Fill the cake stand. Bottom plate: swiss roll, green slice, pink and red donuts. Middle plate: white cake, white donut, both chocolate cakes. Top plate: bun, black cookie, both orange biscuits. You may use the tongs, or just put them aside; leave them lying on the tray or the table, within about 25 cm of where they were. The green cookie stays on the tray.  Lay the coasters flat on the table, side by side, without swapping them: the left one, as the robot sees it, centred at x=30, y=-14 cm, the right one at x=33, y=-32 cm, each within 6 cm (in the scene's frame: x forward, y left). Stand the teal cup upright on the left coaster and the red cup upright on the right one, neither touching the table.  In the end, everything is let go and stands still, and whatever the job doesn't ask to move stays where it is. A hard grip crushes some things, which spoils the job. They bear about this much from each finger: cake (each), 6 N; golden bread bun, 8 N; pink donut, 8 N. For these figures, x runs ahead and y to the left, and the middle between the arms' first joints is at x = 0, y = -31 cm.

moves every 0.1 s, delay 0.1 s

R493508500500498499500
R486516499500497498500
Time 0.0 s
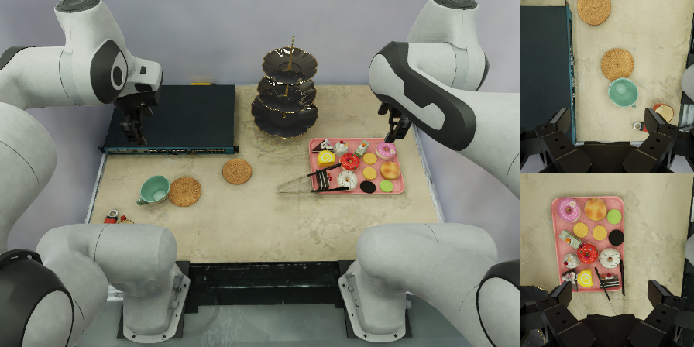C562 R578665372500600498499498400085e578579255 L426665371502600499501499400085e425580253

R476527499500494496500
R469537498500493495500
R466542498500494495500
R466545498500494495500
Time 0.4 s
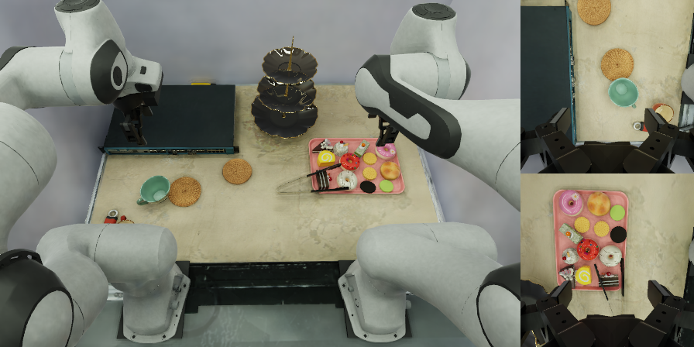C562 R572670372504600499505499400085e578579255 L426665371502600499501499400085e425580253

R466545499500494495500
R467544500499494495500
R467544500499494495500
R467544500499494495500
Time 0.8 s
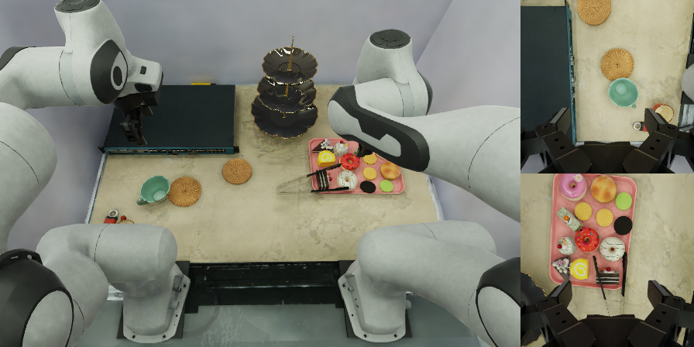C562 R562681371509600502513500401085e577577259 L426665371502600499501499400085e425580253

R468544500499494495500
R468545500499494495500
R468545500500493494500
R468545500500493494500
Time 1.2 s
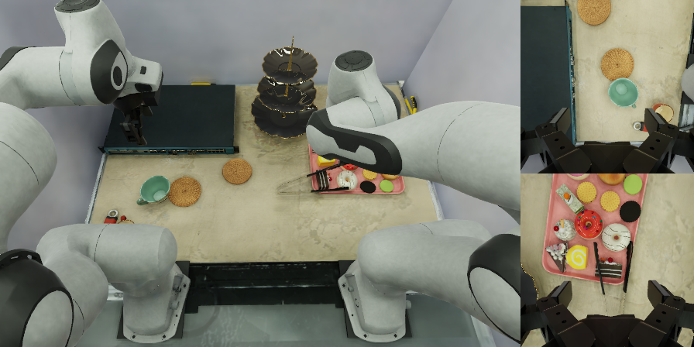C562 R553690371513599503519500402085e575575266 L426665371502600499501499400085e425580253

R469544500500493495500
R471541499500494495500
R475537500499495496500
R479531500499496497500
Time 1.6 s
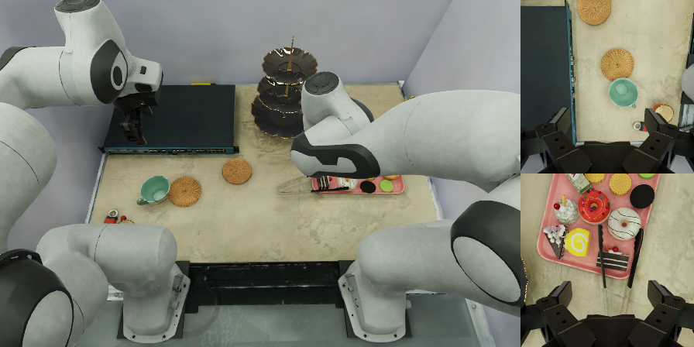C562 R544702370519598506527501404085e571573278 L426665371502600499501499400085e425580253

R483525502499497498500
R486521504
R488518504499499498500
R490516504
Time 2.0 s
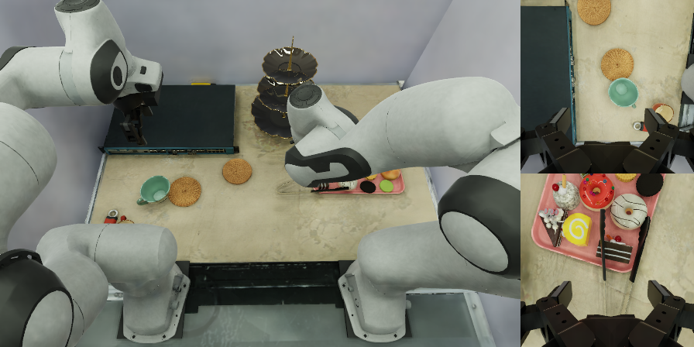C562 R539708370521598507531501405085e569572285 L426665371502600499501499400085e425580253

R491516504500499499500
R492515504
R493515504500499499500
R493515504
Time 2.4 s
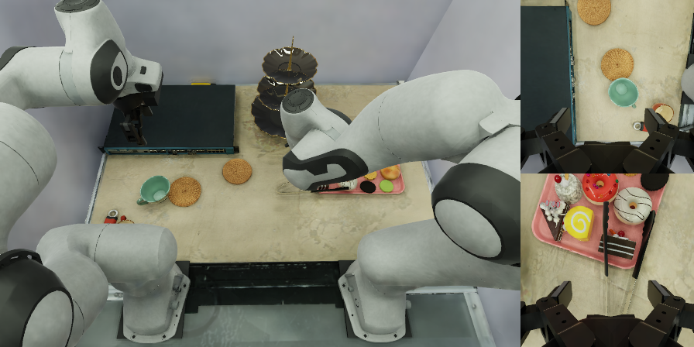C562 R536710370522597509533501406085e568572289 L426665371502600499501499400085e425580253

R495513504
R496511504
R497509504
R498508504
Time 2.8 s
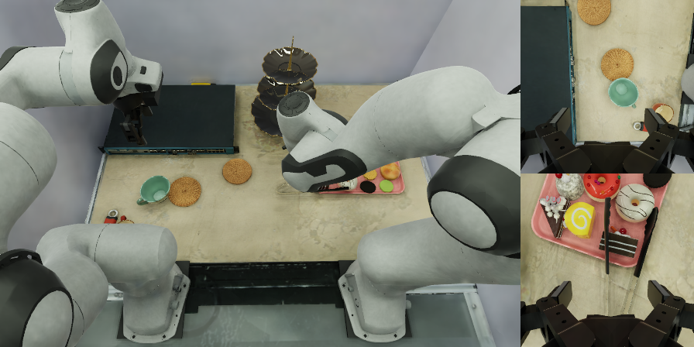C562 R535712370523597509534501406085e568572291 L426665371502600499501499400085e425580253

R499508503
R499507502
R499506501
R499503501
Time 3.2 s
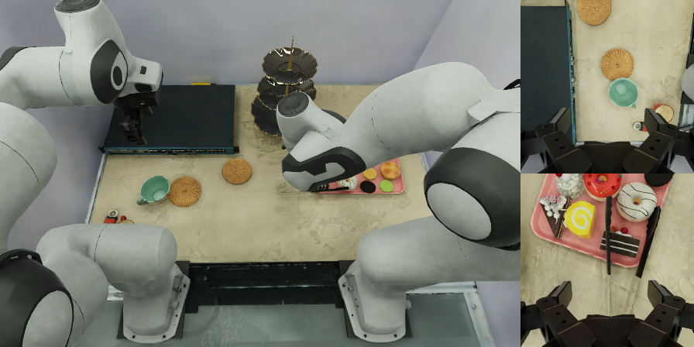C562 R535713370523597508533500406085e567572293 L426665371502600499501499400085e425580253

hold
hold
R500498500
R501498499
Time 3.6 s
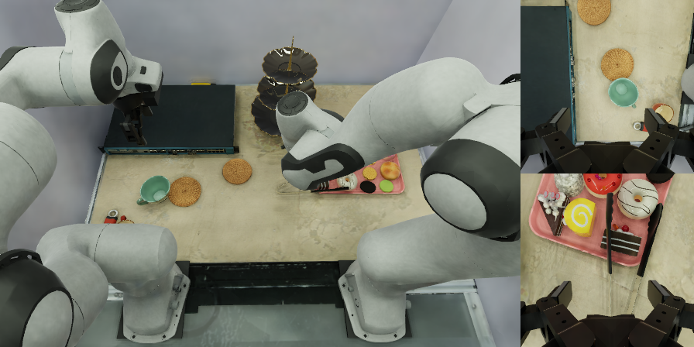C562 R534714371522597508533500406085e567572295 L426665371502600499501499400085e425580253

R501498499
R501498499
R502498499
R502498499
R502498499
R502498499
R503503499500499499460
R504508499500498499460
R505519499500497500460
R506527498499497500462
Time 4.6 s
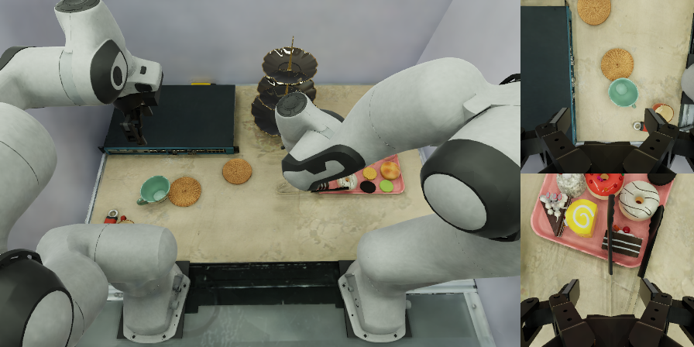C562 R535714371523597508534500406068e567572295 L426665371502600499501499400085e425580253

R504528497498498501478
R502530497497499502486
R501528498497500502500
R500526499498500502500
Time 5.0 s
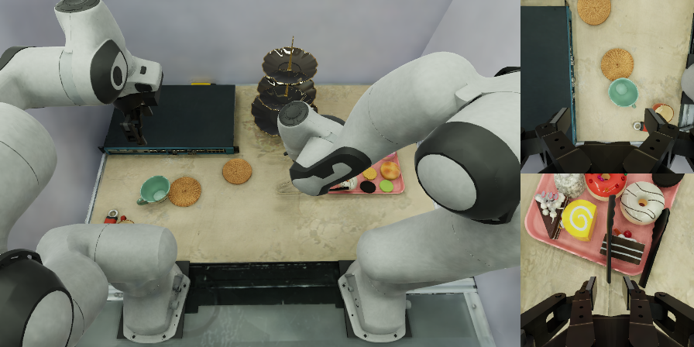C562 R537719371524596511537501407030e567573300 L426665371502600499501499400085e425580253

R500523500498501502500
R499517501498501502500
R499515502497501502500
R499514503498500502500
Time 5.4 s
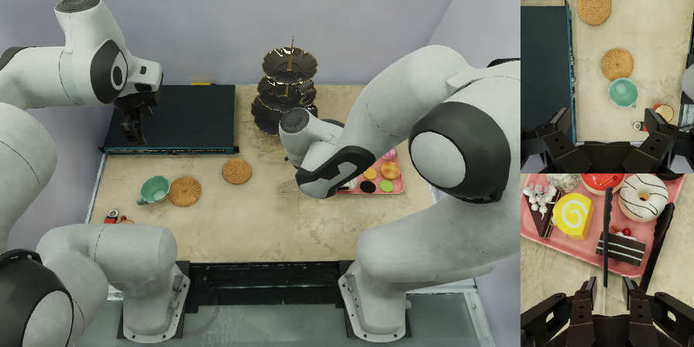C562 R538724370524596510537501407030e567574306 L426665371502600499501499400085e425580253

R500515504
R500515504
R500515503497501502500
R499514504497501502500
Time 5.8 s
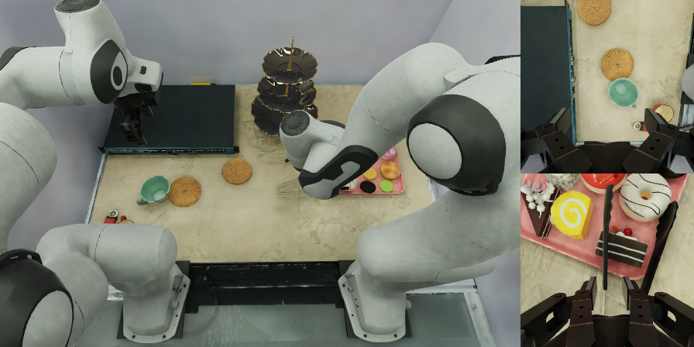C562 R538726370524596511538501407030e568575309 L426665371502600499501499400085e425580253

R499512504498501502500
R498510504
R498509503
R499508503
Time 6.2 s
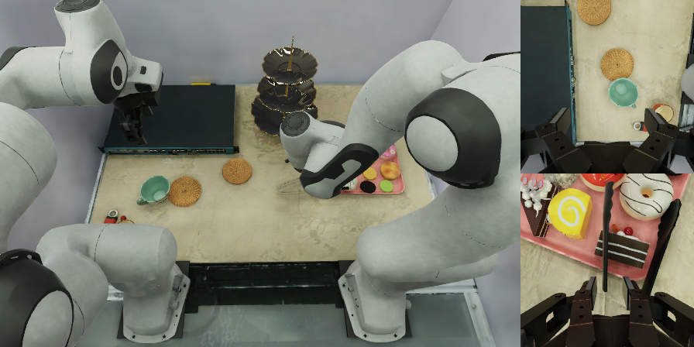C562 R539728370524597511537501407030e568575311 L426665371502600499501499400085e425580253

R499507503
R499507503
R499506502
R498504501
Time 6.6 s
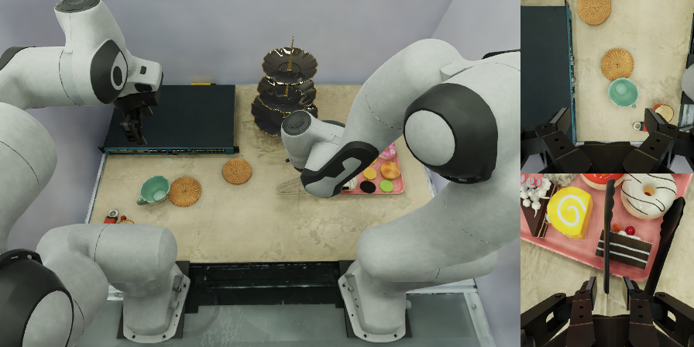C562 R539729371523597509537500407030e568576313 L426665371502600499501499400085e425580253

hold
hold
R500497500
R501497499
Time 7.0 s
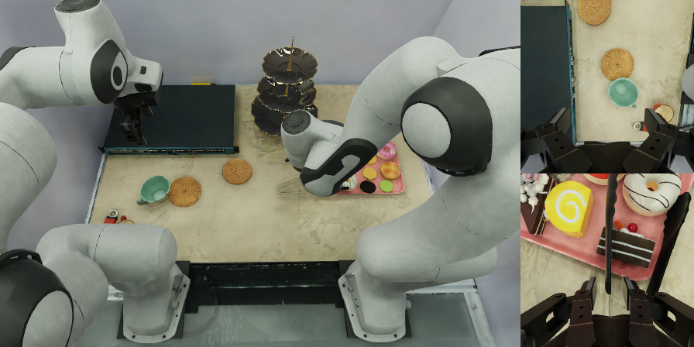C562 R538730371522597508536500407030e568576316 L426665371502600499501499400085e425580253

R501497499
R501497499
R501497499
R501497499
R501497499
R501497499500500499470
R501497499500500499470
R501497499500500499471
R501497499500500499487
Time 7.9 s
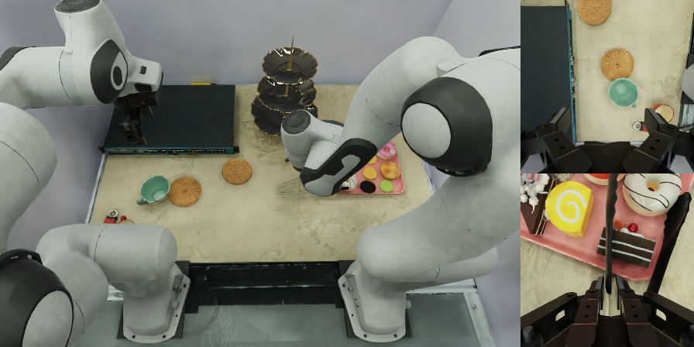C562 R538730371522597508536500407013e568576316 L426665371502600499501499400085e425580253

R501497499
R501498498
R501499498
R501499497
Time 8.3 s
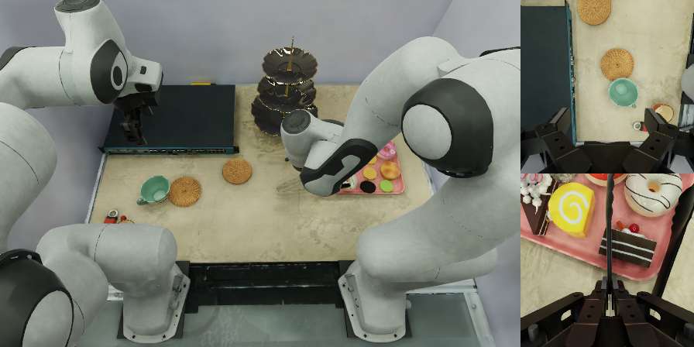C562 R538730372522597509537500407003e568576315 L426665371502600499501499400085e425580253

R501500498
hold
hold
hold
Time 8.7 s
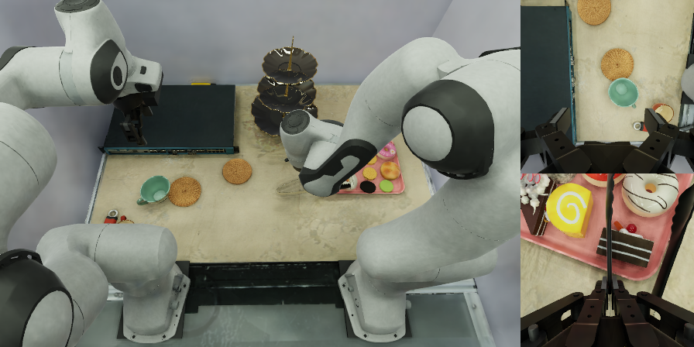C562 R538729371523597508536500407003e568576314 L426665371502600499501499400085e425580253

hold
hold
hold
R500493500
R500486500
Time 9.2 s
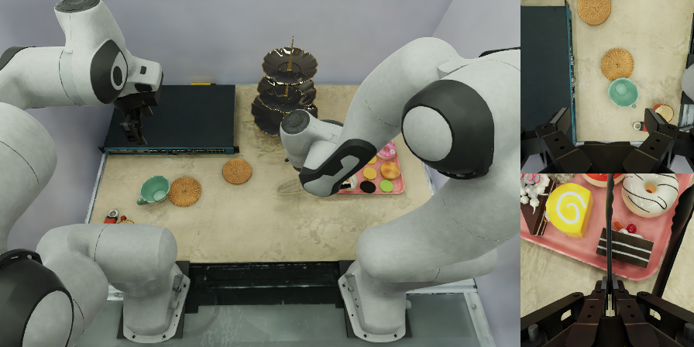C562 R538729371523597508536499407003e568576314 L426665371502600499501499400085e425580253

R496477493502502502497
R492470485503504502497
R488476473504506503497
R484485463505508503497
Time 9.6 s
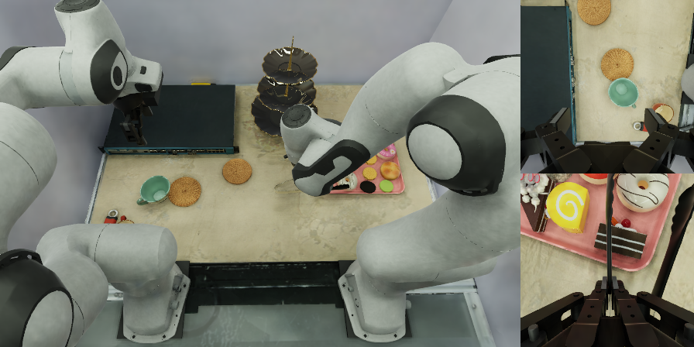C562 R536726370520598506534499406003e567575309 L426665371502600499501499400085e425580253

R486493464505507503497
R484499463505509504497
R481502463506511506497
R481503469506510506497
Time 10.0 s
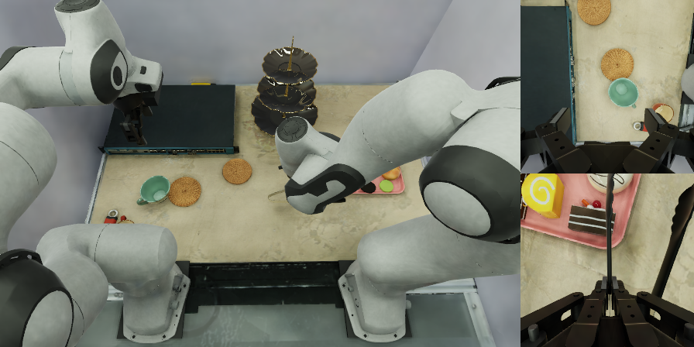C562 R531722357519598508526503404003e566573294 L426665371502600499501499400085e425580253

R482507472505510506497
R484510477505509505497
R486511481504508505497
R489514488503505504497
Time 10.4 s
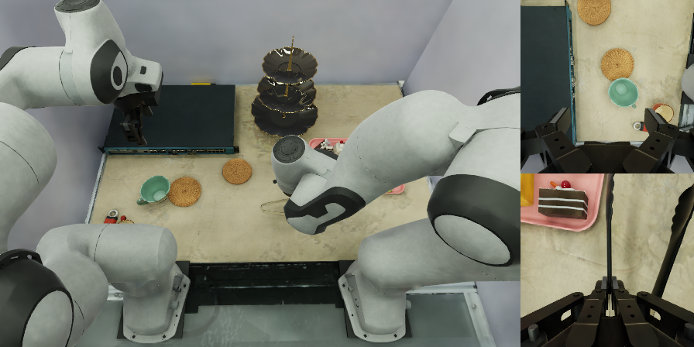C562 R526724348516598510518507402003e565572290 L426665371502600499501499400085e425580253

R492516495502503504497
R494517500501502503497
R493519500498502504497
R490517498497502505497
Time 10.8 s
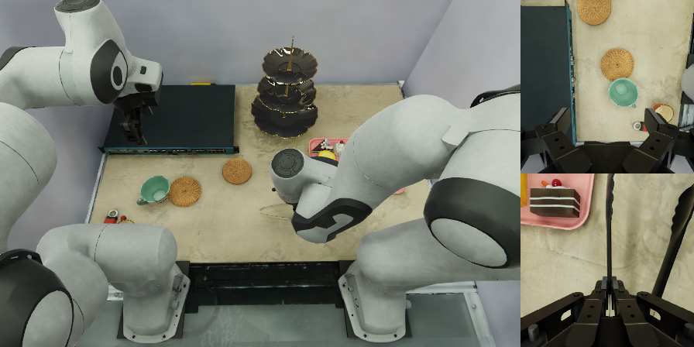C562 R527726347517597515516513402003e564573290 L426665371502600499501499400085e425580253

R487517497496502505497
R485517498496502505497
R485516499496502505497
R484515499496502505497
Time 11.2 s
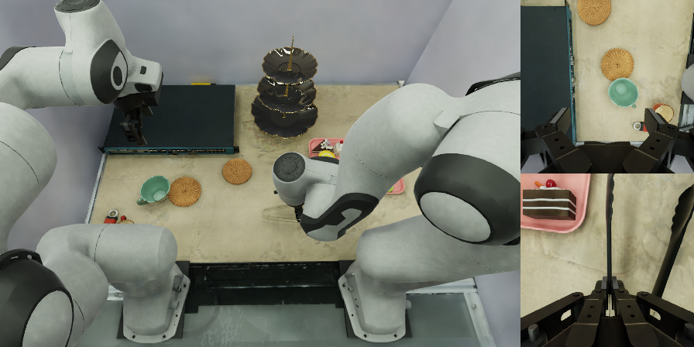C562 R528729346517597515516513402003e563573296 L426665371502600499501499400085e425580253

R484514499496502505497
R484512499496502505497
R485510500496501505497
R487508500496501505497
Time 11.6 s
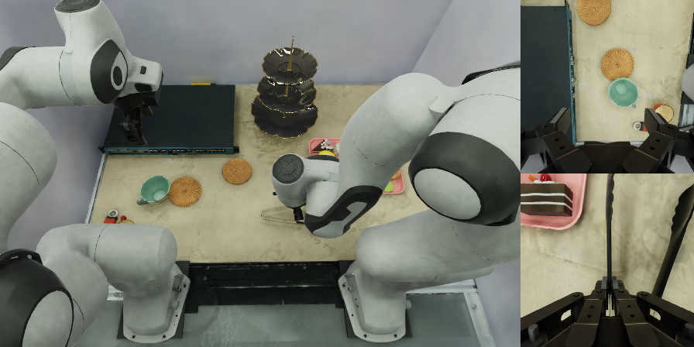C562 R527731346517597515515512402003e564574301 L426665371502600499501499400085e425580253

R488507501497502505497
R488507501497502505497
R488507501497501504497
R490507500496501504497
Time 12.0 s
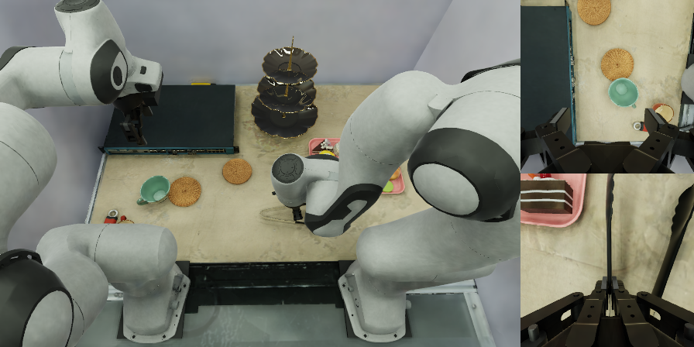C562 R526731346516598515515513402003e564574302 L426665371502600499501499400085e425580253

R492507497496501503497
R496506496497500502497
R499504496
R500502497
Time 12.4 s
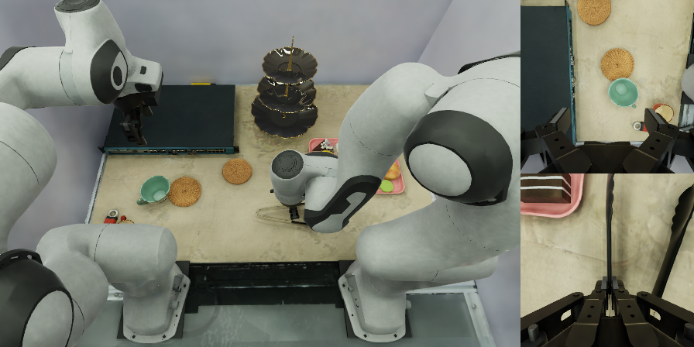C562 R524732346513598512514510401003e564575307 L426665371502600499501499400085e425580253

hold
hold
hold
hold
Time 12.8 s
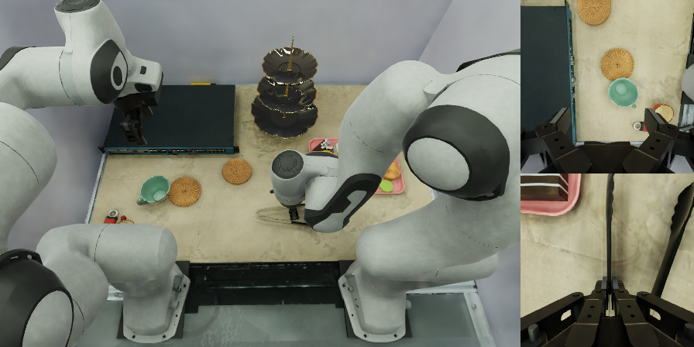C562 R524733346512599511514509401003e564575308 L426665371502600499501499400085e425580253

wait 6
R501498500501500500527
R501498500501500500527
R502498500501500500527
R502498501501500499514
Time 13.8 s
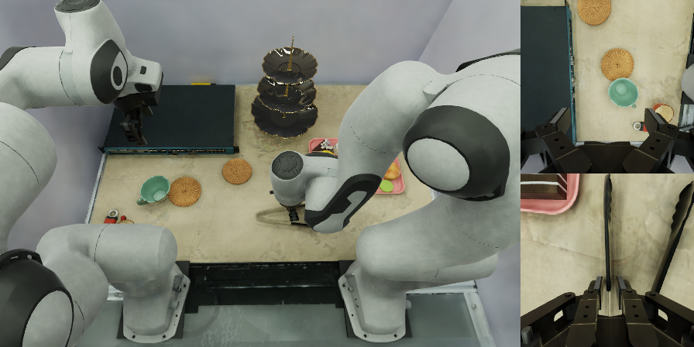C562 R523733346512599511514509401023e564575308 L426665371502600499501499400085e425580253

R503498502
R502498502
R502498502
R502498502
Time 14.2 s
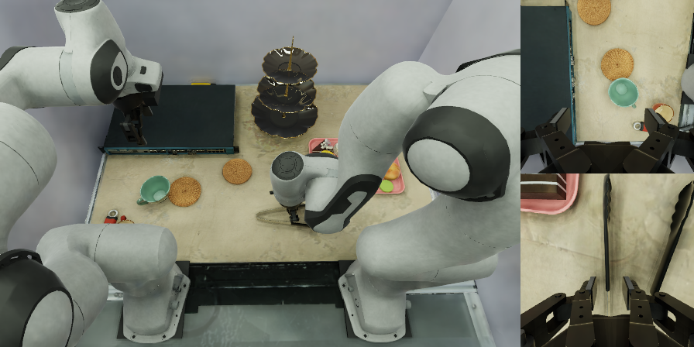C562 R523733346512599511514510401030e564575308 L426665371502600499501499400085e425580253

R502499501
R502500501
hold
hold
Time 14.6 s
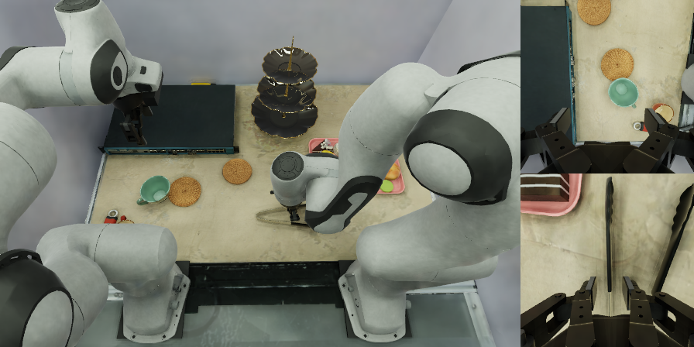C562 R524732346512598512514511402030e564575307 L426665371502600499501499400085e425580253

hold
hold
hold
hold
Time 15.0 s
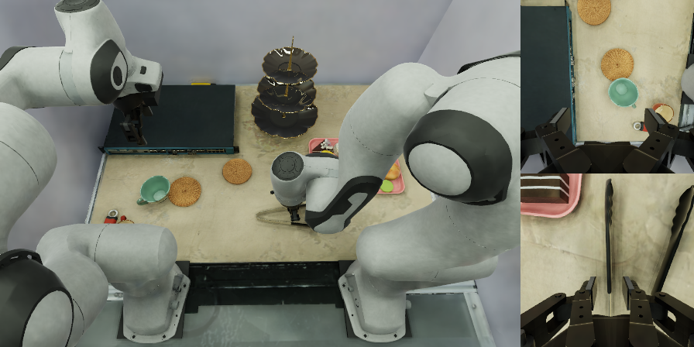C562 R524733346513598512514511402030e564575307 L426665371502600499501499400085e425580253

hold
hold
R499489500499500500540
R498477500499500500540
R505456504500498499540e508492408
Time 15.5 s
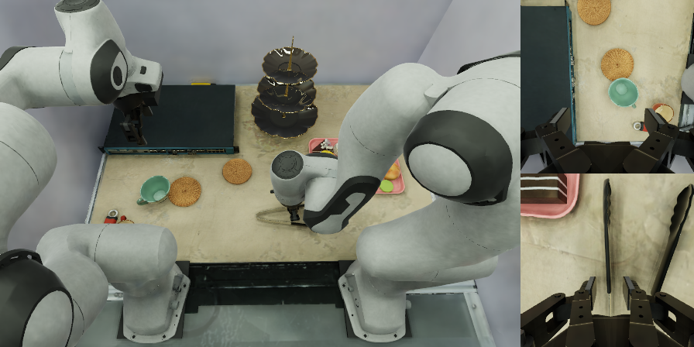C562 R524732346513599510512508401038e564574305 L426665371502600499501499400085e425580253

R513437508503496498540e525494384
R527442517505494495527e525496399
R536454524507492494514e523499424
R545473527506492493500
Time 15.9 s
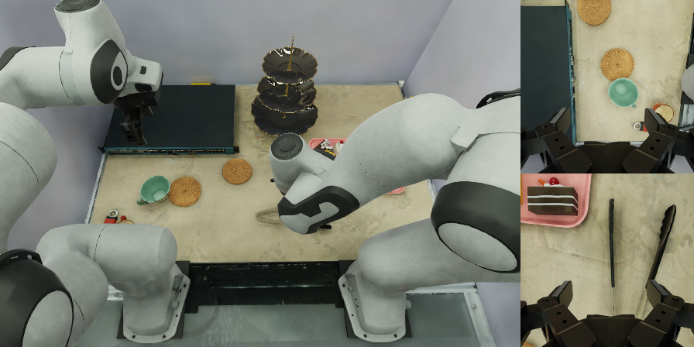C562 R526720348516598508514506401084e566572287 L426665371502600499501499400085e425580253

R539492519502494494500
R540503519499494493500
R541507522498494492500
R544507527499493491500
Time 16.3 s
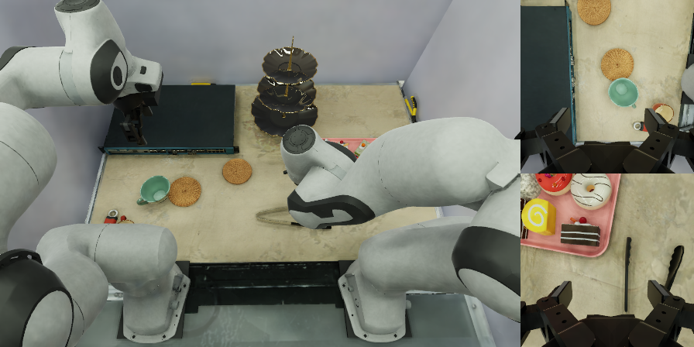C562 R536715354521597514519510402084e569573277 L426665371502600499501499400085e425580253

R535507522498494493500
R534509521497494494500
R534510522497493493500
R537511525497493493500
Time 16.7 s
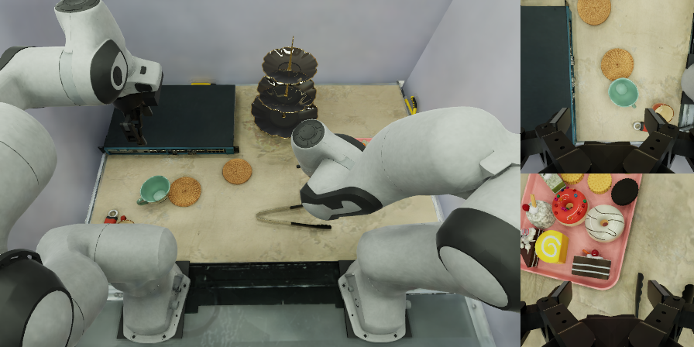C562 R548715361529594517524509403084e567573278 L426665371502600499501499400085e425580253

R527512521497494495500
R525512522497494496500
R525513524498493496500
R529513528498493495500
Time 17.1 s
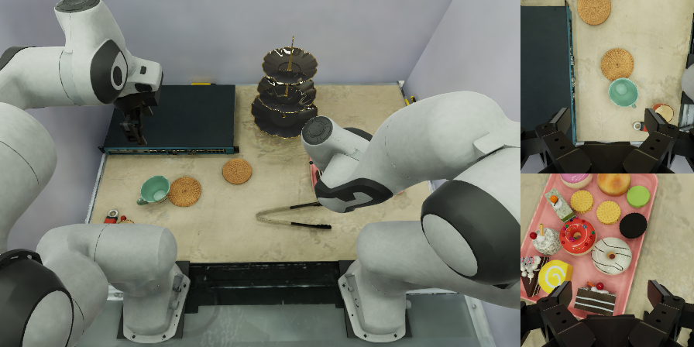C562 R560715367537591518530507405084e566573283 L426665371502600499501499400085e425580253

R520513522498495497500
R520514523498496498500
R522514525498495497500
R527514528499494496500
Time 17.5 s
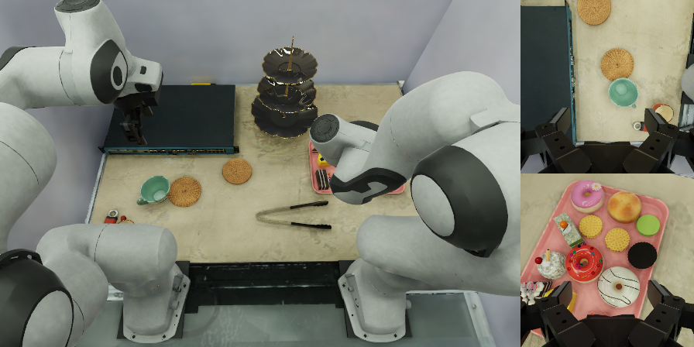C562 R570716373543588521535506407084e566572290 L426665371502600499501499400085e425580253

R521514522498496498500
R522515522498496498500
R525514525498495496500
R532514528499495495500
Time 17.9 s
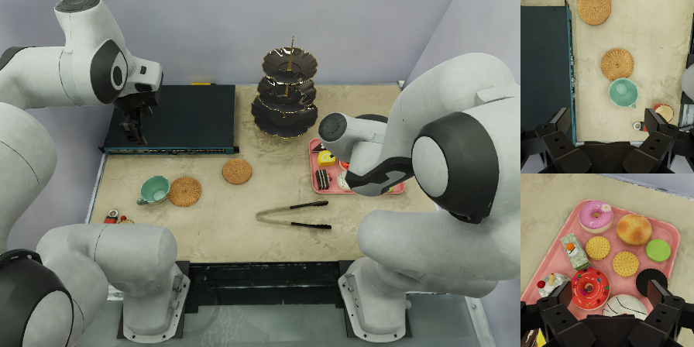C562 R579716379547585525540505409084e569572297 L426665371502600499501499400085e425580253

R525514523498497497500
R526515523498497498500
R525515523498496498500
R526515523499496497500
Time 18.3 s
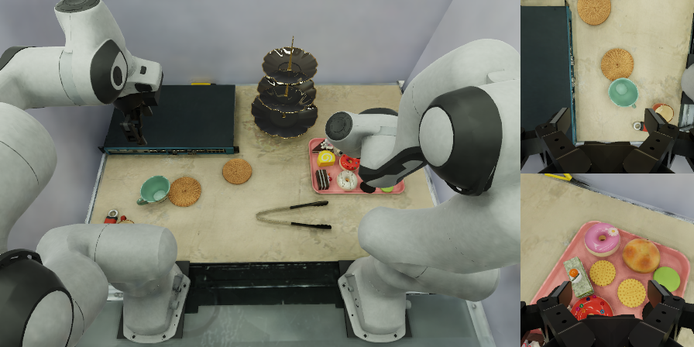C562 R588717386552581528545503411084e573573304 L426665371502600499501499400085e425580253

R524515520499497498500
R519516517499497499500
R515515515
R512514513498498500500
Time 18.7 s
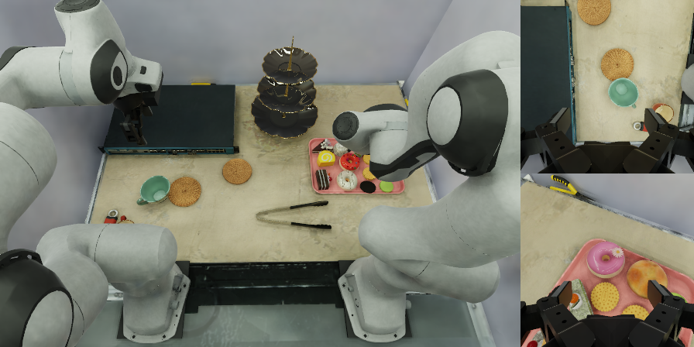C562 R596717391555577531548502412084e577574309 L426665371502600499501499400085e425580253

R510513511
R508513510498498500500
R508513509
R508514509499498501500
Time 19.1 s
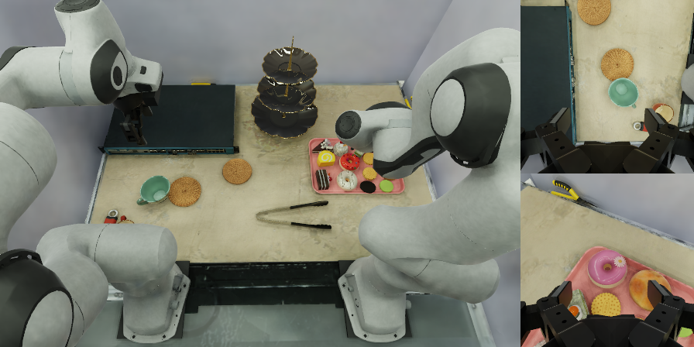C562 R599718393556576532549500413084e579575311 L426665371502600499501499400085e425580253

R509514509
R507514507
R504514505
R502513504
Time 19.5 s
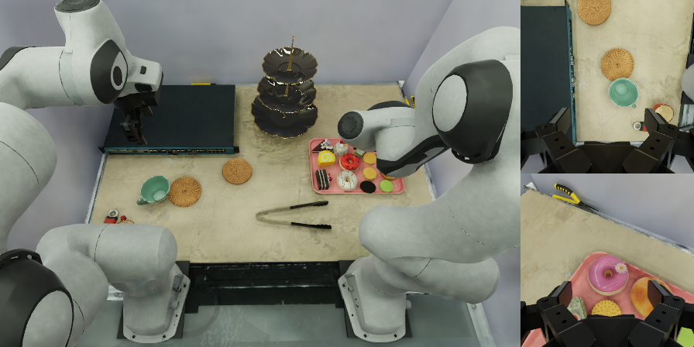C562 R601718394557575533549501413084e580575313 L426665371502600499501499400085e425580253

R501513504
R501512504
R501512503
R500512503
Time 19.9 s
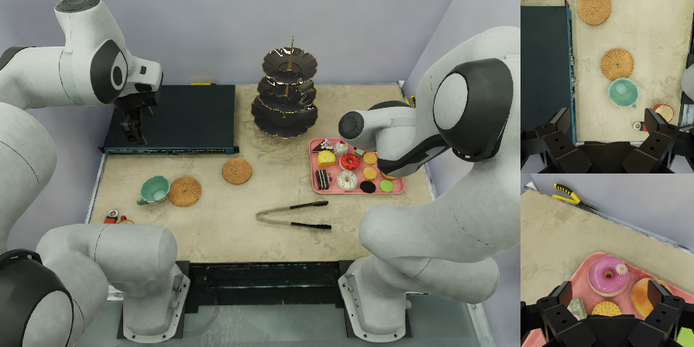C562 R601718395557575533550501413084e581575313 L426665371502600499501499400085e425580253

R499510502
R497506502
R497501501
R497498501
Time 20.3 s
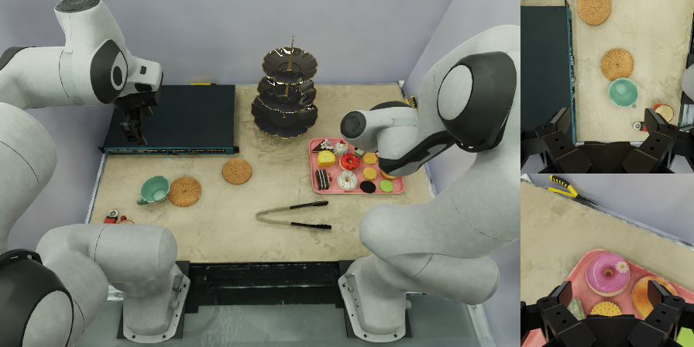C562 R602722395555577531549500413084e584577317 L426665371502600499501499400085e425580253

R497496500
R499496499
R500496499
R501496498
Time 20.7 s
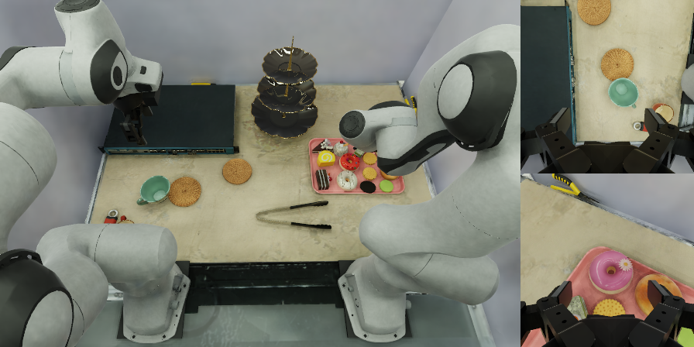C562 R601722396555577532550500413084e584577317 L426665371502600499501499400085e425580253

R502496498
R501496498
R501496498
R501496498
R500496498
R500497498
R500499497
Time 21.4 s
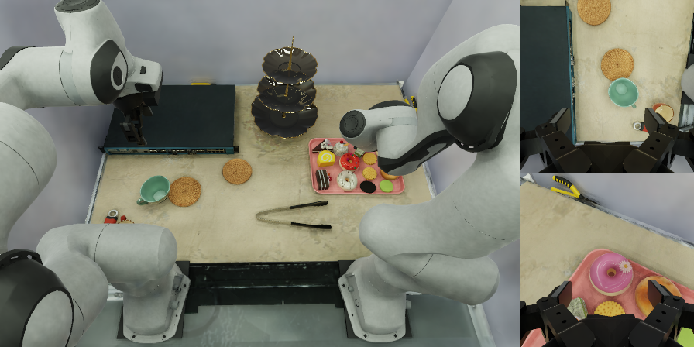C562 R602721396555577532550501413084e584577317 L426665371502600499501499400085e425580253

R500500497
R500500498
hold
hold
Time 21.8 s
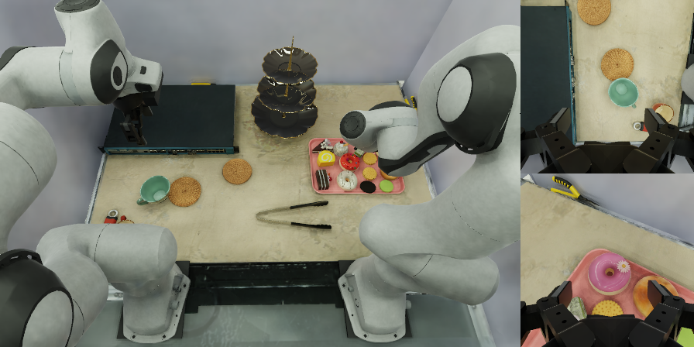C562 R602721395555577532550500413084e583576316 L426665371502600499501499400085e425580253

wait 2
R503504502
R505508503
R510515506
R515522508
R517528510
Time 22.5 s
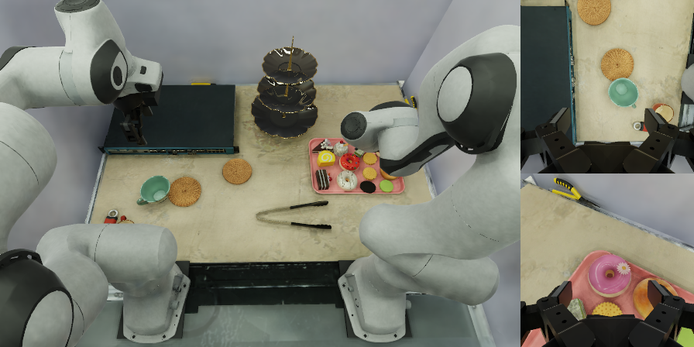C562 R602721396555576533551501414084e583576316 L426665371502600499501499400085e425580253

R517532512
R513530513
R511529513
R510526513
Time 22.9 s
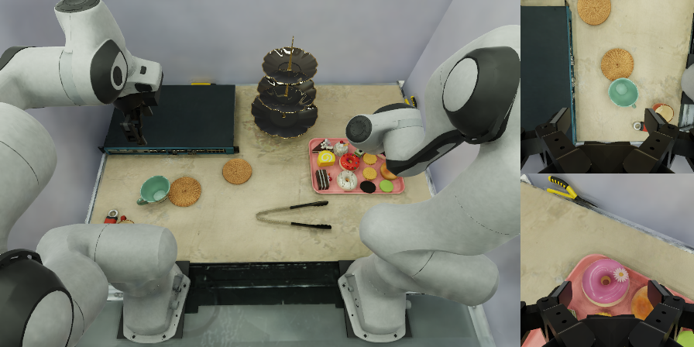C562 R607725396555577533551501414084e587578320 L426665371502600499501499400085e425580253

R510524512
R510522511
R510522511
R510522510
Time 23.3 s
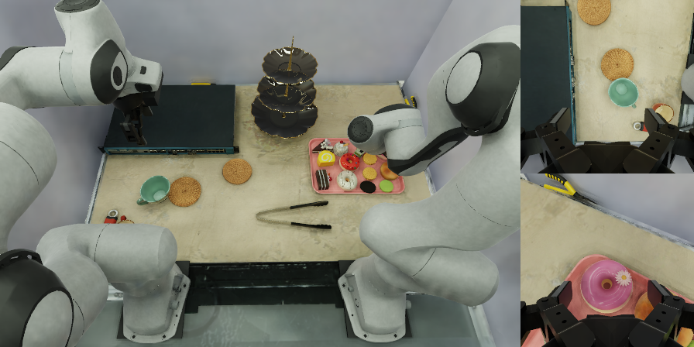C562 R608728398555577533551501414084e590580324 L426665371502600499501499400085e425580253

R509521510
R508520509
R507518508
R506517508
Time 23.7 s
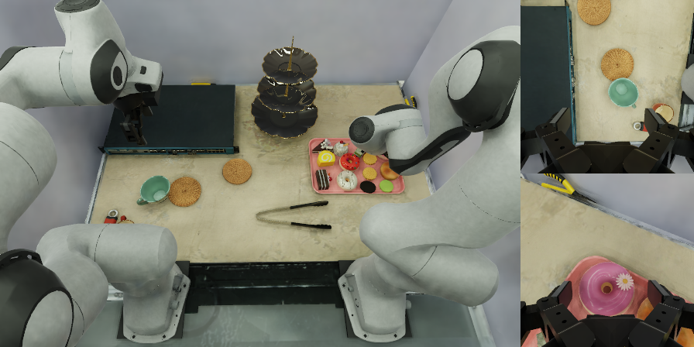C562 R610730399554577533551501414084e592582326 L426665371502600499501499400085e425580253

R505515507
R505514507
R505514506
R505514506
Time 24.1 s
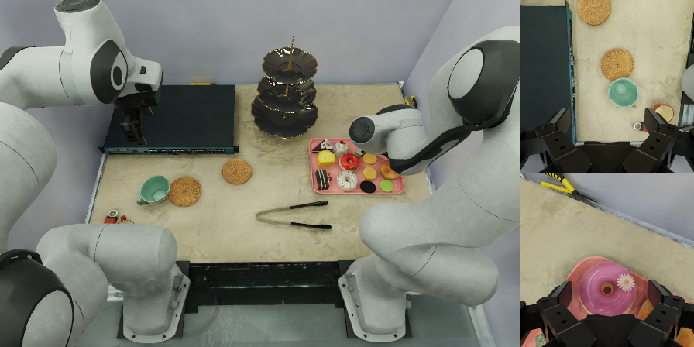C562 R610731399555577533551501414084e593582327 L426665371502600499501499400085e425580253

R503514505
R501512503
R499509501
R498504500
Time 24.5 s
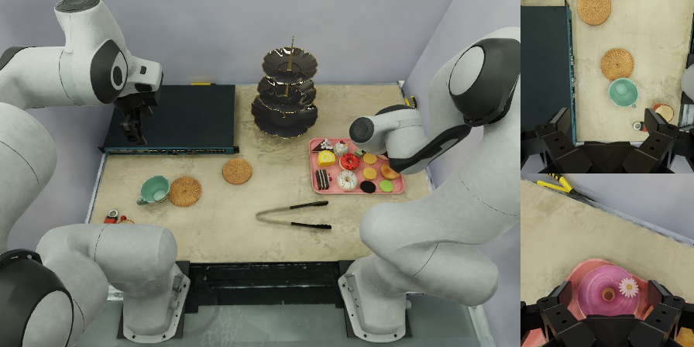C562 R612734401555577532550500413084e595584329 L426665371502600499501499400085e425580253

R498499500
R499495500
R499494500
R499494500
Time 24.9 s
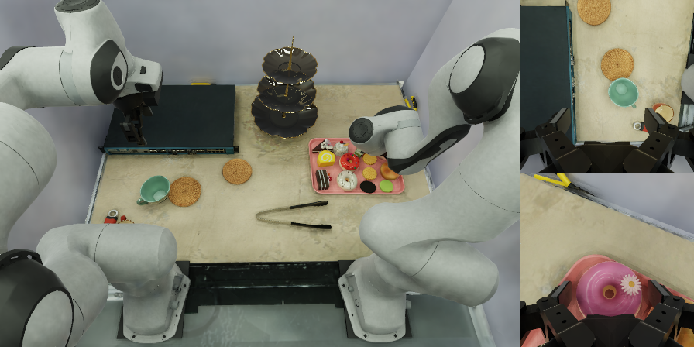C562 R611735401555578531550500413084e596586331 L426665371502600499501499400085e425580253

R499494500
R500494499
R501495499
R502495498
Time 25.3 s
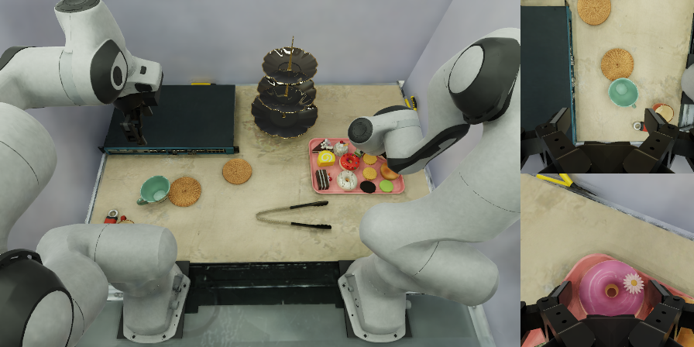C562 R611735401555578532550500413084e596585331 L426665371502600499501499400085e425580253

R501496498
R501498497
R500499496
R499500496
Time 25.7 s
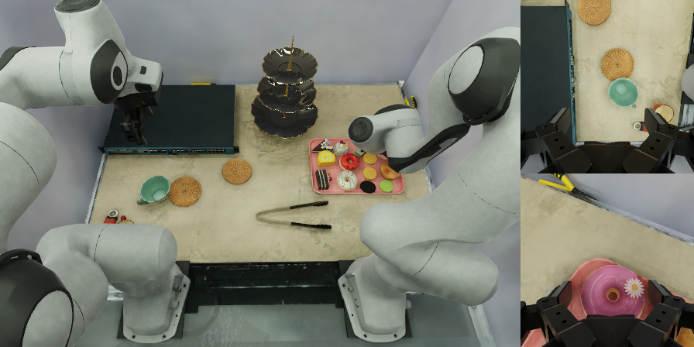C562 R611734402555577532550501413084e595585330 L426665371502600499501499400085e425580253

R499501496
R499500498
hold
hold
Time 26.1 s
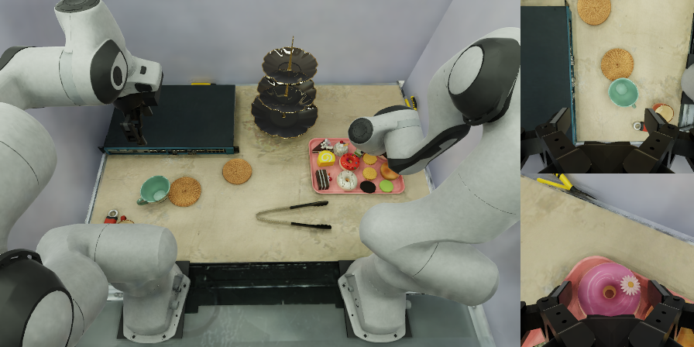C562 R611734401555577532550500413084e595585330 L426665371502600499501499400085e425580253

hold
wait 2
R500501500500500500478
R500501500500500500478
R500501500500500500479
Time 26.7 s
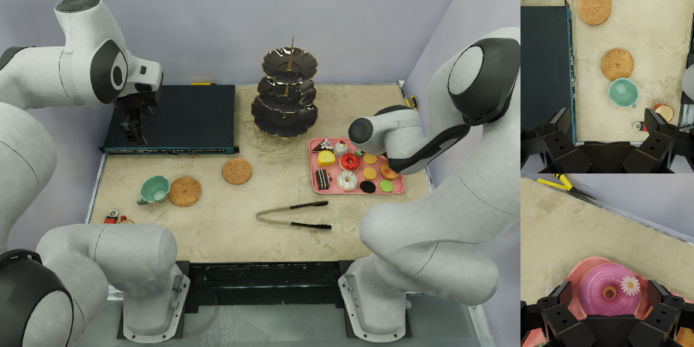C562 R611734401555577532550500413076e595585330 L426665371502600499501499400085e425580253

R500501500500500500495
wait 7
R500494500
R500487500
R500473500
R500461500
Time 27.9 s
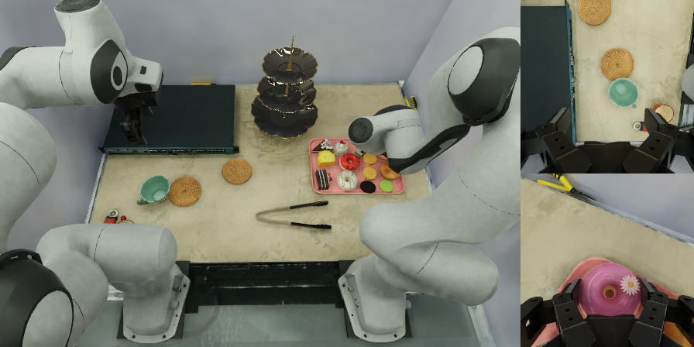C562 R611733401555577532549501413063e594584329 L426665371502600499501499400085e425580253

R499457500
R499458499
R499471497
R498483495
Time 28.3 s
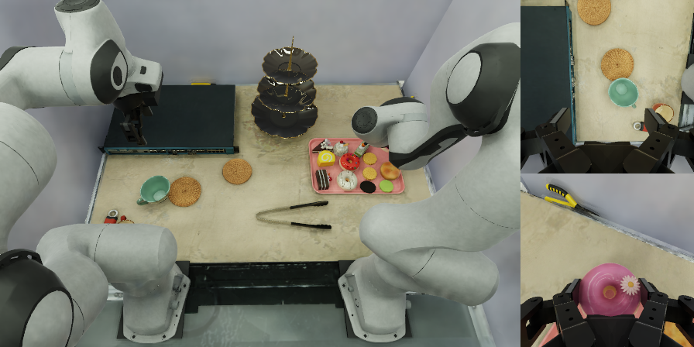C562 R612723402556576532549501413063e590580322 L426665371502600499501499400085e425580253

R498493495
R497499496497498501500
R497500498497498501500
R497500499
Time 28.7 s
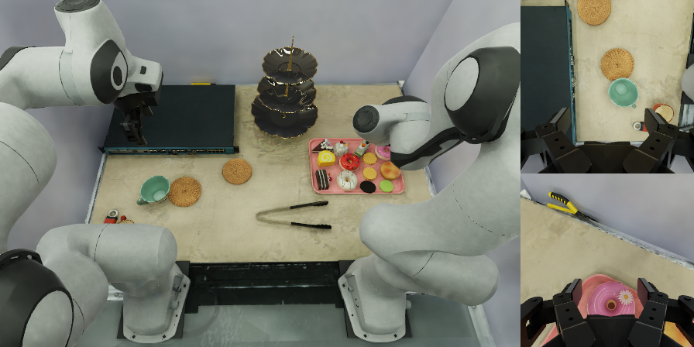C562 R612720401556576533549501413063e587578319 L426665371502600499501499400085e425580253

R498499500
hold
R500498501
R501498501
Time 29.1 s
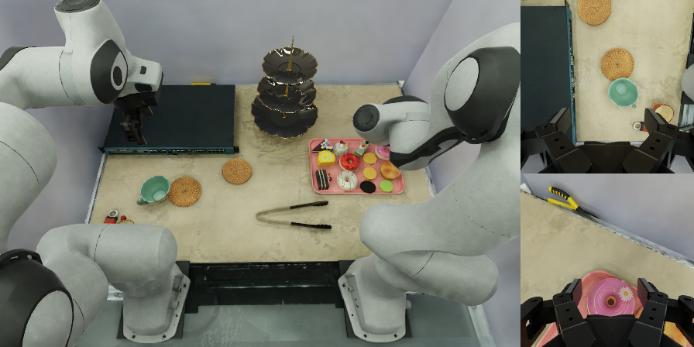C562 R611721401555577532550500414063e587578319 L426665371502600499501499400085e425580253

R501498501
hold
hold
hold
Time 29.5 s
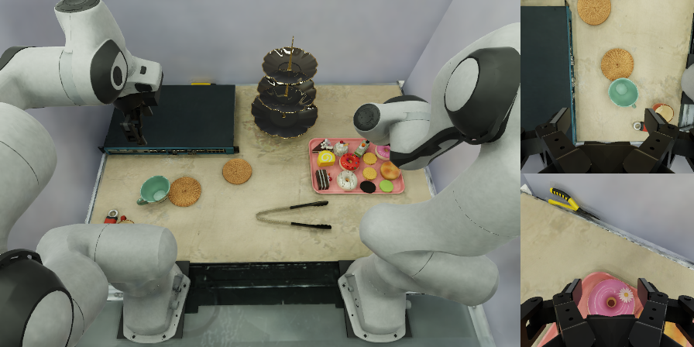C562 R611720401555577532551500414063e587578318 L426665371502600499501499400085e425580253

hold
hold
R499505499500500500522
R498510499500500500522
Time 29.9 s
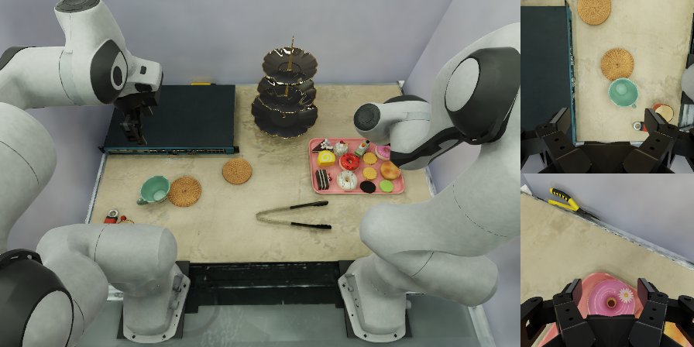C562 R611720401555577532551500414063e587578318 L426665371502600499501499400085e425580253

R497518499500500500521
R497524499500500500508
R497526500
R498528501
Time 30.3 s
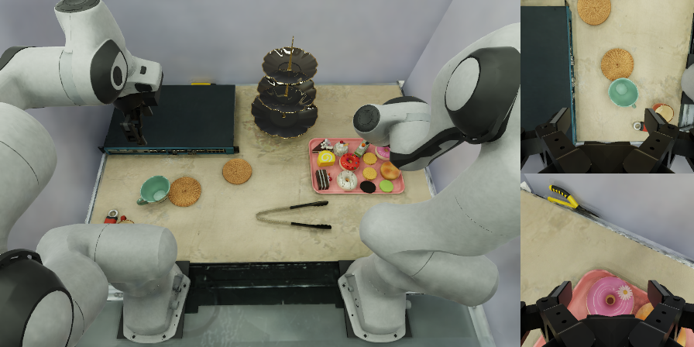C562 R611722400555577532551500414085e588578319 L426665371502600499501499400085e425580253

R499528503
R499526505
R500523508
R500522509
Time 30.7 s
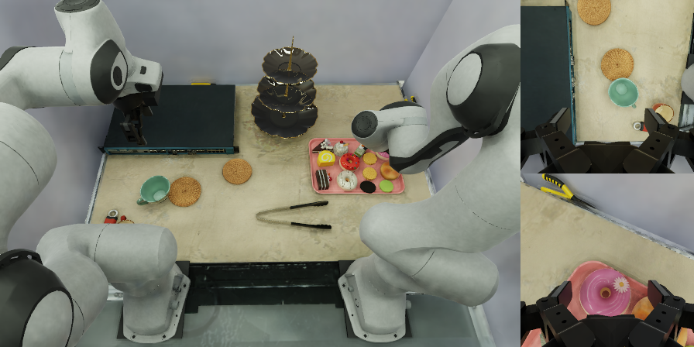C562 R610726398555578531551499414085e590579322 L426665371502600499501499400085e425580253

R500521510
R500520510
R500519510
R500517509
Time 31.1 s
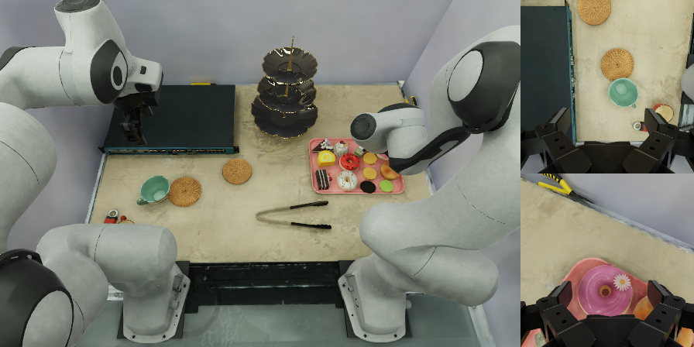C562 R610729398555578531551499414085e592581325 L426665371502600499501499400085e425580253

R500515509
R500513509
R500512509
R500512509503500498500
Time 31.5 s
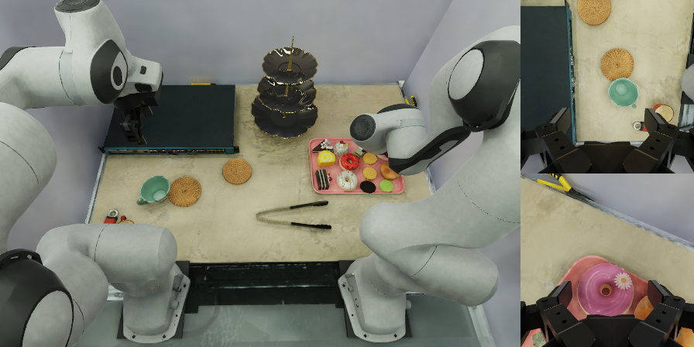C562 R610730398555578531551499414085e593582326 L426665371502600499501499400085e425580253

R499512507
R498510504
R499507502
R502502501
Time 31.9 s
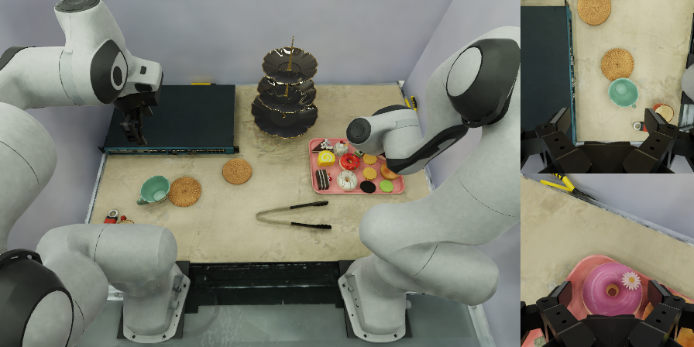C562 R610733400556577533551500414085e594584329 L426665371502600499501499400085e425580253

R503498500
R502496499
R501496499
R499496499
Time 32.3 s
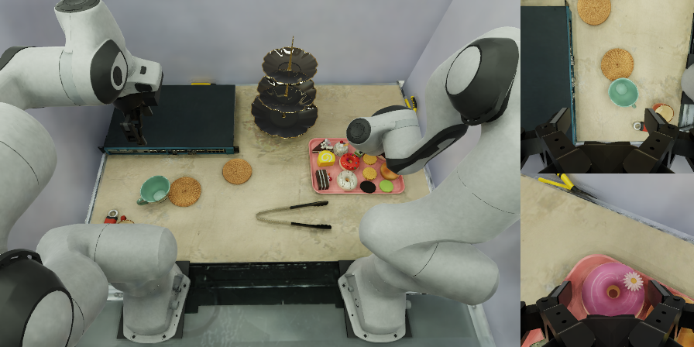C562 R610734401556577532550500414085e594585330 L426665371502600499501499400085e425580253

R499496499
R499496499
R500496499
R500496499
R500496498
R500496498500500500478
R500497498500500500478
R499498497499500501479
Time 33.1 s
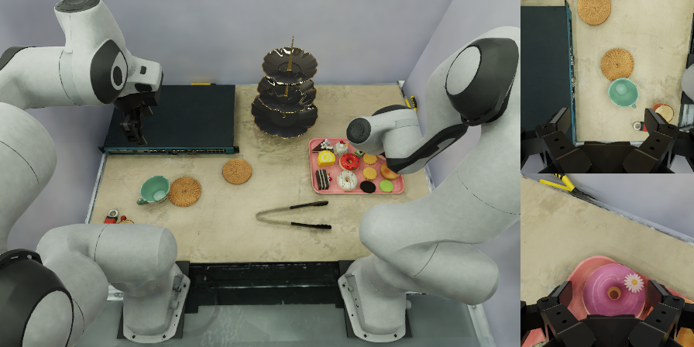C562 R610733401556576533550500414076e594584330 L426665371502600499501499400085e425580253

R499499497499500501494
R499500497
R499501498
R500501498
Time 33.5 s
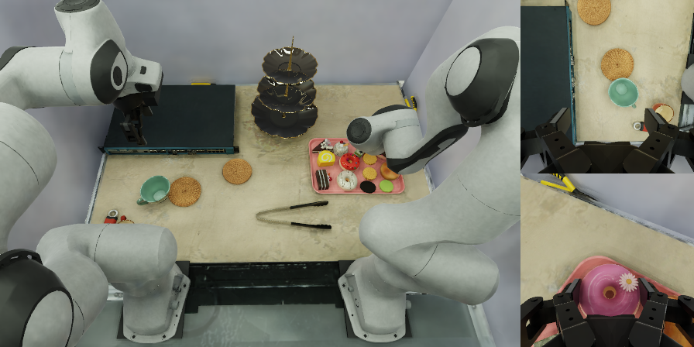C562 R610733401556576533551500414063e594584329 L426665371502600499501499400085e425580253

hold
hold
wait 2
R501493500
R501486500
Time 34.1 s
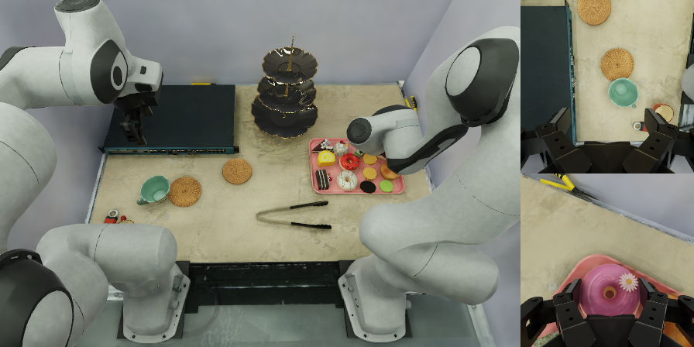C562 R610733400555577532550500414063e593584329 L426665371502600499501499400085e425580253

R502473500
R502462500
R503460498
R503463497
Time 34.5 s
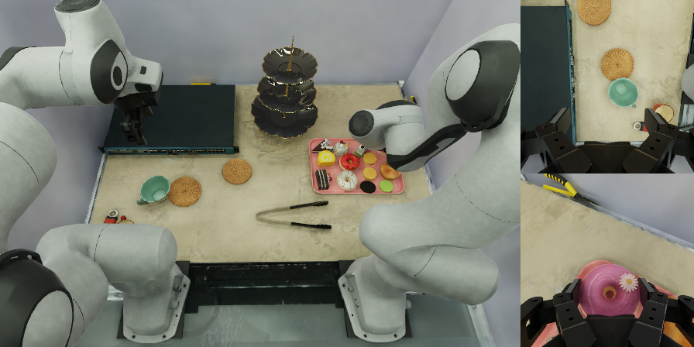C562 R610727401554578531550500413063e591581325 L426665371502600499501499400085e425580253

R503476495
R502488495
R501498495
R501503496
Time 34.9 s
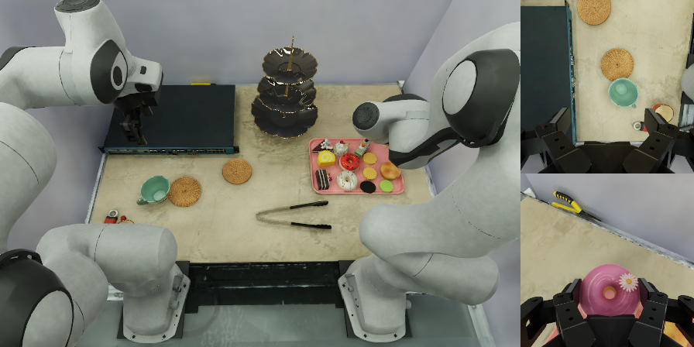C562 R610718401555576533550501414063e586577317 L426665371502600499501499400085e425580253

R501504498
R501504499
R501503499
R500503500
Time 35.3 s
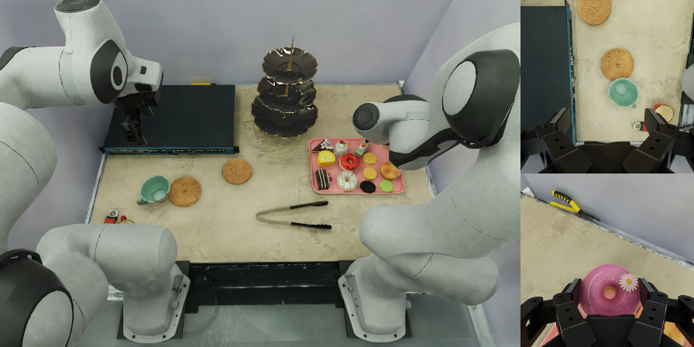C562 R610718400555577533550500414063e586577317 L426665371502600499501499400085e425580253

R499503500
R498503501
R498503501
R498503501
R499503501
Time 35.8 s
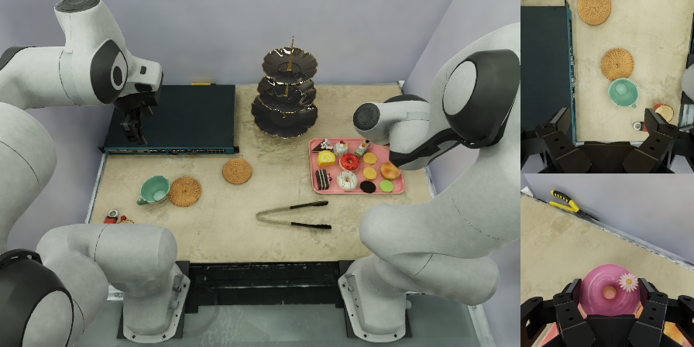C562 R610719400555577532550500414063e586577317 L426665371502600499501499400085e425580253

R499503501
R500502501
hold
hold
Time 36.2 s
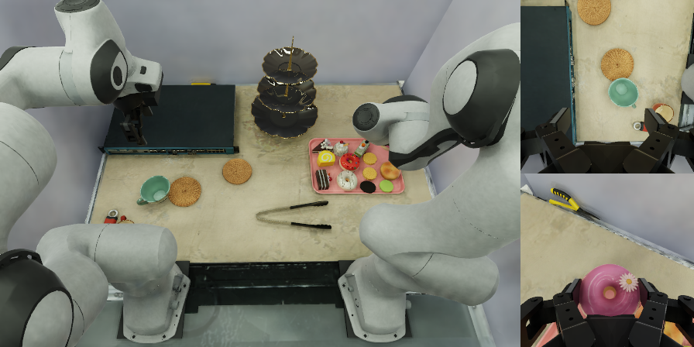C562 R610719400555577532550500414063e586577317 L426665371502600499501499400085e425580253

R501500502
R501500502
R500499502
R489498502501499499500
R478496501501497499500
R464494500501495499500
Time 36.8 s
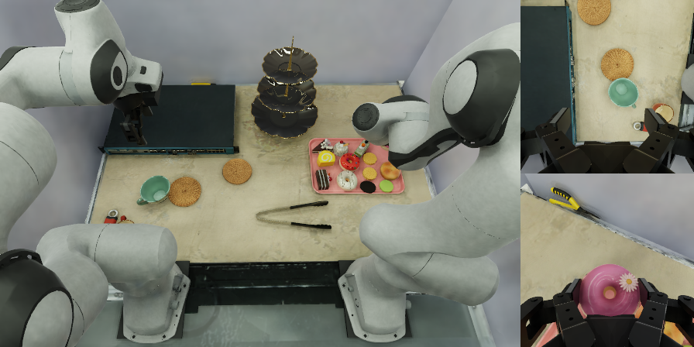C562 R609719400555577532551500414063e586577317 L426665371502600499501499400085e425580253

R456492497501494498500
R452490495501493497500
R466489493501495496500
R468486491502494495500
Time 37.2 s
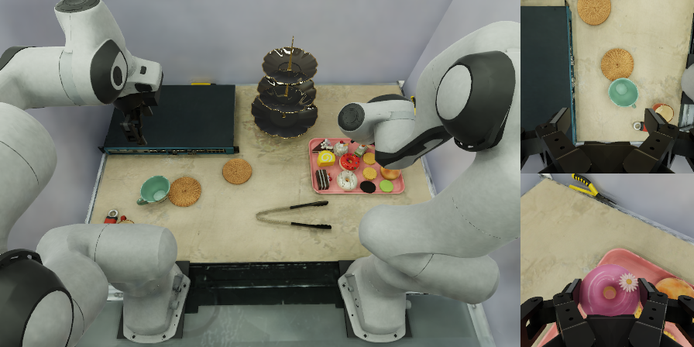C562 R595720402551578535556501417063e583577318 L426665371502600499501499400085e425580253

R468484490503494494500
R463481489503494494500
R473482490503495494500
R471480490503495494500
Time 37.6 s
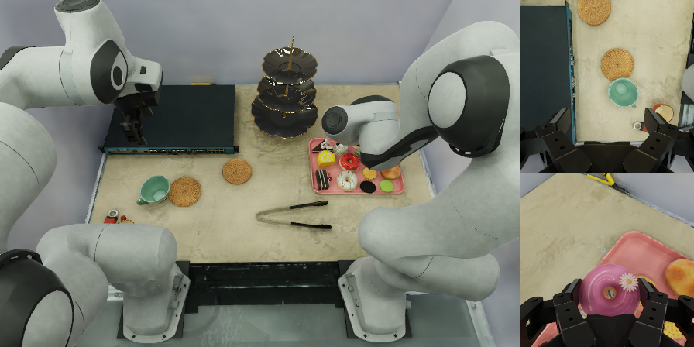C562 R583719401549578538561501420063e579576317 L426665371502600499501499400085e425580253

R470480490503494494500
R465480490504494494500
R474482491504495495500
R473482491504495495500
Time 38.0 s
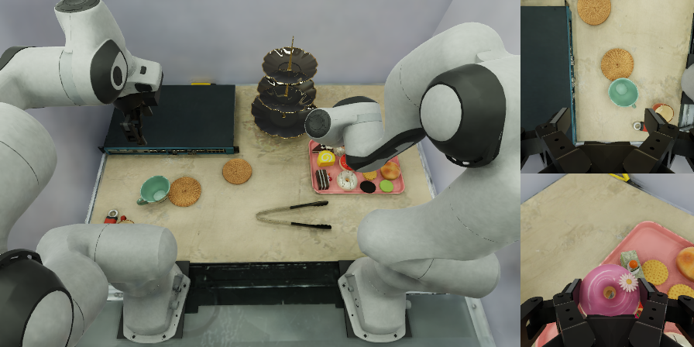C562 R572717401548577542565501424063e575576315 L426665371502600499501499400085e425580253

R471482491504494495500
R466482491504494494500
R475483493504495494500
R472482495504494495500
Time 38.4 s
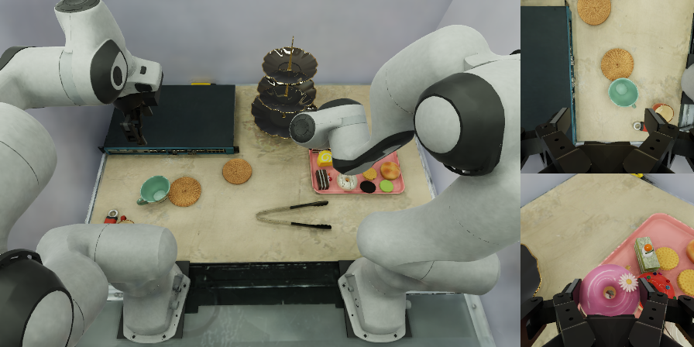C562 R560715399546577545569501428063e572575314 L426665371502600499501499400085e425580253

R470481497504494495500
R464480498504494495500
R473482498504495495500
R470483498504494495500
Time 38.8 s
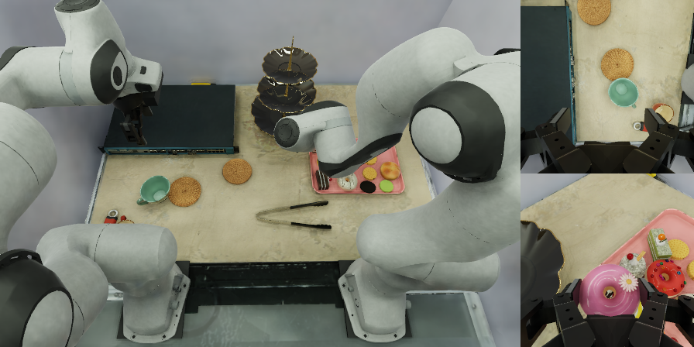C562 R551714398545576548573501431063e570575313 L426665371502600499501499400085e425580253

R469484498504494496500
R463484497503494496500
R472487498503495496500
R469488498503495496500
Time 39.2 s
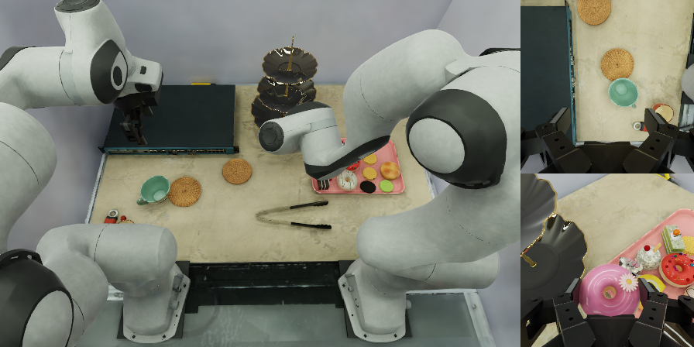C562 R538710398542574552577501436063e567575311 L426665371502600499501499400085e425580253

R466490498503494496500
R460491497502494496500
R469494498501496497500
R466495498501495497500
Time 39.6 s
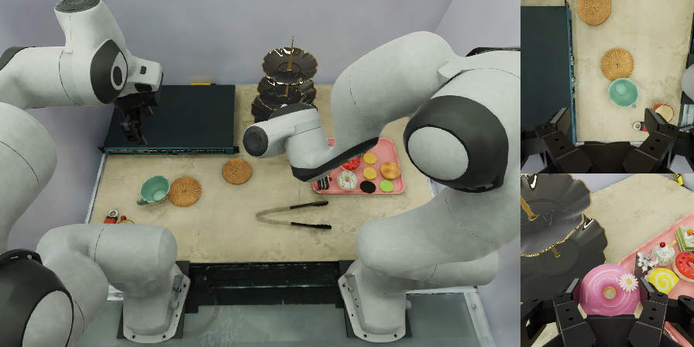C562 R528707397540572557581502441063e565576311 L426665371502600499501499400085e425580253

R464496499501495497500
R459495498501494497500
R468497498501496497500
R470503507501496497500
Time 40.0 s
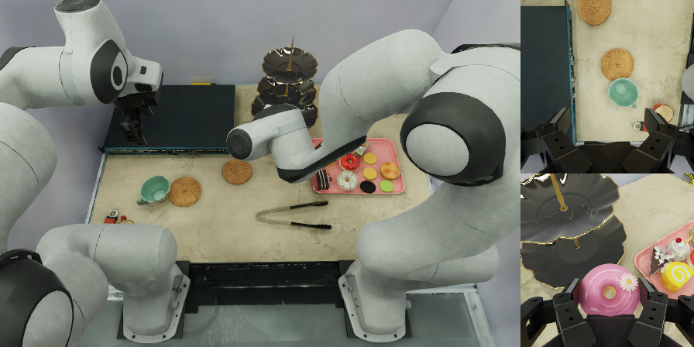C562 R516705397537571560584502446063e564577315 L426665371502600499501499400085e425580253

R473509516501495497500
R484516526501496497500
R494522533501497497500
R504527536
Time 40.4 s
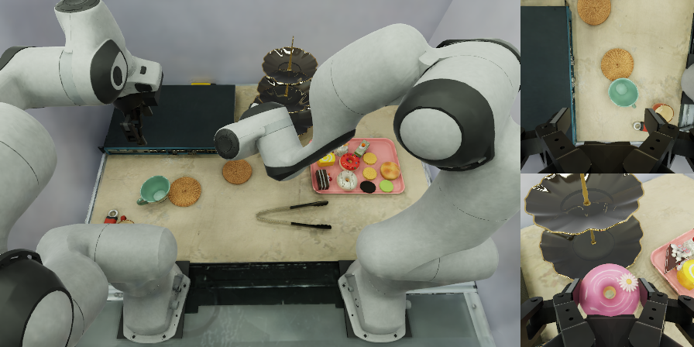C562 R509706400535571561586501449063e563580322 L426665371502600499501499400085e425580253

R508528537
R508527536
R507524535503499498500
R505521533503499498500
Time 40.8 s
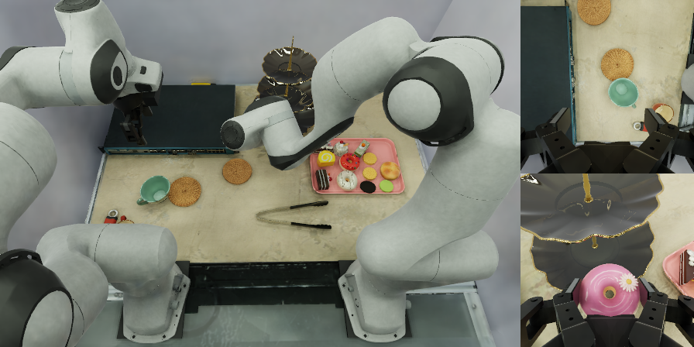C562 R512714410536572560586500449063e565586333 L426665371502600499501499400085e425580253

R503518530504499498500
R501514526504498498500
R499508518504498498500
R498506514504498498500
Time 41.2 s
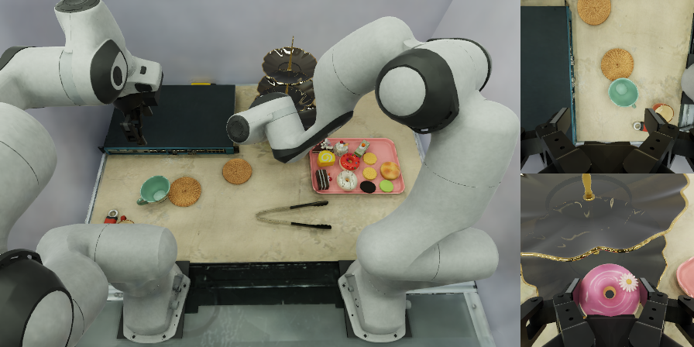C562 R515720418536572559586499449063e566591341 L426665371502600499501499400085e425580253

R498505512505498498500
R498505512505498498500
R499505512505498498500
R498504510505498498500
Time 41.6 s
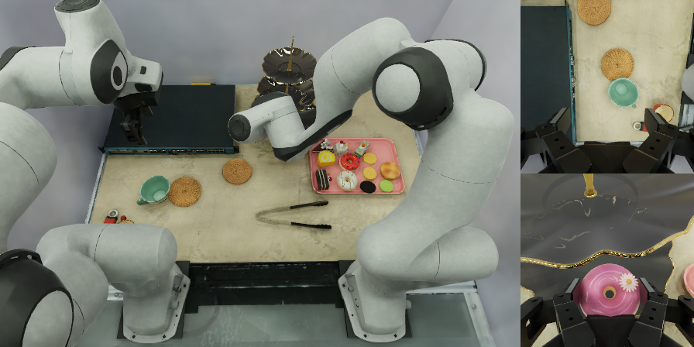C562 R515723420536573559586499449063e566593343 L426665371502600499501499400085e425580253

R498504510505498498500
R498504510505498499500
R498503509505499499500
R497502508505499499500
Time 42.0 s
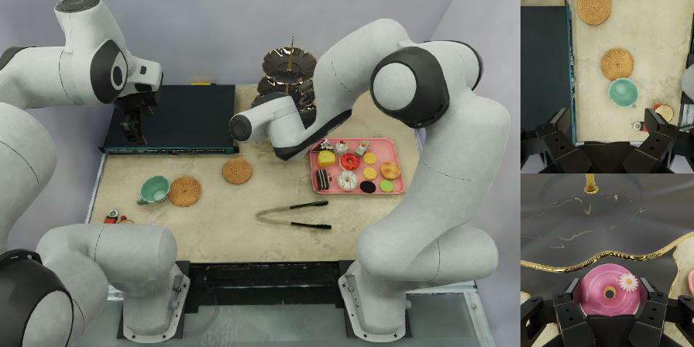C562 R516725421536572559586499449063e566594345 L426665371502600499501499400085e425580253

R497501508505499499500
R496500507505498499500
R496499506505498499500
R496498505505498499500
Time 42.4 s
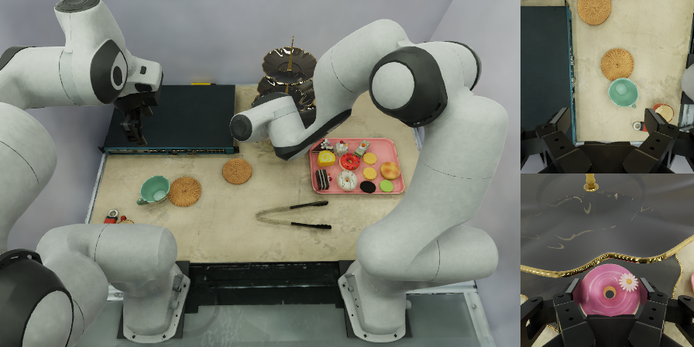C562 R516726422536573559586499449063e566595346 L426665371502600499501499400085e425580253

R497498505505499499500
R497498505505499499500
R497498504504499499500
R498498502503499499500
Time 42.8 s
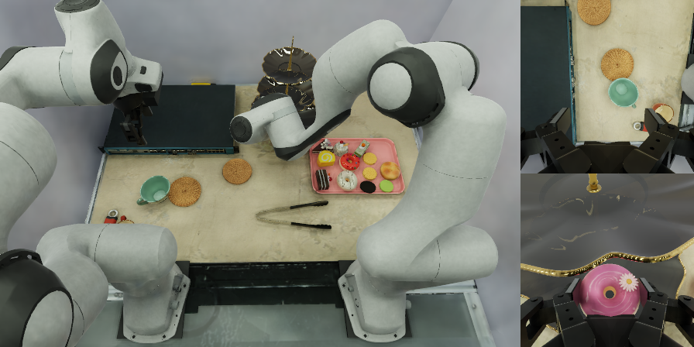C562 R516726423535571561586500450063e565595346 L426665371502600499501499400085e425580253

R499498501
hold
R502499501
R502499501
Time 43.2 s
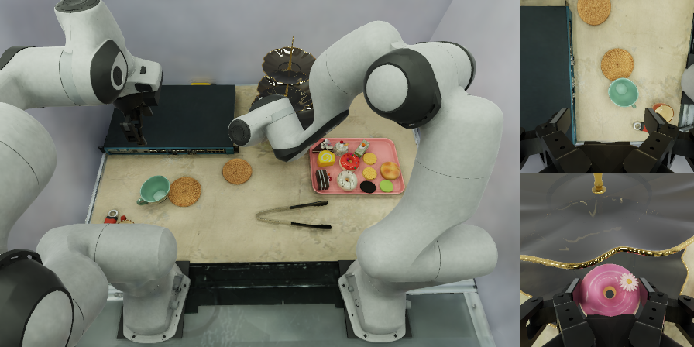C562 R515725423535570562587500450063e564596346 L426665371502600499501499400085e425580253

hold
hold
hold
hold
R500499499500500500522
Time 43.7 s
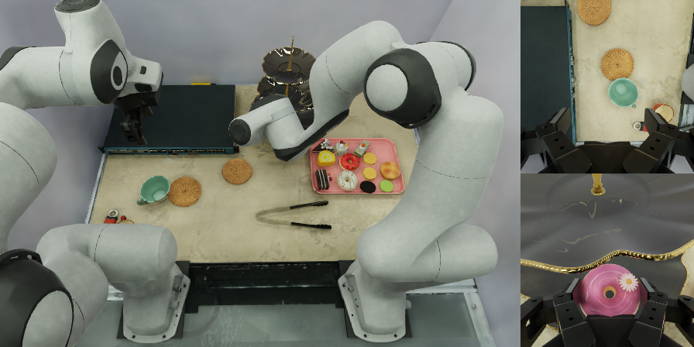C562 R515725424536569563587500450063e564596346 L426665371502600499501499400085e425580253

R500499499500500500522
R500499499500500500522
R500499499500500500508
hold
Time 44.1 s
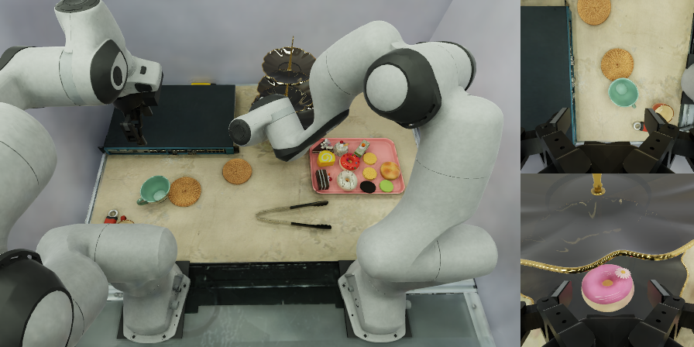C562 R515725424536569563587500450084e564596346 L426665371502600499501499400085e425580253

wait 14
R500495497
R500491493
R496481481
R494472469
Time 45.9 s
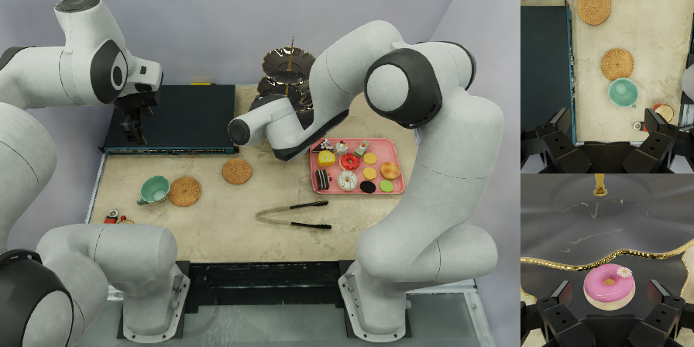C562 R514724423535569563587501451085e564595345 L426665371502600499501499400085e425580253

R491464456
R490459449
R492456445
R493457445
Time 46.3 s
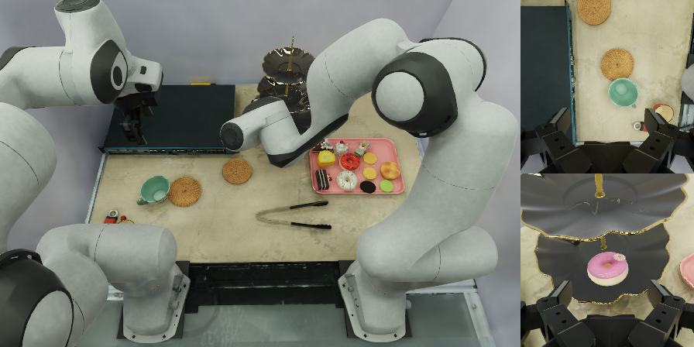C562 R510718414534570562587502450085e563589338 L426665371502600499501499400085e425580253

R510466452498503499500
R526475459495505500500
R531484471495505501500
R539493482494506503500
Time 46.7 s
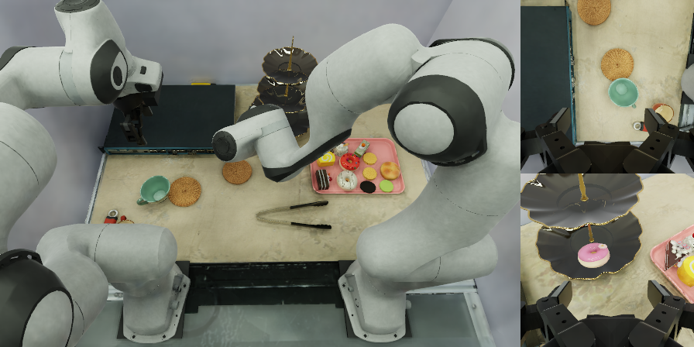C562 R510707398537571560585500447085e562580322 L426665371502600499501499400085e425580253

R544500488493507504500
R547505490491508506500
R548506491491508507500
R548505492492508507500
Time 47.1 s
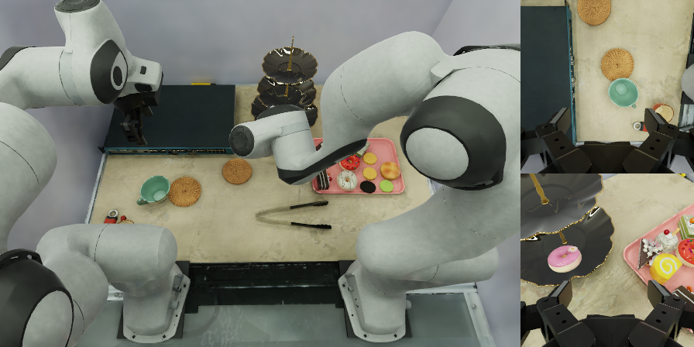C562 R523708393540575552580499440085e564576312 L426665371502600499501499400085e425580253

R547504492493508507500
R546503492493508507500
R545502492493508508500
R545502493494508508500
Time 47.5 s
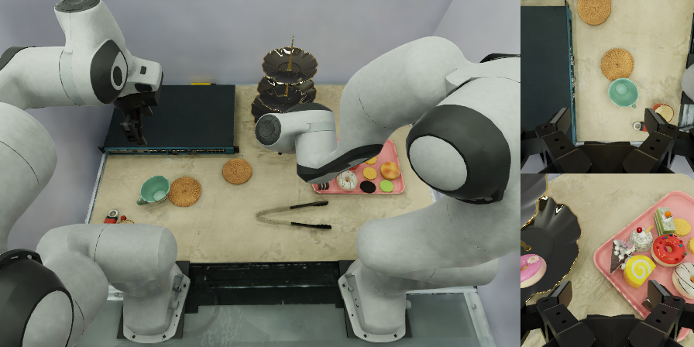C562 R539711391541581542573498432085e566574306 L426665371502600499501499400085e425580253

R545502493494509509500
R545502493495509509500
R544502493495508509500
R543502494495508509500
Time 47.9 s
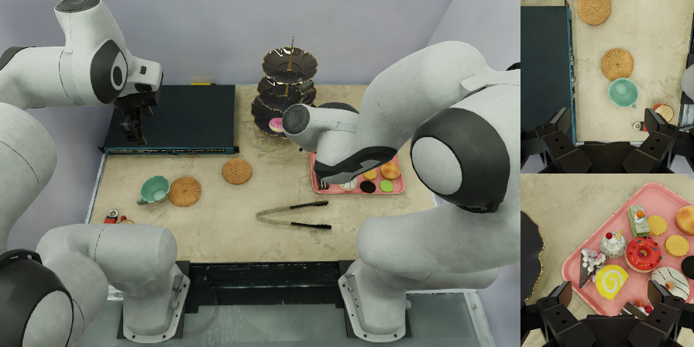C562 R553713388539586532566498425085e568573302 L426665371502600499501499400085e425580253

R543502494496508510500
R543502495496508510500
R544503495497508510500
R544503496497508510500
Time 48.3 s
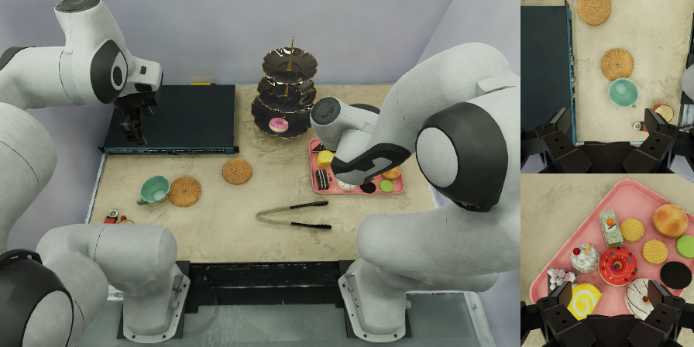C562 R568716385536590523558497419085e570573300 L426665371502600499501499400085e425580253

R543503496497508510500
R543503496497508510500
R543503497498508510500
R543503497498509510500
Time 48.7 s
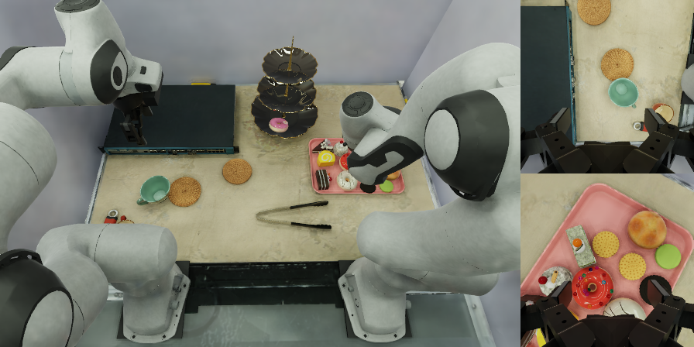C562 R582718383531594515550497414085e574572301 L426665371502600499501499400085e425580253

R542504498499508510500
R538505499499507510500
R532506500499506509500
R525507502500505509500
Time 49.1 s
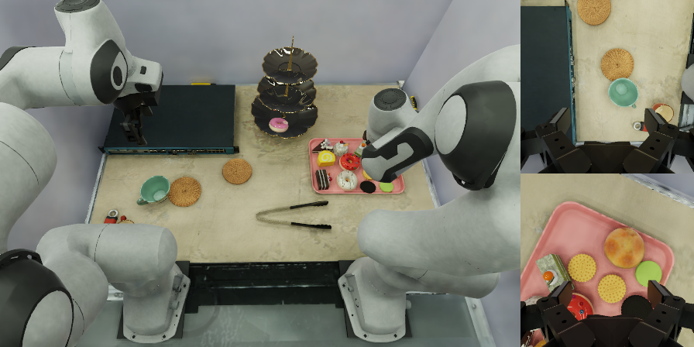C562 R596718380526596509542497409085e577572301 L426665371502600499501499400085e425580253

R519507504500504508500
R515508505500503507500
R513508505500502506500
R511507507501502505500
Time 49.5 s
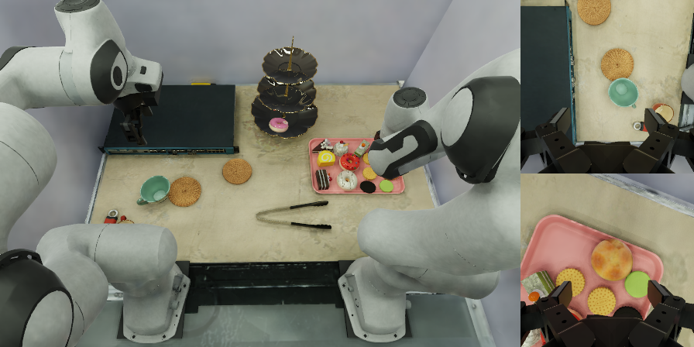C562 R602719378522597506537497407085e579572301 L426665371502600499501499400085e425580253

R511507508501501505500
R511506509501501505500
R511506509501501505500
R511506510502501505500
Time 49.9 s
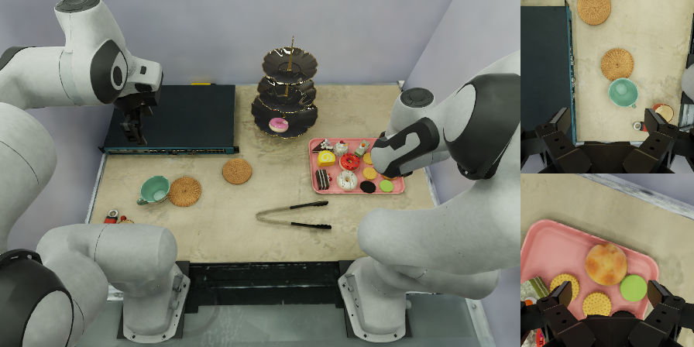C562 R605720377520598504535497406085e580572301 L426665371502600499501499400085e425580253

R509506511502501504500
R507506511502500503500
R504505511502500503500
R504505512502499503500
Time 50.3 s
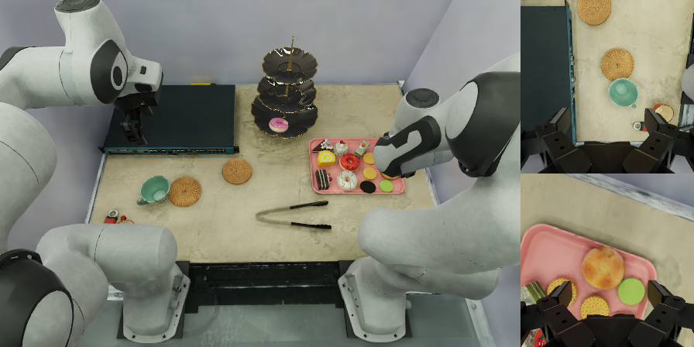C562 R606720377519598504534498406085e581573302 L426665371502600499501499400085e425580253

R504504512502499503500
R504504512502499503500
R503504510
R502504508
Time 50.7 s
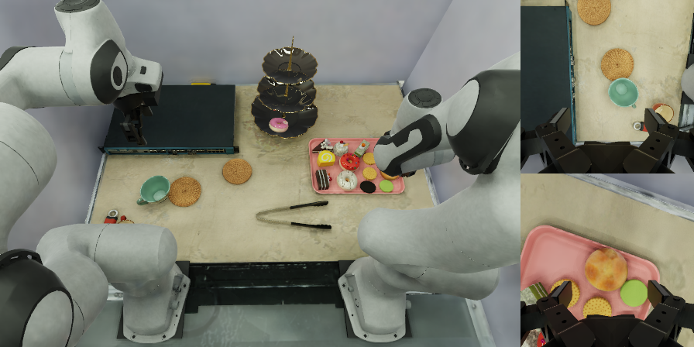C562 R607720378517598506534499406085e581573303 L426665371502600499501499400085e425580253

R500503505
R498501502
R498499501
R498497499
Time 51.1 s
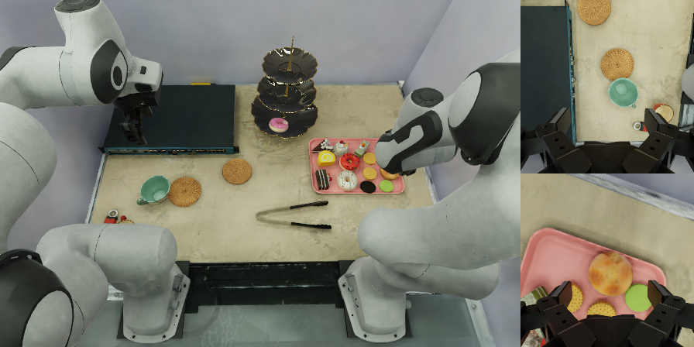C562 R608722380516599506534500406085e583573306 L426665371502600499501499400085e425580253

R498497499
R498497499
R499497499
R499497499
R500497498
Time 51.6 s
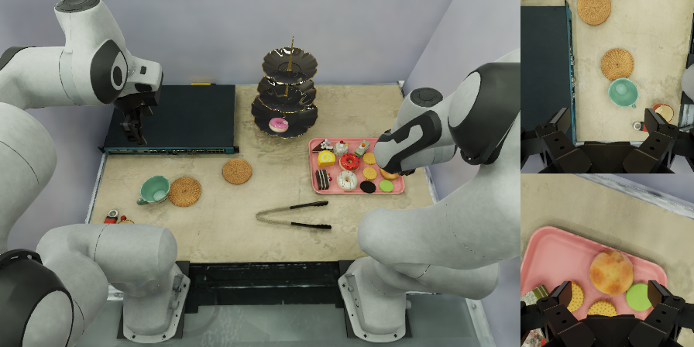C562 R607722380516599506535500406085e583573306 L426665371502600499501499400085e425580253

R500497498
R501497498
R502502498500504499500
R503507497500507499500
R505515497500508499500
R506522497499507499500
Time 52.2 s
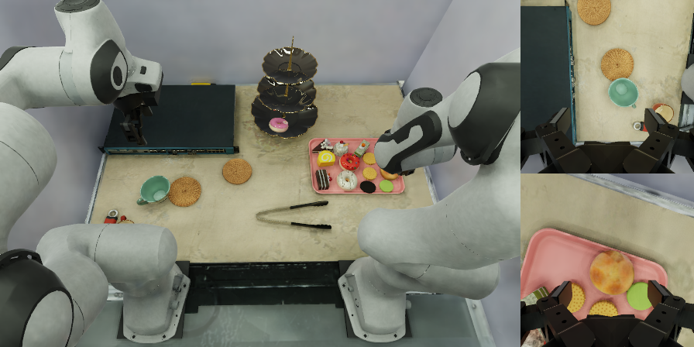C562 R607722380516598506532501405085e583573306 L426665371502600499501499400085e425580253

R506523498499505500500
R505526501499503501500
R506526504
R506525505
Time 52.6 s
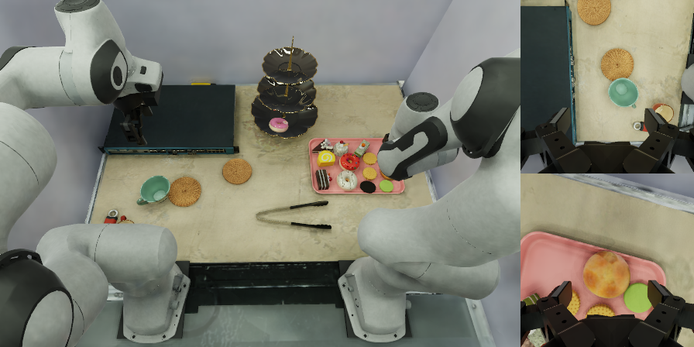C562 R608725378518598505527500404085e585574309 L426665371502600499501499400085e425580253

R506524505
R504520505
R504519505
R503518505
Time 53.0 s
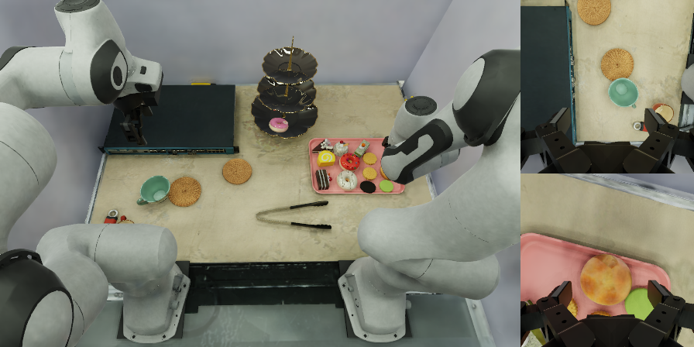C562 R609729379518598505527500404085e588576313 L426665371502600499501499400085e425580253

R503518504
R503517504
R502516504
R501514504
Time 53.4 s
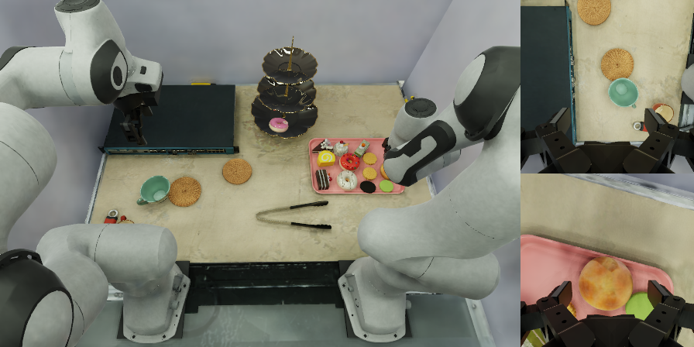C562 R610731379518598505527500404085e589577315 L426665371502600499501499400085e425580253

R500513504
R500511504
R500511504
R500510504
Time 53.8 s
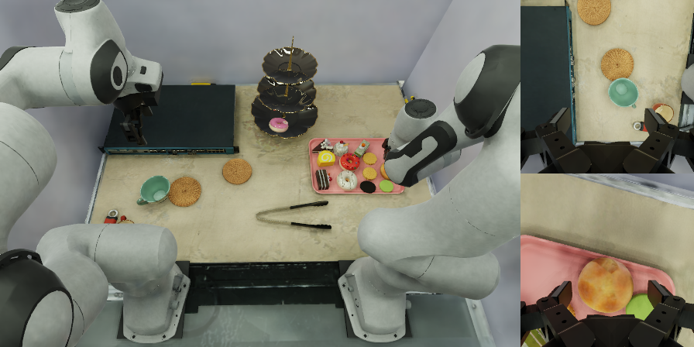C562 R610732379518598504526500404085e590577317 L426665371502600499501499400085e425580253

R500510504
R500510503
R500508502
R501505502
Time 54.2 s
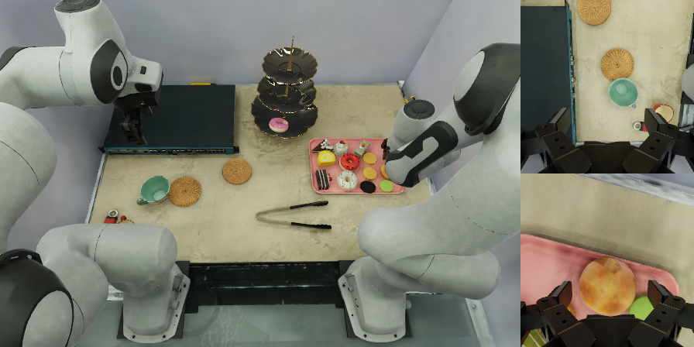C562 R610733379517598504527500404085e591578318 L426665371502600499501499400085e425580253

hold
R501498500
R501496499
R501496498
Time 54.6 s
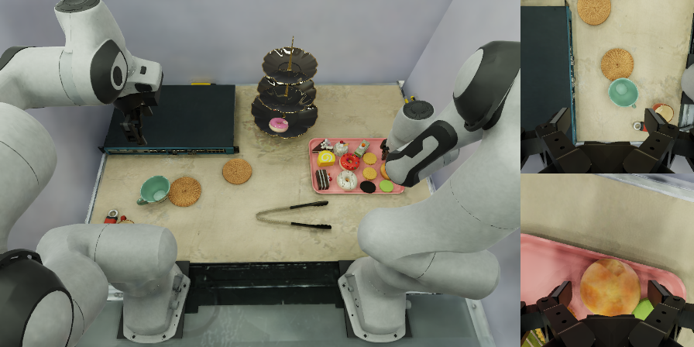C562 R610735380517599504527499404085e592579321 L426665371502600499501499400085e425580253

R501496498
R500496498
R499497499
R499497499
R499497499
R499497499
R499497499500500500477
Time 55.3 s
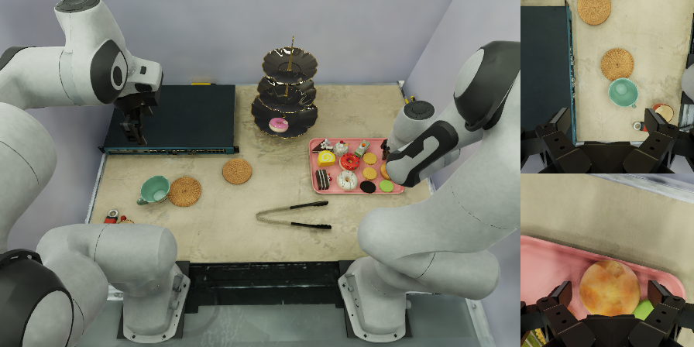C562 R610735380517599504526500404085e592579321 L426665371502600499501499400085e425580253

R499497498500500500477
R499498498500500500477
R498499497500500500493
R499500498
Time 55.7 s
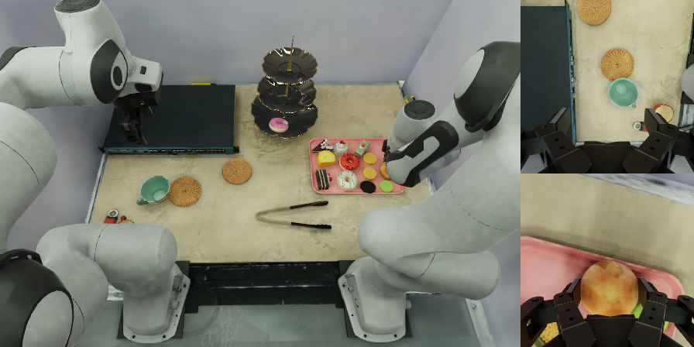C562 R610734380517598505526500404061e592579320 L426665371502600499501499400085e425580253

hold
hold
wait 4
R500493501
R500486501
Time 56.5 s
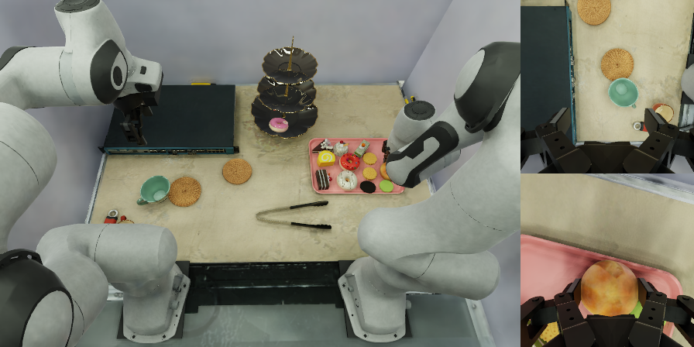C562 R610734380517598505526500404061e592578319 L426665371502600499501499400085e425580253

R500473500
R501462498
R501460495
R501463493
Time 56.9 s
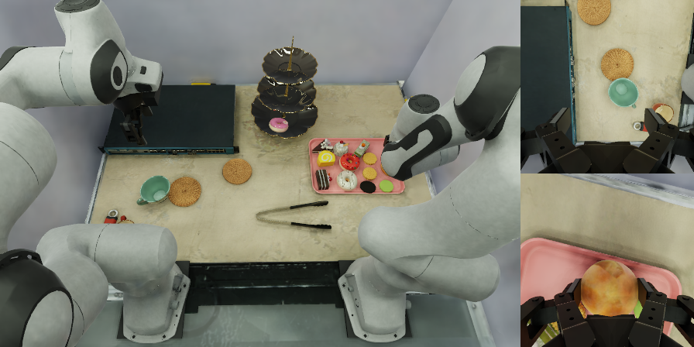C562 R610728382516599506526501403061e589576314 L426665371502600499501499400085e425580253

R500475491
R499488491
R497497493
R496502495497500501500
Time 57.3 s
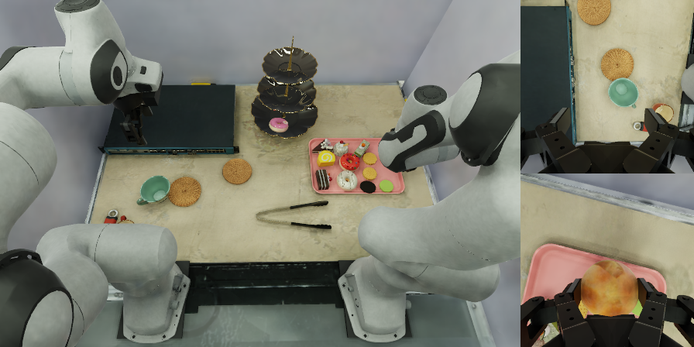C562 R611720381518598507526502403061e583573305 L426665371502600499501499400085e425580253

R497503497497500502500
R497502498497500502500
R497502499
R497501500
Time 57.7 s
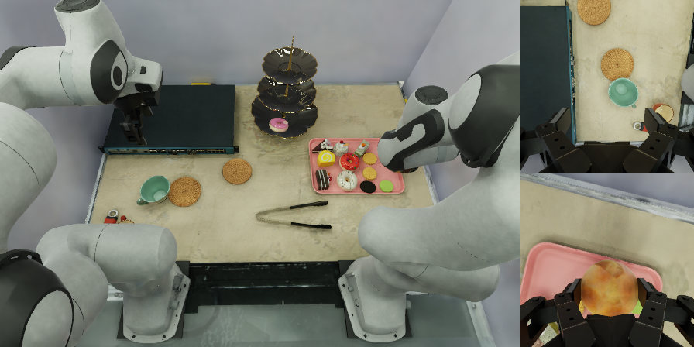C562 R611720379517598505526500403061e582573304 L426665371502600499501499400085e425580253

R498501502
R499500502
R501500502
R502500502
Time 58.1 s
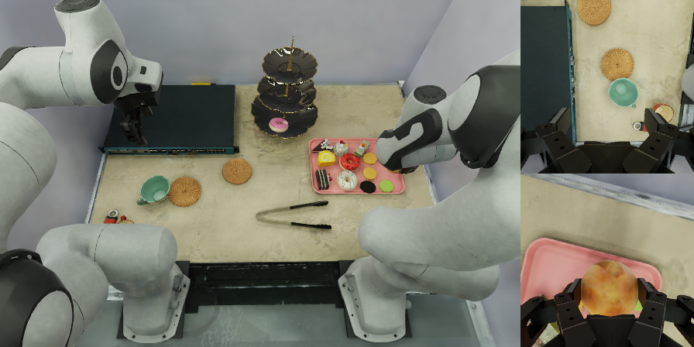C562 R609720379516599504526500403061e582573304 L426665371502600499501499400085e425580253

R502500502
R502500502
R502501501
hold
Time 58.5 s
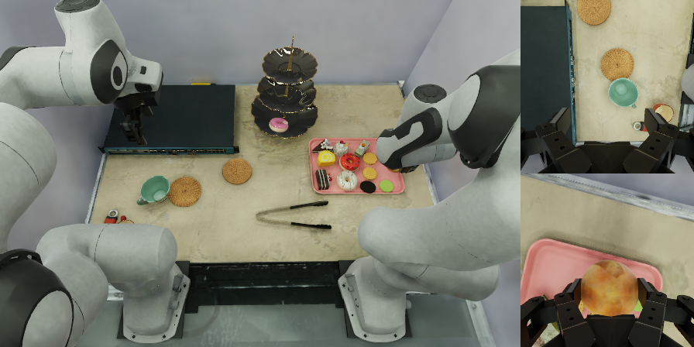C562 R610720380517599504526500403061e582573304 L426665371502600499501499400085e425580253

hold
hold
hold
hold
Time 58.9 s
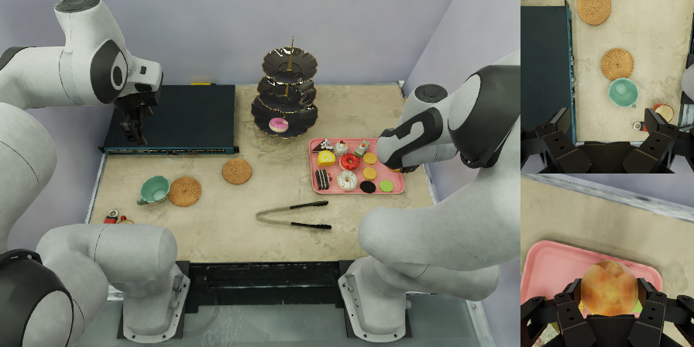C562 R610720380517599504526500403061e582573304 L426665371502600499501499400085e425580253

hold
R491494504500497500500
R483487508500495500500
R468472515500490500500
R457458520501486499500
R449446523501483499500
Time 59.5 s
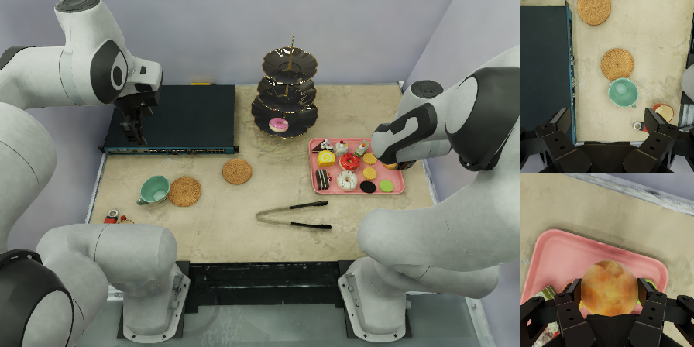C562 R605718383514599504532499405061e581573303 L426665371502600499501499400085e425580253

R446439522502482498500
R447437520502482498500
R449439519502483498500
R451442518501483499500
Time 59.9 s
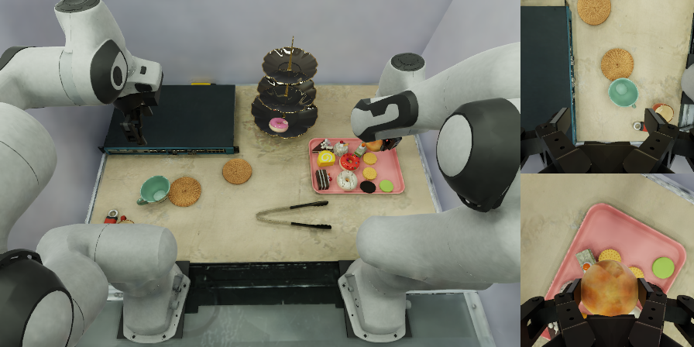C562 R590706390513599506547499412061e575572295 L426665371502600499501499400085e425580253

R451444519501483499500
R451446520501483500500
R450447521501483500500
R450447521500483499500
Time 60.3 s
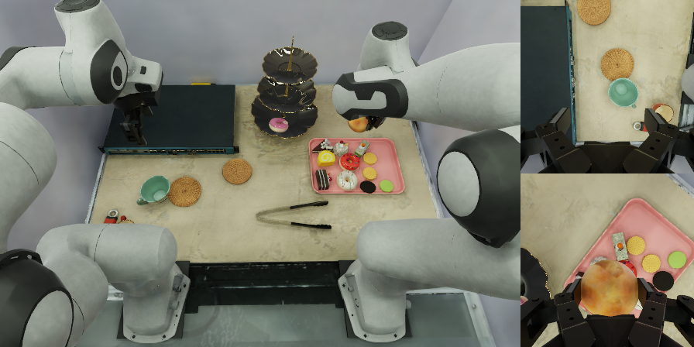C562 R572688398511599510565500424061e573572288 L426665371502600499501499400085e425580253

R450446521500483499500
R450446522500483499500
R449447523500483500500
R449450524500483500500
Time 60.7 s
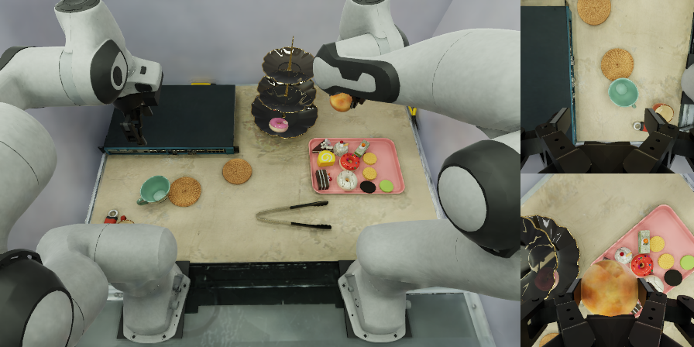C562 R556672405510599512578500437061e572572287 L426665371502600499501499400085e425580253

R448452526499483500500
R451464526499485500500
R453473526498487500500
R456481525498488500500
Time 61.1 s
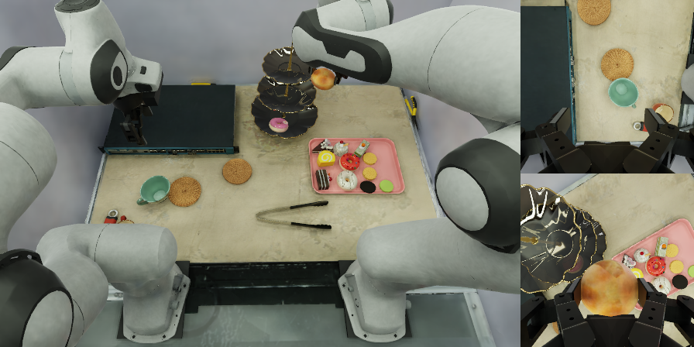C562 R541658411507599514588500452061e572572290 L426665371502600499501499400085e425580253

R469490518498492500500
R469496519499492500500
R467500519499491499500
R461501521499490499500
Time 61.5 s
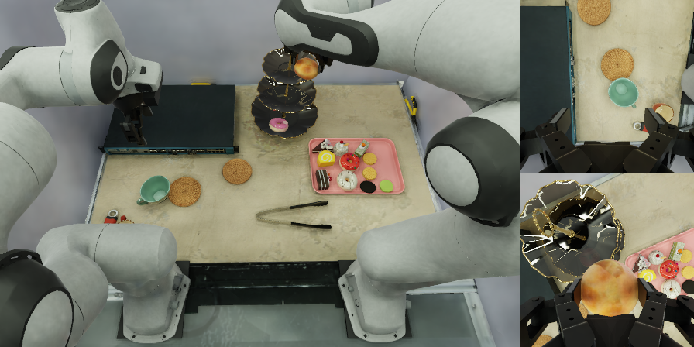C562 R530655417504599513592501461061e570572298 L426665371502600499501499400085e425580253

R470500517500492498500
R477509519500494498500
R485515520501495497500
R489518520501495497500
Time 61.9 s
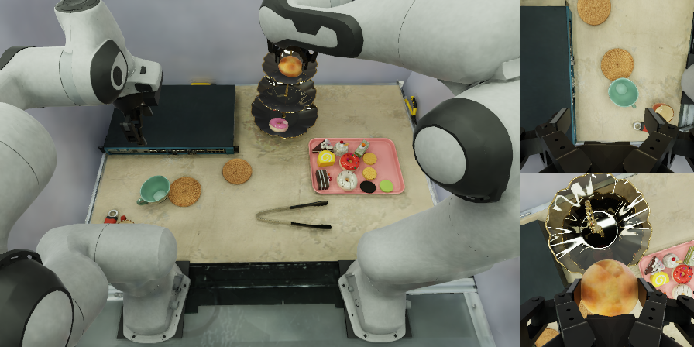C562 R520657421502599512595501469061e569574306 L426665371502600499501499400085e425580253

R492513517502497498500
R494512516503498498500
R498509514504499498500
R499508512504499498500
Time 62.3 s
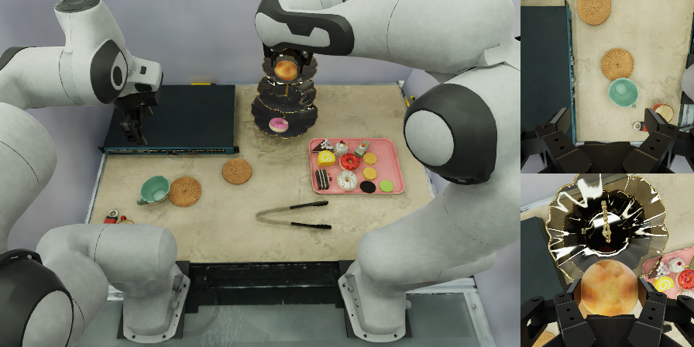C562 R518664424503599510596500472061e568575312 L426665371502600499501499400085e425580253

R500506511504500499500
R500505510504500499500
R501503509504500499500
R502503508504500498500
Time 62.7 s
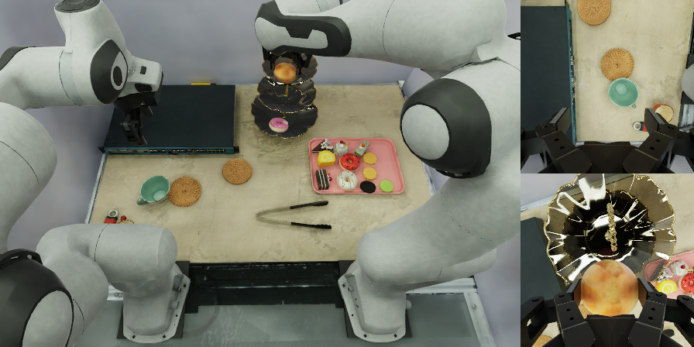C562 R517667425503599510596500473061e568576315 L426665371502600499501499400085e425580253

R503504508504500498500
R503503508504500498500
R502502507504501499500
R502501507504501499500
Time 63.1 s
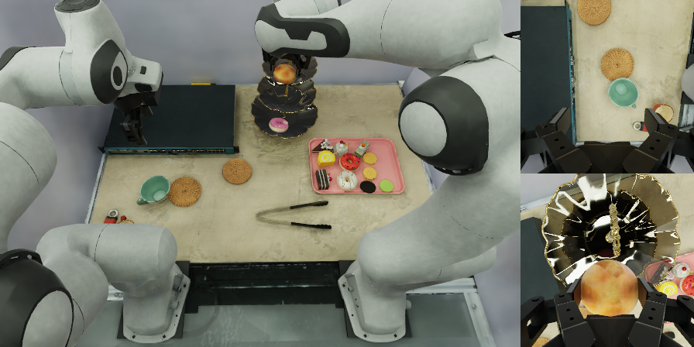C562 R517669426503599510596500473061e568577316 L426665371502600499501499400085e425580253

R503499506504501499500
R503498506504501499500
R503497505504501499500
R503497505504501498500
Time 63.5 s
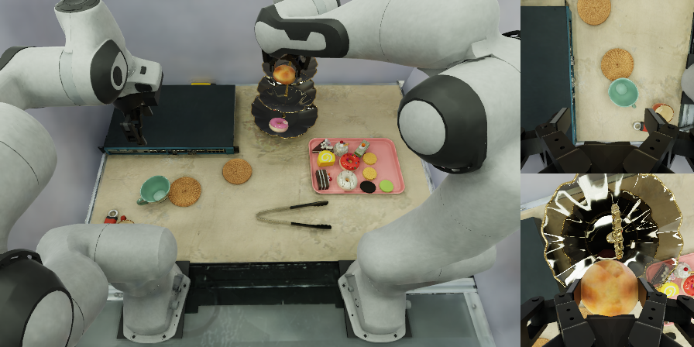C562 R517670426503600510596500473061e568577317 L426665371502600499501499400085e425580253

R503497505504501498500
R503497504503501499500
R502498502
R502499500
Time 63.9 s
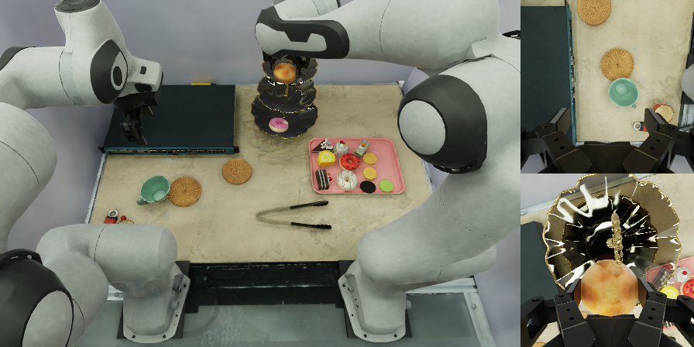C562 R518669428504599512596500473061e568577317 L426665371502600499501499400085e425580253

R501499498
R501500498
R500499498
R501499498
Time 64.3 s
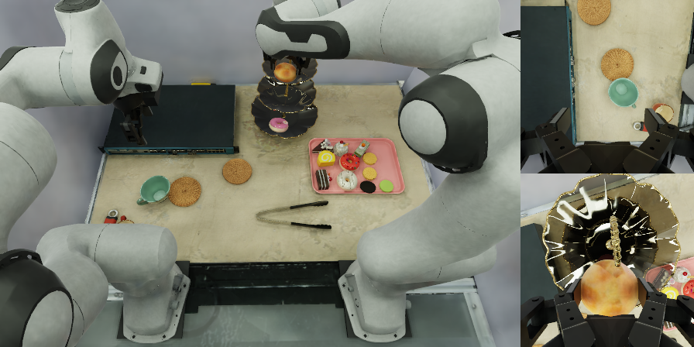C562 R518669428504599513596500473061e568577317 L426665371502600499501499400085e425580253

R501498498
R501498499
R501498499
R501498499
R501498499501500500517
R501499498501500500517
R501499498500500500516
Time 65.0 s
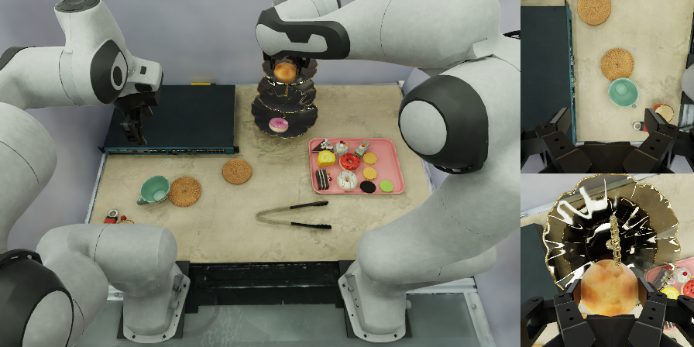C562 R518669428504599513596500473068e568577316 L426665371502600499501499400085e425580253

hold
hold
hold
hold
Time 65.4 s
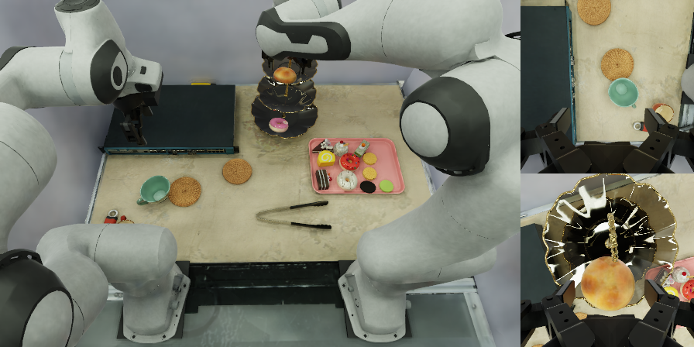C562 R518669428504599513596500473078e568576315 L426665371502600499501499400085e425580253

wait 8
R499495499500500500507
R499489498500500500507
R499472490500500500507
R500455482
R511456473498498500500
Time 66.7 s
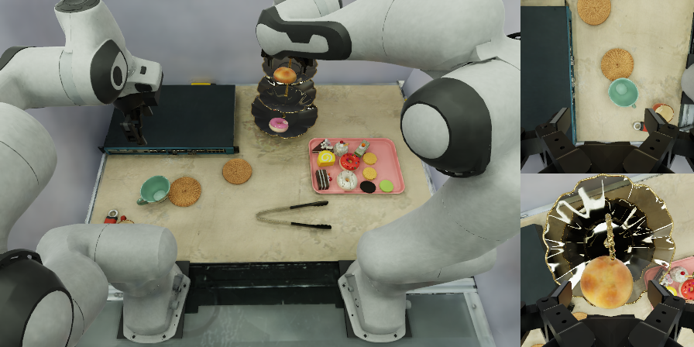C562 R518668427504599514596500473085e568576315 L426665371502600499501499400085e425580253

R521464467497495501500
R530476464496493502500
R527490472497495501500
R531504474496495501500
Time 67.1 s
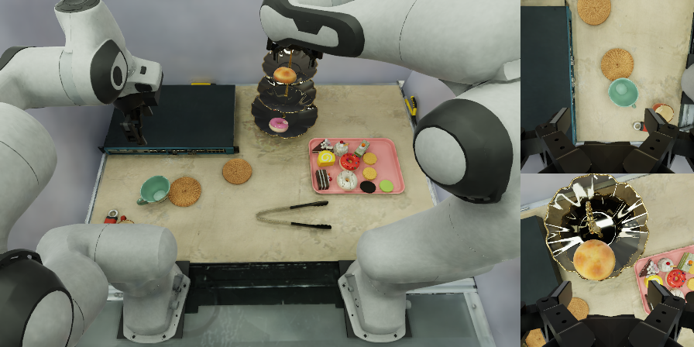C562 R523655419504599512597499475085e569573304 L426665371502600499501499400085e425580253

R532514474496494502500
R534521472495493502500
R527516479497494502500
R526518482498494502500
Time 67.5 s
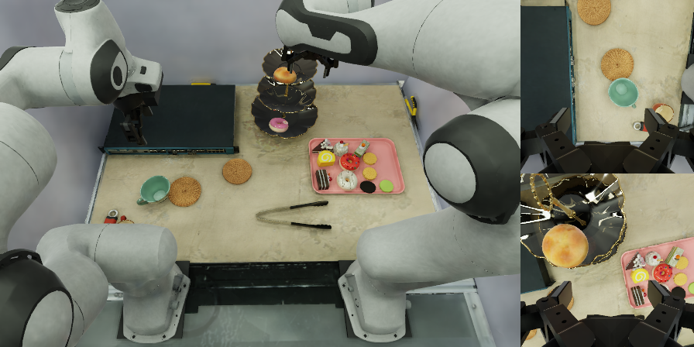C562 R533659412504600506598498480085e571572298 L426665371502600499501499400085e425580253

R524521483498494503500
R527527483498494503500
R521522487499495503500
R523523487499495503500
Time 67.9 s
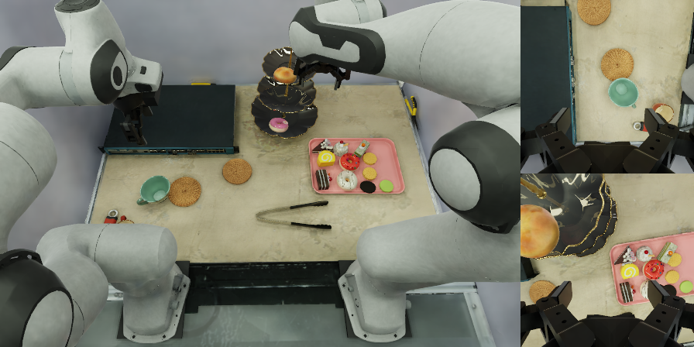C562 R541666407503600502599497485085e572572295 L426665371502600499501499400085e425580253

R523524485499494503500
R527527484499493503500
R521520487500495503500
R523521486499495503500
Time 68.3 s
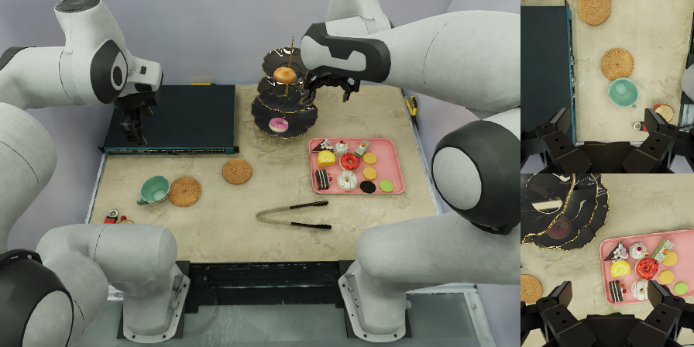C562 R548675403502600499599498490085e572572294 L426665371502600499501499400085e425580253

R524522486499495503500
R527526484499494503500
R521520488500495502500
R522522487499495502500
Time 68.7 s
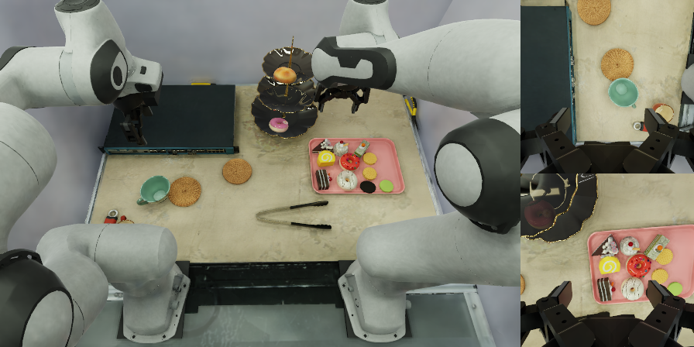C562 R556683399502600496600498494085e573572293 L426665371502600499501499400085e425580253

R523523487499494502500
R527527486499493502500
R523522489499495502500
R524524489499495502500
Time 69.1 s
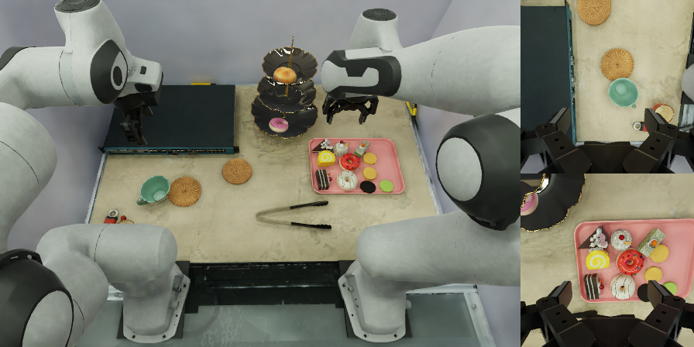C562 R563690394501600493600498499085e574572294 L426665371502600499501499400085e425580253

R525526489499494501500
R529530489498493501500
R523526492499494501500
R526528493498494500500
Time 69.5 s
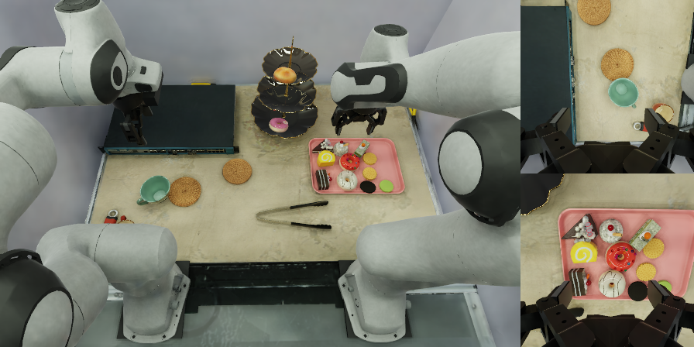C562 R570697389501600491600500503085e575572294 L426665371502600499501499400085e425580253

R528531493498493500500
R531536492497492499500
R526531495498494499500
R526532494498494499500
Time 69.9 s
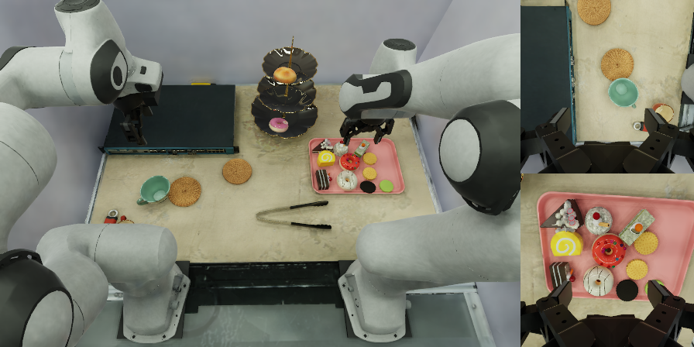C562 R577704385501599488600500507085e576572296 L426665371502600499501499400085e425580253

R525530495498494500500
R525529495498493500500
R524527495498494500500
R521523497498495499500
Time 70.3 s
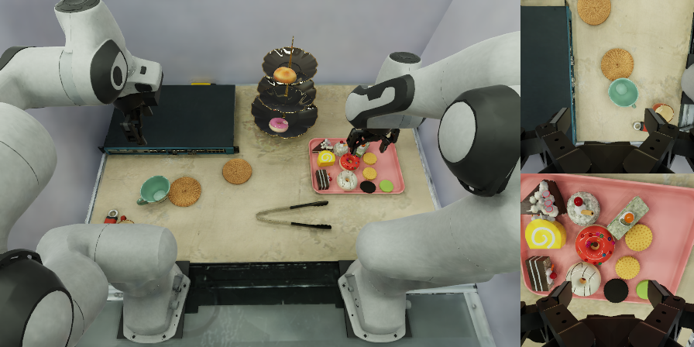C562 R583711382501599485599500511085e578572301 L426665371502600499501499400085e425580253

R518520499499495499500
R515517500499495499500
R513515501500496500500
R513514501500496500500
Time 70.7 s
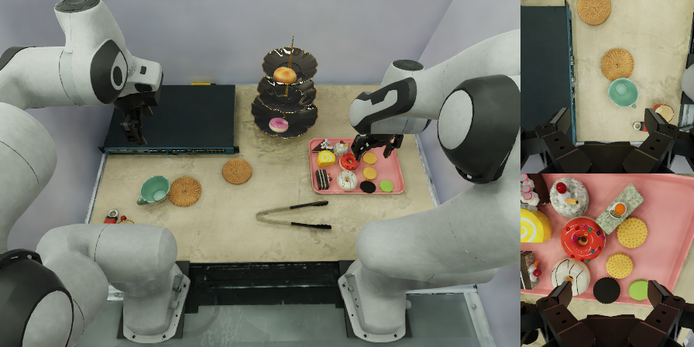C562 R587716379502599483599500514085e579573304 L426665371502600499501499400085e425580253

R513514501500496500500
R513514501500496499500
R512514501500496499500
R510512502500497499500
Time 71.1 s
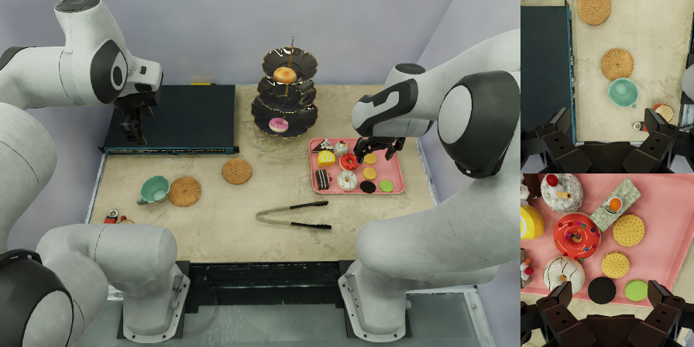C562 R589718378502598483599500515085e579573306 L426665371502600499501499400085e425580253

R508510503
R507508504
R507507505
R507507505
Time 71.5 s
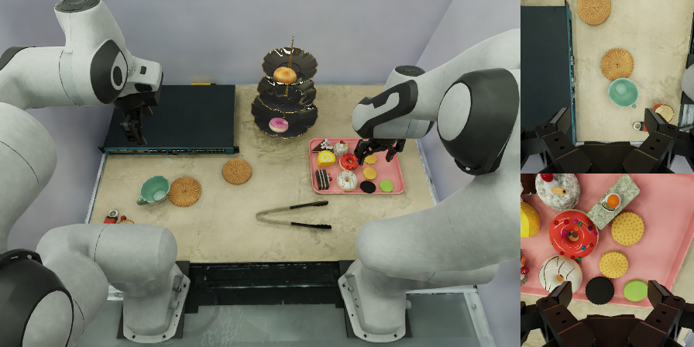C562 R590719378503598482599500515085e580573307 L426665371502600499501499400085e425580253

R505506504
R503505503
R501503503
R500500503
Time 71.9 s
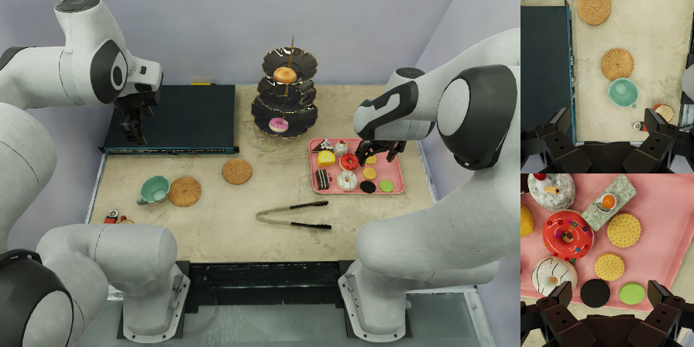C562 R592721378503598483599500517085e580574308 L426665371502600499501499400085e425580253

R500498503
R500498503
R500498501
hold
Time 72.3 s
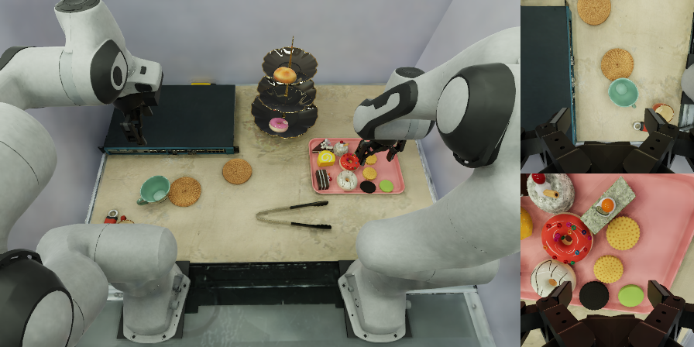C562 R592721379504599483598499518085e580574309 L426665371502600499501499400085e425580253

hold
hold
hold
hold
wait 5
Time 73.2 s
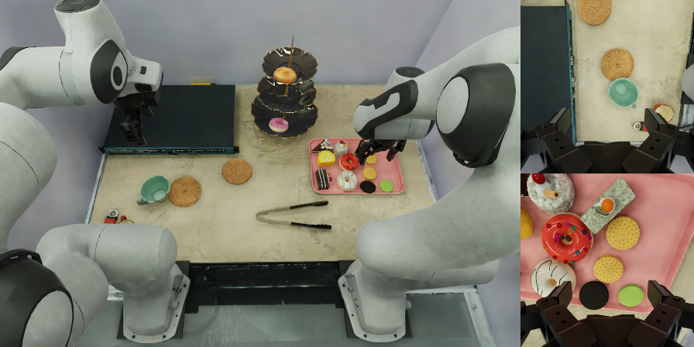C562 R592721379504598483598500517085e580574309 L426665371502600499501499400085e425580253

hold
hold
R499504500500500500480
R499509499500500500480
R499517498500500500481
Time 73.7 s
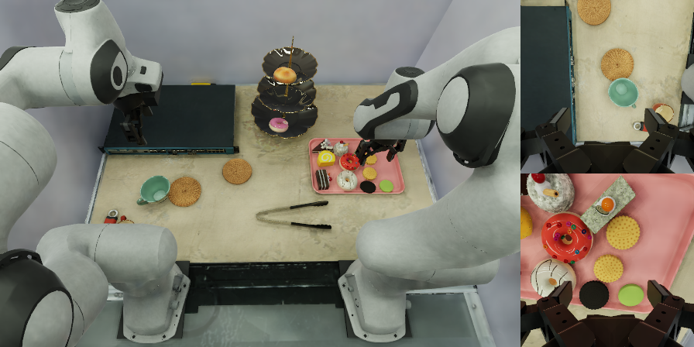C562 R592721379503598483598500517076e580574310 L426665371502600499501499400085e425580253

R500524497
R500523498
R500523498
R499521499
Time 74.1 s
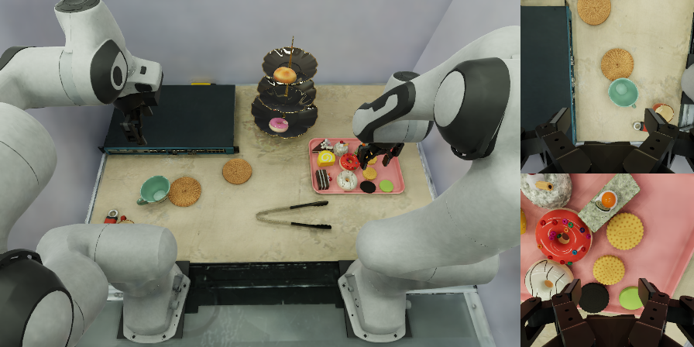C562 R592725378503598481598500518065e581575313 L426665371502600499501499400085e425580253

R499518500
R499516500
R500512500
R500511500
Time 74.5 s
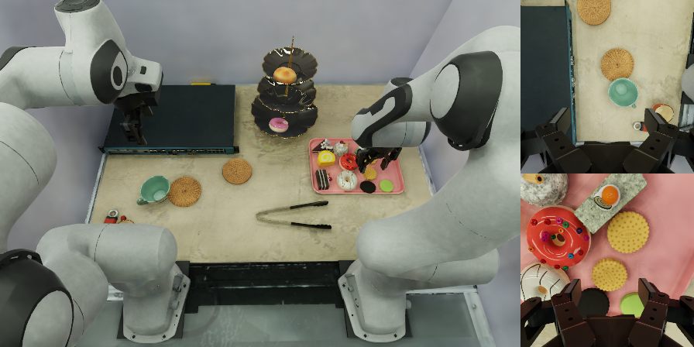C562 R592729377503598481598500519065e581576317 L426665371502600499501499400085e425580253

R500512500
R499511500
R499511500
R499510500
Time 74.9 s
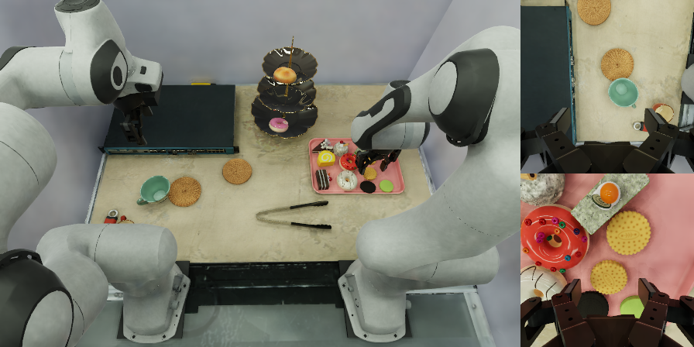C562 R592731377503598481598500519065e582577319 L426665371502600499501499400085e425580253

R499508500
R499506500
R499505501
R499504501502502500500
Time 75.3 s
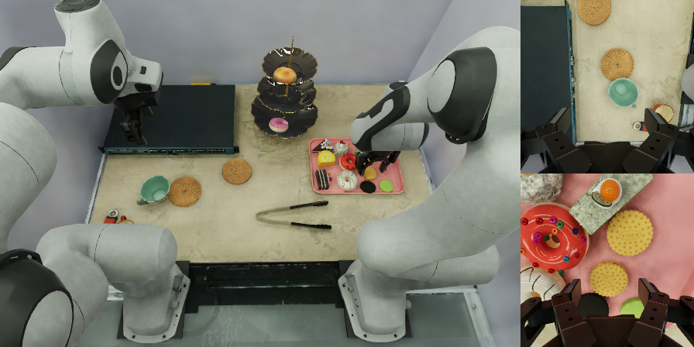C562 R592732377503598481598500519065e582578320 L426665371502600499501499400085e425580253

R499504500
R499503499
hold
hold
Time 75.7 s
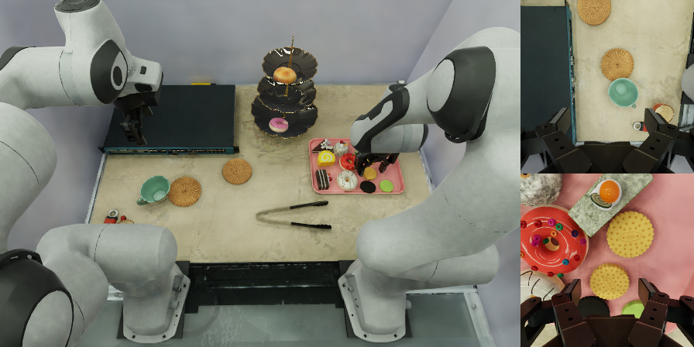C562 R592733377503598482598500518065e582578321 L426665371502600499501499400085e425580253

hold
hold
hold
R500499501500500500467
R500499501500500500467
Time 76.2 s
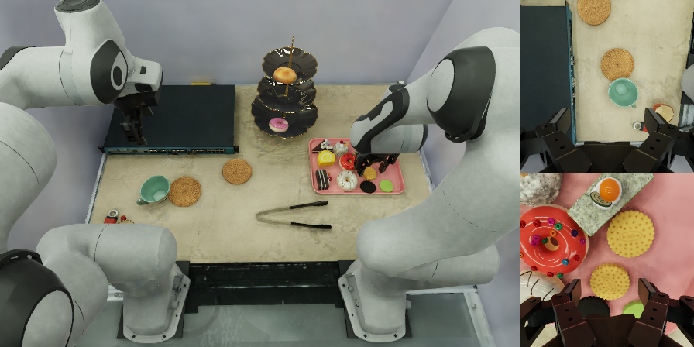C562 R592734377503598482598500518064e582578321 L426665371502600499501499400085e425580253

R500499501500500500468
R500499501500500500484
R499500500500500500490
R499500500500500500490
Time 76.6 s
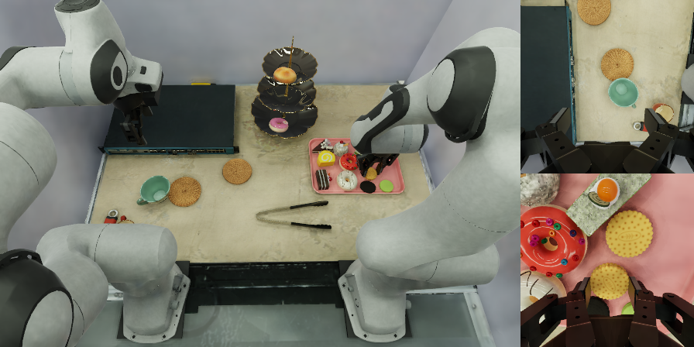C562 R592734377503598482598500517042e582578320 L426665371502600499501499400085e425580253

R499500500500500500490
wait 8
R500490500
R500480500
R498461503
R496442505
R485431517501504500490
R474426527501508501490
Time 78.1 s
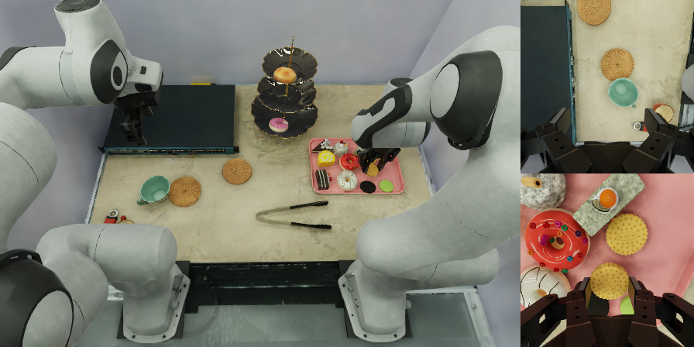C562 R592727379504598482598499517042e581576316 L426665371502600499501499400085e425580253

R464429535501511501490
R458435538501512502490
R455441540500513502490
R455444540499513503490
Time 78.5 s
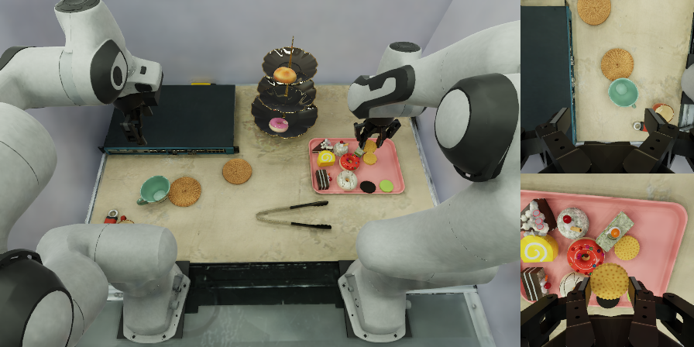C562 R584707390504599485600497507042e578573305 L426665371502600499501499400085e425580253

R455445541499513503490
R456444541499513503490
R455445542498512504490
R454447543498512504490
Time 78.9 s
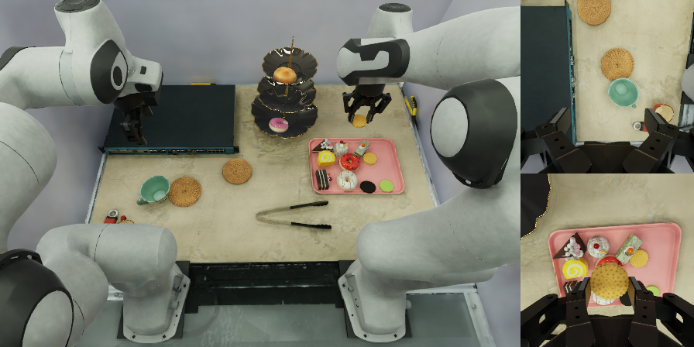C562 R574691402502599486600497493042e576573305 L426665371502600499501499400085e425580253

R453449545498512504490
R453451546497512504490
R452451546497512504490
R452450546497512504490
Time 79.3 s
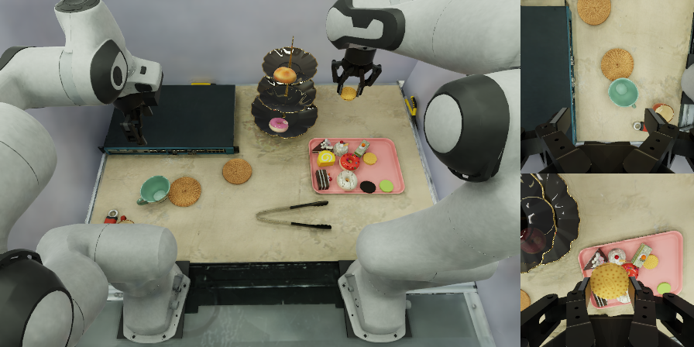C562 R563675415501599488598497480042e575574309 L426665371502600499501499400085e425580253

R452451548497512504490
R451452549497512504490
R455465549497510504490
R458478548496508504490
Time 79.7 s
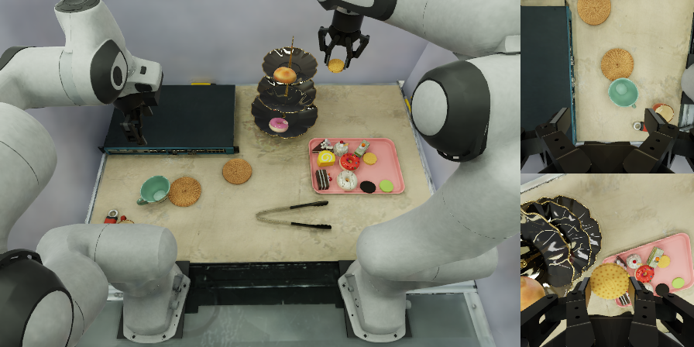C562 R552660429498599489594498466042e574577319 L426665371502600499501499400085e425580253

R462489547496507503490
R471496533496505503490
R473497529497504502490
R474496526497503501490
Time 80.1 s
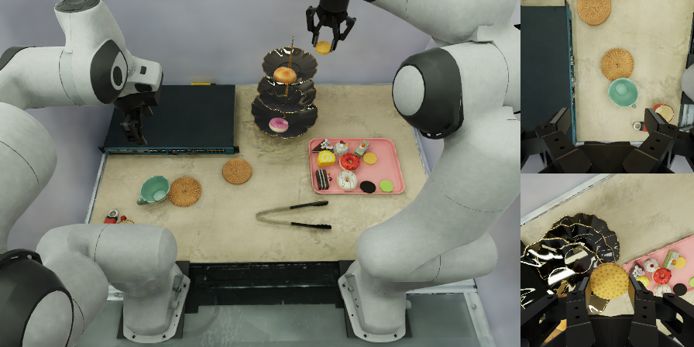C562 R545658442495599489591500458042e573584332 L426665371502600499501499400085e425580253

R468495526498504501490
R462496527498504500490
R460506519499504500490
R461514512
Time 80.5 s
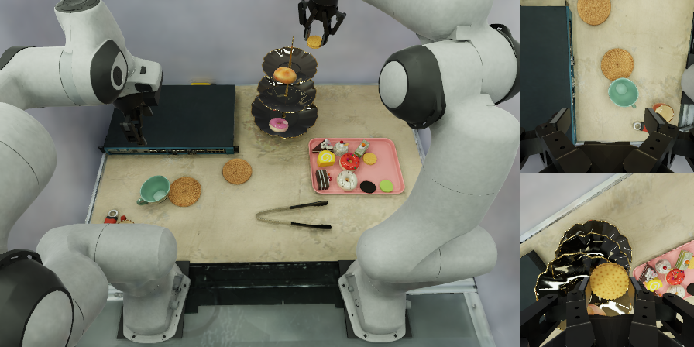C562 R538659450493599489588501452042e571590340 L426665371502600499501499400085e425580253

R466517505498501500490
R475511502
R481508500
R486506499
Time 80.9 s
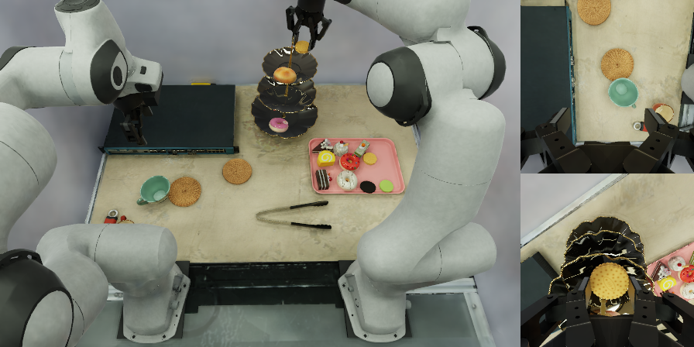C562 R531665452493599487586499449042e568594345 L426665371502600499501499400085e425580253

R487505497
R488506495
R488506493
R488504493
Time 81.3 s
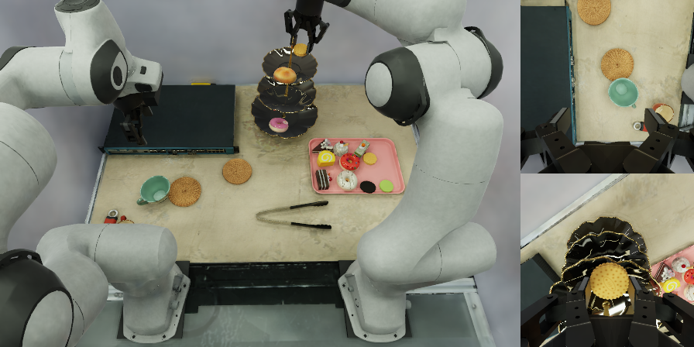C562 R530669452493599487586500449042e568595345 L426665371502600499501499400085e425580253

R489503493
R489503493
R490501494
R490500494
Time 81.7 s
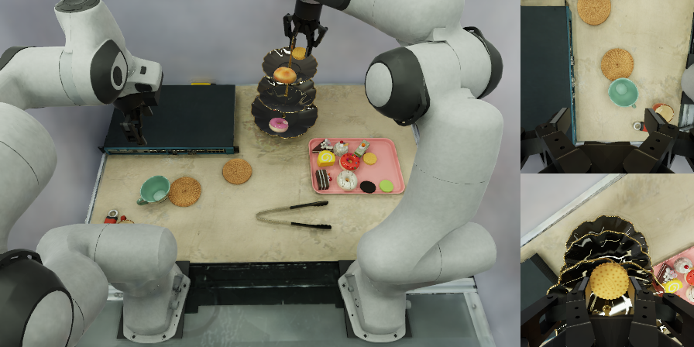C562 R530672452493599487586500449042e568595345 L426665371502600499501499400085e425580253

R490498494
R491498494
R491498494
R491498494
R491498494
R492498494
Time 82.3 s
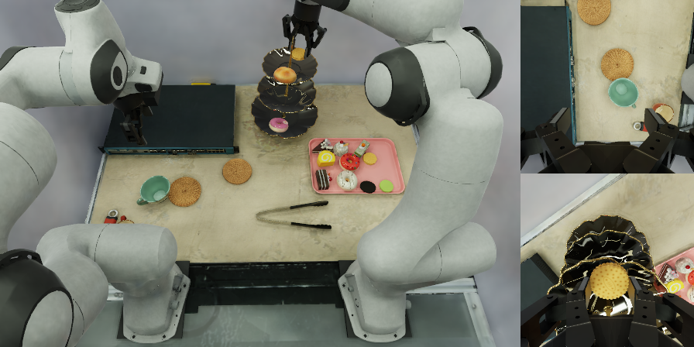C562 R529672451493599487586500449042e568595345 L426665371502600499501499400085e425580253

R495497495
R499495496
R503495498
R504495499
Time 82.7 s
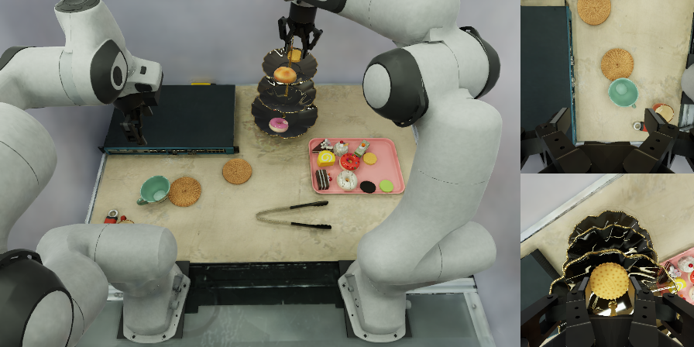C562 R526672450493599487587500451042e567594345 L426665371502600499501499400085e425580253

R504497500
R502500500
hold
R499502500
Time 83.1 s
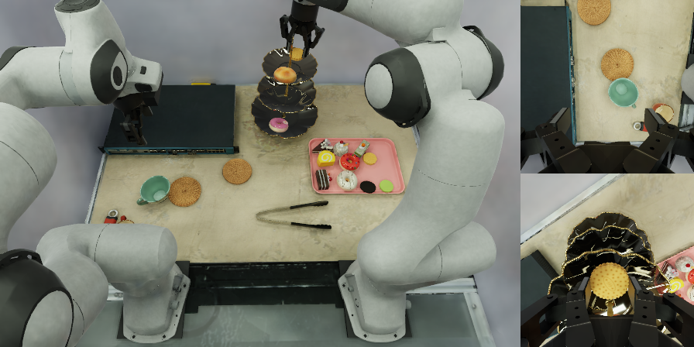C562 R528671450493599488587500450042e567593344 L426665371502600499501499400085e425580253

hold
hold
hold
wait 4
R500500501500500500515
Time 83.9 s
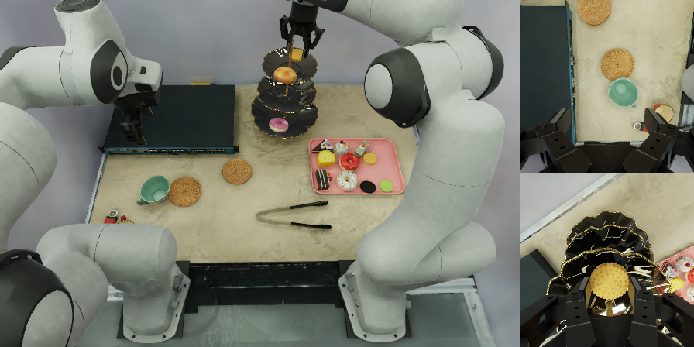C562 R527671450493599487587499451042e567593344 L426665371502600499501499400085e425580253

R500500501500500500515
R499500501500500500515
R499500501500500500506
hold
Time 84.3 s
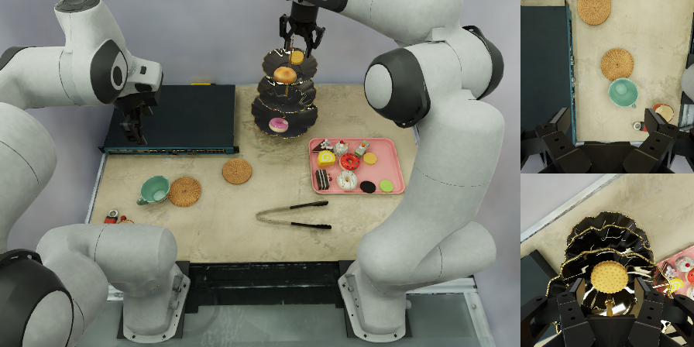C562 R527671450494599487587499451057e567593344 L426665371502600499501499400085e425580253

hold
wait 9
R501495502500500500528
R501490503500500500528
R504478507500500500527
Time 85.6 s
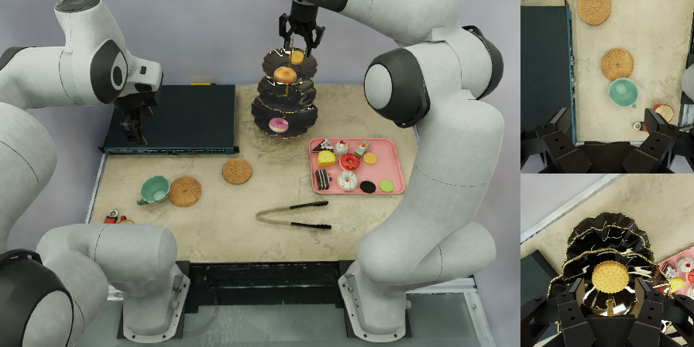C562 R527671450493599488587500451064e567593344 L426665371502600499501499400085e425580253

R506468508499500500514
R521464506499506500500
R535465503499511500500
R543475494498516500500
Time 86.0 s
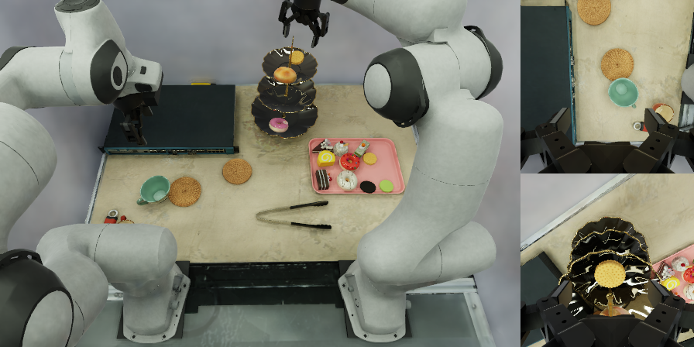C562 R530662453493599489586500448085e568594344 L426665371502600499501499400085e425580253

R545483483498518501500
R539488469497519502500
R532492457497519502500
R527498449498520502500
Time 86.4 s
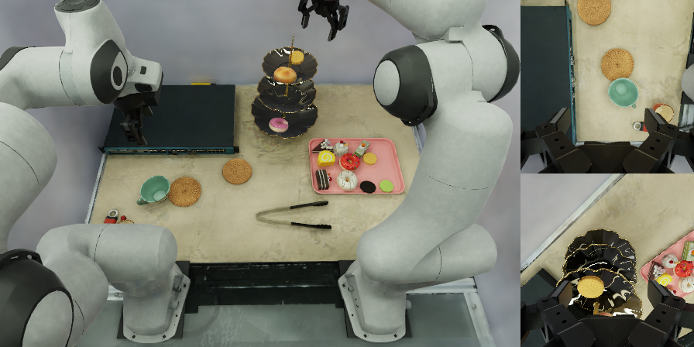C562 R543658453492599490576499435085e571591341 L426665371502600499501499400085e425580253

R525504444500520501500
R522507446500519501500
R523516448500519501500
R524524451500519502500
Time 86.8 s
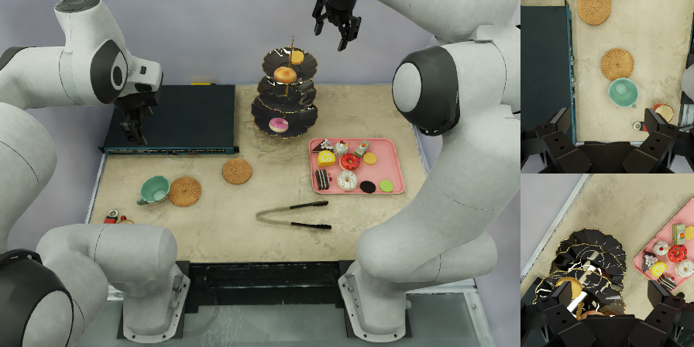C562 R550658443490599490563499422085e574583331 L426665371502600499501499400085e425580253

R524528456500519502500
R525532458500519502500
R526534459500519501500
R524532460500519501500
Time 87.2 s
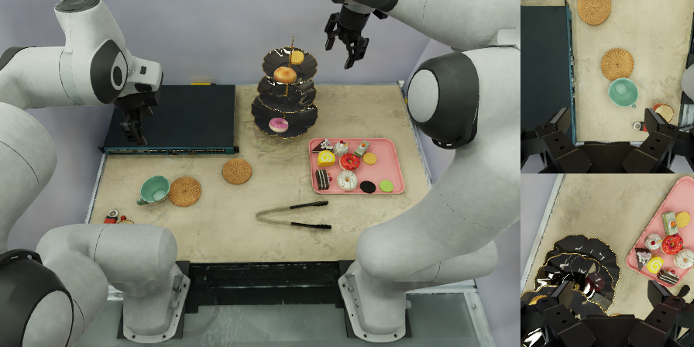C562 R557666434488599492548499412085e576578322 L426665371502600499501499400085e425580253

R524532460500519501500
R524531459501520502500
R523529460501519501500
R524530460501519501500
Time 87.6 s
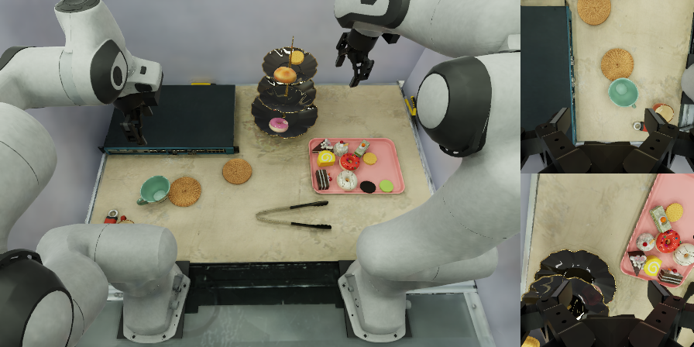C562 R563675428486599494534499406085e577577318 L426665371502600499501499400085e425580253

R524530459501520501500
R522529461501519501500
R523530460501519501500
R524531460501519501500
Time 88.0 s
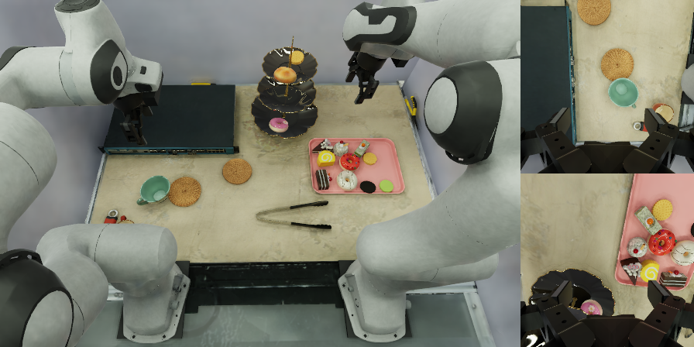C562 R571686420485599497514499401085e578575313 L426665371502600499501499400085e425580253

R523530461501519501500
R523530460501519501500
R524530460501520501500
R522529461501519501500
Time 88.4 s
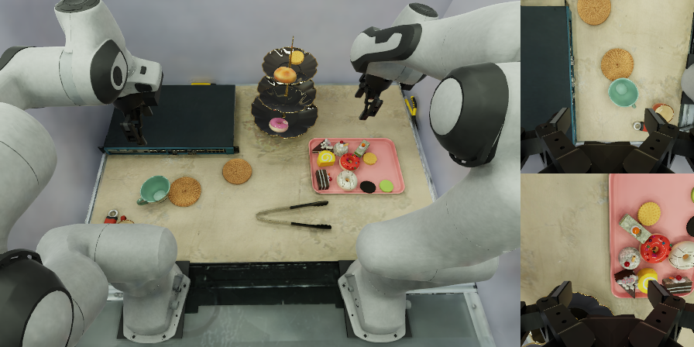C562 R578696413484599500496499400085e579574311 L426665371502600499501499400085e425580253

R523529461501519501500
R523530461501520501500
R523529462501519501500
R522528463501518501500
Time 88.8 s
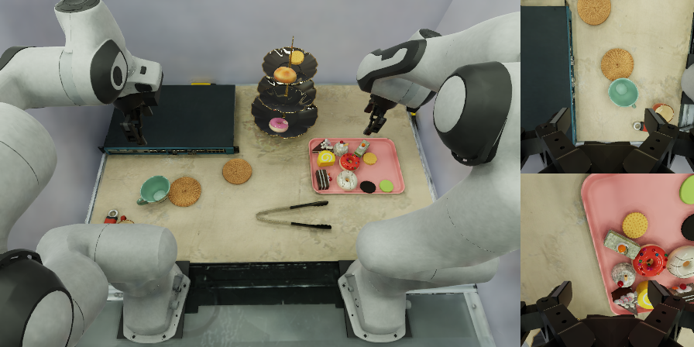C562 R585706406484599503478499402085e580574311 L426665371502600499501499400085e425580253

R520526465500517500500
R517523469500515500500
R514520473500513500500
R511518477500511500500
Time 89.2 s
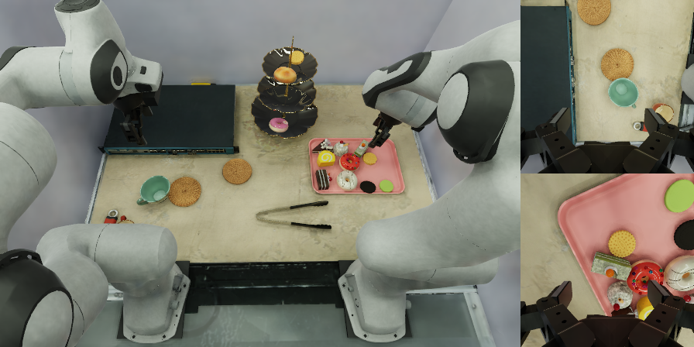C562 R591713399484599506464500407085e581574310 L426665371502600499501499400085e425580253

R509516480500509500500
R508515482500508500500
R507515483500507500500
R507514484499506500500
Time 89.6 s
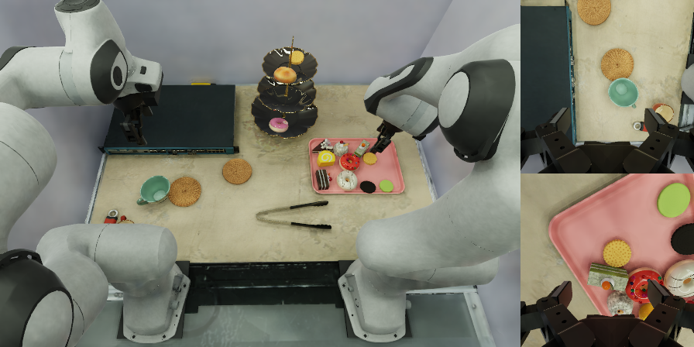C562 R594716396485598508457500410085e581574311 L426665371502600499501499400085e425580253

R507514484499506500500
R507514484499506500500
R507513485499505500500
R505511486499504500500
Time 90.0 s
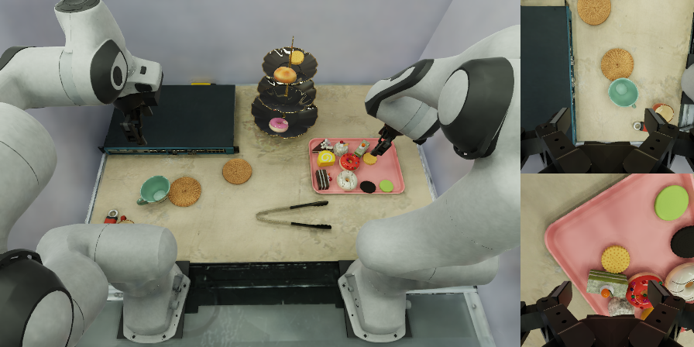C562 R595718395485598508453500412085e582575312 L426665371502600499501499400085e425580253

R503509487500503500500
R502507488
R502507488
R502506488
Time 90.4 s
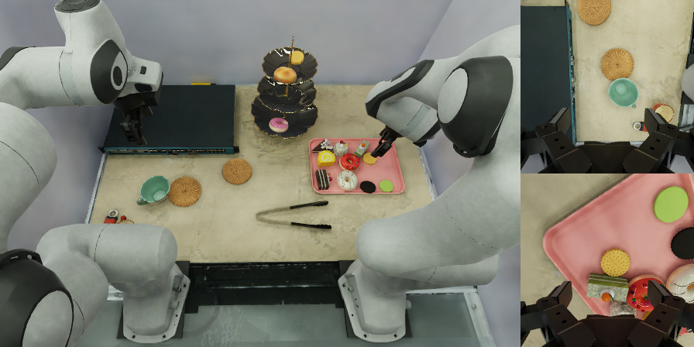C562 R596719395485598509451500413085e582575312 L426665371502600499501499400085e425580253

R501505489
R501503492
R499501497
R498499500
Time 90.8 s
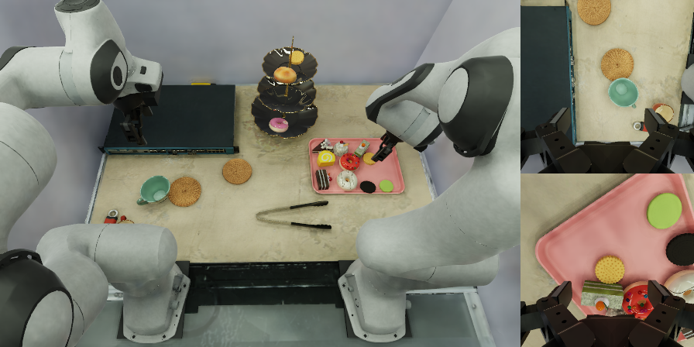C562 R597721391485599508450500413085e582575312 L426665371502600499501499400085e425580253

R498498501
R499498501
R500498501
R500498501
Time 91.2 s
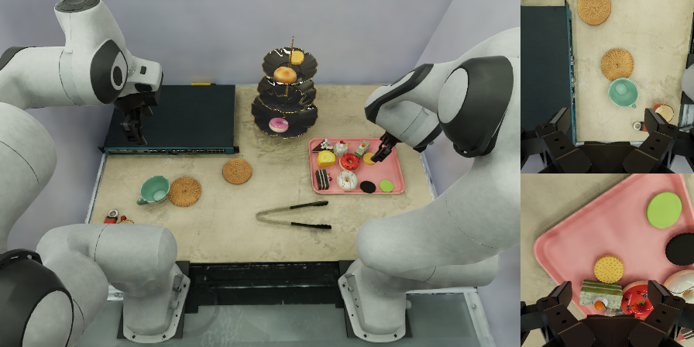C562 R596721391485599509450500413085e582575312 L426665371502600499501499400085e425580253

R500498501
R500498501
R500498501
R500498501
R500498501
R500503501500500500480
R500508501500500500480
R499516501500500500481
R498523501
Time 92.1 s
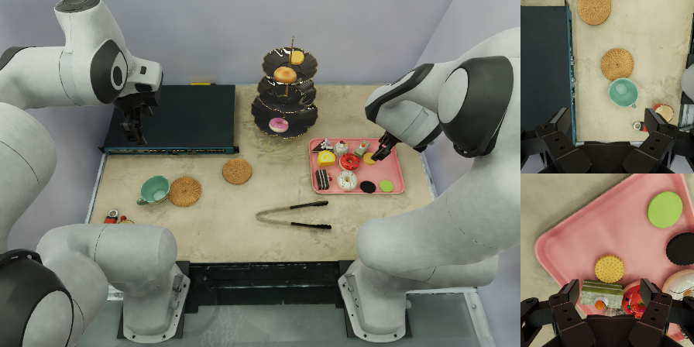C562 R596721392485598509450501413067e582575313 L426665371502600499501499400085e425580253

R498525500
R498528499
R499527500
R499525502
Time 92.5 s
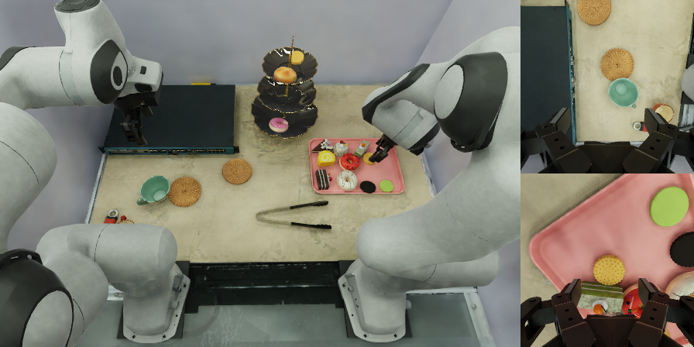C562 R595725392485598510450501413065e582576316 L426665371502600499501499400085e425580253

R500523503
R500518504
R501517505
R501518505
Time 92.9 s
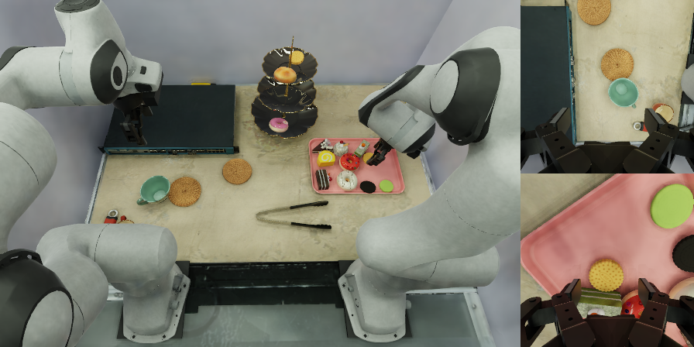C562 R595728391485598510450501413065e583577319 L426665371502600499501499400085e425580253

R501518505
R500517504
R500516504
R501514504
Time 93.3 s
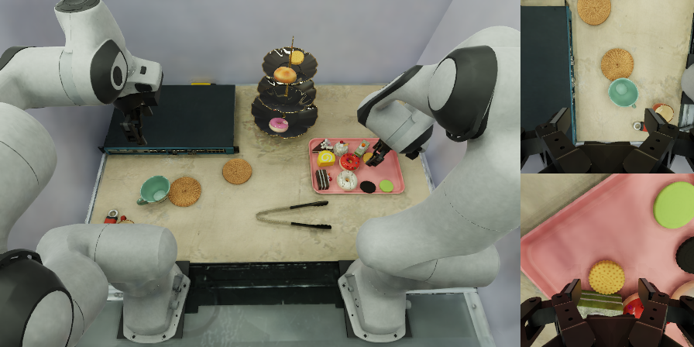C562 R594730391485598510450501413065e583578321 L426665371502600499501499400085e425580253

R501512504
R501511504
R501511504
R501511503
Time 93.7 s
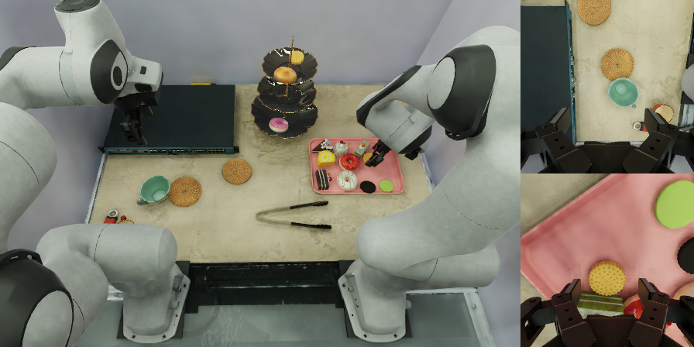C562 R594731392485598510450501413065e583579323 L426665371502600499501499400085e425580253

R501510503
R501508502
R501505502
hold
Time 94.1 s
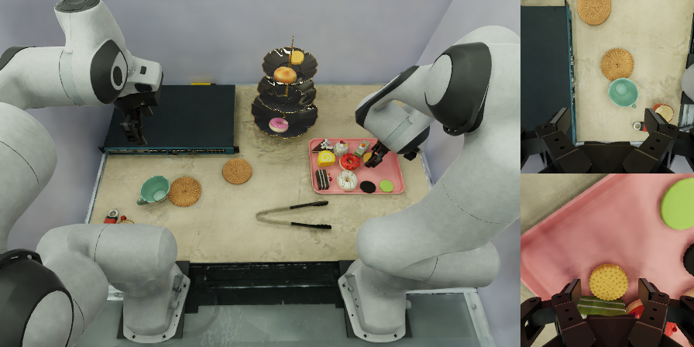C562 R595734392485599509450500413065e584580325 L426665371502600499501499400085e425580253

hold
R500496500
R499496499
R499496498
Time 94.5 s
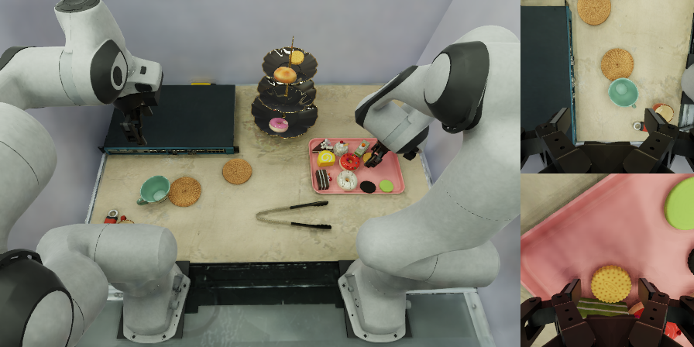C562 R595734393485599508450500413065e584581327 L426665371502600499501499400085e425580253

R499497498
R499497498
R499497498
R500497498
R500497498
R500497498500500500467
R500497498500500500467
R500498497500500500468
R499499497499500500484
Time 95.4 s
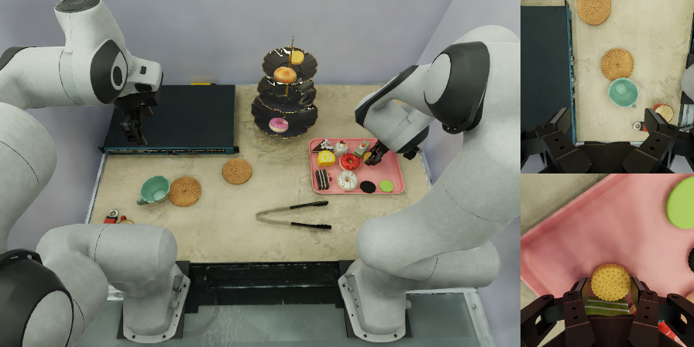C562 R595734393485598509450500413045e584581326 L426665371502600499501499400085e425580253

R499500497499500500490
R499501498499500500490
R500500499499500500490
hold
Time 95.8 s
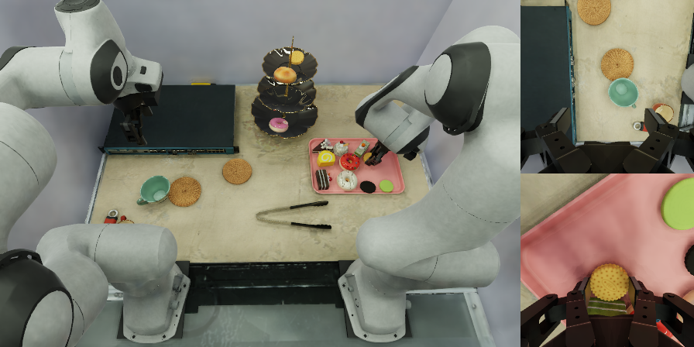C562 R595734392485598509450500413042e584580325 L426665371502600499501499400085e425580253

hold
hold
hold
hold
hold
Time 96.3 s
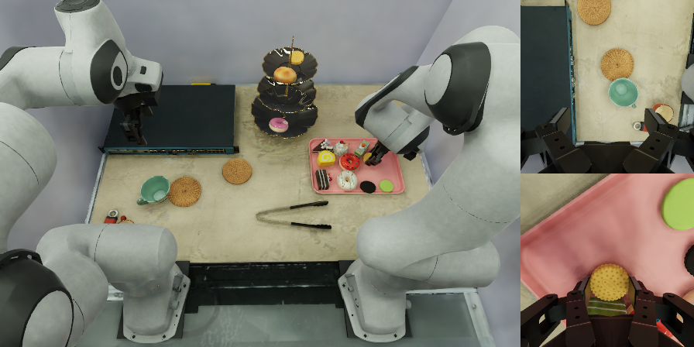C562 R595734392485599508451500413042e584580325 L426665371502600499501499400085e425580253

hold
hold
hold
hold
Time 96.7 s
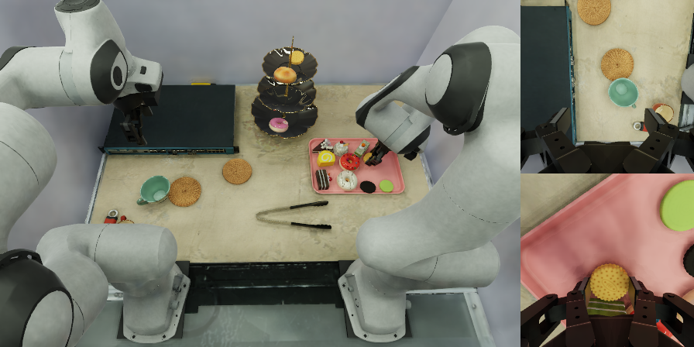C562 R595733392485599508450500413042e584580325 L426665371502600499501499400085e425580253

R499500502
R499491502
R499482502
R498464502
R497448503
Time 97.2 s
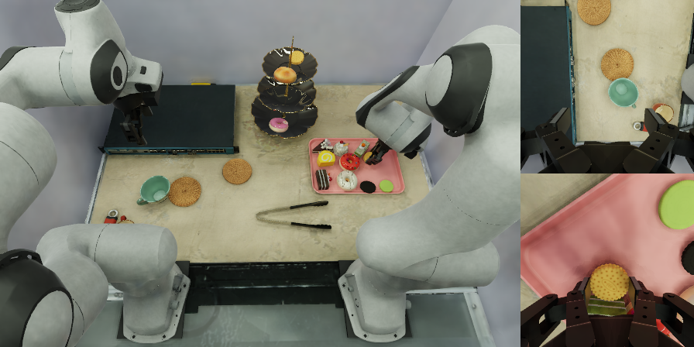C562 R595731392485599507450499413042e583579323 L426665371502600499501499400085e425580253

R489436507
R481430510502499500490
R474429513
R470431515502497500490
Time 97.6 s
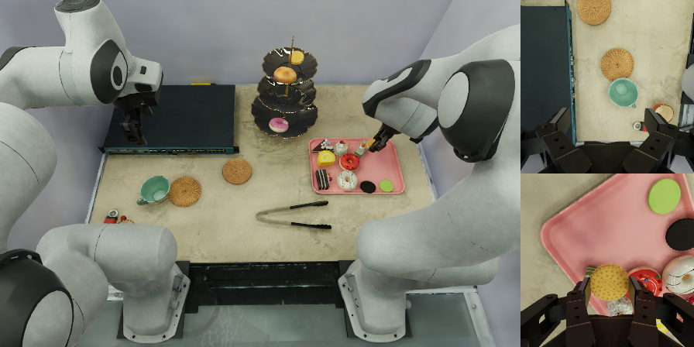C562 R592714395485599507451499413042e581574309 L426665371502600499501499400085e425580253

R469433518501497500490
R469436521501497499490
R470437523500497499490
R470438524500497499490
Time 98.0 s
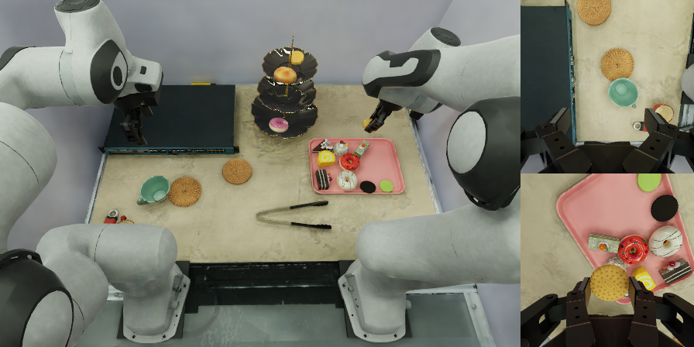C562 R583693400485599507453499412042e578572294 L426665371502600499501499400085e425580253

R470438525500497499490
R470438525500497499490
R466441528500497499490
R463444530500497499490
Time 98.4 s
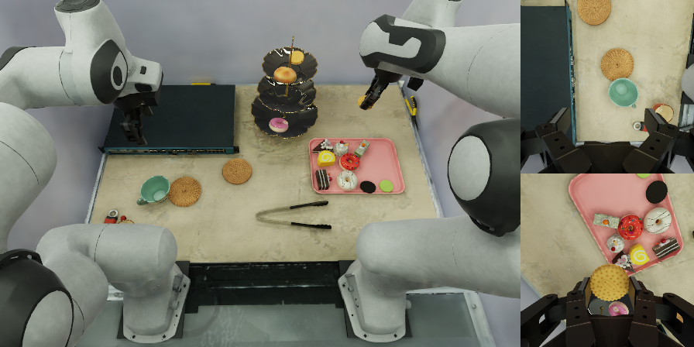C562 R574673406486599507455500411042e576572288 L426665371502600499501499400085e425580253

R461457532500497499490
R459470533499496500490
R459481534499496500490
R458494538498497500490
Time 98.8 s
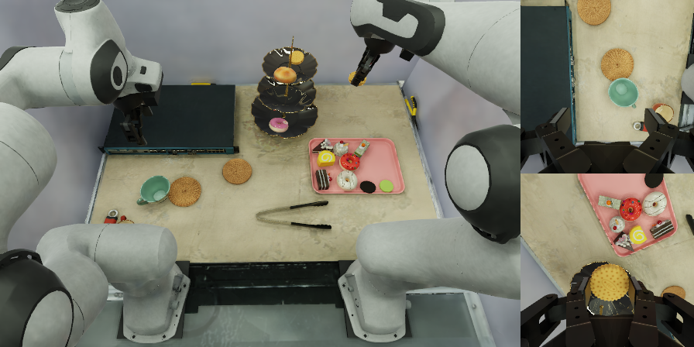C562 R564657411487599508456501410042e575572289 L426665371502600499501499400085e425580253

R457503541498497500490
R455509543498497500490
R453512544498496500490
R452512544498496501490
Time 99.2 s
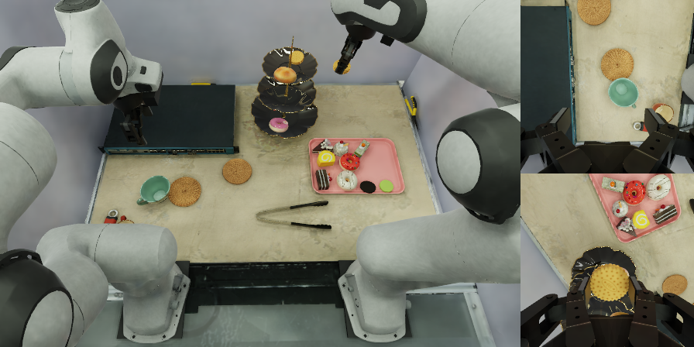C562 R553654419488599508458502409042e574572296 L426665371502600499501499400085e425580253

R452512543498497501490
R456519539498497501490
R462524534498498501490
R468526529499498502490
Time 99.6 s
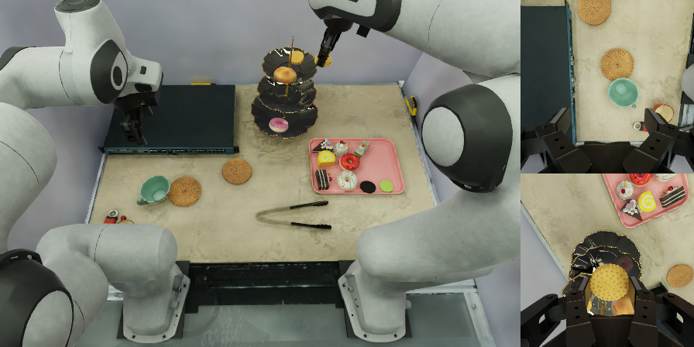C562 R542656427489599506459501409042e573574307 L426665371502600499501499400085e425580253

R476522524
R480521521
R484520518
R484519516
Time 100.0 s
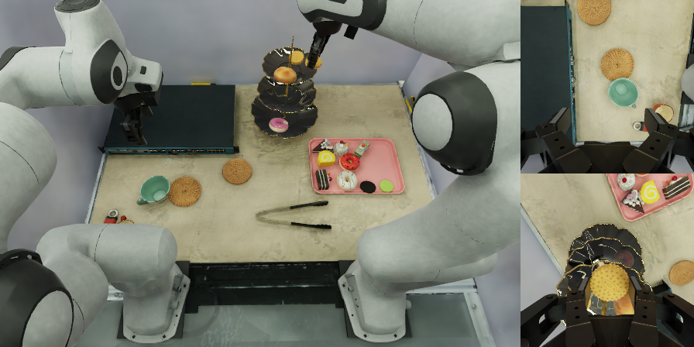C562 R537662431489599504460499408042e572575313 L426665371502600499501499400085e425580253

R484519515
R485519514
R486517513
R487517513
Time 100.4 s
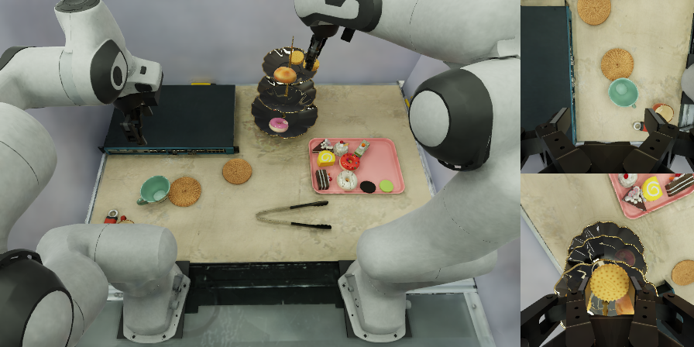C562 R536664432489599504460499408042e572576315 L426665371502600499501499400085e425580253

R487518512
R487517512
R487516511
R488515510
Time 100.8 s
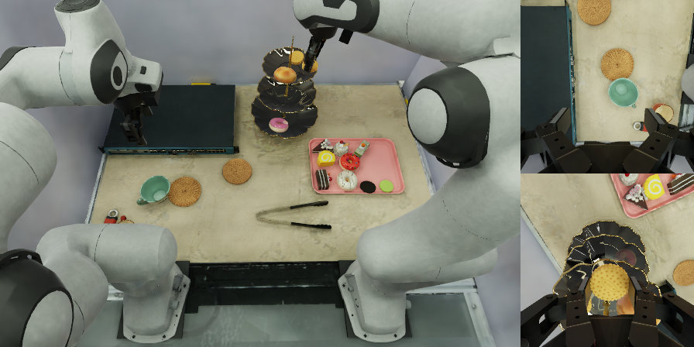C562 R536666432489599504460499408042e572576316 L426665371502600499501499400085e425580253

R489513510
R489512509
R489511509
R489511509
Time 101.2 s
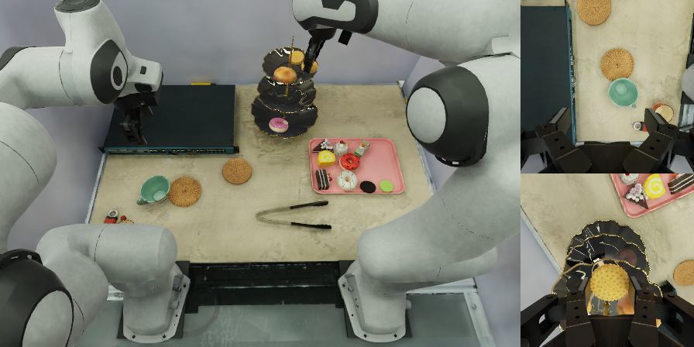C562 R535667433489599504460500408042e572577317 L426665371502600499501499400085e425580253

R491510508
R494508506
R498504504
R501499503
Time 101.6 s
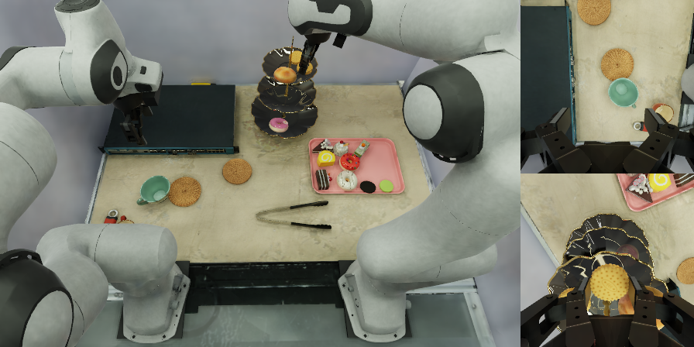C562 R532670434487599505461500408042e572577319 L426665371502600499501499400085e425580253

R502496502
R501495501
R500496500
R499497499
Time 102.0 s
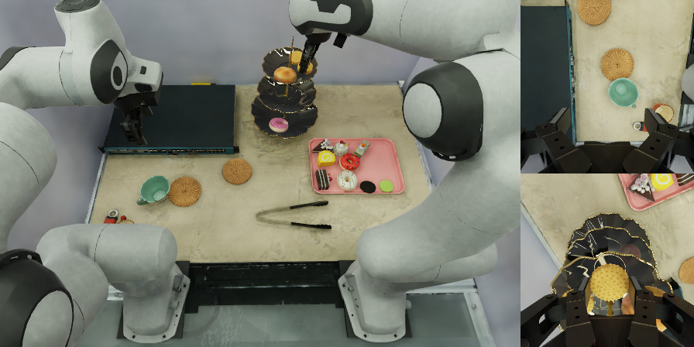C562 R533670435487599506461501408042e572578320 L426665371502600499501499400085e425580253

R499499498
R500499497
R501500497
R501500497
R501500497
R501500497499499500515
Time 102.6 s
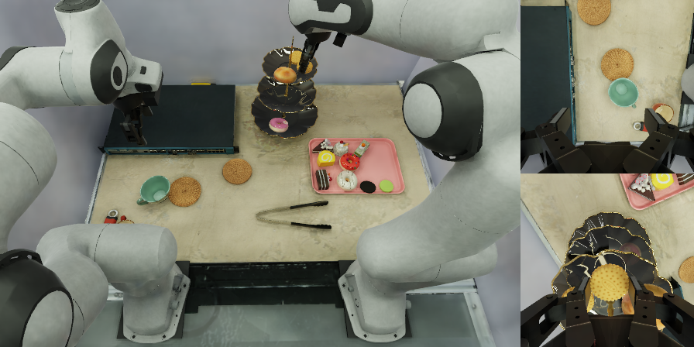C562 R532670436487599506461501408042e572578320 L426665371502600499501499400085e425580253

R501499498499499500515
R500499499499500500515
R500499500500500500506
hold
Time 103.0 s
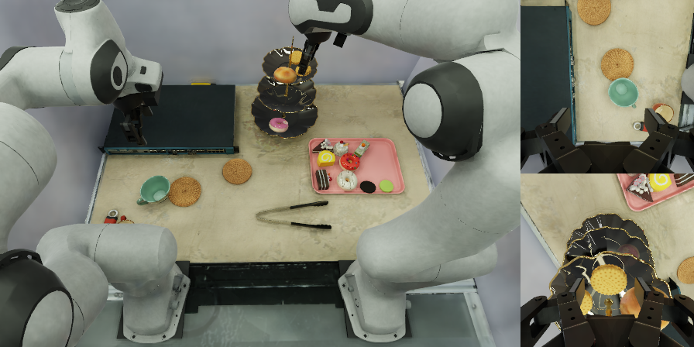C562 R533670435487599505461500408057e572578320 L426665371502600499501499400085e425580253

hold
hold
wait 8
R501494499500500500528
R503488499500500500528
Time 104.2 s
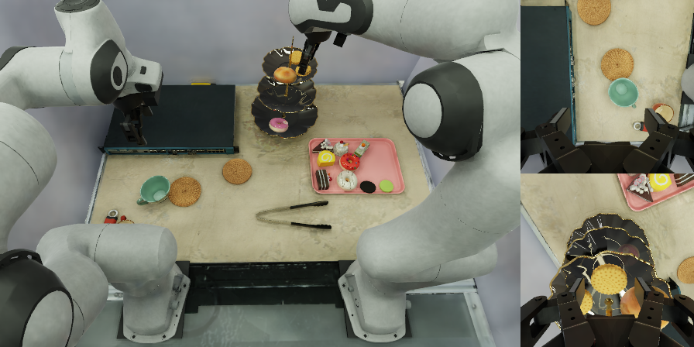C562 R533670435487599505461500408058e572577319 L426665371502600499501499400085e425580253

R511473494500500499527
R520460488499501499513
R529472479498504496500
R535489472497507493500
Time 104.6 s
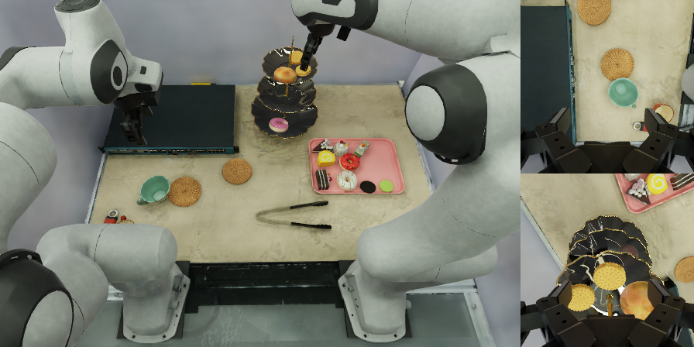C562 R535664434488599505460500408085e572577317 L426665371502600499501499400085e425580253

R537509466495509490500
R529517471496508491500
R526525470496509490500
R526527469496509489500
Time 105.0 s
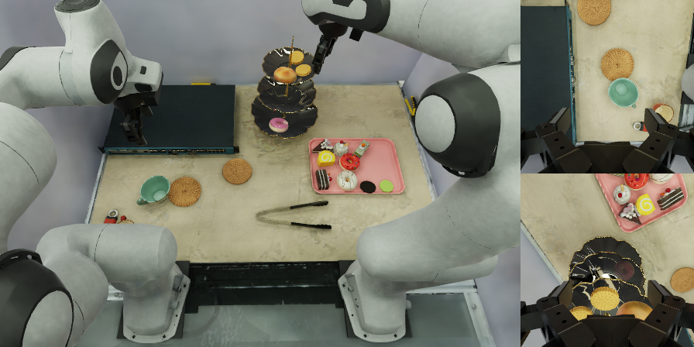C562 R543663427494600501454498411085e573575312 L426665371502600499501499400085e425580253

R528530466495511488500
R523523472497509490500
R520525471497509491500
R518528470496509490500
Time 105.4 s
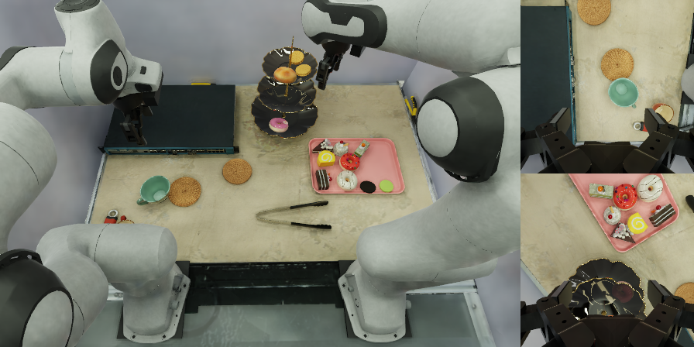C562 R549671420503600495447497415085e573574310 L426665371502600499501499400085e425580253

R518533467496510489500
R514528473497508491500
R512529472497508491500
R511531472497509490500
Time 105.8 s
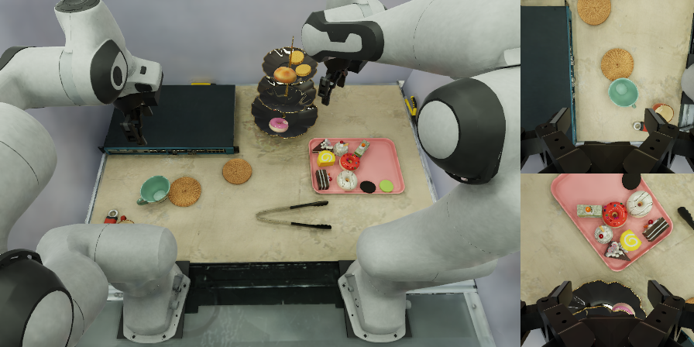C562 R553679413509599490440497420085e573574309 L426665371502600499501499400085e425580253

R512535470496510489500
R509529476497507491500
R509531475496507491500
R510533475495508491500
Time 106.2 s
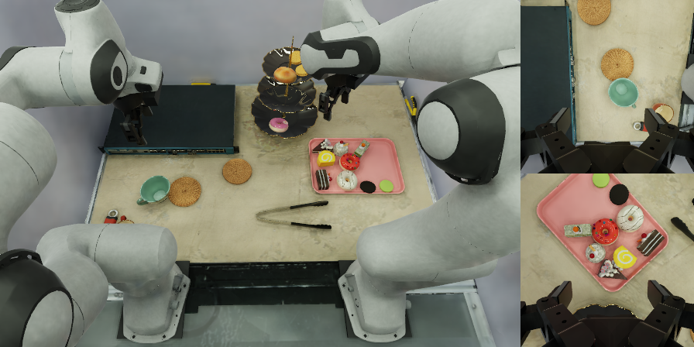C562 R556688403516597482433497426085e573574309 L426665371502600499501499400085e425580253

R512538472494509490500
R510533478495507492500
R510534477494507492500
R511535476494508492500
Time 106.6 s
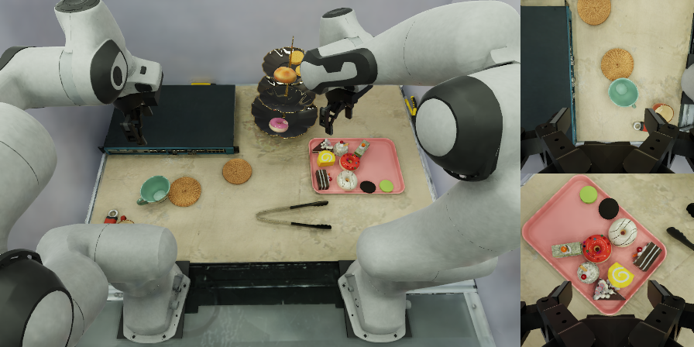C562 R560696396520595475427498432085e573575311 L426665371502600499501499400085e425580253

R513539473493509491500
R511533478494507492500
R513533477494507492500
R513532478494507492500
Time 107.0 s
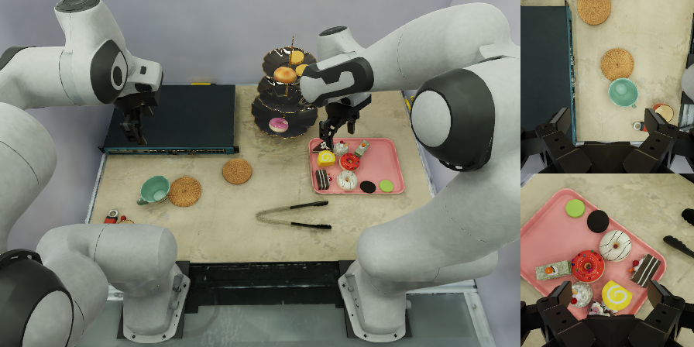C562 R562705388523592467421498438085e573576315 L426665371502600499501499400085e425580253

R514531479494507492500
R514529481494507493500
R512525484495506494500
R511521487496505495500
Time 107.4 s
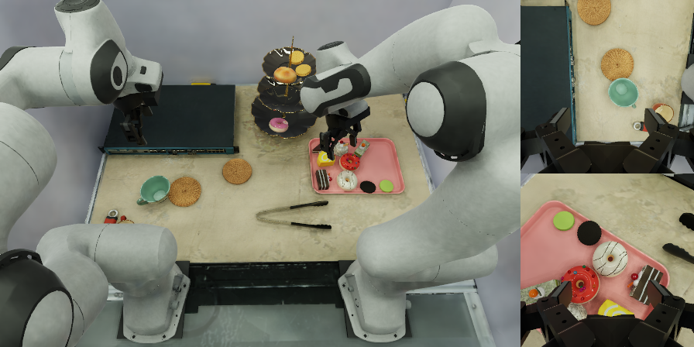C562 R564712382525588460417498444085e573577319 L426665371502600499501499400085e425580253

R510518489497503495500
R509515491497503495500
R509514492498502495500
R509513493498502495500
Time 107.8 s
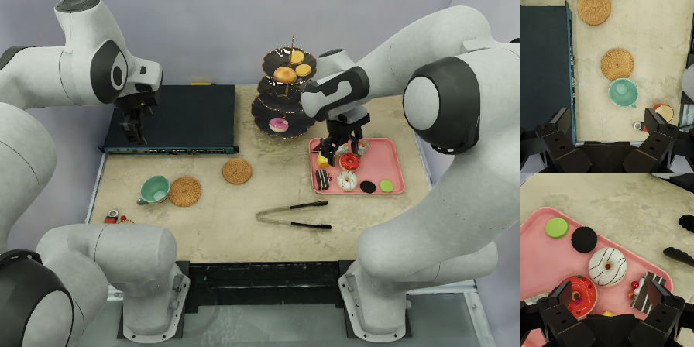C562 R566716379525586456415498447085e573579322 L426665371502600499501499400085e425580253

R509514493498502496500
R509514493498502496500
R508512494498502496500
R507510496499501496500
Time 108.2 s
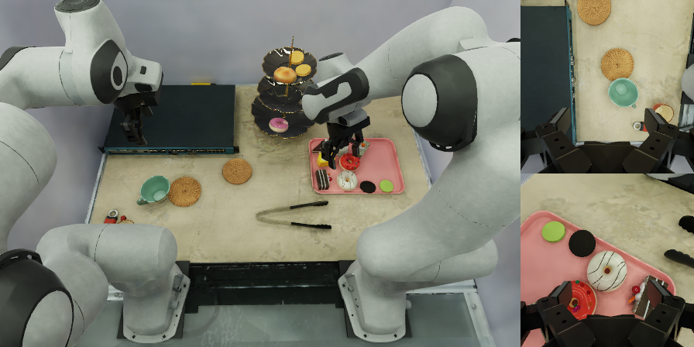C562 R567718377525585454414498449085e573579324 L426665371502600499501499400085e425580253

R506508498499500497500
R506507498500500497500
R506506499500500497500
R506506499500500497500
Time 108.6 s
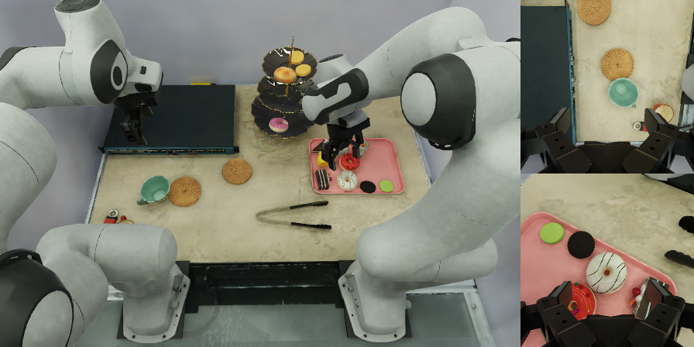C562 R567718376525585453414498450085e573579324 L426665371502600499501499400085e425580253

R505506499
R503505499
R501504500
R499502501
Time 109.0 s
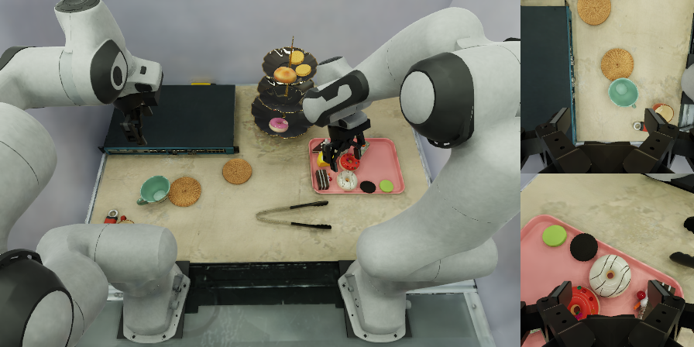C562 R568720376527584452413500450085e573580325 L426665371502600499501499400085e425580253

R498500502
R498500502
R498499502
R499499502
hold
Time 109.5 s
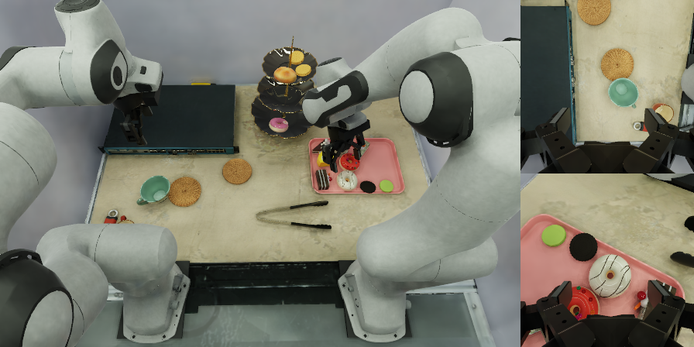C562 R568720376527584453414500450085e573580326 L426665371502600499501499400085e425580253

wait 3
R501504498
R502509496
R504518491
R505524487
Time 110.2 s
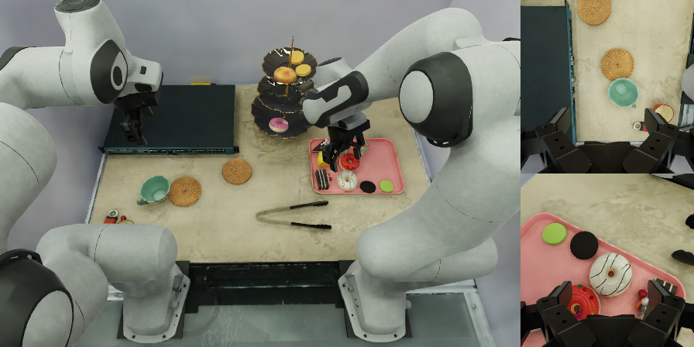C562 R568721376527584453414500450085e573580326 L426665371502600499501499400085e425580253

R505522486
R505521487
R504519489
R504517490
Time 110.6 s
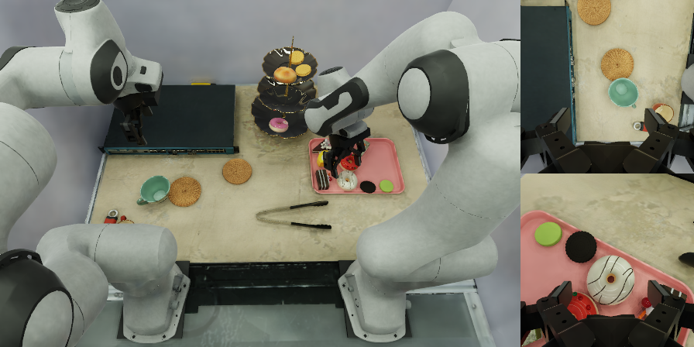C562 R570726373528584453414500450085e573581328 L426665371502600499501499400085e425580253

R504515491
R503511493
R503510493
R502510493
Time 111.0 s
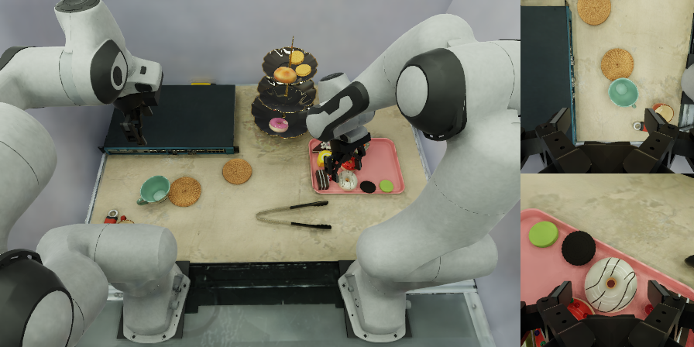C562 R571729371528584453414500450085e574582329 L426665371502600499501499400085e425580253

R503512493
R503511493
R502511493
R502508494
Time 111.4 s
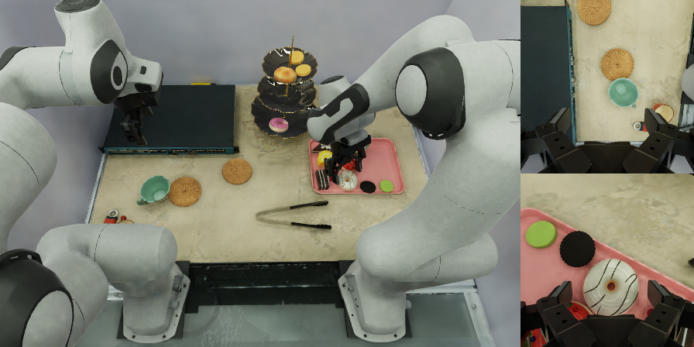C562 R572731370528584453414500449085e574582330 L426665371502600499501499400085e425580253

R501507496
R501505496
R501505497
R501504497
R501504497
R501504497
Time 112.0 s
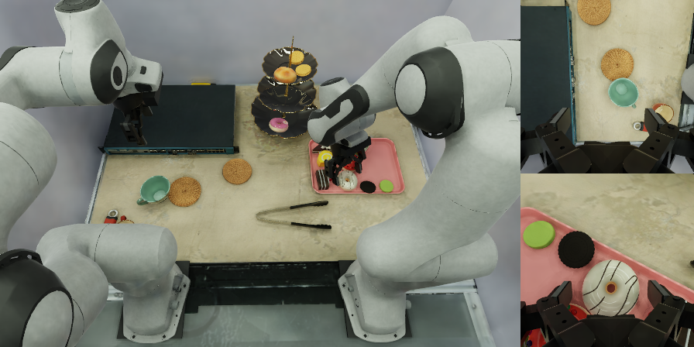C562 R572732370528584453414500449085e574583331 L426665371502600499501499400085e425580253

R501503498
R500502499
hold
hold
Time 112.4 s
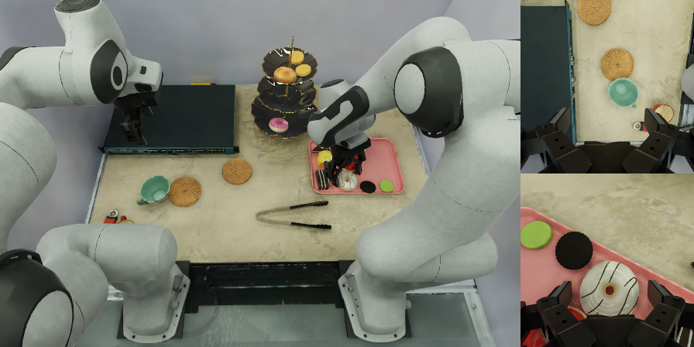C562 R572733369528584453414500450085e574583331 L426665371502600499501499400085e425580253

hold
hold
R501499501500500500477
R501499501500500500477
R500499501500500500478
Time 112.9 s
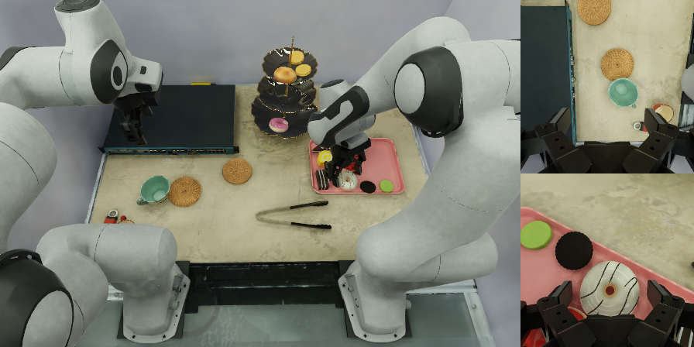C562 R572733369528584453414500450076e574583331 L426665371502600499501499400085e425580253

R500499500500500500494
R499499500
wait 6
R499493500
R500486500
R500472500
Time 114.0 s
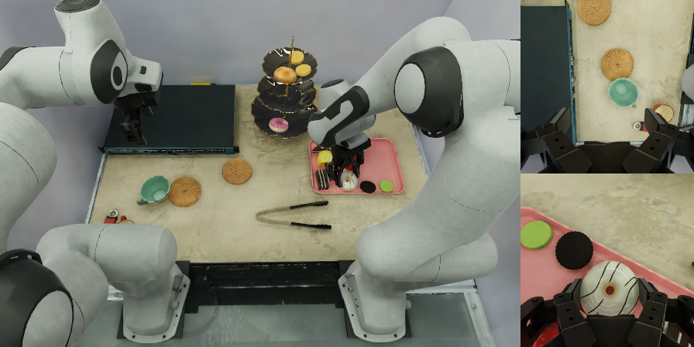C562 R572733369527584453414500450062e574583331 L426665371502600499501499400085e425580253

R501459500
R500455499
R499456497
R498468495
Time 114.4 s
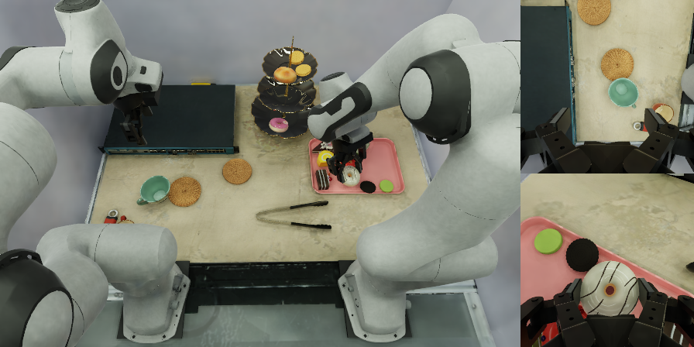C562 R573726371529584454414503449062e574581326 L426665371502600499501499400085e425580253

R497480493498500503500
R497490491498501503500
R497495490497501503500
R497496489497501503500
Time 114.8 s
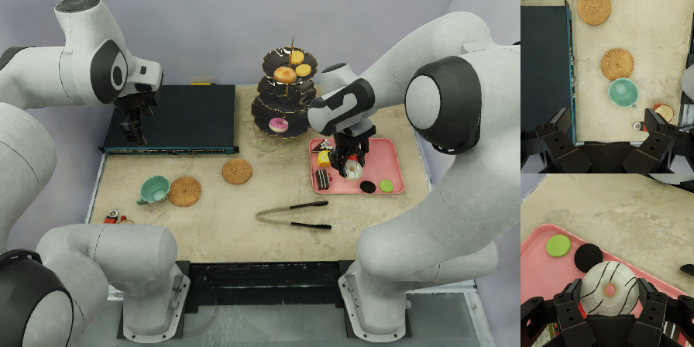C562 R573720372530584455414504449062e574578322 L426665371502600499501499400085e425580253

R497496490497501503500
R498495492498500503500
R499495495
R500495497
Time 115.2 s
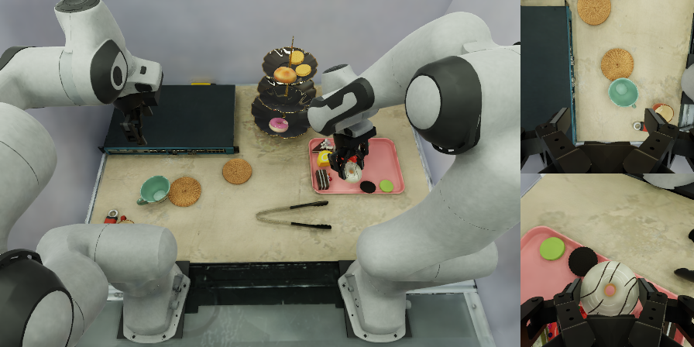C562 R572720370528584453414500450062e574578321 L426665371502600499501499400085e425580253

R500496499
R500498500
hold
hold
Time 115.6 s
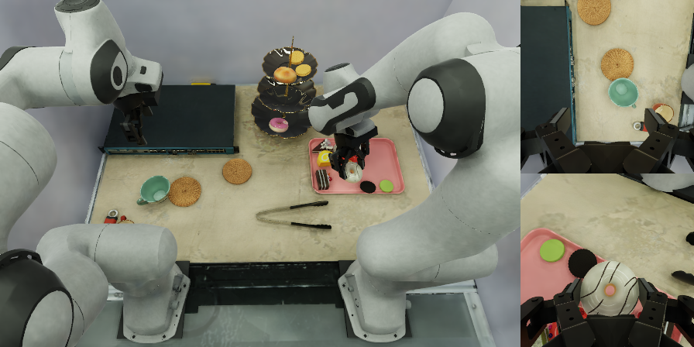C562 R572719369527584453414500450062e574577320 L426665371502600499501499400085e425580253

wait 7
R490497505500497500500
R481492510500493500500
R469486516501489500500
R461481521501487500500
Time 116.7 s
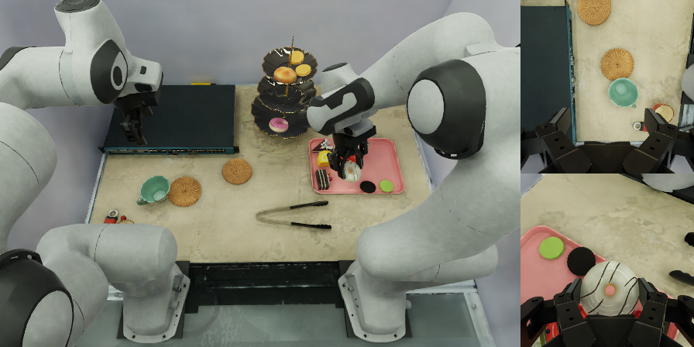C562 R570718370528584454415499447062e573577319 L426665371502600499501499400085e425580253

R458478523501485500500
R469482518501489499500
R471483518501489499500
R471482519500488500500
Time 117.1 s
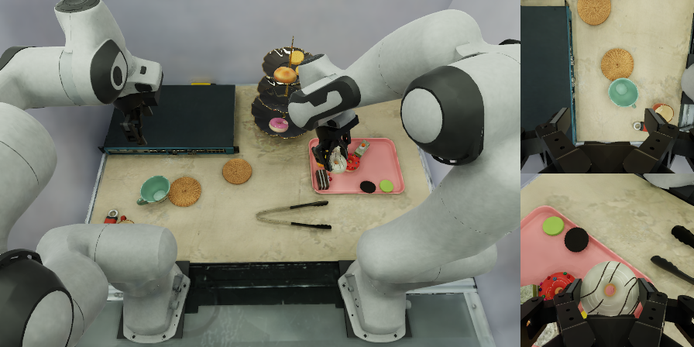C562 R558713375533585459423499436062e570577319 L426665371502600499501499400085e425580253

R467480522500486500500
R474485519501489499500
R472485520501488499500
R470485521501487498500
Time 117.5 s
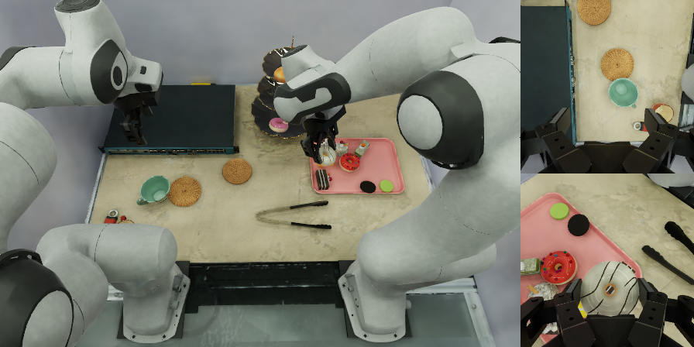C562 R550708378535586463430499429062e568577318 L426665371502600499501499400085e425580253

R467484524501485498500
R474488522500488498500
R471489522500488498500
R469489523500487498500
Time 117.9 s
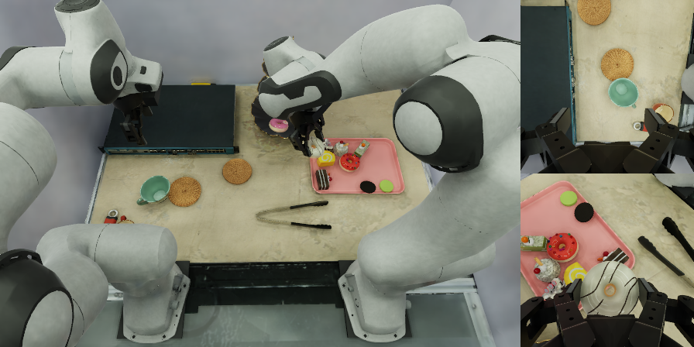C562 R539702383538587469440499420062e566578318 L426665371502600499501499400085e425580253

R464488525501485498500
R472491521501488498500
R469491520501488498500
R467490519500487498500
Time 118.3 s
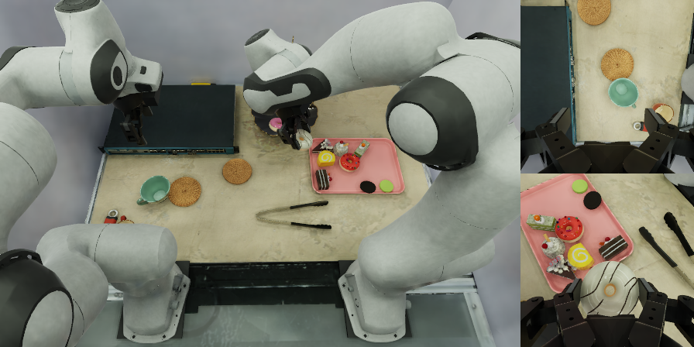C562 R530698387541588475450499414062e564579320 L426665371502600499501499400085e425580253

R461487520500485498500
R469491517501488498500
R466491517501488498500
R464491517501487498500
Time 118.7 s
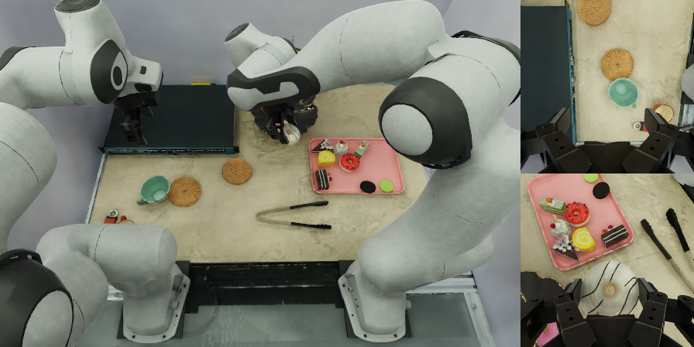C562 R520694389543588480461498408062e561580321 L426665371502600499501499400085e425580253

R459488518501485498500
R467492517501488498500
R466492520501488498500
R465492524501487498500
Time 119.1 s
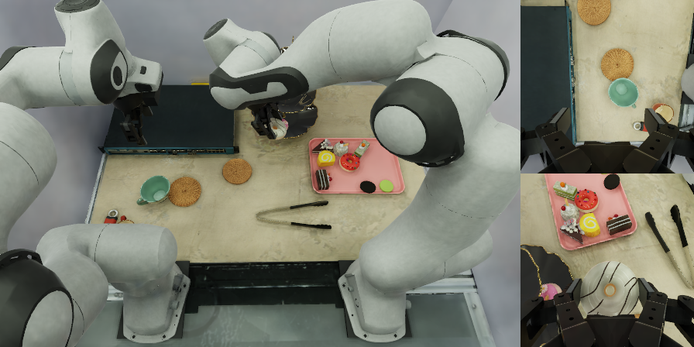C562 R510690391544589486473499404062e558582323 L426665371502600499501499400085e425580253

R460490528501486498500
R468493524501489498500
R467493528501489499500
R467493532501487499500
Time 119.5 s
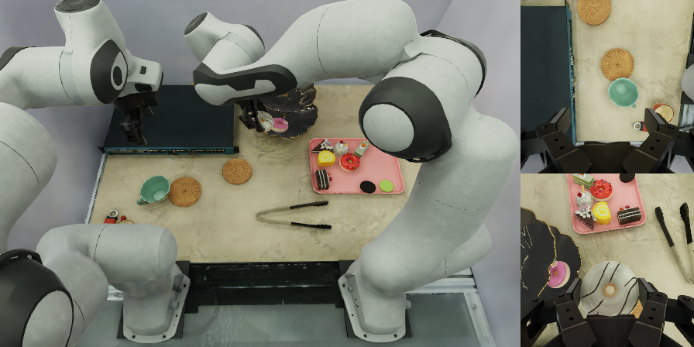C562 R500686396545589492485499401062e555584327 L426665371502600499501499400085e425580253

R463491537501486499500
R470494530501489499500
R473495535501489499500
R476496541501487499500
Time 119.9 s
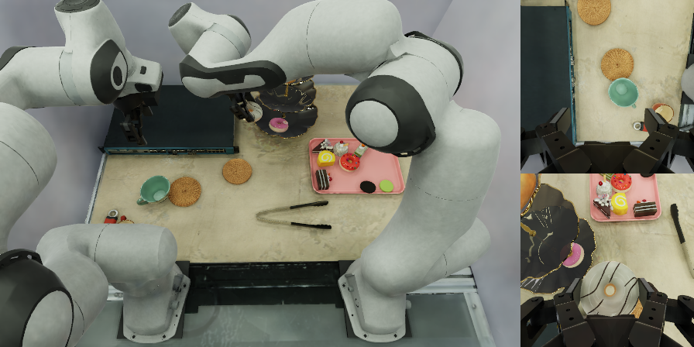C562 R492683403544590498498498400062e551588331 L426665371502600499501499400085e425580253

R476494549502485499500
R481496540502489499500
R484498542501489499500
R488498546501488498500
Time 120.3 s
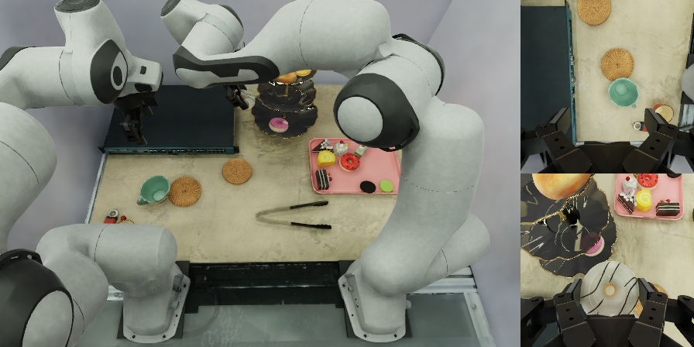C562 R487681413542591503511499401062e548593336 L426665371502600499501499400085e425580253

R490498547502488498500
R498503550503489494500
R507509550504490490500
R507510539504493491500
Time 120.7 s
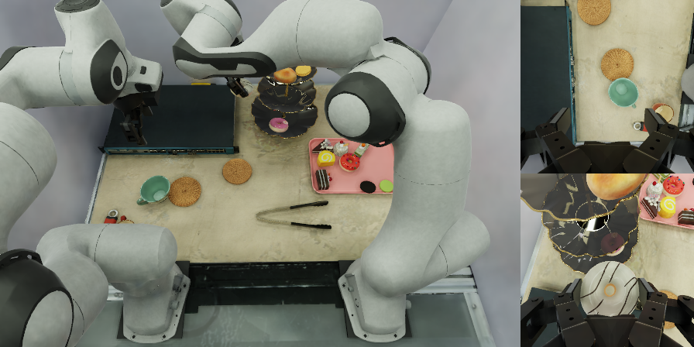C562 R486680425543590509523499403062e546598340 L426665371502600499501499400085e425580253

R514517532505496486500
R521520527507498482500
R518516521506499483500
R519518519506499485500
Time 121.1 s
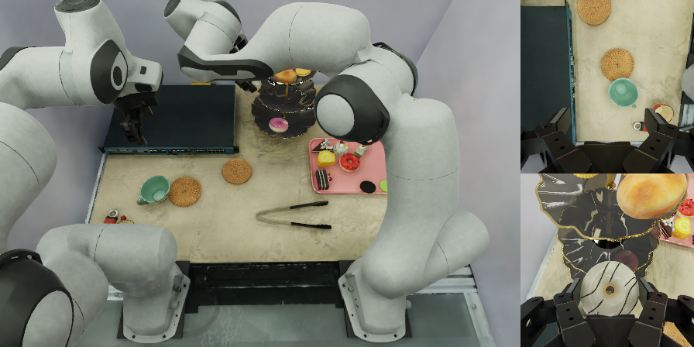C562 R493685432553584513527498404062e544603344 L426665371502600499501499400085e425580253

R520517520506500487500
R516511518506500490500
R517511517506500492500
R516510516506500492500
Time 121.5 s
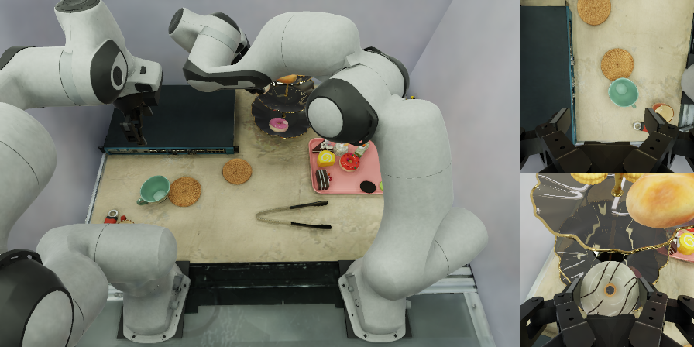C562 R499691436561578515528496404062e542606346 L426665371502600499501499400085e425580253

R515510515506500493500
R510508512506500494500
R508509510506500495500
R506508510506499496500
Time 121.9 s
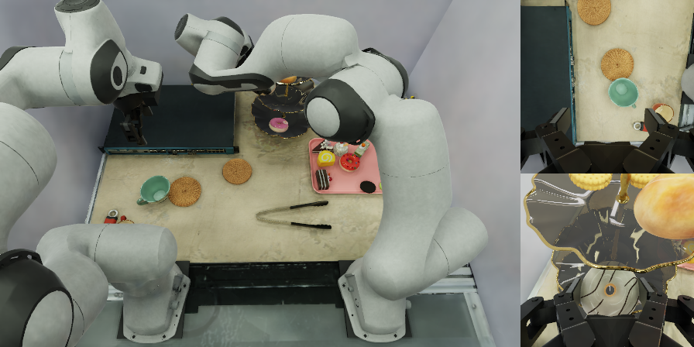C562 R504693438565575515527496404062e542607347 L426665371502600499501499400085e425580253

R505509510506499497500
R505509511506499498500
R503508511506499498500
R503508511506499498500
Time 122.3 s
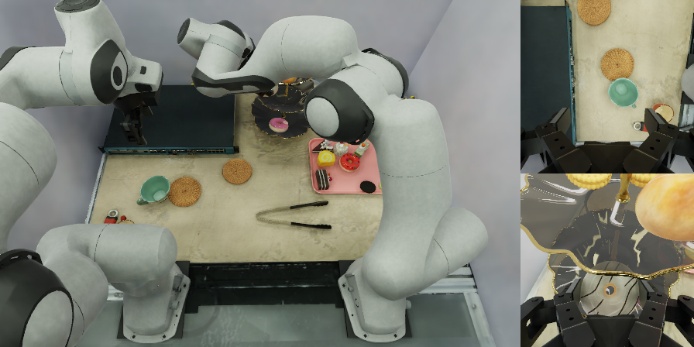C562 R506695438566573515527495404062e542608347 L426665371502600499501499400085e425580253

R503509511506499499500
R502509511505499499500
R502508511505499499500
R501507511505500499500
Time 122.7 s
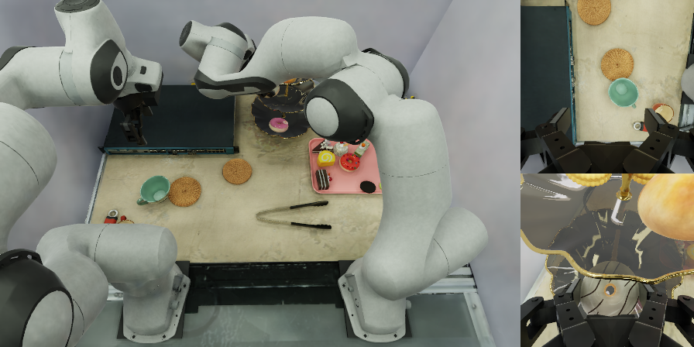C562 R507697438567573515527495404062e542608347 L426665371502600499501499400085e425580253

R500506511506499499500
R499505511506499500500
R499504511506499500500
R499504510505499500500
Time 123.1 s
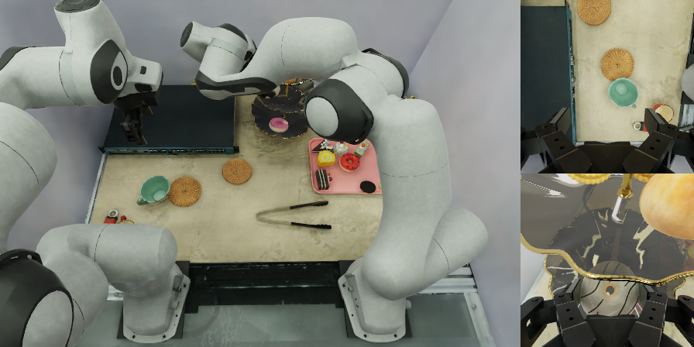C562 R507697439567573516527495404062e542608347 L426665371502600499501499400085e425580253

R500503510505500499500
R500503508504500499500
R499503505
R499502503
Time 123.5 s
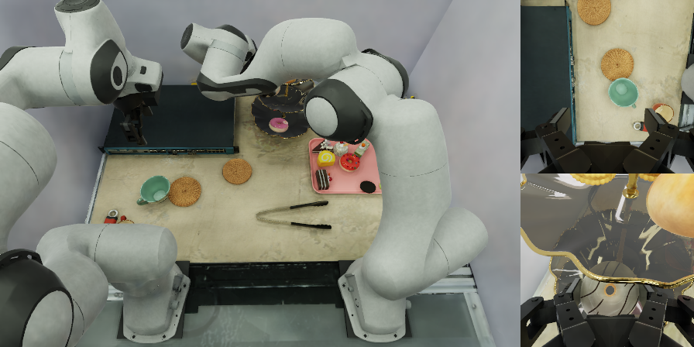C562 R508698440567572518528499404062e542608348 L426665371502600499501499400085e425580253

R498500501
R498499501
R498498501
R498498501
R498498500
R499498500
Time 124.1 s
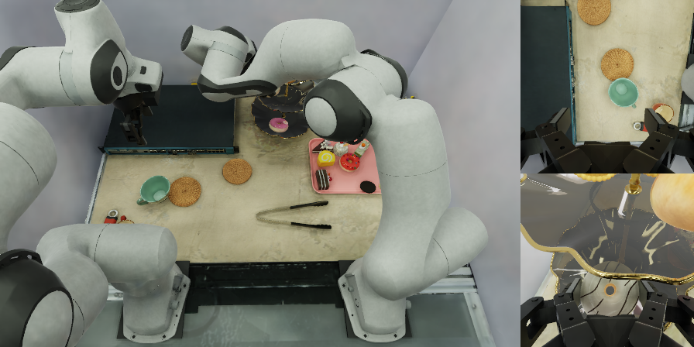C562 R508698441567572519528500404062e542609348 L426665371502600499501499400085e425580253

hold
hold
hold
R501500500500500500523
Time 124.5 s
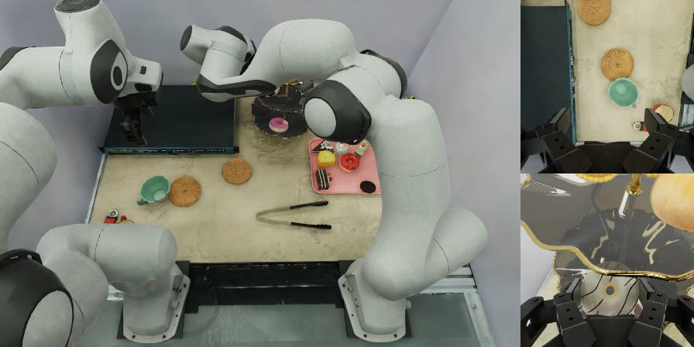C562 R507698441567572519528500404062e541609348 L426665371502600499501499400085e425580253

R501500499500500500523
R500500499500500500522
R500500499500500500509
hold
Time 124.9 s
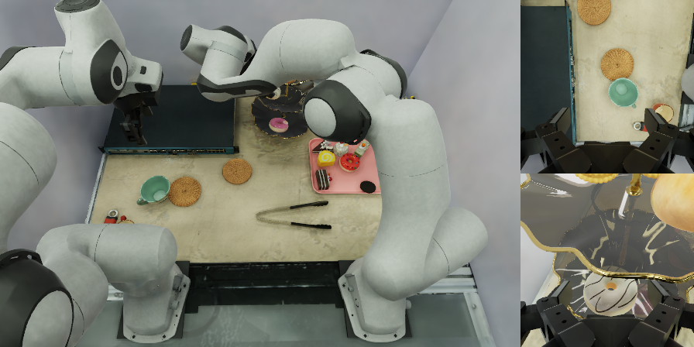C562 R507698441567572519528500404085e541609348 L426665371502600499501499400085e425580253

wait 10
R497495498
R494491497
R481480491499500503500
R469469486498500505500
R458461480496501511500
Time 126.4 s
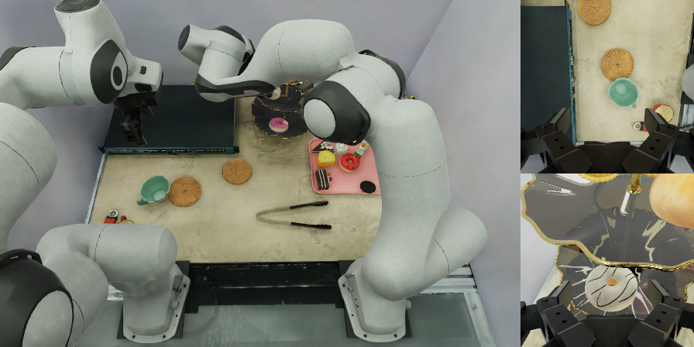C562 R505697441566572521529501404085e541609347 L426665371502600499501499400085e425580253

R452458476493501516500
R454459473491500521500
R460462473490500524500
R474471471490498521500
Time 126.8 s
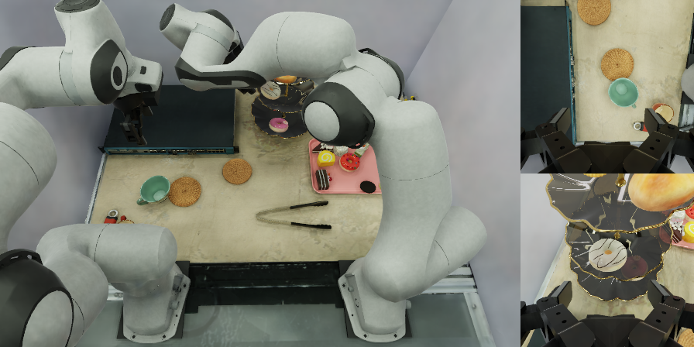C562 R492688435557580518527502404085e540606344 L426665371502600499501499400085e425580253

R486479471492496518500
R500487463493494515500
R509493454494493513500
R515494446494492512500
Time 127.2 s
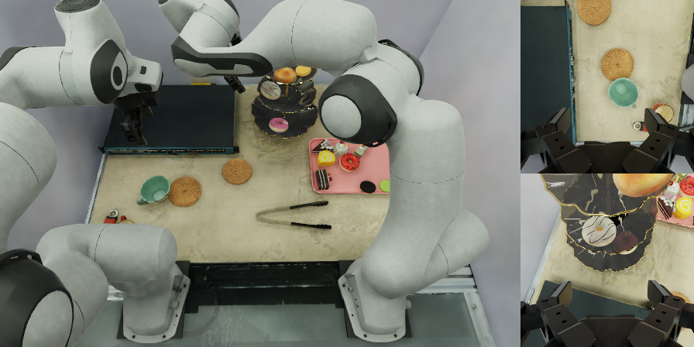C562 R483680427538592512529501404085e546598340 L426665371502600499501499400085e425580253

R517494453495493509500
R523493454496493509500
R527493454496493510500
R530494452495492511500
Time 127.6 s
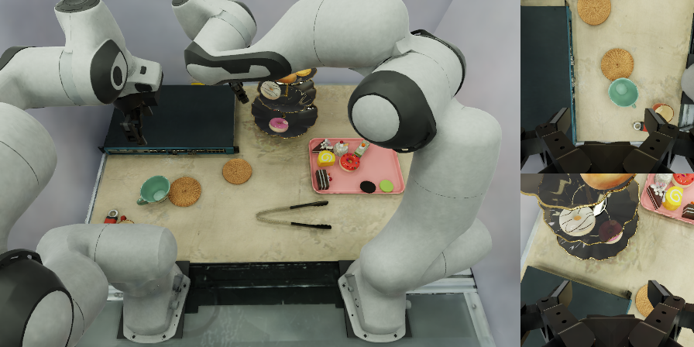C562 R485678415528595510534500406085e554587331 L426665371502600499501499400085e425580253

R528495460497493508500
R535495464497493508500
R538497465497493509500
R543498465496493511500
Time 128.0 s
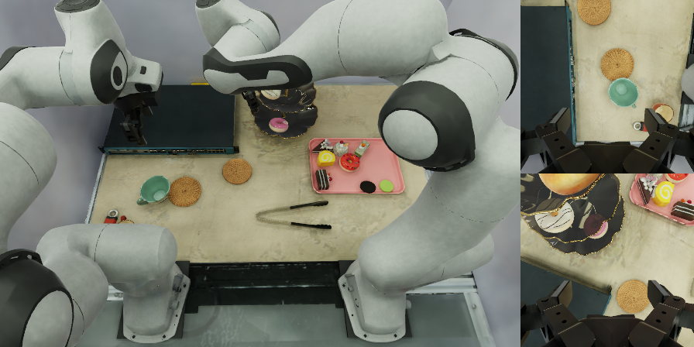C562 R492677405519598507539499408085e561579319 L426665371502600499501499400085e425580253

R538498473497494508500
R542497476498494508500
R543497479498494509500
R547498480497493510500
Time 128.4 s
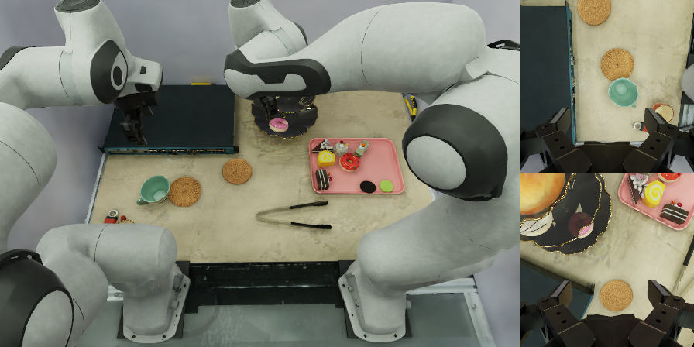C562 R502677398509600502544498410085e565574307 L426665371502600499501499400085e425580253

R541498484498495508500
R543498488498495508500
R544499490497494509500
R548499492497493510500
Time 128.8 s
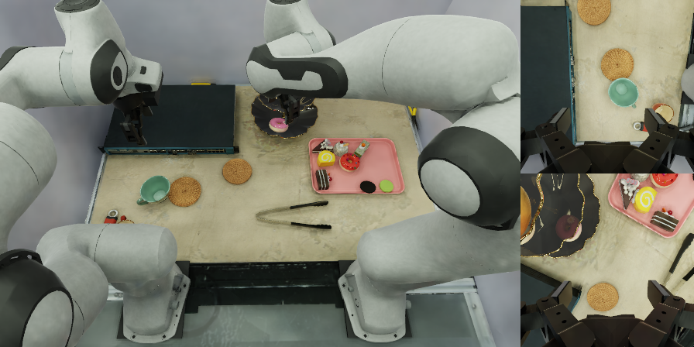C562 R514677395501600498549498413085e568573298 L426665371502600499501499400085e425580253

R540499495498495508500
R541500497497495508500
R540501498496494509500
R544502499495493510500
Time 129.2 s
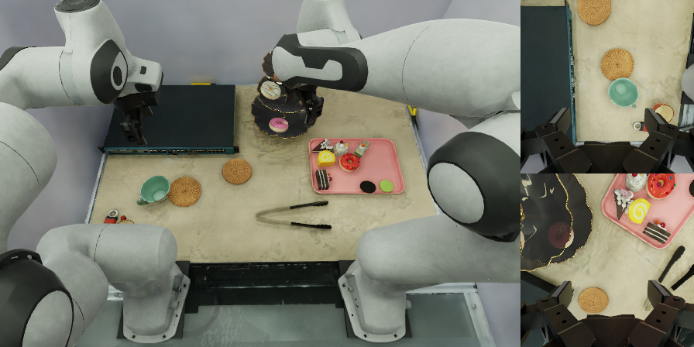C562 R526677395493600494553499416085e570572294 L426665371502600499501499400085e425580253

R536501498495495508500
R537505498495495508500
R536509497494494509500
R538514498493493511500
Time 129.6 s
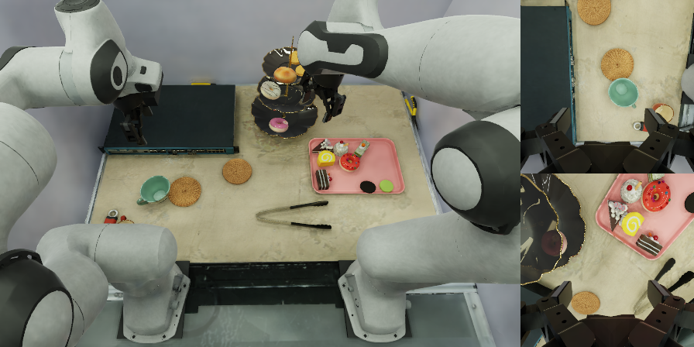C562 R539678397487599490558499418085e572572294 L426665371502600499501499400085e425580253

R531513499493494509500
R530519502493494509500
R528525503492494510500
R529529504491493511500
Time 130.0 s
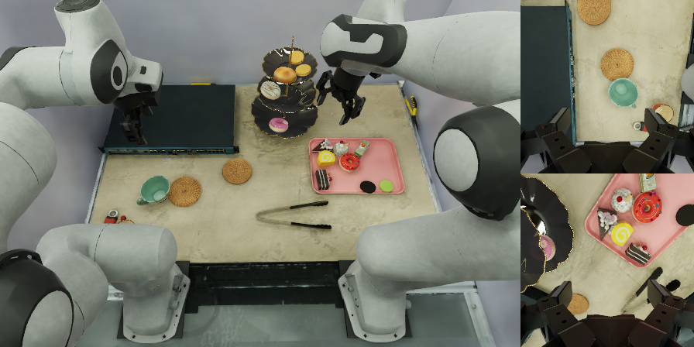C562 R549681396481597485561499421085e574572296 L426665371502600499501499400085e425580253

R523524505493494510500
R525525508492495510500
R525525509492494510500
R528527509491493511500
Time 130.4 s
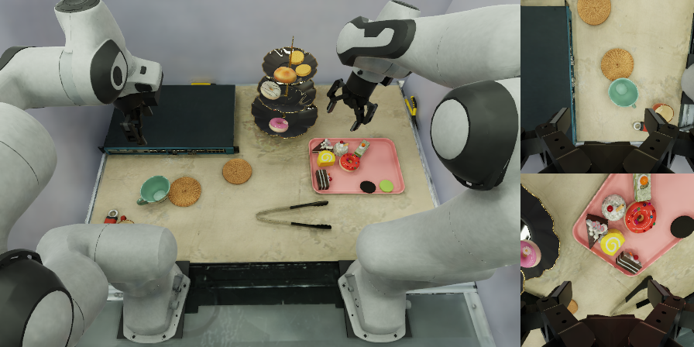C562 R559690396475594476566499425085e577573305 L426665371502600499501499400085e425580253

R522522509493495510500
R524524509493495510500
R526526509492494510500
R529528509491494511500
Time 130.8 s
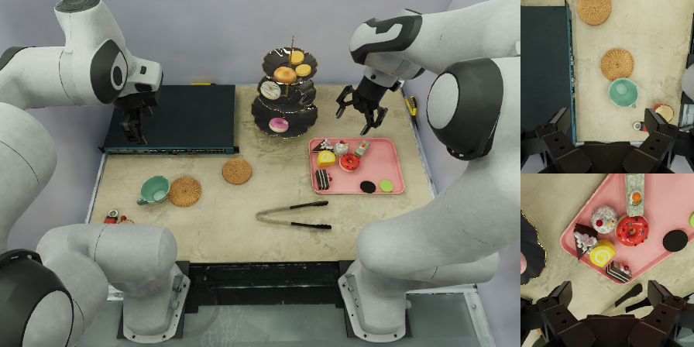C562 R568697397471590469570498428085e579576316 L426665371502600499501499400085e425580253

R524523509493495510500
R526525510493495510500
R525524509493494509500
R524522509493494509500
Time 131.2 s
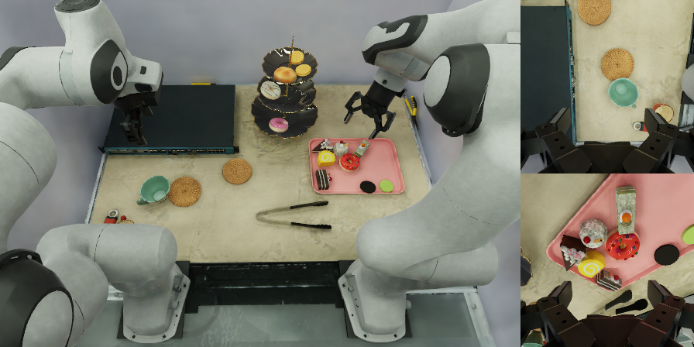C562 R576704398466586462572498431085e583580325 L426665371502600499501499400085e425580253

R522520508494494508500
R520517508494495507500
R518513506495495505500
R515510505496495505500
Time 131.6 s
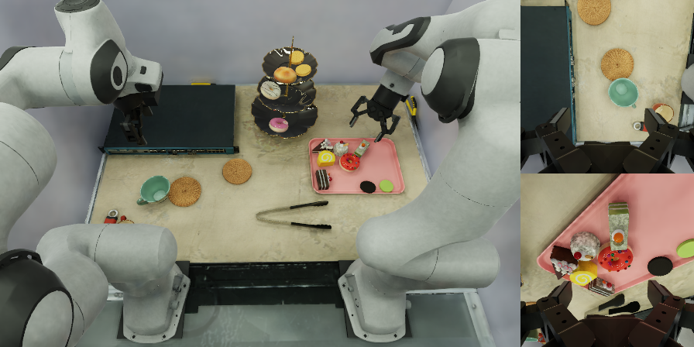C562 R582711399462581456575499434085e587586334 L426665371502600499501499400085e425580253

R513508505497496504500
R512506504497496504500
R511506503497496504500
R511506503497496504500
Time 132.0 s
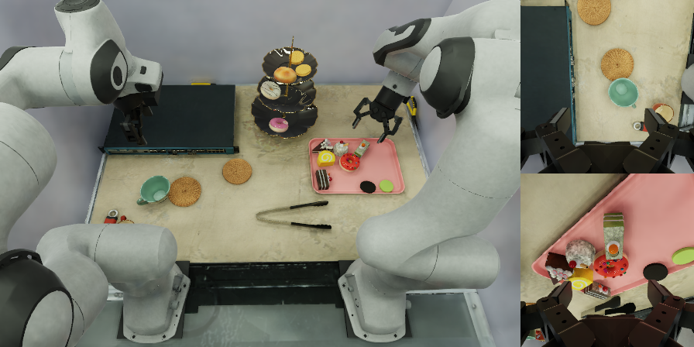C562 R585713400461579453576499435085e589589338 L426665371502600499501499400085e425580253

R512506503498496504500
R510505502498497503500
R508503502498497503500
R505501501499497503500
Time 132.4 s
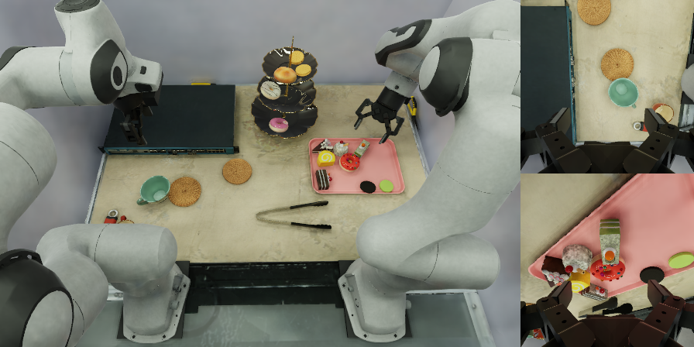C562 R587715400461578451577498436085e590590340 L426665371502600499501499400085e425580253

R504500501499497503500
R504500501499497502500
R504500501499497502500
R503500502
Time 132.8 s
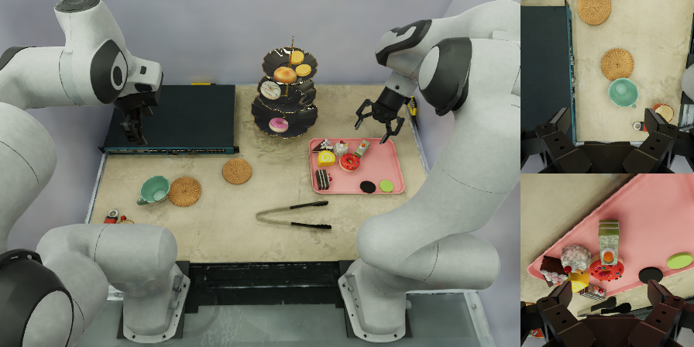C562 R588715400461577450577499437085e590591341 L426665371502600499501499400085e425580253

R502501502
hold
hold
hold
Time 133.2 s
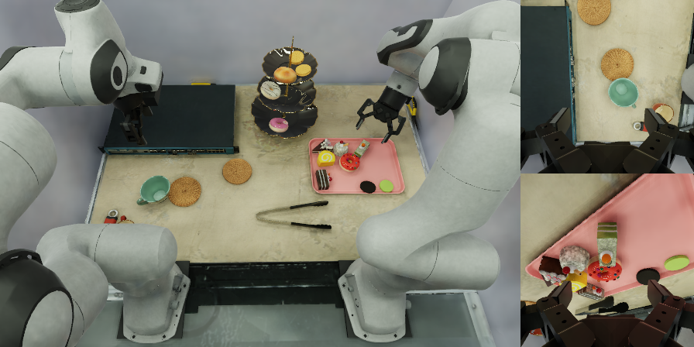C562 R589715401460576449578499438085e591592342 L426665371502600499501499400085e425580253

R498499499
R498498499
hold
hold
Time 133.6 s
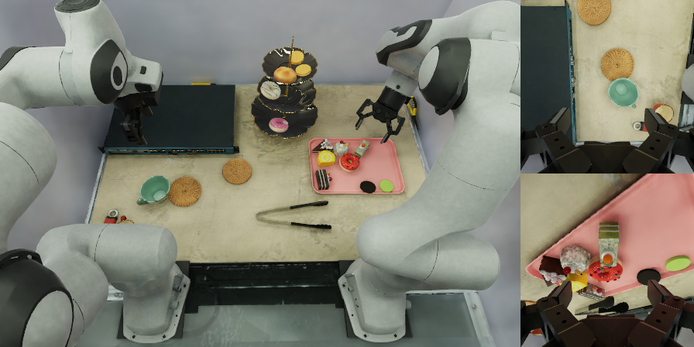C562 R588716401460576449579500438085e591592342 L426665371502600499501499400085e425580253

hold
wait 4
R499505499500501500460
R499511498500501500460
R498522498500501500461
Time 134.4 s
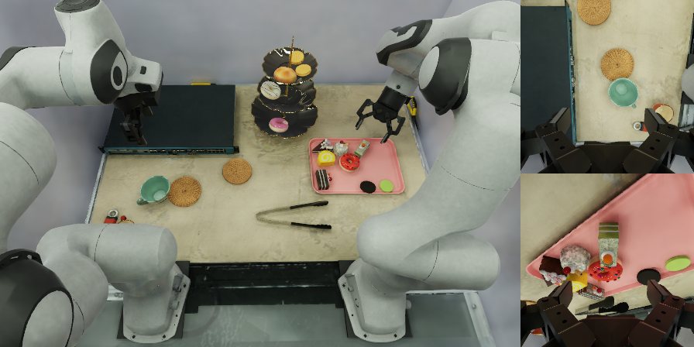C562 R589716401460576449579500438076e591593342 L426665371502600499501499400085e425580253

R497530497500501500477
R497531499501501500493
R498532500
R498529500
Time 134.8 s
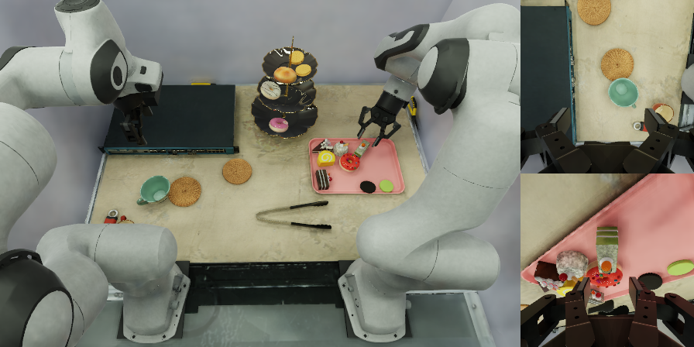C562 R588720400460576448578499438044e591594344 L426665371502600499501499400085e425580253

R498526501
R499523501
R499518502
R499517502
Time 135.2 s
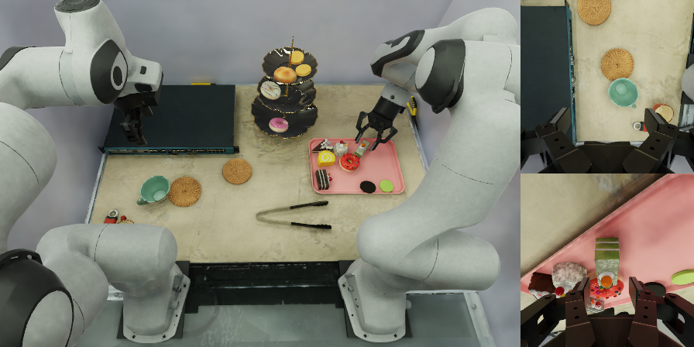C562 R588725399460576448578498438044e592596346 L426665371502600499501499400085e425580253

R499517502
R499518502
R499518501
R499517501
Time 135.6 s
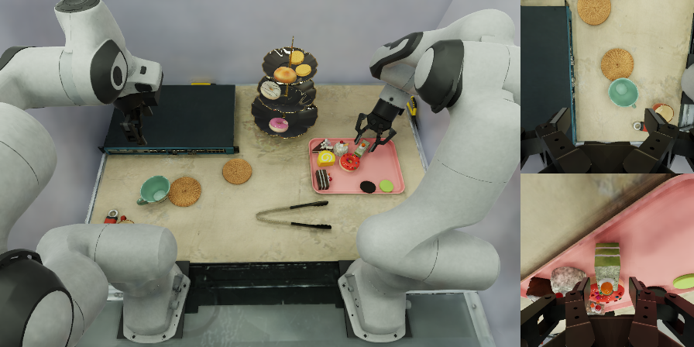C562 R588727399460576448578498438044e592597347 L426665371502600499501499400085e425580253

R499516501
R499514502
R499512502
R499511502
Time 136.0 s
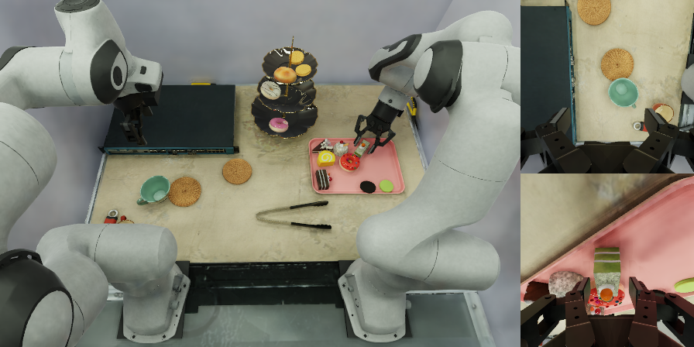C562 R587729399460576448578498438044e592598347 L426665371502600499501499400085e425580253

R499510502
R499510502
R499510502
R499509501
R499506501
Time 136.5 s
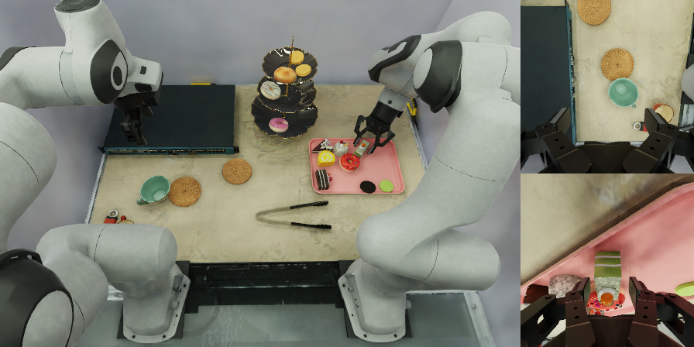C562 R588731399461576449578499438044e592598348 L426665371502600499501499400085e425580253

R498503501
R498500502
R498498502
R499498501
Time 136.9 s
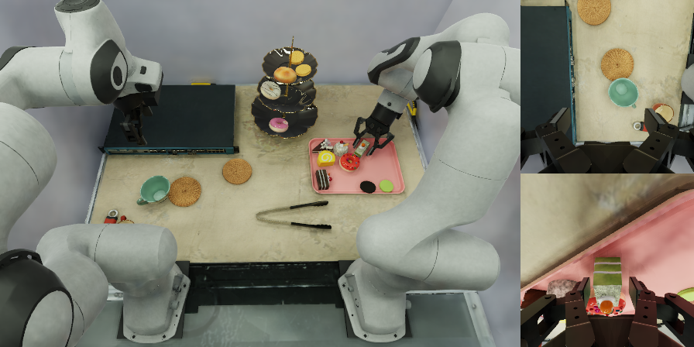C562 R588732399460576449578499438044e593599348 L426665371502600499501499400085e425580253

R499498501
R500498501
R500498501
R500498500
R500498500
R500498500
R500498500
R500498500500500500480
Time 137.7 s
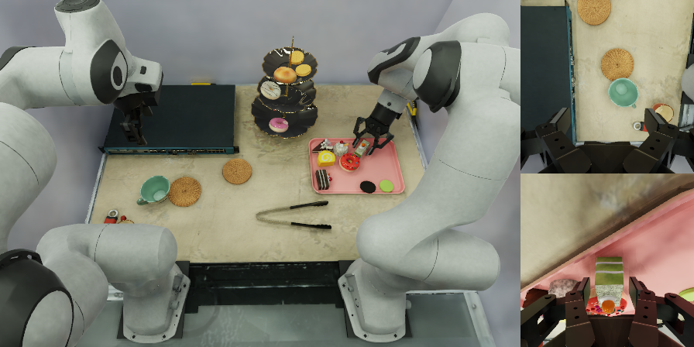C562 R587732399460576450578500437045e593599348 L426665371502600499501499400085e425580253

R500498500500500500480
R500498500500500500481
hold
hold
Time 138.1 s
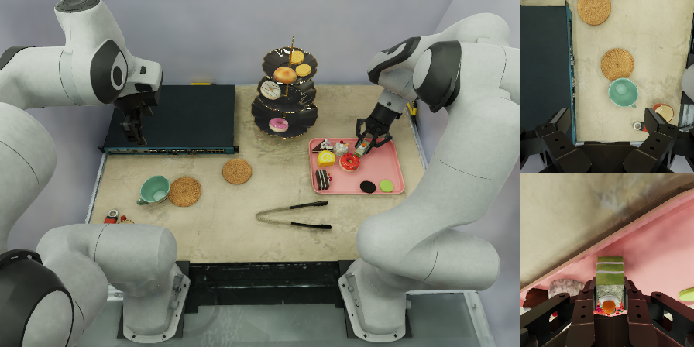C562 R587732399460576450578500437025e593599348 L426665371502600499501499400085e425580253

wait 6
R500493499
R500486499
R500473499
R500461499
R500460498
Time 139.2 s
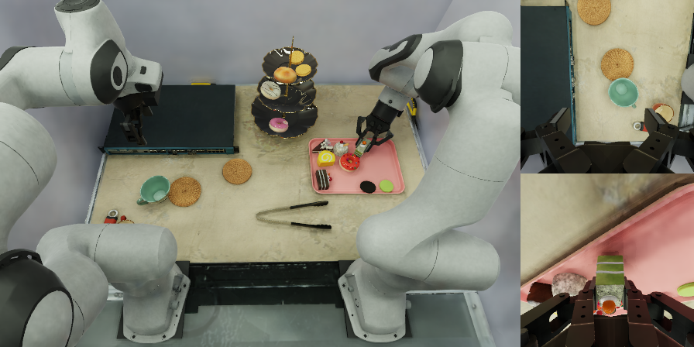C562 R587728400459576450578501438025e592597347 L426665371502600499501499400085e425580253

R501464498
R500477497
R500490495
R500499494498501498500
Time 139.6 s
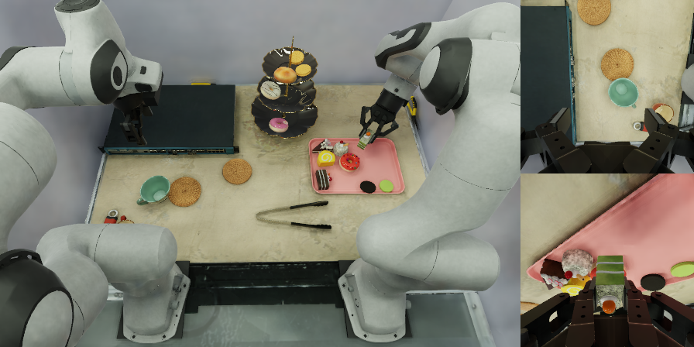C562 R587718401459577451579502438025e591593342 L426665371502600499501499400085e425580253

R499503493497501498500
R500503494497501498500
R500502496
R502501498
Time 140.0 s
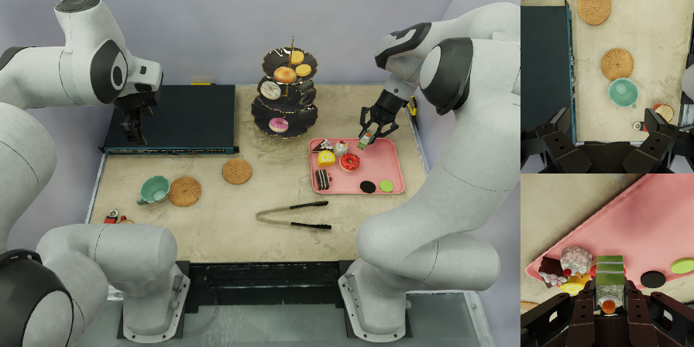C562 R587718400459576450578501437025e591592342 L426665371502600499501499400085e425580253

R503500499
R503500500
R503500500
hold
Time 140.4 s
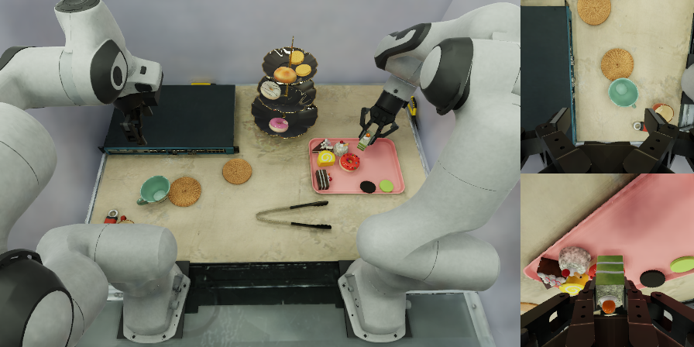C562 R587718399459576450578500437025e591592342 L426665371502600499501499400085e425580253

hold
hold
hold
R496497512500504501500
R491494522499507502500
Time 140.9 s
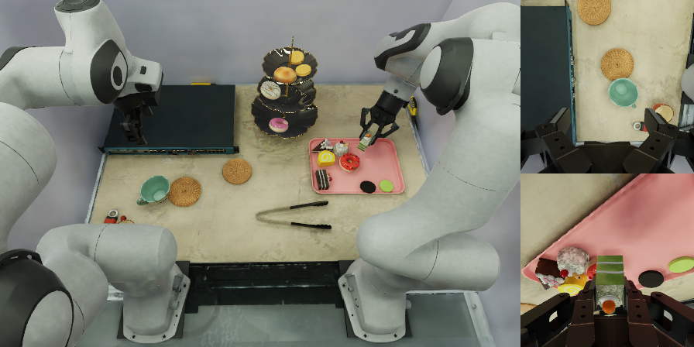C562 R587718399460576449578499437025e591592342 L426665371502600499501499400085e425580253

R486492535498512503500
R481491545497515505500
R479494551497516506500
R484499540497512505500
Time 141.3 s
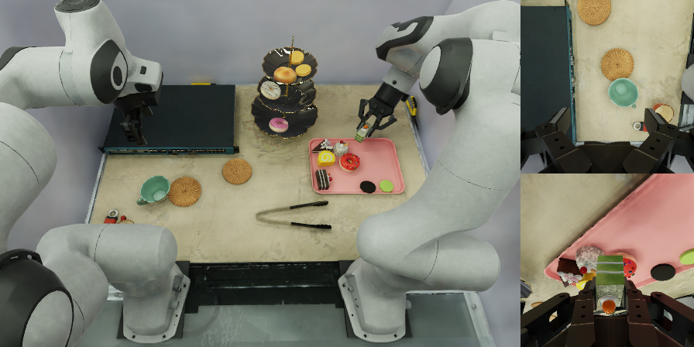C562 R585714405456576452573498431025e592593343 L426665371502600499501499400085e425580253

R484501541497512506500
R482500543497514506500
R480497549497516507500
R484498540498512506500
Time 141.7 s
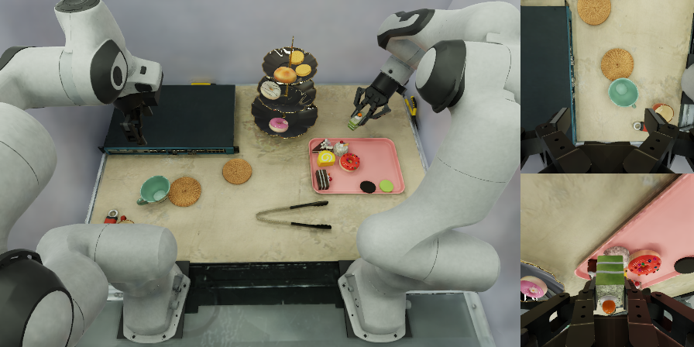C562 R580712417448573456562498422025e593598348 L426665371502600499501499400085e425580253

R484497541499512506500
R482496544499514506500
R479494549498516507500
R484496539498512506500
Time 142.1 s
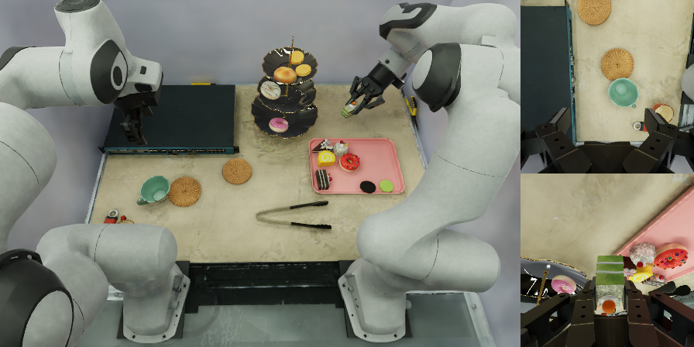C562 R576710428440571463551498414025e594602351 L426665371502600499501499400085e425580253

R484497541498512506500
R482497544499513507500
R479495550499515508500
R484497540499511506500
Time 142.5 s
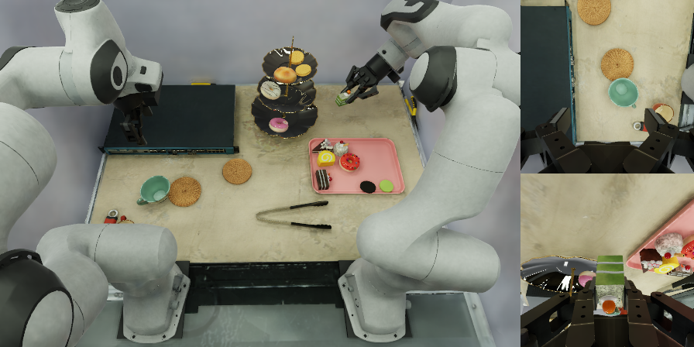C562 R572707438434568469540498409025e595607354 L426665371502600499501499400085e425580253

R478502537499511506500
R470505536499512506500
R473507529500510505500
R470513522501507504500
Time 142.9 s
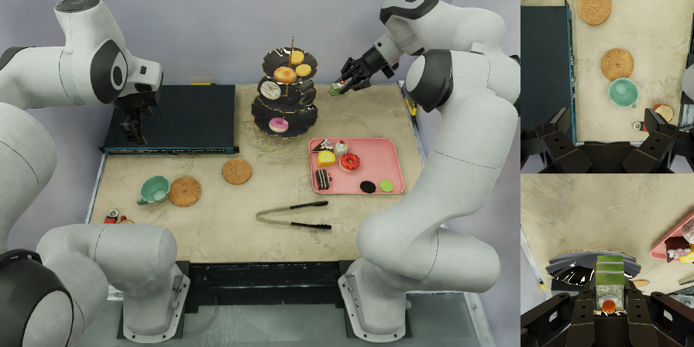C562 R566705447428565475531498405025e596611357 L426665371502600499501499400085e425580253

R468517514502504502500
R464521509502503502500
R460524505501503501500
R458525502501503501500
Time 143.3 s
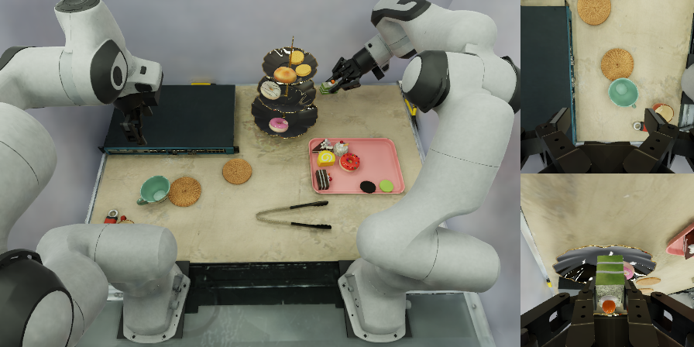C562 R558708449426563477529499404025e594612358 L426665371502600499501499400085e425580253

R458525500501503501500
R470519501501503500500
R473518501501503500500
R476516502501503500500
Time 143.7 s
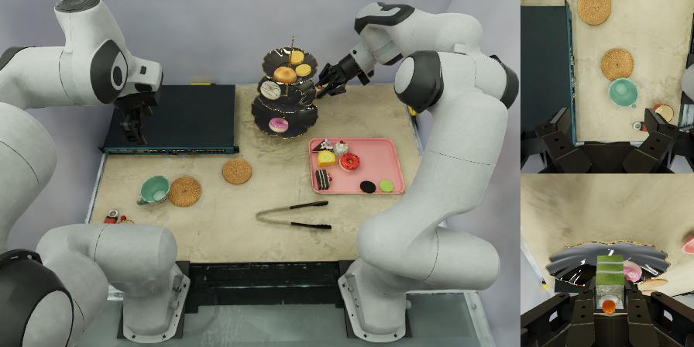C562 R548713448426563476529498404025e591613359 L426665371502600499501499400085e425580253

R477516502501503501500
R481514503501503501500
R483516503501503501500e488503504
R485516504502504500500
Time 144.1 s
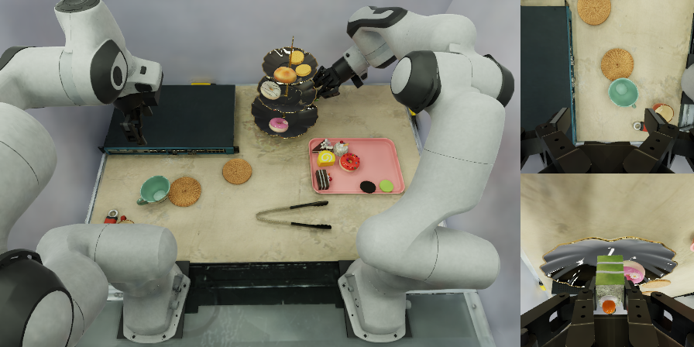C562 R543715447426563476529498404025e589613359 L426665371502600499501499400085e425580253

R487517504502503500500
R489518504502503500500
R492516504502502500500
R493516504502502500500
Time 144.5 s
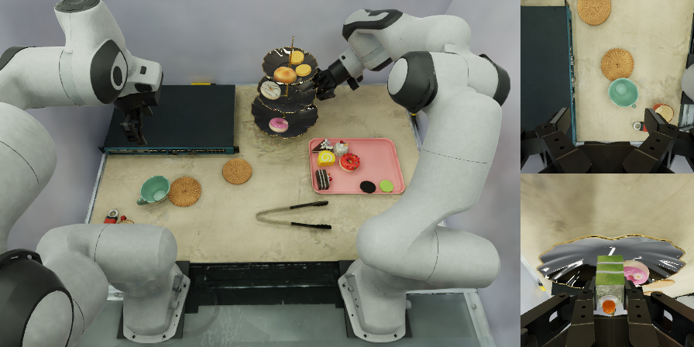C562 R540717447425562477528498404025e588613360 L426665371502600499501499400085e425580253

R493517504502502500500
R493516505503502500500
R493515505503502500500
R494514505503502500500
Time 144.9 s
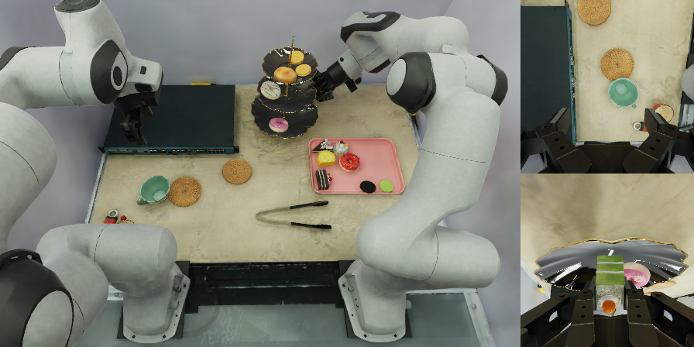C562 R539719446425562476528497404025e588614360 L426665371502600499501499400085e425580253

R495512505503502500500
R496511505503502500500
R496511505503502500500
R496510505503502500500
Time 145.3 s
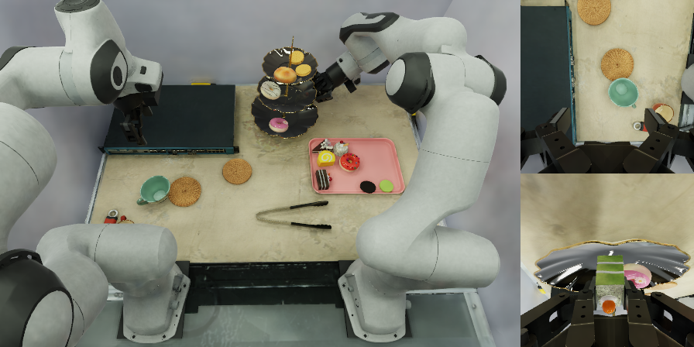C562 R539720447425562477527498404025e587615361 L426665371502600499501499400085e425580253

R497510503
R498507501
R499503501
hold
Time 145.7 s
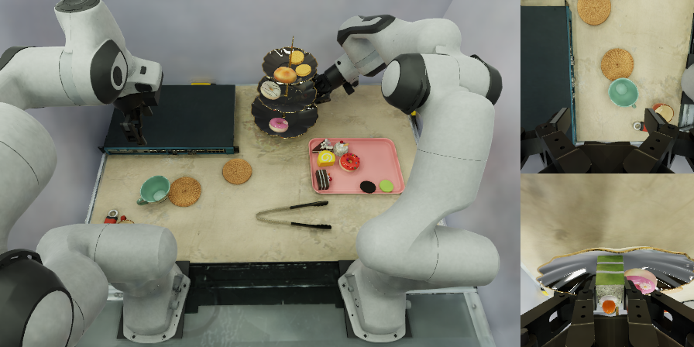C562 R538723447425563479526499403025e586615361 L426665371502600499501499400085e425580253

R501498501
R501498501
R501498500
R500498500
R500498500
R500498500
R500498500
R500498500
R500498500
R500498500500500500540
R500498500500500500540
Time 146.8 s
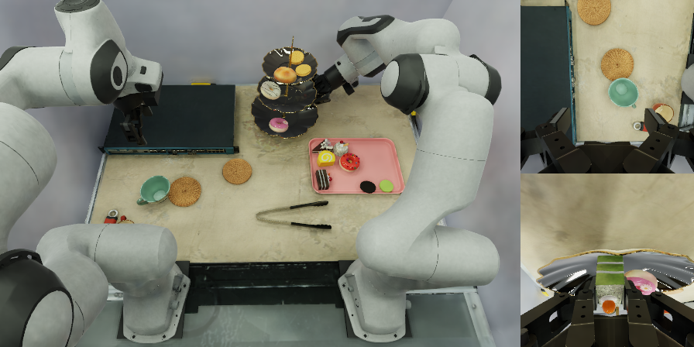C562 R538723448425563480526500403025e586615361 L426665371502600499501499400085e425580253

R500498500500500500540
R500498500500500500540
R500499500500500500533
R500499499500500500520
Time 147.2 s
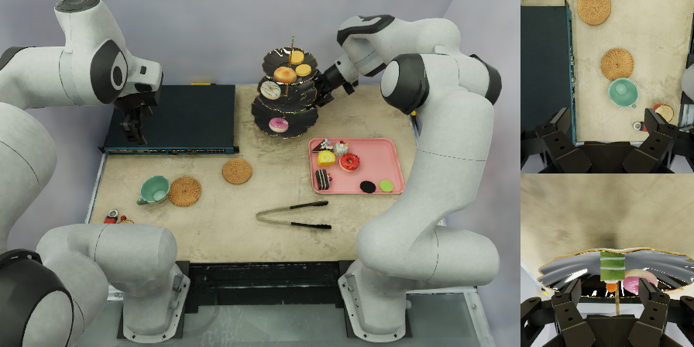C562 R538722448425563480526500403072e586615361 L426665371502600499501499400085e425580253

R500500499499500500507
hold
hold
hold
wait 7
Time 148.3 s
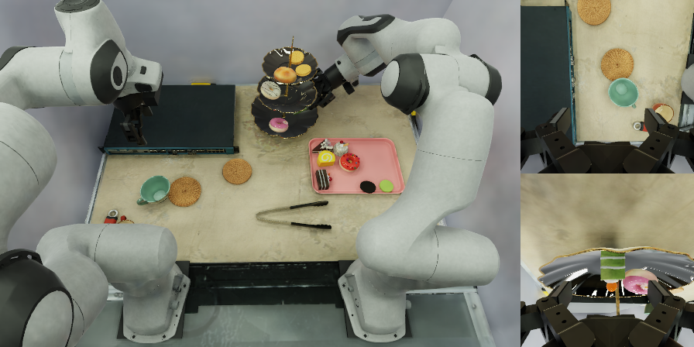C562 R538722448425563480526500403085e586615361 L426665371502600499501499400085e425580253

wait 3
R504496501
R507492501
R519483504
R531475507
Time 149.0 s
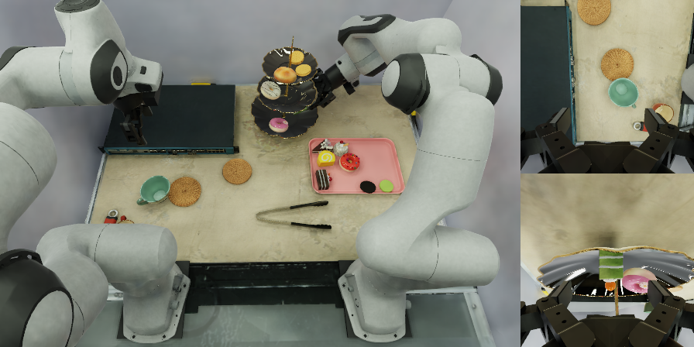C562 R538722448425562479526499403085e586615361 L426665371502600499501499400085e425580253

R541471508
R546471509
R541477507
R540480506
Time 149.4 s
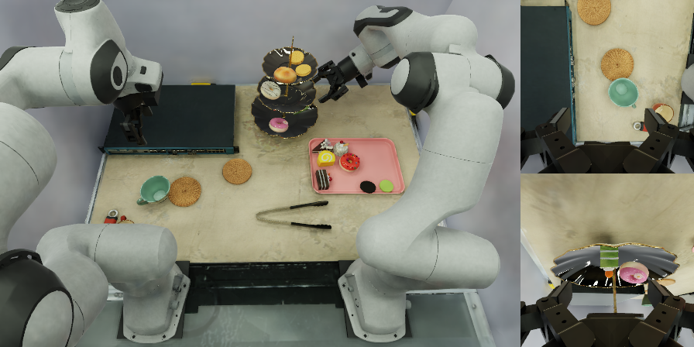C562 R549714450424561480525500403085e591614360 L426665371502600499501499400085e425580253

R539481505501498498500
R534484504501498498500
R532489491501503496500
R529494478501509495500
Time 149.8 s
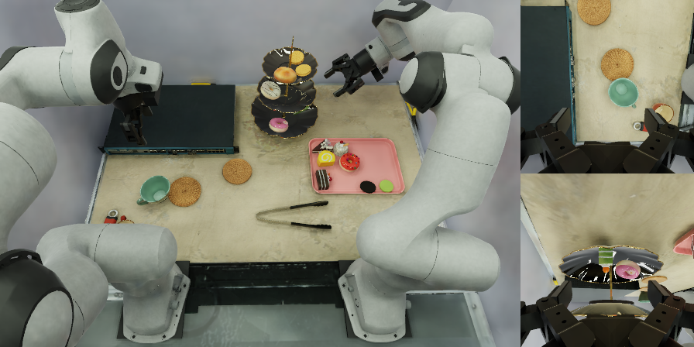C562 R561708451423561480525500403085e595613358 L426665371502600499501499400085e425580253

R521497474501508495500
R514500464501511495500
R507502458502514495500
R505505453503516495500
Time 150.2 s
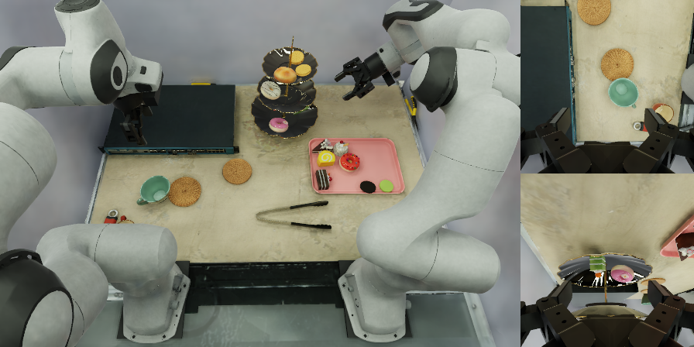C562 R568708445424564486516497401085e596606353 L426665371502600499501499400085e425580253

R506506446503516494500
R508506443503517494500
R509505443504517494500
R510504444504517494500
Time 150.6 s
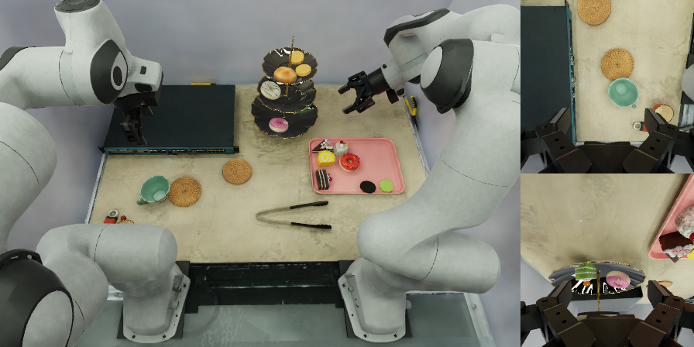C562 R568711433425567497500496400085e593594344 L426665371502600499501499400085e425580253

R510504444503517494500
R511504445503517493500
R511505445502517493500
R512505445502516493500
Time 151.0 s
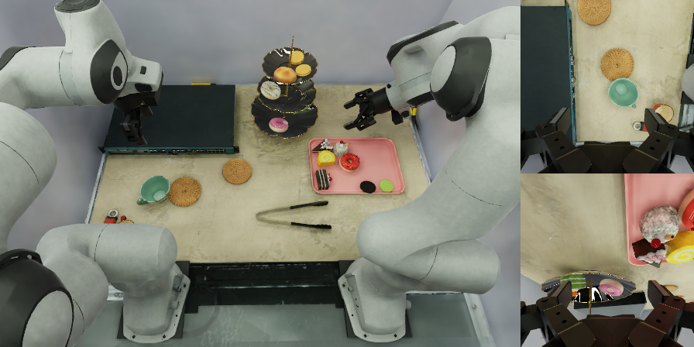C562 R570714419429570510483497401085e590585333 L426665371502600499501499400085e425580253

R512505446502516493500
R513504448502516494500
R512503453502515494500
R512502458502512494500
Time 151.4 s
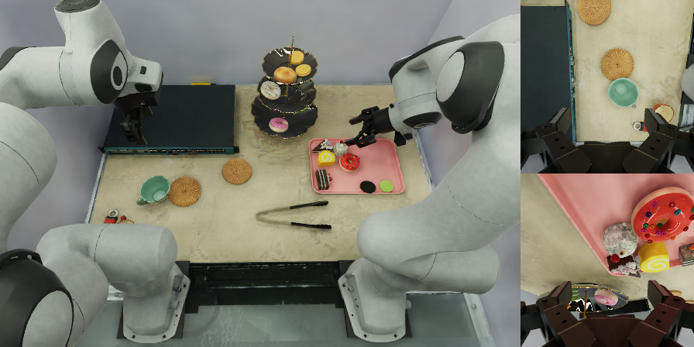C562 R572716406433572519469496405085e587580324 L426665371502600499501499400085e425580253

R511501465502510494500
R510500472502508495500
R509499477502507495500
R509499481502506496500
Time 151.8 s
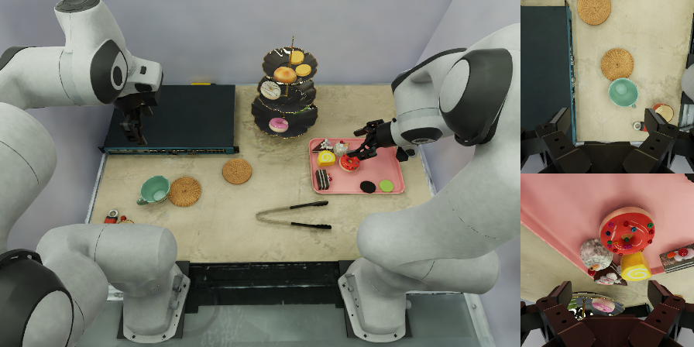C562 R573718395438575525458496409085e585577316 L426665371502600499501499400085e425580253

R508499484503505496500
R508500486503505496500
R508500486503504496500
R508500486502504496500
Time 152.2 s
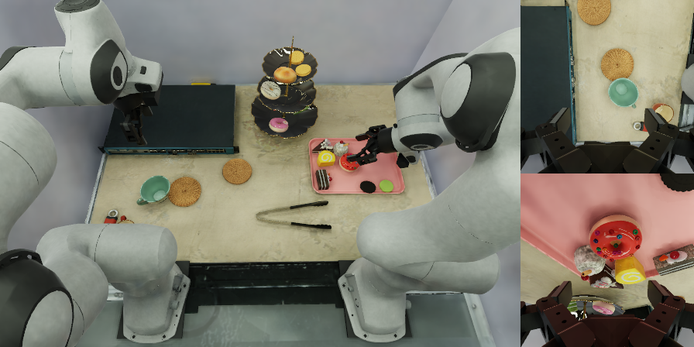C562 R574719392440575528454496411085e584576314 L426665371502600499501499400085e425580253

R508499487502504496500
R507498490503503496500
R507498492503502496500
R506497494503501496500
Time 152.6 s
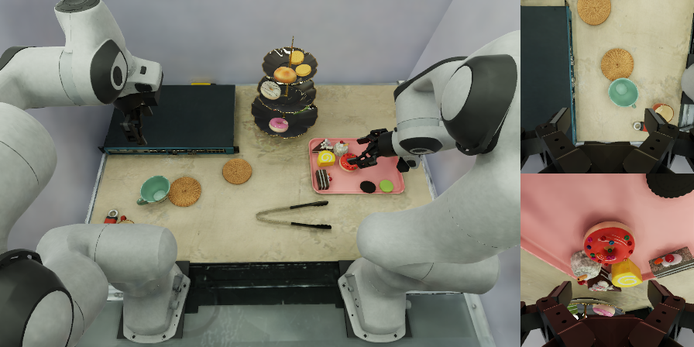C562 R574719389441576529451496413085e583575312 L426665371502600499501499400085e425580253

R506498495503501496500
R506498496503501496500
R506498496503501496500
R504498496502500497500
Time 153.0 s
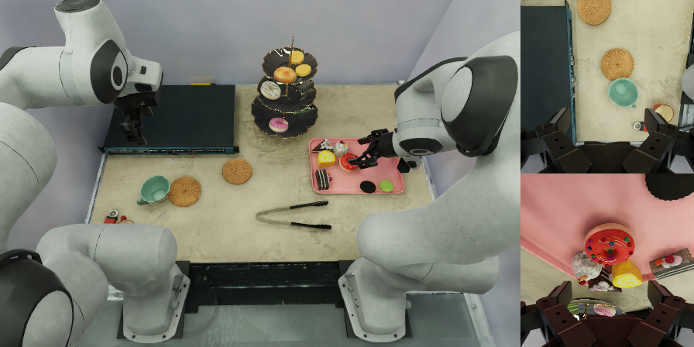C562 R575719389442576530451497413085e583575312 L426665371502600499501499400085e425580253

R502498497
R500498498
hold
hold
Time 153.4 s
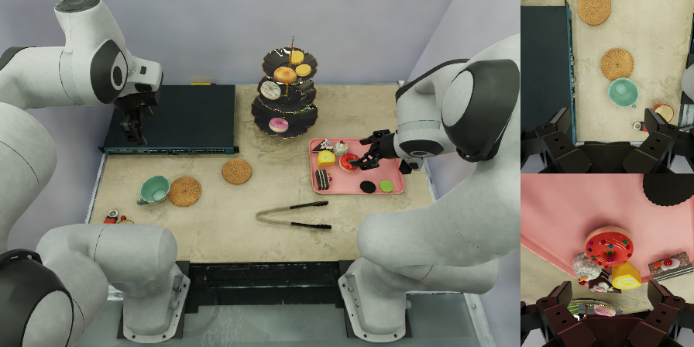C562 R576718388444577532451500413085e582574310 L426665371502600499501499400085e425580253

hold
hold
R501502501
R501502501
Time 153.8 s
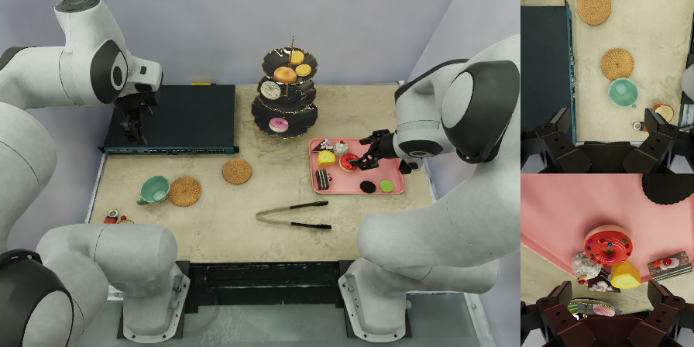C562 R576718388444577532451500413085e582574309 L426665371502600499501499400085e425580253

R501502501
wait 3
R500507501
R500512501
R499522501
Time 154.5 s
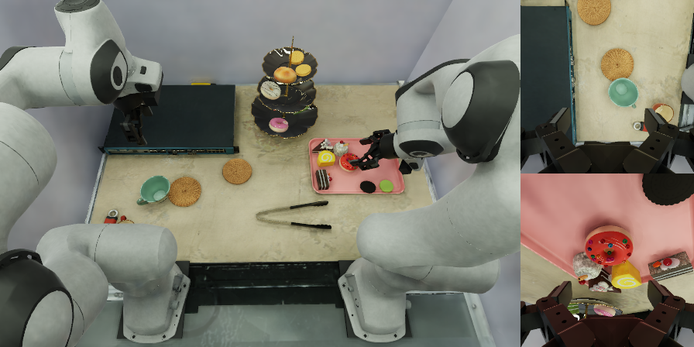C562 R576718388444577532450501413085e582574310 L426665371502600499501499400085e425580253

R499529501
R500527502
R500527504
R500523507
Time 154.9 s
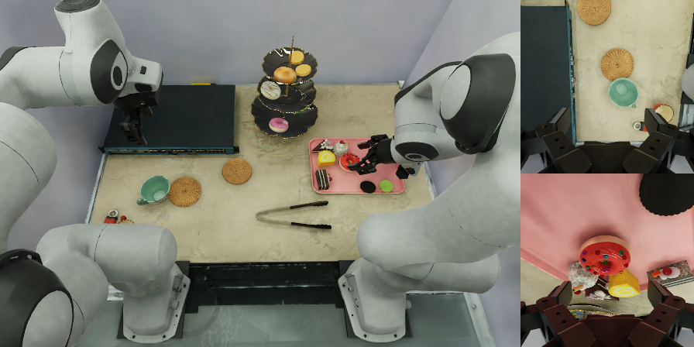C562 R575723386444577532450501413085e584576314 L426665371502600499501499400085e425580253

R500520508
R500518508
R500514507
R500513507
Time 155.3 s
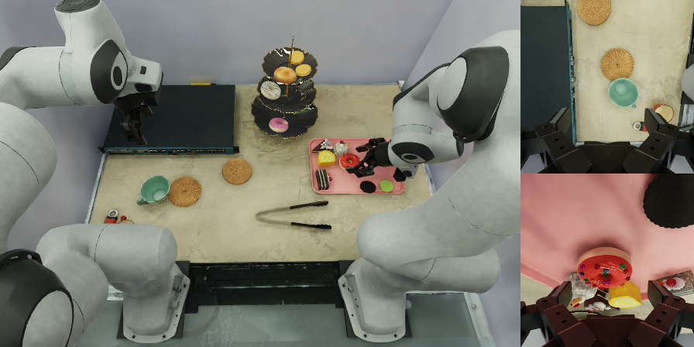C562 R575728387444577532451500413085e585578319 L426665371502600499501499400085e425580253

R499513506
R499513506
R499513506
R499512506
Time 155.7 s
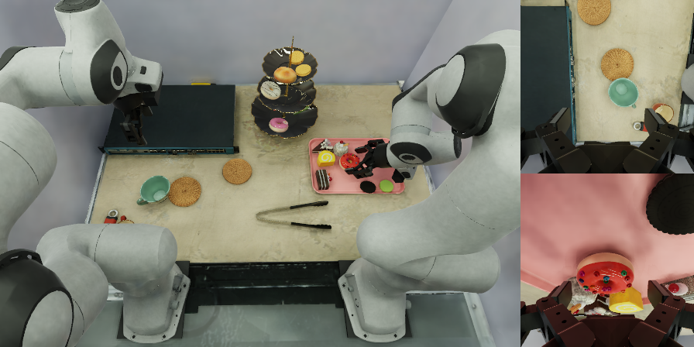C562 R575730387444577532450500413085e586579322 L426665371502600499501499400085e425580253

R500510506
R500508506
R500506506
R500505506
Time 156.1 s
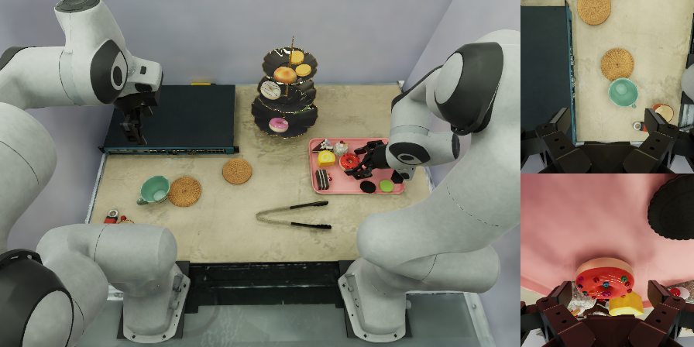C562 R575732387444577532451500413085e586580323 L426665371502600499501499400085e425580253

R500505506
R500505505
R499504504
R499503502
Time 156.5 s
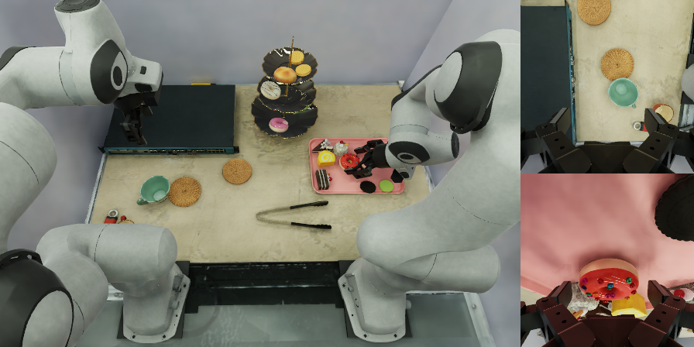C562 R575732388444577532451500413085e587580325 L426665371502600499501499400085e425580253

R499501501
hold
hold
R500498499
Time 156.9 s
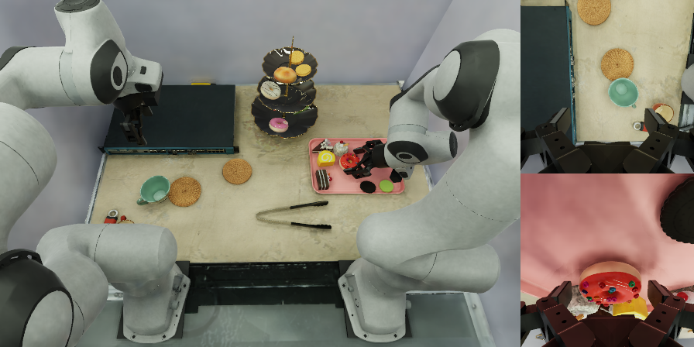C562 R575733388444577531451500413085e587581326 L426665371502600499501499400085e425580253

R500498499
R501498499
R501498499
R501498499
R501498499
R501498499
R501498499500501500480
R500498499500501500480
R500498499500500500480
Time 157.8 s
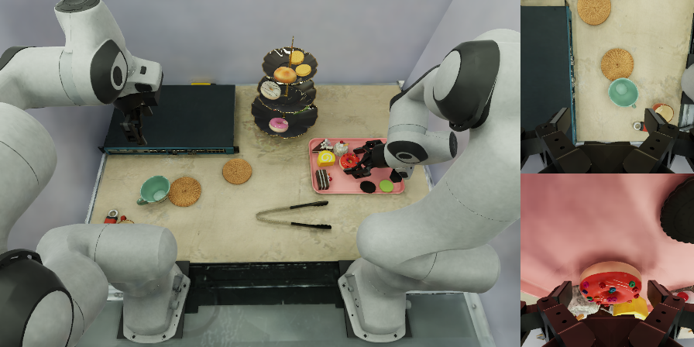C562 R575733389444577531451500413076e587581326 L426665371502600499501499400085e425580253

R499498499
R499498499
R500498499
R500498499
R500498499
R500498499
R500498499
R500499498
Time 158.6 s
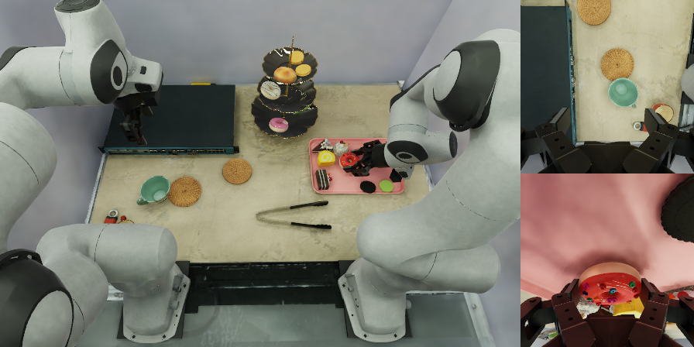C562 R575733389444577532450500413065e587581326 L426665371502600499501499400085e425580253

R500492498
R500486499
R500473499
R499462499
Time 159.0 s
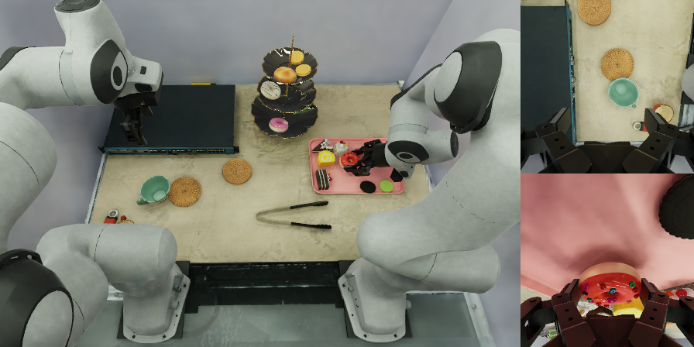C562 R575732389445577532451500413064e587580325 L426665371502600499501499400085e425580253

R499460499
R497463498
R496475496
R494486495
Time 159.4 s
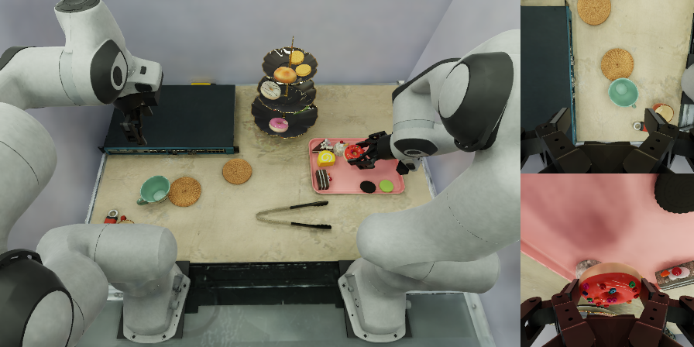C562 R576721389446578532450502413064e583576314 L426665371502600499501499400085e425580253

R494495495499500503500
R494500497498499503500
R495501498498499503500
R495501500498499503500
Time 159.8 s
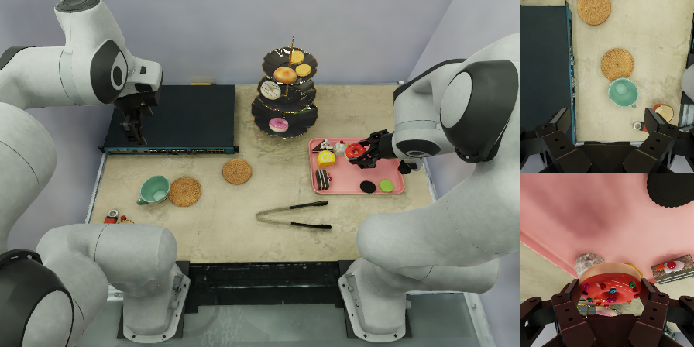C562 R576719388446578533450502413064e582574310 L426665371502600499501499400085e425580253

R496501501498500503500
R498501501
R500501502
R501502502
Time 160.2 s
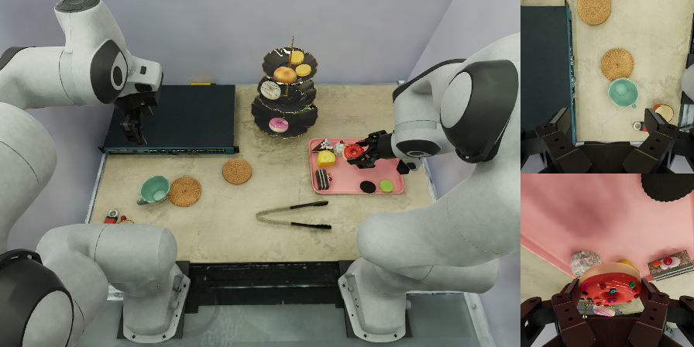C562 R574719388445577532450500413064e582574310 L426665371502600499501499400085e425580253

R502502502
R502502503
R502502503
R502502502
R501502502
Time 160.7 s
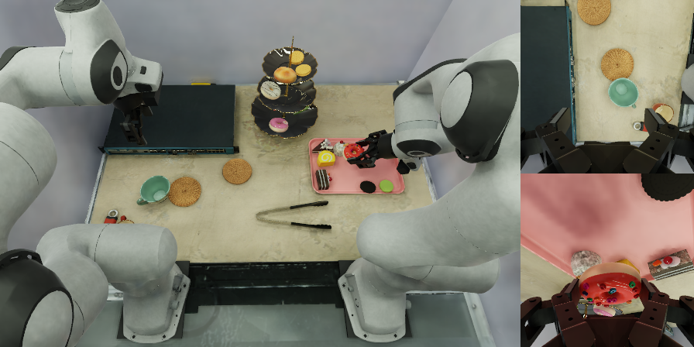C562 R575718388444577532450500413064e582574310 L426665371502600499501499400085e425580253

R500503501
R500502501
hold
hold
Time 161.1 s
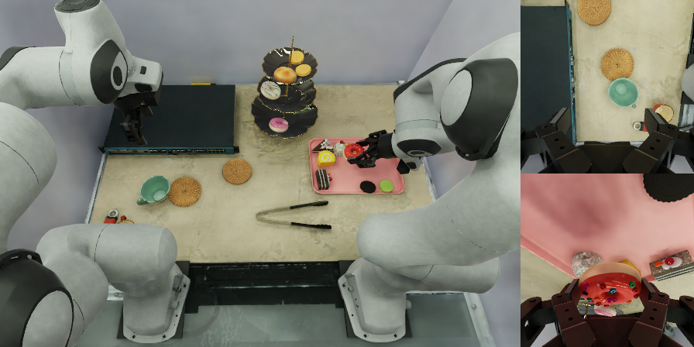C562 R575719388444577532450499413064e582574311 L426665371502600499501499400085e425580253

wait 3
R492494507501500501500
R485488514502501502500
R477481523503502503500
R470477529503503504500
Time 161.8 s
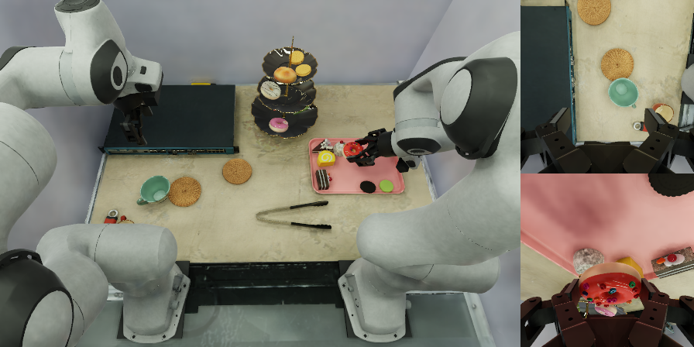C562 R574718390443576532450499413064e582575311 L426665371502600499501499400085e425580253

R464473533504504505500
R470478525503504504500
R470478524503504504500
R470478525503505504500
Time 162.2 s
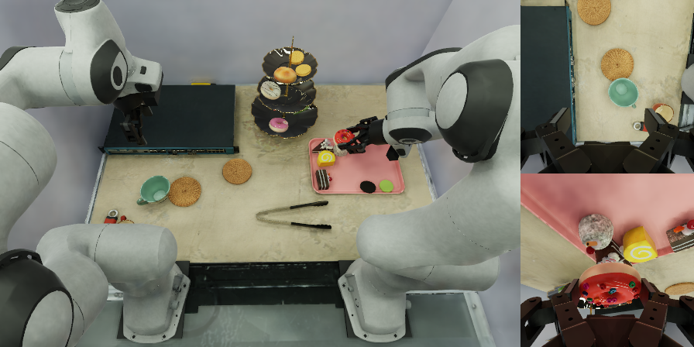C562 R566713399440572534449499414064e581575311 L426665371502600499501499400085e425580253

R467475529504505505500
R472479523503504504500
R470487524503504503500
R468496526502504502500
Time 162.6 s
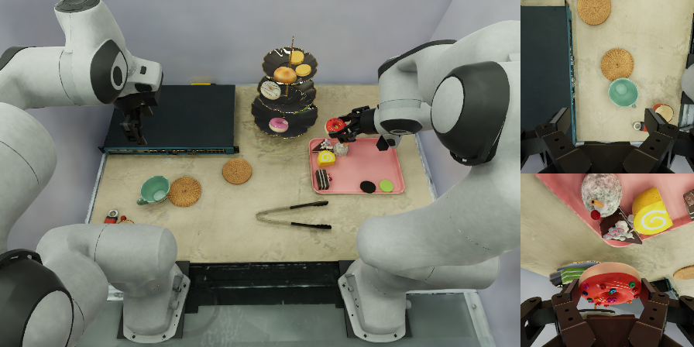C562 R559707407438569538447499415064e579575312 L426665371502600499501499400085e425580253

R466507526501503501500
R467517526
R468525526
R470529526
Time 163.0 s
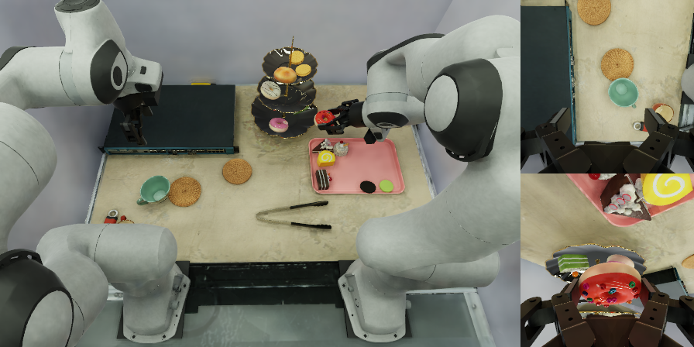C562 R550707413437566540446499416064e578576316 L426665371502600499501499400085e425580253

R471530526
R471529526
R473527524501502498500
R475523522501502498500
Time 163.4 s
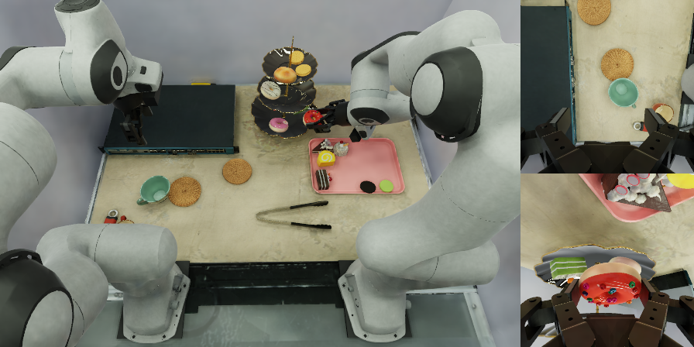C562 R543713419436566539446498416064e578580326 L426665371502600499501499400085e425580253

R478519519502502498500
R484512513502502498500
R487510510501502497500
R489508508501502497500
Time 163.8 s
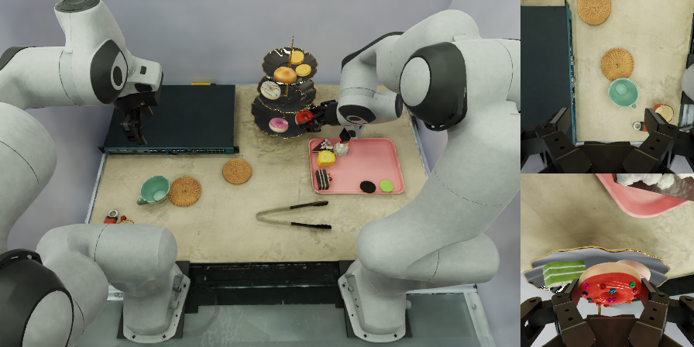C562 R537720425436566539446498416064e577585335 L426665371502600499501499400085e425580253

R489507507501502497500
R488507506501501498500
R489507504501501498500
R490507504501501497500
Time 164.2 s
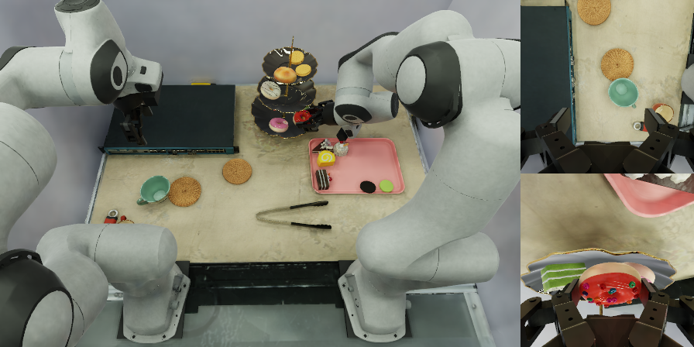C562 R536722426436566539446498416064e577587337 L426665371502600499501499400085e425580253

R490508504502502497500
R490506504502502497500
R490505503501502498500
R491504502
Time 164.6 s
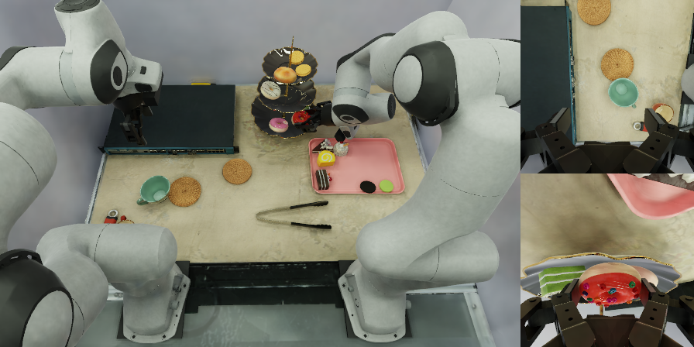C562 R535724427436566540446498416064e577589339 L426665371502600499501499400085e425580253

R493502502
R493501502501502497500
R493500501501501497500
R493499501501501497500
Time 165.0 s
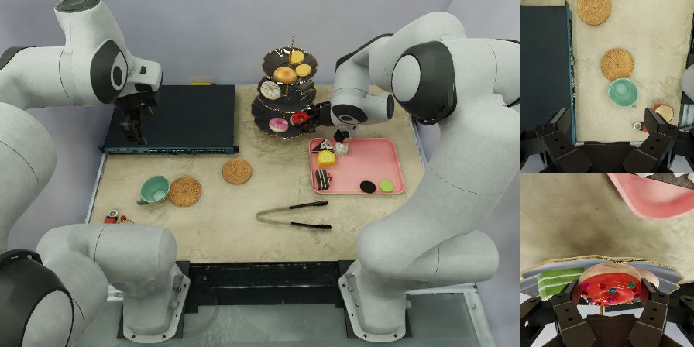C562 R535725428436566540445498416064e577589340 L426665371502600499501499400085e425580253

R493499500
R494500500
R496500500
hold
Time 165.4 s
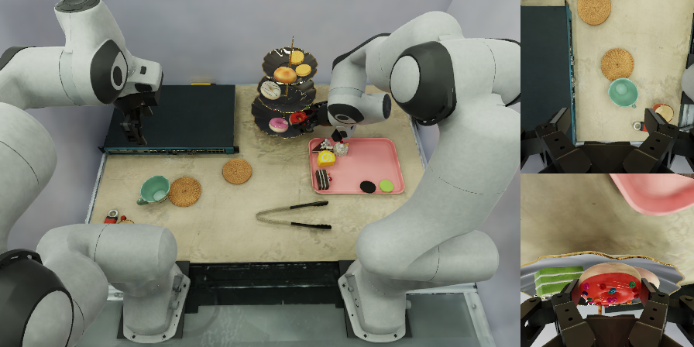C562 R533725428438567540445499417064e576589340 L426665371502600499501499400085e425580253

hold
R502500501
R502500500
hold
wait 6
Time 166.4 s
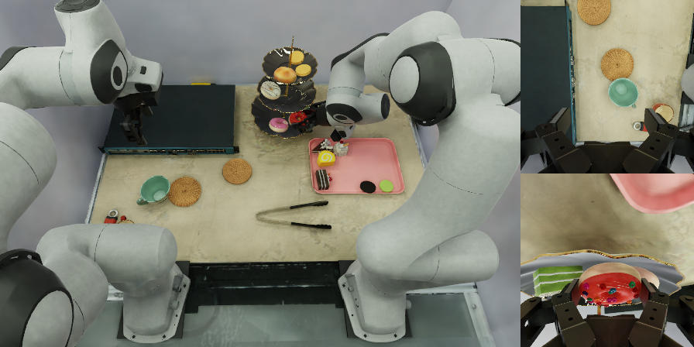C562 R533725428439568541445500417064e576589340 L426665371502600499501499400085e425580253

hold
R500500499500500501521
R499500499500500501521
R499500499500500501520
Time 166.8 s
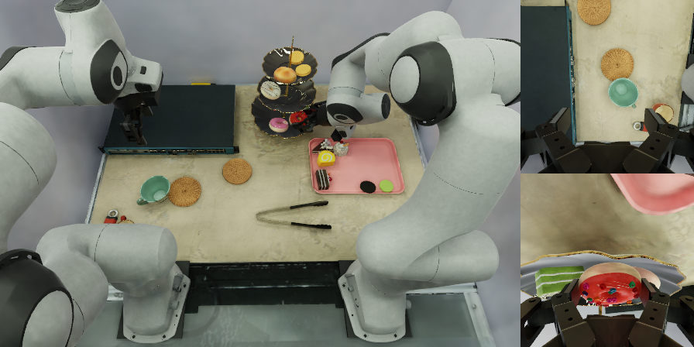C562 R533725428439567541444500417072e576589340 L426665371502600499501499400085e425580253

R499500499500500501507
hold
hold
hold
hold
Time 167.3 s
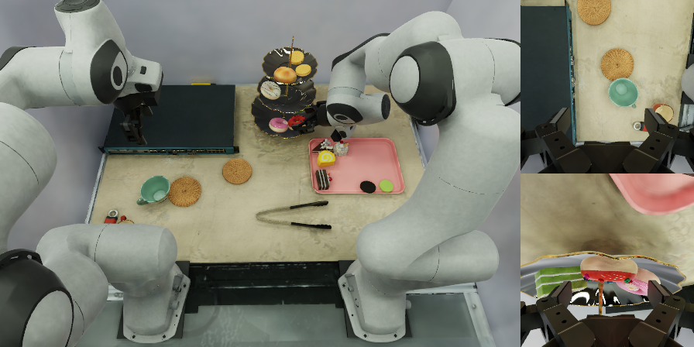C562 R533725428439567541444500417085e576589340 L426665371502600499501499400085e425580253

hold
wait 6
R503494498
R505490496
R514480488
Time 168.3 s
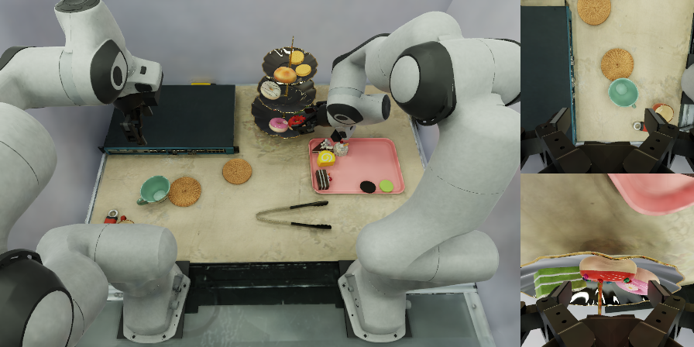C562 R533725428438567541444499417085e576589340 L426665371502600499501499400085e425580253

R523470480
R533460471
R540453463
R542450458
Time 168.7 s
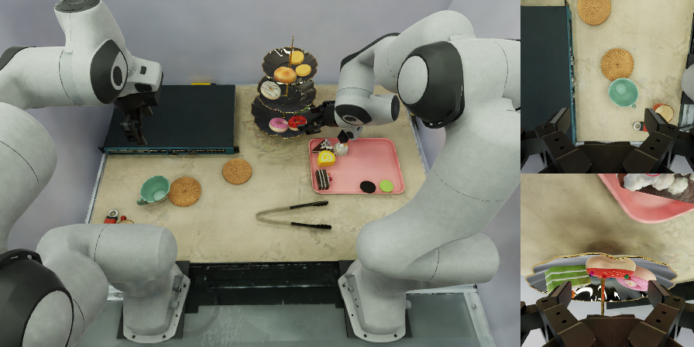C562 R539721425438566542444500417085e578586335 L426665371502600499501499400085e425580253

R542450455
R541463456498499498500
R540476458497498496500
R535488464496498496500
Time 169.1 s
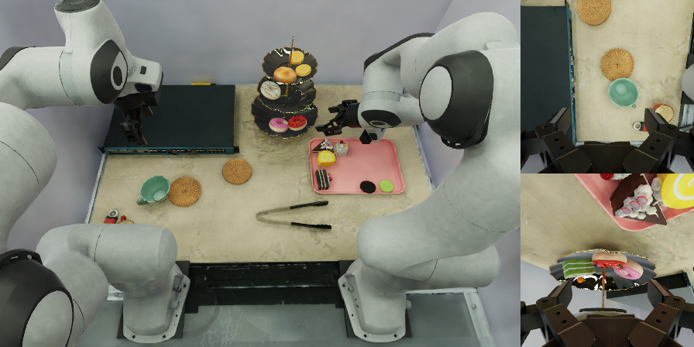C562 R552710415438567542445501417085e579578320 L426665371502600499501499400085e425580253

R531502470495497495500
R527510476494497495500
R524514481494497495500
R520514485495497495500
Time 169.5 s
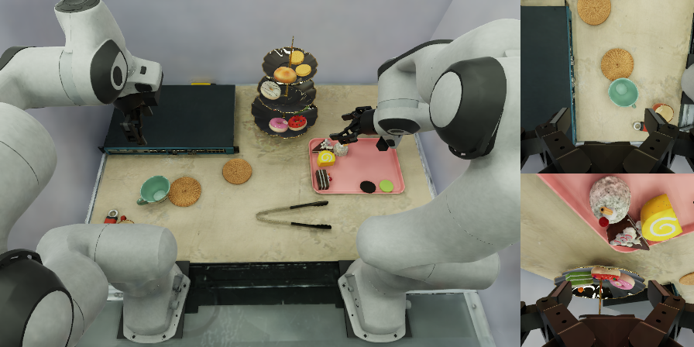C562 R562711407441570539447501415085e580575314 L426665371502600499501499400085e425580253

R517513489495497496500
R514512491496498496500
R513512493496498496500
R512512494496498496500
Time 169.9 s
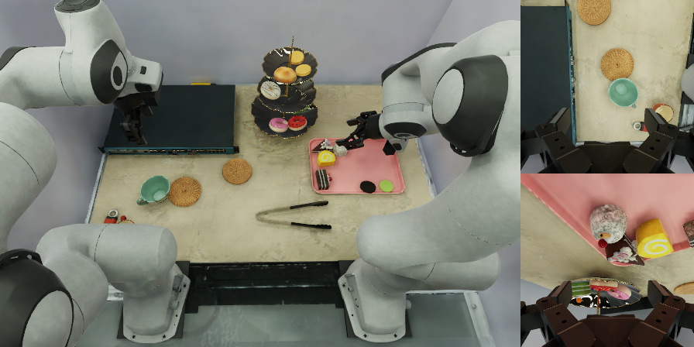C562 R566713404442573536448501414085e581576315 L426665371502600499501499400085e425580253

R512511495497498496500
R513511496497498496500
R513511496497498496500
R513511496497498496500
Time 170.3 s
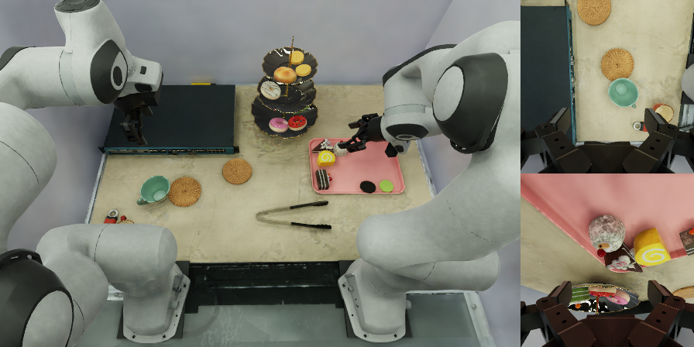C562 R568715402442574534449500414085e582576316 L426665371502600499501499400085e425580253

R511509498498498496500
R509507499498498496500
R507505500498498496500
R506504500498499497500
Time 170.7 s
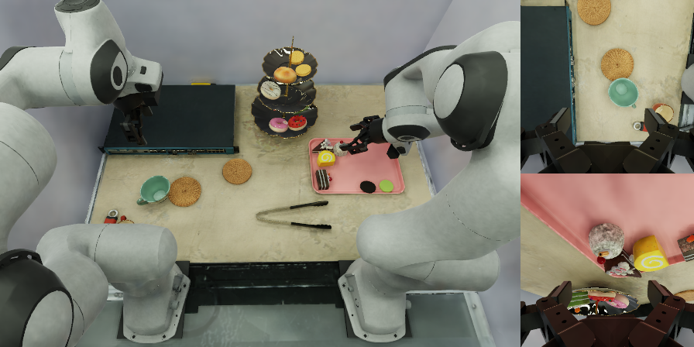C562 R569717401442575533450500414085e582576316 L426665371502600499501499400085e425580253

R506504501499499497500
R506504501499499497500
R506504501499499497500
R504503501
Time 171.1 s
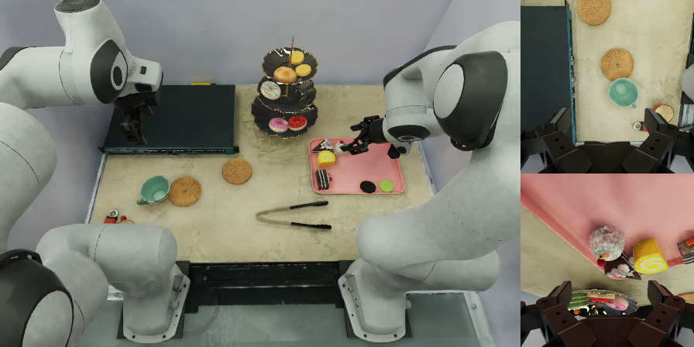C562 R570717401443575533450500413085e582576317 L426665371502600499501499400085e425580253

R502502502
R501501503
R500500503
hold
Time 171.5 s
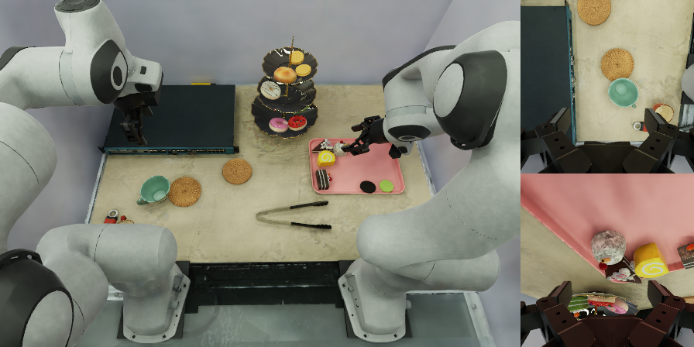C562 R571718401444577532451501413085e583577317 L426665371502600499501499400085e425580253

hold
hold
hold
hold
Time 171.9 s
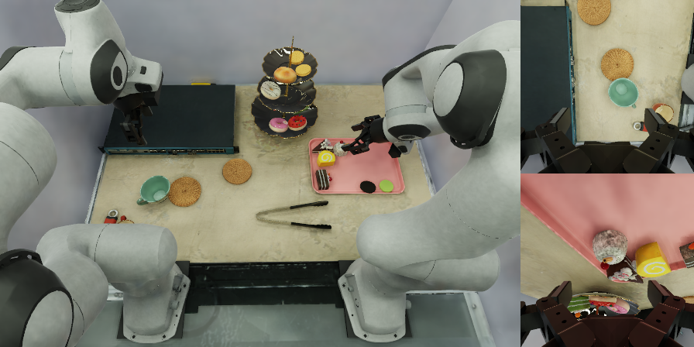C562 R571718402444577532451500413085e583577318 L426665371502600499501499400085e425580253

R499505499500500500478
R499511499500500500478
R499520499500500500479
R498525501500500500494
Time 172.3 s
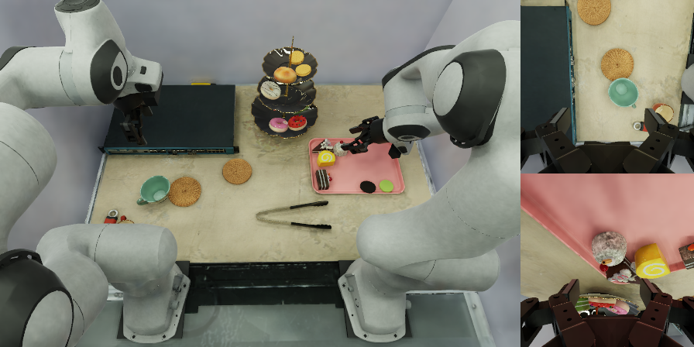C562 R571719401444577531451499413066e583577319 L426665371502600499501499400085e425580253

R498522503
R498521505
R497518506
R497515506
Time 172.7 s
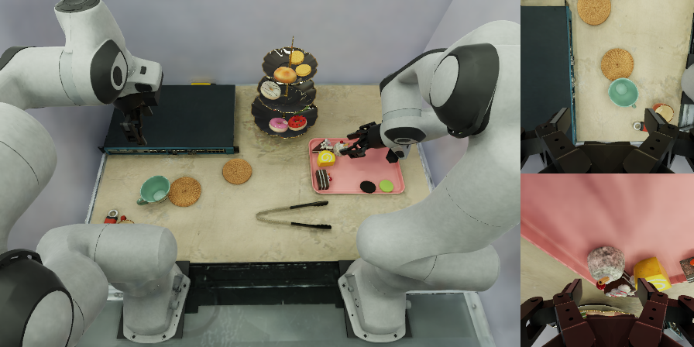C562 R571725400444577529451498413063e585580324 L426665371502600499501499400085e425580253

R496513505
R496508505
R496507504503501500500
R496507505503501500500
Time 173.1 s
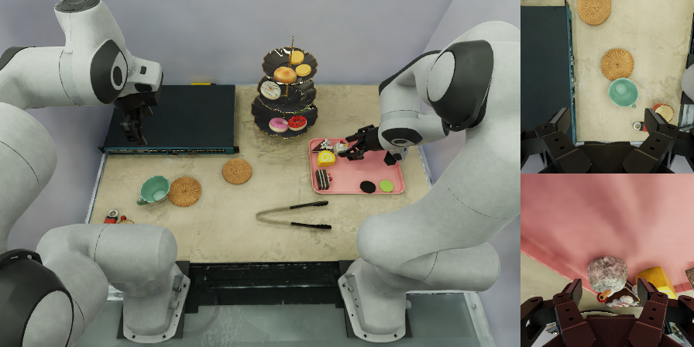C562 R571729401444577529451497413063e586582328 L426665371502600499501499400085e425580253

R496508504503500499500
R496508504
R496507504
R495504504
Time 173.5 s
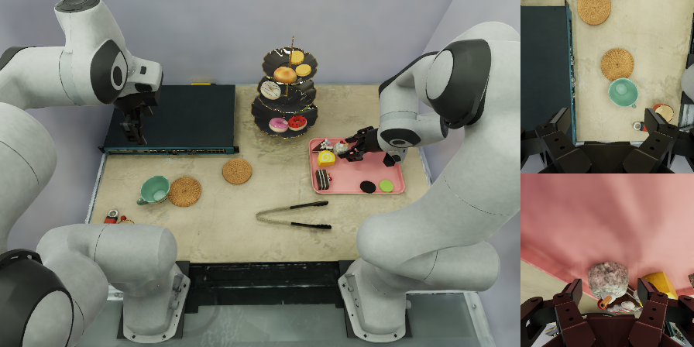C562 R571731401444577530451498413063e586583330 L426665371502600499501499400085e425580253

R495502504
R495500504
R495500504
R495500504
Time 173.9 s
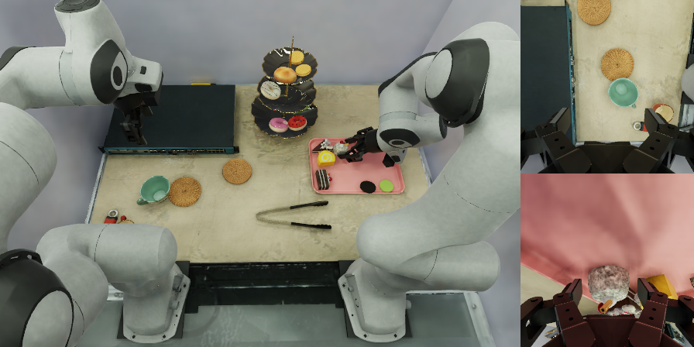C562 R571732401444577530451498413063e586583331 L426665371502600499501499400085e425580253

R495500502
R497500501
hold
hold
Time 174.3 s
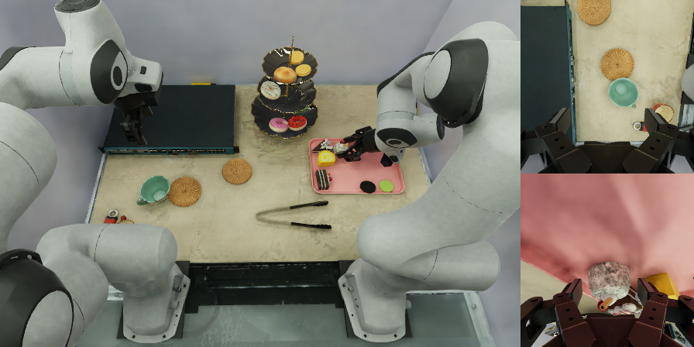C562 R570732402444577531451500413063e586583331 L426665371502600499501499400085e425580253

hold
hold
R501500500500500501485
R501500500500500501485
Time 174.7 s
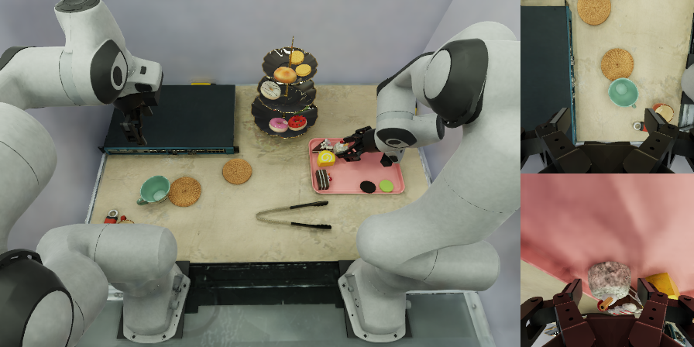C562 R570732402445577531451500413063e586583331 L426665371502600499501499400085e425580253

R501500500500500501485
hold
hold
hold
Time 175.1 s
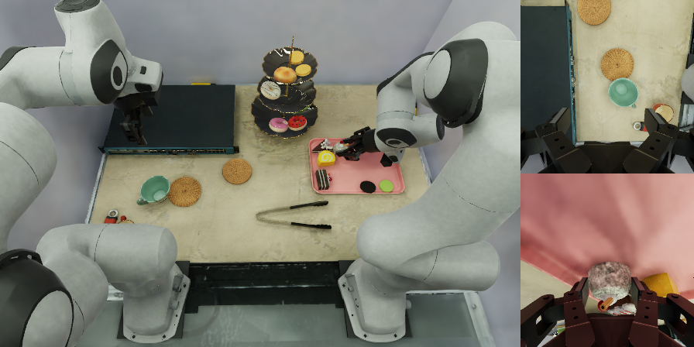C562 R570732402444577531451500413047e586583331 L426665371502600499501499400085e425580253

hold
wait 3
R500493500
R500486500
R500473500
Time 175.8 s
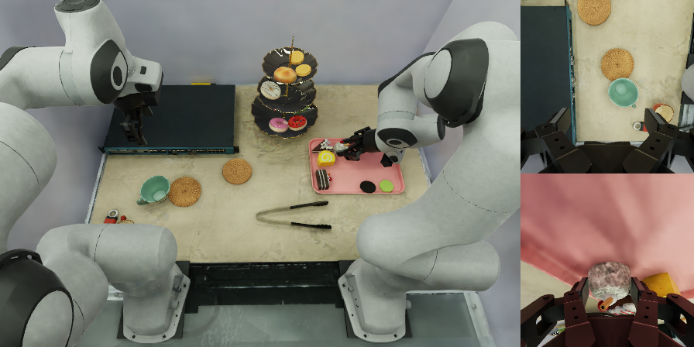C562 R570732402444577532450500413047e586583330 L426665371502600499501499400085e425580253

R499459499
R499454498
R498453496
R497463491
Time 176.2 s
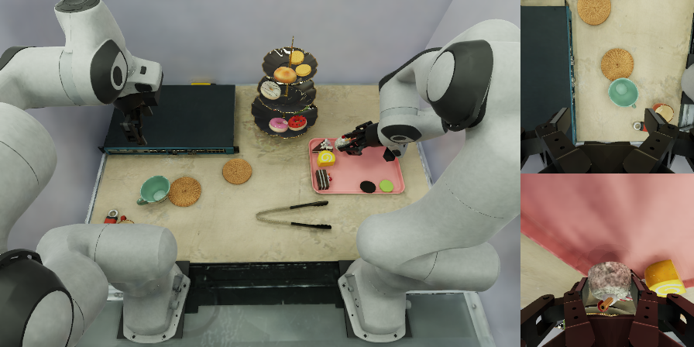C562 R571726405444576532451500413047e585581327 L426665371502600499501499400085e425580253

R497475486
R497485485
R497490485
R497491487
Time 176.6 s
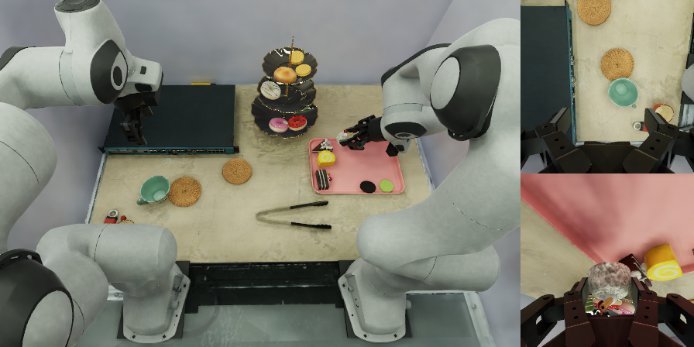C562 R571721405444576533450501413047e584579322 L426665371502600499501499400085e425580253

R497491489
R497490491
R498490494
R498493496
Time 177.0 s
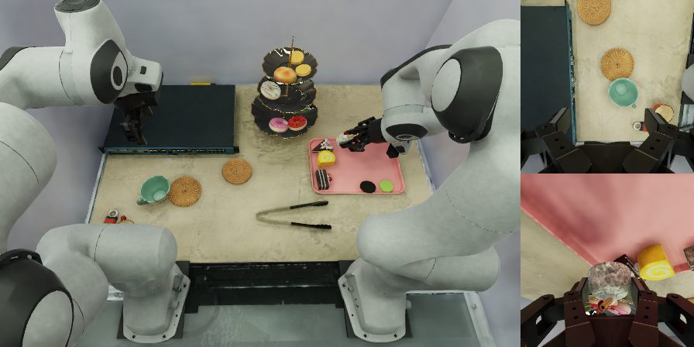C562 R570720403444576531451499413047e583578320 L426665371502600499501499400085e425580253

R499496499
hold
R499503501
R499504502
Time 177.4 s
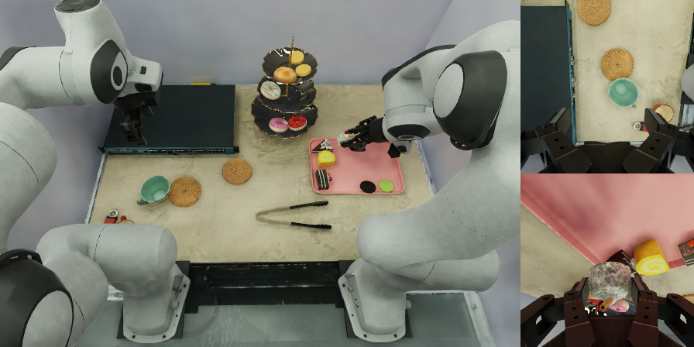C562 R570717401444576532451500413047e582576317 L426665371502600499501499400085e425580253

R499504502
R500504502
R501504502
R501504502
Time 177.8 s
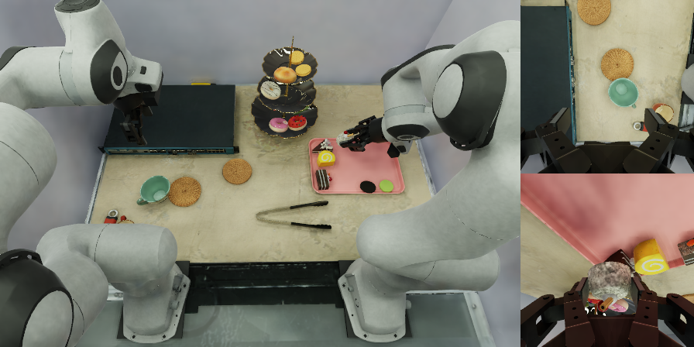C562 R570717401444576532451500413047e582577317 L426665371502600499501499400085e425580253

R501504502
R500504502
R500504502
R500503503
R501501503
R501500504
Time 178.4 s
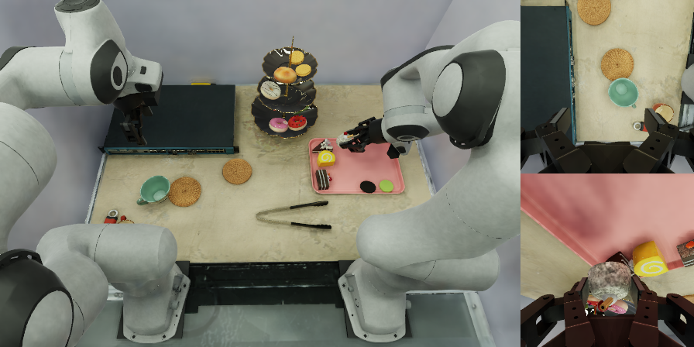C562 R570718401444576531451499413047e582577318 L426665371502600499501499400085e425580253

R497490506
R492480508501501500500
R484461512501501501500
R477443515502502502500
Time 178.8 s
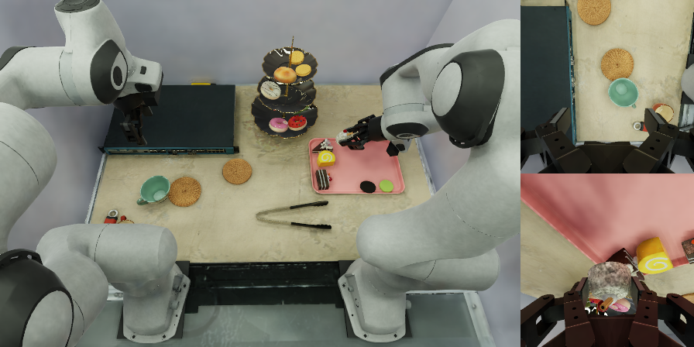C562 R569717404444576531450499413047e582577317 L426665371502600499501499400085e425580253

R472428516503502503500
R469419514504502504500
R468417511504502504500
R469420509504502503500
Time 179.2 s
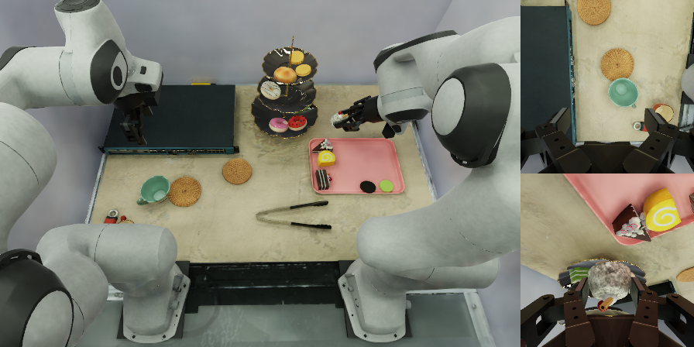C562 R562700411442574534449499414047e579574309 L426665371502600499501499400085e425580253

R468437511503501503500
R466454513502501502500
R475475508
R477495508
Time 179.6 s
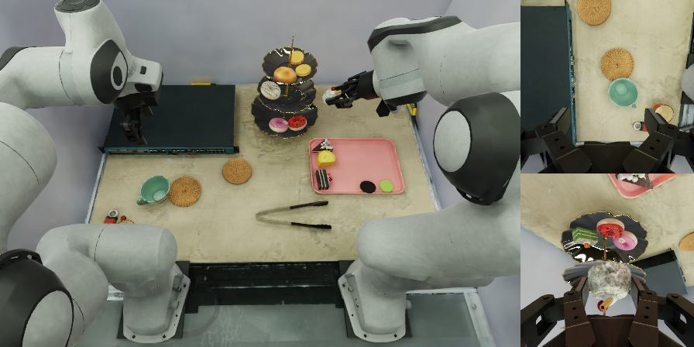C562 R552682417440571537447500415047e575572299 L426665371502600499501499400085e425580253

R479508510
R478517515
R474522520
R472524523
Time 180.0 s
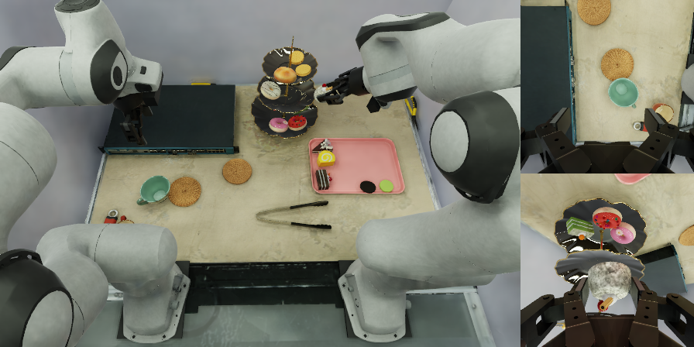C562 R546683420440571536448500414047e575573302 L426665371502600499501499400085e425580253

R472525525
R481517519
R483515518
R485512516
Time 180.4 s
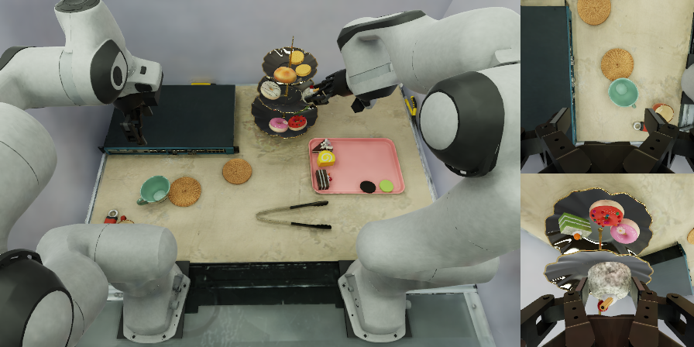C562 R538690425440572535448498415047e575575311 L426665371502600499501499400085e425580253

R485510515503501500500
R488506512503501500500
R490506510
R492506508
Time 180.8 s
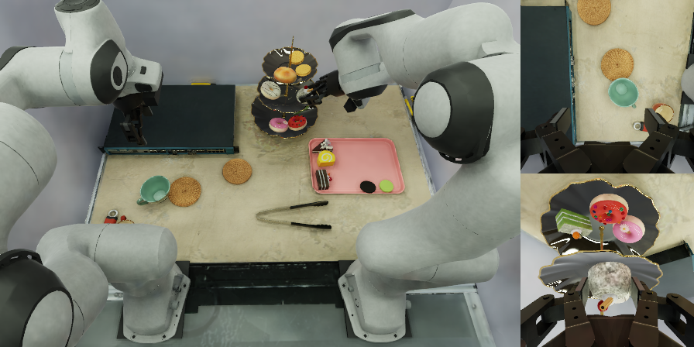C562 R535693428440572535448498415047e574577317 L426665371502600499501499400085e425580253

R493506507
R492506507
R493503506
R494503506
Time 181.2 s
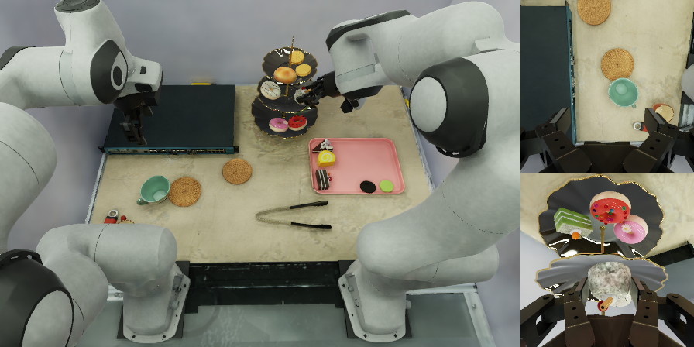C562 R533696430439571535448498415047e574578320 L426665371502600499501499400085e425580253

R494503506
R495502505
R495502504
R496501504
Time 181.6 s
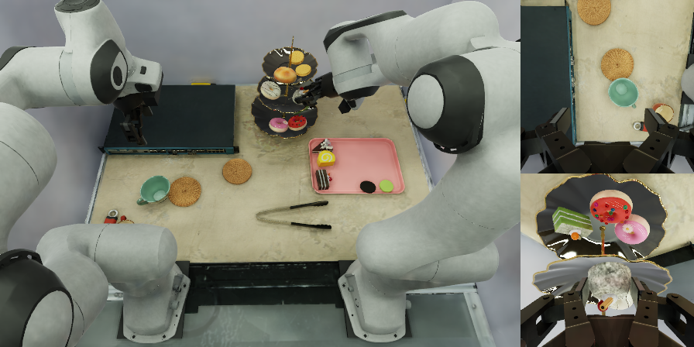C562 R532697431439571535448498415047e574578322 L426665371502600499501499400085e425580253

R496500503
R497498503
R497497502
R498497502
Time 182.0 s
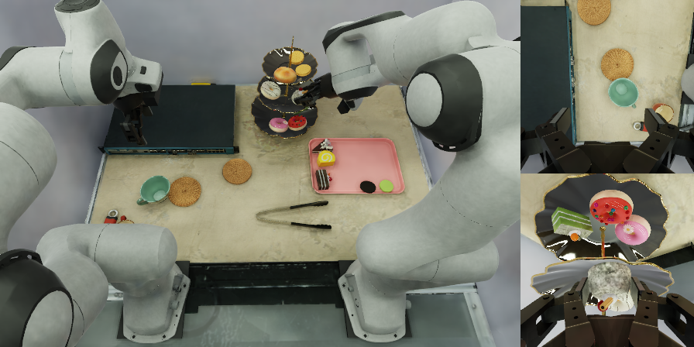C562 R532698431439571535448498415047e574579323 L426665371502600499501499400085e425580253

R498497502
R498497501
R499498501
hold
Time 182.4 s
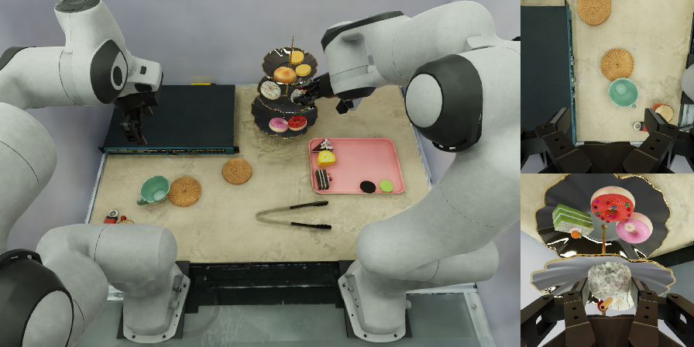C562 R531698432440571537447499415047e574579323 L426665371502600499501499400085e425580253

R502499500
R503499500
R502499500
hold
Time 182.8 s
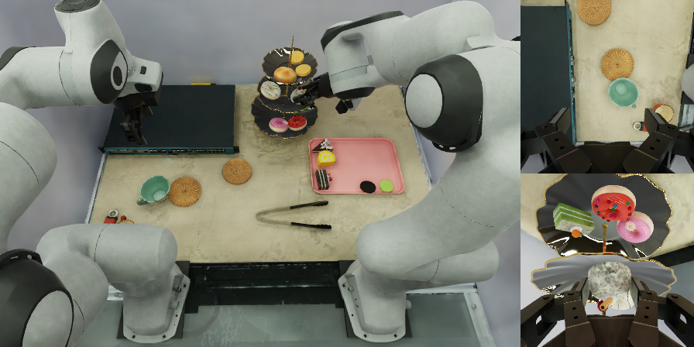C562 R531698432440571537447500415047e574579323 L426665371502600499501499400085e425580253

hold
hold
hold
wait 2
R500499499500500500538
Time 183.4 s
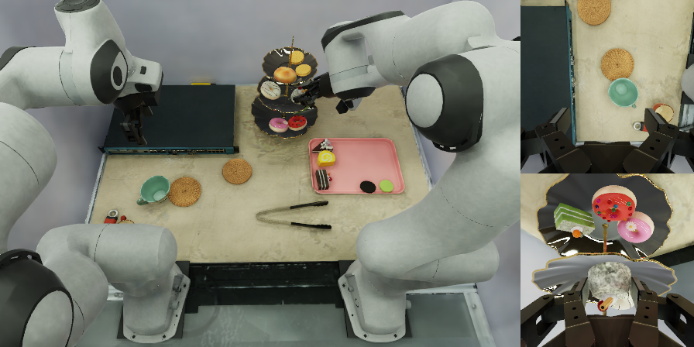C562 R531698432440571537447500415047e574579323 L426665371502600499501499400085e425580253

R500499499500500500538
R500499499500500500537
R500499499500500500524
R500499499500500500510
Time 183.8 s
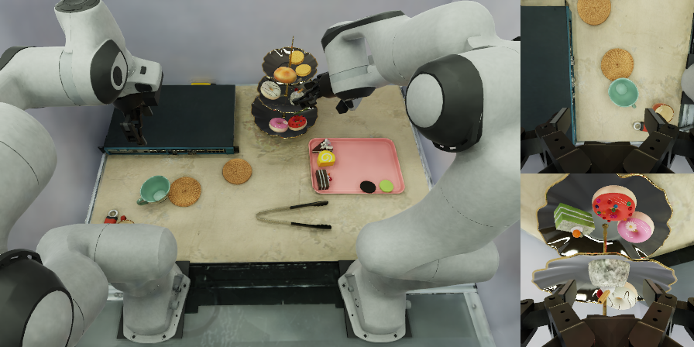C562 R531698432440571537447500415080e574579323 L426665371502600499501499400085e425580253

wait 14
R503496496
R505492494
R515482487
R524473480
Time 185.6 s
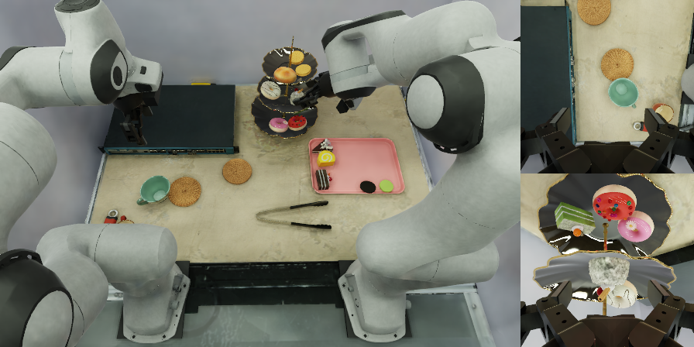C562 R532696432440571538447501415085e574578321 L426665371502600499501499400085e425580253

R535466471
R543462465
R544464463
R542468462
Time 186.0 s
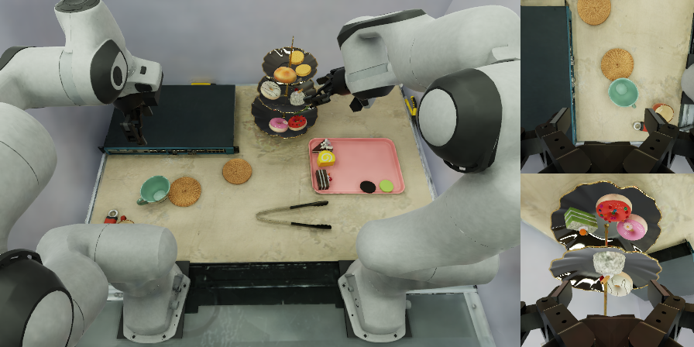C562 R540687426440570539447501415085e575575311 L426665371502600499501499400085e425580253

R534476467
R526490471497493499500
R521501475497486499500
R516513481497480498500
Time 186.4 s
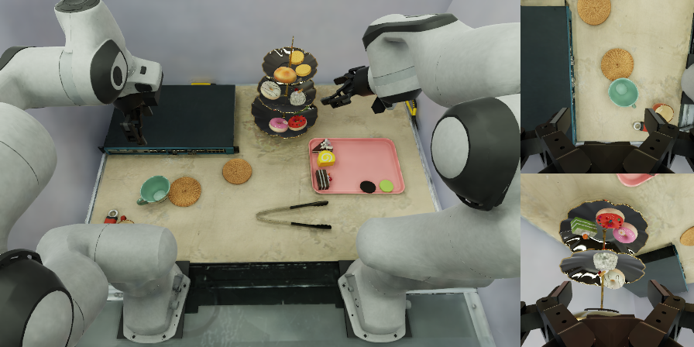C562 R550680417439570537449502414085e574572298 L426665371502600499501499400085e425580253

R514521487497477498500
R512528492498475498500
R510534498498474498500
R509537502498473498500
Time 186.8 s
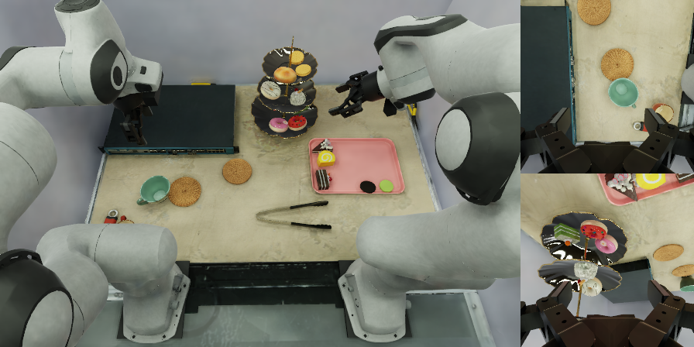C562 R553682410435572525466501406085e576572298 L426665371502600499501499400085e425580253

R509539504497473498500
R510540505497473499500
R511539505498473499500
R512539504498473499500
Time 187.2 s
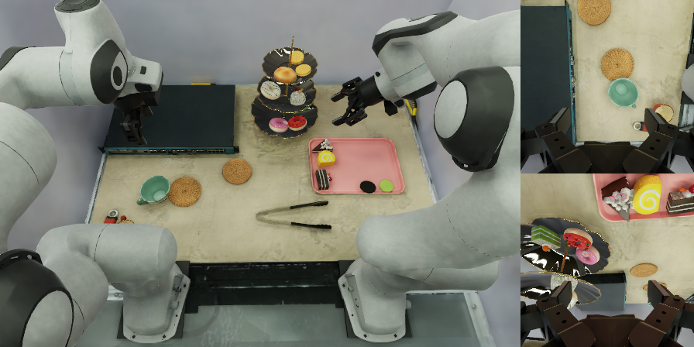C562 R554692407432574504495501400085e580574310 L426665371502600499501499400085e425580253

R512538503498473499500
R512538502498473498500
R512538502499472498500
R512538502499472498500
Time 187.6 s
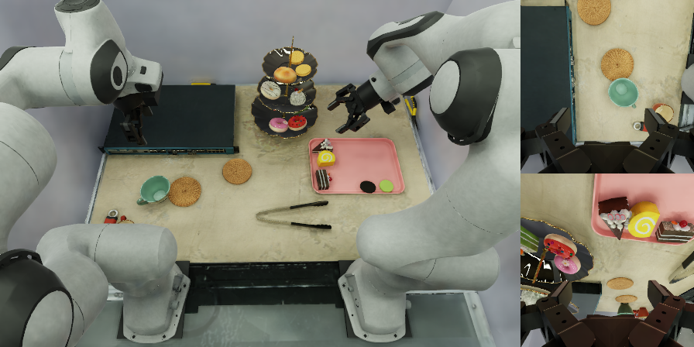C562 R556701405435575487522501402085e583578321 L426665371502600499501499400085e425580253

R511536502499474498500
R508530504498480499500
R506527504498483499500
R506524503499484498500
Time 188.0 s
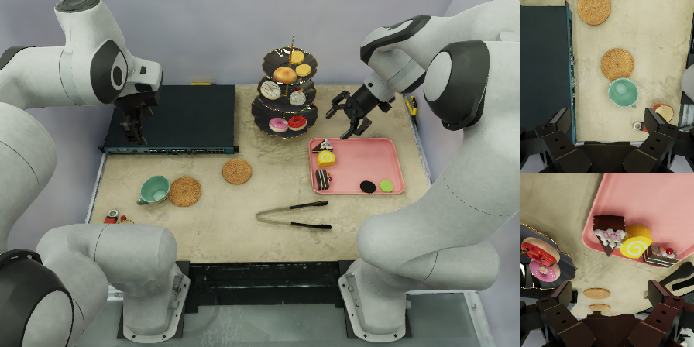C562 R558708404440575473543501410085e585583330 L426665371502600499501499400085e425580253

R506522503499485498500
R506521503499486498500
R505518504499488498500
R505519504499489498500
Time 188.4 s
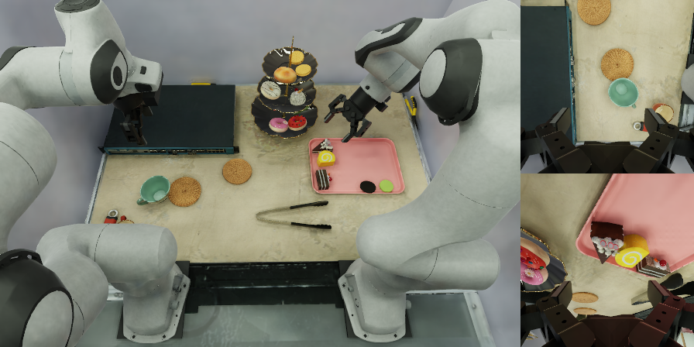C562 R559712403444576466553502415085e585585334 L426665371502600499501499400085e425580253

R505519503498489498500
R506519503498489498500
R505517504498491498500
R505515505498493499500
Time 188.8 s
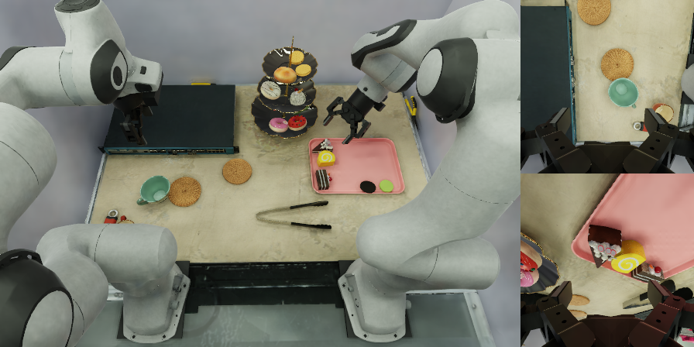C562 R559714402448577462560502420085e585586336 L426665371502600499501499400085e425580253

R504513505498495499500
R505511505498496499500
R505510505498496498500
R505510505499496498500
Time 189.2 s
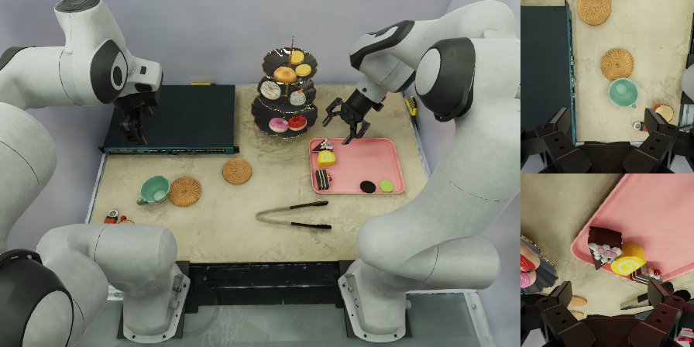C562 R559716402448576461562502421085e586588337 L426665371502600499501499400085e425580253

R503509505499497499500
R502508504
R501505502
R502502501
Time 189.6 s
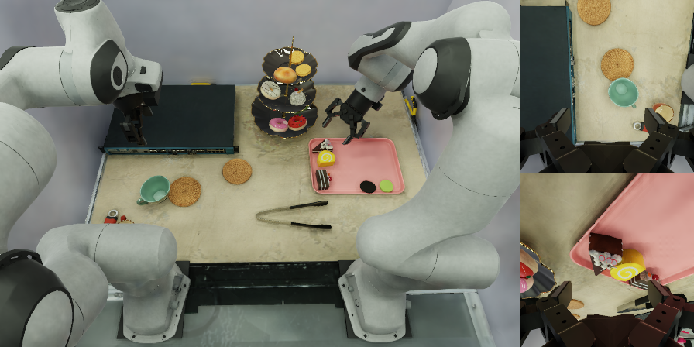C562 R560718403450576459564501423085e586589339 L426665371502600499501499400085e425580253

R502499500
R502497499
R501496498
R500497498
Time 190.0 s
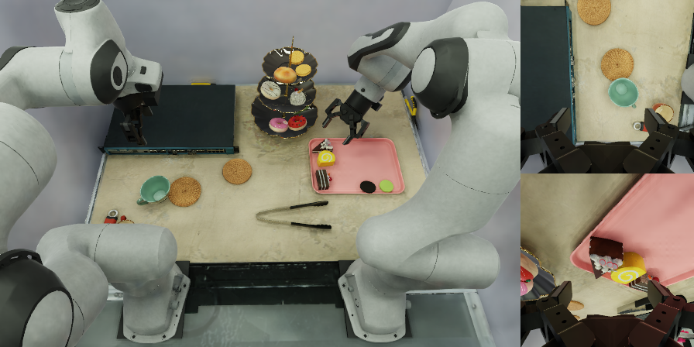C562 R560719404450576458564500423085e586590341 L426665371502600499501499400085e425580253

R500497498
R500497498
R500497498
R500497498
R500497498
R500498497
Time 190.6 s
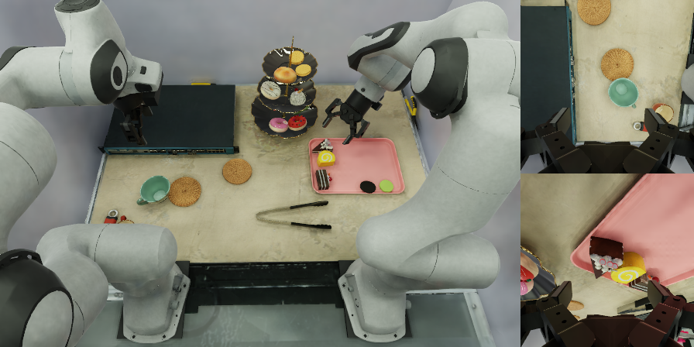C562 R560718404450576458564500423085e586590341 L426665371502600499501499400085e425580253

R500499497
R500500497
R500501498
hold
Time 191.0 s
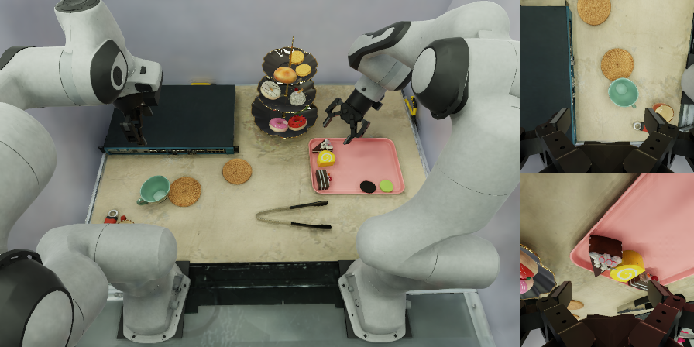C562 R560718404451576459564500423085e586590340 L426665371502600499501499400085e425580253

hold
hold
hold
hold
R498505502500500500475
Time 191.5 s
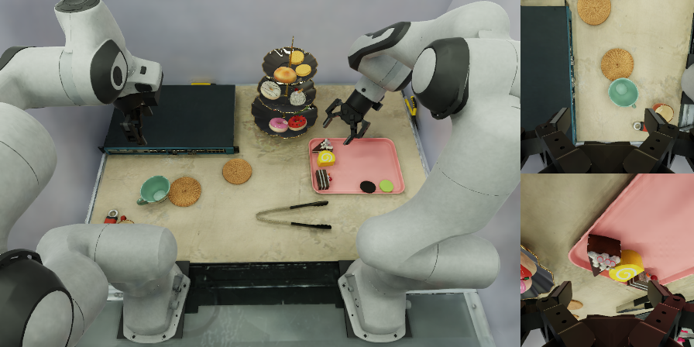C562 R560718403451576458564500423085e586590340 L426665371502600499501499400085e425580253

R496510502500498500475
R495518502500498500476
R495524502500498499492
R496525503
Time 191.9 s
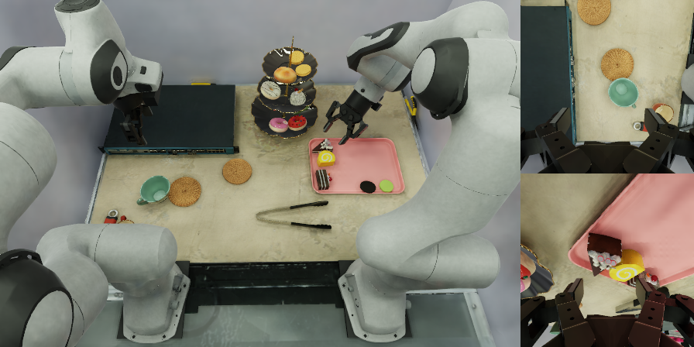C562 R559718403451576458565500424060e586590340 L426665371502600499501499400085e425580253

R497527503
R499526504
R500524504
R500523504
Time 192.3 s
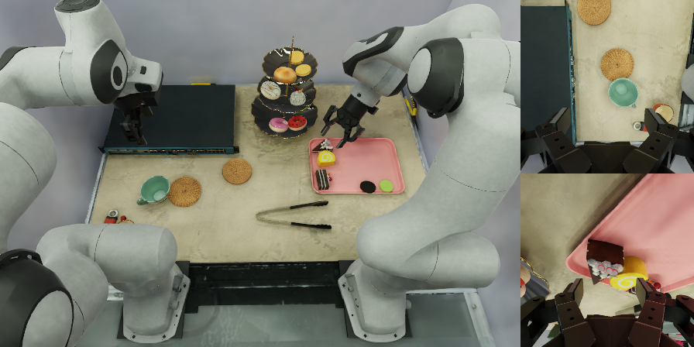C562 R558723402452577458566500425060e585591342 L426665371502600499501499400085e425580253

R500518505
R499517505
R499517505
R499518505
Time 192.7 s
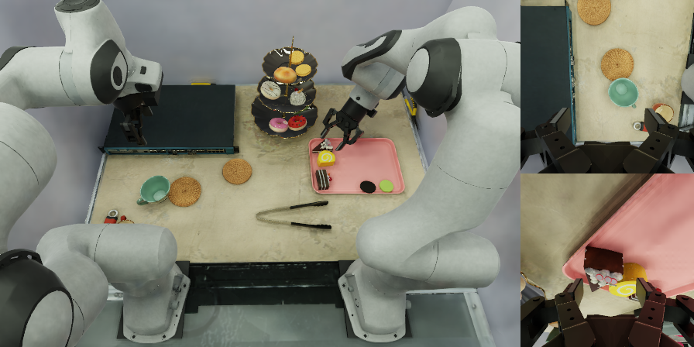C562 R558726402452576457566499425060e586593343 L426665371502600499501499400085e425580253

R499517505
R499517505
R499515505
R499513506
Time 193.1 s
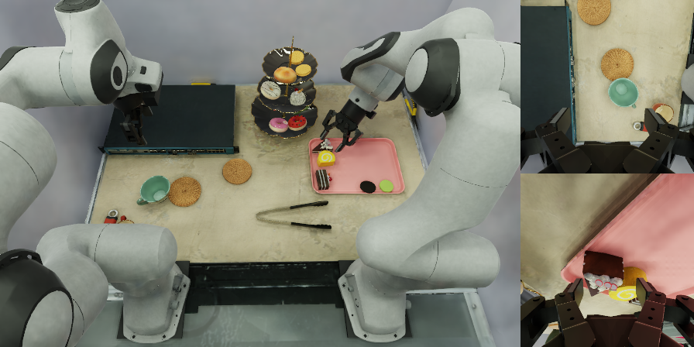C562 R558728402452577457566499425060e586593344 L426665371502600499501499400085e425580253

R499511506
R499510506
R499510506
R499510506
R498510506
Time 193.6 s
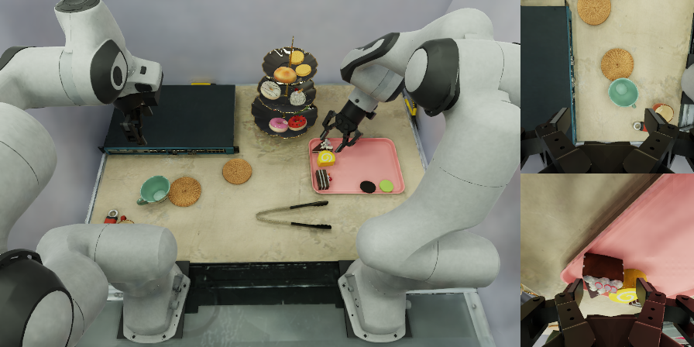C562 R558729402452577458566499425060e586594345 L426665371502600499501499400085e425580253

R498507505
R499504505
R500501504
R500499502
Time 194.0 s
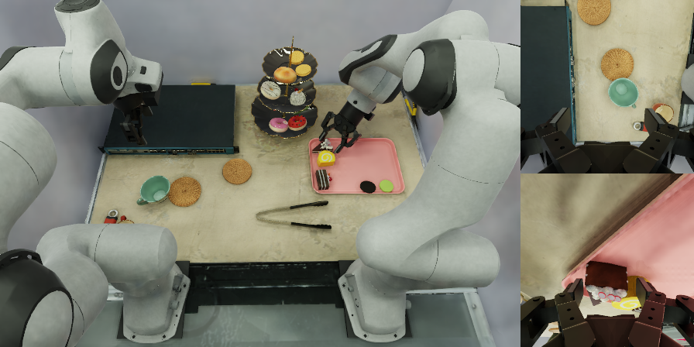C562 R558731403452577457566499425060e586596347 L426665371502600499501499400085e425580253

R500498500
R500497498
R500497498
R500497498
R499497498
R499497498
R500497498
R500498498
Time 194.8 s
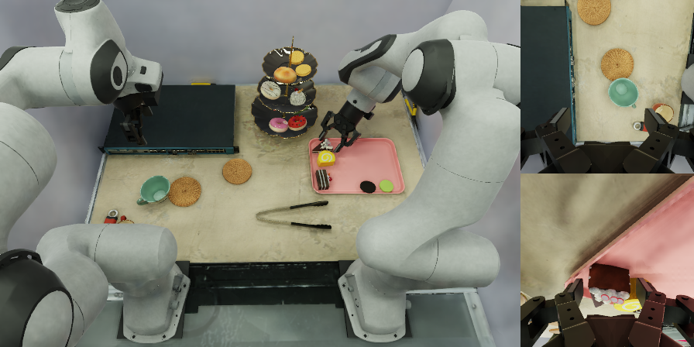C562 R558731403452577457566500425060e586596347 L426665371502600499501499400085e425580253

R501498498
R501498498
R501498498500500500485
R501498498500500500485
R501498498500500500486
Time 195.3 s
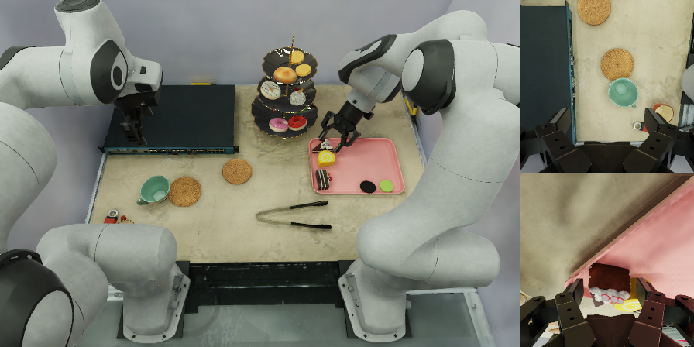C562 R558731403452577457566500425052e586596347 L426665371502600499501499400085e425580253

R500498498
R500498498
R500498498
R500499498
hold
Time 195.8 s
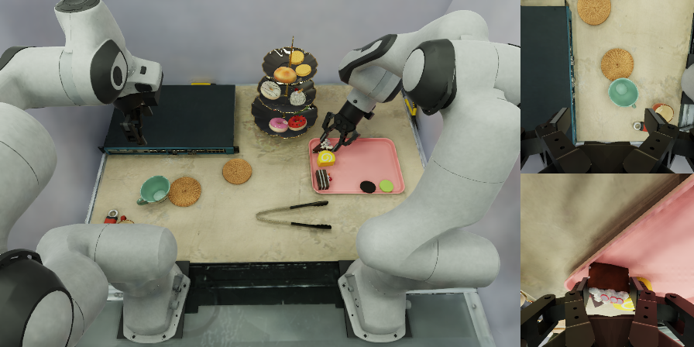C562 R558731403452577457566500425045e586596347 L426665371502600499501499400085e425580253

hold
hold
R500493501
R500487501
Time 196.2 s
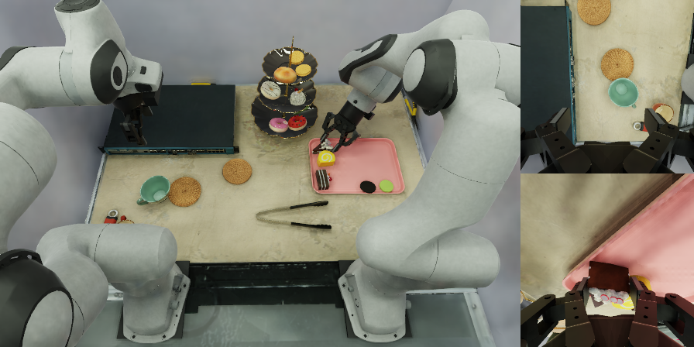C562 R558731403452577457566500425045e586595346 L426665371502600499501499400085e425580253

R500473501
R500463500
R500462500
R500466500
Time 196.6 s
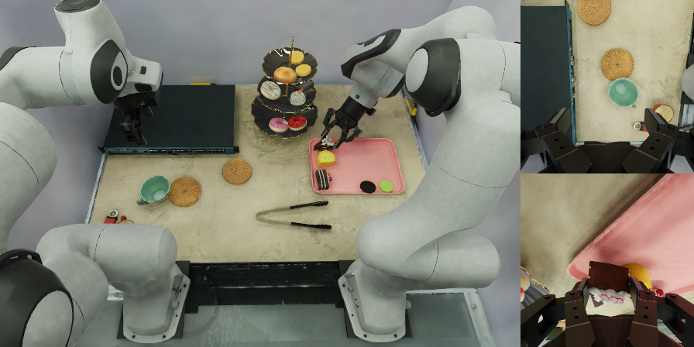C562 R558724403452576457567500425045e586593344 L426665371502600499501499400085e425580253

R500479499
R500491498
hold
R499503499
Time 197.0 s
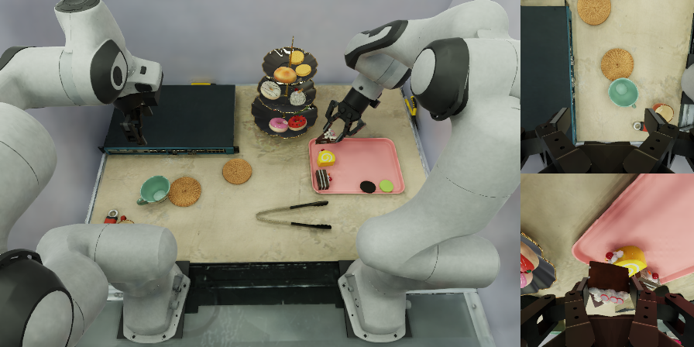C562 R558716403452577458567501425045e585589339 L426665371502600499501499400085e425580253

R499503500
R499503502
R499502502
R499502502
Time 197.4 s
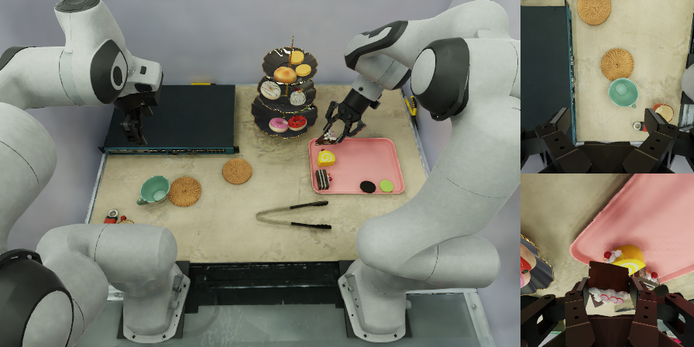C562 R558716402452577458566500425045e585589339 L426665371502600499501499400085e425580253

R499502502
R500502502
R500502502
R500502502
R500502502
R505496510500502501500
R510489518500504501500
R520476532499507501500
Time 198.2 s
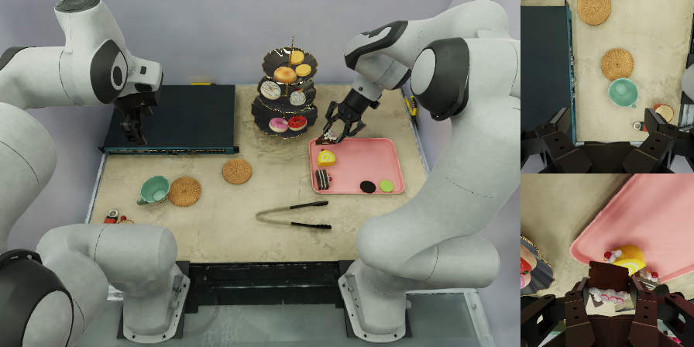C562 R559716403452577458566500425045e585589339 L426665371502600499501499400085e425580253

R528466543499510501500
R532459551499511501500
R533457555499512502500
R525456557499512502500
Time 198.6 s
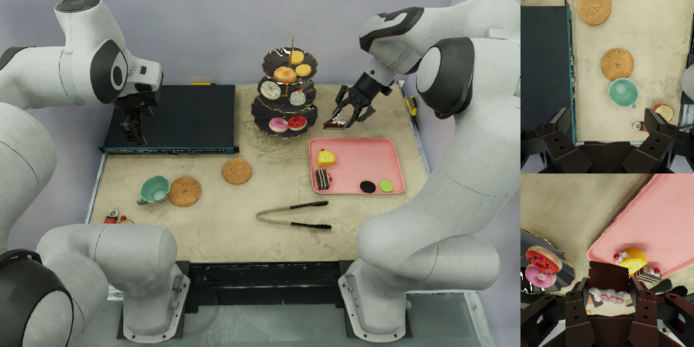C562 R566707414449577463558499419045e588590340 L426665371502600499501499400085e425580253

R517457559499512502500
R504457562499512503500
R494457564500512504500
R486459563500512504500
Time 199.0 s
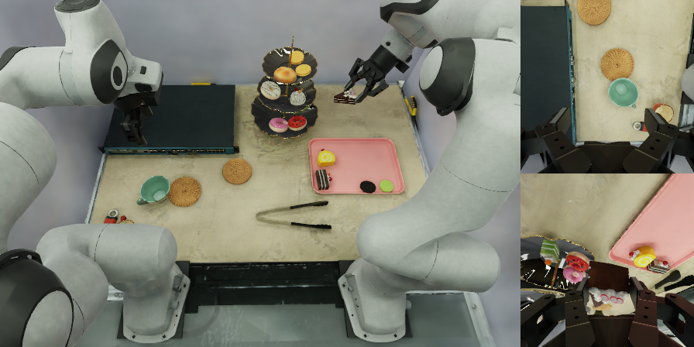C562 R573693430445578469547498412045e591593342 L426665371502600499501499400085e425580253

R482462560500511504500
R476466554500510503500
R472470550500509503500
R475478537500506503500
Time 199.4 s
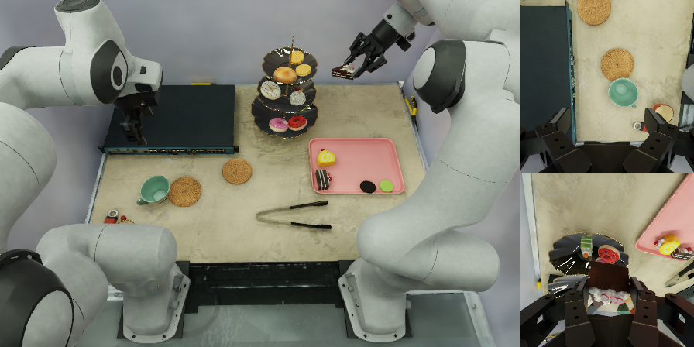C562 R571682446441577477536499407045e592598347 L426665371502600499501499400085e425580253

R470489525500504503500
R465498515500502504500
R461507507500501503500
R459511503
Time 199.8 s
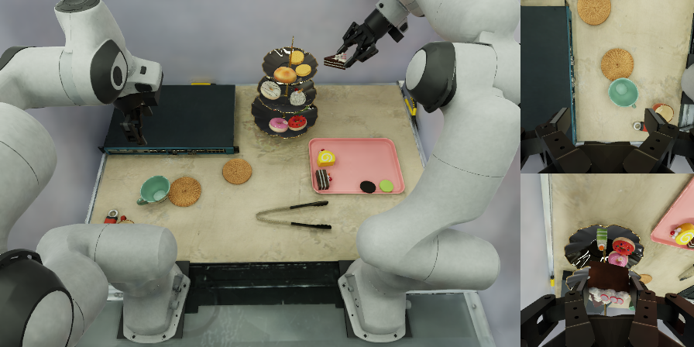C562 R564680452440577478532498405045e590601351 L426665371502600499501499400085e425580253

R458514500
R458515496501501502500
R459515494502501502500
R461515493502502502500
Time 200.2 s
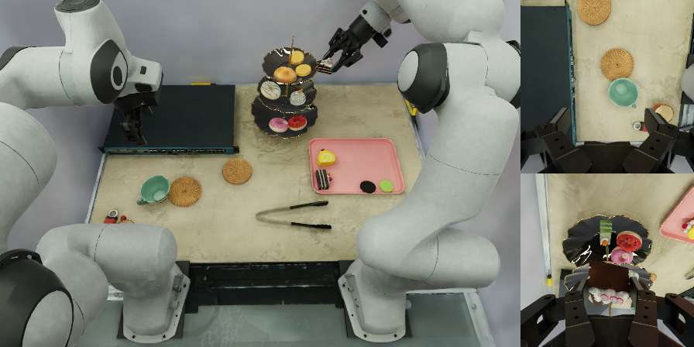C562 R554685452440576477533497406045e587602352 L426665371502600499501499400085e425580253

R471508495502502502500
R474506494502502502500
R476503494502502502500
R476502494502502502500
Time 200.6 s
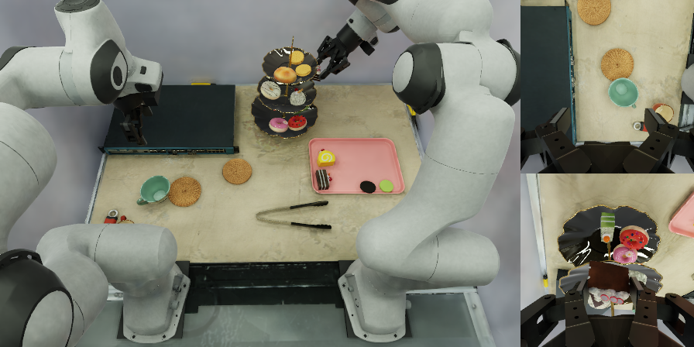C562 R546691450439576477533497406045e584601352 L426665371502600499501499400085e425580253

R480499495502502501500
R482500495502502501500
R484499496502502501500
R485500496502502501500
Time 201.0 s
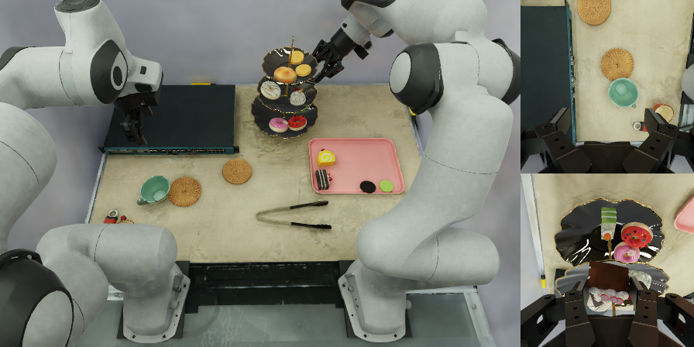C562 R542694449439576476533497406045e583601352 L426665371502600499501499400085e425580253

R486500497502502501500
R488498498503502501500
R488498498503502502500
R487499498503502502500
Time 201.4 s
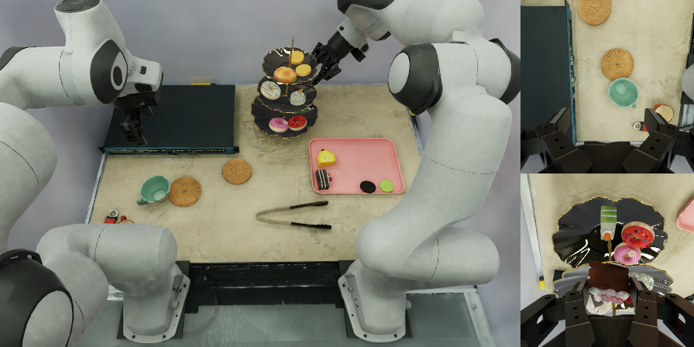C562 R540696448439576476533497406045e583601352 L426665371502600499501499400085e425580253

R489498498502502502500
R489498498502501501500
R490497498503501501500
R491497499503501501500
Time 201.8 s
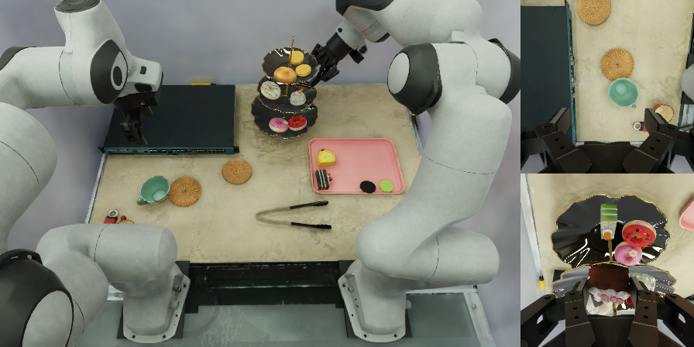C562 R539697448439576477532497405045e582601352 L426665371502600499501499400085e425580253

R492496499503501501500
R492496499503501501500
R493495499503501501500
R493495499503501501500
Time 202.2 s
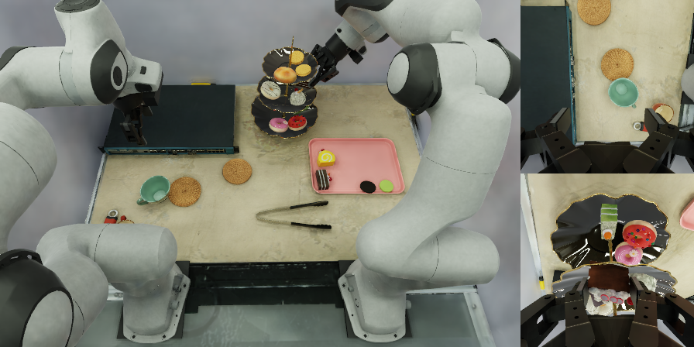C562 R539697448439576477532497405045e582601352 L426665371502600499501499400085e425580253

R494495498
R496495498
R500496498
R502498498
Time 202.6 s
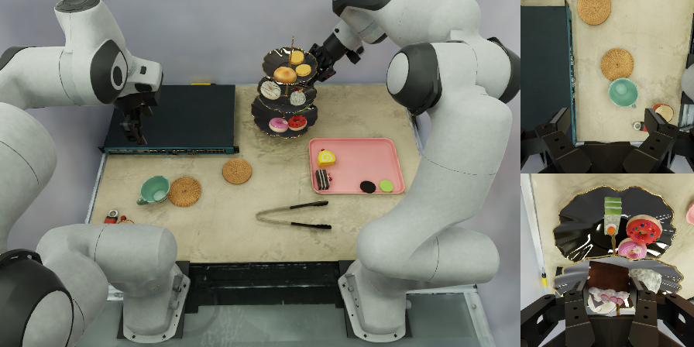C562 R536696448438576479531499405045e581600351 L426665371502600499501499400085e425580253

R503500500
R502501500
R501502501
hold
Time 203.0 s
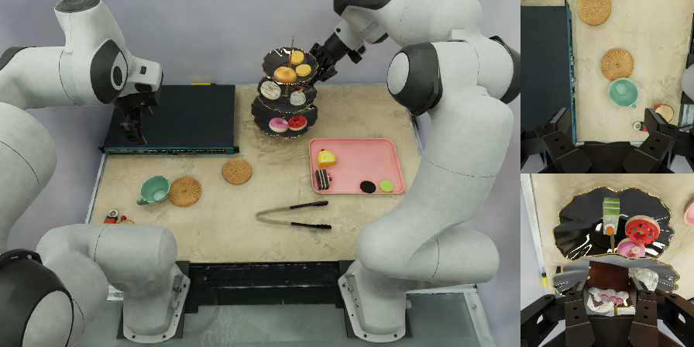C562 R537695448438576480531500405045e581599350 L426665371502600499501499400085e425580253

R499501501
R499501501
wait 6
R500501501499500501540
R500501501499500501540
R499501501499500501539
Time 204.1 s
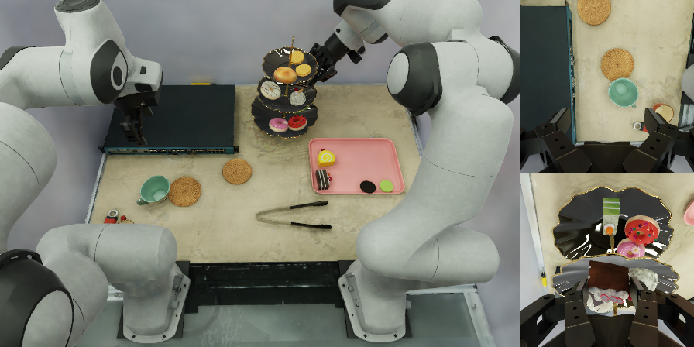C562 R537695447438576479532500405053e581599350 L426665371502600499501499400085e425580253

R500501501499500500525
R500500502500500500512
hold
R500499502
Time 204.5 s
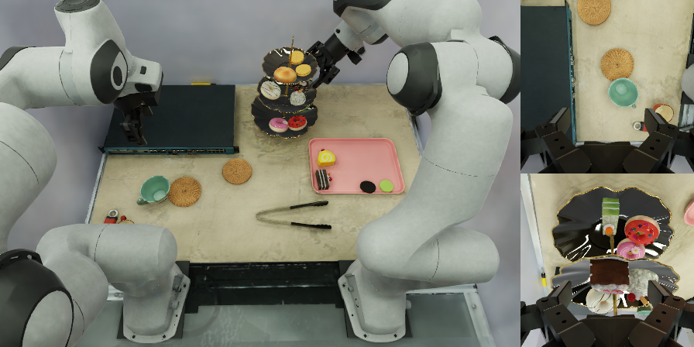C562 R537696447438576479531500405085e581599351 L426665371502600499501499400085e425580253

hold
hold
hold
hold
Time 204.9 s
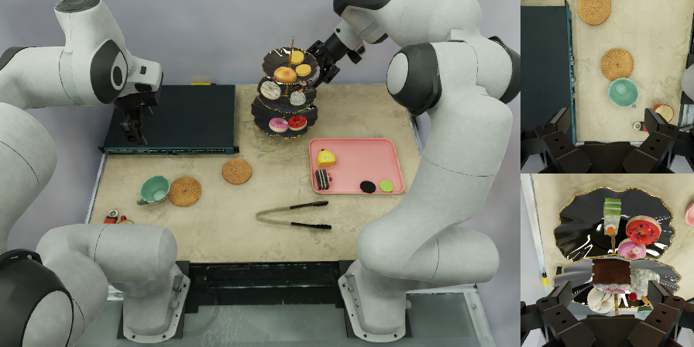C562 R537696448438576480531500405085e581600351 L426665371502600499501499400085e425580253

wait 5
R503494500
R506490501
R520480505
R534472508
R549466511
R559464513
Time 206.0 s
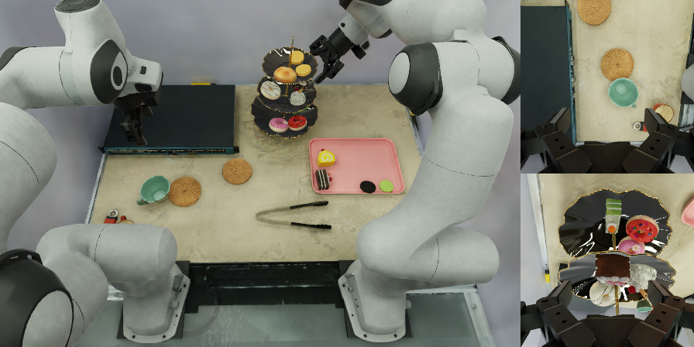C562 R541691450437575479532501405085e583600351 L426665371502600499501499400085e425580253

R558468512
R553473510
R543480509
R535492499500505496500
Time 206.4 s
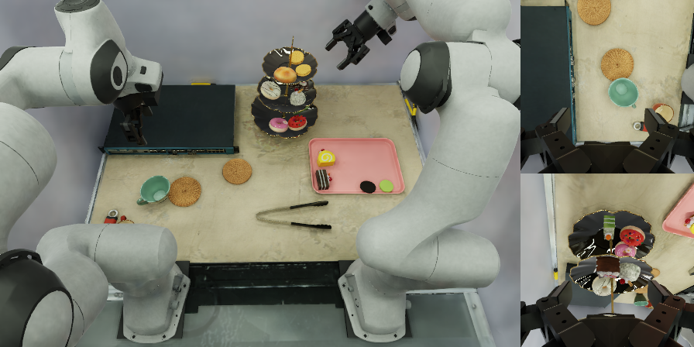C562 R558679453436575480530501405085e588600350 L426665371502600499501499400085e425580253

R530501490500511493500
R523511476500517490500
R517515463501522488500
R512515451501525487500
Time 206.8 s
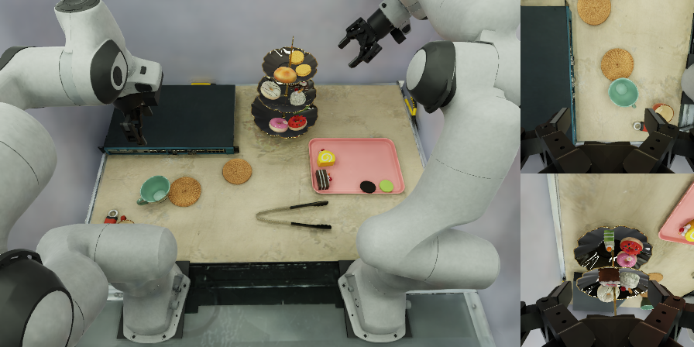C562 R567680454438577487521500402085e589598348 L426665371502600499501499400085e425580253

R509514442501527487500
R508513438501527487500
R509514437500528487500
R510516437500528488500
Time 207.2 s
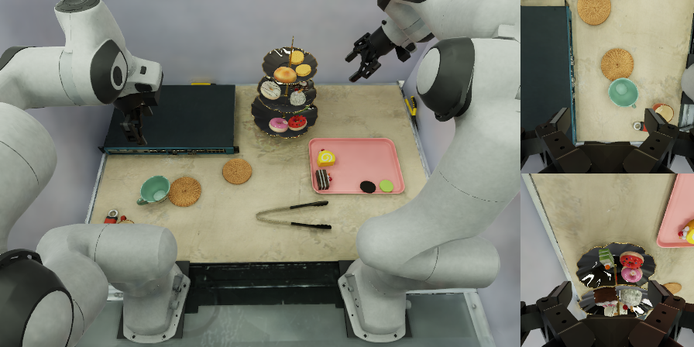C562 R570686444447585501496498400085e586586335 L426665371502600499501499400085e425580253

R510517439499528488500
R511518440499527488500
R511518441498527488500
R512517442497526488500
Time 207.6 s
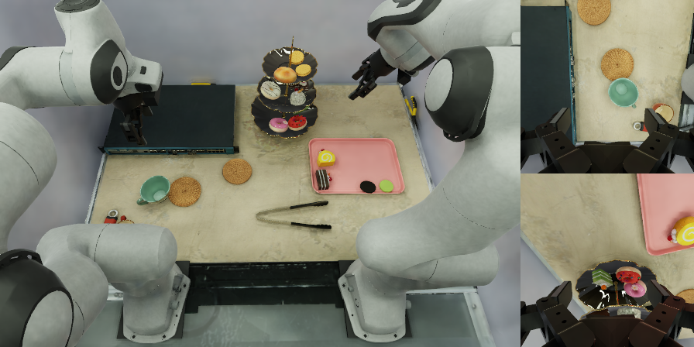C562 R573692431458590512469498405085e582578321 L426665371502600499501499400085e425580253

R513517442497526488500
R514517443496526488500
R514517443496525488500
R513517443495525488500
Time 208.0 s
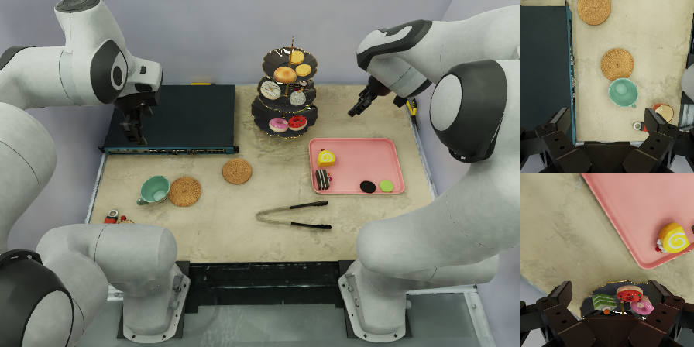C562 R575698419469594516447497415085e579575313 L426665371502600499501499400085e425580253

R512517443495525489500
R511516444495525489500
R512516445495524490500
R514516445494524490500
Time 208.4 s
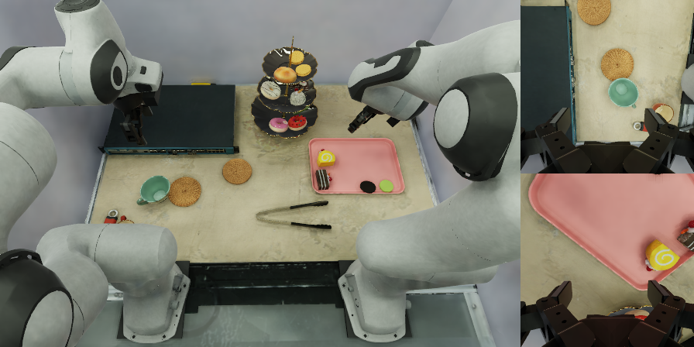C562 R578705405483598513424496435085e578573305 L426665371502600499501499400085e425580253

R516516446494524491500
R517516446494525491500
R516516447494525492500
R516516447493524492500
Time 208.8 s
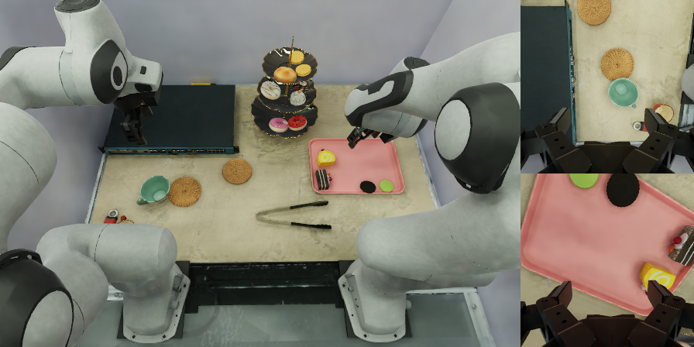C562 R581711392492600506410496457085e577572301 L426665371502600499501499400085e425580253

R515515450494522493500
R513511460496516494500
R512508463496514495500
R511506467497512496500
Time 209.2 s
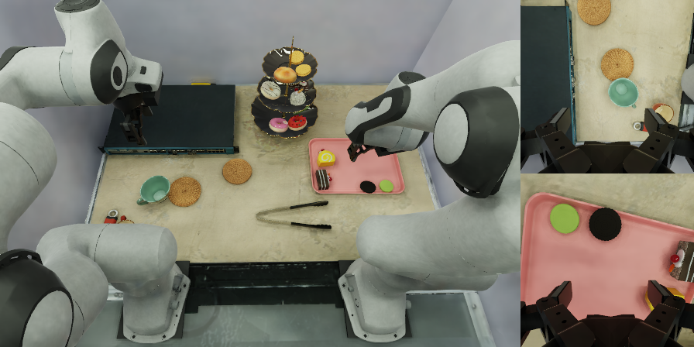C562 R583716382497600499403497476085e576572300 L426665371502600499501499400085e425580253

R510505469497511496500
R510504470497510496500
R509503472497508496500
R509502475497506496500
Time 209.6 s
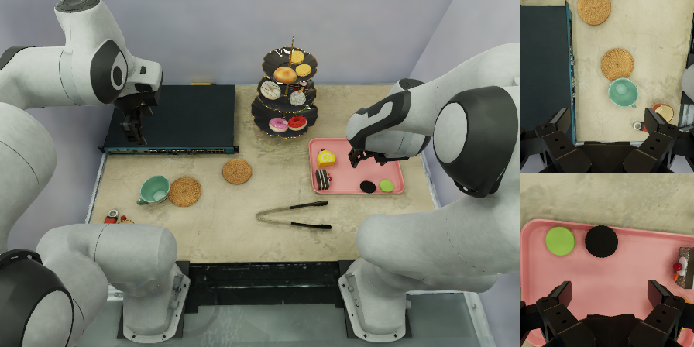C562 R584719375497600495401497490085e576572300 L426665371502600499501499400085e425580253

R508501476498505496500
R508501477498505496500
R508502477498505496500
R508501478498504496500
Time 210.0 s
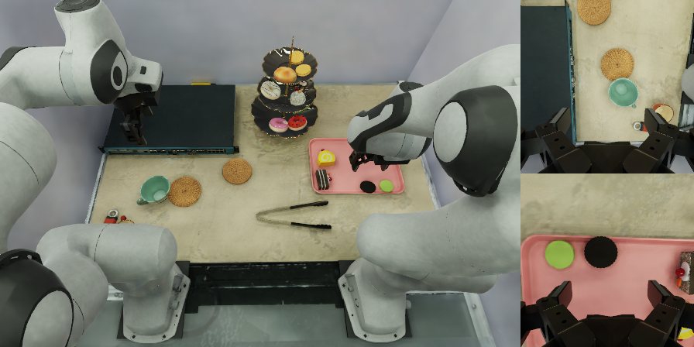C562 R585721372497600492400497496085e576572300 L426665371502600499501499400085e425580253

R508500481499503496500
R507499483500501497500
R506498485500500497500
R506498486500500497500
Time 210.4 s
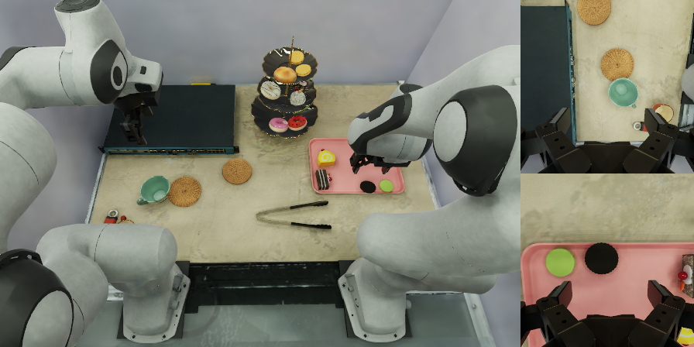C562 R585721371497600491400497500085e576572300 L426665371502600499501499400085e425580253

R506498486501500497500
R506498486501500497500
R506497488501500497500
R504497492
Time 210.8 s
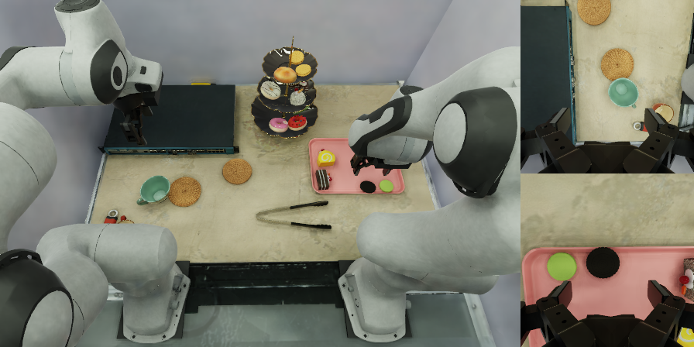C562 R586722369498599490400498500085e575572299 L426665371502600499501499400085e425580253

R502497497
hold
R500500502
R500502503
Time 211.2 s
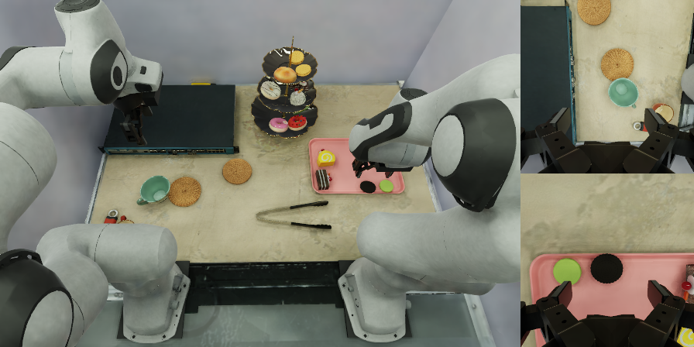C562 R587720367500600491400500500085e574572295 L426665371502600499501499400085e425580253

R500503503
R500503502
R500503502
R500503501
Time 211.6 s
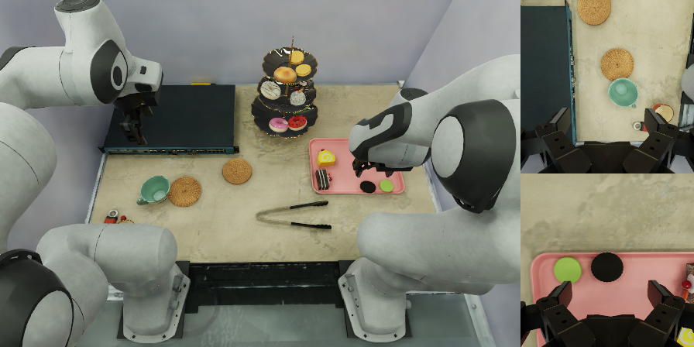C562 R587720367500600492400500500085e574572295 L426665371502600499501499400085e425580253

R499503501
R499503501
R499503501
R500508500499500501483
R500513498499500501483
R500520497499500500484
R501524496
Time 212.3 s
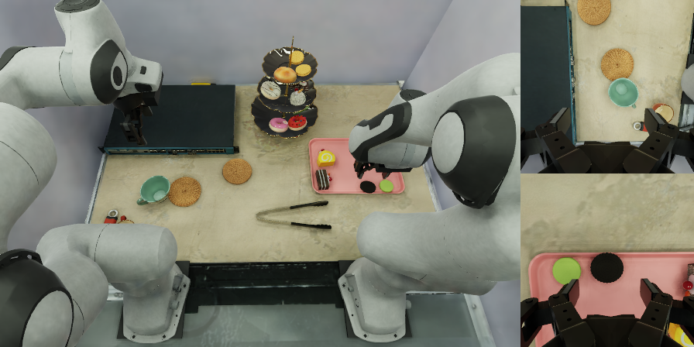C562 R587722367500600492400500500068e575572297 L426665371502600499501499400085e425580253

R500521497
R499519498
R499516499
R499513500
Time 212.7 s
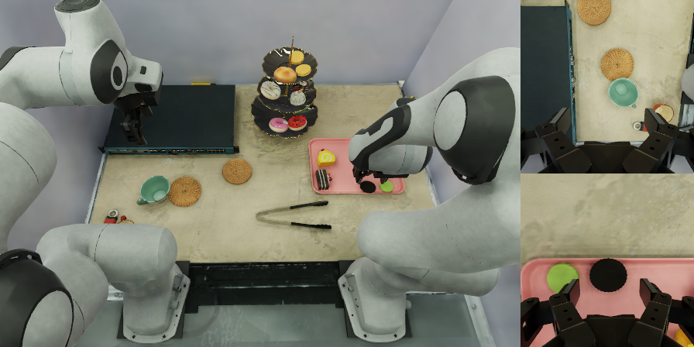C562 R588728365500600491400500500068e578573304 L426665371502600499501499400085e425580253

R499512501
R499508501
R499507501
R499507502
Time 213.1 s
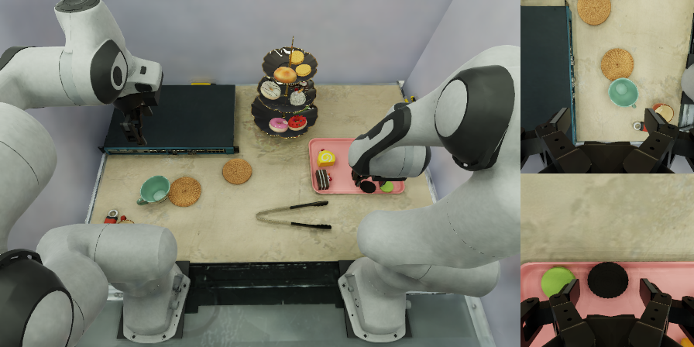C562 R587731365500600491400500500068e579574308 L426665371502600499501499400085e425580253

R499507502
R500507502
R500506502
R500504502
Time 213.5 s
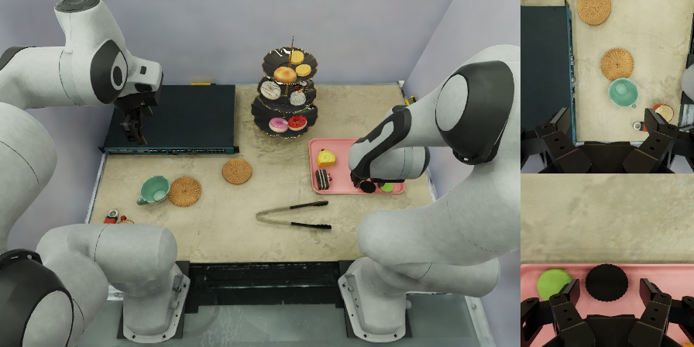C562 R587733365501600491400500499068e581574311 L426665371502600499501499400085e425580253

R501502503
R501501503
R501500504
R501500504
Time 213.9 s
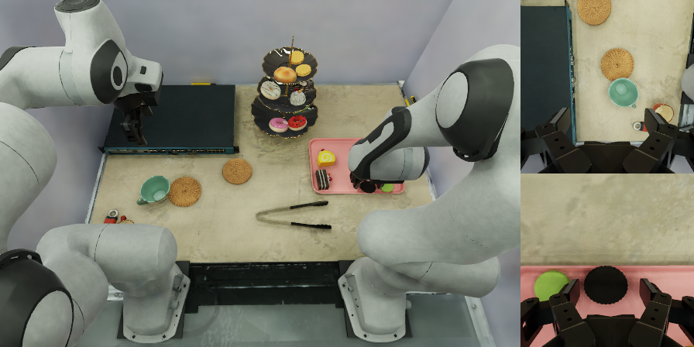C562 R587734364500600491400500500068e581575312 L426665371502600499501499400085e425580253

R501500504
R501501503
hold
hold
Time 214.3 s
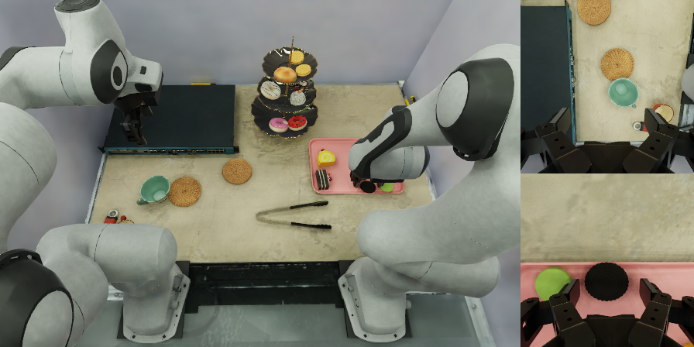C562 R587734365500600491400500500068e581575312 L426665371502600499501499400085e425580253

hold
hold
hold
hold
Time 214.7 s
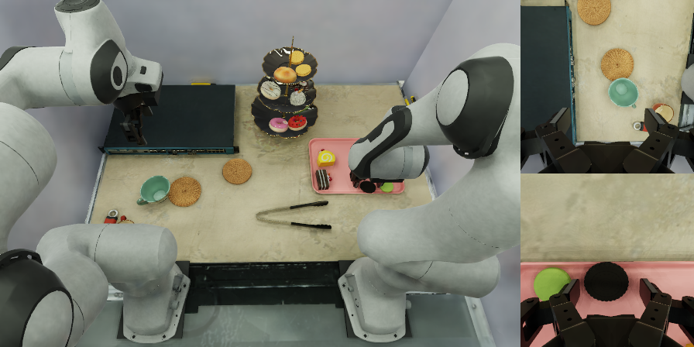C562 R587734366500600491400500500068e582575313 L426665371502600499501499400085e425580253

R501499499500500500466
R501499499500500500466
R501499499500500500467
R501499499500500500483
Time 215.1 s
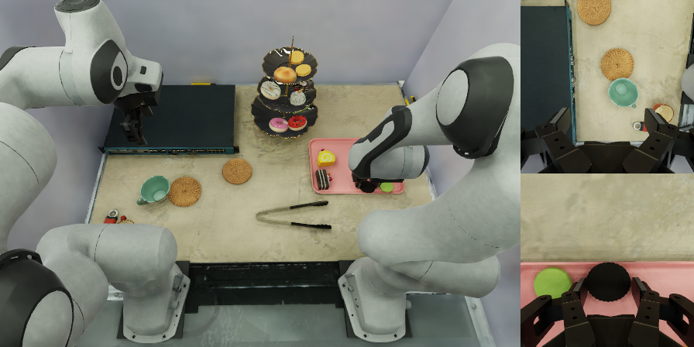C562 R587734366500600491400500500048e582575313 L426665371502600499501499400085e425580253

R500499498500500500488
R500499498500500500488
R500499498500500500488
R500499498
R500499498
R500499498
R500499498
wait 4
R500492499
R500485499
R500471499
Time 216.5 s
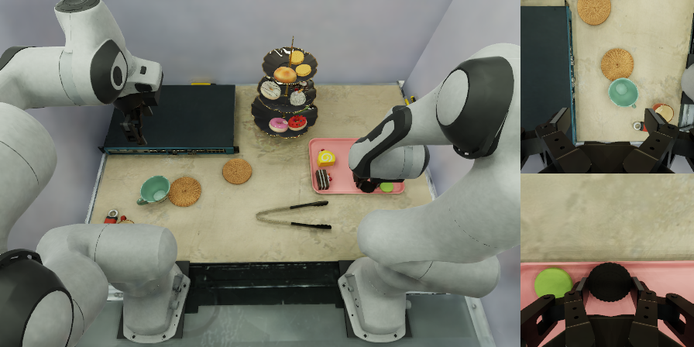C562 R587734366500600491400500500046e582575313 L426665371502600499501499400085e425580253

R499459500
R497456501
R496457501502498498490
R495470500502498498490
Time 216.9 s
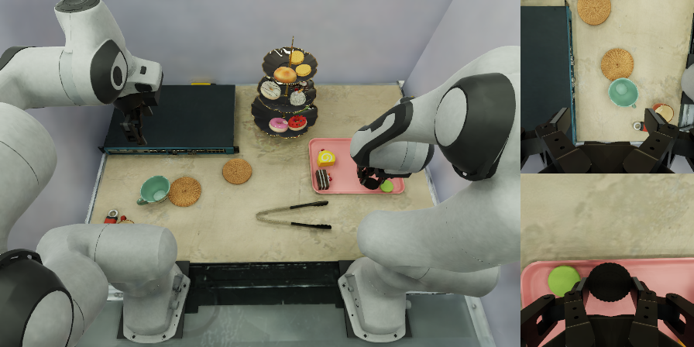C562 R588726366499599490400499501046e577573303 L426665371502600499501499400085e425580253

R495482498
R495492497
R495497498
R495498499
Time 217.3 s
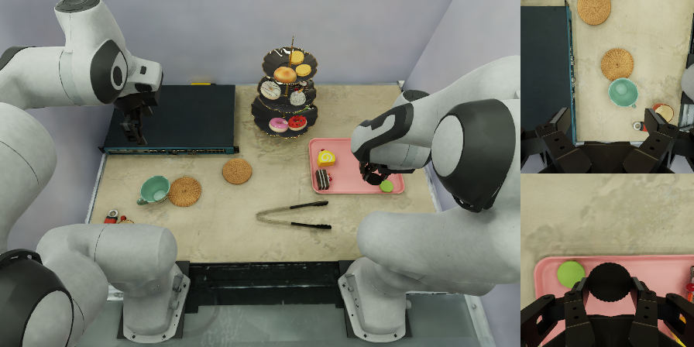C562 R588721365500600491400500501046e574572295 L426665371502600499501499400085e425580253

R495498500
R495497501
R496497501
R498497501
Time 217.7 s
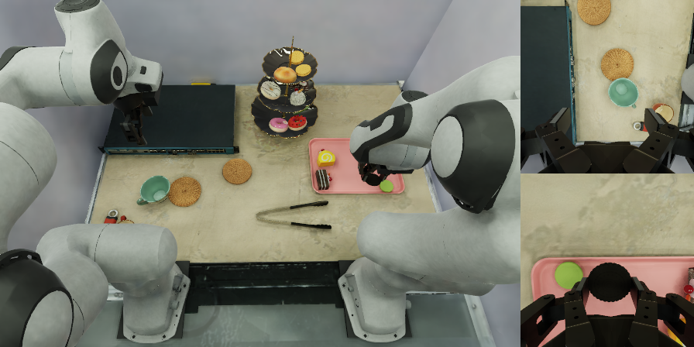C562 R587721365500600491400500500046e574572295 L426665371502600499501499400085e425580253

R500497501
R501498501
hold
hold
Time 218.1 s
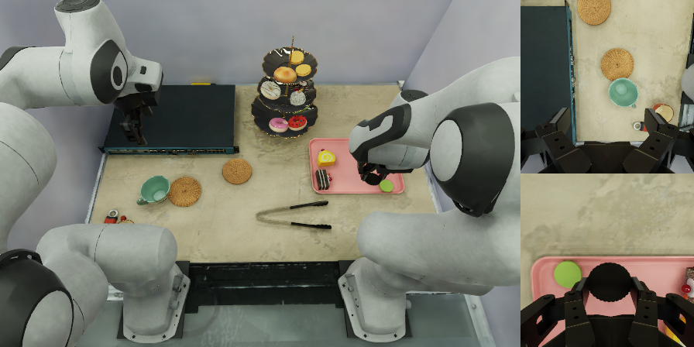C562 R587720365500600491400500500046e573572294 L426665371502600499501499400085e425580253

hold
hold
R493493505500497501490
R486486510499494501490
R472470521499488500490
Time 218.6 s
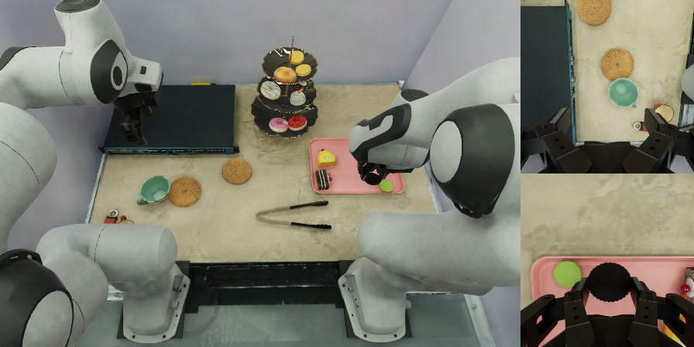C562 R586720365500600491400500498046e573572293 L426665371502600499501499400085e425580253

R461458530500483500490
R454449537501480500490
R452446538501479500490
R453447537500478500490
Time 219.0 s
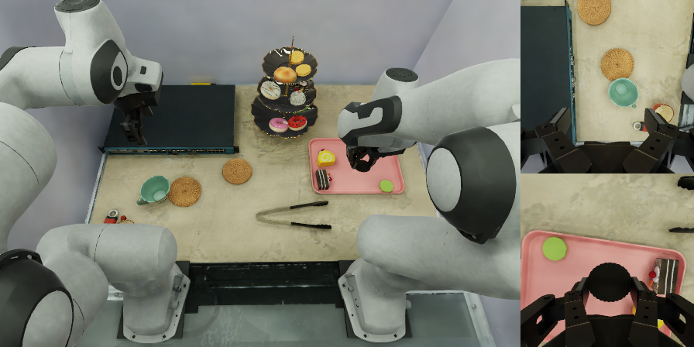C562 R575708373501599490402500482046e570572288 L426665371502600499501499400085e425580253

R454449537499479500490
R455452537499479500490
R456453539499479500490
R457454540499478499490
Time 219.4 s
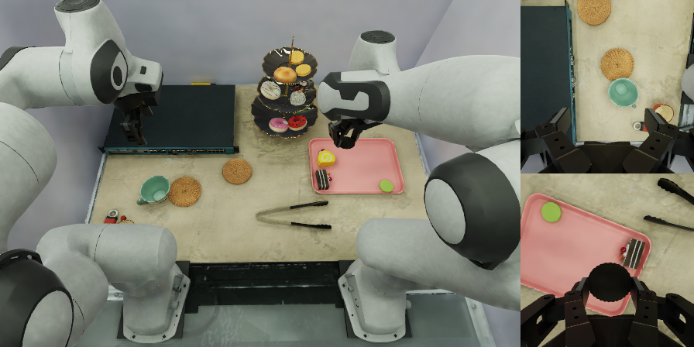C562 R560691383504600491408500461046e568572283 L426665371502600499501499400085e425580253

R457455541498478499490
R457458543498478498490
R457460546497478498490
R457462549497479498490
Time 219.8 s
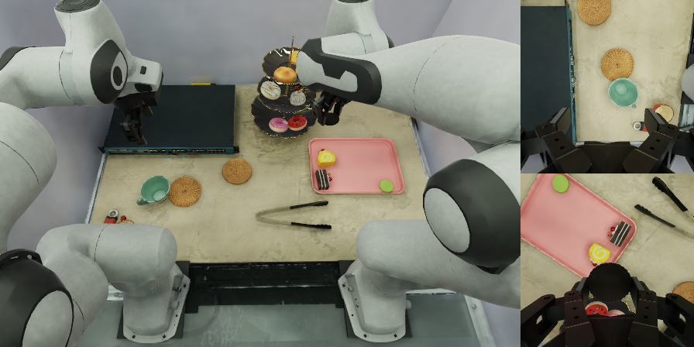C562 R545674391505600493419501441046e568572285 L426665371502600499501499400085e425580253

R457463551496479498490
R456465552497479498490
R454466553497478498490
R454478547497481498490
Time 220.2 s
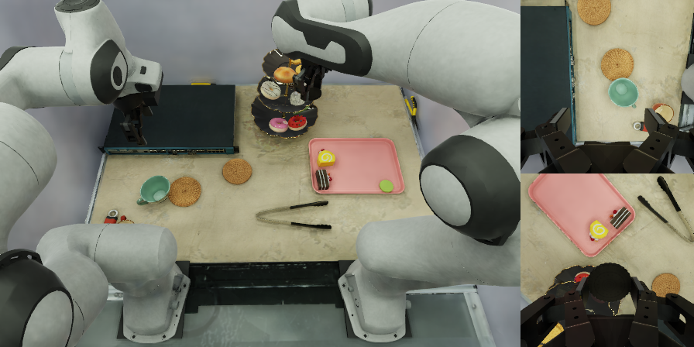C562 R531659401508600494435501424046e568572294 L426665371502600499501499400085e425580253

R455490542497483498490
R456499538497485498490
R470506532498489499490
R472509536498489499490
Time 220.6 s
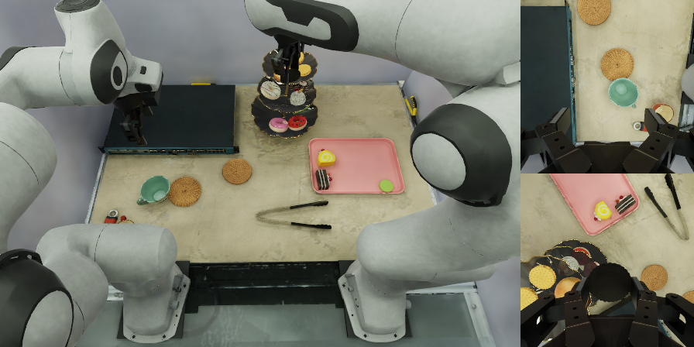C562 R517652408510599495450500414046e568574306 L426665371502600499501499400085e425580253

R474509541499488498490
R470509547499487498490
R476509541499491498490
R480512547499491499490
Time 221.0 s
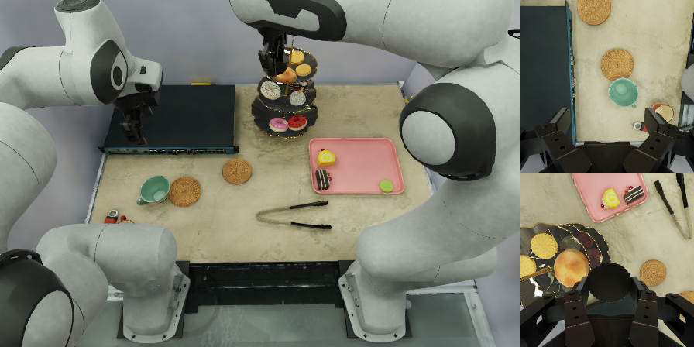C562 R508652414511599496461500408046e566577316 L426665371502600499501499400085e425580253

R485513554499490499490
R488513558499489499490
R492515561499489499490
R496519563499489499490
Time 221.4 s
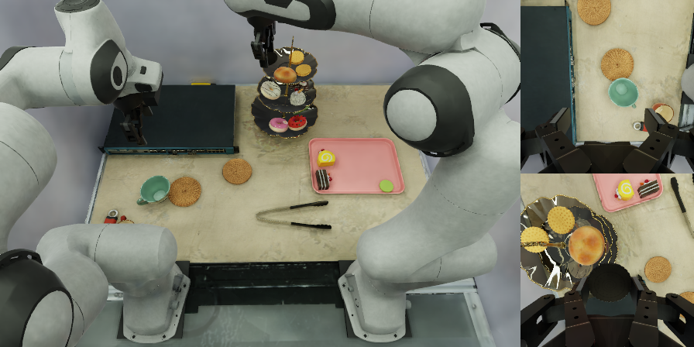C562 R503652423512599497472500404046e564582327 L426665371502600499501499400085e425580253

R503528558499490498490
R507534551500492498490
R510536543500494498490
R510534532500497498490
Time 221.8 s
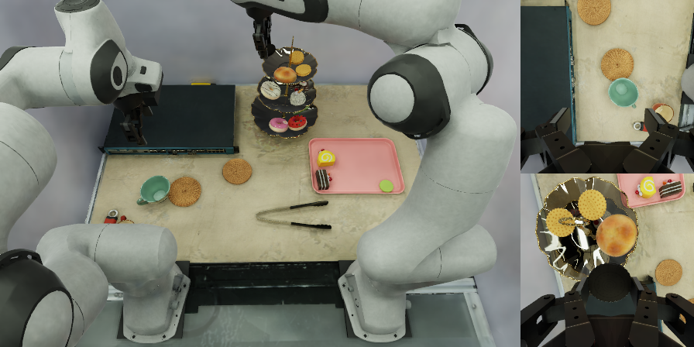C562 R503656435512599496483499401046e563589338 L426665371502600499501499400085e425580253

R509530525
R507527521503500499490
R507525519504500499490
R508524518504500498490
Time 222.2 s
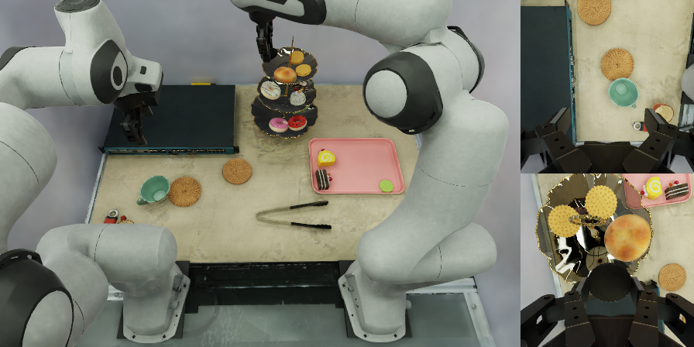C562 R504661438512599495485497401046e563592341 L426665371502600499501499400085e425580253

R509523516503500498490
R510523516503500498490
R510524516503501498490
R510523516503501498490
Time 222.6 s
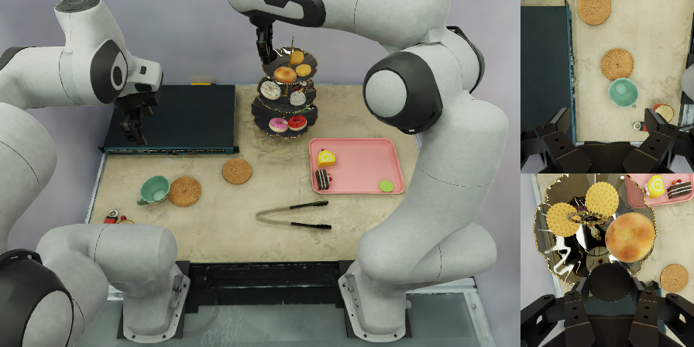C562 R505664438512599495485497401046e563592341 L426665371502600499501499400085e425580253

R509522516503501498490
R509520516503501499490
R508518517504501499490
R508517517503501499490
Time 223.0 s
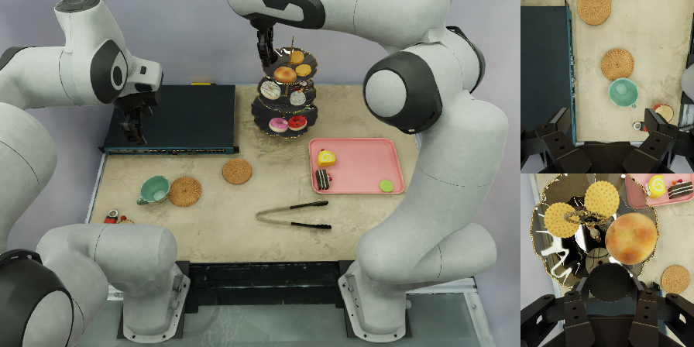C562 R505666438513599495485497401046e563592341 L426665371502600499501499400085e425580253

R508516516503501499490
R508516516503501498490
R508516516503501498490
R507515513
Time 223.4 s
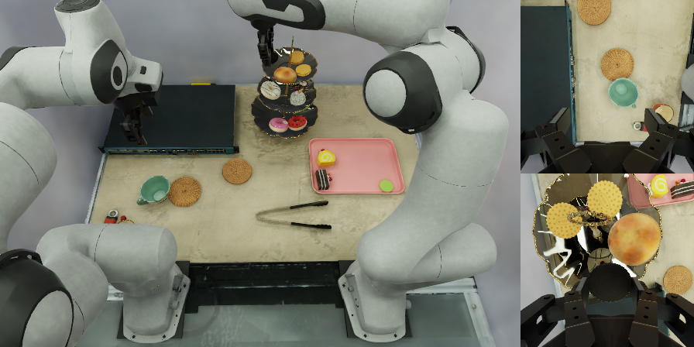C562 R506666439513599496485498401046e563592342 L426665371502600499501499400085e425580253

R503512509
R501506505
R499501502
R498496500
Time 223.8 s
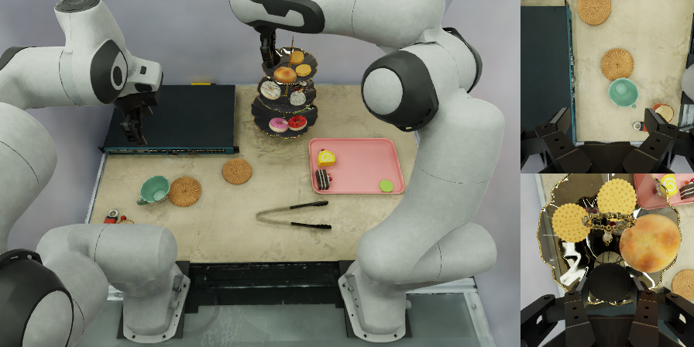C562 R507671442514599497485499401046e563594343 L426665371502600499501499400085e425580253

R498495500
R498495500
R499496499
R499497499
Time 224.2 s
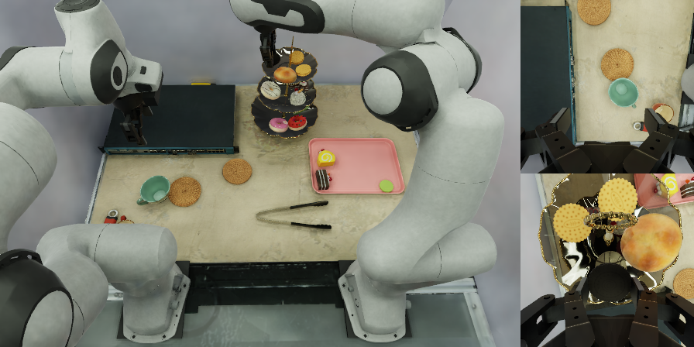C562 R507670442514599497484500401046e563594343 L426665371502600499501499400085e425580253

R499498498
R499499498
R500499498
R501499498
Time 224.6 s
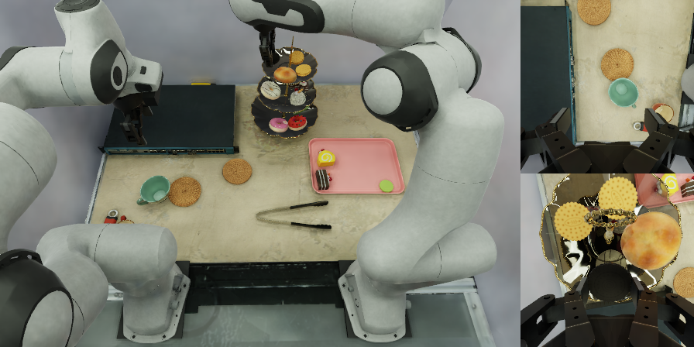C562 R507670442514599498484500401046e563594343 L426665371502600499501499400085e425580253

R502499498
R502499498
R502499498
R502499499
hold
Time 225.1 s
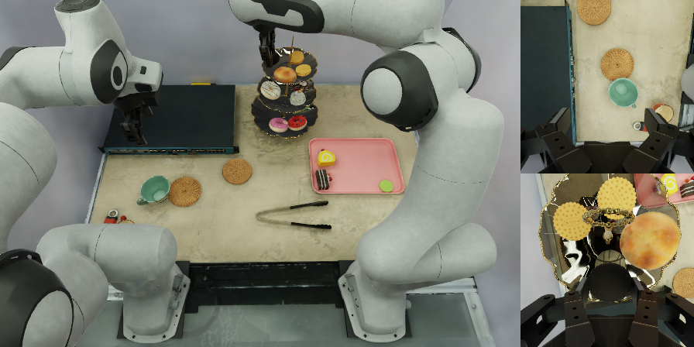C562 R507670442514599498484500401046e563594343 L426665371502600499501499400085e425580253

hold
R500500500500499500514
R500500500500499500514
R500500500500499500514
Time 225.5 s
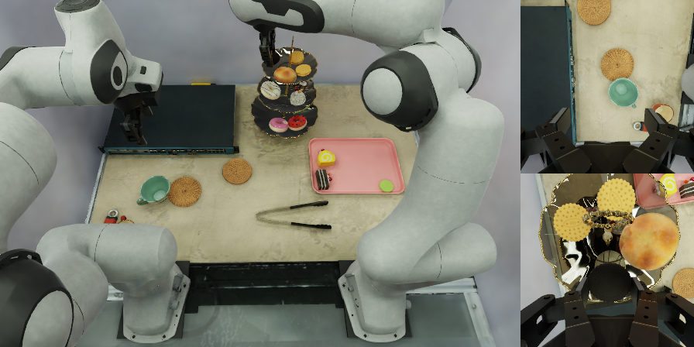C562 R507670442514599497484500401050e563594343 L426665371502600499501499400085e425580253

R500500500500499500506
hold
hold
hold
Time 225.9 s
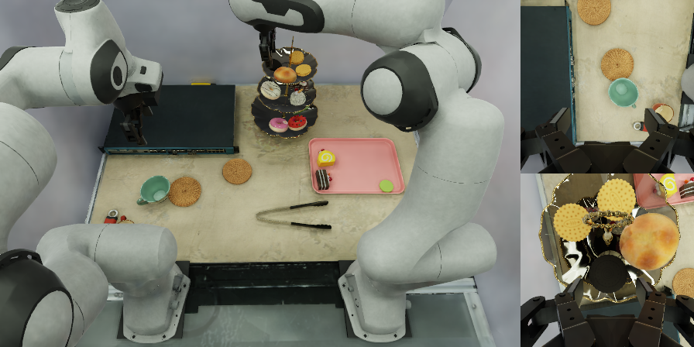C562 R507670442514599497484500401060e563594343 L426665371502600499501499400085e425580253

hold
hold
hold
hold
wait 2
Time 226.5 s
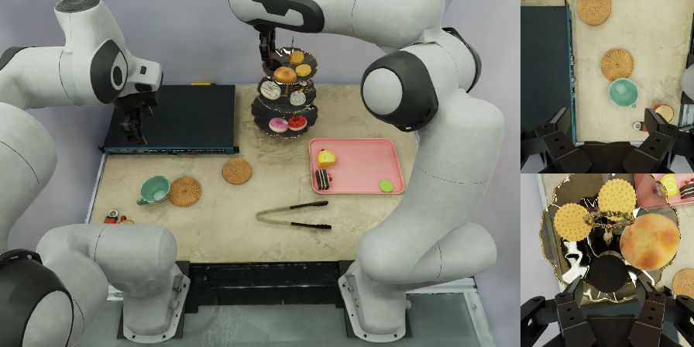C562 R507670442514599497485500401060e563594343 L426665371502600499501499400085e425580253

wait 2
R499495500500501501525
R498489500500501500525
R492475500500501500524
R486462500500501501511
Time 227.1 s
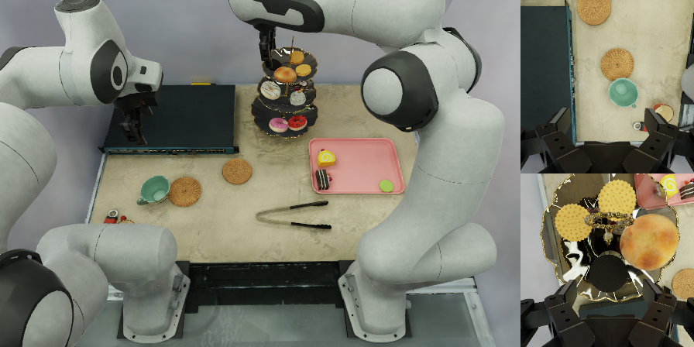C562 R507668442514599498485500401079e563593343 L426665371502600499501499400085e425580253

R479462488500505501500
R475469477500510502500
R475480470500513503500
R477488461499515503500
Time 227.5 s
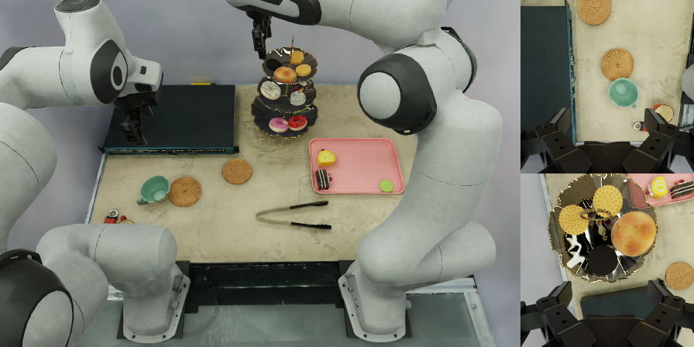C562 R502658439515599499482501402085e561592341 L426665371502600499501499400085e425580253

R482494455499517503500
R490498461498514502500
R498500458499515501500
R503500456499516501500
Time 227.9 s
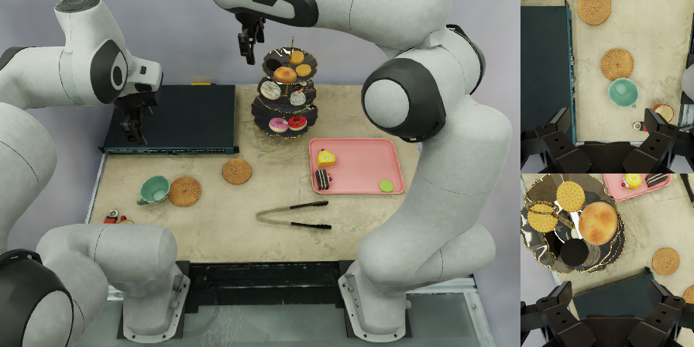C562 R496655428514599496470501405085e560588335 L426665371502600499501499400085e425580253

R505501451499518501500
R505502463500514501500
R512502463500515501500
R517503462500517501500
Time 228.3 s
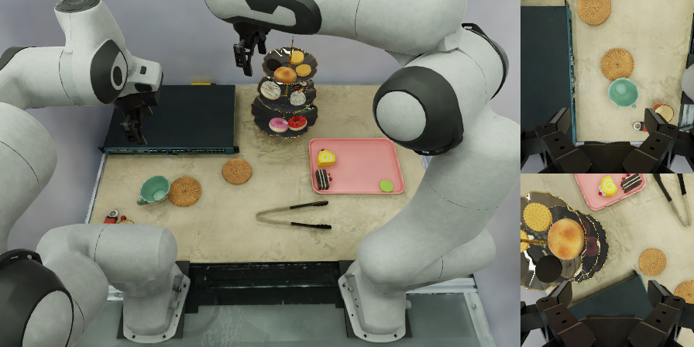C562 R496654416515599493458500409085e561583327 L426665371502600499501499400085e425580253

R522504458499519501500
R518504468500515501500
R525503472500516501500
R531503474500518501500
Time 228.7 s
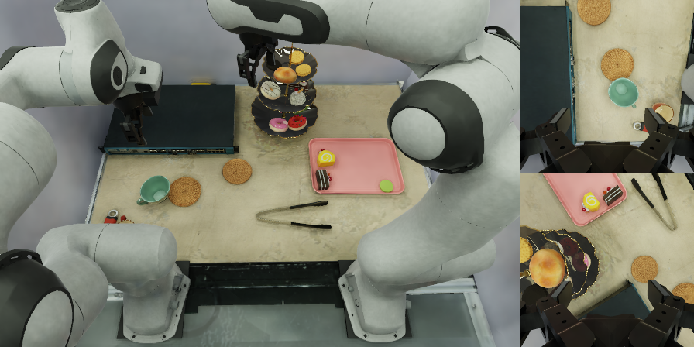C562 R501654406516598490447500416085e564578318 L426665371502600499501499400085e425580253

R538504473500520502500
R530504480501516502500
R533505483501516502500
R535507485500517502500
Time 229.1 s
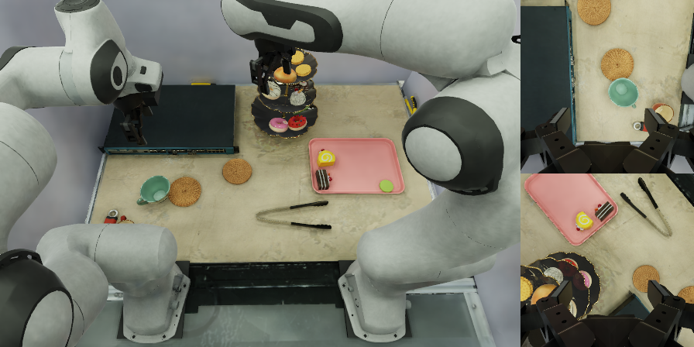C562 R511654399517598487435501424085e566575309 L426665371502600499501499400085e425580253

R540509486500520502500
R531509490500516502500
R530516492499517502500
R528523493498518501500
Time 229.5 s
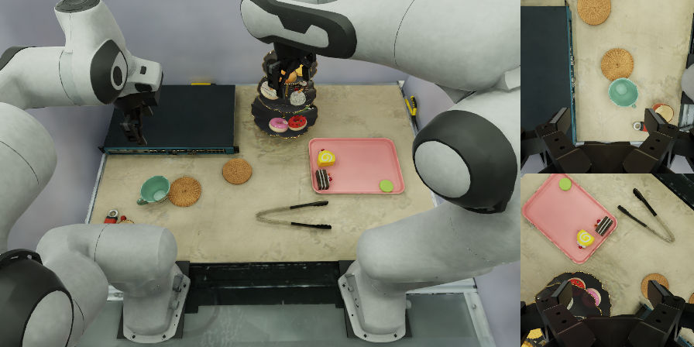C562 R522655396517597483426501433085e568573303 L426665371502600499501499400085e425580253

R527527494498519500500
R525535498497520500500
R522540500496520500500
R519545502495520500500
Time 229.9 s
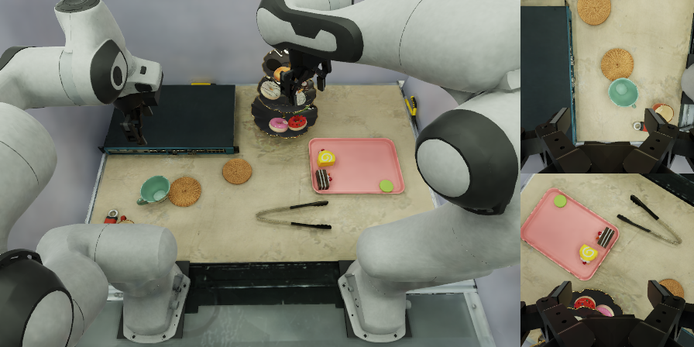C562 R530661394517596478418502443085e569573302 L426665371502600499501499400085e425580253

R510536504496515502500
R508539507496515502500
R509542508495517502500
R511547508495519501500
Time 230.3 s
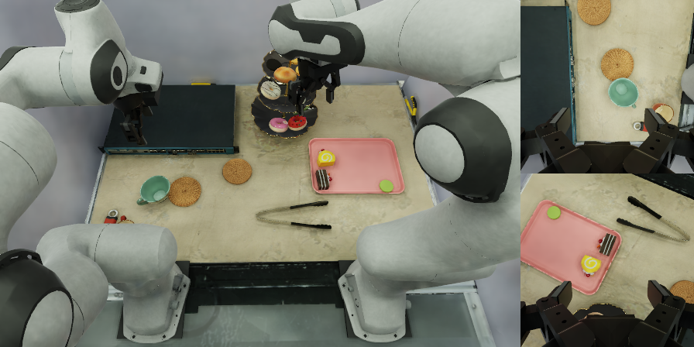C562 R537672393517594471410502456085e570574306 L426665371502600499501499400085e425580253

R508539508495516501500
R509541508495516502500
R510542509495517501500
R513547509494519501500
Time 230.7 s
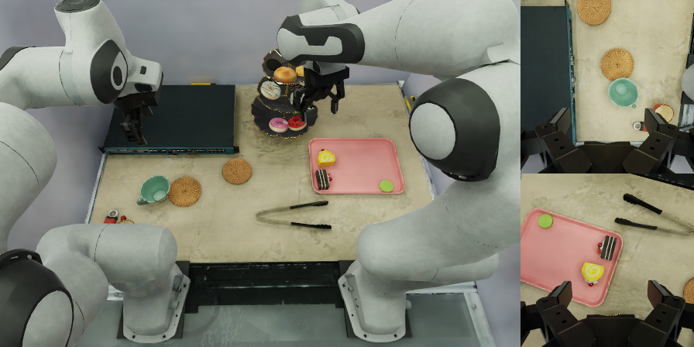C562 R542681394514593465406502467085e571575312 L426665371502600499501499400085e425580253

R509539508495515501500
R510541508495516502500
R510543509495517502500
R512546510494519502500
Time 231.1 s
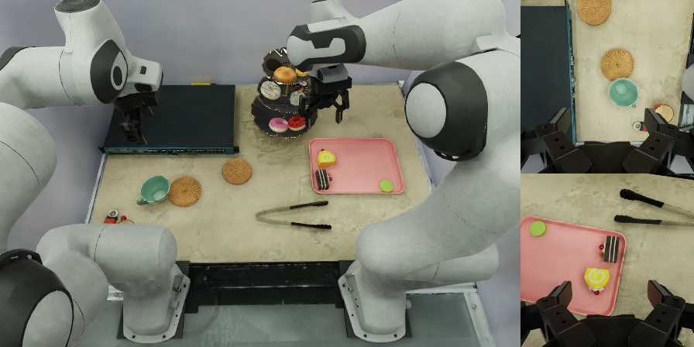C562 R547693394511590458402502480085e573578321 L426665371502600499501499400085e425580253

R508538509495516502500
R508540509495516502500
R506538510495516502500
R505536511496516502500
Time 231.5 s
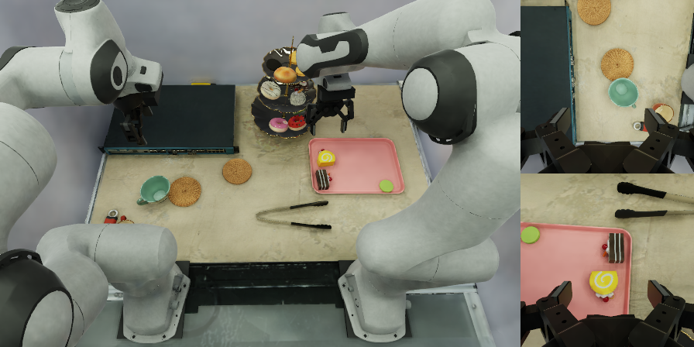C562 R552703394507588453401502490085e574581327 L426665371502600499501499400085e425580253

R504534512496516503500
R503530512497514503500
R502525511497513503500
R500521511498511502500
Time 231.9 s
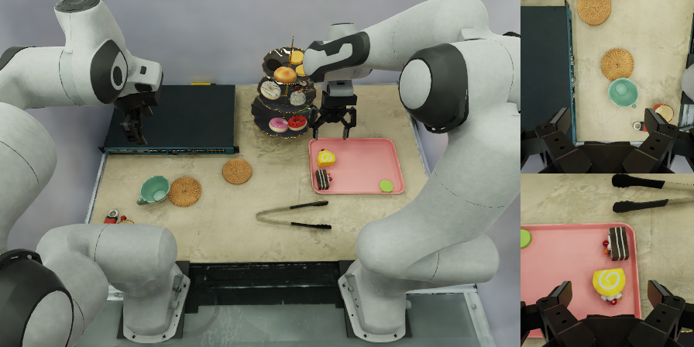C562 R556712395501586448400502501085e576585334 L426665371502600499501499400085e425580253

R499518511498510502500e499512517
R498517511499510502500
R498517510499509502500
R497517510499508502500
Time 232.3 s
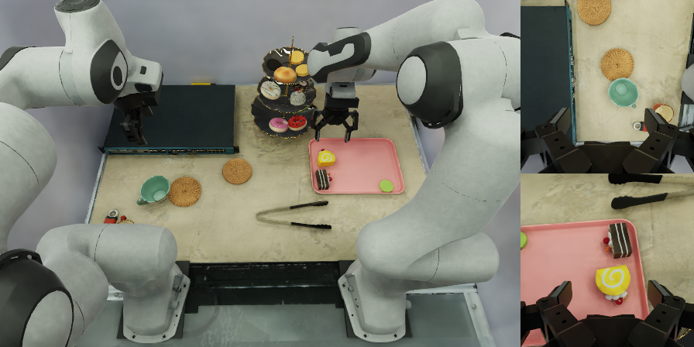C562 R557715395498584446400501507085e577587337 L426665371502600499501499400085e425580253

R496517509499508502500
R495515509500507502500
R495513509500506501500
R494510509500505501500
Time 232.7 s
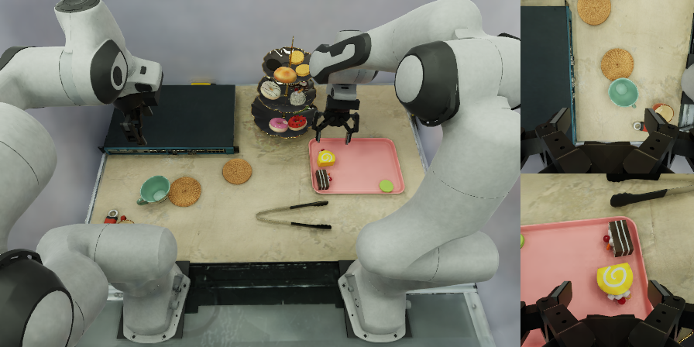C562 R558717395496584445400501509085e577588338 L426665371502600499501499400085e425580253

R494509509500505501500
R494508509500505501500
R494508509500505501500
R495508508500504501500
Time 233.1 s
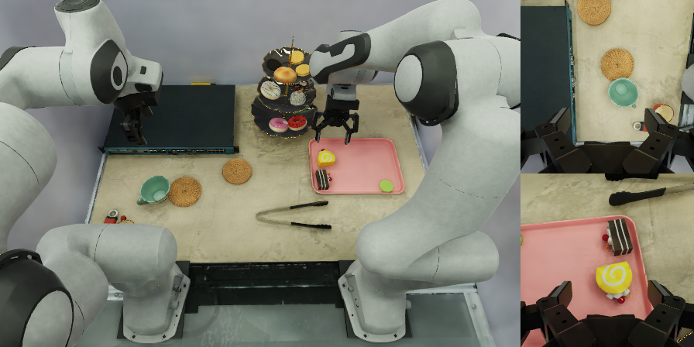C562 R558718396495584445401501511085e577588339 L426665371502600499501499400085e425580253

R497507506500503501500
R498504503
hold
hold
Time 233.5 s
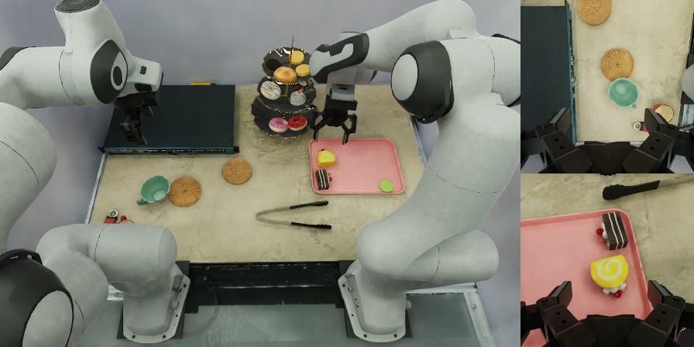C562 R557720398492583445401500514085e577590341 L426665371502600499501499400085e425580253

R500497499
R500497499
R500497498
R501497498
R501497498
R501497498
R501497498
R501497498
R501498498
R501498498
R501499497
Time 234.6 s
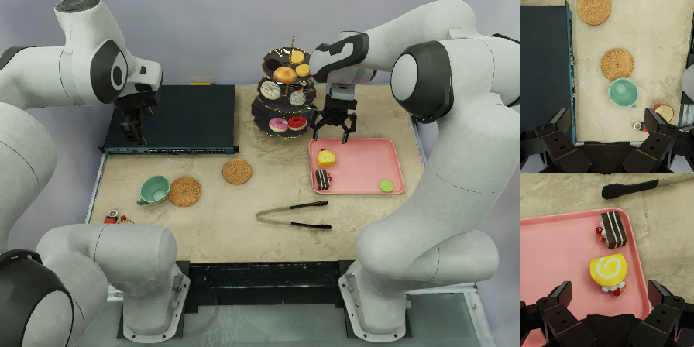C562 R557720398492584446401500514085e577590341 L426665371502600499501499400085e425580253

R501500497
R501500497
R500500498
hold
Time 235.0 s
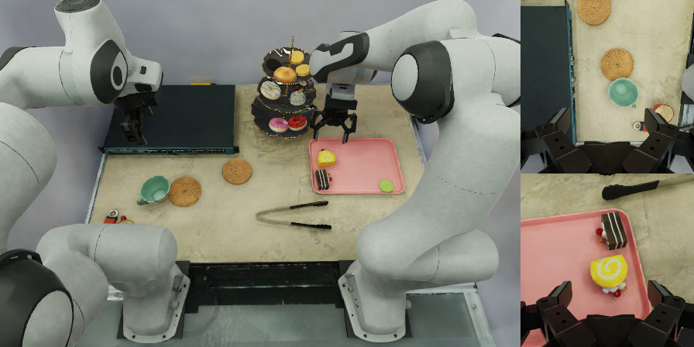C562 R557720398492584446401500514085e577590341 L426665371502600499501499400085e425580253

hold
hold
hold
R500505497500501500490
R499510493500501500490
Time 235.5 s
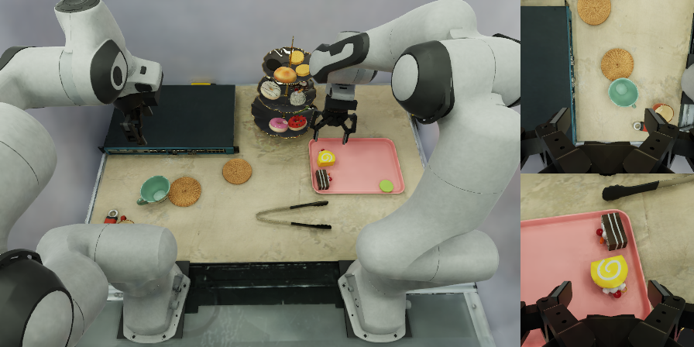C562 R557720398492584446401500514084e577590341 L426665371502600499501499400085e425580253

R498518488500501500491
R498523486
R498521489
R497520491
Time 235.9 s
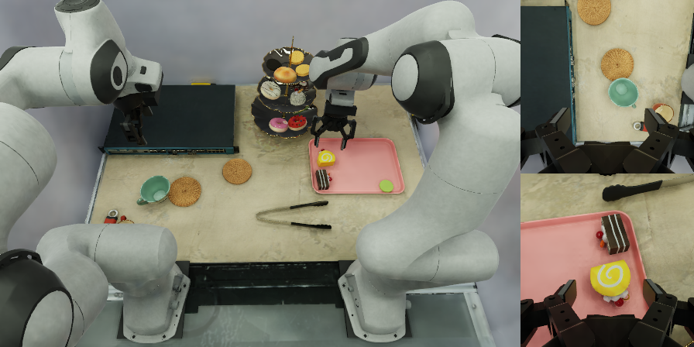C562 R557723395492583445401500514075e577590341 L426665371502600499501499400085e425580253

R496518494
R496518496
R496517497e492505506
R496514499e492505506
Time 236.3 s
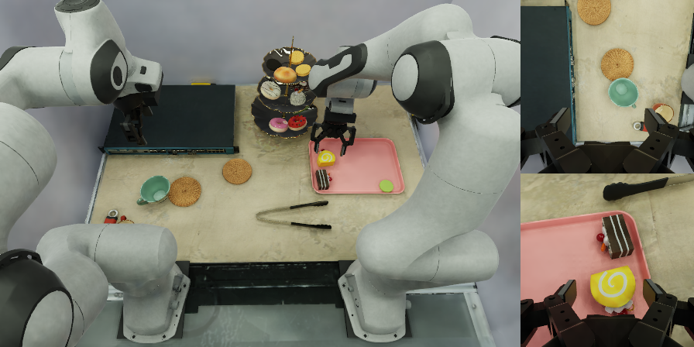C562 R557727391492583445401500515075e577590341 L426665371502600499501499400085e425580253

R496514499
R496515500
R497516499
R498515500
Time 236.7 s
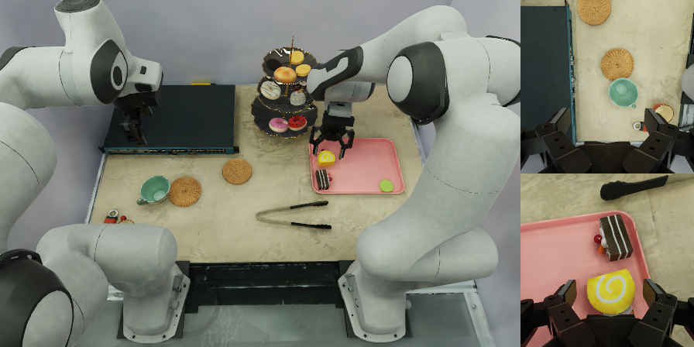C562 R556729389492584446401501516075e576590341 L426665371502600499501499400085e425580253

R499514501
R498514502
R498512503
R498512503
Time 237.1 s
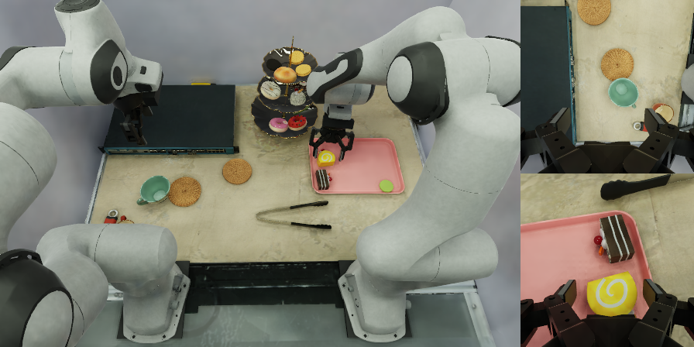C562 R556730388492584446401501516075e575590341 L426665371502600499501499400085e425580253

R498511504
R498511504
R498511504
R498511504
R498510504
R498508504
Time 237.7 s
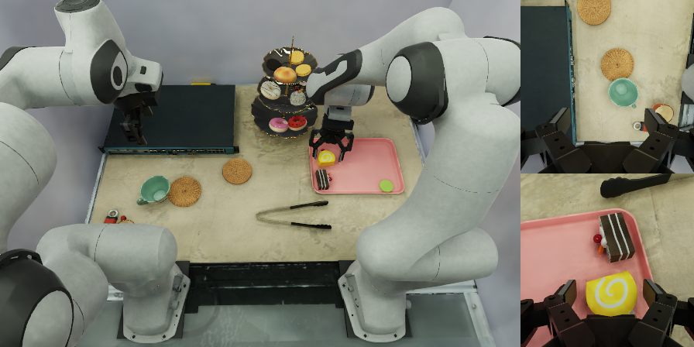C562 R556731388492584446401500515075e575590341 L426665371502600499501499400085e425580253

R499504504
R499501505
R500498504
R500497502
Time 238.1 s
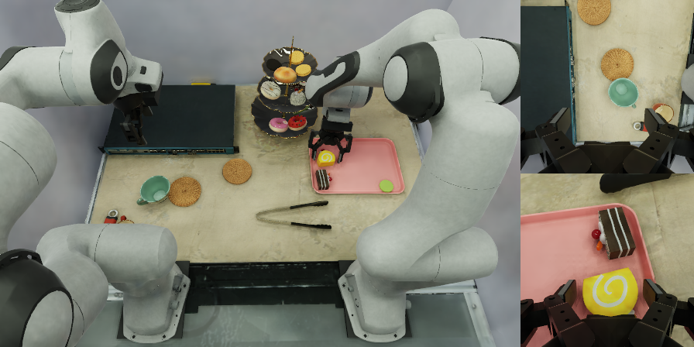C562 R556733389492584446401500515075e575592343 L426665371502600499501499400085e425580253

R500497500
R500498498
R500498498
R500498497
R500498497
R500498498
R500498498
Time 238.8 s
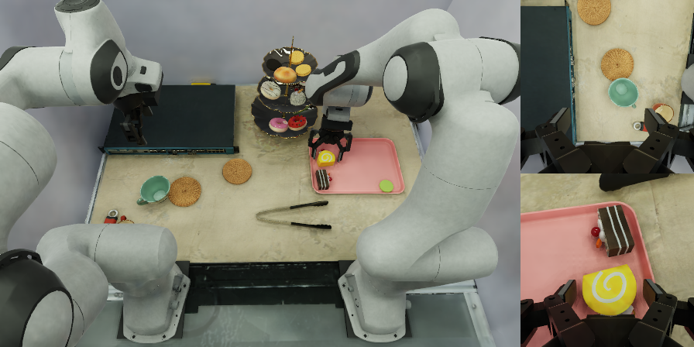C562 R555733389492584446401500515075e575592343 L426665371502600499501499400085e425580253

hold
hold
hold
hold
R500499500500501500475
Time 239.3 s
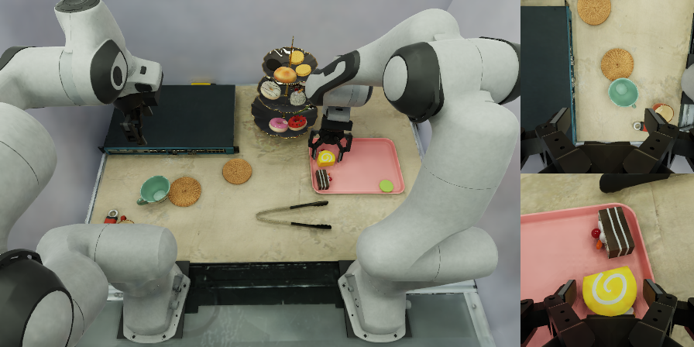C562 R555733389492583446401500515075e575592343 L426665371502600499501499400085e425580253

R500499500500501500475
R500499500500501500476
R501499500501500499491
hold
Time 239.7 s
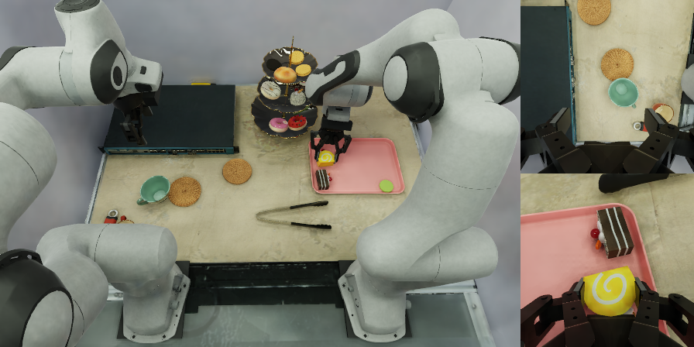C562 R555733389491583446401500515050e575592343 L426665371502600499501499400085e425580253

hold
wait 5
R501494499
R501487498
R501474498
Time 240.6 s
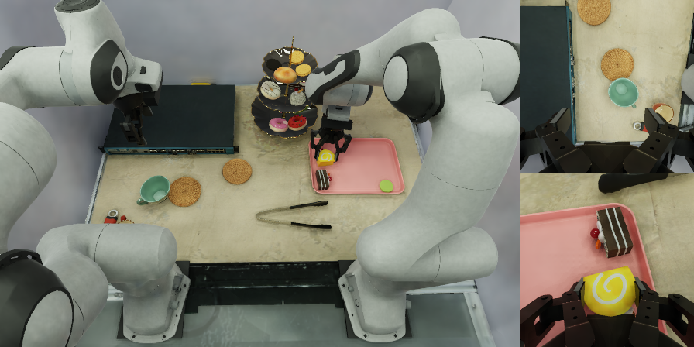C562 R555732390491584446401500515050e575591342 L426665371502600499501499400085e425580253

R501462498
R501461497
R501464497
R500477496
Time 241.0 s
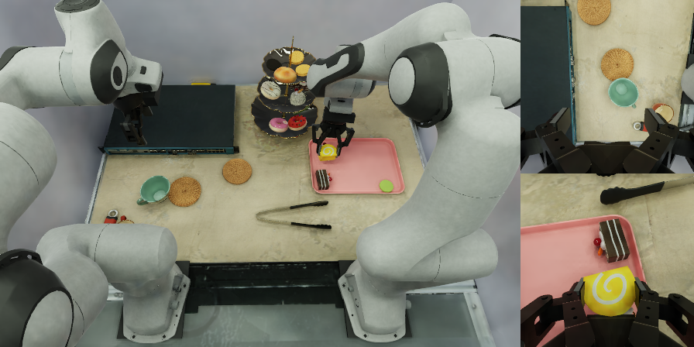C562 R556723390492584447401500515050e575587338 L426665371502600499501499400085e425580253

R500490495
R499498495
R499502495
R499503496
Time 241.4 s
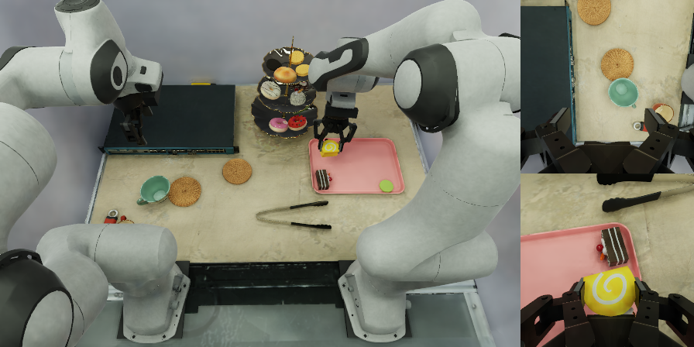C562 R556718390493585448401500515050e575585334 L426665371502600499501499400085e425580253

R498502498
R498502499
R498501500
R498501500
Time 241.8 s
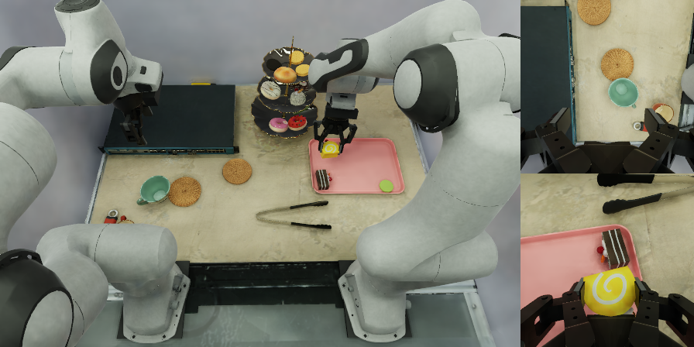C562 R556719389493584447401501515050e575585334 L426665371502600499501499400085e425580253

R498501501
R498501501
R498501502
R499502502
R499502502
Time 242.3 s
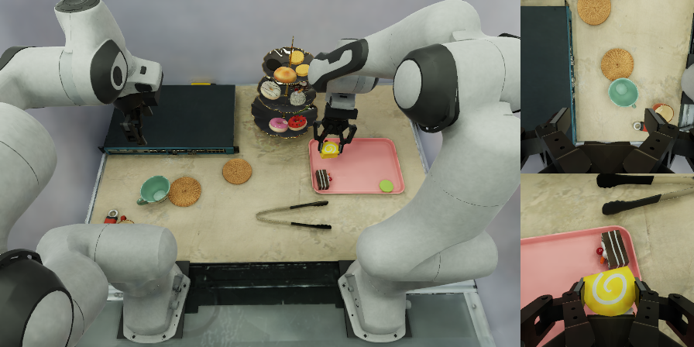C562 R556718389493584447401501515050e575585334 L426665371502600499501499400085e425580253

R500502502
R500501502
R500501503
R500500503
hold
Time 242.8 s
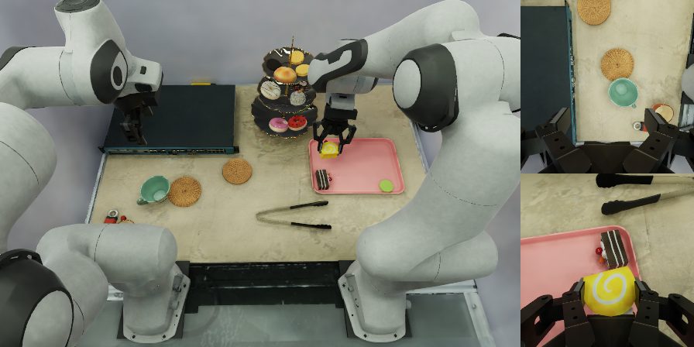C562 R555719389492584446401501515050e575585334 L426665371502600499501499400085e425580253

hold
hold
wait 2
R492494494502498500500
R483488489504495500500
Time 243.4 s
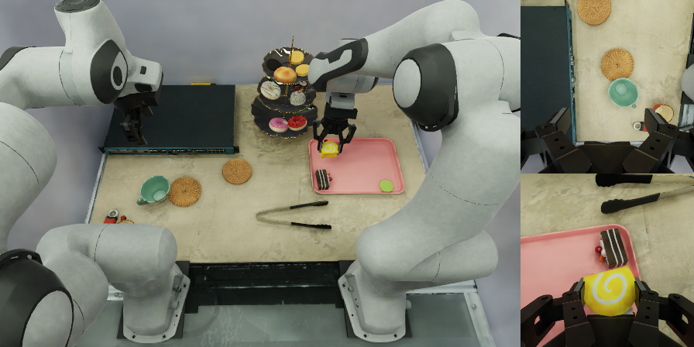C562 R555719389492584446401500515050e575585334 L426665371502600499501499400085e425580253

R468476479509491499500
R456465470513487499500
R454461466516486498500
R458462466517487498500
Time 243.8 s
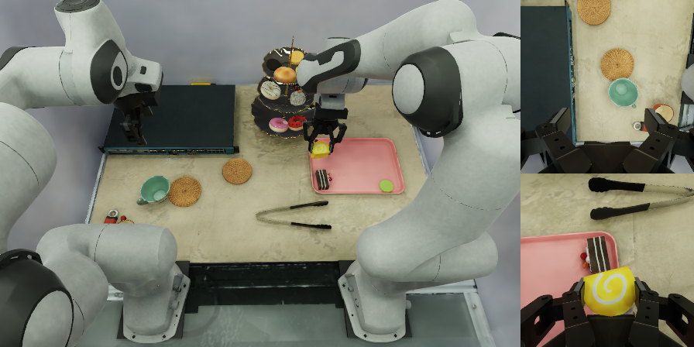C562 R545715386496586449400499506050e573583330 L426665371502600499501499400085e425580253

R464467468516488499500
R480478476513492499500
R480484482511491500500
R475489487509489501500
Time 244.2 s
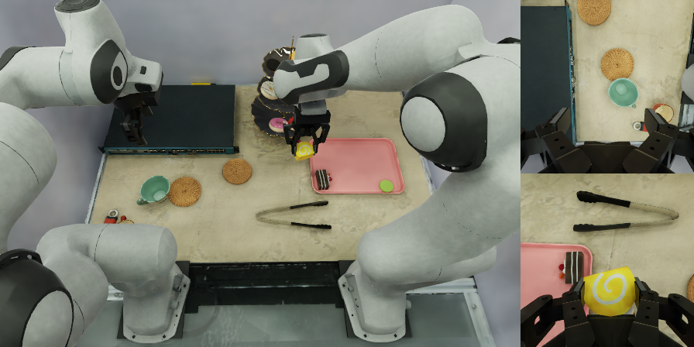C562 R533706379502591458400500495050e569577316 L426665371502600499501499400085e425580253

R471491489508487501500
R464493492507483501500
R460493496506480501500
R465494501505480501500
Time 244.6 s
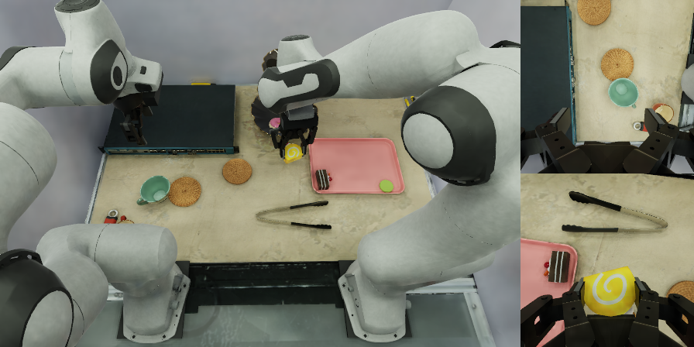C562 R522702375506593463402499483050e567576312 L426665371502600499501499400085e425580253

R464497507504479500500
R463501511503478499500
R466504512502479499500
R463506515501477499500
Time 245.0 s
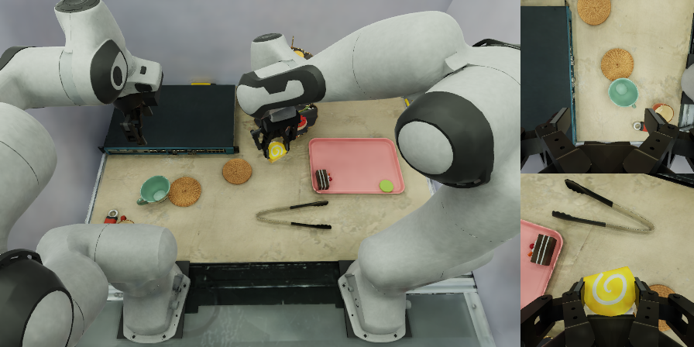C562 R509700376510594469406499465050e564576314 L426665371502600499501499400085e425580253

R461506518500475499500
R469505517500479499500
R467505519500478499500
R467504522501475499500
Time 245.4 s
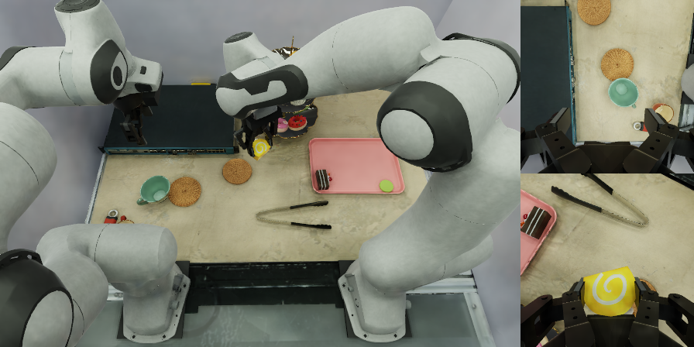C562 R498700379516595472415498448050e560580321 L426665371502600499501499400085e425580253

R464503526501471499500
R460503529501470499500
R461504532501470499500
R463505535501470499500e470528525
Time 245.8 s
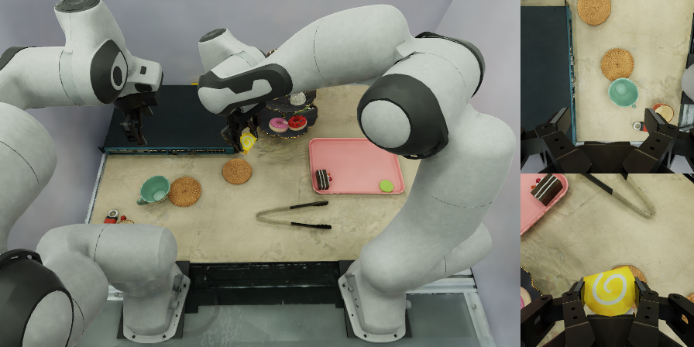C562 R488700385522595477431498428050e554586329 L426665371502600499501499400085e425580253

R470506537501469498500e471529523
R475505540501469497500
R482504540501470495500
R486504540500470494500
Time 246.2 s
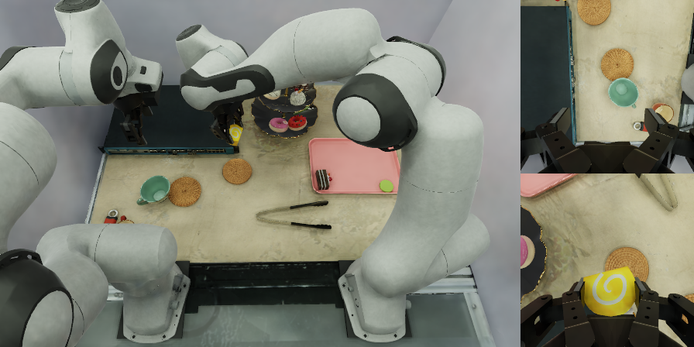C562 R479701394527595483453498412050e548593336 L426665371502600499501499400085e425580253

R491504541500470493500
R493504542501470492500
R495504543501470492500
R497503544502470492500
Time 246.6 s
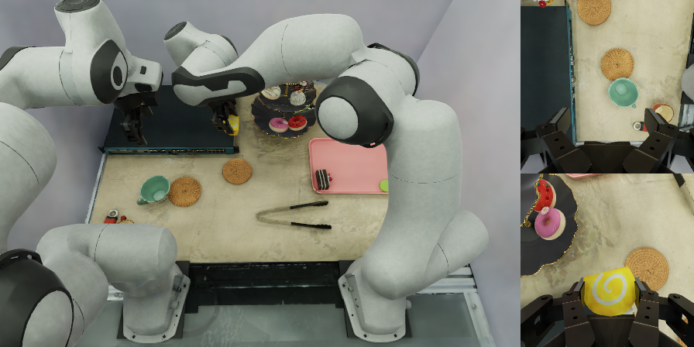C562 R478703405536593490479498402050e543601342 L426665371502600499501499400085e425580253

R498502544502470492500
R499502544503470491500
R501502542503470491500
R502503540504470491500
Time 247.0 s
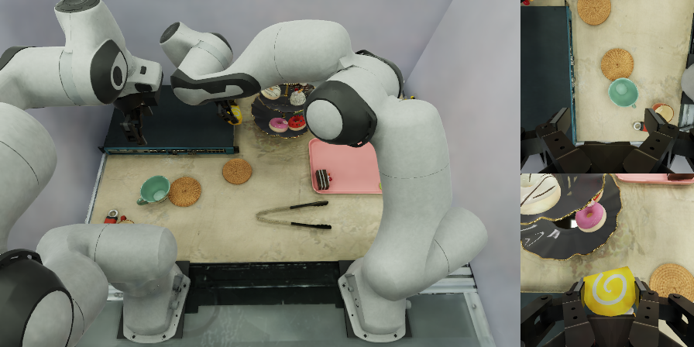C562 R479704416542591499503498400050e540606345 L426665371502600499501499400085e425580253

R508507536505476487500
R513510535507482483500
R519516531508487478500
R524519527509491475500
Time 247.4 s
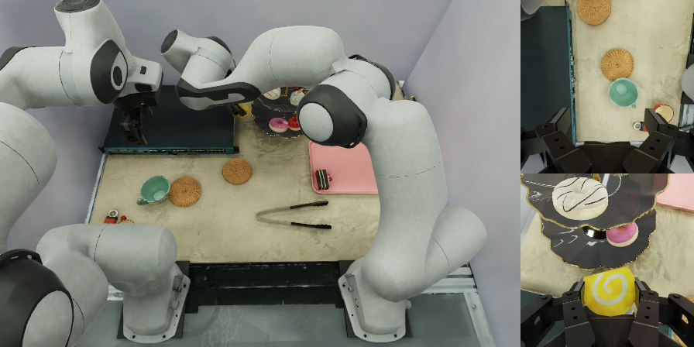C562 R485708427552585512525498403050e537612347 L426665371502600499501499400085e425580253

R516515520508493480500
R515514519507494484500
R516510520507495487500
R511502517506495490500
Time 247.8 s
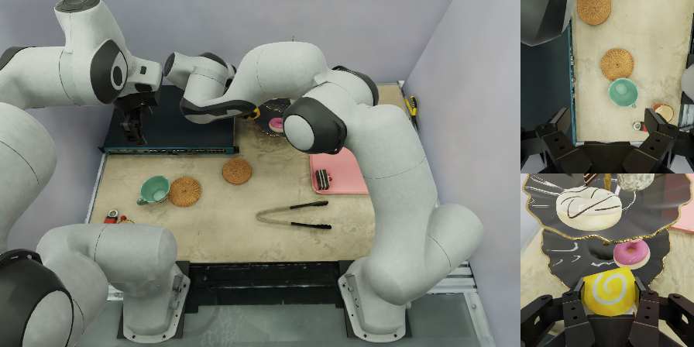C562 R493716431566573517528497404050e533619348 L426665371502600499501499400085e425580253

R512501517506496491500
R511501516506496492500
R510502515506496493500
R505500512505496494500
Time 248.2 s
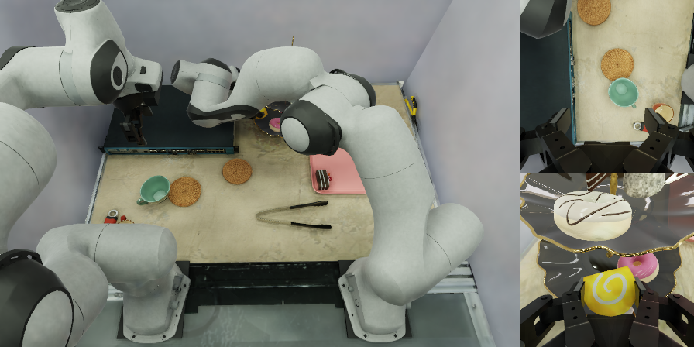C562 R499719435571568518528497404050e532622350 L426665371502600499501499400085e425580253

R502500511505496495500
R500500510505495496500
R499500511505495497500
R499500511505495497500
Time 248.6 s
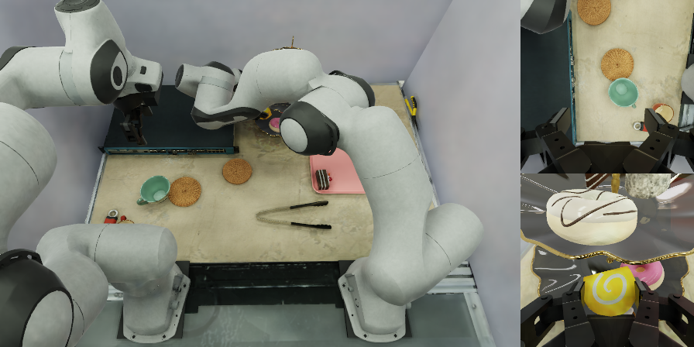C562 R503722436573566518527497404050e532624350 L426665371502600499501499400085e425580253

R498499510505495497500
R497500510504495498500
R497501510504495498500
R496501511504495499500
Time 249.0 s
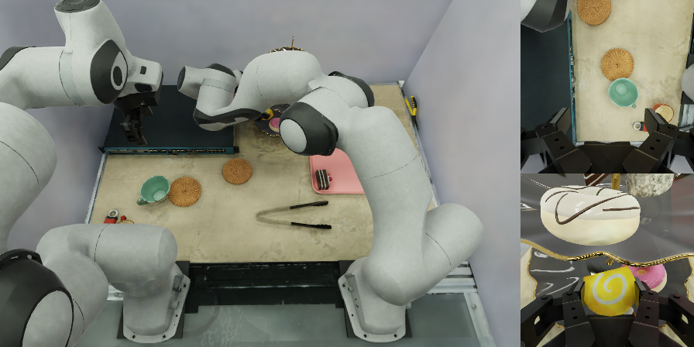C562 R504723436574564518527496404050e532625351 L426665371502600499501499400085e425580253

R496500511504495499500
R495499511505495499500
R494498511505494499500
R493497511504494500500
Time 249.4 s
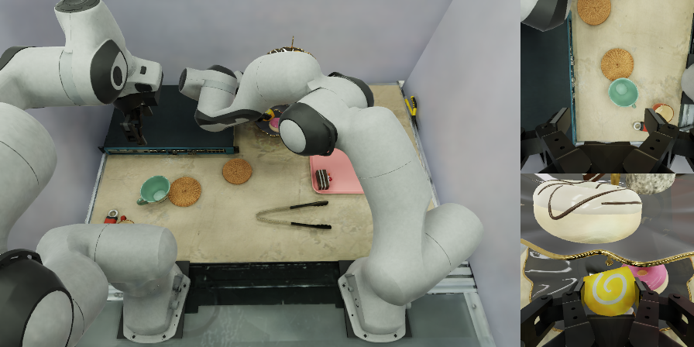C562 R505724436575564518527496404050e532625351 L426665371502600499501499400085e425580253

R493496510504494500500
R493496510504495500500
R494496510504495499500
R495496507503496499500
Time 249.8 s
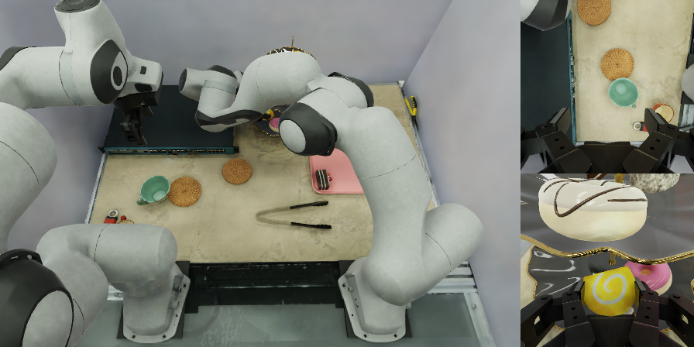C562 R505725438574564520528498404050e532625351 L426665371502600499501499400085e425580253

R496496504502497499500
R496497501
R498497500
R500498500
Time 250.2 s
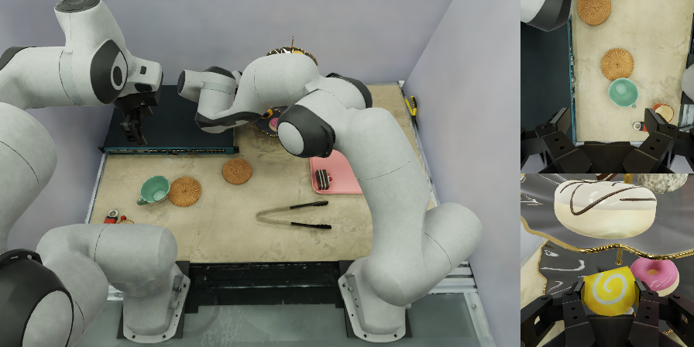C562 R503724439574563524531500405050e531625350 L426665371502600499501499400085e425580253

R501498500
R502498500
R501498500
hold
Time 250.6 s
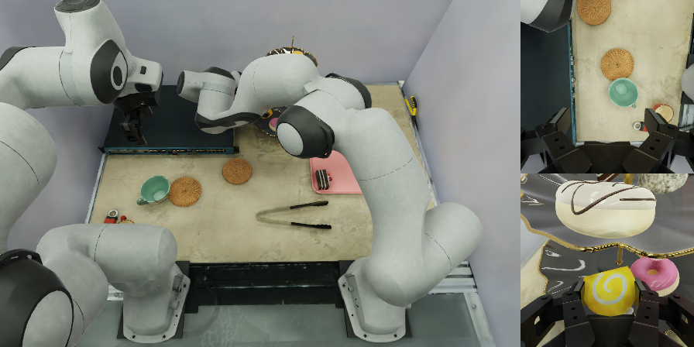C562 R503724439574563524531500405050e531625350 L426665371502600499501499400085e425580253

hold
hold
hold
hold
R501500499500500500535
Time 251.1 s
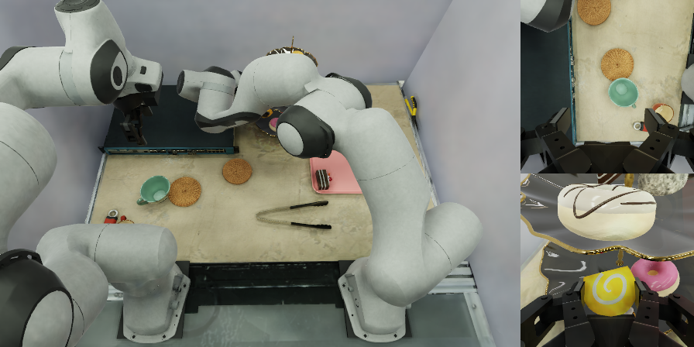C562 R503723439574563524531500405050e531625350 L426665371502600499501499400085e425580253

R501501499500500500535
R501501499500500500534
R501501499500500500521
R501501499500500500508
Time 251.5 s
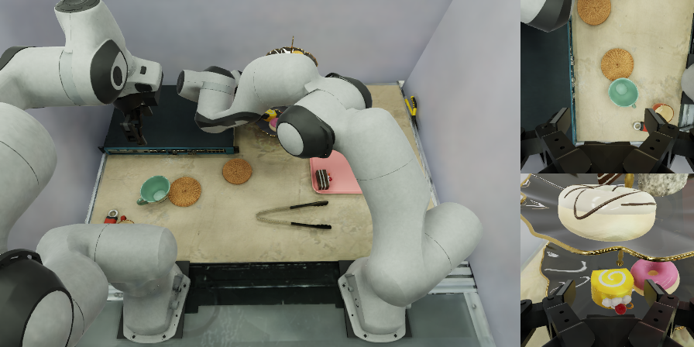C562 R503723439574563524531500405081e531625350 L426665371502600499501499400085e425580253

hold
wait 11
R497496498
R494491497
R482481491499500503500
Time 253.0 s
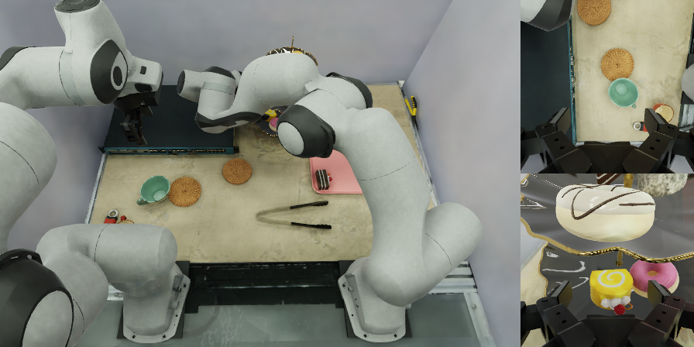C562 R503723439574563524531500405085e531625350 L426665371502600499501499400085e425580253

R471472486498500505500
R461466479496500509500
R455464474494501513500
R456466472491501517500
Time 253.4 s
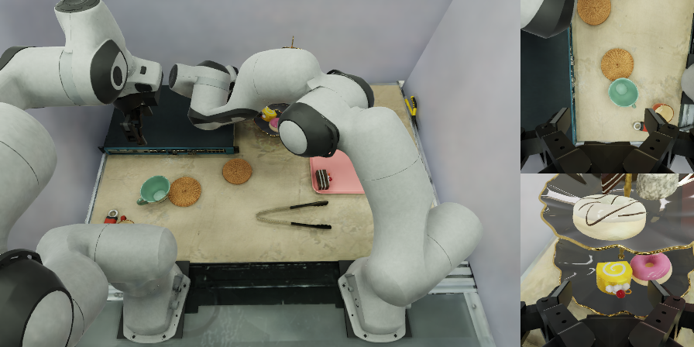C562 R495717437569568526533503405085e531621348 L426665371502600499501499400085e425580253

R460469473489501520500
R470477472489501520500
R480485470489501519500
R497496462492502512500
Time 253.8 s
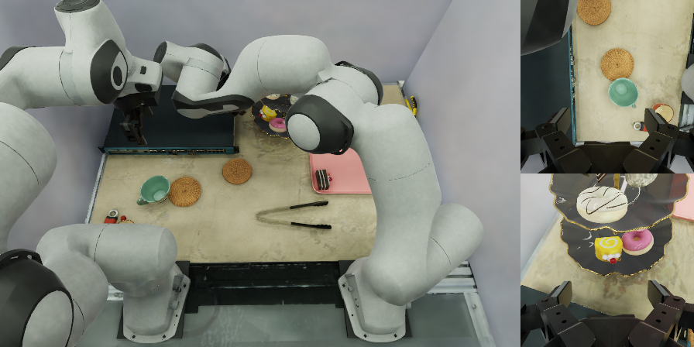C562 R482706430555581521531503405085e534613345 L426665371502600499501499400085e425580253

R509505455494503505500
R515510451496504501500
R520513449498505499500
R523512450498505499500
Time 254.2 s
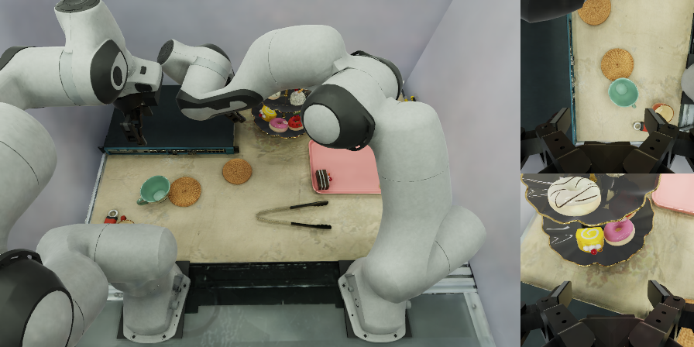C562 R483706420550585517529501404085e539605342 L426665371502600499501499400085e425580253

R527511452498505499500
R533509457498506499500
R537508460499506499500
R539508463499506499500
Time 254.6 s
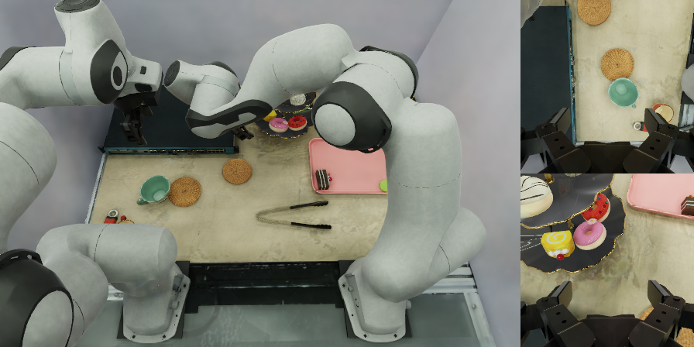C562 R490710408553583515527501404085e542599338 L426665371502600499501499400085e425580253

R528504473499505500500
R528504475499505500500
R530504476499505500500
R535506474499506500500
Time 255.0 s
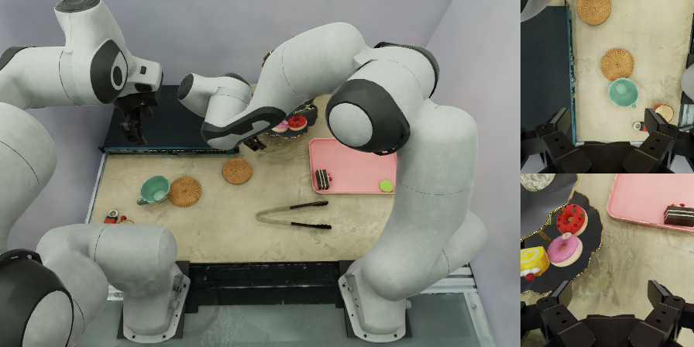C562 R501713400556581514523501403085e546592334 L426665371502600499501499400085e425580253

R527504479498505500500
R528504478498505500500
R529503477499505500500
R534504474499506500500
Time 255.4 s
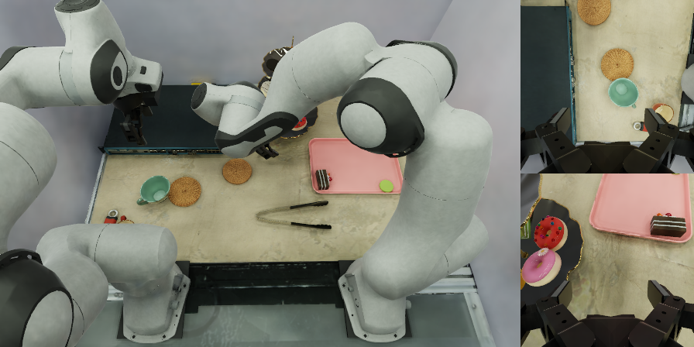C562 R510715394558580512520500402085e549589331 L426665371502600499501499400085e425580253

R525502479499505500500
R527502478499505500500
R528501477500505500500
R533503473500506499500
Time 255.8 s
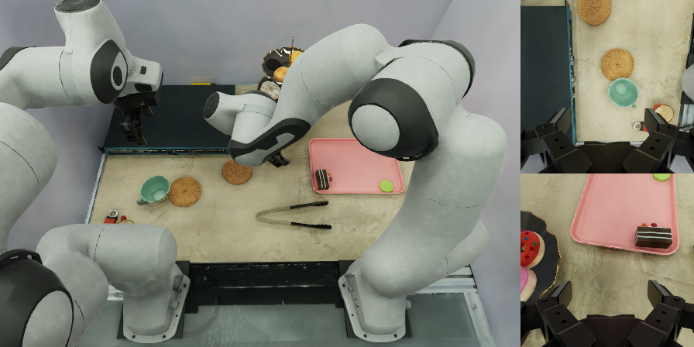C562 R519717388560579510517500401085e552586328 L426665371502600499501499400085e425580253

R525501479500505500500
R525501480500505500500
R524500482500505500500
R524500483500505500500
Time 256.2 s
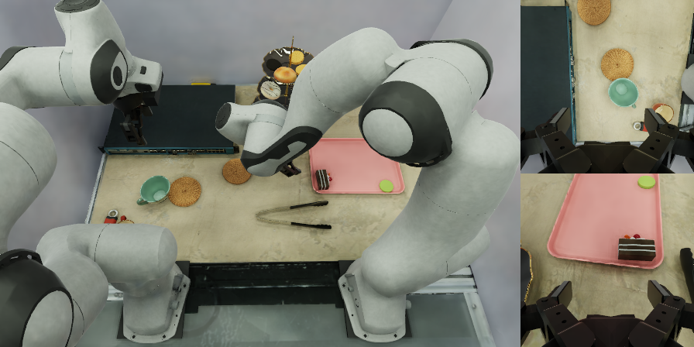C562 R529719380563578509514500401085e555583324 L426665371502600499501499400085e425580253

R522500484500504500500
R517500487500504501500
R513499490500504501500
R510498493500503501500
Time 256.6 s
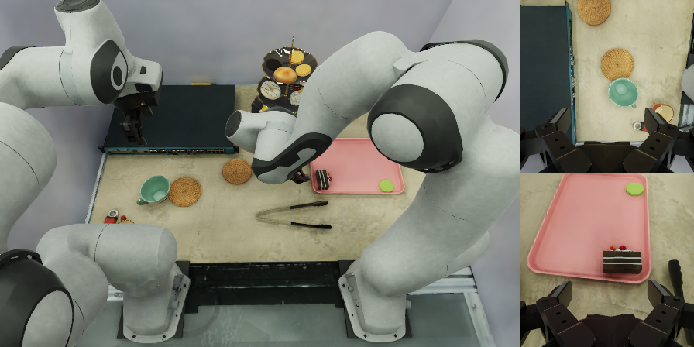C562 R536720374564577507511500401085e557581321 L426665371502600499501499400085e425580253

R508498496500503501500
R506498497500503501500
R505498498500503501500
R505499498500503501500
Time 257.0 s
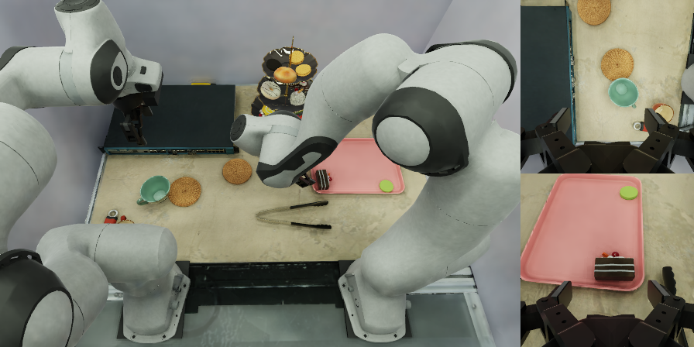C562 R540720372565576507510500401085e558580319 L426665371502600499501499400085e425580253

R505499498500503501500
R503499500500503501500
R501498502
R498497503
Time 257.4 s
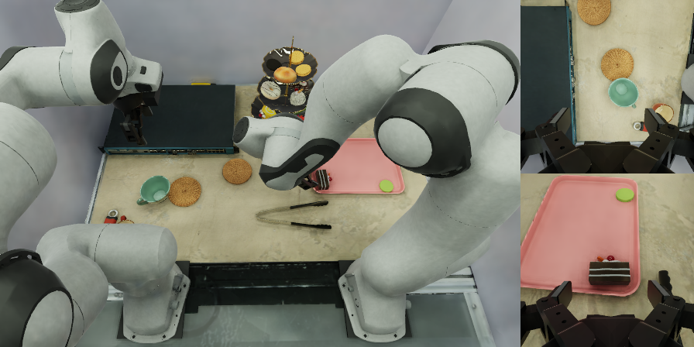C562 R542720370565576506509500400085e558579318 L426665371502600499501499400085e425580253

R497497504
R497497504
R497498503
R497498502
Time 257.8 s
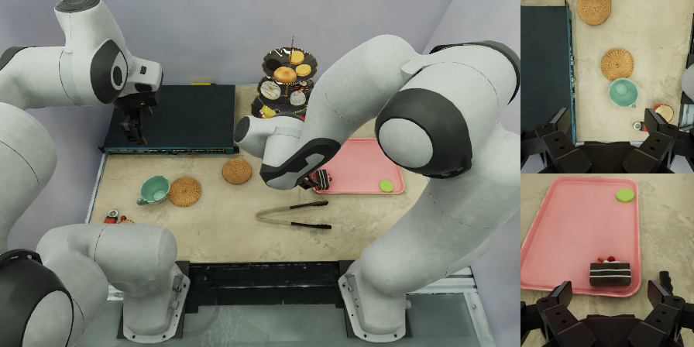C562 R542720371565576506508501400085e559579318 L426665371502600499501499400085e425580253

R497499501
R497500501
R498500501
hold
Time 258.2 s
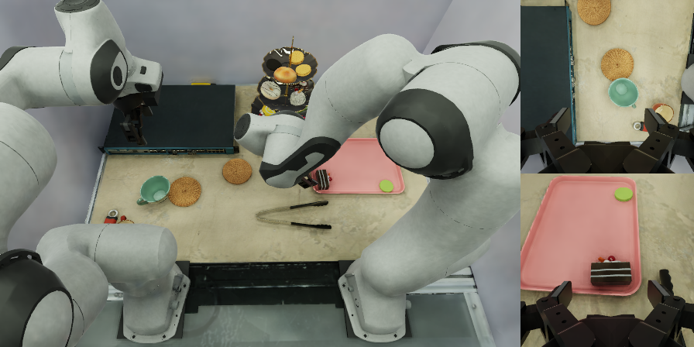C562 R541720371564577505507501400085e559579318 L426665371502600499501499400085e425580253

hold
hold
hold
R503506500499499500493
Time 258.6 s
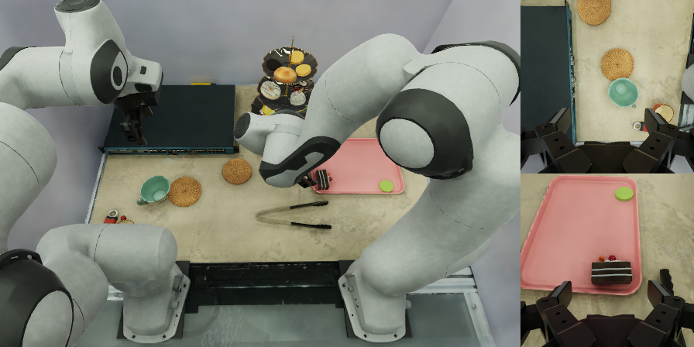C562 R541719371564577505507501400085e559579318 L426665371502600499501499400085e425580253

R507510499499500500493
R513517500499500500493
R519524499
R522528500
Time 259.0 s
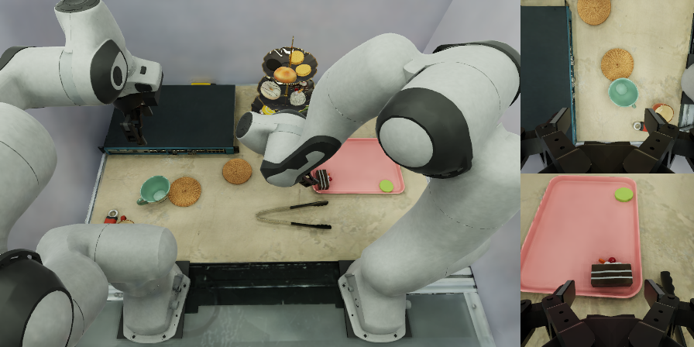C562 R543720371564577504506500400078e559579318 L426665371502600499501499400085e425580253

R523528501
R518524501
R515521503
R512519504
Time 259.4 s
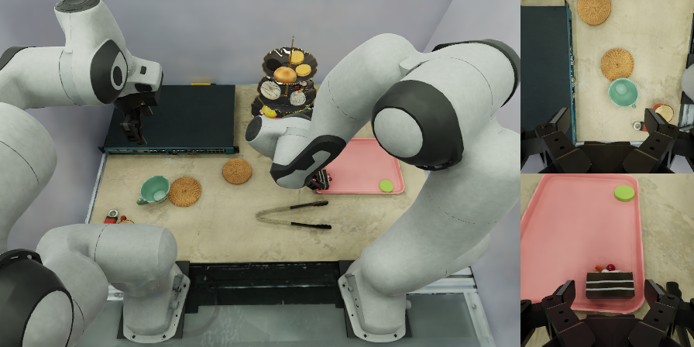C562 R549726371564577503507498400078e559580321 L426665371502600499501499400085e425580253

R511517505
R508516506
R505516506
R503515507
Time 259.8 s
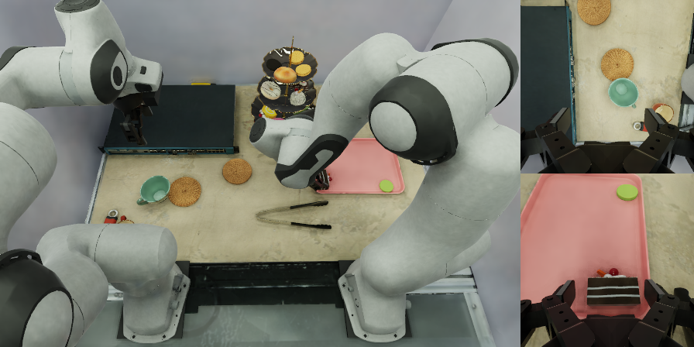C562 R551728372564577503507498400078e559581323 L426665371502600499501499400085e425580253

R501515508
R500514509
R500514508
R500513508
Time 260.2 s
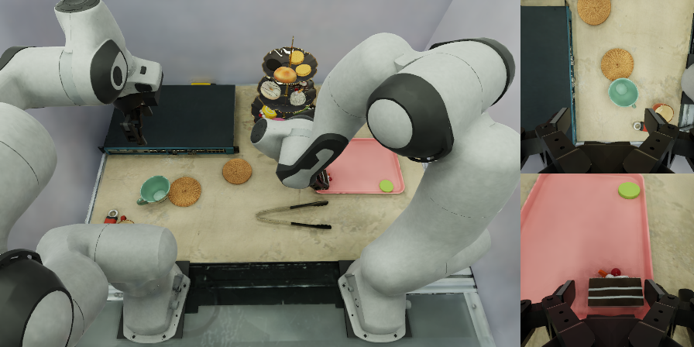C562 R551729373564577503507498400078e559582325 L426665371502600499501499400085e425580253

R501512506
R501511506
R501510505
R500510505
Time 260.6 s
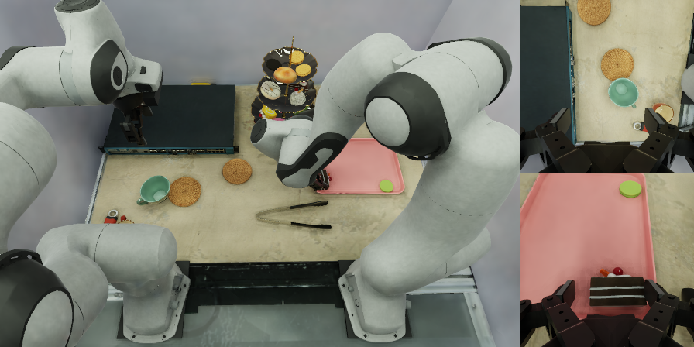C562 R551730373564577503507497400078e559583326 L426665371502600499501499400085e425580253

R500510505
R500509504
R500507502
R499503501
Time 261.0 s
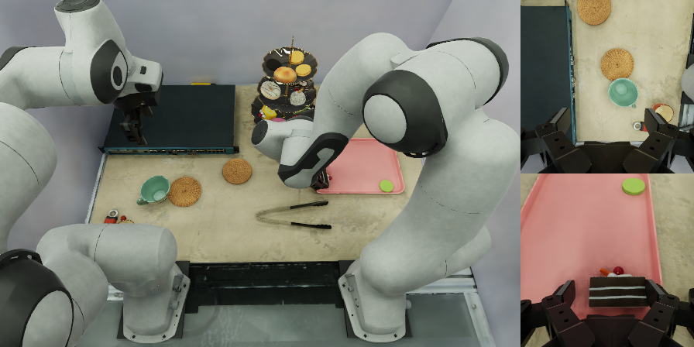C562 R552732375564577504507499400078e559583327 L426665371502600499501499400085e425580253

R498500500
R497498500
R498497499
R500497499
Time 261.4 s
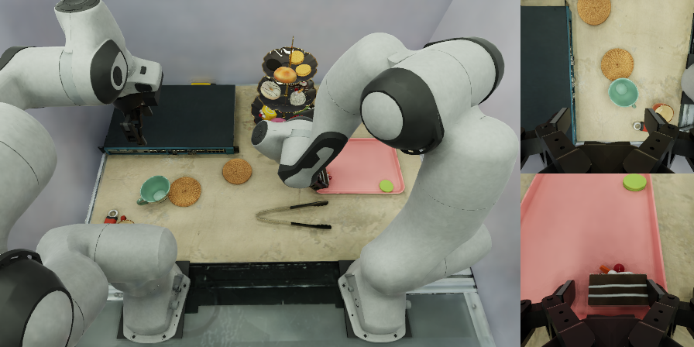C562 R551733375564577504507499400078e558584329 L426665371502600499501499400085e425580253

R501497499
R502497499
R502497500
R502497499
R502497499
R502497499
R502497499500499499480
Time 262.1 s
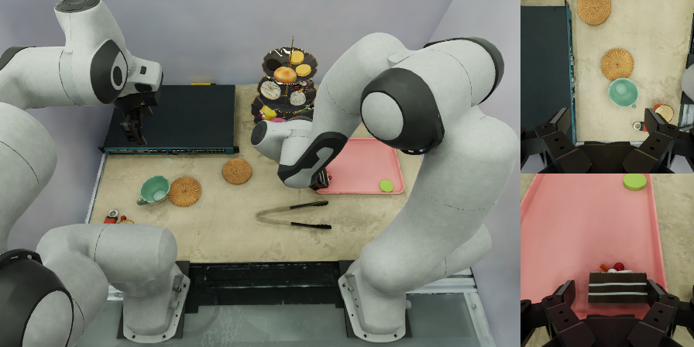C562 R551733375564577504507499400078e558584329 L426665371502600499501499400085e425580253

R502497499500499499480
R502497499500499499481
R501497499
R501498499
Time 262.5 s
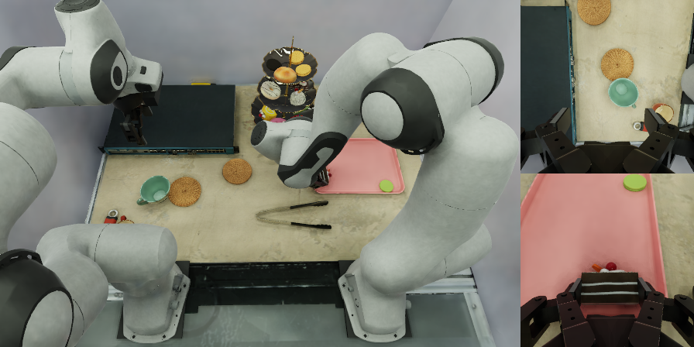C562 R551733375564577504507499400058e558584329 L426665371502600499501499400085e425580253

R501498499
R501498499
hold
hold
hold
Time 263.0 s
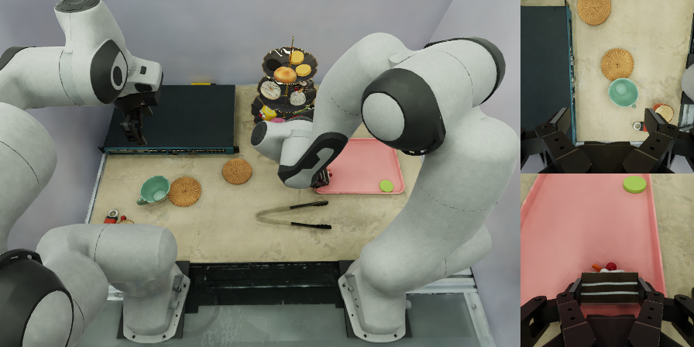C562 R552733375564576505508500400058e559584328 L426665371502600499501499400085e425580253

hold
R499494500
R499487500
R499474500
R499462499
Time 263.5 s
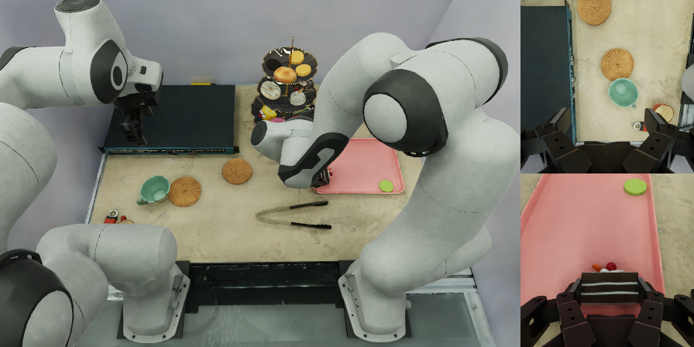C562 R552731375565576505509500400058e559583327 L426665371502600499501499400085e425580253

R499461497
R499465496
R500478495
R501490494499502502500
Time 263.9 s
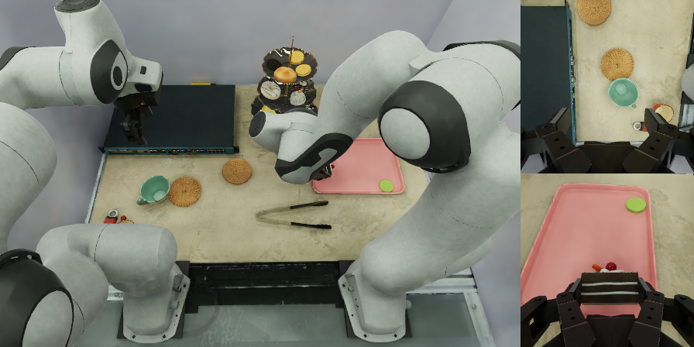C562 R551720376565576507510501400058e561579319 L426665371502600499501499400085e425580253

R500499494498503502500
R499503494497503502500
R498504495497503502500
R498504496497503502500
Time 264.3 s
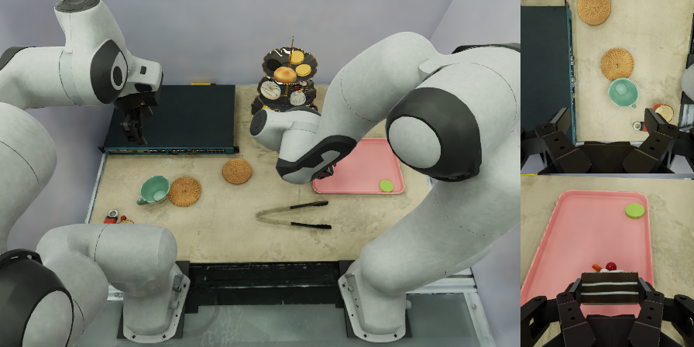C562 R552718376565575508510502400058e562577315 L426665371502600499501499400085e425580253

R498503497498502502500
R498503499
R498502500
R497502501
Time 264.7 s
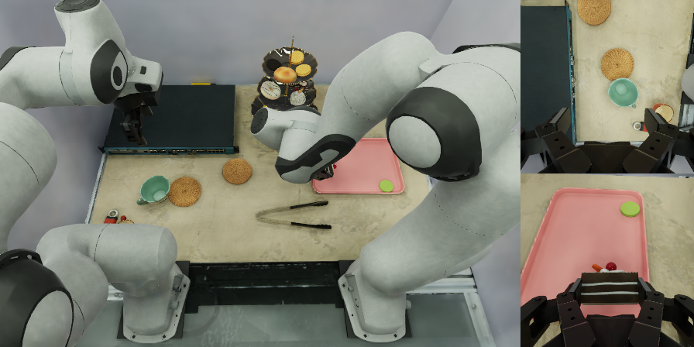C562 R552718374565576505508500400058e562577316 L426665371502600499501499400085e425580253

R497502501
R497502502
R498502502
R499501501
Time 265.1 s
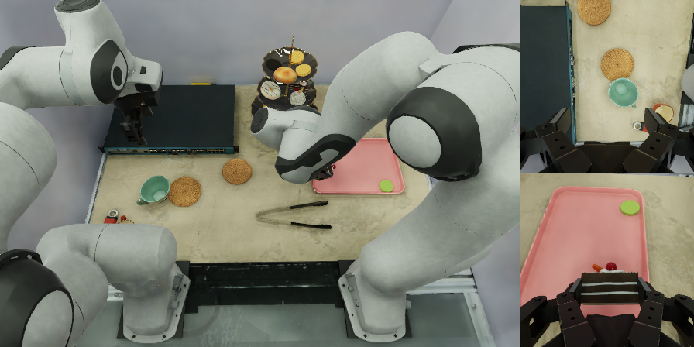C562 R552719374564577505508500400058e562577316 L426665371502600499501499400085e425580253

hold
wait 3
R494495504500496499500
R487489508500492499500
R476478514500485499500
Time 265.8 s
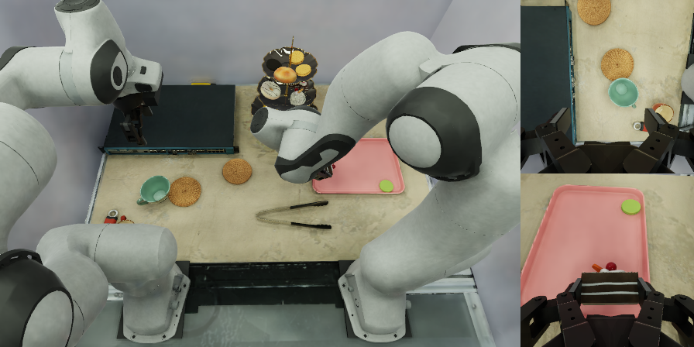C562 R551719375564577505508500400058e562577316 L426665371502600499501499400085e425580253

R468468519501479499500
R464458522502475498500
R463452523503473497500
R464449523504472497500
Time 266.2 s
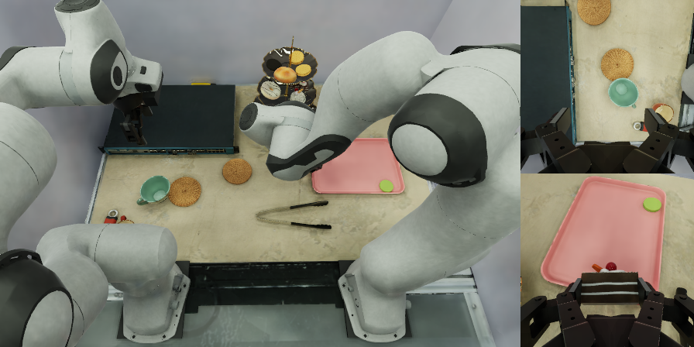C562 R540713380560579515528497404058e562577313 L426665371502600499501499400085e425580253

R465448523505472496500
R466449522505472496500
R466451522504472497500
R464453522504472498500
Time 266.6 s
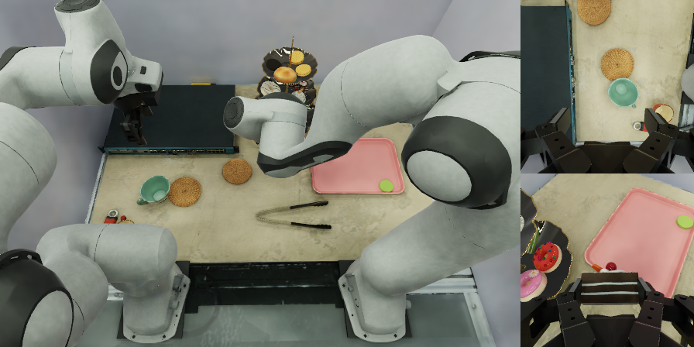C562 R530701386555578530550498413058e563575306 L426665371502600499501499400085e425580253

R463454522504472498500
R463455522504473498500
R463456522504473498500
R470465525504476498500
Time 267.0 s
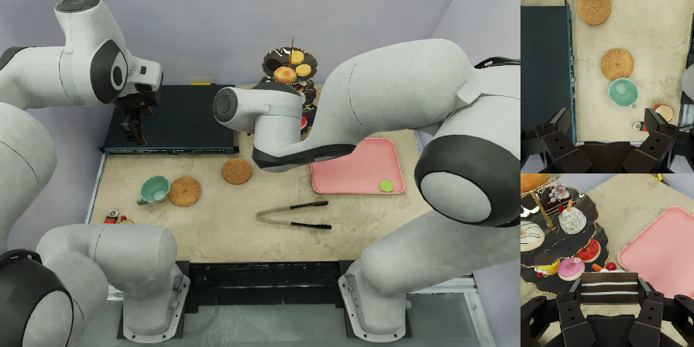C562 R516688394543578546574499433058e564573300 L426665371502600499501499400085e425580253

R477475528504479498500
R490491531504486499500
R501504534503492499500
R508515536502496499500
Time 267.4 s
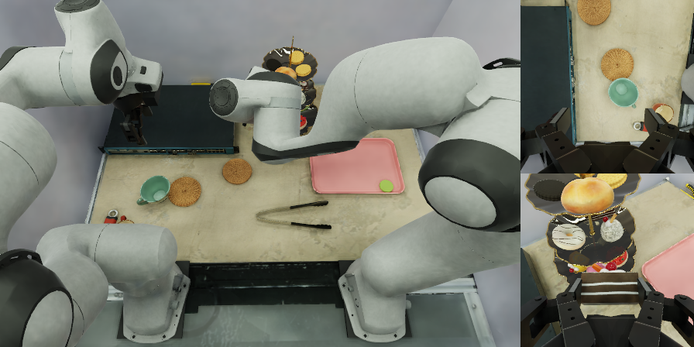C562 R509681401533576555585500448058e565573299 L426665371502600499501499400085e425580253

R509523537
R507527538
R505528538
R504526536
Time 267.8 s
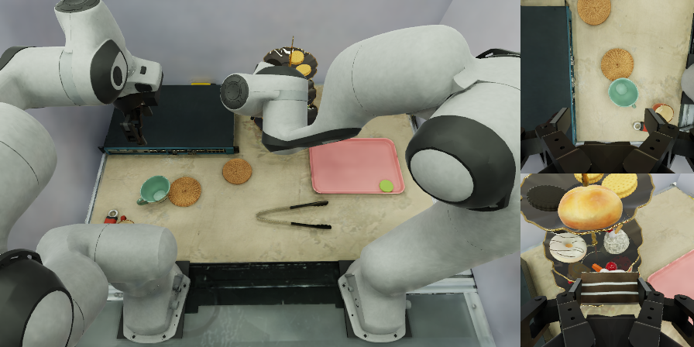C562 R513685409533576556587499450058e564574305 L426665371502600499501499400085e425580253

R502522532
R501518528
R499511520
R498509516
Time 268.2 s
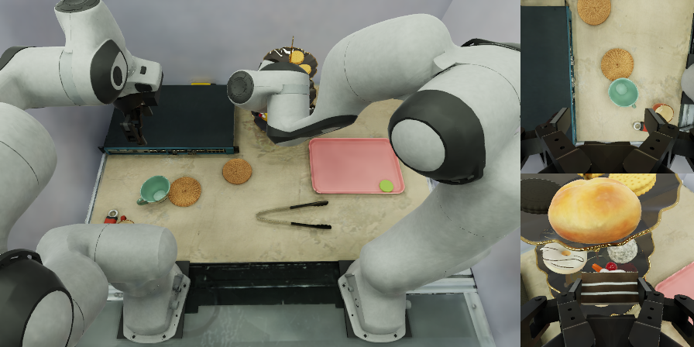C562 R516692418533577555587498450058e563577315 L426665371502600499501499400085e425580253

R498508513
R498509512
R499509512
R499508511
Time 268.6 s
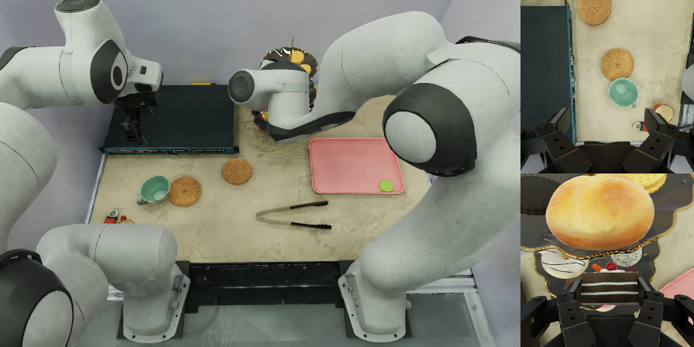C562 R516694421533577555587498450058e562578318 L426665371502600499501499400085e425580253

R499508511
R499509511
R498508510
R498507509
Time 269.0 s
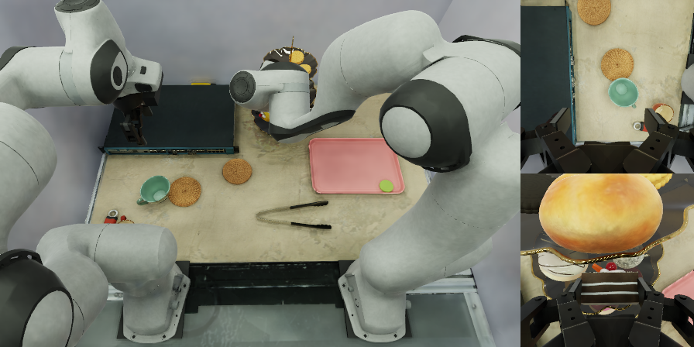C562 R516696422533577555587498450058e562579320 L426665371502600499501499400085e425580253

R497506509
R497504508
R497503507
R498502506
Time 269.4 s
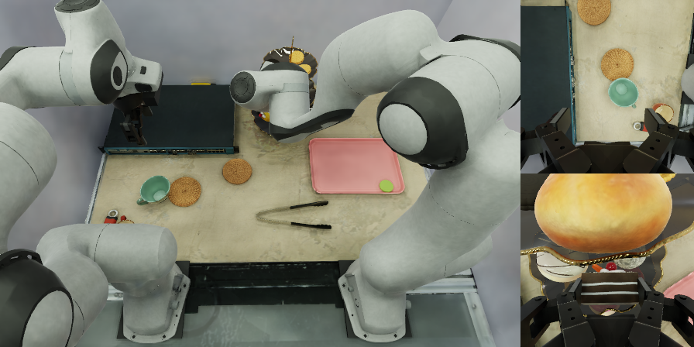C562 R516697423533577555587498450058e561580321 L426665371502600499501499400085e425580253

R498502506
R498502505
R498502503
R497501501
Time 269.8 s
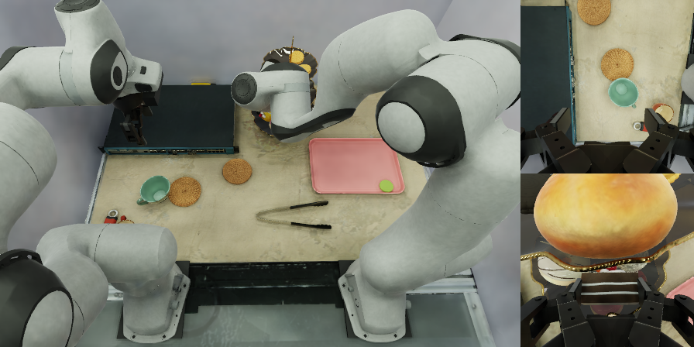C562 R517698425533576557587500450058e561580322 L426665371502600499501499400085e425580253

R497499500
R498499499
R499498499
hold
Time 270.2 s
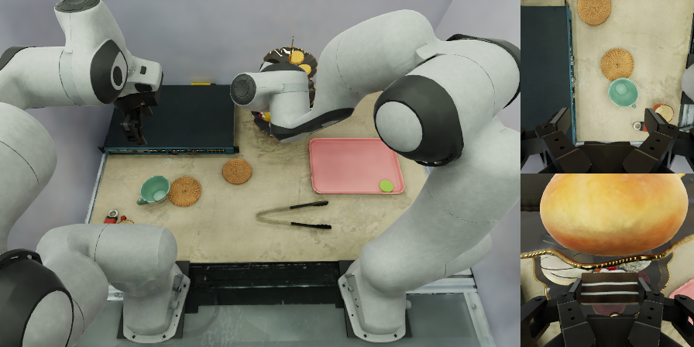C562 R516698425532576557587500451058e561580322 L426665371502600499501499400085e425580253

R502499499
R502499500
R502499499
R501499499
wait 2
R501499499500500500527
R501499499500500500527
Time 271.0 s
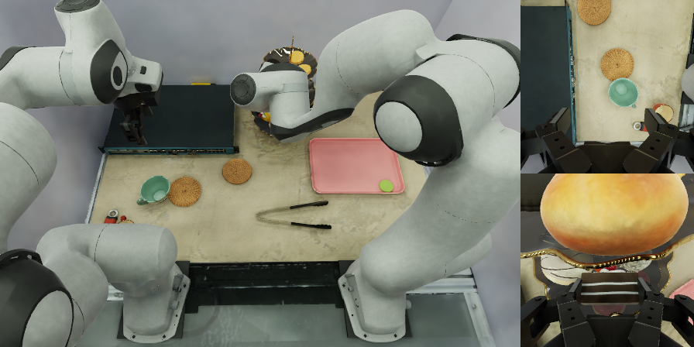C562 R516698425532576557587500451058e561580322 L426665371502600499501499400085e425580253

R501499499500500500527
R501499499500500500513
hold
hold
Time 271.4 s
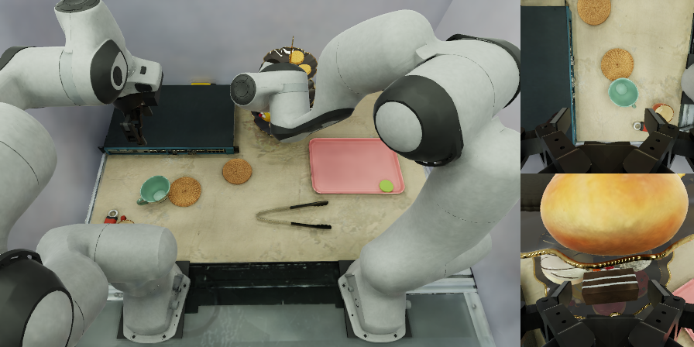C562 R516698425532576557587500451085e561580322 L426665371502600499501499400085e425580253

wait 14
R500495497
R498491494
R495481482
R491473470
R487466457
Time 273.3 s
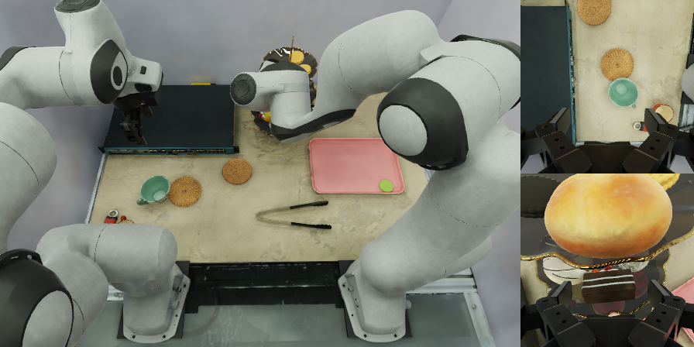C562 R515695423532575558587501450085e562579319 L426665371502600499501499400085e425580253

R485462448
R487460443
R489461442
R508468452495500500500
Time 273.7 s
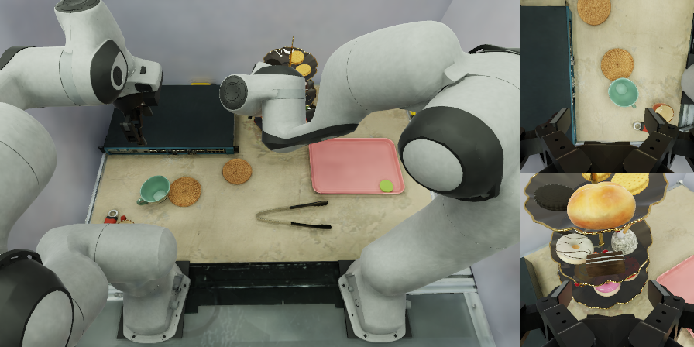C562 R510685410531575558587502450085e564575306 L426665371502600499501499400085e425580253

R525475462491500502500
R533483474489500503500
R541489484488499505500
R542494490488499507500
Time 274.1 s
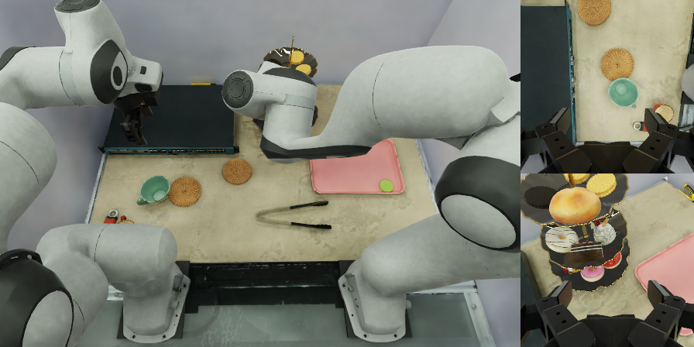C562 R516677399531580552586499449085e569572292 L426665371502600499501499400085e425580253

R544497493487498509500
R544498493487498509500
R544497493487498509500
R542496492488498509500
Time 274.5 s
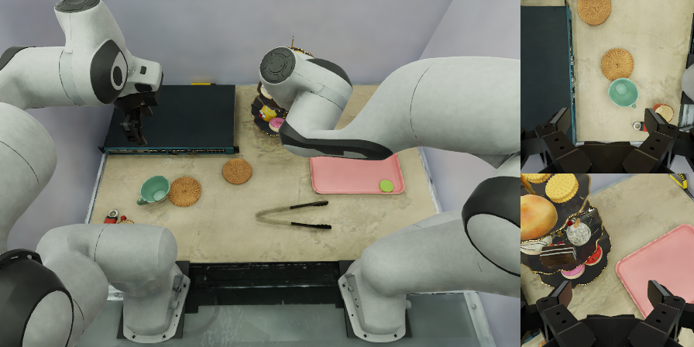C562 R531676397526588540586498449085e576572283 L426665371502600499501499400085e425580253

R540495492488498510500
R539495491488498510500
R539495491488498510500
R540495490487498509500
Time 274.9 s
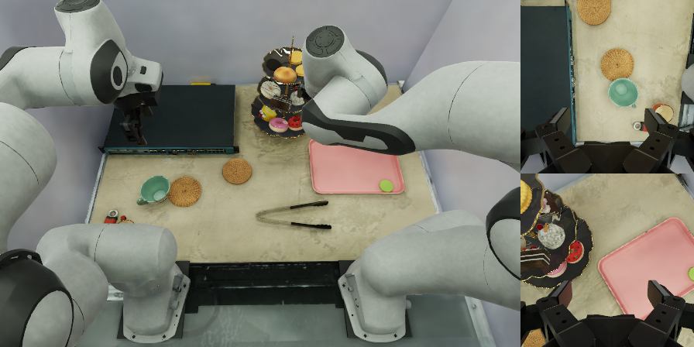C562 R545675395519594530586499449085e582572278 L426665371502600499501499400085e425580253

R540495489487498508500
R539495490486498508500
R537495491487498509500
R532494493488498508500
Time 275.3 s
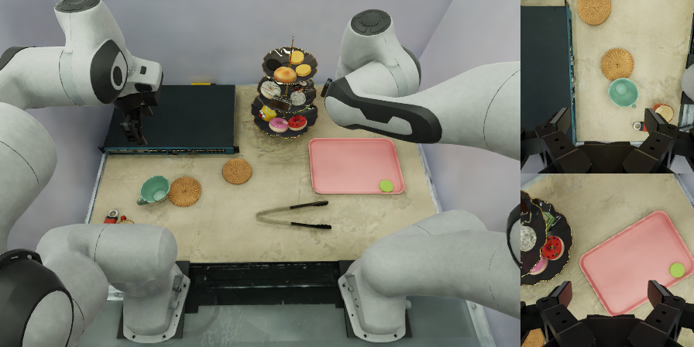C562 R560674393512598518586499449085e587573275 L426665371502600499501499400085e425580253

R527492496489498507500
R521492498491498506500
R516492500492499506500
R512493501494499505500
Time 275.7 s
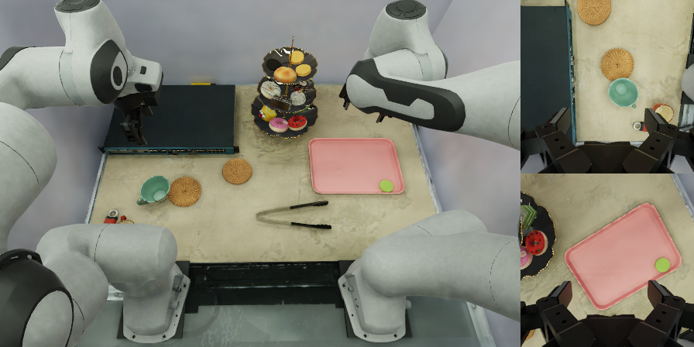C562 R570674390506599508586499449085e590574274 L426665371502600499501499400085e425580253

R510494501494499504500
R508495502495498504500
R507495502495498504500
R507495503495499504500
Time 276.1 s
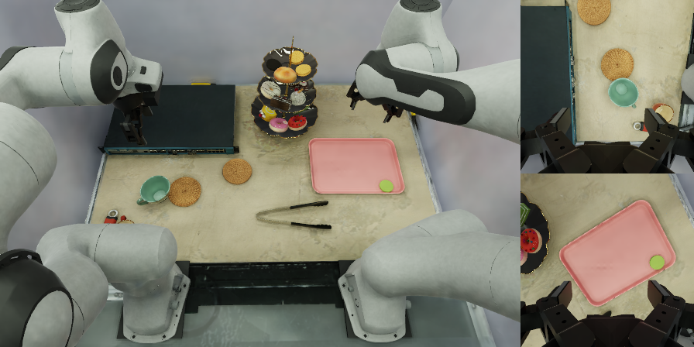C562 R574673389504600505586499449085e591574274 L426665371502600499501499400085e425580253

R508495503495499503500
R507495504496499503500
R504496505497499503500
R502497505497499503500
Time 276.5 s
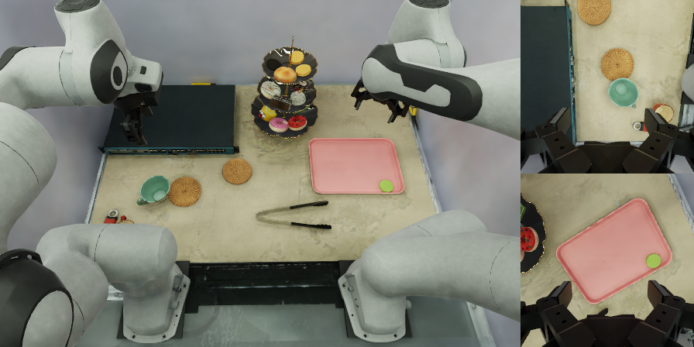C562 R577673389502600502586499449085e592574274 L426665371502600499501499400085e425580253

R500497505497499502500
R500497505497498502500
R500497505497498502500
R499497505498499502500
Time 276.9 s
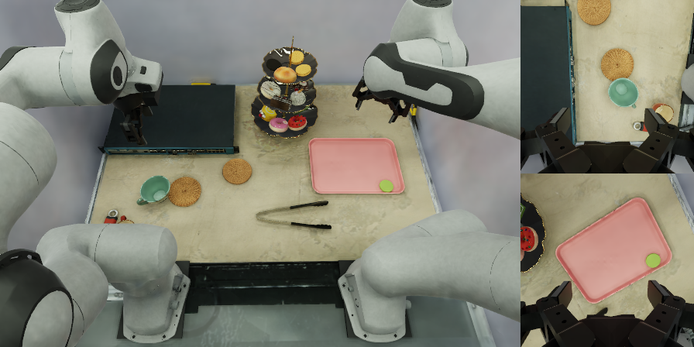C562 R577672389502600502586500449085e592574274 L426665371502600499501499400085e425580253

R500498506
R500500506
R500502504
R500503503
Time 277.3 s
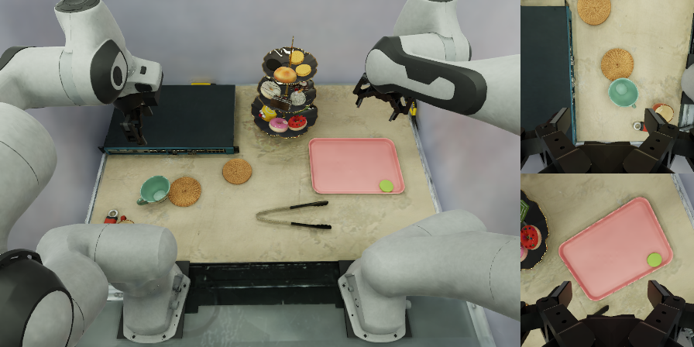C562 R577671390499600501587501450085e592574275 L426665371502600499501499400085e425580253

R500503501
hold
hold
hold
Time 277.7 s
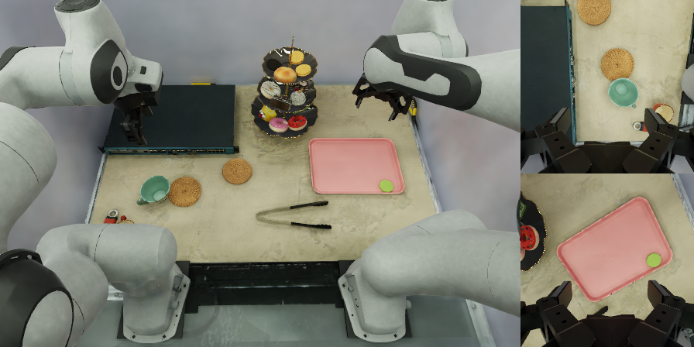C562 R577672390500600499587500450085e591574277 L426665371502600499501499400085e425580253

R499498499
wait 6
L506510502500500500461
L512519504500500500461
L520532506500501500461
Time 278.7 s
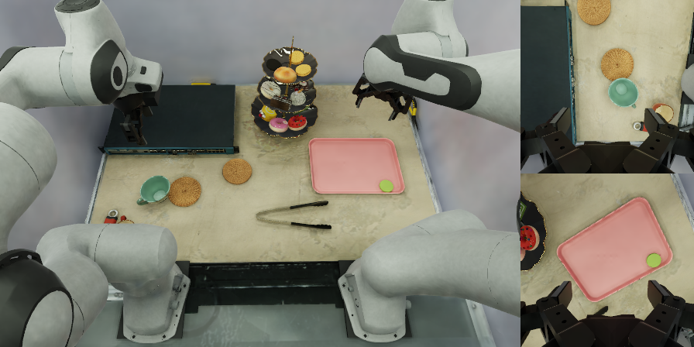C562 R577672390500600500587500450085e591574277 L426665371502600499501499400078e425580253

L527541508500501500476
L531547509499500500492
L525536508
R499502498 L524536508
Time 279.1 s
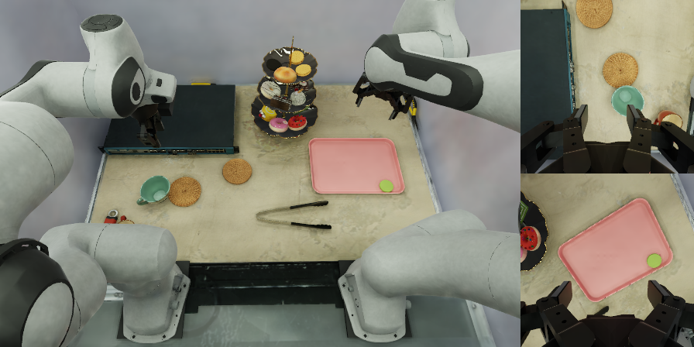C562 R577671391500600500587500450085e591574276 L432675372501600500499500400046e425578257

R500502498 L525536509500500499500
R500502499 L528540510
L524533507
L525535507
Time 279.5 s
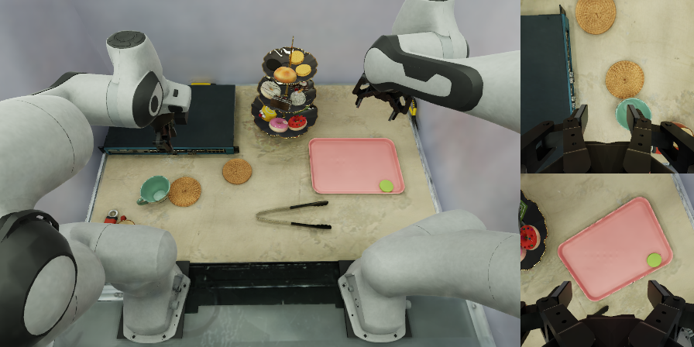C562 R577672390500600500587500450085e591574276 L438685374500600500498500400046e425575265

L526537508
L529541509
L524534507
L525536507499500499500
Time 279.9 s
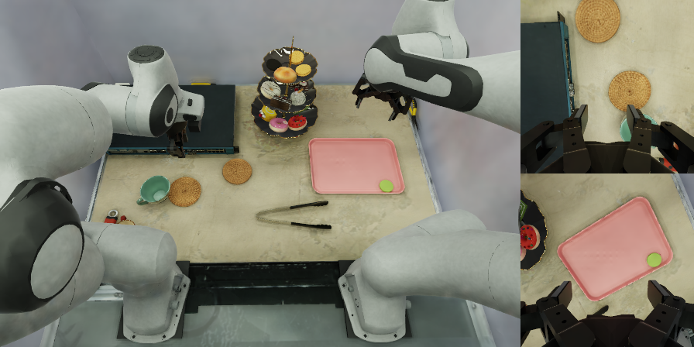C562 R577672390500600500587500450085e591574276 L444694376500600500498500400046e426573274

L526538508
L529542509
L525534507
L526536507
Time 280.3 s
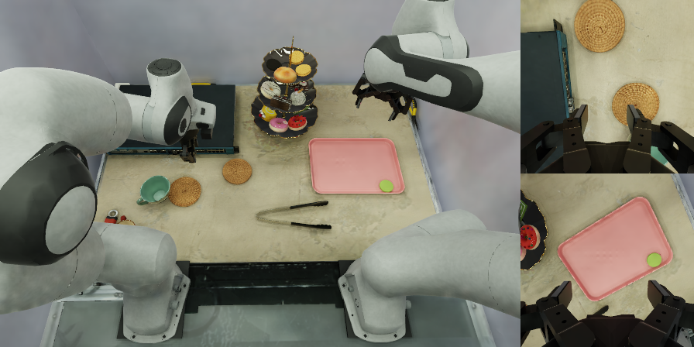C562 R577672390500600500587500450085e591574276 L449702377500600501497501400046e428572283

L527537509499499499500
L530541511
L525533510
L523534510499500500500
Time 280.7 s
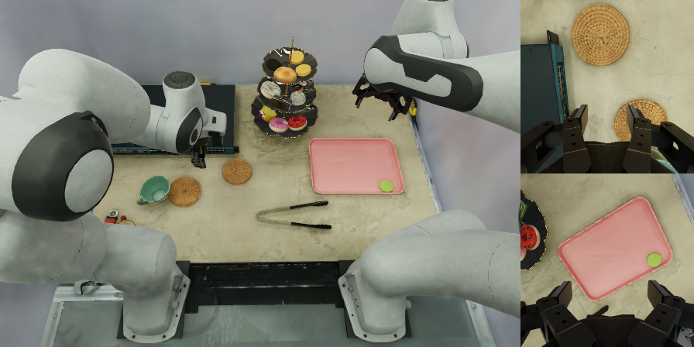C562 R577672390500600500587500450085e591574276 L456714378501600500497500400046e430572296

L519532510
L517530510
L516528509
L515525508500501500500
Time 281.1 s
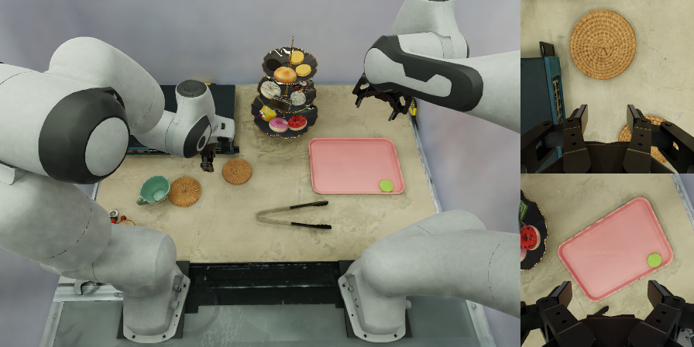C562 R577672390500600500587500450085e591574276 L460722380501600500497500400046e432574308

L512518507
L509516506
L507514505
L505514505
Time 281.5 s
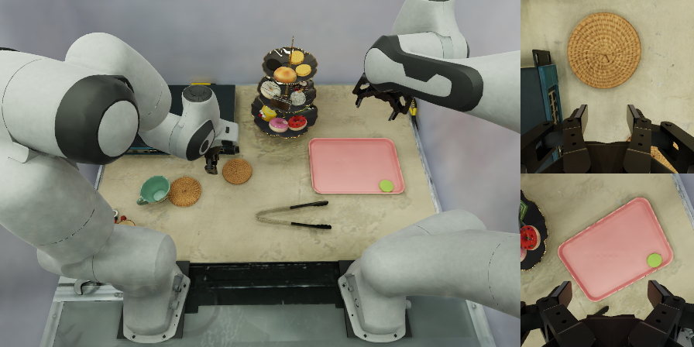C562 R577672390500600500587500450085e591574276 L462727380501600499496499400046e433576314

L505514504
L504513505
L503513505
L503513505
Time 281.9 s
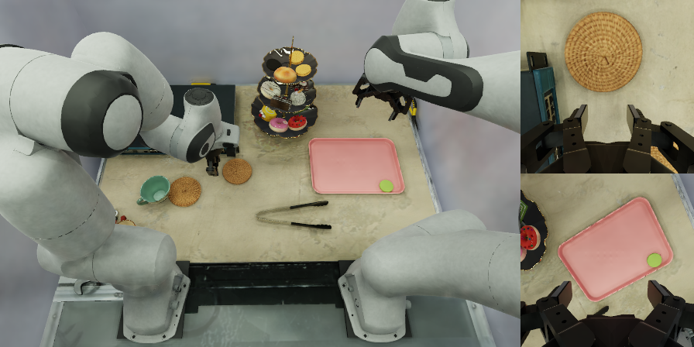C562 R577672390500600500587500450085e591574276 L463729380501600499496499400046e434577317

L503511505
L504508505
L504506505
L504505505
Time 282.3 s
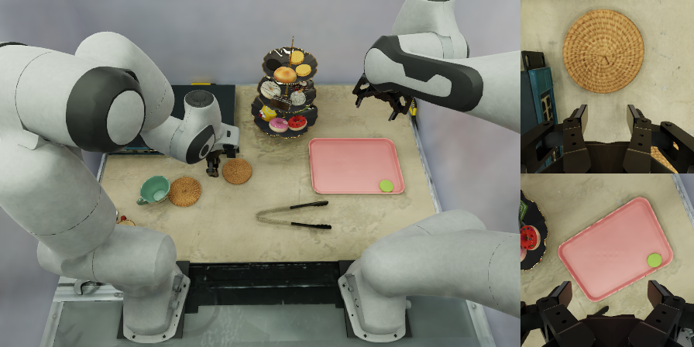C562 R577672390500600500587500450085e591574276 L462731380501600499496499400046e434577319

L503505505
L503505504
L503505504
L502504503
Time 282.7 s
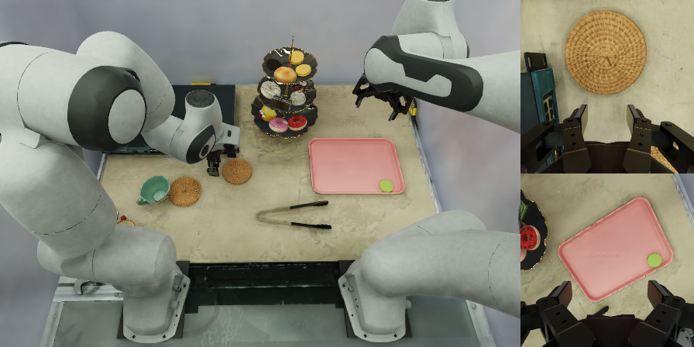C562 R577672390500600500587500450085e591574276 L463731381501600500496500400046e434578320

L501503502
hold
hold
hold
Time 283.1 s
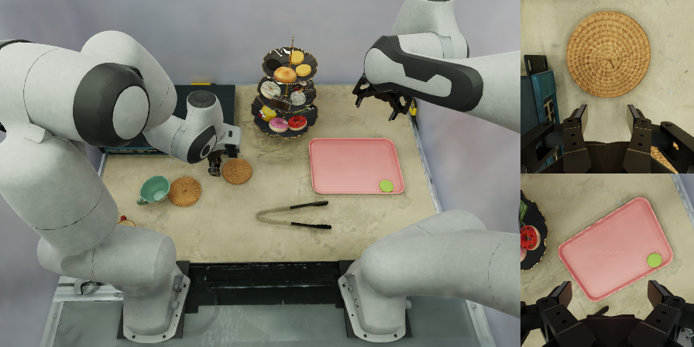C562 R577672390500600500587500450085e591574276 L464732382501600500496500400046e434578322

L500498499
L500498499
L500498499
L499498499
L499498499
L499498499
L499498499
L500500499
L500501499
L500504499
L500507499
L500509498
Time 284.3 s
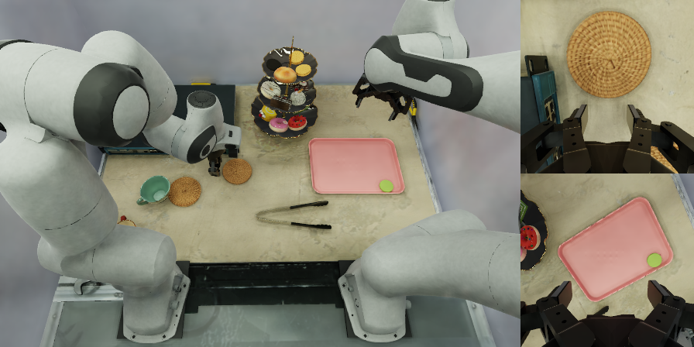C562 R577672390500600500587500450085e591574276 L464732382501600500496500400046e434579322

L500510498
L500512497
L499511497
L499510498
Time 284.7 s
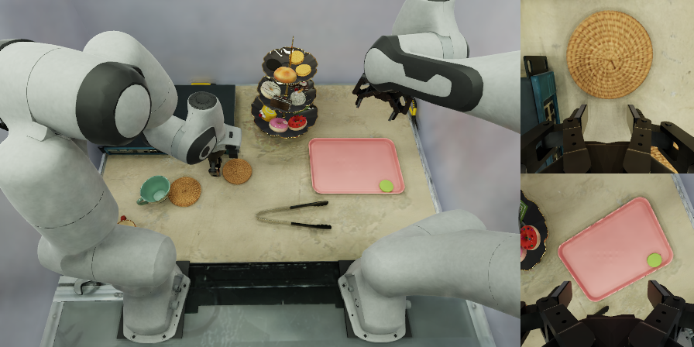C562 R577672390500600500587500450085e591574276 L464733382500600501496501400046e435579323

L499509498
L500507499
L500506499
L500506499
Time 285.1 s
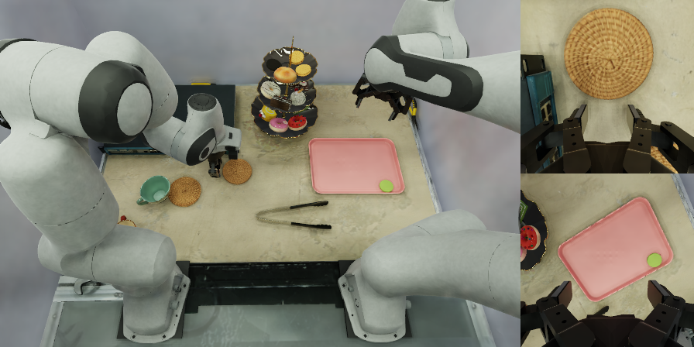C562 R577672390500600500587500450085e591574276 L463734382500600500496500400046e435579324

L500506499
L500505499
L500504499
L501502500
hold
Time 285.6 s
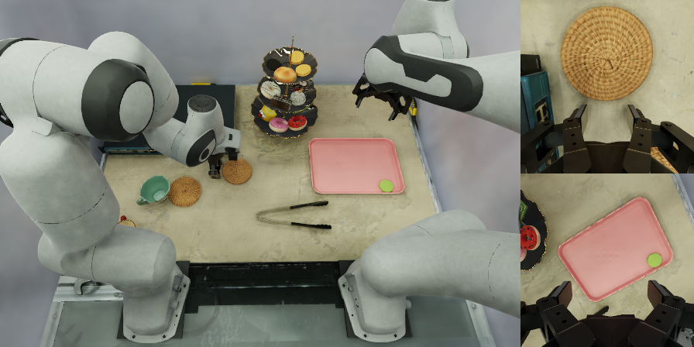C562 R577672390500600500587500450085e591574276 L463736381501600500496500400046e435580325

hold
L500499502
L500499502
hold
hold
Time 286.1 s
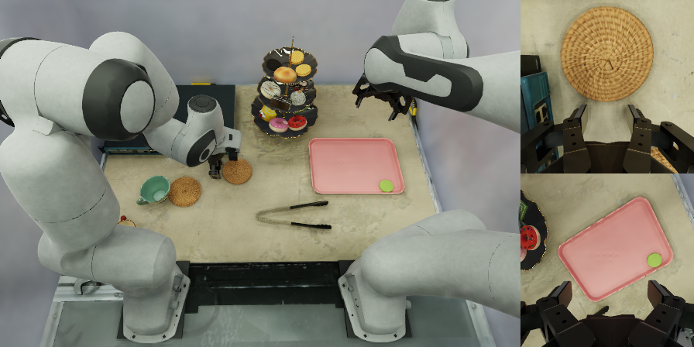C562 R577672390500600500587500450085e591574276 L464736381501600500496500400046e435580325

hold
L502500499
L503500499
L508500499
L512500499500501501500
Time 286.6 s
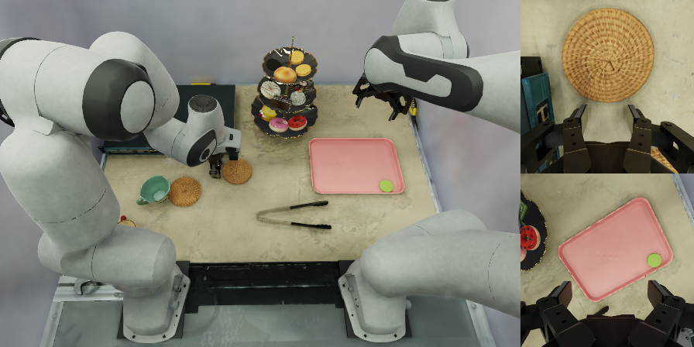C562 R577672390500600500587500450085e591574276 L464736381501600500496500400046e435580325

L518500497499503501500
L522501496499505501500
L524501494499507501500
L525502493498507501500
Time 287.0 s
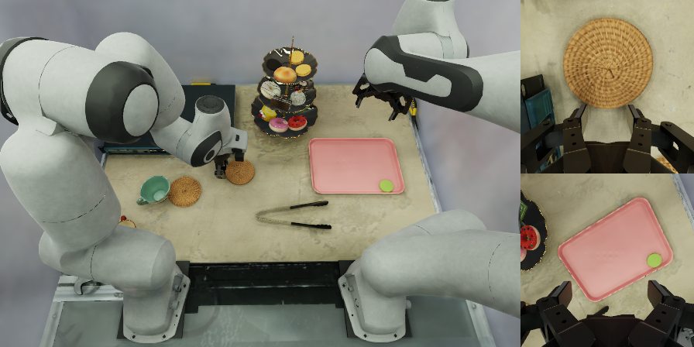C562 R577672390500600500587500450085e591574276 L469735381501600501492501400046e437580325

L525502492498507501500
L525502492498507501500
L526501491498507501500
L526501491498507501500
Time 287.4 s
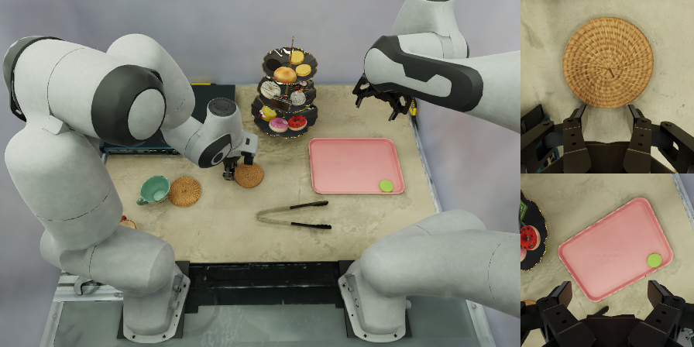C562 R577672390500600500587500450085e591574276 L477735379501600501485502401046e440581325

L525501490498507501500
L525501490498507501500
L525501489498506501500
L525501489498506501500
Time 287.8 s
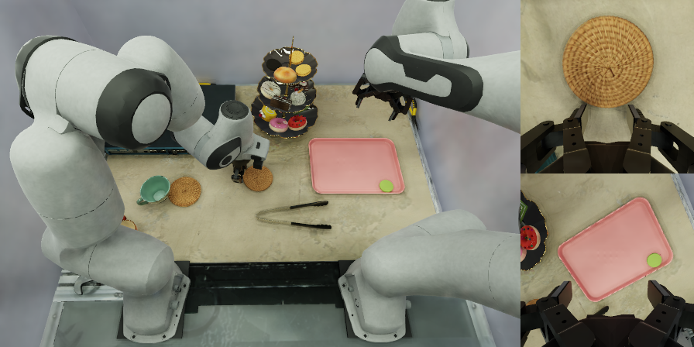C562 R577672390500600500587500450085e591574276 L485736377501600501478501403046e442581325

L518493491498505501500
L510485494498504501500
L501479497
L494474499
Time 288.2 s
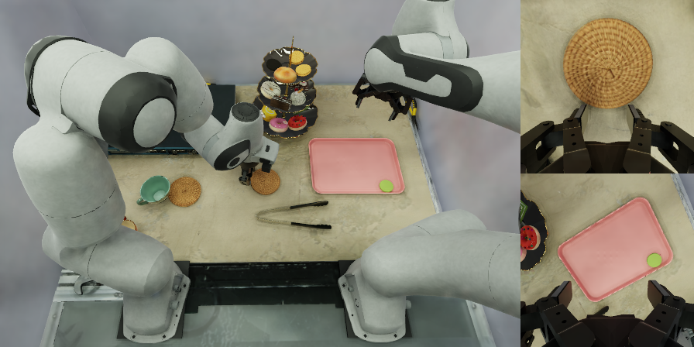C562 R577672390500600500587500450085e591574276 L491735375501600501473501404046e444582325

L491475499
L490477498
L491483496
L492488493
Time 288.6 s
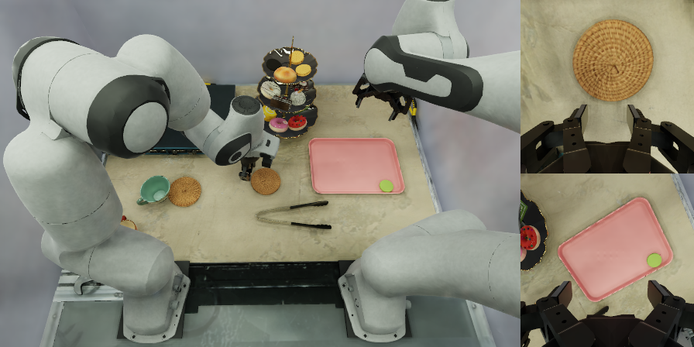C562 R577672390500600500587500450085e591574276 L490730377501600501473501404046e442580322

L493492492
L494493491
L494493491
L494493491
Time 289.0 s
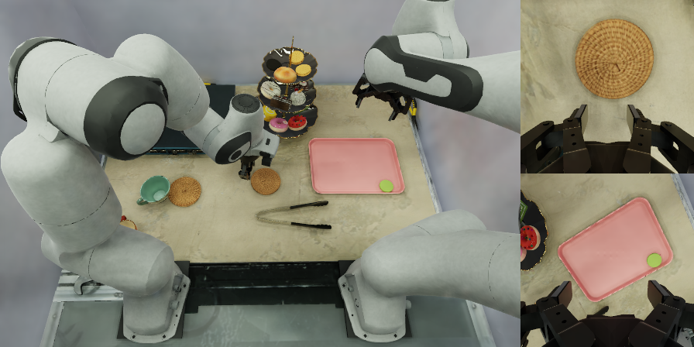C562 R577672390500600500587500450085e591574276 L490729377500600501473501404046e442579321

L494493493
L494494495
L496495497
L499498499
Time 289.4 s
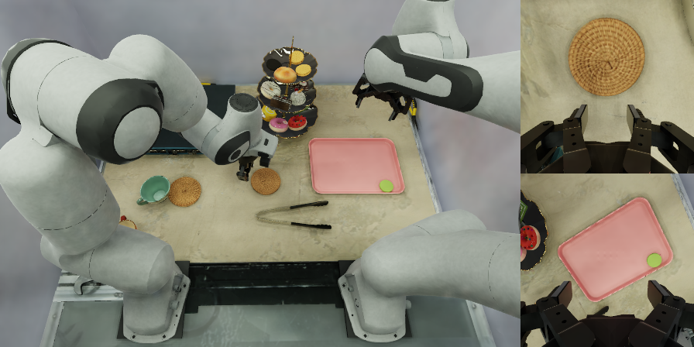C562 R577672390500600500587500450085e591574276 L489728375500600499472499404046e441578319

hold
L502501501
L502502501
L502502501
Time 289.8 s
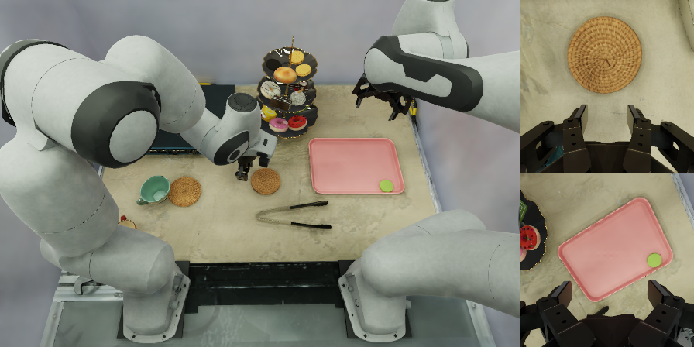C562 R577672390500600500587500450085e591574276 L488727374500600500472500404046e440578317

L502502501
L502502501
L502502501
L502502501
L502502501
L491500500499500500484
L480497499497500501484
L465494499496501501484
L454490499496501502500
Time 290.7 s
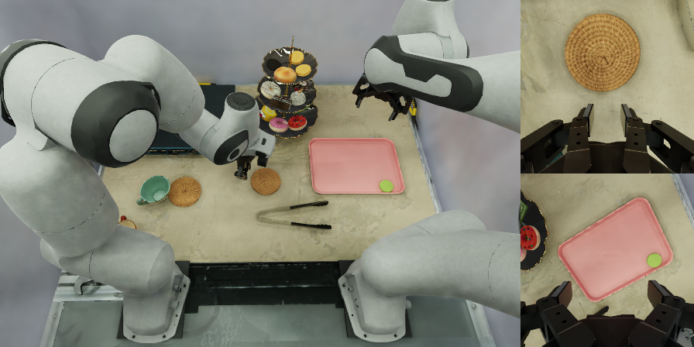C562 R577672390500600500587500450085e591574276 L486728374500600497472497404031e440578317

L447486498496501502500
L459486496
L459484495499501502500
L457484494498501502500
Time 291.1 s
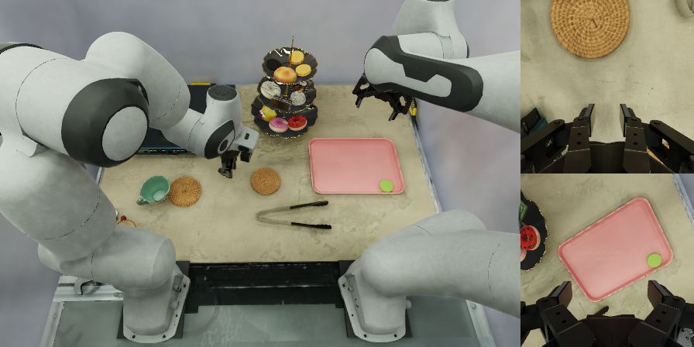C562 R577672390500600500587500450085e591574276 L474726375499600491471491405030e436576315

L452483493497501502500
L461486495
L459486496499501502500
L457486494498501502500
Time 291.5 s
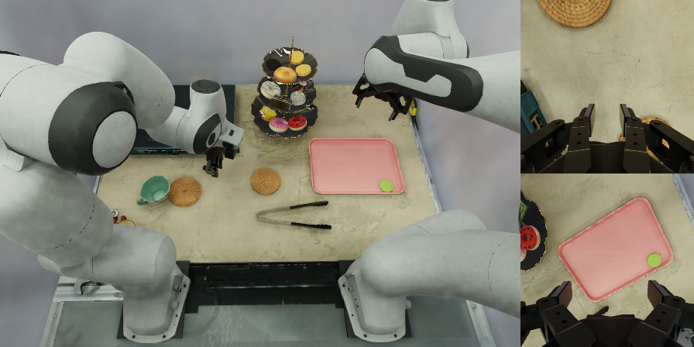C562 R577672390500600500587500450085e591574276 L463723374498599487470487405030e433574310

L451485493497501502500
L461487495
L459487495498501502500
L457486494498501503500
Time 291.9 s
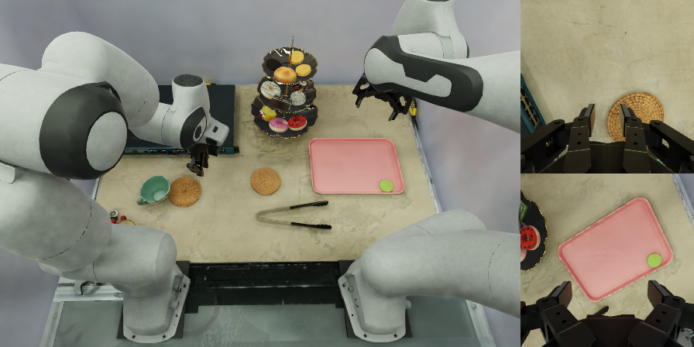C562 R577672390500600500587500450085e591574276 L452721373497598483470483406030e431573307

L452485494497502503500
L460488496498502503500
L458488496498502504500
L460488496499502504500
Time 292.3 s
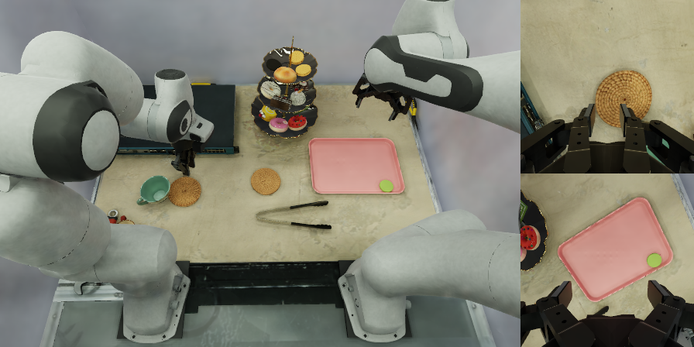C562 R577672390500600500587500450085e591574276 L442718372496598479469478407030e429573304

L460488496498503504500
L462488497499502504500
L467489498499502504500
L472490499500502504500
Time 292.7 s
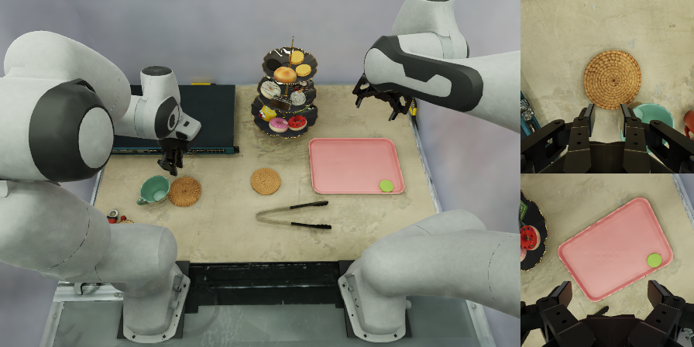C562 R577672390500600500587500450085e591574276 L432717371495597475469475408030e427572303

L476490499500502503500
L479491500500502503500
L479491500500502503500
L480492500500502504500
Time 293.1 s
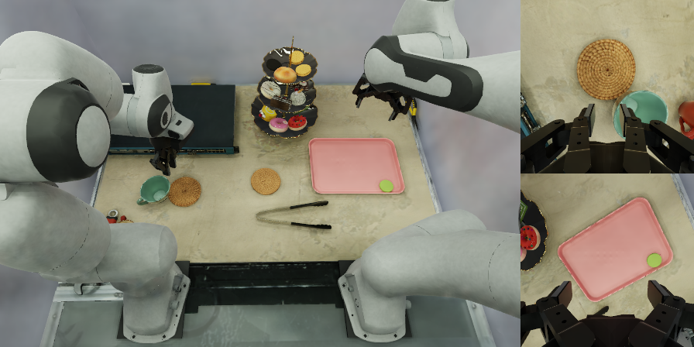C562 R577672390500600500587500450085e591574276 L428716371495596474469474409030e427572302

L480492500500502504500
L480492500500502504500
L483492501501502503500
L486493501501502503500
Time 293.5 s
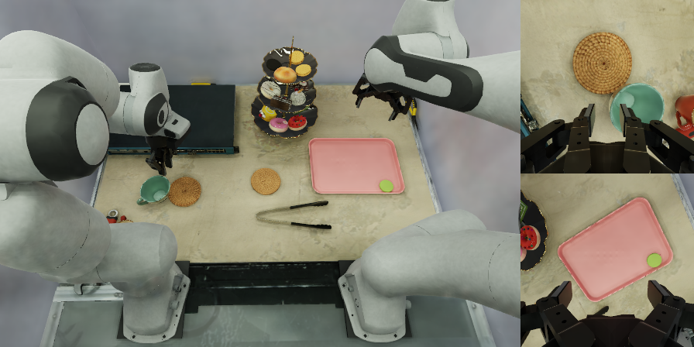C562 R577672390500600500587500450085e591574276 L425715371494596473468472409030e426572302

L488493501501502503500
L489494500501502503500
L489494500501501503500
L489494500501501503500
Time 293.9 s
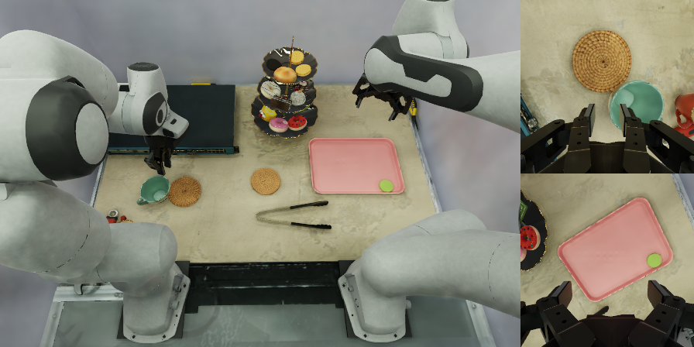C562 R577672390500600500587500450085e591574276 L424715371493596473468472410030e426572302

L491494500
L494495500
L497497500
hold
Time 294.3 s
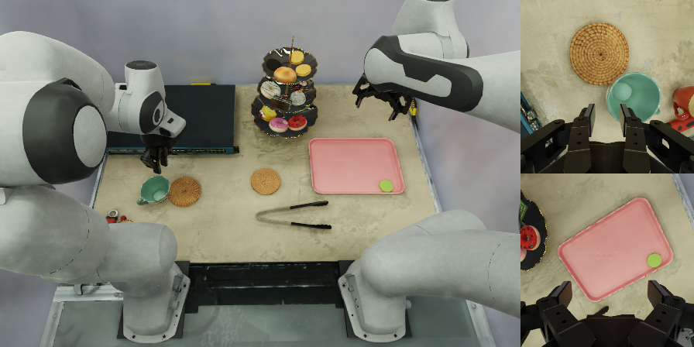C562 R577672390500600500587500450085e591574276 L422713371491596474467472410030e426572300

L501502498
L501503498
L501503498
L501502499
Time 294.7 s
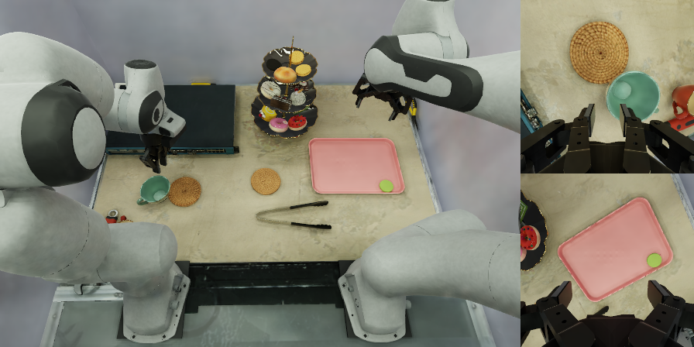C562 R577672390500600500587500450085e591574276 L422713371491596474468472410030e426572300

L501502499
L501502500
hold
L501501501
L501501502
L501501502
L500506500
L500510499
L499518497
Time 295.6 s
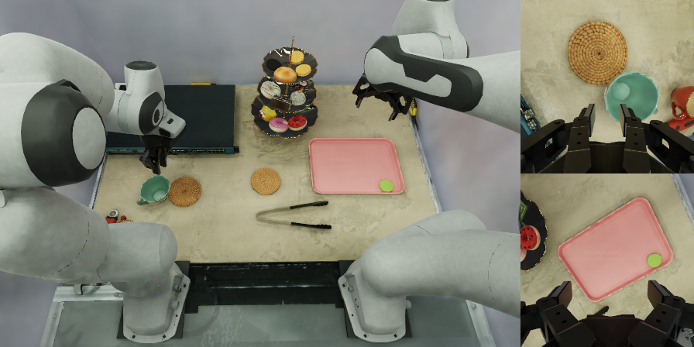C562 R577672390500600500587500450085e591574276 L422713370491596473468472410030e426572300

L498524496
L498523497
L497523497
L497520499
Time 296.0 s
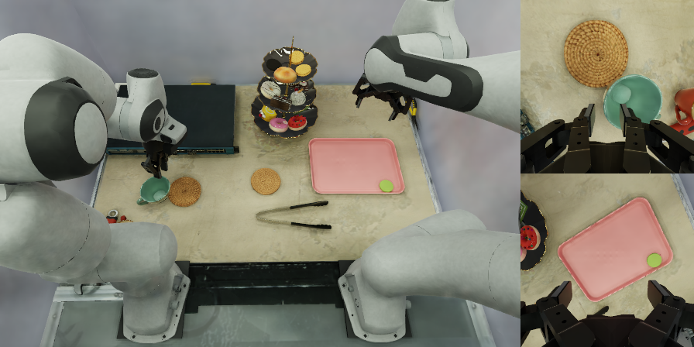C562 R577672390500600500587500450085e591574276 L422718369490596474468472409030e426572302

L496518500
L496516500
L495515500
L495515500
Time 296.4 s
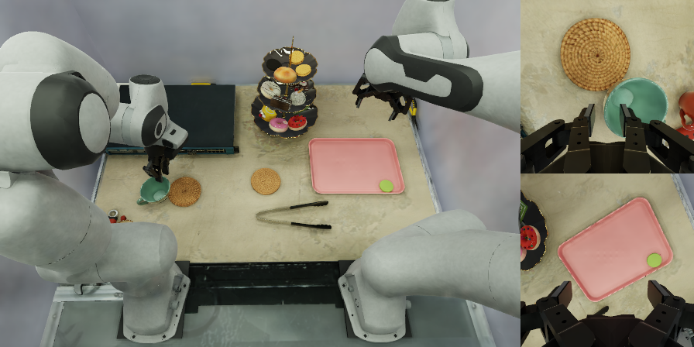C562 R577672390500600500587500450085e591574276 L422722368490596474467472410030e425573306

L495513500
L496512500
L496510501
L497508501
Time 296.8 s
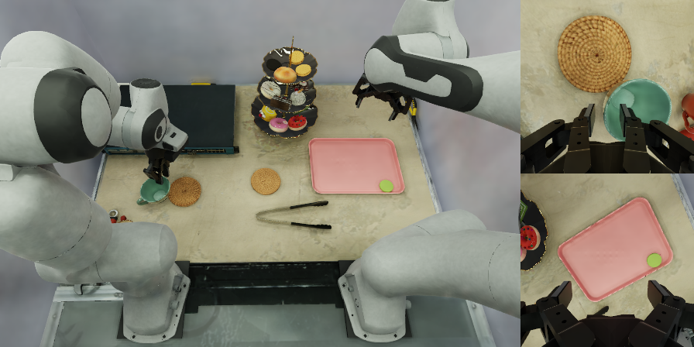C562 R577672390500600500587500450085e591574276 L421724367491596474467472410030e425573308

L496507502
L496506502
L496506502
L496506502
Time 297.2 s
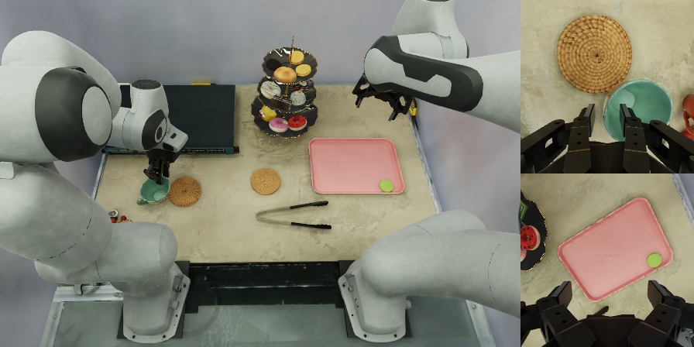C562 R577672390500600500587500450085e591574276 L421724367491596474467472410030e425574308

L497505501
L498504501
L499502501
hold
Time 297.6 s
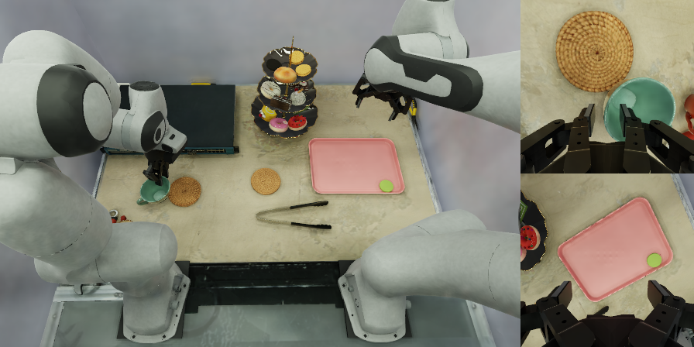C562 R577672390500600500587500450085e591574276 L420726367491596474468472409030e425574310

L500499502
L500498503
L500498502
L500498502
hold
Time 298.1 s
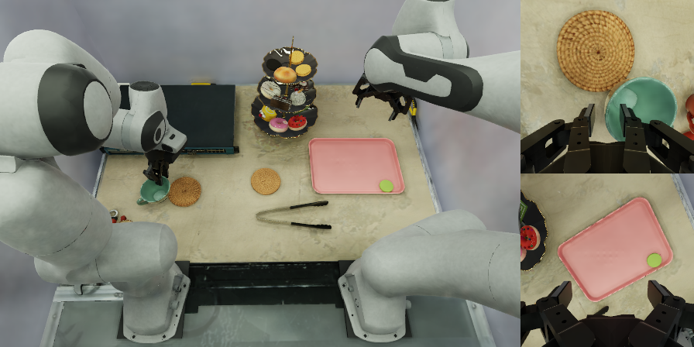C562 R577672390500600500587500450085e591574276 L420726368491596474468472409030e425574310

hold
hold
L500500499500501500470
L500500499500501500470
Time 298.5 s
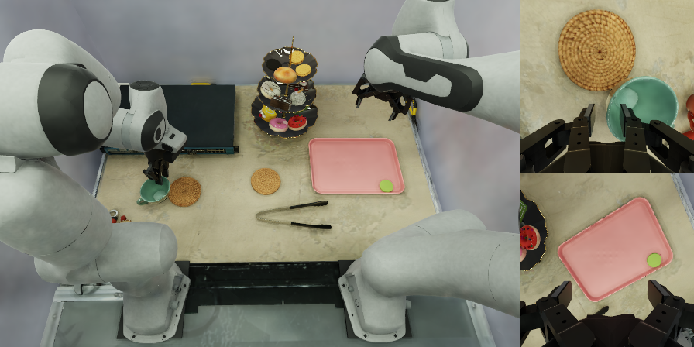C562 R577672390500600500587500450085e591574276 L420726368491596474468473409030e425574310

L501500499500501500470
L501500499500500500485
L501500498500500500494
L501500498500500500494
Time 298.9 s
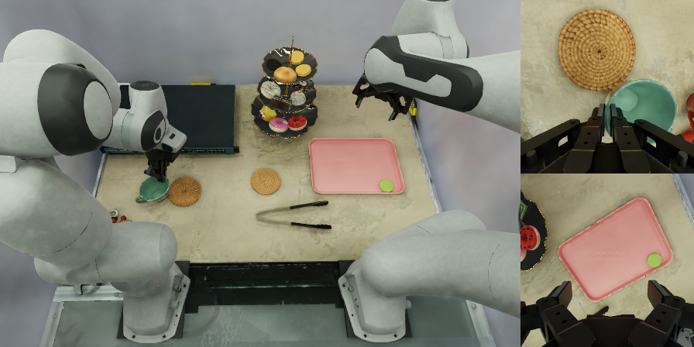C562 R577672390500600500587500450085e591574276 L420726368491596474468473409006e425574310

L501500498500500500494
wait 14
L501491499
L500482499
L506470502500497500494
L511459506500493500494
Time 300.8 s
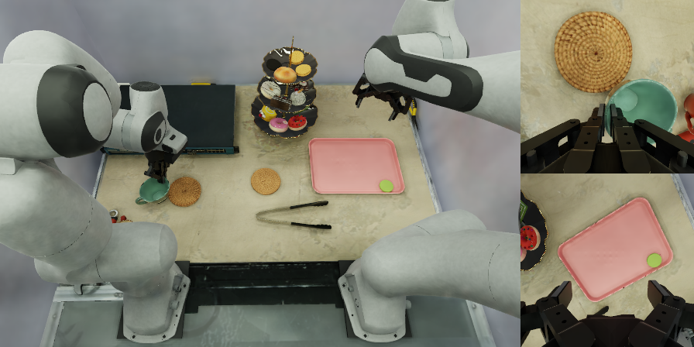C562 R577672390500600500587500450085e591574276 L420725366490596473467472410006e425574309

L522462511501486499494
L531469515502480499494
L538479517502477499494
L540487517501475499494
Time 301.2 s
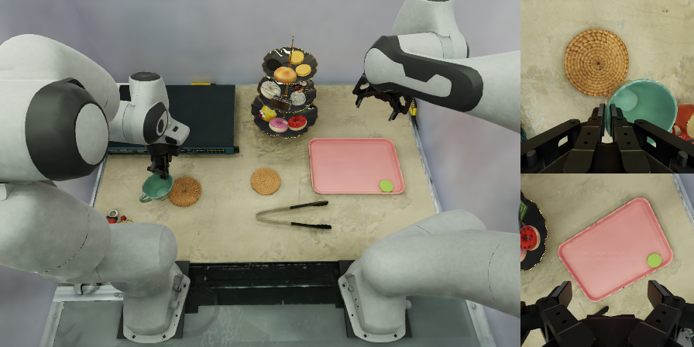C562 R577672390500600500587500450085e591574276 L424718367493596473476472407006e426572302

L530491514500481499494
L526497515499483499494
L523501515499485499494
L521503515499487498494
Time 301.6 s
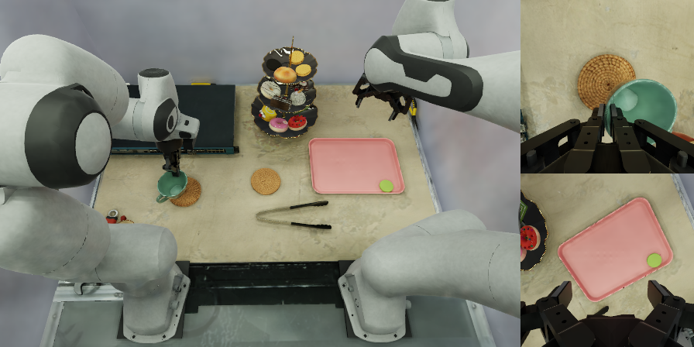C562 R577672390500600500587500450085e591574276 L434717368497596474497473404006e427572301

L516508515499491498494
L512511515499494498494
L509513516500495498494
L508513516500496497494
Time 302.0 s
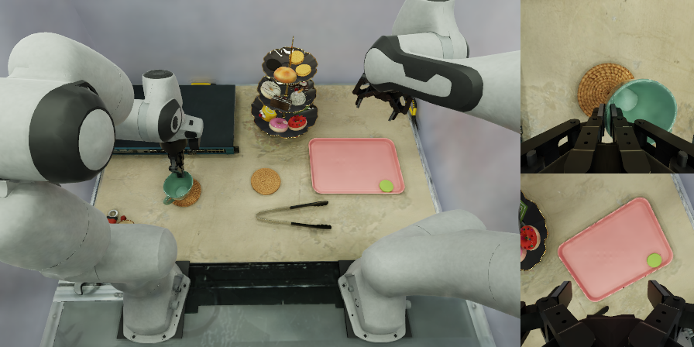C562 R577672390500600500587500450085e591574276 L437719368499596472503472404006e428573303

L508512516500496497494
L507508516500497498494
L507507516500497498494
L506507517501497498494
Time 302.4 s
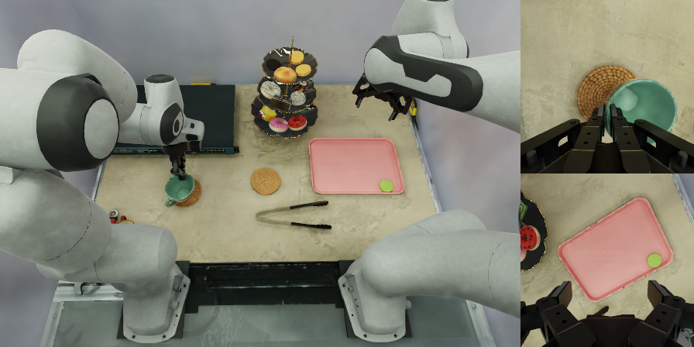C562 R577672390500600500587500450085e591574276 L437722368499596472504472404006e428573307

L506506517501497498494
L506505516501497498494
L506503516501497498494
L506501516501497498494
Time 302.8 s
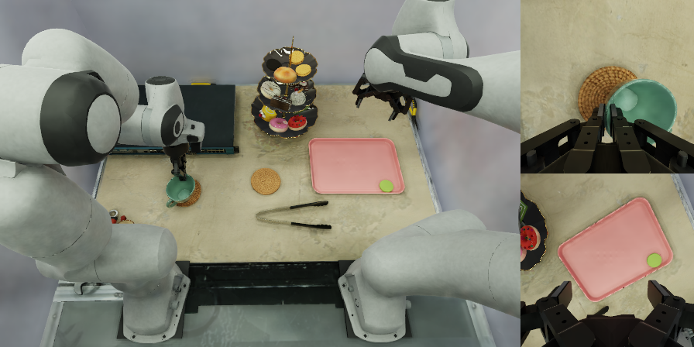C562 R577672390500600500587500450085e591574276 L437724368499596472504472404006e428574309

L505500516501497498494
L505500516501497498494
L505500514
L503501509
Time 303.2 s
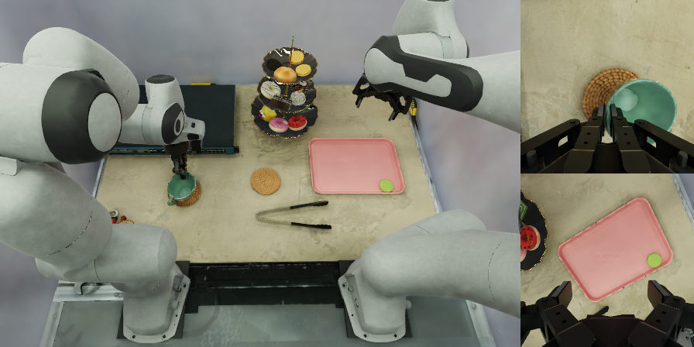C562 R577672390500600500587500450085e591574276 L438723370501596473505473404006e428574310

L501502504
hold
hold
L499499499
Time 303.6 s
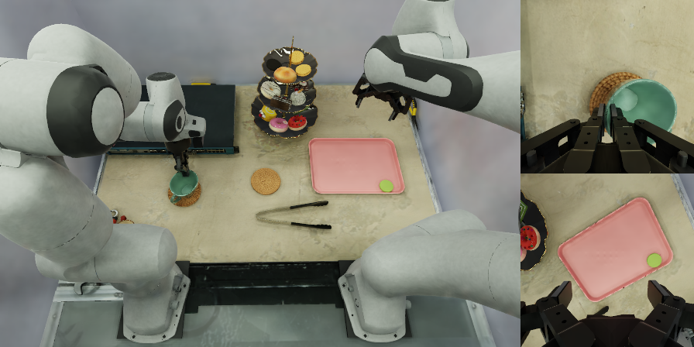C562 R577672390500600500587500450085e591574276 L439724372502596472506472404006e428575312

L499499499
L499499499
L499499499
L499499499
L499499499
L499499499
L499499499
L499499499500500500524
L499499498500500500524
L499499498500500500524
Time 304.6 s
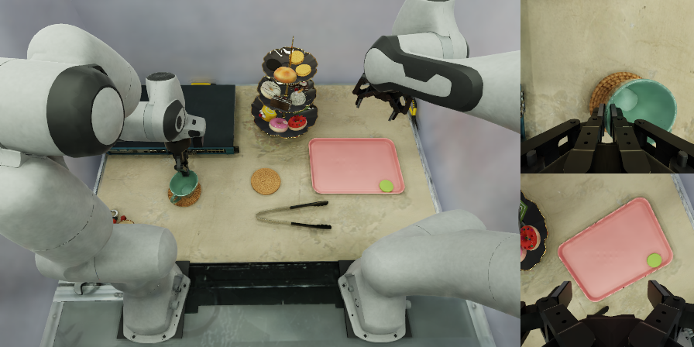C562 R577672390500600500587500450085e591574276 L439724372502596472506472404011e428575312

L499499498500501500514
hold
L500499498
L500499498
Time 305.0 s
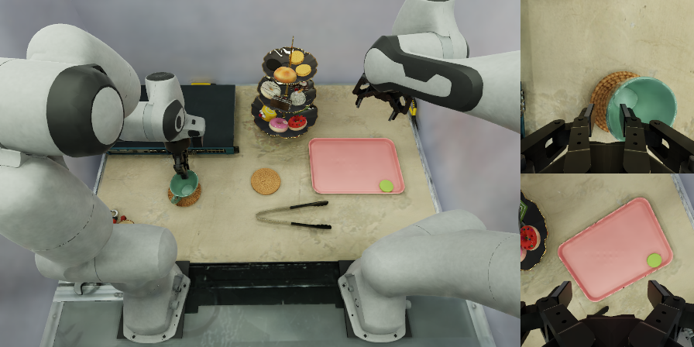C562 R577672390500600500587500450085e591574276 L439724372502596472506472404030e428575312

hold
hold
hold
hold
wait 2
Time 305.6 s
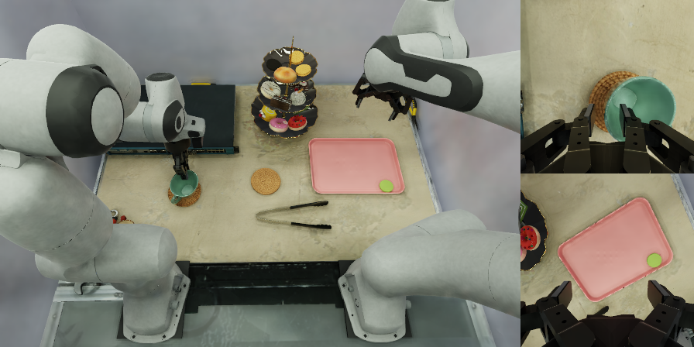C562 R577672390500600500587500450085e591574276 L439724372502596472505472404030e428575312

hold
hold
hold
L500492502500500500516
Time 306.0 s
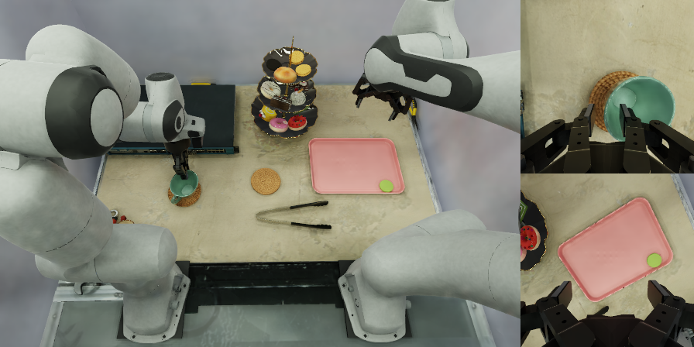C562 R577672390500600500587500450085e591574276 L439724372502596473505472404030e428574311

L500484504500500500516
L498470506500500500516
L496457509
L483462502507505500500
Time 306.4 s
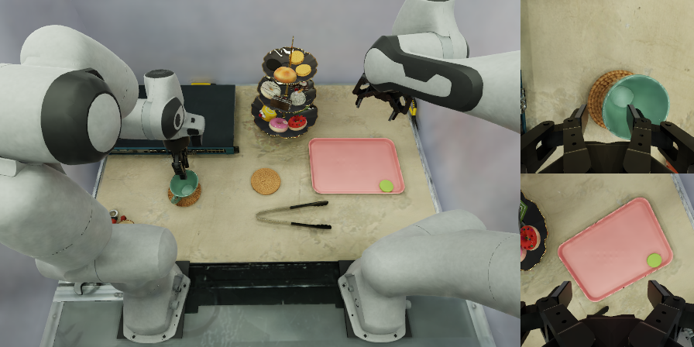C562 R577672390500600500587500450085e591574276 L439720372502596472505472404046e428574308

L471472495513510500500
L459485484516513500500
L451495475518514500500
L462499479514510501500
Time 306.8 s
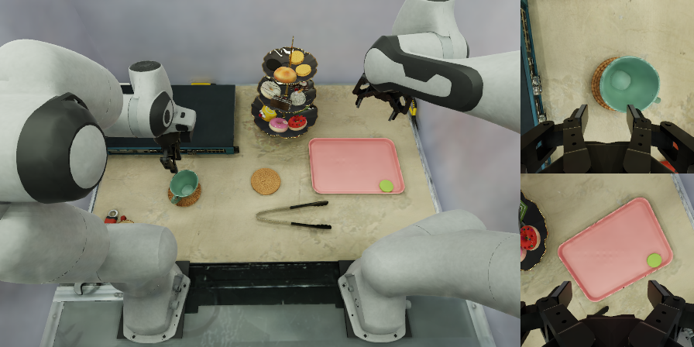C562 R577672390500600500587500450085e591574276 L432712372501598483495483402046e427572294

L468506481513509500500
L472511486513510500500
L479523492510508500500
L485532495506504501500
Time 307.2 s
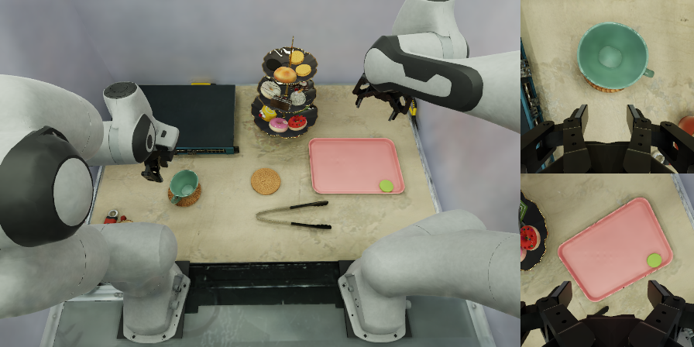C562 R577672390500600500587500450085e591574276 L423713366501600496485496401046e426572283

L491528499503502501500
L494531503
L495531506
L495531506
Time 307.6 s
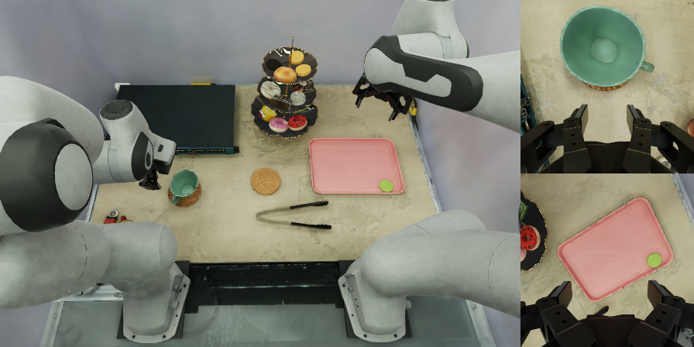C562 R577672390500600500587500450085e591574276 L421720363501600501483501401046e425571287

L496530506
L496523506
L496520507
L496517509
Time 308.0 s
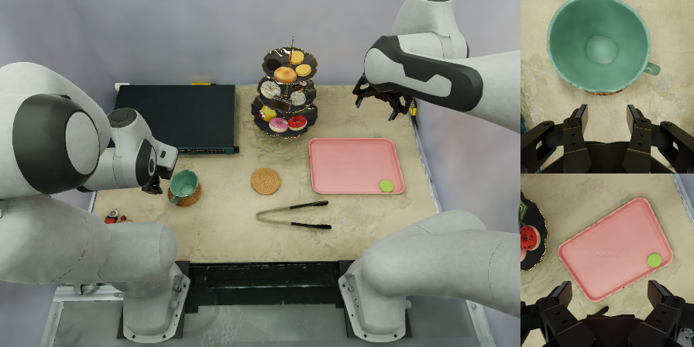C562 R577672390500600500587500450085e591574276 L421726363501600500483501401046e425572297

L496516509
L496517509
L496516509
L496516509
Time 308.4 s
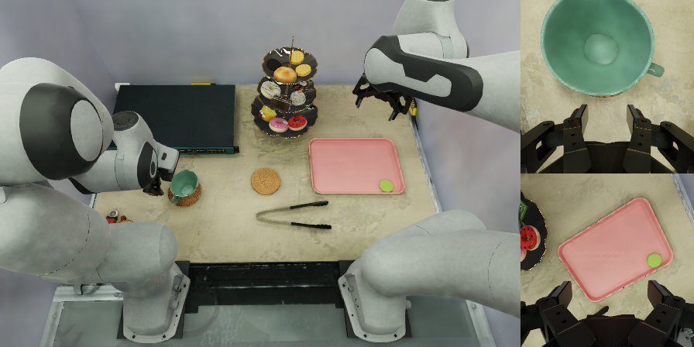C562 R577672390500600500587500450085e591574276 L421728363500600501483501401046e424572301

L496515509
L496513509
L496511509
L496510508
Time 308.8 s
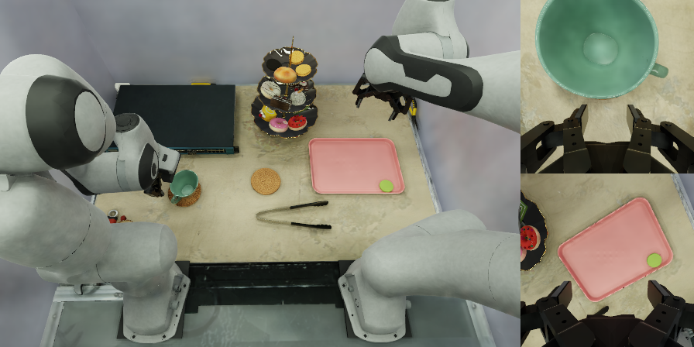C562 R577672390500600500587500450085e591574276 L421730363500600500483500401046e424573304

L496509508
L496508507
L497507504
L499505501
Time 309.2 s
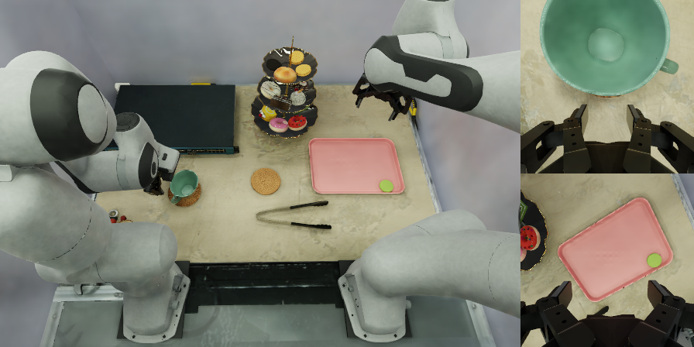C562 R577672390500600500587500450085e591574276 L420732365500600501482501402046e424573308

L500503500
hold
L501498499
L501497499
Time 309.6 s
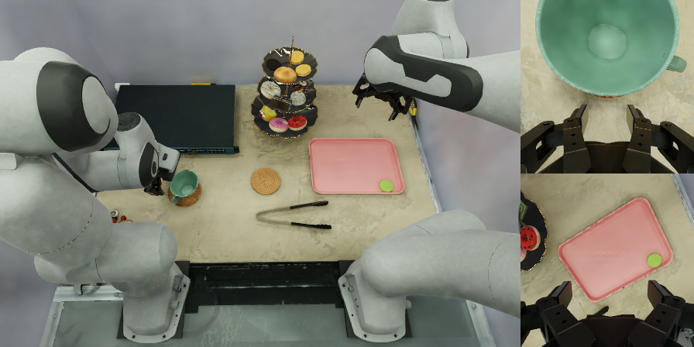C562 R577672390500600500587500450085e591574276 L420733365500600499482499402046e423574311

L501497499
L501497499
L501497499
L501497499
L501497499
L501497499
L501498499
L501500498
L501503498
L501507498
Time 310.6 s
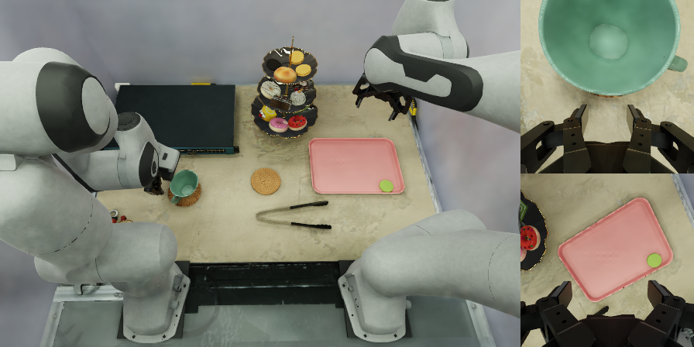C562 R577672390500600500587500450085e591574276 L420733365500600500482500402046e423574311

L501508498
L501509498
L500510498
L500510498
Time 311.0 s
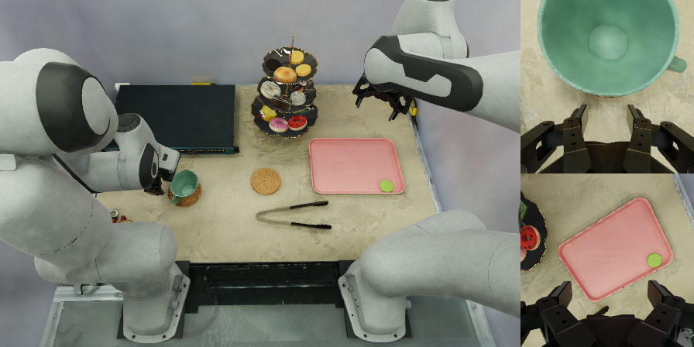C562 R577672390500600500587500450085e591574276 L420733365500600501482501402046e423574311

L500510498
L500510498
L500510499
L500509499
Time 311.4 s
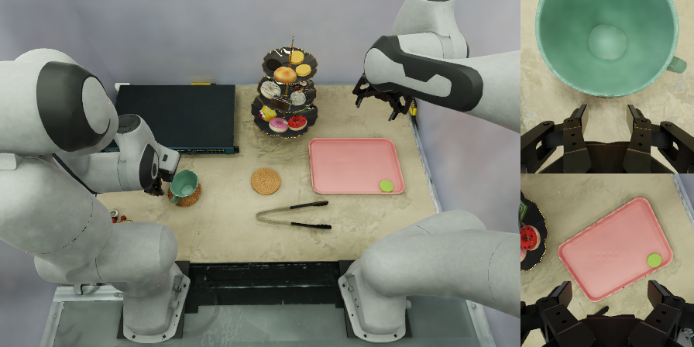C562 R577672390500600500587500450085e591574276 L420734365500600501482501402046e423574311

L500507500
L500504502
L500501504
L500499504
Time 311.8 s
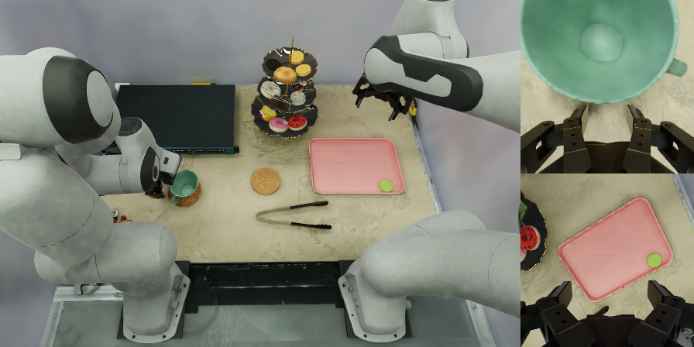C562 R577672390500600500587500450085e591574276 L420736364500600500482500402046e423575314

L500498503
L500498501
hold
L501499499
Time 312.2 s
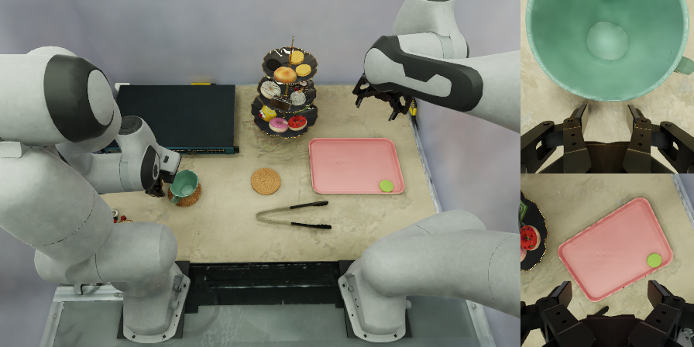C562 R577672390500600500587500450085e591574276 L420736365500600500482500402046e423575315

L501499499
L500499499
L500499499
L500499499
L501499499
L501499499
L500499499
L502498498
L504498498
L509498498
L513498498
L515498499
L514498499
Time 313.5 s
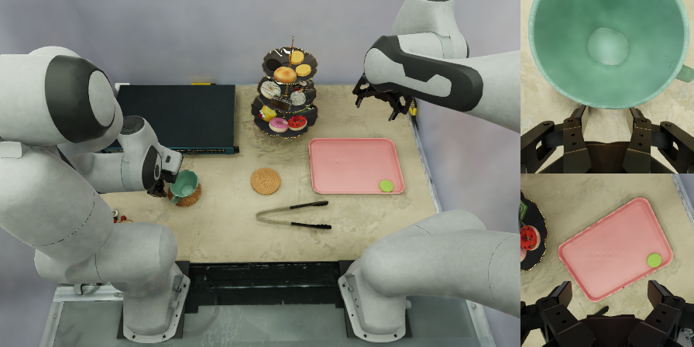C562 R577672390500600500587500450085e591574276 L421736365500600500483500401046e424575315

L512498499500501500500
L509498499
L509498499
L510498500500502500500
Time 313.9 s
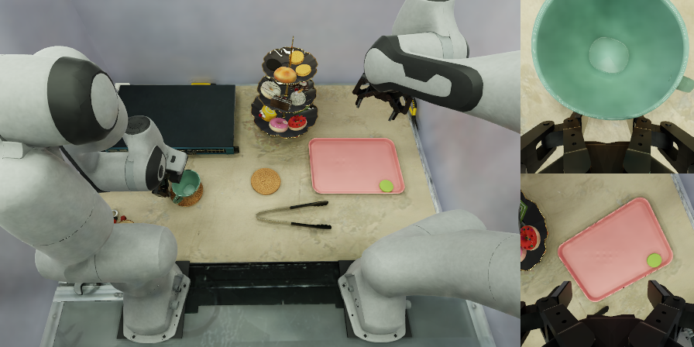C562 R577672390500600500587500450085e591574276 L425736365500600500482500402046e425575315

L509498500
L507498500
L505498500
L503498500
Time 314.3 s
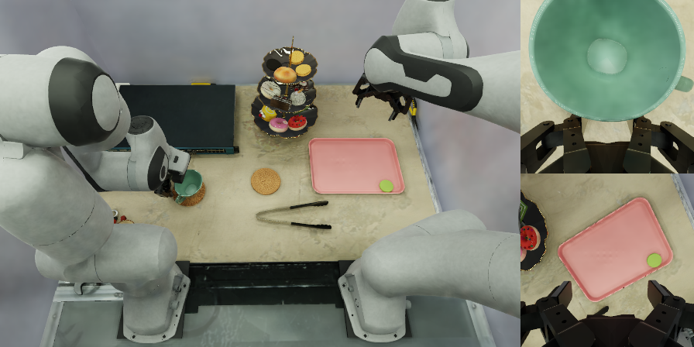C562 R577672390500600500587500450085e591574276 L427736365500600500481500402046e425575315

L503498500
L502498500
L502498500
L501498500
L500498500
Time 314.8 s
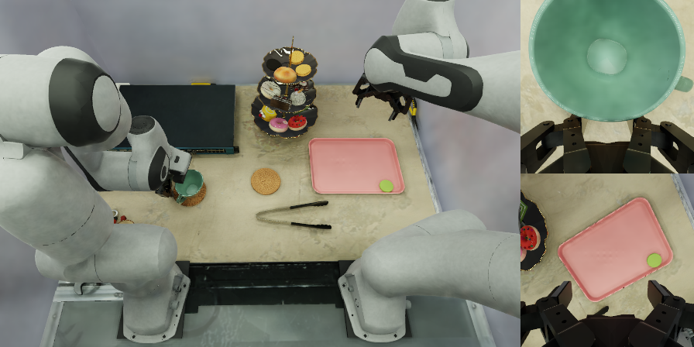C562 R577672390500600500587500450085e591574276 L427736365500600499481499402046e426575315

L500498501
hold
hold
hold
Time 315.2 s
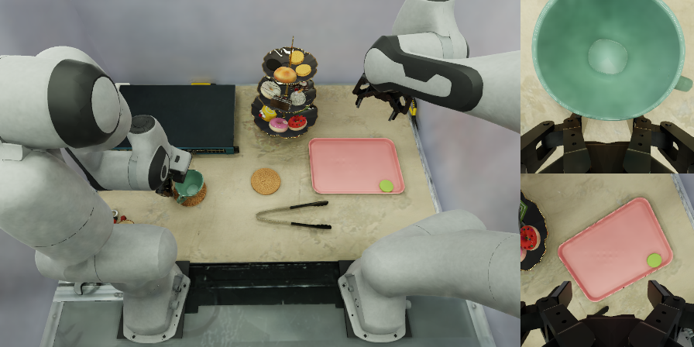C562 R577672390500600500587500450085e591574276 L428736365500600500481500402046e426575314

hold
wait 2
L502501499
L506501500
L512501501500501500500
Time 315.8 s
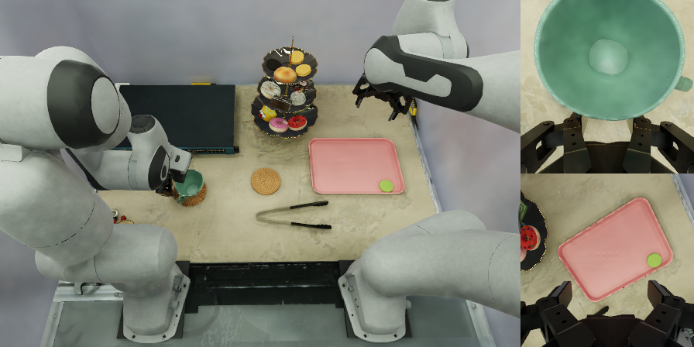C562 R577672390500600500587500450085e591574276 L428735365500600500481500402046e426575314

L519501502500502500500
L523501502
L526501503500503500500
L526502503499503500500
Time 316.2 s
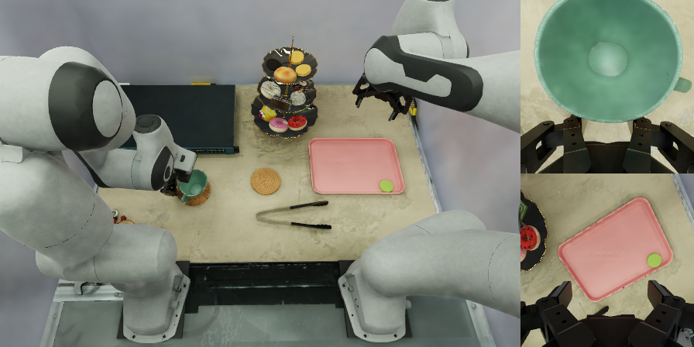C562 R577672390500600500587500450085e591574276 L432735366500600500480500402046e427575314

L525502503499503500500
L524502504500503500500
L523503504
L523504504499502500500
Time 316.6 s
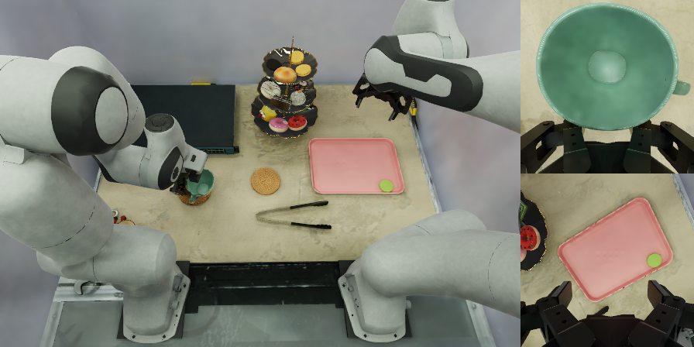C562 R577672390500600500587500450085e591574276 L440735366500600500477500403046e429575314

L524504503499502500500
L515496504
L506489505
L496483505
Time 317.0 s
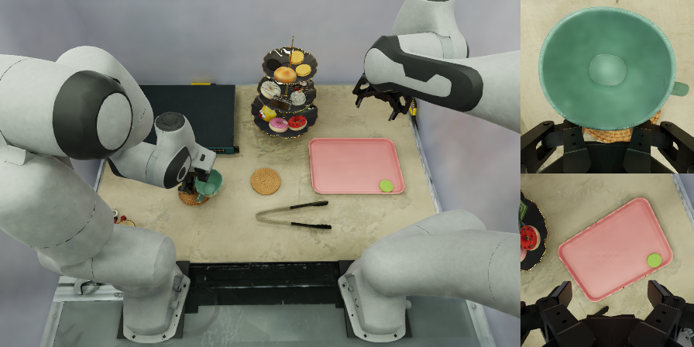C562 R577672390500600500587500450085e591574276 L446734366500600500474500403046e430575313

L490479505
L489481504
L490485502
L492492500
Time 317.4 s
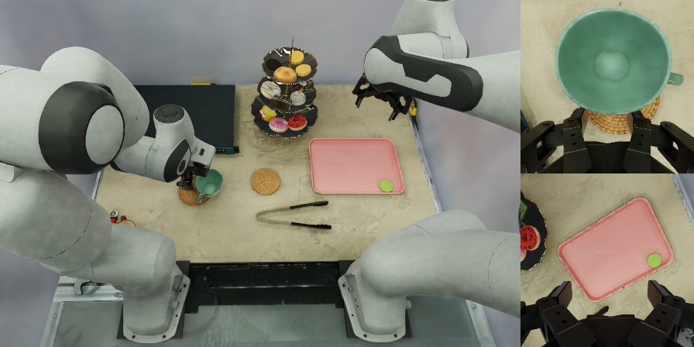C562 R577672390500600500587500450085e591574276 L445730368499600499475499403046e430573308

L494497498
L495501497
L495502497
L495502497
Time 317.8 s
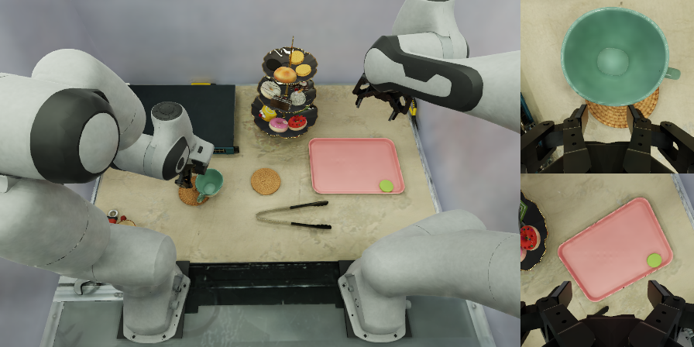C562 R577672390500600500587500450085e591574276 L444727368499600500475500403046e429573304

L495501498
L496501498
L497501499
hold
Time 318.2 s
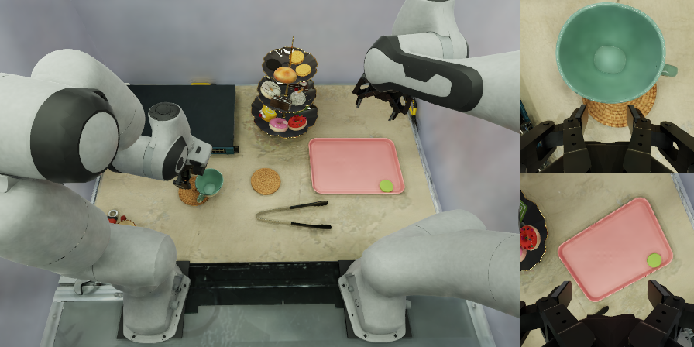C562 R577672390500600500587500450085e591574276 L443728368500600499475499403046e429573304

hold
hold
L501499502
hold
hold
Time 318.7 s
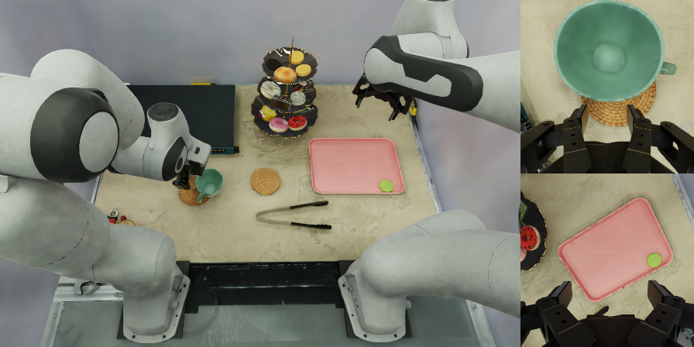C562 R577672390500600500587500450085e591574276 L442728367500600499475499403046e429573304

hold
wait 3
L493501499
L485502499
L472503498
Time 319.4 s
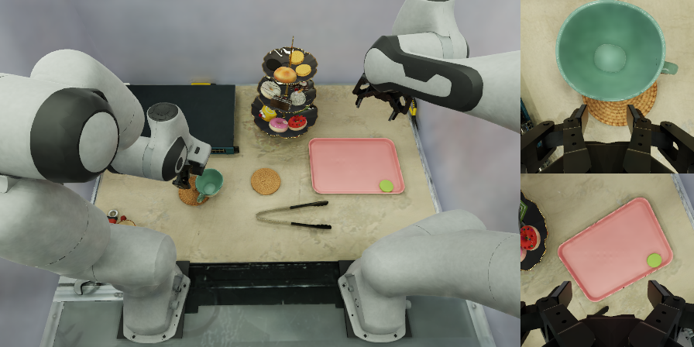C562 R577672390500600500587500450085e591574276 L442728368500600500474500403046e429573304

L465503498
L464503498
L473502499
L482507500
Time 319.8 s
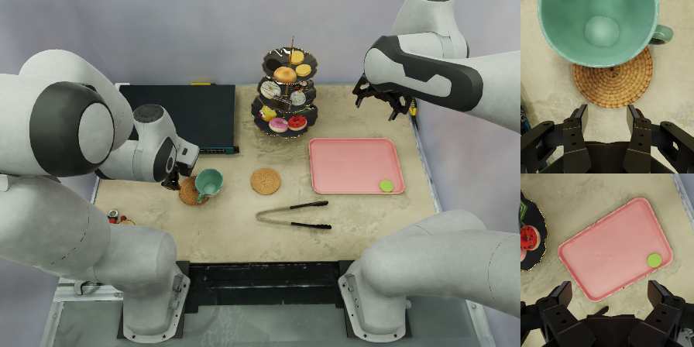C562 R577672390500600500587500450085e591574276 L434728367500600500475500403046e427573305

L489511500
L492514500
L493517500
L493517500
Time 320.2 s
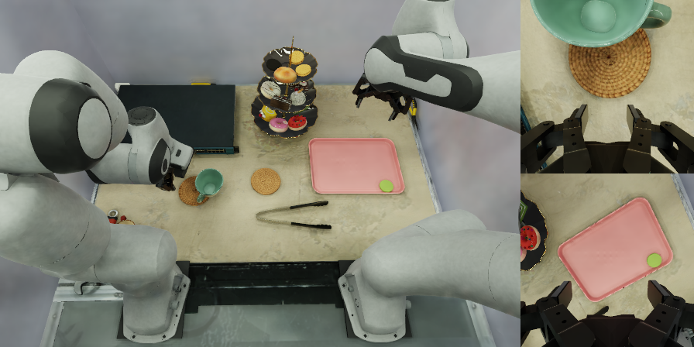C562 R577672390500600500587500450085e591574276 L430729367501600501475501403046e426573305

L494519501
L495519501
L496518502
L497517502
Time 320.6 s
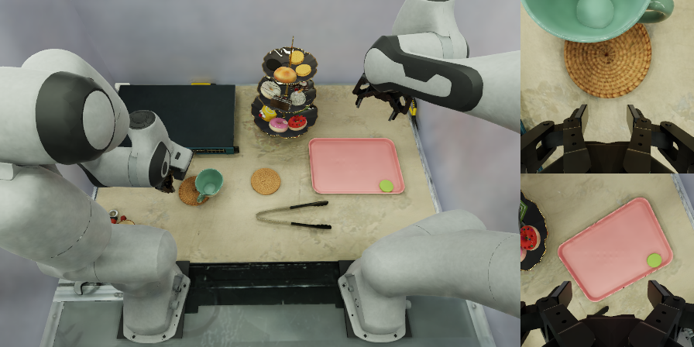C562 R577672390500600500587500450085e591574276 L429731366501600501475501403046e426574308

L497516503
L497514504
L497513504
L497511505
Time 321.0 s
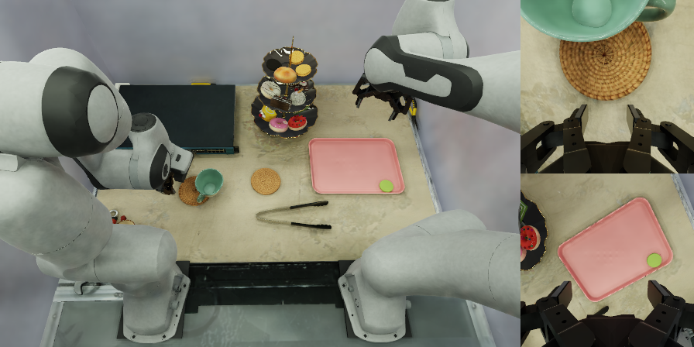C562 R577672390500600500587500450085e591574276 L429733366500600501475501403046e426574311

L497510505
L497510505
L497510505
L497510505
L498508503
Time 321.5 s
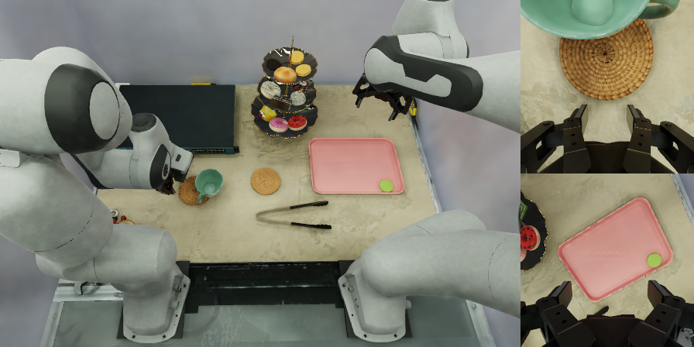C562 R577672390500600500587500450085e591574276 L429734366500600501475501403046e426575312

L499506501
L500503500
hold
L501497499
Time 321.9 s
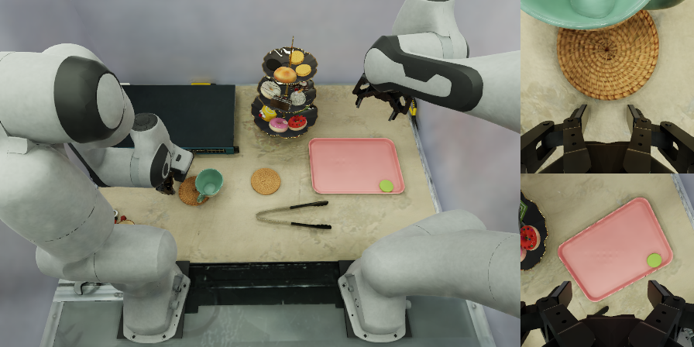C562 R577672390500600500587500450085e591574276 L428737367500600499474499403046e426576317

L501497499
L501497499
L501497499
L501497499
L501497499
L501497499
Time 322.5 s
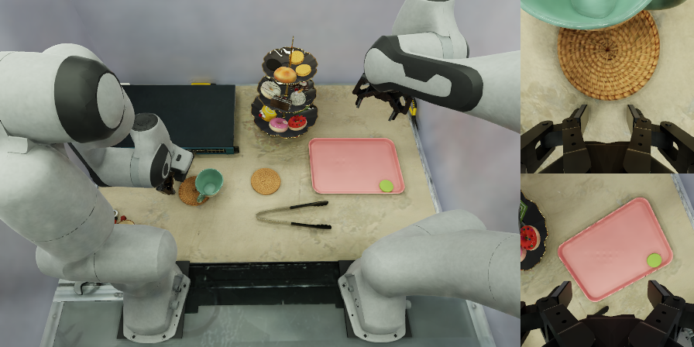C562 R577672390500600500587500450085e591574276 L428737367500600499474499403046e426576317

L501497499
L503497499
L505497498
L509498498
L514498497500501500500
L519499496
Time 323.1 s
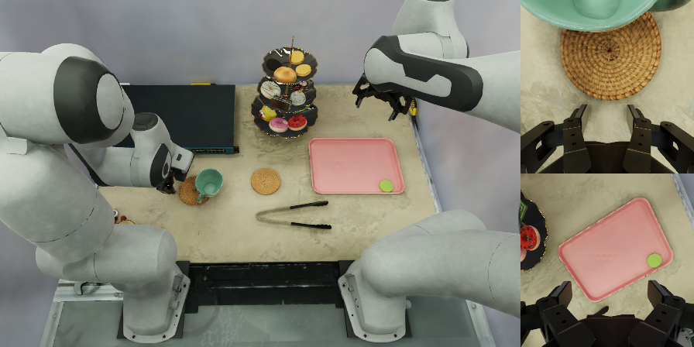C562 R577672390500600500587500450085e591574276 L428736368500600500475500403046e426576317

L523499495
L525499494500499500500
L526499494500497500500
L526499493500495500500
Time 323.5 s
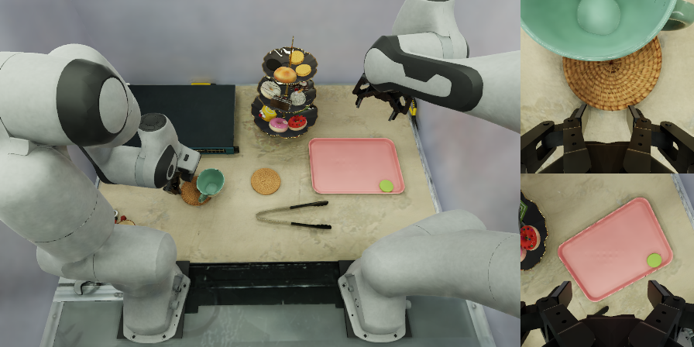C562 R577672390500600500587500450085e591574276 L434736367500600500476500403046e428576317

L525499493500493500500
L525499492500492499500
L524499492500491499500
L518491493500492500500
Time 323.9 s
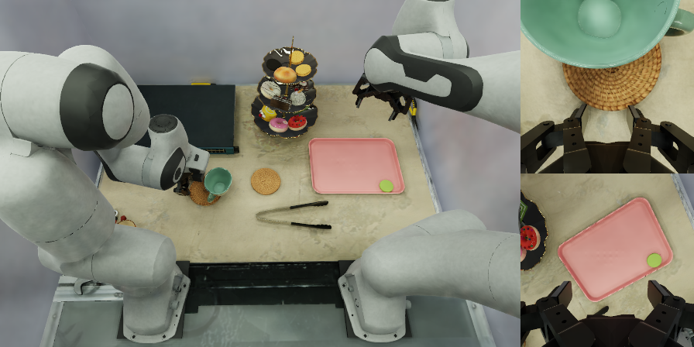C562 R577672390500600500587500450085e591574276 L441736366500600500483500401046e430576316

L512484495500493500500
L504478496500496500500
L498473496
L495476496
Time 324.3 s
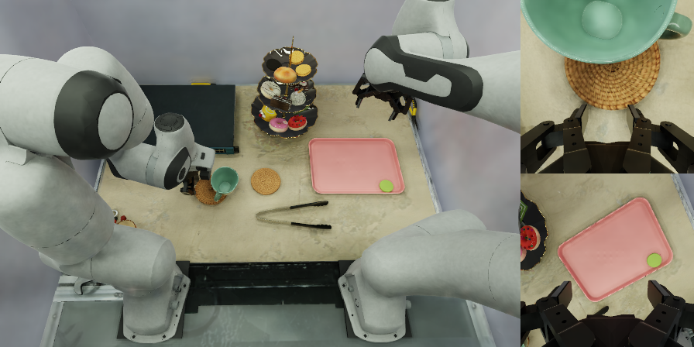C562 R577672390500600500587500450085e591574276 L445734366500600500488500401046e431575313

L495481495
L497489493
L499495493
L499499493
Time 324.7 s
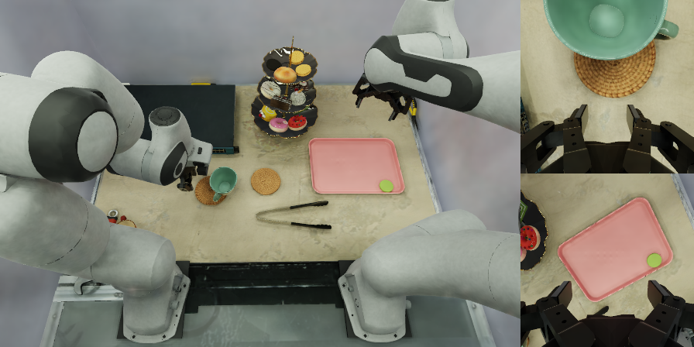C562 R577672390500600500587500450085e591574276 L443728367499600502490502401046e429573304

L500500494
L500500494
L500500495
L500500496
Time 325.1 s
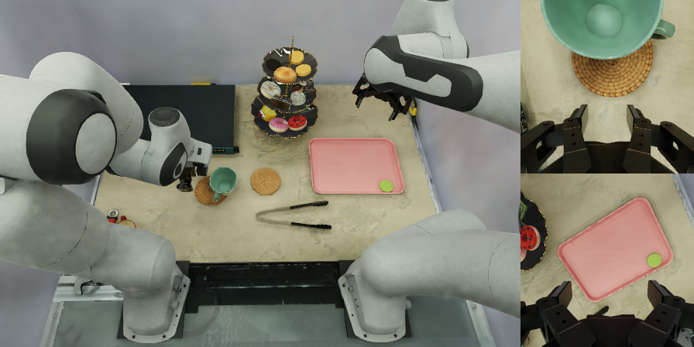C562 R577672390500600500587500450085e591574276 L443728366499600501490501401046e428573304

L501499497
L501499498
L501499499
hold
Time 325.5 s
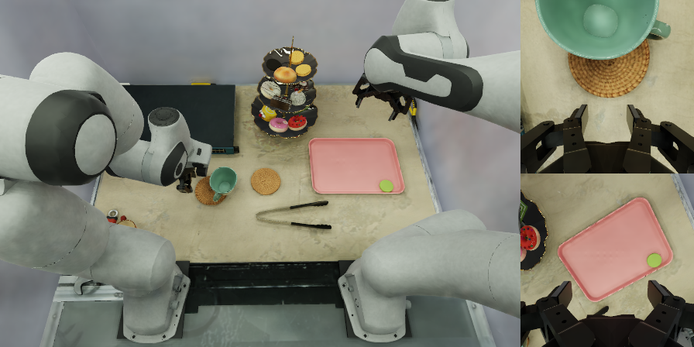C562 R577672390500600500587500450085e591574276 L443728365500600500490500401046e428573303

hold
hold
hold
hold
L501490502498500500485
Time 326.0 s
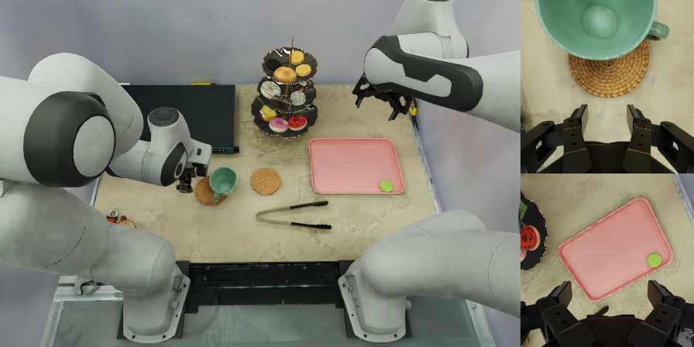C562 R577672390500600500587500450085e591574276 L443728365500600500490500401046e428572302

L503480504497501500485
L510462511495502500485
L517447518494503501500
L529452523492503501500
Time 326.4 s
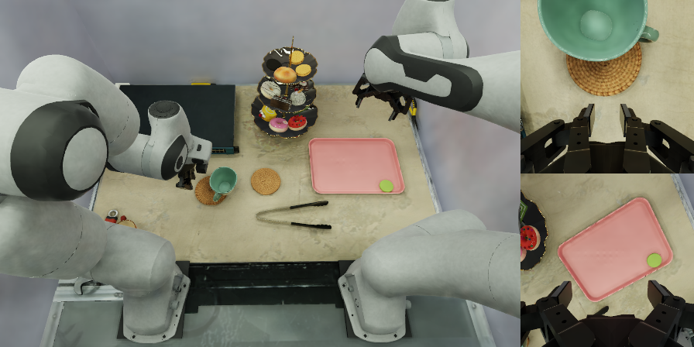C562 R577672390500600500587500450085e591574276 L444725364500600496489496401031e427572299

L538464525492504501500
L542480525491504501500
L544496523490503502500
L541506522490502503500
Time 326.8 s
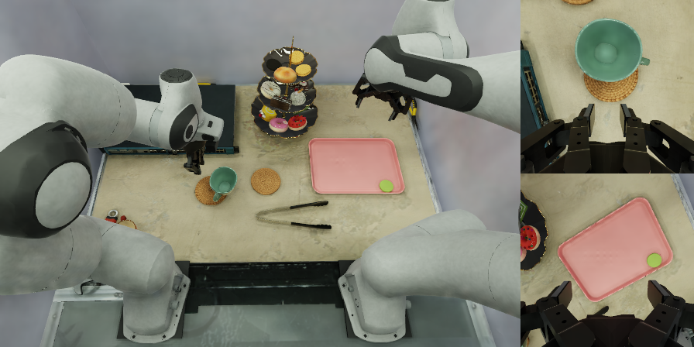C562 R577672390500600500587500450085e591574276 L454709370500599488483488402031e426571291

L537513522490501504500
L532516521491500504500
L527516519492499503500
L523515517494499503500
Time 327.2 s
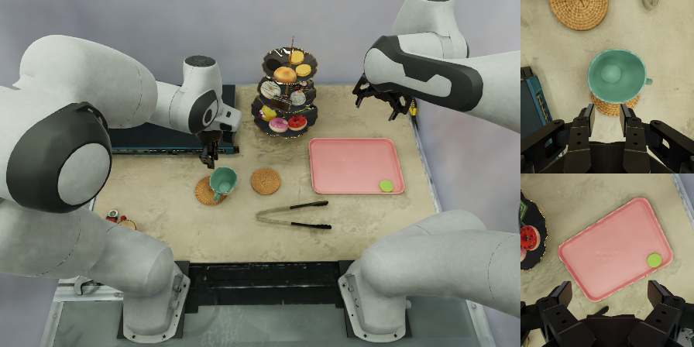C562 R577672390500600500587500450085e591574276 L464708373497598480480480404031e430572299

L519513515495498502500
L516511513496498502500
L515510511496498502500
L514509511496498502500
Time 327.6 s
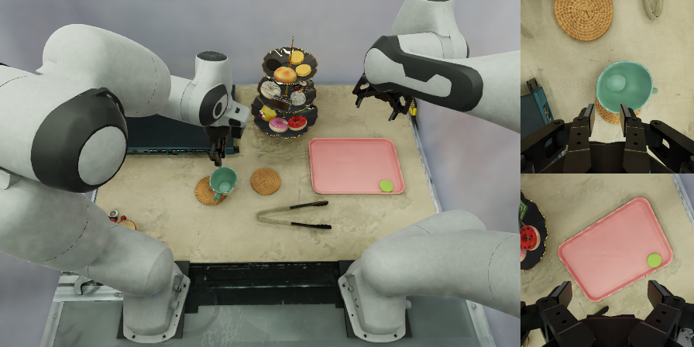C562 R577672390500600500587500450085e591574276 L468709375497597476479476405031e433573305

L514510511497498503500
L514510511497498503500
L511511510497498503500
L508512508498498502500
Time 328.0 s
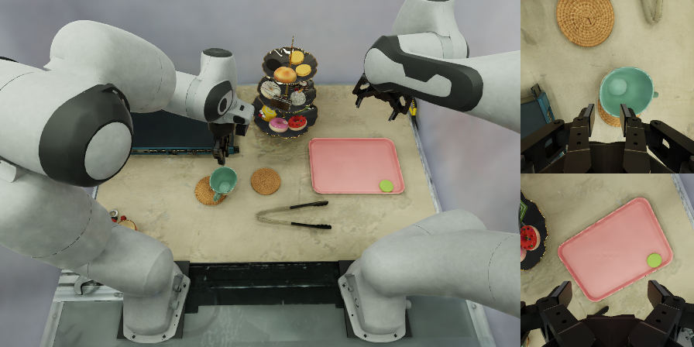C562 R577672390500600500587500450085e591574276 L471709376496597474478474406031e434574307

L506512508498498502500
L504511507499498502500
L504511507499498502500
L504510507499498502500
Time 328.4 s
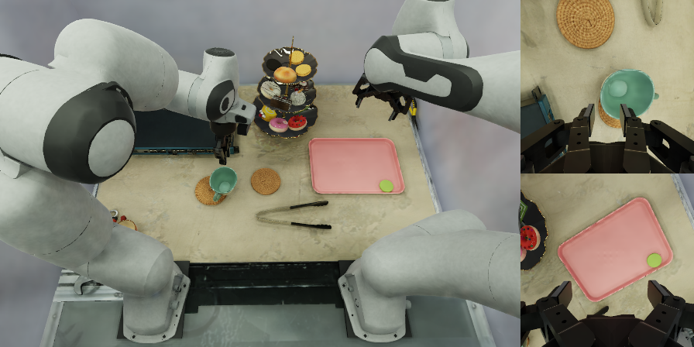C562 R577672390500600500587500450085e591574276 L472709377496596474478473406031e434574309

L504510507499498502500
L502509506
L500506505
L498503503
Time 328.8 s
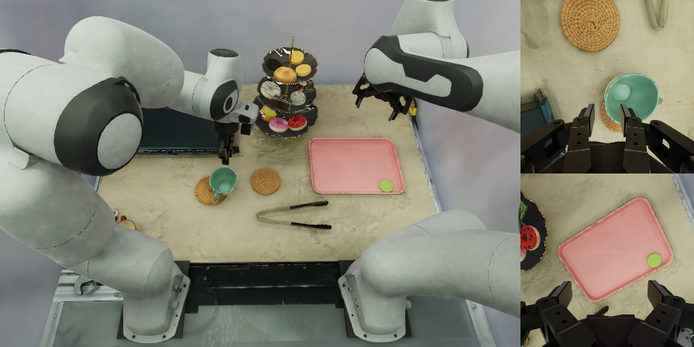C562 R577672390500600500587500450085e591574276 L474711378495596472480472406031e436575312

L496499502
L496497501
L497496500
L498497499
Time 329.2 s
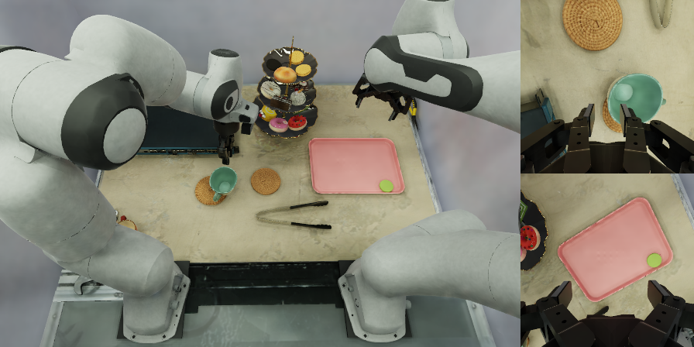C562 R577672390500600500587500450085e591574276 L473712379495596472481471406031e436576314

L499497499
L499497498
L499497498
L498497498
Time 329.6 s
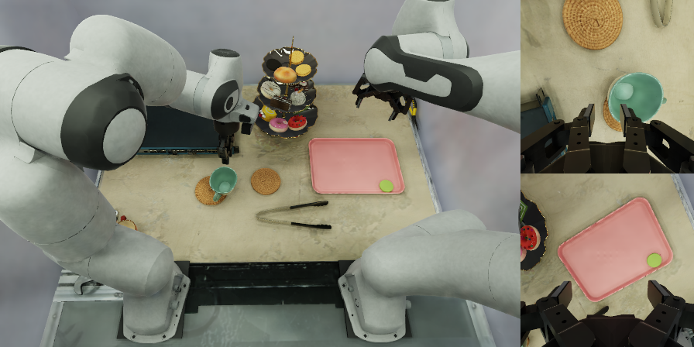C562 R577672390500600500587500450085e591574276 L473712379494596472480472406031e436576313

L498498498
L498500497
L498501497
L499501498
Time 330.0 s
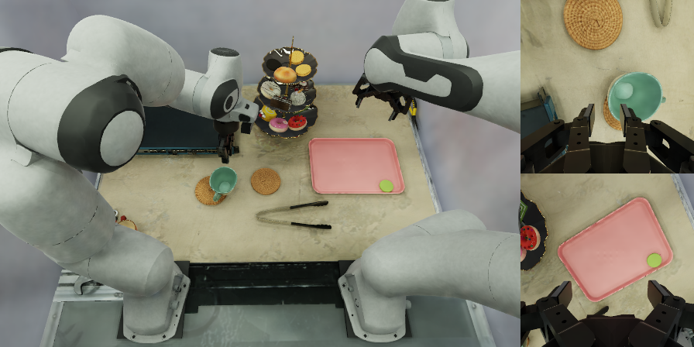C562 R577672390500600500587500450085e591574276 L473711379495596473480472406031e436575313

hold
hold
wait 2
L500505499
L500510497
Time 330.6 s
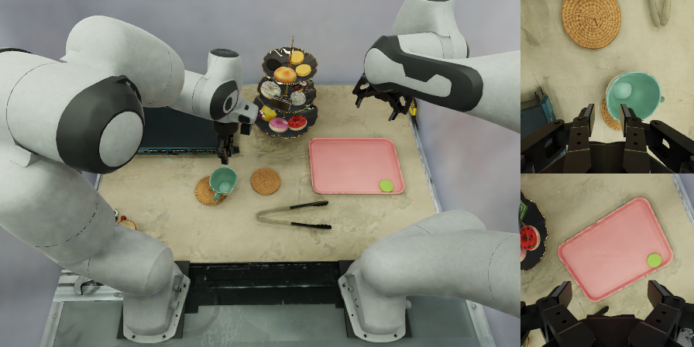C562 R577672390500600500587500450085e591574276 L473712378494596473480472406031e436575312

L500518495
L500523493
L501521494
L503522495
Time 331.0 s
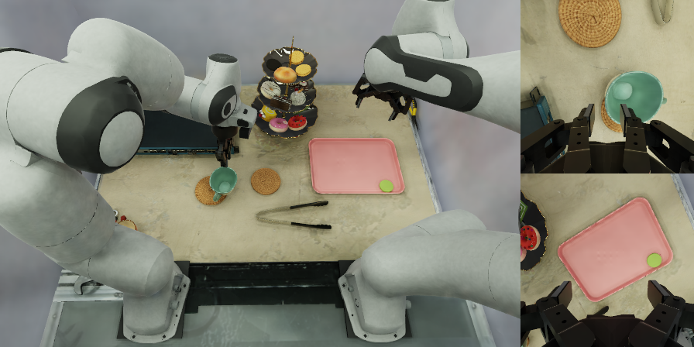C562 R577672390500600500587500450085e591574276 L472714377495596474481473406031e436575312

L504521497
L504520498
L504519499
L504516499
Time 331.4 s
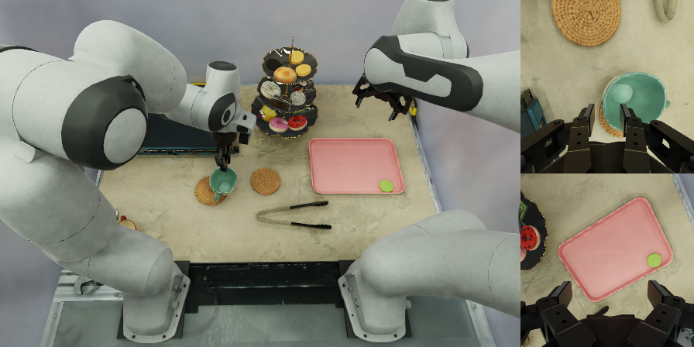C562 R577672390500600500587500450085e591574276 L471718375495596474480473406031e436576314

L504515499
L504515499
L504515499
L504514499
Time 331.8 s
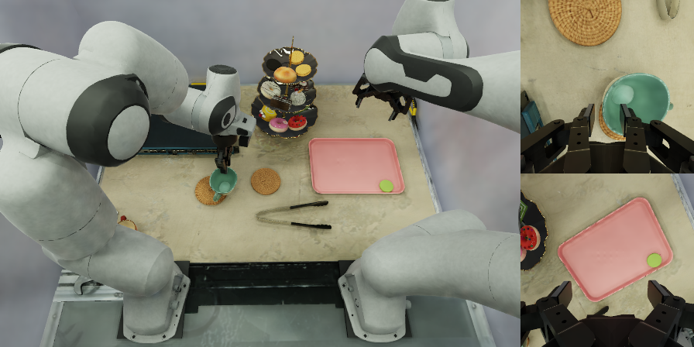C562 R577672390500600500587500450085e591574276 L471720375495596474480473406031e437576315

L504514500
L504512500
L505510501
L505509501
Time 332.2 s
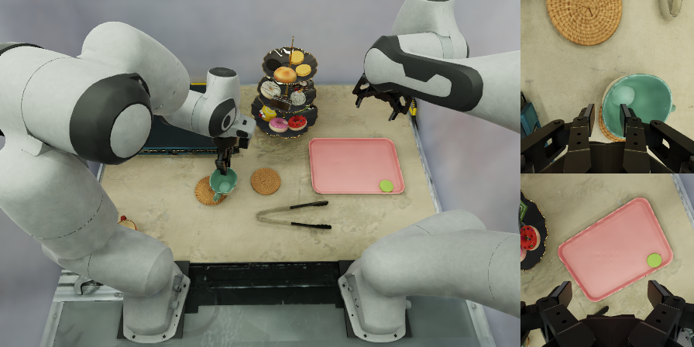C562 R577672390500600500587500450085e591574276 L471722374495596474480473406031e437577316

L505508501
L505508501
L504508501
L504506502
L503503503
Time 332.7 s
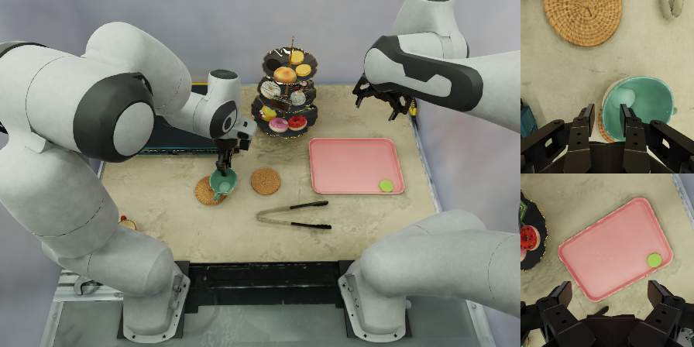C562 R577672390500600500587500450085e591574276 L472724374494596473480473406031e438577318

L502500504
L501499503
L500498501
L499498499
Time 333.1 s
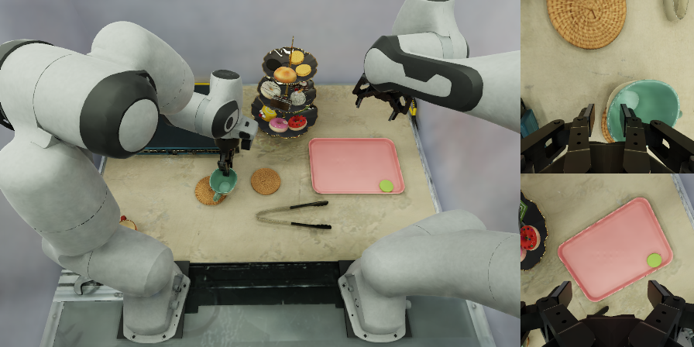C562 R577672390500600500587500450085e591574276 L473725375495596473480472406031e439578319

L498498498
L498498498
L498498498
L498498498
L498498498
L498498498
L498498498
L499498499500500500470
L499498499500500500470
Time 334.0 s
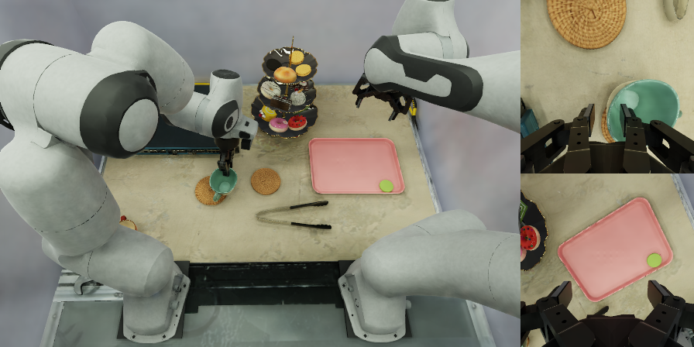C562 R577672390500600500587500450085e591574276 L473725375494596473480472406031e439578319

L499498499500500500470
L500498499500500500485
L500498500500500500494
L500498499500500500494
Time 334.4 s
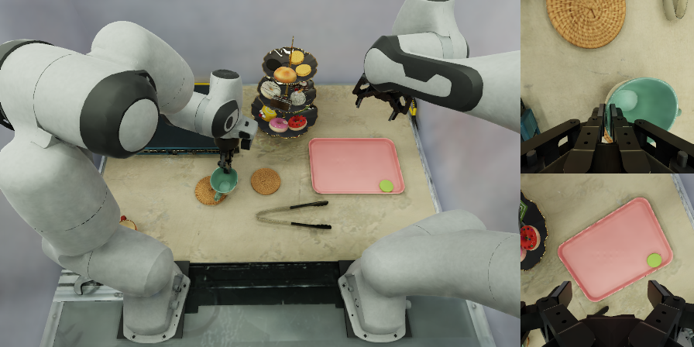C562 R577672390500600500587500450085e591574276 L472725375494596472480472406006e439578319

L500498499500500500494
hold
hold
hold
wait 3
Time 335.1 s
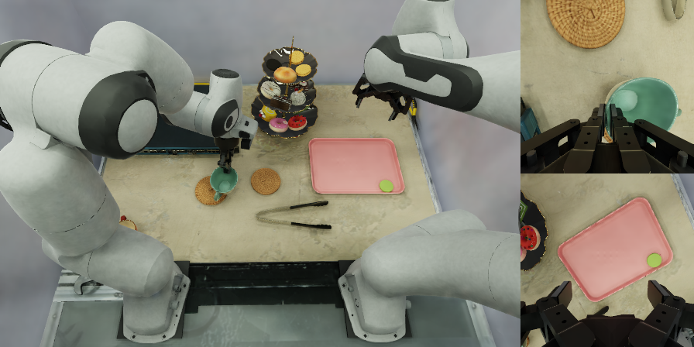C562 R577672390500600500587500450085e591574276 L472724375494596472480472406006e438578319

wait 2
L500495500
L500489500
L491485499
L482483499
L482487499
L478493498
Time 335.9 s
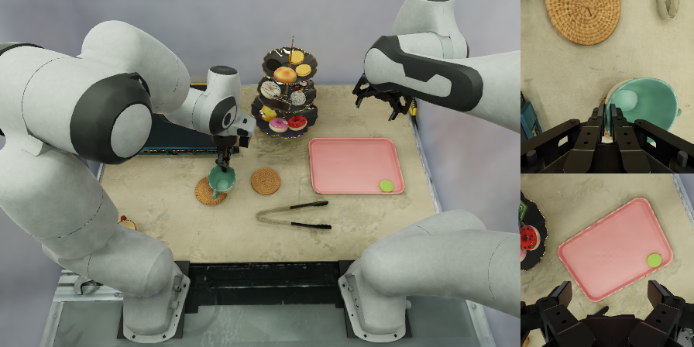C562 R577672390500600500587500450085e591574276 L470721374494596472482472406006e437577316

L477499498
L477502498
L479504499
L485503501
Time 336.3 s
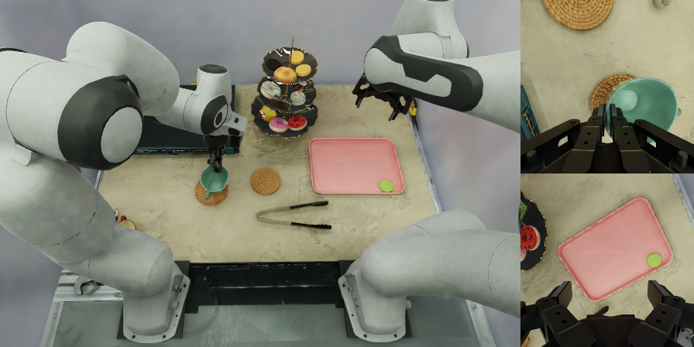C562 R577672390500600500587500450085e591574276 L465719373495596472483471406006e435575313

L490505503
L493507504502503499494
L494509505502503499494
L494509506502503499494
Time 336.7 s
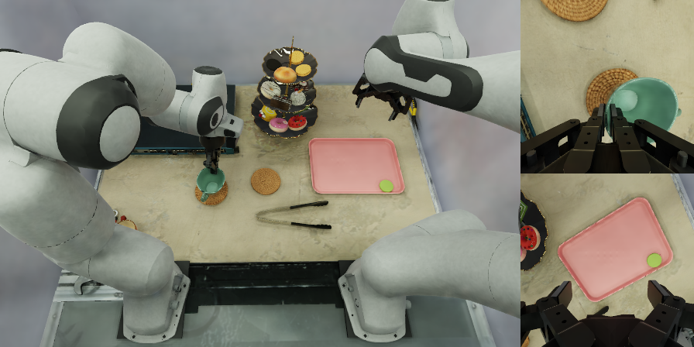C562 R577672390500600500587500450085e591574276 L462720372495596471483470406006e434575313

L495511506502502499494
L496512507502502499494
L496512507
L497512507
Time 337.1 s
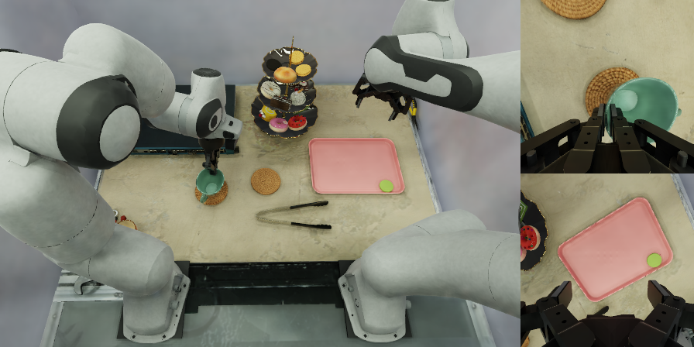C562 R577672390500600500587500450085e591574276 L462721371495596472483471406006e434575313

L497511508
L497511508
L498510508
L498510508
L498510508
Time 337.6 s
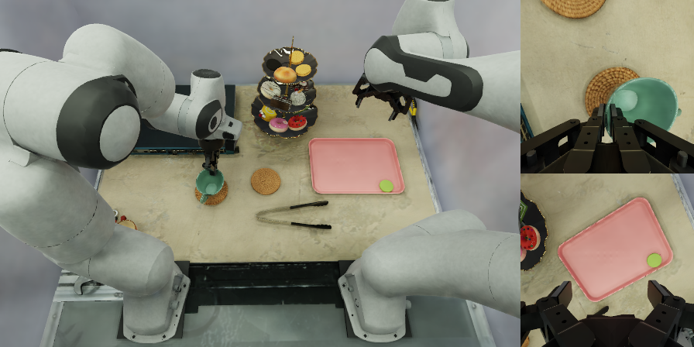C562 R577672390500600500587500450085e591574276 L462721371495596472483472406006e434575313

L498510507
L498508505
L500504504
L501500503
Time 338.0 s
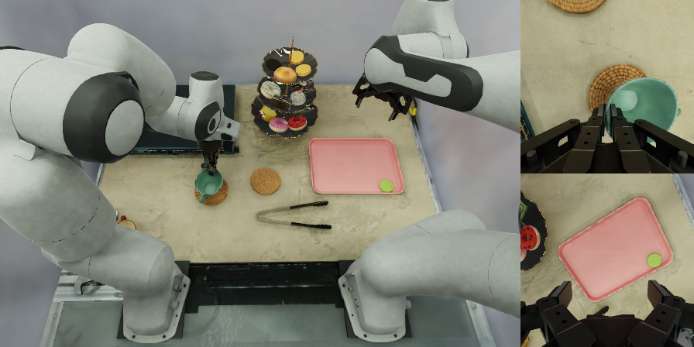C562 R577672390500600500587500450085e591574276 L461724373495596473481472406006e435576315

L503498503
L502498501
L501498500
hold
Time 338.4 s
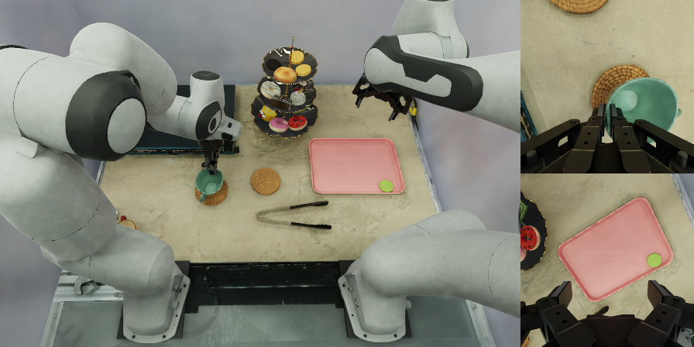C562 R577672390500600500587500450085e591574276 L461724374495596473480473406006e435576316

hold
hold
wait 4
L500499499500500501520
L500499500500500501520
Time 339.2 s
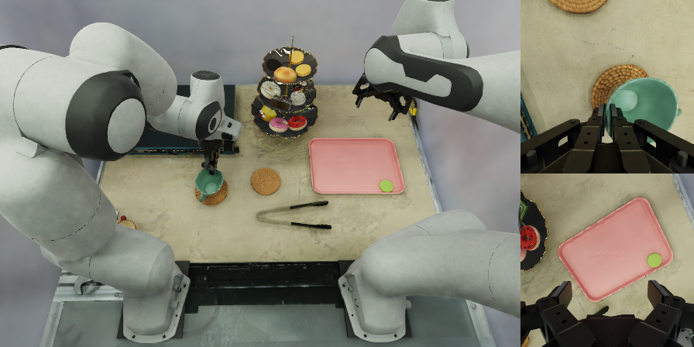C562 R577672390500600500587500450085e591574276 L461724373495596473480472406006e435576316

L501499500500500501520
L501499500500499500510
hold
hold
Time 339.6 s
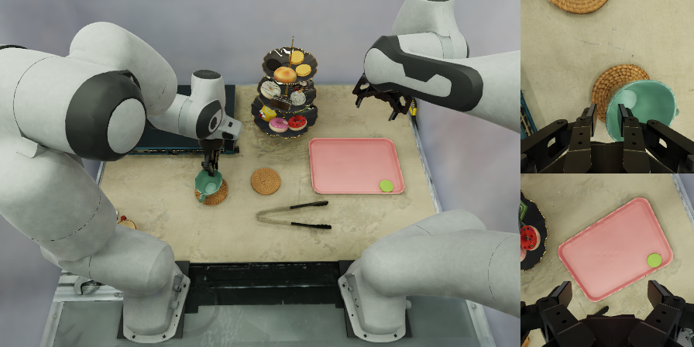C562 R577672390500600500587500450085e591574276 L461724374494596473480472406026e435576316

hold
hold
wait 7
L501492501500500500540
L501483503500500500540
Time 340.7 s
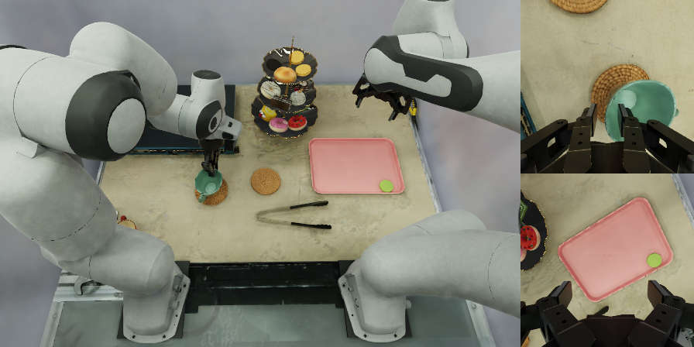C562 R577672390500600500587500450085e591574276 L461724373494596473481472406026e435576315

L500467506500501499540
L499452508501502499540
L488458501502509494534
L477470491502516490521
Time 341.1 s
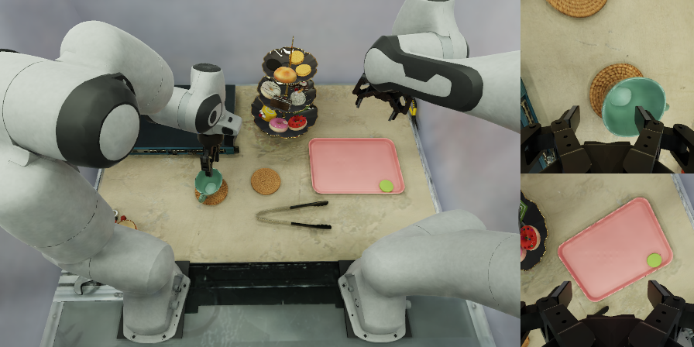C562 R577672390500600500587500450085e591574276 L461717374494596472480471406071e433575312

L466485480501521487508
L460496471500523485500
L460501467499523484500
L462501469499524484500
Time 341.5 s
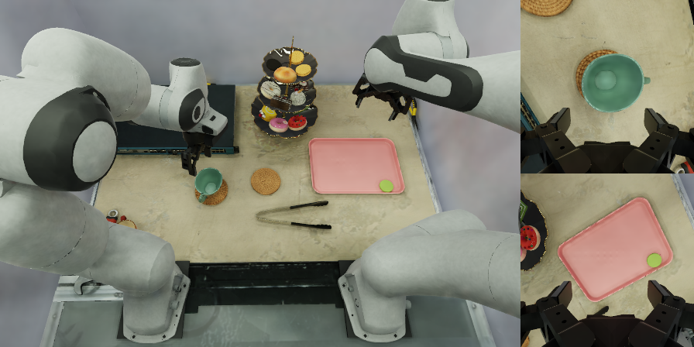C562 R577672390500600500587500450085e591574276 L452712370499596472458474413085e429572302

L464501471500524484500
L466500473499524484500
L467499473498523484500
L467499472497524484500
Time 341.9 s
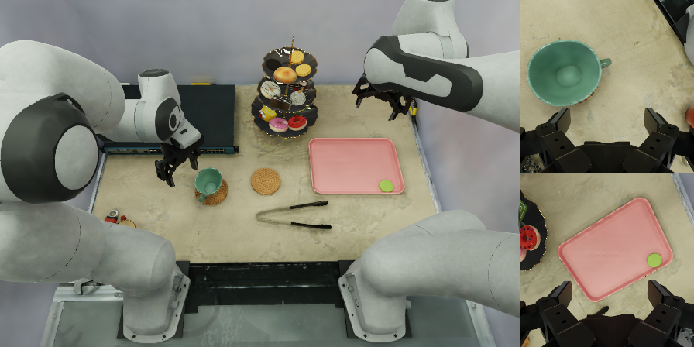C562 R577672390500600500587500450085e591574276 L441714362505595468438478425085e425572297

L466498472495524485500
L464498472494525486500
L462499472494525488500
L460499472493525489500
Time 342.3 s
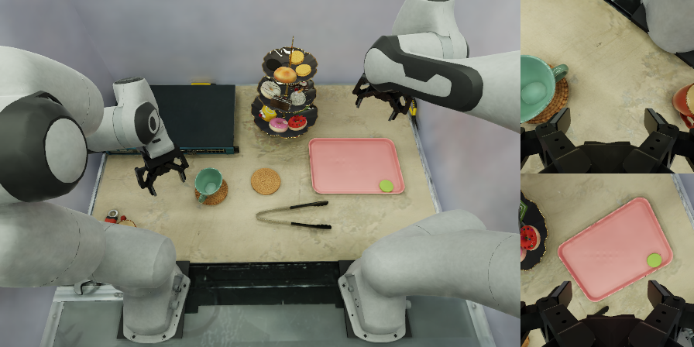C562 R577672390500600500587500450085e591574276 L430715352511591459418486445085e422572294

L460500472492526489500
L459501472491526490500
L459503473490526491500
L460504475490524492500
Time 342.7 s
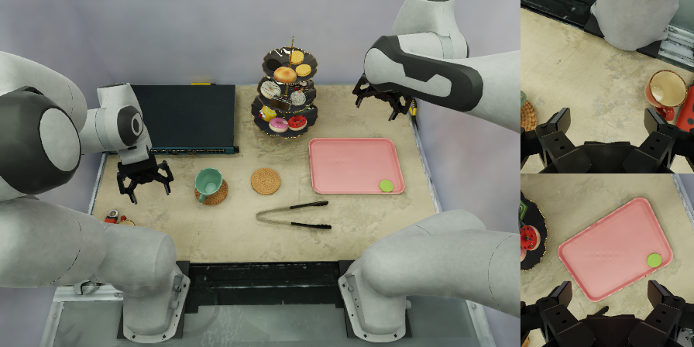C562 R577672390500600500587500450085e591574276 L420714344510586451407491465085e420572294

L469505482491519494500
L472505486492516495500
L474504489492515496500
L475503491492514497500
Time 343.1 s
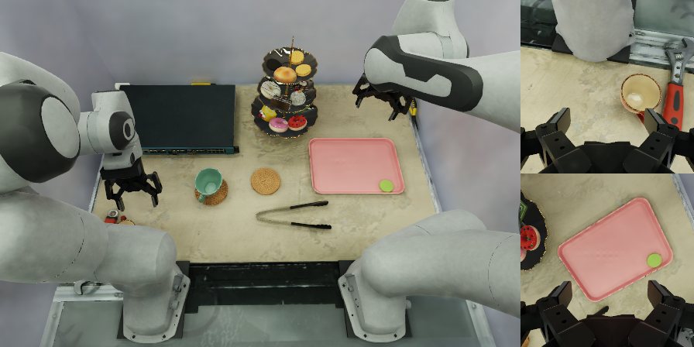C562 R577672390500600500587500450085e591574276 L411715337506582442401496484085e419572296

L476503493493513498500
L478502495494511498500
L480502496495509498500
L481501497495508498500
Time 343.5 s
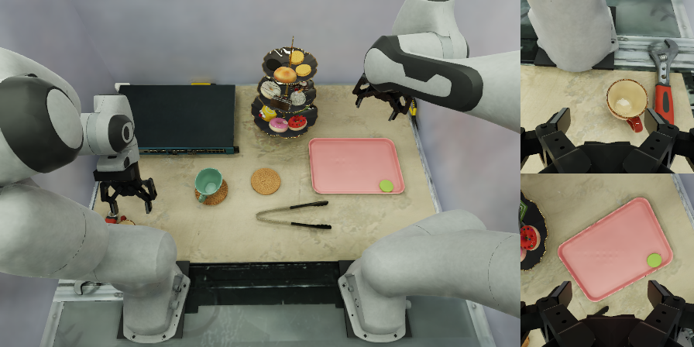C562 R577672390500600500587500450085e591574276 L407716333501578437400498496085e419572299

L482501498496508499500
L482501498496508499500
L483501498496507499500
L485501500496506499500
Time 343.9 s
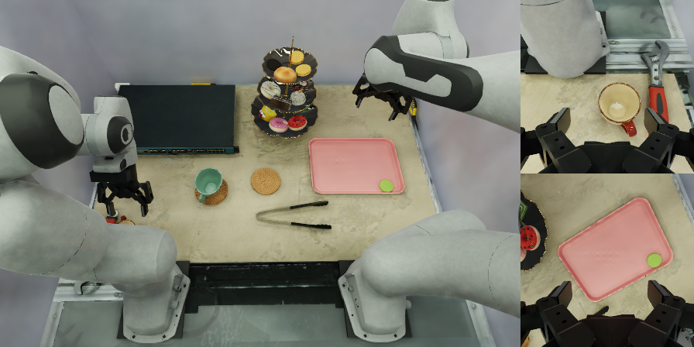C562 R577672390500600500587500450085e591574276 L404716331498576435400499501085e419572300

L487501501497504499500
L489501502497504499500
L489501503498503499500
L489501503498503500500
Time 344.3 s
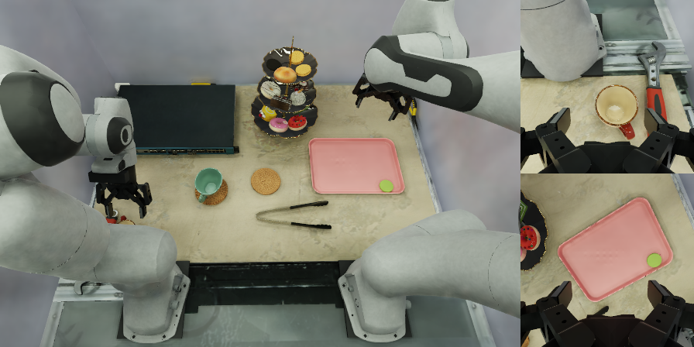C562 R577672390500600500587500450085e591574276 L403716330497575434400500504085e419572301

L489501504498503500500
L491501503
L494501502
L497501501
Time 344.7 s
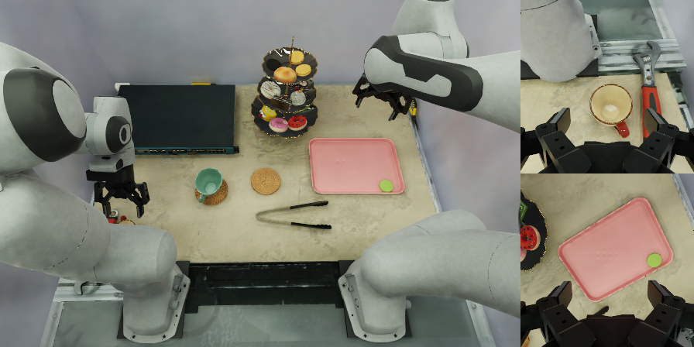C562 R577672390500600500587500450085e591574276 L401716331496574433400500506085e419573303

hold
hold
L502499500
L502498500
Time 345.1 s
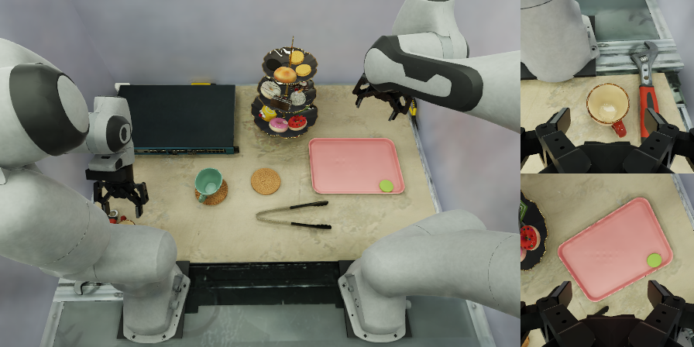C562 R577672390500600500587500450085e591574276 L400717331495574432400500507085e419573305

L502498500
L502498500
L502498500
L502499500
L502499500
L501503497
L500507494
L499515488
L498521485
L498522486
L498524486
L497523488
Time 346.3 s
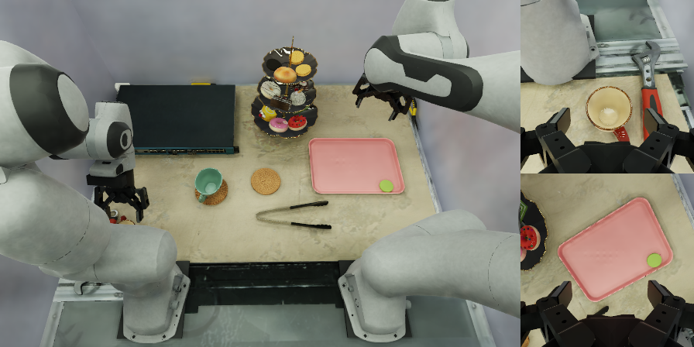C562 R577672390500600500587500450085e591574276 L400719328495574433400500507085e419573305

L497522490
L497521491
L497517493
L496516494
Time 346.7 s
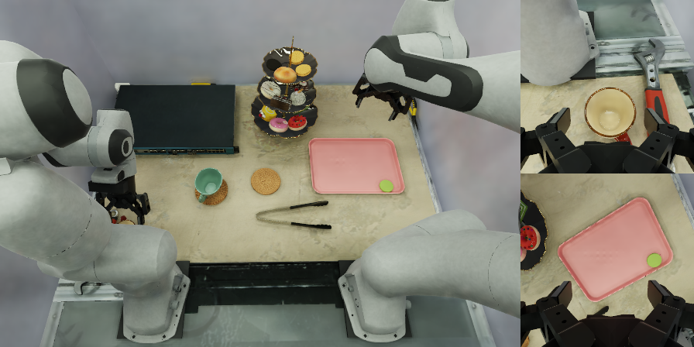C562 R577672390500600500587500450085e591574276 L400723326495574433400500507085e419574308

L496516494
L496517494
L497516493
L497515493
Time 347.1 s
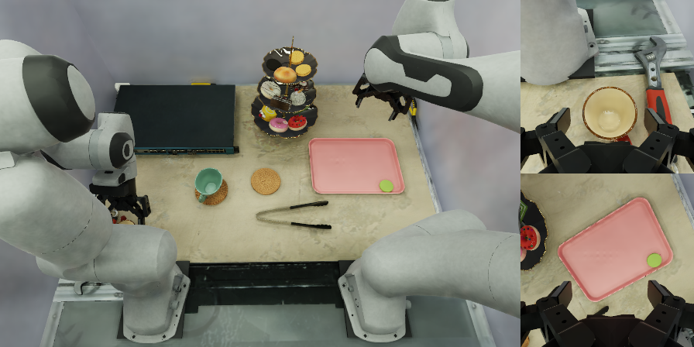C562 R577672390500600500587500450085e591574276 L400725325495574433400500507085e419574310

L497512495
L497511496
L497510497
L497509497
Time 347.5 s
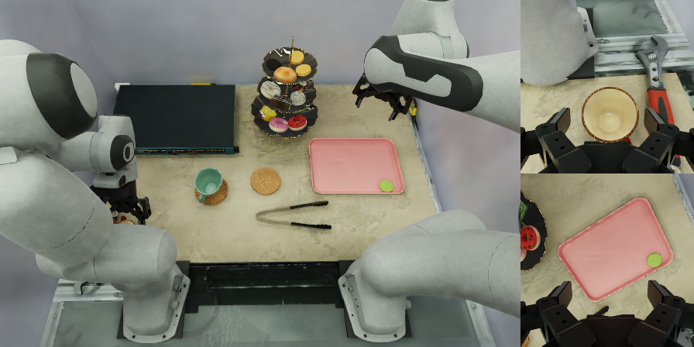C562 R577672390500600500587500450085e591574276 L400726324495573432400500507085e419575312

L497509497
L497508497
L498506497
L499503499
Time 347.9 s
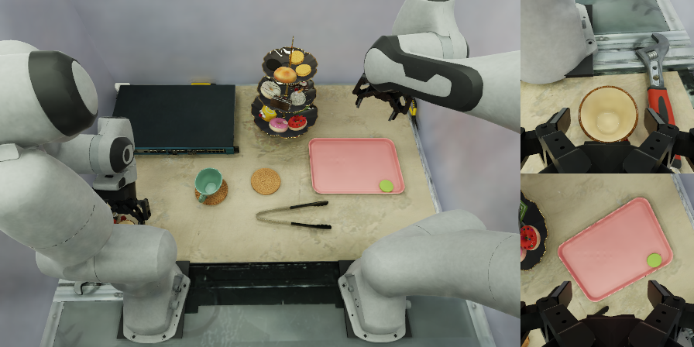C562 R577672390500600500587500450085e591574276 L399728324496574433400500507085e419575313

hold
hold
L500498502
L500498502
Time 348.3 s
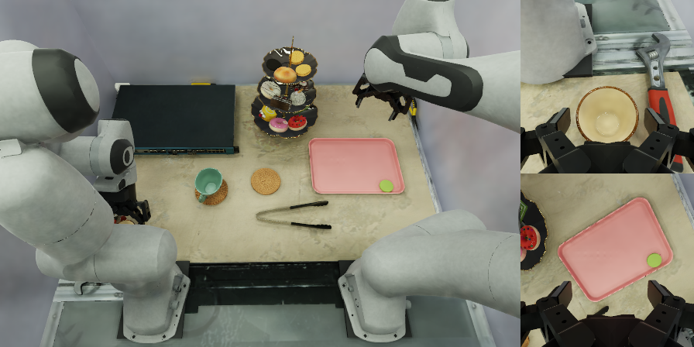C562 R577672390500600500587500450085e591574276 L399729323496574433400500507085e419575314

L501498502
L501498502
L501498502
L501498502
L501498502
L501498501
L501498500500500500460
L501498500500500500460
L501498500500500500460
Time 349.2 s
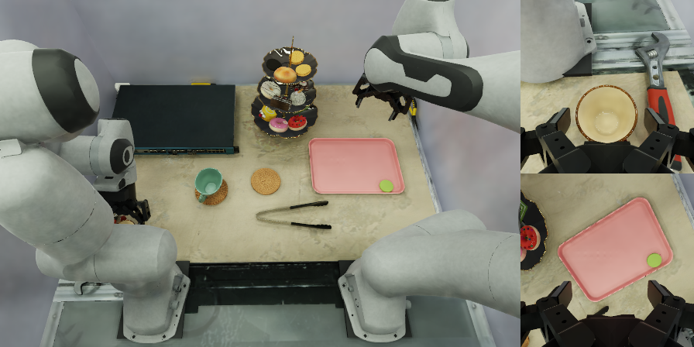C562 R577672390500600500587500450085e591574276 L399729323495574433400500507077e419575314

L501498500500500500475
L501499499500500500484
L501499499500500500484
L501499499500500500484
L501499499
L501499498
L501499498
L501500498
L501500498
hold
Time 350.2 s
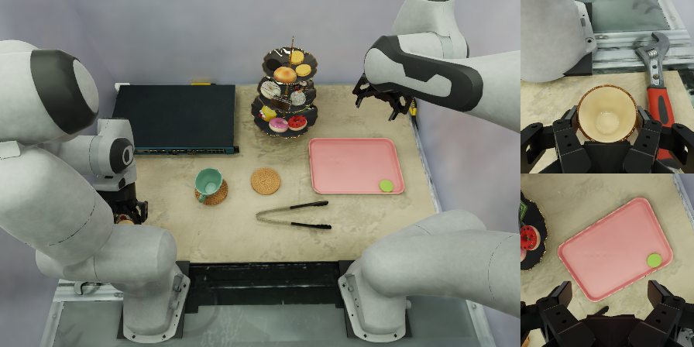C562 R577672390500600500587500450085e591574276 L399728324496574433400500506061e419575314

hold
hold
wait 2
L500490500
L500481500
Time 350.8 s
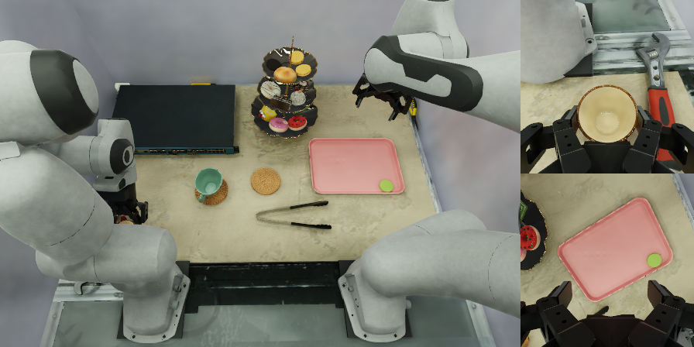C562 R577672390500600500587500450085e591574276 L399728323495574433400500507061e418575312

L500463501
L501449502
L504440505
L506436507503499499490
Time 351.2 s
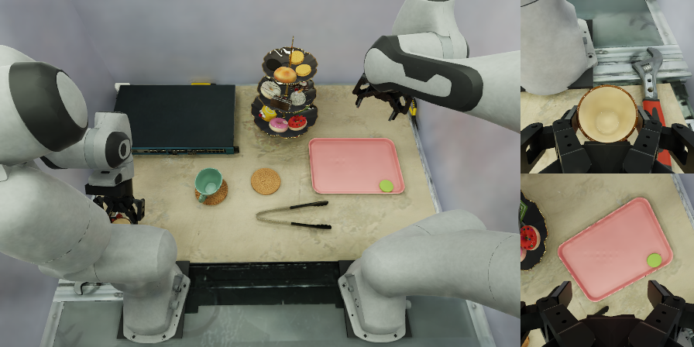C562 R577672390500600500587500450085e591574276 L399719322495572431400499507061e418573303

L519451513504497499490
L530468518503494499490
L541483520502492499490
L547493522500491498490
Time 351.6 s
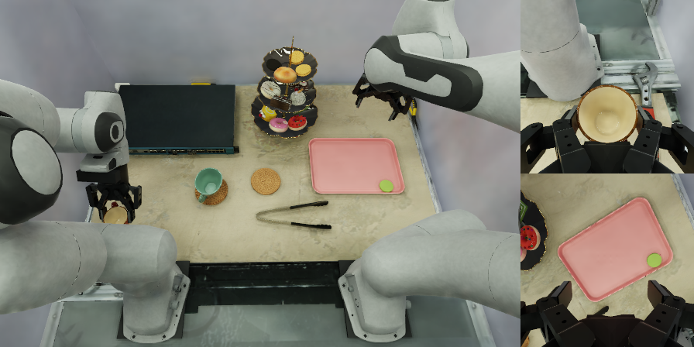C562 R577672390500600500587500450085e591574276 L403704325496575434400498504061e418572283

L549498523498491498490
L549500525497490498490
L535501520497493498490
L534503521496493498490
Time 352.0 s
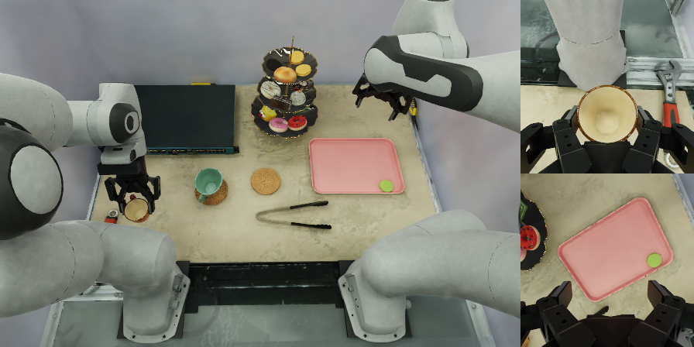C562 R577672390500600500587500450085e591574276 L417702330501576435400498496061e418572283

L537503523496491498490
L544504526496490497490
L535504522497493498490
L536505523497493498490
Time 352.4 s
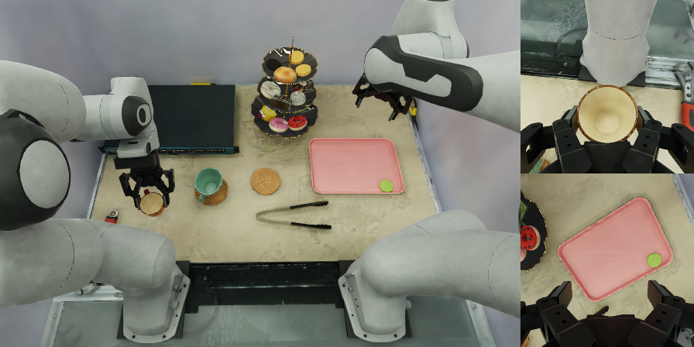C562 R577672390500600500587500450085e591574276 L427702334506576435401499489061e420572287

L540505525497491498490
L546505528497490498490
L536506524498493498490
L537507525498493498490
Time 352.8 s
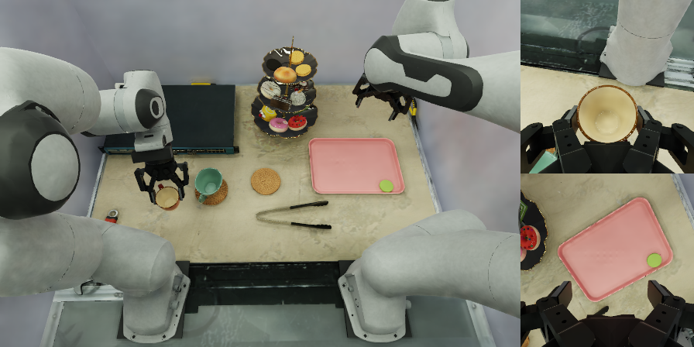C562 R577672390500600500587500450085e591574276 L437701338510576435402498483061e421571291

L541508526498491498490
L547509529498490497490
L537509525499492498490
L538510527499492498490
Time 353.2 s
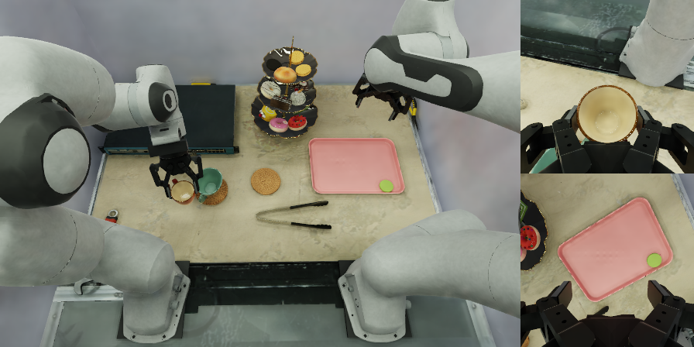C562 R577672390500600500587500450085e591574276 L447700342514575436403499476061e423572295

L542510528499491498490
L548510531499490498490
L538510526499492498490
L540511527499492498490
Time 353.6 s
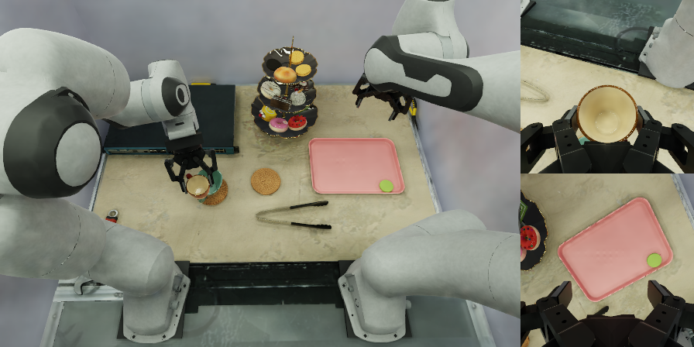C562 R577672390500600500587500450085e591574276 L457700347519575437405499470061e426572299

L543511528499491498490
L549511531499490498490
L539510526499492498490
L541511527499492498490
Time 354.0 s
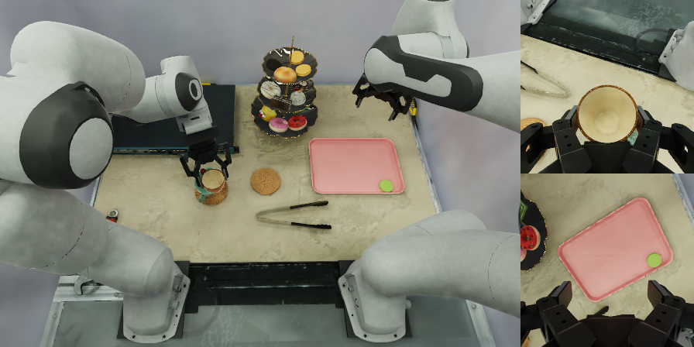C562 R577672390500600500587500450085e591574276 L467700351523575438407498464061e428573303

L543511529499491498490
L549511531499490497490
L539511527499492498490
L541512527499492498490
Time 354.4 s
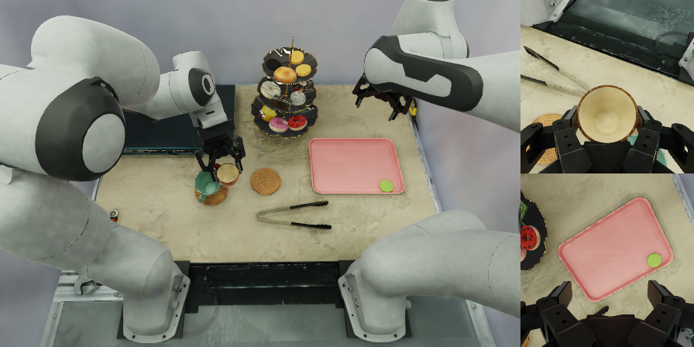C562 R577672390500600500587500450085e591574276 L476700355526575439409498459061e431573307

L544512529499491498490
L550512532499489497490
L540512527499491497490
L541517527499491498490
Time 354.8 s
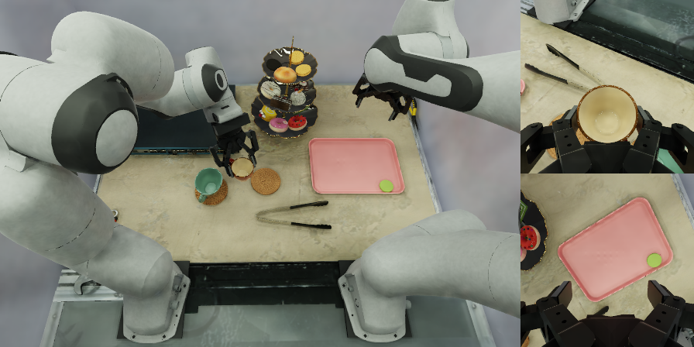C562 R577672390500600500587500450085e591574276 L487699360530575441412498453061e434575311

L543522528499490498490
L546524529500489498490
L541535526499491498490
L533545523499494498490
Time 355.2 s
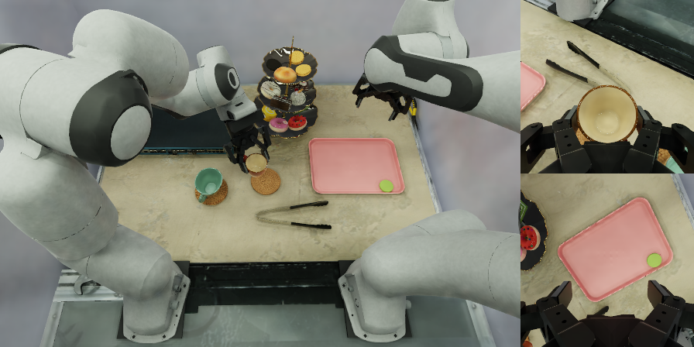C562 R577672390500600500587500450085e591574276 L498702365535575444416499446061e438577316

L522551519499496498490
L515552516499496498490
L511547514499497497490
L510535513500497496490
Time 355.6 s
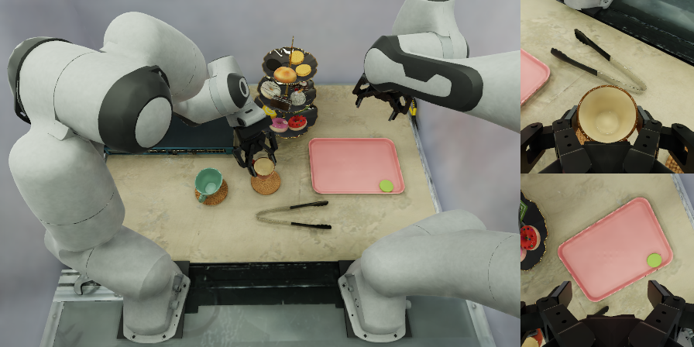C562 R577672390500600500587500450085e591574276 L502712367535575444417497444061e442581323

L510530513500498496490
L510526513501498496490
L510525513501498496490
L510525512501498496490
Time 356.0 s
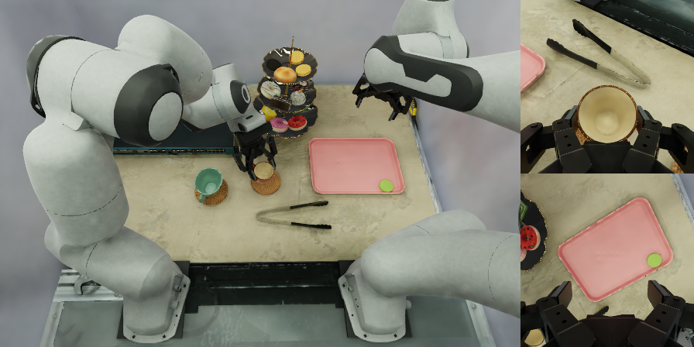C562 R577672390500600500587500450085e591574276 L502718367535575444417496444061e445583328

L509525511501498496490
L509523511501497496490
L509523511501497496490
L509523511500498496490
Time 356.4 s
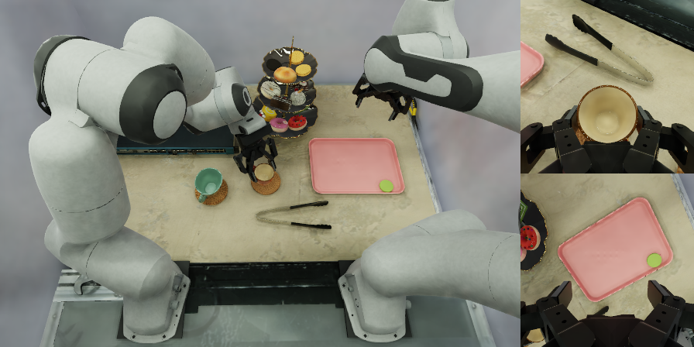C562 R577672390500600500587500450085e591574276 L503720367535575444417497444061e445585329

L508522511500498496490
L508521512501498496490
L508519512501498496490
L508517511501497496490
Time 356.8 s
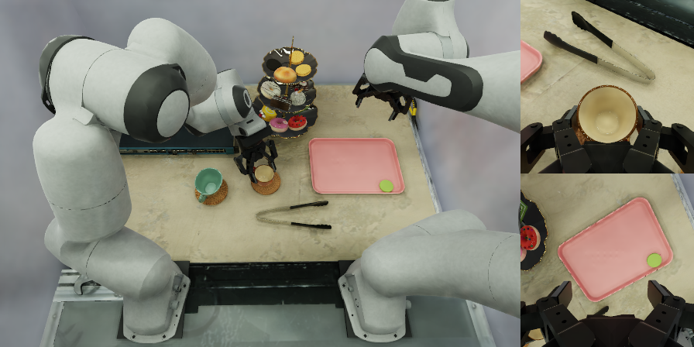C562 R577672390500600500587500450085e591574276 L503722367535575444417497444061e446586331

L508515511501497496490
L508515511501497496490
L508515511501498496490
L506514509500498497490
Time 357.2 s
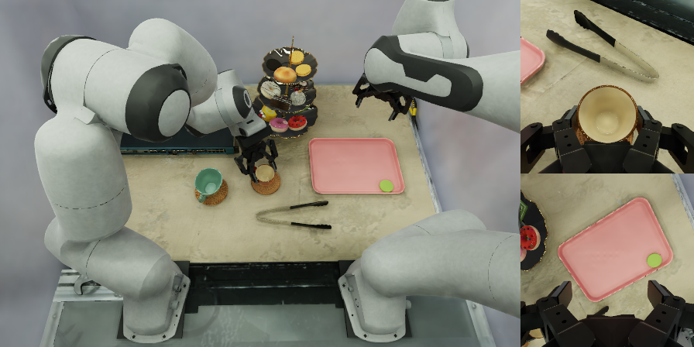C562 R577672390500600500587500450085e591574276 L504723368537575445418498443061e446586331

L504511506
L502506504
L500501502
hold
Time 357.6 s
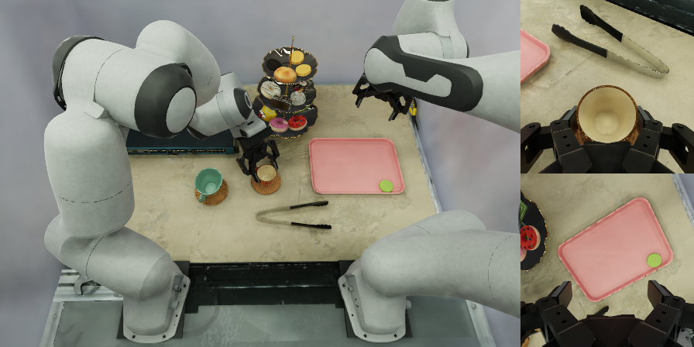C562 R577672390500600500587500450085e591574276 L505726370539574445419500442061e448589334

hold
L499499499
L499499499
L499499499
L499499499
L499499499
L499499499
L499499499
L499499499500500500520
L499499499500500500520
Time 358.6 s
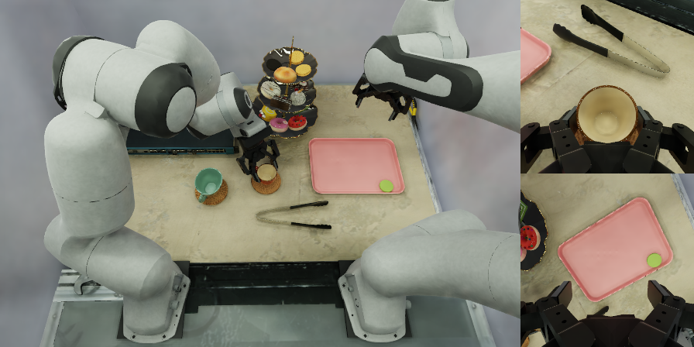C562 R577672390500600500587500450085e591574276 L505726370539574445419500442061e448589335

L499499499500500500520
L499499498500500500513
L499499498
L499499498
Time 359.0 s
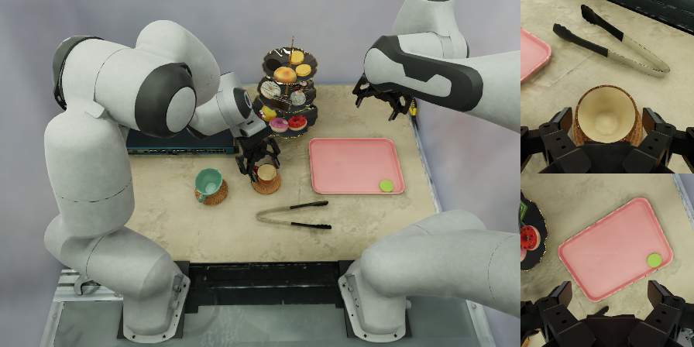C562 R577672390500600500587500450085e591574276 L505727370539574445419500442081e447589335

L499499498
hold
hold
hold
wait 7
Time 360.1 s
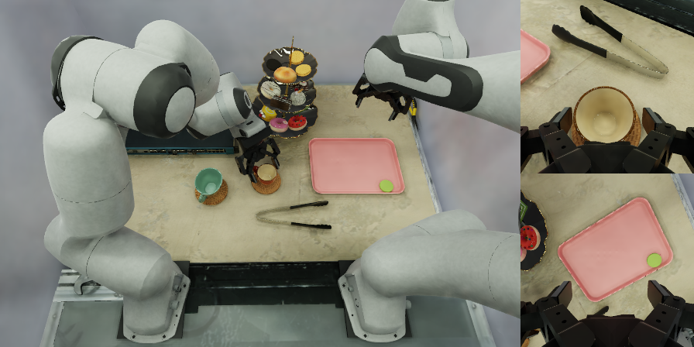C562 R577672390500600500587500450085e591574276 L505726370539574445419500442081e447588334

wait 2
L497494505
L494486509
L488472516501500501500
L483459521
L474448517506502507500
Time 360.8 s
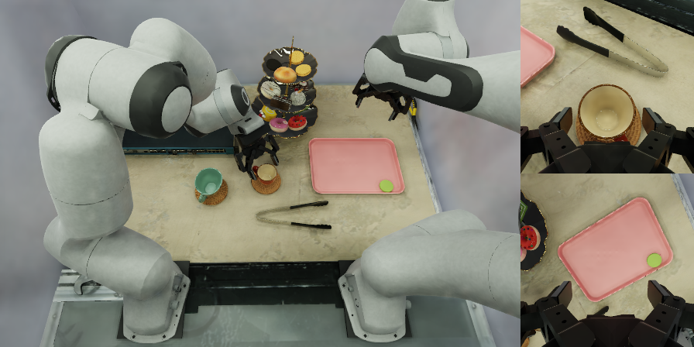C562 R577672390500600500587500450085e591574276 L504723372540574447419502441081e445587332

L467442512512501512500
L465439505517501516500
L463439496520500518500
L468449493518500516500
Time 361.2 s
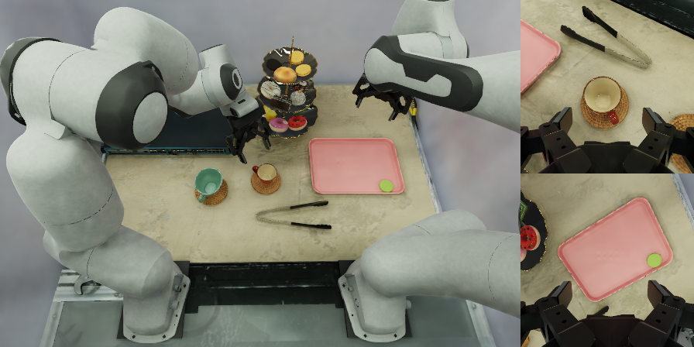C562 R577672390500600500587500450085e591574276 L496707378533584456418501442081e439579321

L473459492516499513500
L481477493510499509500
L487492496505499506500
L492502499502500505500
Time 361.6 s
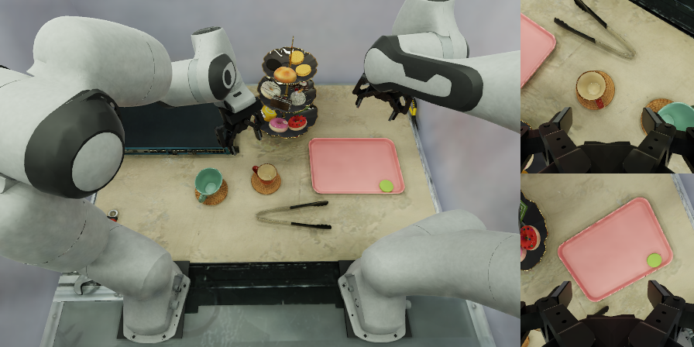C562 R577672390500600500587500450085e591574276 L489694377524592469418502442081e432573304

L495506502500500504500
L497506503500500504500
L498505504500500504500
L499504504500500503500
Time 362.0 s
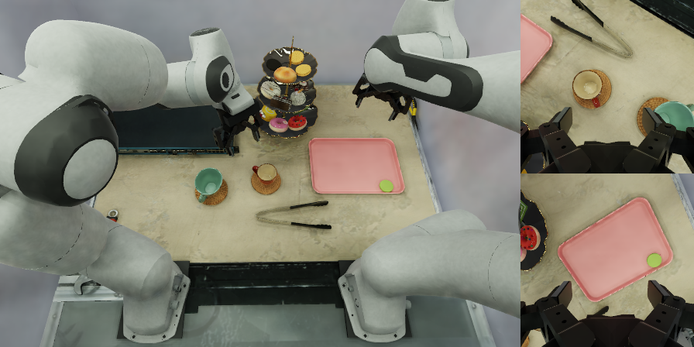C562 R577672390500600500587500450085e591574276 L488694376523593471418502442081e431572301

L500503503
L501502503
L501501503
L501500504
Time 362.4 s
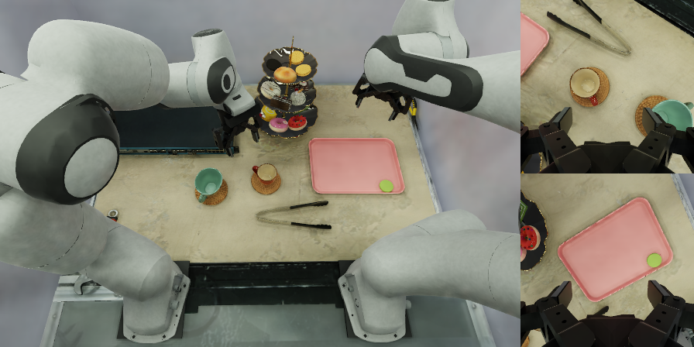C562 R577672390500600500587500450085e591574276 L487695376521593471418500442081e431573302

L501499503
L501499502
hold
hold
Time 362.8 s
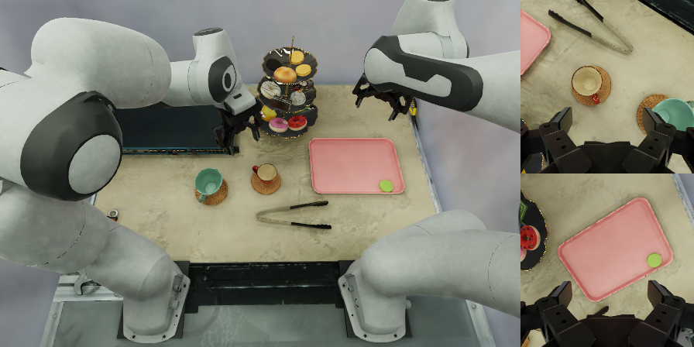C562 R577672390500600500587500450085e591574276 L488695377521593471418500442081e432573303

L500499498
L500499498
L499499498
L499499498
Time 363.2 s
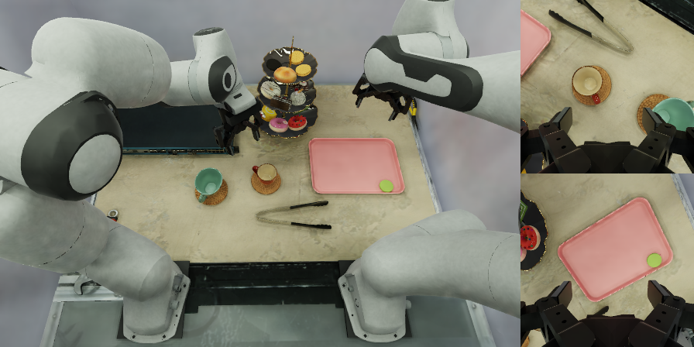C562 R577672390500600500587500450085e591574276 L488695377521593471418500442081e432573303

L499499498
L499499498
L499499498
L500499498
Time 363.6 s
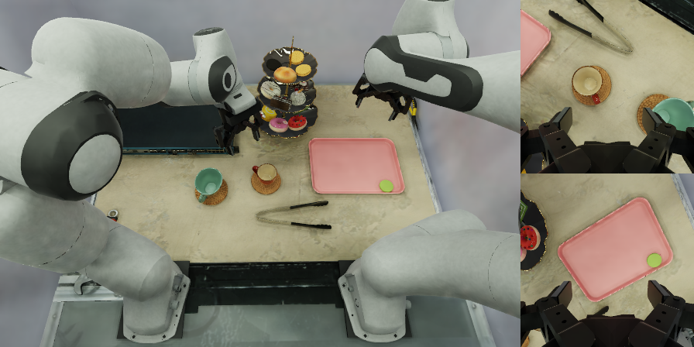C562 R577672390500600500587500450085e591574276 L488695377521593471418500442081e432573303

hold
hold
hold
hold
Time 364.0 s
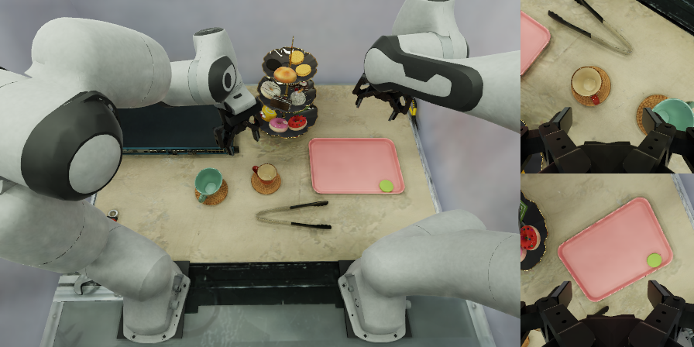C562 R577672390500600500587500450085e591574276 L488695377521593470418500442081e432573303

done
